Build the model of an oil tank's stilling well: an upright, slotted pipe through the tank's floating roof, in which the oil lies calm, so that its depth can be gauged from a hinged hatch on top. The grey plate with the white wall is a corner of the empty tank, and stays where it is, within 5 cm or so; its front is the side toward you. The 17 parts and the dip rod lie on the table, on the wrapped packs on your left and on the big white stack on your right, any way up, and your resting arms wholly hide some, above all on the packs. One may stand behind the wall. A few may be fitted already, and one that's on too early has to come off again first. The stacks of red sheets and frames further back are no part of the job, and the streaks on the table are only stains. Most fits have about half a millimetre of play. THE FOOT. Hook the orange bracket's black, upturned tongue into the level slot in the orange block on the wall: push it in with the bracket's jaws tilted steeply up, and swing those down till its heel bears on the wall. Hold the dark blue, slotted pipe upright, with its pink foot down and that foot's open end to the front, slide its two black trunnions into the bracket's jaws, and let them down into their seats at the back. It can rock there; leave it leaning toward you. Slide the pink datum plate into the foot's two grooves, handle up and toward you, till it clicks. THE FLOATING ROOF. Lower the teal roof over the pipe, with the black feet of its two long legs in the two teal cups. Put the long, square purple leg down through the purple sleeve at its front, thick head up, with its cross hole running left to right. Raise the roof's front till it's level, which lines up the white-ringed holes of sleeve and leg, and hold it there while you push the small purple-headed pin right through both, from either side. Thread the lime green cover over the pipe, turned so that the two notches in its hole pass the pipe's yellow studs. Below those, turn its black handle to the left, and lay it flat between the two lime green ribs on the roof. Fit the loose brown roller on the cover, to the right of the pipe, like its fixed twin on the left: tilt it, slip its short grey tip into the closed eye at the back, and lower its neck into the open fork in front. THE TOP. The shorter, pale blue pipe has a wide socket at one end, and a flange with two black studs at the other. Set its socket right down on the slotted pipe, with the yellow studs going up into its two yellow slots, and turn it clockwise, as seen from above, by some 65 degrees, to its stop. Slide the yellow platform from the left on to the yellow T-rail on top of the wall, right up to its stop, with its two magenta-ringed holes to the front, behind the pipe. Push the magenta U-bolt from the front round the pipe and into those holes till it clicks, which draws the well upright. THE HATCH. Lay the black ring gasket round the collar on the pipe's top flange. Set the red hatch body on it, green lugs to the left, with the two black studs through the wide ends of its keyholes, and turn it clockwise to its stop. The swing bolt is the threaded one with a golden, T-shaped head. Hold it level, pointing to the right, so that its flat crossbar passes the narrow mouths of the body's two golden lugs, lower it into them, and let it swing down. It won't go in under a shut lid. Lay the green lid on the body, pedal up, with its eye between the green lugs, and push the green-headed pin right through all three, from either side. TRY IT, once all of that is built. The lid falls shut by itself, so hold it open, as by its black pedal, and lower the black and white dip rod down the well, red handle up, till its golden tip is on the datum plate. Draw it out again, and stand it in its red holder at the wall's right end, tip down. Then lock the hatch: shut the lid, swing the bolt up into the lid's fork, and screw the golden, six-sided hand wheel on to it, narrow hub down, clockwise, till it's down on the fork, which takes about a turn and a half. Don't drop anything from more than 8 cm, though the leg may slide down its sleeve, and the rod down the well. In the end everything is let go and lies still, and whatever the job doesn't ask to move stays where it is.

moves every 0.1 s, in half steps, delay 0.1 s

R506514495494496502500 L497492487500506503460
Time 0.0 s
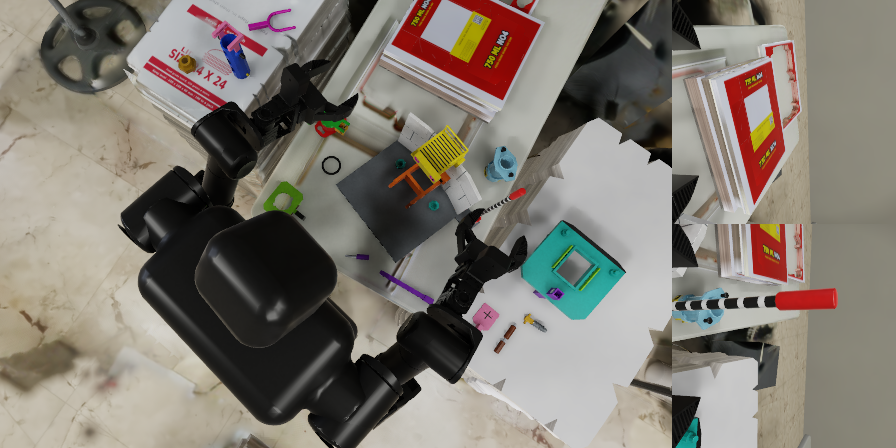C579 R596728294557529577580500441094e523754197 L514727375576528559561500421093e423756299

R513528490488492501500 L493486475500510507460
R530548480481486502500 L492474470503512508460
R535564473474480505500e576468431 L493472468504514505462
R545564460471484505500e579460429 L492474470504512505478e485490539
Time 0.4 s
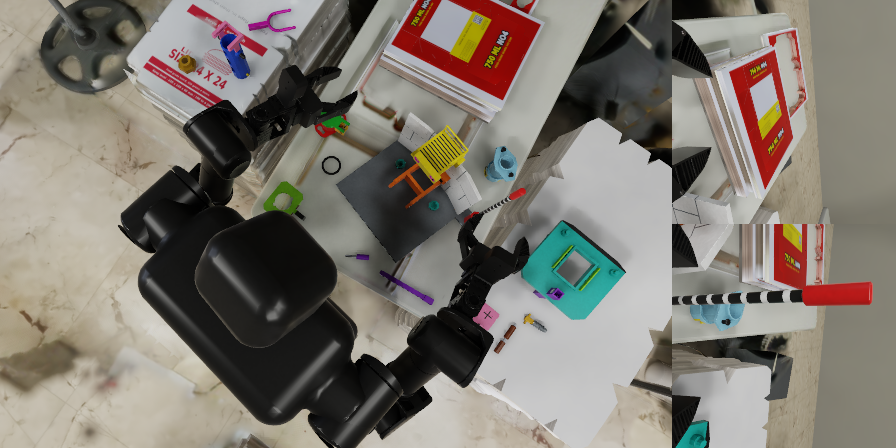C579 R599737292547540579587496451094e530751191 L513724369579531553554503416049e422754304

R549556455472486504500 L490480475502510506488e466482551
R552556440472484506500 L486480485503508508500
R560558424469482509500 L486482488502508509500
R572552404467486510500 L487482487502508509500
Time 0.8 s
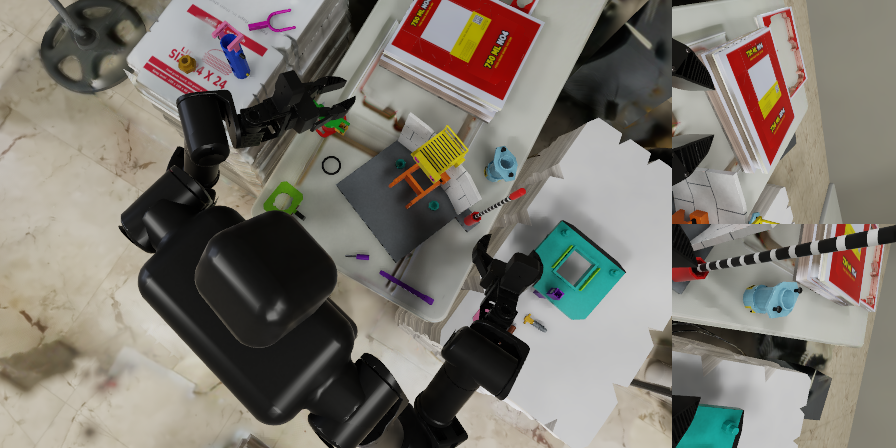C579 R609749280534558574593491464094e545739177 L512721362582534546546507412037e416750315

R576546396467486510500 L491482485502510509500e464460565
R578524392469488509500 L497482477503518510500e466450571
R577508393470492510500 L504484466504524515500
R574482400475494510500 L513482455504534522500
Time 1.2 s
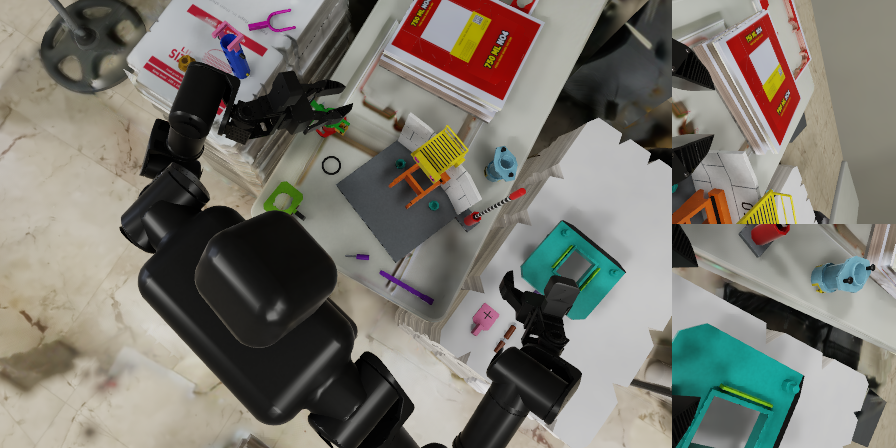C579 R625754257520577561597492477094e559717163 L512717354585543532530512405037e409735334

R572466404476494508500 L523482447504544525500e463378609
R571442412479494506500 L529484450506548528500e484370603
R568428418480494507500 L535492448508550530500
R563408431482494506500 L541492451508550530500
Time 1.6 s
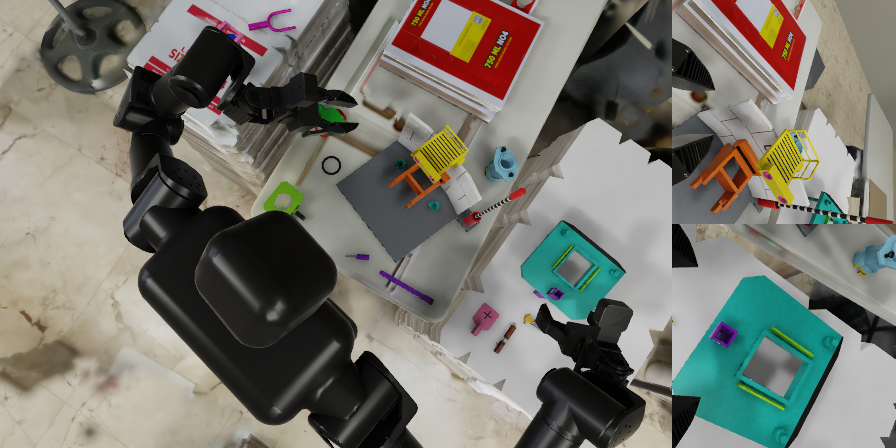C579 R637742240511586549599496485094e567694160 L518715342580559503491517402037e410715351

R559396442484494505500 L541490455506548528500e562400561
R548382461485494504500 L539492465505542524500e550406545
R540380469485494504500 L534496472506536521500
R529386485488492501500 L535500470506536521500
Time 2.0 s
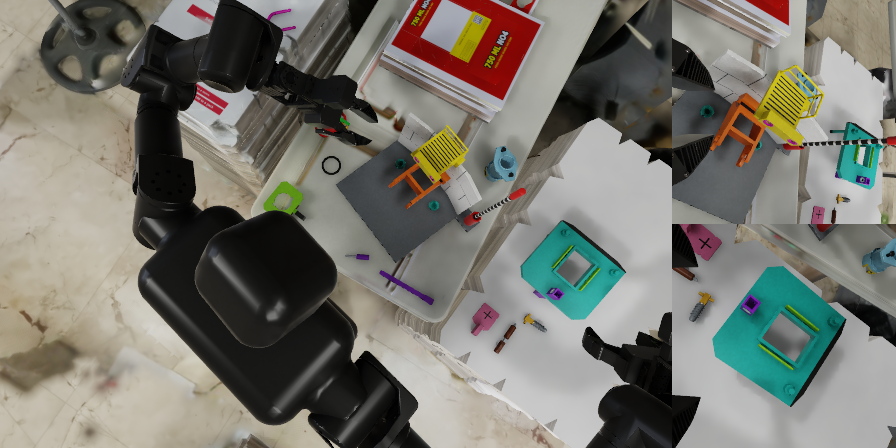C579 R645718233505591541600498491094e572671165 L526714334567572482459515410037e421698360

R519398495491492502500 L539500472506536521500e543418520
R506410508491492502500 L544504479506536521500e545410516
R502412516493492500500 L550506489505536524500
R497426520494492502500 L556512500504534522500
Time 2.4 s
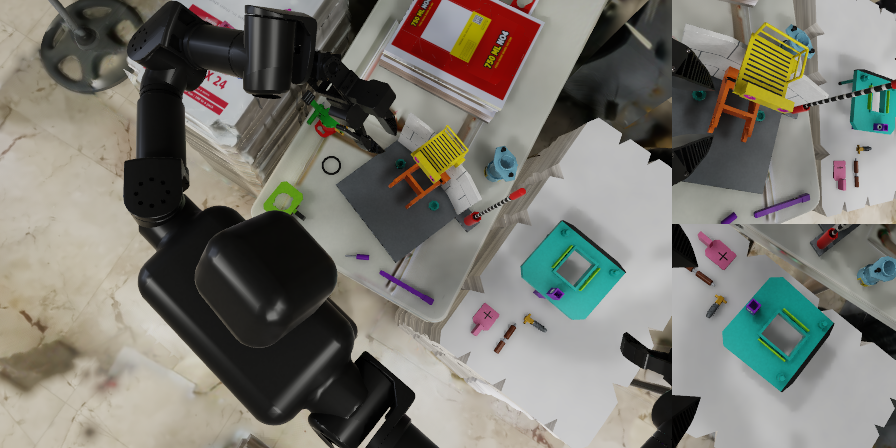C579 R646701235501593536600500498094e573656172 L534715330550581469437510423037e431686363

R498436517496494501500 L559514508505530519500
R499458511 L554516514505524516500
R499474508499498498500 L549512515503520513500
R498490504 L535510513502514509500
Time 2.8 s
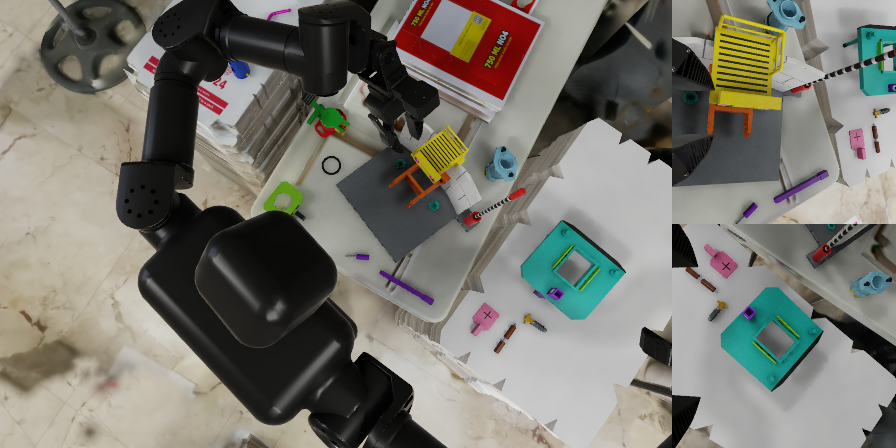C579 R645692237500594534600500501094e573649177 L546717332533587462421503439037e445678361

R500494503 L525508509502508506500
L511502504
L504500502
hold
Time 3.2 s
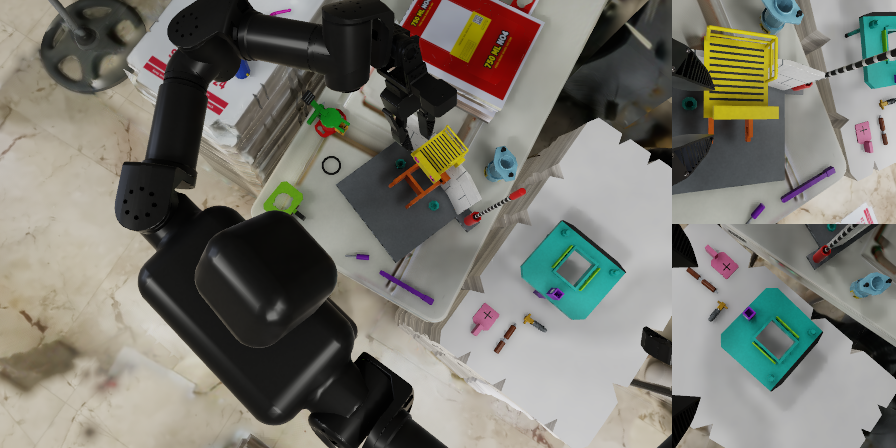C579 R645691237500594534600500501094e573648177 L548718332530588462419502441037e449676360

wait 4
L505516494
L509530488
L514552479
L516564472498500501500
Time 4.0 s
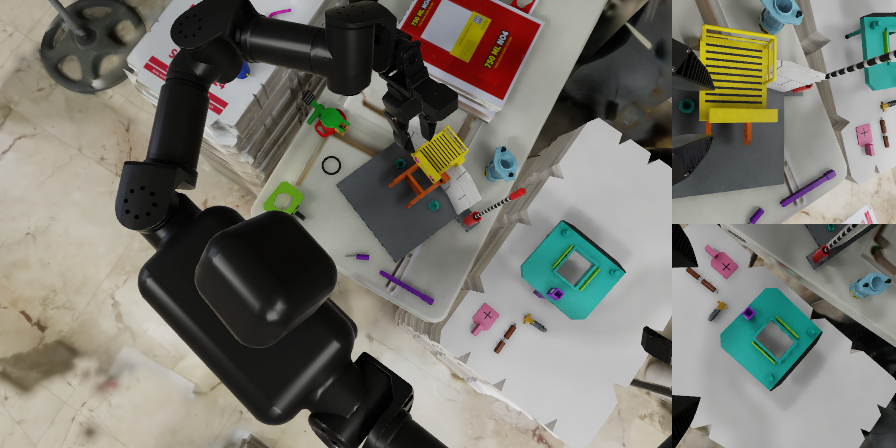C579 R645691238500594534600500501094e573648178 L550723331531588463420503441037e451678360

L510552477
L505534484
L504516492
L499506496
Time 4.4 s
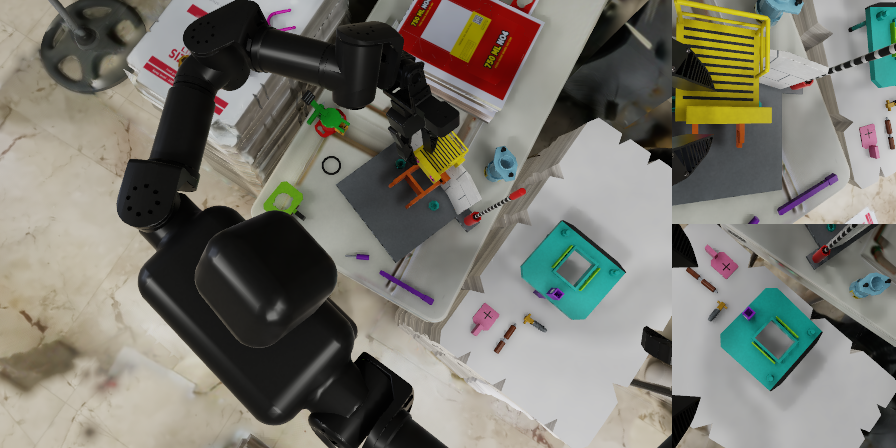C579 R645691238500594534600500501094e573648178 L552730327530588462419502441037e453682359

hold
hold
L500502500500498500468
L500502500500498500468
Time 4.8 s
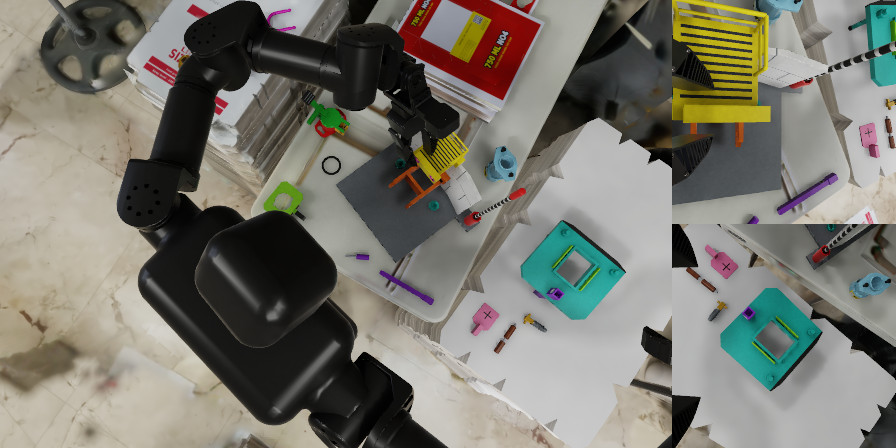C579 R645691238500594534600500501094e573648178 L552730327530588462420502440022e453682359

L499502498497500500477
L500500500499500498491
L500500500500500500491
L501500502500500500491
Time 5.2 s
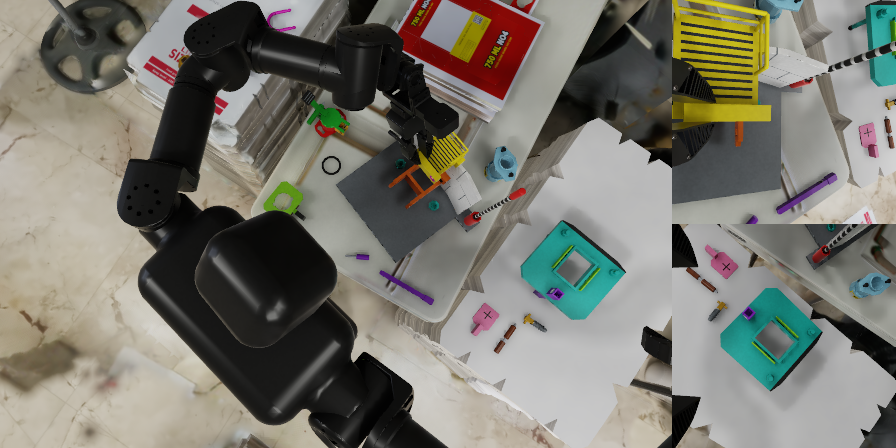C579 R645691238500594534600500501094e573648178 L552730327530587461420501441015e453683360

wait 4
L496500505
L493500510
L493500510
L490500513
L500500500
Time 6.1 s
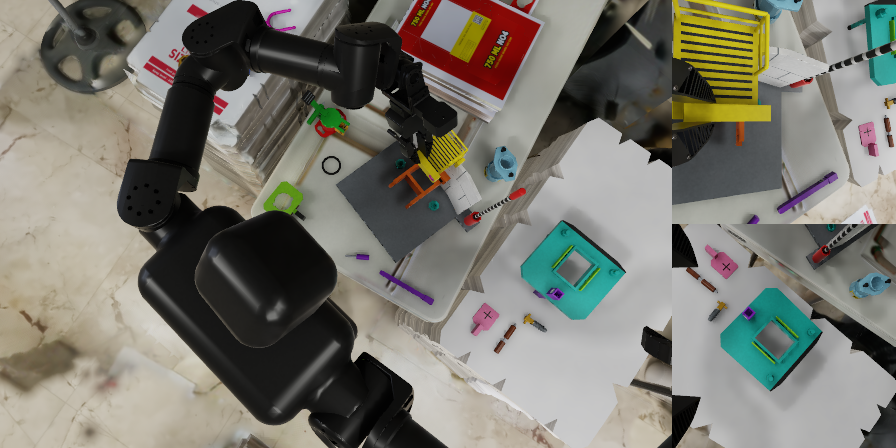C579 R645691238500594534600500501094e573648178 L551730328530587461419502441015e452683360

L500500500
hold
hold
hold
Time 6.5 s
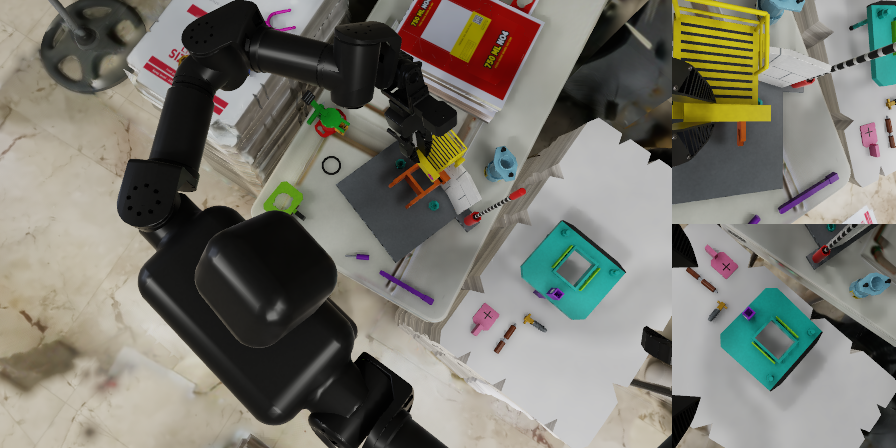C579 R645691238500594534600500501094e573648178 L551730329530587461420501441015e452682360

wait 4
L496498505
L495498509498500504490
L491498512
L491498515
L489500516
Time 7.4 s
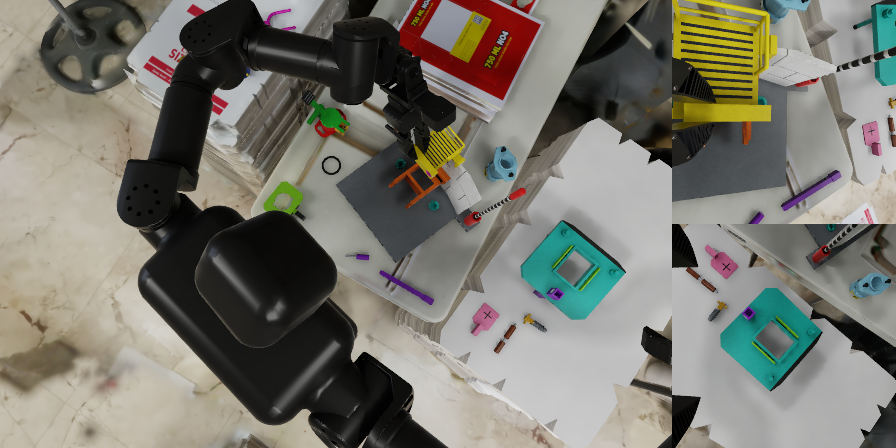C579 R645691238500594534600500501094e573648178 L549730331529587461420500441015e450682360

L488500514
L488500514
L489500516
L491500515
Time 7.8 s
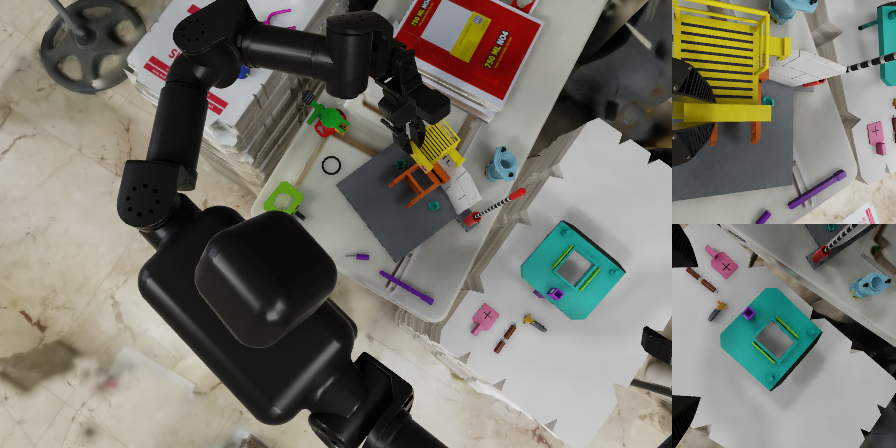C579 R645691238500594534600500501094e573648178 L547730334529587461420500441015e447682361

L490498513
L488498514
L489500516
L491500515
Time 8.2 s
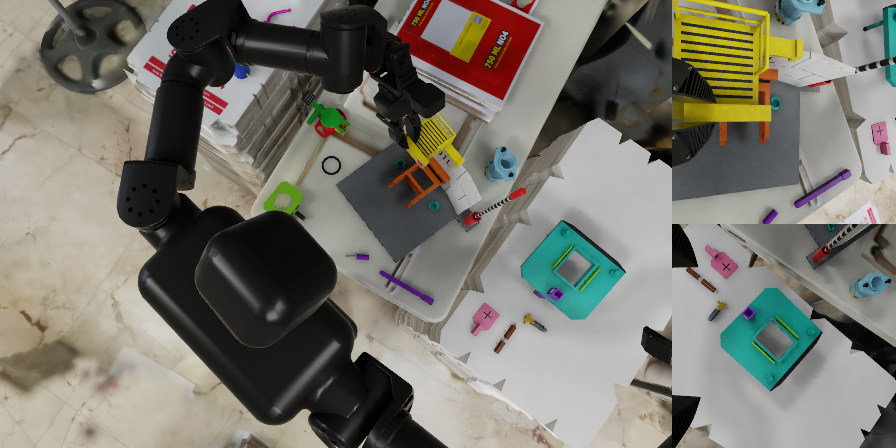C579 R645691238500594534600500501094e573648178 L545730337529587461420500441015e445682362

L490498513
L493498508
L493498508
L493498508
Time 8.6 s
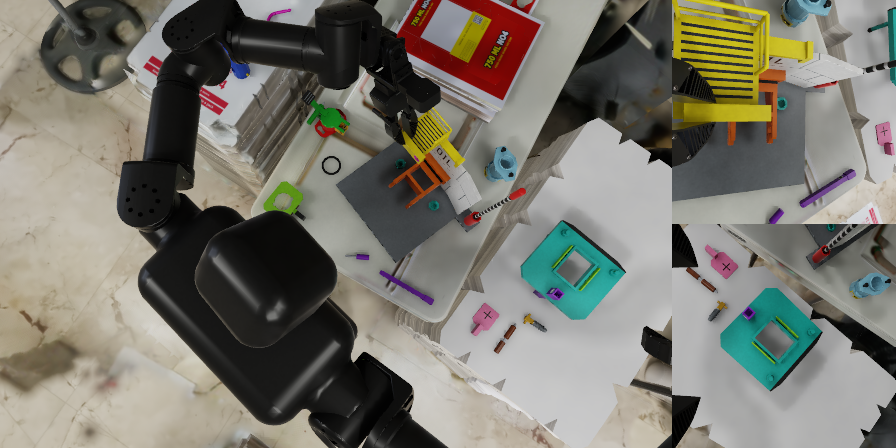C579 R645691238500594534600500501094e573648178 L543730339529587461420500440015e443682362

L495498509
L493498508
L493498510
L493498508
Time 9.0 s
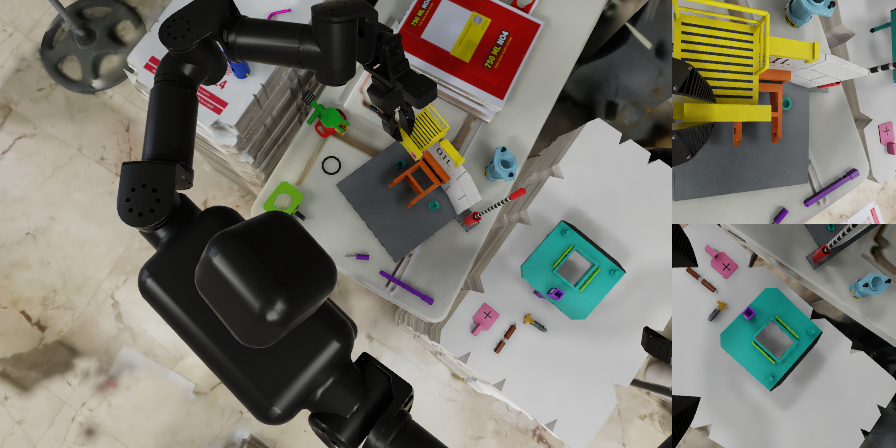C579 R645691238500594534600500501094e573648178 L542730341529587461420500440015e441682362

hold
hold
hold
hold
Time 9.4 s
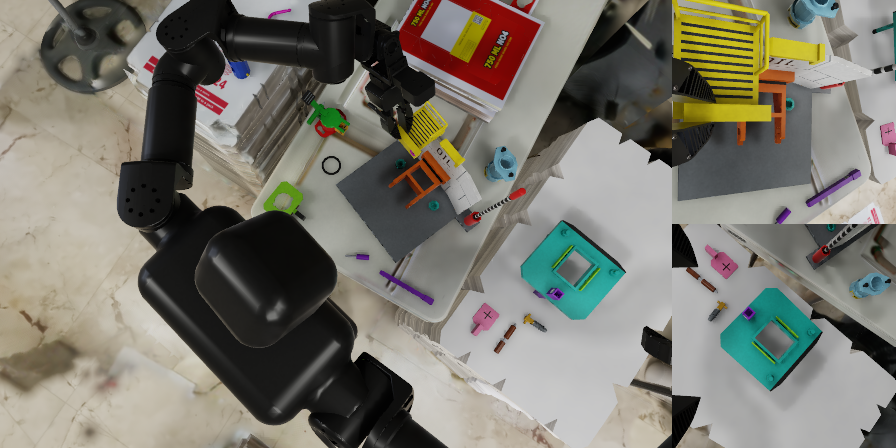C579 R645691238500594534600500501094e573648178 L541730342529587461420500440015e440682362

L496492511502498499490
L491486525503496498490
L483482543504490495490
L477482555505488494490
L474486568505486494490
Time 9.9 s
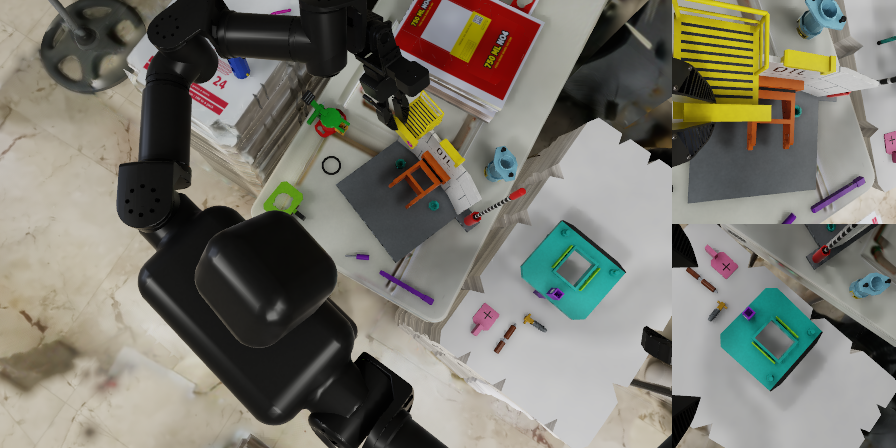C579 R645691238500594534600500501094e573648178 L538727350533588465424503436015e435681363

L472492572508484494490
L474504568508484494490
L478512557505488494490
L481534545504490495490
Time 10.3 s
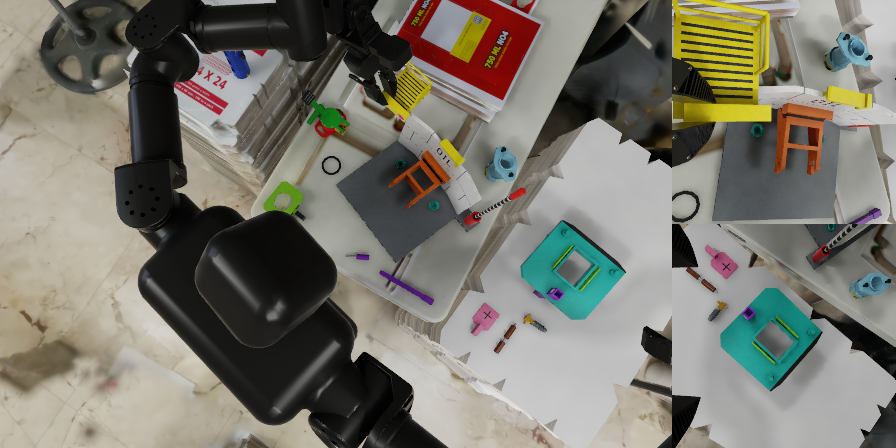C579 R645691238500594534600500501094e573648178 L533727363540588473430510429015e427682363

L482550542503490498490
L482580536502492499490
L484604535502492499490
L482628529500492500490e481560492
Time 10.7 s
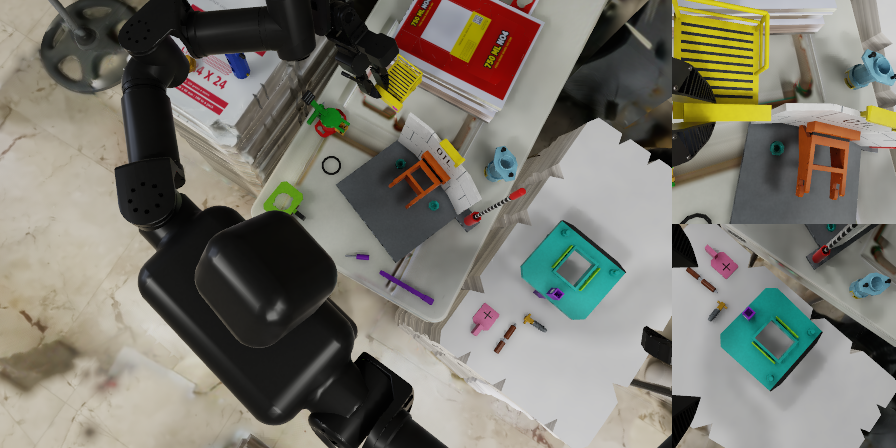C579 R645691238500594534600500501094e573648178 L530744373545587479436515425015e422689362

L484634522500494500490e488564491
L487626513500494500490
L490610513
L492588506
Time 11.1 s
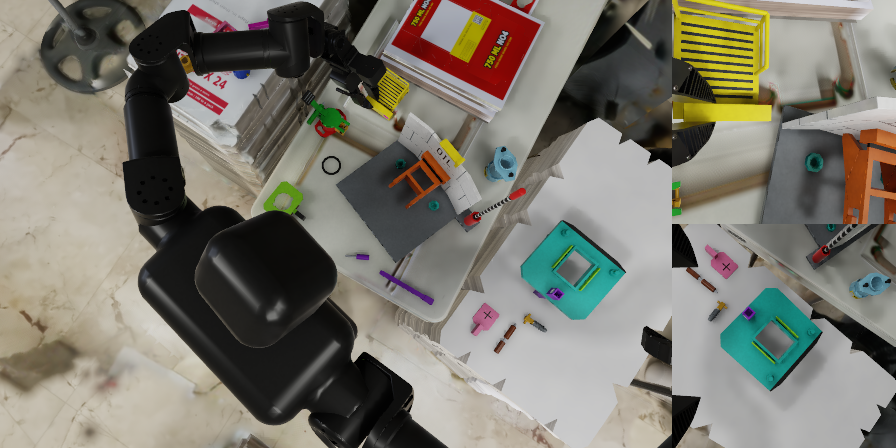C579 R645691238500594534600500501094e573648178 L528765376546587481438516423015e420697361

L494572505
L498548501
L499532498
L500516497
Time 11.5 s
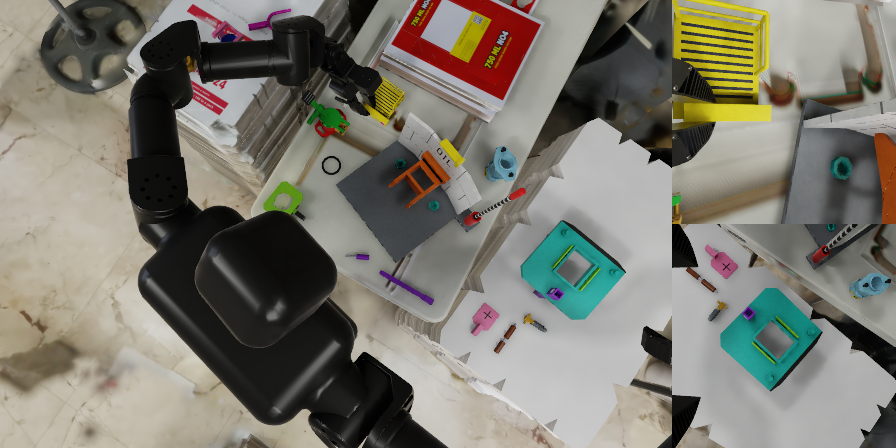C579 R645691238500594534600500501094e573648178 L528775377546587481438515423015e421701360

L499508498
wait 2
L500506500
L500510500
L502512499500498500490
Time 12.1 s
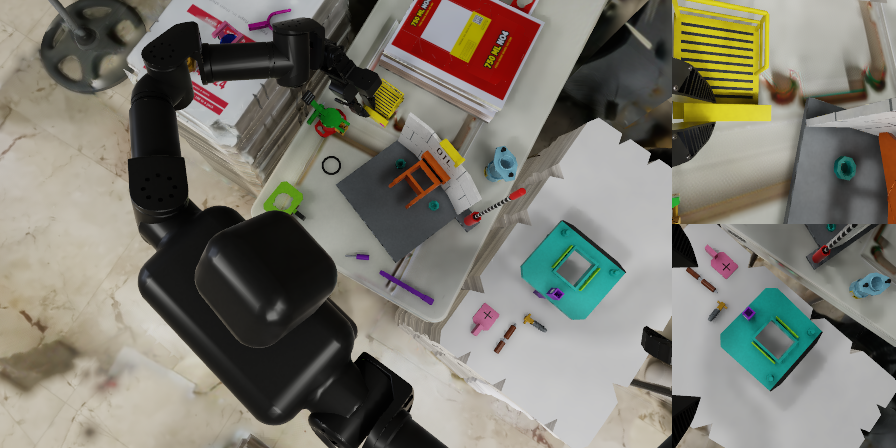C579 R645691238500594534600500501094e573648178 L527777377546587481438515423015e421702360

L500514497
L499514498
L499512498
L499510498
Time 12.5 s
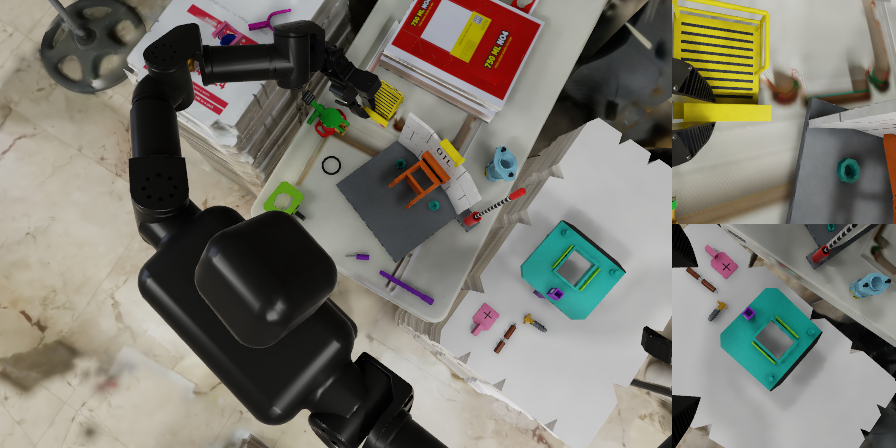C579 R645691238500594534600500501094e573648178 L528778377546587481439516422015e422702360

L500500500
hold
hold
hold
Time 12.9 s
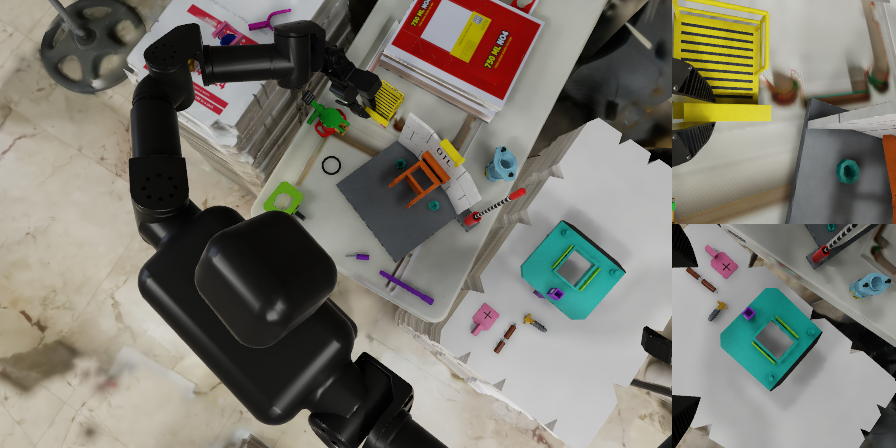C579 R645691238500594534600500501094e573648178 L528778377546587482439516422015e422702360

hold
L500502500500500500540
L500502500500500500540
L500500500500500500538
L500500500500500500520
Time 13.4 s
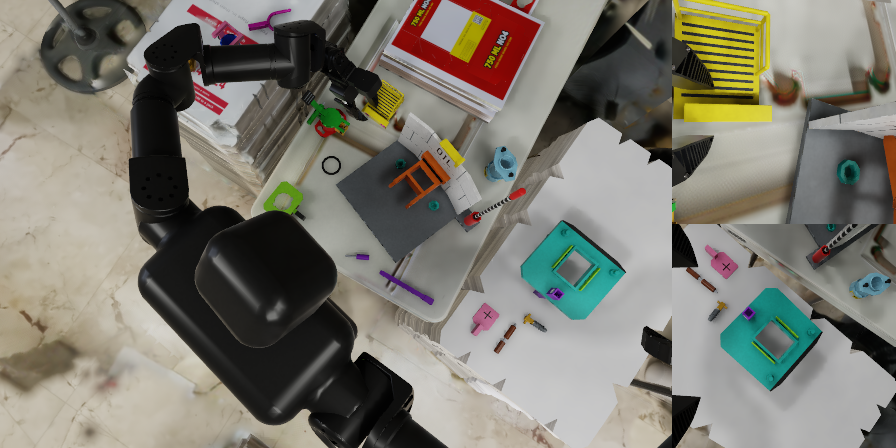C579 R645691238500594534600500501094e573648178 L528778377546587482439516422054e422702360

L500500500500500500508
hold
hold
hold
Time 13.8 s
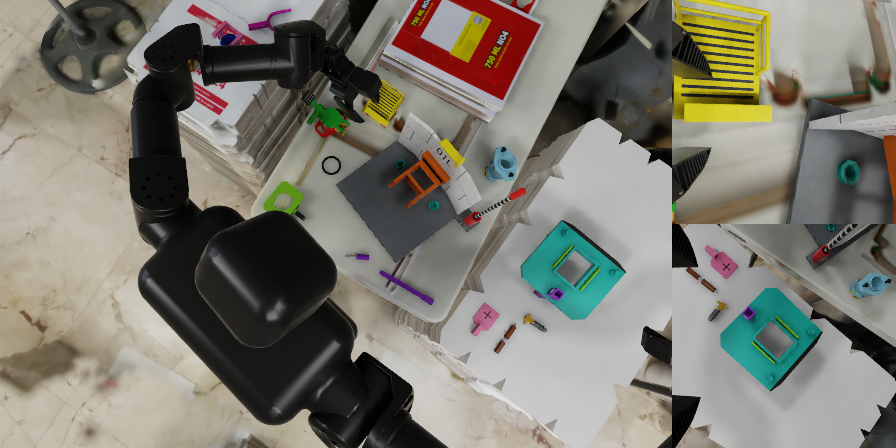C579 R645691238500594534600500501094e573648178 L528778377546587482439516422058e421702360

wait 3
L494486502
L485474504
L476450511
L469434516503502498500
L469438516510508497500
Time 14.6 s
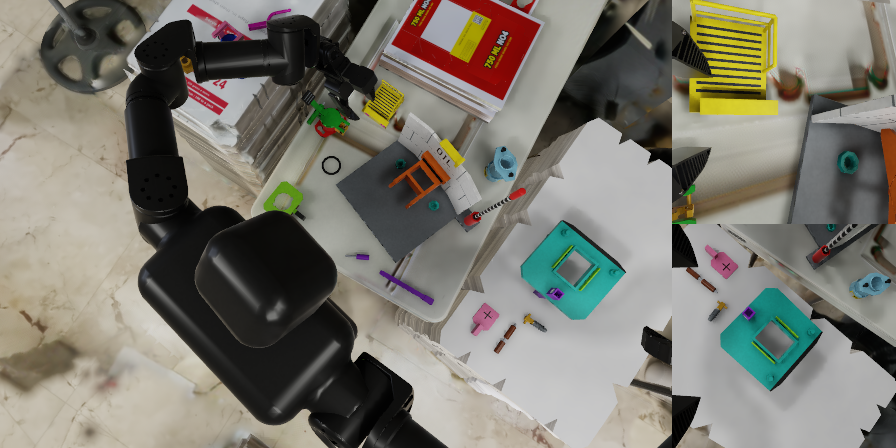C579 R645691238500594534600500501094e573648178 L522770379545587482438516423058e416698360

L469450512514512499500
L458456507525522503500
L448458507536532505500
L444456506544536504500
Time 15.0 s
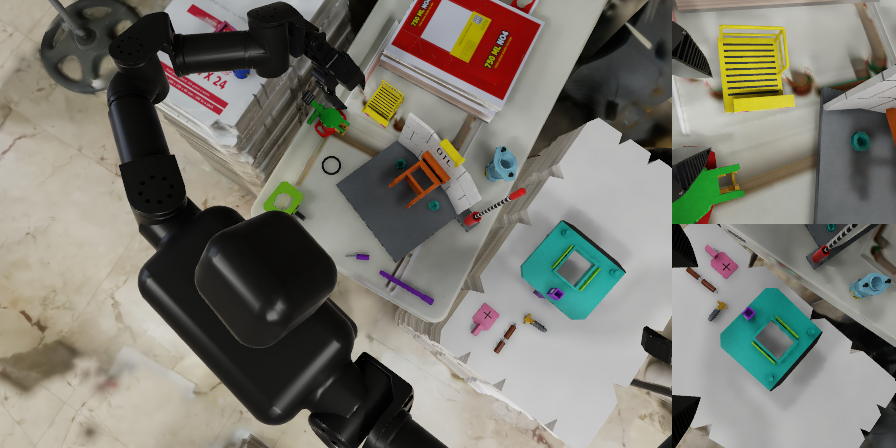C579 R645691238500594534600500501094e573648178 L512761381540591494425529441058e406692358

L439454506549536505500
L438454502553534507500
L442456500555530509500
L446460496556522510500
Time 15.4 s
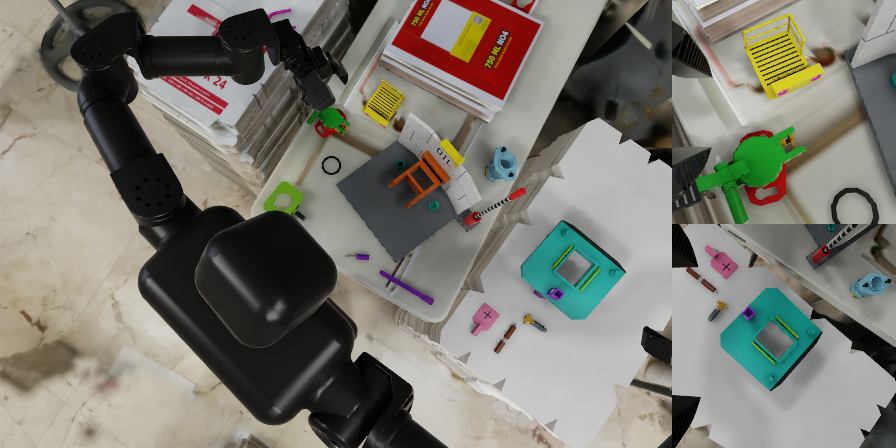C579 R645691238500594534600500501094e573648178 L501753383537591518414541470058e395688354

L448464495559516510500
L454470490555508513500
L455476487552502515500
L462484484547498515500
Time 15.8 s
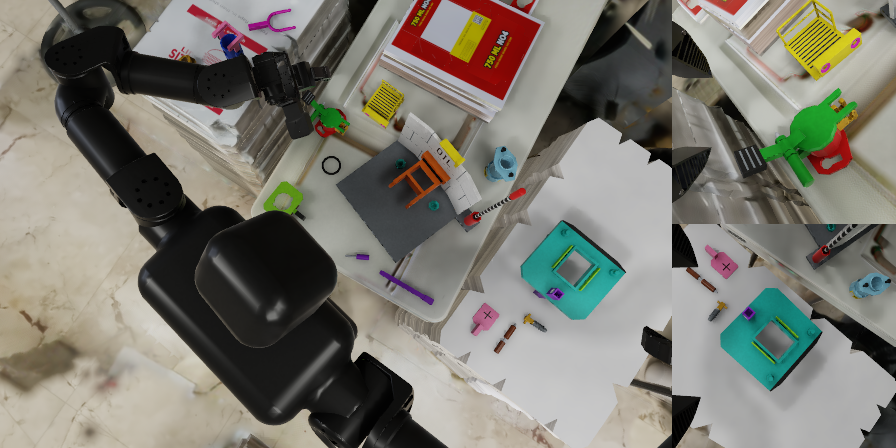C579 R645691238500594534600500501094e573648178 L489745385529576558408539495058e389688351

L463490485539492515500
L465496484536490518500
L465500487536488518500
L469506489527488515500
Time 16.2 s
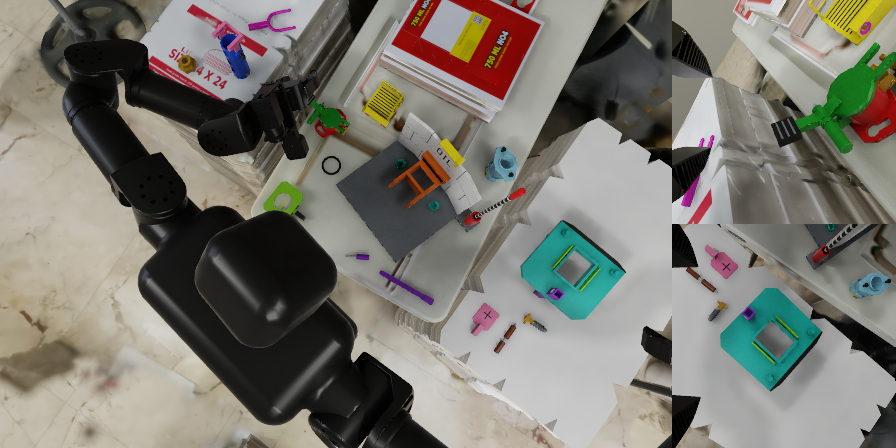C579 R645691238500594534600500501094e573648178 L482742383514559580404529496058e392692352

L472510494520488513500
L482504499515490509500
L489506499508494507500
L493502500505496504500e494518492
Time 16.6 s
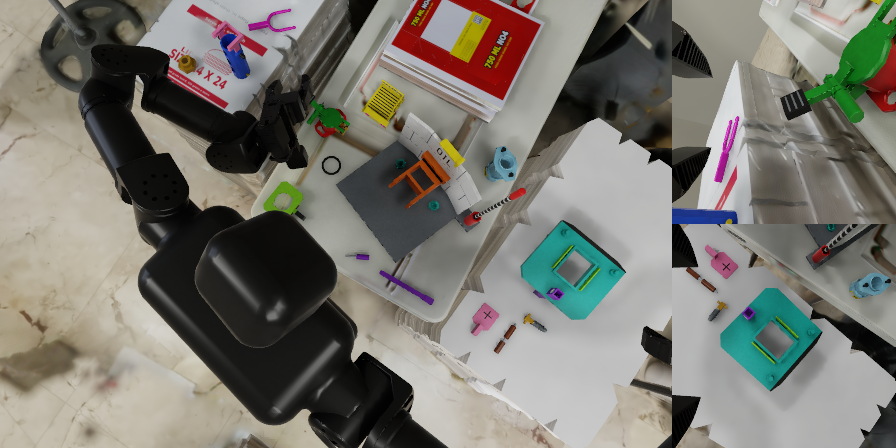C579 R645691238500594534600500501094e573648178 L478742383507551585403524493058e395697353

L492502499505496504500e485524487
L487504503505498504500
L490504500
L496500498502494503500e482550473
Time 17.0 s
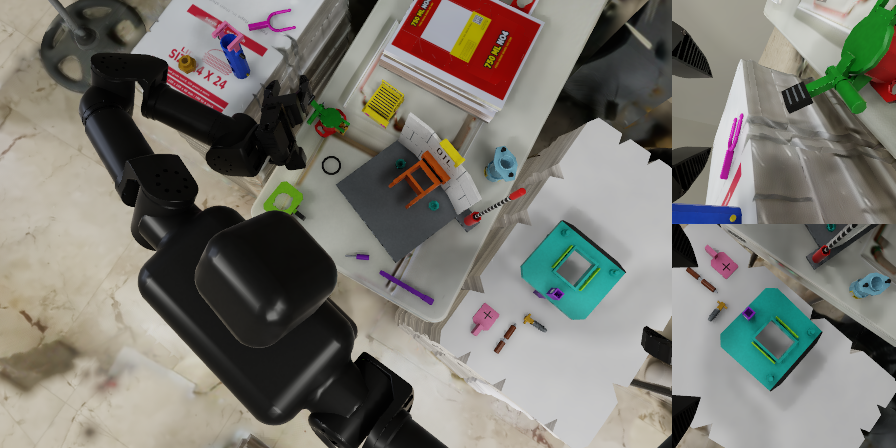C579 R645691238500594534600500501094e573648178 L477743383506549587403522494058e393703350

L494498499504492505500e474596444
L486502501506490505500e475660396
L465506507508484507500e476652387
L438508515514476512500e482644368
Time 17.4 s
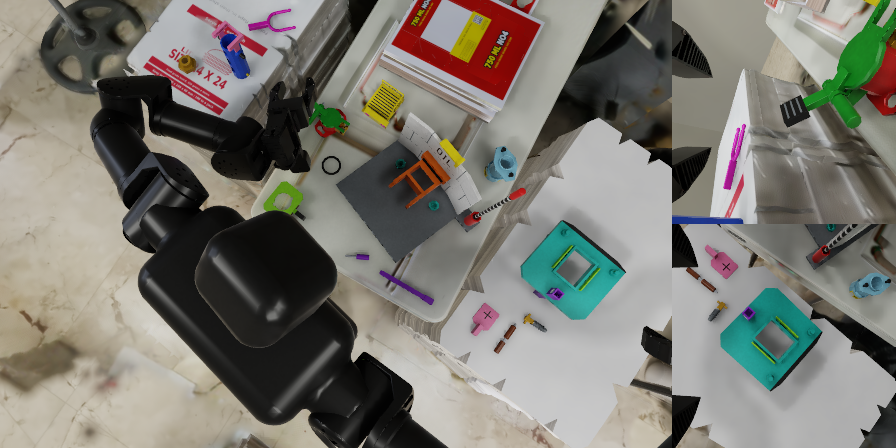C579 R645691238500594534600500501094e573648178 L480742381506545589402521495058e392718340

L427512513519474515500e490614379
L420520511526474520500
L418516515534474524500
L415522517532478526500e470510445
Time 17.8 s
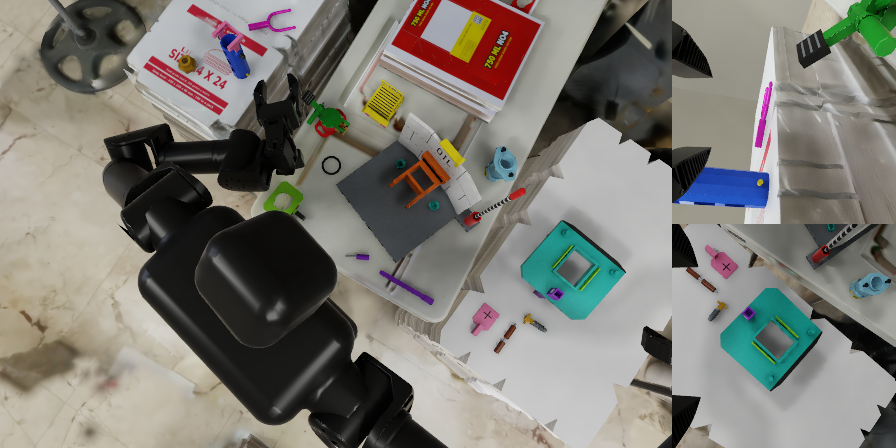C579 R645691238500594534600500501094e573648178 L462743385481521596403509478058e388734321

L412526520528482524500e463502445
L420522521523486520500
L435520520518488517500
L458510515513492510500e488510459
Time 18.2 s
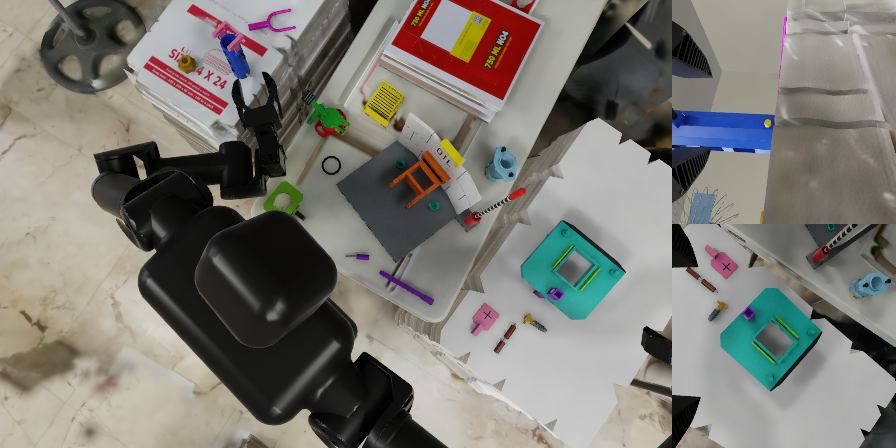C579 R645691238500594534600500501094e573648178 L448746389470502595405502470058e383735313

L475506510508496507500e497520450
L484506502
L492502503
hold
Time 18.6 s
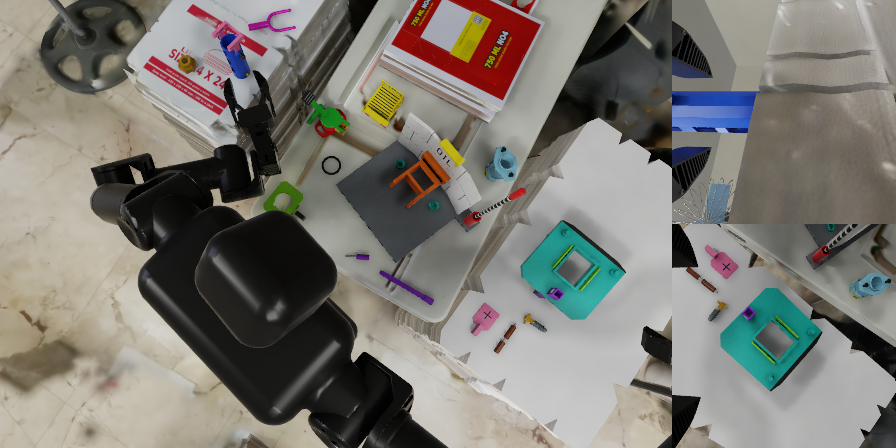C579 R645691238500594534600500501094e573648178 L446747390468499595405500468058e382736309

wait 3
L495500516500500500507
L492500532500500500507
L483498551500500500505e505510484
L480496563e508514481
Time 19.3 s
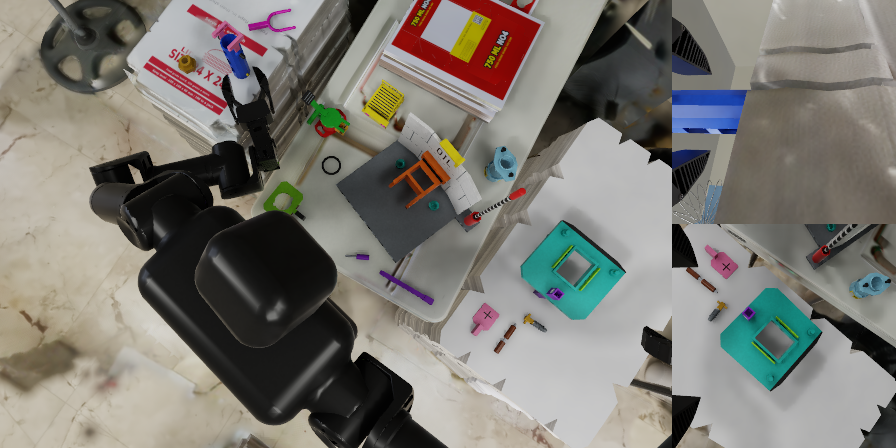C579 R645691238500594534600500501094e573648178 L445747396470499595405500470064e382736309

L477498545
L486498531
L497498515
L498496507e505506494
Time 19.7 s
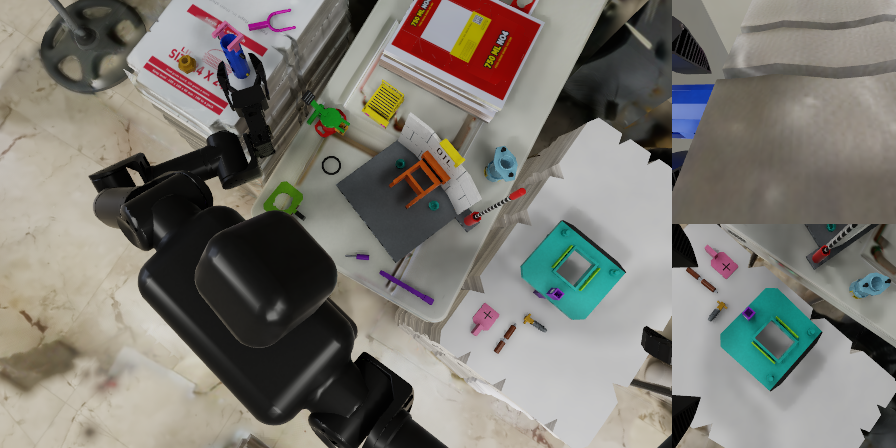C579 R645691238500594534600500501094e573648178 L441748403469499595405500469064e383738307

L501496502e504506492
hold
hold
hold
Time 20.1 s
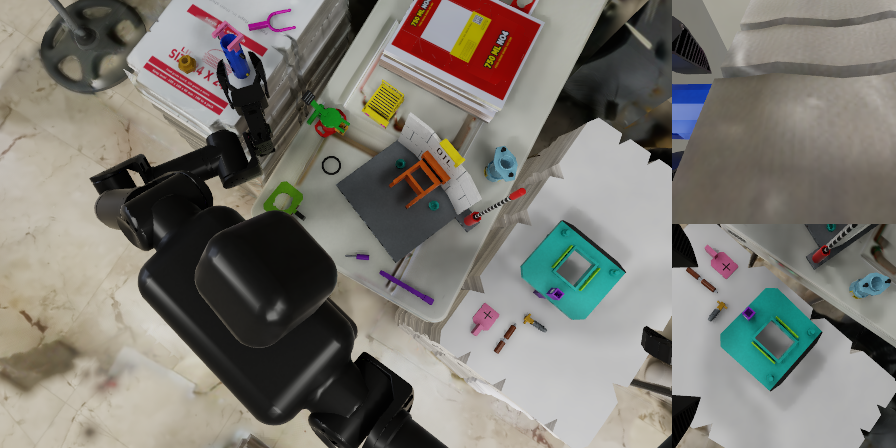C579 R645691238500594534600500501094e573648178 L441747403469500595405500469064e384738307

L500498500502500499465
L500500500500500500465
L500502500500500500473
L500502500500500500487
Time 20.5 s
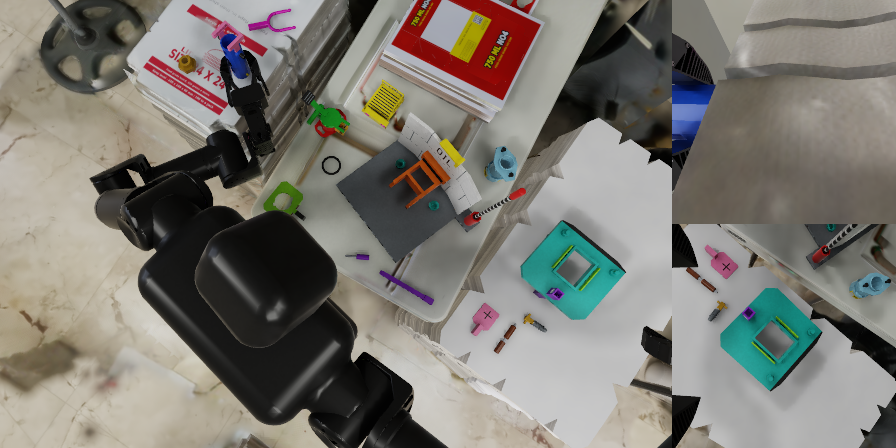C579 R645691238500594534600500501094e573648178 L441747403469499595405500469043e384738307

L500502500500500500487
L500502500500500500487
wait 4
R500500500500500500463 L500484500
R500500500500500500463 L500468500
R500500500500500500468 L502448499499502496490
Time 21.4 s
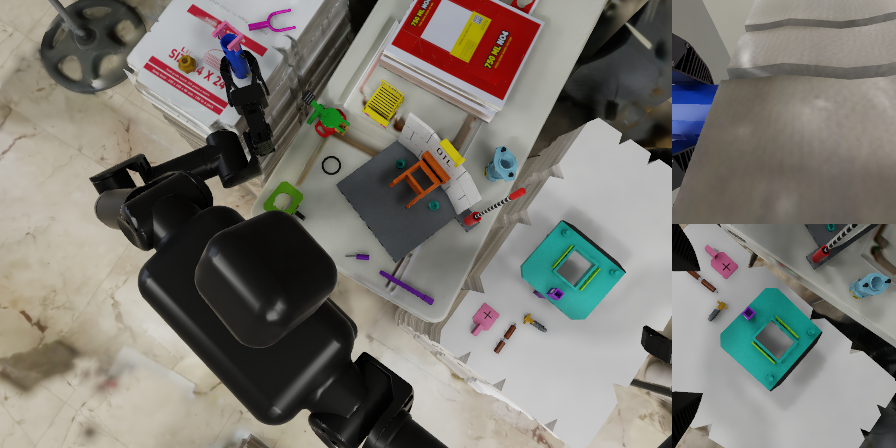C579 R645691238500594534600500501074e573648178 L441745403469500595405500469043e383738306

R500500500500500500483 L502440499497504490490e494498492
L505450496493508480490e493500480
L505466491486510473490
L510476487479514460490
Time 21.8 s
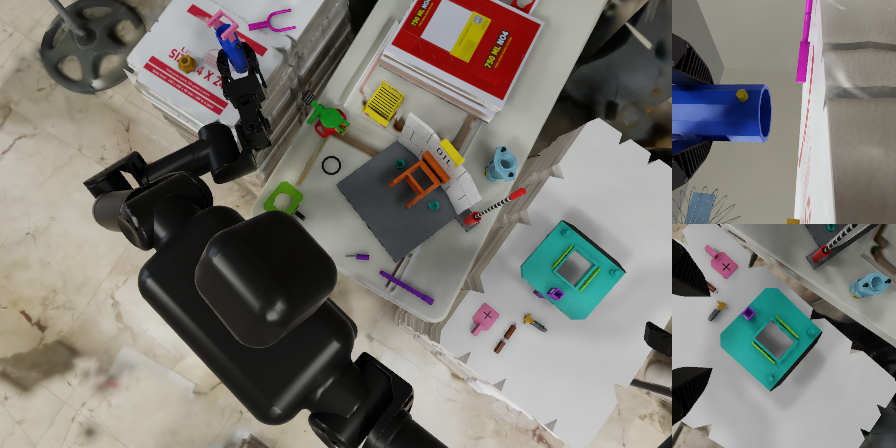C579 R645691238500594534600500501058e572648177 L443738402475511596404510473043e381737304

Re496488505 L513480485473518452490
R488506507502494499500e493496490 L516480478471518449490
R479510509502488493500 L519478473469516450490
R446526529509468488500 L526480465466514453490
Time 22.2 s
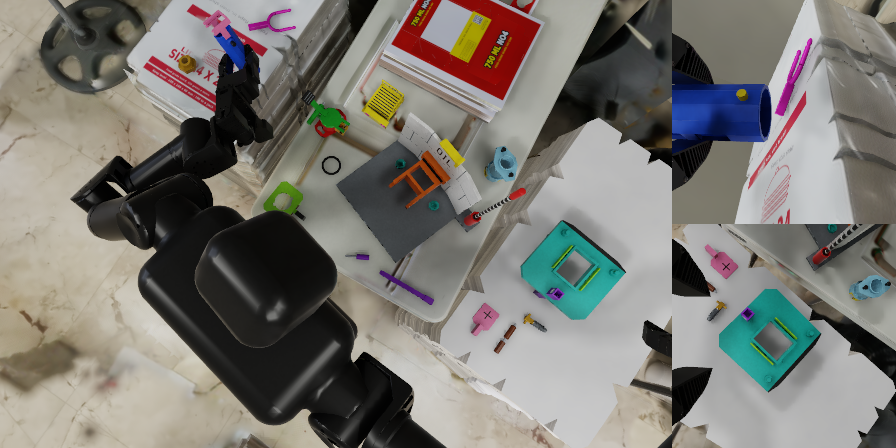C579 R642692239501593536600496508058e571652172 L449737396501544590412542480043e378735300

R420536544512454483500 L532478460465512454490
R400542560514446479500 L541480451460510455490
R390542570517442477500 L545480447457510457490
R381542579520440474500 L554482443457510460490
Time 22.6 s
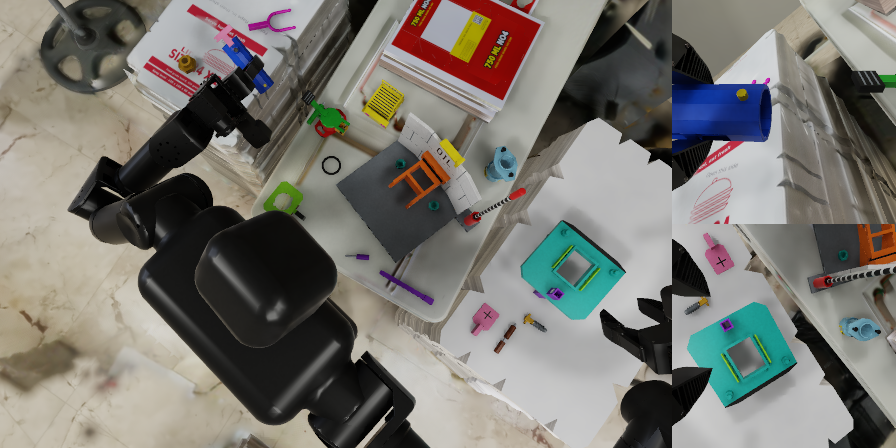C579 R627700248502590543590480538058e570670164 L457736386523565572424559471043e379736300

R379540586523440475500 L560484441455508461490
R377534590525440473500 L570490434454508463490e521508537
R383532580524442472500 L576496429450506465490e519504538
R381538579521444471500e476560495 L583502418447506470490
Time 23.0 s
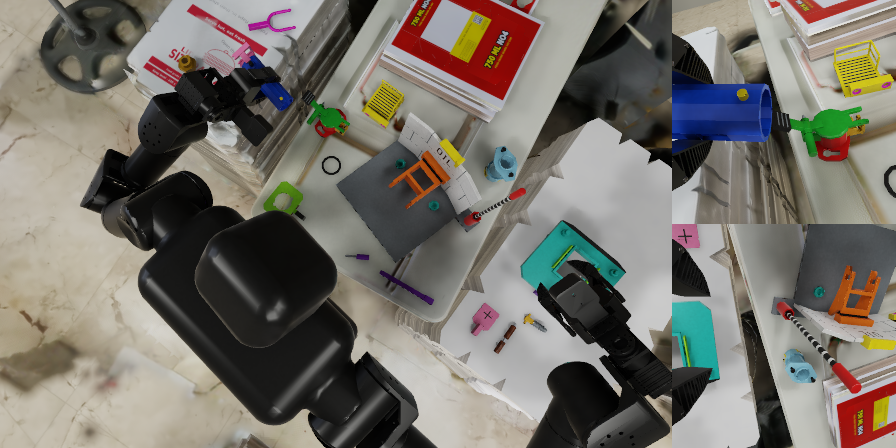C579 R601709267498581558556453568058e569701164 L473737370548579539441562448043e386739307

R383538577521444471500e480538493 L590502413447506470490
R379538576520444470500 L598504407446502469490e535508539
R379542576518444471500 L601508402444500473490e529502541
R375542574515444471500 L599514396443500478490
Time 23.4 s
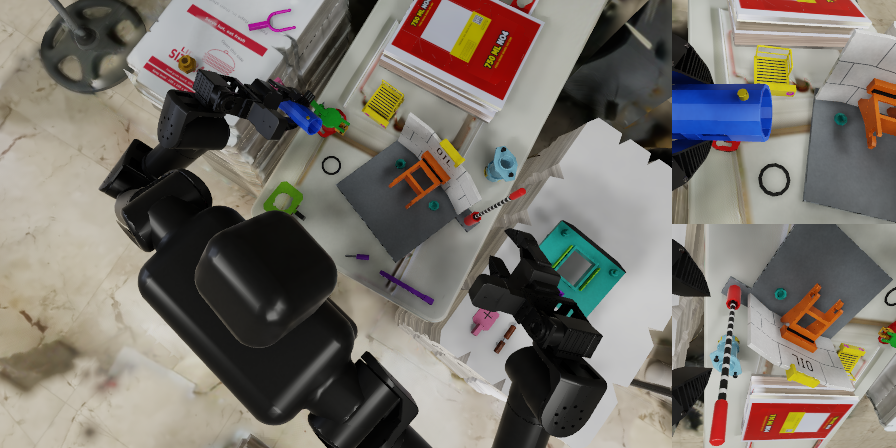C579 R581715281493574567519435573058e567707165 L490739353562578510452548427043e393743312

R377540572515444471500 L602510396445498477490
R375536571514444469500 L600510398446496479490e564526511
R378536568513446467500 L597510400447494480490e563524500
R374532569512446466500 L575510417457496487490
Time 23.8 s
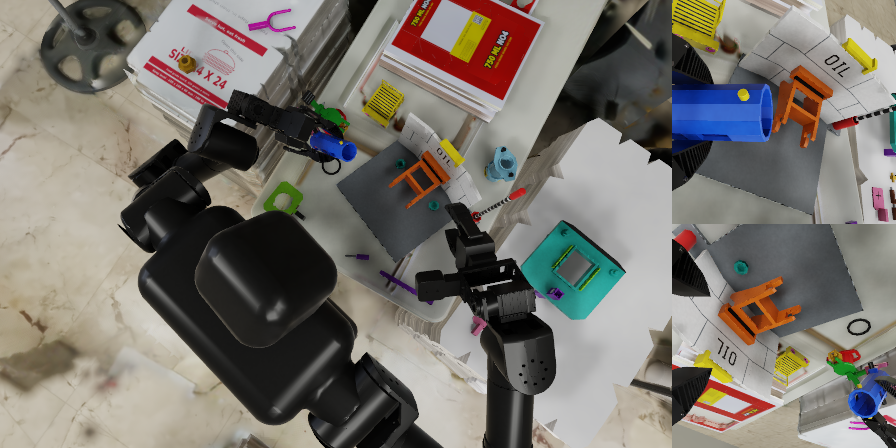C579 R559722296486569571475428565058e571710174 L510742333574566484462521410043e405748313

R368528571513444467500 L562506430464498490490
R372526566511444469500 L543504457477498493490
R382526563508448468500 L526500472485498494490
R403522552506458472500 L511498489495498496490
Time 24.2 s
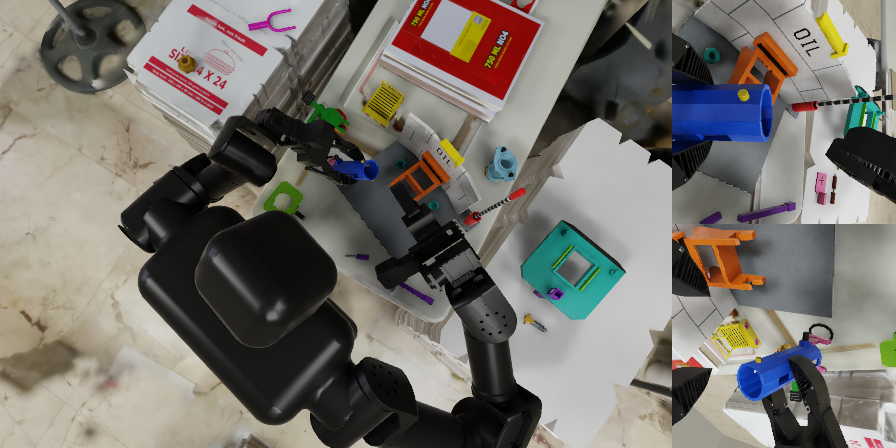C579 R535728310478568570436436542058e574719194 L520743323578557473464506407043e414752309

R419518539504466479500 L504498495
R446512524502478486500
R461508515501484492500
R478506504500492497500
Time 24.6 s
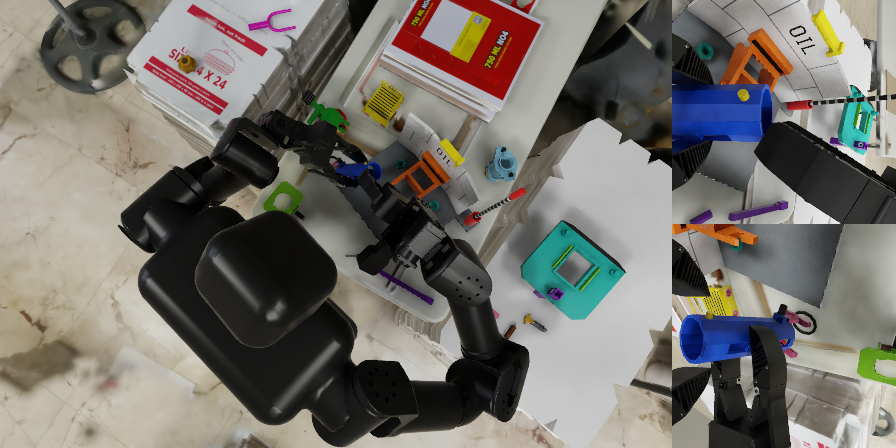C579 R524730317475569568423444529058e574722208 L520743322578556473464505407043e415753308

R489504499
R492502496e506492501
R489502496
R491504495
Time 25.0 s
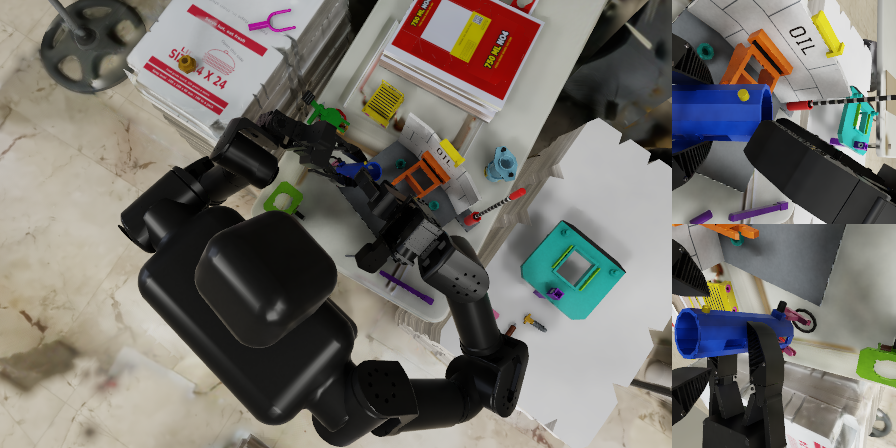C579 R524730317475569568423444528058e574722210 L520743322578556473464505407043e415753308

R491504495
R495502496
R496502498
hold
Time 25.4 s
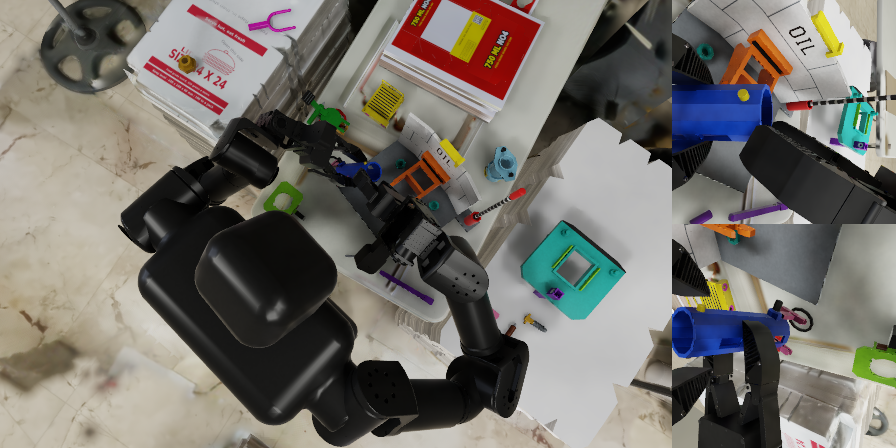C579 R523731317474569567422443528058e574722210 L520743322578556473464505407043e415753308

hold
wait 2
R495508506
R493516513499500498500
R489526521
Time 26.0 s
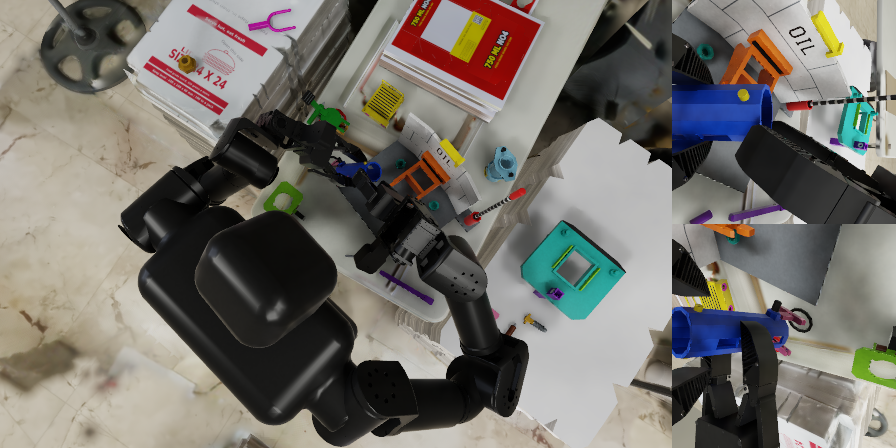C579 R522733318474569567422444528058e573723211 L520743322578556473464505407043e415753308

R488530527
R487528525
R487528523
R492522519
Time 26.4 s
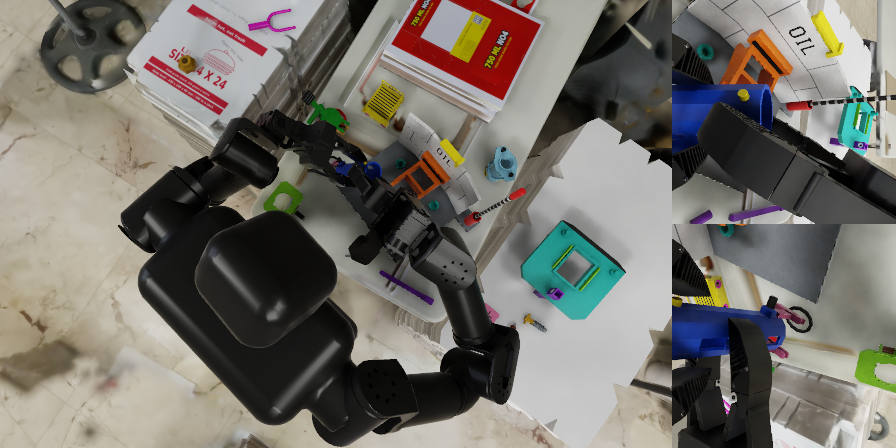C579 R520738323474569567422444528058e572725215 L520743322578556473464505407043e415753308

R494516512
R498508507
R497504502
hold
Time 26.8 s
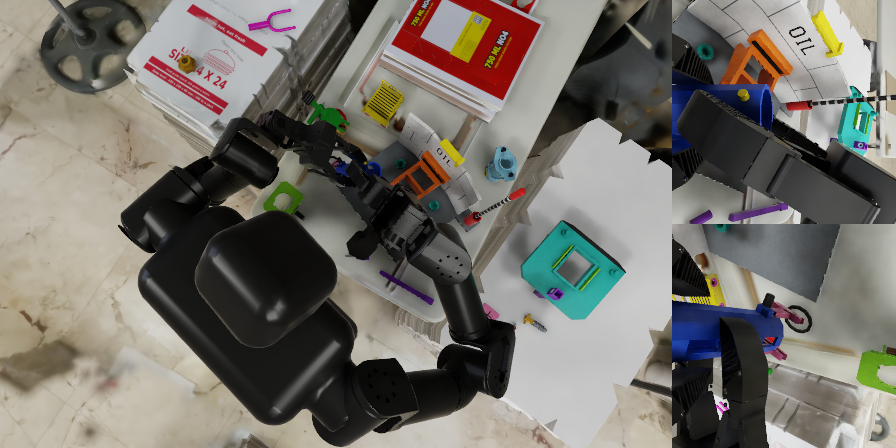C579 R520739324474570567422444528058e571726216 L520743322578556473464505407044e415753308

hold
R498502501499500498472
R498502501499500498472
R500502500500500500479
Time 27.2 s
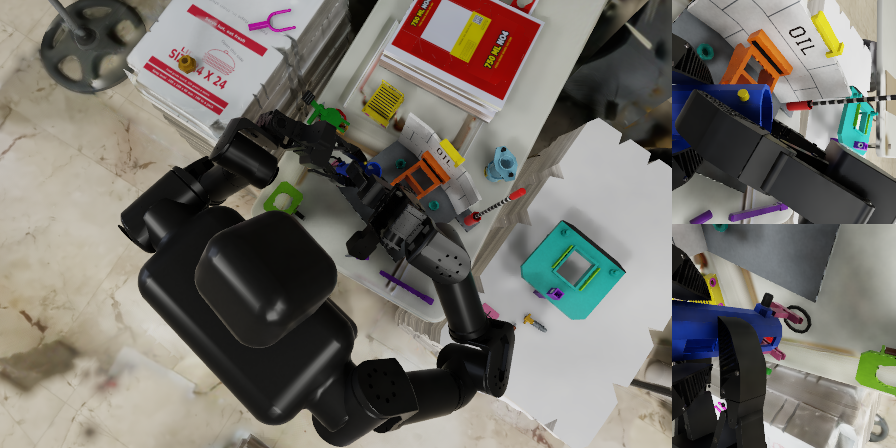C579 R519740324475570567422445528044e571726216 L520743322578556473464506407044e415753308

R500500500500500500487
R500500500500500500487
R500500500500500500487
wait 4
L500500500498500501514
L500500500500500500511
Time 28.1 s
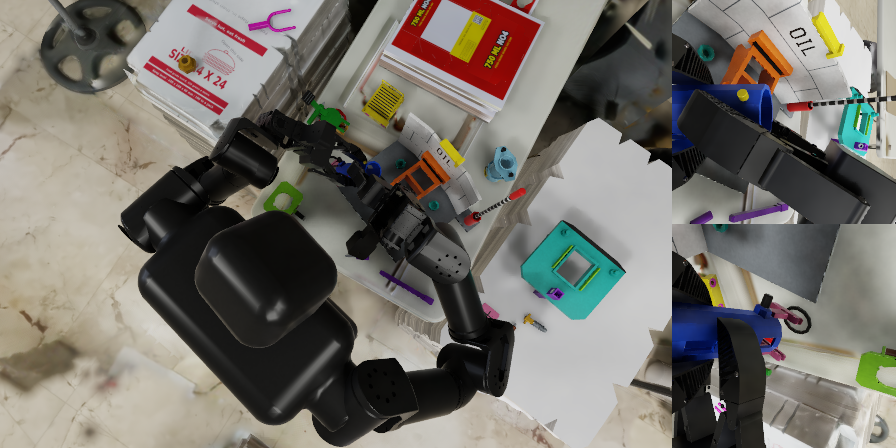C579 R519740324475570567422445528044e571726216 L520743322578556473465505407044e415753308

L500502500500500500508
hold
hold
hold
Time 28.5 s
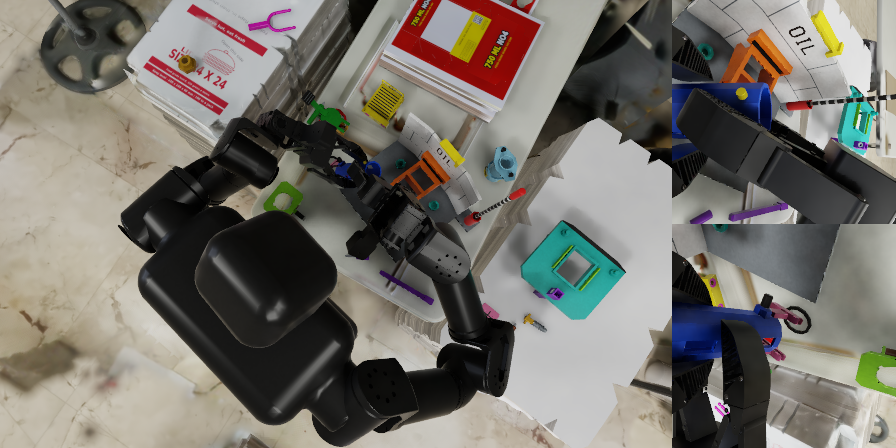C579 R519740324475570567422445528044e571726216 L520743322578556473464505407053e414752308

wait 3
L486490505
L473480511
L458468515
L451462518
L461470515
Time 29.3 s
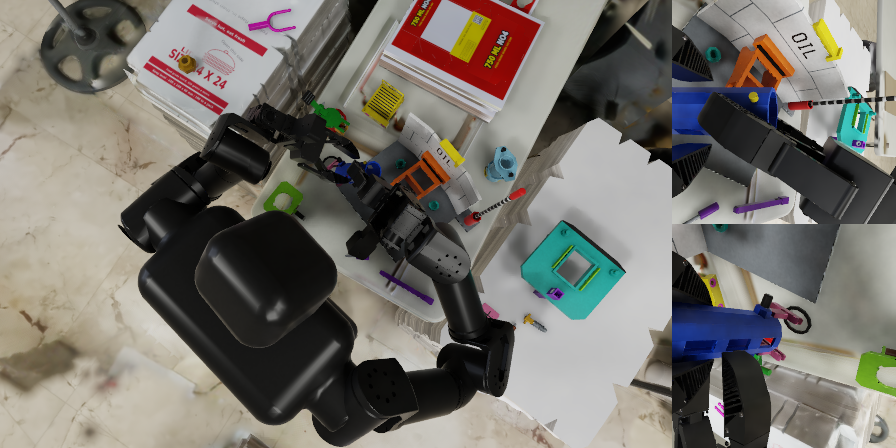C579 R519740324475570567422445528044e571726216 L512737325578556473464505407053e412751310

L476480511
L487490503e484490512
L496496501e487492510
hold
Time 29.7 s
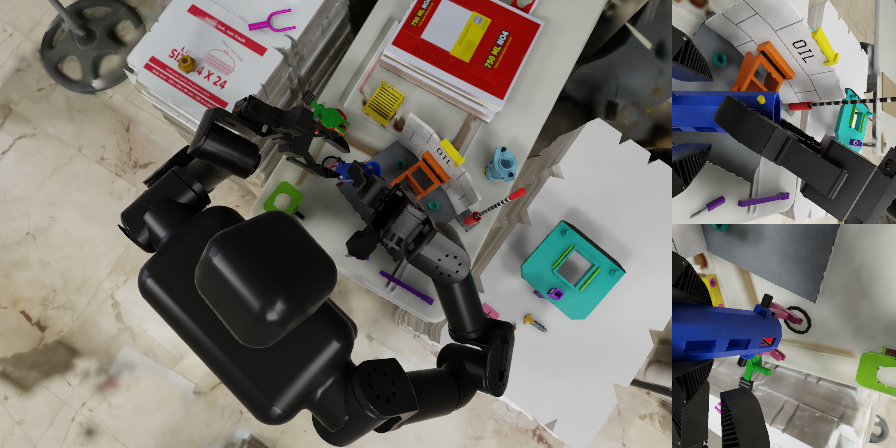C579 R519740324475570567422445528044e571726216 L509735326578556473465505407053e409750312

hold
hold
R518510491493502488490 L493500513
R535520480486502475490 L486502528
R561530468481504459490 L470510566
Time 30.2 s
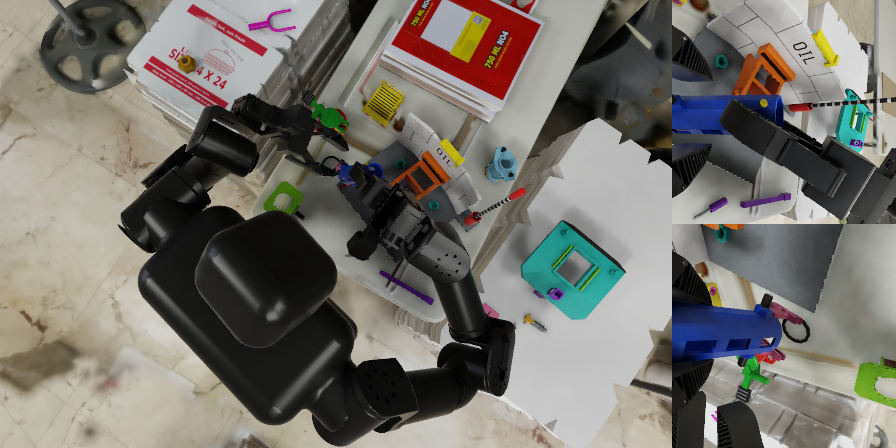C579 R525743321485577562416457533044e572723218 L507735330578556473463506407053e407749313

R581542458474506447490 L458514593
R574538461475504448490 L451516611e456478519
R561532468479502456490 L452516608e449468532
R545522483486502473490 L455514595
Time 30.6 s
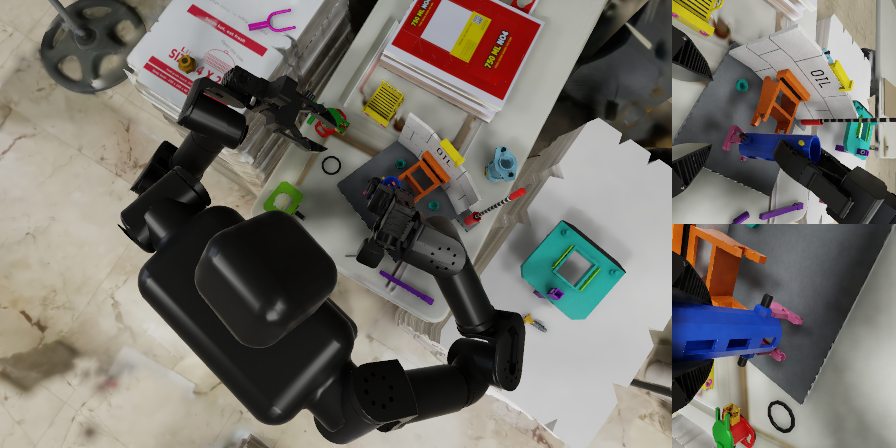C579 R538750314513586549409491540044e575718220 L499738347578556472463505407053e403747314

R530512497493502485490e519462505 L466512574
R524504505497502492490e521458504 L478506547e473478521
R523500507 L486502531e469474519
R515500506 L491504515
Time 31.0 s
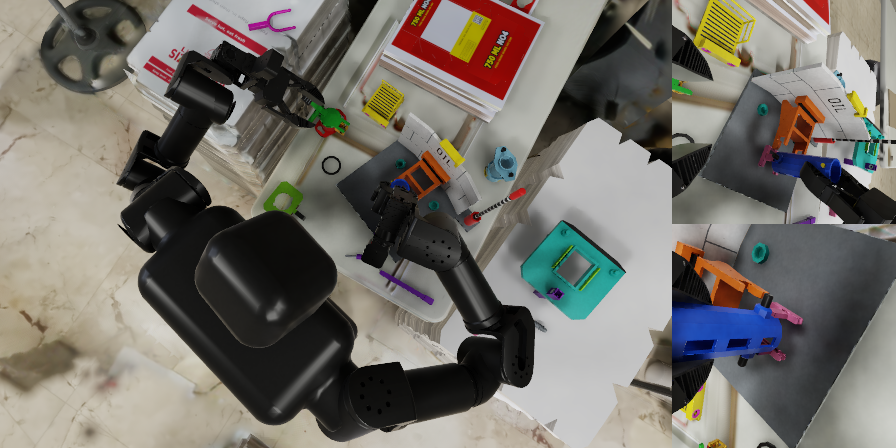C579 R543751315519587546409498541044e578713221 L494739358578556473464505407053e398743318

R508500501 L498504504
hold
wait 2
R504500499
R506500501
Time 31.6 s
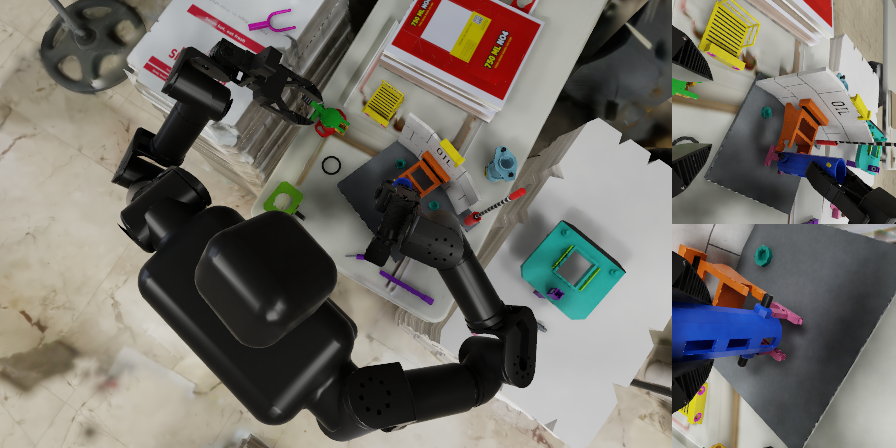C579 R544751315519587546409499541044e578712222 L494739359578556473464505407053e397742319

R505498504
R505498504e510480500
R502500503e512476499
R506500501
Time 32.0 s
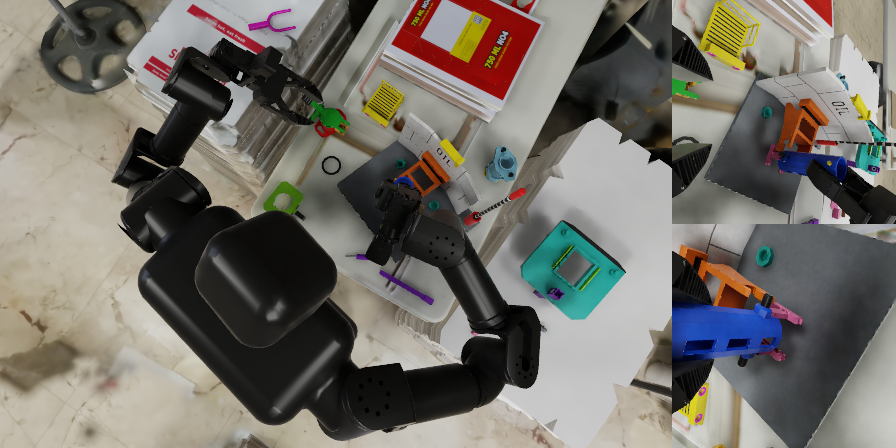C579 R545751315519587546409499541044e579710222 L494739359578556473464505407053e397742319

R504500502
R504498502
R504500502
R505500504
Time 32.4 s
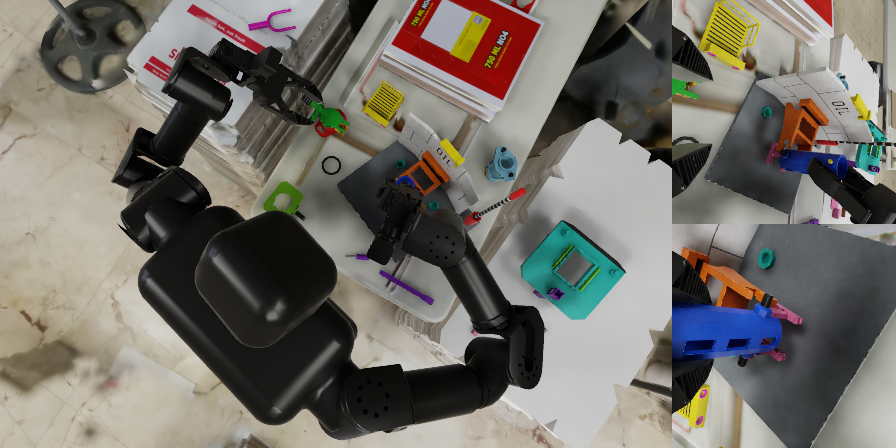C579 R545751316519587546409499541044e580708222 L494739359578556473464505407053e397742319

R508500507e507482502
R512500509e507480502
R512500506
R509500505
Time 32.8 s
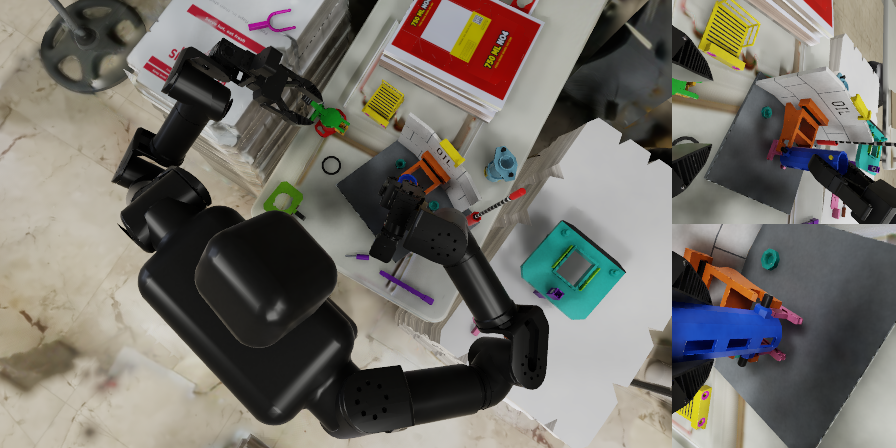C579 R547751317519587546409499541044e581706222 L494739359578556473464505407053e397742319

R510500507
R509500505
R509500505
R512500509
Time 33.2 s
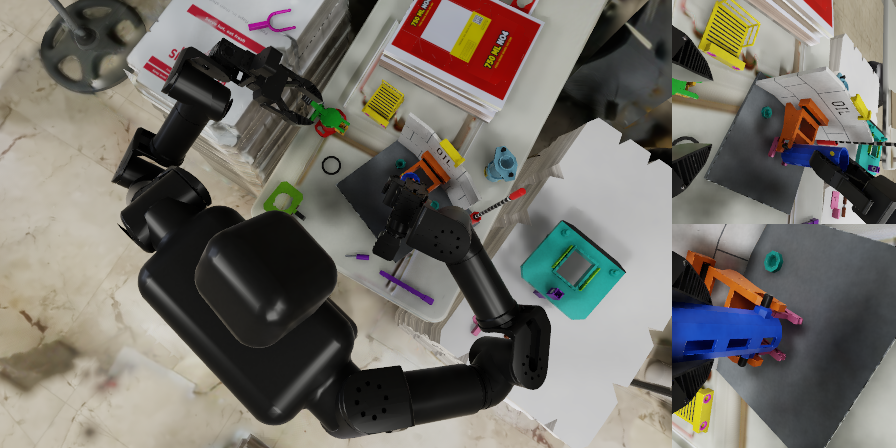C579 R548751318519587546409498541044e581706222 L494739359578556473464505407053e397742319

R510500507
R509502505502500496490
R506504505504500495490
R500510500505500494490
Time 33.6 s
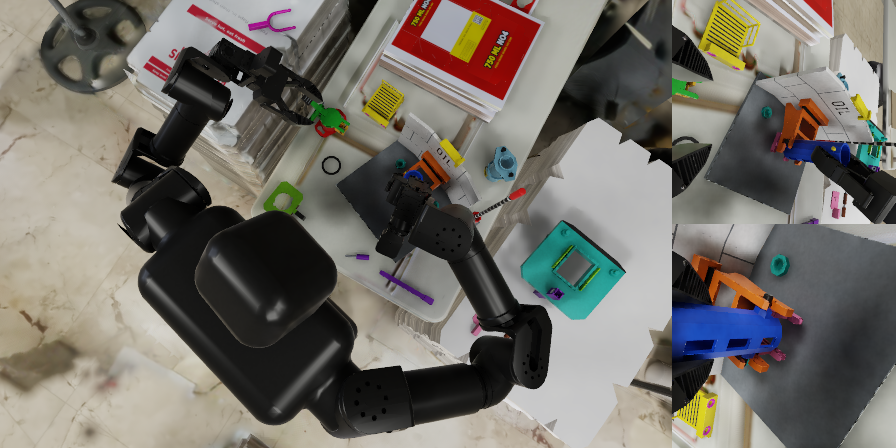C579 R550751319521586547409500541044e581706222 L494739359578556473464505407053e397742319

R495512496505500491490
R496510495504500495490e501500494
R499504498
hold
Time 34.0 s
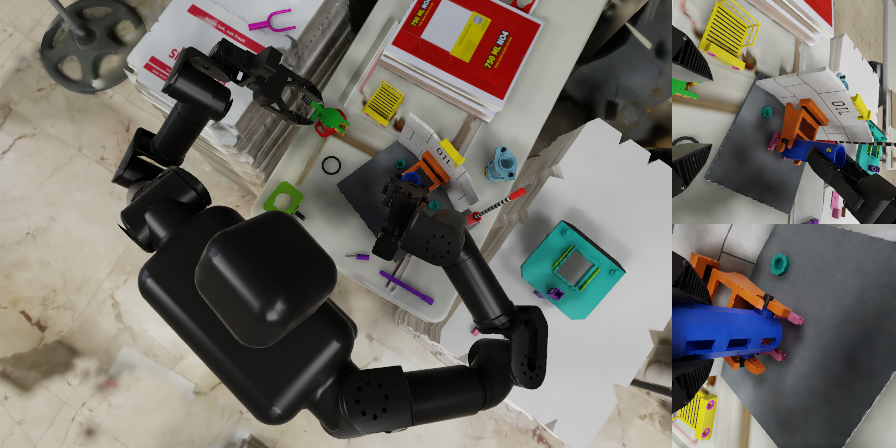C579 R550753319524584550409502541044e581706221 L494739359578556473464505407053e397742319

hold
hold
R499500498500500500518
R499500498500500500518
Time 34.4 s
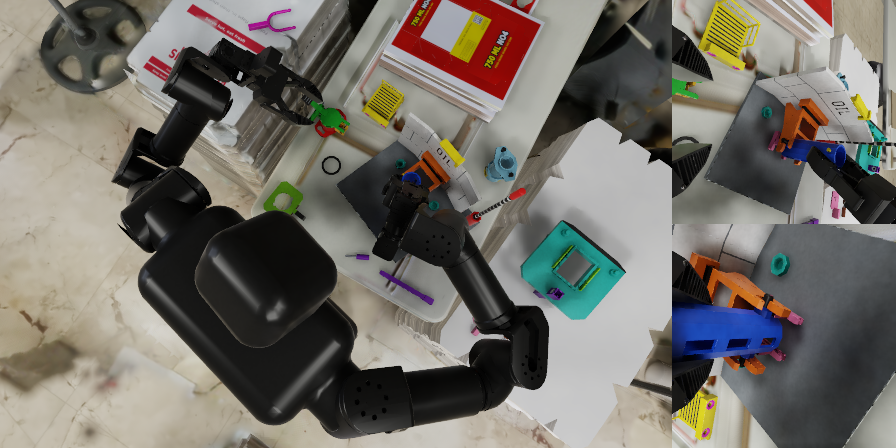C579 R550753319524584550409502541045e581706221 L494739359578556473464505407053e397742319

R500500500500500500514
R500500500500500500506
hold
hold
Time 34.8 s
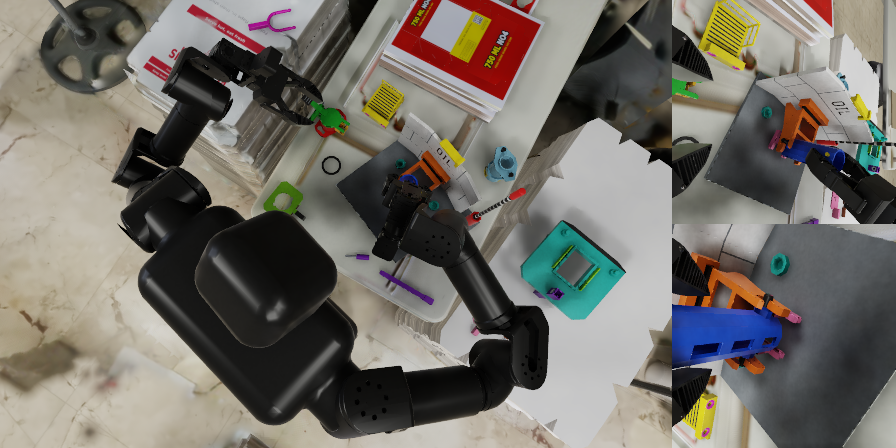C579 R549753318524584549409502541059e581706220 L494739359578556473464505407053e397742319

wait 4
R496492488
R489486476
R482474461
R477466450
R483472452
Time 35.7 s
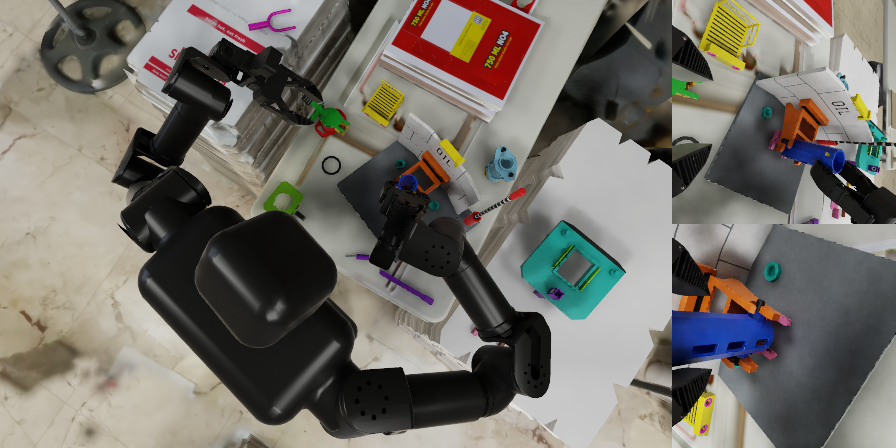C579 R547749311524584549409502541059e582705216 L494739359578556473464505407053e397742319

R490482457501500502500
R504494449498504504500e509478453
R513502442496504505500e509474440
R528510415495506504500
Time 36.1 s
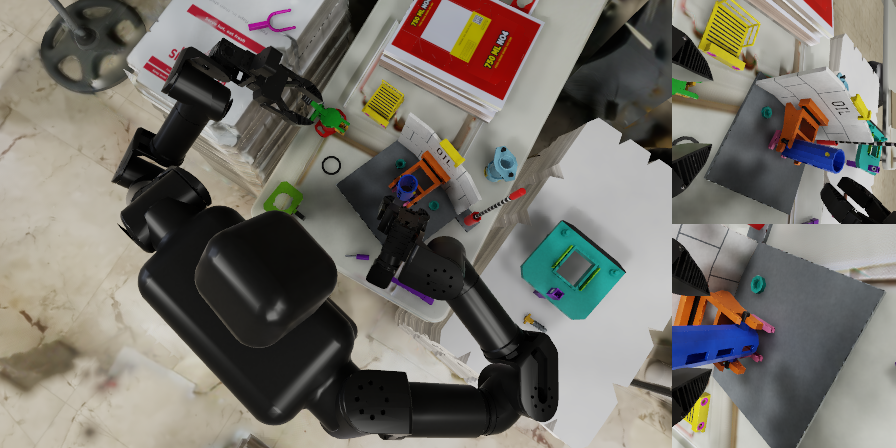C579 R547747301523585548410501543059e583701204 L494739359578556473464505407053e397742319

R534516393495510506500
R544524383492512509500
R552528384490512507500
R566532389488512504500
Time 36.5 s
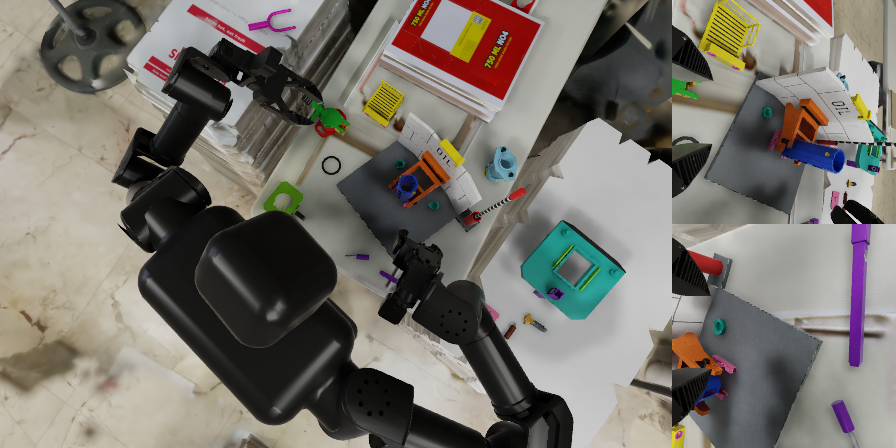C579 R556752278522589541413498550059e580693181 L494739359578556473464505407053e397742319

R571536392485512504500
R576538396484512505500
R582540397485514507500
R582542397485514507500
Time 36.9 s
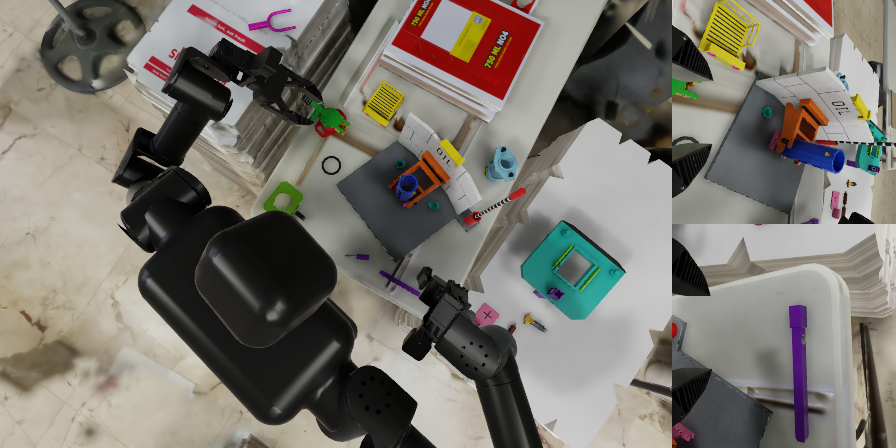C579 R571760256521593530417500556059e572682163 L494739359578556473464505407053e397742319

R581542395483512508500
R577538403483510511500
R574534410485510509500
R559528429488510507500
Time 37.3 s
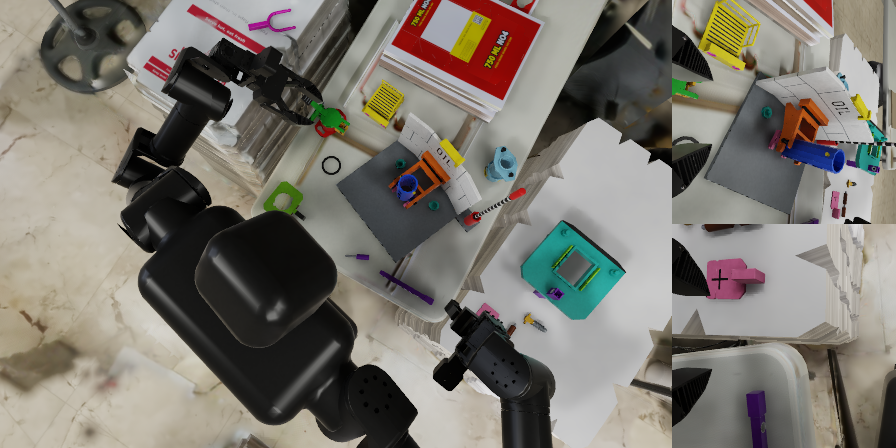C579 R588768235516597517422502562059e566676156 L494739359578556473464505407053e397742319

R546524442489508506500
R529516462494504505500
R519510475e501490502
R509504488e501490502
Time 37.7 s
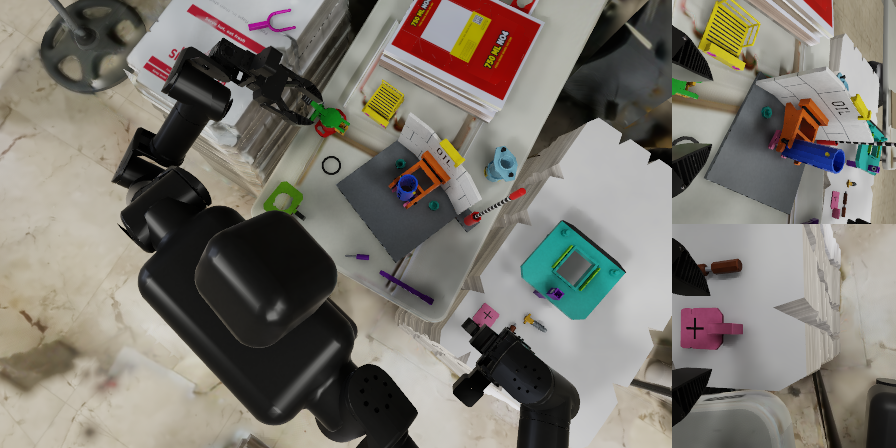C579 R593771228513598513423502564059e566675156 L494739359578556473464505407053e397742319

R505500496
hold
hold
R501500502500500500474
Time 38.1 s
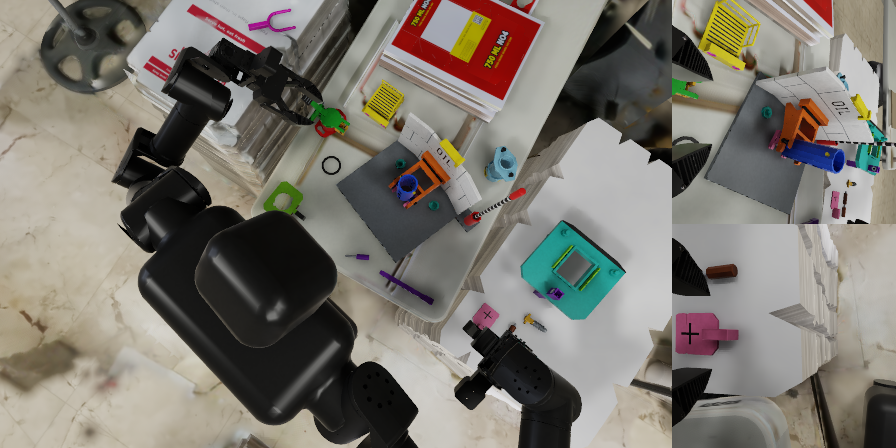C579 R593771227513598513423502564057e566674156 L494739359578556473464505407053e397742319

R501500502500500500474
R503500500500500500480
R500500500500500500492
hold
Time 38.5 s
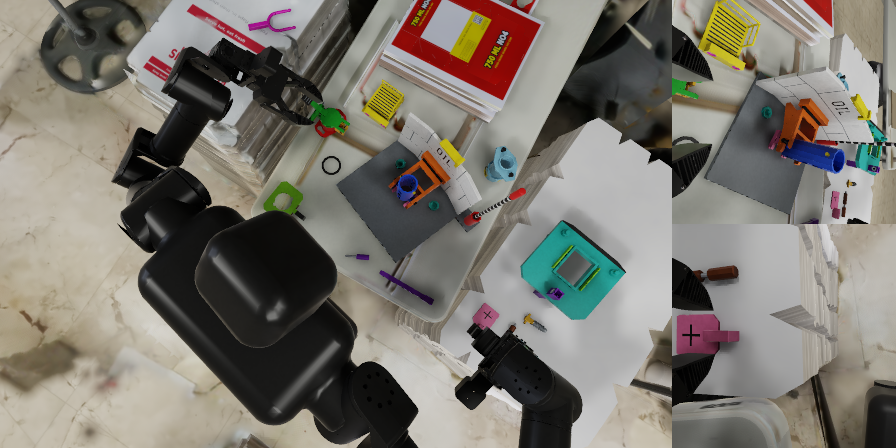C579 R594771227514598513424502564035e566674156 L494739359578556473464505407053e397742319

hold
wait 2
R501514504498502501500
R502530509498504501500
R505550509
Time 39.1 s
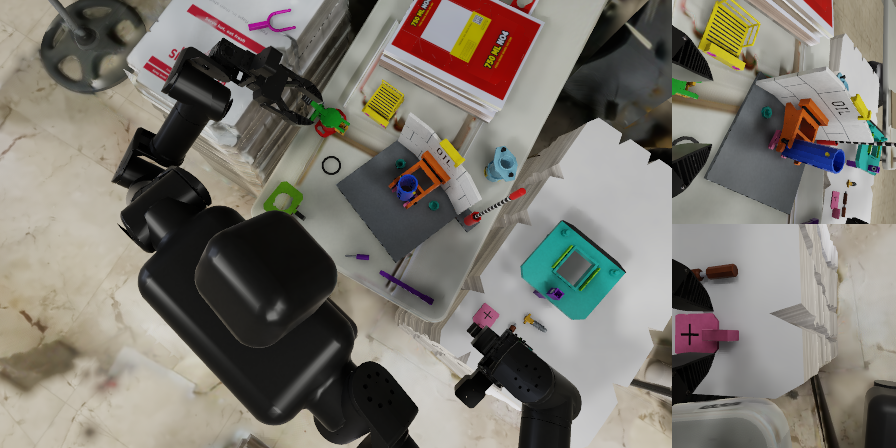C579 R594773229514598513424502565034e567676157 L494739359578556473464505407053e397742319

R506564505498504501500
R501552502
R500534500
R502516499
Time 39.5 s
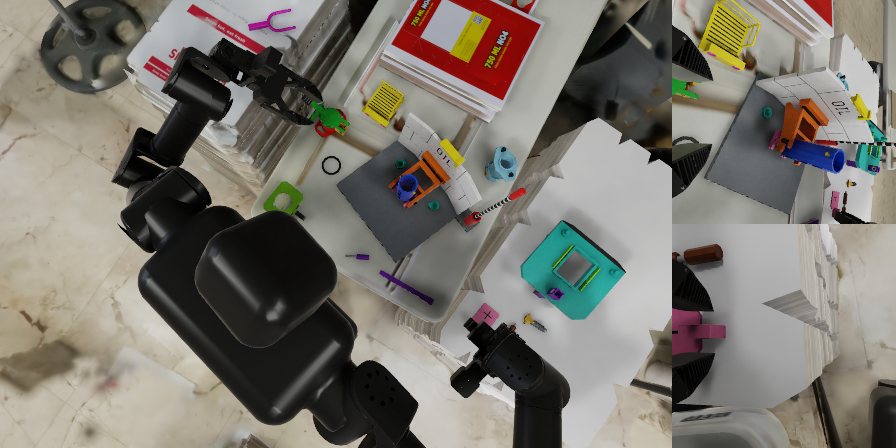C579 R595783230514598512425502566034e569680159 L494739359578556473464505407053e397742319

R499506498
hold
hold
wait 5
R502500499501500502465
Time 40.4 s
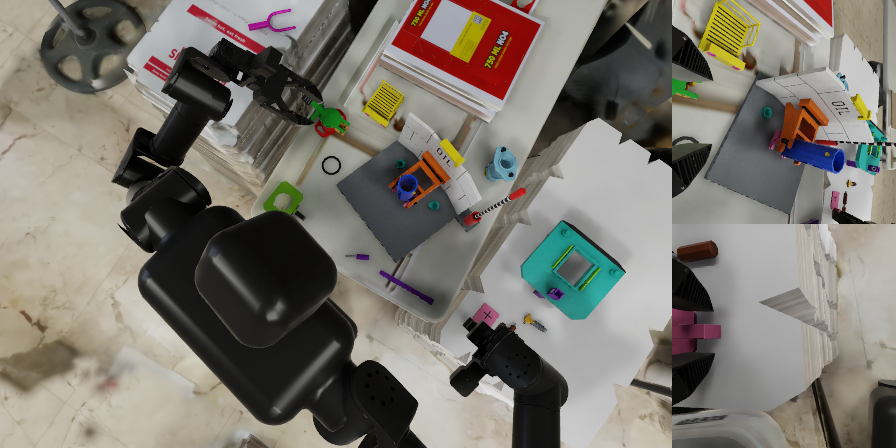C579 R595784230513598512425502566034e570681160 L494739359578556473464505407053e397742319

R502500499501500502465
R502500496499500498476
R500500497499500498489
R498500501500500500489
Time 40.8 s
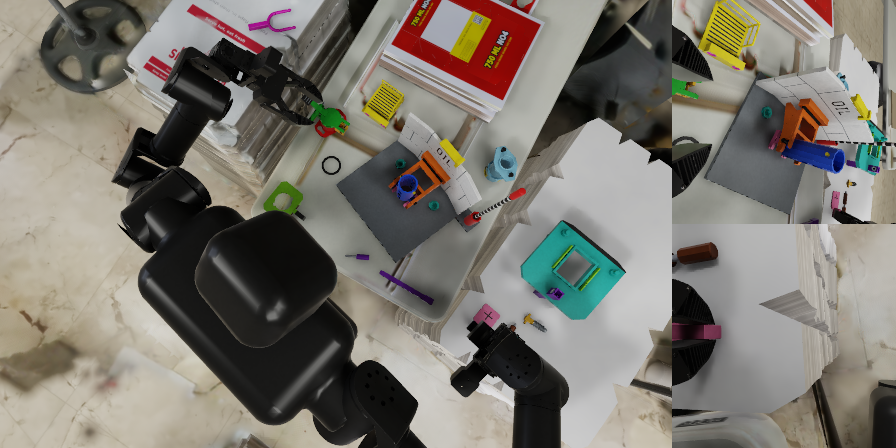C579 R595784230513598512425502566012e569681160 L494739359578556473464505407053e397742319

R498500501500500500489
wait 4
R500486500
R500472500
R504454505
R503446508503502500490
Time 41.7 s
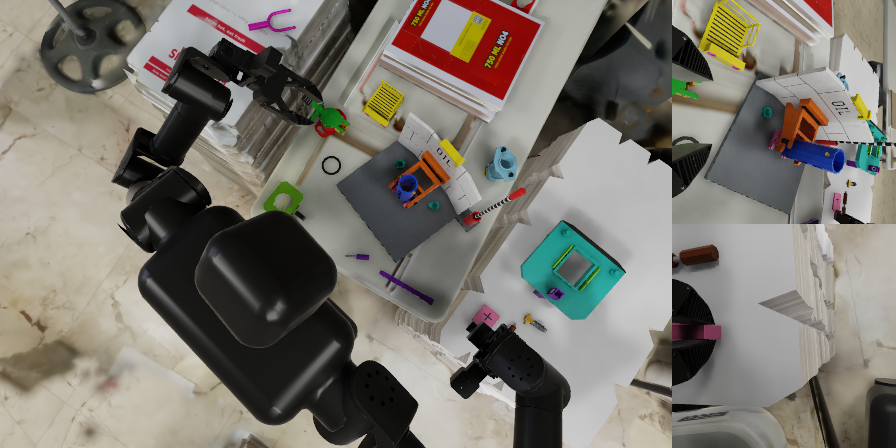C579 R594779229512599511426502567012e569679159 L494739359578556473464505407053e397742319

R495450514506508501490
R489458516507510500490
R474460525514516502490
R466456531517522502490
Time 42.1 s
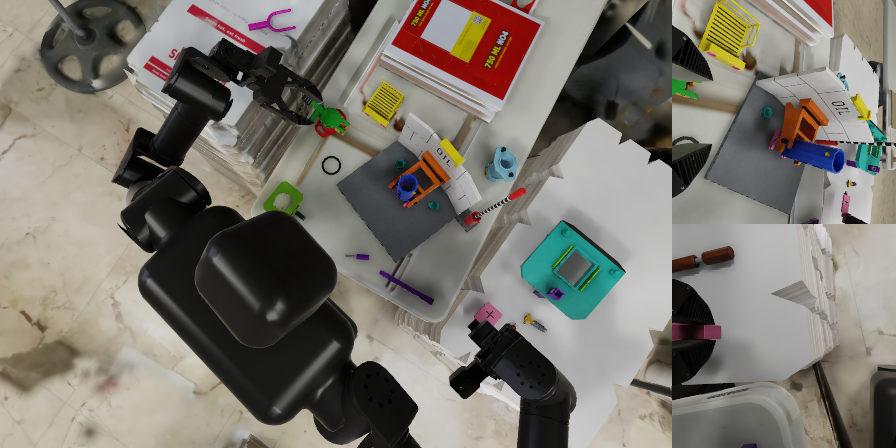C579 R591770233512598517432496573012e566675156 L494739359578556473464505407053e397742319

R446456544517530509490
R430458556521536514490
R418468571519540521490
R405480580515544529490
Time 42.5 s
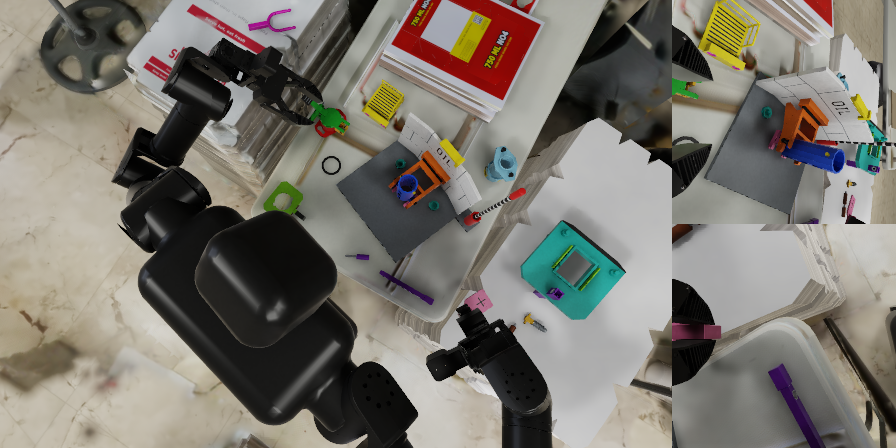C579 R575762247506596528460477589012e565674155 L494739359578556473464505407053e397742319

R401492591509536528490
R401502591502528526490
R402510596493516518490
R405516596486506511490
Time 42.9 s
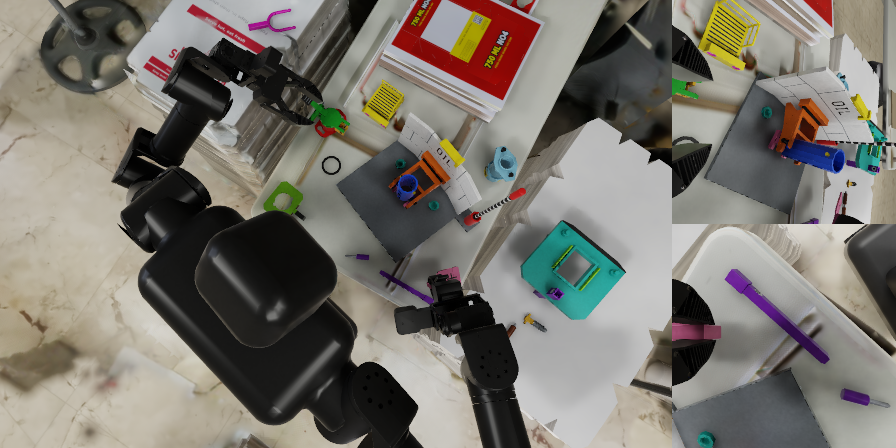C579 R559762263498596527481474595012e571685165 L494739359578556473464505407053e397742319

R405520603485494504490
R410526602485486497490e523646664
R421532601487474487490e503620667
R427536599491464482490
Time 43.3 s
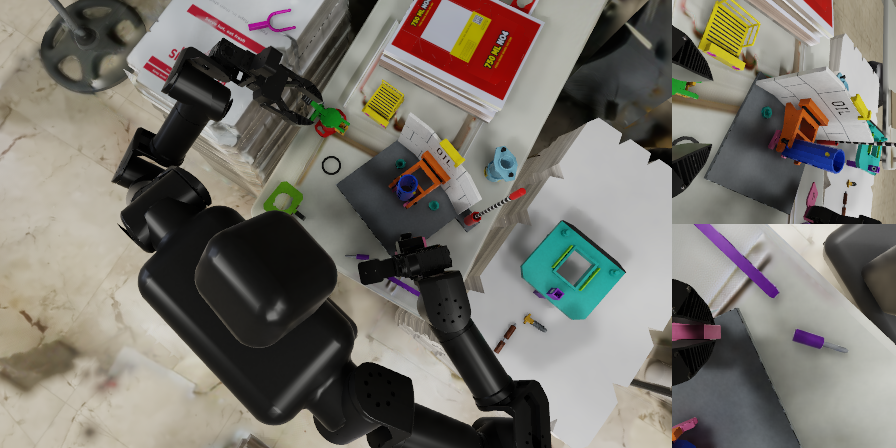C579 R541768283499599515472485595012e578709194 L494739359578556473464505407053e397742319

R443534587493462478490
R455532575496464478490
R470526556495470481490e494484598
R477520543496478485490e498470580
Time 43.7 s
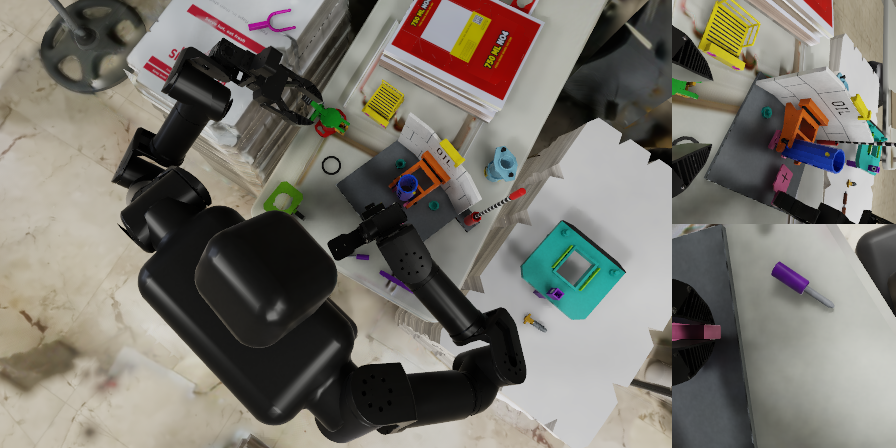C579 R530775299511599512445496583012e576716221 L494739359578556473464505407053e397742319

R496512534499486488490
R502510526500492493490
R511506517
R513504513e510470513
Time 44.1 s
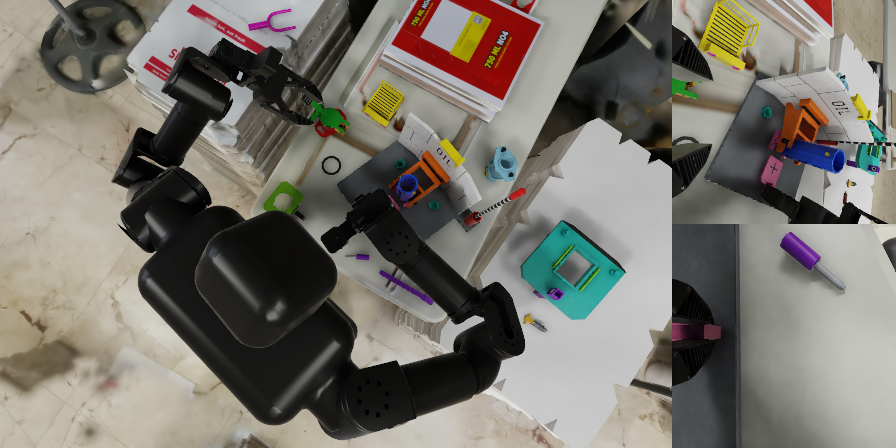C579 R530776303515598512441499581012e576713228 L494739359578556473464505407053e397742319

R509502508e510472510
R511500504
R504500502
R502500503
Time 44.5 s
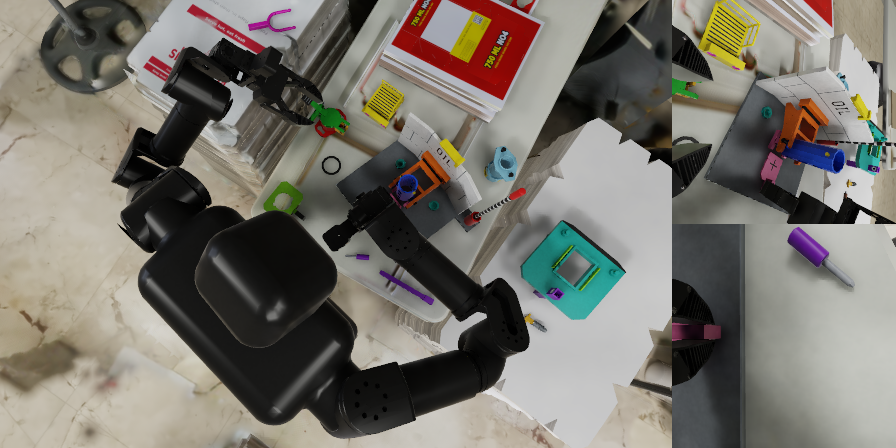C579 R531777304515598512441499580012e577711230 L494739359578556473464505407053e397742319

R502500503
R504500502
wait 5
R502500503
R504498505501498502490
R504498505
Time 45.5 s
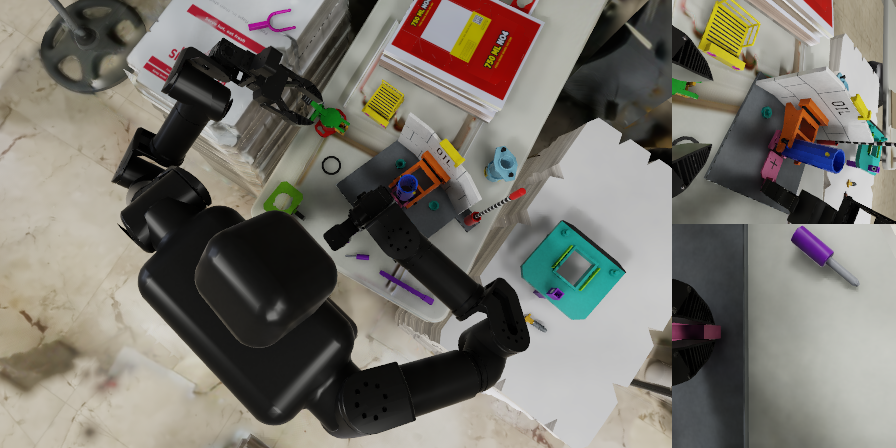C579 R531777304514598513440498580012e577710230 L494739359578556473464505407053e397742319

R505498504e508478507
R505498504e507474510
R507498502
R505498504
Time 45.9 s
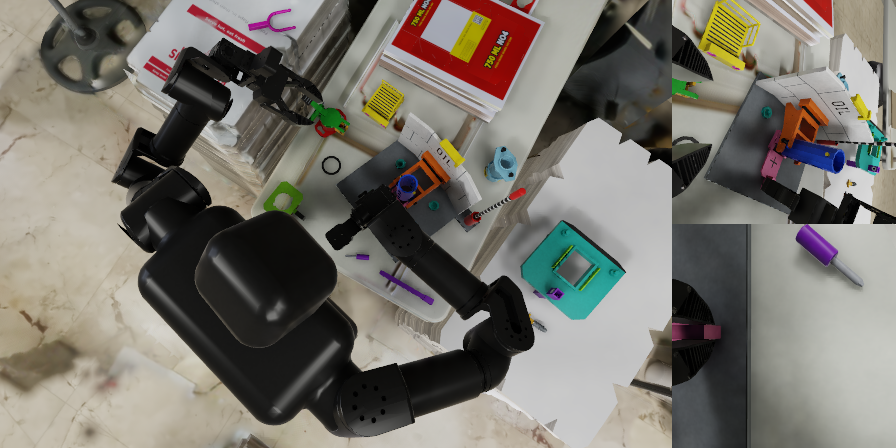C579 R532777305514598513440498580012e578707230 L494739359578556473464505407053e397742319

R506498505
R506498505
R505498504e505478509
R508498507504500495490e506476511
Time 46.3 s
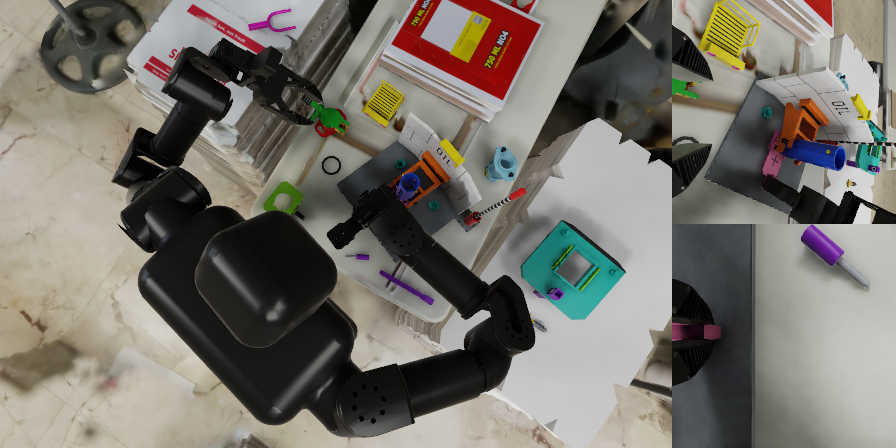C579 R533777306513598513440498580012e578706231 L494739359578556473464505407053e397742319

R513500507507500490490
R508500507505500491490
R509498508505500494490
R507498510
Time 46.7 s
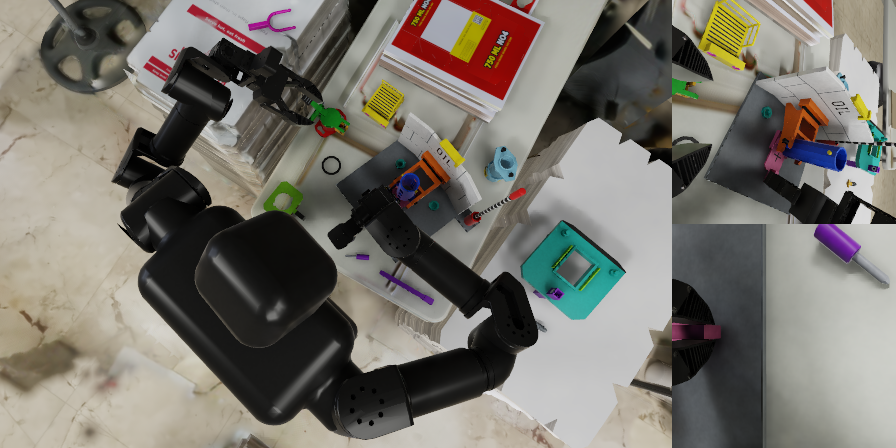C579 R536777307520596517440498580012e579704232 L494739359578556473464505407053e397742319

R509498508
R512498509500500497490e503482508
R512498509e503480510
R510498510503500498490
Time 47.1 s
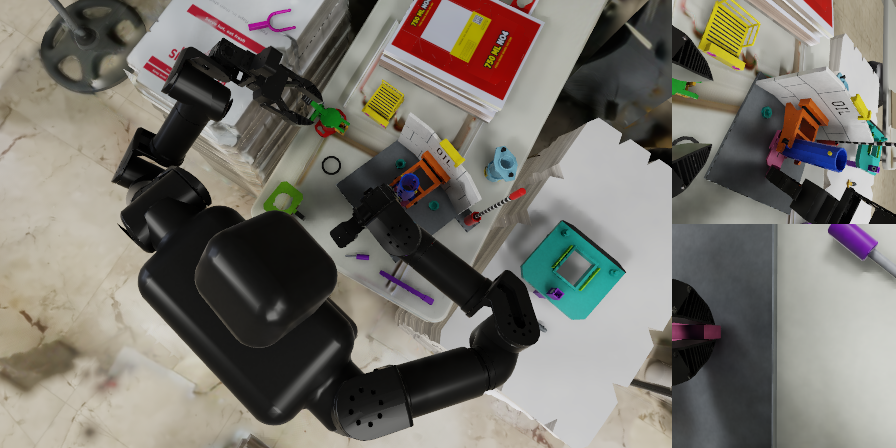C579 R538777309521596518440499580012e579702232 L494739359578556473464505407053e397742319

R510500510
R512500509
R514498512
R515498513
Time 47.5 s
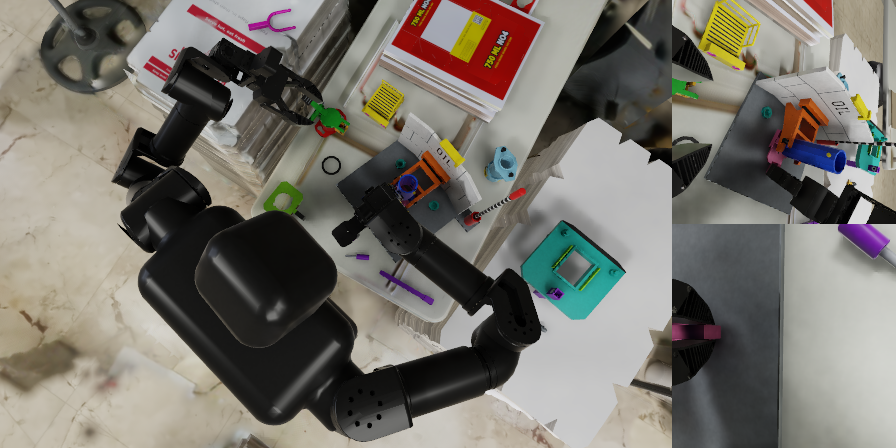C579 R539778310522596519439498580012e579701233 L494739359578556473464505407053e397742319

R514496512
R509496508
R504496505
R504496505
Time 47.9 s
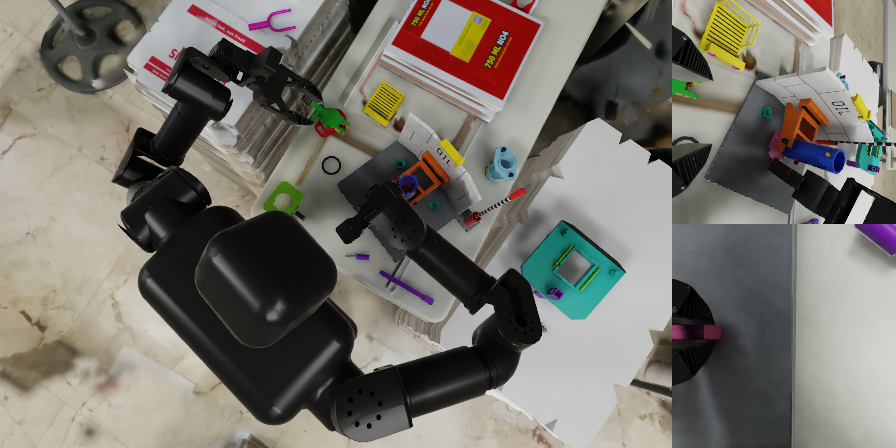C579 R540778311521596518439498580012e579700233 L494739359578556473464505407053e397742319

R504496505
R502496503
R502496503
R502496503
R502496503
R502496503502502499532
R502496503502502499532
R500500500500500500526
R496504495497498500511
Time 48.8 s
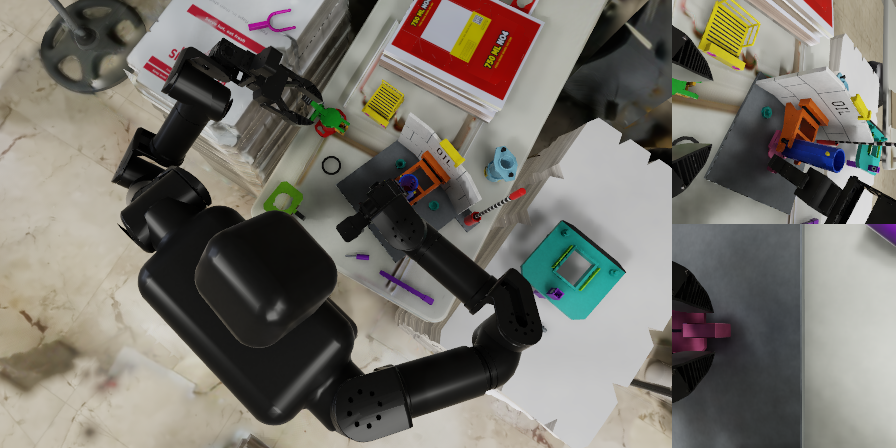C579 R541776312522595520440498580040e579700233 L494739359578556473464505407053e397742319

R498504497
R498504497
R498504497
hold
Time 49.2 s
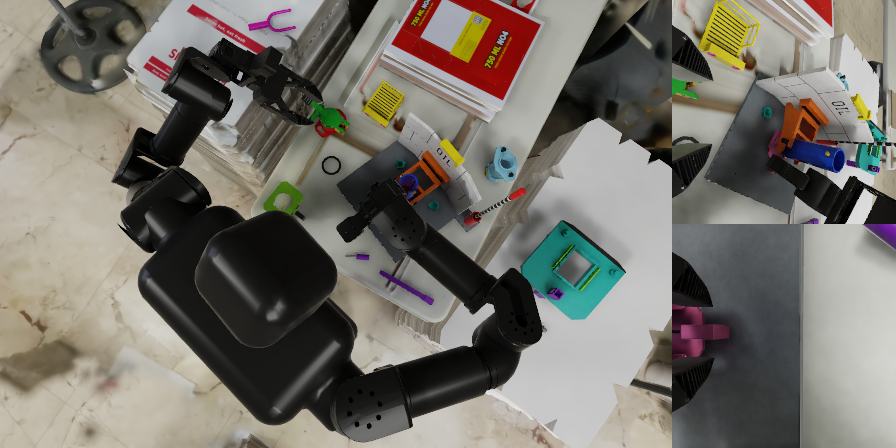C579 R541777312523596519440498580042e579700233 L494739359578556473464505407053e397742319

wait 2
R495484496
R492468493
R488446491
R489432489502500503500
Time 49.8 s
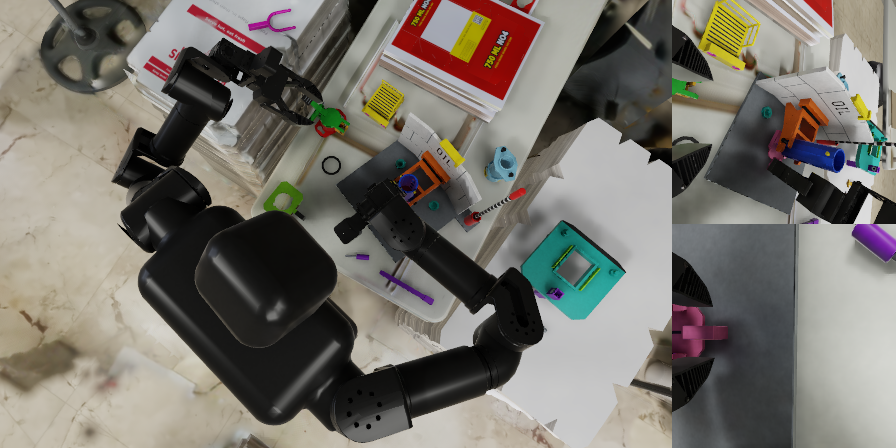C579 R539770309522596518440499580042e580697232 L494739359578556473464505407053e397742319

R492438483500502507500
R503450480499504506500e514464479
R514458462496508511500e518460461
R521458449494510515500
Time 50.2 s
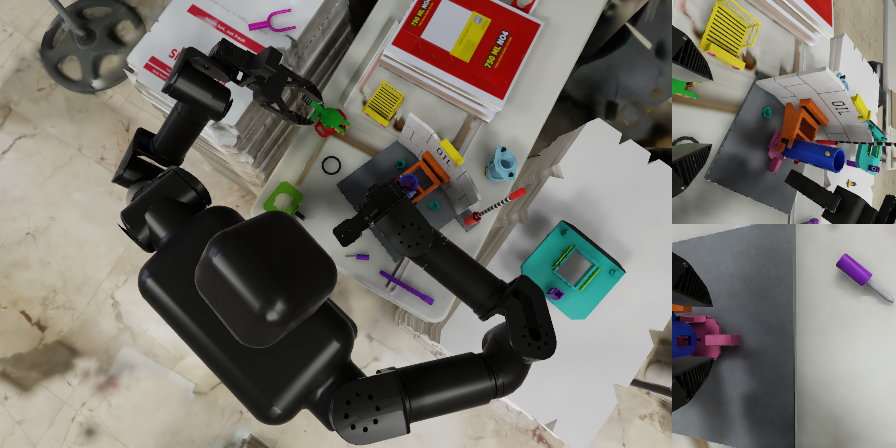C579 R539762304517598514442498582042e583692226 L494739359578556473464505407053e397742319

R538450428490514523500
R548440415488516530500
R572442419488520534500
R582448427488518534500
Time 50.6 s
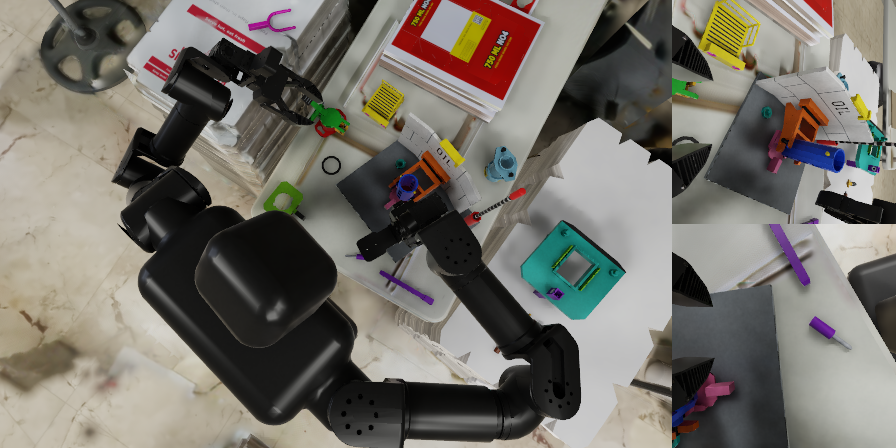C579 R547752286496600503451495587042e586687207 L494739359578556473464505407053e397742319

R607456435493524530500
R622462442498530530500
R631470447504534525500
R635476452507538520500
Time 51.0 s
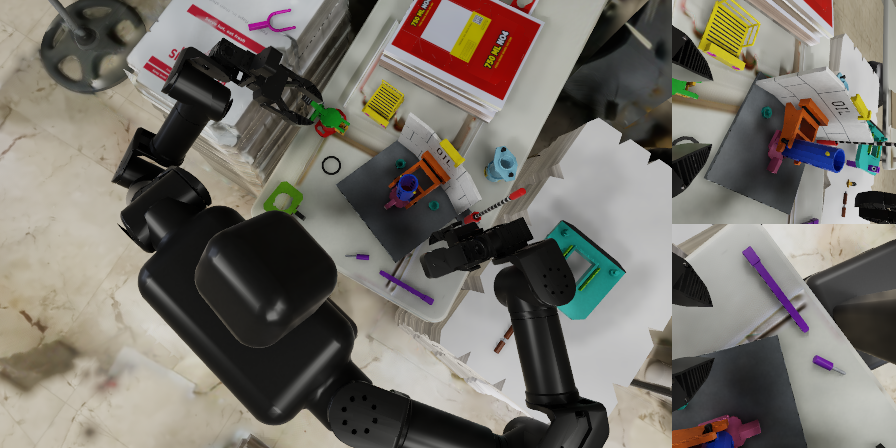C579 R569744273474597503470489595042e584684189 L494739359578556473464505407053e397742319

R635482452506542518500
R636488453505546516500
R637500452504550515500
R636508451504554515500
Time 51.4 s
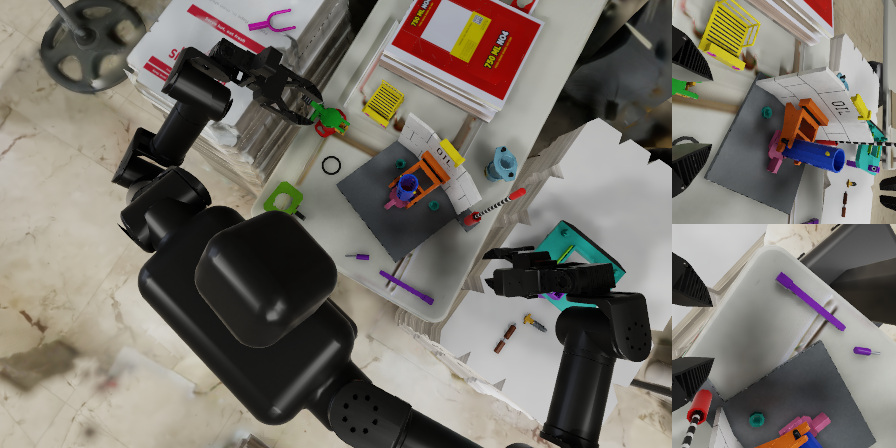C579 R596742264465592516502483599042e582684181 L494739359578556473464505407053e397742319

R635520449501560514500
R633528450498562514500
R620532453497558515500
R608532460495554514500
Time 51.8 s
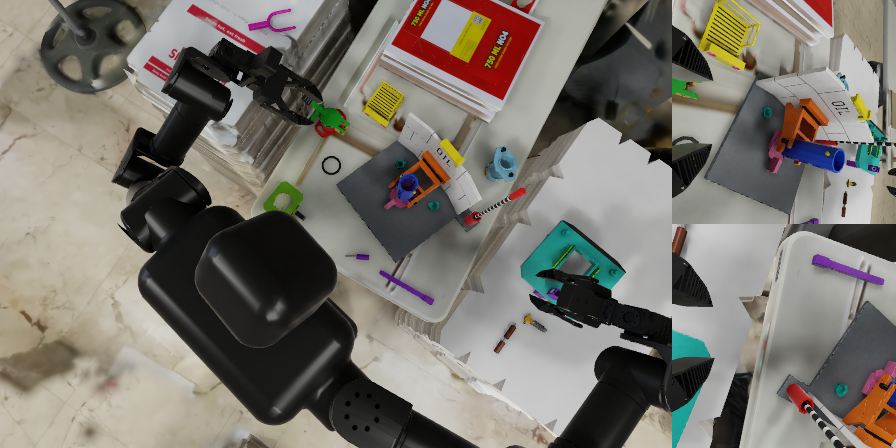C579 R622746255465588531544486589042e582685181 L494739359578556473464505407053e397742319

R587528466496544511500
R569522472499536508500
R545516480499524506500
R530510487500514503500
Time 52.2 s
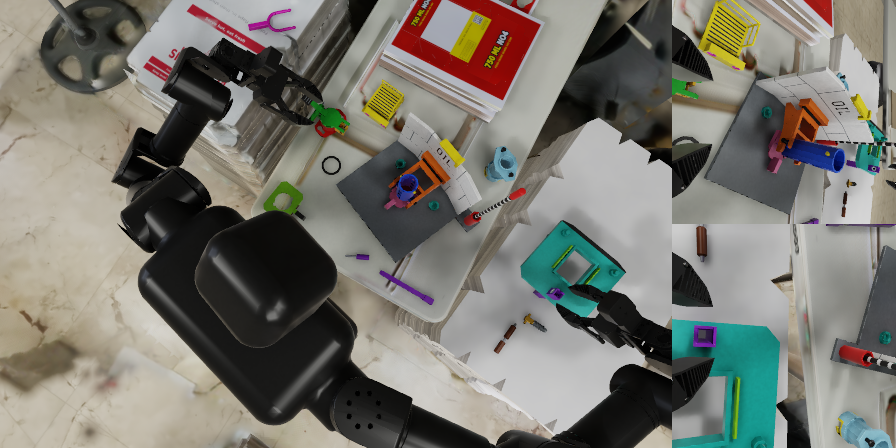C579 R637750249469587538566491575042e583688186 L494739359578556473464505407053e397742319

R514504495498506501500
R506500498
hold
hold
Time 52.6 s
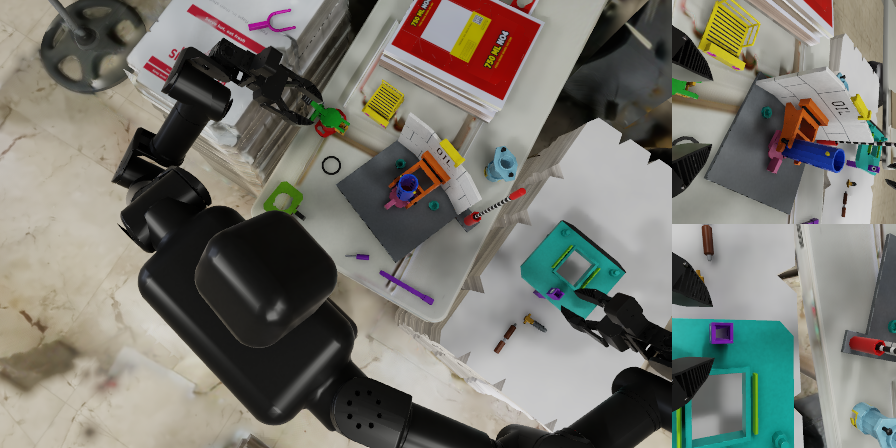C579 R638751248469587538568492573042e584689188 L494739359578556473464505407053e397742319

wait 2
R496512508
R491526515
R480546520
R476560524
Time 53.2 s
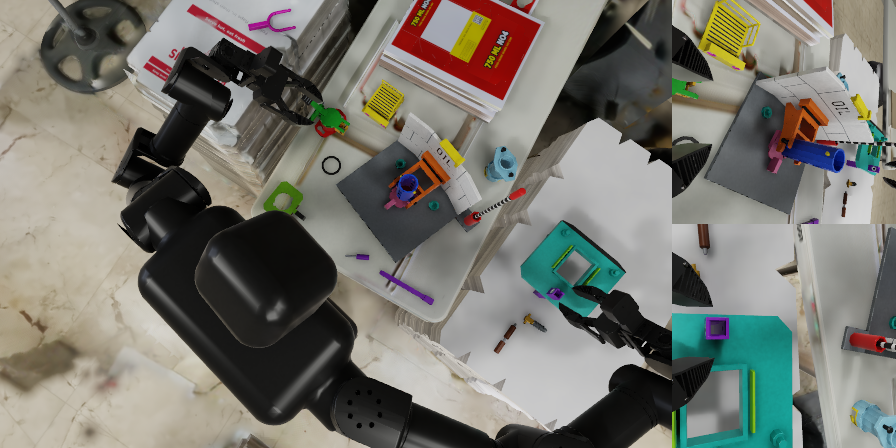C579 R637757252470587539568491572042e583690188 L494739359578556473464505407053e397742319

R478550517
R485532509
R494516505
R496508501
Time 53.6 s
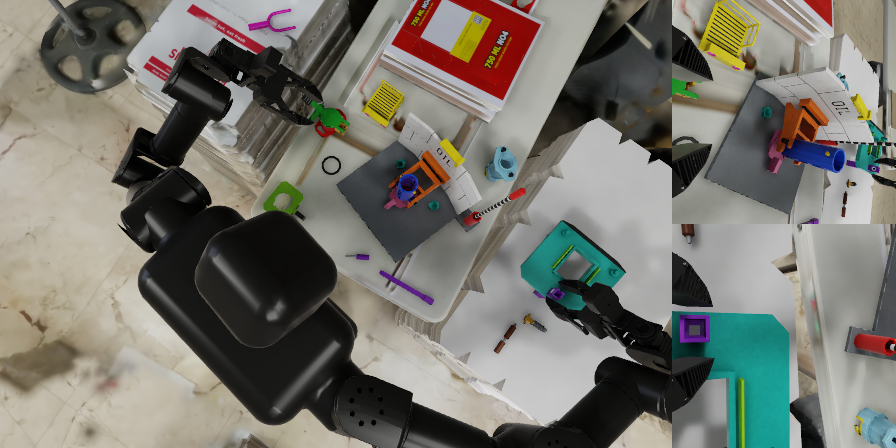C579 R635762254470587539568491573042e583691188 L494739359578556473464505407053e397742319

R497504500
R499504498
R499504498
R499504498
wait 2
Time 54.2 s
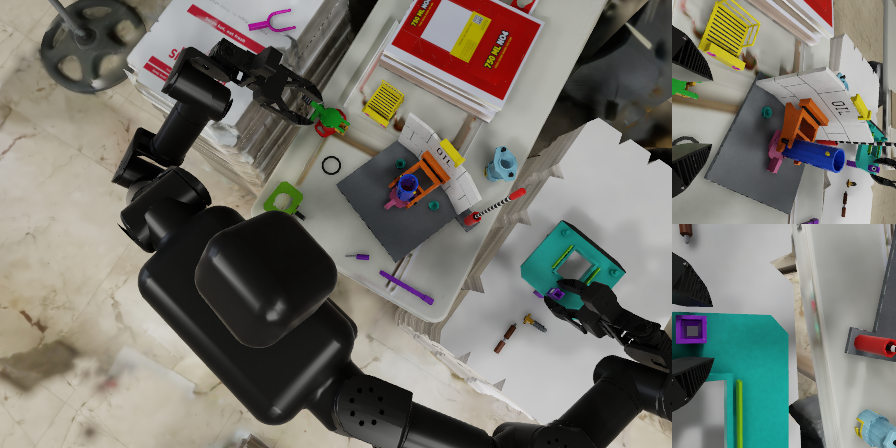C579 R635762254469587539568492573042e583691188 L494739359578556473464505407053e397742319

hold
hold
R500500500500502500466
R500500500500502500466
R499500498500500500474
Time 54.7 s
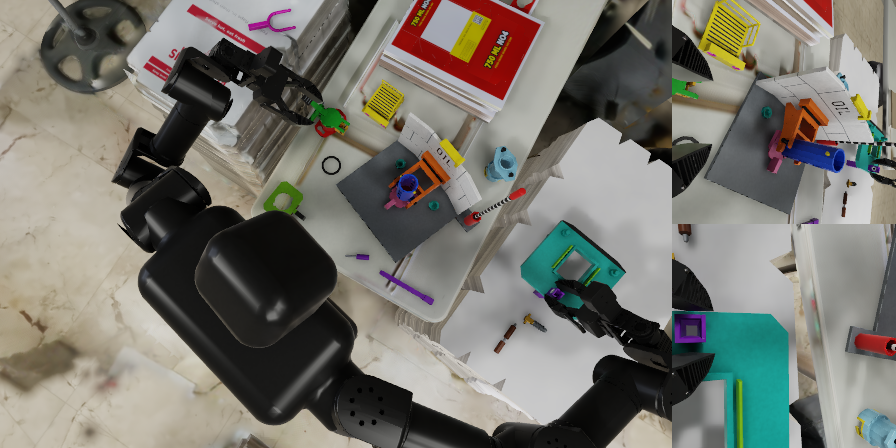C579 R634762254469587539568492573021e583692188 L494739359578556473464505407053e397742319

R500500497500500500489
R500500497500500500488
R500500500500500500488
R500500500
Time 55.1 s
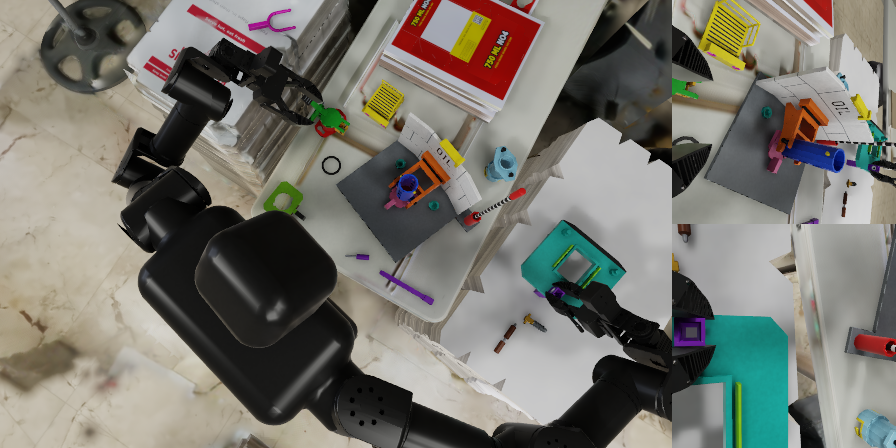C579 R634762254469587539568491573021e583691188 L494739359578556473464505407053e397742319

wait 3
R500484500
R500470500
R497452502501500502490
R494440505
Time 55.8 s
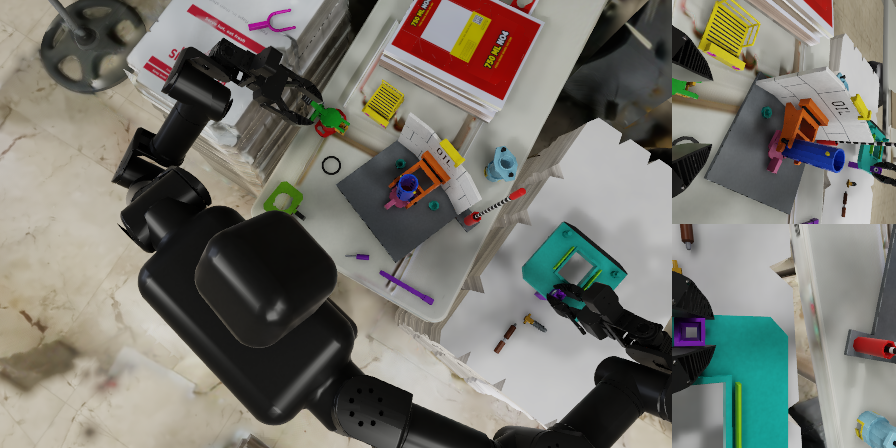C579 R634759253468587537568494573021e583689186 L494739359578556473464505407053e397742319

R482438503500504503490
R471442502498506507490
R443438498495508514490
R425430495492510516490
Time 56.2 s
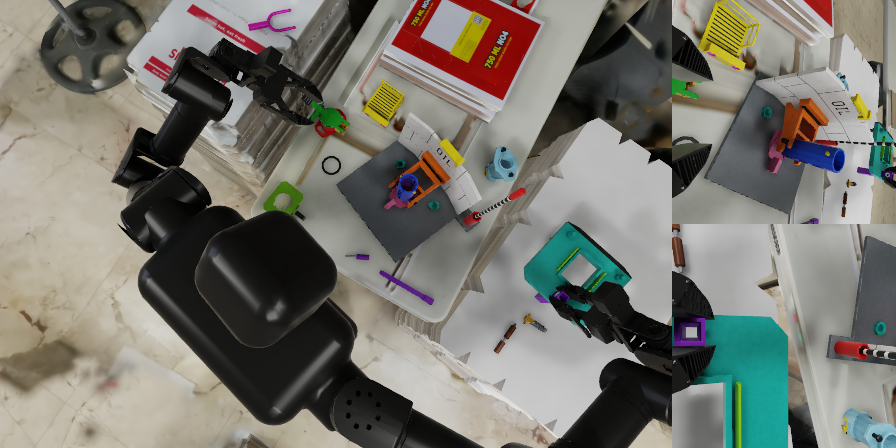C579 R625746250464586535574503568021e579684176 L494739359578556473464505407053e397742319

R404422490493506518490
R391420493495504519490
R382426495498496514490
R379432500503490508490
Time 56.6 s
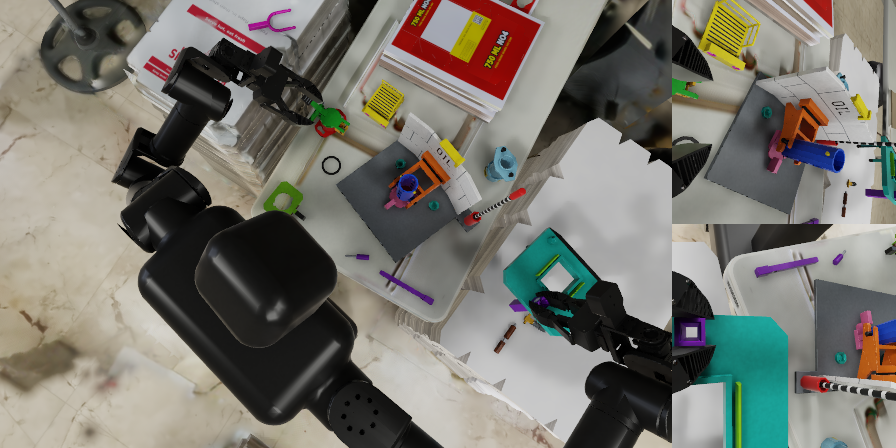C579 R603732248453582533574516566021e573680164 L494739359578556473464505407053e397742319

R375440505508486504490
R375444511512484503490
R373452519518484501490
R374458526521486501490
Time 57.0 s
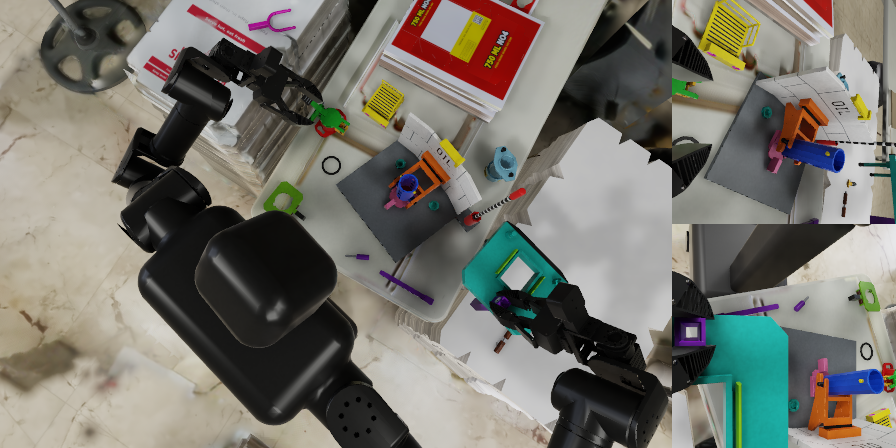C579 R580723250448578535567512573021e566678156 L494739359578556473464505407053e397742319

R375466541528490506490
R378472551533494510490e469484473
R385484561531500517490e482486486
R394490569527504522490
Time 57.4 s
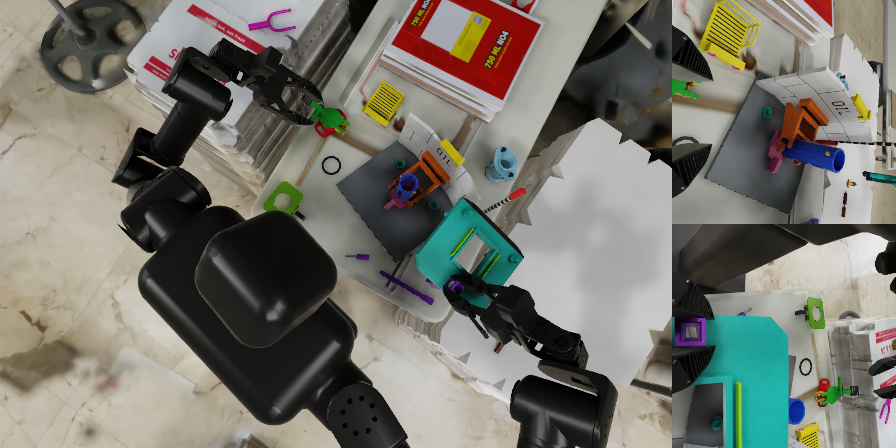C579 R553717262441561552566500575021e561677151 L494739359578556473464505407053e397742319

R403496580520506523490
R409502588514508522490
R416510595499508506490
R425518596485508491490
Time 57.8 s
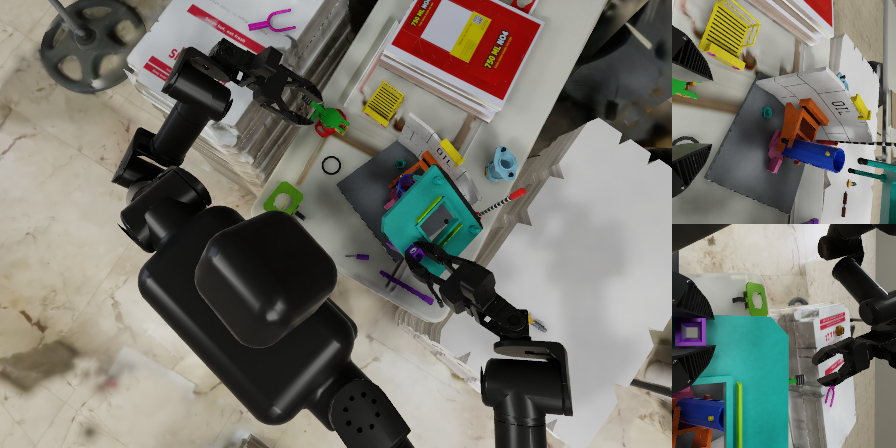C579 R539719279439552560572504569021e568678160 L494739359578556473464505407053e397742319

R442514592480506477490
R462520585474506472490
R480520576473508468490
R492518569473508468490e541488681
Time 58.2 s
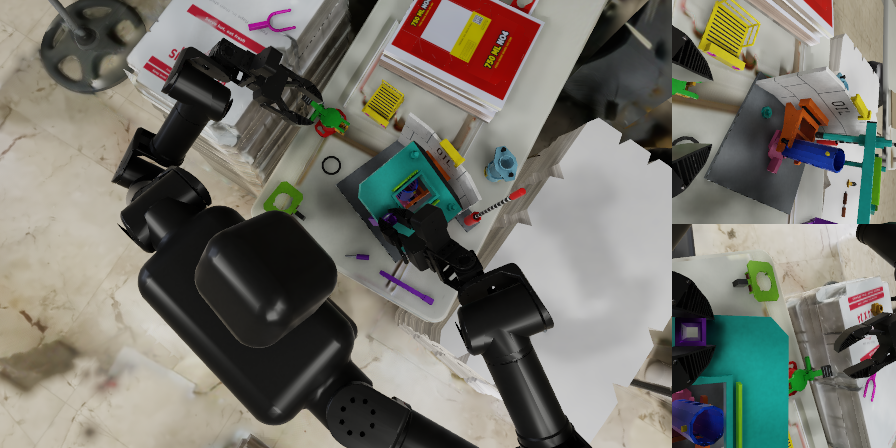C579 R530725296454573551577504563021e583678187 L494739359578556473464505407053e397742319

R497514552479506476490e517488646
R496508544485504484490
R501514527490504487490
R499516518494502492490
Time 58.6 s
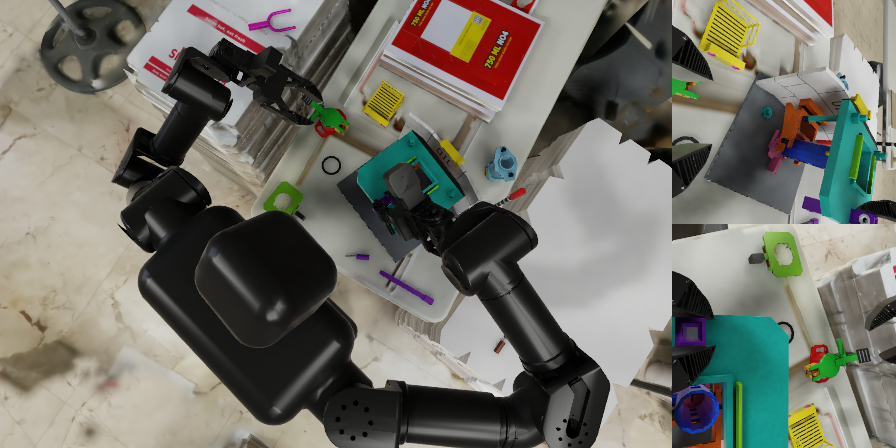C579 R530730304468585542580501560021e586676212 L494739359578556473464505407053e397742319

R502518509
R499516506
R498508504
R496502501e499492496
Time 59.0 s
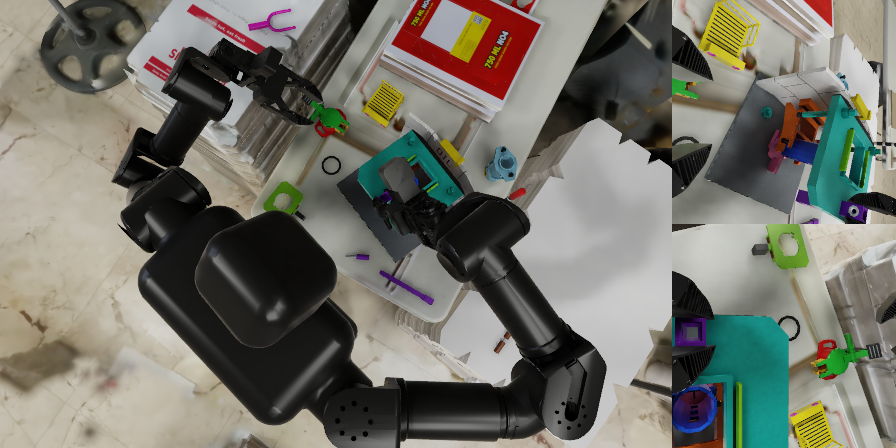C579 R530733305469586540581501559021e586676215 L494739359578556473464505407053e397742319

R497498502e499490496
hold
R500496500
R498496501
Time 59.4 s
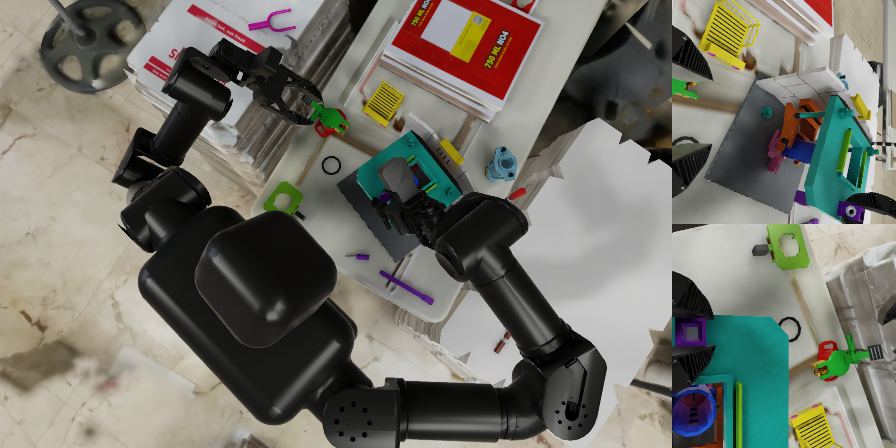C579 R530732305469586541581501559021e586675215 L494739359578556473464505407053e397742319

R500496503
R500496503
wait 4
R500510500
R500518500
R498528497
R498532497
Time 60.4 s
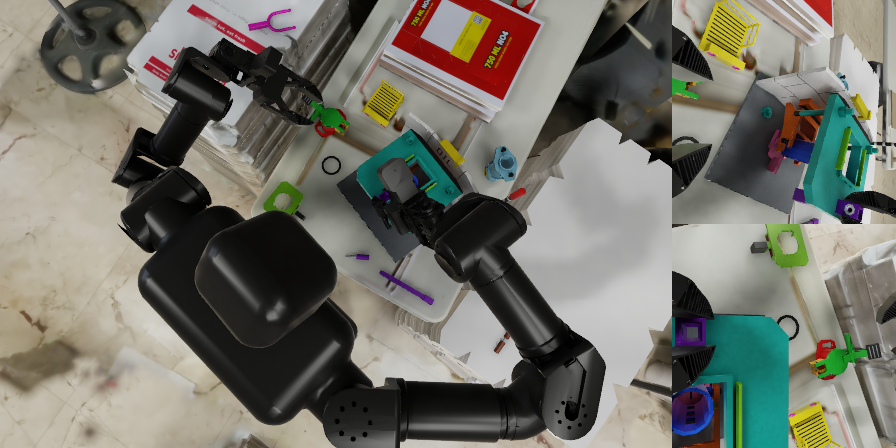C579 R530734306469586542580500559021e586676215 L494739359578556473464505407053e397742319

R499540496
R499548496
R500556493
R501564489
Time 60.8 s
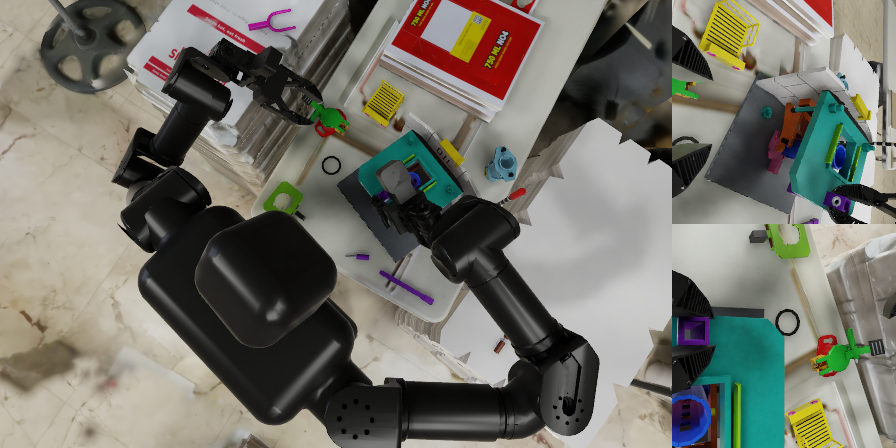C579 R531741309470584545581497559023e586680214 L494739359578556473464505407053e397742319

R504564489493498500490
R501568484491498502490
R495570476490500503490
R500500500500500500488
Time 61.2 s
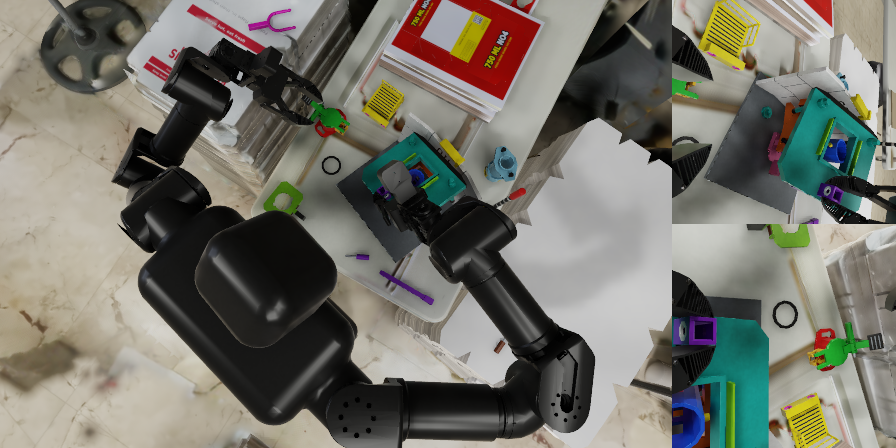C579 R532743312471583548580494559022e586682214 L494739359578556473464505407053e397742319

R500500500500500500487
R504500495497500500487
R502502493
R501504492
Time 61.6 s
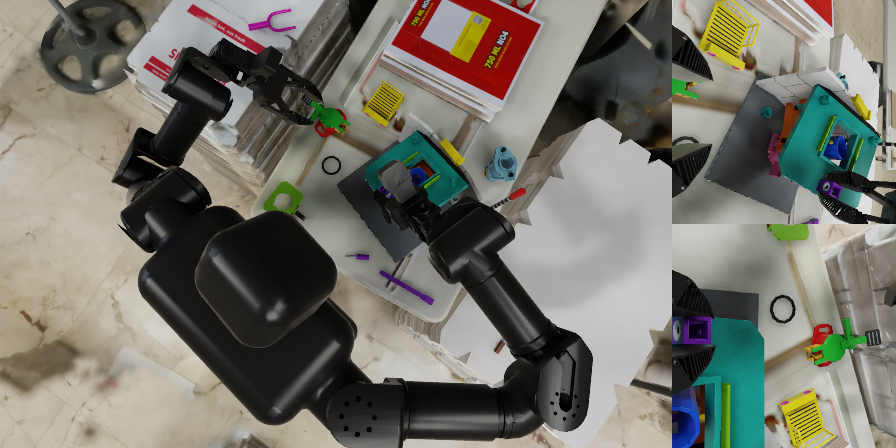C579 R532742312471582549580493559022e586683213 L494739359578556473464505407053e397742319

R500506493
R500506493
R500500490500500507490
R499494488504498512490
R499494488507498512490
R498490494510500513490
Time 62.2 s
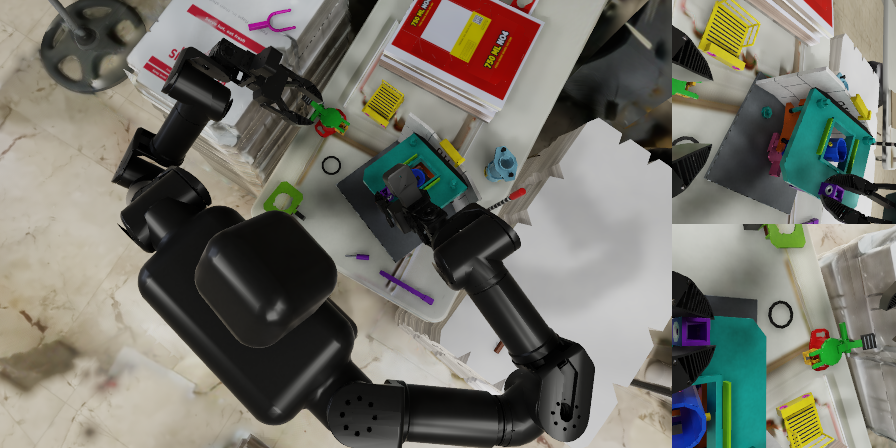C579 R532741310464578551580497560021e586684207 L494739359578556473464505407053e397742319

R500488493509500515490
R500490493509498515490
R500490493511498514490
R498488491509498515490
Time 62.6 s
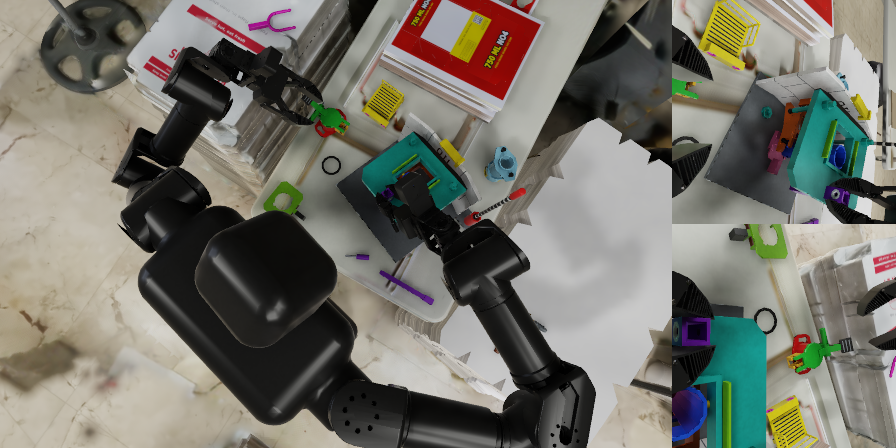C579 R532738309456571556579501561021e586686199 L494739359578556473464505407053e397742319

R500490493509498515490
R498490494510500513490
R495492491507500512490
R495494491506498511490
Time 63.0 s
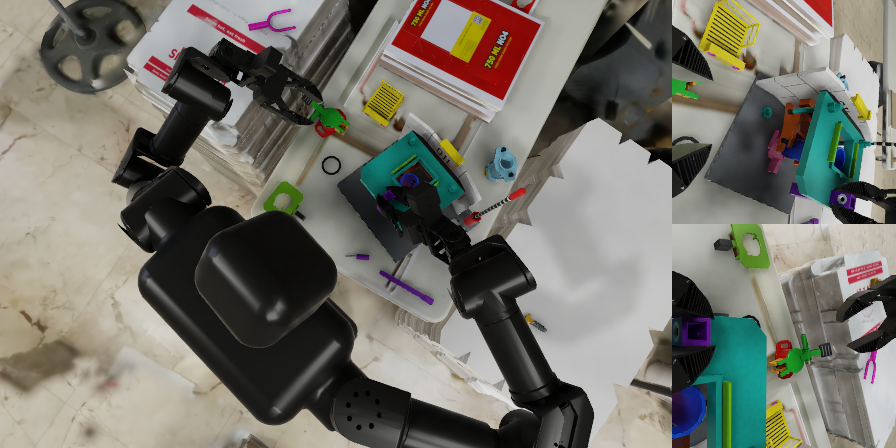C579 R531736307449562559578505562021e585688192 L494739359578556473464505407053e397742319

R494500492
R490502490
R488502491
R490502493
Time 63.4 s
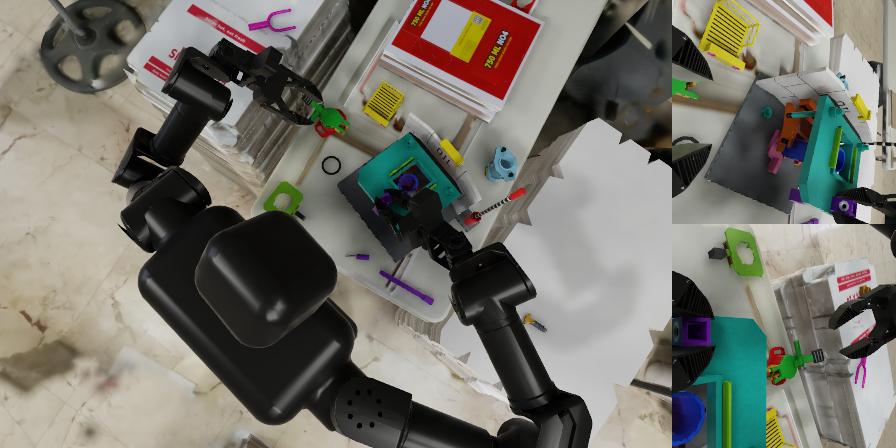C579 R529735306447560560578506563021e584688189 L494739359578556473464505407053e397742319

R488502491
R491502492
R491502492
R488502491
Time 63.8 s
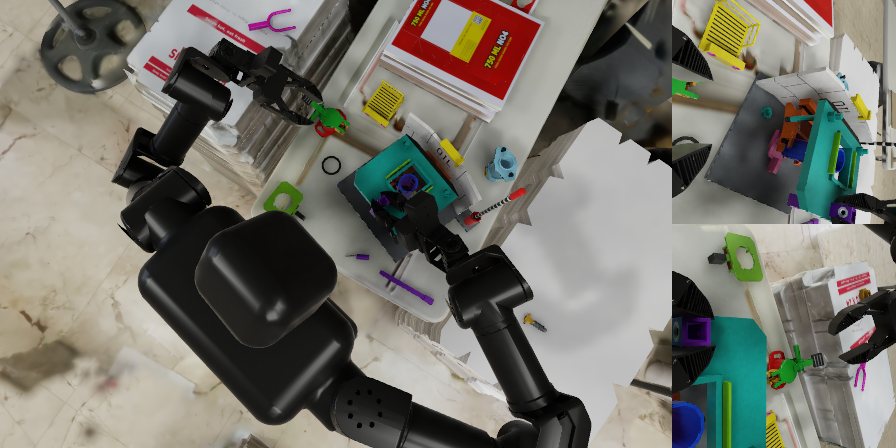C579 R527735304447560560578506562021e584688188 L494739359578556473464505407053e397742319

R488502491
R495502496
hold
hold
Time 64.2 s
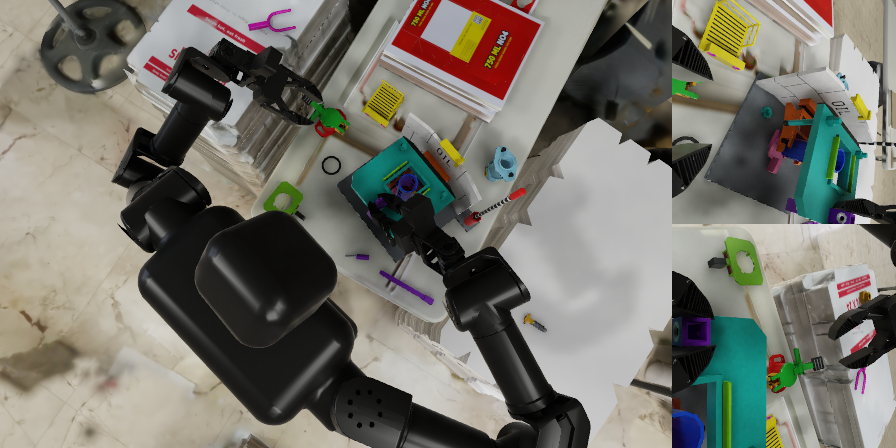C579 R526736304447560560578506563021e584688188 L494739359578556473464505407053e397742319

hold
R502508499
R502514499
R502514499
R503514500499502498490
R504514502
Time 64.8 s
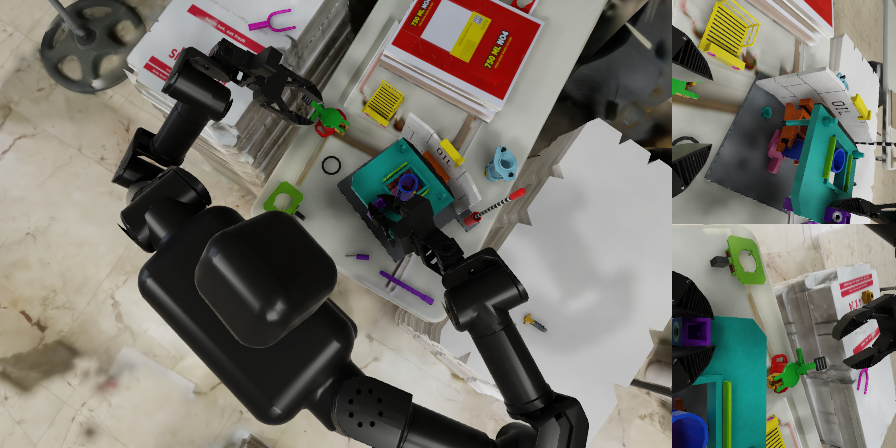C579 R527738304448561560578505562021e583689188 L494739359578556473464505407053e397742319

R502516503500502497490
R500516503
R500514503500502497490
R501516504499502496490
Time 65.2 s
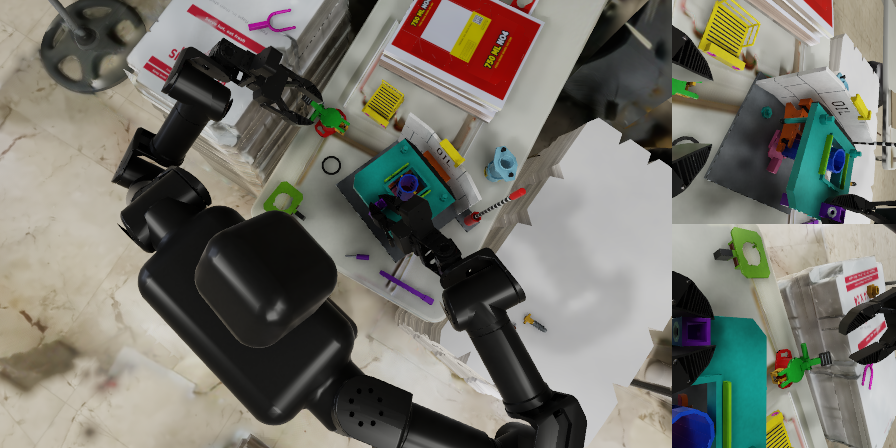C579 R528740304450561561579504561021e584690188 L494739359578556473464505407053e397742319

R501516504
R500516503500500497490
R502516503
R501514504
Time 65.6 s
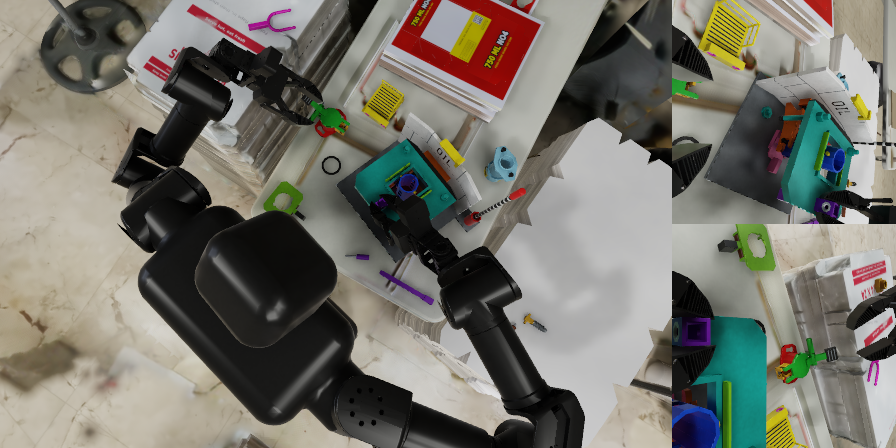C579 R528744305452562562580502560021e584691189 L494739359578556473464505407053e397742319

R502514503
R502514503
R502516503
R502516503
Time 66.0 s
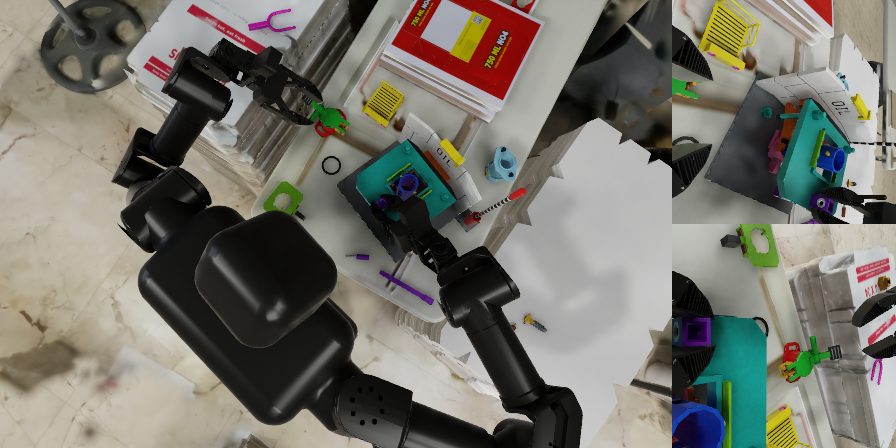C579 R529746306452562562580502560021e584692190 L494739359578556473464505407053e397742319

R504516505
R502514503
R502514503
R502514503
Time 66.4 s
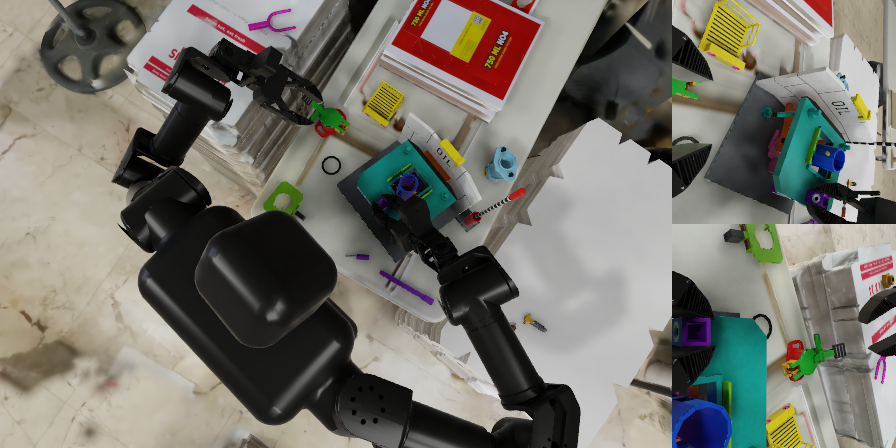C579 R530749307452562562580502560021e583693190 L494739359578556473464505407053e397742319

R502516503500500500490
R500514503
R498516501502500499490
R498516501
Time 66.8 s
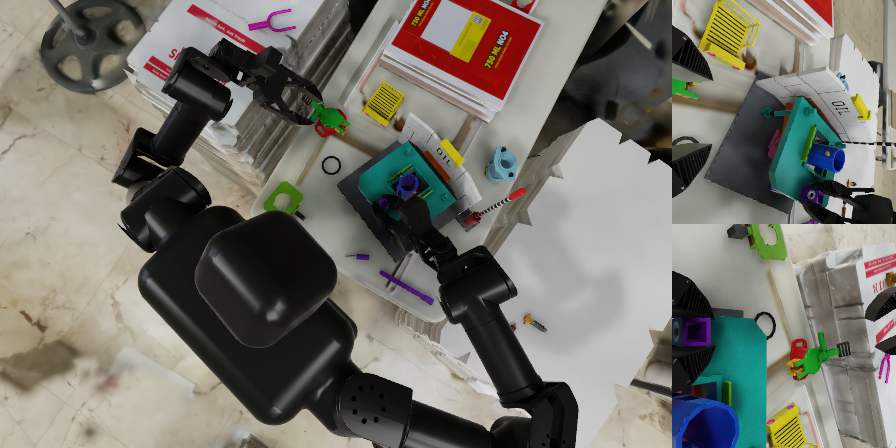C579 R531751307453562562580500560021e583694190 L494739359578556473464505407053e397742319

R497516500
R500514500500500497490
R498510501
R497504500
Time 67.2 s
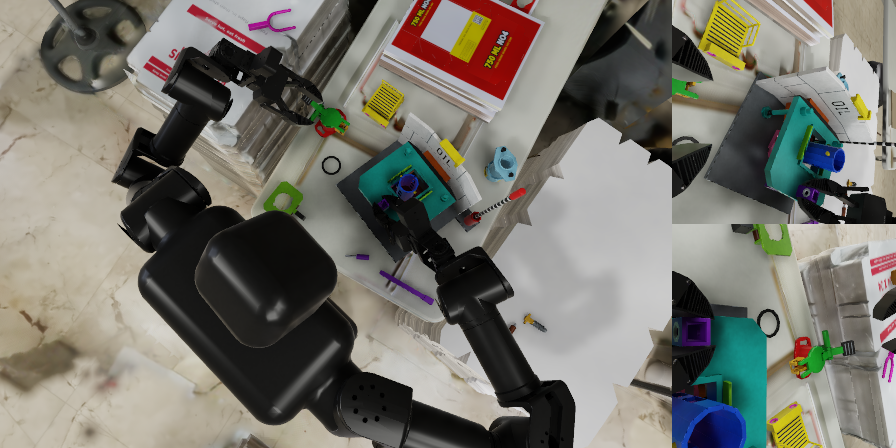C579 R531754307454563563580499560021e583695190 L494739359578556473464505407053e397742319

R496502498
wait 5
R497506500
R496512498503500498490
R496512498
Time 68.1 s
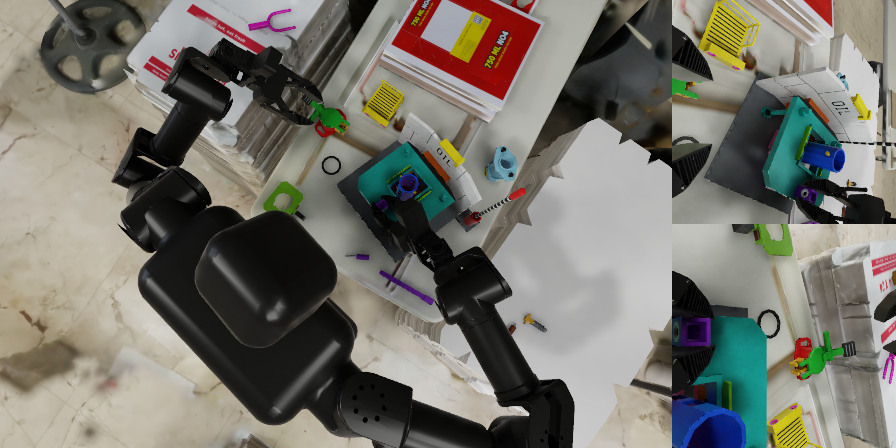C579 R530755307454562563580498560021e583695190 L494739359578556473464505407053e397742319

R494510495503500498490
R495512496504500495490
R494510495
R498506497
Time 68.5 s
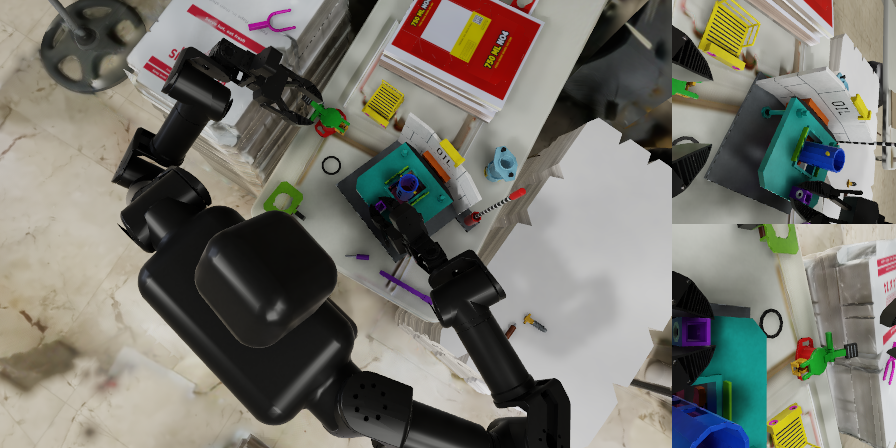C579 R529756307456562565580494560021e583696190 L494739359578556473464505407053e397742319

R498504497
R498502497
R499502498
R499502498
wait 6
R500502497502500499514
R500502497502500499514
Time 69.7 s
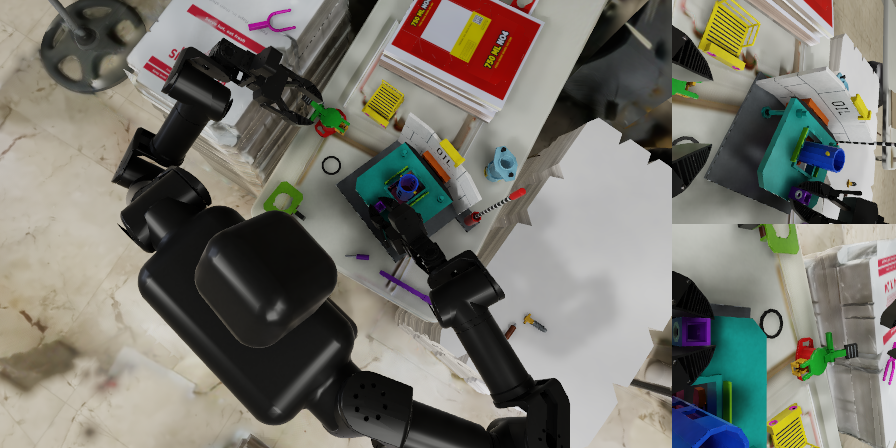C579 R529757307456562565580494560022e583696190 L494739359578556473464505407053e397742319

R500500500502500499511
R502496503502500499505
R502496503
R502496503
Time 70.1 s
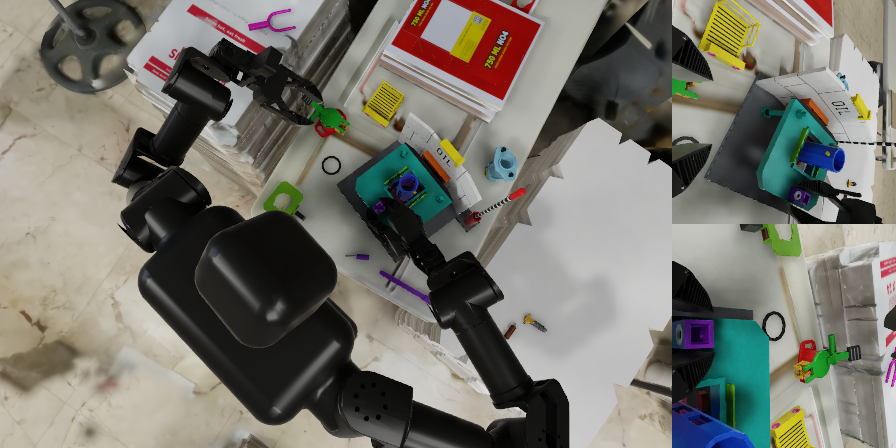C579 R529758306456562564580495560033e582696189 L494739359578556473464505407053e397742319

R502496503
R501498502
R501498502
hold
R507488490
R514480479
R524468466
R528460458
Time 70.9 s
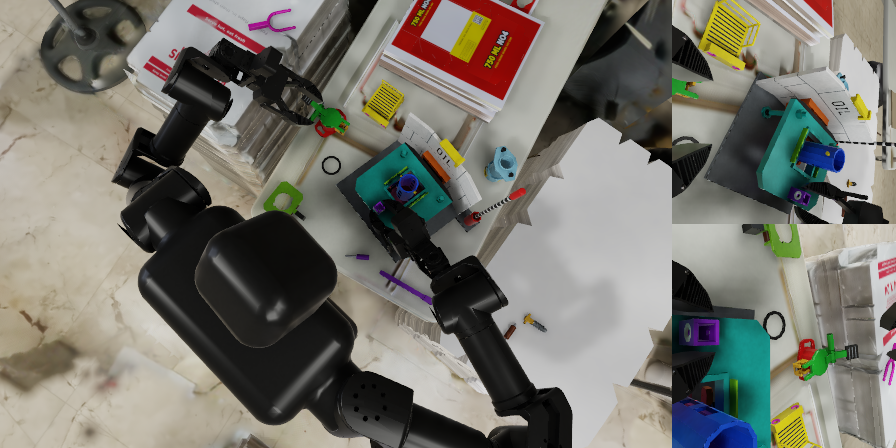C579 R531754302456562564579494560033e581693184 L494739359578556473464505407053e397742319

R528470458500496500500
R525482460500490500500
R528502451500480500500
R533516442501474502500
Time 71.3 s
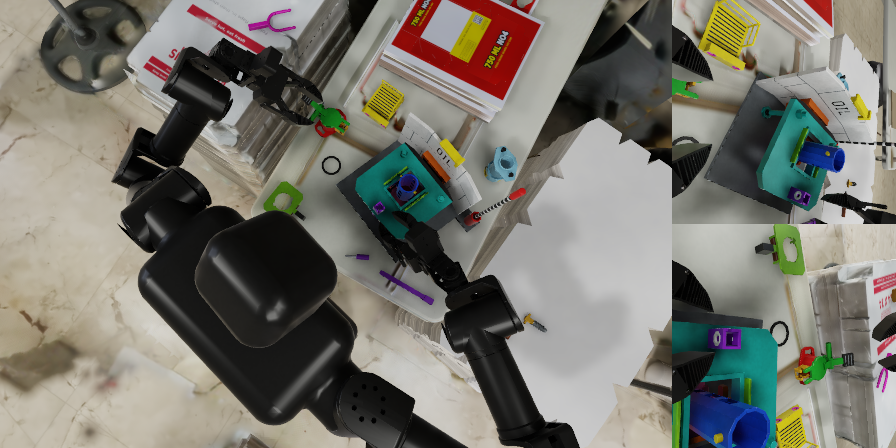C579 R537749292448561559571493570033e578689174 L494739359578556473464505407053e397742319

R544538416500464503500
R553550396499454506500
R554564400499470511500
R548572412498486514500
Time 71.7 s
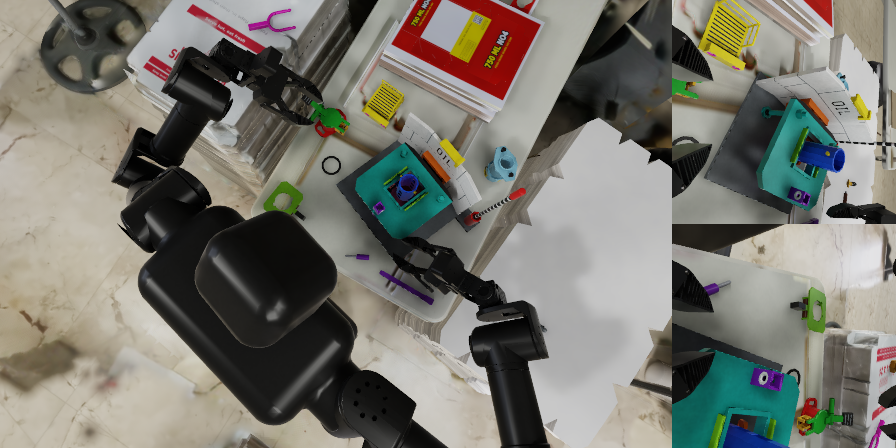C579 R545755275432558545551493586033e575689169 L494739359578556473464505407053e397742319

R538576415499496516500
R536576419501502514500
R526566429502504509500
R522556443501504504500
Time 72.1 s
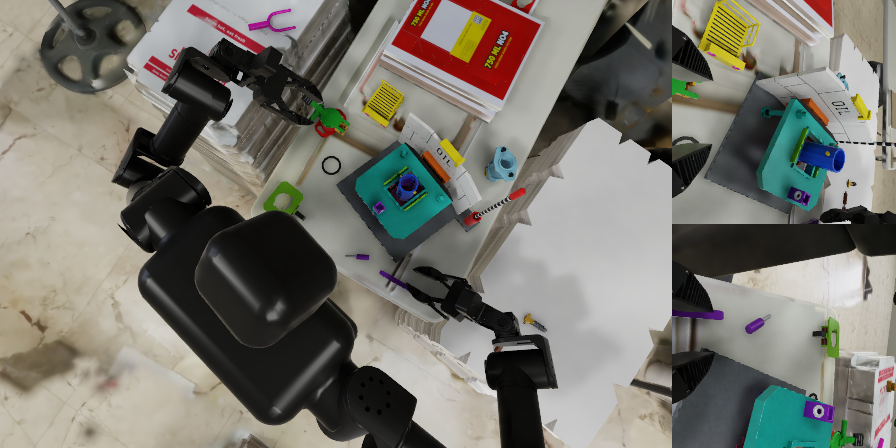C579 R551768260426550545550495587033e574692168 L494739359578556473464505407053e397742319

R514536462
R510526474500502503500
R503512488
R500510493
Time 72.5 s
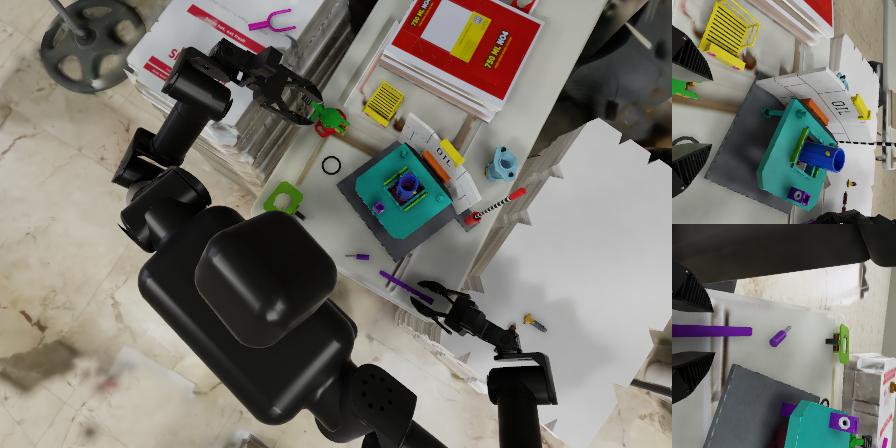C579 R554773254426549546551495586033e574693167 L494739359578556473464505407053e397742319

R499504498
R499504498
R499504498
R499504498
R499504498
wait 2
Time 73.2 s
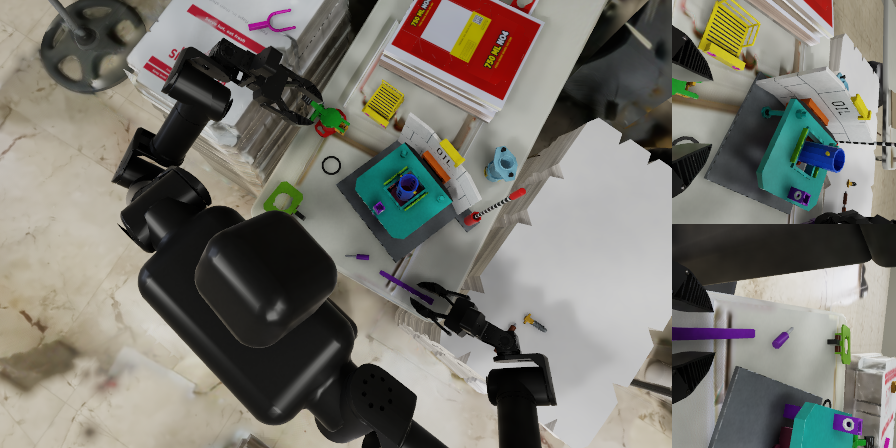C579 R554774254426549546551496586033e574694168 L494739359578556473464505407053e397742319

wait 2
R491504505
R483508511502500499500
R465516520
R455522527502500499500
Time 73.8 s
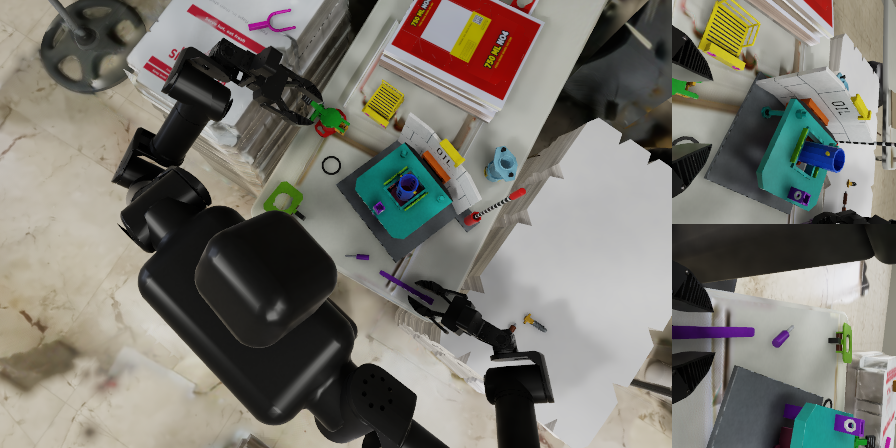C579 R550777257427549548552494585033e574695169 L494739359578556473464505407053e397742319

R457520523
R468516517
R479510511
R485506507
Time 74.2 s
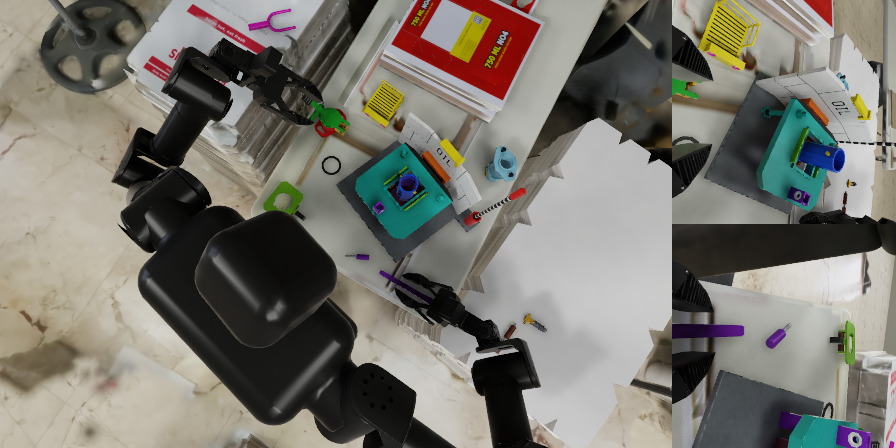C579 R544780261427549548552494585033e575697170 L494739359578556473464505407053e397742319

R492504503
R496500501
hold
hold
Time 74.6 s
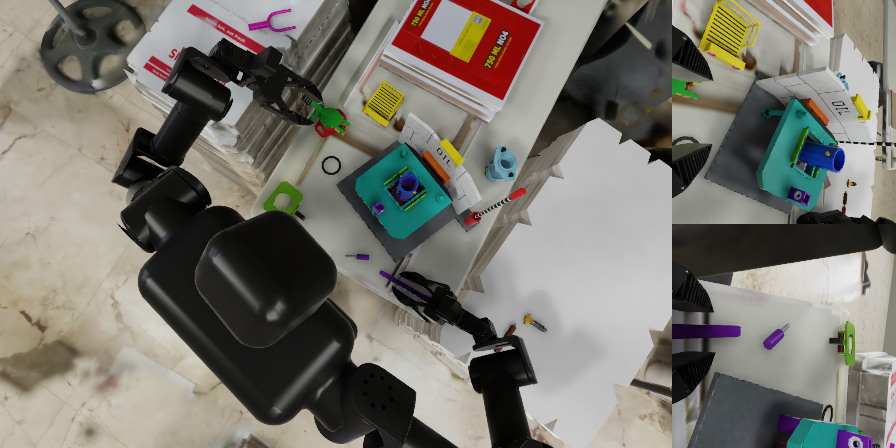C579 R543780261427549547551494586033e575697171 L494739359578556473464505407053e397742319

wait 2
R499500498500498500466
R500500500500500500466
R500500500500500500476
R500500500500500500489
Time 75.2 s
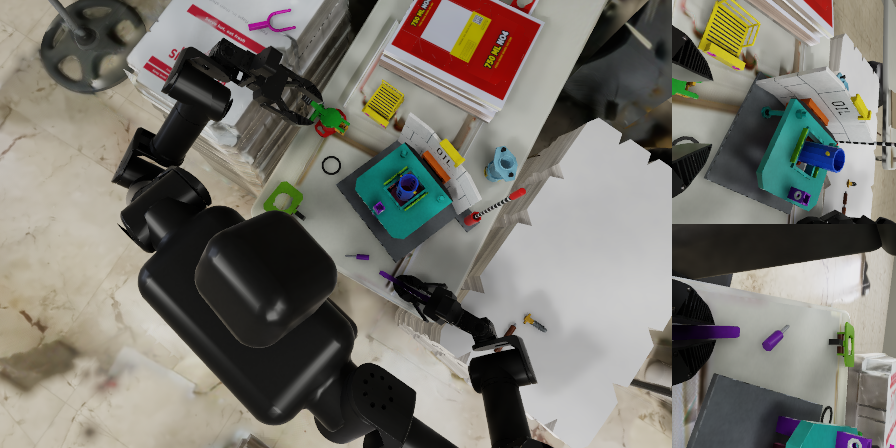C579 R543780261427549547551494586012e575697171 L494739359578556473464505407053e397742319

R500500500500500500489
R500500500500500500489
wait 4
R500484500
R500468500
R502450499505498496490
R500438497508498494490
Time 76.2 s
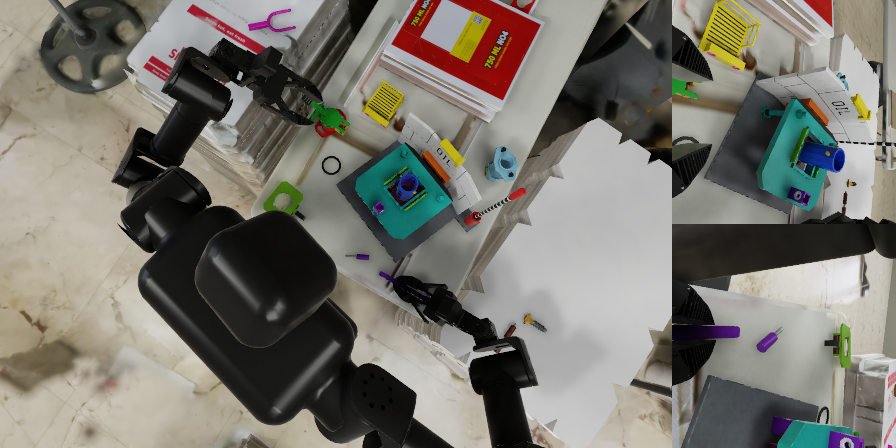C579 R543775260427549547551494586012e574694168 L494739359578556473464505407053e397742319

R500434487513496487490
R497432480518492481490
R493416468531488471490
R491404459540484464490
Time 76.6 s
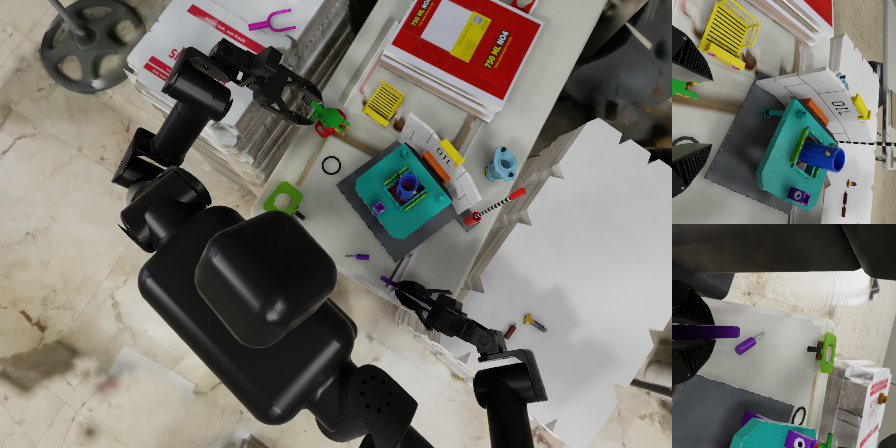C579 R541758254432553551541470586012e566683157 L494739359578556473464505407053e397742319

R490406457542482460490
R489410463544482459490
R488418474544480459490
R489426483544480459490e450460468
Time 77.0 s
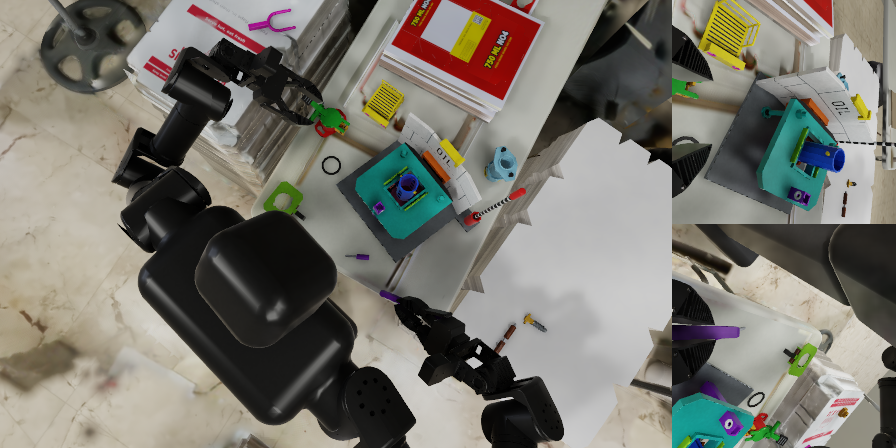C579 R539743247440555558519440577012e556674148 L494739359578556473464505407053e397742319

R488432494545480460490e455470474
R486440495544480459490
R481446505545478460490
R480448513546476462490
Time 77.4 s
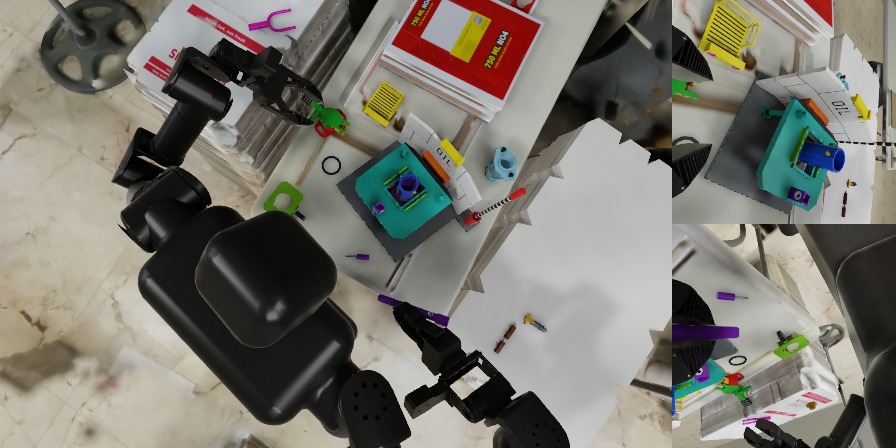C579 R536731246446552567487417554012e547671142 L494739359578556473464505407053e397742319

R475454520548474463490
R473458524548472463490
R470462530546470465490
R470468533546468467490e510528503
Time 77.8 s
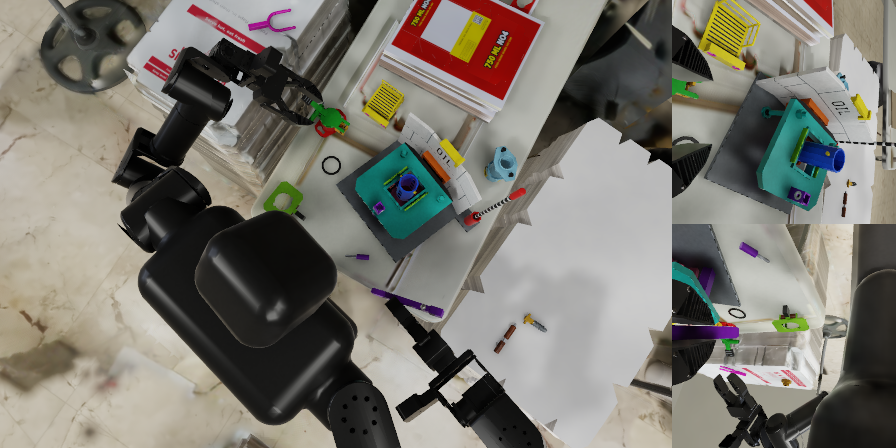C579 R531723250445543572456412518012e544677140 L494739359578556473464505407053e397742319

R471474538545464470490e528522514
R472478539542462470490
R475484542542460473490
R476488544540458474490
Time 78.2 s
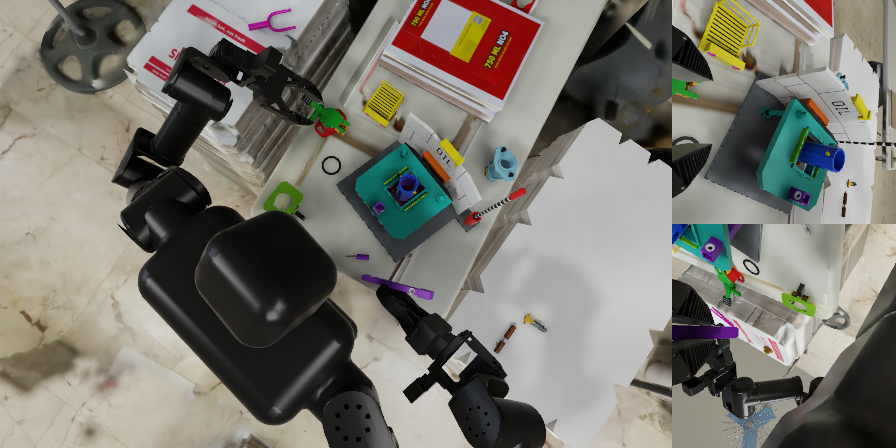C579 R526719260432533566437428471012e553682145 L494739359578556473464505407053e397742319

R477492543538456474490
R482494542536454475490
R487500543534452476490
R493504543532452476490
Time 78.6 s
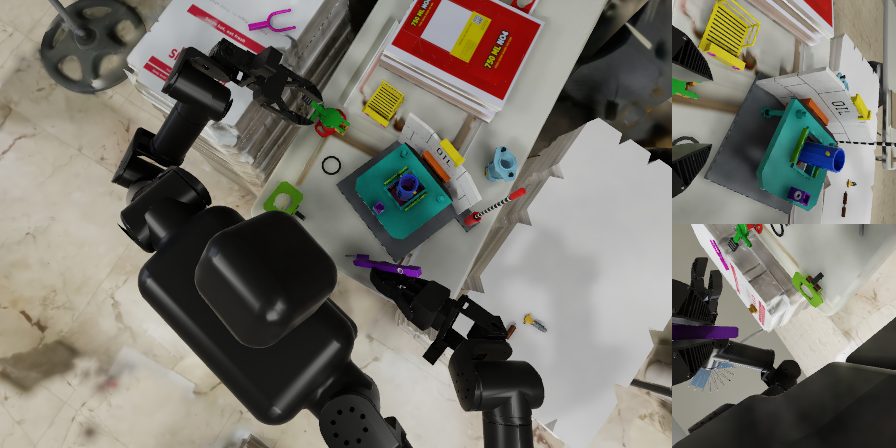C579 R523719267420531551440450437012e566681157 L494739359578556473464505407053e397742319

R496508544529452475490
R500510543529450475490
R503512543528448474490
R506516544525450473490
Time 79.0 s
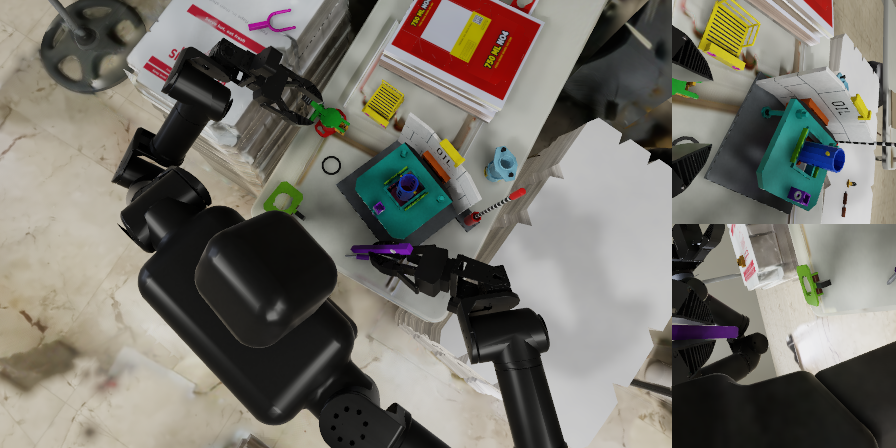C579 R522721277412541523466479408012e580679180 L494739359578556473464505407053e397742319

R507516545522450470490e536504609
R510516545522450470490e527506610
R511514550522450470490
R512520549519450465490
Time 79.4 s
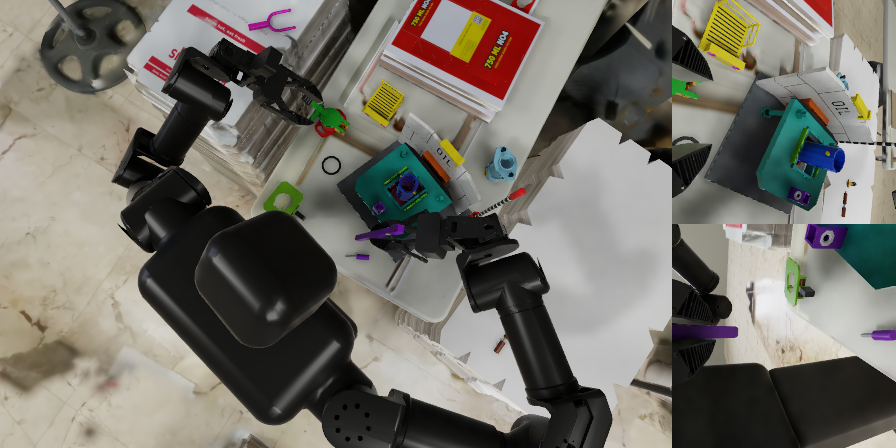C579 R524725284418557501496496400012e586678200 L494739359578556473464505407053e397742319

R513520553518452464490
R514518555516452462490
R517520555515454461490
R517520555517454459490
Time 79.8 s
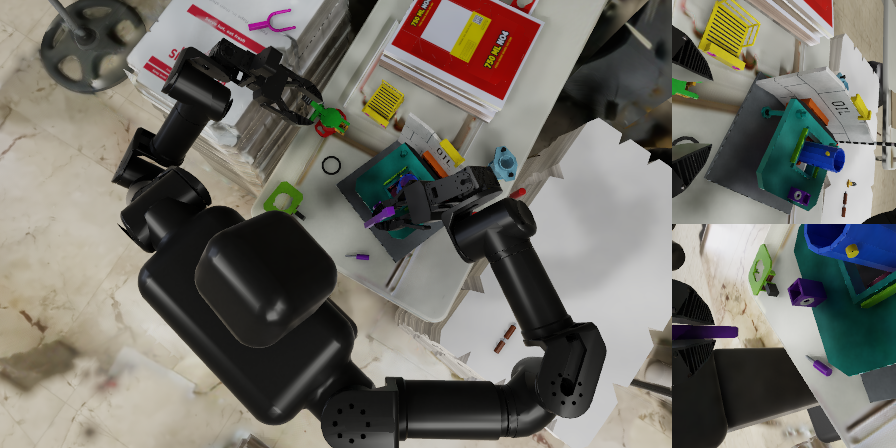C579 R528731295444581481537504407012e584673224 L494739359578556473464505407053e397742319

R515518549514458466490e472458585
R510518543512464470490e469452572
R515520529507478477490
R507516520505486486490
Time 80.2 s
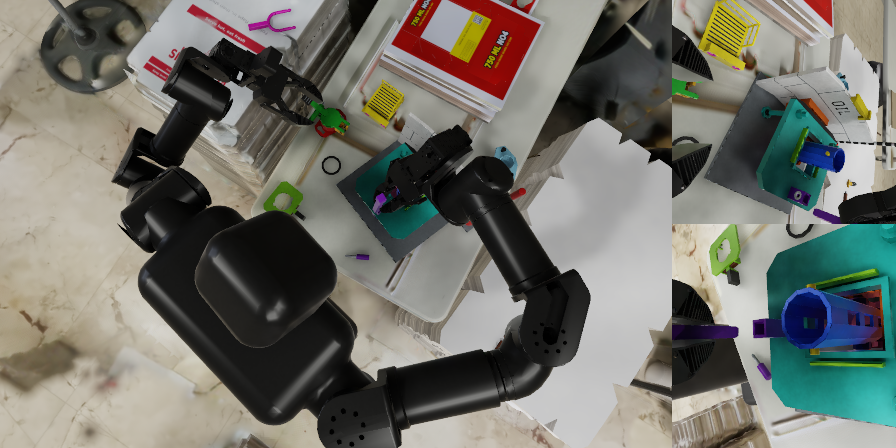C579 R529735303464591478557502418012e580668236 L494739359578556473464505407053e397742319

R507516510502494493490e486474518
R501514504e487468513
R507508500
hold
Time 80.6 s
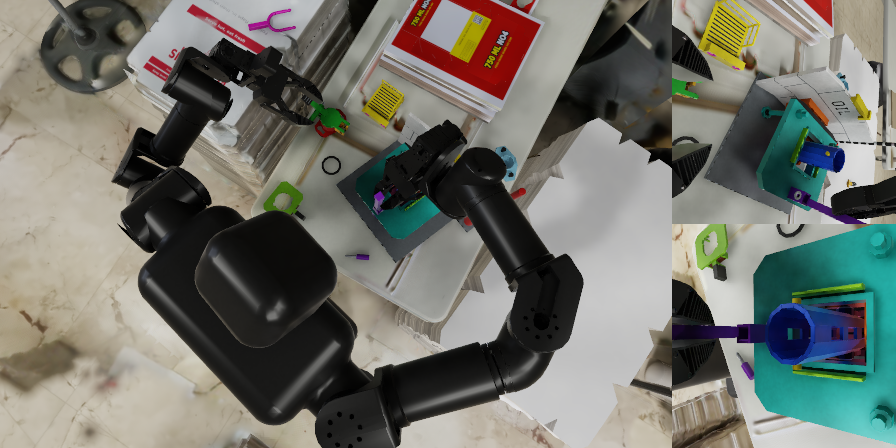C579 R530738304468592478559501419012e578665239 L494739359578556473464505407053e397742319

hold
hold
R502500503497496502490
R505504504495494504490
R504506505
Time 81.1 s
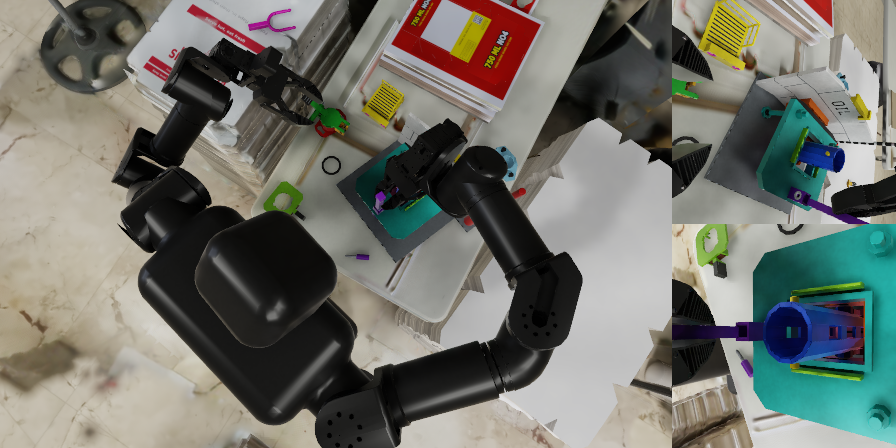C579 R531738304467591475561500420012e577663241 L494739359578556473464505407053e397742319

R500504503e487474510
R498504501e486464511
R508504501
R506506501
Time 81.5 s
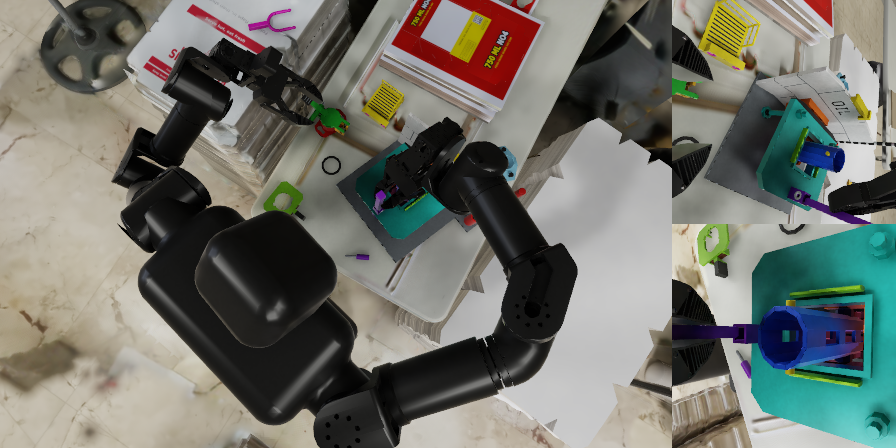C579 R531739304467591475561500421012e576661242 L494739359578556473464505407053e397742319

R501506502
R500506500e490480507
R500506500e487476510
R506508501
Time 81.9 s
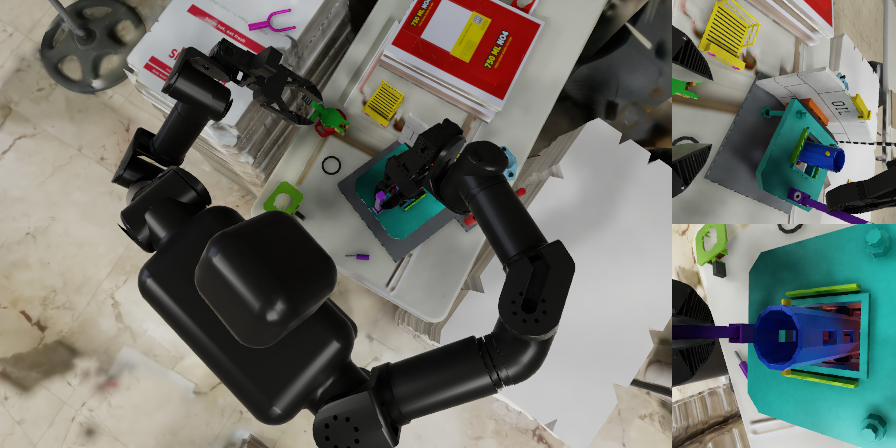C579 R531740304467591475561500421012e575660243 L494739359578556473464505407053e397742319

R504514502
R501512502
R500512500
R500514500e493492508
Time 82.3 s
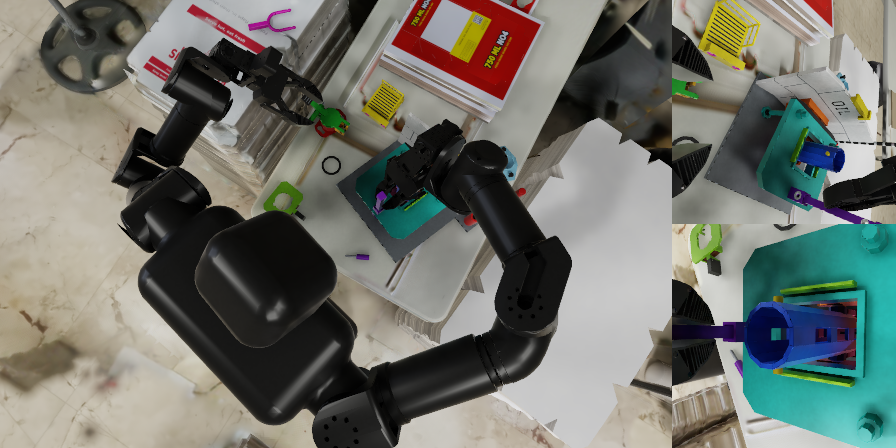C579 R531742305467591475561500421012e574659244 L494739359578556473464505407053e397742319

R500512500e492490509
R503510500
R501512502
R501512502
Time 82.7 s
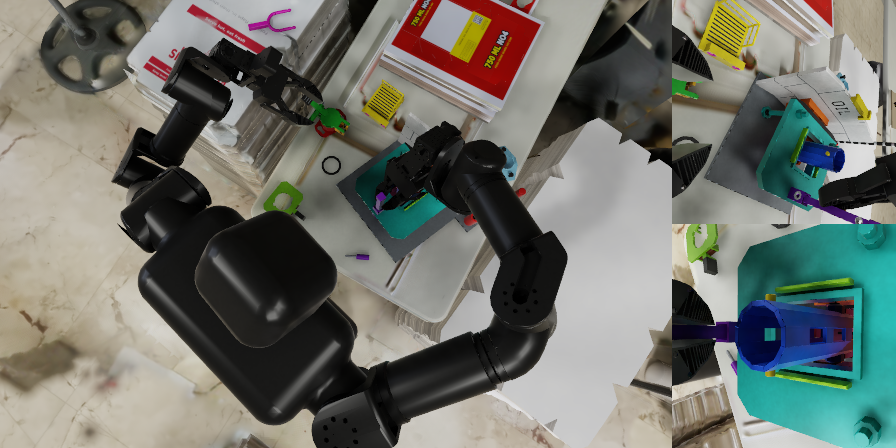C579 R531744305467591475561500421012e573659245 L494739359578556473464505407053e397742319

R500514500
R500514500
R500512500
R500506500
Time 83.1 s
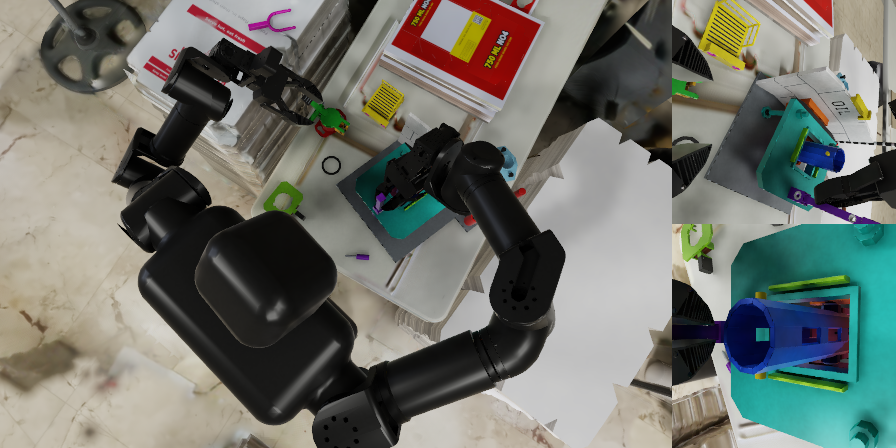C579 R532746305467591475561500421012e573660246 L494739359578556473464505407053e397742319

hold
hold
hold
R500502500500500500525
R500502500500500500525
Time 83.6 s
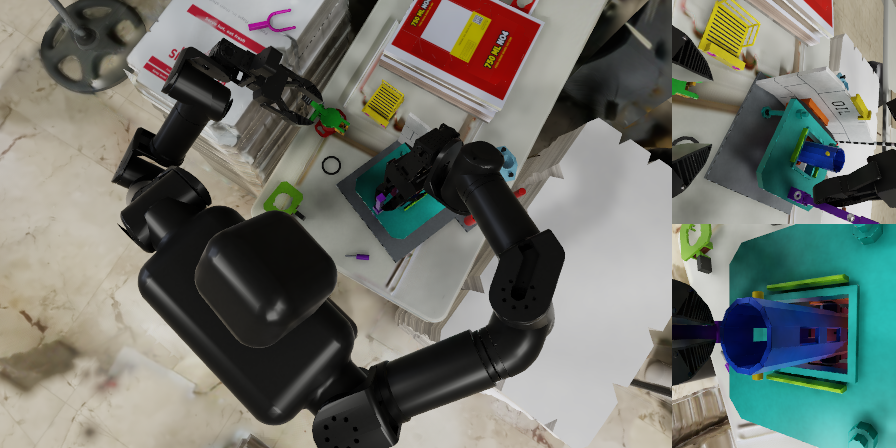C579 R532747305467591475561500421014e573660246 L494739359578556473464505407053e397742319

R500502500500500500521
R500500500500500500509
hold
hold
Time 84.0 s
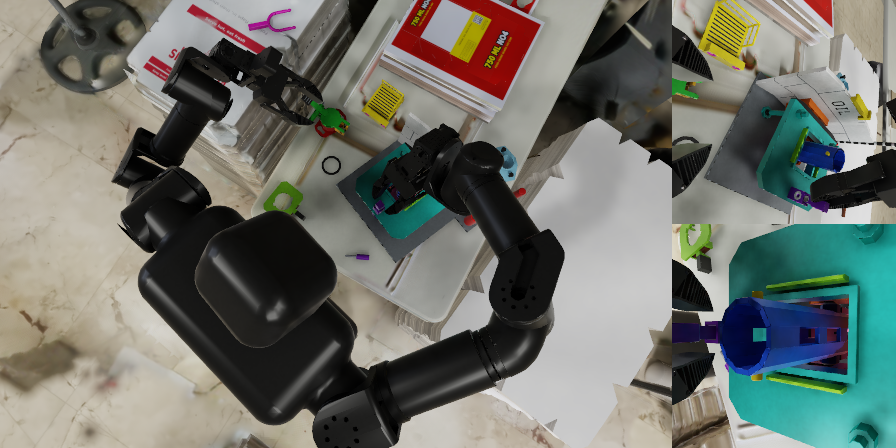C579 R532747305467591475561500421035e573660246 L494739359578556473464505407053e397742319

hold
hold
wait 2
R505486504
R510472507
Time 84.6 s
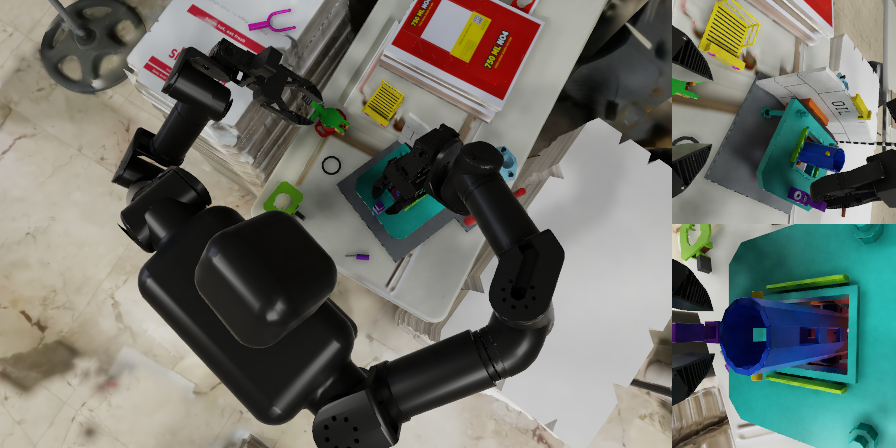C579 R532745305467591474561500421035e573659246 L494739359578556473464505407053e397742319

R517454515
R517444519
R515452513503504498500
R511464504502506496500e490462490
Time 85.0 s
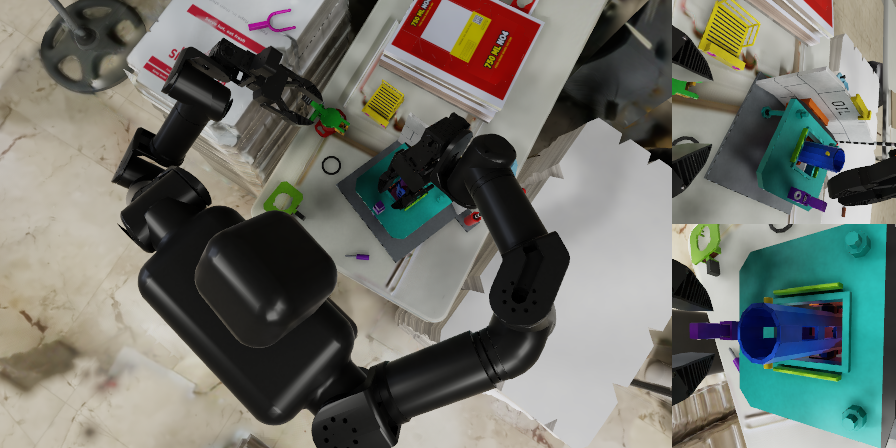C579 R535737307467591475560500420035e572656245 L494739359578556473464505407053e397742319

R505474494502510493500e491454482
R505482484503514490500
R500488470501522489500
R498494461502528486500
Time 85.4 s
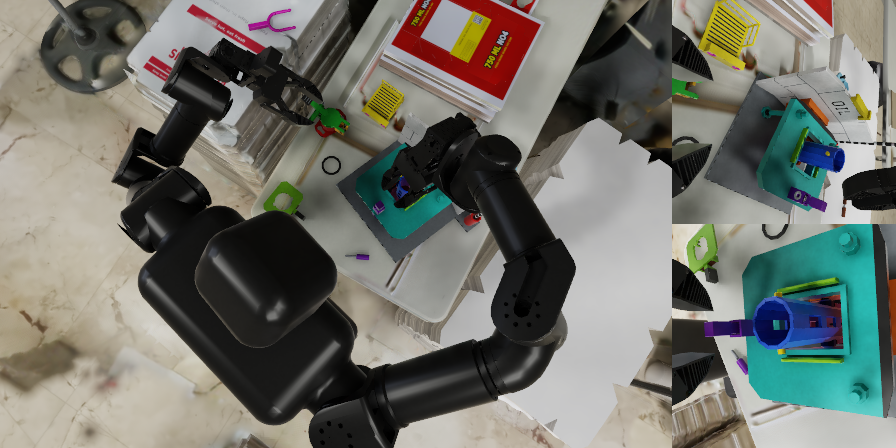C579 R536733305470593481550498413035e571647239 L494739359578556473464505407053e397742319

R491506449504528482500
R488516441503530480500
R481540429503532480500
R477560424505534481500
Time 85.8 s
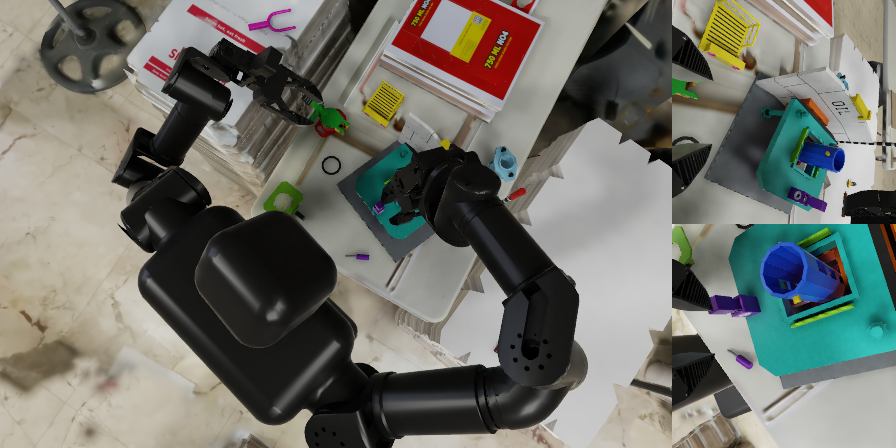C579 R533739293480598492524497403035e569637231 L494739359578556473464505407053e397742319

R471578424505530481500
R470586432505528481500
R469590440501526482500
R469590450501524484500
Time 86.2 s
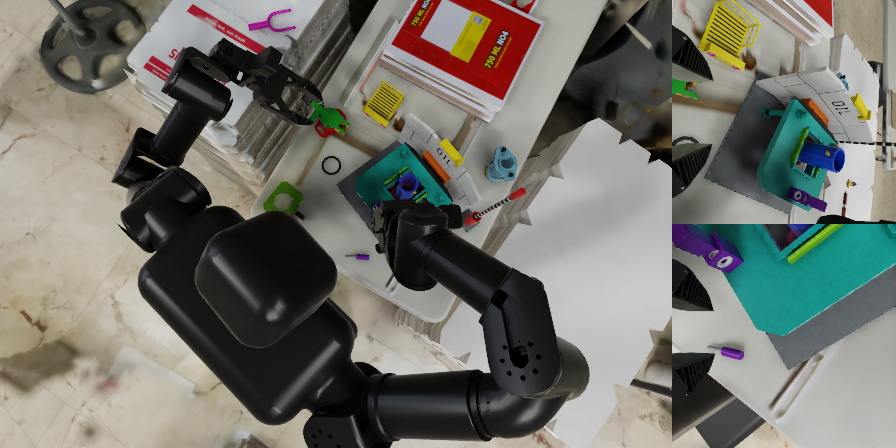C579 R529755283492600499502499400035e565635234 L494739359578556473464505407053e397742319

R470574465500518487500
R474562470500512490500
R482540483501508494500e507548542
R486526485499504496500e515546523
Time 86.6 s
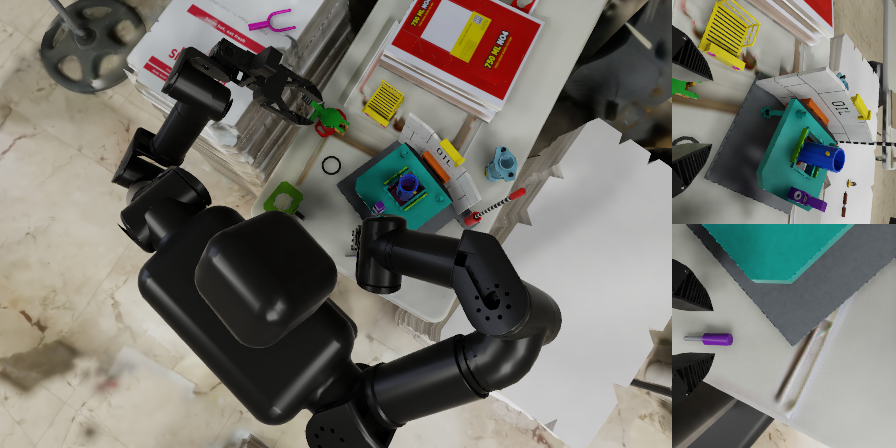C579 R525768277500600500491500400035e563641246 L494739359578556473464505407053e397742319

R489510496
R490502497
hold
hold
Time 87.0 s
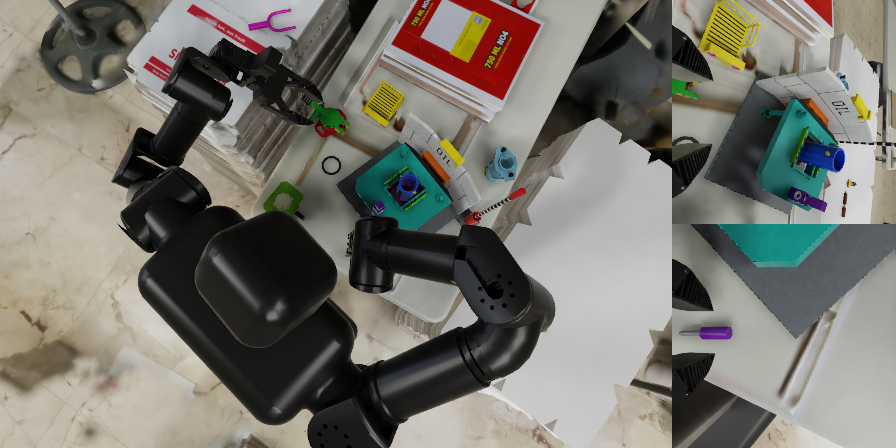C579 R524769277501600501490501401035e563645250 L494739359578556473464505407053e397742319

hold
R497512500500500493500
R494526499499500486500
R491534502499500486500e483556556
R494538502499500486500e494572548
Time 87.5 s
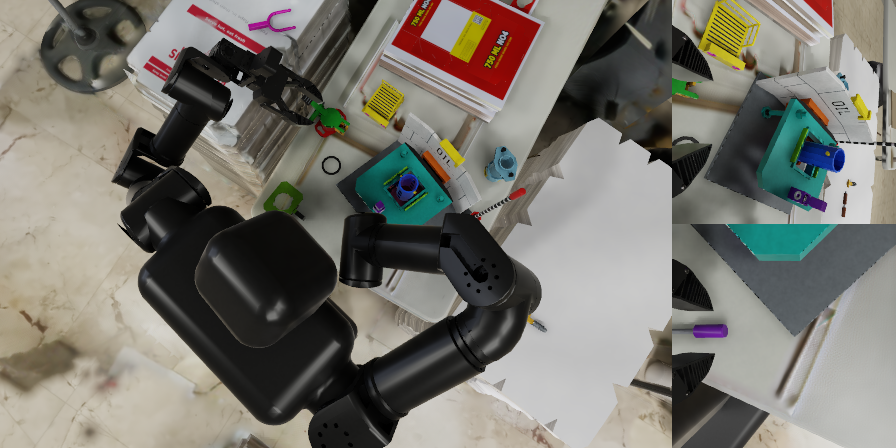C579 R524774277511599500489502401035e560651257 L494739359578556473464505407053e397742319

R493540500500500493500
R496540501
R504530499e520554500
R505522496e526554495
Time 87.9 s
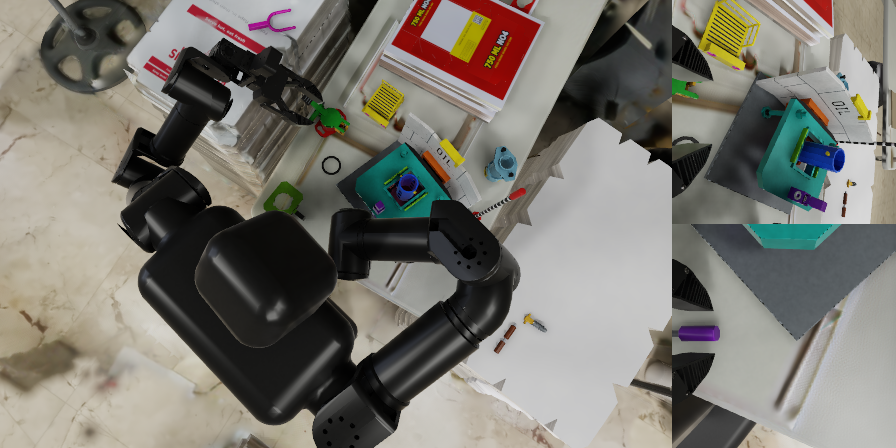C579 R524781277514599501490502400035e561660261 L494739359578556473464505407053e397742319

R496510498
hold
hold
hold
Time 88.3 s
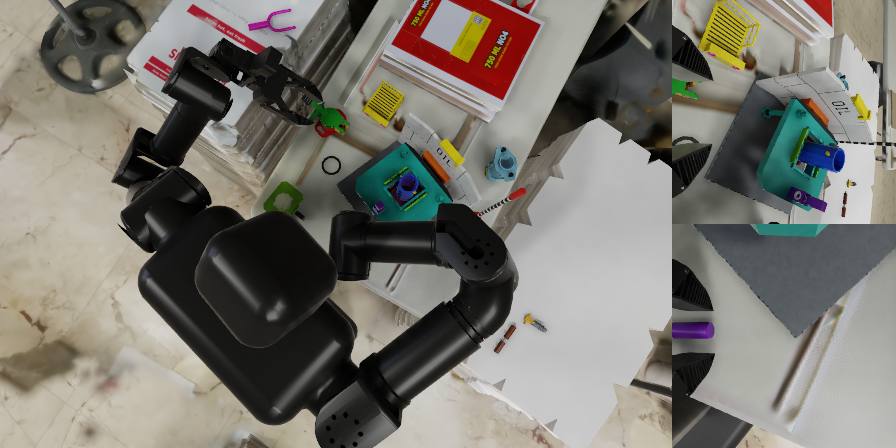C579 R523782276513599500490502401035e563665261 L494739359578556473464505407053e397742319

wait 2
R500500500500500500464
R500500500500500500464
R500500500500500500474
R500500500500500500488
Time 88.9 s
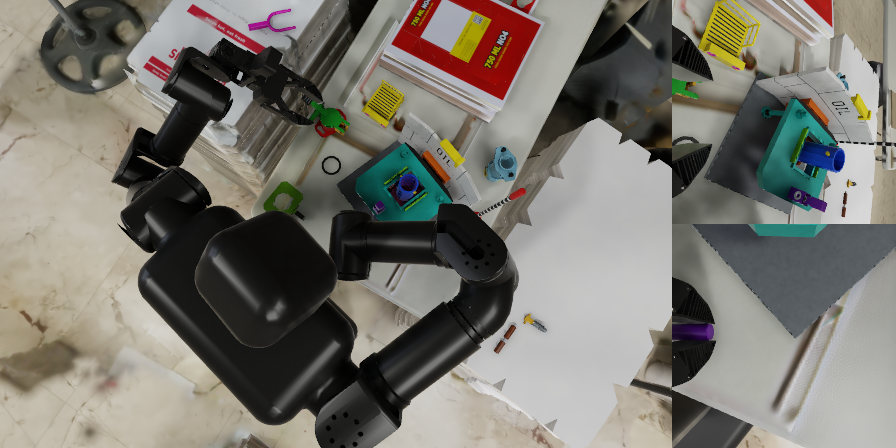C579 R523782276513599500490502401013e563665261 L494739359578556473464505407053e397742319

R500500500500500500487
R500500500500500500487
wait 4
R500486500 L509504498491504505482
R500470500 L519506498482510506482
R502450503500502503490 L536512498465518514487
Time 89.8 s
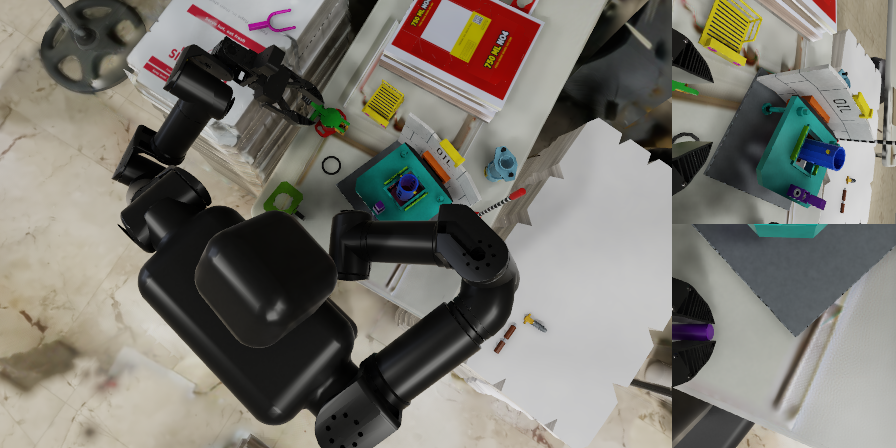C579 R523779276513599500489501401013e564663259 L496740358576556467461498408040e399739325

R502440503500506503490e523476467 L549518495453524521495e539440606
R506442508500516507490e531484456 L555516496450526523500e551430609
R503448508497522512490 L549516495448524525500
R518446514495536516490 L548512491446522524500
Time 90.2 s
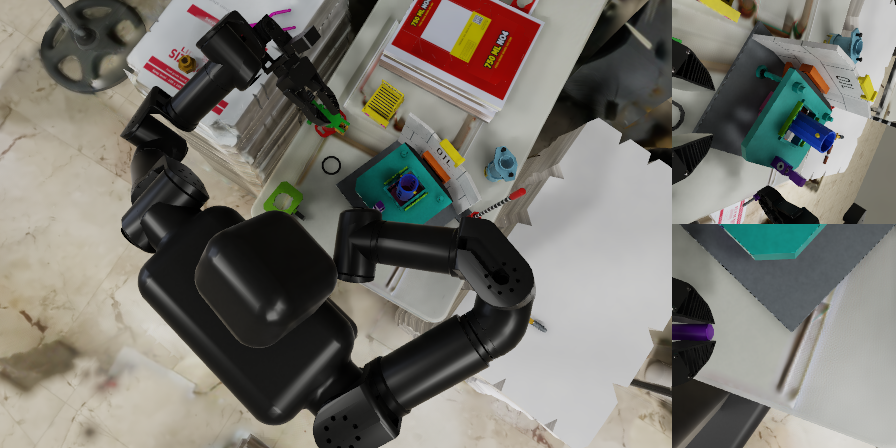C579 R525767276505600495475496403013e570658250 L506745355555546431448454428036e412728343

R527442522495550519490 L549510488446522524500e595454558
R539446528497554512490 L541510481447520526500e585448551
R544452531500552503490 L533514480449516529500
R547464532503544498490 L526516478454512525500
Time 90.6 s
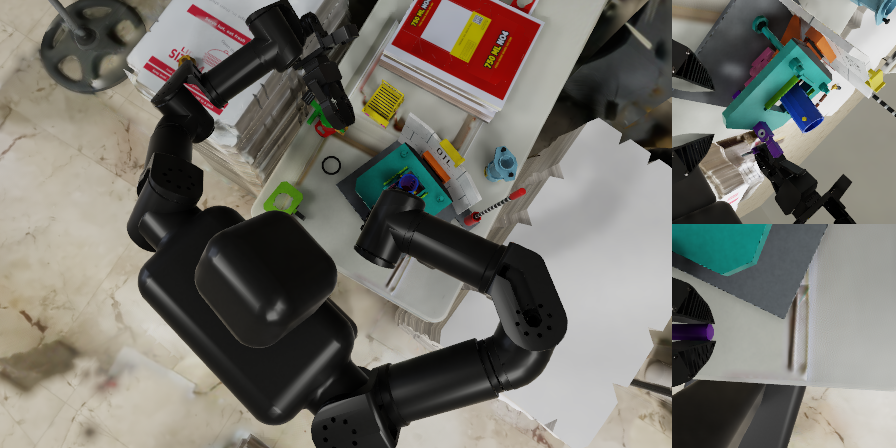C579 R532757281496600492442491419013e574654241 L514746350538522410452422460036e428719353

R547472535505538496490 L517518479461510525500
R547482535508538494490 L511518481469508522500
R552488538511536494490 L509520483476506521500
R540492529509526495490e495482491 L514522482479502521500
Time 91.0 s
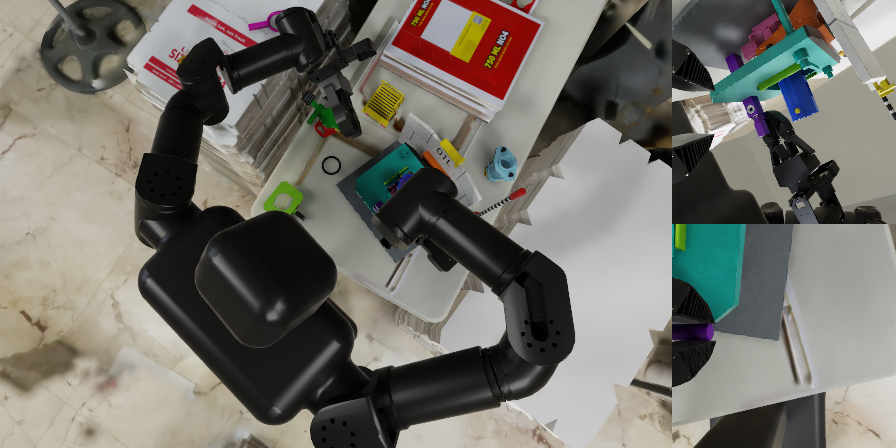C579 R540753287497600498425497434014e574652238 L516749346532505405460410482036e439711356

R524496524506518495490e492480499 L517524479480500523500
R511498517502508496490 L524528476481496525500
R498500514 L532532476486494528500e550502487
R496500508 L545532473491486527500e539504488
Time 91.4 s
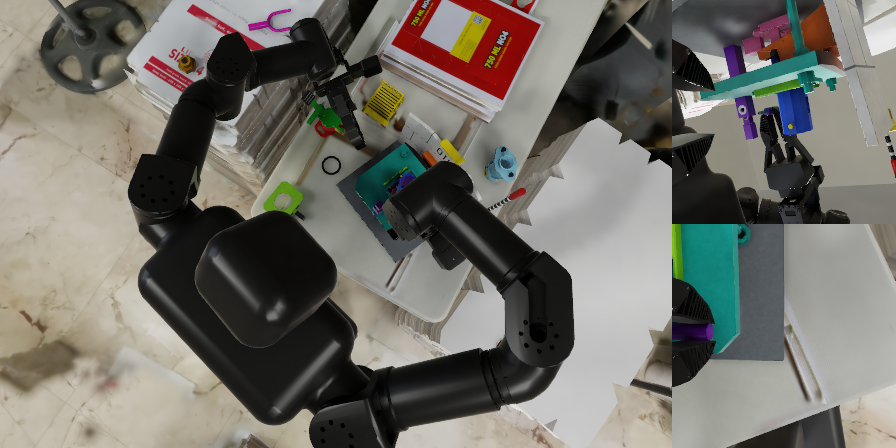C579 R543752291499600501420500440014e574651238 L522753341535497406477403495036e449708356

L552536473498484530500
L538524481499488521500
L526512485499492511500
L511506494499496506500
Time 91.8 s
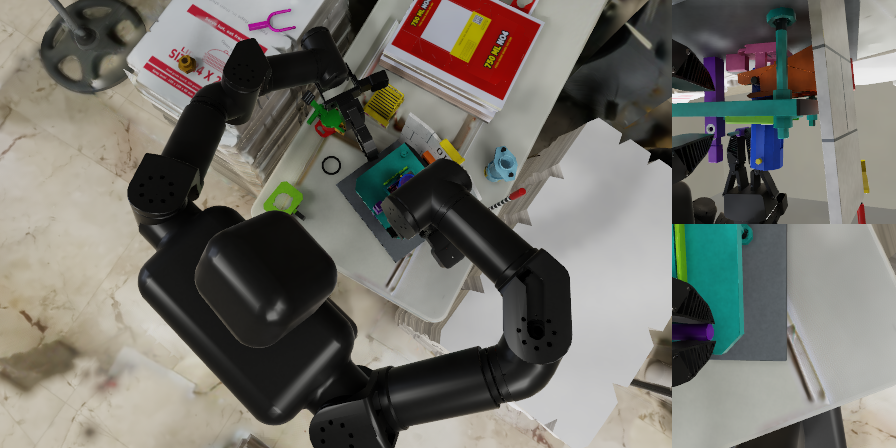C579 R543752291499600501420500440014e573650239 L530759337544502410493400494036e454708354

L503502498
hold
hold
hold
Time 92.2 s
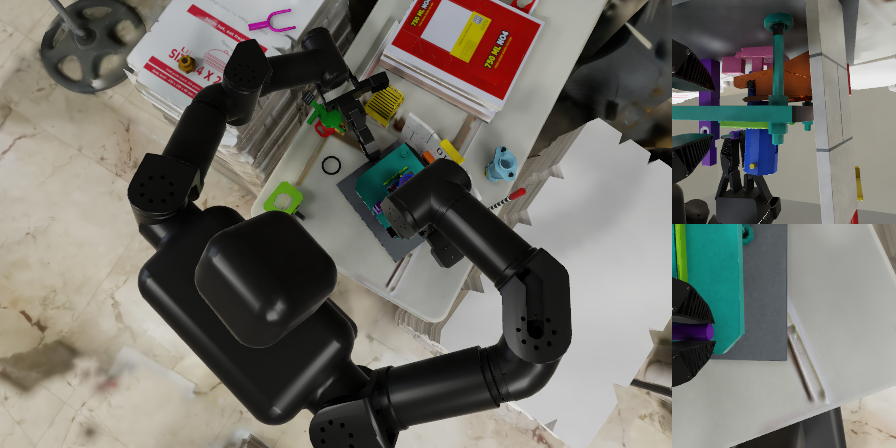C579 R543753291499600501420500440014e573650239 L530759336544502410494400494036e454709354

L507500487
L513498477
L518496464
L519498460
L514498466
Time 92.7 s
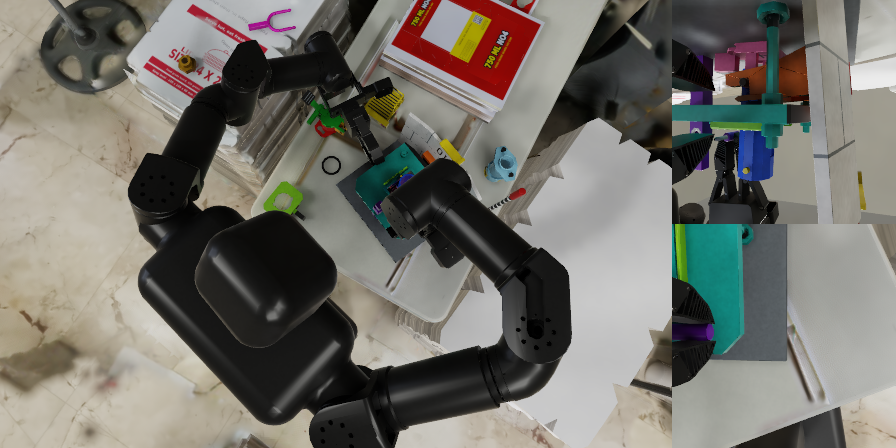C579 R543753291499600501420500440014e573650239 L534759329544503410494400494036e454709353

L509498478
L503500490
hold
hold
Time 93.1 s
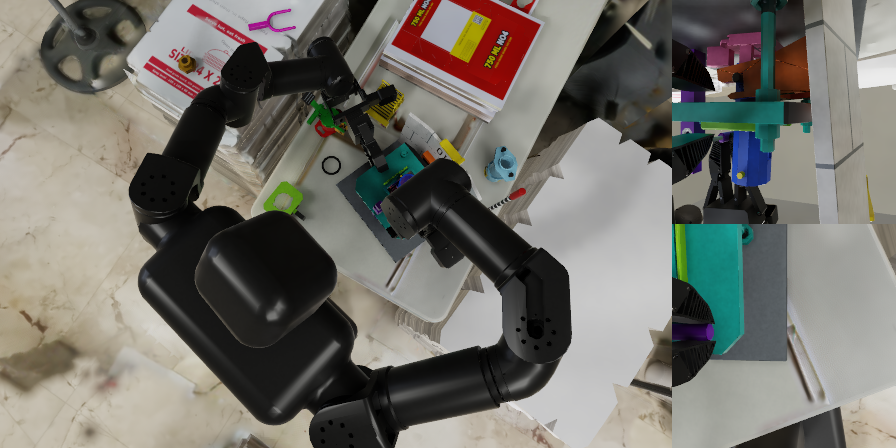C579 R543753291499600501420500440014e573650239 L535759327544502410494400494036e453710353

hold
hold
L500500500500498500463
L500500500500498500463
L500500500500500500474
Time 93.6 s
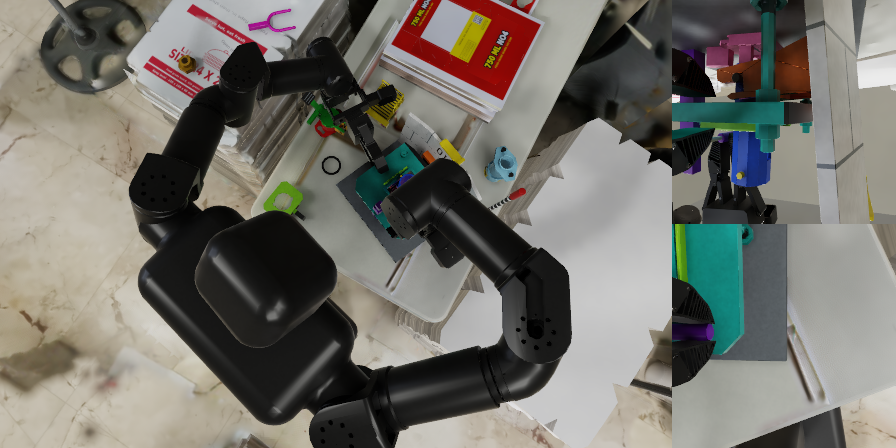C579 R543753291499600501420500440014e573650239 L535759328545502411494400494014e453710353

L500498500500500500487
L500498500500500500487
L500500500500500500487
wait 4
L503498500498500504490
L504496502495500506490
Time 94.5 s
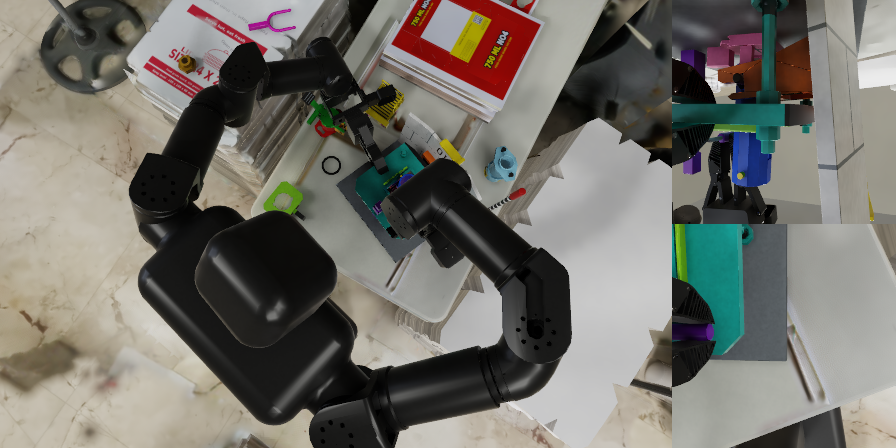C579 R543753291499600501420500440014e573650239 L535759328545502410495400495014e454710353

L505494504495500506490
L505494504495500506490
L505494504495500506490
L505494504495500506490
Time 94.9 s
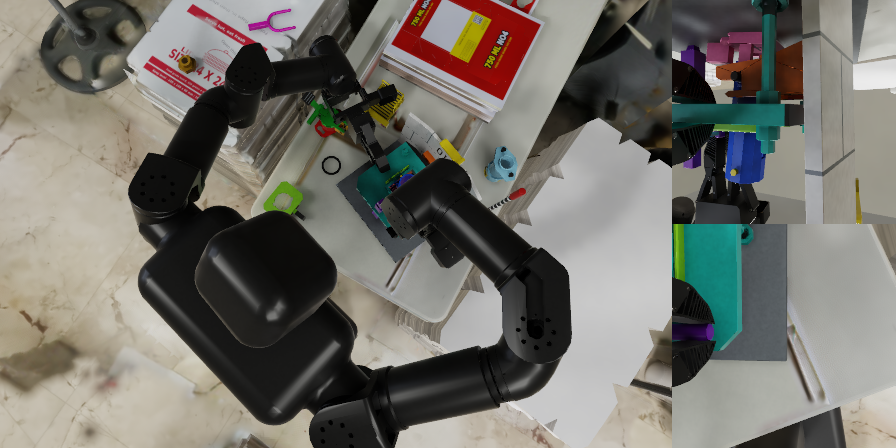C579 R543753291499600501420500440014e573650239 L536758328545501410499400499014e456710352

L504496502
hold
hold
hold
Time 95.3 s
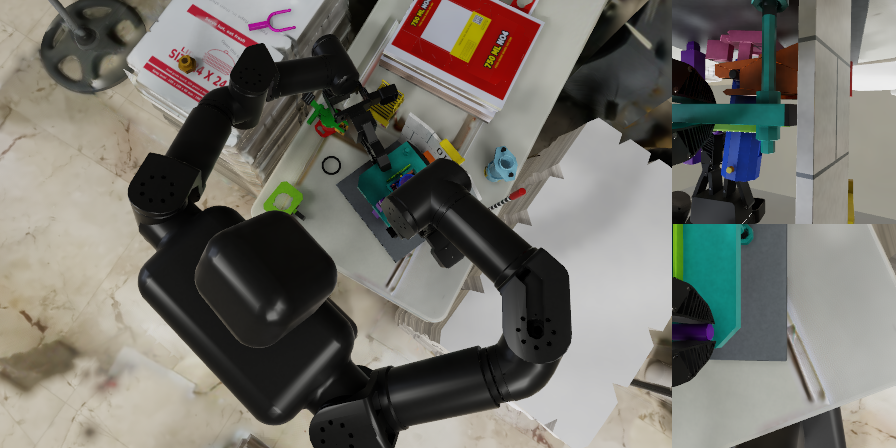C579 R543752291499600501420500440014e573650239 L536758329545501410501400500014e458709352

R500500503501502502490
R498500507
R496500505
R497500502
R497500502
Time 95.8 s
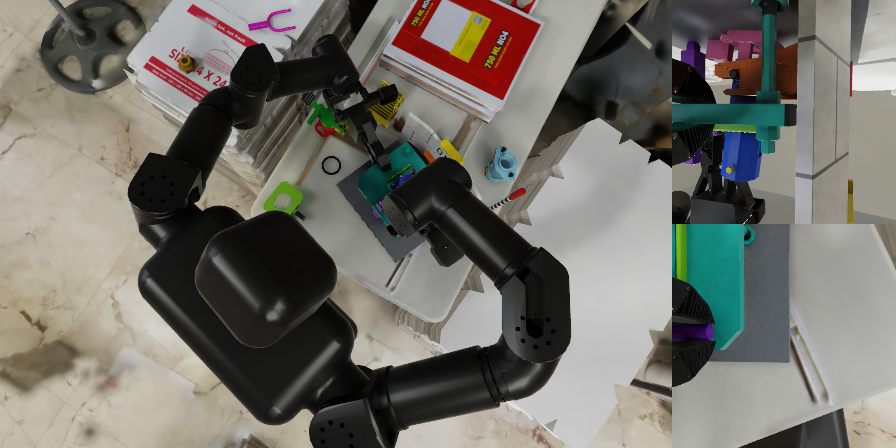C579 R542752292499600502419500441014e573650239 L536758329544501410501400500014e458709352

R496500505
R495500504
R495502504
R494502505
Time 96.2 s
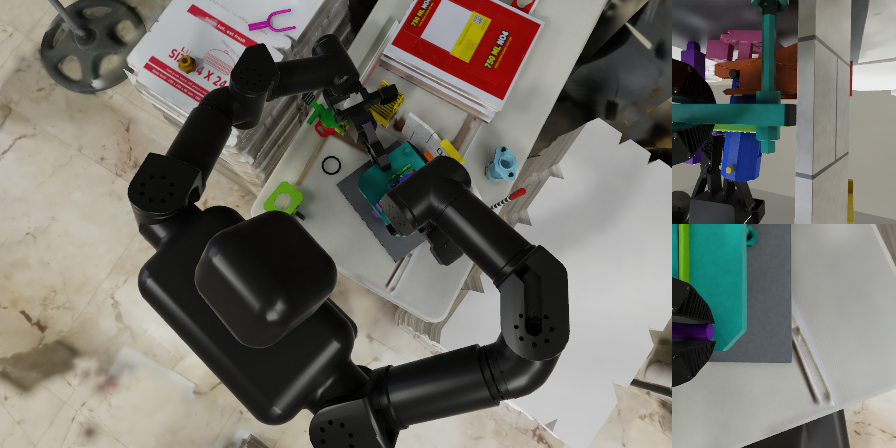C579 R542752293499600502419500441014e573650240 L536758328544501410501400500014e458709352

R494500505
R492500509
R491500512
R491500512
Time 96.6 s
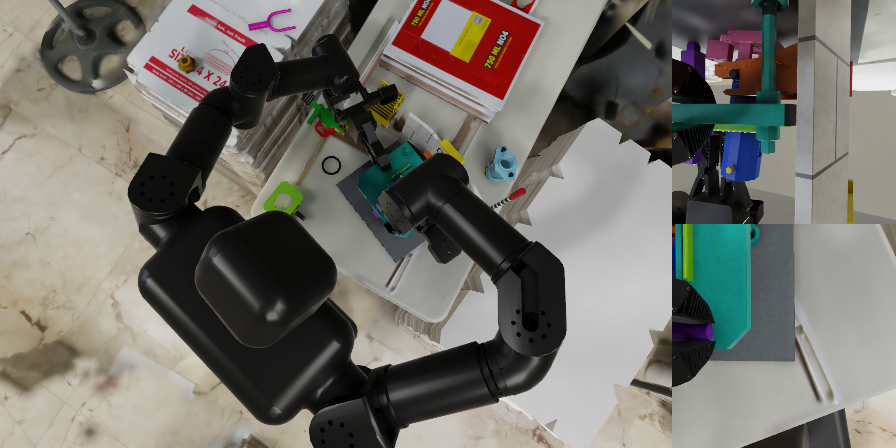C579 R541752294498600501419499441014e572650241 L536758329544501410501400500014e458709352

R491500512
R491500515
R493500513
R491500512
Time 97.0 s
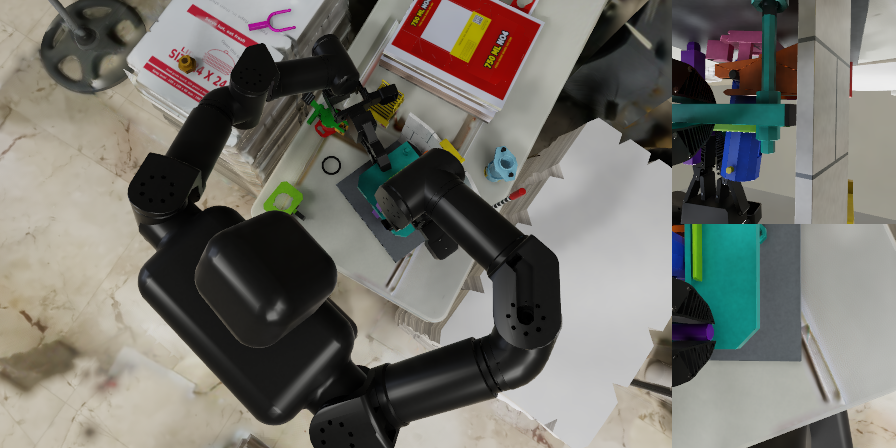C579 R540752296499600501419499441014e570650244 L536758329544501410501400500014e458709352

R491500515
R493500513
R491500512
R491500515
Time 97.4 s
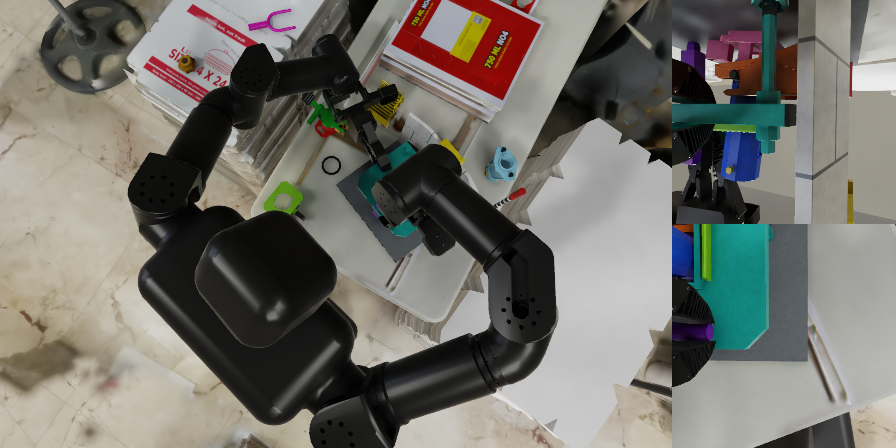C579 R538752298499600501419499441014e569650246 L536758329544501410501400500014e458709352

R491500515
R495500509
R496500505
R498500504
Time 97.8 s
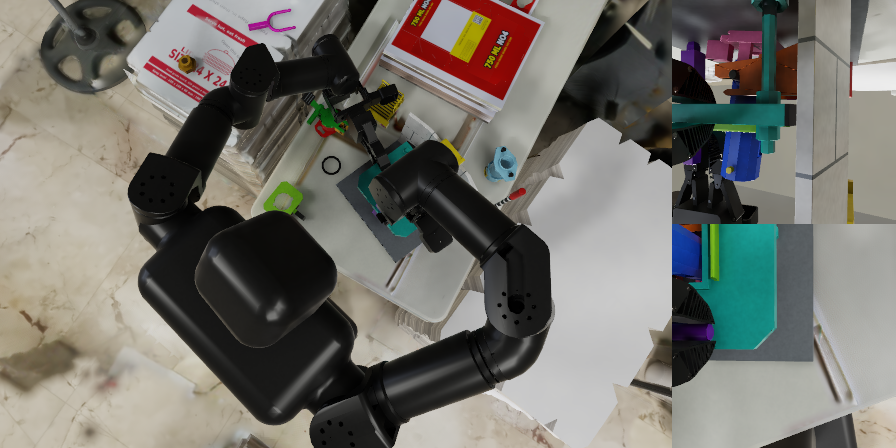C579 R537752299498600501419499441014e568650247 L536758329545500410501400500016e458709352

R498500504
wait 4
R498500504501500502514 L500500500500500500540
R498500504501500502511 L500500500500500500540
R500500503500500500508 L498504501501500502539
L498504501501500502521
L498504501503500500509
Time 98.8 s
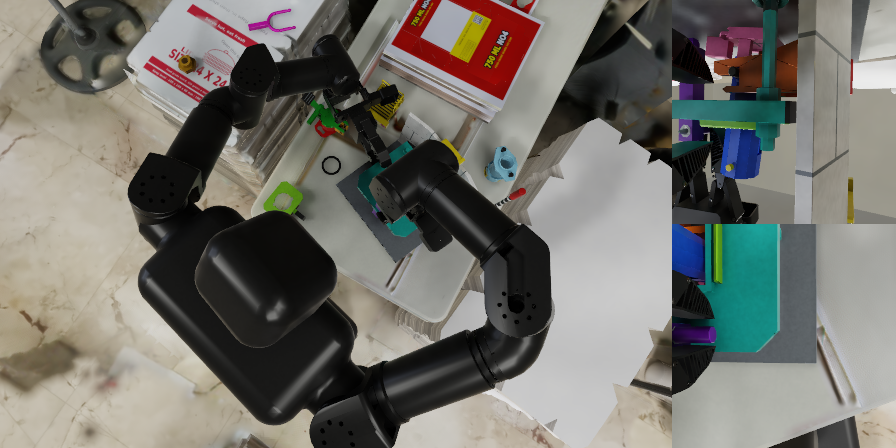C579 R537752300498600502419500441022e568650247 L536757328544500410501400500056e458709352

L498504501
hold
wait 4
R499482498 L494500515
R500464497 L486500528
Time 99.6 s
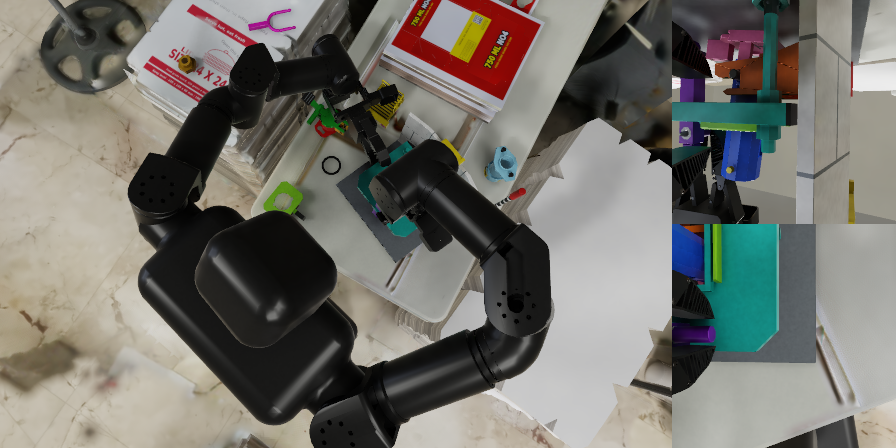C579 R537752299498600500419499441022e568649246 L536757329544500410501400500057e458709352

R504442502 L478502547
R506430501 L473500556
R505442504 L471502548506500495500
R505462504 L470504533510502490500
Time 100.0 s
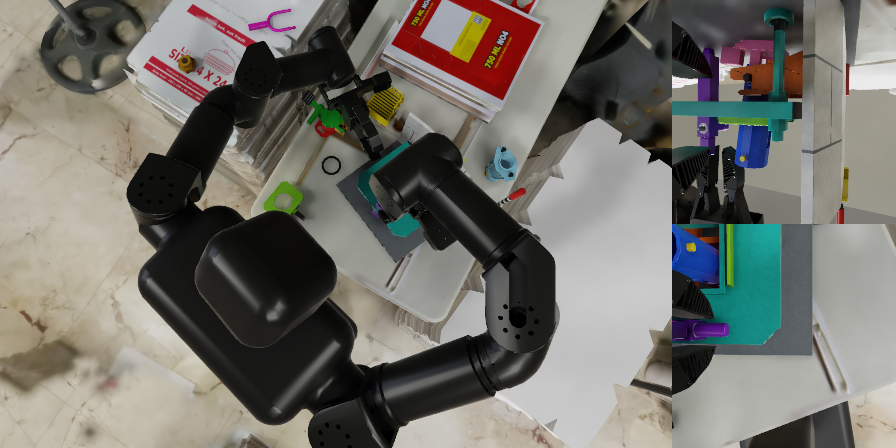C579 R537740299498600501420499441022e567644244 L531757339544501410499400498057e457708353

R504484502 L460502521518508481500
R502492503e489480496 L455502514525512473500
Re488480497 L443498508530518464500
R506500498 L436500502535524460500
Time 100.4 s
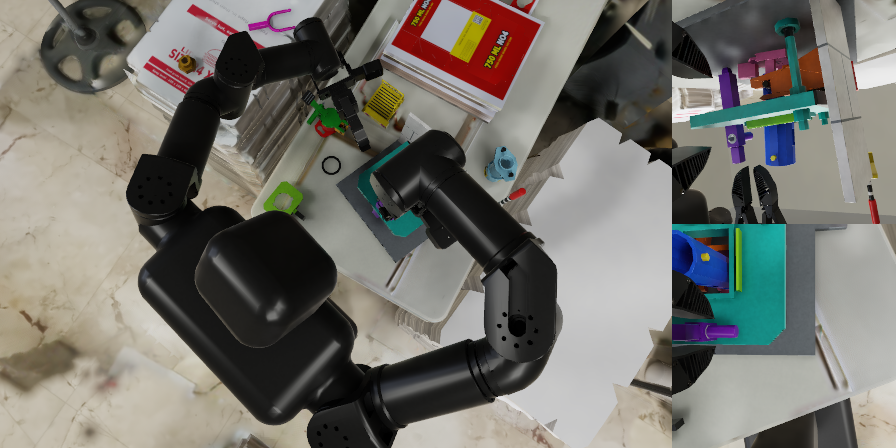C579 R537738299498600501419499441022e566641243 L521758343537510408479404481057e447705357

R503502498 L432498494535532460500
L436498489532538460500
L438498482531540461500
L439504479529540462500
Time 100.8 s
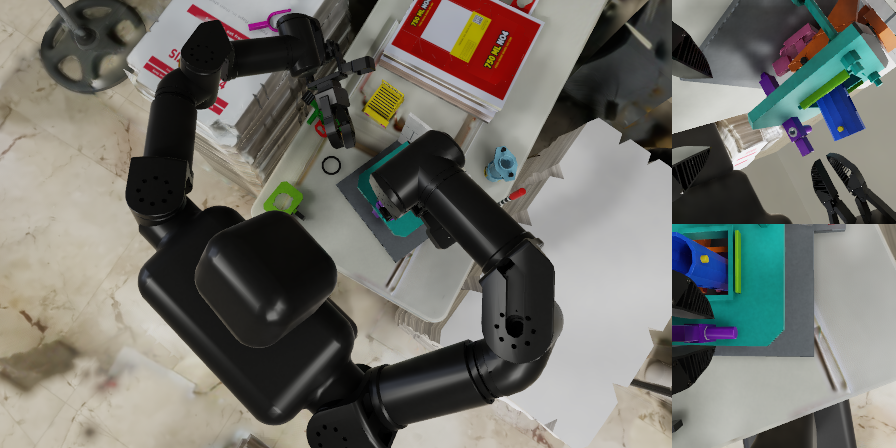C579 R537738299498600501419499441022e565640243 L507759342518526405446422468057e434701360

L442504477528542464500
L445506474526544465500
L448506472525544463500
Re493490500 L452508471525544463500
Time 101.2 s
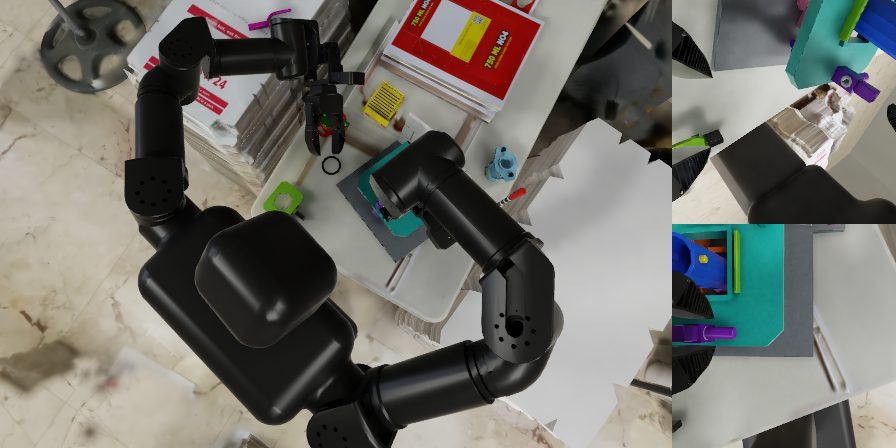C579 R538738299498600501419499441022e565640242 L496760337498543410419447476057e425698361

Re493490500 L455510471525546463500
L458510472525546463500
L462510471523546465500
L465510471523546465500
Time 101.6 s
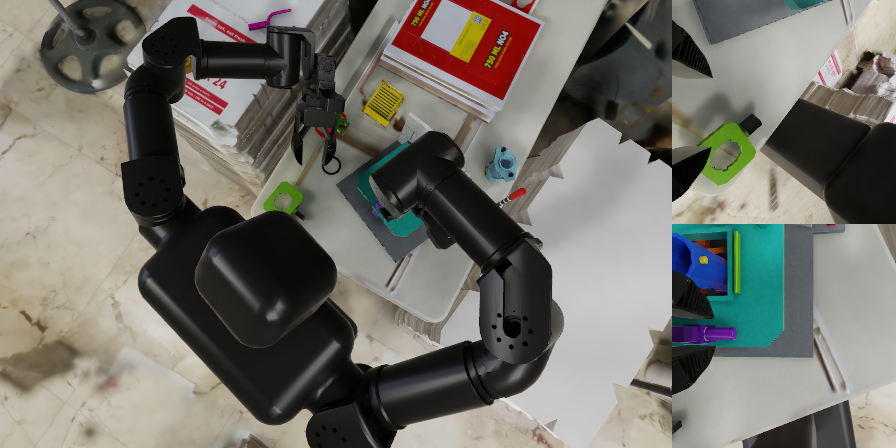C579 R538738299498600501419500441022e564639242 L487763332484562423403474499057e419697361

L468510472522548466500
L468510474522548466500
L473510475523550467500
L473510475521550469500
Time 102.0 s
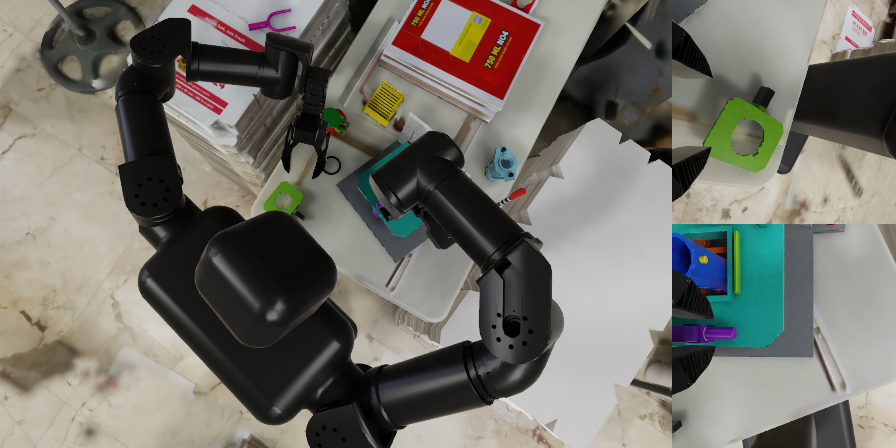C579 R538738299498600501419499441022e564639242 L480766327477581445407498536057e415695360

L479508476520550470500
L479508479521548471500
L487506483515536481500
L490502487509524488500
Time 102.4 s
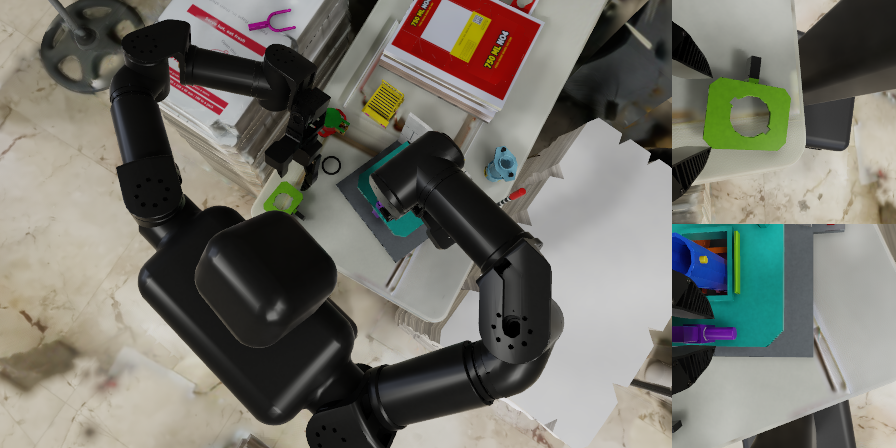C579 R538738299498600501419499441022e564639242 L476768323478590463422506562057e413694360

L496502495505510494500
hold
hold
hold
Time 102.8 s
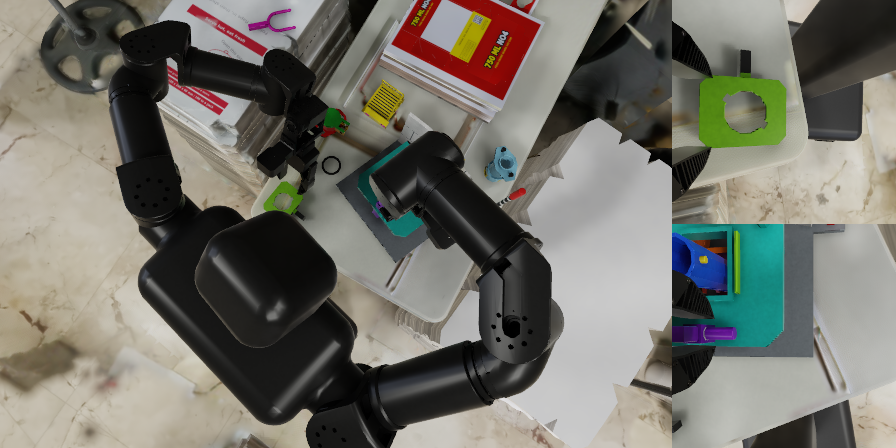C579 R538738299498600501419499441022e564639242 L476768323479591465424507565057e412694360

hold
L500500500500500500536
L500500500500500500536
L500500500500500500528
L500500500500500500512
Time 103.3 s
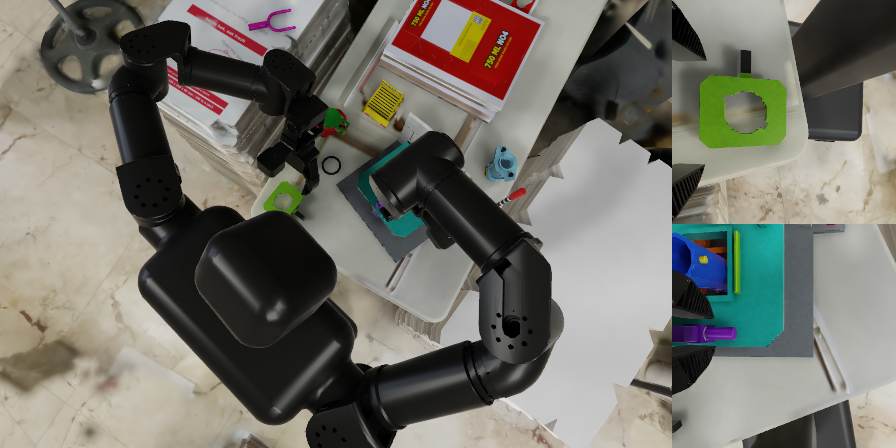C579 R538738299498600501419499441022e564639242 L476768323479591465424507564092e412694360

hold
hold
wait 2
L498514494
L494530489502500499500
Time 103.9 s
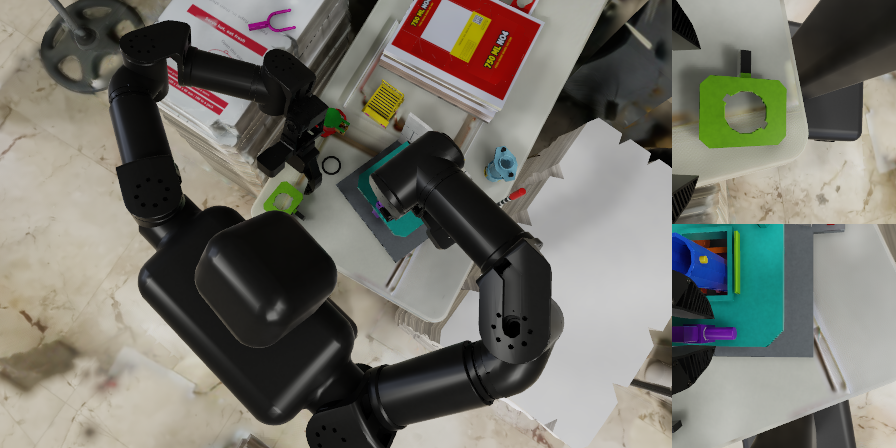C579 R538738299498600501419499441022e564639242 L476769323480592466424507564095e412695360

L487550480
L482560473
L485548477
L489530483
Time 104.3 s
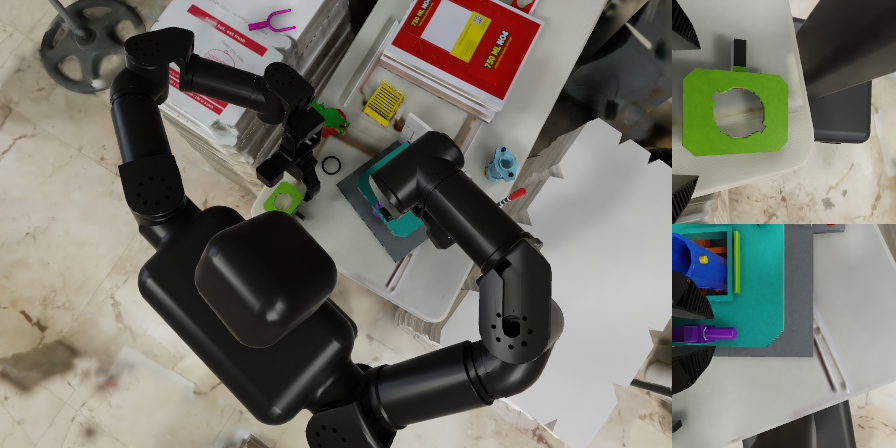C579 R538738299498600501419499441022e564639242 L474779319480592466424507564095e412697359

L494514492
L496506495
L498504497
L498504497
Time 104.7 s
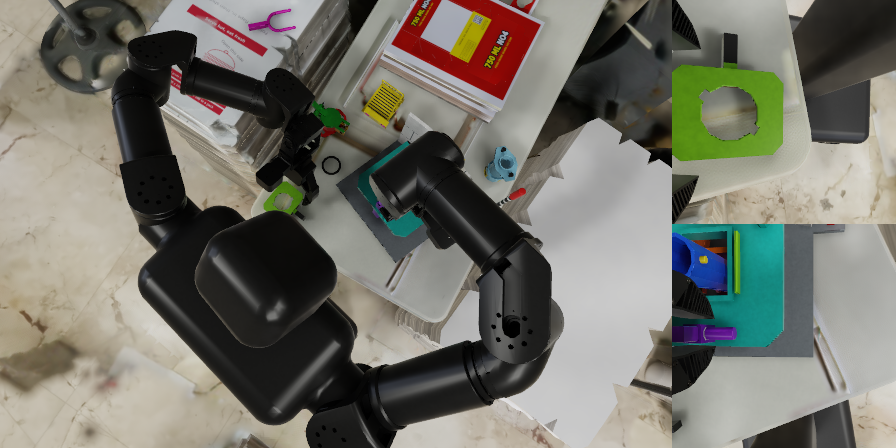C579 R538738299498600501419499441022e564639242 L474780318480592466424507565095e412698359

L498504497
L498502497
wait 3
L500500500503500500467
L500500500503500500467
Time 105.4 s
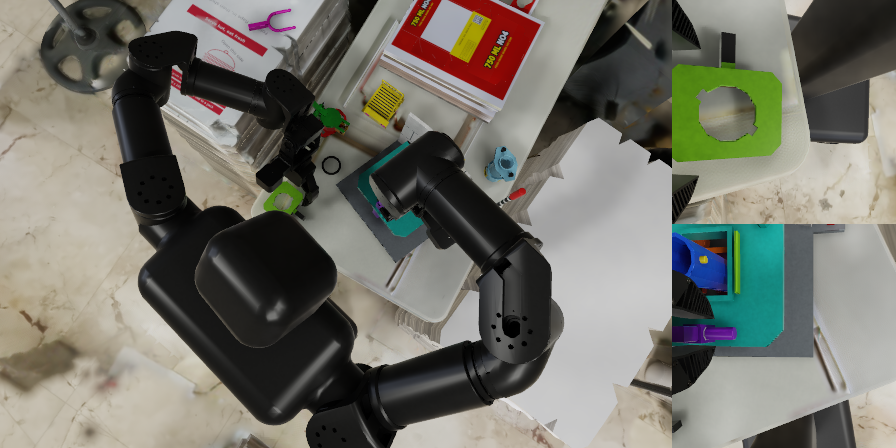C579 R538738299498600501419499441022e564639242 L474780318480592467424506564083e412698359

L499500498500500500472
L498500501500500500485
L498500501500500500487
L500500500500500500487
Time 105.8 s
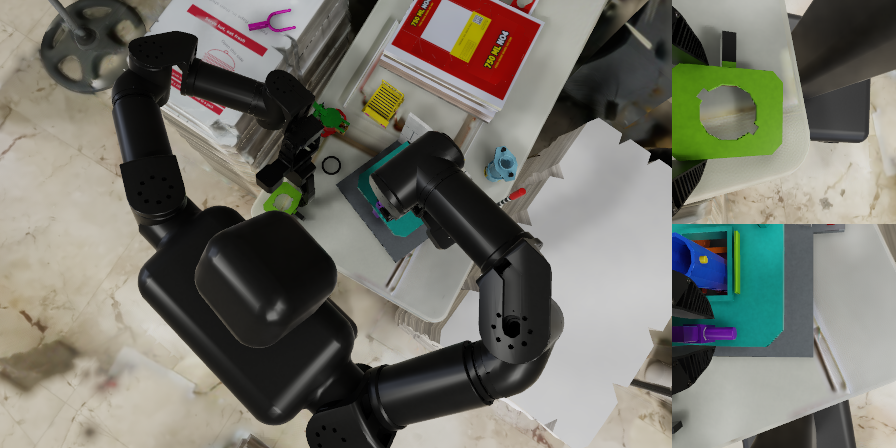C579 R538738299498600501419499441022e564639242 L474780318479592467424506565076e412698359

L500500500500500500487
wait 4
L500486500
L500470500
L507452500498498497490
L513442500495496494490
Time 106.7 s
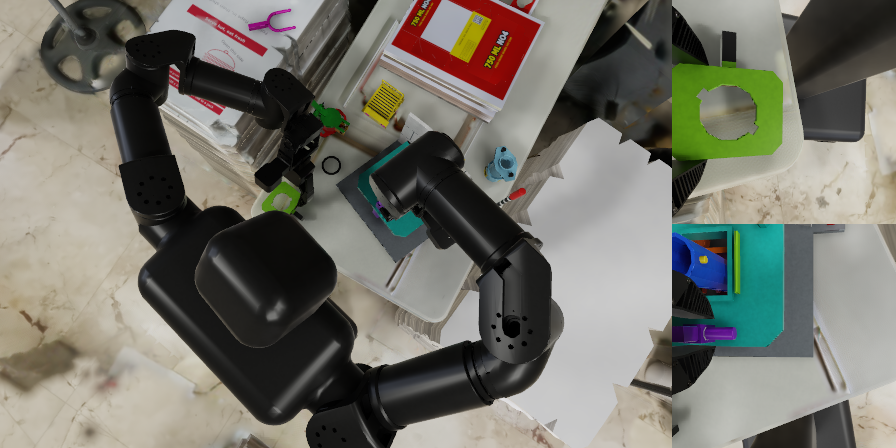C579 R538738299498600501419499441022e566640240 L474774317480591464423508563076e410696359

R495494504507502515500 L523440500486494488490
R488488507513504530500 L533442497478490481490
R484480512521506544500 L549438498468482474490
R477474513525506552500 L556430494458480469490
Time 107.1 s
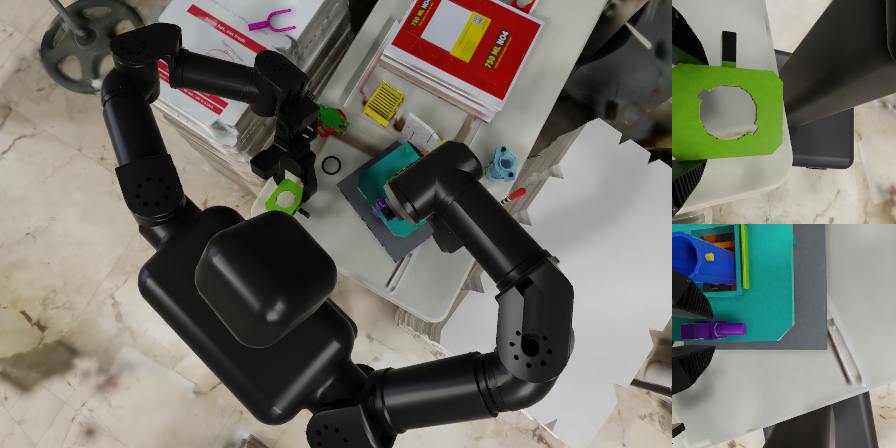C579 R535735301474596513420486442022e574646230 L481761315498583445421532552076e407694358

R481470512527508555500 L560432496454478467490
R484468512527506555500 L562434495454476467490
R487468513524506554500 L560436496453476468490
R490466513524508554500 L559434495453476468490
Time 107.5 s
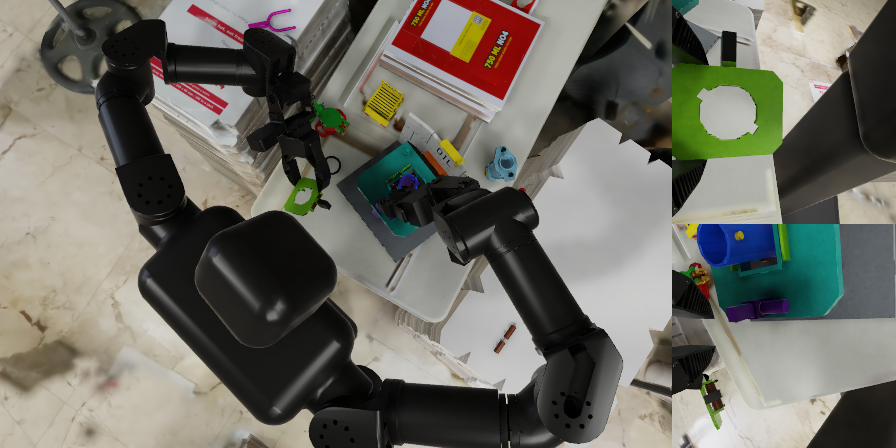C579 R531729304444578529426468441022e582657214 L493747313524560424426562526076e405695358

R493464513526508553500 L560436492453476468490
R493464510526508553500 L558434490452478467490e510542493
R495462509524508554500 L558436490452478467490e514548492
R496464508524508554500 L558436490452478467490
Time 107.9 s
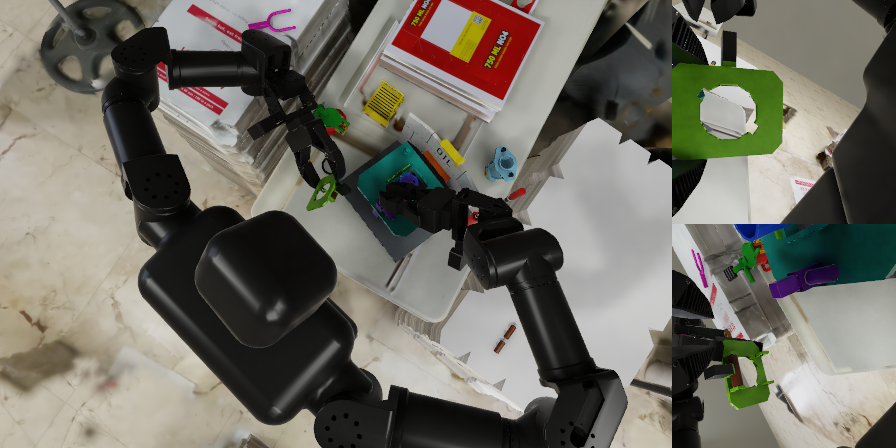C579 R529720306421543544439453436022e586671201 L506733312549522415443581488076e407702356

R500464507524508554500e500570464 L554440491456480469490
R501464504524508554500e498568474 L552442493458482472490
R504462505524508554500 L535460493470488480490
R505464504524508554500 L521476494482492486490
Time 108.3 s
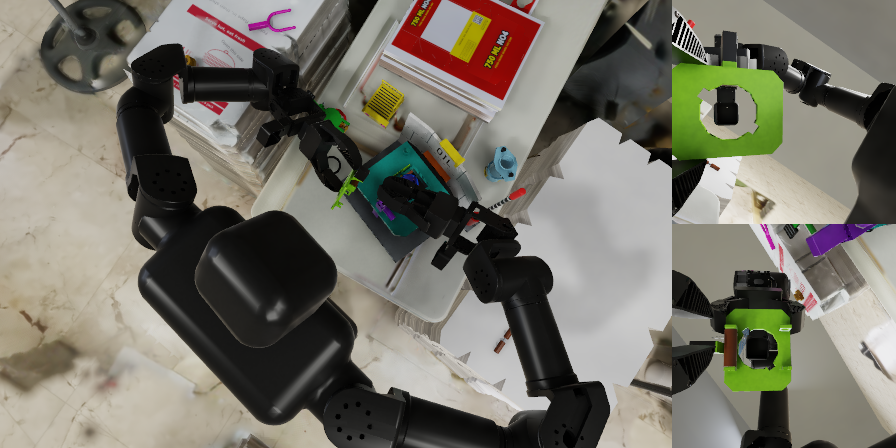C579 R527710307414500551458445428022e586683196 L516721310560487421463583458076e410710355

R507476502516508541500 L510488500492496493490
R503490500510504525500 L504496499
R500494500505502514500 L501496502
hold
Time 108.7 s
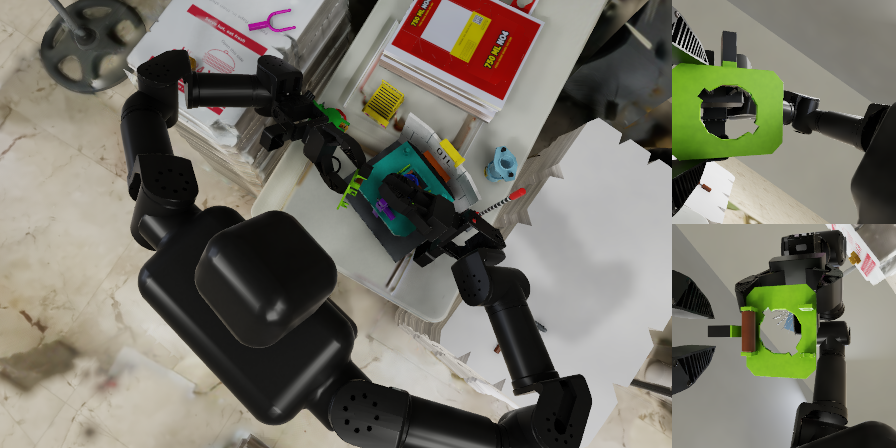C579 R528706307419476553467443425022e585690196 L517720310561483423466582454076e411712354

hold
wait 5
R493496508
R483494513499500498500
R471490518
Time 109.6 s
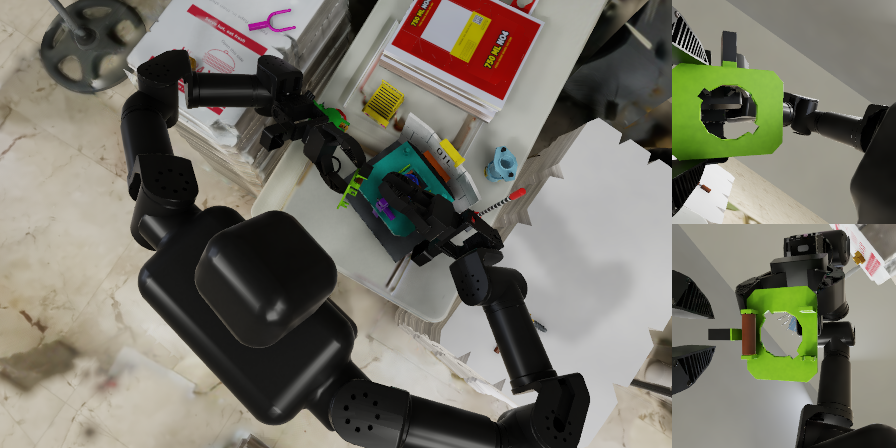C579 R526706310419477554466442425022e585690197 L517720310561482423466582454076e411712354

R465488520
R466488518
R469488516
R477492513
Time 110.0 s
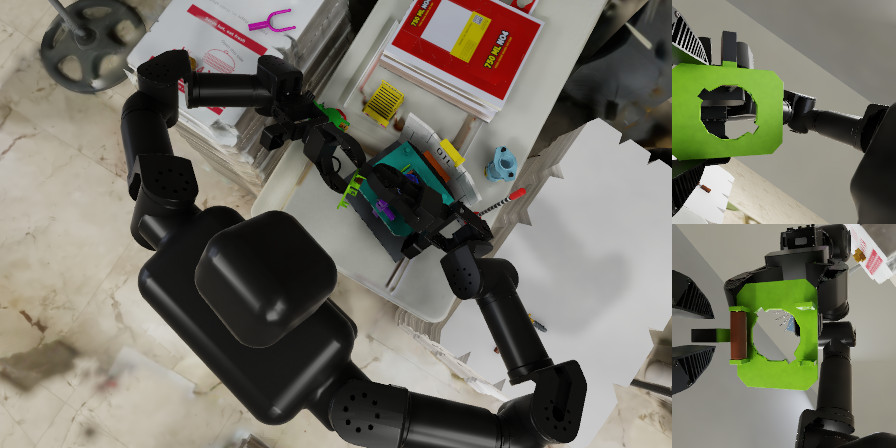C579 R521705313419477554466442426022e586691200 L517720310561482423466582454076e411712354

R482492509
R488496504
R493496500
hold
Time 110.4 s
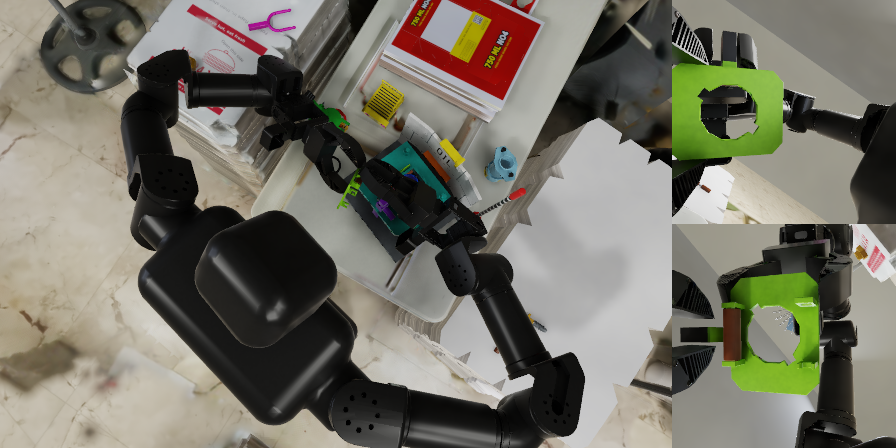C579 R519704314419477554467443425022e586691202 L517720310561482423466582454076e411712354

hold
R497498500499498498477
R497498500499498498477
R500500500502500499485
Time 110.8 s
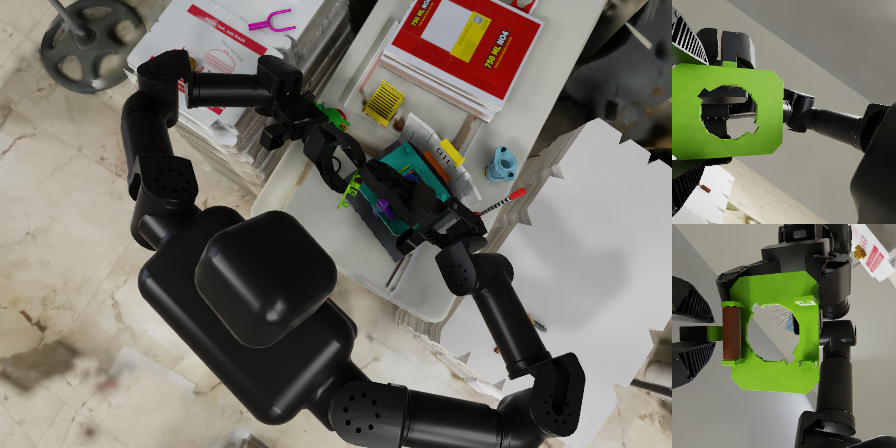C579 R519703314418477553467443425012e586691202 L517720310561482423466582454076e411712354

R500502500500500500489
R500502500500500500489
R500502500500500500489
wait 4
L499502498500500500514
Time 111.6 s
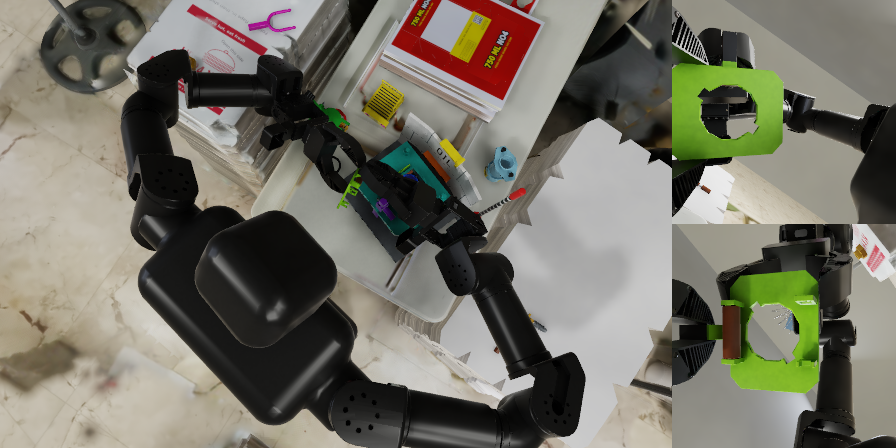C579 R519703314418477553467443425012e586691202 L517720310561482423466582454076e411712354

L499500498500500500511
L500500500500500500508
hold
hold
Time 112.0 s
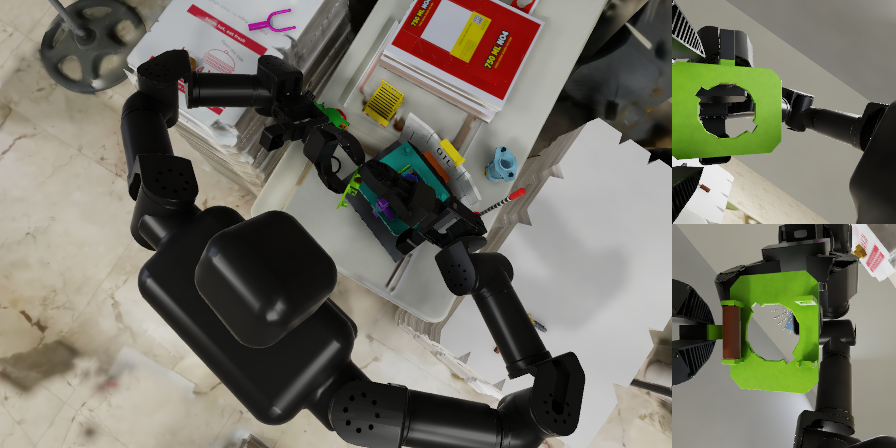C579 R518704314418477553467443425012e586691202 L517720310561483422466582455085e411712354

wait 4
L490502513
L480506526
L469512542
L461514551
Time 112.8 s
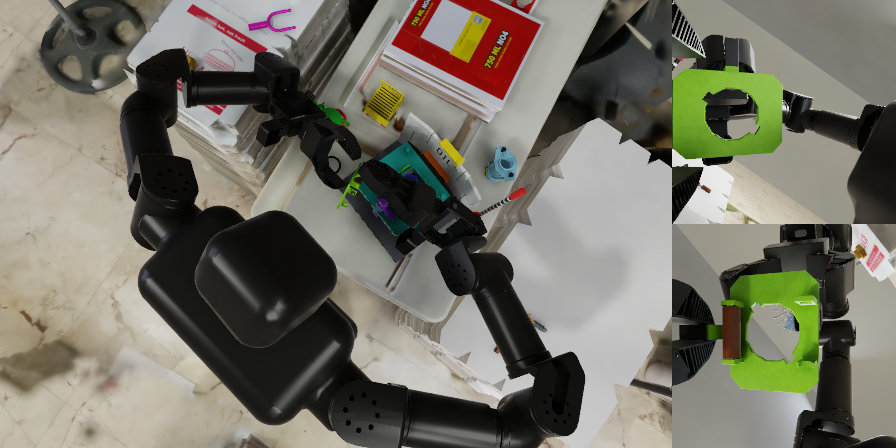C579 R518704314418477553467443425012e586691202 L513720314560482422466582454085e411711354

L471514540
L482510526
L491504512
L498502504
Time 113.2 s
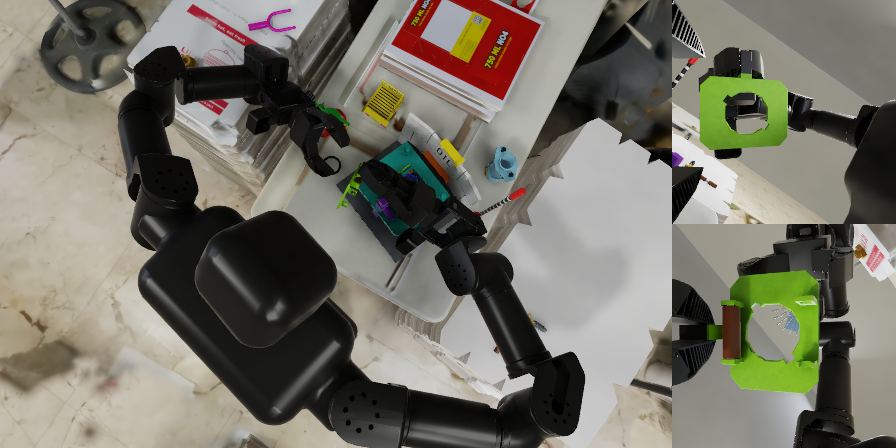C579 R518704314418477553467443425012e586690202 L509722321561482423466582454085e409711354

hold
hold
R497504500499494483490 L490504507495492506500
R493510498499488463490 L481506515488484514500
R492508499501482449490 L466510521480472526500
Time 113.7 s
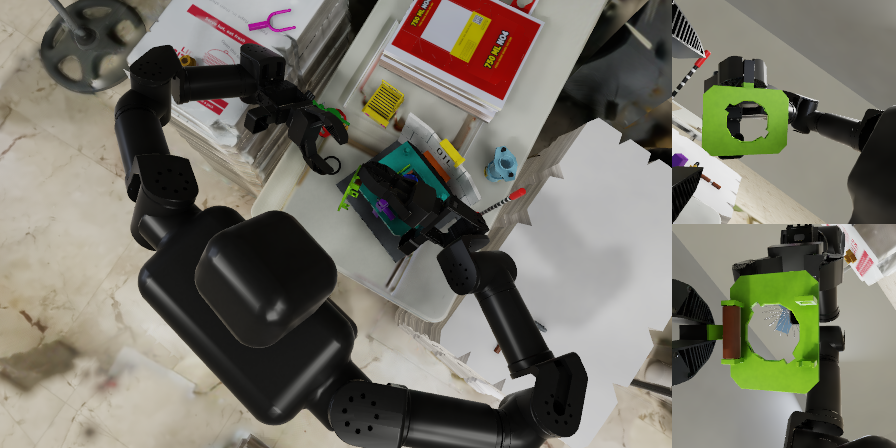C579 R518706314414489550463446424012e586687204 L508722323566482427466579449085e403707353

R492508499502480440490 L457514526473464531500
R493508500505478438490 L448522527473460534500
R496510501505478438490 L450526526471460535500
R497514500504478439490 L449530529470460533500
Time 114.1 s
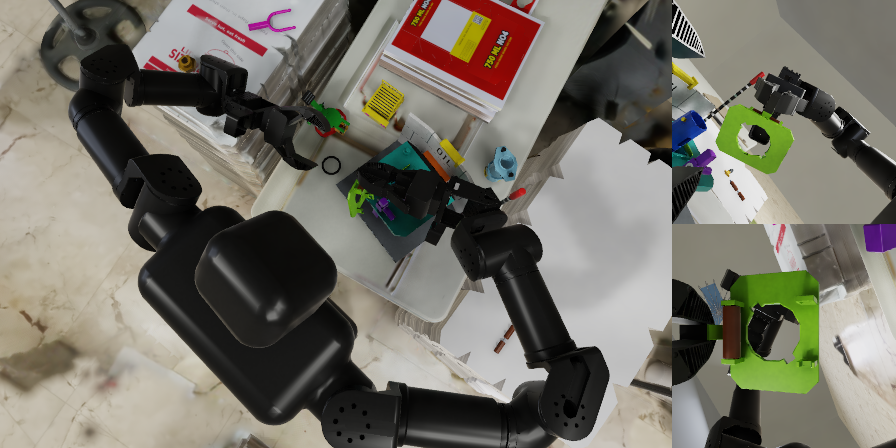C579 R517711313412533534455468416012e586673212 L498726332590490457470556423085e384692346

R500516500504476439490 L448534530472460532500
R503520500505474438490 L446538531472458529500
R507524500506474440490 L446540534472454526500
R514530499505474441490e479448544 L447542533474456522500
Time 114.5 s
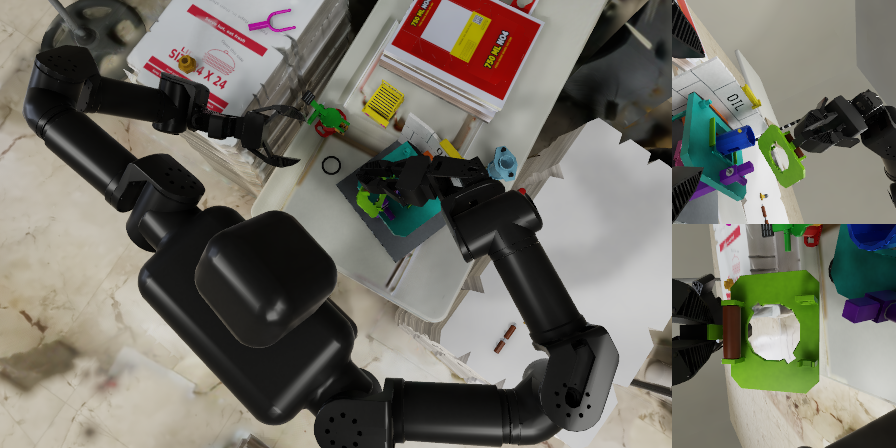C579 R519717313430568522462491408012e582660221 L487733341599503490489535407085e374678339

R518536497502474440490 L449538532476458518500
R520538500502472440490 L463528521483470513500
R526542500502472440490 L475518510487482510500e500476497
R531550501502470443490 L488508504494492505500e504486502
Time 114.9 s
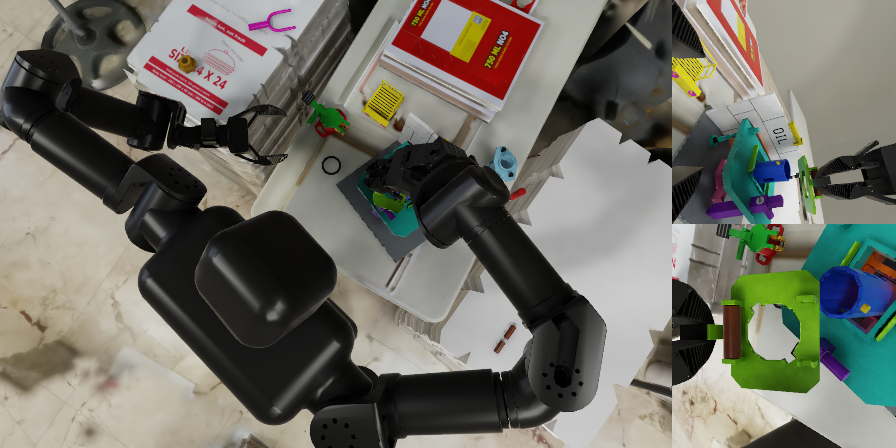C579 R524724314458590514477505403012e577651230 L481738345599511508505525403085e372672336

R534552502500468444490 L496504498
R530550502499472453490
R524544502498476461490
R514534499499488478490
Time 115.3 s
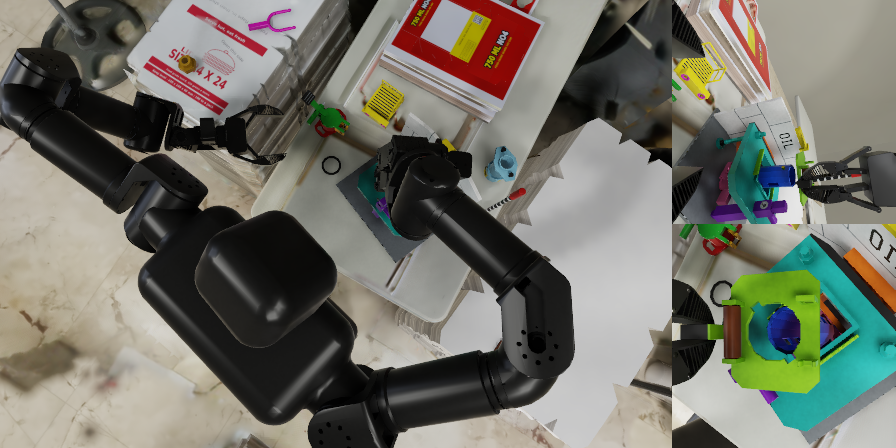C579 R530734315489599509501509400012e571645238 L480739345599512509506524403085e372671336

R506524498498496491490
R503512500
R499506498
hold
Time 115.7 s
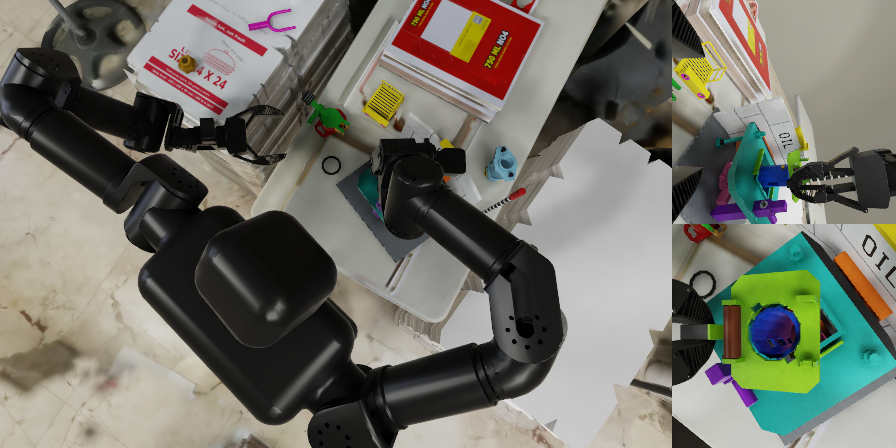C579 R531737315493599508503509400012e569645241 L480739345599512509506524403085e372671336

hold
R499504498
R496506498498500501490
R496508498
R497506500
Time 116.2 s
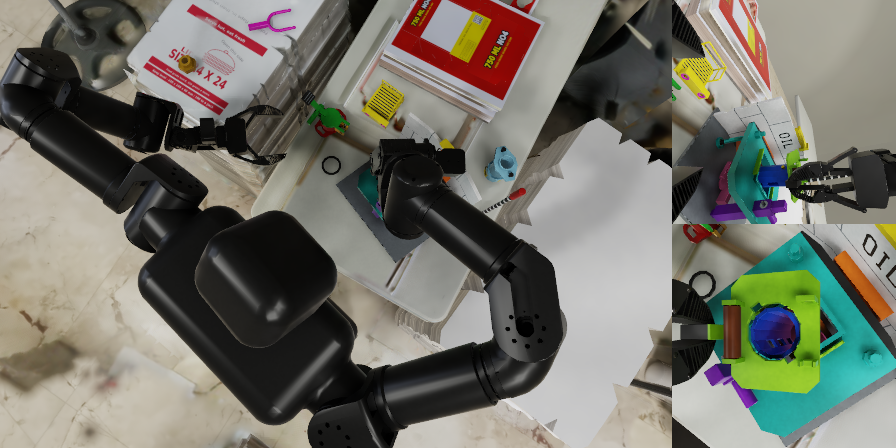C579 R531738315493599508503508400012e569645241 L480739345599512509506524403085e372671336

R500506500
R500506500
R500506500
R500504500
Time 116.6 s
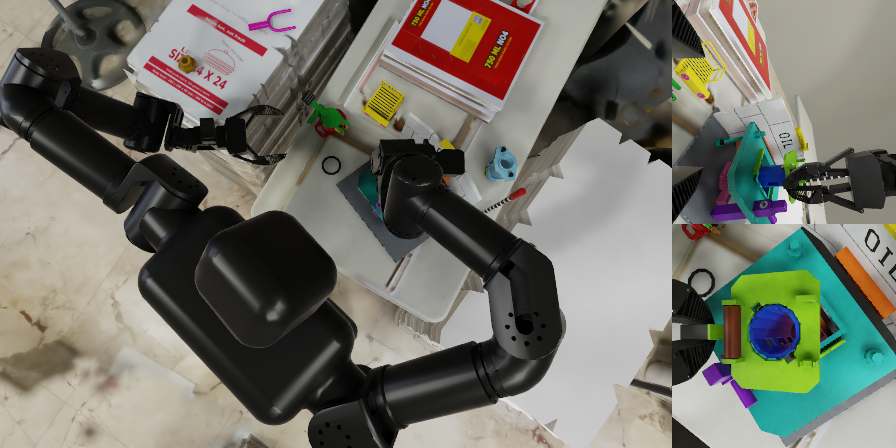C579 R531739315493599508503508400012e569646242 L480739345599512509506524403085e372671336

R500504500
R500506500
R500512500
R500514500
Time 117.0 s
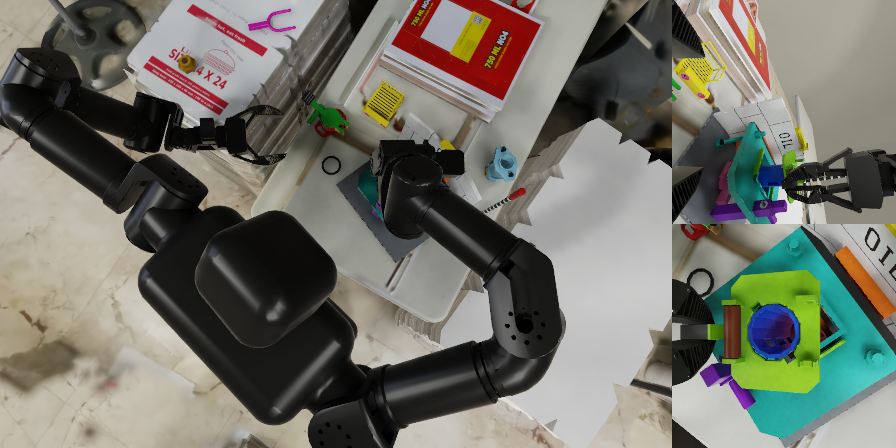C579 R531740315493599508503508400012e569647242 L480739345599512509506524403085e372671336

R500516500
R501516502e506518505
R501516502e508518504
R498512501
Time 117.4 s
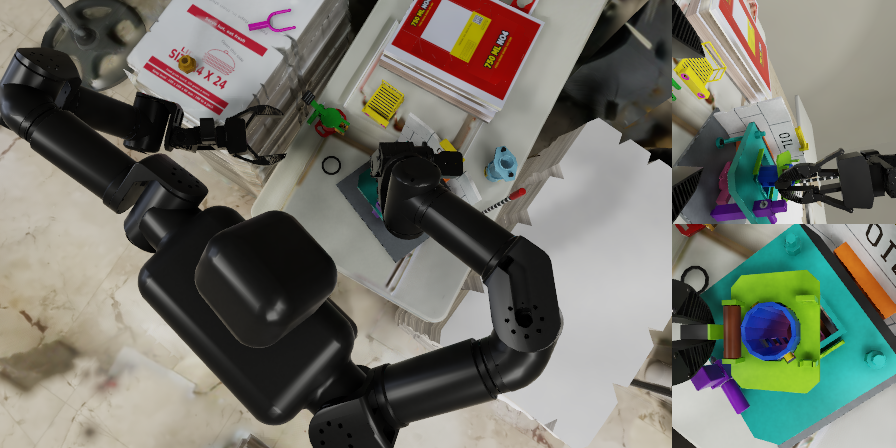C579 R531744315493599507503508400012e570648243 L480739345599512509506524403085e372671336

R500506503
hold
hold
hold
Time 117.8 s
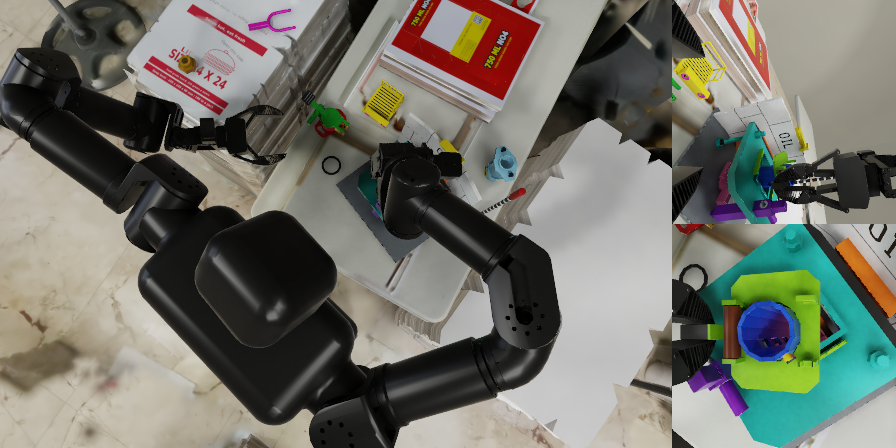C579 R531744315493599508503508400012e571650243 L480739345599512509506524403085e372671336

R501504502498500504490
R501510502496500505490
R504514502495500506490
R504516502495500506490
R504514502496502505490
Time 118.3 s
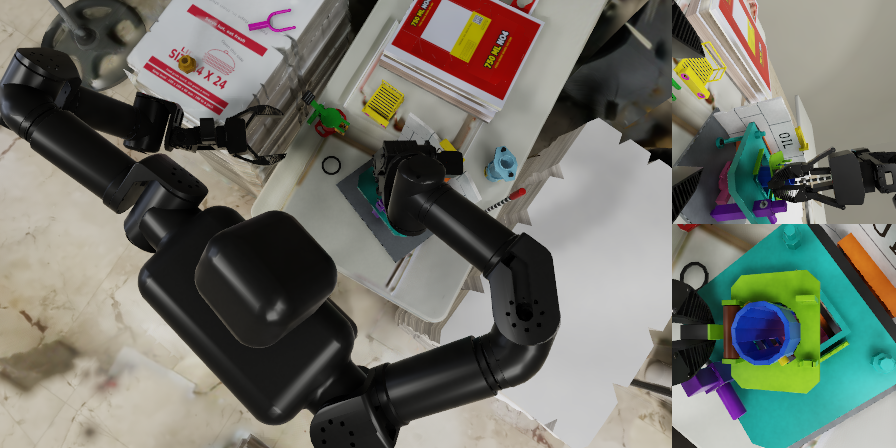C579 R531747316488599505503505400012e571652244 L480739345599512509506524403085e372671336

R502508506496512505490
R500502510496520505490
R499500516498524504490
R499500511500514503490
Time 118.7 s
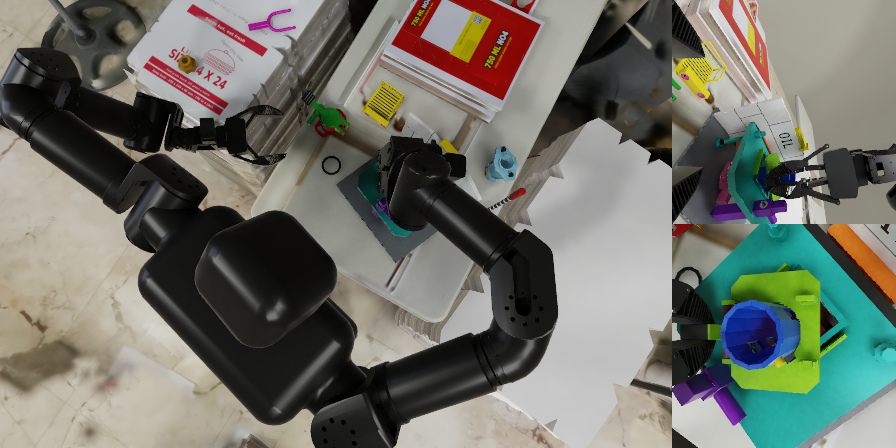C579 R532748318486599504489503401012e571654246 L480739345599512509506524403085e372671336

R500500510501514502490
R500498513500522503490
R501498514498524504490
R500498510500514503490e502516506
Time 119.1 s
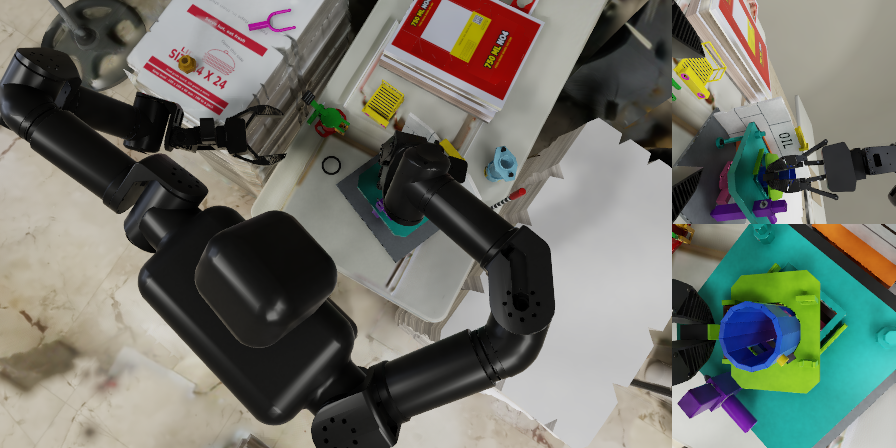C579 R533748320485599506475502403012e571656247 L480739345599512509506524403085e372671336

R500500510501516502490e502518506
R500500513500522503490
R504498515498524504490
R500498510500514503490
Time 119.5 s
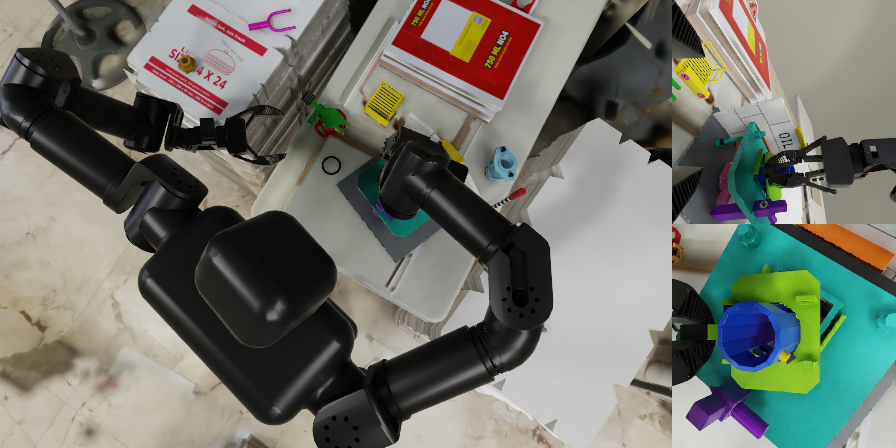C579 R533748322484598508462501408012e570659249 L480739345599512509506524403085e372671336

R502498509501516502490
R503500510498522501490
R504500515498524501490
R501500512501516502490
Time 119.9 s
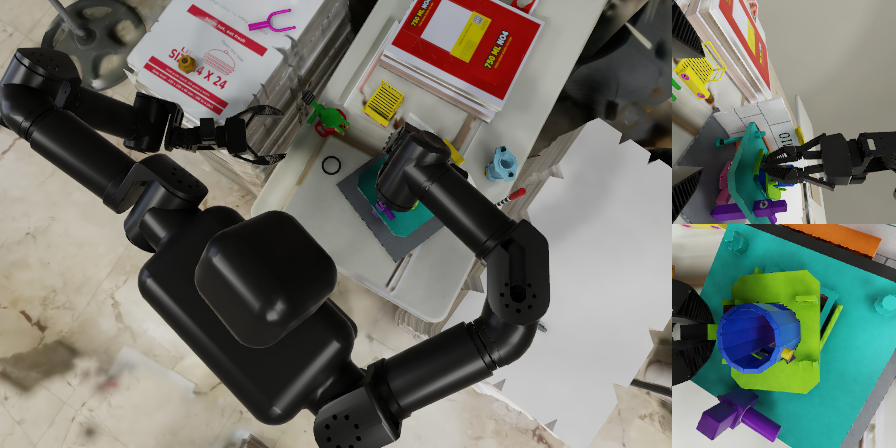C579 R534748324485598509450501414012e570660251 L480739345599512509506524403085e372671336

R502500509501516502490
R505500509500522500490
R505500514500524500490
R502498509500514503490
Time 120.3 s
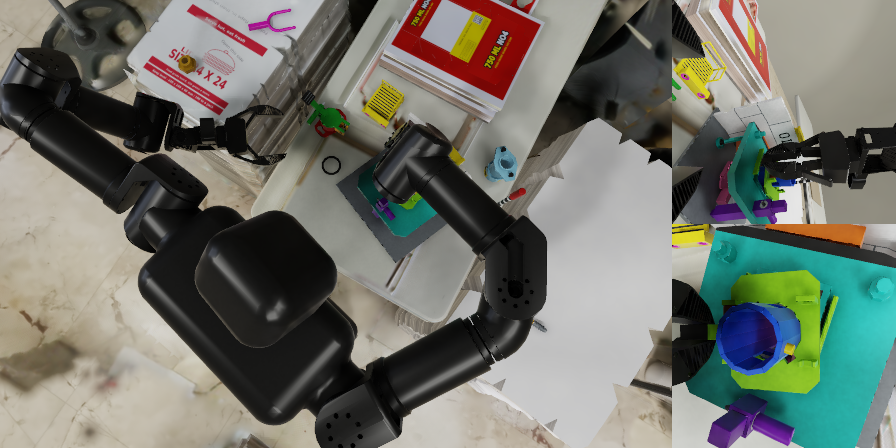C579 R536749326487598512438501422012e569663253 L480739345599512509506524403085e372671336

R503500508500514503490
R507500510500522500490
R509500511500526500490
R503500508500516503490
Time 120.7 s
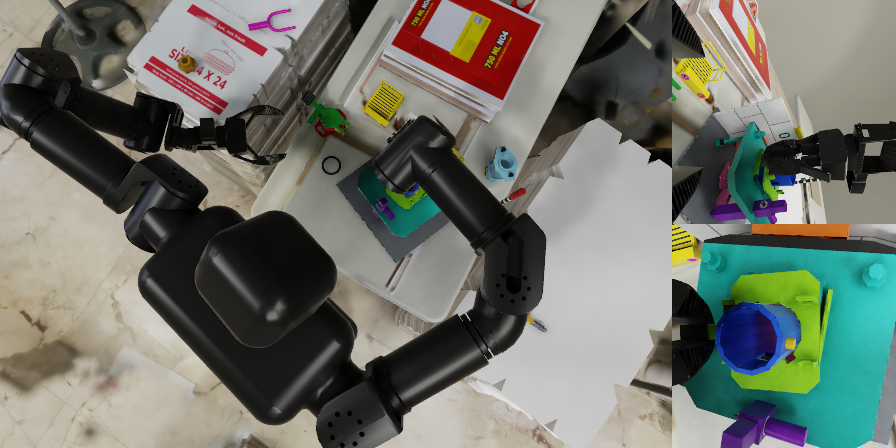C579 R537749328488598514426501432012e568666255 L480739345599512509506524403085e372671336

R503502508500512503490
R505504509500516500490
R505506509500518500490
R501508504501510502490e495490504
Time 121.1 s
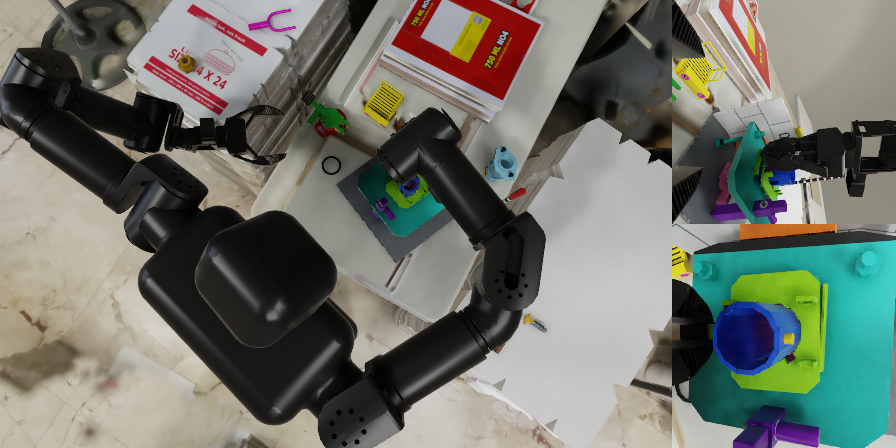C579 R539750329490598515420501440012e568667256 L480739345599512509506524403085e372671336

R500510503e496482501
R505510504
R501506502
hold
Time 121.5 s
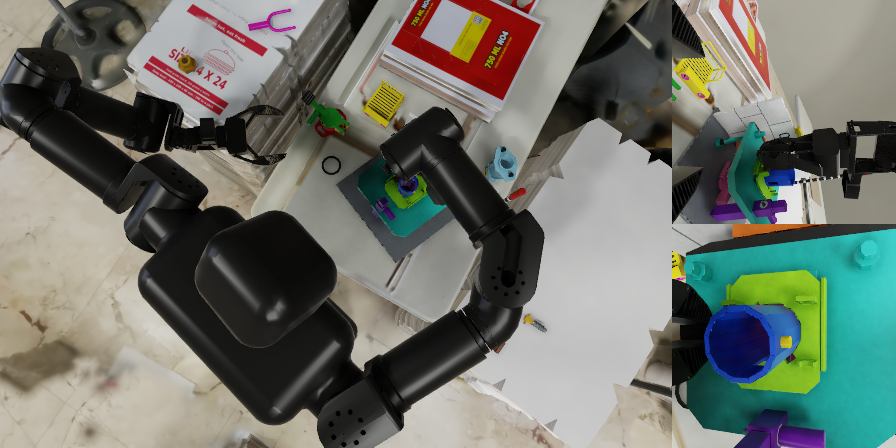C579 R539752330489598515419501441012e567667256 L480739345599512509506524403085e372671336

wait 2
R500500500500500500524
R500500500500500500524
R500500500500500500520
R500500500500500500509
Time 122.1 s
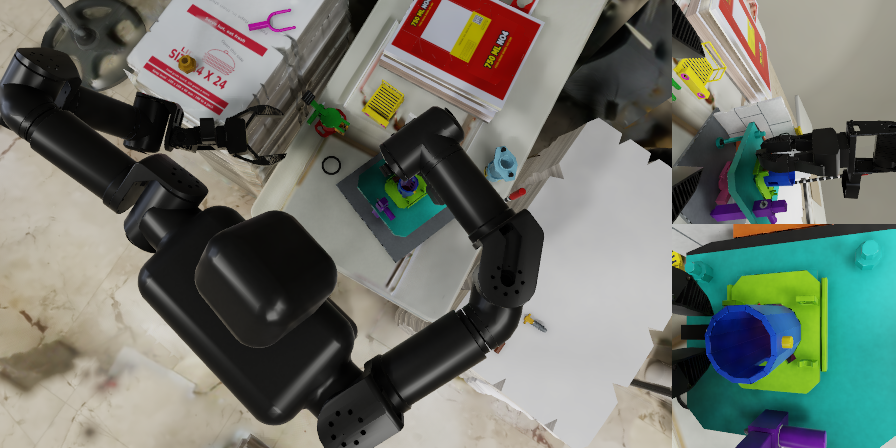C579 R539752330489598515419501441032e567667256 L480739345599512509506524403085e372671336

hold
hold
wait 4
R502484496
R504468495
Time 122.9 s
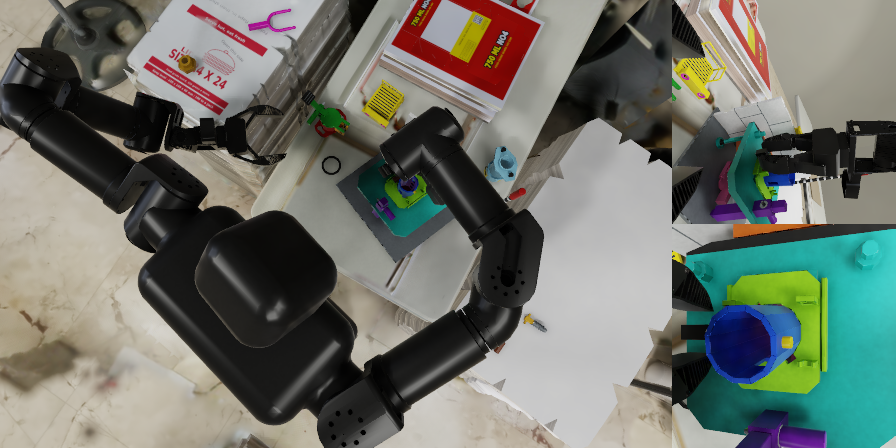C579 R539751330489598515419500441035e567665256 L480739345599512509506524403085e372671336

R507446492
R508432491
R507438487502504503500e504448472
R507450482503506508500e510454464
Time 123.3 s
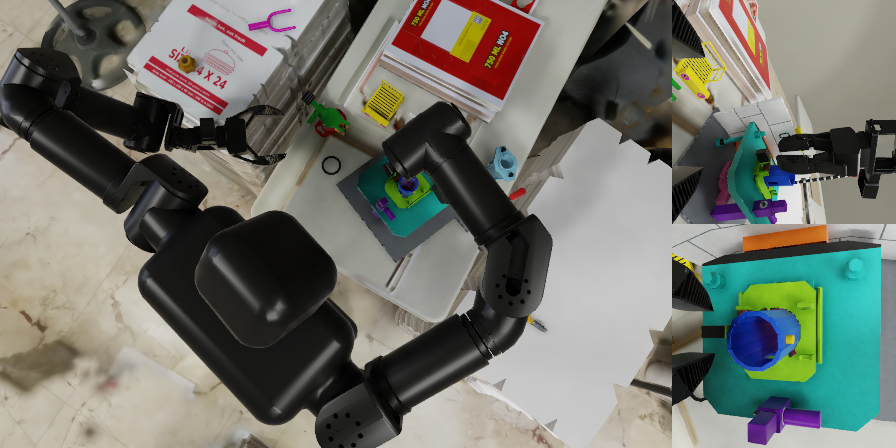C579 R539740327488598515419499442035e569660252 L480739345599512509506524403085e372671336

R516460472507512512500
R515464463509516518500
R518468451510522523500
R518472438512526526500
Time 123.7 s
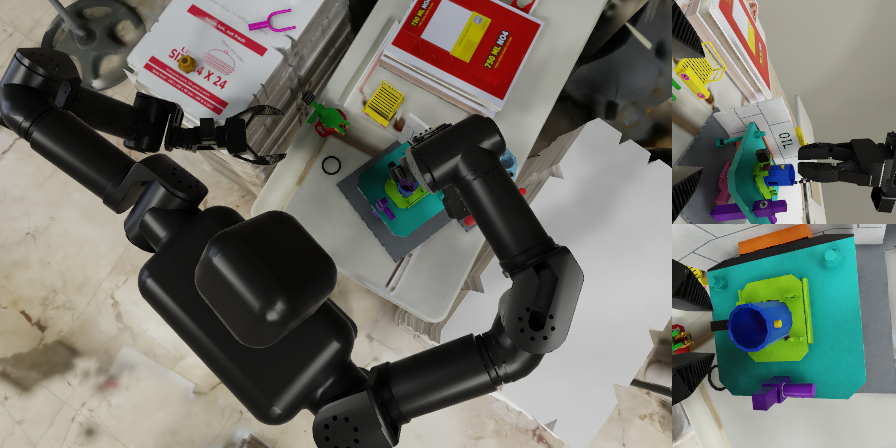C579 R543732318477594524412490454035e577658234 L480739345599512509506524403085e372671336

R531492418514532527500e557526358
R540508404515536526500e547540335
R555528387510540520500
R559536384507542520500
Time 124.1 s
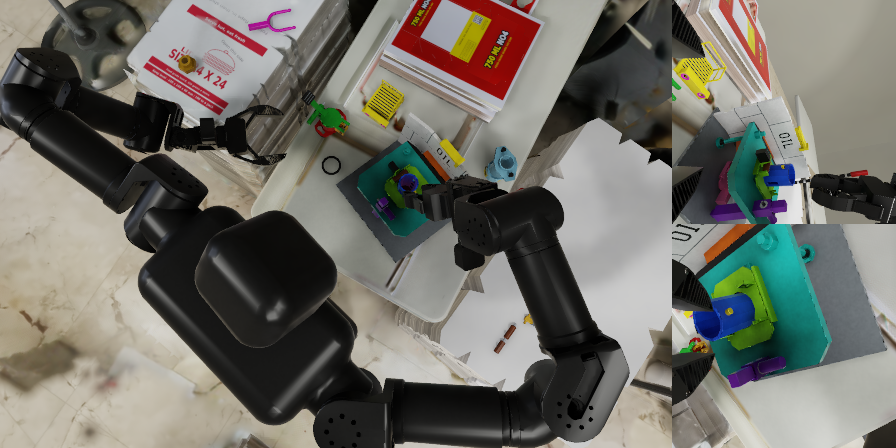C579 R551733302471587540405480475035e583665208 L480739345599512509506524403085e372671336

R565544384503542513500
R569546386499542508500
R567546390496540505500
R571546392492538503500
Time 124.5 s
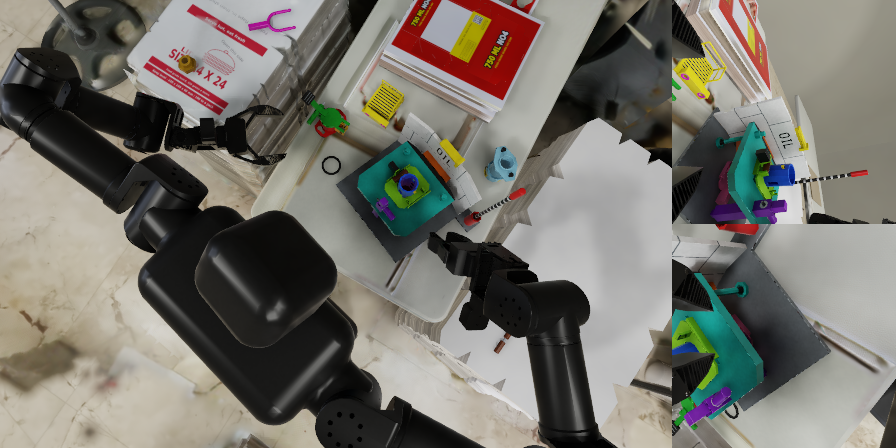C579 R566742279479585548404473505035e580674178 L480739345599512509506524403085e372671336

R573548391487536500500
R575548391485534497500
R573550391484532495500
R574552390480532493500
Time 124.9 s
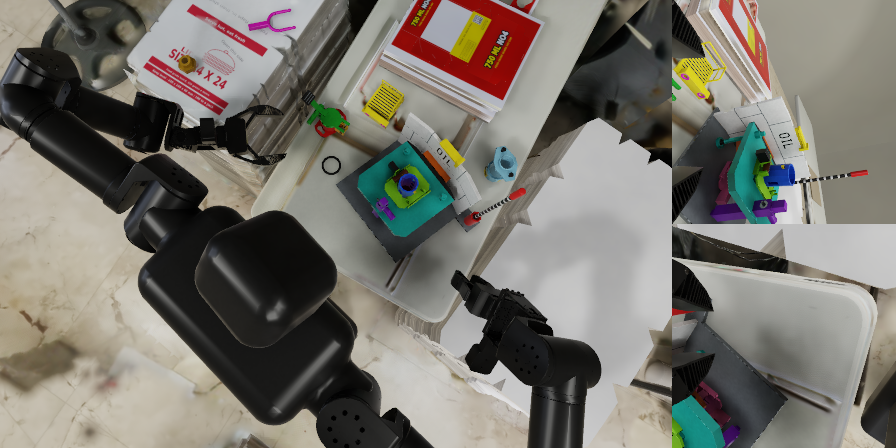C579 R582752257492590543408477531035e571679162 L480739345599512509506524403085e372671336

R571552389477530493500
R570552391477528493500
R565554392477526493500
R561554392475524494500e485490484
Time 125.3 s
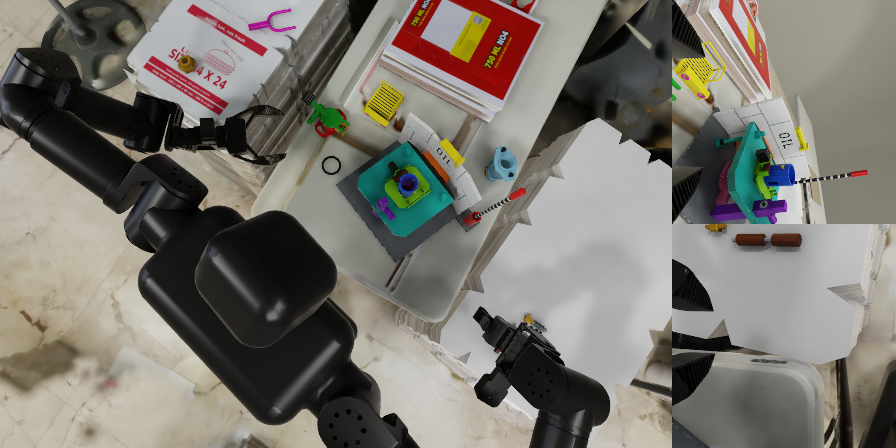C579 R597762234506596528415490552035e566681156 L480739345599512509506524403085e372671336

R550544408478520494500e491488492
R543534424482516493500
R528522451489510496500
R518514468493508498500
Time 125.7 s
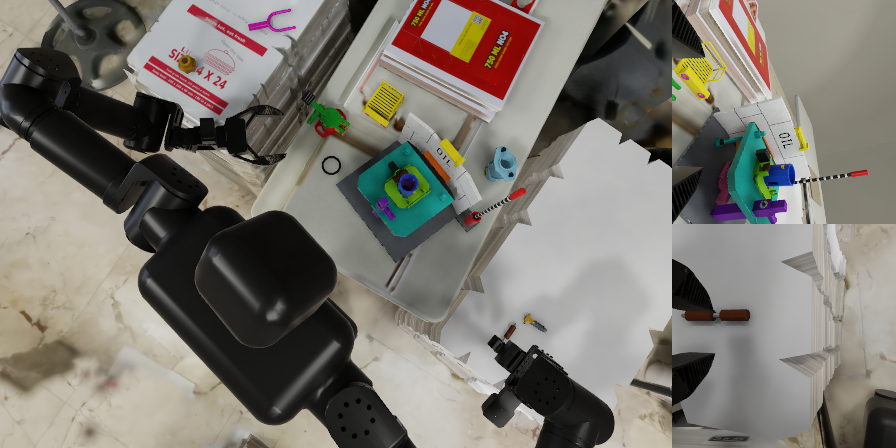C579 R606770219512598514421501561035e564680154 L480739345599512509505524403085e372671336

R508508484
R502504493
hold
hold
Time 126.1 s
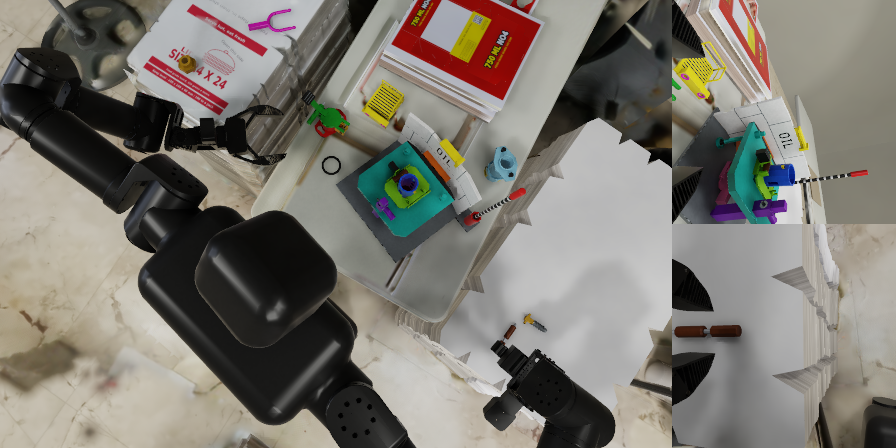C579 R607771217513598513422502563035e565680154 L480739345599512509505524403085e372671336

hold
R500512497
R502522499501500502500
R504542502
R506556505503498500500
R501550504
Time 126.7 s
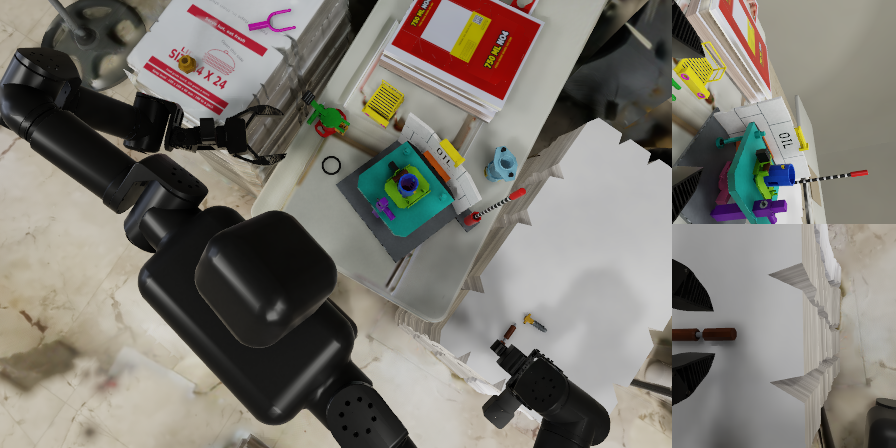C579 R609778218513598515422501563035e565681155 L480739345599512509505524403085e372671336

R498540501
R501526504
R498518501
R500508503
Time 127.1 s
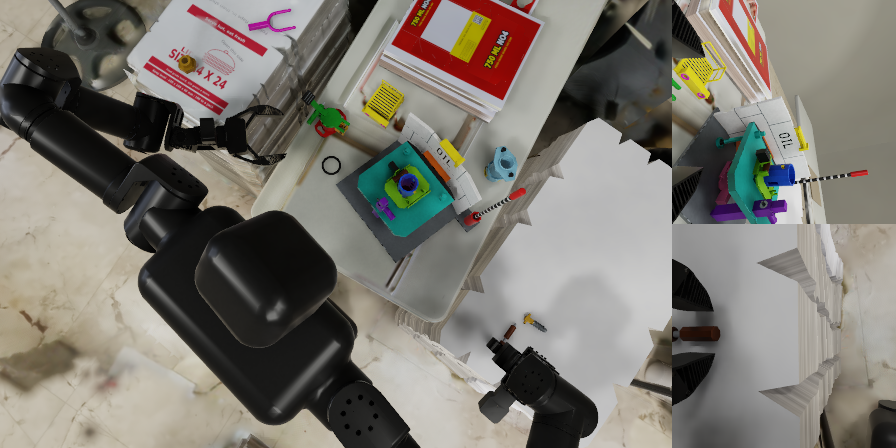C579 R609784218513598514422501563035e567682156 L480739345599512509505524403085e372671336

R498502501
hold
hold
R498500501500500500465
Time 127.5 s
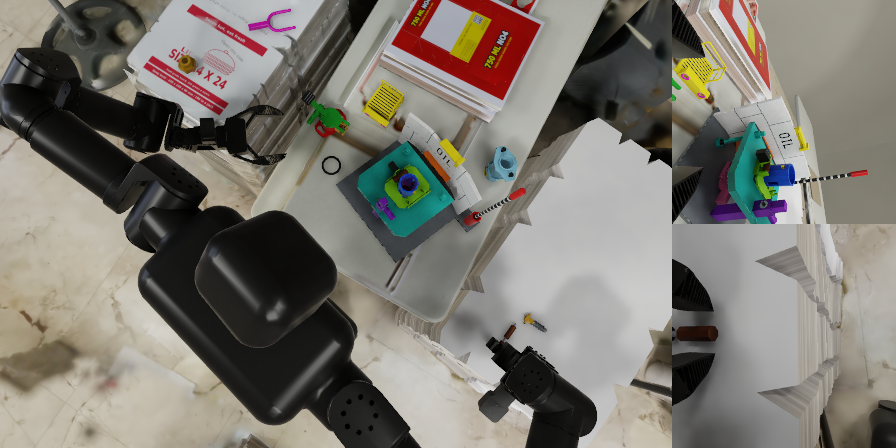C579 R609785218513598514422501563035e567682157 L480739345599512509505524403085e372671336

R498500501500500500465
R500500500500500500475
R500500500500500500489
R500500500500500500488
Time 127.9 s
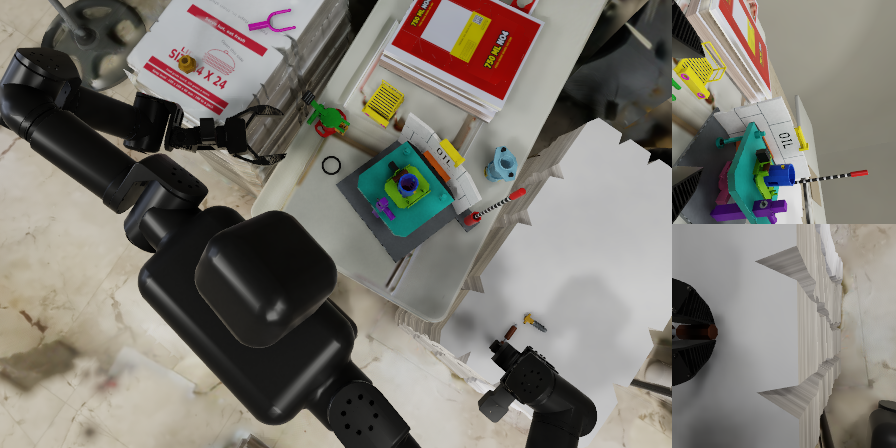C579 R609785218513598514422501563012e567682156 L480739345599512509505524403085e372671336

R500500500500500500488
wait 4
R500486500
R500472500
R502456506
R500448510
R493452518503500500490
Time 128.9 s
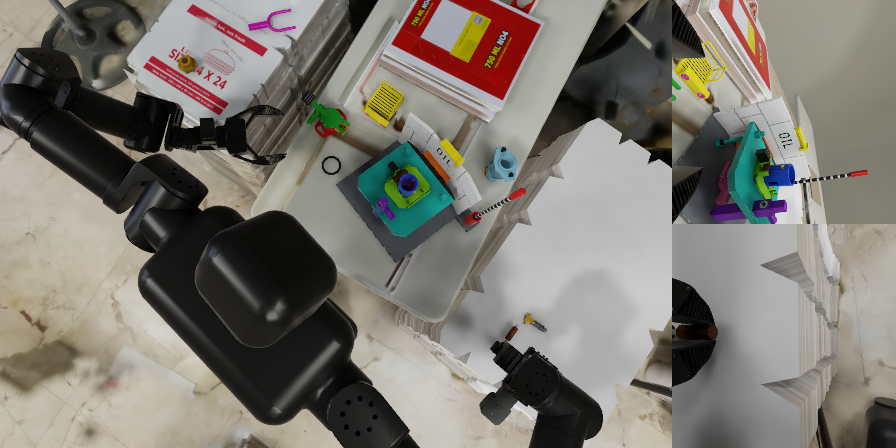C579 R607777219511598514422500563012e566681156 L480739345599512509505524403085e372671336

R490458523506502501490
R477456535506502501490
R467452546506502501490
R450446569510504503490
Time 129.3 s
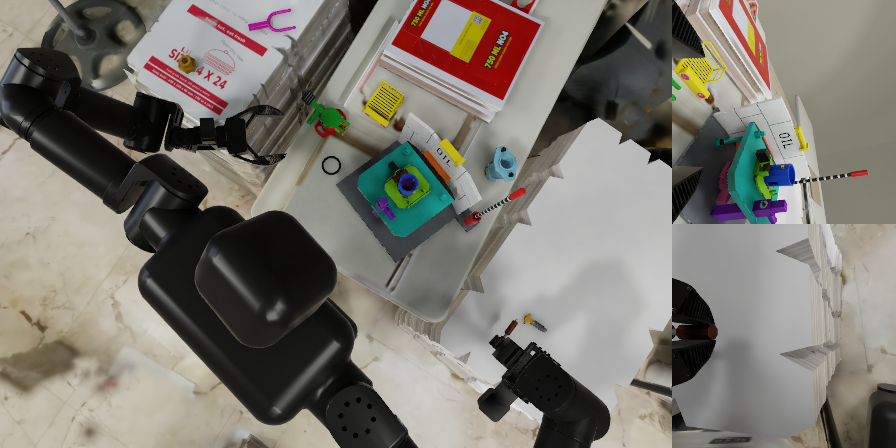C579 R600768227510598517424496565013e566680156 L480739345599512509505524403085e372671336

R436442584512506506490
R429444595510504510490
R426450597508506514490
R424460601505508519490
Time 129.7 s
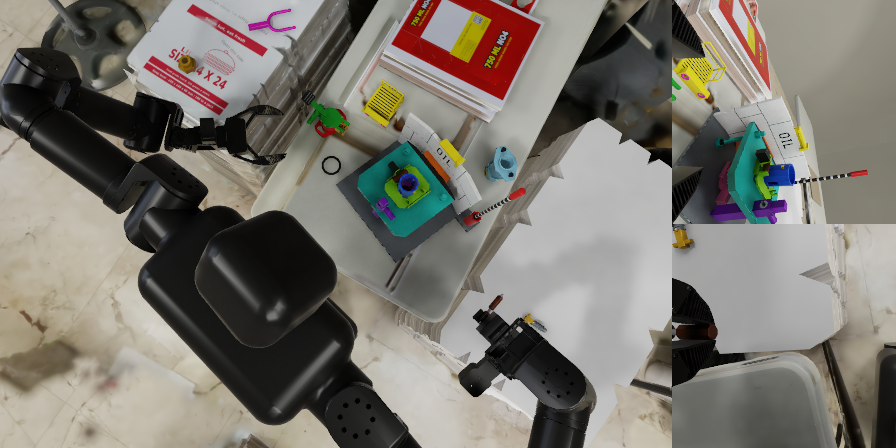C579 R585757246501597523429485569013e570680161 L480739345599512509505524403085e372671336

R424468601503508523490
R422476603503508523490
R421478601503508523490
R417480599503508523490
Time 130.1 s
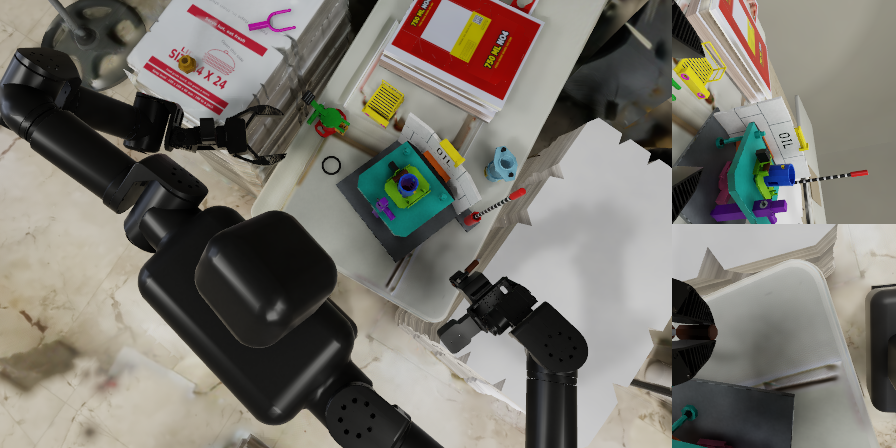C579 R571752265488596526437473573013e577682172 L480739345599512509505524403085e372671336

R420480599503510523490e530530568
R417480599504510522490e525536569
R415476603508510524490
R423478590507508520490
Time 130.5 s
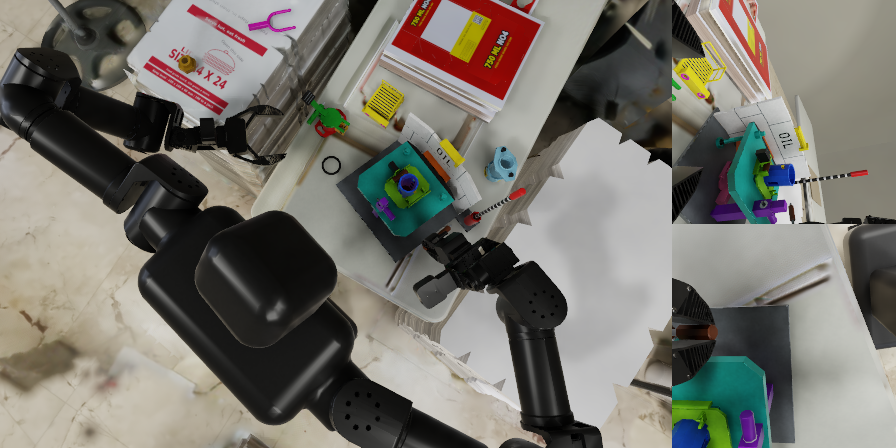C579 R554748286474592530449461577013e583686186 L480739345599512509505524403085e372671336

R431480581506508518490
R446484564505506514490
R458486550506504511490
R473492534503504508490
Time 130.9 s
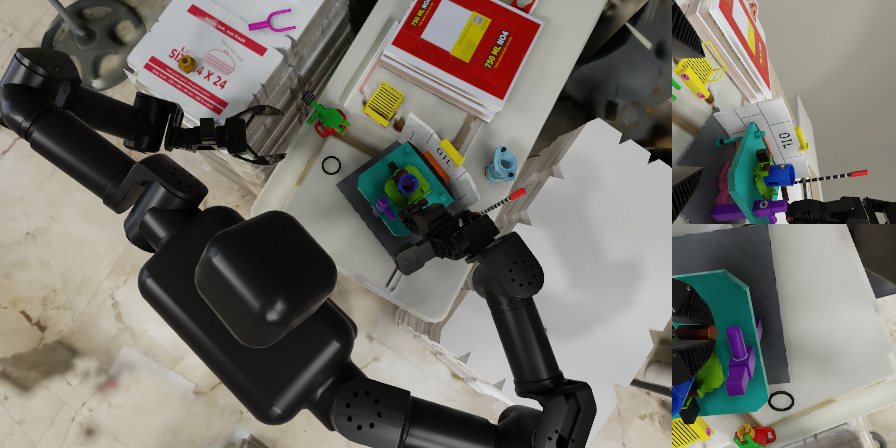C579 R542745300466587535458452578013e585690196 L480739345599512509505524403085e372671336

R483498521e501516517
R493502510e499514508
R499502506
R502500503
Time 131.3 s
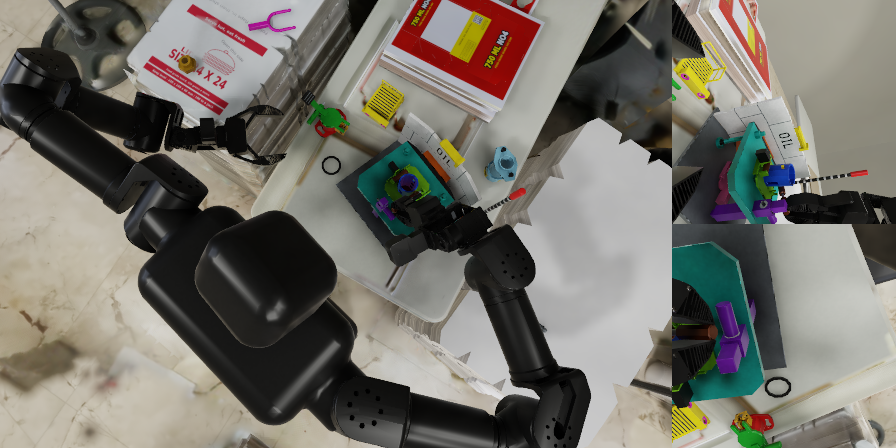C579 R541745302465587535459452578013e585691199 L480739345599512509505524403085e372671336

hold
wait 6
R501502502501502502490
R504504502
R506504501
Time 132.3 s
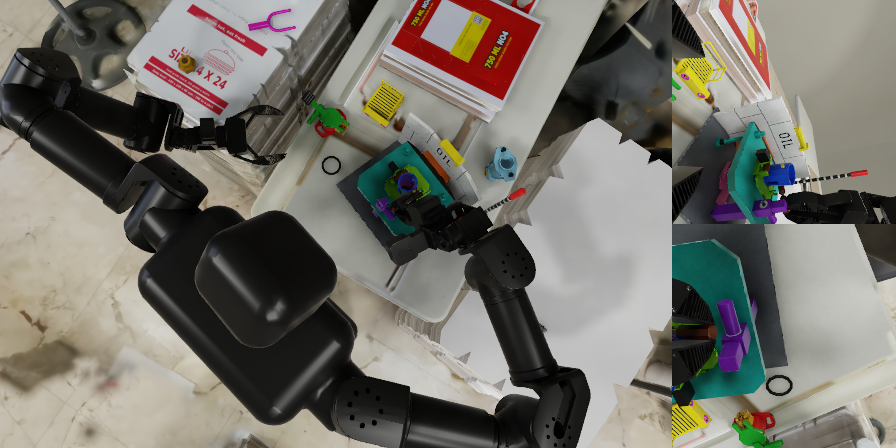C579 R541746303465586536460451577013e585692199 L480739345599512509505524403085e372671336

R506504501
R504502502
R504502502
R504502502
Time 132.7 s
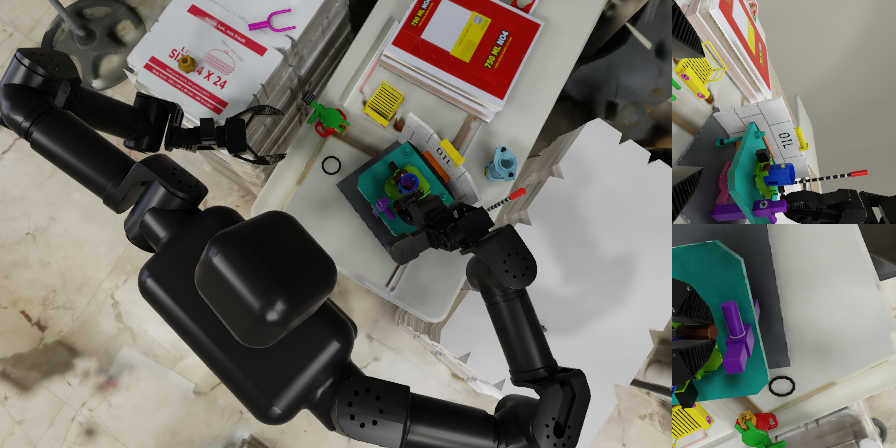C579 R542746303465586536460451578013e585692199 L480739345599512509505524403085e372671336

R504502502
R504504502
R505504504
R502502503
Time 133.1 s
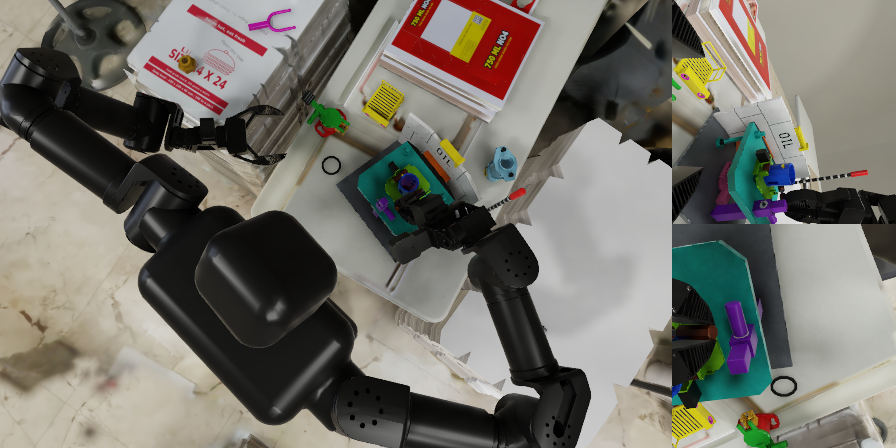C579 R543746304465586537460451578013e585692199 L480739345599512509505524403085e372671336

R501502502
hold
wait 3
R503502500
R504504502
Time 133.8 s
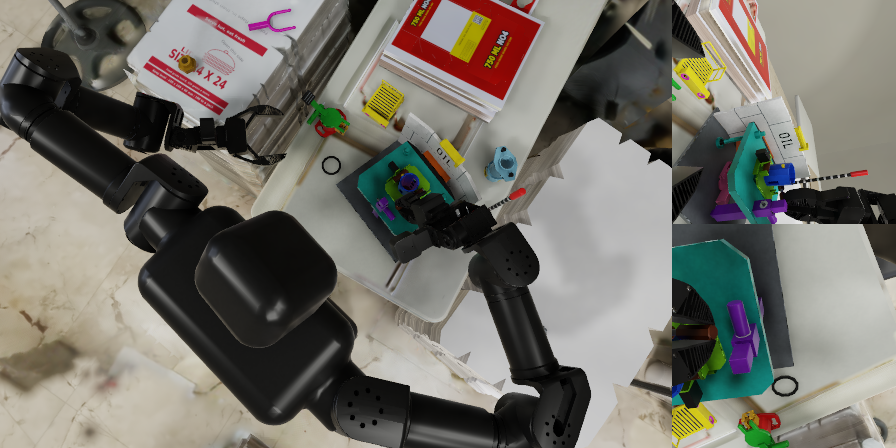C579 R543746304465586537460451578013e585692200 L480739345599512509505524403085e372671336

R504502502
hold
hold
hold
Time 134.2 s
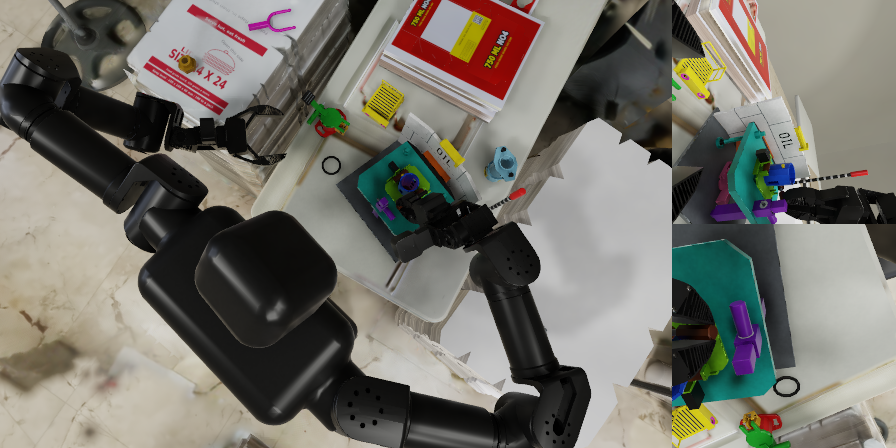C579 R543746304465586537460451578013e585692200 L480739345599512509505524403085e372671336

R499506498505500494490
R499512498509498485490
R496512495507498490490
R496510495509500488490
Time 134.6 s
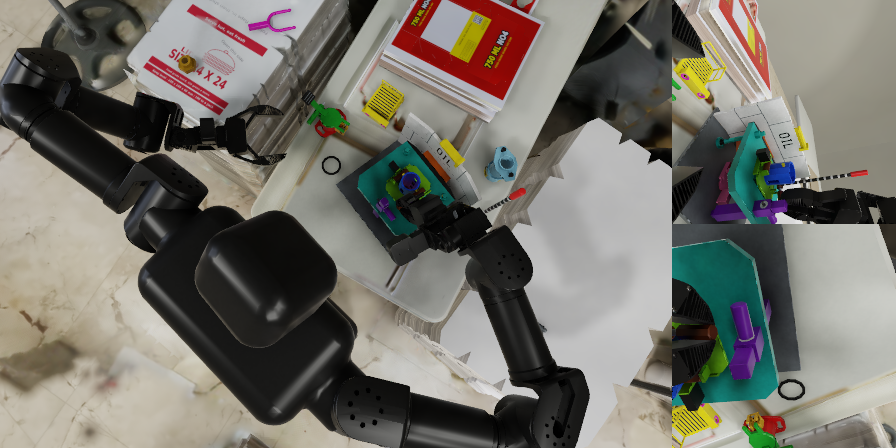C579 R543748304471587540456450575013e585692198 L480739345599512509505524403085e372671336

R498514497511500484490
R494510495509498488490
R494510495507498490490
R496512495510498487490
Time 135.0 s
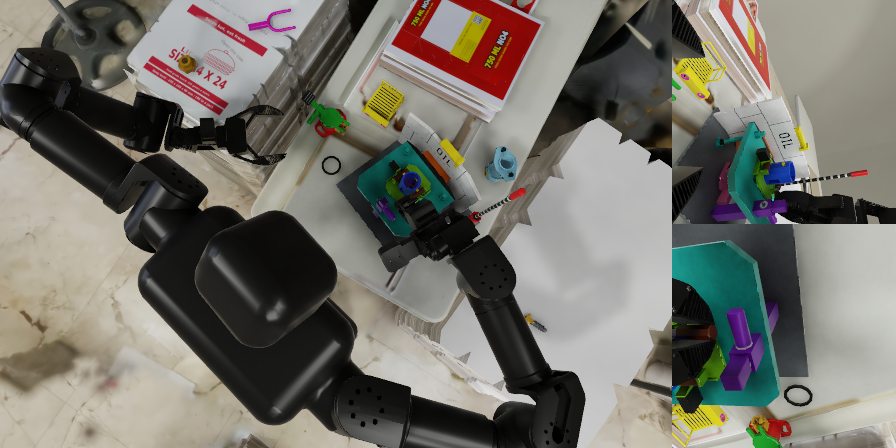C579 R544751304481586548450450571013e585693195 L480739345599512509505524403085e372671336

R495512494509498488490
R495506494
R496502498
hold
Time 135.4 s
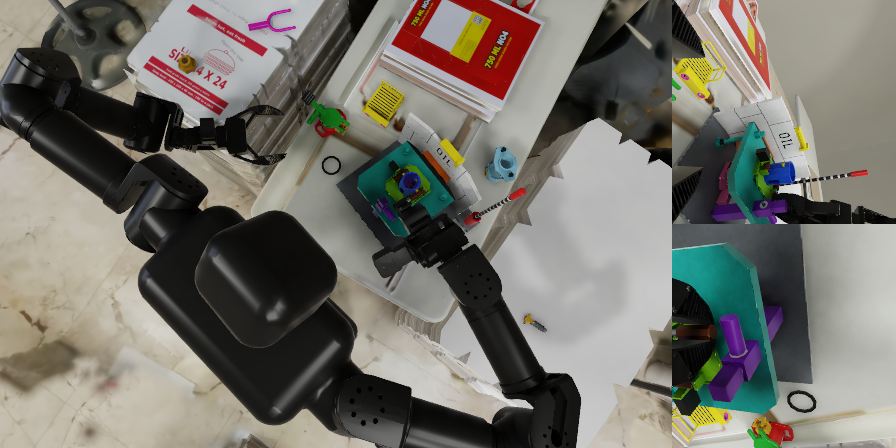C579 R543752304484585550448450569013e584693194 L480739345599512509505524403085e372671336

hold
R499500498500500500540
R499500498500500500540
R499502498498500501540
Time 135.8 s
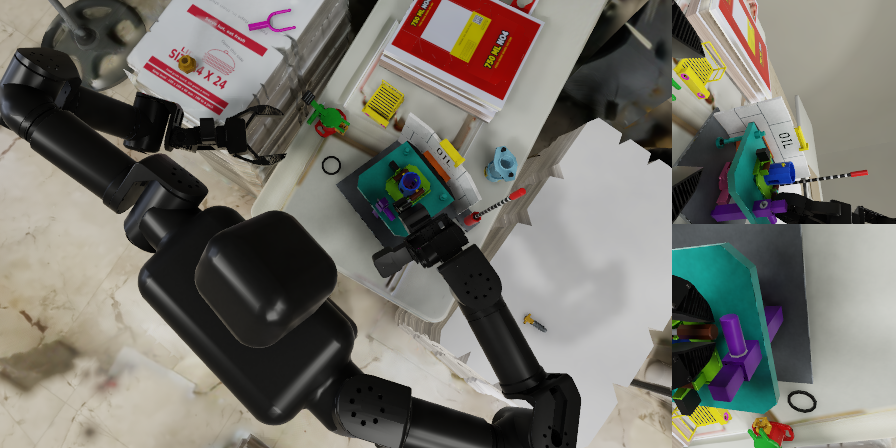C579 R543752304484585550448450569042e584693194 L480739345599512509505524403085e372671336

R499502498498500501540
R502500499500500500531
R502500499500500500520
R500500500500500500509
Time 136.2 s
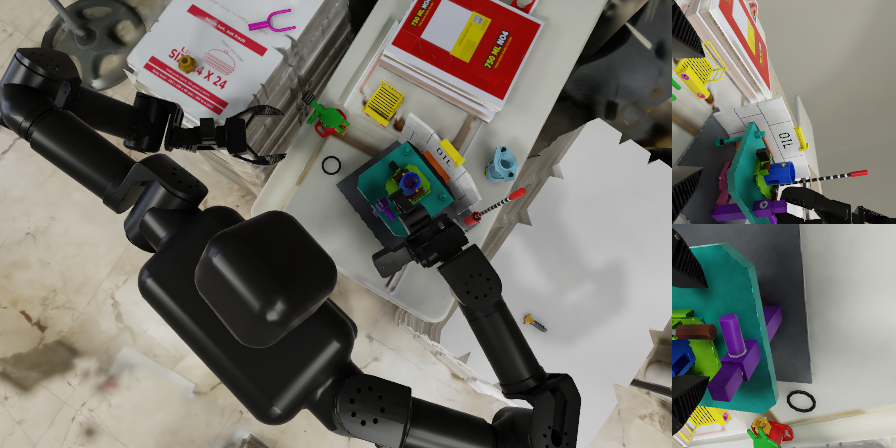C579 R543752304484585550448450569077e584693194 L480739345599512509505524403085e372671336

hold
hold
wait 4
R504486492
R505472484
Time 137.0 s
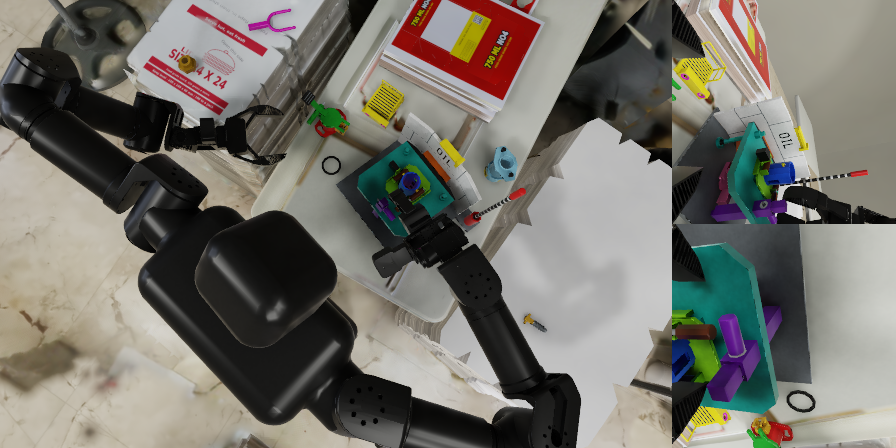C579 R543751303483586549448450569079e584692193 L480739345599512509505524403085e372671336

R510452477
R514442472
R519450475502502503500
R521462479502504506500
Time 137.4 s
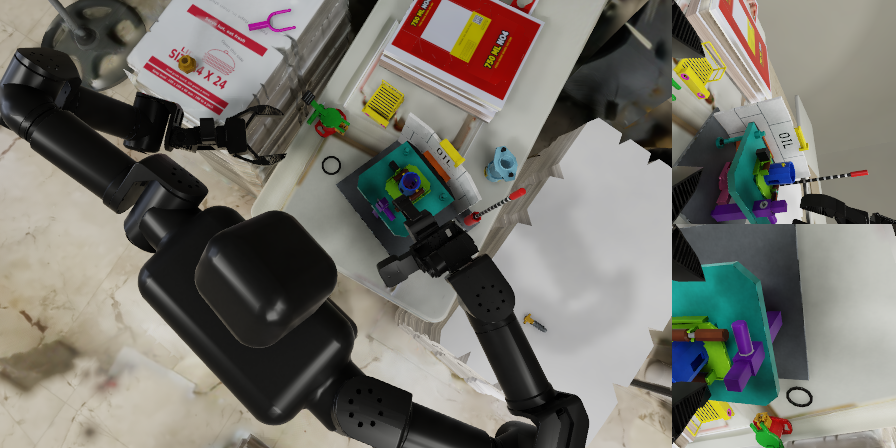C579 R545742297482585549449449570079e583688187 L480739345599512509505524403085e372671336

R531476478501506514500
R543482480501508522500
R571488471498514534500
R588490460497518545500
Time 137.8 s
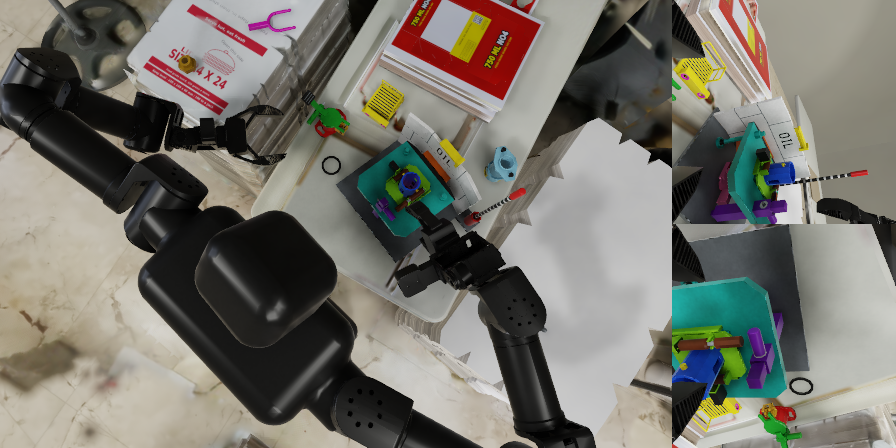C579 R552738292469581550462442572079e581686179 L480739345599512509505524403085e372671336

R612498462496530551500
R620508466496534554500
R624526478496540551500
R628536492495546546500
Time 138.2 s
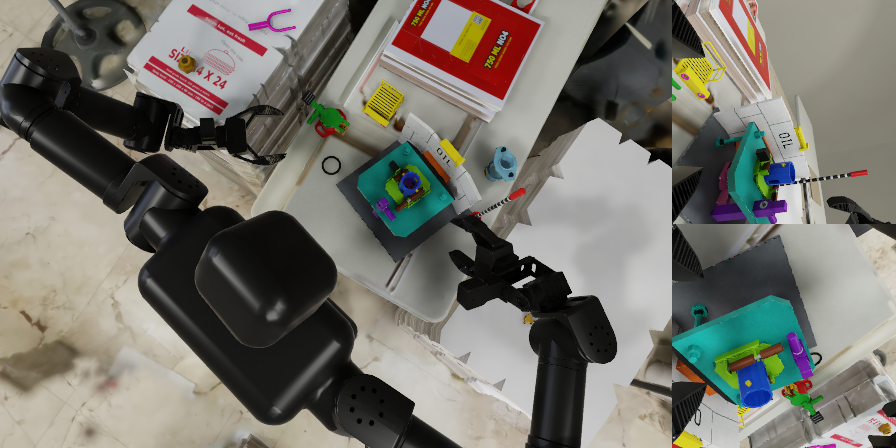C579 R575738285453566558503436576079e579687176 L480739345599512509505524403085e372671336

R617544511494548545500
R610548524495550542500
R595552538496550541500
R587552547499548541500e502552536
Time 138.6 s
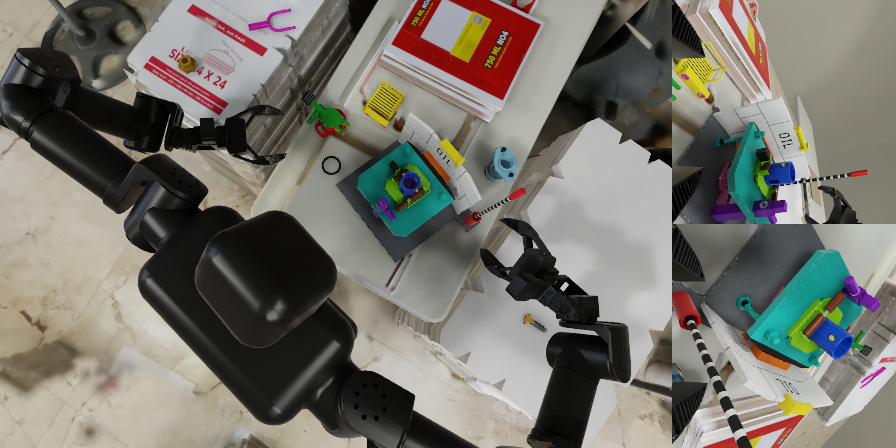C579 R597746290457552573550446568079e580694181 L480739345599512509505524403085e372671336

R573550555501544544500e500560543
R565546561504544548500
R548538566503538543500
R535532569501532540500
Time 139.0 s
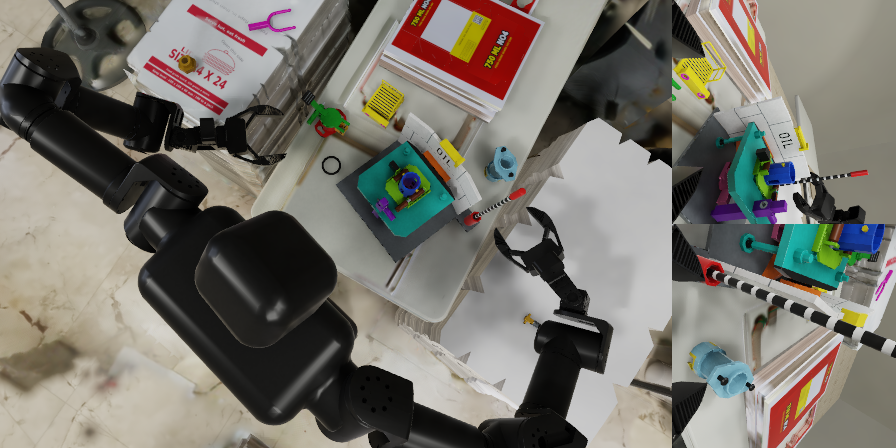C579 R611756305468537587585471544079e580705192 L480739345599512509505524403085e372671336

R523522579504528538500
R515520585504526538500
R507516578503520533500
R506510571504518528500
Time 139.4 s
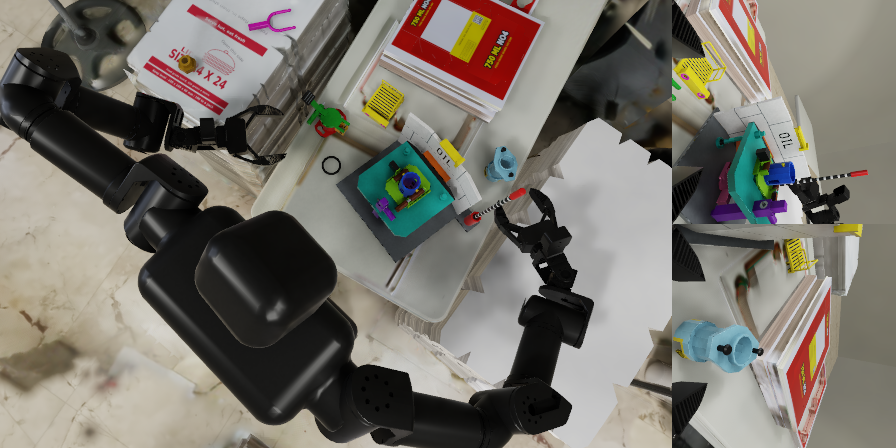C579 R613760319474529592595492529079e580711201 L480739345599512509505524403085e372671336

R508506550503514520500
R504504532503508513500
R505500514501504504500
R502498506
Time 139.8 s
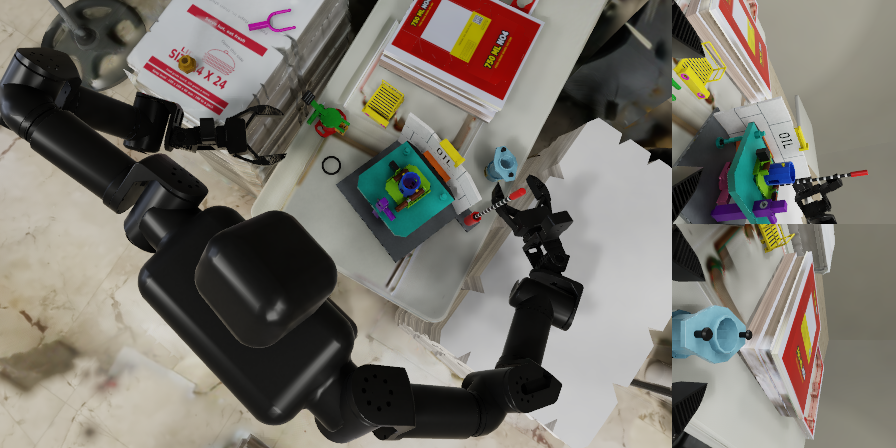C579 R614761326478525594597501523079e579714207 L480739345599512509505524403085e372671336

R501496502
R501496502
R501496502
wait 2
R499502518
R496506534501502502500
R487512553
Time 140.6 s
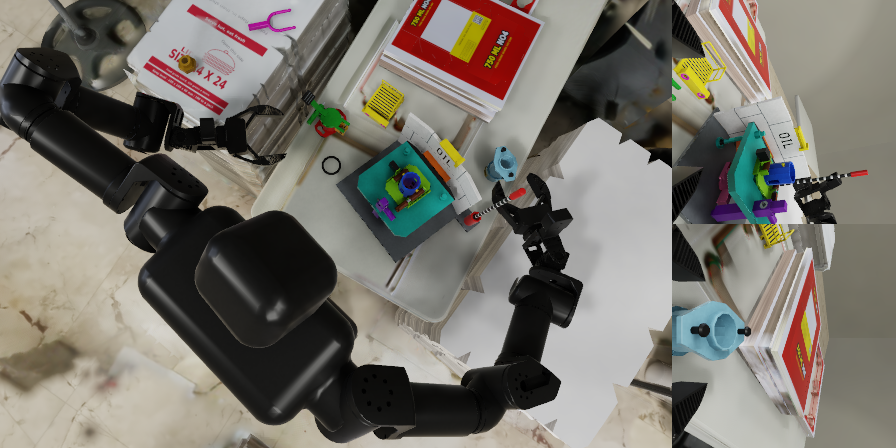C579 R614762330478525594597502522079e578715211 L480739345599512509505524403085e372671336

R488516563
R491512550
R495508529
R502504509
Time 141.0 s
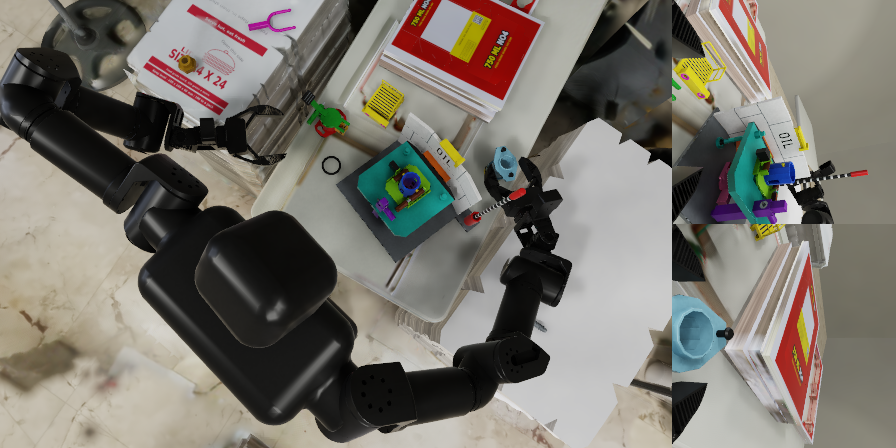C579 R612764339479525595598502521079e576717219 L480739345599512509505524403085e372671336

R498500504
hold
hold
hold
R498502501502500499464
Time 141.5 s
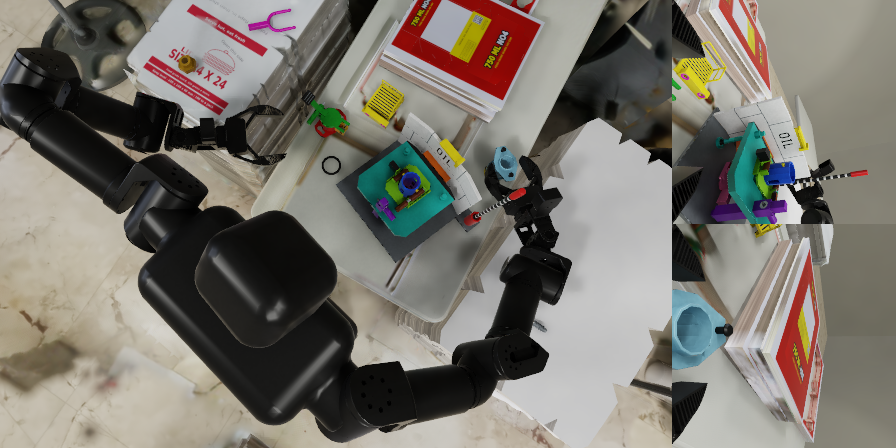C579 R612764340479525595598502521079e576717220 L480739345599512509505524403085e372671336

R500502500500500500464
R499502498500500500471
R499502498500500500487
R499502498500500500487
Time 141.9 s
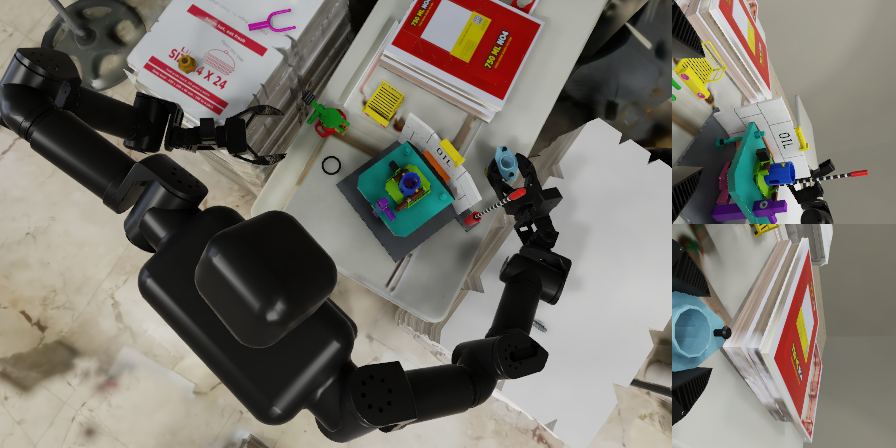C579 R612764340479524595598501521058e576717220 L480739345599512509505524403085e372671336

R502502499500502500487
hold
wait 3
R500486500
R500470500
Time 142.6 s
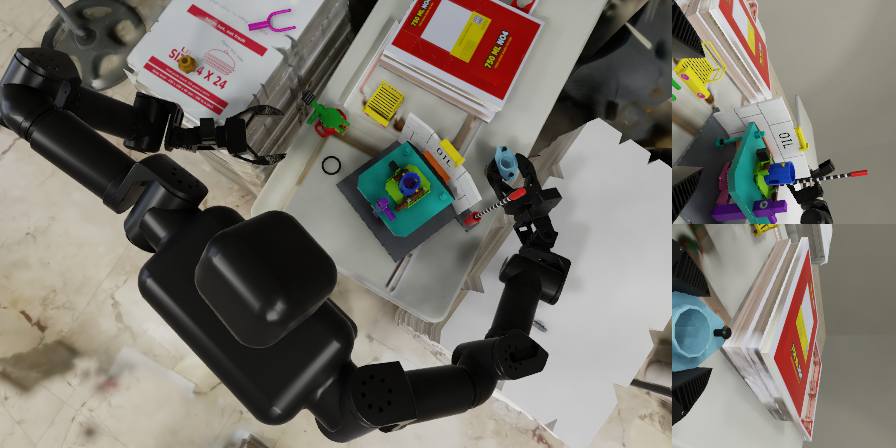C579 R612764340479524595598502521058e576716219 L480739345599512509505524403085e372671336

R498442504499498498490
R496418511499496496490
R490398520494492492490
R484392525489490489490
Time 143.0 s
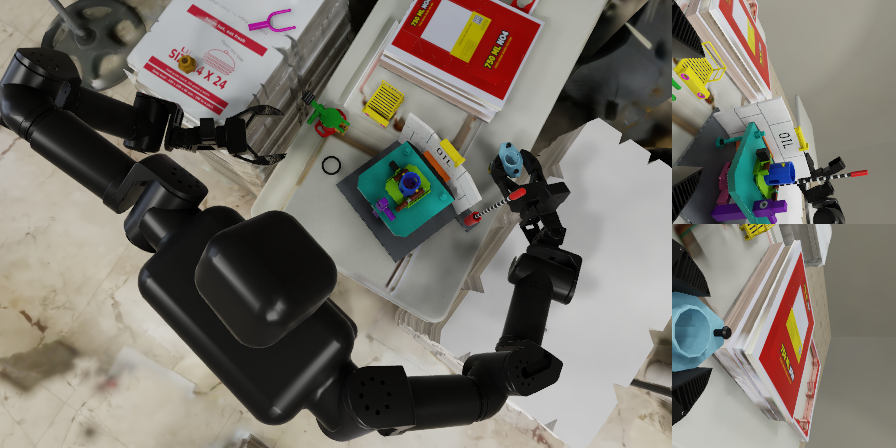C579 R611753340478530593597501523058e580708215 L480739345599512509505524403085e372671336

R474372532485486484490
R467362536482484483490
R452358539485486487490e512432526
R444364538487488490490e507440532
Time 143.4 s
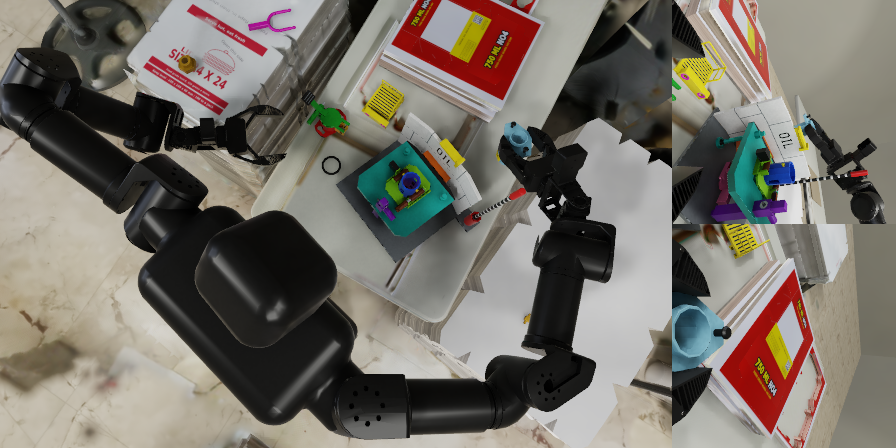C579 R606729345474545585595496531058e585694216 L480739345599512509505524403085e372671336

R426380532492490496490
R426392522493492498490
R419420507492494499490
R413432499493496500490
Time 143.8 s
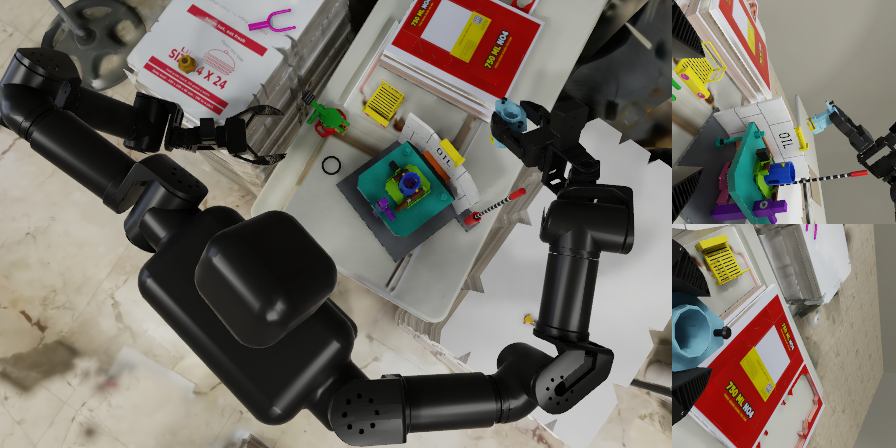C579 R588710349469553579593499537058e586685219 L480739345599512509505524403085e372671336

R411450486
R412462477504498502490
R409482464512500503490e504536449
R405498455518502504490e502554433
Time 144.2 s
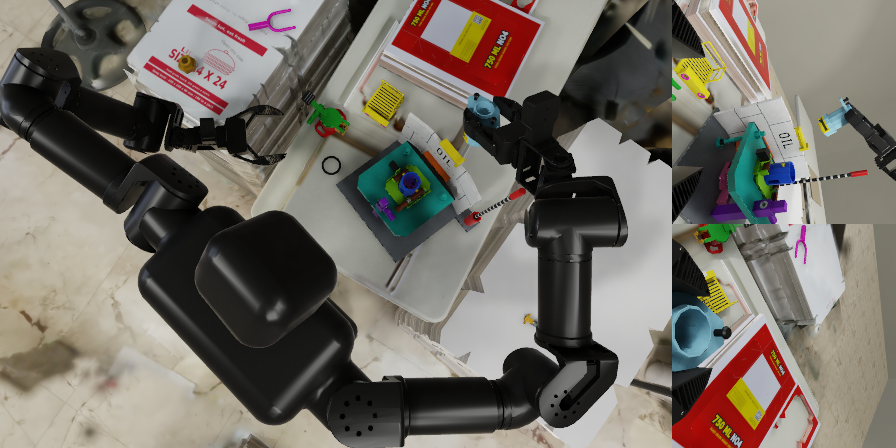C579 R573705345469551580593499536058e586685213 L480739345599512509505524403085e372671336

R402514442522502506490
R406522436525504503490
R419536431524504505490
R428542429524504505490
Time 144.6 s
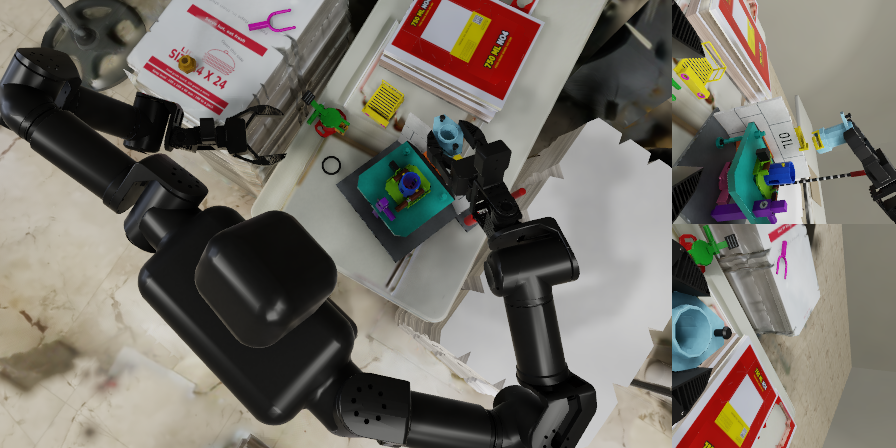C579 R554710331472533590595496531058e583695194 L480739345599512509505524403085e372671336

R446538440519506505490
R451536449515504506490
R468528464510502503490
R478524474507500502490
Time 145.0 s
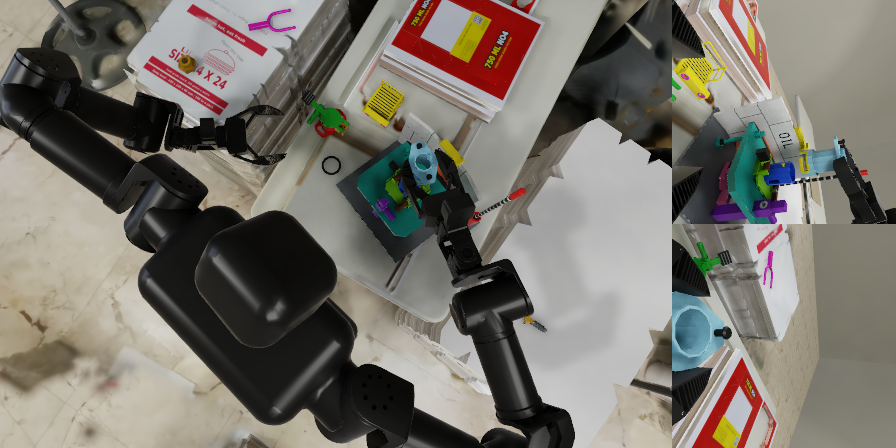C579 R546717322474523594596495528058e579699181 L480739345599512509505524403085e372671336

R490514490e489516486
R495518496e494518495
hold
R500494503
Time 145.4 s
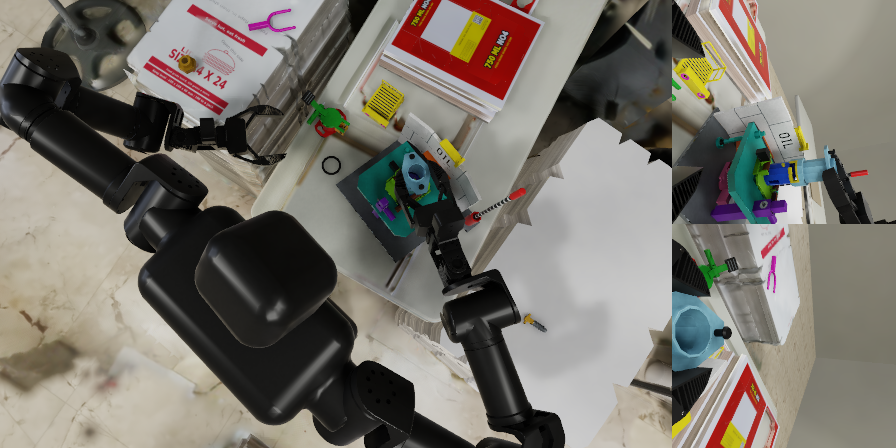C579 R545721320474523594596496528058e578700179 L480739345599512509505524403085e372671336

R502490503
R502490503
R501492502
R500492503
R500494503
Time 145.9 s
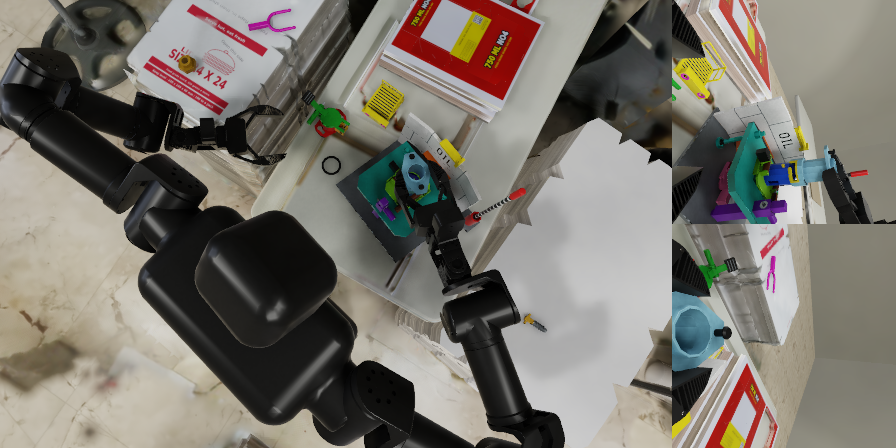C579 R545720320474522594596495528058e578700179 L480739345599512509505524403085e372671336

R501496502
hold
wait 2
R496498498502502496490
R494498495505504494490
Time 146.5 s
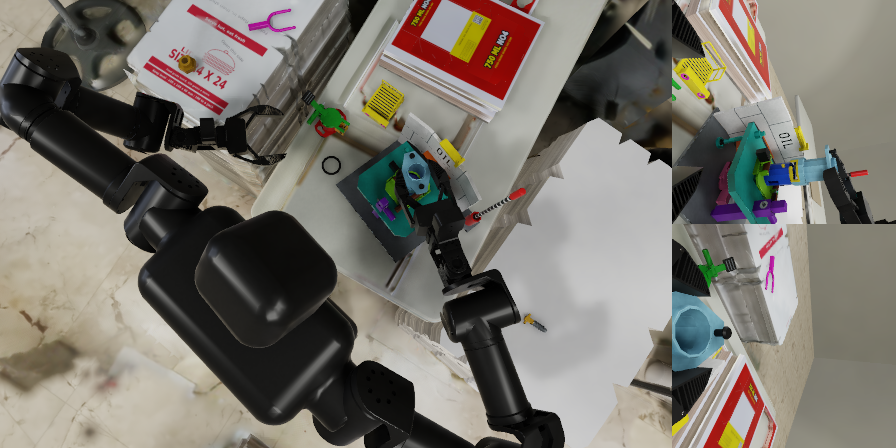C579 R546719321475521594596494527058e578700179 L480739345599512509505524403085e372671336

R490502493
R494510495
R498510497
R499510498
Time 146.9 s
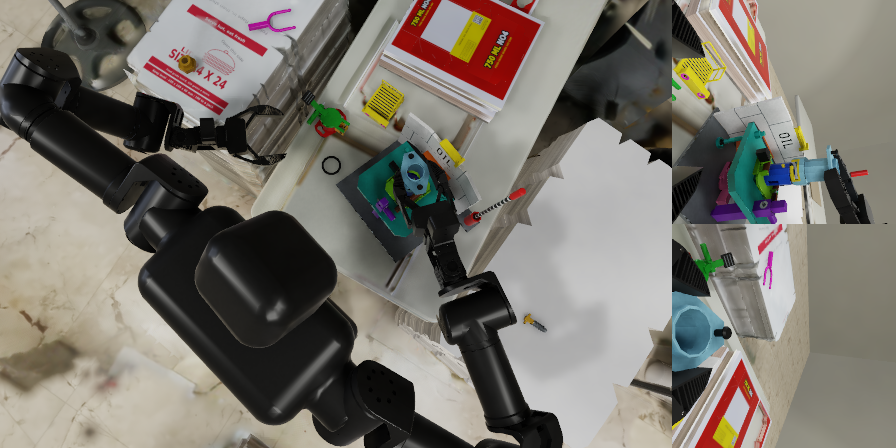C579 R545719320476520595596491526058e578701178 L480739345599512509505524403085e372671336

R499510498
R499510498
R499510498
R499512498
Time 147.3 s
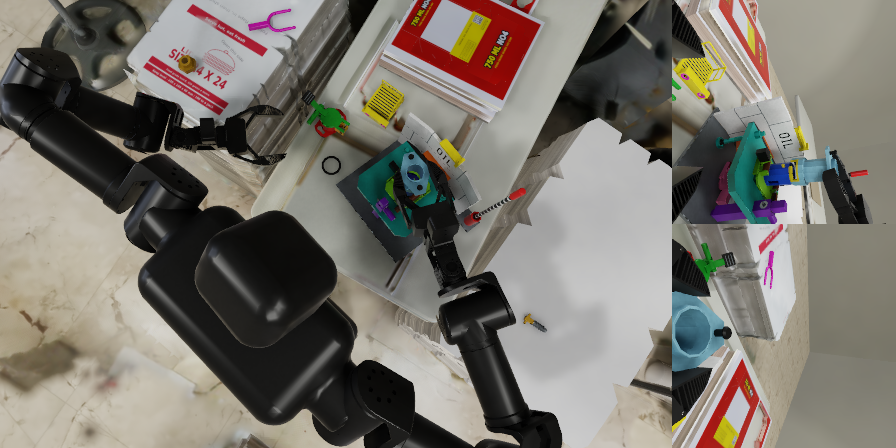C579 R545720320476520595596491526058e578701178 L480739345599512509505524403085e372671336

R497516500
R497520500
R497516500
R499516498
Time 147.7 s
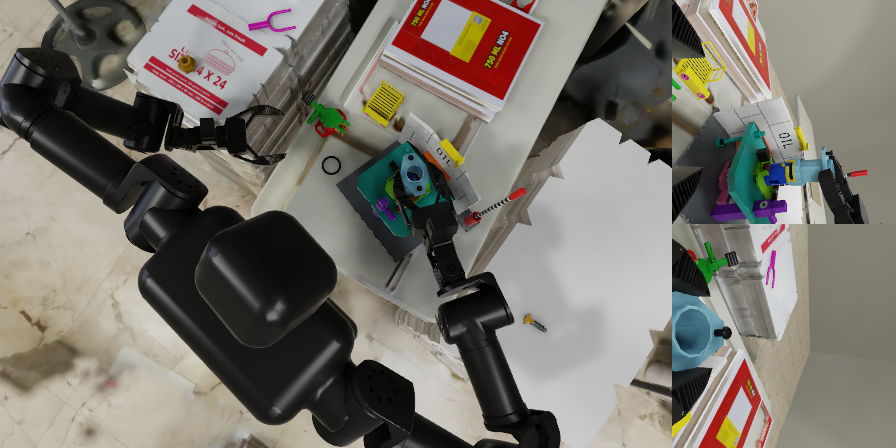C579 R545722320476520595596491526058e577702178 L480739345599512509505524403085e372671336

R497516500
R497516500
R497516500
R498518501
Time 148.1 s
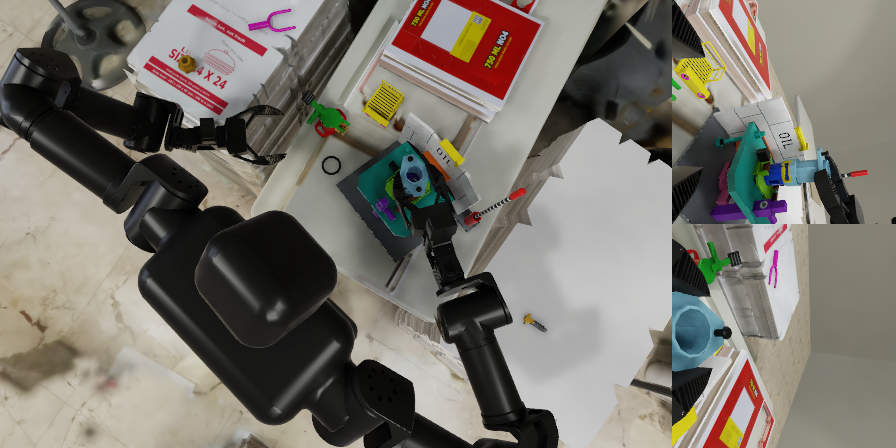C579 R545724321476520595596491526058e577703179 L480739345599512509505524403085e372671336

R497516500
R497510500
R496506498
R496504498
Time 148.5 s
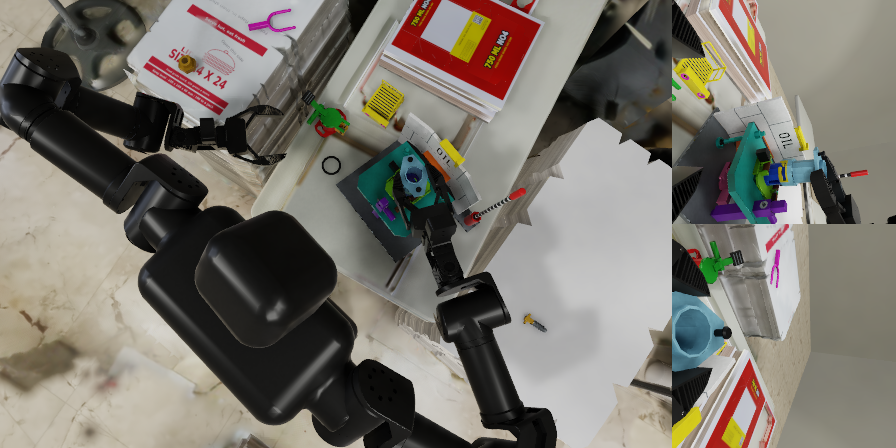C579 R545726321476520595596492526058e577703179 L480739345599512509505524403085e372671336

R496504498
R499504498
R499504498
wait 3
R503502500500516503490
R506500501500532503490
R496502498500536503490
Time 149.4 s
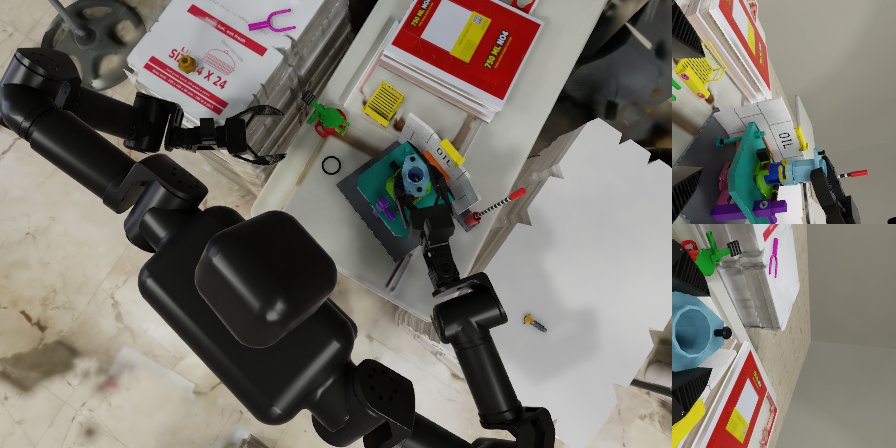C579 R547726321488520597599493514058e577705179 L480739345599512509505524403085e372671336

R496502498502536503490
R500502500502536503490
R502502499502536503490
R502500499502536503490
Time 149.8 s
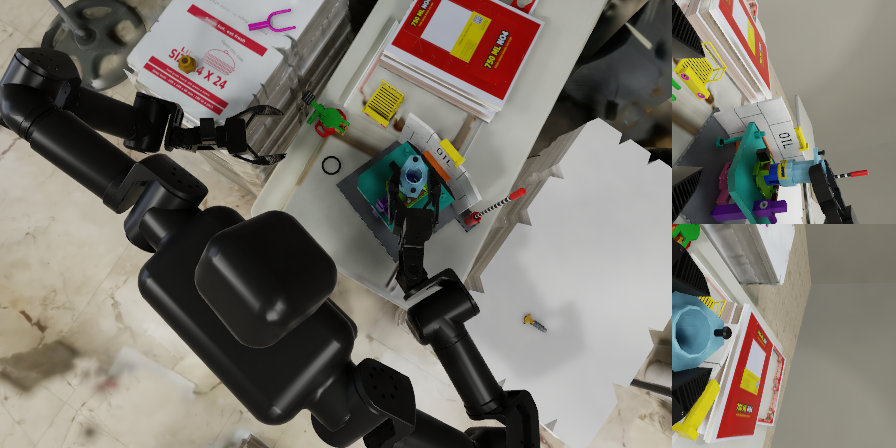C579 R548726321515518597599495485058e575713185 L480739345599512509505524403085e372671336

R502502499502536503490
R500502500501536502490
R499502498501536502490
R500502497502536503490e457572559
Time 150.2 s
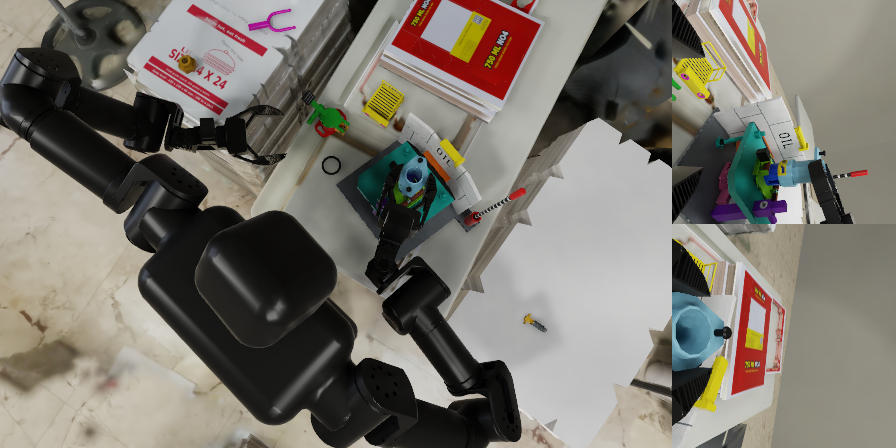C579 R549726320541517589591497458058e570725195 L480739345599512509505524403085e372671336

R503502498502536503490e445574560
R504500499502538503490
R504502499502538503490
R503502500502534503490
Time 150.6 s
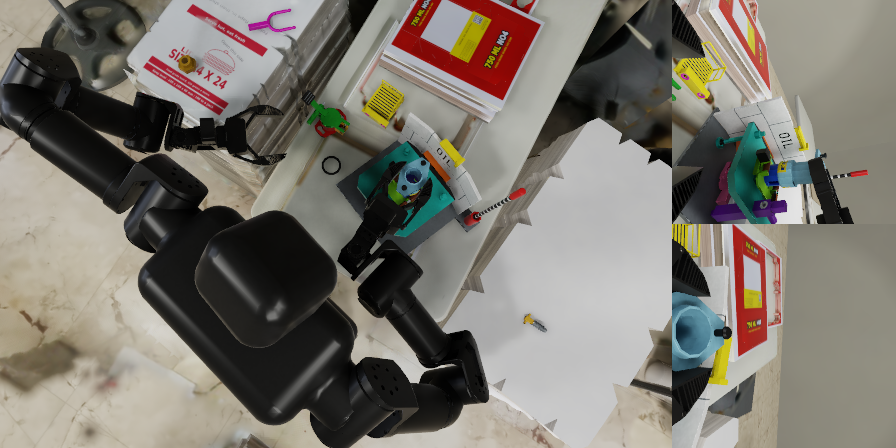C579 R550726319565516575576499435058e558738207 L480739345599512509505524403085e372671336

R502502499502530503490e398570535
R503502500501522502490e397562517
R505506496499516506490
R506502498500514503490
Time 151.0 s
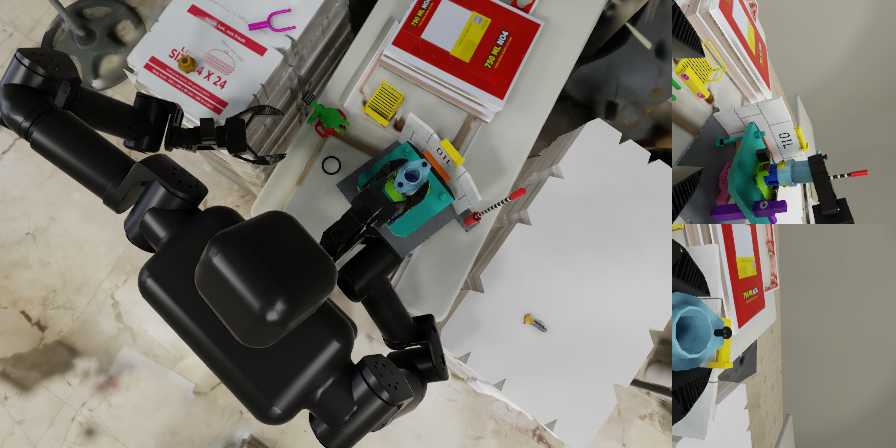C579 R550726319577516562563501422058e541749214 L480739345599512509505524403085e372671336

R504502499501514502490e439524512
R503502498501514502490e437522510
R503502498500514503490
R500500500500500500490
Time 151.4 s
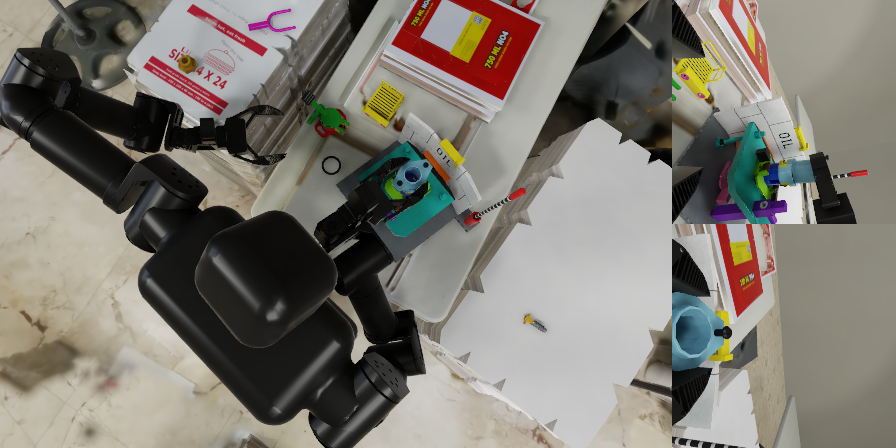C579 R550725319581516556556502418058e534752216 L480739345599512509505524403085e372671336

R500500500500500500490
hold
hold
hold
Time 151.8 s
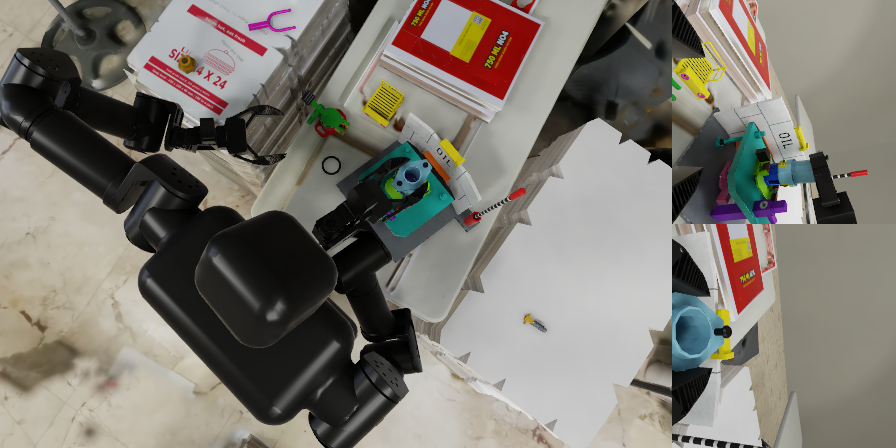C579 R550725319581516556557502418058e533752216 L480739345599512509505524403085e372671336

hold
R500500500500500500514 L512506503505506504508
R500500500500500500511 L525512509512512509508
R502500499500500500508e465510494 L550520522524524515507
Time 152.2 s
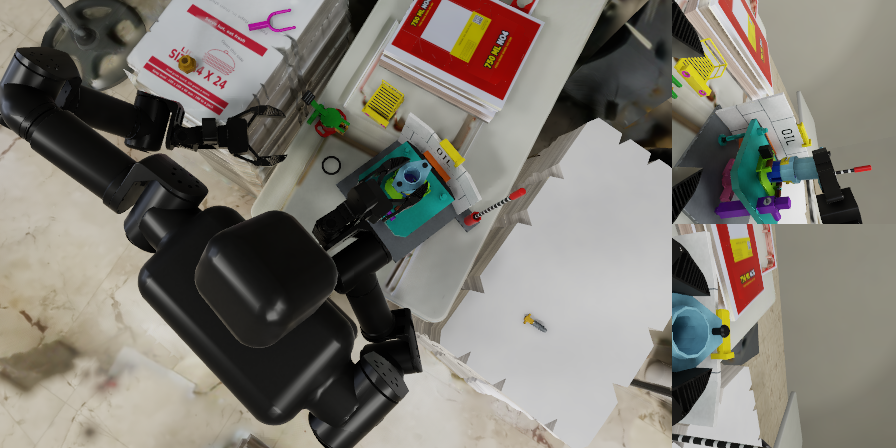C579 R550725319581516556557502418065e531752216 L482740345599515505500527404090e373672337

Re454512493 L569528530534532522500
R502486499 L578526539540536522500
R507466502 L578524539540538522500
R511446504 L576524543541538524500
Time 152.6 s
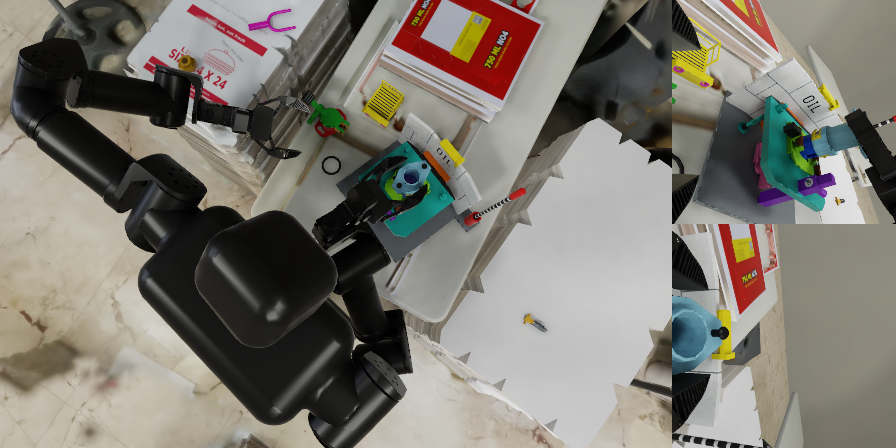C579 R550723319581517556557502418067e527753218 L496749350592535484468547418094e377679341

R512440503e448502540 L575522541543538523500
R516448501504500499500e448504527 L570518542541536521500
R517468492504498505500 L566518543540536522500
R525482486506494505500 L560516542540536522500
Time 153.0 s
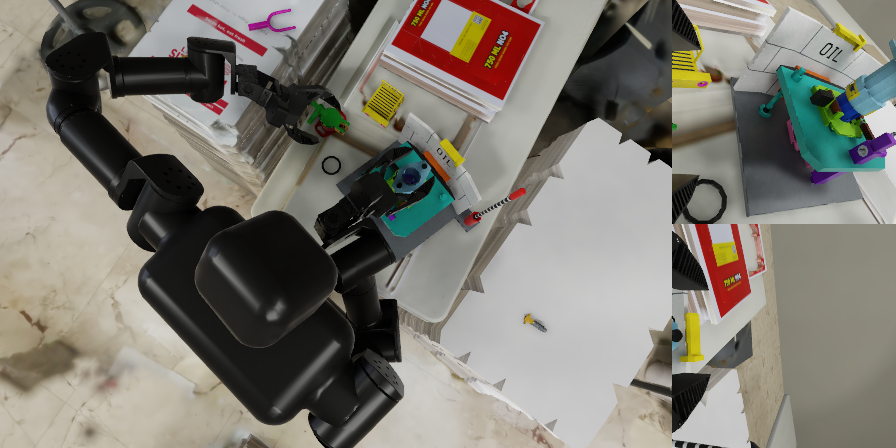C579 R552713319580516558558503419067e523753222 L508756357576559473437558448094e387691348

R527488482509490505500 L559512540539536521500
R535500470510488507500 L555512539538536524500
R542502465514484512500 L552512538538538524500
R549518442517480515500 L549512538537538522500
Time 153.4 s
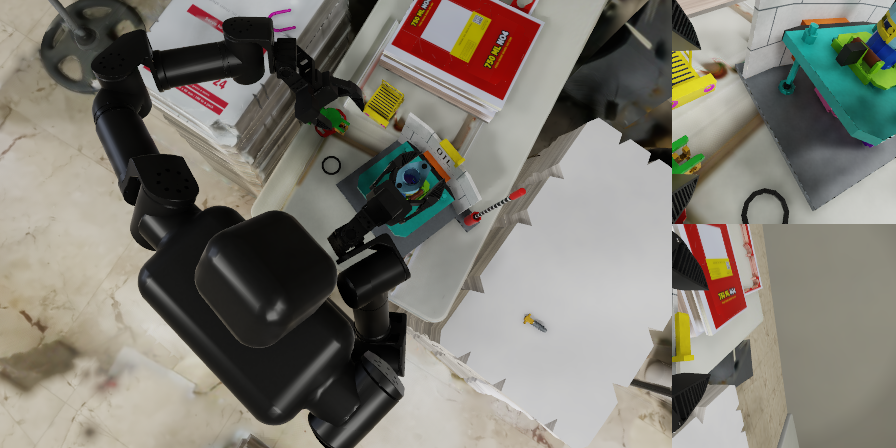C579 R557711315569515571569518429067e527752205 L519762365552581474415552491094e408703356

R551528423519478515500e529478311 L544514537538536524500e609528520
R547542403514480512500e515446277 L542514535540538525500e612516515
R540550398510480510500 L544512534538538524500
R529556400504480505500 L541514537538538524500
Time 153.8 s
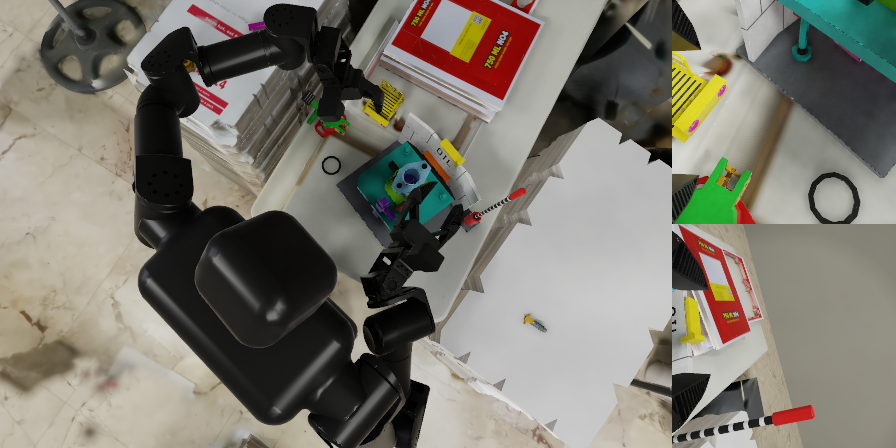C579 R564717300555512583576534444067e529743174 L526766371532594486409535524094e427706358

R524558400498482497500 L540516535538538526500
R513560402491478489500 L538516534538536526500
R510564401487478483500 L538514534537536525500
R506570397479476473500 L528510526527526519500
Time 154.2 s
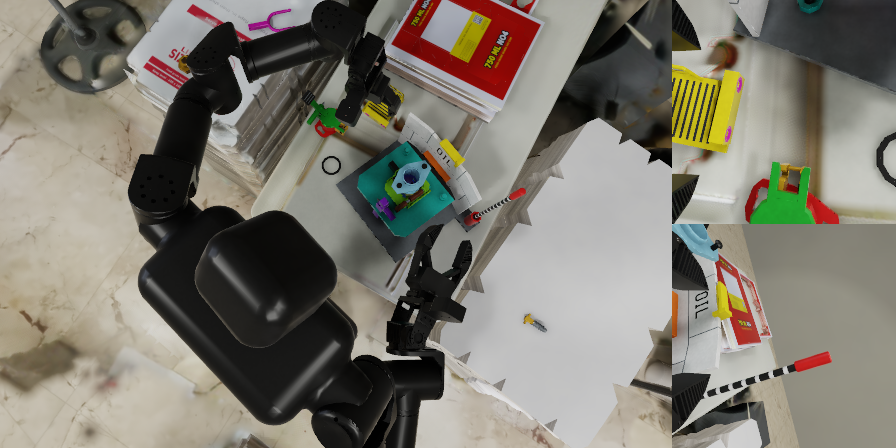C579 R568727279541509591587527459067e520717143 L533770378511599509418504557094e450702357

R501572393474474467500 L521504517517516512500
R500564404476478468500 L507502510508508507500
R499556420478482474500 L502498503
R494542446484486482500
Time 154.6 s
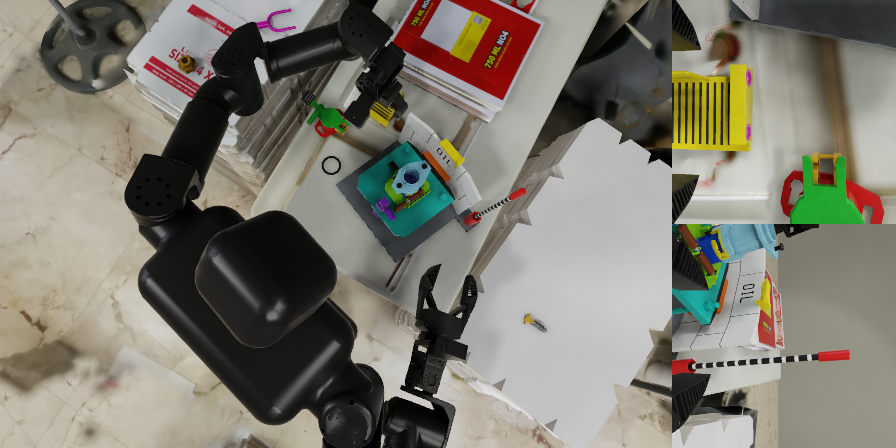C579 R569734264531511594595507468067e513702135 L535771380507599513421497561094e458699355

R492534463487490490500
R490524480491492495500
R489518489492494496500
R488514494492496496500
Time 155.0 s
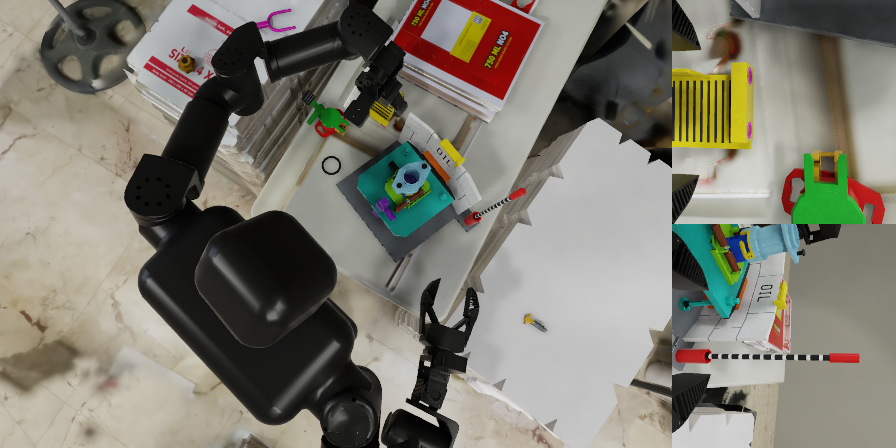C579 R570737260529512595596503470067e511699134 L535771380507599514421497561094e458699355

R488514494493496498500
R488514494493494498500
R486514495493494498500
R494510495494498499500
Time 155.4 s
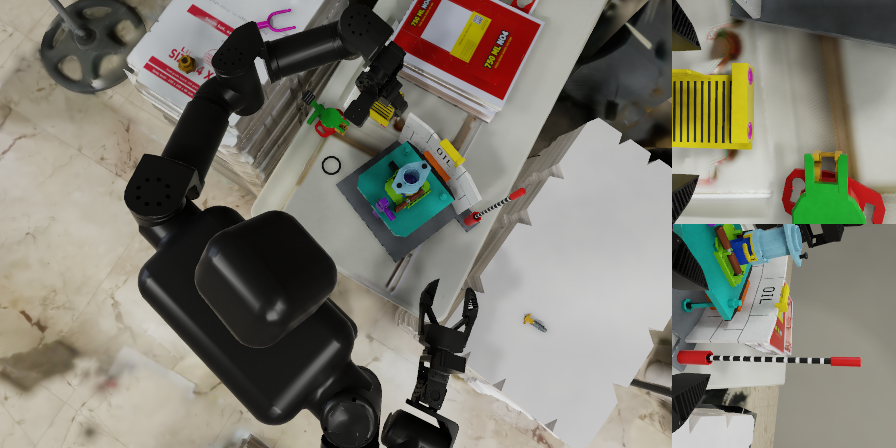C579 R569738260528514595596501472067e511699134 L535771380507599514421497561094e458699355

R495506496
R494502499
hold
hold
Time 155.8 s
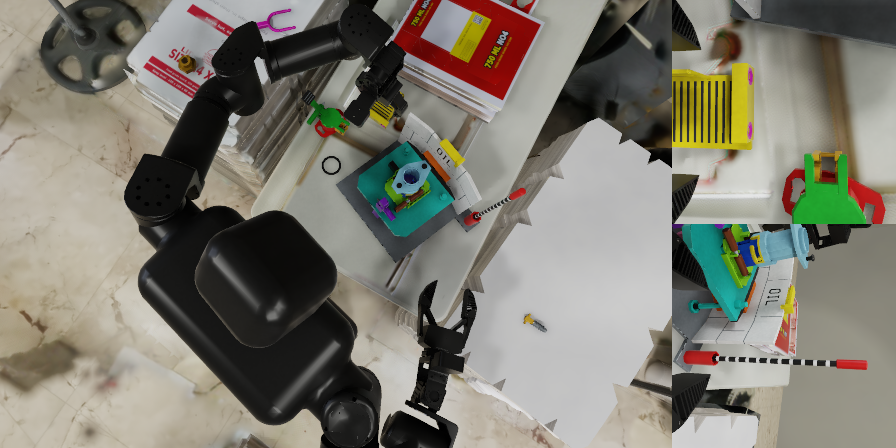C579 R568739259527515595596501472067e510698134 L535771380507599514421497561094e458699355

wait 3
L501510502
L504522505
L503542508502500499500
L502556509
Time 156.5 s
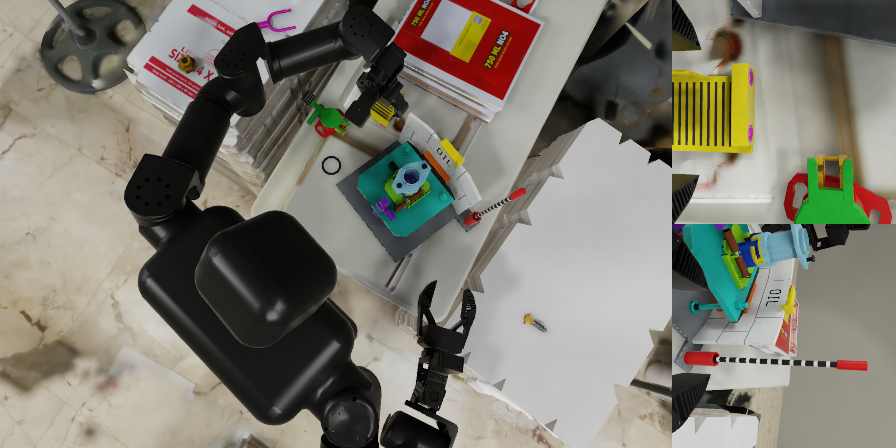C579 R568739259527515595596501472067e510698134 L537774381509599514421498562094e459700354

L498554507
L498542504
L500526503
L498520501
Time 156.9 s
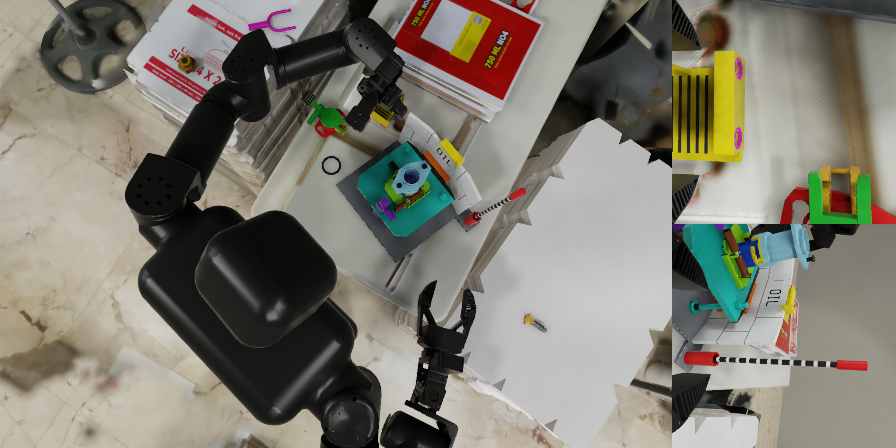C579 R568739259527515595596501472067e510698134 L537783382509599514421498561094e462702353

L498512501
L496506501
L497504500
L497504500
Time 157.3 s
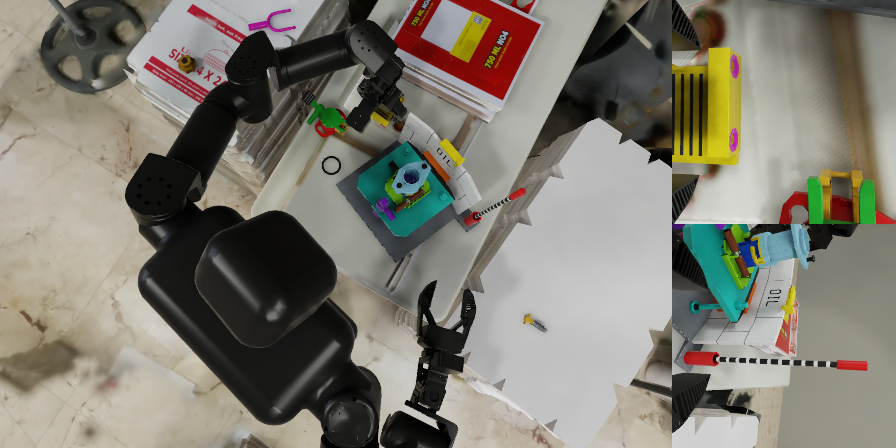C579 R568739259527515595596501472067e510698134 L537784382509599514421498561094e462702352

L497504500
L497504500
hold
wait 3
L498500501500500500470
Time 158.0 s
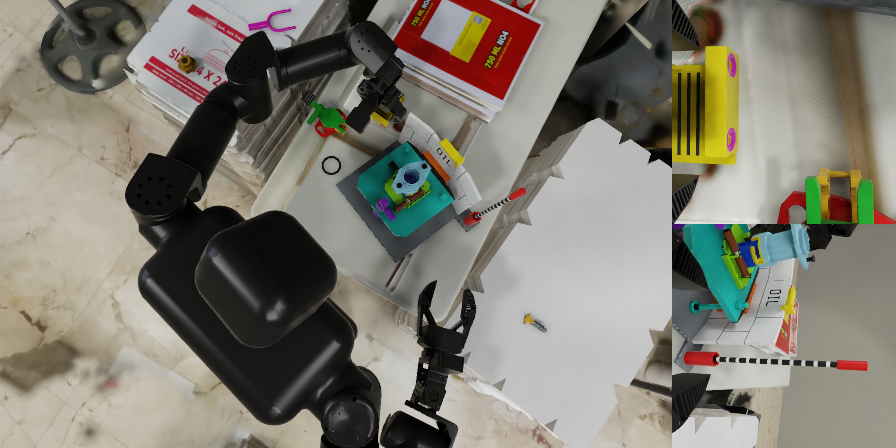C579 R568739259527515595596501472067e510698134 L537784382508599514421498561092e462702352

L500500500500500500470
L500500500500500500474
L500500500500500500487
L500500500500500500487
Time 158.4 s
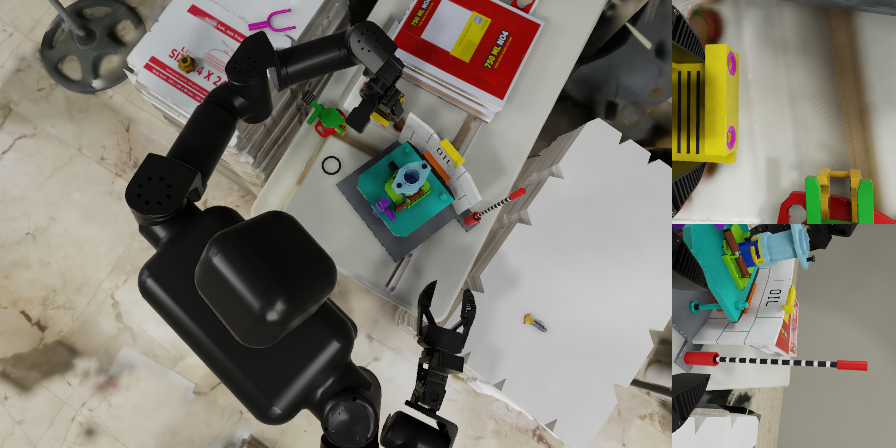C579 R568739259527515595596501472067e510698134 L537784382508599514421498561077e462702353

L500500500500500500487
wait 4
L500486500
L500470500
L502446499499502496490
L504424499498504491490
L504408495497510482490
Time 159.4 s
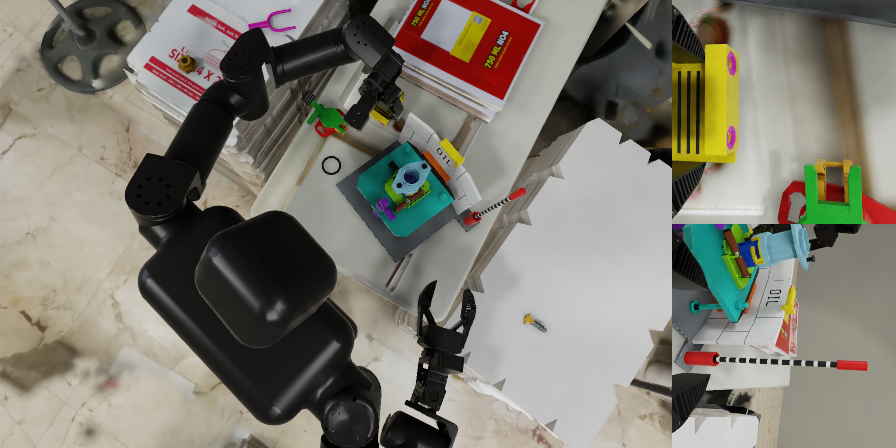C579 R568739259527515595596501472067e510698134 L536776381510599513422500562077e457700355

L503400488493514475490
L503386480494522469490
L504374472495528464490
L504380466505532476490
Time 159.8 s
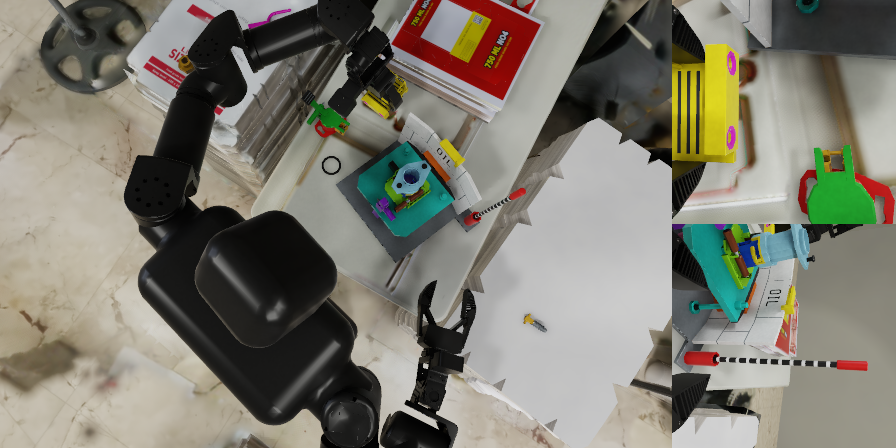C579 R568739259527515595596501472067e510698134 L535752376532595504436518575077e447694360

L503394465513534490490
L510414454521534504490
L511428456528532514490
L521452446521524517490
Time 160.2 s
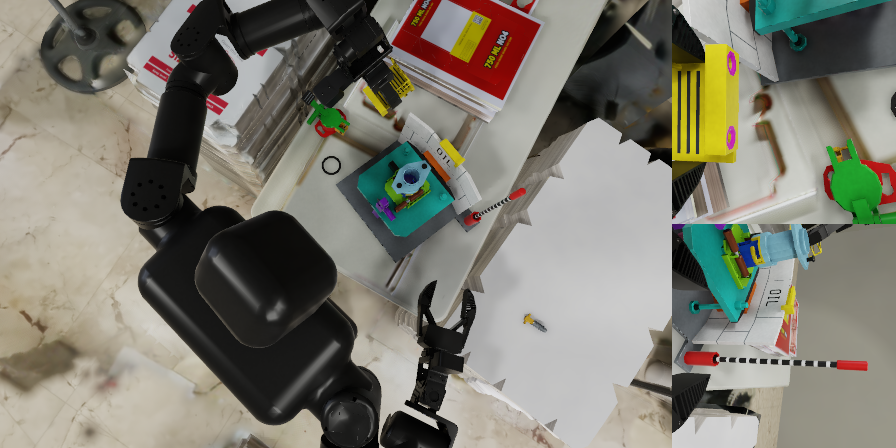C579 R568739259527515595596501472067e510698134 L536737368530595509453506588077e448687360

L524466446513512520490
L529484445501498522490
L533494444496490521490
L534506443489482521490
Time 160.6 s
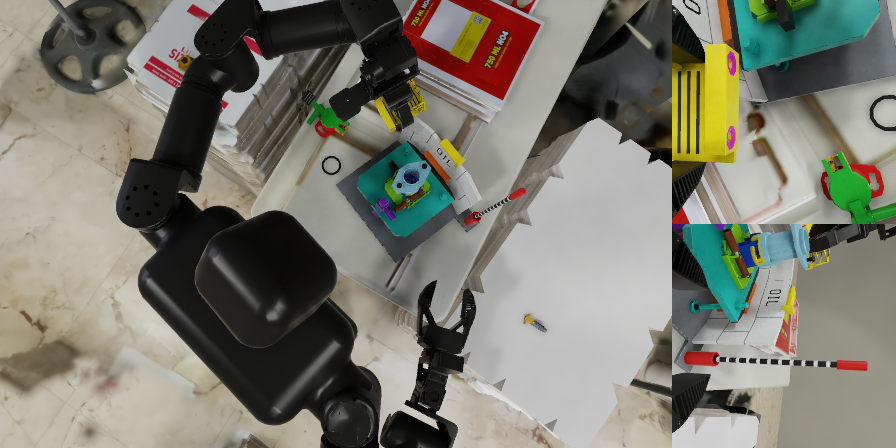C579 R568739259527515595596501472067e510698134 L542734356516598511454498589077e461680356

L540512437484478522490
L537512446487478520490e565474460
L533510454489482516490e555472460
L521502479496490508490
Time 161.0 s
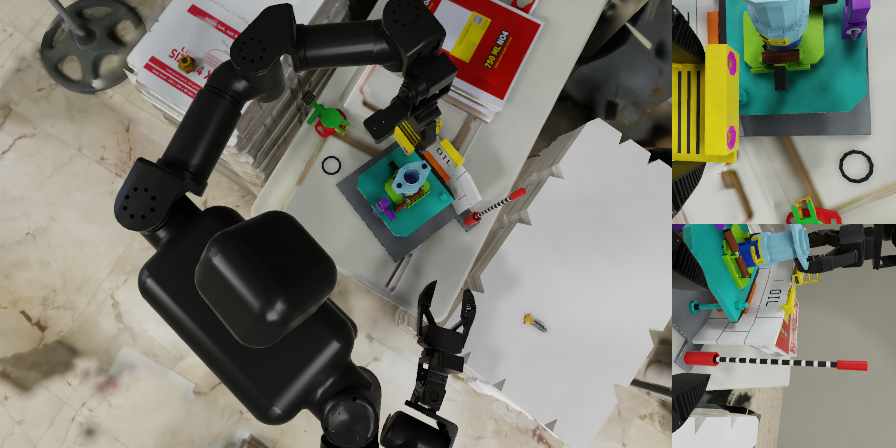C579 R568739259527515595596501472067e510698134 L549736343501600501442500581077e473677349

L516500488
L508498494
L504496495
Le502488499
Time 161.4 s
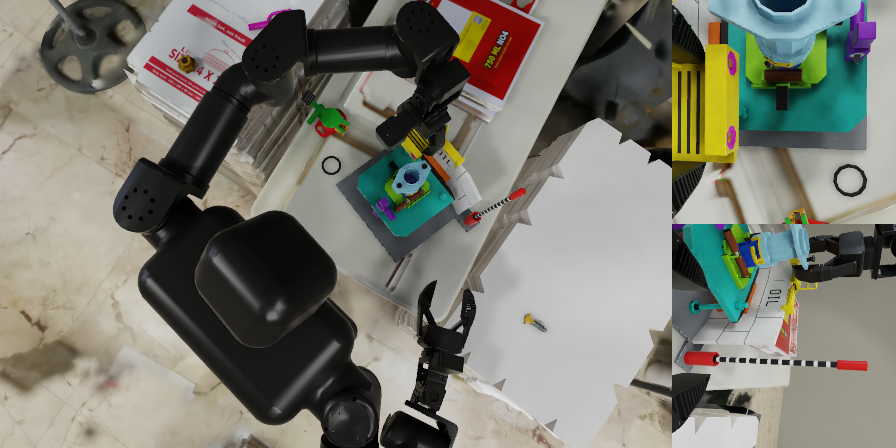C579 R568739259527515595596501472067e510698134 L551737342500600501441499581077e476676347

hold
L501496502
L502496499
hold
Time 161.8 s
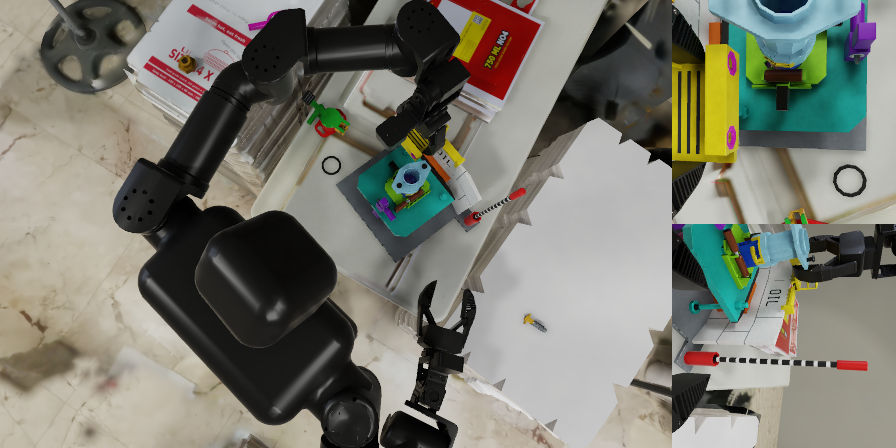C579 R568739259527515595596501472067e510698134 L551737342500600500440500580077e477675346

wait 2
L503500500501500502490
L506502501
L506502501
L503502500
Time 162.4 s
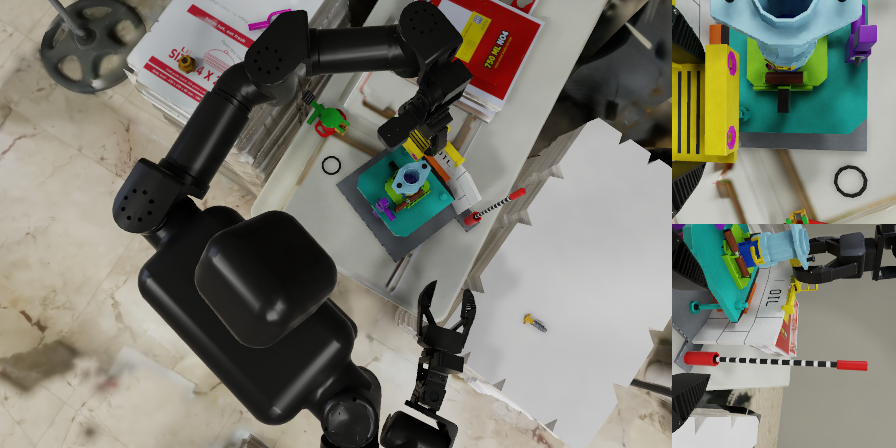C579 R568739259527515595596501472067e510698134 L552736342500600501441499580077e478674346

L502502499e505486494
L502502499e505484494
L501498502
L502500499
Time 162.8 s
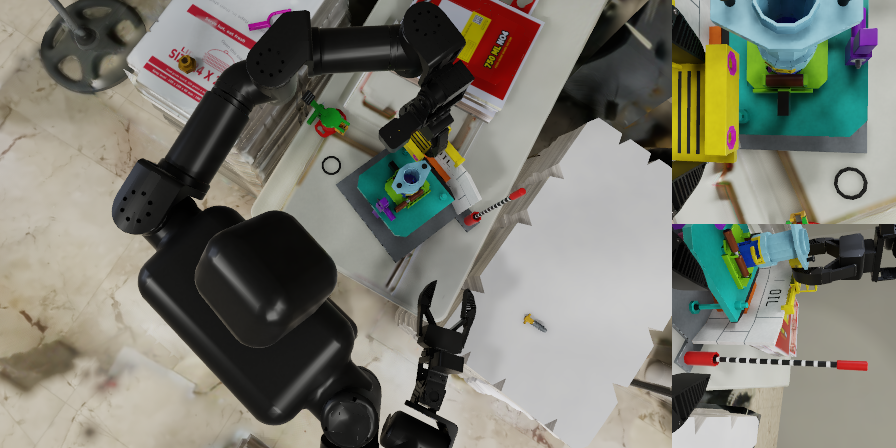C579 R568739259527515595596501472067e510698134 L552737341499600501441499581077e478673345

L505500496
L505500496
L507500492
L508500491
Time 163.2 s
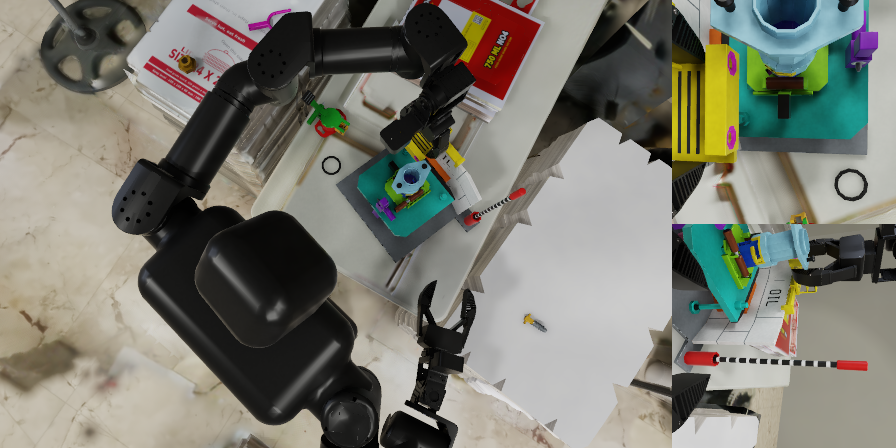C579 R568739259527515595596501472067e510698134 L553737340499600501441498581077e479672344

L508500491
L507500490
L509500488
L509500488
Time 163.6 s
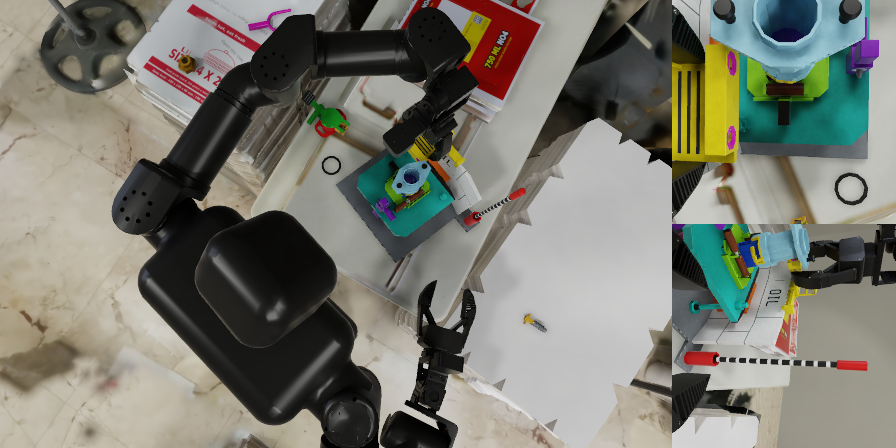C579 R568739259527515595596501472067e510698134 L554737338499600501441498580077e480672343

L509500488
L509500488
L508500491
L508500491e511492489
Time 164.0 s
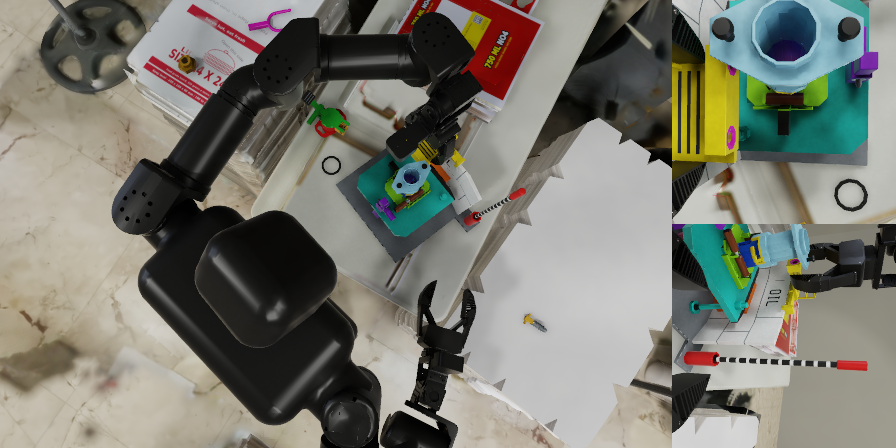C579 R568739259527515595596501472067e510698134 L555737336499600502441498581077e481672342

L509498488e511492489
L507498492
L508500491
L510500490
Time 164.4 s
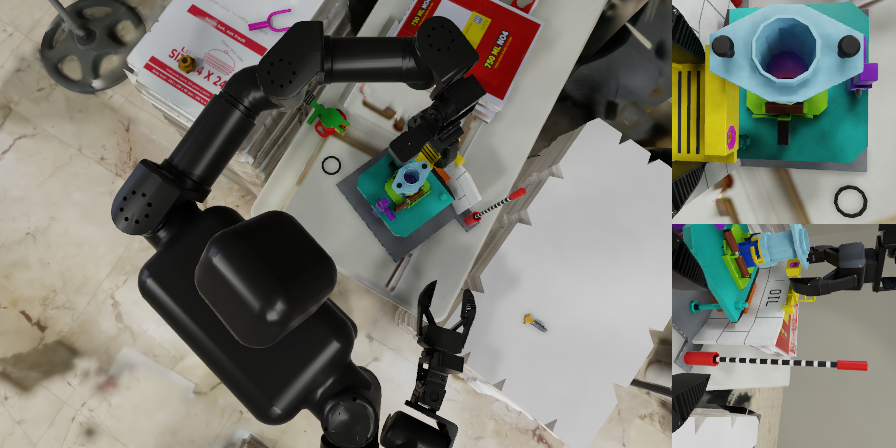C579 R568739259527515595596501472067e510698134 L557737334499600502441498581077e483671340

L508500491
L507500490
L509498488
L509498488
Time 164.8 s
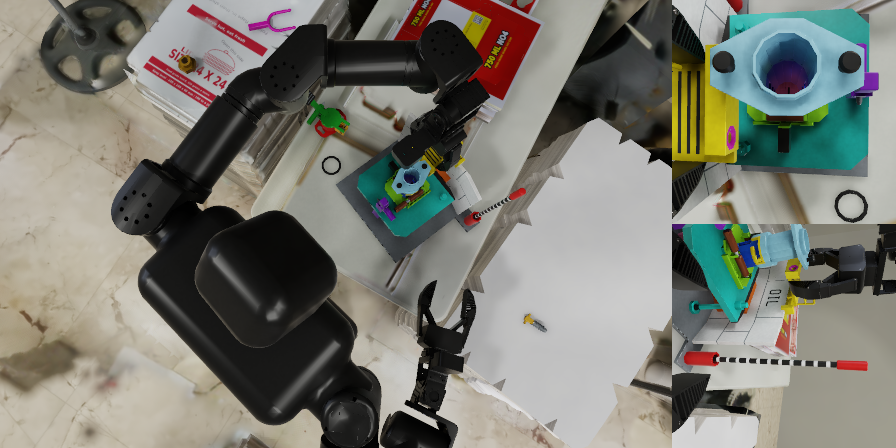C579 R568739259527515595596501472067e510698134 L558737332499600502441498581077e484672339

L509500488
L510500487
L510500490
L508500491
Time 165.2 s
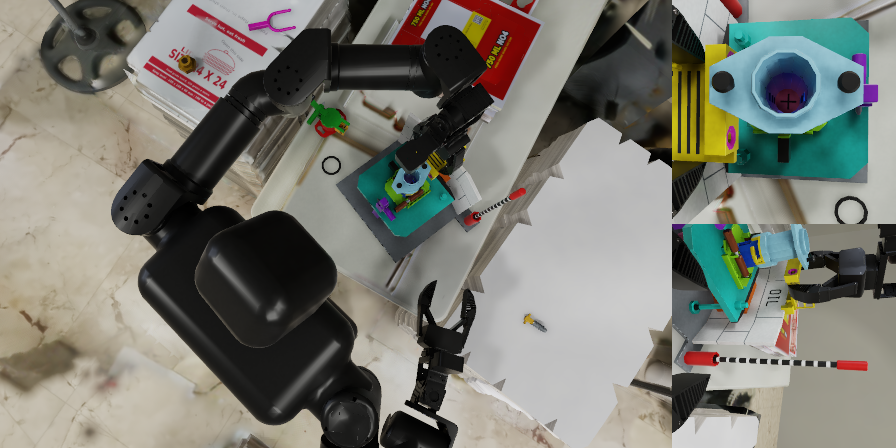C579 R568739259527515595596501472067e510698134 L560737330499600502441498581077e486672337

L509498488
L508498491
L505500494
hold
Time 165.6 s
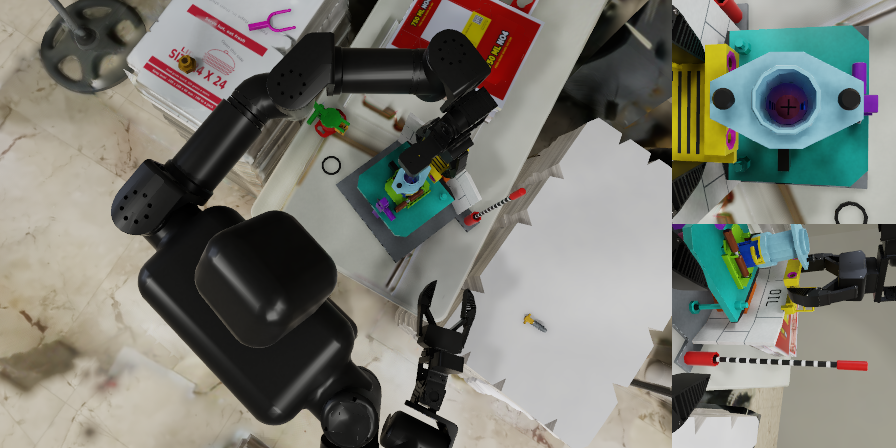C579 R568739259527515595596501472067e510698134 L561737329499600502441498581077e487672336

hold
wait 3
L502498499500500500514
L502498499500500500511
L502500499500500500508
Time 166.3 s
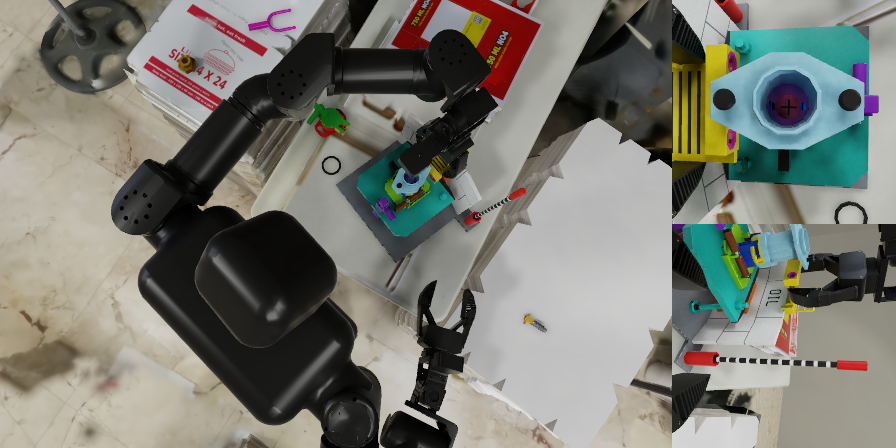C579 R568739259527515595596501472067e510698134 L561737329499600501441499581085e487672336

hold
hold
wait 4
L500484500
L500468500
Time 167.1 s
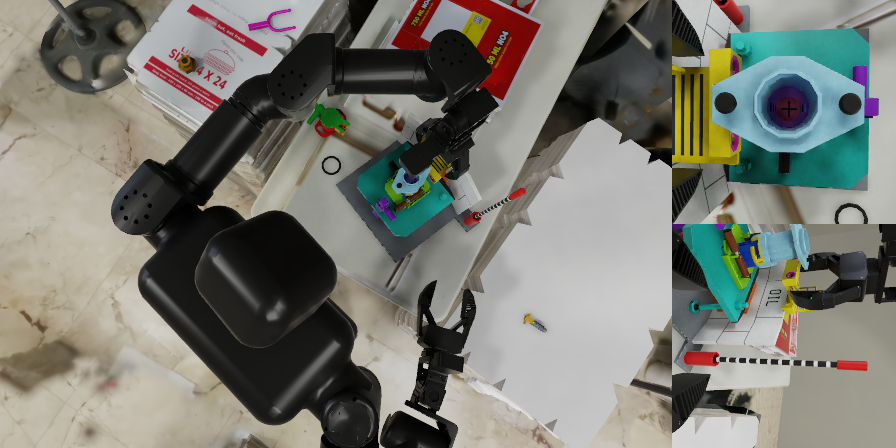C579 R568739259527515595596501472067e510698134 L561736329499600501441498580087e487671336

L500448500
L501434502
L500442507502496499500
L497456512503492498500
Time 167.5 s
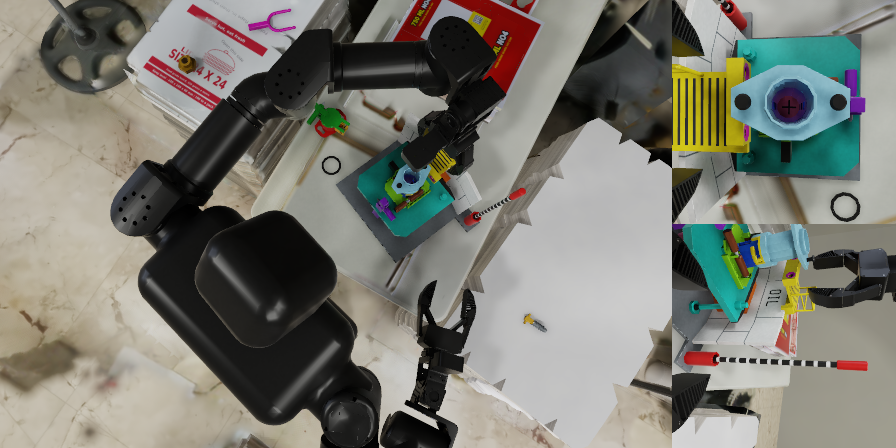C579 R568739259527515595596501472067e510698134 L561725330499600502439497579087e485667337

L488470524505486496500
L481476535508480497500
L469480554512472496500
L460482569518466494500e431448541
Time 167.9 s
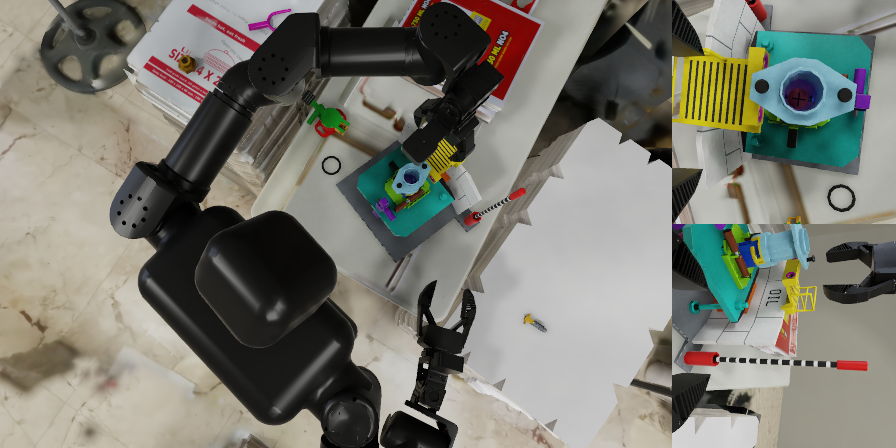C579 R568739259527515595596501472067e510698134 L556721339501600509426495567087e476660343

L449488582523476490500e416448545
L443492587527488486500
L432504595531506478500
L424514599536524475500
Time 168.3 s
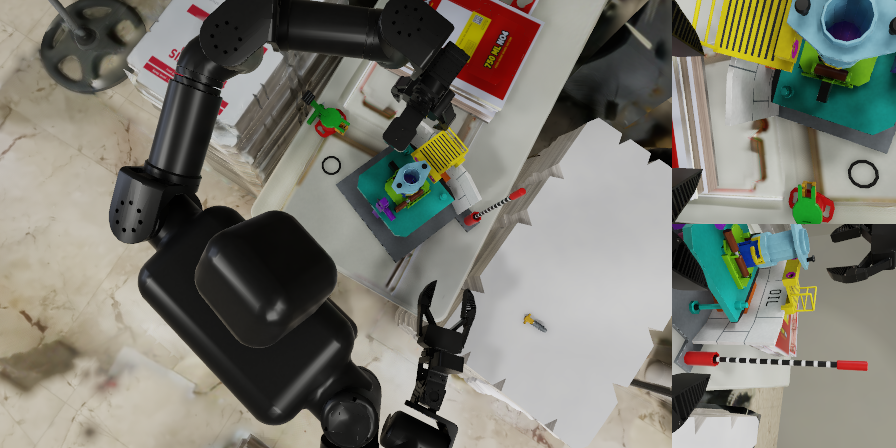C579 R568739259527515595596501472067e510698134 L545721359514594530422491563087e455656352

L417522599536534478500
L418526596533538480500e356542543
L418532596525538483500e365554531
L420538592520538487500
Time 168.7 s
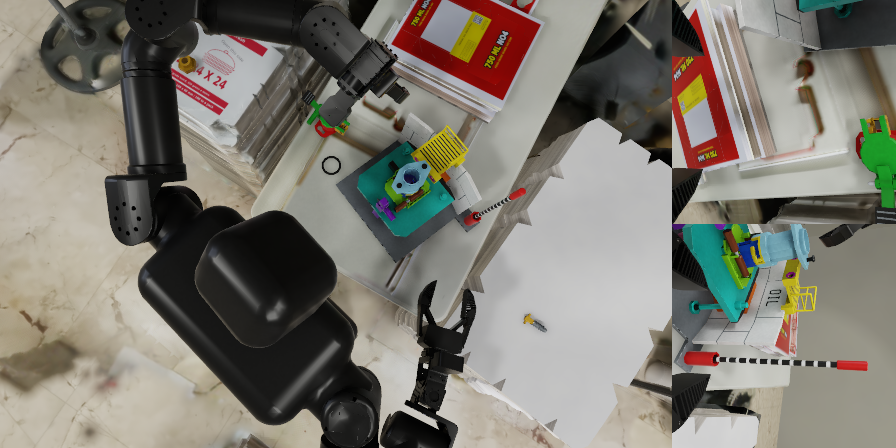C579 R568739259527515595596501472067e510698134 L529726381538582544441485579087e429660359

L417536592514534495500
L414538589508532501500
L405538586505528509500
L397536582502524516500
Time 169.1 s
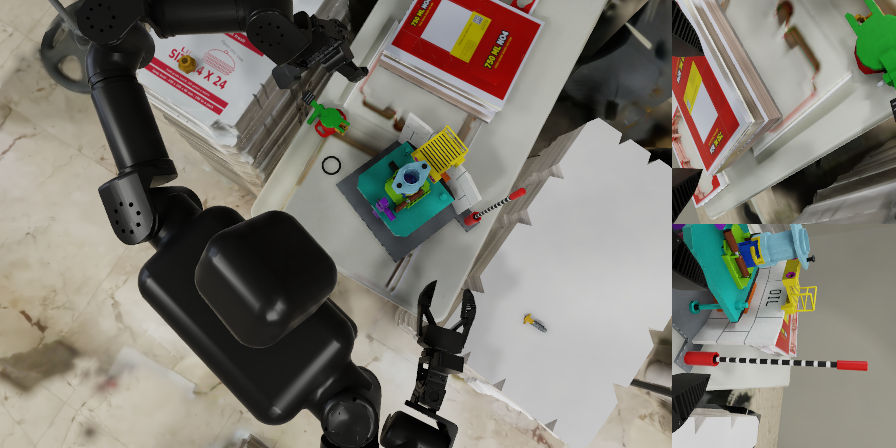C579 R568739259527515595596501472067e510698134 L513734397546580539460479589087e413666360

L391530574495520524500
L387530567490514530500
L388524564485506529500e496504501
L387522559482502529500e504502502
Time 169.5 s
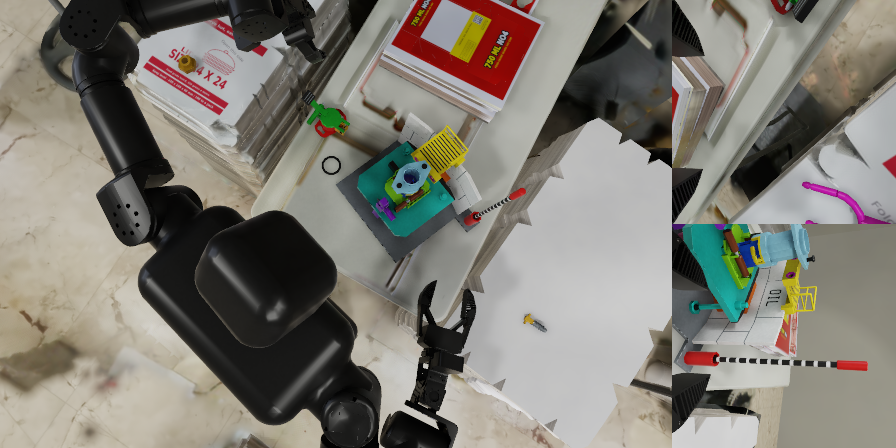C579 R568739259527515595596501472067e510698134 L490740411533590528477479595087e408667358

L389522555478498530500
L386522558476494531500
L391516556478492530500
L393516555478492530500
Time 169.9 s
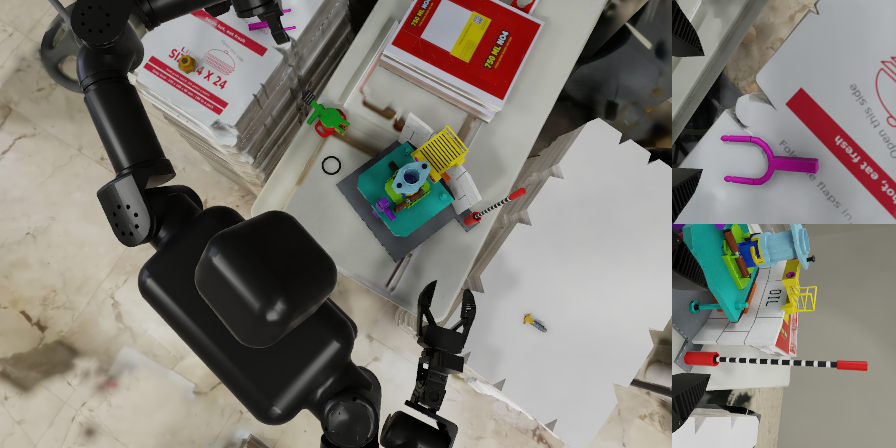C579 R568739259527515595596501472067e510698134 L467745422512599511478491597087e413666360

L413512544481492525500
L426510539486492521500
L451510525490496513500
L467508516496496508500
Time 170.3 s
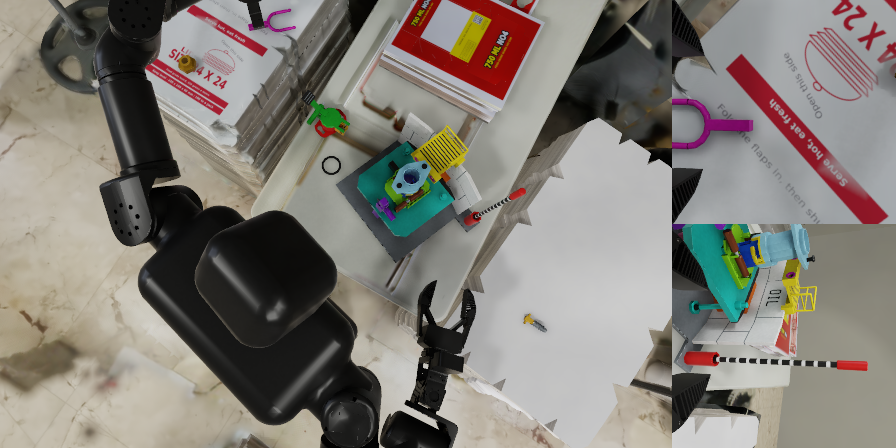C579 R568739259527515595596501472067e510698134 L453747430497600500475499597087e421665361

L485504507
hold
hold
hold
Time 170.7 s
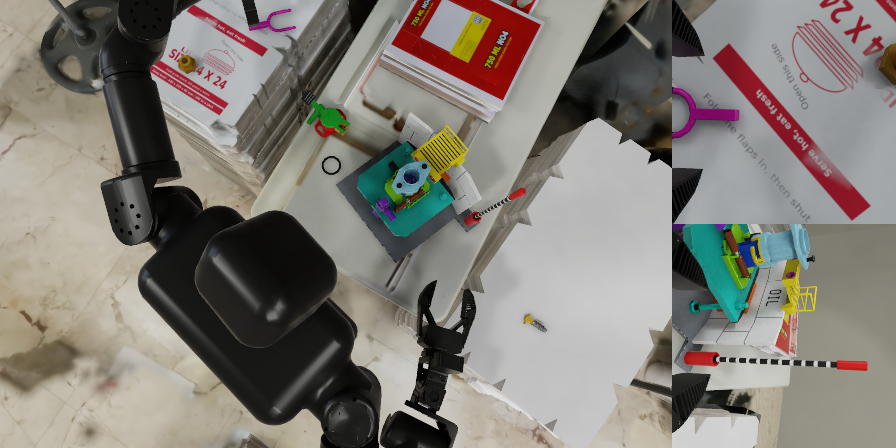C579 R568739259527515595596501472067e510698134 L451747430496600500474499596087e423666361

hold
L502502499498502501460
L500502500498502501460
L500500500500500500460
L499500498500500500469
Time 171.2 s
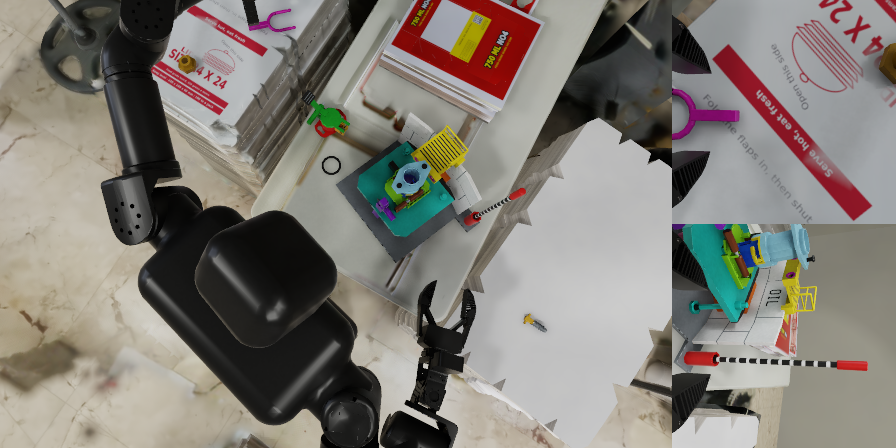C579 R568739259527515595596501472067e510698134 L451747430495600499474499597050e424666361

L500500500500500500483
L500498500500500500491
hold
hold
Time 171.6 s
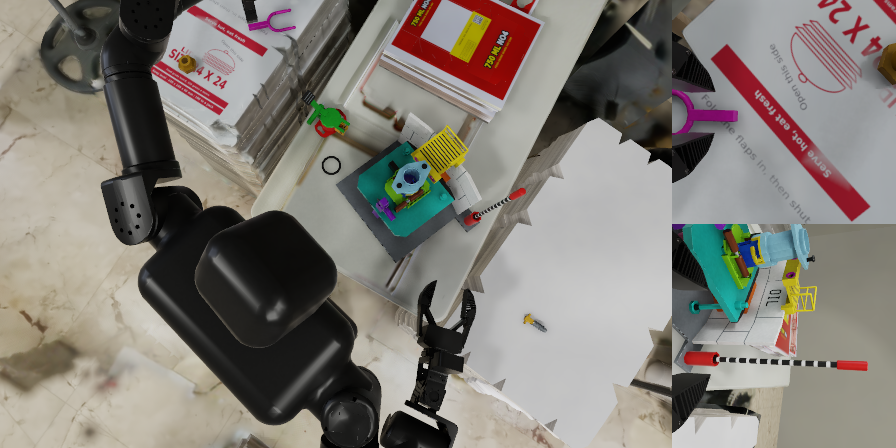C579 R568739259527515595596501472067e510698134 L450747430495600499474500597034e423666361

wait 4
L501512502
L500524503
L500544503
L500558503499502498500
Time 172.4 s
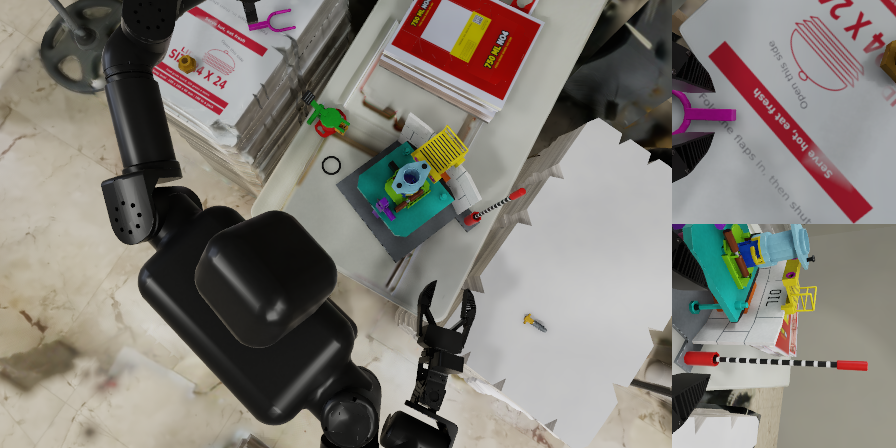C579 R568739259527515595596501472067e510698134 L451751431495600499474499597034e424668362

L498554501
L497542500
L497526500
L499518498
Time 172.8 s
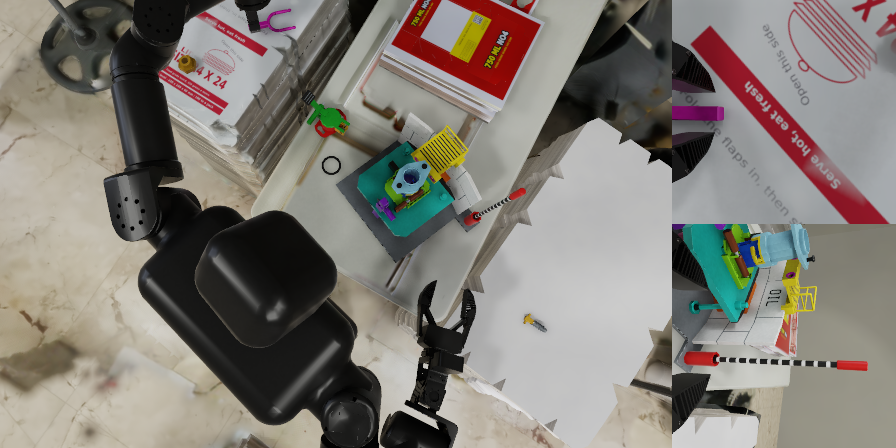C579 R568739259527515595596501472067e510698134 L450760431495600499476500597034e425672362

L498510501
L498504501
hold
hold
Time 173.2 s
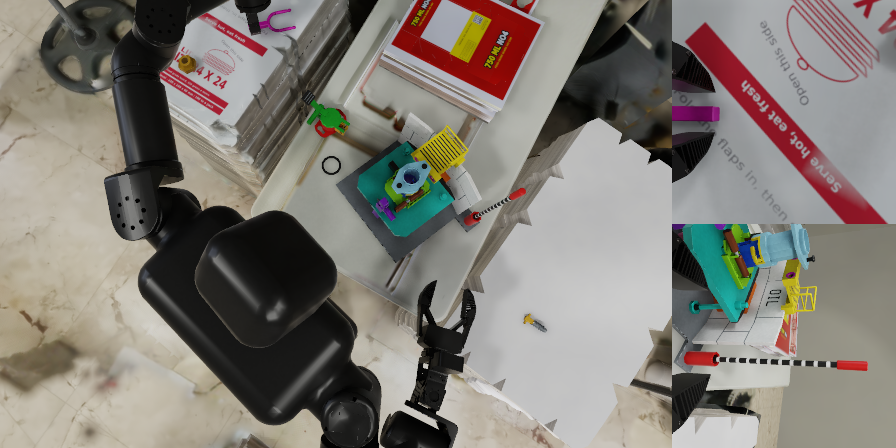C579 R568739259527515595596501472067e510698134 L450761431495600499475500597034e425673362

hold
L500502500500500500466
L500502500500500500466
L500502500500500500476
L500500500500500500488
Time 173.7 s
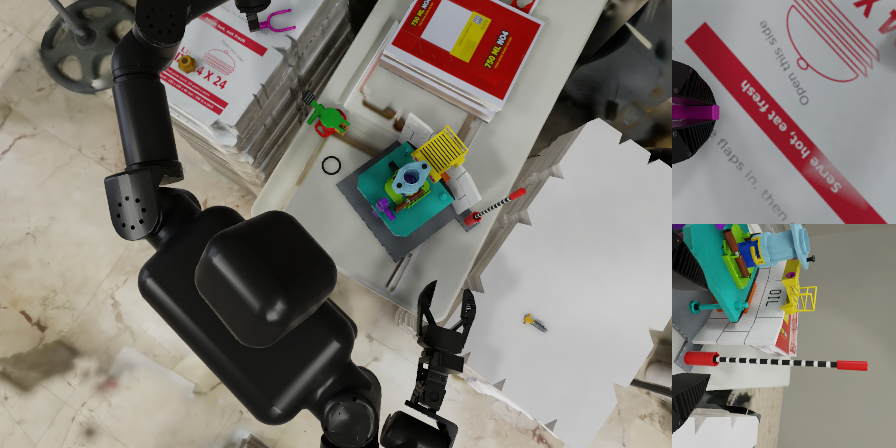C579 R568739259527515595596501472067e510698134 L450761431495600499475500597012e425672362

L500500500500500500488
L500500500500500500488
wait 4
L500488500
L500474500
L502458499
L505452496500500497490
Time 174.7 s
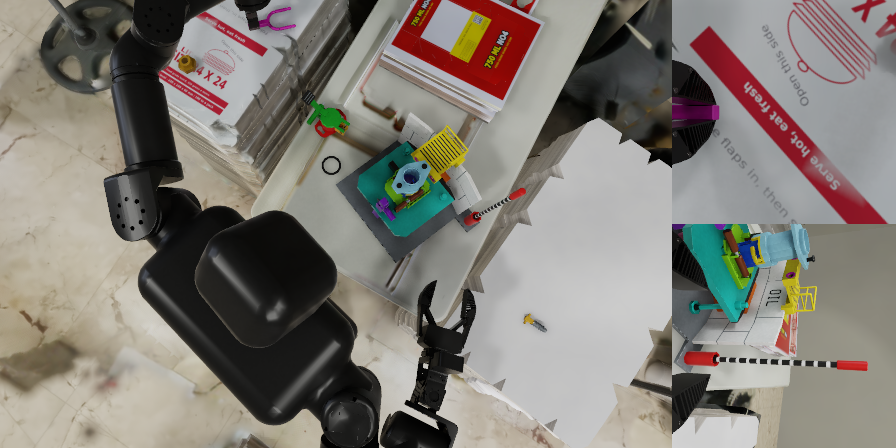C579 R568739259527515595596501472067e510698134 L451756431496600498475500597012e423670362

L513458490502502493490
L518464484503502490490
L532466473502504486490
L544464466501504482490
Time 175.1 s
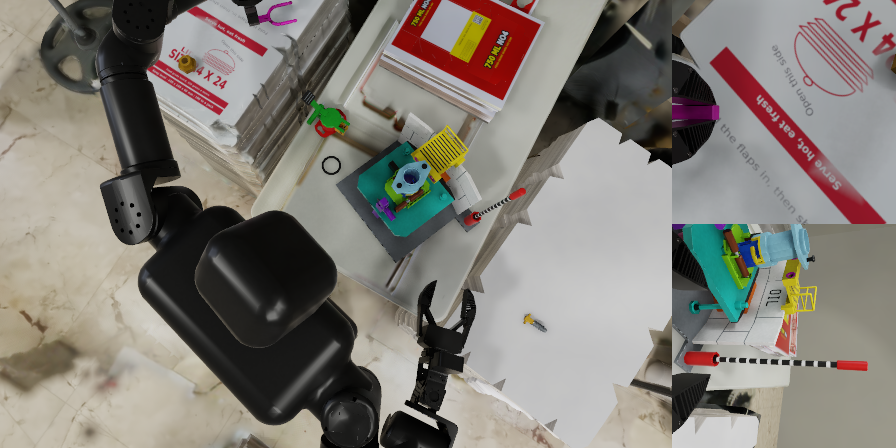C579 R568739259527515595596501472067e510698134 L454750427502600500477501597012e417667361

L565460447504506472490
L582456432505508464490
L591456415504508462490
L593460408505506464490
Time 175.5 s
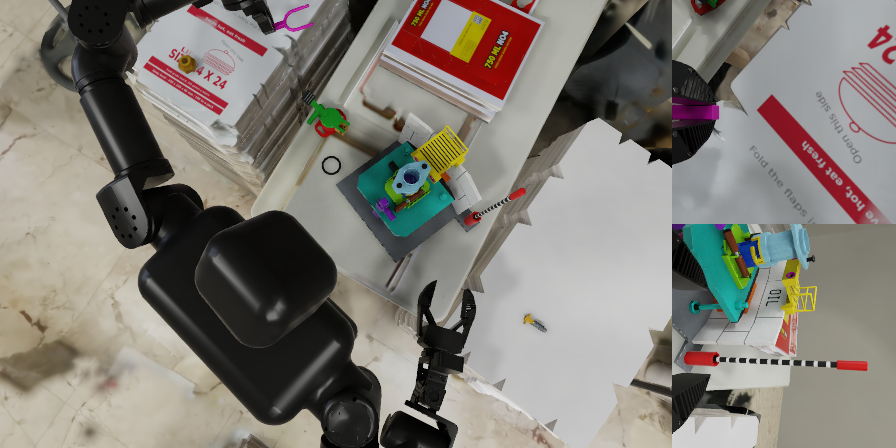C579 R568739259527515595596501472067e510698134 L469743414524597501480504598012e406667358

L587470400505504471490
L579476393503502475490
L570484388502502483490
L563492386500502490490
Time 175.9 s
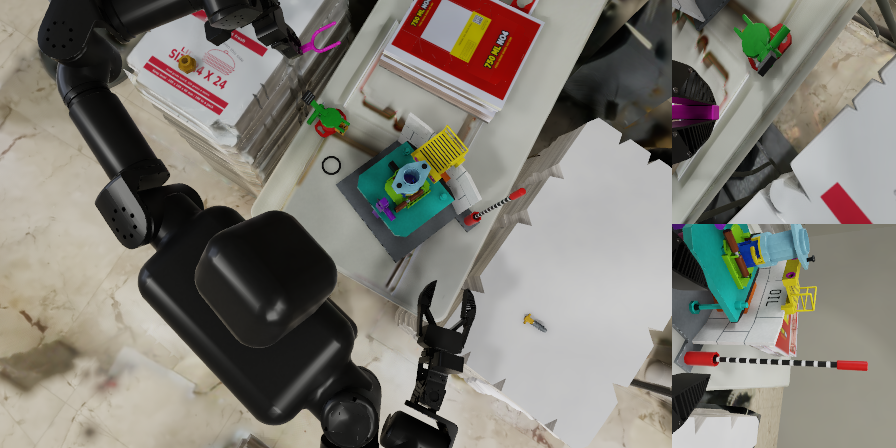C579 R568739259527515595596501472067e510698134 L486738393542591504481505598012e398670355

L559494384
L555496382501502502490
L553494379502504509490
L550494378503506513490
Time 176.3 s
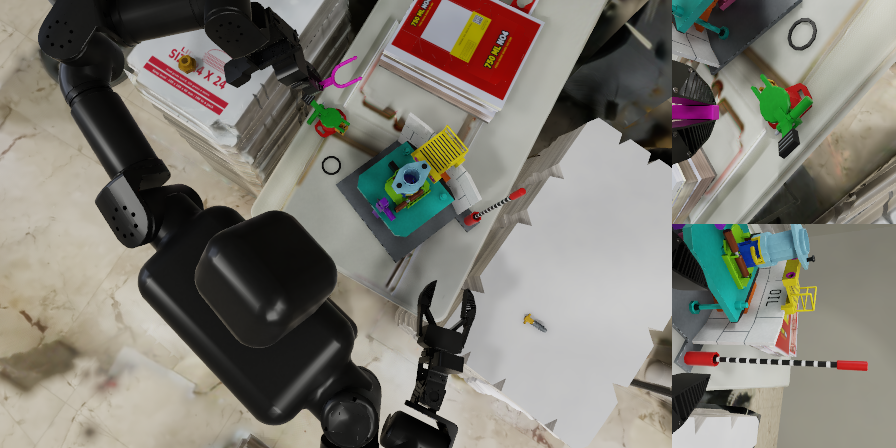C579 R568739259527515595596501472067e510698134 L499736365541591504481504598012e405666357

L546494379503510520490e586468520
L543490379502512526490e609458517
L542490377500516530490
L535488382502518532490
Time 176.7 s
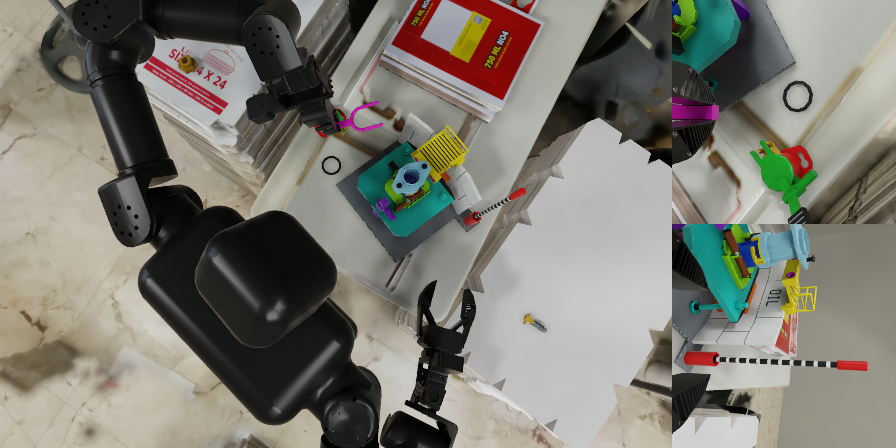C579 R568739259527515595596501472067e510698134 L507735342525597501488502599012e423658358

L529486400505520529490
L523486412506520528490
L518488431504516522490
L514490446503512518490
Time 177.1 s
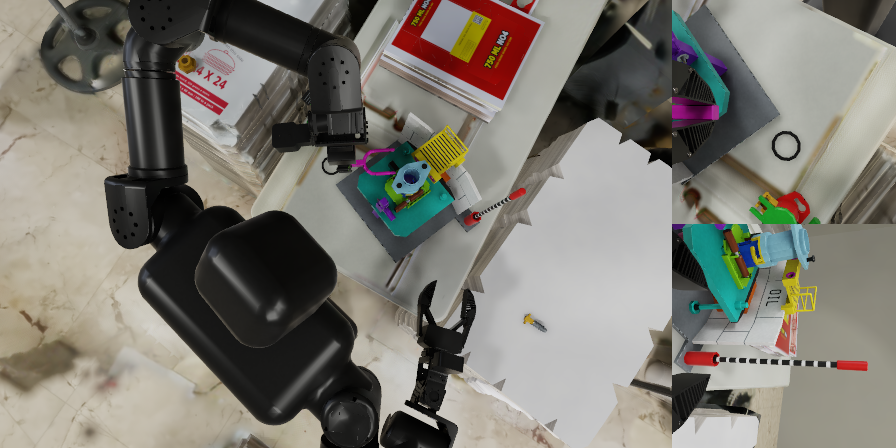C579 R568739259527515595596501472067e510698134 L511732322506600501502499600012e446647353

L514494469504508512490
L515496481503506508490
L515498493
L517498499e516508498
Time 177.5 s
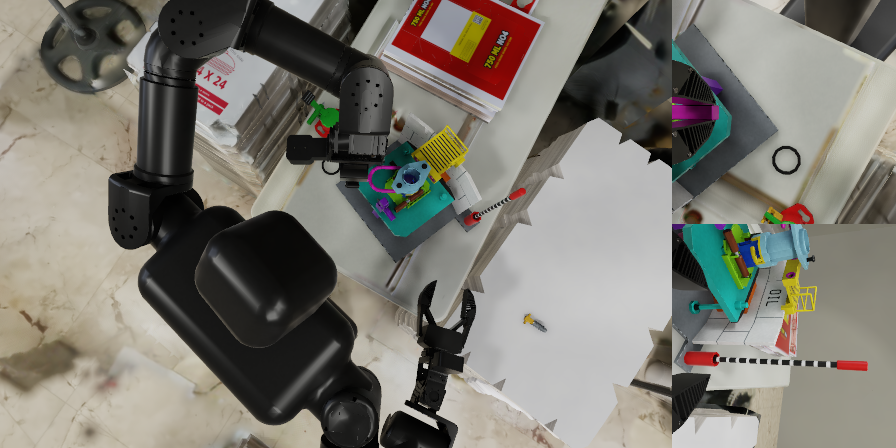C579 R568739259527515595596501472067e510698134 L514731317499600503506497600012e456644348

L510498500
L503500498
hold
hold
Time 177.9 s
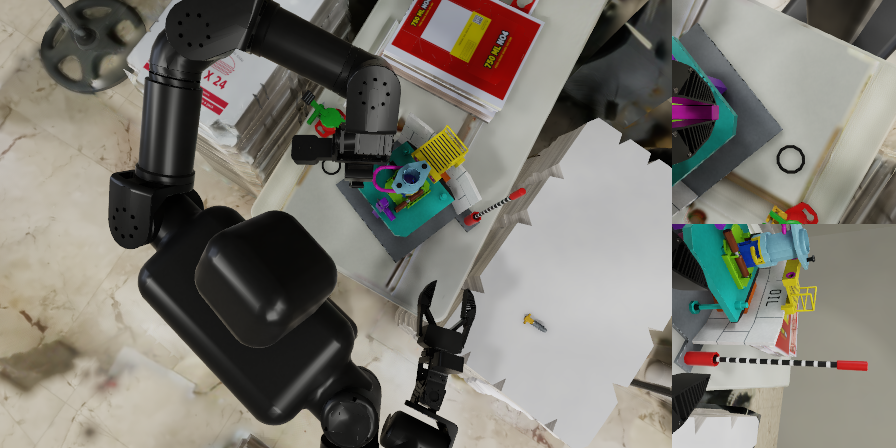C579 R568739259527515595596501472067e510698134 L516731317499600502505498600012e458644347

hold
L502502496500496500490
L504504492500490503490
L505504491500490503490
L511500494502490499490
L509498495502492499490
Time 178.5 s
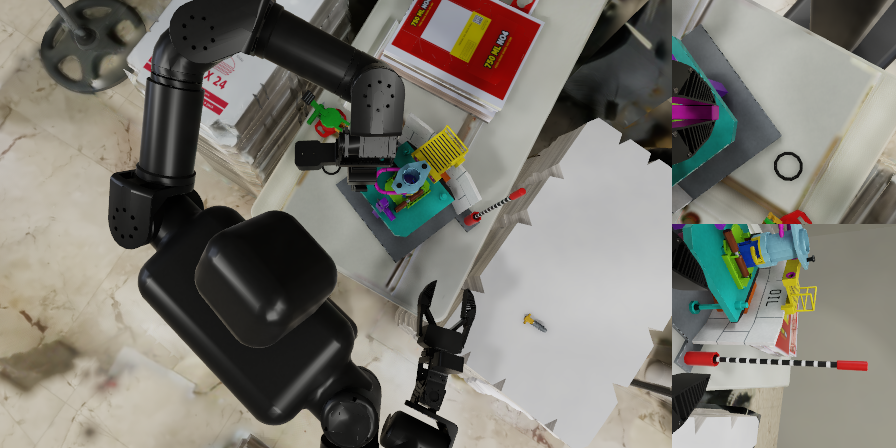C579 R568739259527515595596501472067e510698134 L518731315499600502498498600012e459644346

L508498494500492500490
L510500493500490500490
L509500495502492499490
L508500494503492500490
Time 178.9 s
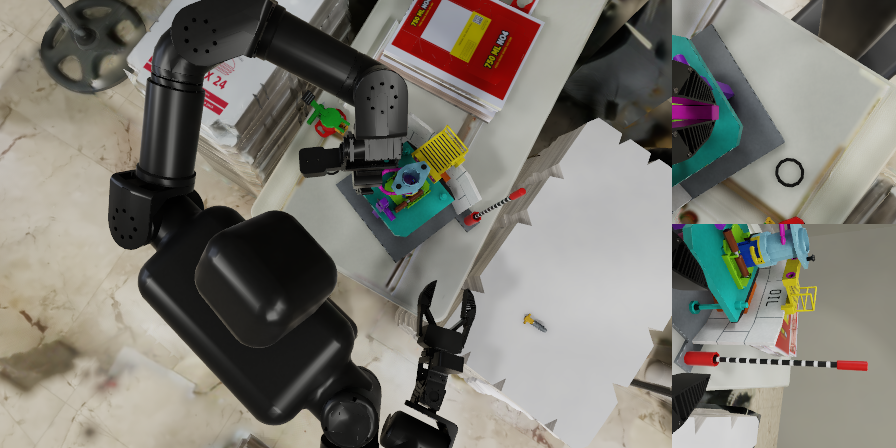C579 R568739259527515595596501472067e510698134 L519731313499600502492498600012e460642345

L508500491501490502490
L508500494500490500490e501504502
L509498495500488500490e499506506
L508500491499486498490
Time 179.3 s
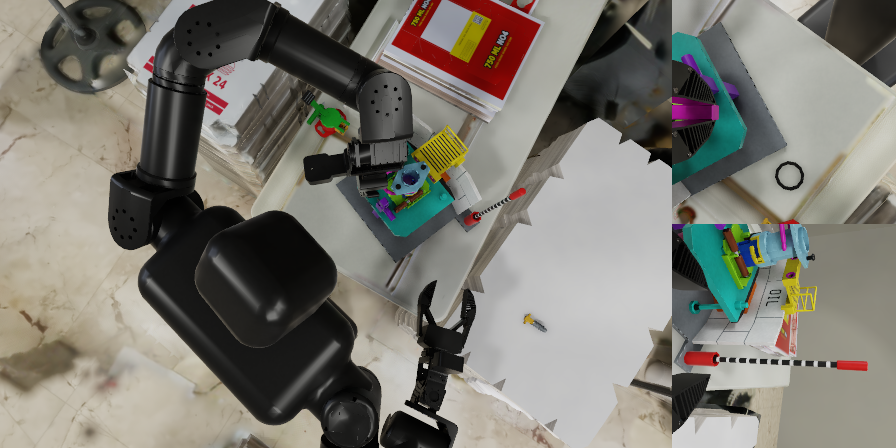C579 R568739259527515595596501472067e510698134 L521731311498600502483498599012e461642344

L507502492500490500490
L504500492500490500490
L510500493500488500490
L508500494500490500490
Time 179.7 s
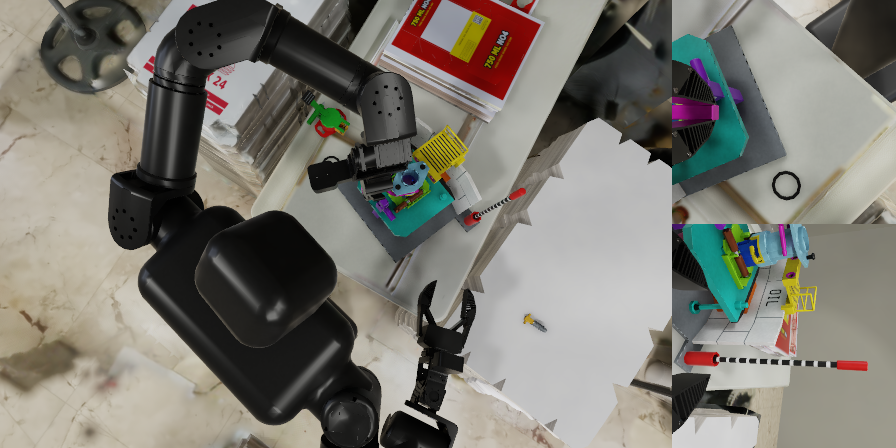C579 R568739259527515595596501472067e510698134 L523731309498600501476499597012e461642344

L508500494502488499490
L510498493502486499490e501506504
L505500494501490502490e502510506
L507502490498488501490
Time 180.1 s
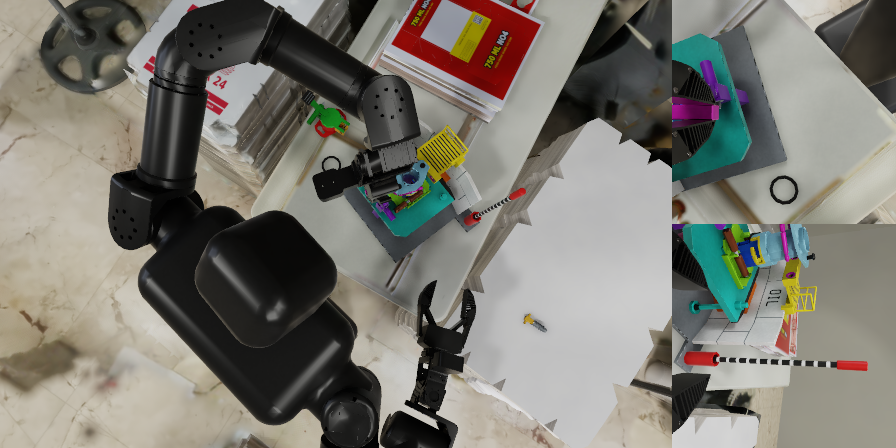C579 R568739259527515595596501472067e510698134 L525731308498600502468498595012e462642343

L510500490500486500490
L507500492502488499490
L506500495502488499490
L508500494500484500490e502510506
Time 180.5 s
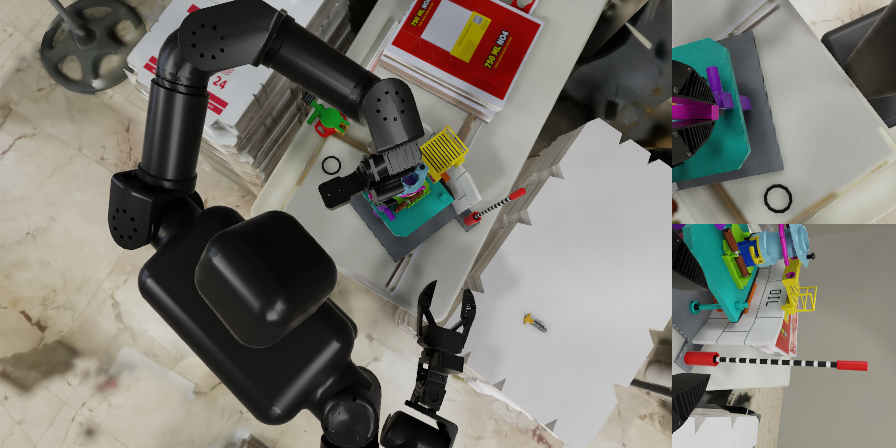C579 R568739259527515595596501472067e510698134 L527731306499600502457498590012e462643344

L508500494500486500490e502514509
L507502490497488500490
L508502491500484500490
L508500494500486500490
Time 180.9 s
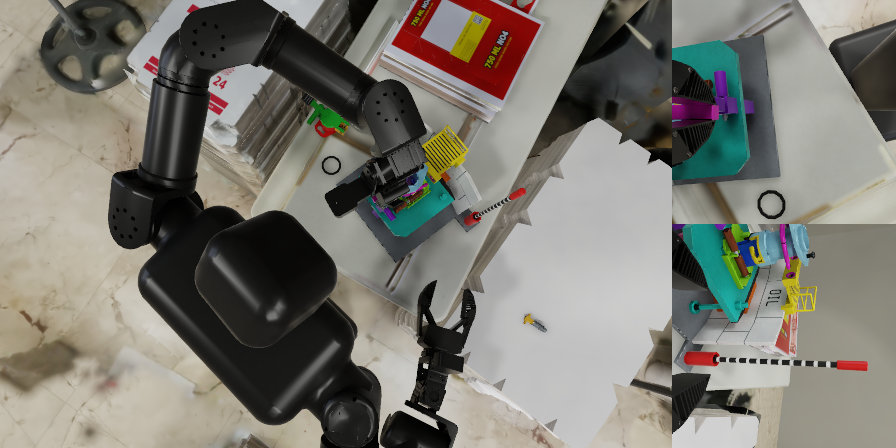C579 R568739259527515595596501472067e510698134 L529731305499600501448499585012e463643344

L508500494500488500490
L511500494500484500490
L508500494500486500490e504510505
Le500512507
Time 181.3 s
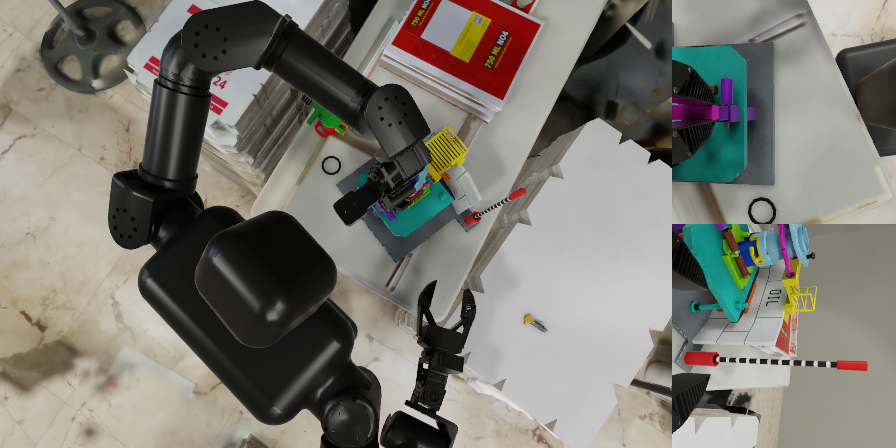C579 R568739259527515595596501472067e510698134 L531731304499600501440499580012e463643343

hold
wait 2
L502502503503500500490
L504502505
L504502505
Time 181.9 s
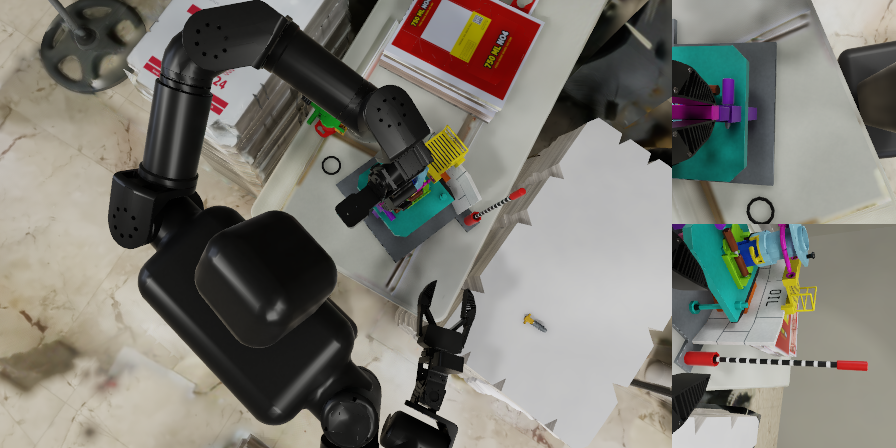C579 R568739259527515595596501472067e510698134 L531732304499600501440498580012e464644344

L504500505
L502500503
L505502504e502516509
L505502504e501518512
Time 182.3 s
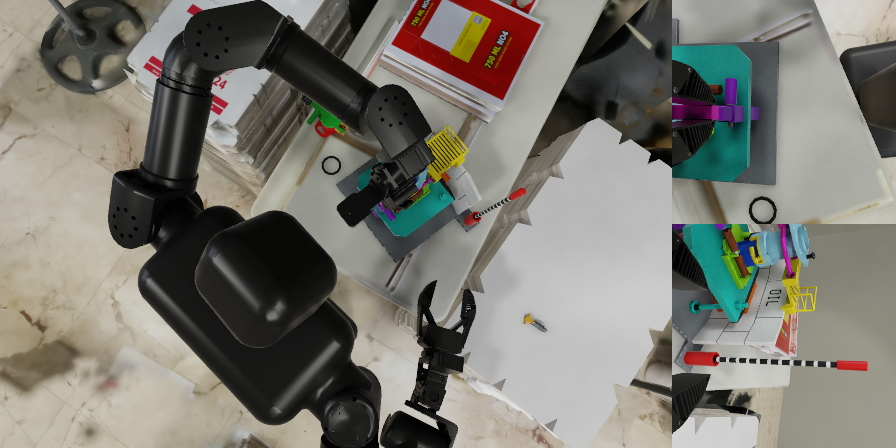C579 R568739259527515595596501472067e510698134 L532732305499600502440498580012e464645344

L506500501
L505498504
L506498505
L505500504
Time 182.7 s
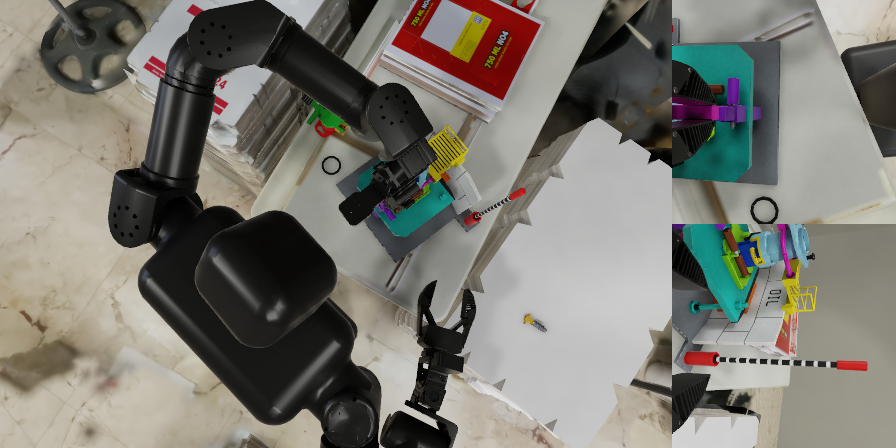C579 R568739259527515595596501472067e510698134 L533732305499600501440498580012e465647345

L505500504
Le500512507
Le498510507
hold
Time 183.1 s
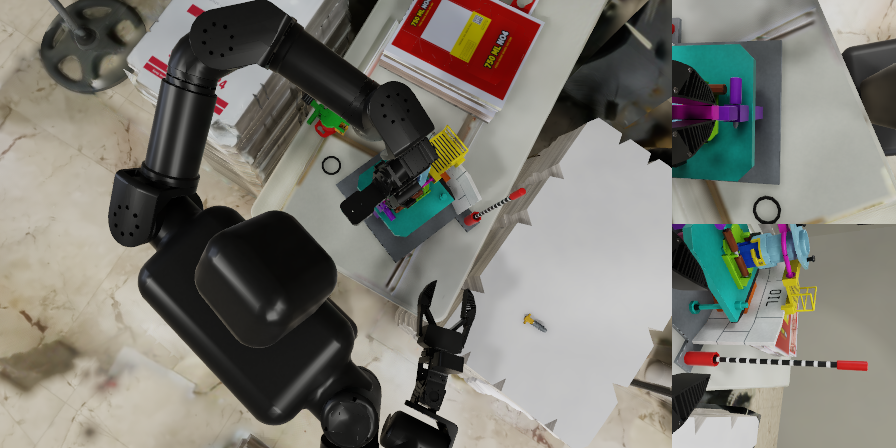C579 R568739259527515595596501472067e510698134 L533732305499600501440498580012e465648345

hold
hold
L504500505
L508500507
L509500508
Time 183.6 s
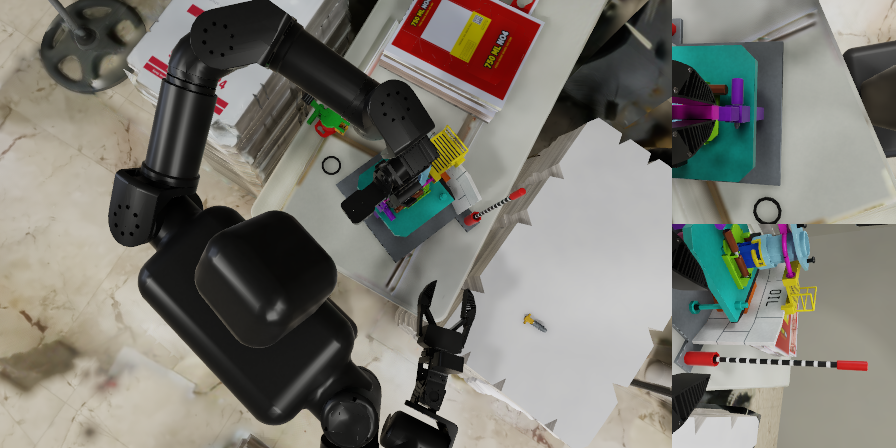C579 R568739259527515595596501472067e510698134 L534731306499600501439499580012e465648346

L508502507
L510502510
L513500510e503518508
L510500510e503520508
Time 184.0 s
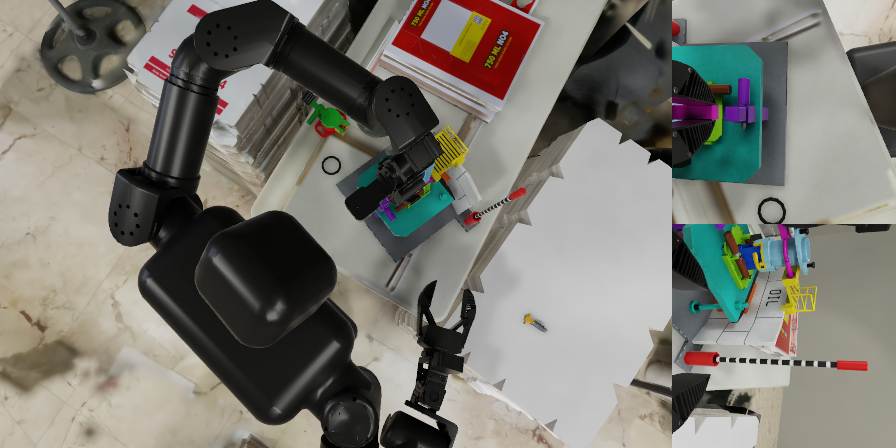C579 R568739259527515595596501472067e510698134 L536731308499600502440498580012e466649346

L509500505500500497490
L506500505
L506500505
L505500504
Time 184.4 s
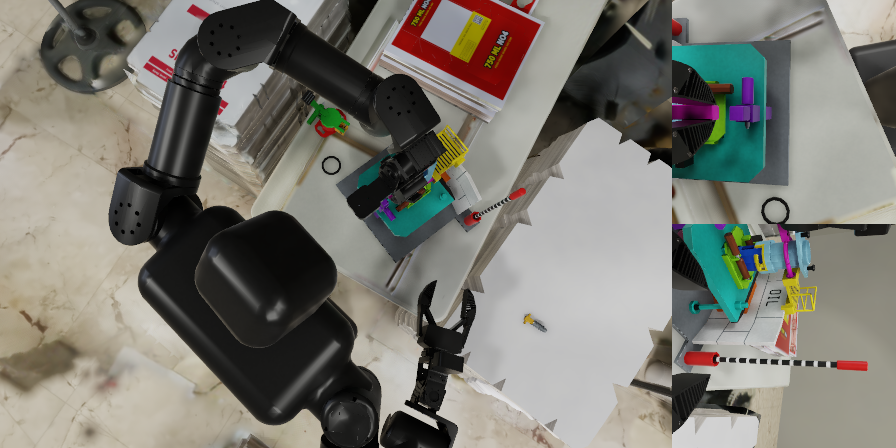C579 R568739259527515595596501472067e510698134 L536732308499600501440498580012e466651346

L505500504
L506498505
L506498505
L505500504
L505500504
L506498505502500499540
L506498505502500499540
L501500502500500500540
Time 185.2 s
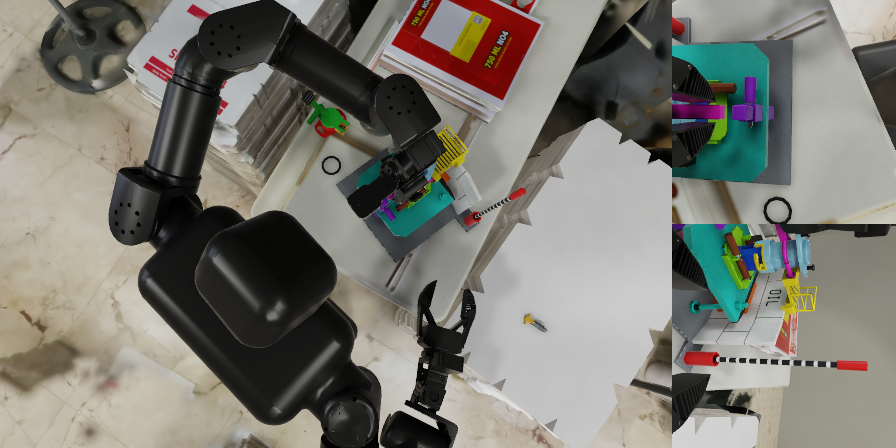C579 R568739259527515595596501472067e510698134 L537731309500600502440498580036e466651346

L498500497498500501538
L499500498500500500526
L499500498500500500515
L498500501500500500506
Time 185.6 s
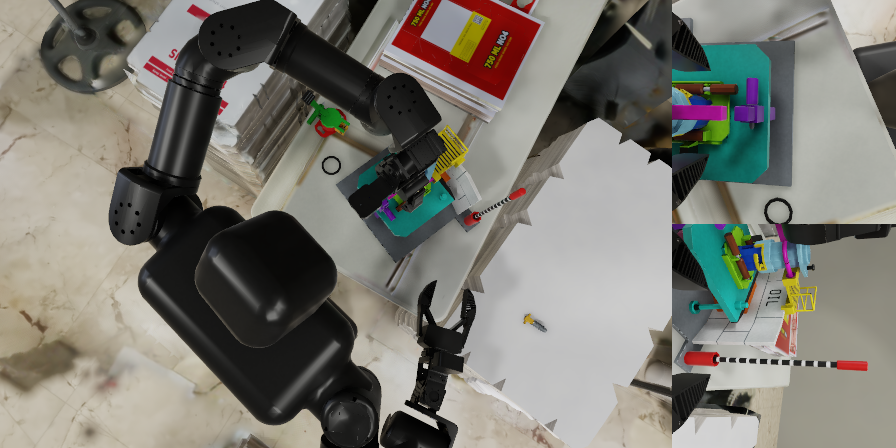C579 R568739259527515595596501472067e510698134 L537732308500600502440498580073e466651346

hold
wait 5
L499484498
L498470497
L500452497
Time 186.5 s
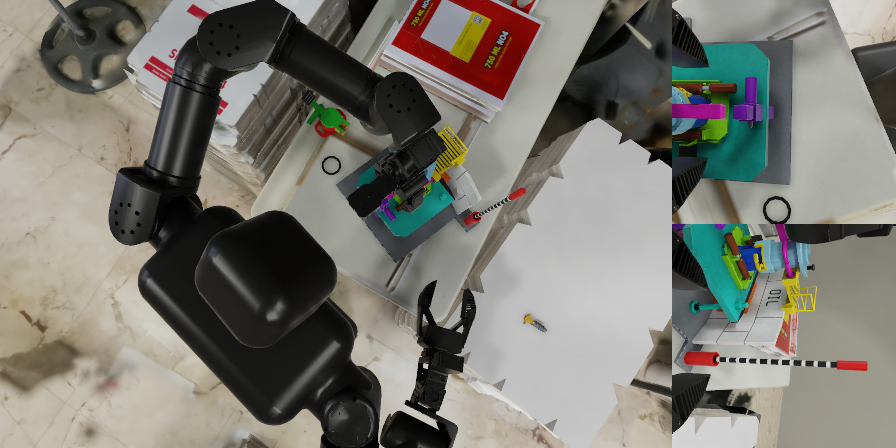C579 R568739259527515595596501472067e510698134 L536728308499600502440498580073e466650346

L502442499
L498450501497498500500e488498507
L494462505494496499500e484506512
L486480505487492500500
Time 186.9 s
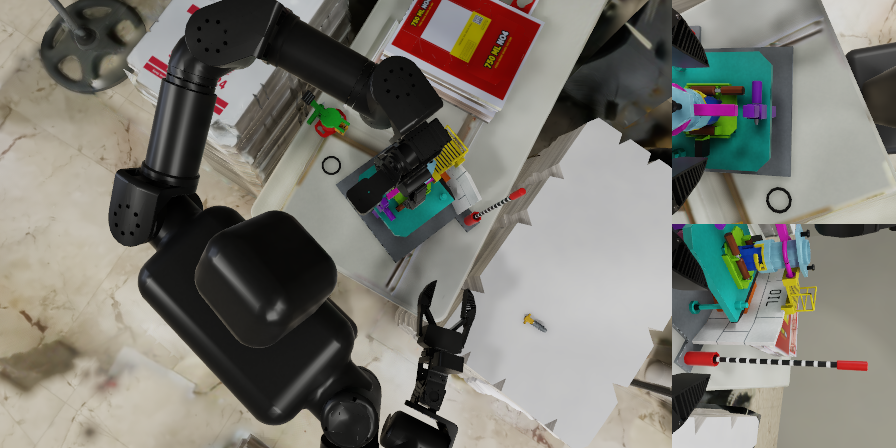C579 R568739259527515595596501472067e510698134 L535719308499600500439499579073e462649347

L482488509486488498500
L469498516480482500500
L460504521473478501500
L452518532472474499500
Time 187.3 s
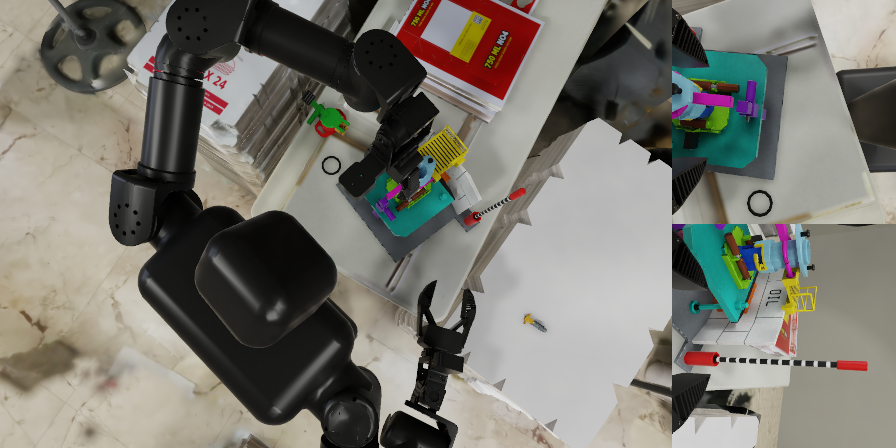C579 R568739259527515595596501472067e510698134 L530718311501599485430511571073e453652353

L444530538473474501500
L438552548481480502500
L439570555488486501500e422564530
L438590558500492503500e434566523
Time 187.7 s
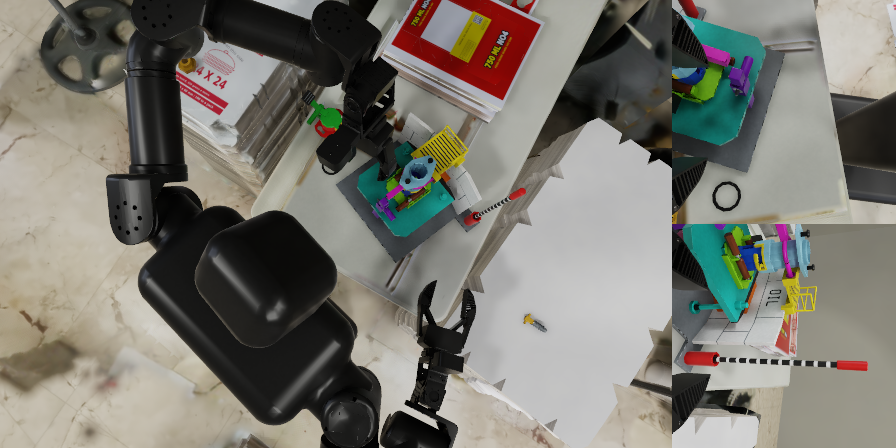C579 R568739259527515595596501472067e510698134 L518727322505596473421520557073e437660360

L442604560508494504500
L449610549514494505500
L454612545518492507500
L461606535522492509500
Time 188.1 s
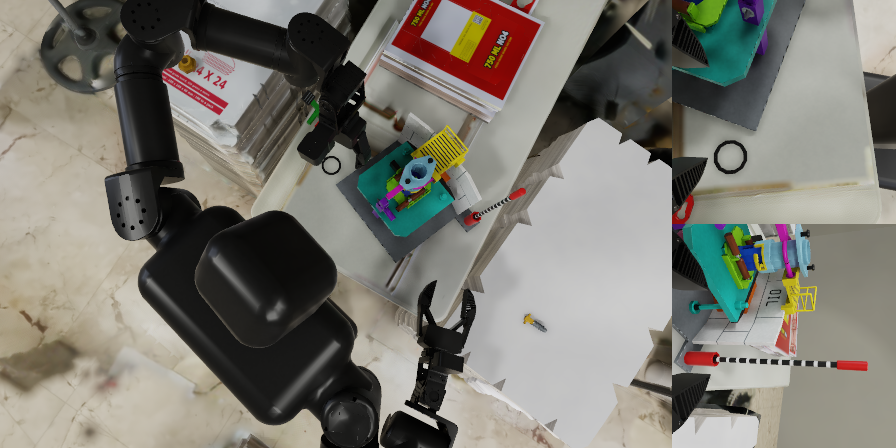C579 R568739259527515595596501472067e510698134 L508749334504599484418512555073e427670362

L466602528522492509500
L473584518518494507500e497538502
L477568515515496506500e498536504
L486544508508498504500
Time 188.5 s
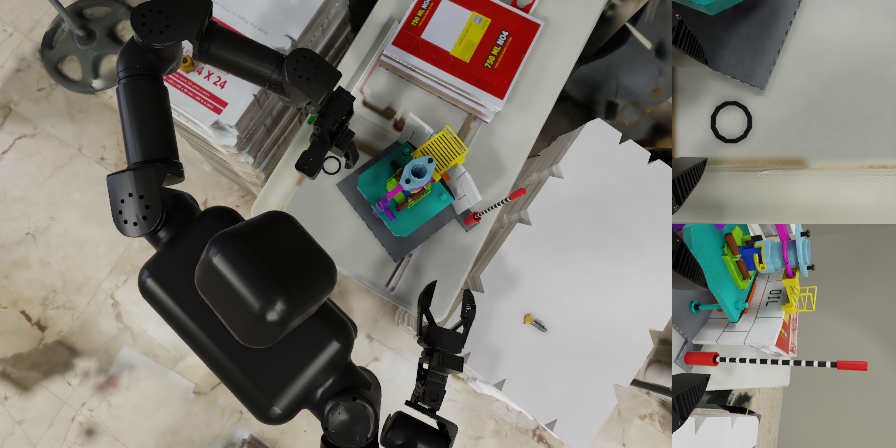C579 R568739259527515595596501472067e510698134 L503767340499600499415500552073e426676363

L491528505504498502500
L496514501
L498506497
hold
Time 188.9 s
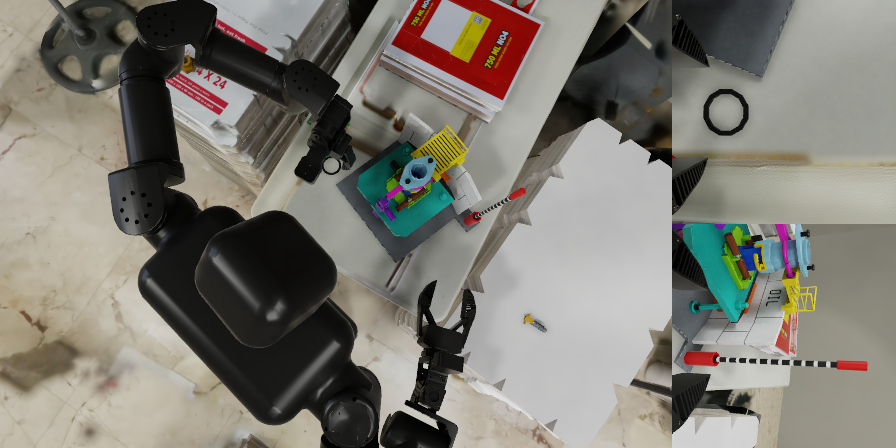C579 R568739259527515595596501472067e510698134 L502769340499600500414499552073e426678363

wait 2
L500514500
L500524500
L497544500
L497560500501498502500
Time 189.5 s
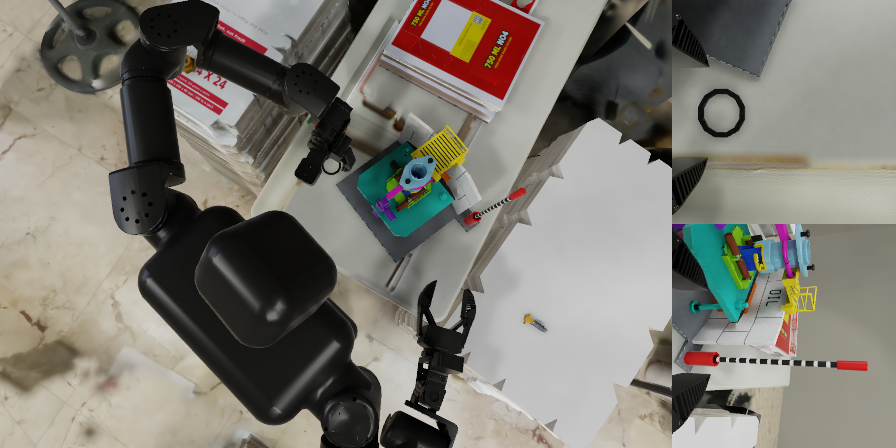C579 R568739259527515595596501472067e510698134 L502774340500600501414499552073e427680363

L494556499
L496542498
L498526501
L498518501
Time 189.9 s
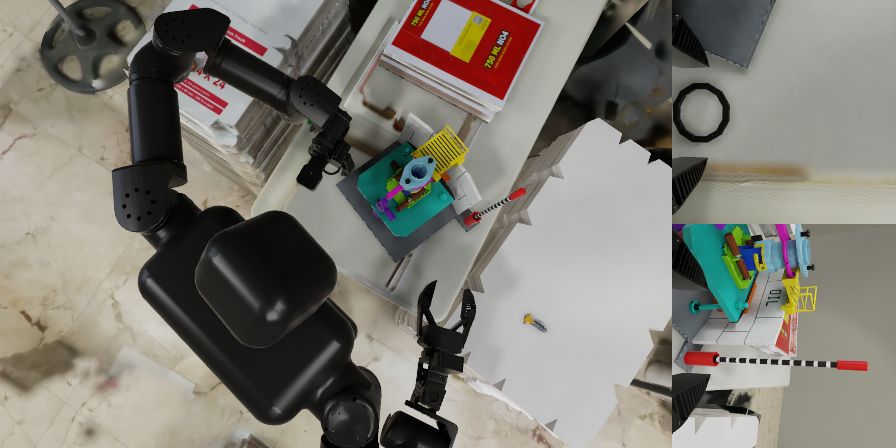C579 R568739259527515595596501472067e510698134 L501783340498600501414498551073e430683363

L501508502
hold
hold
hold
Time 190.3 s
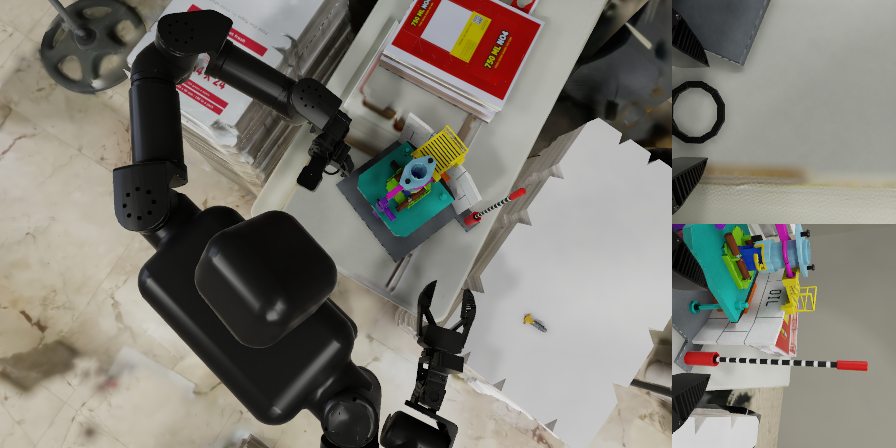C579 R568739259527515595596501472067e510698134 L501784340498600501414498551073e430684363

L501500502500500500464
L500500500500500500464
L500500500500500500471
L496504501500500503488
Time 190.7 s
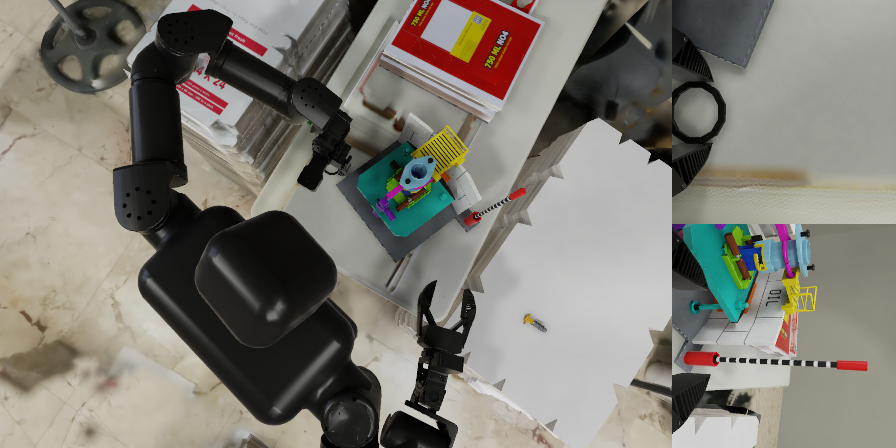C579 R568739259527515595596501472067e510698134 L502783340499600501414499551051e430683363

L497502500500500503488
L497502500500500500488
L496504501
L496504501
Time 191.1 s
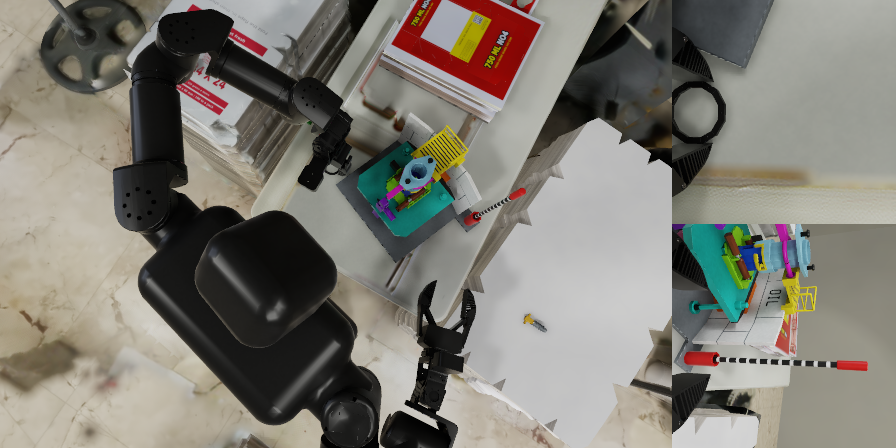C579 R568739259527515595596501472067e510698134 L502783340499600501414499551051e430683363

L497502500
L497502500
L496502501
L496502501
L497502500
L497502500
L497488500
L498474501
L504448499
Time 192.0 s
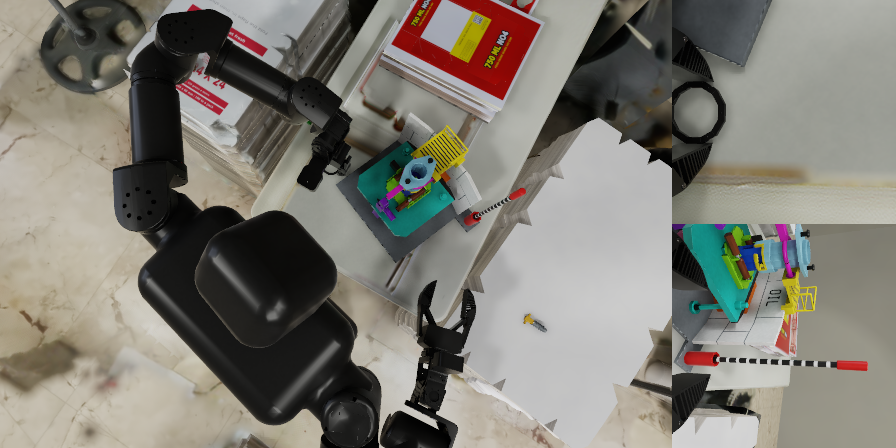C579 R568739259527515595596501472067e510698134 L501782340498600500414498551051e430682363

L512430499
L522412493502502496490
L531404488504500495490
L544388481505500494490
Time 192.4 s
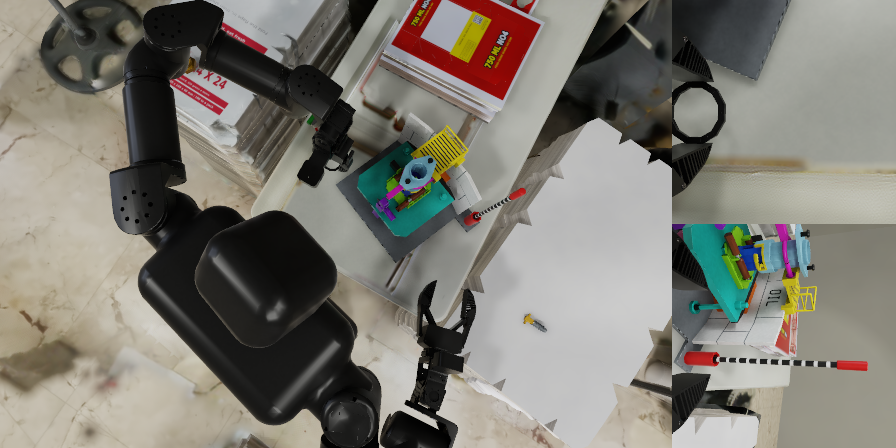C579 R568739259527515595596501472067e510698134 L505763338498600501413498550051e430676363

L550378477505500494490
L558376473505500491490e526468495
L560378474505500491490e534470494
L567386469504502492490
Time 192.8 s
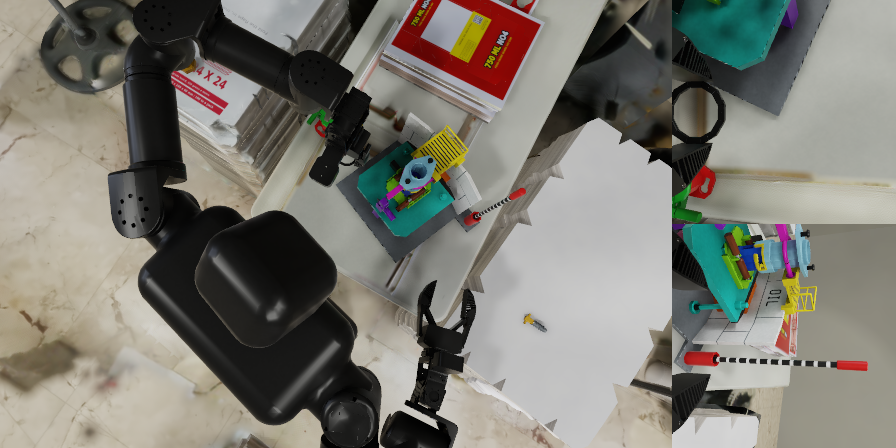C579 R568739259527515595596501472067e510698134 L514743333501600504413499550051e435669362

L575388473505500491490
L578404473505498491490
L578420473505498491490
L568446473502498496490
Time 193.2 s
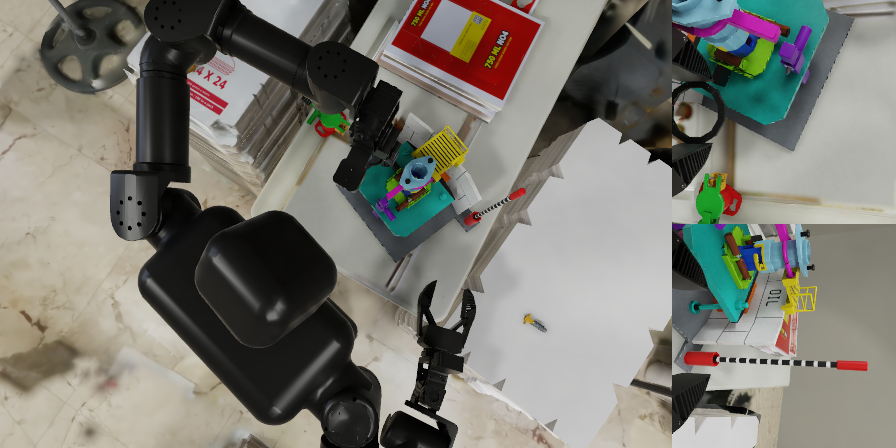C579 R568739259527515595596501472067e510698134 L529724327507600507413502549051e446662358

L562460475499496498490
L557478476497494502490
L554488476495492504490
L552498475494490505490e554486471
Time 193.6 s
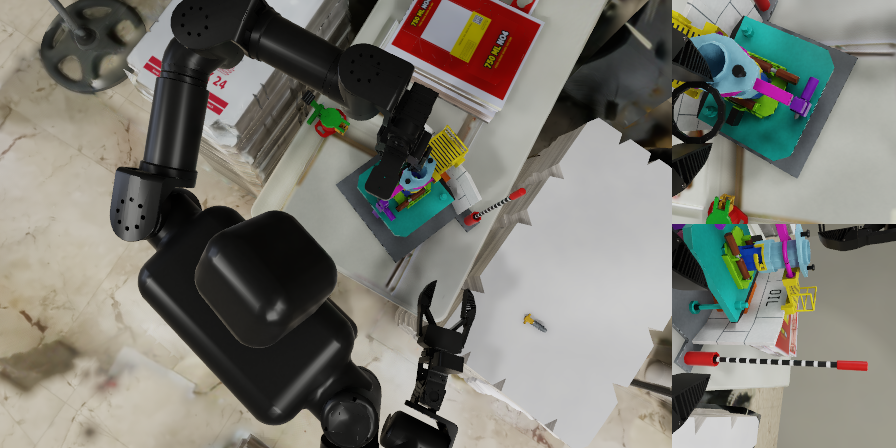C579 R568739259527515595596501472067e510698134 L541719322505600505411502546051e459658353

L549504475492490506490e552490470
L537506486495492504490
L525506490497494502490
L511510494
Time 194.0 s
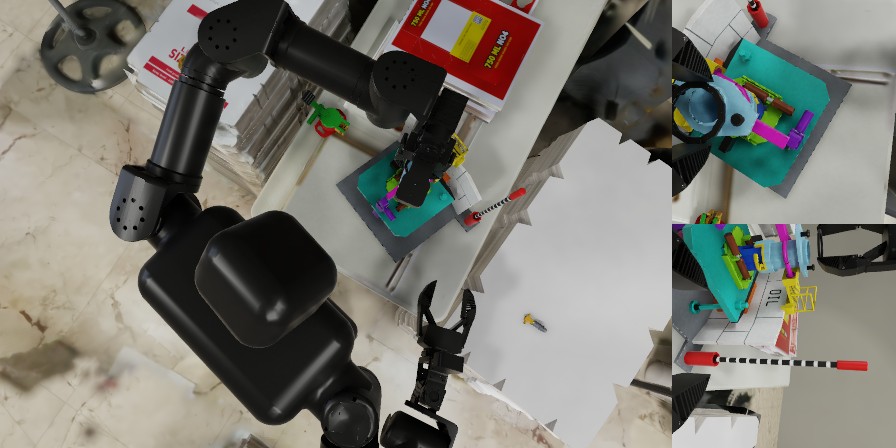C579 R568739259527515595596501472067e510698134 L549720318502600501408501540051e467658349

L505512496
L502508499
Le499492498
Le498490497
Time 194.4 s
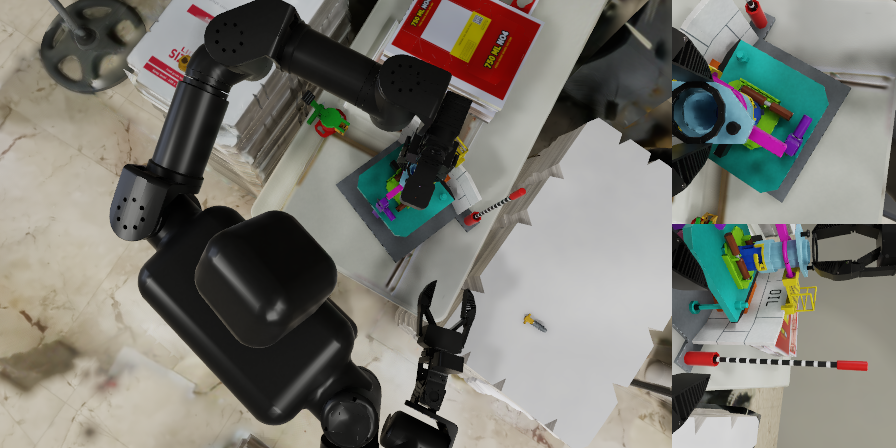C579 R568739259527515595596501472067e510698134 L549722317501600501408501540051e468658348

L501496502
hold
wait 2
L500498500500502497490
L500498500
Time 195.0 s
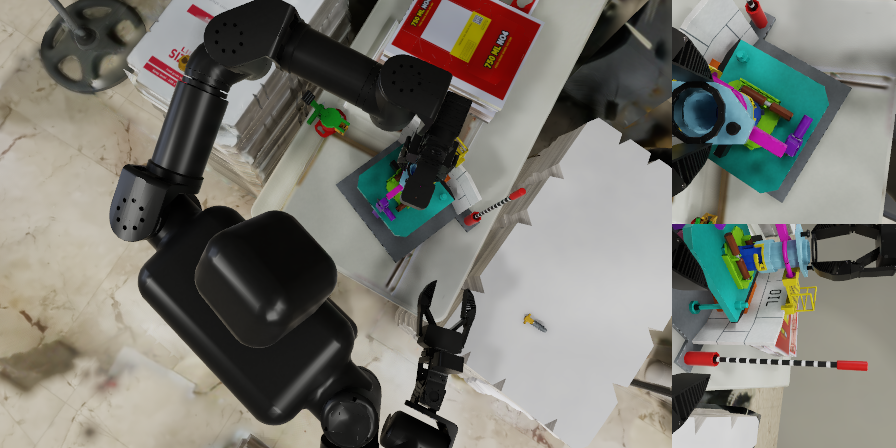C579 R568739259527515595596501472067e510698134 L549722317502600501408501540051e468658348

hold
L501502502
L500504500
L500504500
L500506500
L500508500
L500508500e499492498
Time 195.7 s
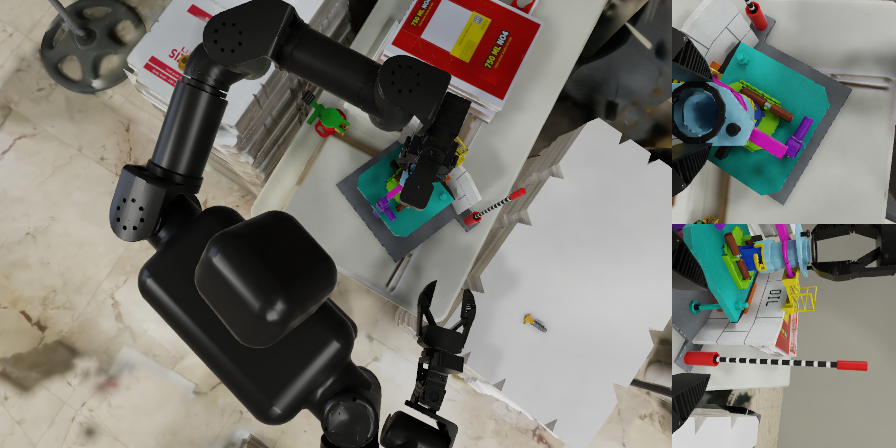C579 R568739259527515595596501472067e510698134 L549723317502600501409502541051e468657348

L498510501e499492498
L498508501
L500510500
L499512498
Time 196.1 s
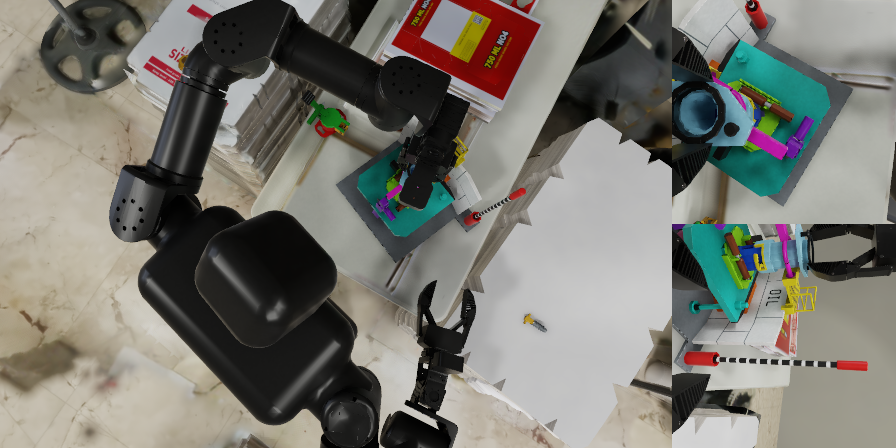C579 R568739259527515595596501472067e510698134 L549724318502600501409502540051e468657348

L499512498
L499510498
L500506500
L500504500
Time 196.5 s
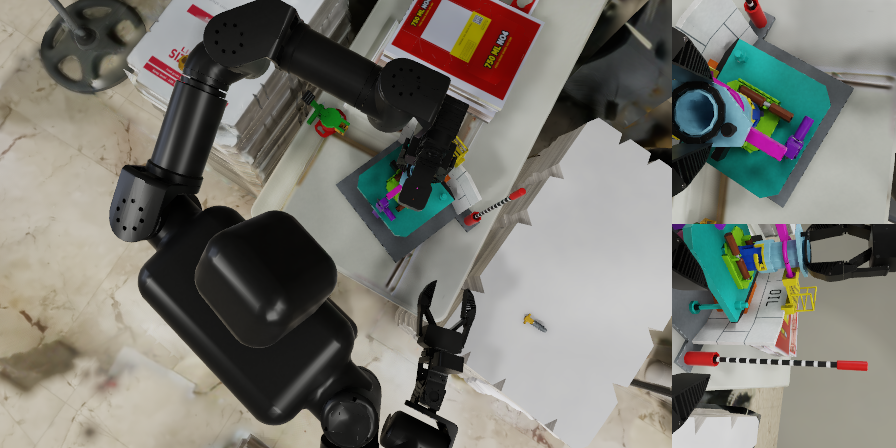C579 R568739259527515595596501472067e510698134 L549725318502600501409502541051e468657348

L499504498
L499504498
L500504500
hold
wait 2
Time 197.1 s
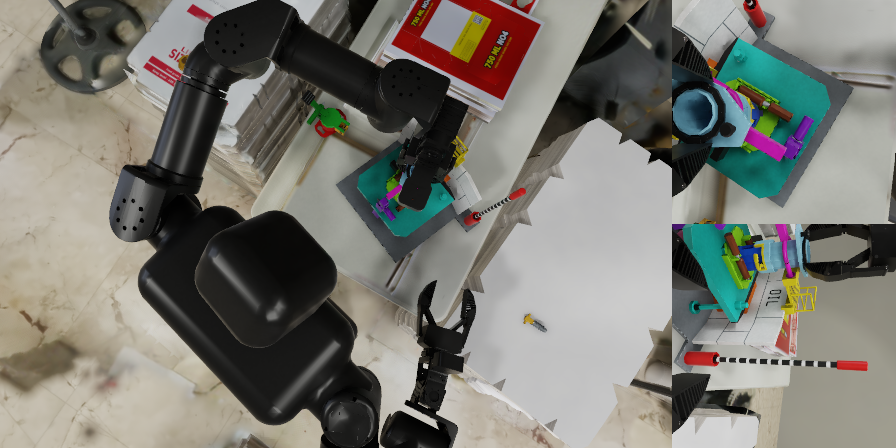C579 R568739259527515595596501472067e510698134 L549725318502600501409502541051e468657348

hold
L500500500500500500514
L500500500500500500510
L500500500500500500507
hold
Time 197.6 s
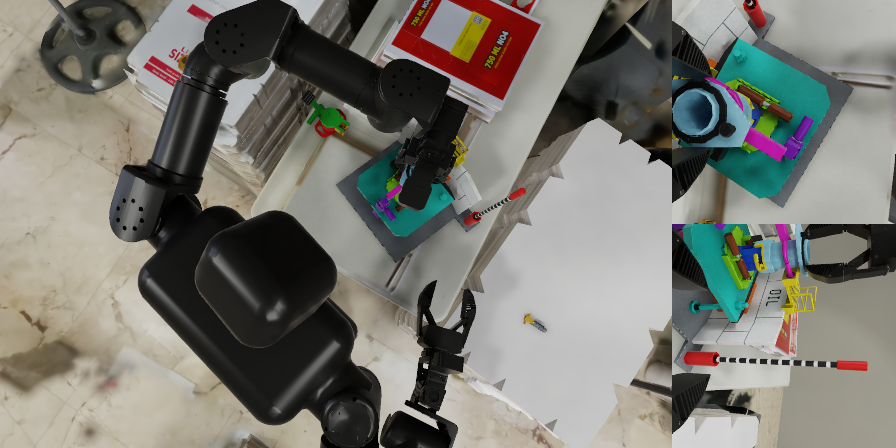C579 R568739259527515595596501472067e510698134 L549725318502600501409502541060e468657348

hold
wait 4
L500486500
L499470498
L499452498
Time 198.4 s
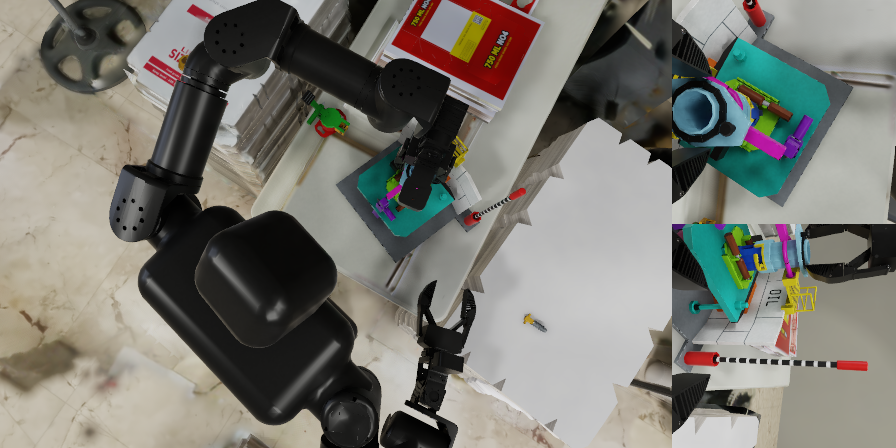C579 R568739259527515595596501472067e510698134 L549724317502600501409501541060e468656348

L498444501
L495452506497496500500
L489462511493494500500
L480472520490490503500
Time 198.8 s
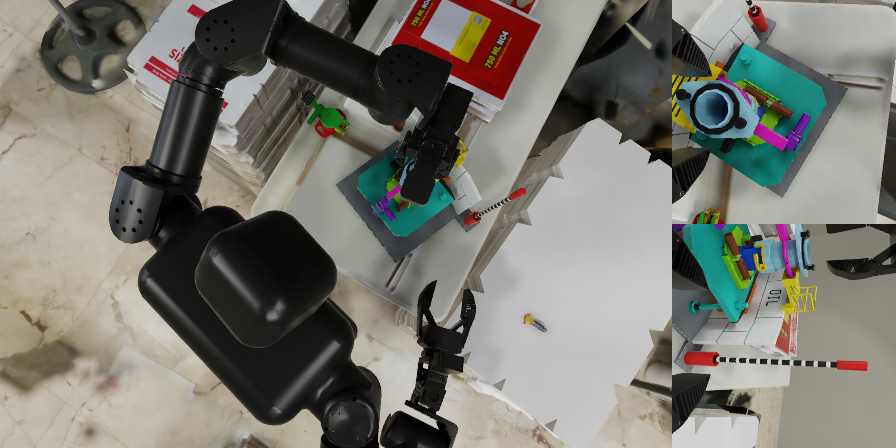C579 R568739259527515595596501472067e510698134 L547715318501600499408502539060e465654349

L476478524488488504500
L458480537481480505500
L442480550474472505500e430502531
L429492565470468503500e406512539
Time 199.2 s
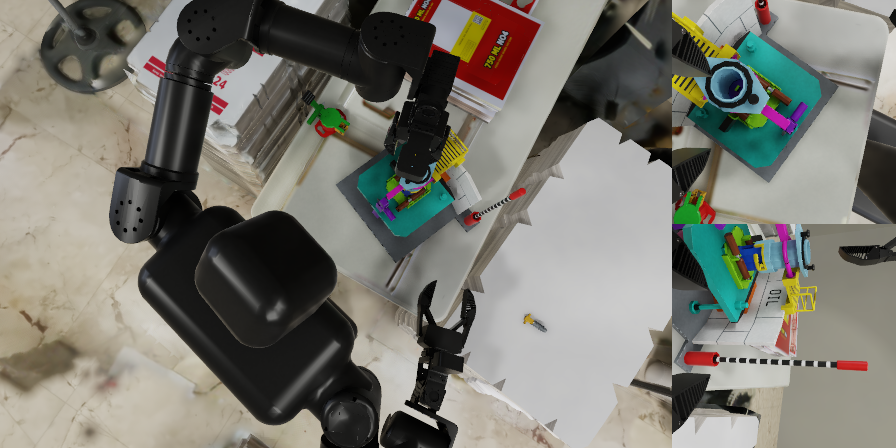C579 R568739259527515595596501472067e510698134 L539711325498599484403503525060e455656353

L425502573472466499500
L417520582471466495500
L412534583471468489500
L411546584472468486500
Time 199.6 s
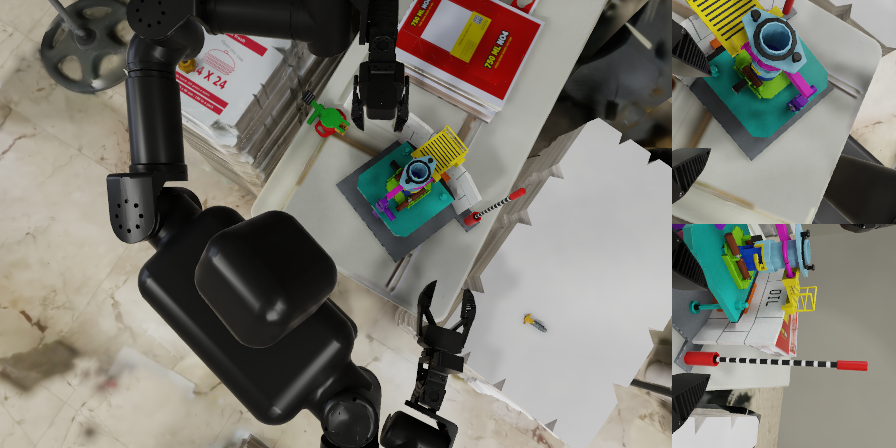C579 R568739259527515595596501472067e510698134 L520715344512592463401511497060e428664360

L412550583472470484500
L412556583472468484500
L413556584473466485500
L417560586472466486500
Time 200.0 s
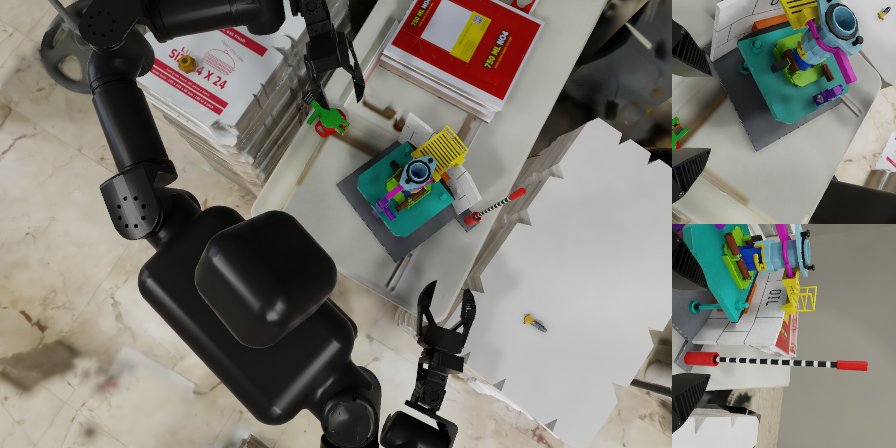C579 R568739259527515595596501472067e510698134 L503726361533581451406521472060e406676359

L419562585472464486500e433554476
L422576583472460494500e447548477
L427584576472456496500
L441590561474458502500
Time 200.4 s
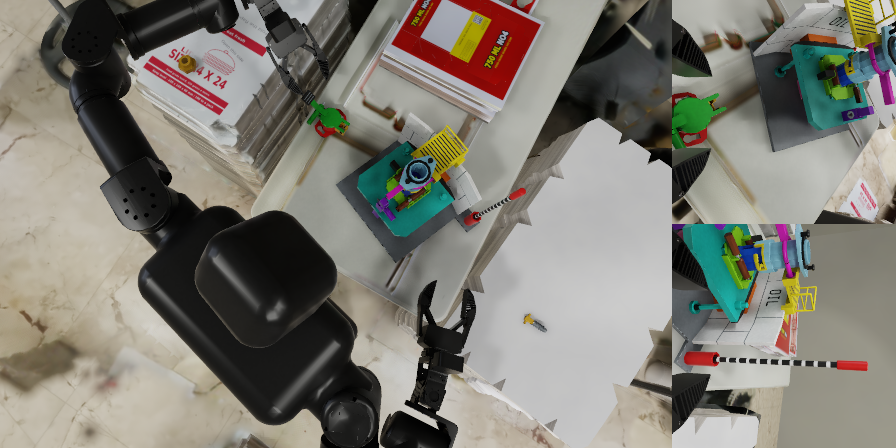C579 R568739259527515595596501472067e510698134 L490738376550569448418519446060e396684355

L446594551475458510500
L462580536479466509500
L466570531482470509500
L479554519488478507500
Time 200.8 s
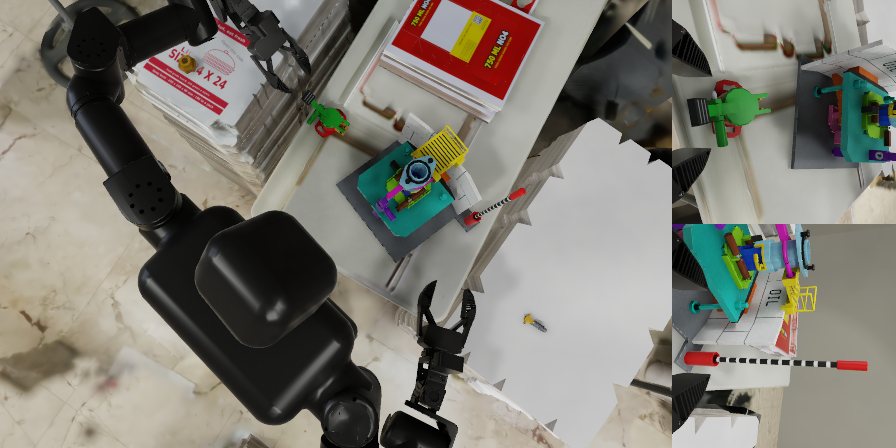C579 R568739259527515595596501472067e510698134 L481756385560564453436504424060e394688354

L489546509491486505500
L501538502494492502500
L506538498495494504500
L514538489
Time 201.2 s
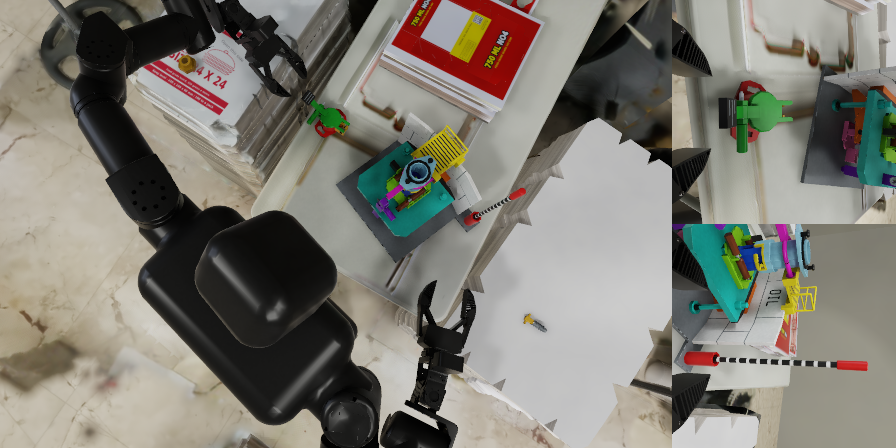C579 R568739259527515595596501472067e510698134 L481763386562564454440500420060e395690354

L521540484
L516530485
L511520489
L505510496
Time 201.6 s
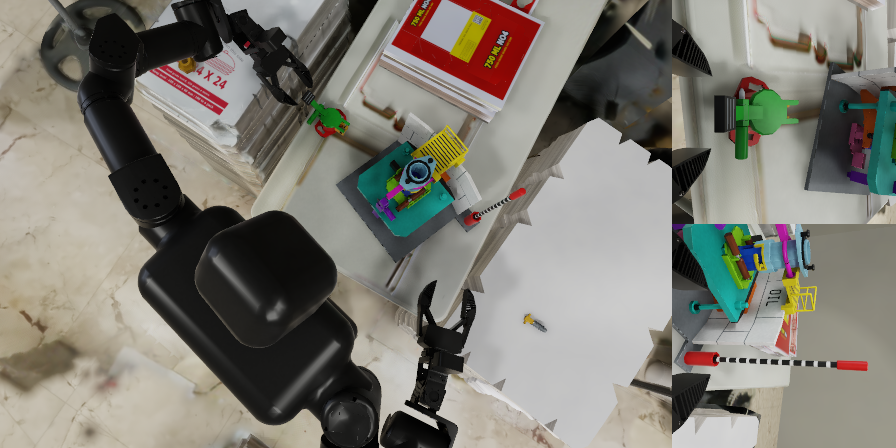C579 R568739259527515595596501472067e510698134 L484769383562564454441499419060e397692355

L502504499
hold
hold
hold
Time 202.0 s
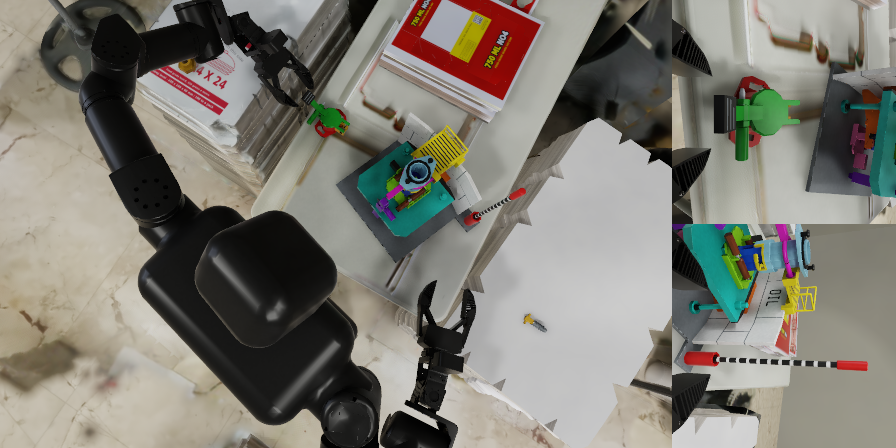C579 R568739259527515595596501472067e510698134 L485770383561564454441499420060e398692355

L508506494502498499484
L516512488503498500484
L523522477501498502487
L527528476501498502495
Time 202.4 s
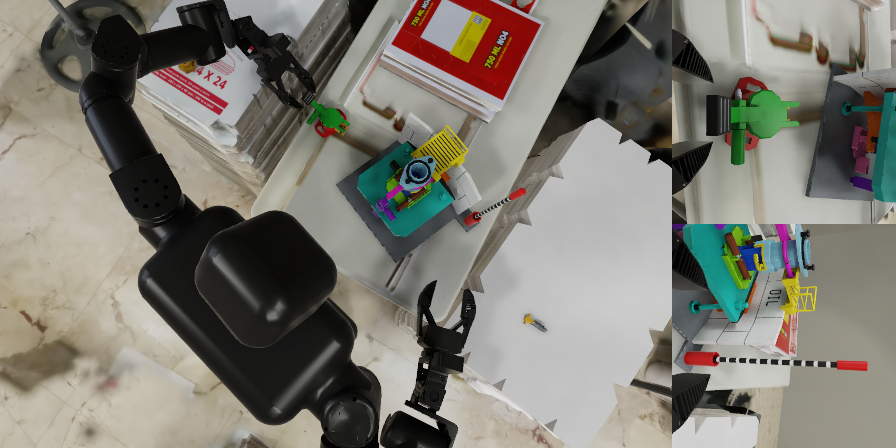C579 R568739259527515595596501472067e510698134 L488772382563565456442500418045e398692355

L526528475
L523524477
L516518485
L511514489
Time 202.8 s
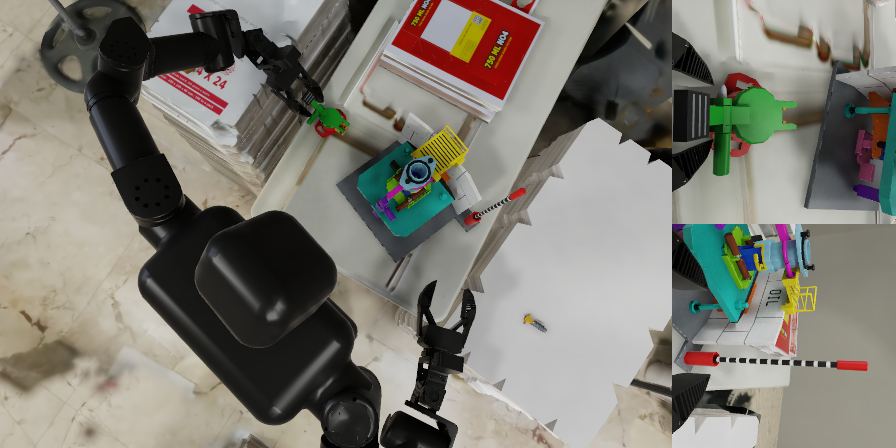C579 R568739259527515595596501472067e510698134 L492777377562565456442500418045e400694356

L504508495
L500504497
hold
hold
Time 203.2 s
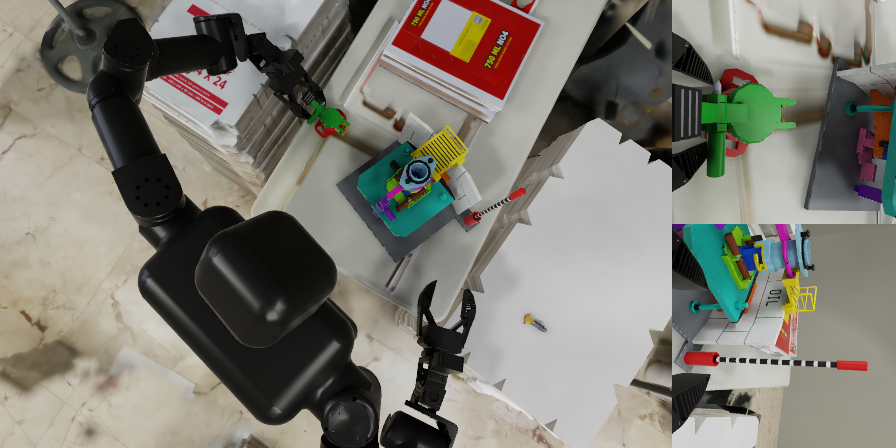C579 R568739259527515595596501472067e510698134 L493778377562565456442500418045e401694356

hold
L500500500500500500469
L500500500500500500469
L500500500500500500477
L500500500500500500487
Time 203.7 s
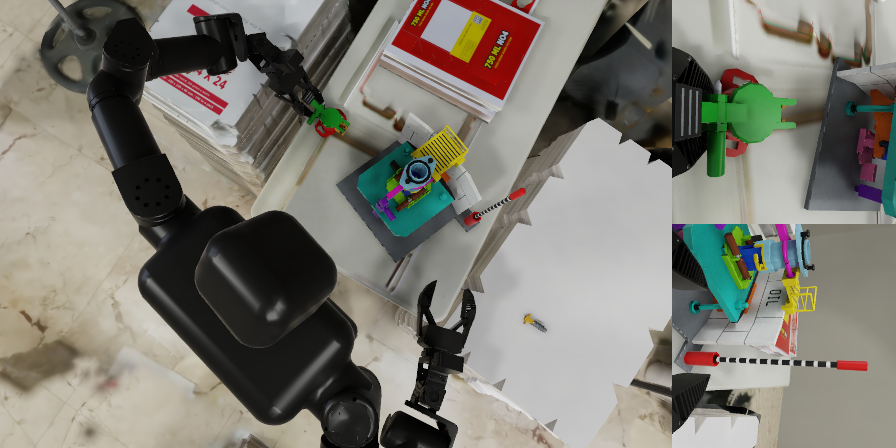C579 R568739259527515595596501472067e510698134 L493778377562565456442500418028e400694356

L500500500500500500487
L500500500500500500487
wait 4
L500484500
L500466500
L506444498
L516428495498500494490
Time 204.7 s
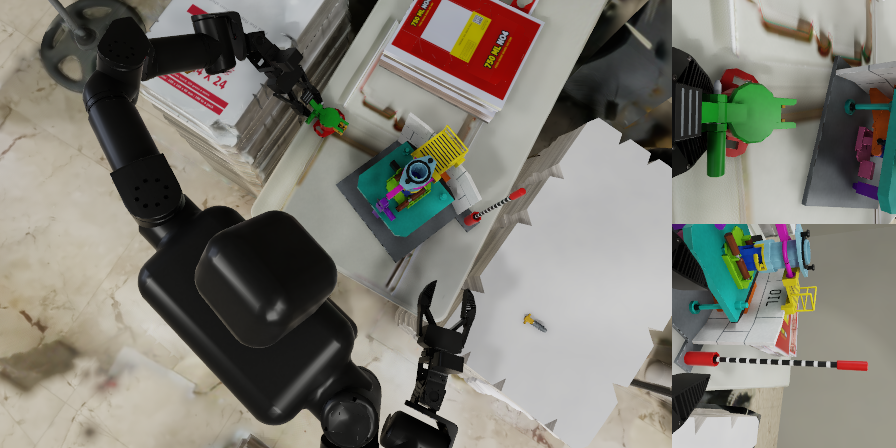C579 R568739259527515595596501472067e510698134 L493772376562565456443498418028e398692355

L529420482497500490490
L536420475496498488490
L554404456491496485490
L567390446487496480490
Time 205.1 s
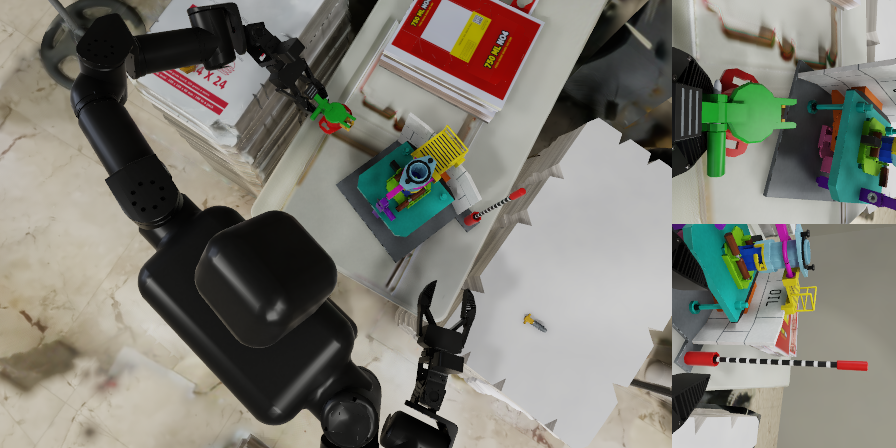C579 R568739259527515595596501472067e510698134 L501756369568557454445498417028e394688354

L574384435487496480490
L574388433487492483490
L574390425487490487490
L573396421485488491490
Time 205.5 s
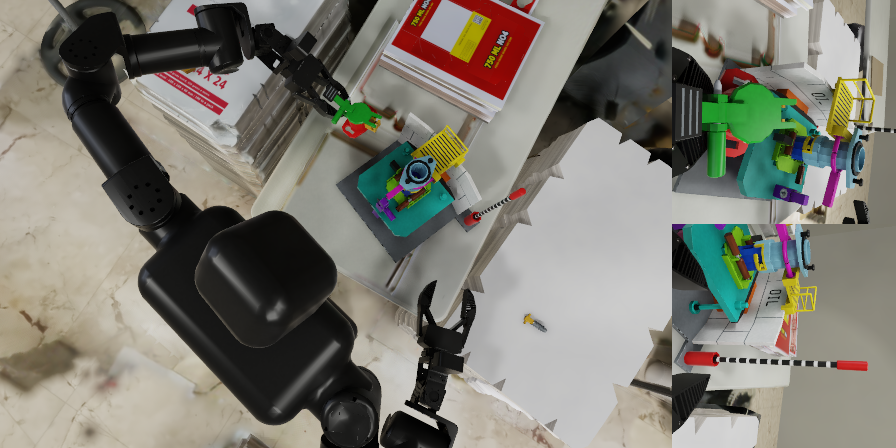C579 R568739259527515595596501472067e510698134 L516735355577545454452494413028e392685353

L575400417492484496490
L575406414500482500490
L568418408511486504490
L557436410517488509490e556486527
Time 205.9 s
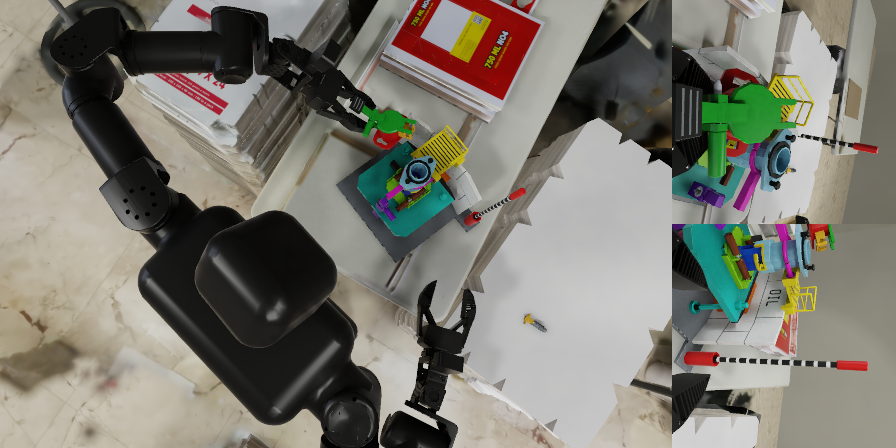C579 R568739259527515595596501472067e510698134 L530720340581549467466494406028e398681356

L547454413518494514490e574488531
L541468415515500516490
L532480433514502515490
L525480448513502510490
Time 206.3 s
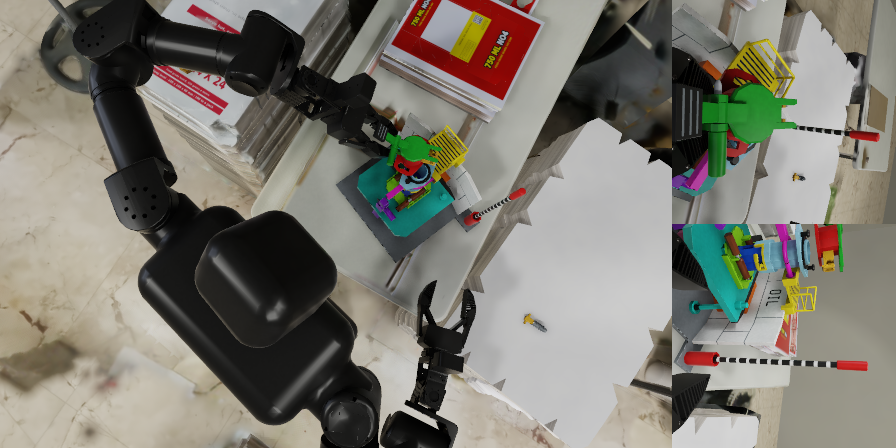C579 R568739259527515595596501472067e510698134 L537716325575560474468499405028e410678360

L517490469508500507490
L513494480505500504490
L506502495
L503506498
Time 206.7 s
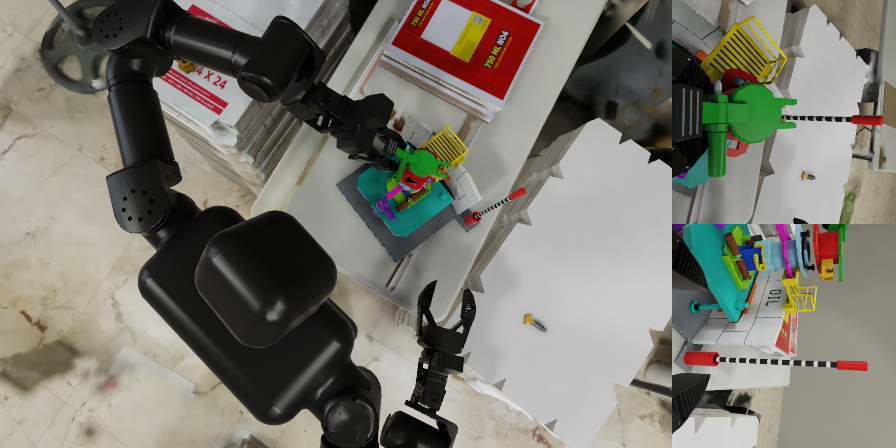C579 R568739259527515595596501472067e510698134 L539716321573564477468502405028e418675362

L503504500
hold
hold
hold
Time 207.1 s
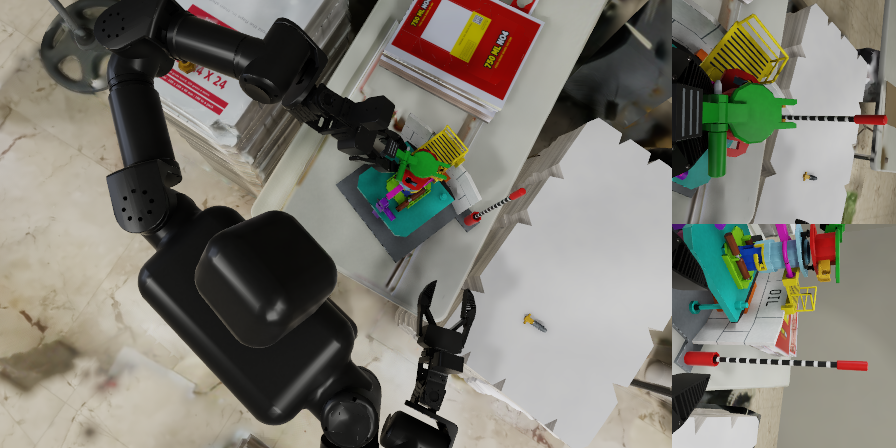C579 R568739259527515595596501472067e510698134 L540716321573564477468502405028e419675362

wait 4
L500500500498502501490
L500502500
L502504503
L501506502
L500506500
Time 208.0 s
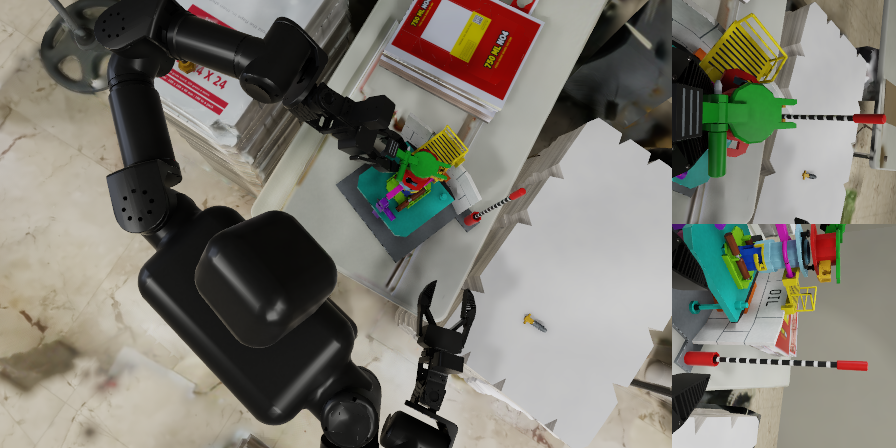C579 R568739259527515595596501472067e510698134 L540717321573564476468501405028e419676362

L499506498
L499506498
L499508498
L500508500
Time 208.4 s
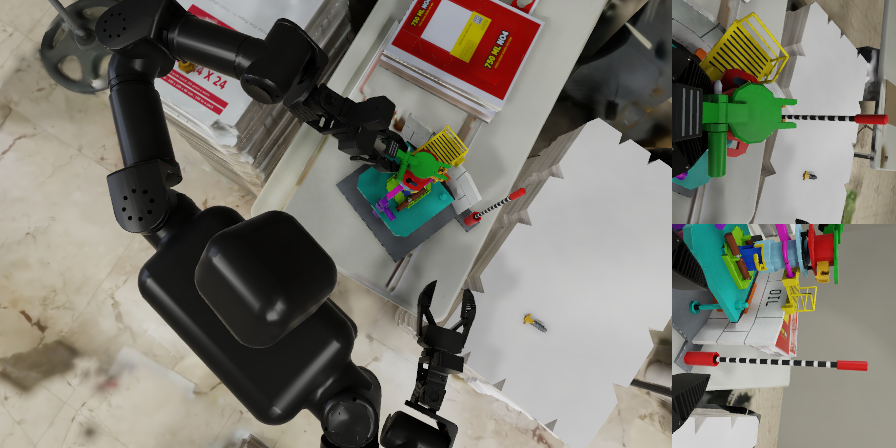C579 R568739259527515595596501472067e510698134 L540717321573564476468501405028e419676362

L498512501
L497514500
L497514500
L499508498
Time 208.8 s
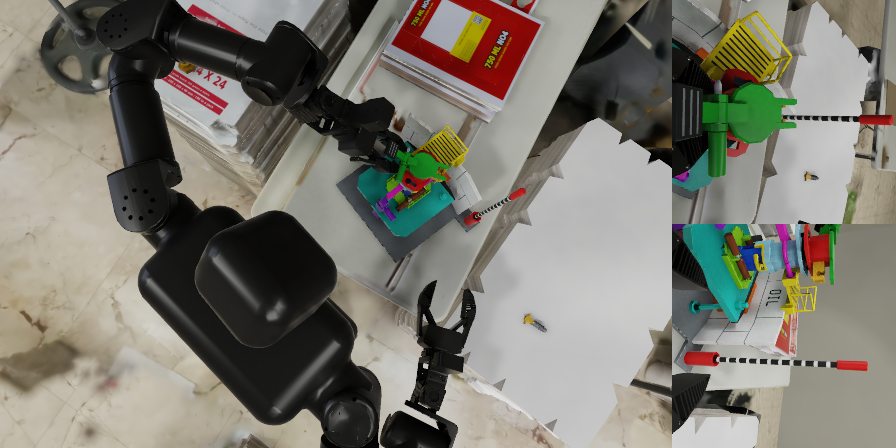C579 R568739259527515595596501472067e510698134 L540720321573564476468501405028e419677362

hold
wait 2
L499504498
L500506500
L499504498
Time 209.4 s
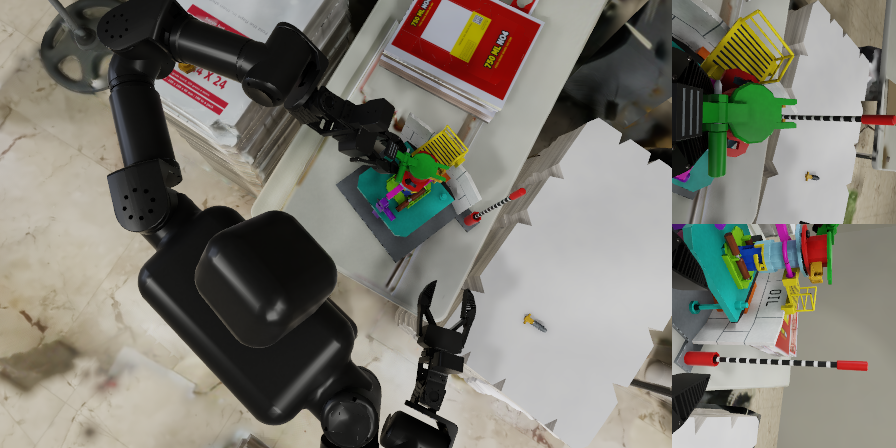C579 R568739259527515595596501472067e510698134 L540720321573564476468501405028e418677362

L497504500
L497504500
L499504498
L499504498
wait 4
L501500504500516500490
L503498510500532503490
L505498516498534504490
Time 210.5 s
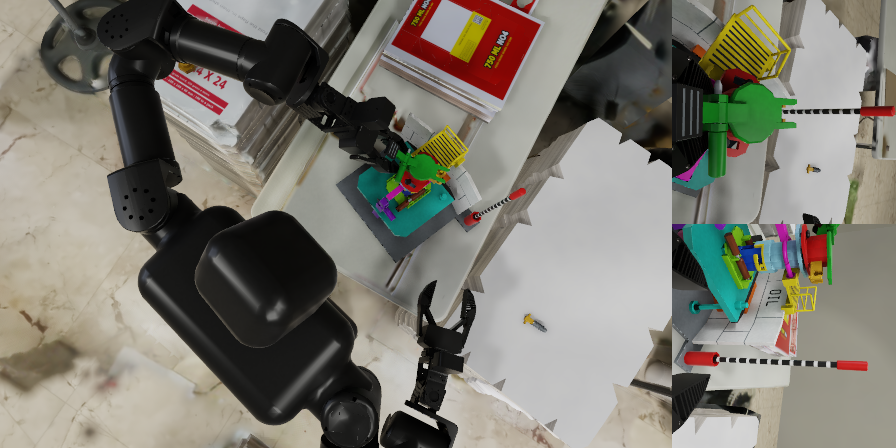C579 R568739259527515595596501472067e510698134 L540720322568564465453501411028e420677362

L508498514498534501490
L510500513500536500490
L510500513500536500490
L510498510498530501490
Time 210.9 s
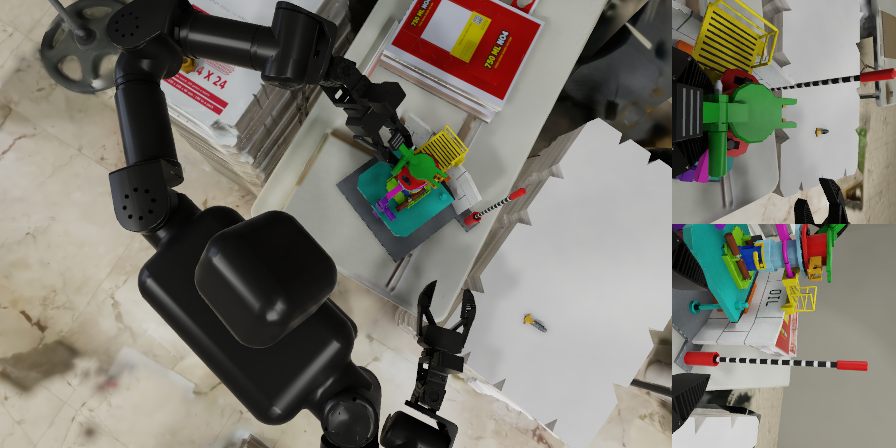C579 R568739259527515595596501472067e510698134 L542720324557565450434501425028e423678363

L509500508498524501490
L506500505500518500490
L505500504500512500490
L505500504500512500490e516512501
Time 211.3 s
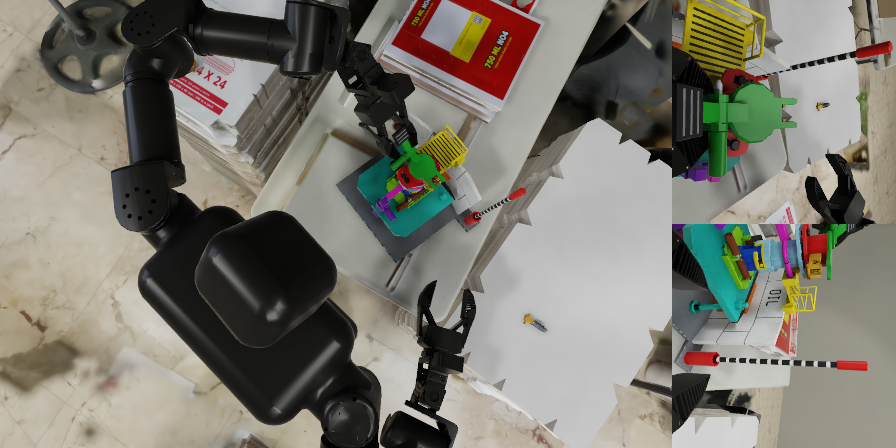C579 R568739259527515595596501472067e510698134 L543720325549565442424500435028e428678363

L505500504500512500490e518512501
L507500502499512498490
L504500502500514500490
L505500504500512500490
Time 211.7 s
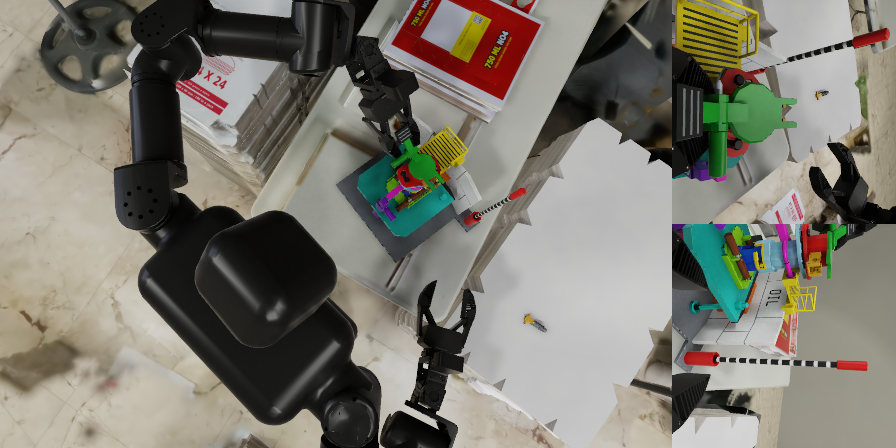C579 R568739259527515595596501472067e510698134 L543720326544565438418500443028e431679363

L505498504500512500490
L500500500500500500490
L500500500500500500490
hold
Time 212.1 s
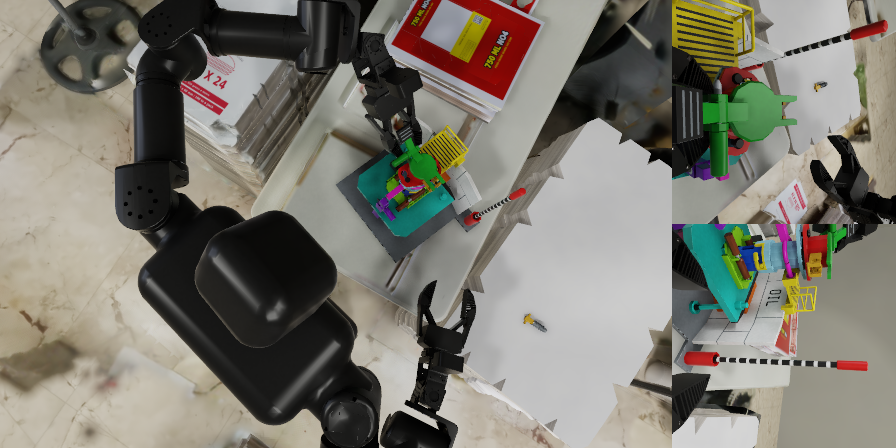C579 R568739259527515595596501472067e510698134 L544720326541565436416500446028e433680363

hold
hold
hold
R512504493494494499470 L500500500500500500514
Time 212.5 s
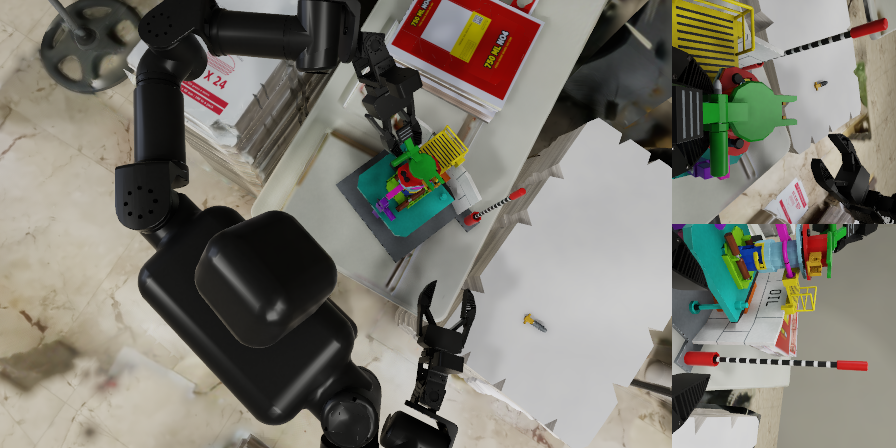C579 R568739259526516595596501473064e512697134 L544720326541565436416500446029e433680363

R523510487489490499470 L500500500500500500511
R552524470474480492477 L500498500500500500508
R574534455464470490491
R599536444457464487500 L492494516
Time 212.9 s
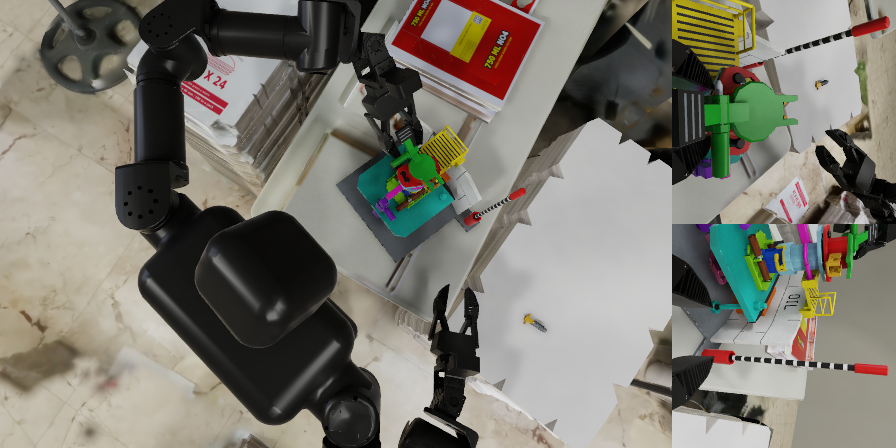C579 R578745253510534594599494492039e523693135 L543720326540565435416499446037e432680363

R606540441455460487500 L484490528
R610538443455458487500 L475484547
R610538446453460488500 L470480556
R610536453457458487500 L476476551502498499500
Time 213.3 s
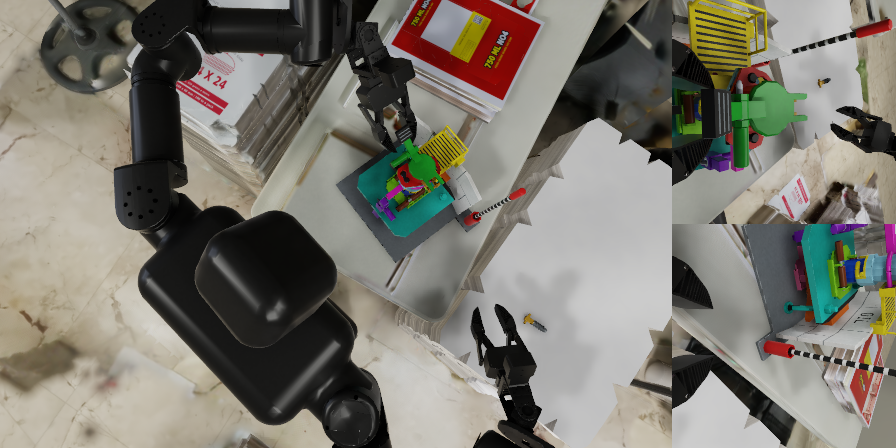C579 R598754241485563576596490527038e545688142 L538718334540565435415499447037e429679363

R608536457460456488500 L484474538504498499500
R608538460461456485500 L490464526508498501500
R606540464462454484500 L493456520511496504500
R602542469462456484500 L496446518513494510500
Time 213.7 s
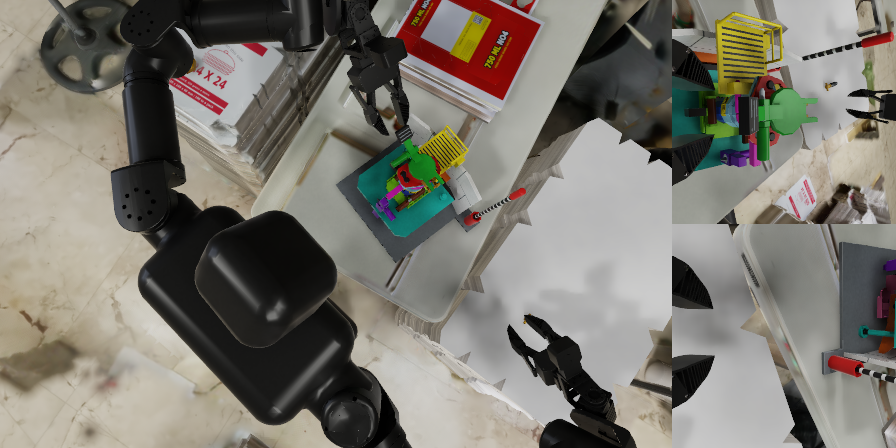C579 R616761234471581551581492558038e566685157 L535713339539569439416499445037e428675363

R605544472463462481500 L497440515516494518500e528458496
R591540478468468482500 L502444506515494516500
R577536479471474482500 L508452494513494513500
R551526484480484487500 L512462483512498509500
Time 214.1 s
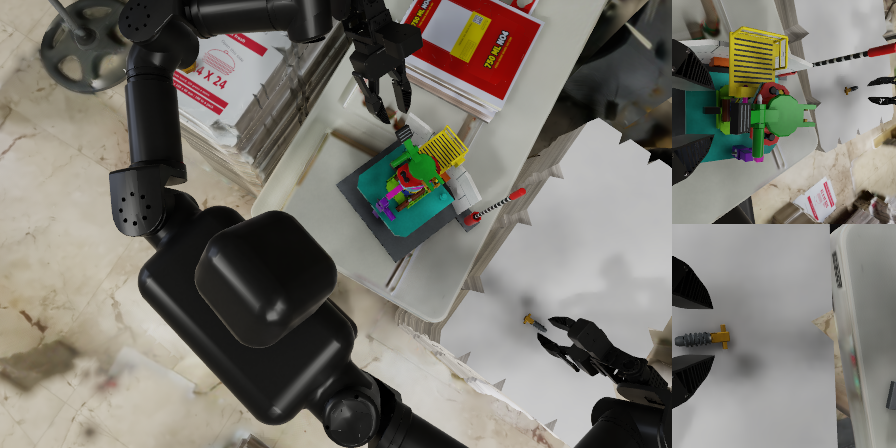C579 R634768230474593524563498578038e581683179 L535703340532579447419494441037e433668362

R533516490488490491500 L518468474510500503500
R515508491495496496500 L520472464509502498500
R503504498 L524470456510506497500
L519476463508506497500
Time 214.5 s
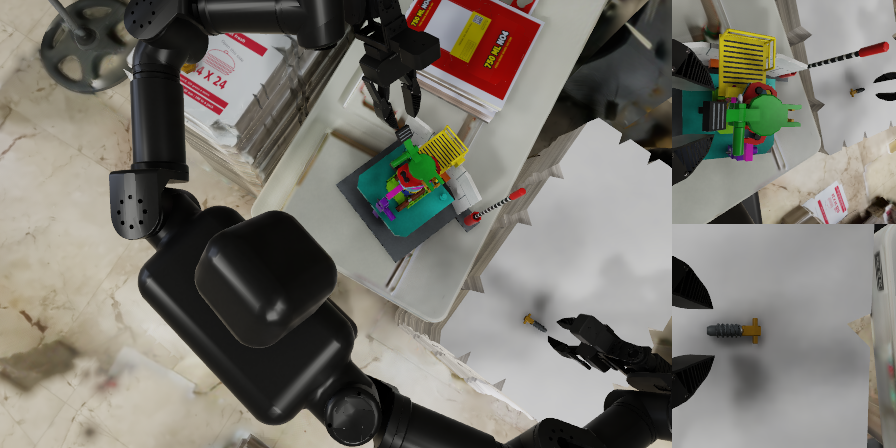C579 R638770229476595519560499580038e584684187 L539698333530583452418497442037e439663360

L515482476
L507490490
L504494495
L501496502
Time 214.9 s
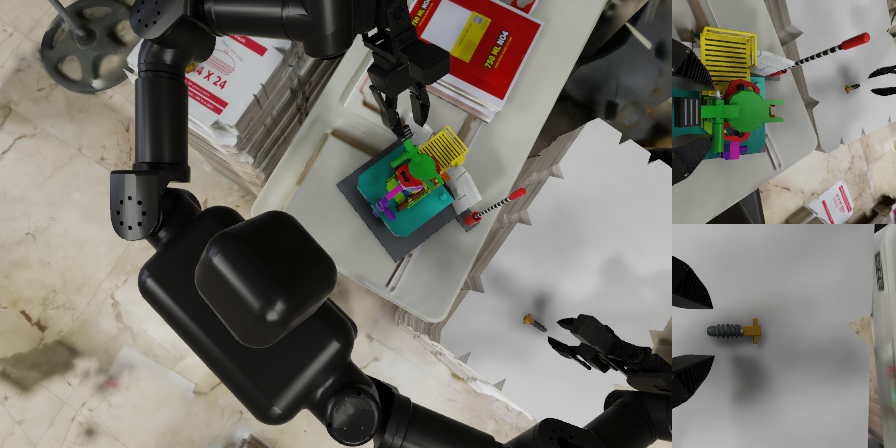C579 R638770229476595519560499580038e584684187 L541696330530583453418498443037e441661359

L501496502
L501496502
L501496502
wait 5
R497510502496500498500 L500500500500500500462
R495520504494500495500 L500500500500500500462
R492528509494500492500 L500500500500500500472
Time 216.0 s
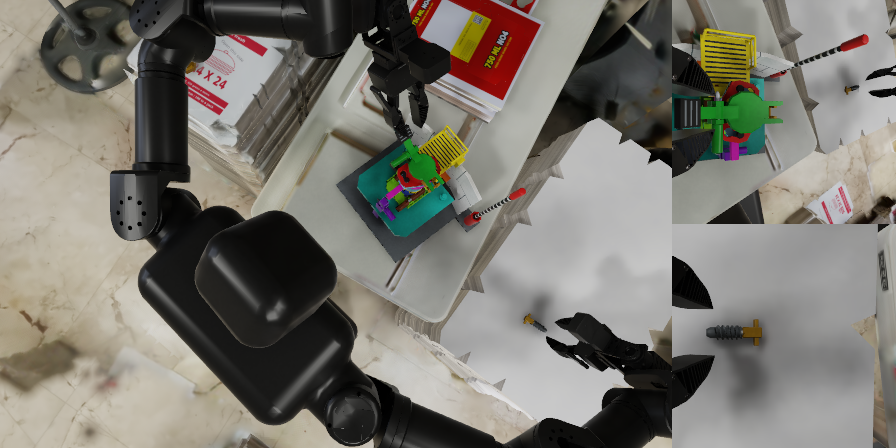C579 R637774230479597515560501580038e584684186 L541696330531583453418498443004e441660359

R489534509493500490500 L500500500500500500491
R486538508495500494500
R489538509
R493530500
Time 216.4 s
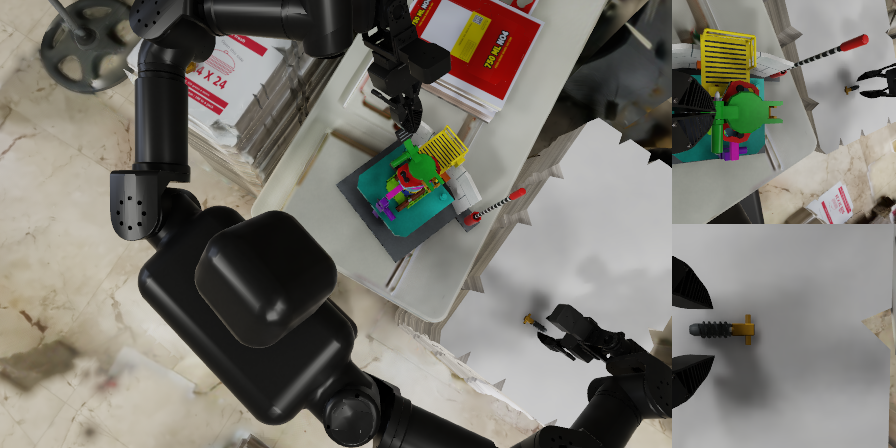C579 R635781231482598513560500580038e583683185 L541696330531583453418498443000e441660359

R494522499
R500510500
hold
hold
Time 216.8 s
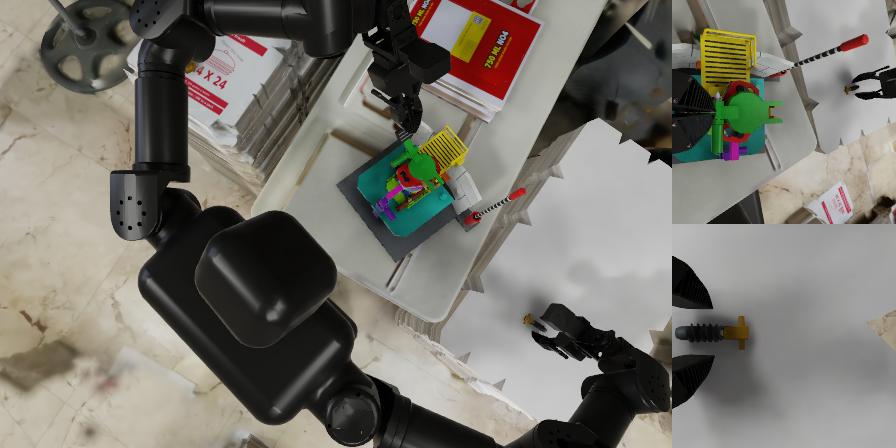C579 R635783231482598512560501580038e583684186 L541696330531583453418498443000e441660359

hold
hold
R503498500500500500467
R501498502500500500467
R500500500500500500477
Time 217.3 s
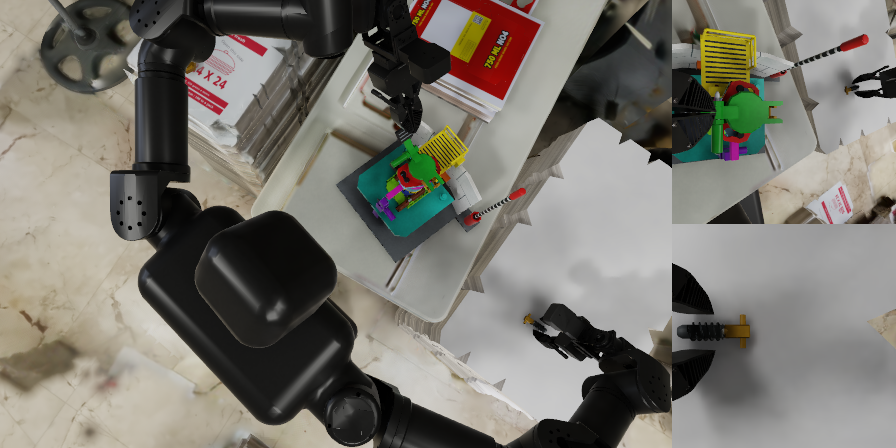C579 R635783231482598513560500580016e583684186 L541696330531583453418498443000e441660359

R500500500500500500491
R500500500500500500491
R500500500500500500491
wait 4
R500486500
R500472500
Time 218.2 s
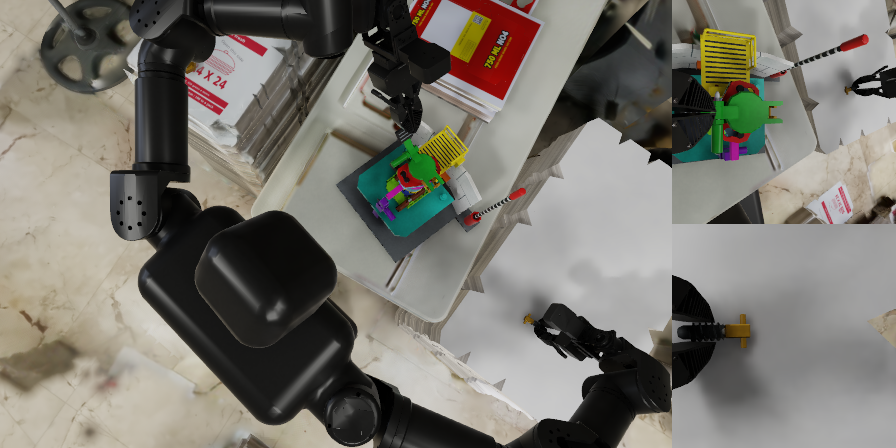C579 R635782231482598512560501580016e583683185 L541696330531583453418498443000e441660359

R500454503
R495446506501500502490
R487444520504498505490 L499514498502500499500
R481448527505498506490 L498526497503498498500
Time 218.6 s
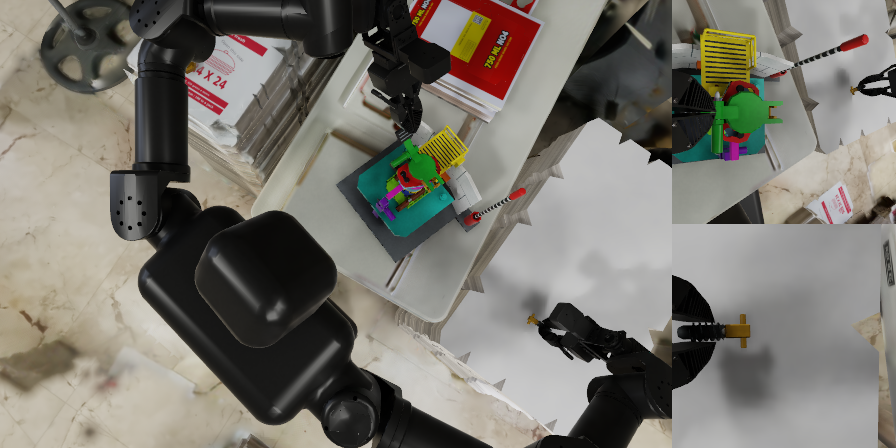C579 R633773233480597512559502580016e582680182 L541696330532583454418500443000e441661359

R465440542507496510490 L495532496
R453430557508496514490 L493528498
R438422573511496517490 L494526505495500496500
R430418579513498520490 L492528509491500495500
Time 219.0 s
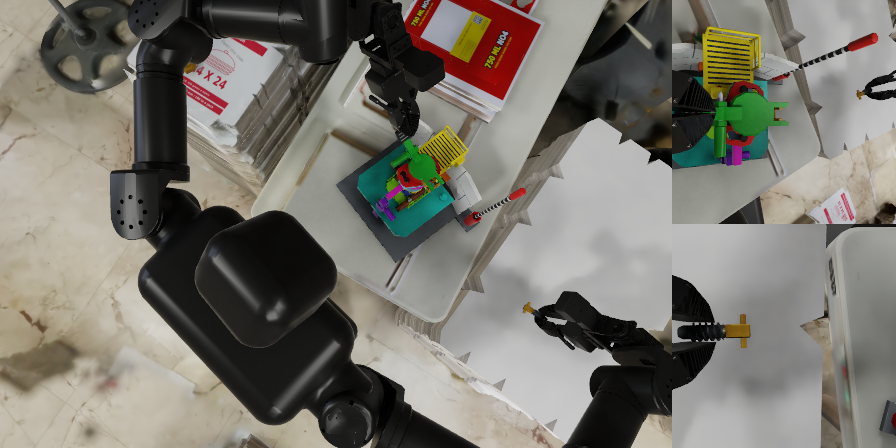C579 R623760243470594516558505582016e581677180 L541701330534582454418501443000e438664361

R423420580514502522490 L489530511489500496500
R420422577513508520490 L490528507491500495500
R416424575513512520490 L492528506491500495500
R413426577513514520490 L492530503488502494500
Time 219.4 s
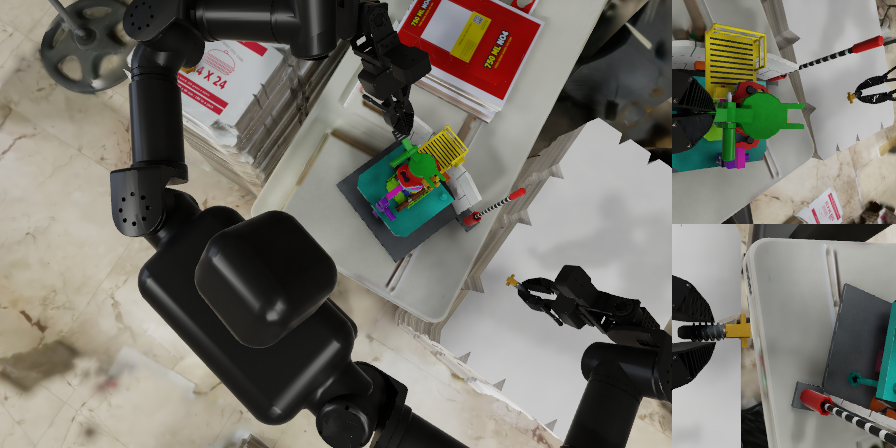C579 R604743260455585528563508577016e580673177 L539706333538576448418501442000e433670362

R415428576512516519490 L494532502488502494500
R413426574509514515490 L496532501489500496500
R415424573509514508490 L499528498491500495500
R415424573505512504490 L499524496492500496500
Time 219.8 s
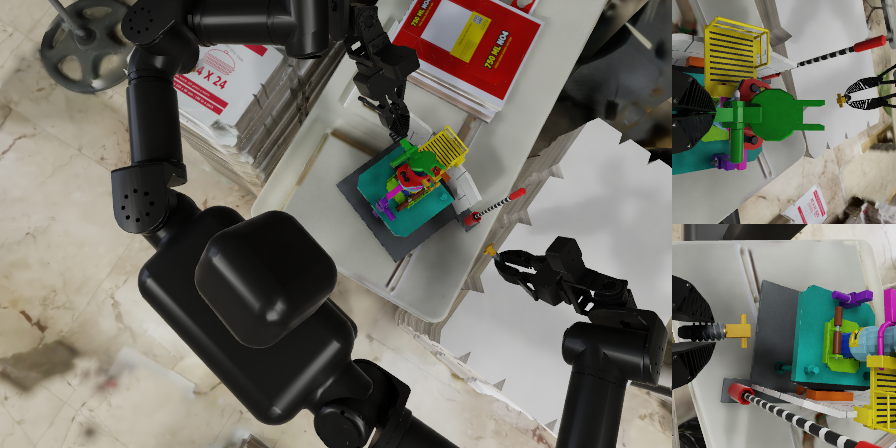C579 R589731274451578538571510570016e579669177 L539711333541571443418501443000e430675363

R413426574499512496490 L498516497
R416430577496512488490 L498506497
R422440570490508480490 L498502497
R434454561483508475490 L498502497
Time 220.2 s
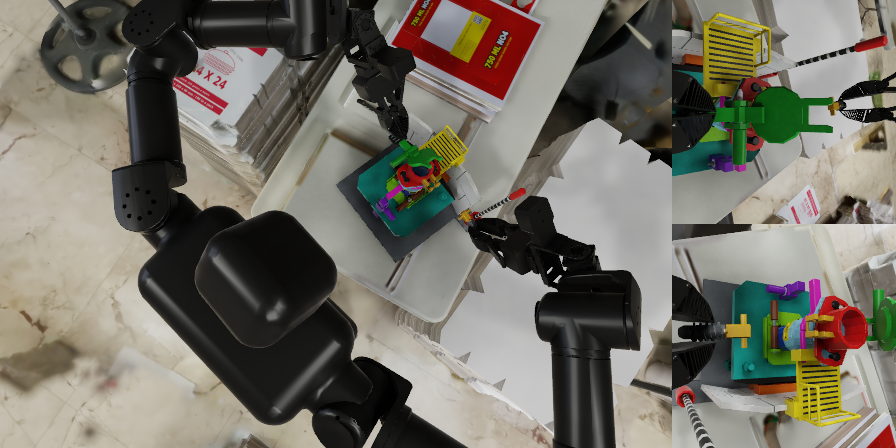C579 R573718289459582540578509562016e579659184 L539712333542570442418501442000e429677363

R446464551483508475490e497430585 L499504498
R457472543485506477490e491442583 L499504498
R468482534489504483490
R478488527492502486490
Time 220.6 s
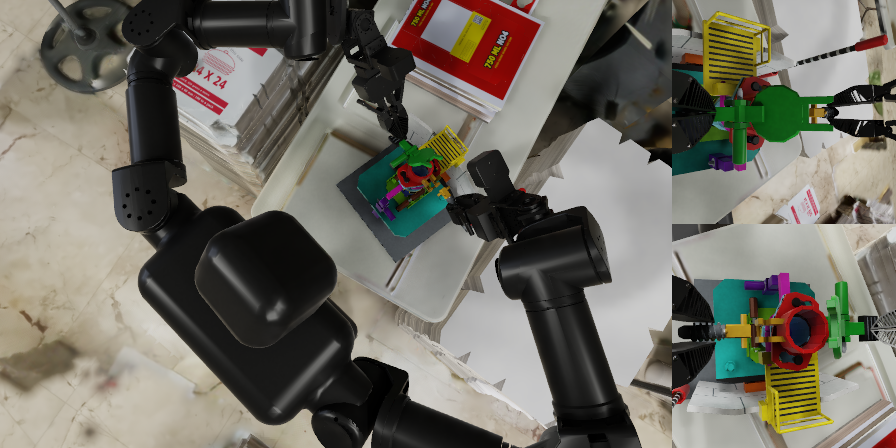C579 R563713298476592530582503556016e578646200 L538713333541570442418500442000e429677363

R487498520495502491490
R489506516
R495512509
R495514506
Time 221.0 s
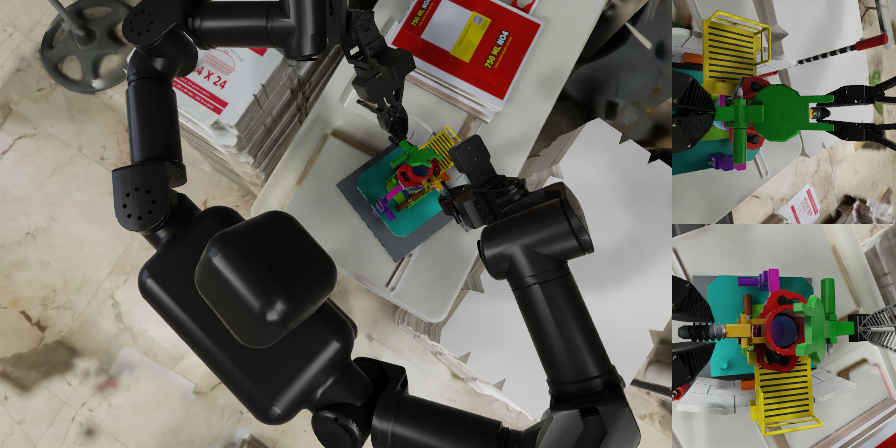C579 R561715301479593529583501556016e577644205 L538713333541570442418500442000e429677363

R496506505
R498502504
hold
hold
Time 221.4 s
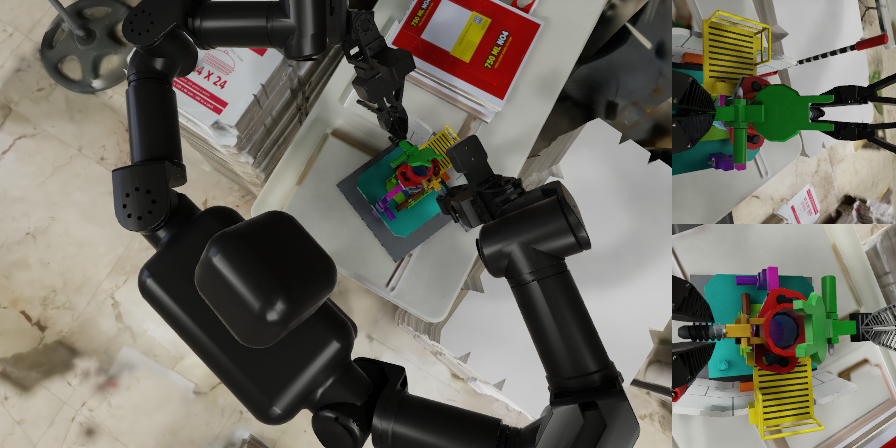C579 R561715301479593529583501556016e578644206 L538713333541570442418500442000e429677363

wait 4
R501498502499500498490
R500500500
R500502500
R500504500
R500504500
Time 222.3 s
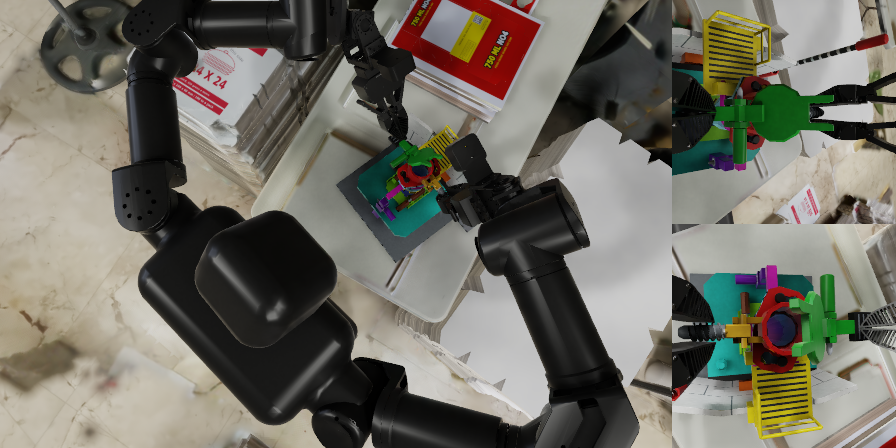C579 R561716301480593529583501556016e577644206 L538713333541570442418500442000e429677363

R499506498
R499506498
R499508498
R499508498
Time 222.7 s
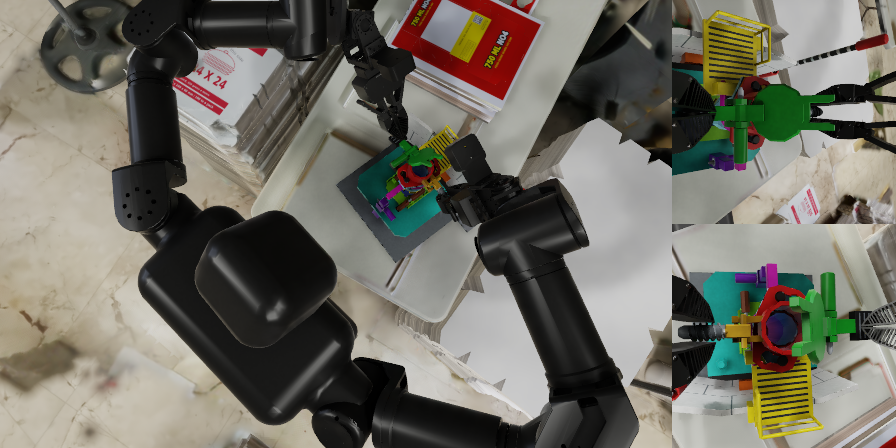C579 R561716302480593529583500556016e578644207 L538713333541570442418500442000e429677363

R498512497
R500500500
R500500500500500500490
hold
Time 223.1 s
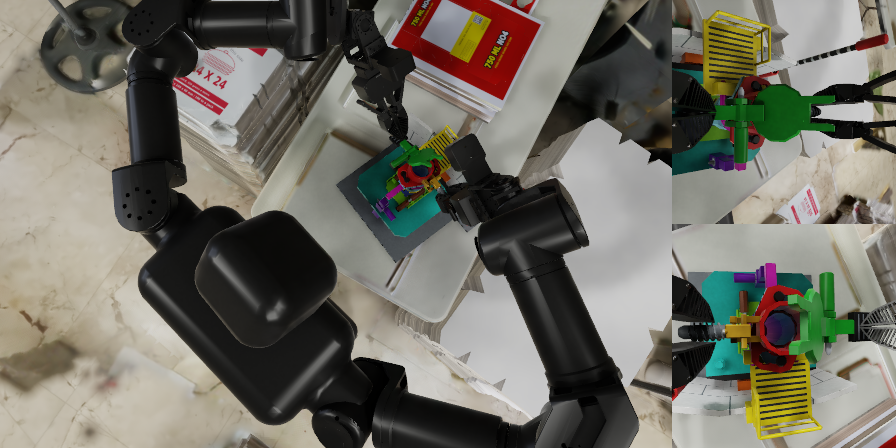C579 R561716302480593530583500556016e578644207 L538713333541570442418500442000e429677363

hold
hold
hold
R498498494497498502490
R497494490492496503490
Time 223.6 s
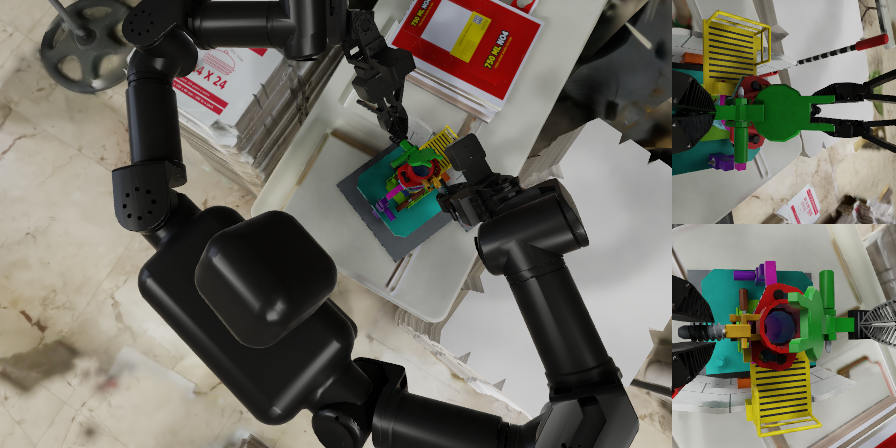C579 R560716301478594528582502557016e578644207 L538713333541570442418500442000e429677363

R502496493
R504498499
hold
hold
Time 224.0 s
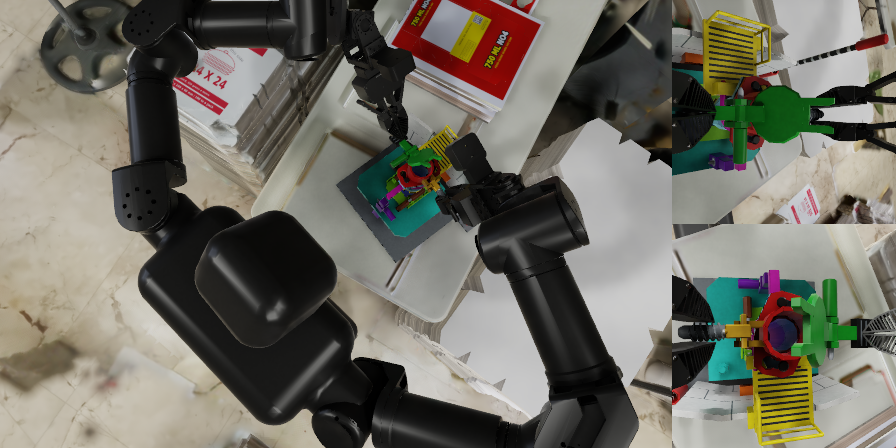C579 R561716301478594527582503557016e577644207 L538713333541570442418500442000e429677363

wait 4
R501500502500502497490
R501498502500504493490
R498498501
R498500501
R498504501
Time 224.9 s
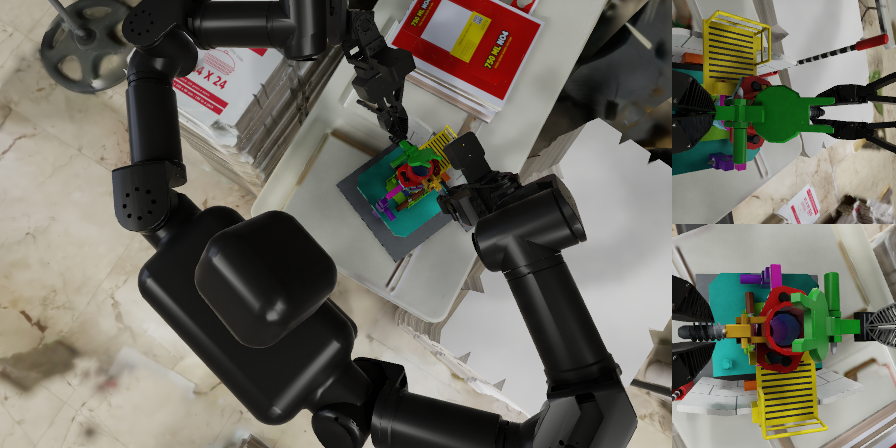C579 R561716301481595526583501556016e577643208 L538713333541570442418500442000e429677363

R498504501
R497506500
R497506500
R497506500
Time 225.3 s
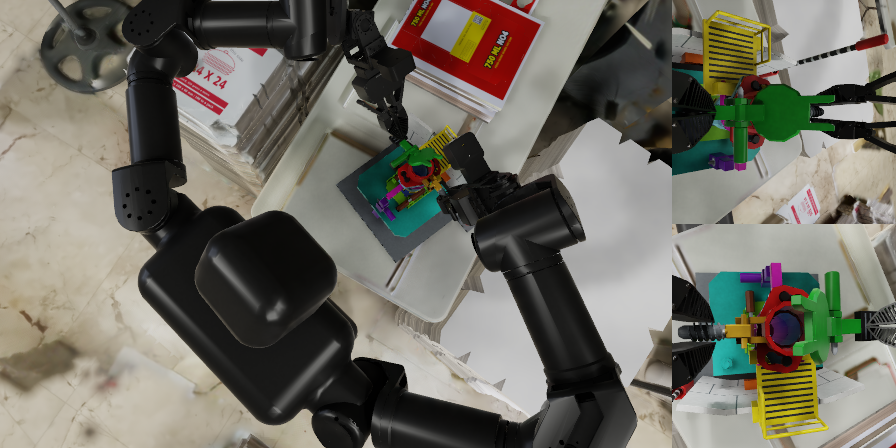C579 R561716301482595527583500556016e577643208 L538713333541570442418500442000e429677363

R498508501
R500512500
R499514498
R499516498
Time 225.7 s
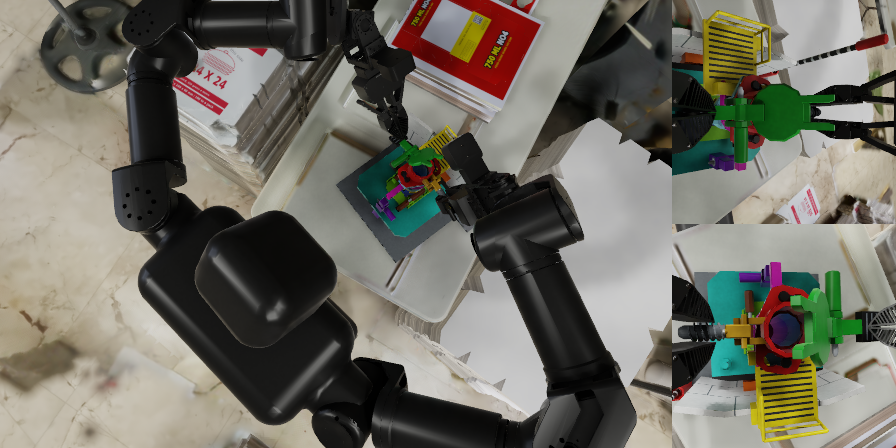C579 R561718301482595527583500556016e577644208 L538713333541570442418500442000e429677363

R499518498
R499512498
R499506498
hold
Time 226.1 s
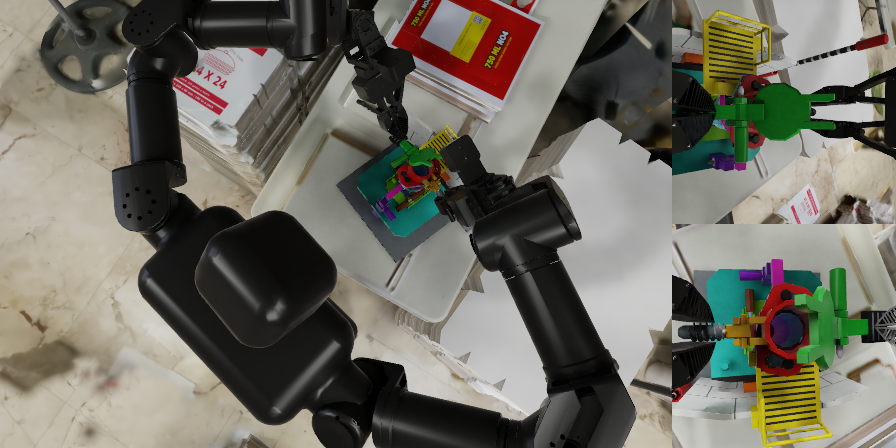C579 R561720301482595527583500556016e578644208 L538713333541570442418500442000e429677363

hold
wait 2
R499502498500500500521
R499502498500500500521
R499502498500500500517
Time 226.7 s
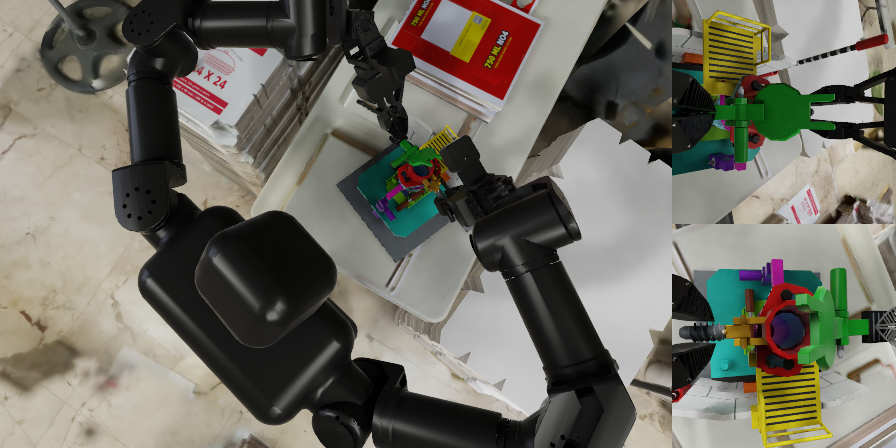C579 R561720301482595527583500556029e578644208 L538713333541570442418500442000e429677363

R500500500500500500507
hold
hold
hold
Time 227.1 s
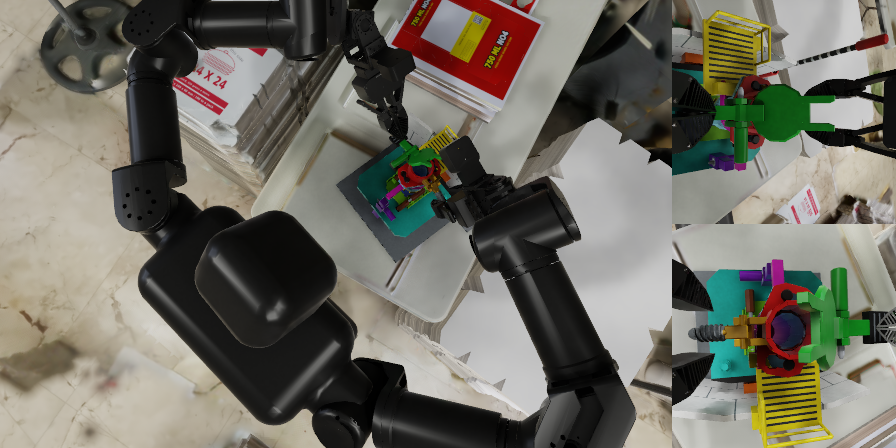C579 R561720301481595526583501556035e577644208 L538713333541570442418500442000e429677363

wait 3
R504484495
R507470492
R513448490
R515436486
R519442488510502500500
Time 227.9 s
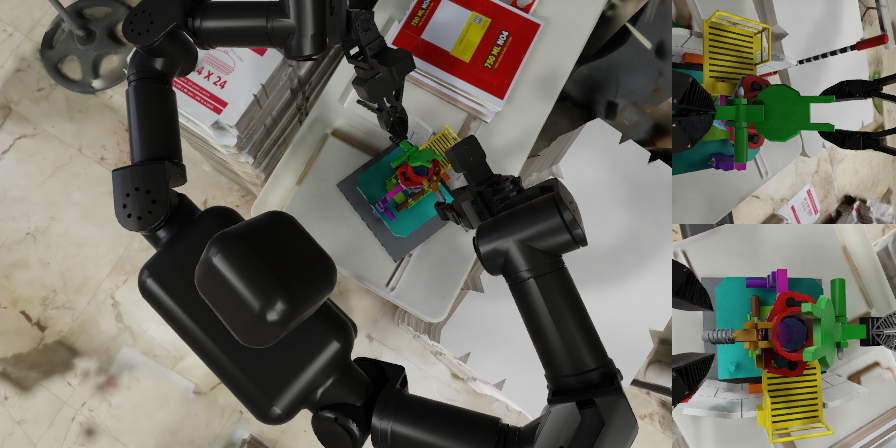C579 R562712298481595525583502556035e577643204 L538713333541570442418500442000e429677363

R518454491515502503500
R519466488523502507500 L500490500502498503500
R523470490529504508500 L498482501508496507500
R532476486540506512500 L502470496510498507500
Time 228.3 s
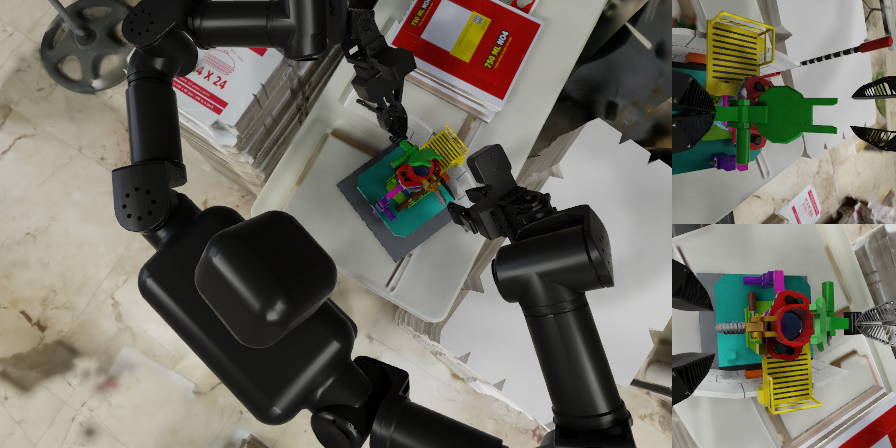C579 R568704296477587544584495554035e577652187 L538711333540573445420499441000e431674363

R537476482551506517500 L502466493510502507500
R546492475554506521500 L507468492513502507500
R550506474555506523500 L508470494513500507500
R553516474555508529500 L510470490510500507500
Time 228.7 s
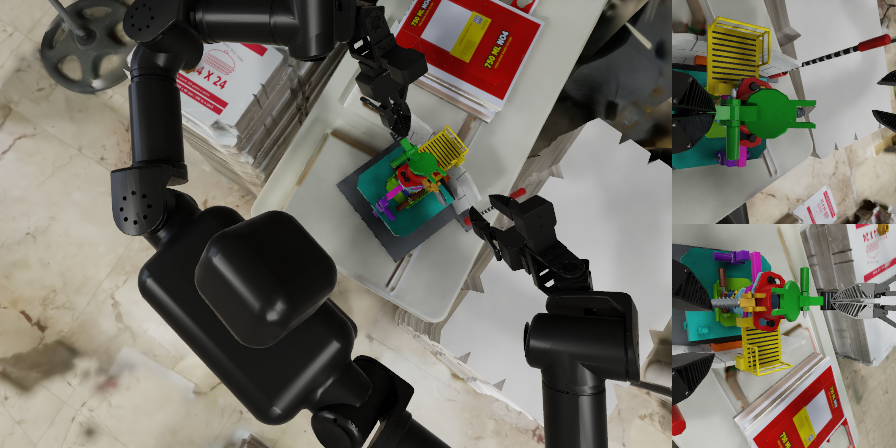C579 R577700292470562572587487548035e574669169 L539706332536579450419499441000e435669362

R559518478554510531500 L511472489510500507500
R565520483551514534500 L510476490509500505500
R567524486548518533500 L506476495508500504500
R560522489540520532500 L503478500
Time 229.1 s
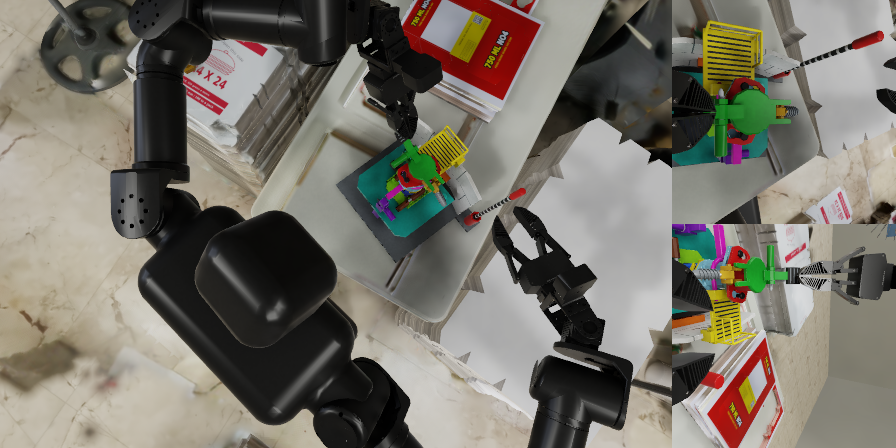C579 R588701290467520592593490536035e568683158 L540701330532583455419499441000e439664360

R553524490532520531500 L503478500
R536518495521514521500 L503486500
R520518497510508513500 L502492499
R510508500505504506500 L500496500
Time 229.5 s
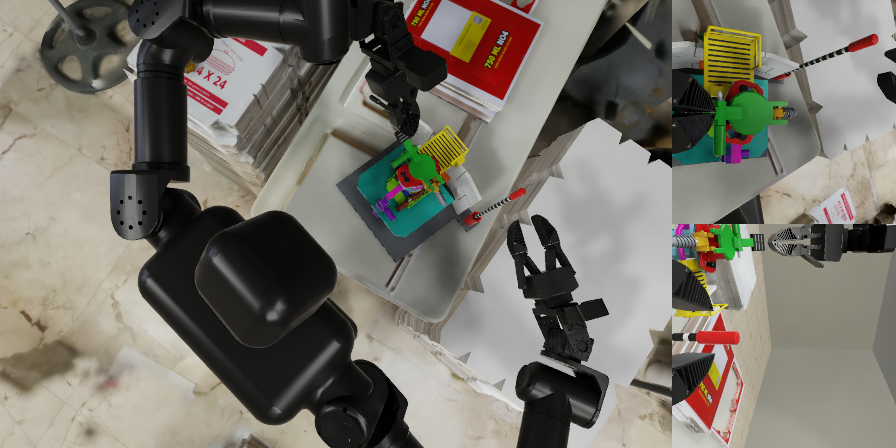C579 R596704288475499597597501525035e568685158 L540699330532584455419500441000e440662360

R504504499
hold
hold
hold
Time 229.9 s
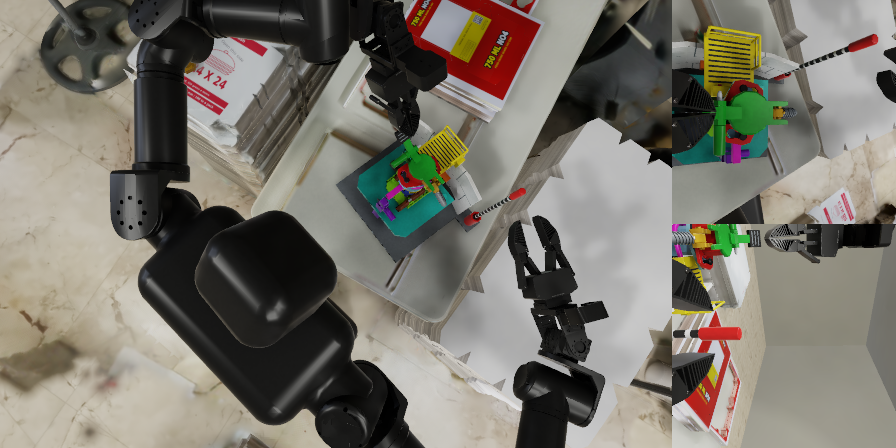C579 R597704289476498597597502524035e570684160 L540699330532584456419500441000e440661360

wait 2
R498500517
R494500535
R485500552
R483502563
R485502549
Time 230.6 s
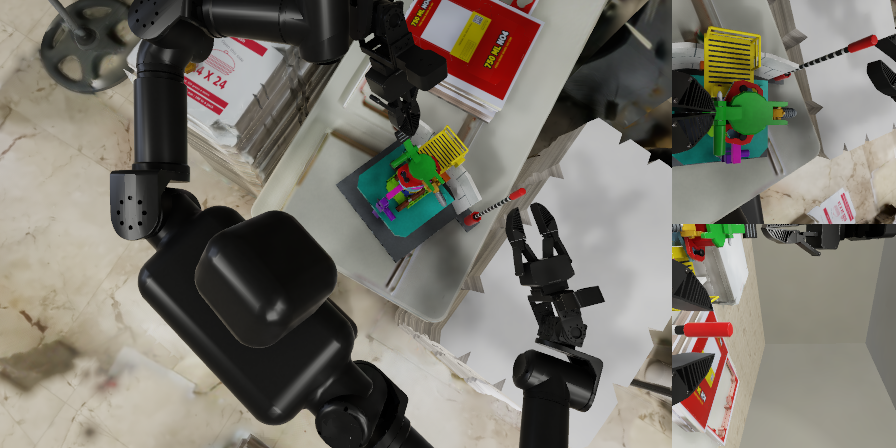C579 R595704298476498597597502524035e573682165 L540698330532584456419500441000e440661360

R489502529
R497502512
R498502504
hold
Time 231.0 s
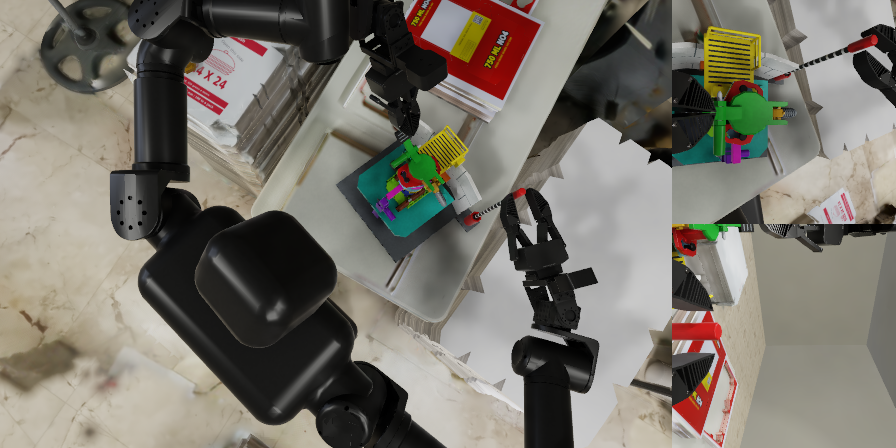C579 R594704302476498597597502524035e576680169 L540698330532584456419500441000e440661360

hold
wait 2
R498500501500498500465
R498500501500498500465
R500500500500500500474
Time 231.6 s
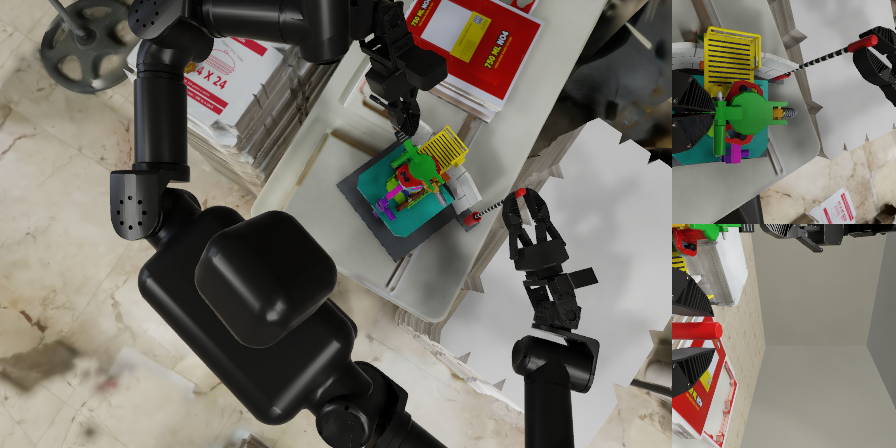C579 R594704302475498597597502525015e576680169 L540698330532584456419500441000e440661360

R500500500500500500486
R500500500500500500486
R500500500500500500486
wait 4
R500484500
R500470500
R500434500
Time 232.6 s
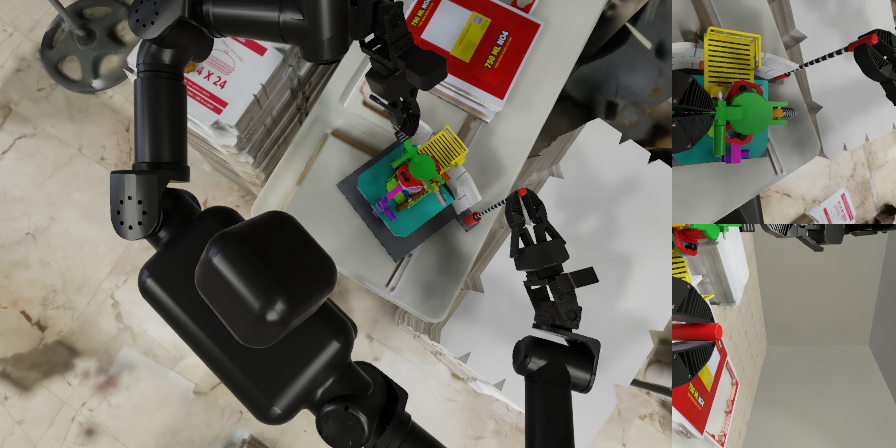C579 R594703302476499597597502524015e576679168 L540698330532584456419500441000e440661360

R498408501
R494396499504496495490 L499508498
R492398499502492493490 L499518498499500498500
R476394498501478482490 L495522504496500495500
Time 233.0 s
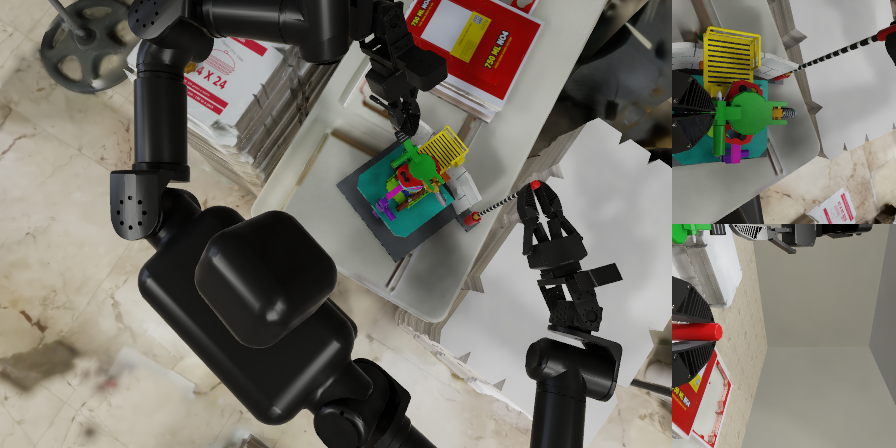C579 R592684301470501595595500530015e574676167 L540700330533583455419501441000e439663360

R460392498500464470490 L492524509494498495500
R449382499501464469490 L490526510491498495500
R440378498502466473490 L490528510491500495500
R430378498505470484490 L492530509491500495500
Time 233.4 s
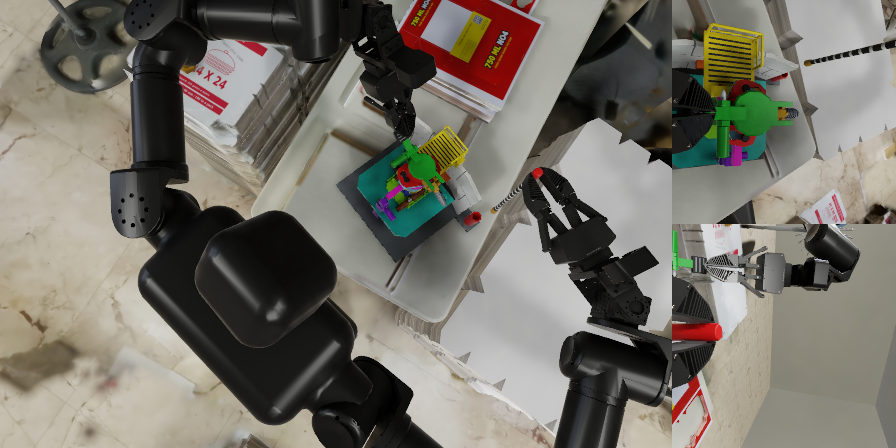C579 R582665301449508586584485552015e576670170 L539704331536579451419501441000e435667362

R429380499505476494490 L493528508490500493500
R432390500502484506490 L494530505490500493500
R437392500501490514490 L495532504488500494500
R448412502499498521490 L497532500488500494500
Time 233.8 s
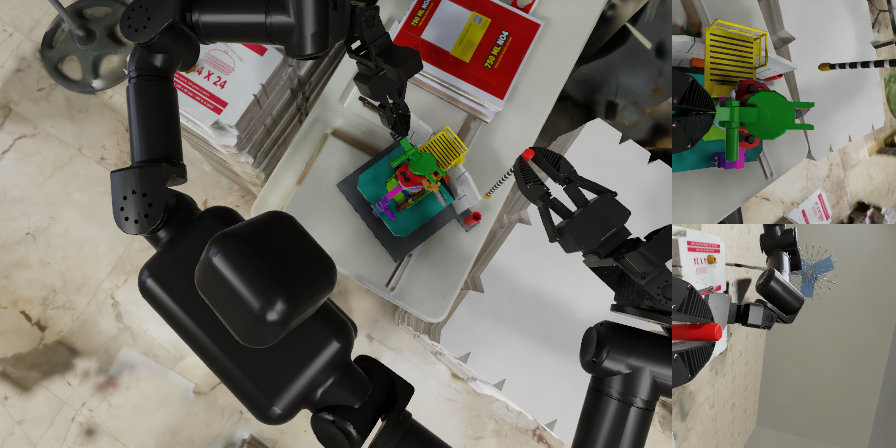C579 R569643301439504579578488561015e576662174 L538708332540573445419501441000e430673363

R457426503495502524490 L498532501490500493500
R470452500496502518490 L500528500491500495500
R479466499499502508490 L500524497492500496500
R489484499 L500514497
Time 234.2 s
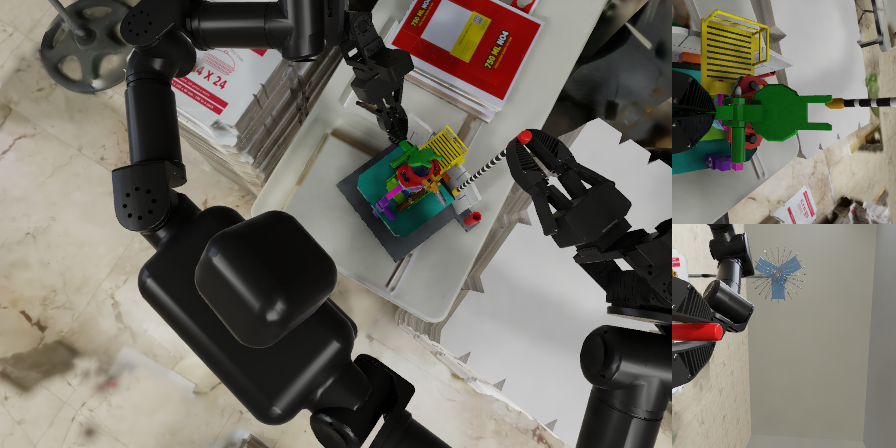C579 R563633301440498580580501560015e576659174 L539713332543568440419501442000e428678363

R493490498 L498508501
R496496498
R496496498
R497496500
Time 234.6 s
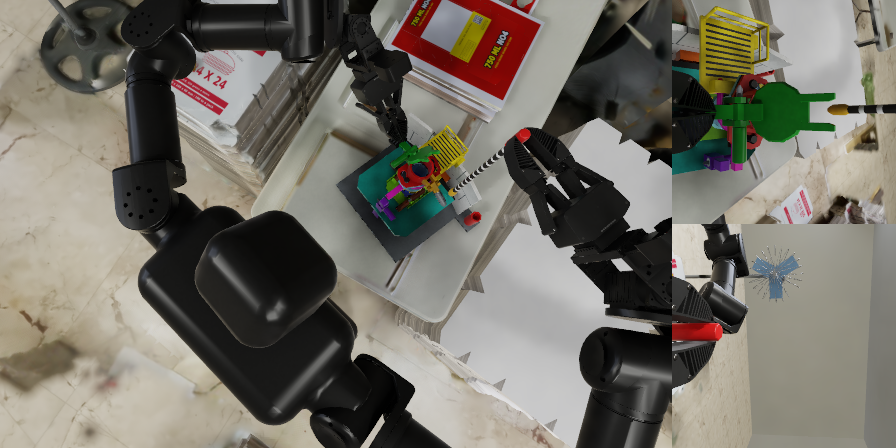C579 R562632301440498580580501560015e575659174 L538714332543567440419500442000e427679363

hold
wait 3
R491500512 L502504499
R483500521 L503508498497498500500
R466502541 L502510496496498498500
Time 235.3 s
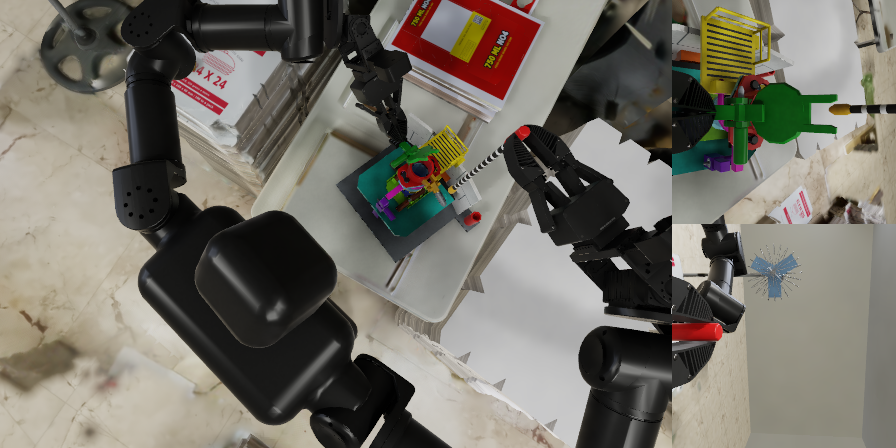C579 R561631303440498580580500560015e576657176 L539715332544567440419500441000e427679363

R456502557 L501512494495500496500
R456506554496498498490 L500506497
R463506544
R476506534
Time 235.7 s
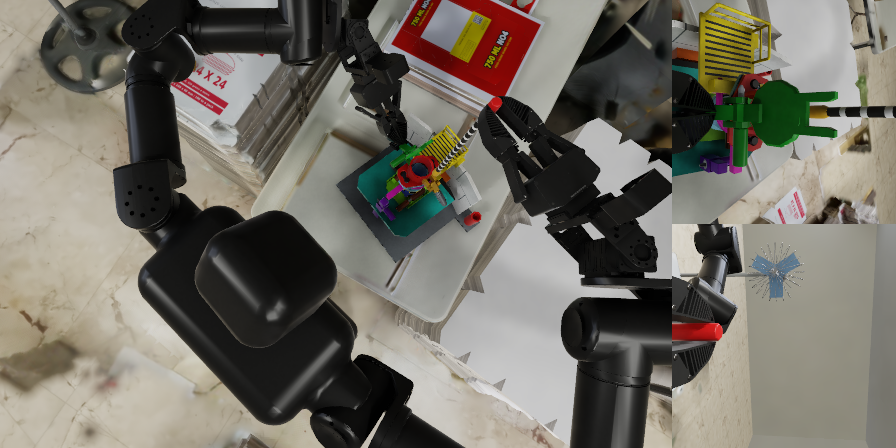C579 R553631314440499580580501560015e577653181 L539716331545565439419500441000e426681363

R481510525
R488518514
R493522508
R498524504
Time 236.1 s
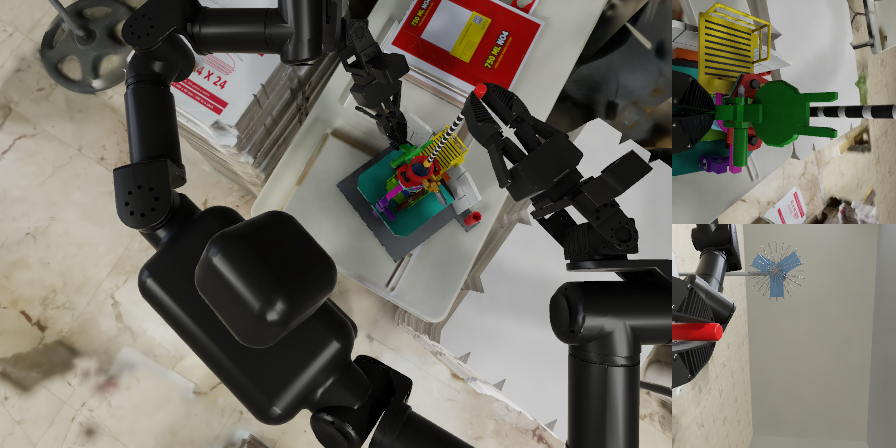C579 R549634317440499580580500560015e577652184 L539716331545565439419500441000e426681363

R501524502
R503516500
R504508502
R504504502
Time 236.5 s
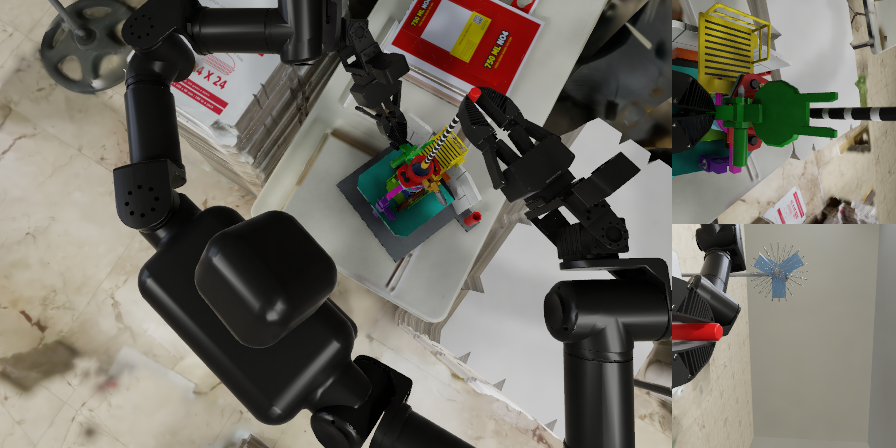C579 R549636317440499580580500560015e577653184 L539716331545565439419500441000e426681363

R503506500
R503504500
R503504500
R503504500
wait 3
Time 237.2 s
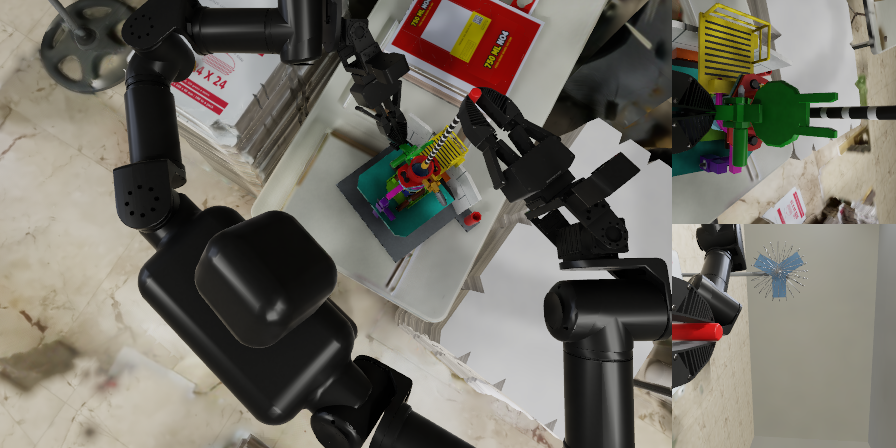C579 R550636317440499580580501560015e578653184 L539716331545565439419500441000e426681363

hold
R500512500
R500524500
R501544502
R500556500
R500566500
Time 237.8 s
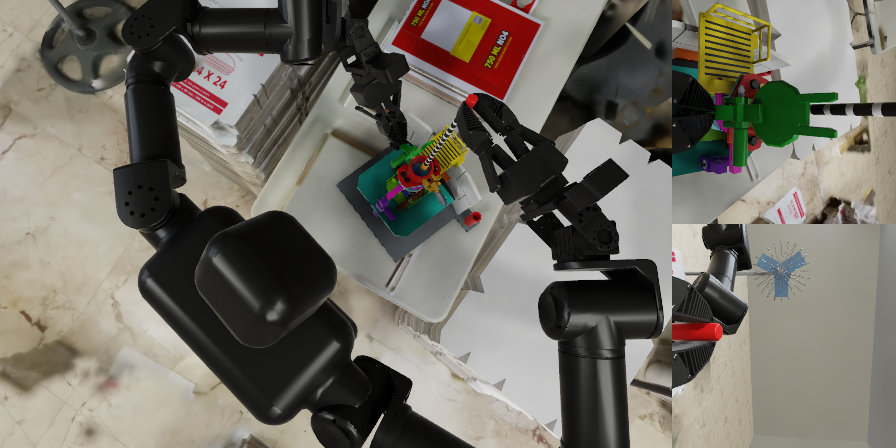C579 R550644317440499580580500560015e578656183 L539716331545565439419500441000e426681363

R498568501
R498580501
R497592500
R497598500
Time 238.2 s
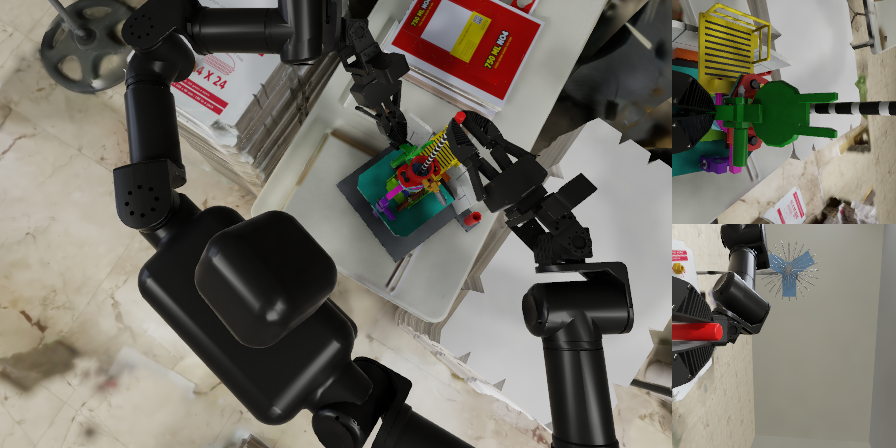C579 R550659317440499580580500560015e580662183 L539716331545565439419500441000e426681363

R497596500
R498596501
R498596501
R498596501
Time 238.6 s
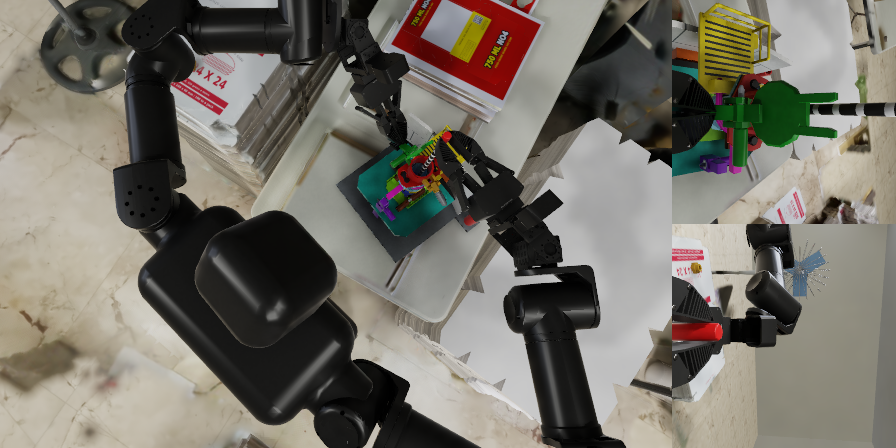C579 R550681317440499580580500560015e582669184 L539716331545565439419500441000e426681363

R497596502
R500584503
R500572503
R501546502
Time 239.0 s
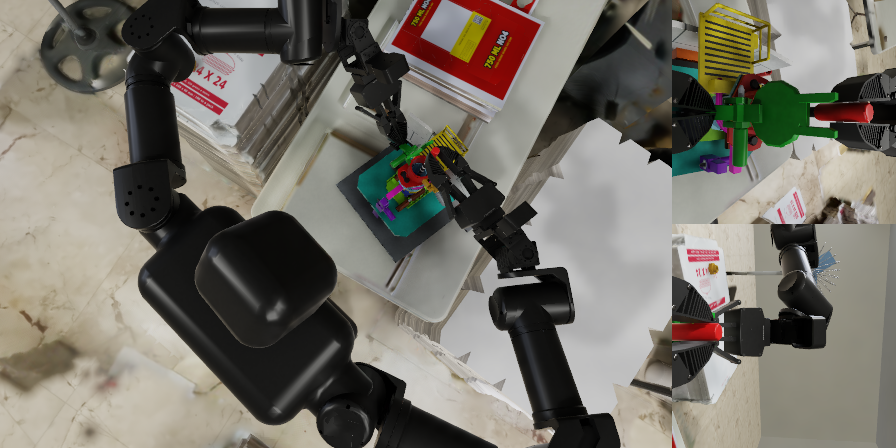C579 R549695318440499580580500560015e583673187 L539716331545565439419500441000e426681363

R501532502
R501512502
R498506501
hold
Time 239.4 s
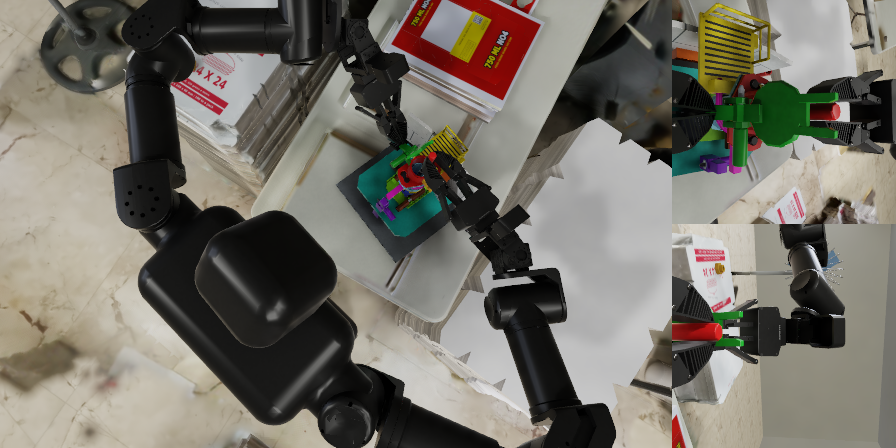C579 R549699318440499580580501560015e584674188 L539716331545565439419500441000e426681363

hold
R500504503
R500508503
R501510502
R500512500
R500512500
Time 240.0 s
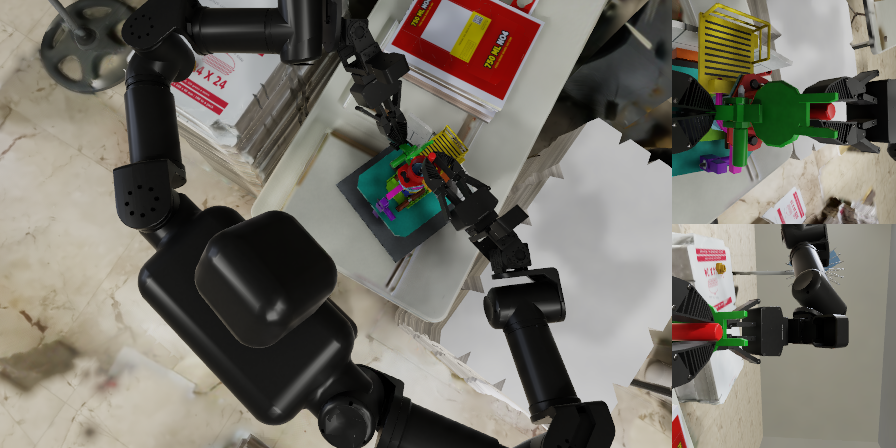C579 R549700318440499580580501560015e584675189 L539716331545565439419500441000e426681363

R501512502
R501510502
R501514502
R500500500
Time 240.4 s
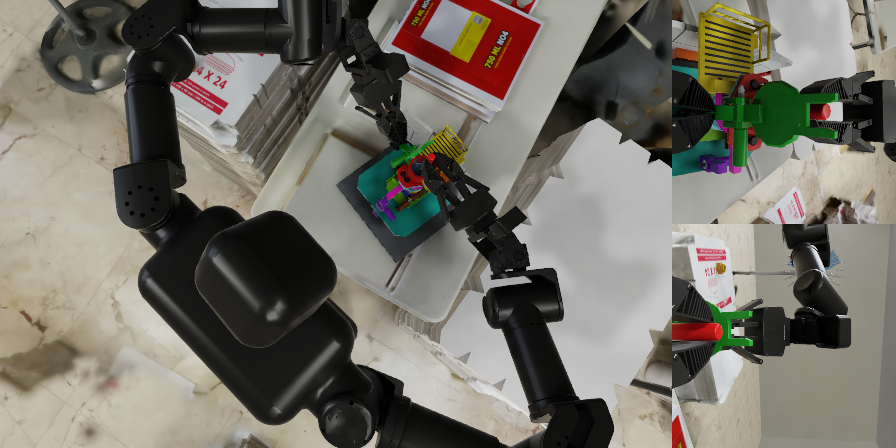C579 R549701318440498580580500560015e584675189 L539716331545565439419500441000e426681363

R500500500500500500490
hold
hold
hold
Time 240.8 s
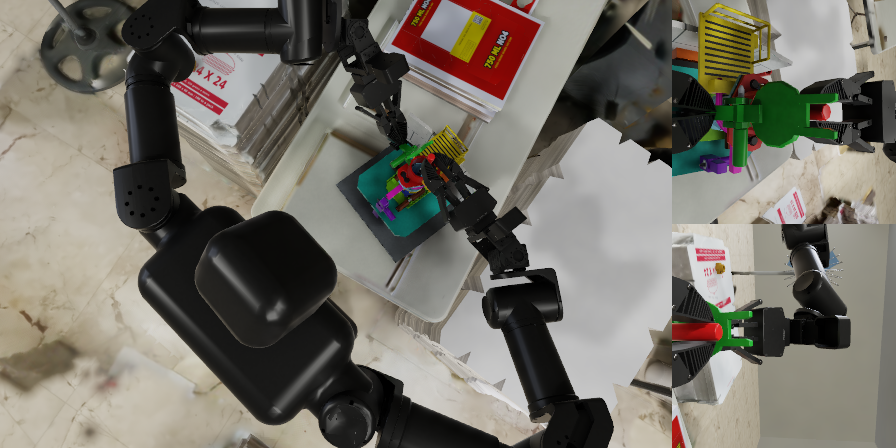C579 R549701318440498580580500560015e584675189 L539716331545565439419500441000e426681363

hold
R501486502
R501470502
R499432498
R499402498
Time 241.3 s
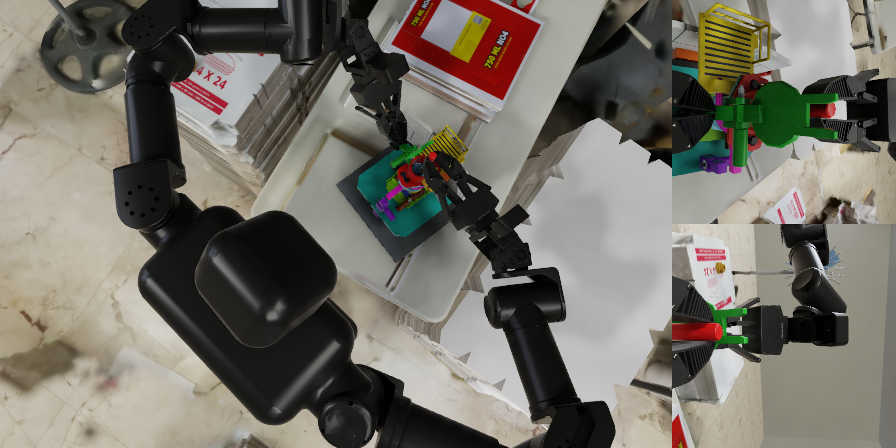C579 R550697318440500580580502560015e584673188 L539716331545565439419500441000e426681363

R499384498
R498384497
R496384498
R496384498
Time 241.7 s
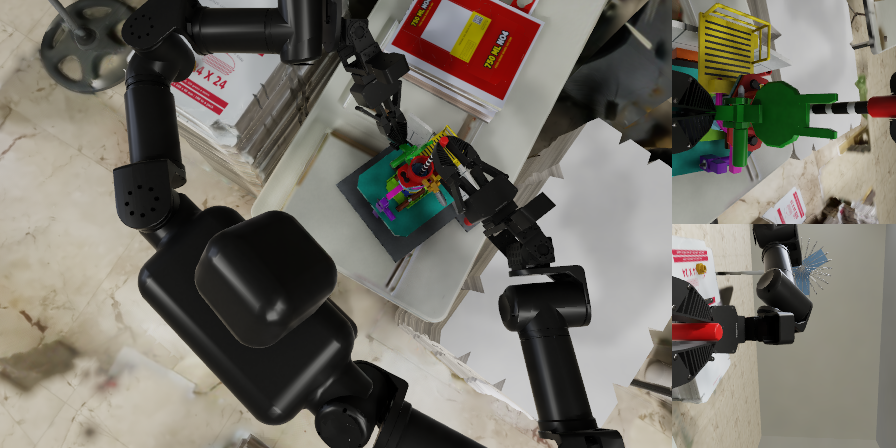C579 R550675318440499580580502560015e582667184 L539716331545565439419500441000e426681363

R498384497
R500384497
R500384497
R499384498
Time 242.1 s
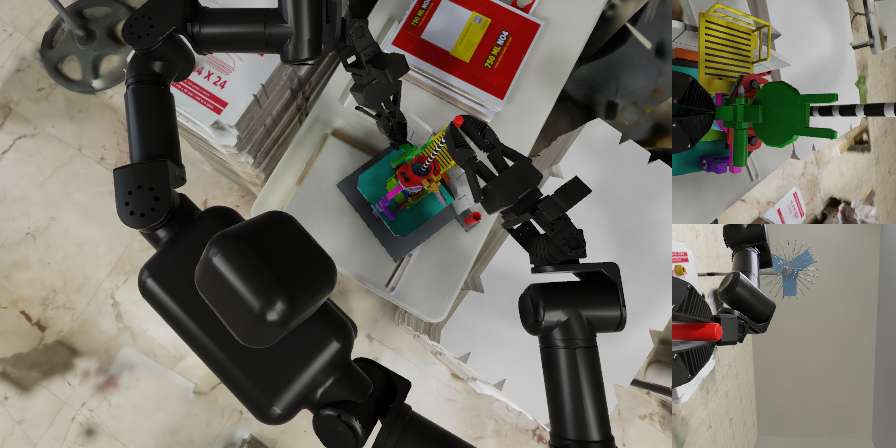C579 R550650318440499580580502560015e579659183 L539716331545565439419500441000e426681363

R499390498
R499396498
R503418490502502499490
R508434484502504499490
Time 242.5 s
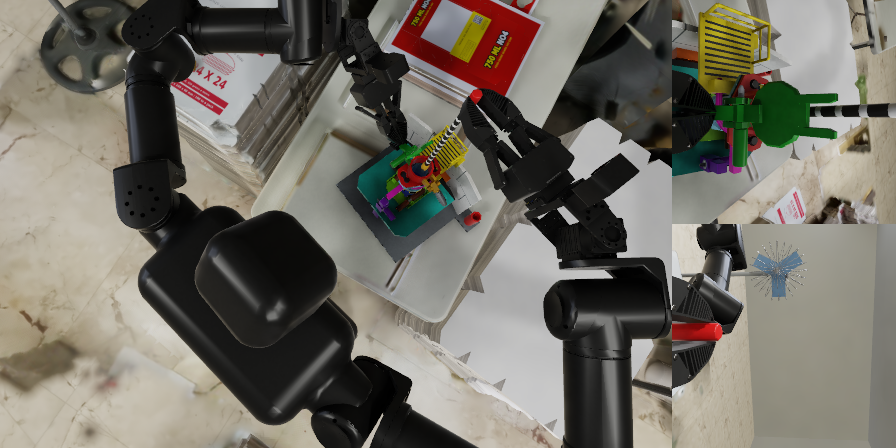C579 R551634317440499580580502560015e578654183 L539716331545565439419500441000e426681363

R520460470502508499490
R531478458502514499490
R546496452502518499490
R552506450502518499490
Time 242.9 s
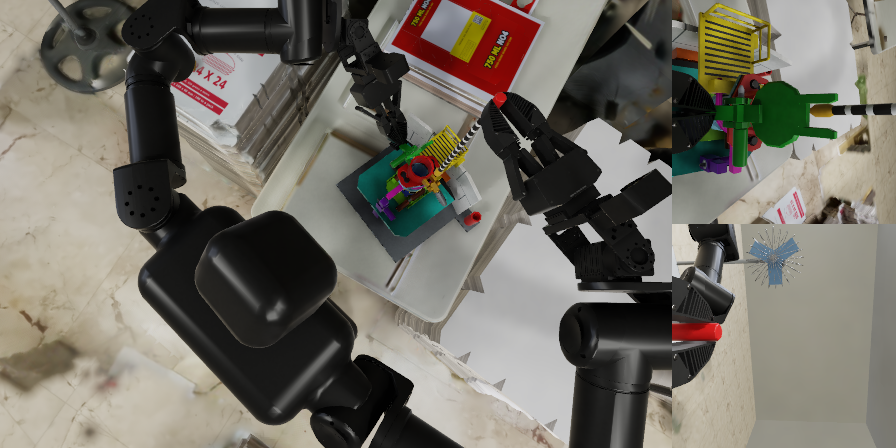C579 R558630310448500586586501552015e576656178 L539716331545565439419500441000e427680363

R569522462503518500490 L498492504504500502500
R580536473503518500490 L495484506506500505500
R599552482498522501490 L496474505509500505500
R611560483498524501490 L496470505512500506500
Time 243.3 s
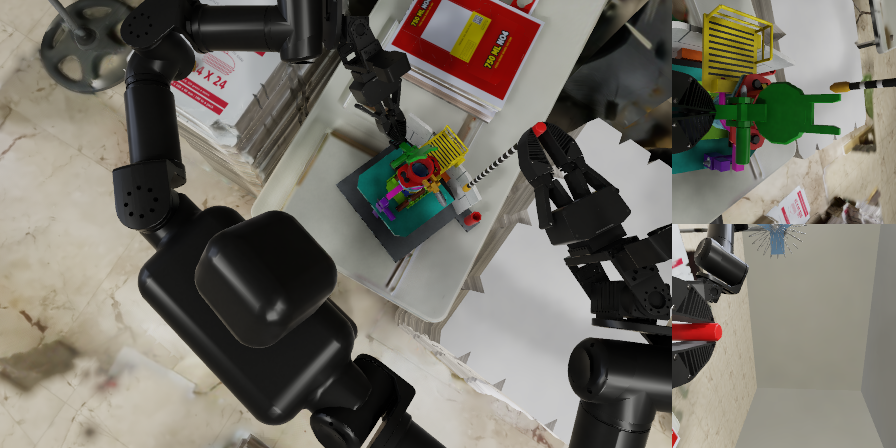C579 R577639303463500593593500537015e574665170 L538713333543569442420499440000e428677363

R600564486501520502490 L498468501513500507500
R583566489501516502490 L500468497513500507500
R554576494500510503490 L504470495513500507500
R535584496500508503490 L505472494513500507500
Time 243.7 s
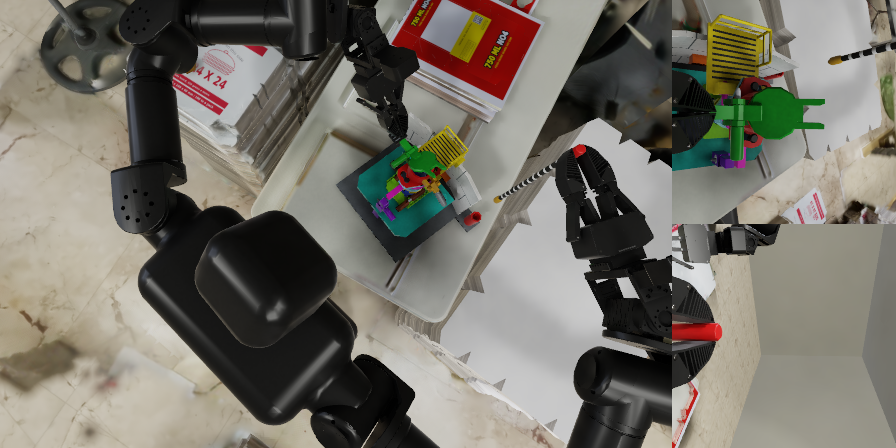C579 R593653302474499596596500526015e574672166 L538707332539576448420500440000e432671362

R513598497 L509472488510502507500
R502604499 L511472489510500507500
R496608501 L510476493510500507500
R496608501 L505478494509500505500
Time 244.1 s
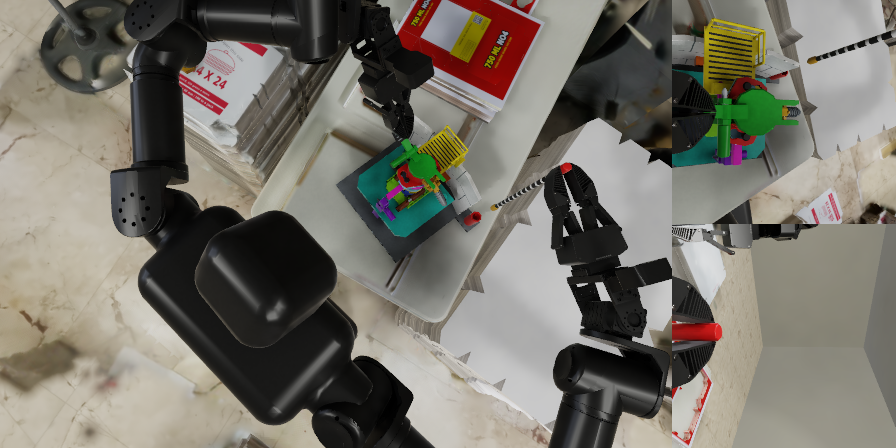C579 R594673302475499597597500525015e573677164 L540702330534581453420500441000e437665361

R497590500 L501470502507500502500
R497574500 L498460507
R497548500 L495450514
R498534501 L493442513
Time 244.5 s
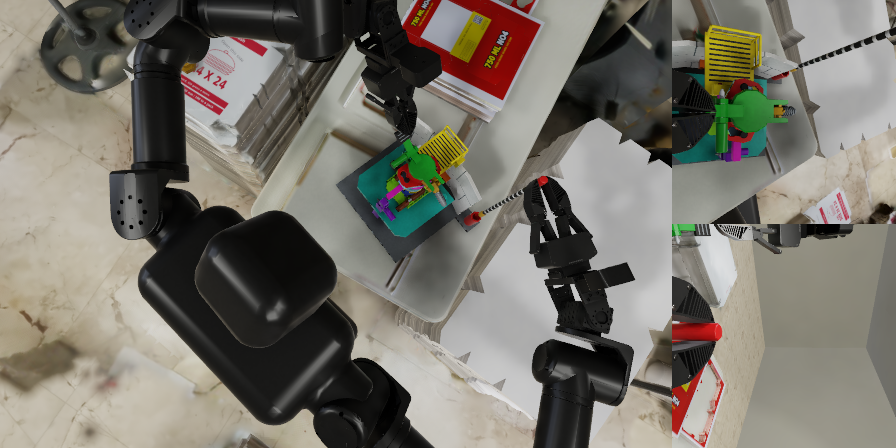C579 R593687301475499597597501525015e573679164 L538695331533582454419500441000e438661360

R501512502 L494454512e502490496
L499468508e503496498
L500486500
L500496500
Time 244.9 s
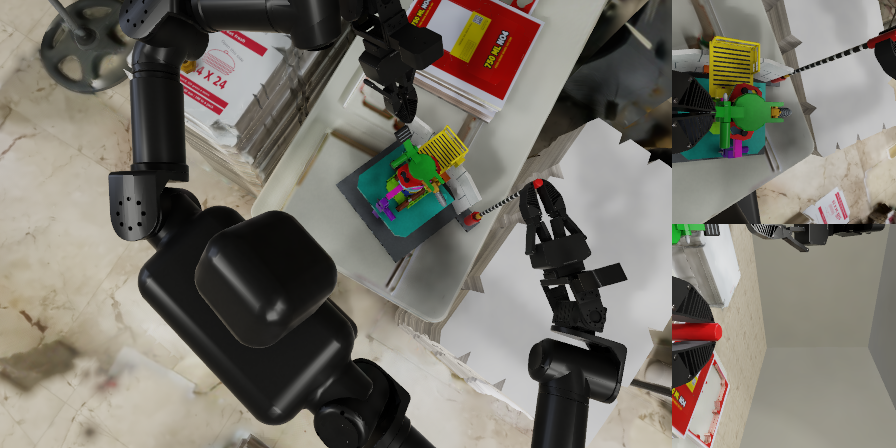C579 R594688301475500597597501525015e573679165 L538689332534583455419500441000e438660359

hold
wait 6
R499512498
R497524500
R498534501
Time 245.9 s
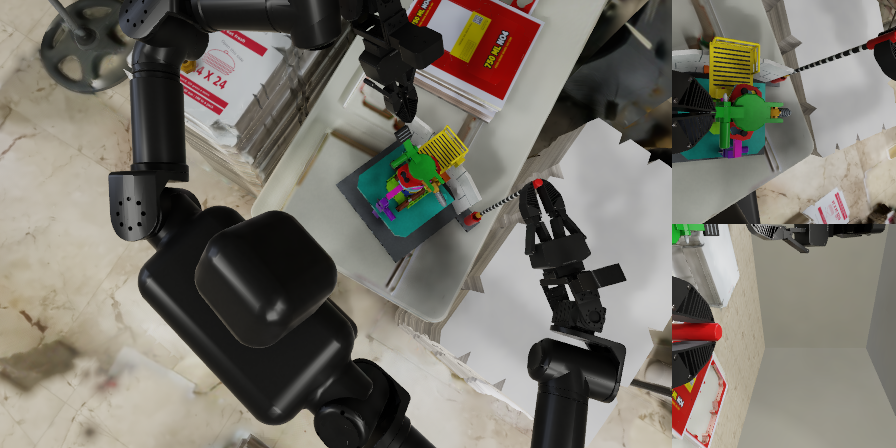C579 R593689301475499597597501526015e574679165 L538689332534583455419500441000e438659359

R500536500
R511542501500500503490
R520546503499500508490
R524550505497500510490
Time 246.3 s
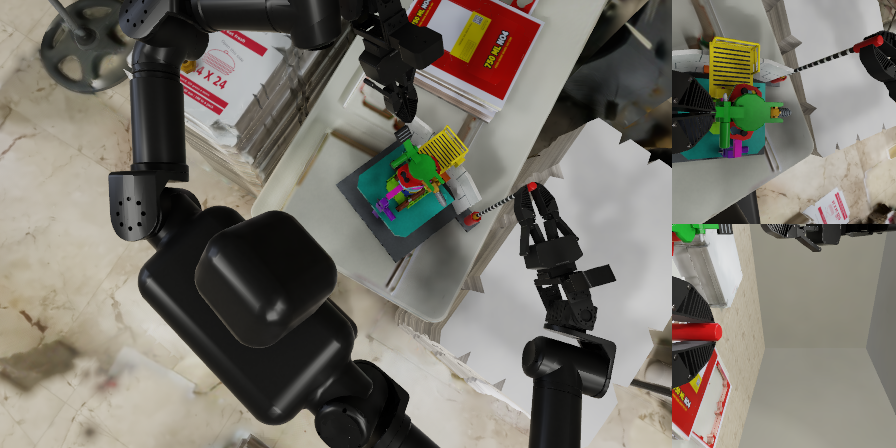C579 R595697302474498597597503526015e575679168 L538689332534583455419500441000e438659359

R524550505497500510490
R515532503498500507490
R506514501
hold
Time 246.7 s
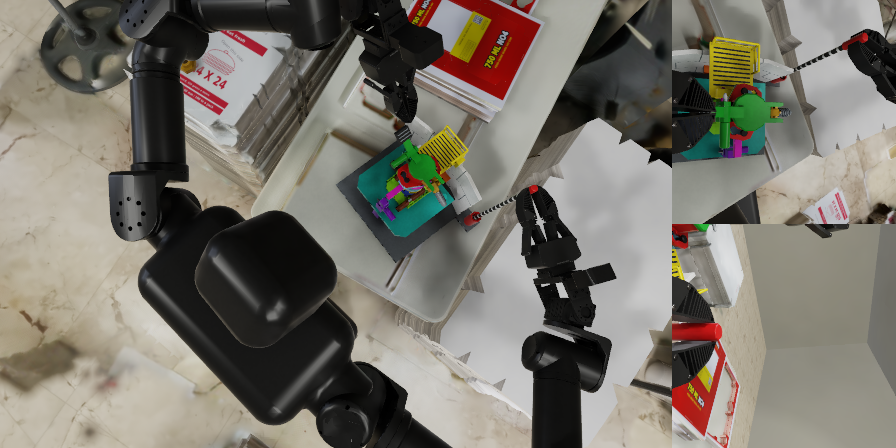C579 R598703303475498597596508526015e578679172 L538689332534583455419500441000e438659359

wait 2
R499506498
R499510498
R500516500
R500516500
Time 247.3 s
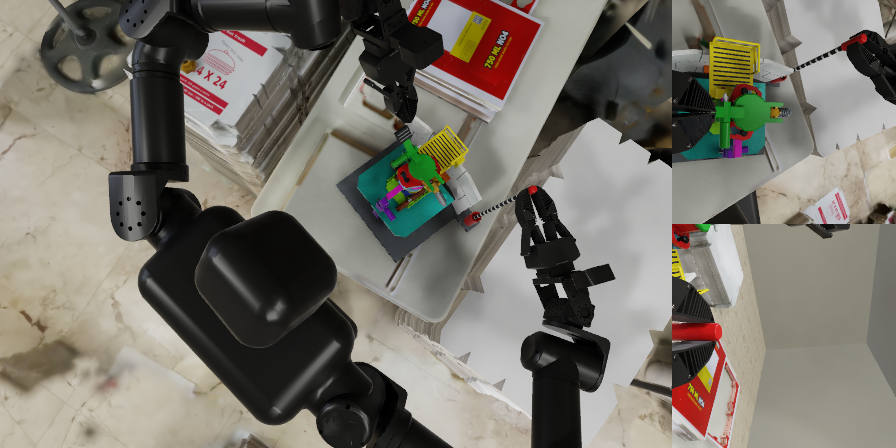C579 R598704303474497597596508526015e578679172 L538689332534583455419500441000e438659359

R500512500
R502508499
R500500500
hold
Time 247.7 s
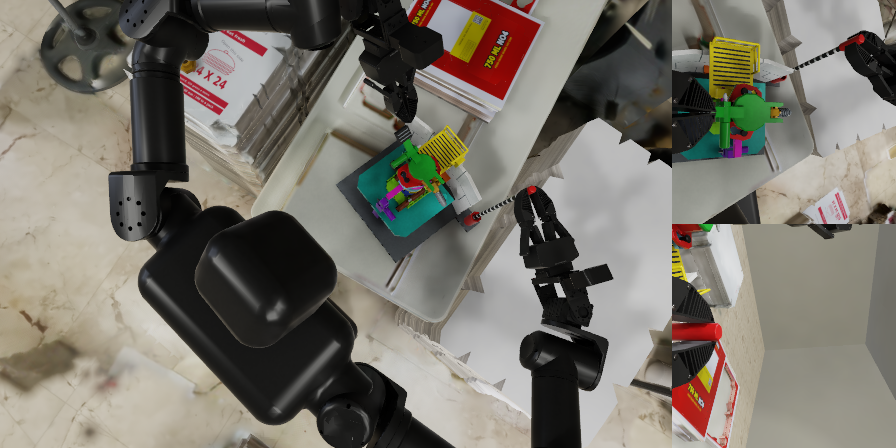C579 R598704303474497597596508526015e578679172 L538689332534583455419500441000e438659359

hold
hold
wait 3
R500502500502500499514 L490504507498500497540
R500502500502500499511 L480510513498500494540
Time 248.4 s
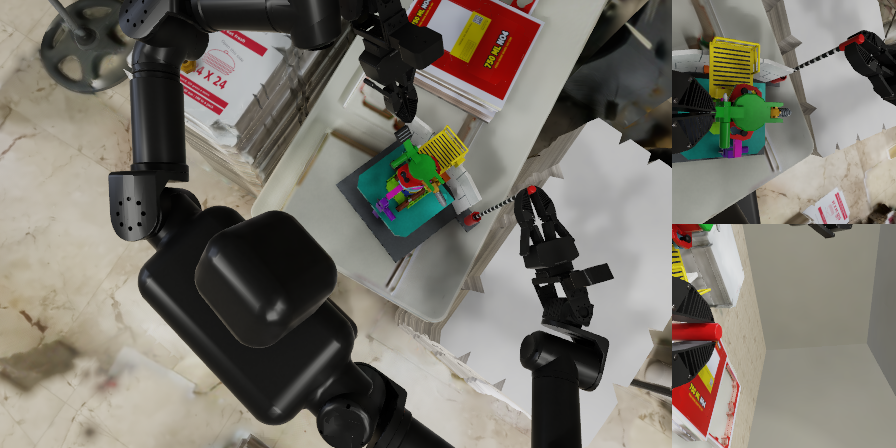C579 R598705303474497597596508526018e578679172 L537689333535582455419502441015e433662360

R500502500500500500509 L455524527496500488540
L436536532492502483525
R505498486 L414548546491502479513
R508498474 L401554551490502475506
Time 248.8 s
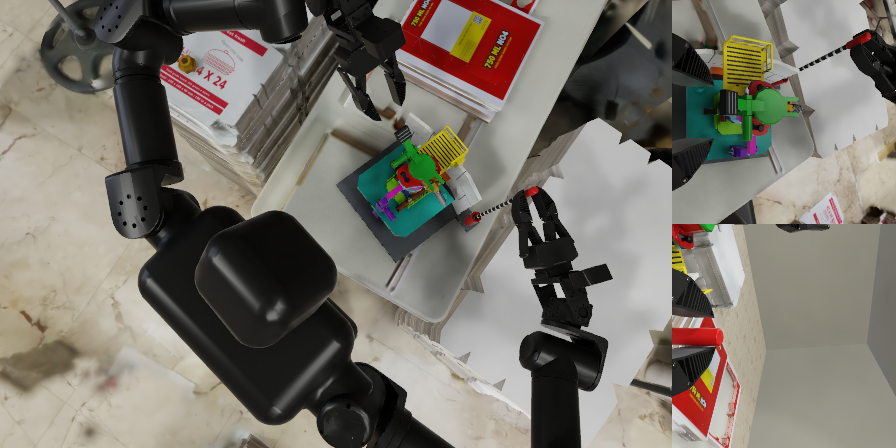C579 R598705302474498596596508526024e577679171 L525694340544576451419510442048e418669360

R513500455 L394558559492500476500
R514500443 L394558559495500481500
R511502449501504502500 L394558559499498486500
R505504461500506500500 L394558559501498489500
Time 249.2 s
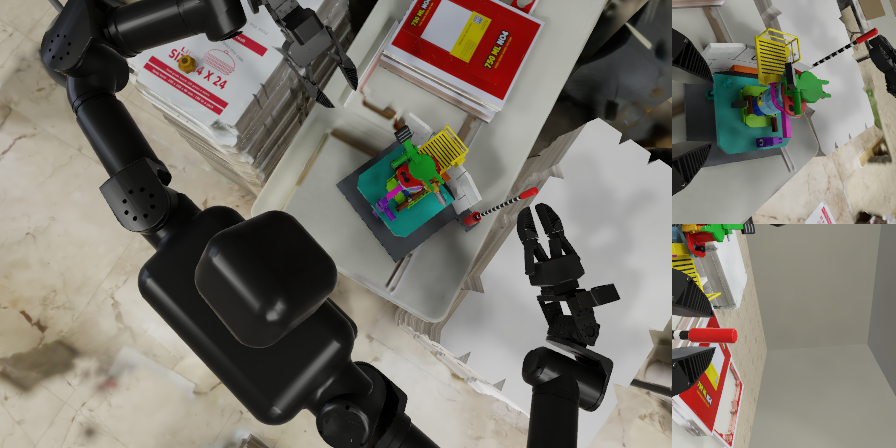C579 R601706292475498597597508525024e573682164 L504704352555566450421522442049e392679352

R494508472498508501500 L394556562506496495500
R489508476498512501500 L392556566510494500500
R476514478497516500500 L392552563515494503500
R471520479496520501500 L390554564516494508500
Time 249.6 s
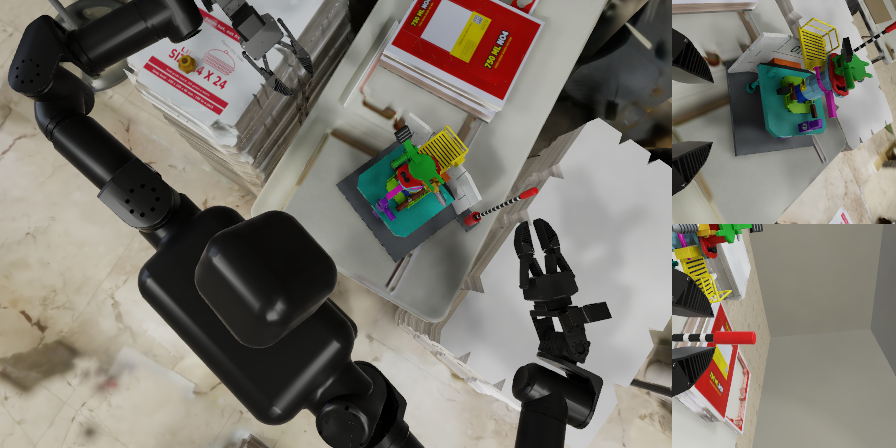C579 R599710286485501599598509515024e566687156 L482715365558569457423529443049e378680342

R451530485498518501500 L391552561518496514500
R434538490500516500500 L388554561519496518500e474478470
R413550502504508502500 L388550558520498520500e479474473
R403552512508500501500 L384552559521498527500
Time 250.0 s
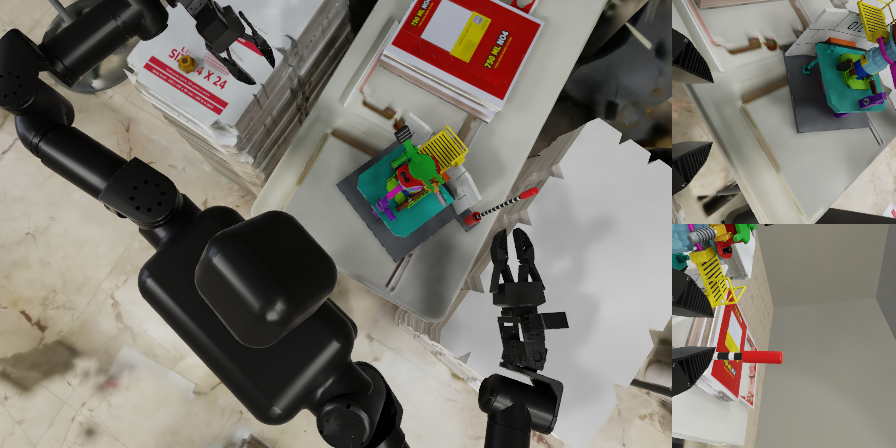C579 R588717285497500600600507503024e561690151 L459725377549581469420528447049e371679336

R406554525506494501500 L384548556520498530500
R413550534502492499500 L386544555522500529500
R420546544500490497500 L384542556522502531500
R424546546499490496500 L383542555521500534500
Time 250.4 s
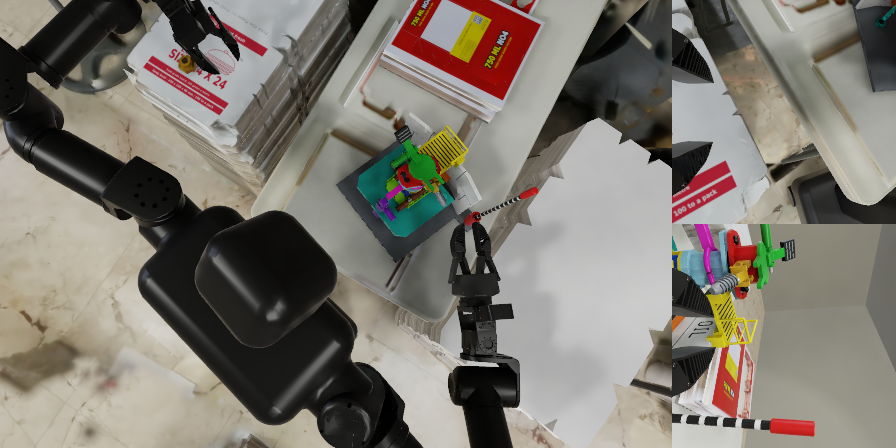C579 R571725292494496600600505507024e570687162 L436735389529594484414519452049e369677333

R435542540496490495500 L389538553518500534500
R446534534498492497500e543492588 L391536549517502532500e503484500
R467516526e528498562 L411530541512502526500e504484502
R477512515 L425524530509500521500
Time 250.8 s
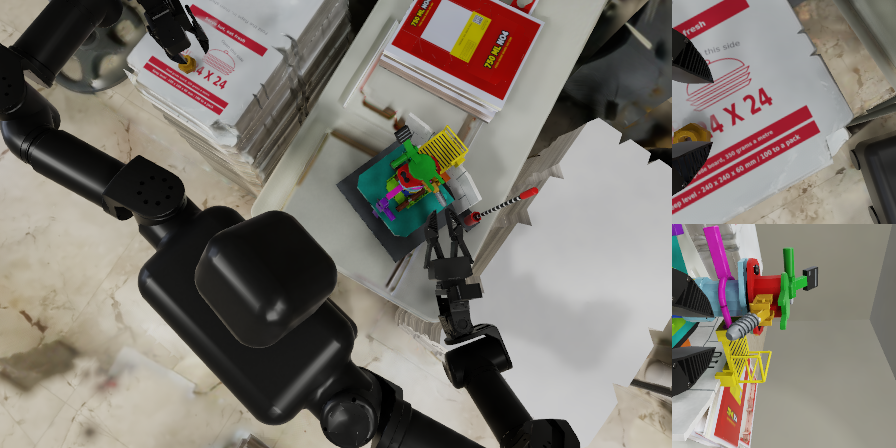C579 R560732299488498599599502512024e581683179 L414742399507600496411505455049e369675332

R492506506 L453516521507500515500
R497498502 L471510512505500509500
L486506505
L494502499
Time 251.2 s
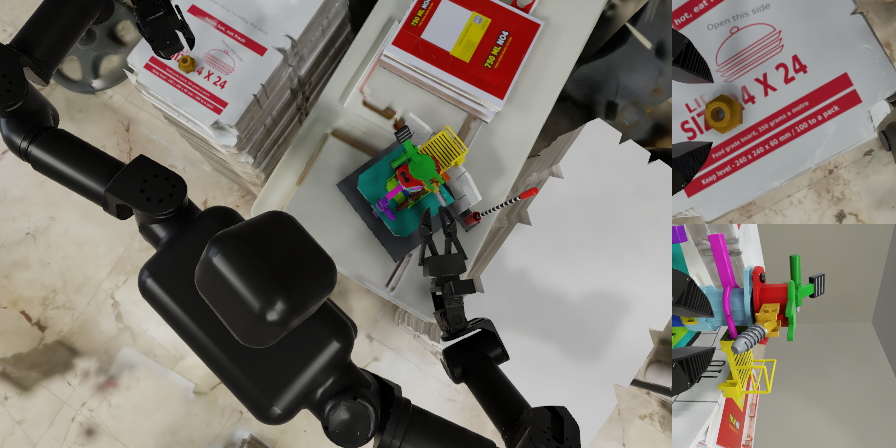C579 R559733300488498599599502512024e582684182 L408744403500600501411500455049e369674333

hold
L497502500
hold
L497502500
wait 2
R498500514499500498475
R496498528499500498475
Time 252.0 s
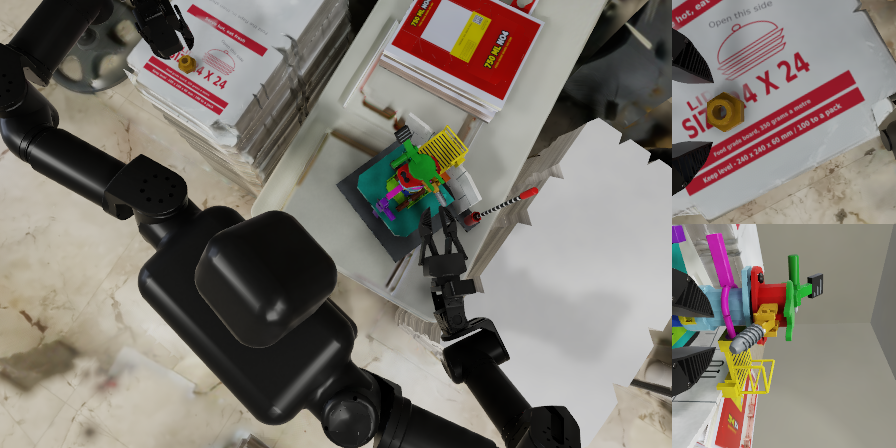C579 R559732302488498599599502512009e583684185 L407744403500600500411500455049e369674333

R492498536500498500483
R494500535
R499496521
R503492508
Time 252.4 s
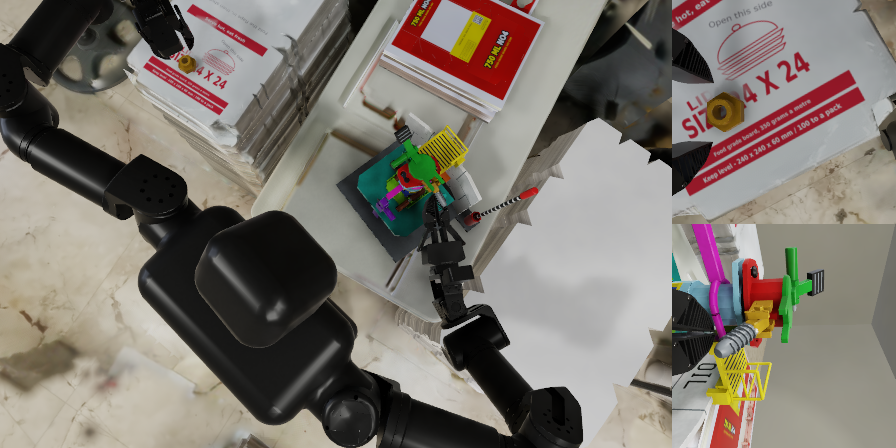C579 R558732307488498599599502512000e584683188 L407744403500600500411500455049e369674333

R508488494
R512484483
R516476478
R517468477
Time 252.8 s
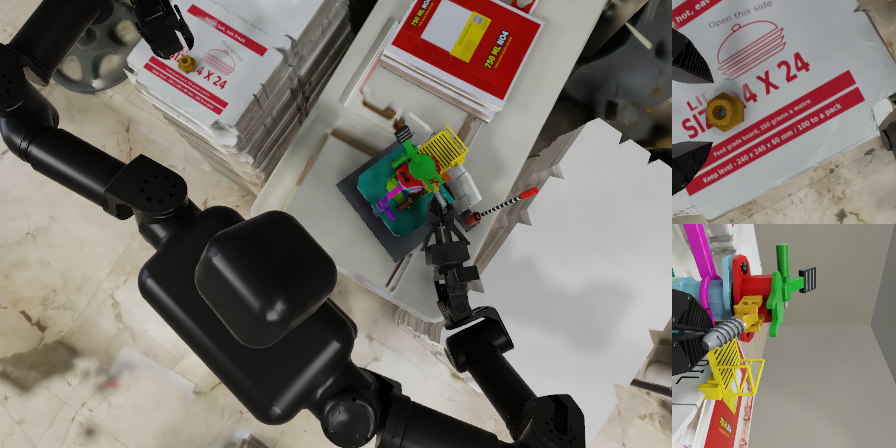C579 R560728305487498599599502513000e583681184 L407744403500600500411500455049e369674333

R514460479
R511458484
R504456492
R500456497
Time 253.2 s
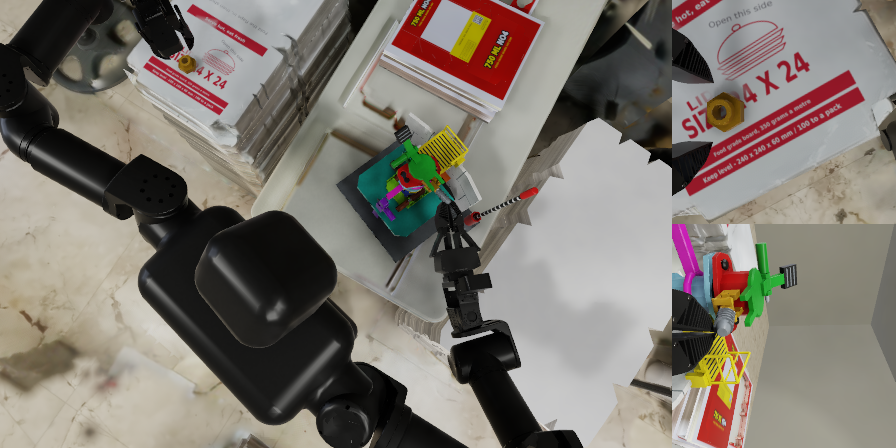C579 R563720302488499599599502513000e578680173 L407744403500600500411500455049e369674333

R494458505 L498512501
R490458510 L497522502499498498500
R484460515 L494542505
R480462520 L492556506499496498500
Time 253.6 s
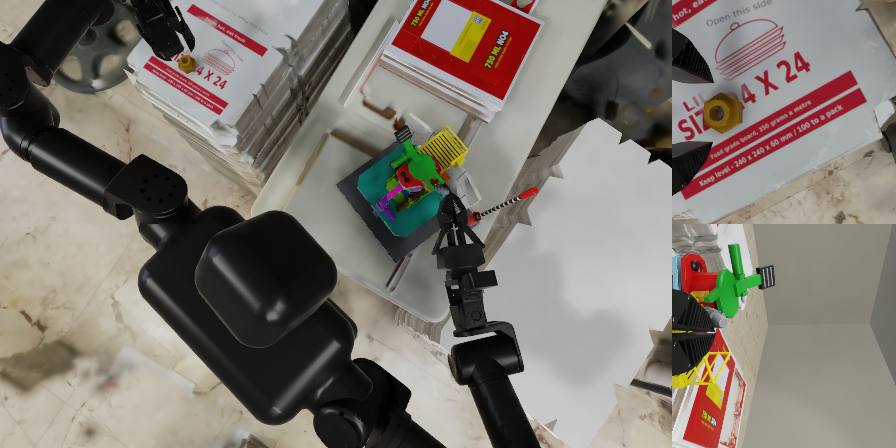C579 R561712304488499599599502512000e576679169 L407750404501600500411501454049e370675334

R480470523 L494556502
R479478521 L494548499
R484486515e508494514 L499532498
R487492510 L497520500
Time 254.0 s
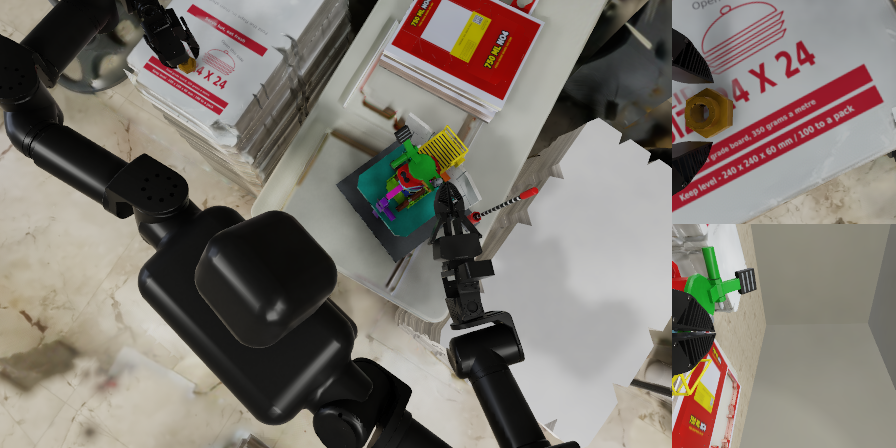C579 R558708307488498599599502512000e577677171 L407758404501600500412501453049e371676335

R494498505 L498510501
L497504500
hold
hold
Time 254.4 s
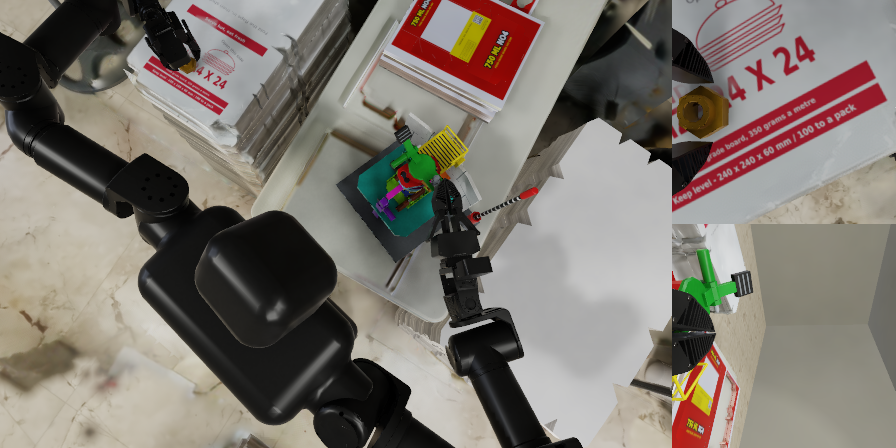C579 R558707308488498599599502512000e578677172 L407759404501600499412501453049e371677335

hold
L498502501501498502465
R498500501 L498500501501498502465
L499500498500500500473
R498500501 L499500498500500500487
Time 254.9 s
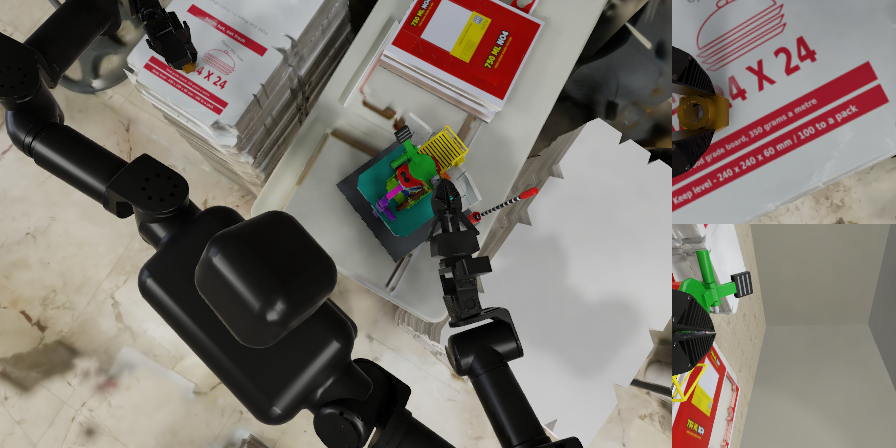C579 R558707308488498599599502512000e578677172 L406759404501600500412501453028e371676335

L500500500500500500487
L500500500500500500487
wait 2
R501500484 L500484500
R503500468 L500470500
R505500454504500495500 L506456498500500497490
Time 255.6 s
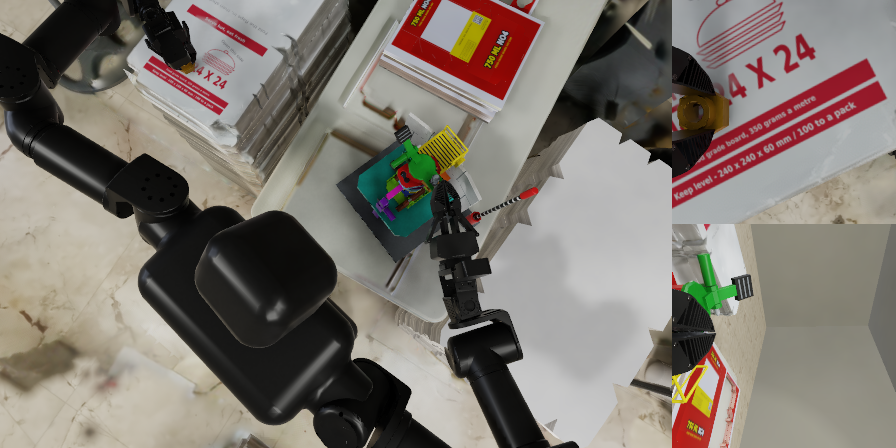C579 R557708304487498599599501513000e572683165 L406756403501600499412500452028e370676334

R501496449507498490500 L512448496498500494490
R492494450515494476500 L521450489494500489490
R485488454525490463500 L529458482492498486490
R478498459526486455500 L544460466485496477490
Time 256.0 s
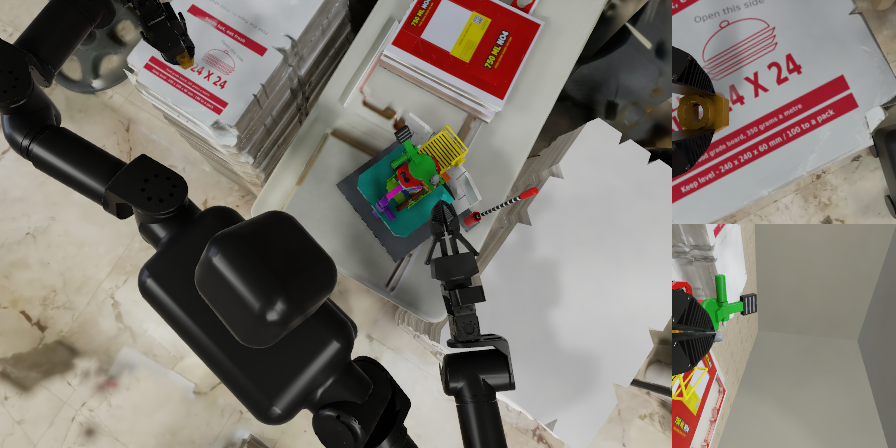C579 R554705295480490597597481518000e564692155 L410748400507600494413503452028e370675333

R474508462525484450500 L562456452478496469490
R469508476524484449500 L578454435472498464490
R469512486522484450500e521510524 L591454422467498457490
R462512494521482446500e495558514 L595460414467500454490
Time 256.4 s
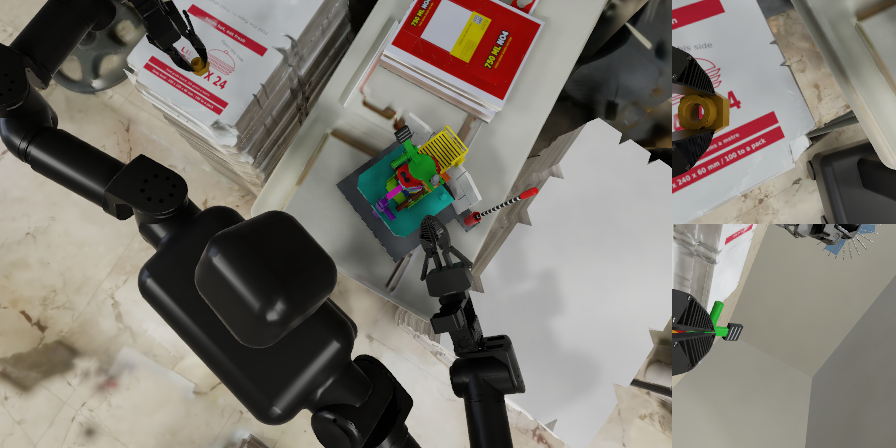C579 R545707288460484590576439523000e564698157 L429737385539588473418519446028e369674331

R463508501524484443500 L594464412469502456490e494484489
R462502509524484443500 L594468410470504458490e498486494
R461502515522484443500 L593472408469506460490
R456500521523484442500 L595472407469506460490
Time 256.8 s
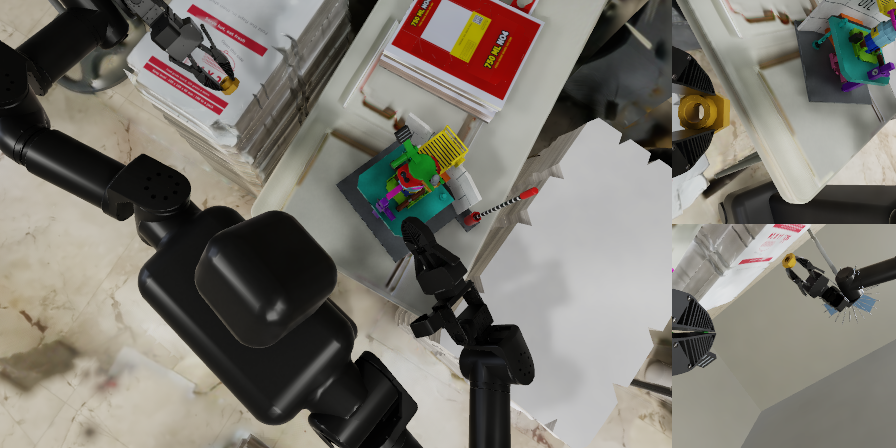C579 R537709289444490583545413519000e564708162 L447730369560567457424531443028e368673331

R454498525523482442500 L596472406469506460490
R451496535523482442500 L598472404469506460490
R450492543523484442500 L599470406469506460490
R446490551524484443500 L598468407468506462490
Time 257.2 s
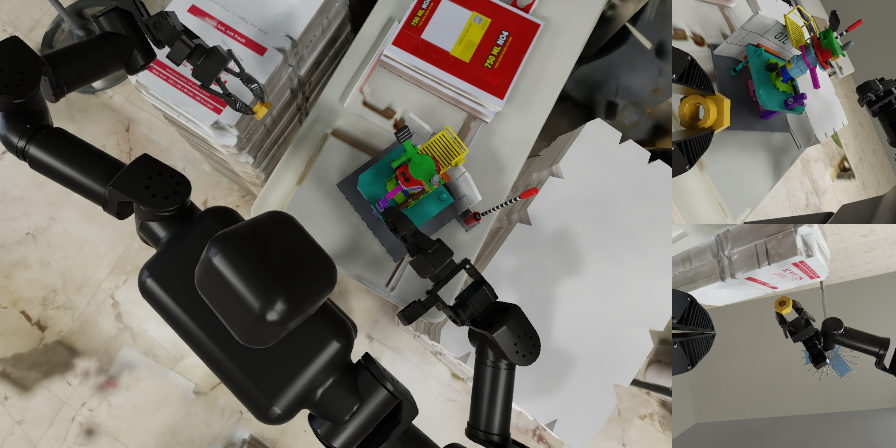C579 R527710296433505574501400507000e567718175 L468723351575536444434540437028e370677334

R443486557526482442500 L598466407469506463490
R447486556521486446500 L599466409470508465490
R454488555519488450500 L597466410470512465490
R466490538515490463500 L592468416473514468490
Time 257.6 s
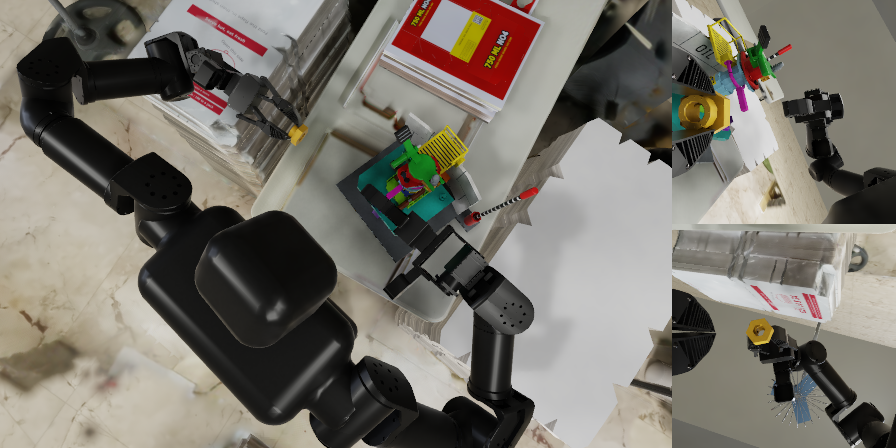C579 R516708308431523569459409489000e572723193 L491715332577498436442542430028e380686343

R478492524509494478500 L585472424475514471490
R493500513503498490500 L569476439482512476490
R494500505 L555484453487510483490
L535490473491506489490
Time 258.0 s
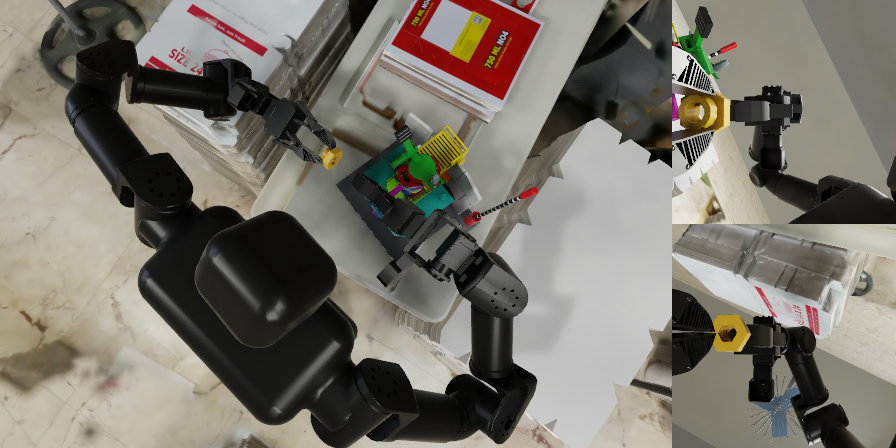C579 R514707310432526568453413486000e573723200 L504711321570480432444542429028e390696350

L522492483494504492490e522530506
L511496494e507520500
L503500498
hold
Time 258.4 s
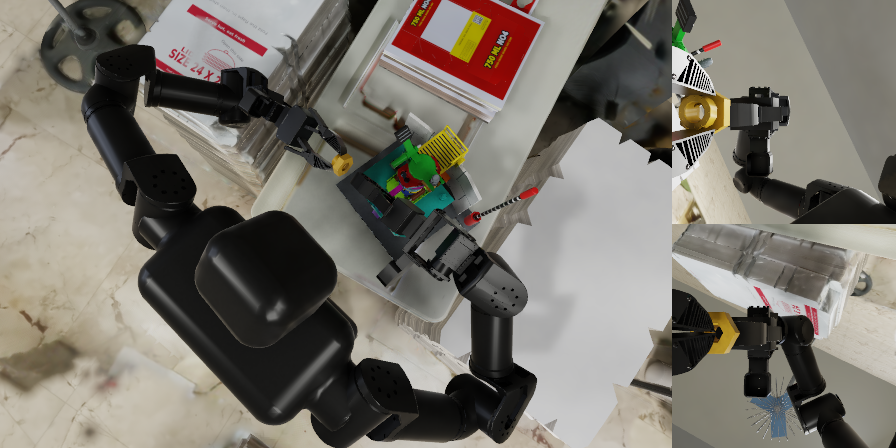C579 R514708310432526568453413486000e573723200 L507710318568475432444542429028e395700352

hold
hold
R501500502500500500540
R501500502500500500540
R500500500500500500540
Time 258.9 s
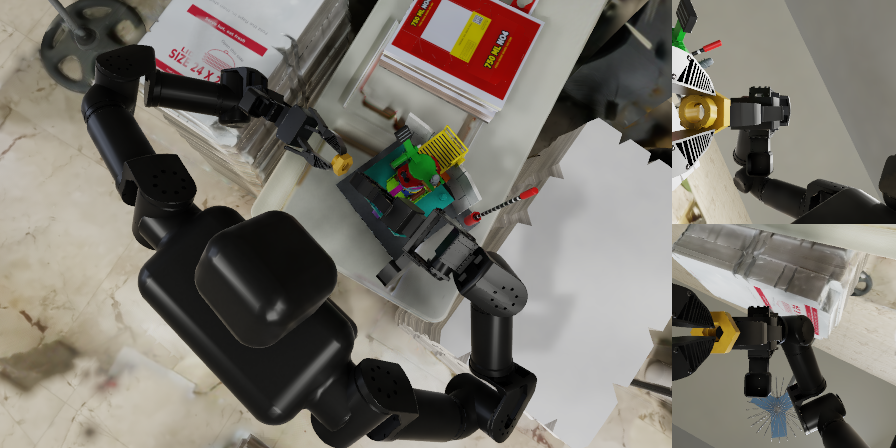C579 R514707311432526568453413486025e573723200 L507710319568475431444542429028e395700352

R500500500500500500531
R500502500500500500519
R500500500500500500511
R499500498
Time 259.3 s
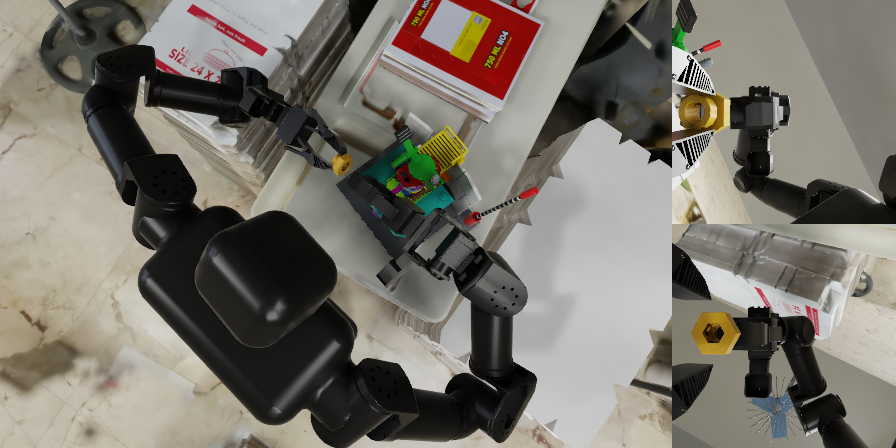C579 R514708311432526568453413486055e573723200 L507710319568475431444542429028e395700352

hold
hold
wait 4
R495502509
R488504517
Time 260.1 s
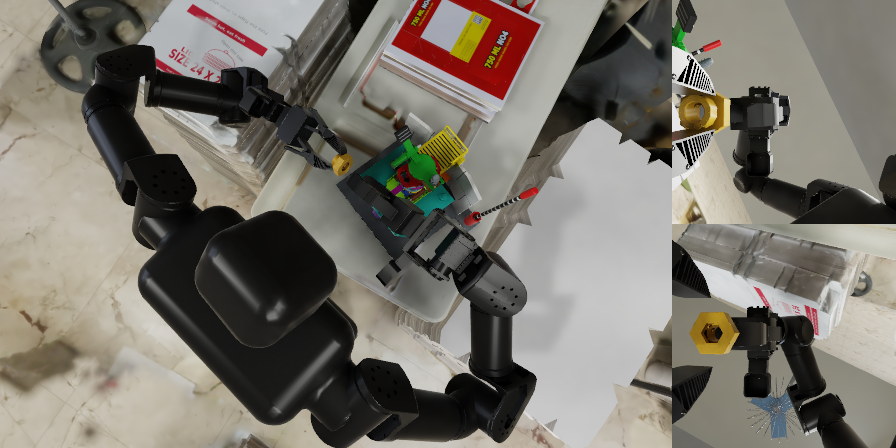C579 R514708311432526568453413486056e573723201 L507710319568475431444542429028e395700352

R478508524
R475508527
R474508525
R477510525
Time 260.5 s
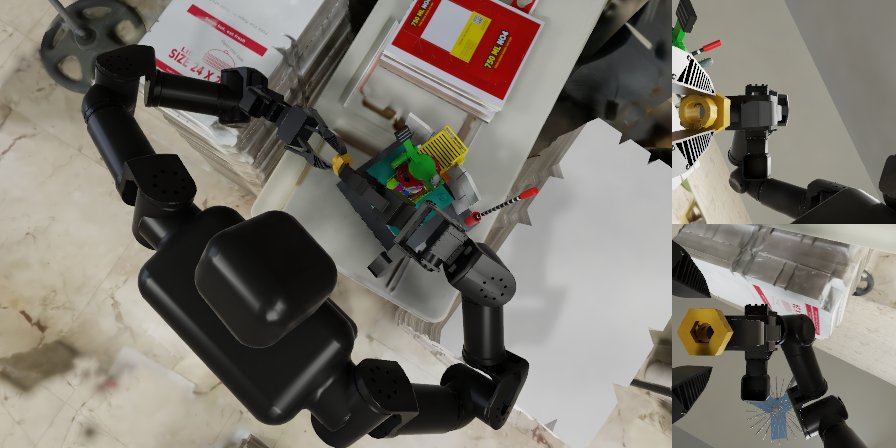C579 R509709316432526568453413486056e571726206 L507710319568475431444542429028e395700352

R483508521
R488506514
R493504508
R498502504
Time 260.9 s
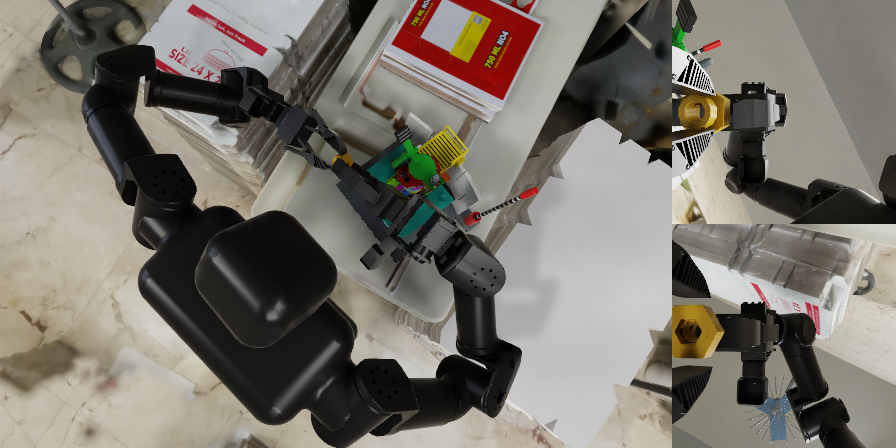C579 R506710319432525568453413486056e570727209 L507710319568475431444542429028e395700352

hold
hold
R500502500500498500471
R500502500500498500471
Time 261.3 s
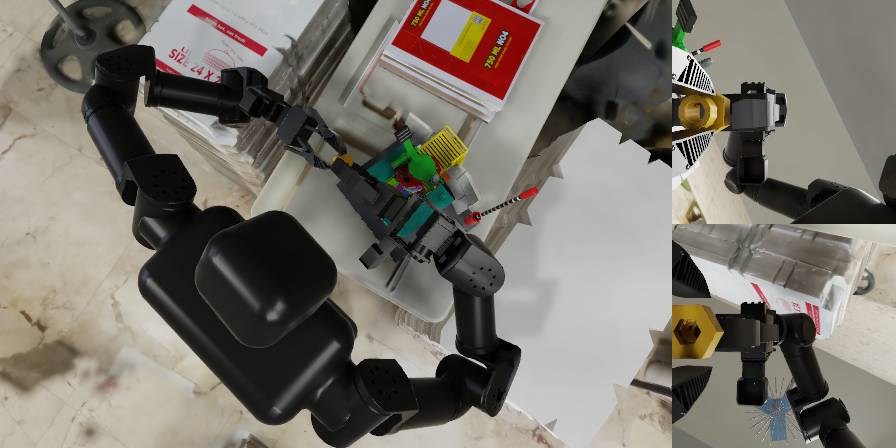C579 R506710319431526568453413486051e570727209 L507710319568475431444542429028e395700352

R500500500500500500478
R498500501500500500487
R498500501500500500487
R500500500500500500487
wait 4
L500500500500500500514
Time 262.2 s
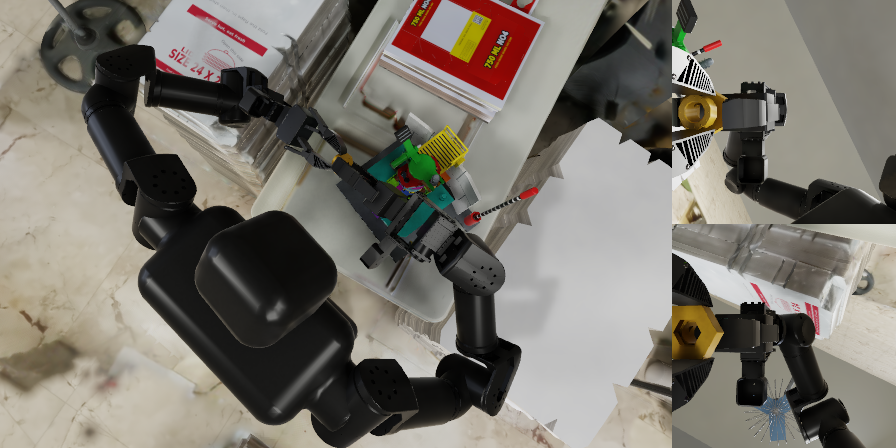C579 R506710319431526568453413486042e570727210 L507710319568475431444542429028e395700352

L500500500500500500513
L500500500500500500510
hold
hold
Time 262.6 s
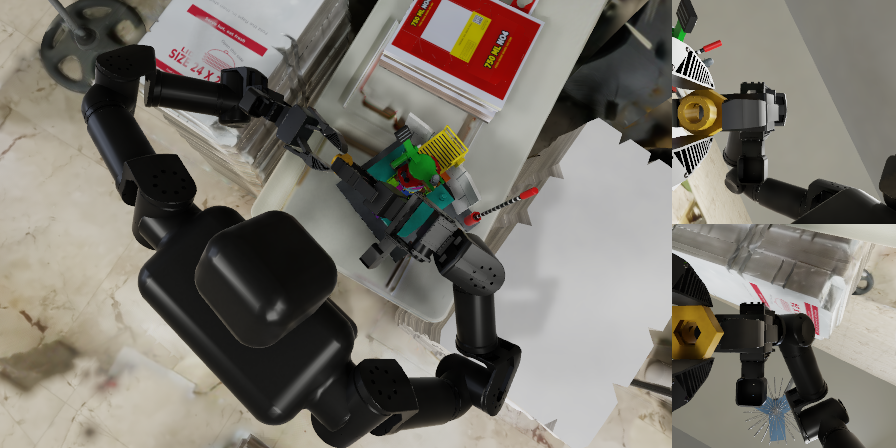C579 R506711319431526568453413486042e570727210 L507710319568475431444542429039e395700352

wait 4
L489504511
L477508523
R504494499497492490490 L465516540498496501500
R509490495496484478490 L457522549498494504500
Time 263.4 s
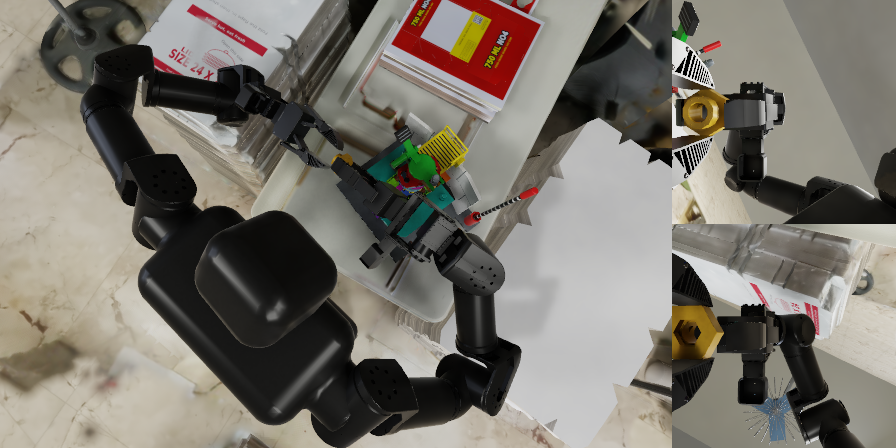C579 R506710318430528566451414485042e572723213 L503710322568474431444543429039e392699351

R519480498495474464490 L457524553491482512500
R525478496490468455490 L461524555482472516500
R538466501485472451490 L447526556483466523500
R548462503479480453490 L434530556486464528500
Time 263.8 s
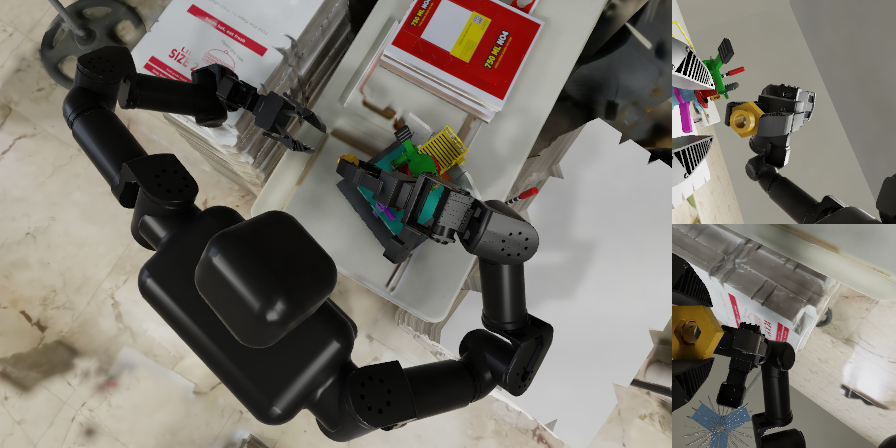C579 R512705316432557546430432479042e579699228 L492716336584479450456528415039e382690345

R568456506470492455490 L433528551492468526500
R582454505460502455490 L439526542495472526500
R591464500457514457490 L456518531497480520500
R593476496458522459490 L472510519499488511500
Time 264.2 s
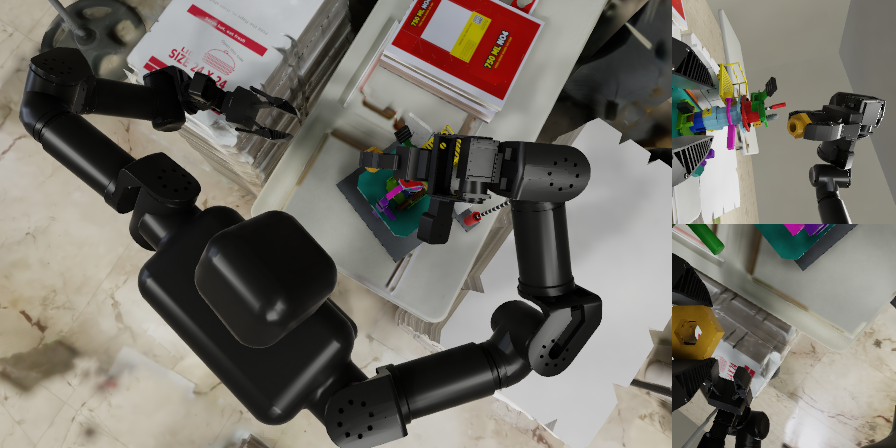C579 R527696316453584526412452498042e578668238 L481720344594492466468520407039e374681338

R590490492462528461490 L489506509498494504500
R583498489465534461490 L495502504
R576504484465538461490
R571508484466538463490
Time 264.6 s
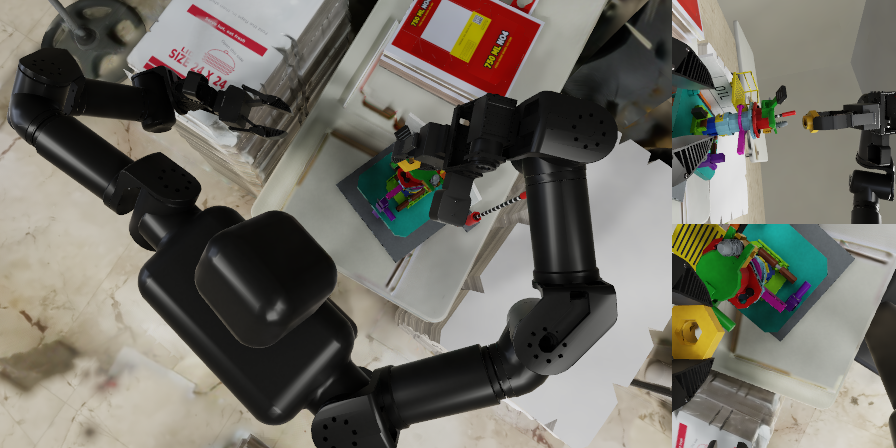C579 R544695313483598510406480529042e572649239 L480721344594493467469519407039e372678337

R561510484472536466490
R555510483474534470490e465448504
R537512486480524477490e466454506
R532516493488518481490
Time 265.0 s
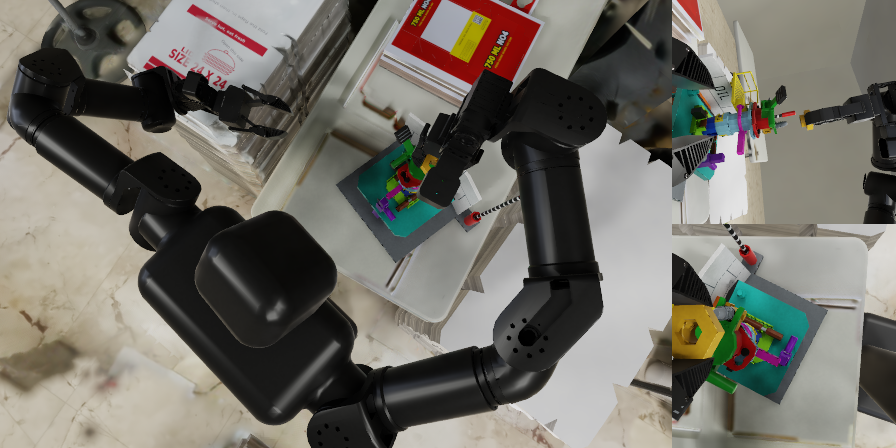C579 R553697310502600496413504550042e568642240 L480721344594492467469519407039e372678337

R521524494493510490490
R509532495495504496490
R503532498e491492502
R500528497e491488502
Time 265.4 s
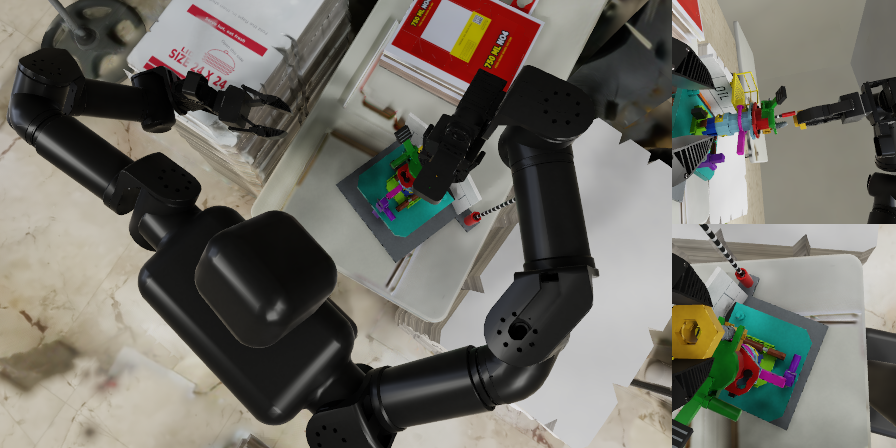C579 R555702310504600493415507552042e566640240 L480721344594492468469519407039e372678337

R505512496
R502506496
R500504497
hold
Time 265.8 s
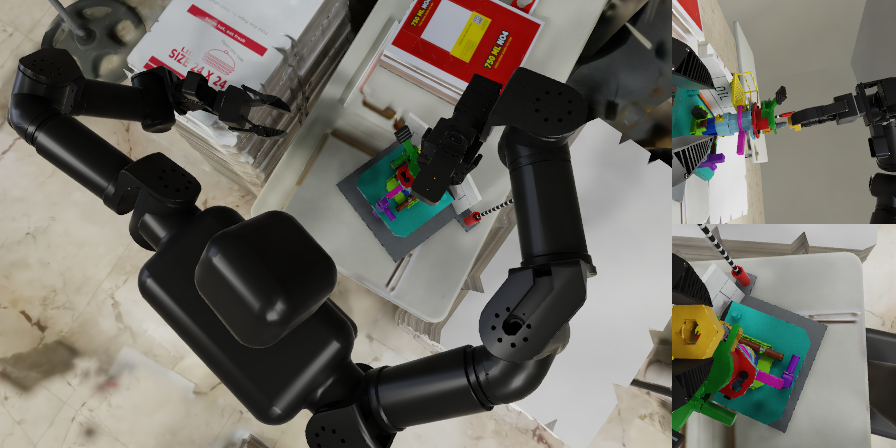C579 R555703310505600493415508552042e565639240 L480721344594492468469519407039e372678337

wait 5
R500502500502500499490
R503504500502500496490
R502504499
hold
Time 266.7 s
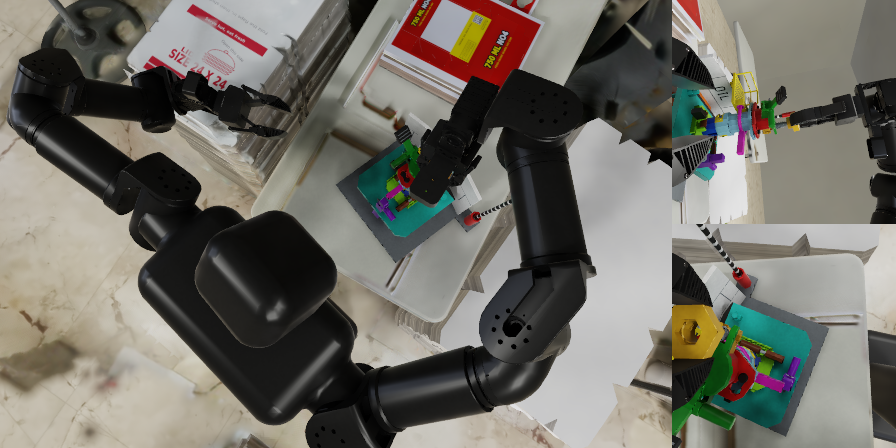C579 R555704310507600493415509552042e565638240 L480721344594492468469519407039e372678337

R500504500
R500504500
R500506500
R500506500
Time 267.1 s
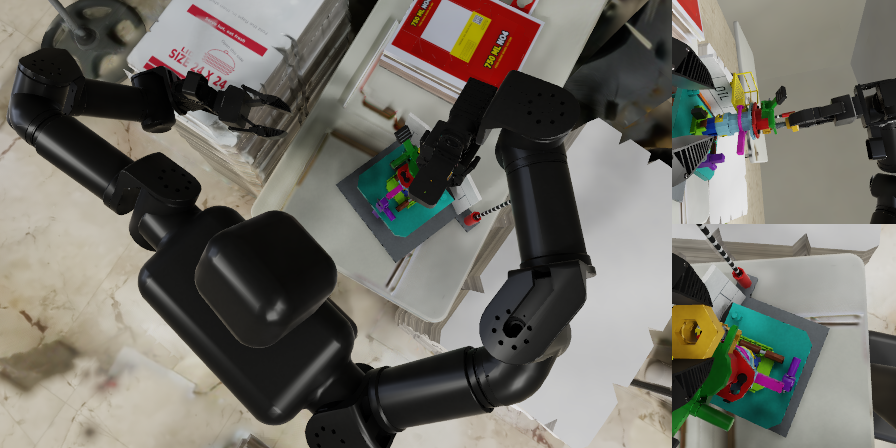C579 R555705310507600493415510552042e565638240 L480721344594492468469519407039e372678337

R500506500
R502508499
R502510499
R500512500
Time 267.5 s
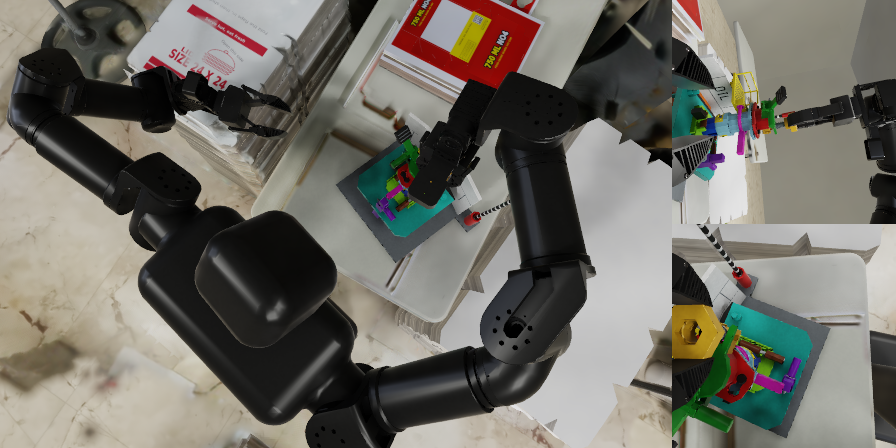C579 R555706310507600494415509552042e566639240 L480721344594492468469519407039e372678337

R500514500
R502516499
R502516499
R500514497
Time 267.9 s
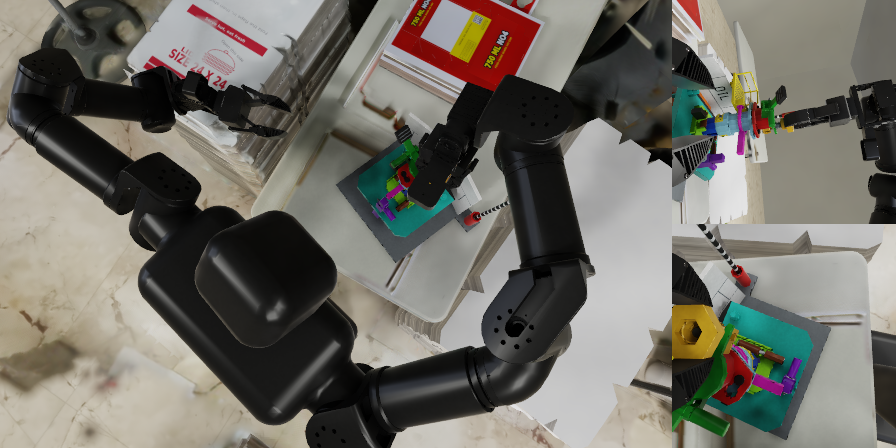C579 R555708310507600494415510552042e566639240 L480721344594492468469519407039e372678337

R500508497
R502504499
hold
hold
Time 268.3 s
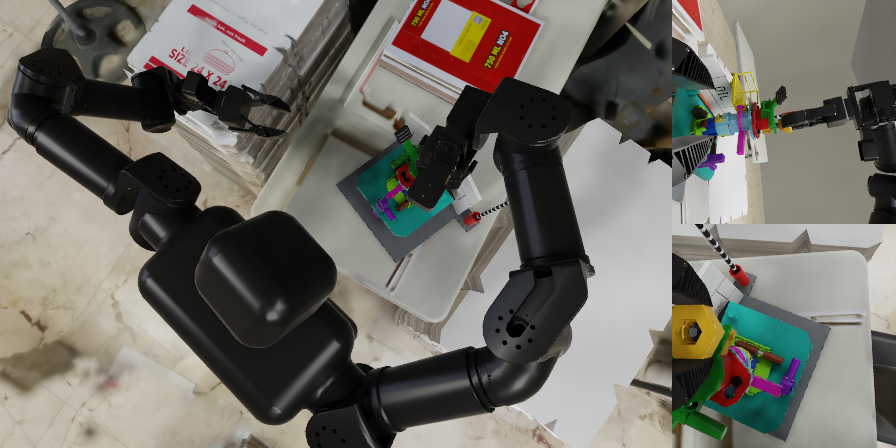C579 R555709309507600493415509552042e567640239 L480721344594492468469519407039e372678337

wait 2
R500502500502500503514
R500500497503500508500
R499498496504518505500
R496498501503538500494
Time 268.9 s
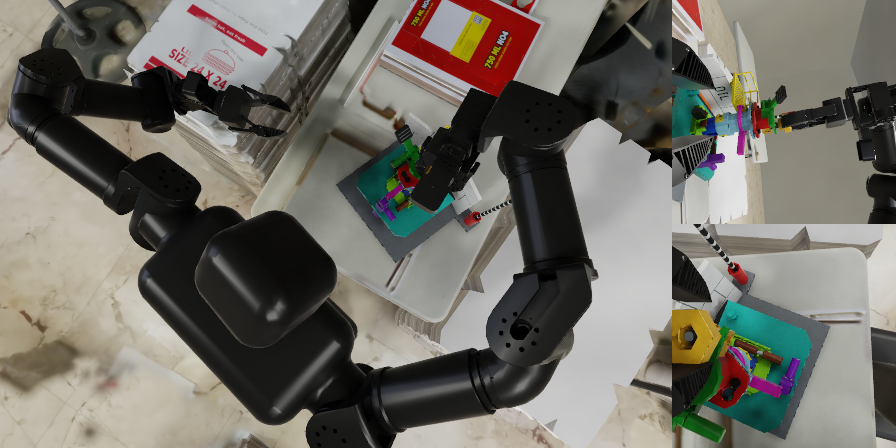C579 R556710309504600495421506561052e567639237 L480721344594492468469519407039e372678337

R499498498500544497491
R500500497500544497493
R500498497503544498500
R498498497503542498500e500486474
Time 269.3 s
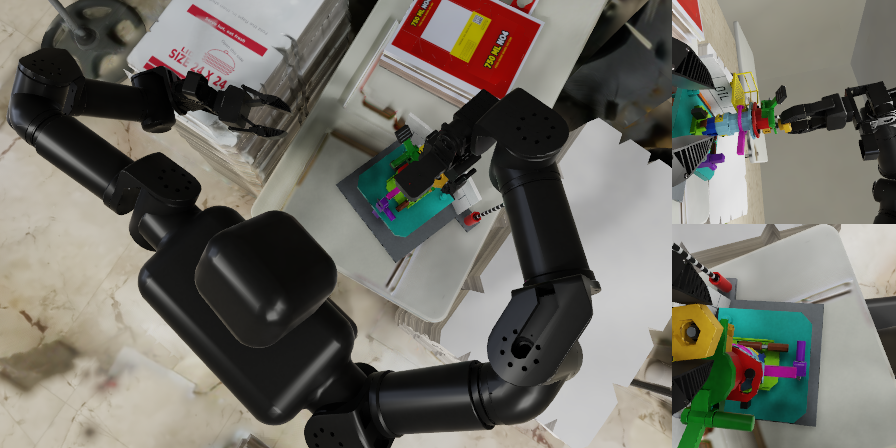C579 R555710309503600495442506581045e566635233 L480721344594492468469519407039e372678337

R499498496502542499500e500490477
R496498498502544499500
R497498500502544496500
R499500498502542496500
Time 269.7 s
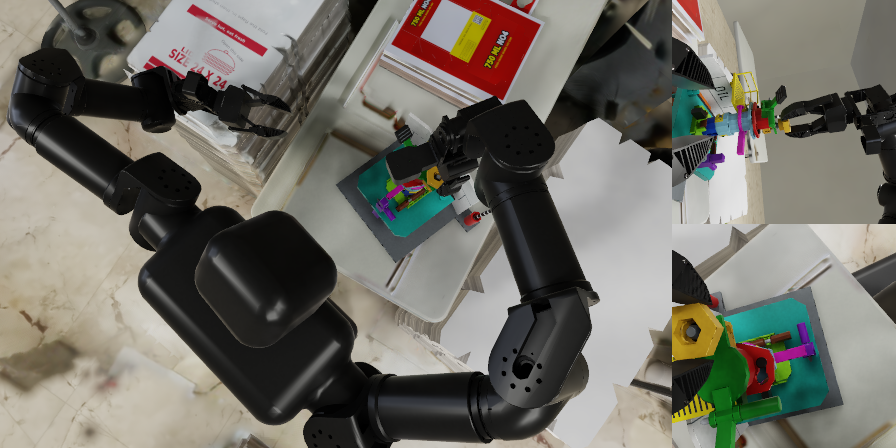C579 R556710309503600495472506596045e565632229 L480721344594492468469519407039e372678337

R499500498502542496500
R499500498500544497500e490488497
R497500500500542497500e493492500
R494498502503542498500
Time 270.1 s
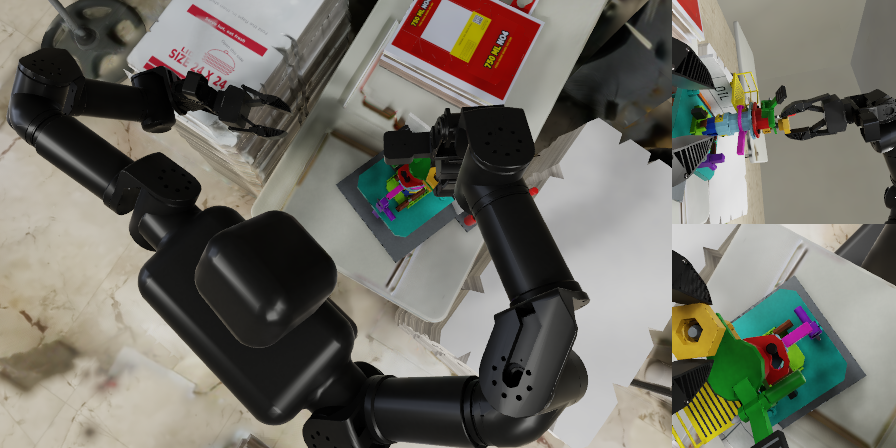C579 R556710309503600494505506600045e562628229 L480721344594492468469519407039e372678337

R497498502503542498500
R497496502503542498500
R497498502503542498500
R497496502502542496500
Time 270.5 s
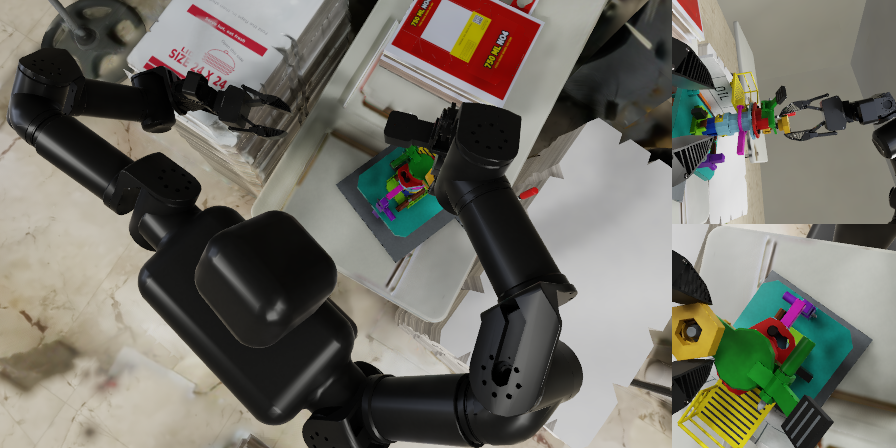C579 R556710309502600495537504593045e559626230 L480721344594492468469519407039e372678337

R497496502502542496500
R498496504502542496500e499508521
R499496506503542498500e504516522
R494500505504542499500
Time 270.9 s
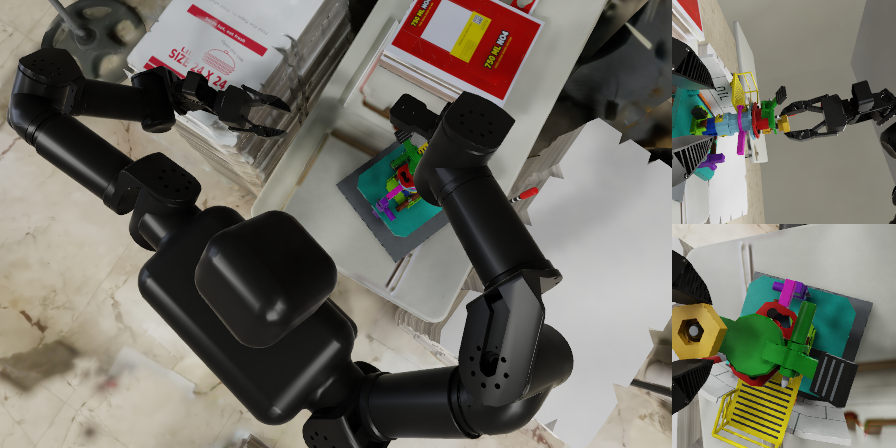C579 R556710308502600495565502576045e557626234 L480721344594492468469519407039e372678337

R496498505503544498500
R496496505503544498500
R498496507503542498500
R498496507502542499500
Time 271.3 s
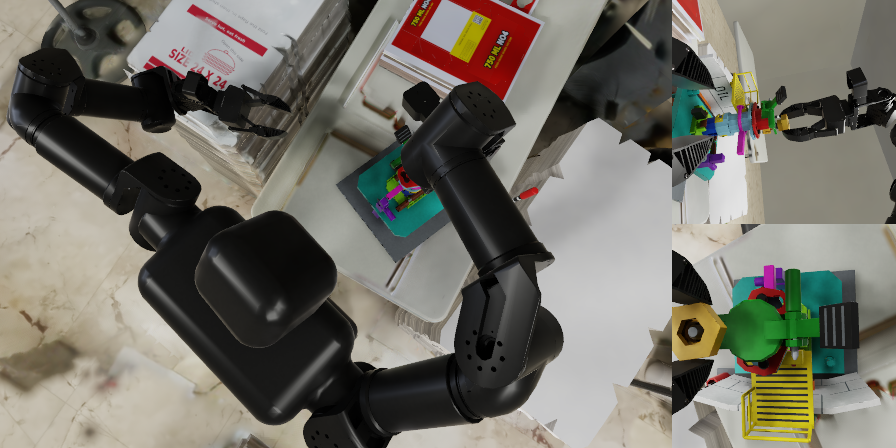C579 R556710308503600496587500550045e556628239 L480721344594492468469519407039e372678337

R498498507502524499500
R499498506502506499500
R497498502
R497498502
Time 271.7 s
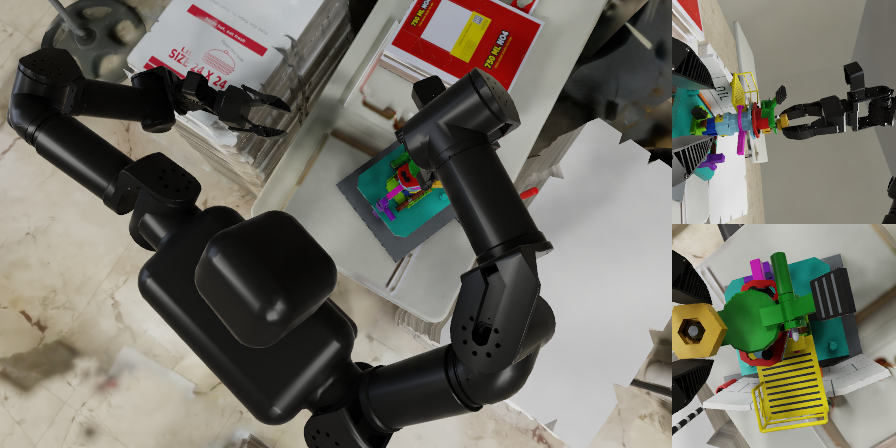C579 R556710309503600496591499540045e555629242 L480721344594492468469519407039e372678337

R500498503
hold
hold
hold
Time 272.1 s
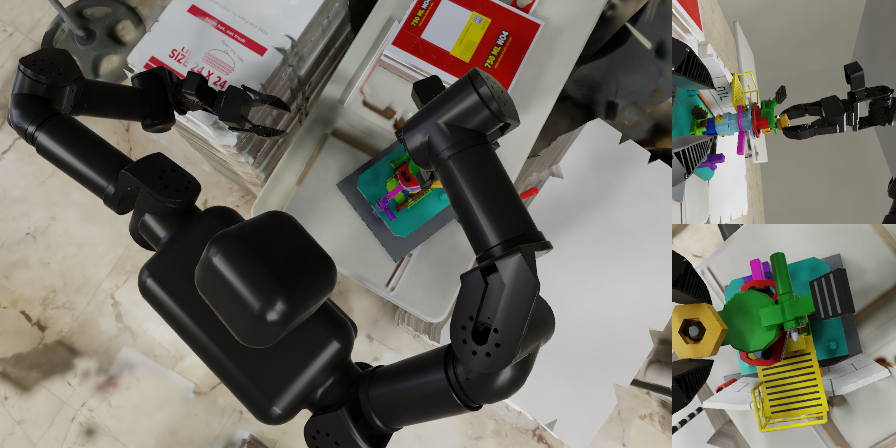C579 R555710309503600496591499541045e555629242 L480721344594492468469519407039e372678337

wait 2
R498500501500472503513
R498500501500446503513
R498502491497436502510
R501502489496436501500
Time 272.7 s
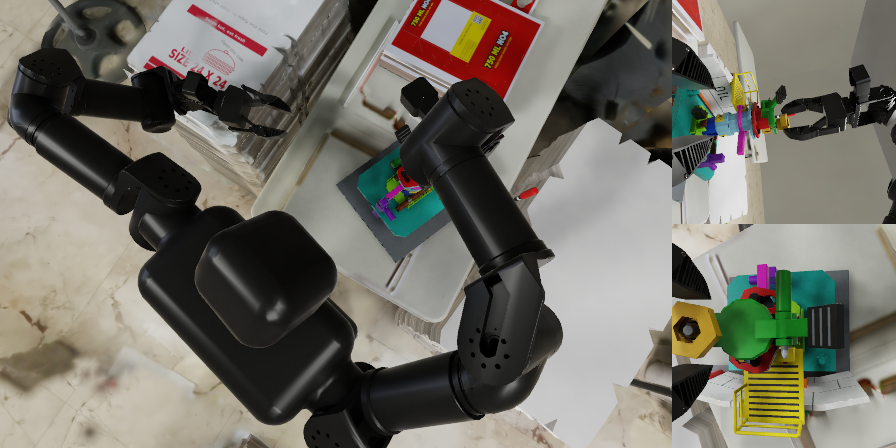C579 R555710311502600497574500568056e558629237 L480721344594492468469519407039e372678337

R504504489496438501500
R504504492497438502500
R504504492497438502500e538524468
R502504493497438502500e540530474
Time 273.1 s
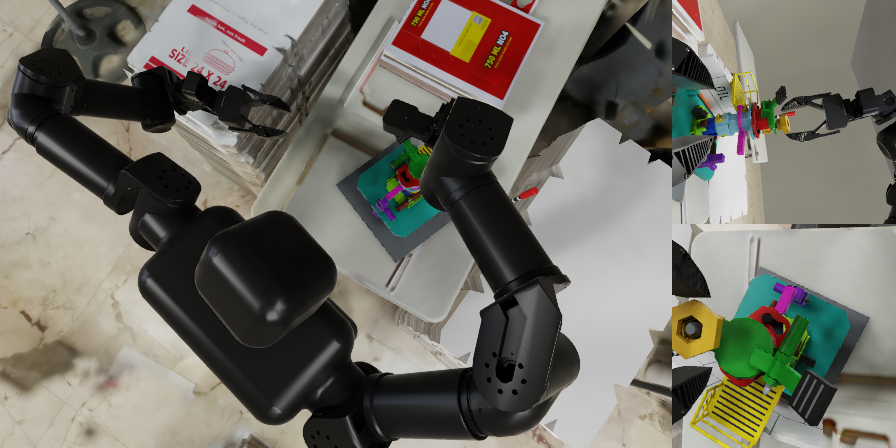C579 R556710310504600496529502596057e563630230 L480721344594492468469519407039e372678337

R496506495496438505500
R499502496498438504500
R502500499498438504500
R502500499498438504500
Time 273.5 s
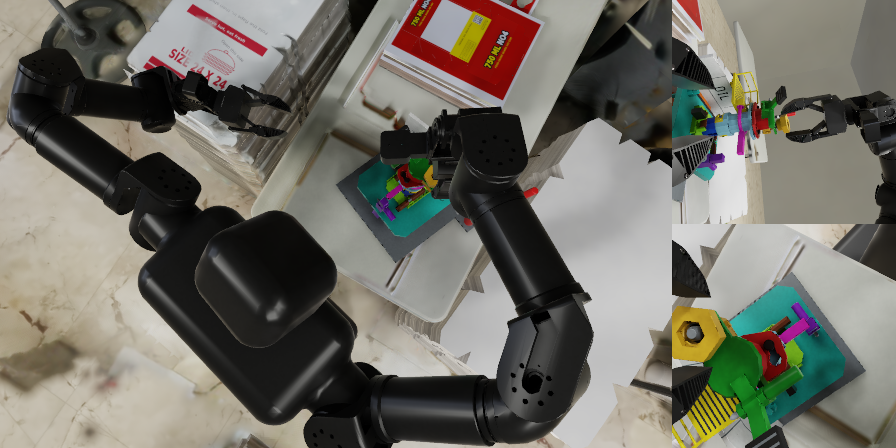C579 R555710309504600496487505599057e569636228 L480721344594492468469519407039e372678337

R503502500498438504500
R503500500498440504500e523542513
R501500502498440504500e519540521
R500500503499438506500
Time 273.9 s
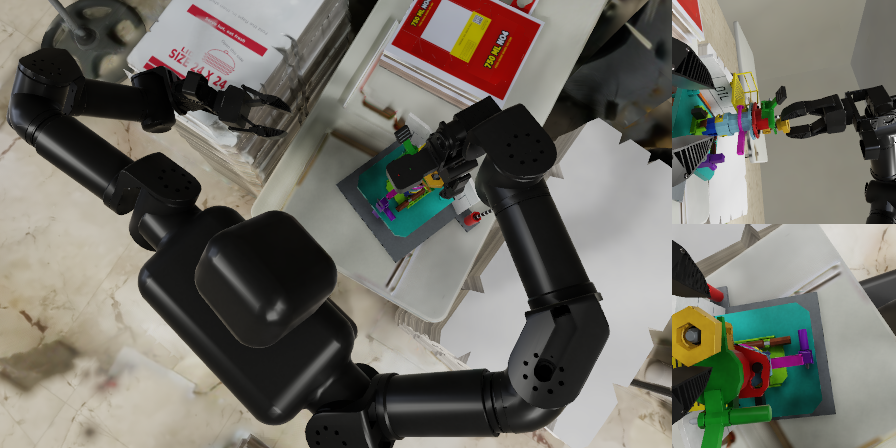C579 R555710309503600496443505582057e572642231 L480721344594492468469519407039e372678337

R502500503498438504500
R502502503498438504500
R502502503500464503500
R502502503501492502500e496498505
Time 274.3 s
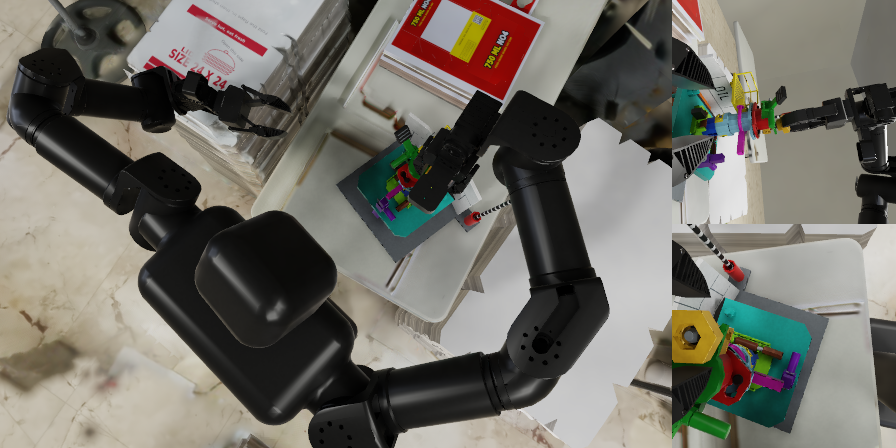C579 R555710309502600496416504554057e573648236 L480721344594492468469519407039e372678337

R500498500e496492498
hold
hold
hold
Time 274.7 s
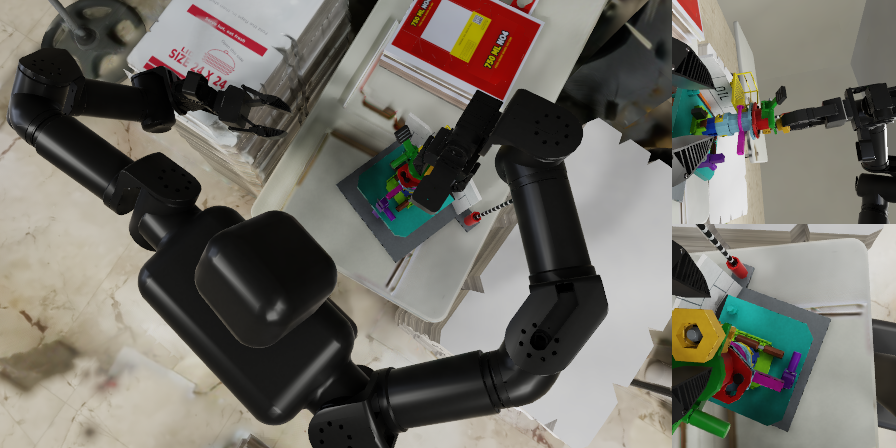C579 R555710309503600496416504554057e573648237 L480721344594492468469519407039e372678337

hold
hold
R499502498499500498487
R498502497496500495487
R499500498498518497490
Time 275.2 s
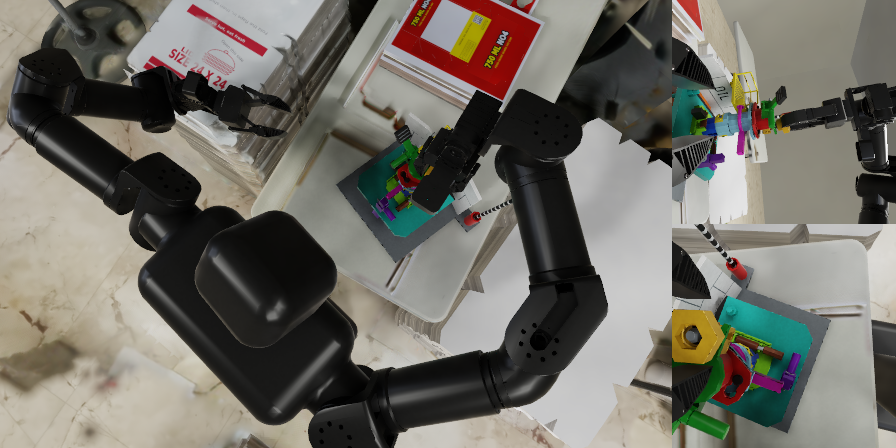C579 R555710309504600495416506554048e572646236 L480721344594492468469519407039e372678337

R499500498500536497500e490466480
R502500499502550499500e490460470
R505500496502556496500
R502502496502558496500
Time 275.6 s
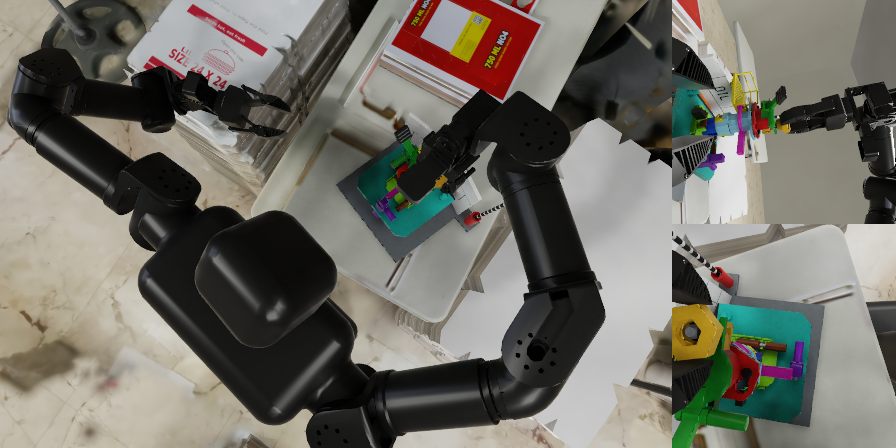C579 R555710309503600495440506579045e570641233 L480721344594492468469519407039e372678337

R499500496502558496500
R500500497502558496500
R502500496502558496500
R502502496500558497500
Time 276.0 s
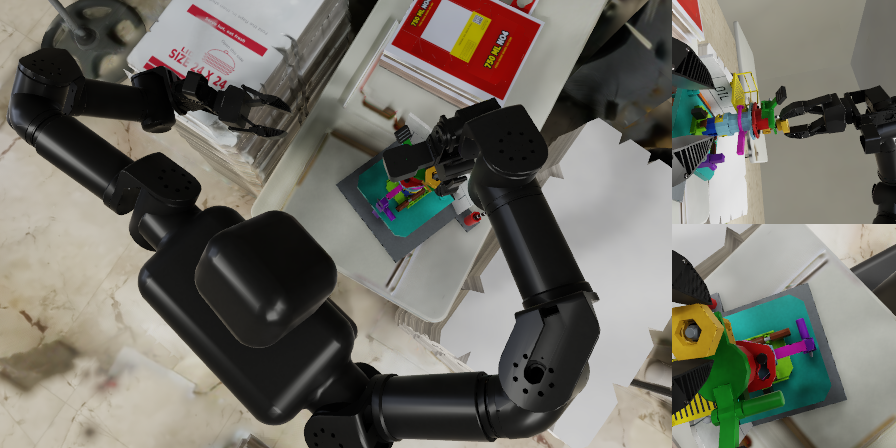C579 R555710309503600495480505598045e568635229 L480721344594492468469519407039e372678337

R500502497500556497500e488488501
R500502500502556496500e490492507
R494500502503556498500
R496498501502556496500
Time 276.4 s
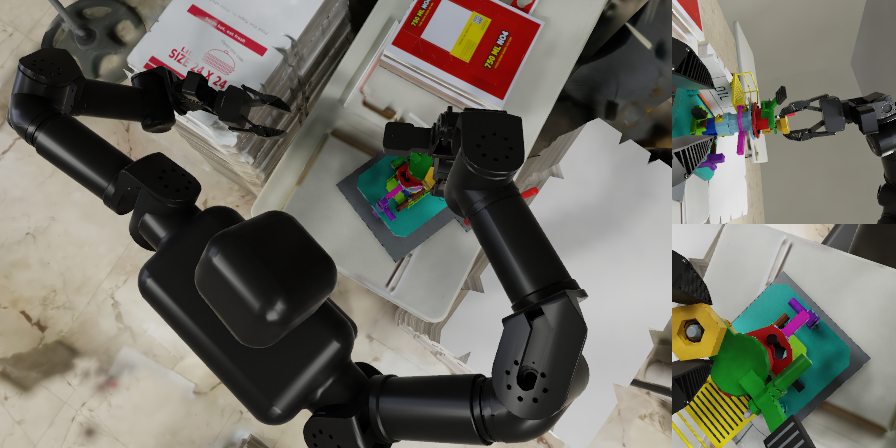C579 R555711309502600495524504597045e565632229 L480721344594492468469519407039e372678337

R498496501502558496500
R498498504502558496500
R499498506504558495500
R498496504505556496500e497516535
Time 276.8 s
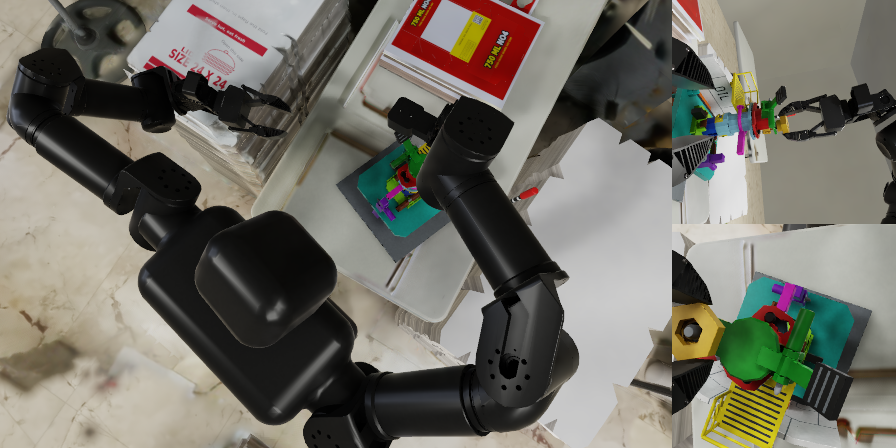C579 R556711309503600495567501574045e561631236 L480721344594492468469519407039e372678337

R498498504503556498500e501522537
R494500505503558500500
R495498506502558499500
R495498506503532500500
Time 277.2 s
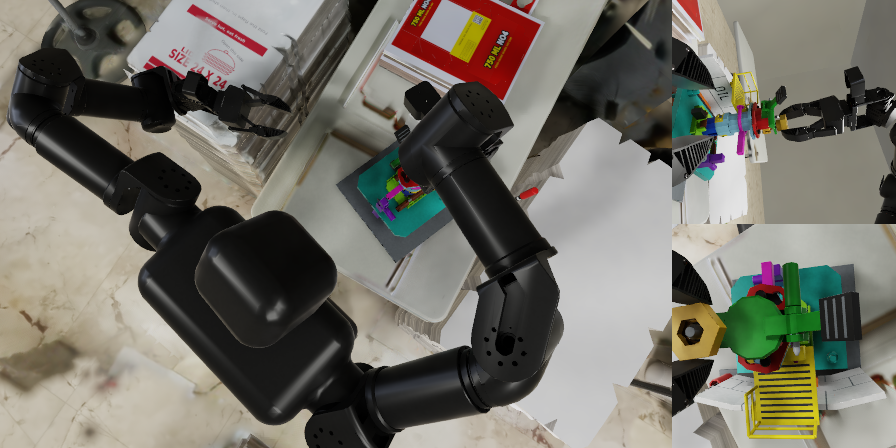C579 R555711309503600495591499542045e560634242 L480721344594492468469519407039e372678337

R499496508503508500500
hold
hold
hold
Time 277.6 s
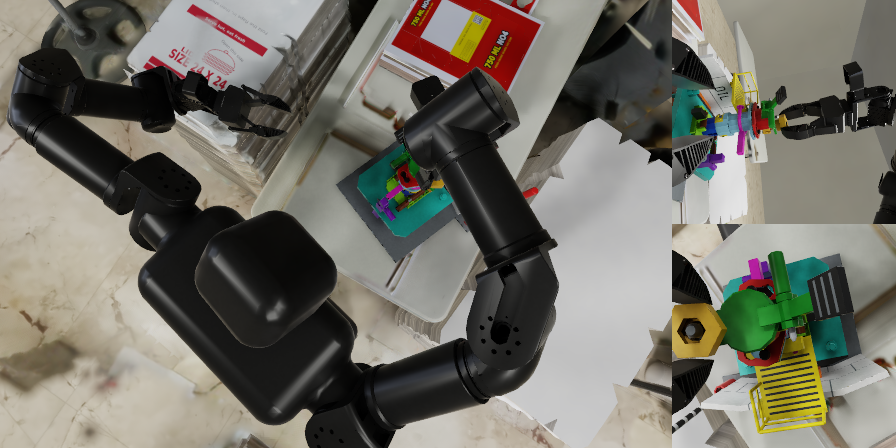C579 R555711309503600496591499541045e560634243 L480721344594492468469519407039e372678337

hold
R500500500498472501513
R500500500498446501513
R500504490496436501510
R503502490496436501500
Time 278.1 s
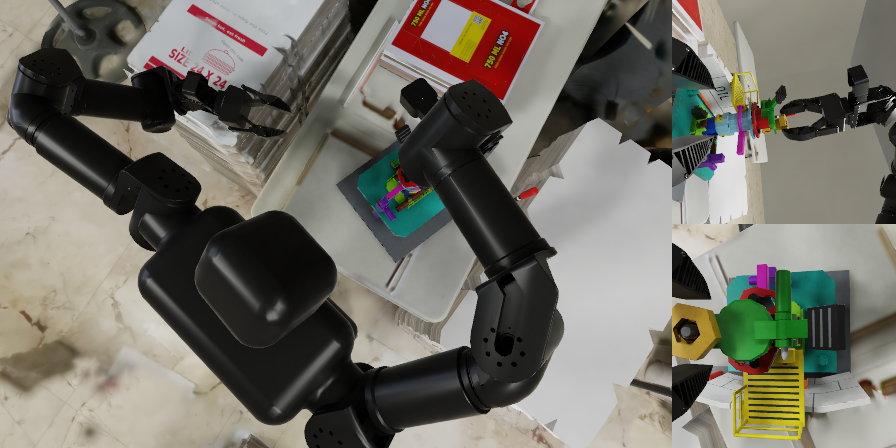C579 R555710310502600497570501572056e561632237 L480721344594492468469519407039e372678337

R504502492497438500500
R502504493497438502500
R502504493497438502500
R504504495497438502500
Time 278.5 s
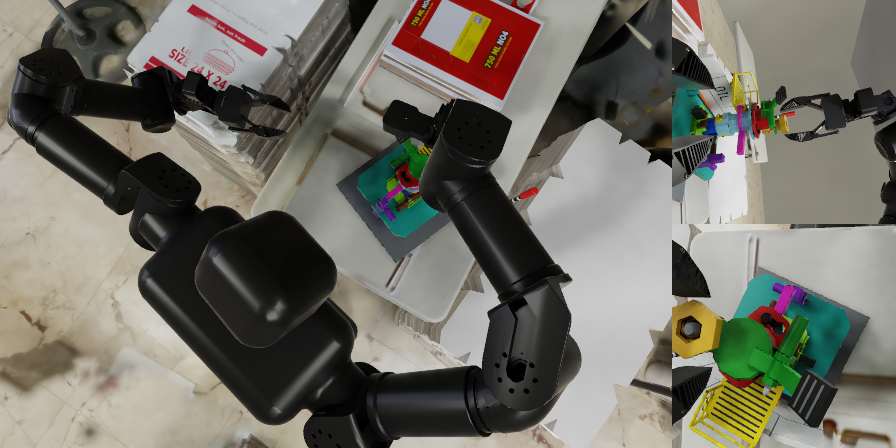C579 R555710310503600497529502596057e565633230 L480721344594492468469519407039e372678337

R501504494497438502500
R504504495498438504500e535538486
R503502498498438504500e534542492
R498502501498438504500
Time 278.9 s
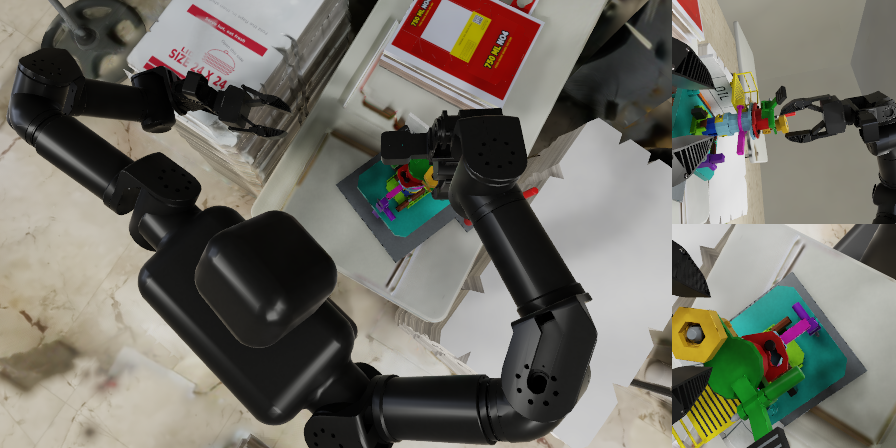C579 R556711309503600496488504599057e570637228 L480721344594492468469519407039e372678337

R498500501498438504500
R501500502498438504500
R502500503498438504500
R501500502498438504500
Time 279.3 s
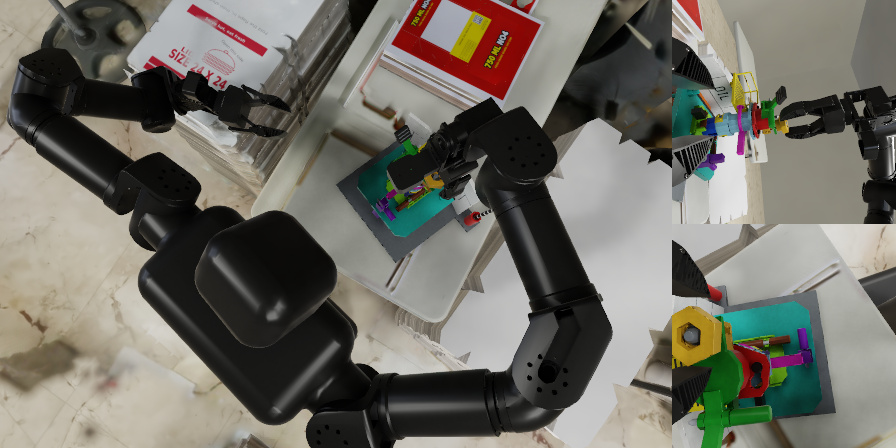C579 R555711309503600496444505583057e573644231 L480721344594492468469519407039e372678337

R500502503500438503500
R501502504500438503500
R498500504500464503500
R499500506501492502500
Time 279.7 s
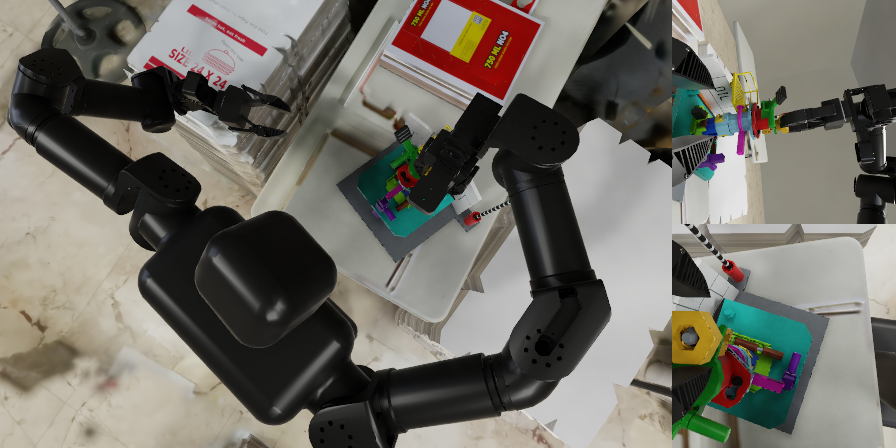C579 R556711309503600496417504555057e574649236 L480721344594492468469519407039e372678337

hold
hold
hold
R497500500497500500487
R496502498496500498487
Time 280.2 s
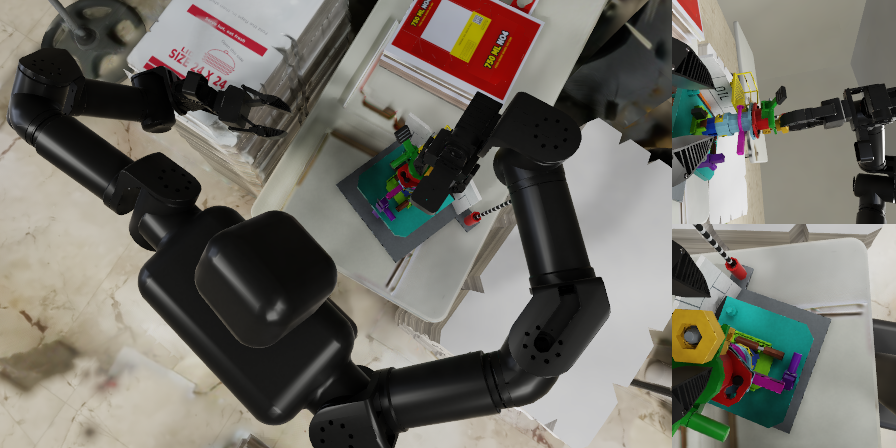C579 R555711309503600496417505555055e574649236 L480721344594492468469519407039e372678337

R498504497498520497489
R500502497499540496495e490462477
R502500496500552497500e488452469
R505500494501560494500
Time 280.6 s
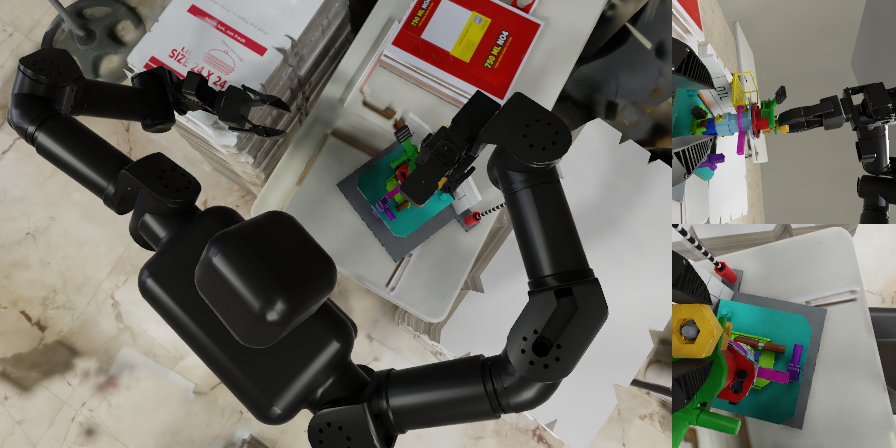C579 R555711310503600495433506574044e572645234 L480721344594492468469519407039e372678337

R504502492502562496500
R500500493502562499500
R501500494502562499500
R502502493503562498500
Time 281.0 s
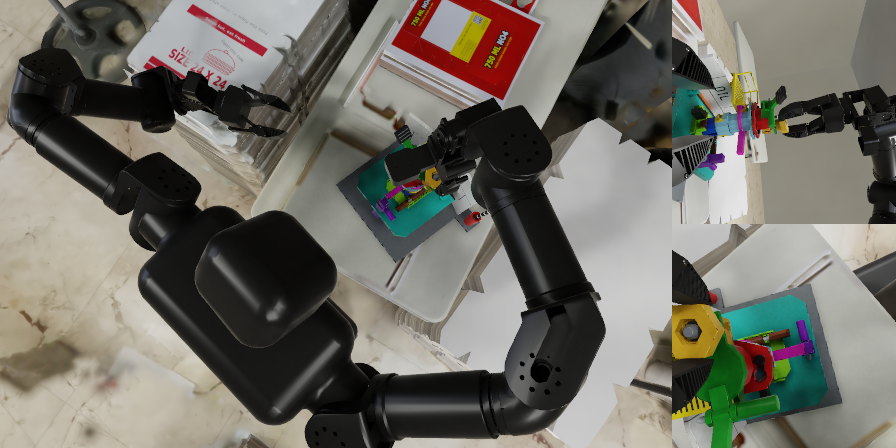C579 R555711310502600496474504597044e570638228 L480721344594492468469519407039e372678337

R502502493503562498500
R501502494502562499500e493490498
R499502496500562500500e493496508
R495502496501562502500
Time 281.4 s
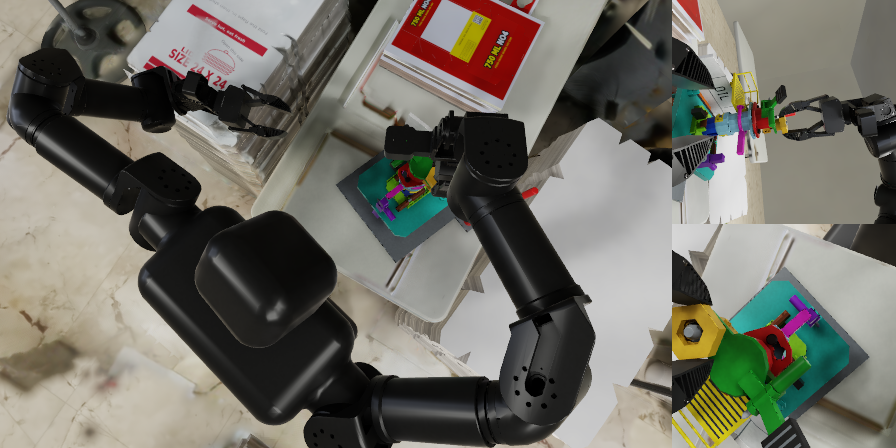C579 R556711309501600498522502598044e568634228 L480721344594492468469519407039e372678337

R498500497503562500500
R498498497503560500500
R496498498502560499500
R498498501501562502500
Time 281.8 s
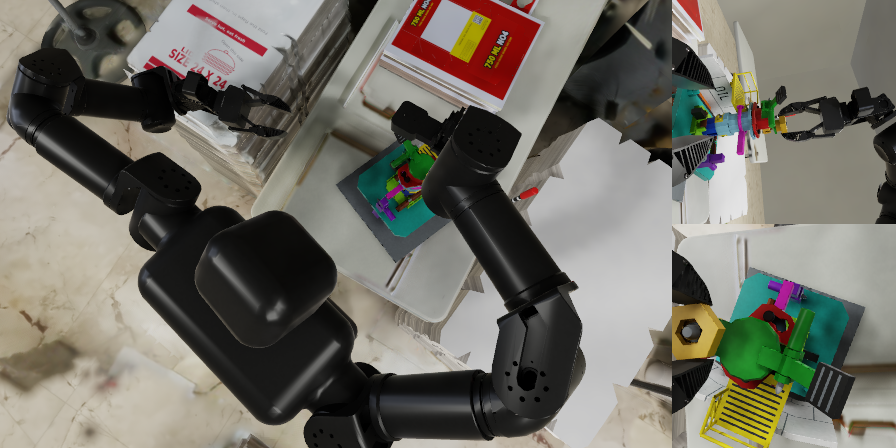C579 R556712308500600500568500573044e566634233 L480721344594492468469519407039e372678337

R497500502501562502500e499524541
R497500502501564502500e502536549
R491500502500534503500
R492498503500508503500
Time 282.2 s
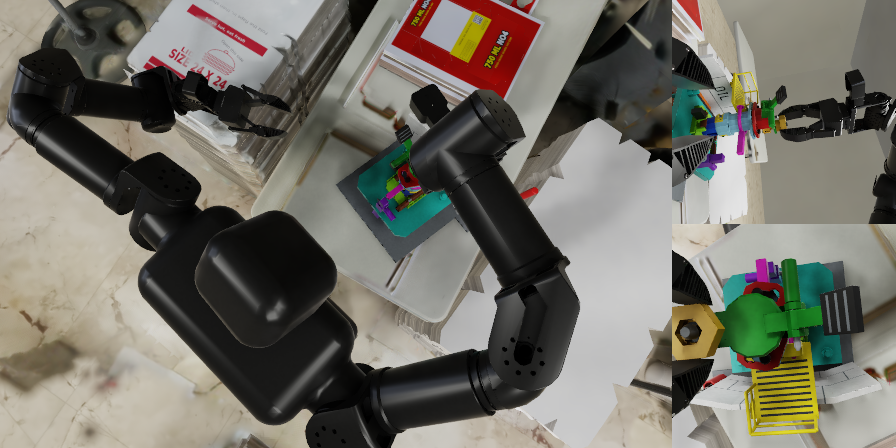C579 R556712309500600501588500547044e565637239 L480721344594492468469519407039e372678337

R496500501
hold
hold
hold
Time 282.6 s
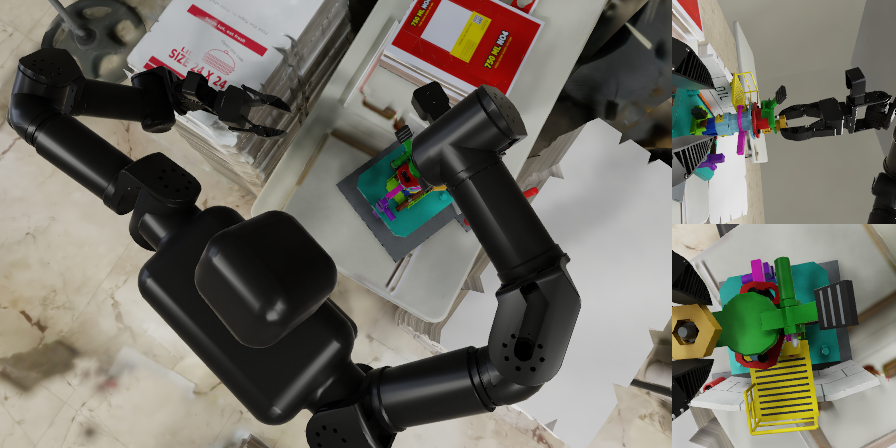C579 R556711309500600501588500547044e565637238 L480721344594492468469519407039e372678337

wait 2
R500500497498472501520
R500500497498446501520
R504502489499438498515
R507504490499438498506
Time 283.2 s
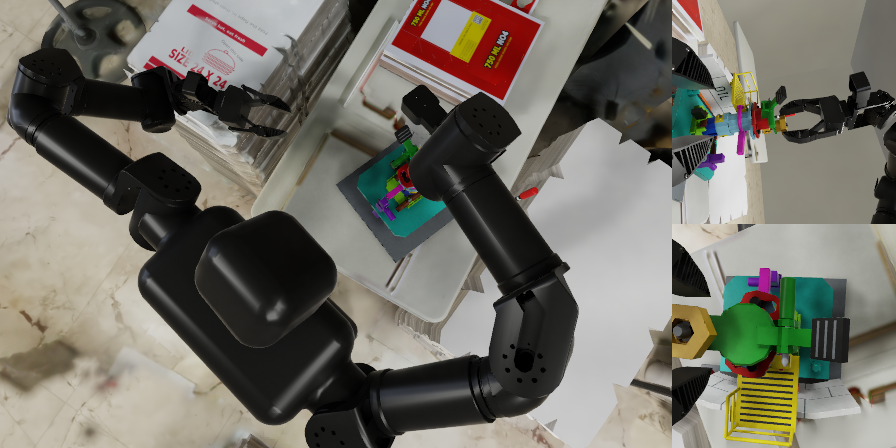C579 R555711310499600501569501572062e566635234 L480721344594492468469519407039e372678337

R505502491499438498500
R505502491499438498500
R505502494500438500500
R505504494500438500500
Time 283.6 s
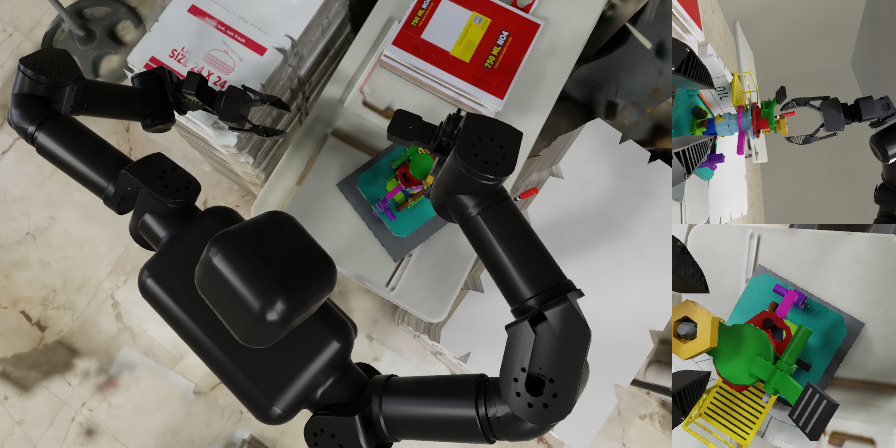C579 R556711309500600500522500598063e570636227 L480721344594492468469519407039e372678337

R504504495498438501500
R502502496498440501500
R503502498500440500500e526540498
R504502499500438500500e525542503
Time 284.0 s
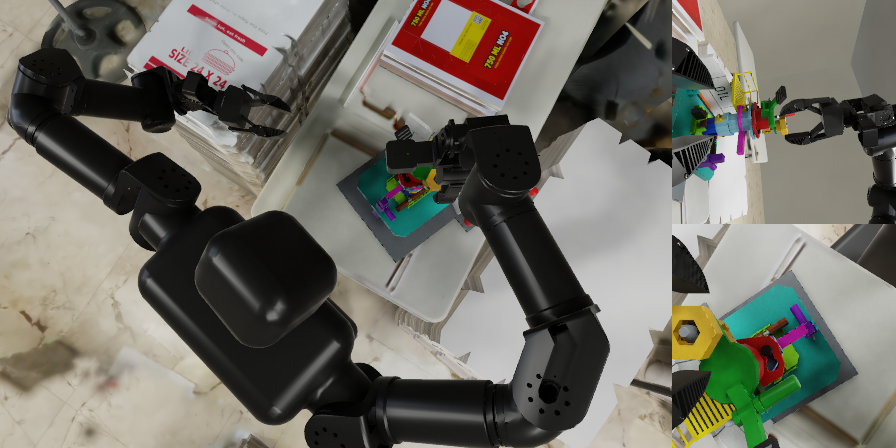C579 R556711308501600499481501598063e573641225 L480721344594492468469519407039e372678337

R500500503500438503500
R501498502500440503500
R502500503501440502500
R502500503501438502500
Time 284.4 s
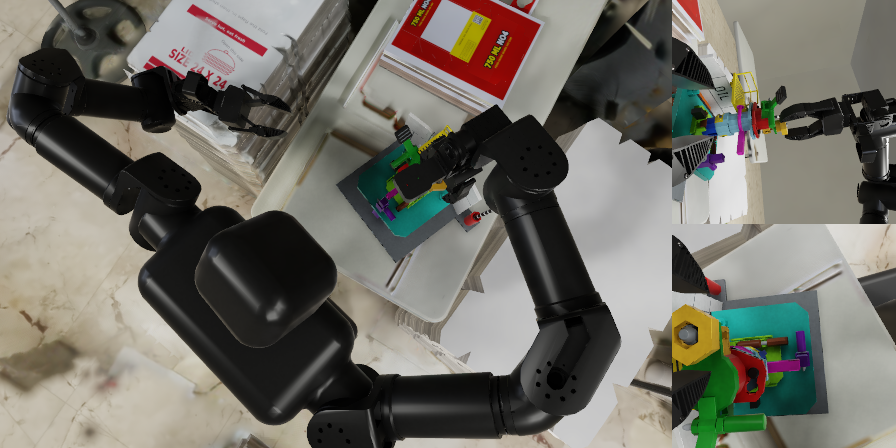C579 R556712308500600499439501579063e576647229 L480721344594492468469519407039e372678337

R500500503501438502500
R501500504501438502500
R500500503500464500500
R501500504500492500500e493496508
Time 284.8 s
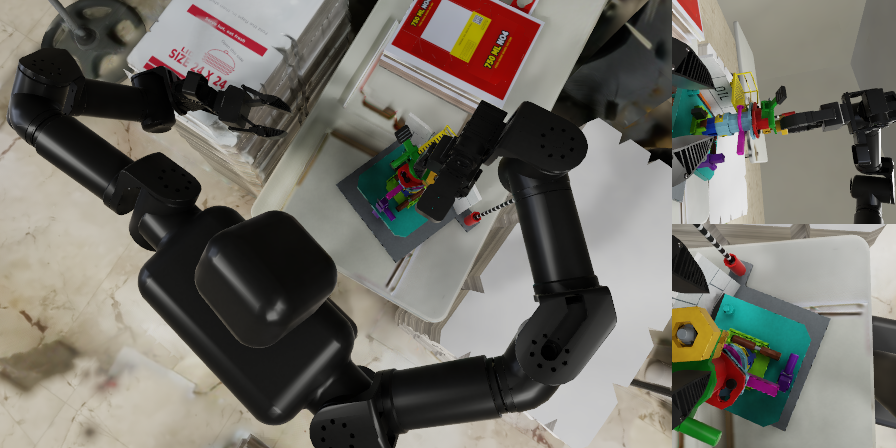C579 R556712308500600499413501550063e576651235 L480721344594492468469519407039e372678337

hold
hold
hold
hold
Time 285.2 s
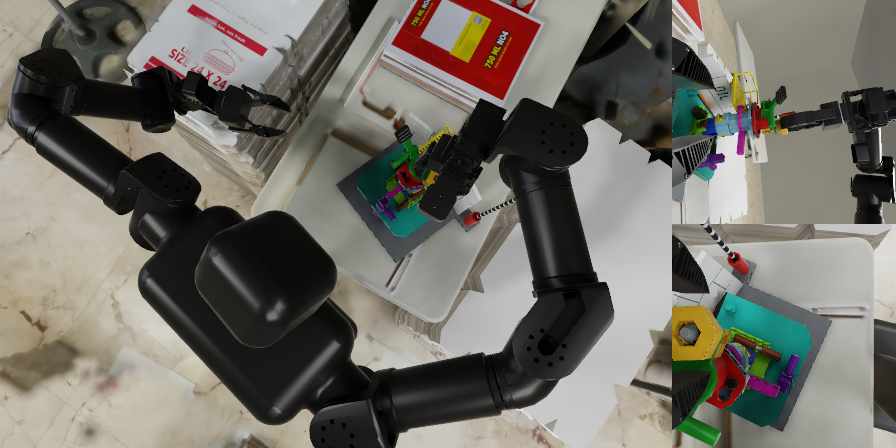C579 R556712308500600499413501550063e575651235 L480721344594492468469519407039e372678337

R498498501500500500472
R497496502500500500472
R497498502500520500479
R498500501500538500492e495468474
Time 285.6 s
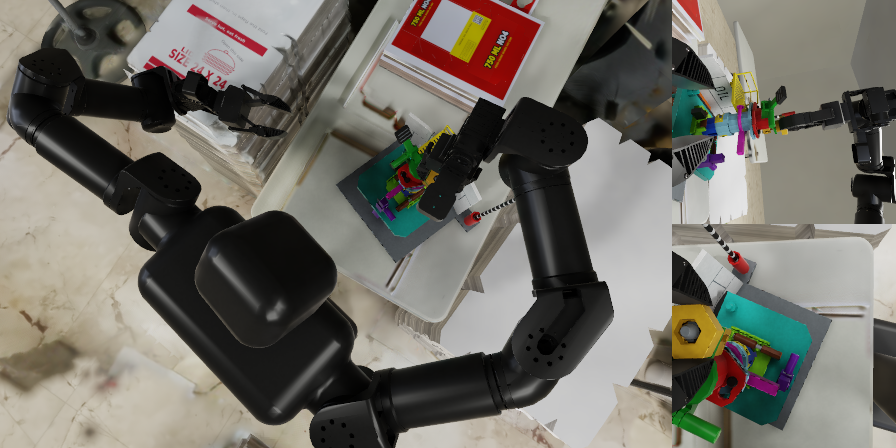C579 R556711309500600499416501555042e575649234 L480721344594492468469519407039e372678337

R500500497500550500494e495464464
R502500496499558498494
R499502496499548498494
R499502496502534499504
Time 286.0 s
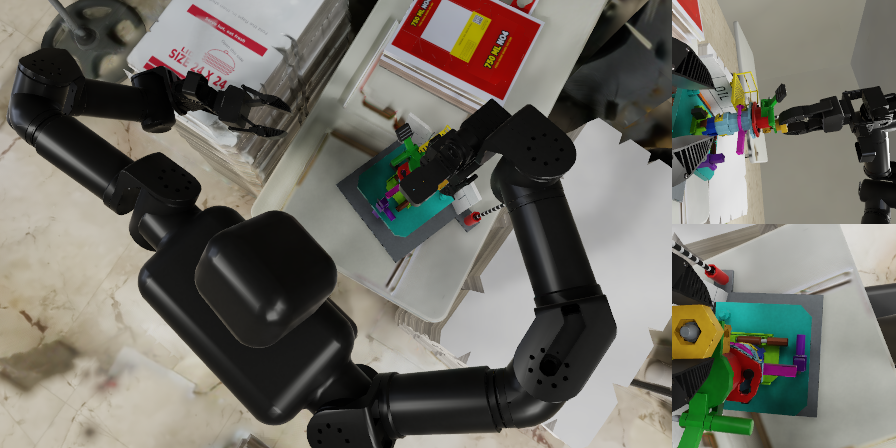C579 R555711309500600499442501582042e574644229 L480721344594492468469519407039e372678337

R499500496500530500500
R500500497500530500500
R499500498500530500500
R500500497500532500500
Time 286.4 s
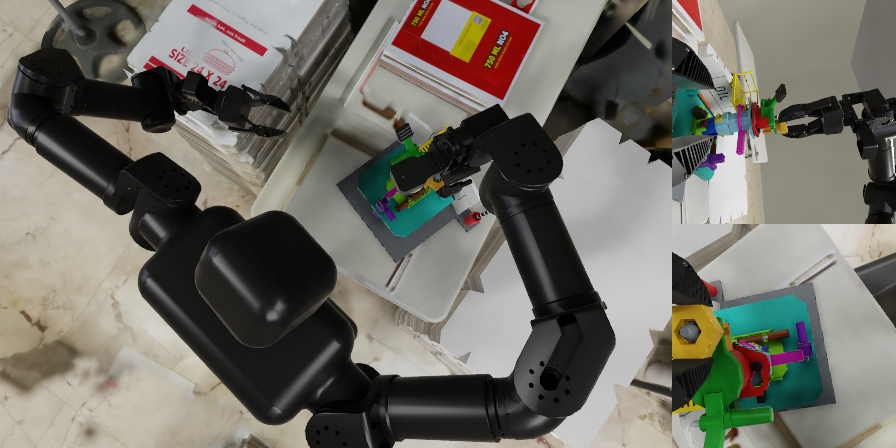C579 R555711309500600499462501593042e573641226 L480721344594492468469519407039e372678337

R500500500500500500500
R500500500500500500500
R501500502500510500500
hold
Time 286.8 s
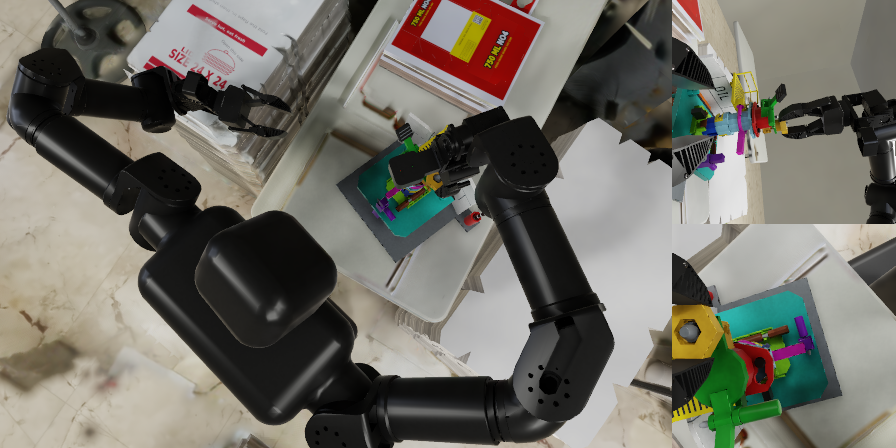C579 R555711309499600499468501595042e573641226 L480721344594492468469519407039e372678337

hold
hold
hold
R500500500500500500519
R500500500500500500519
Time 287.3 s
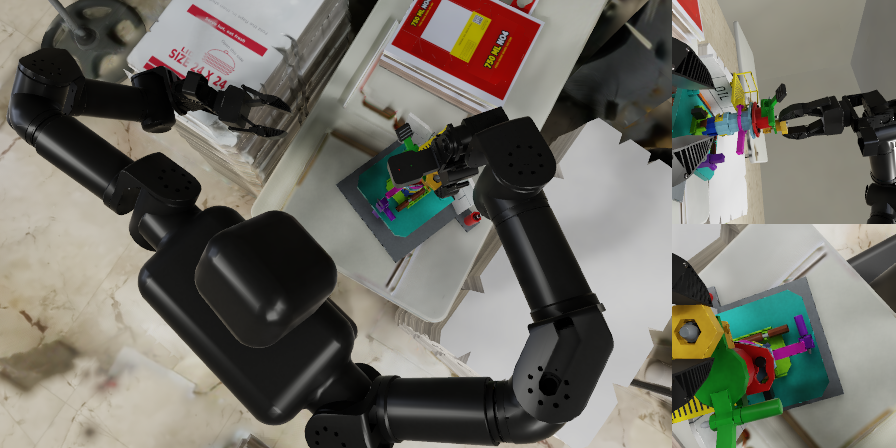C579 R555711309500600499468501595044e573640226 L480721344594492468469519407039e372678337

R500500500500500500514
R500500500500500500506
hold
hold
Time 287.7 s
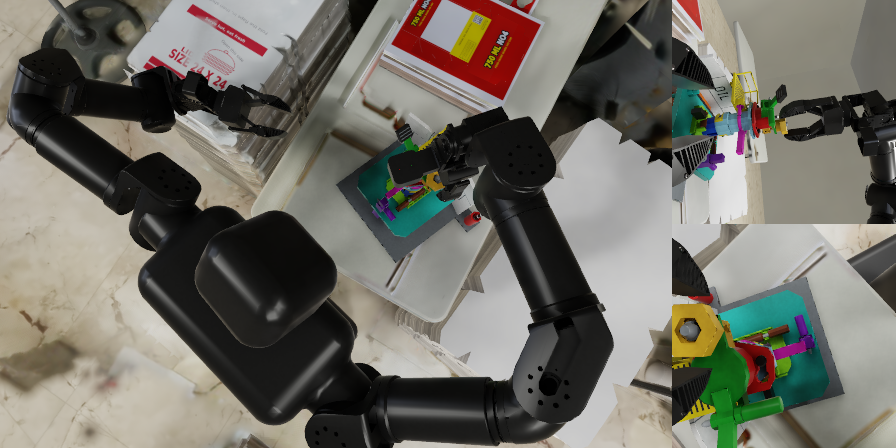C579 R555711309500600499468501595059e572640225 L480721344594492468469519407039e372678337

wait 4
R500488500
R500474500
R501446502
R500426503
R499426506
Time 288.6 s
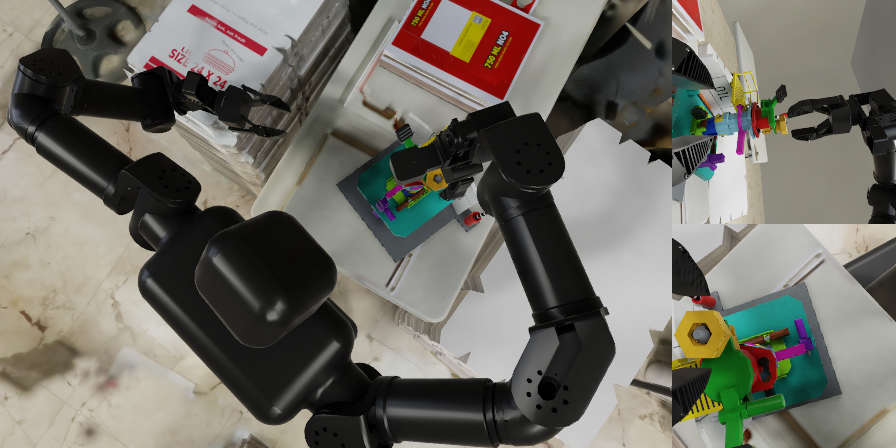C579 R556702308499600498469502595059e571638225 L480721344594492468469519407039e372678337

R498438504
R500458503
R500472503
R498486501
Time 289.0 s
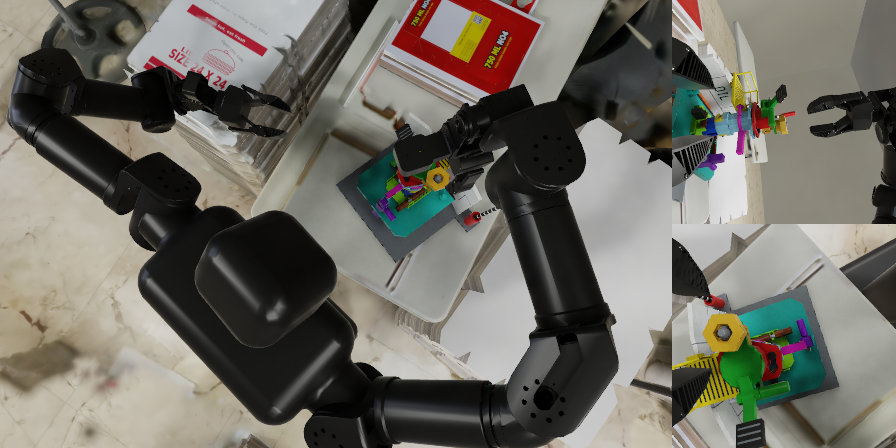C579 R556693308500600499469501595059e570635225 L480721344594492468469519407039e372678337

R498492501e493490500
R498496501e493492500
hold
hold
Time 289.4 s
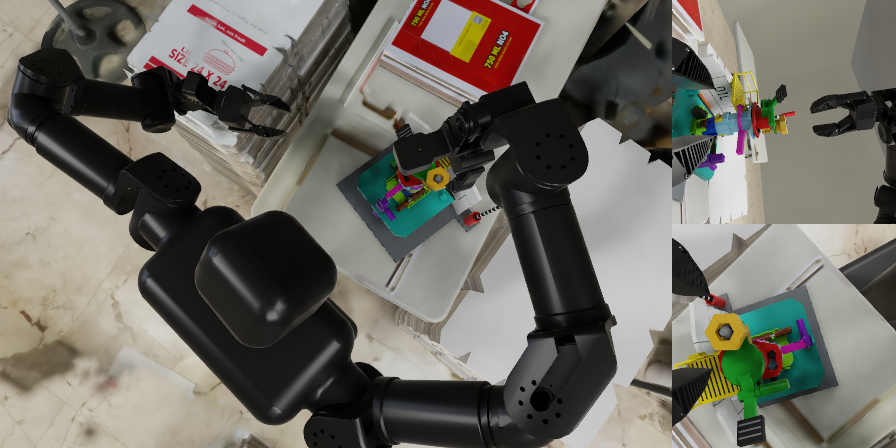C579 R555692309500600499468501595059e569634225 L480721344594492468469519407039e372678337

hold
hold
hold
hold
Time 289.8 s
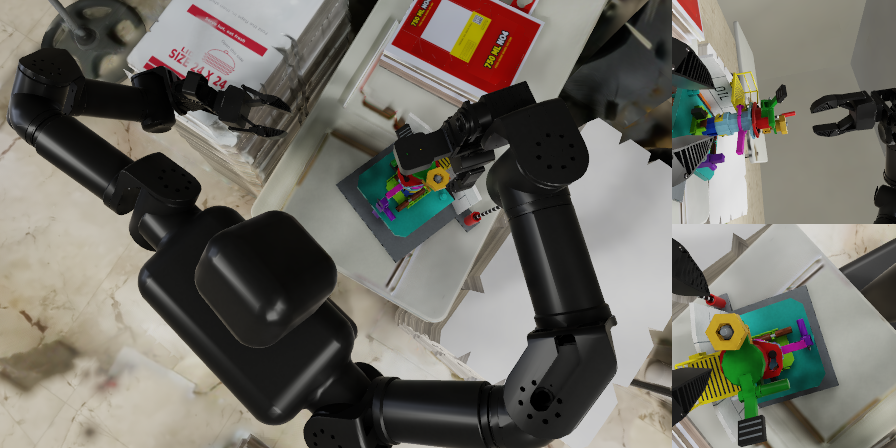C579 R555692309500600499468501595059e569634225 L480721344594492468469519407039e372678337

hold
hold
hold
hold
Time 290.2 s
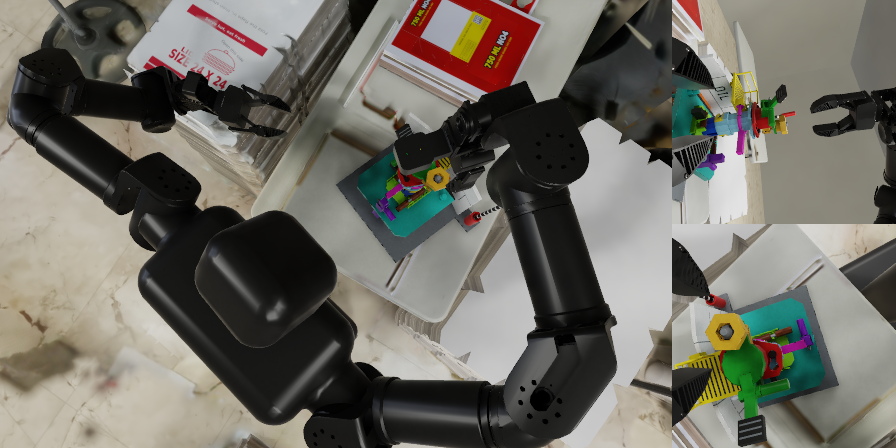C579 R555692309500600499468501595059e569634225 L480721344594492468469519407039e372678337

hold
hold
hold
hold
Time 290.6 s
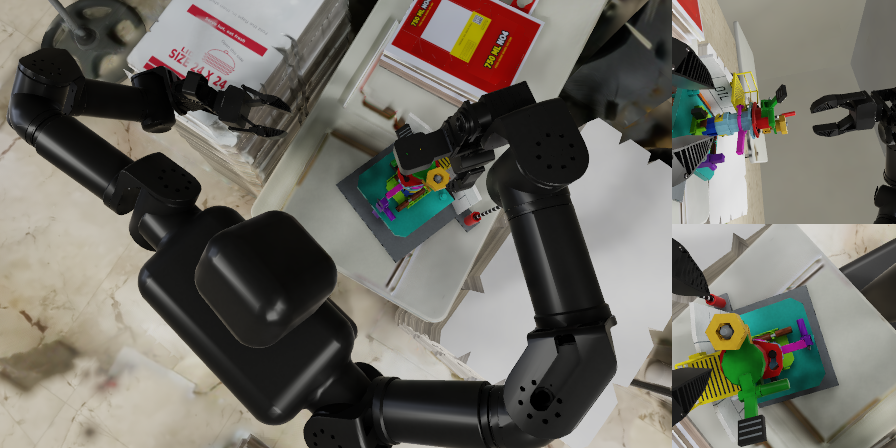C579 R555692309500600499468501595059e569634225 L480721344594492468469519407039e372678337

done
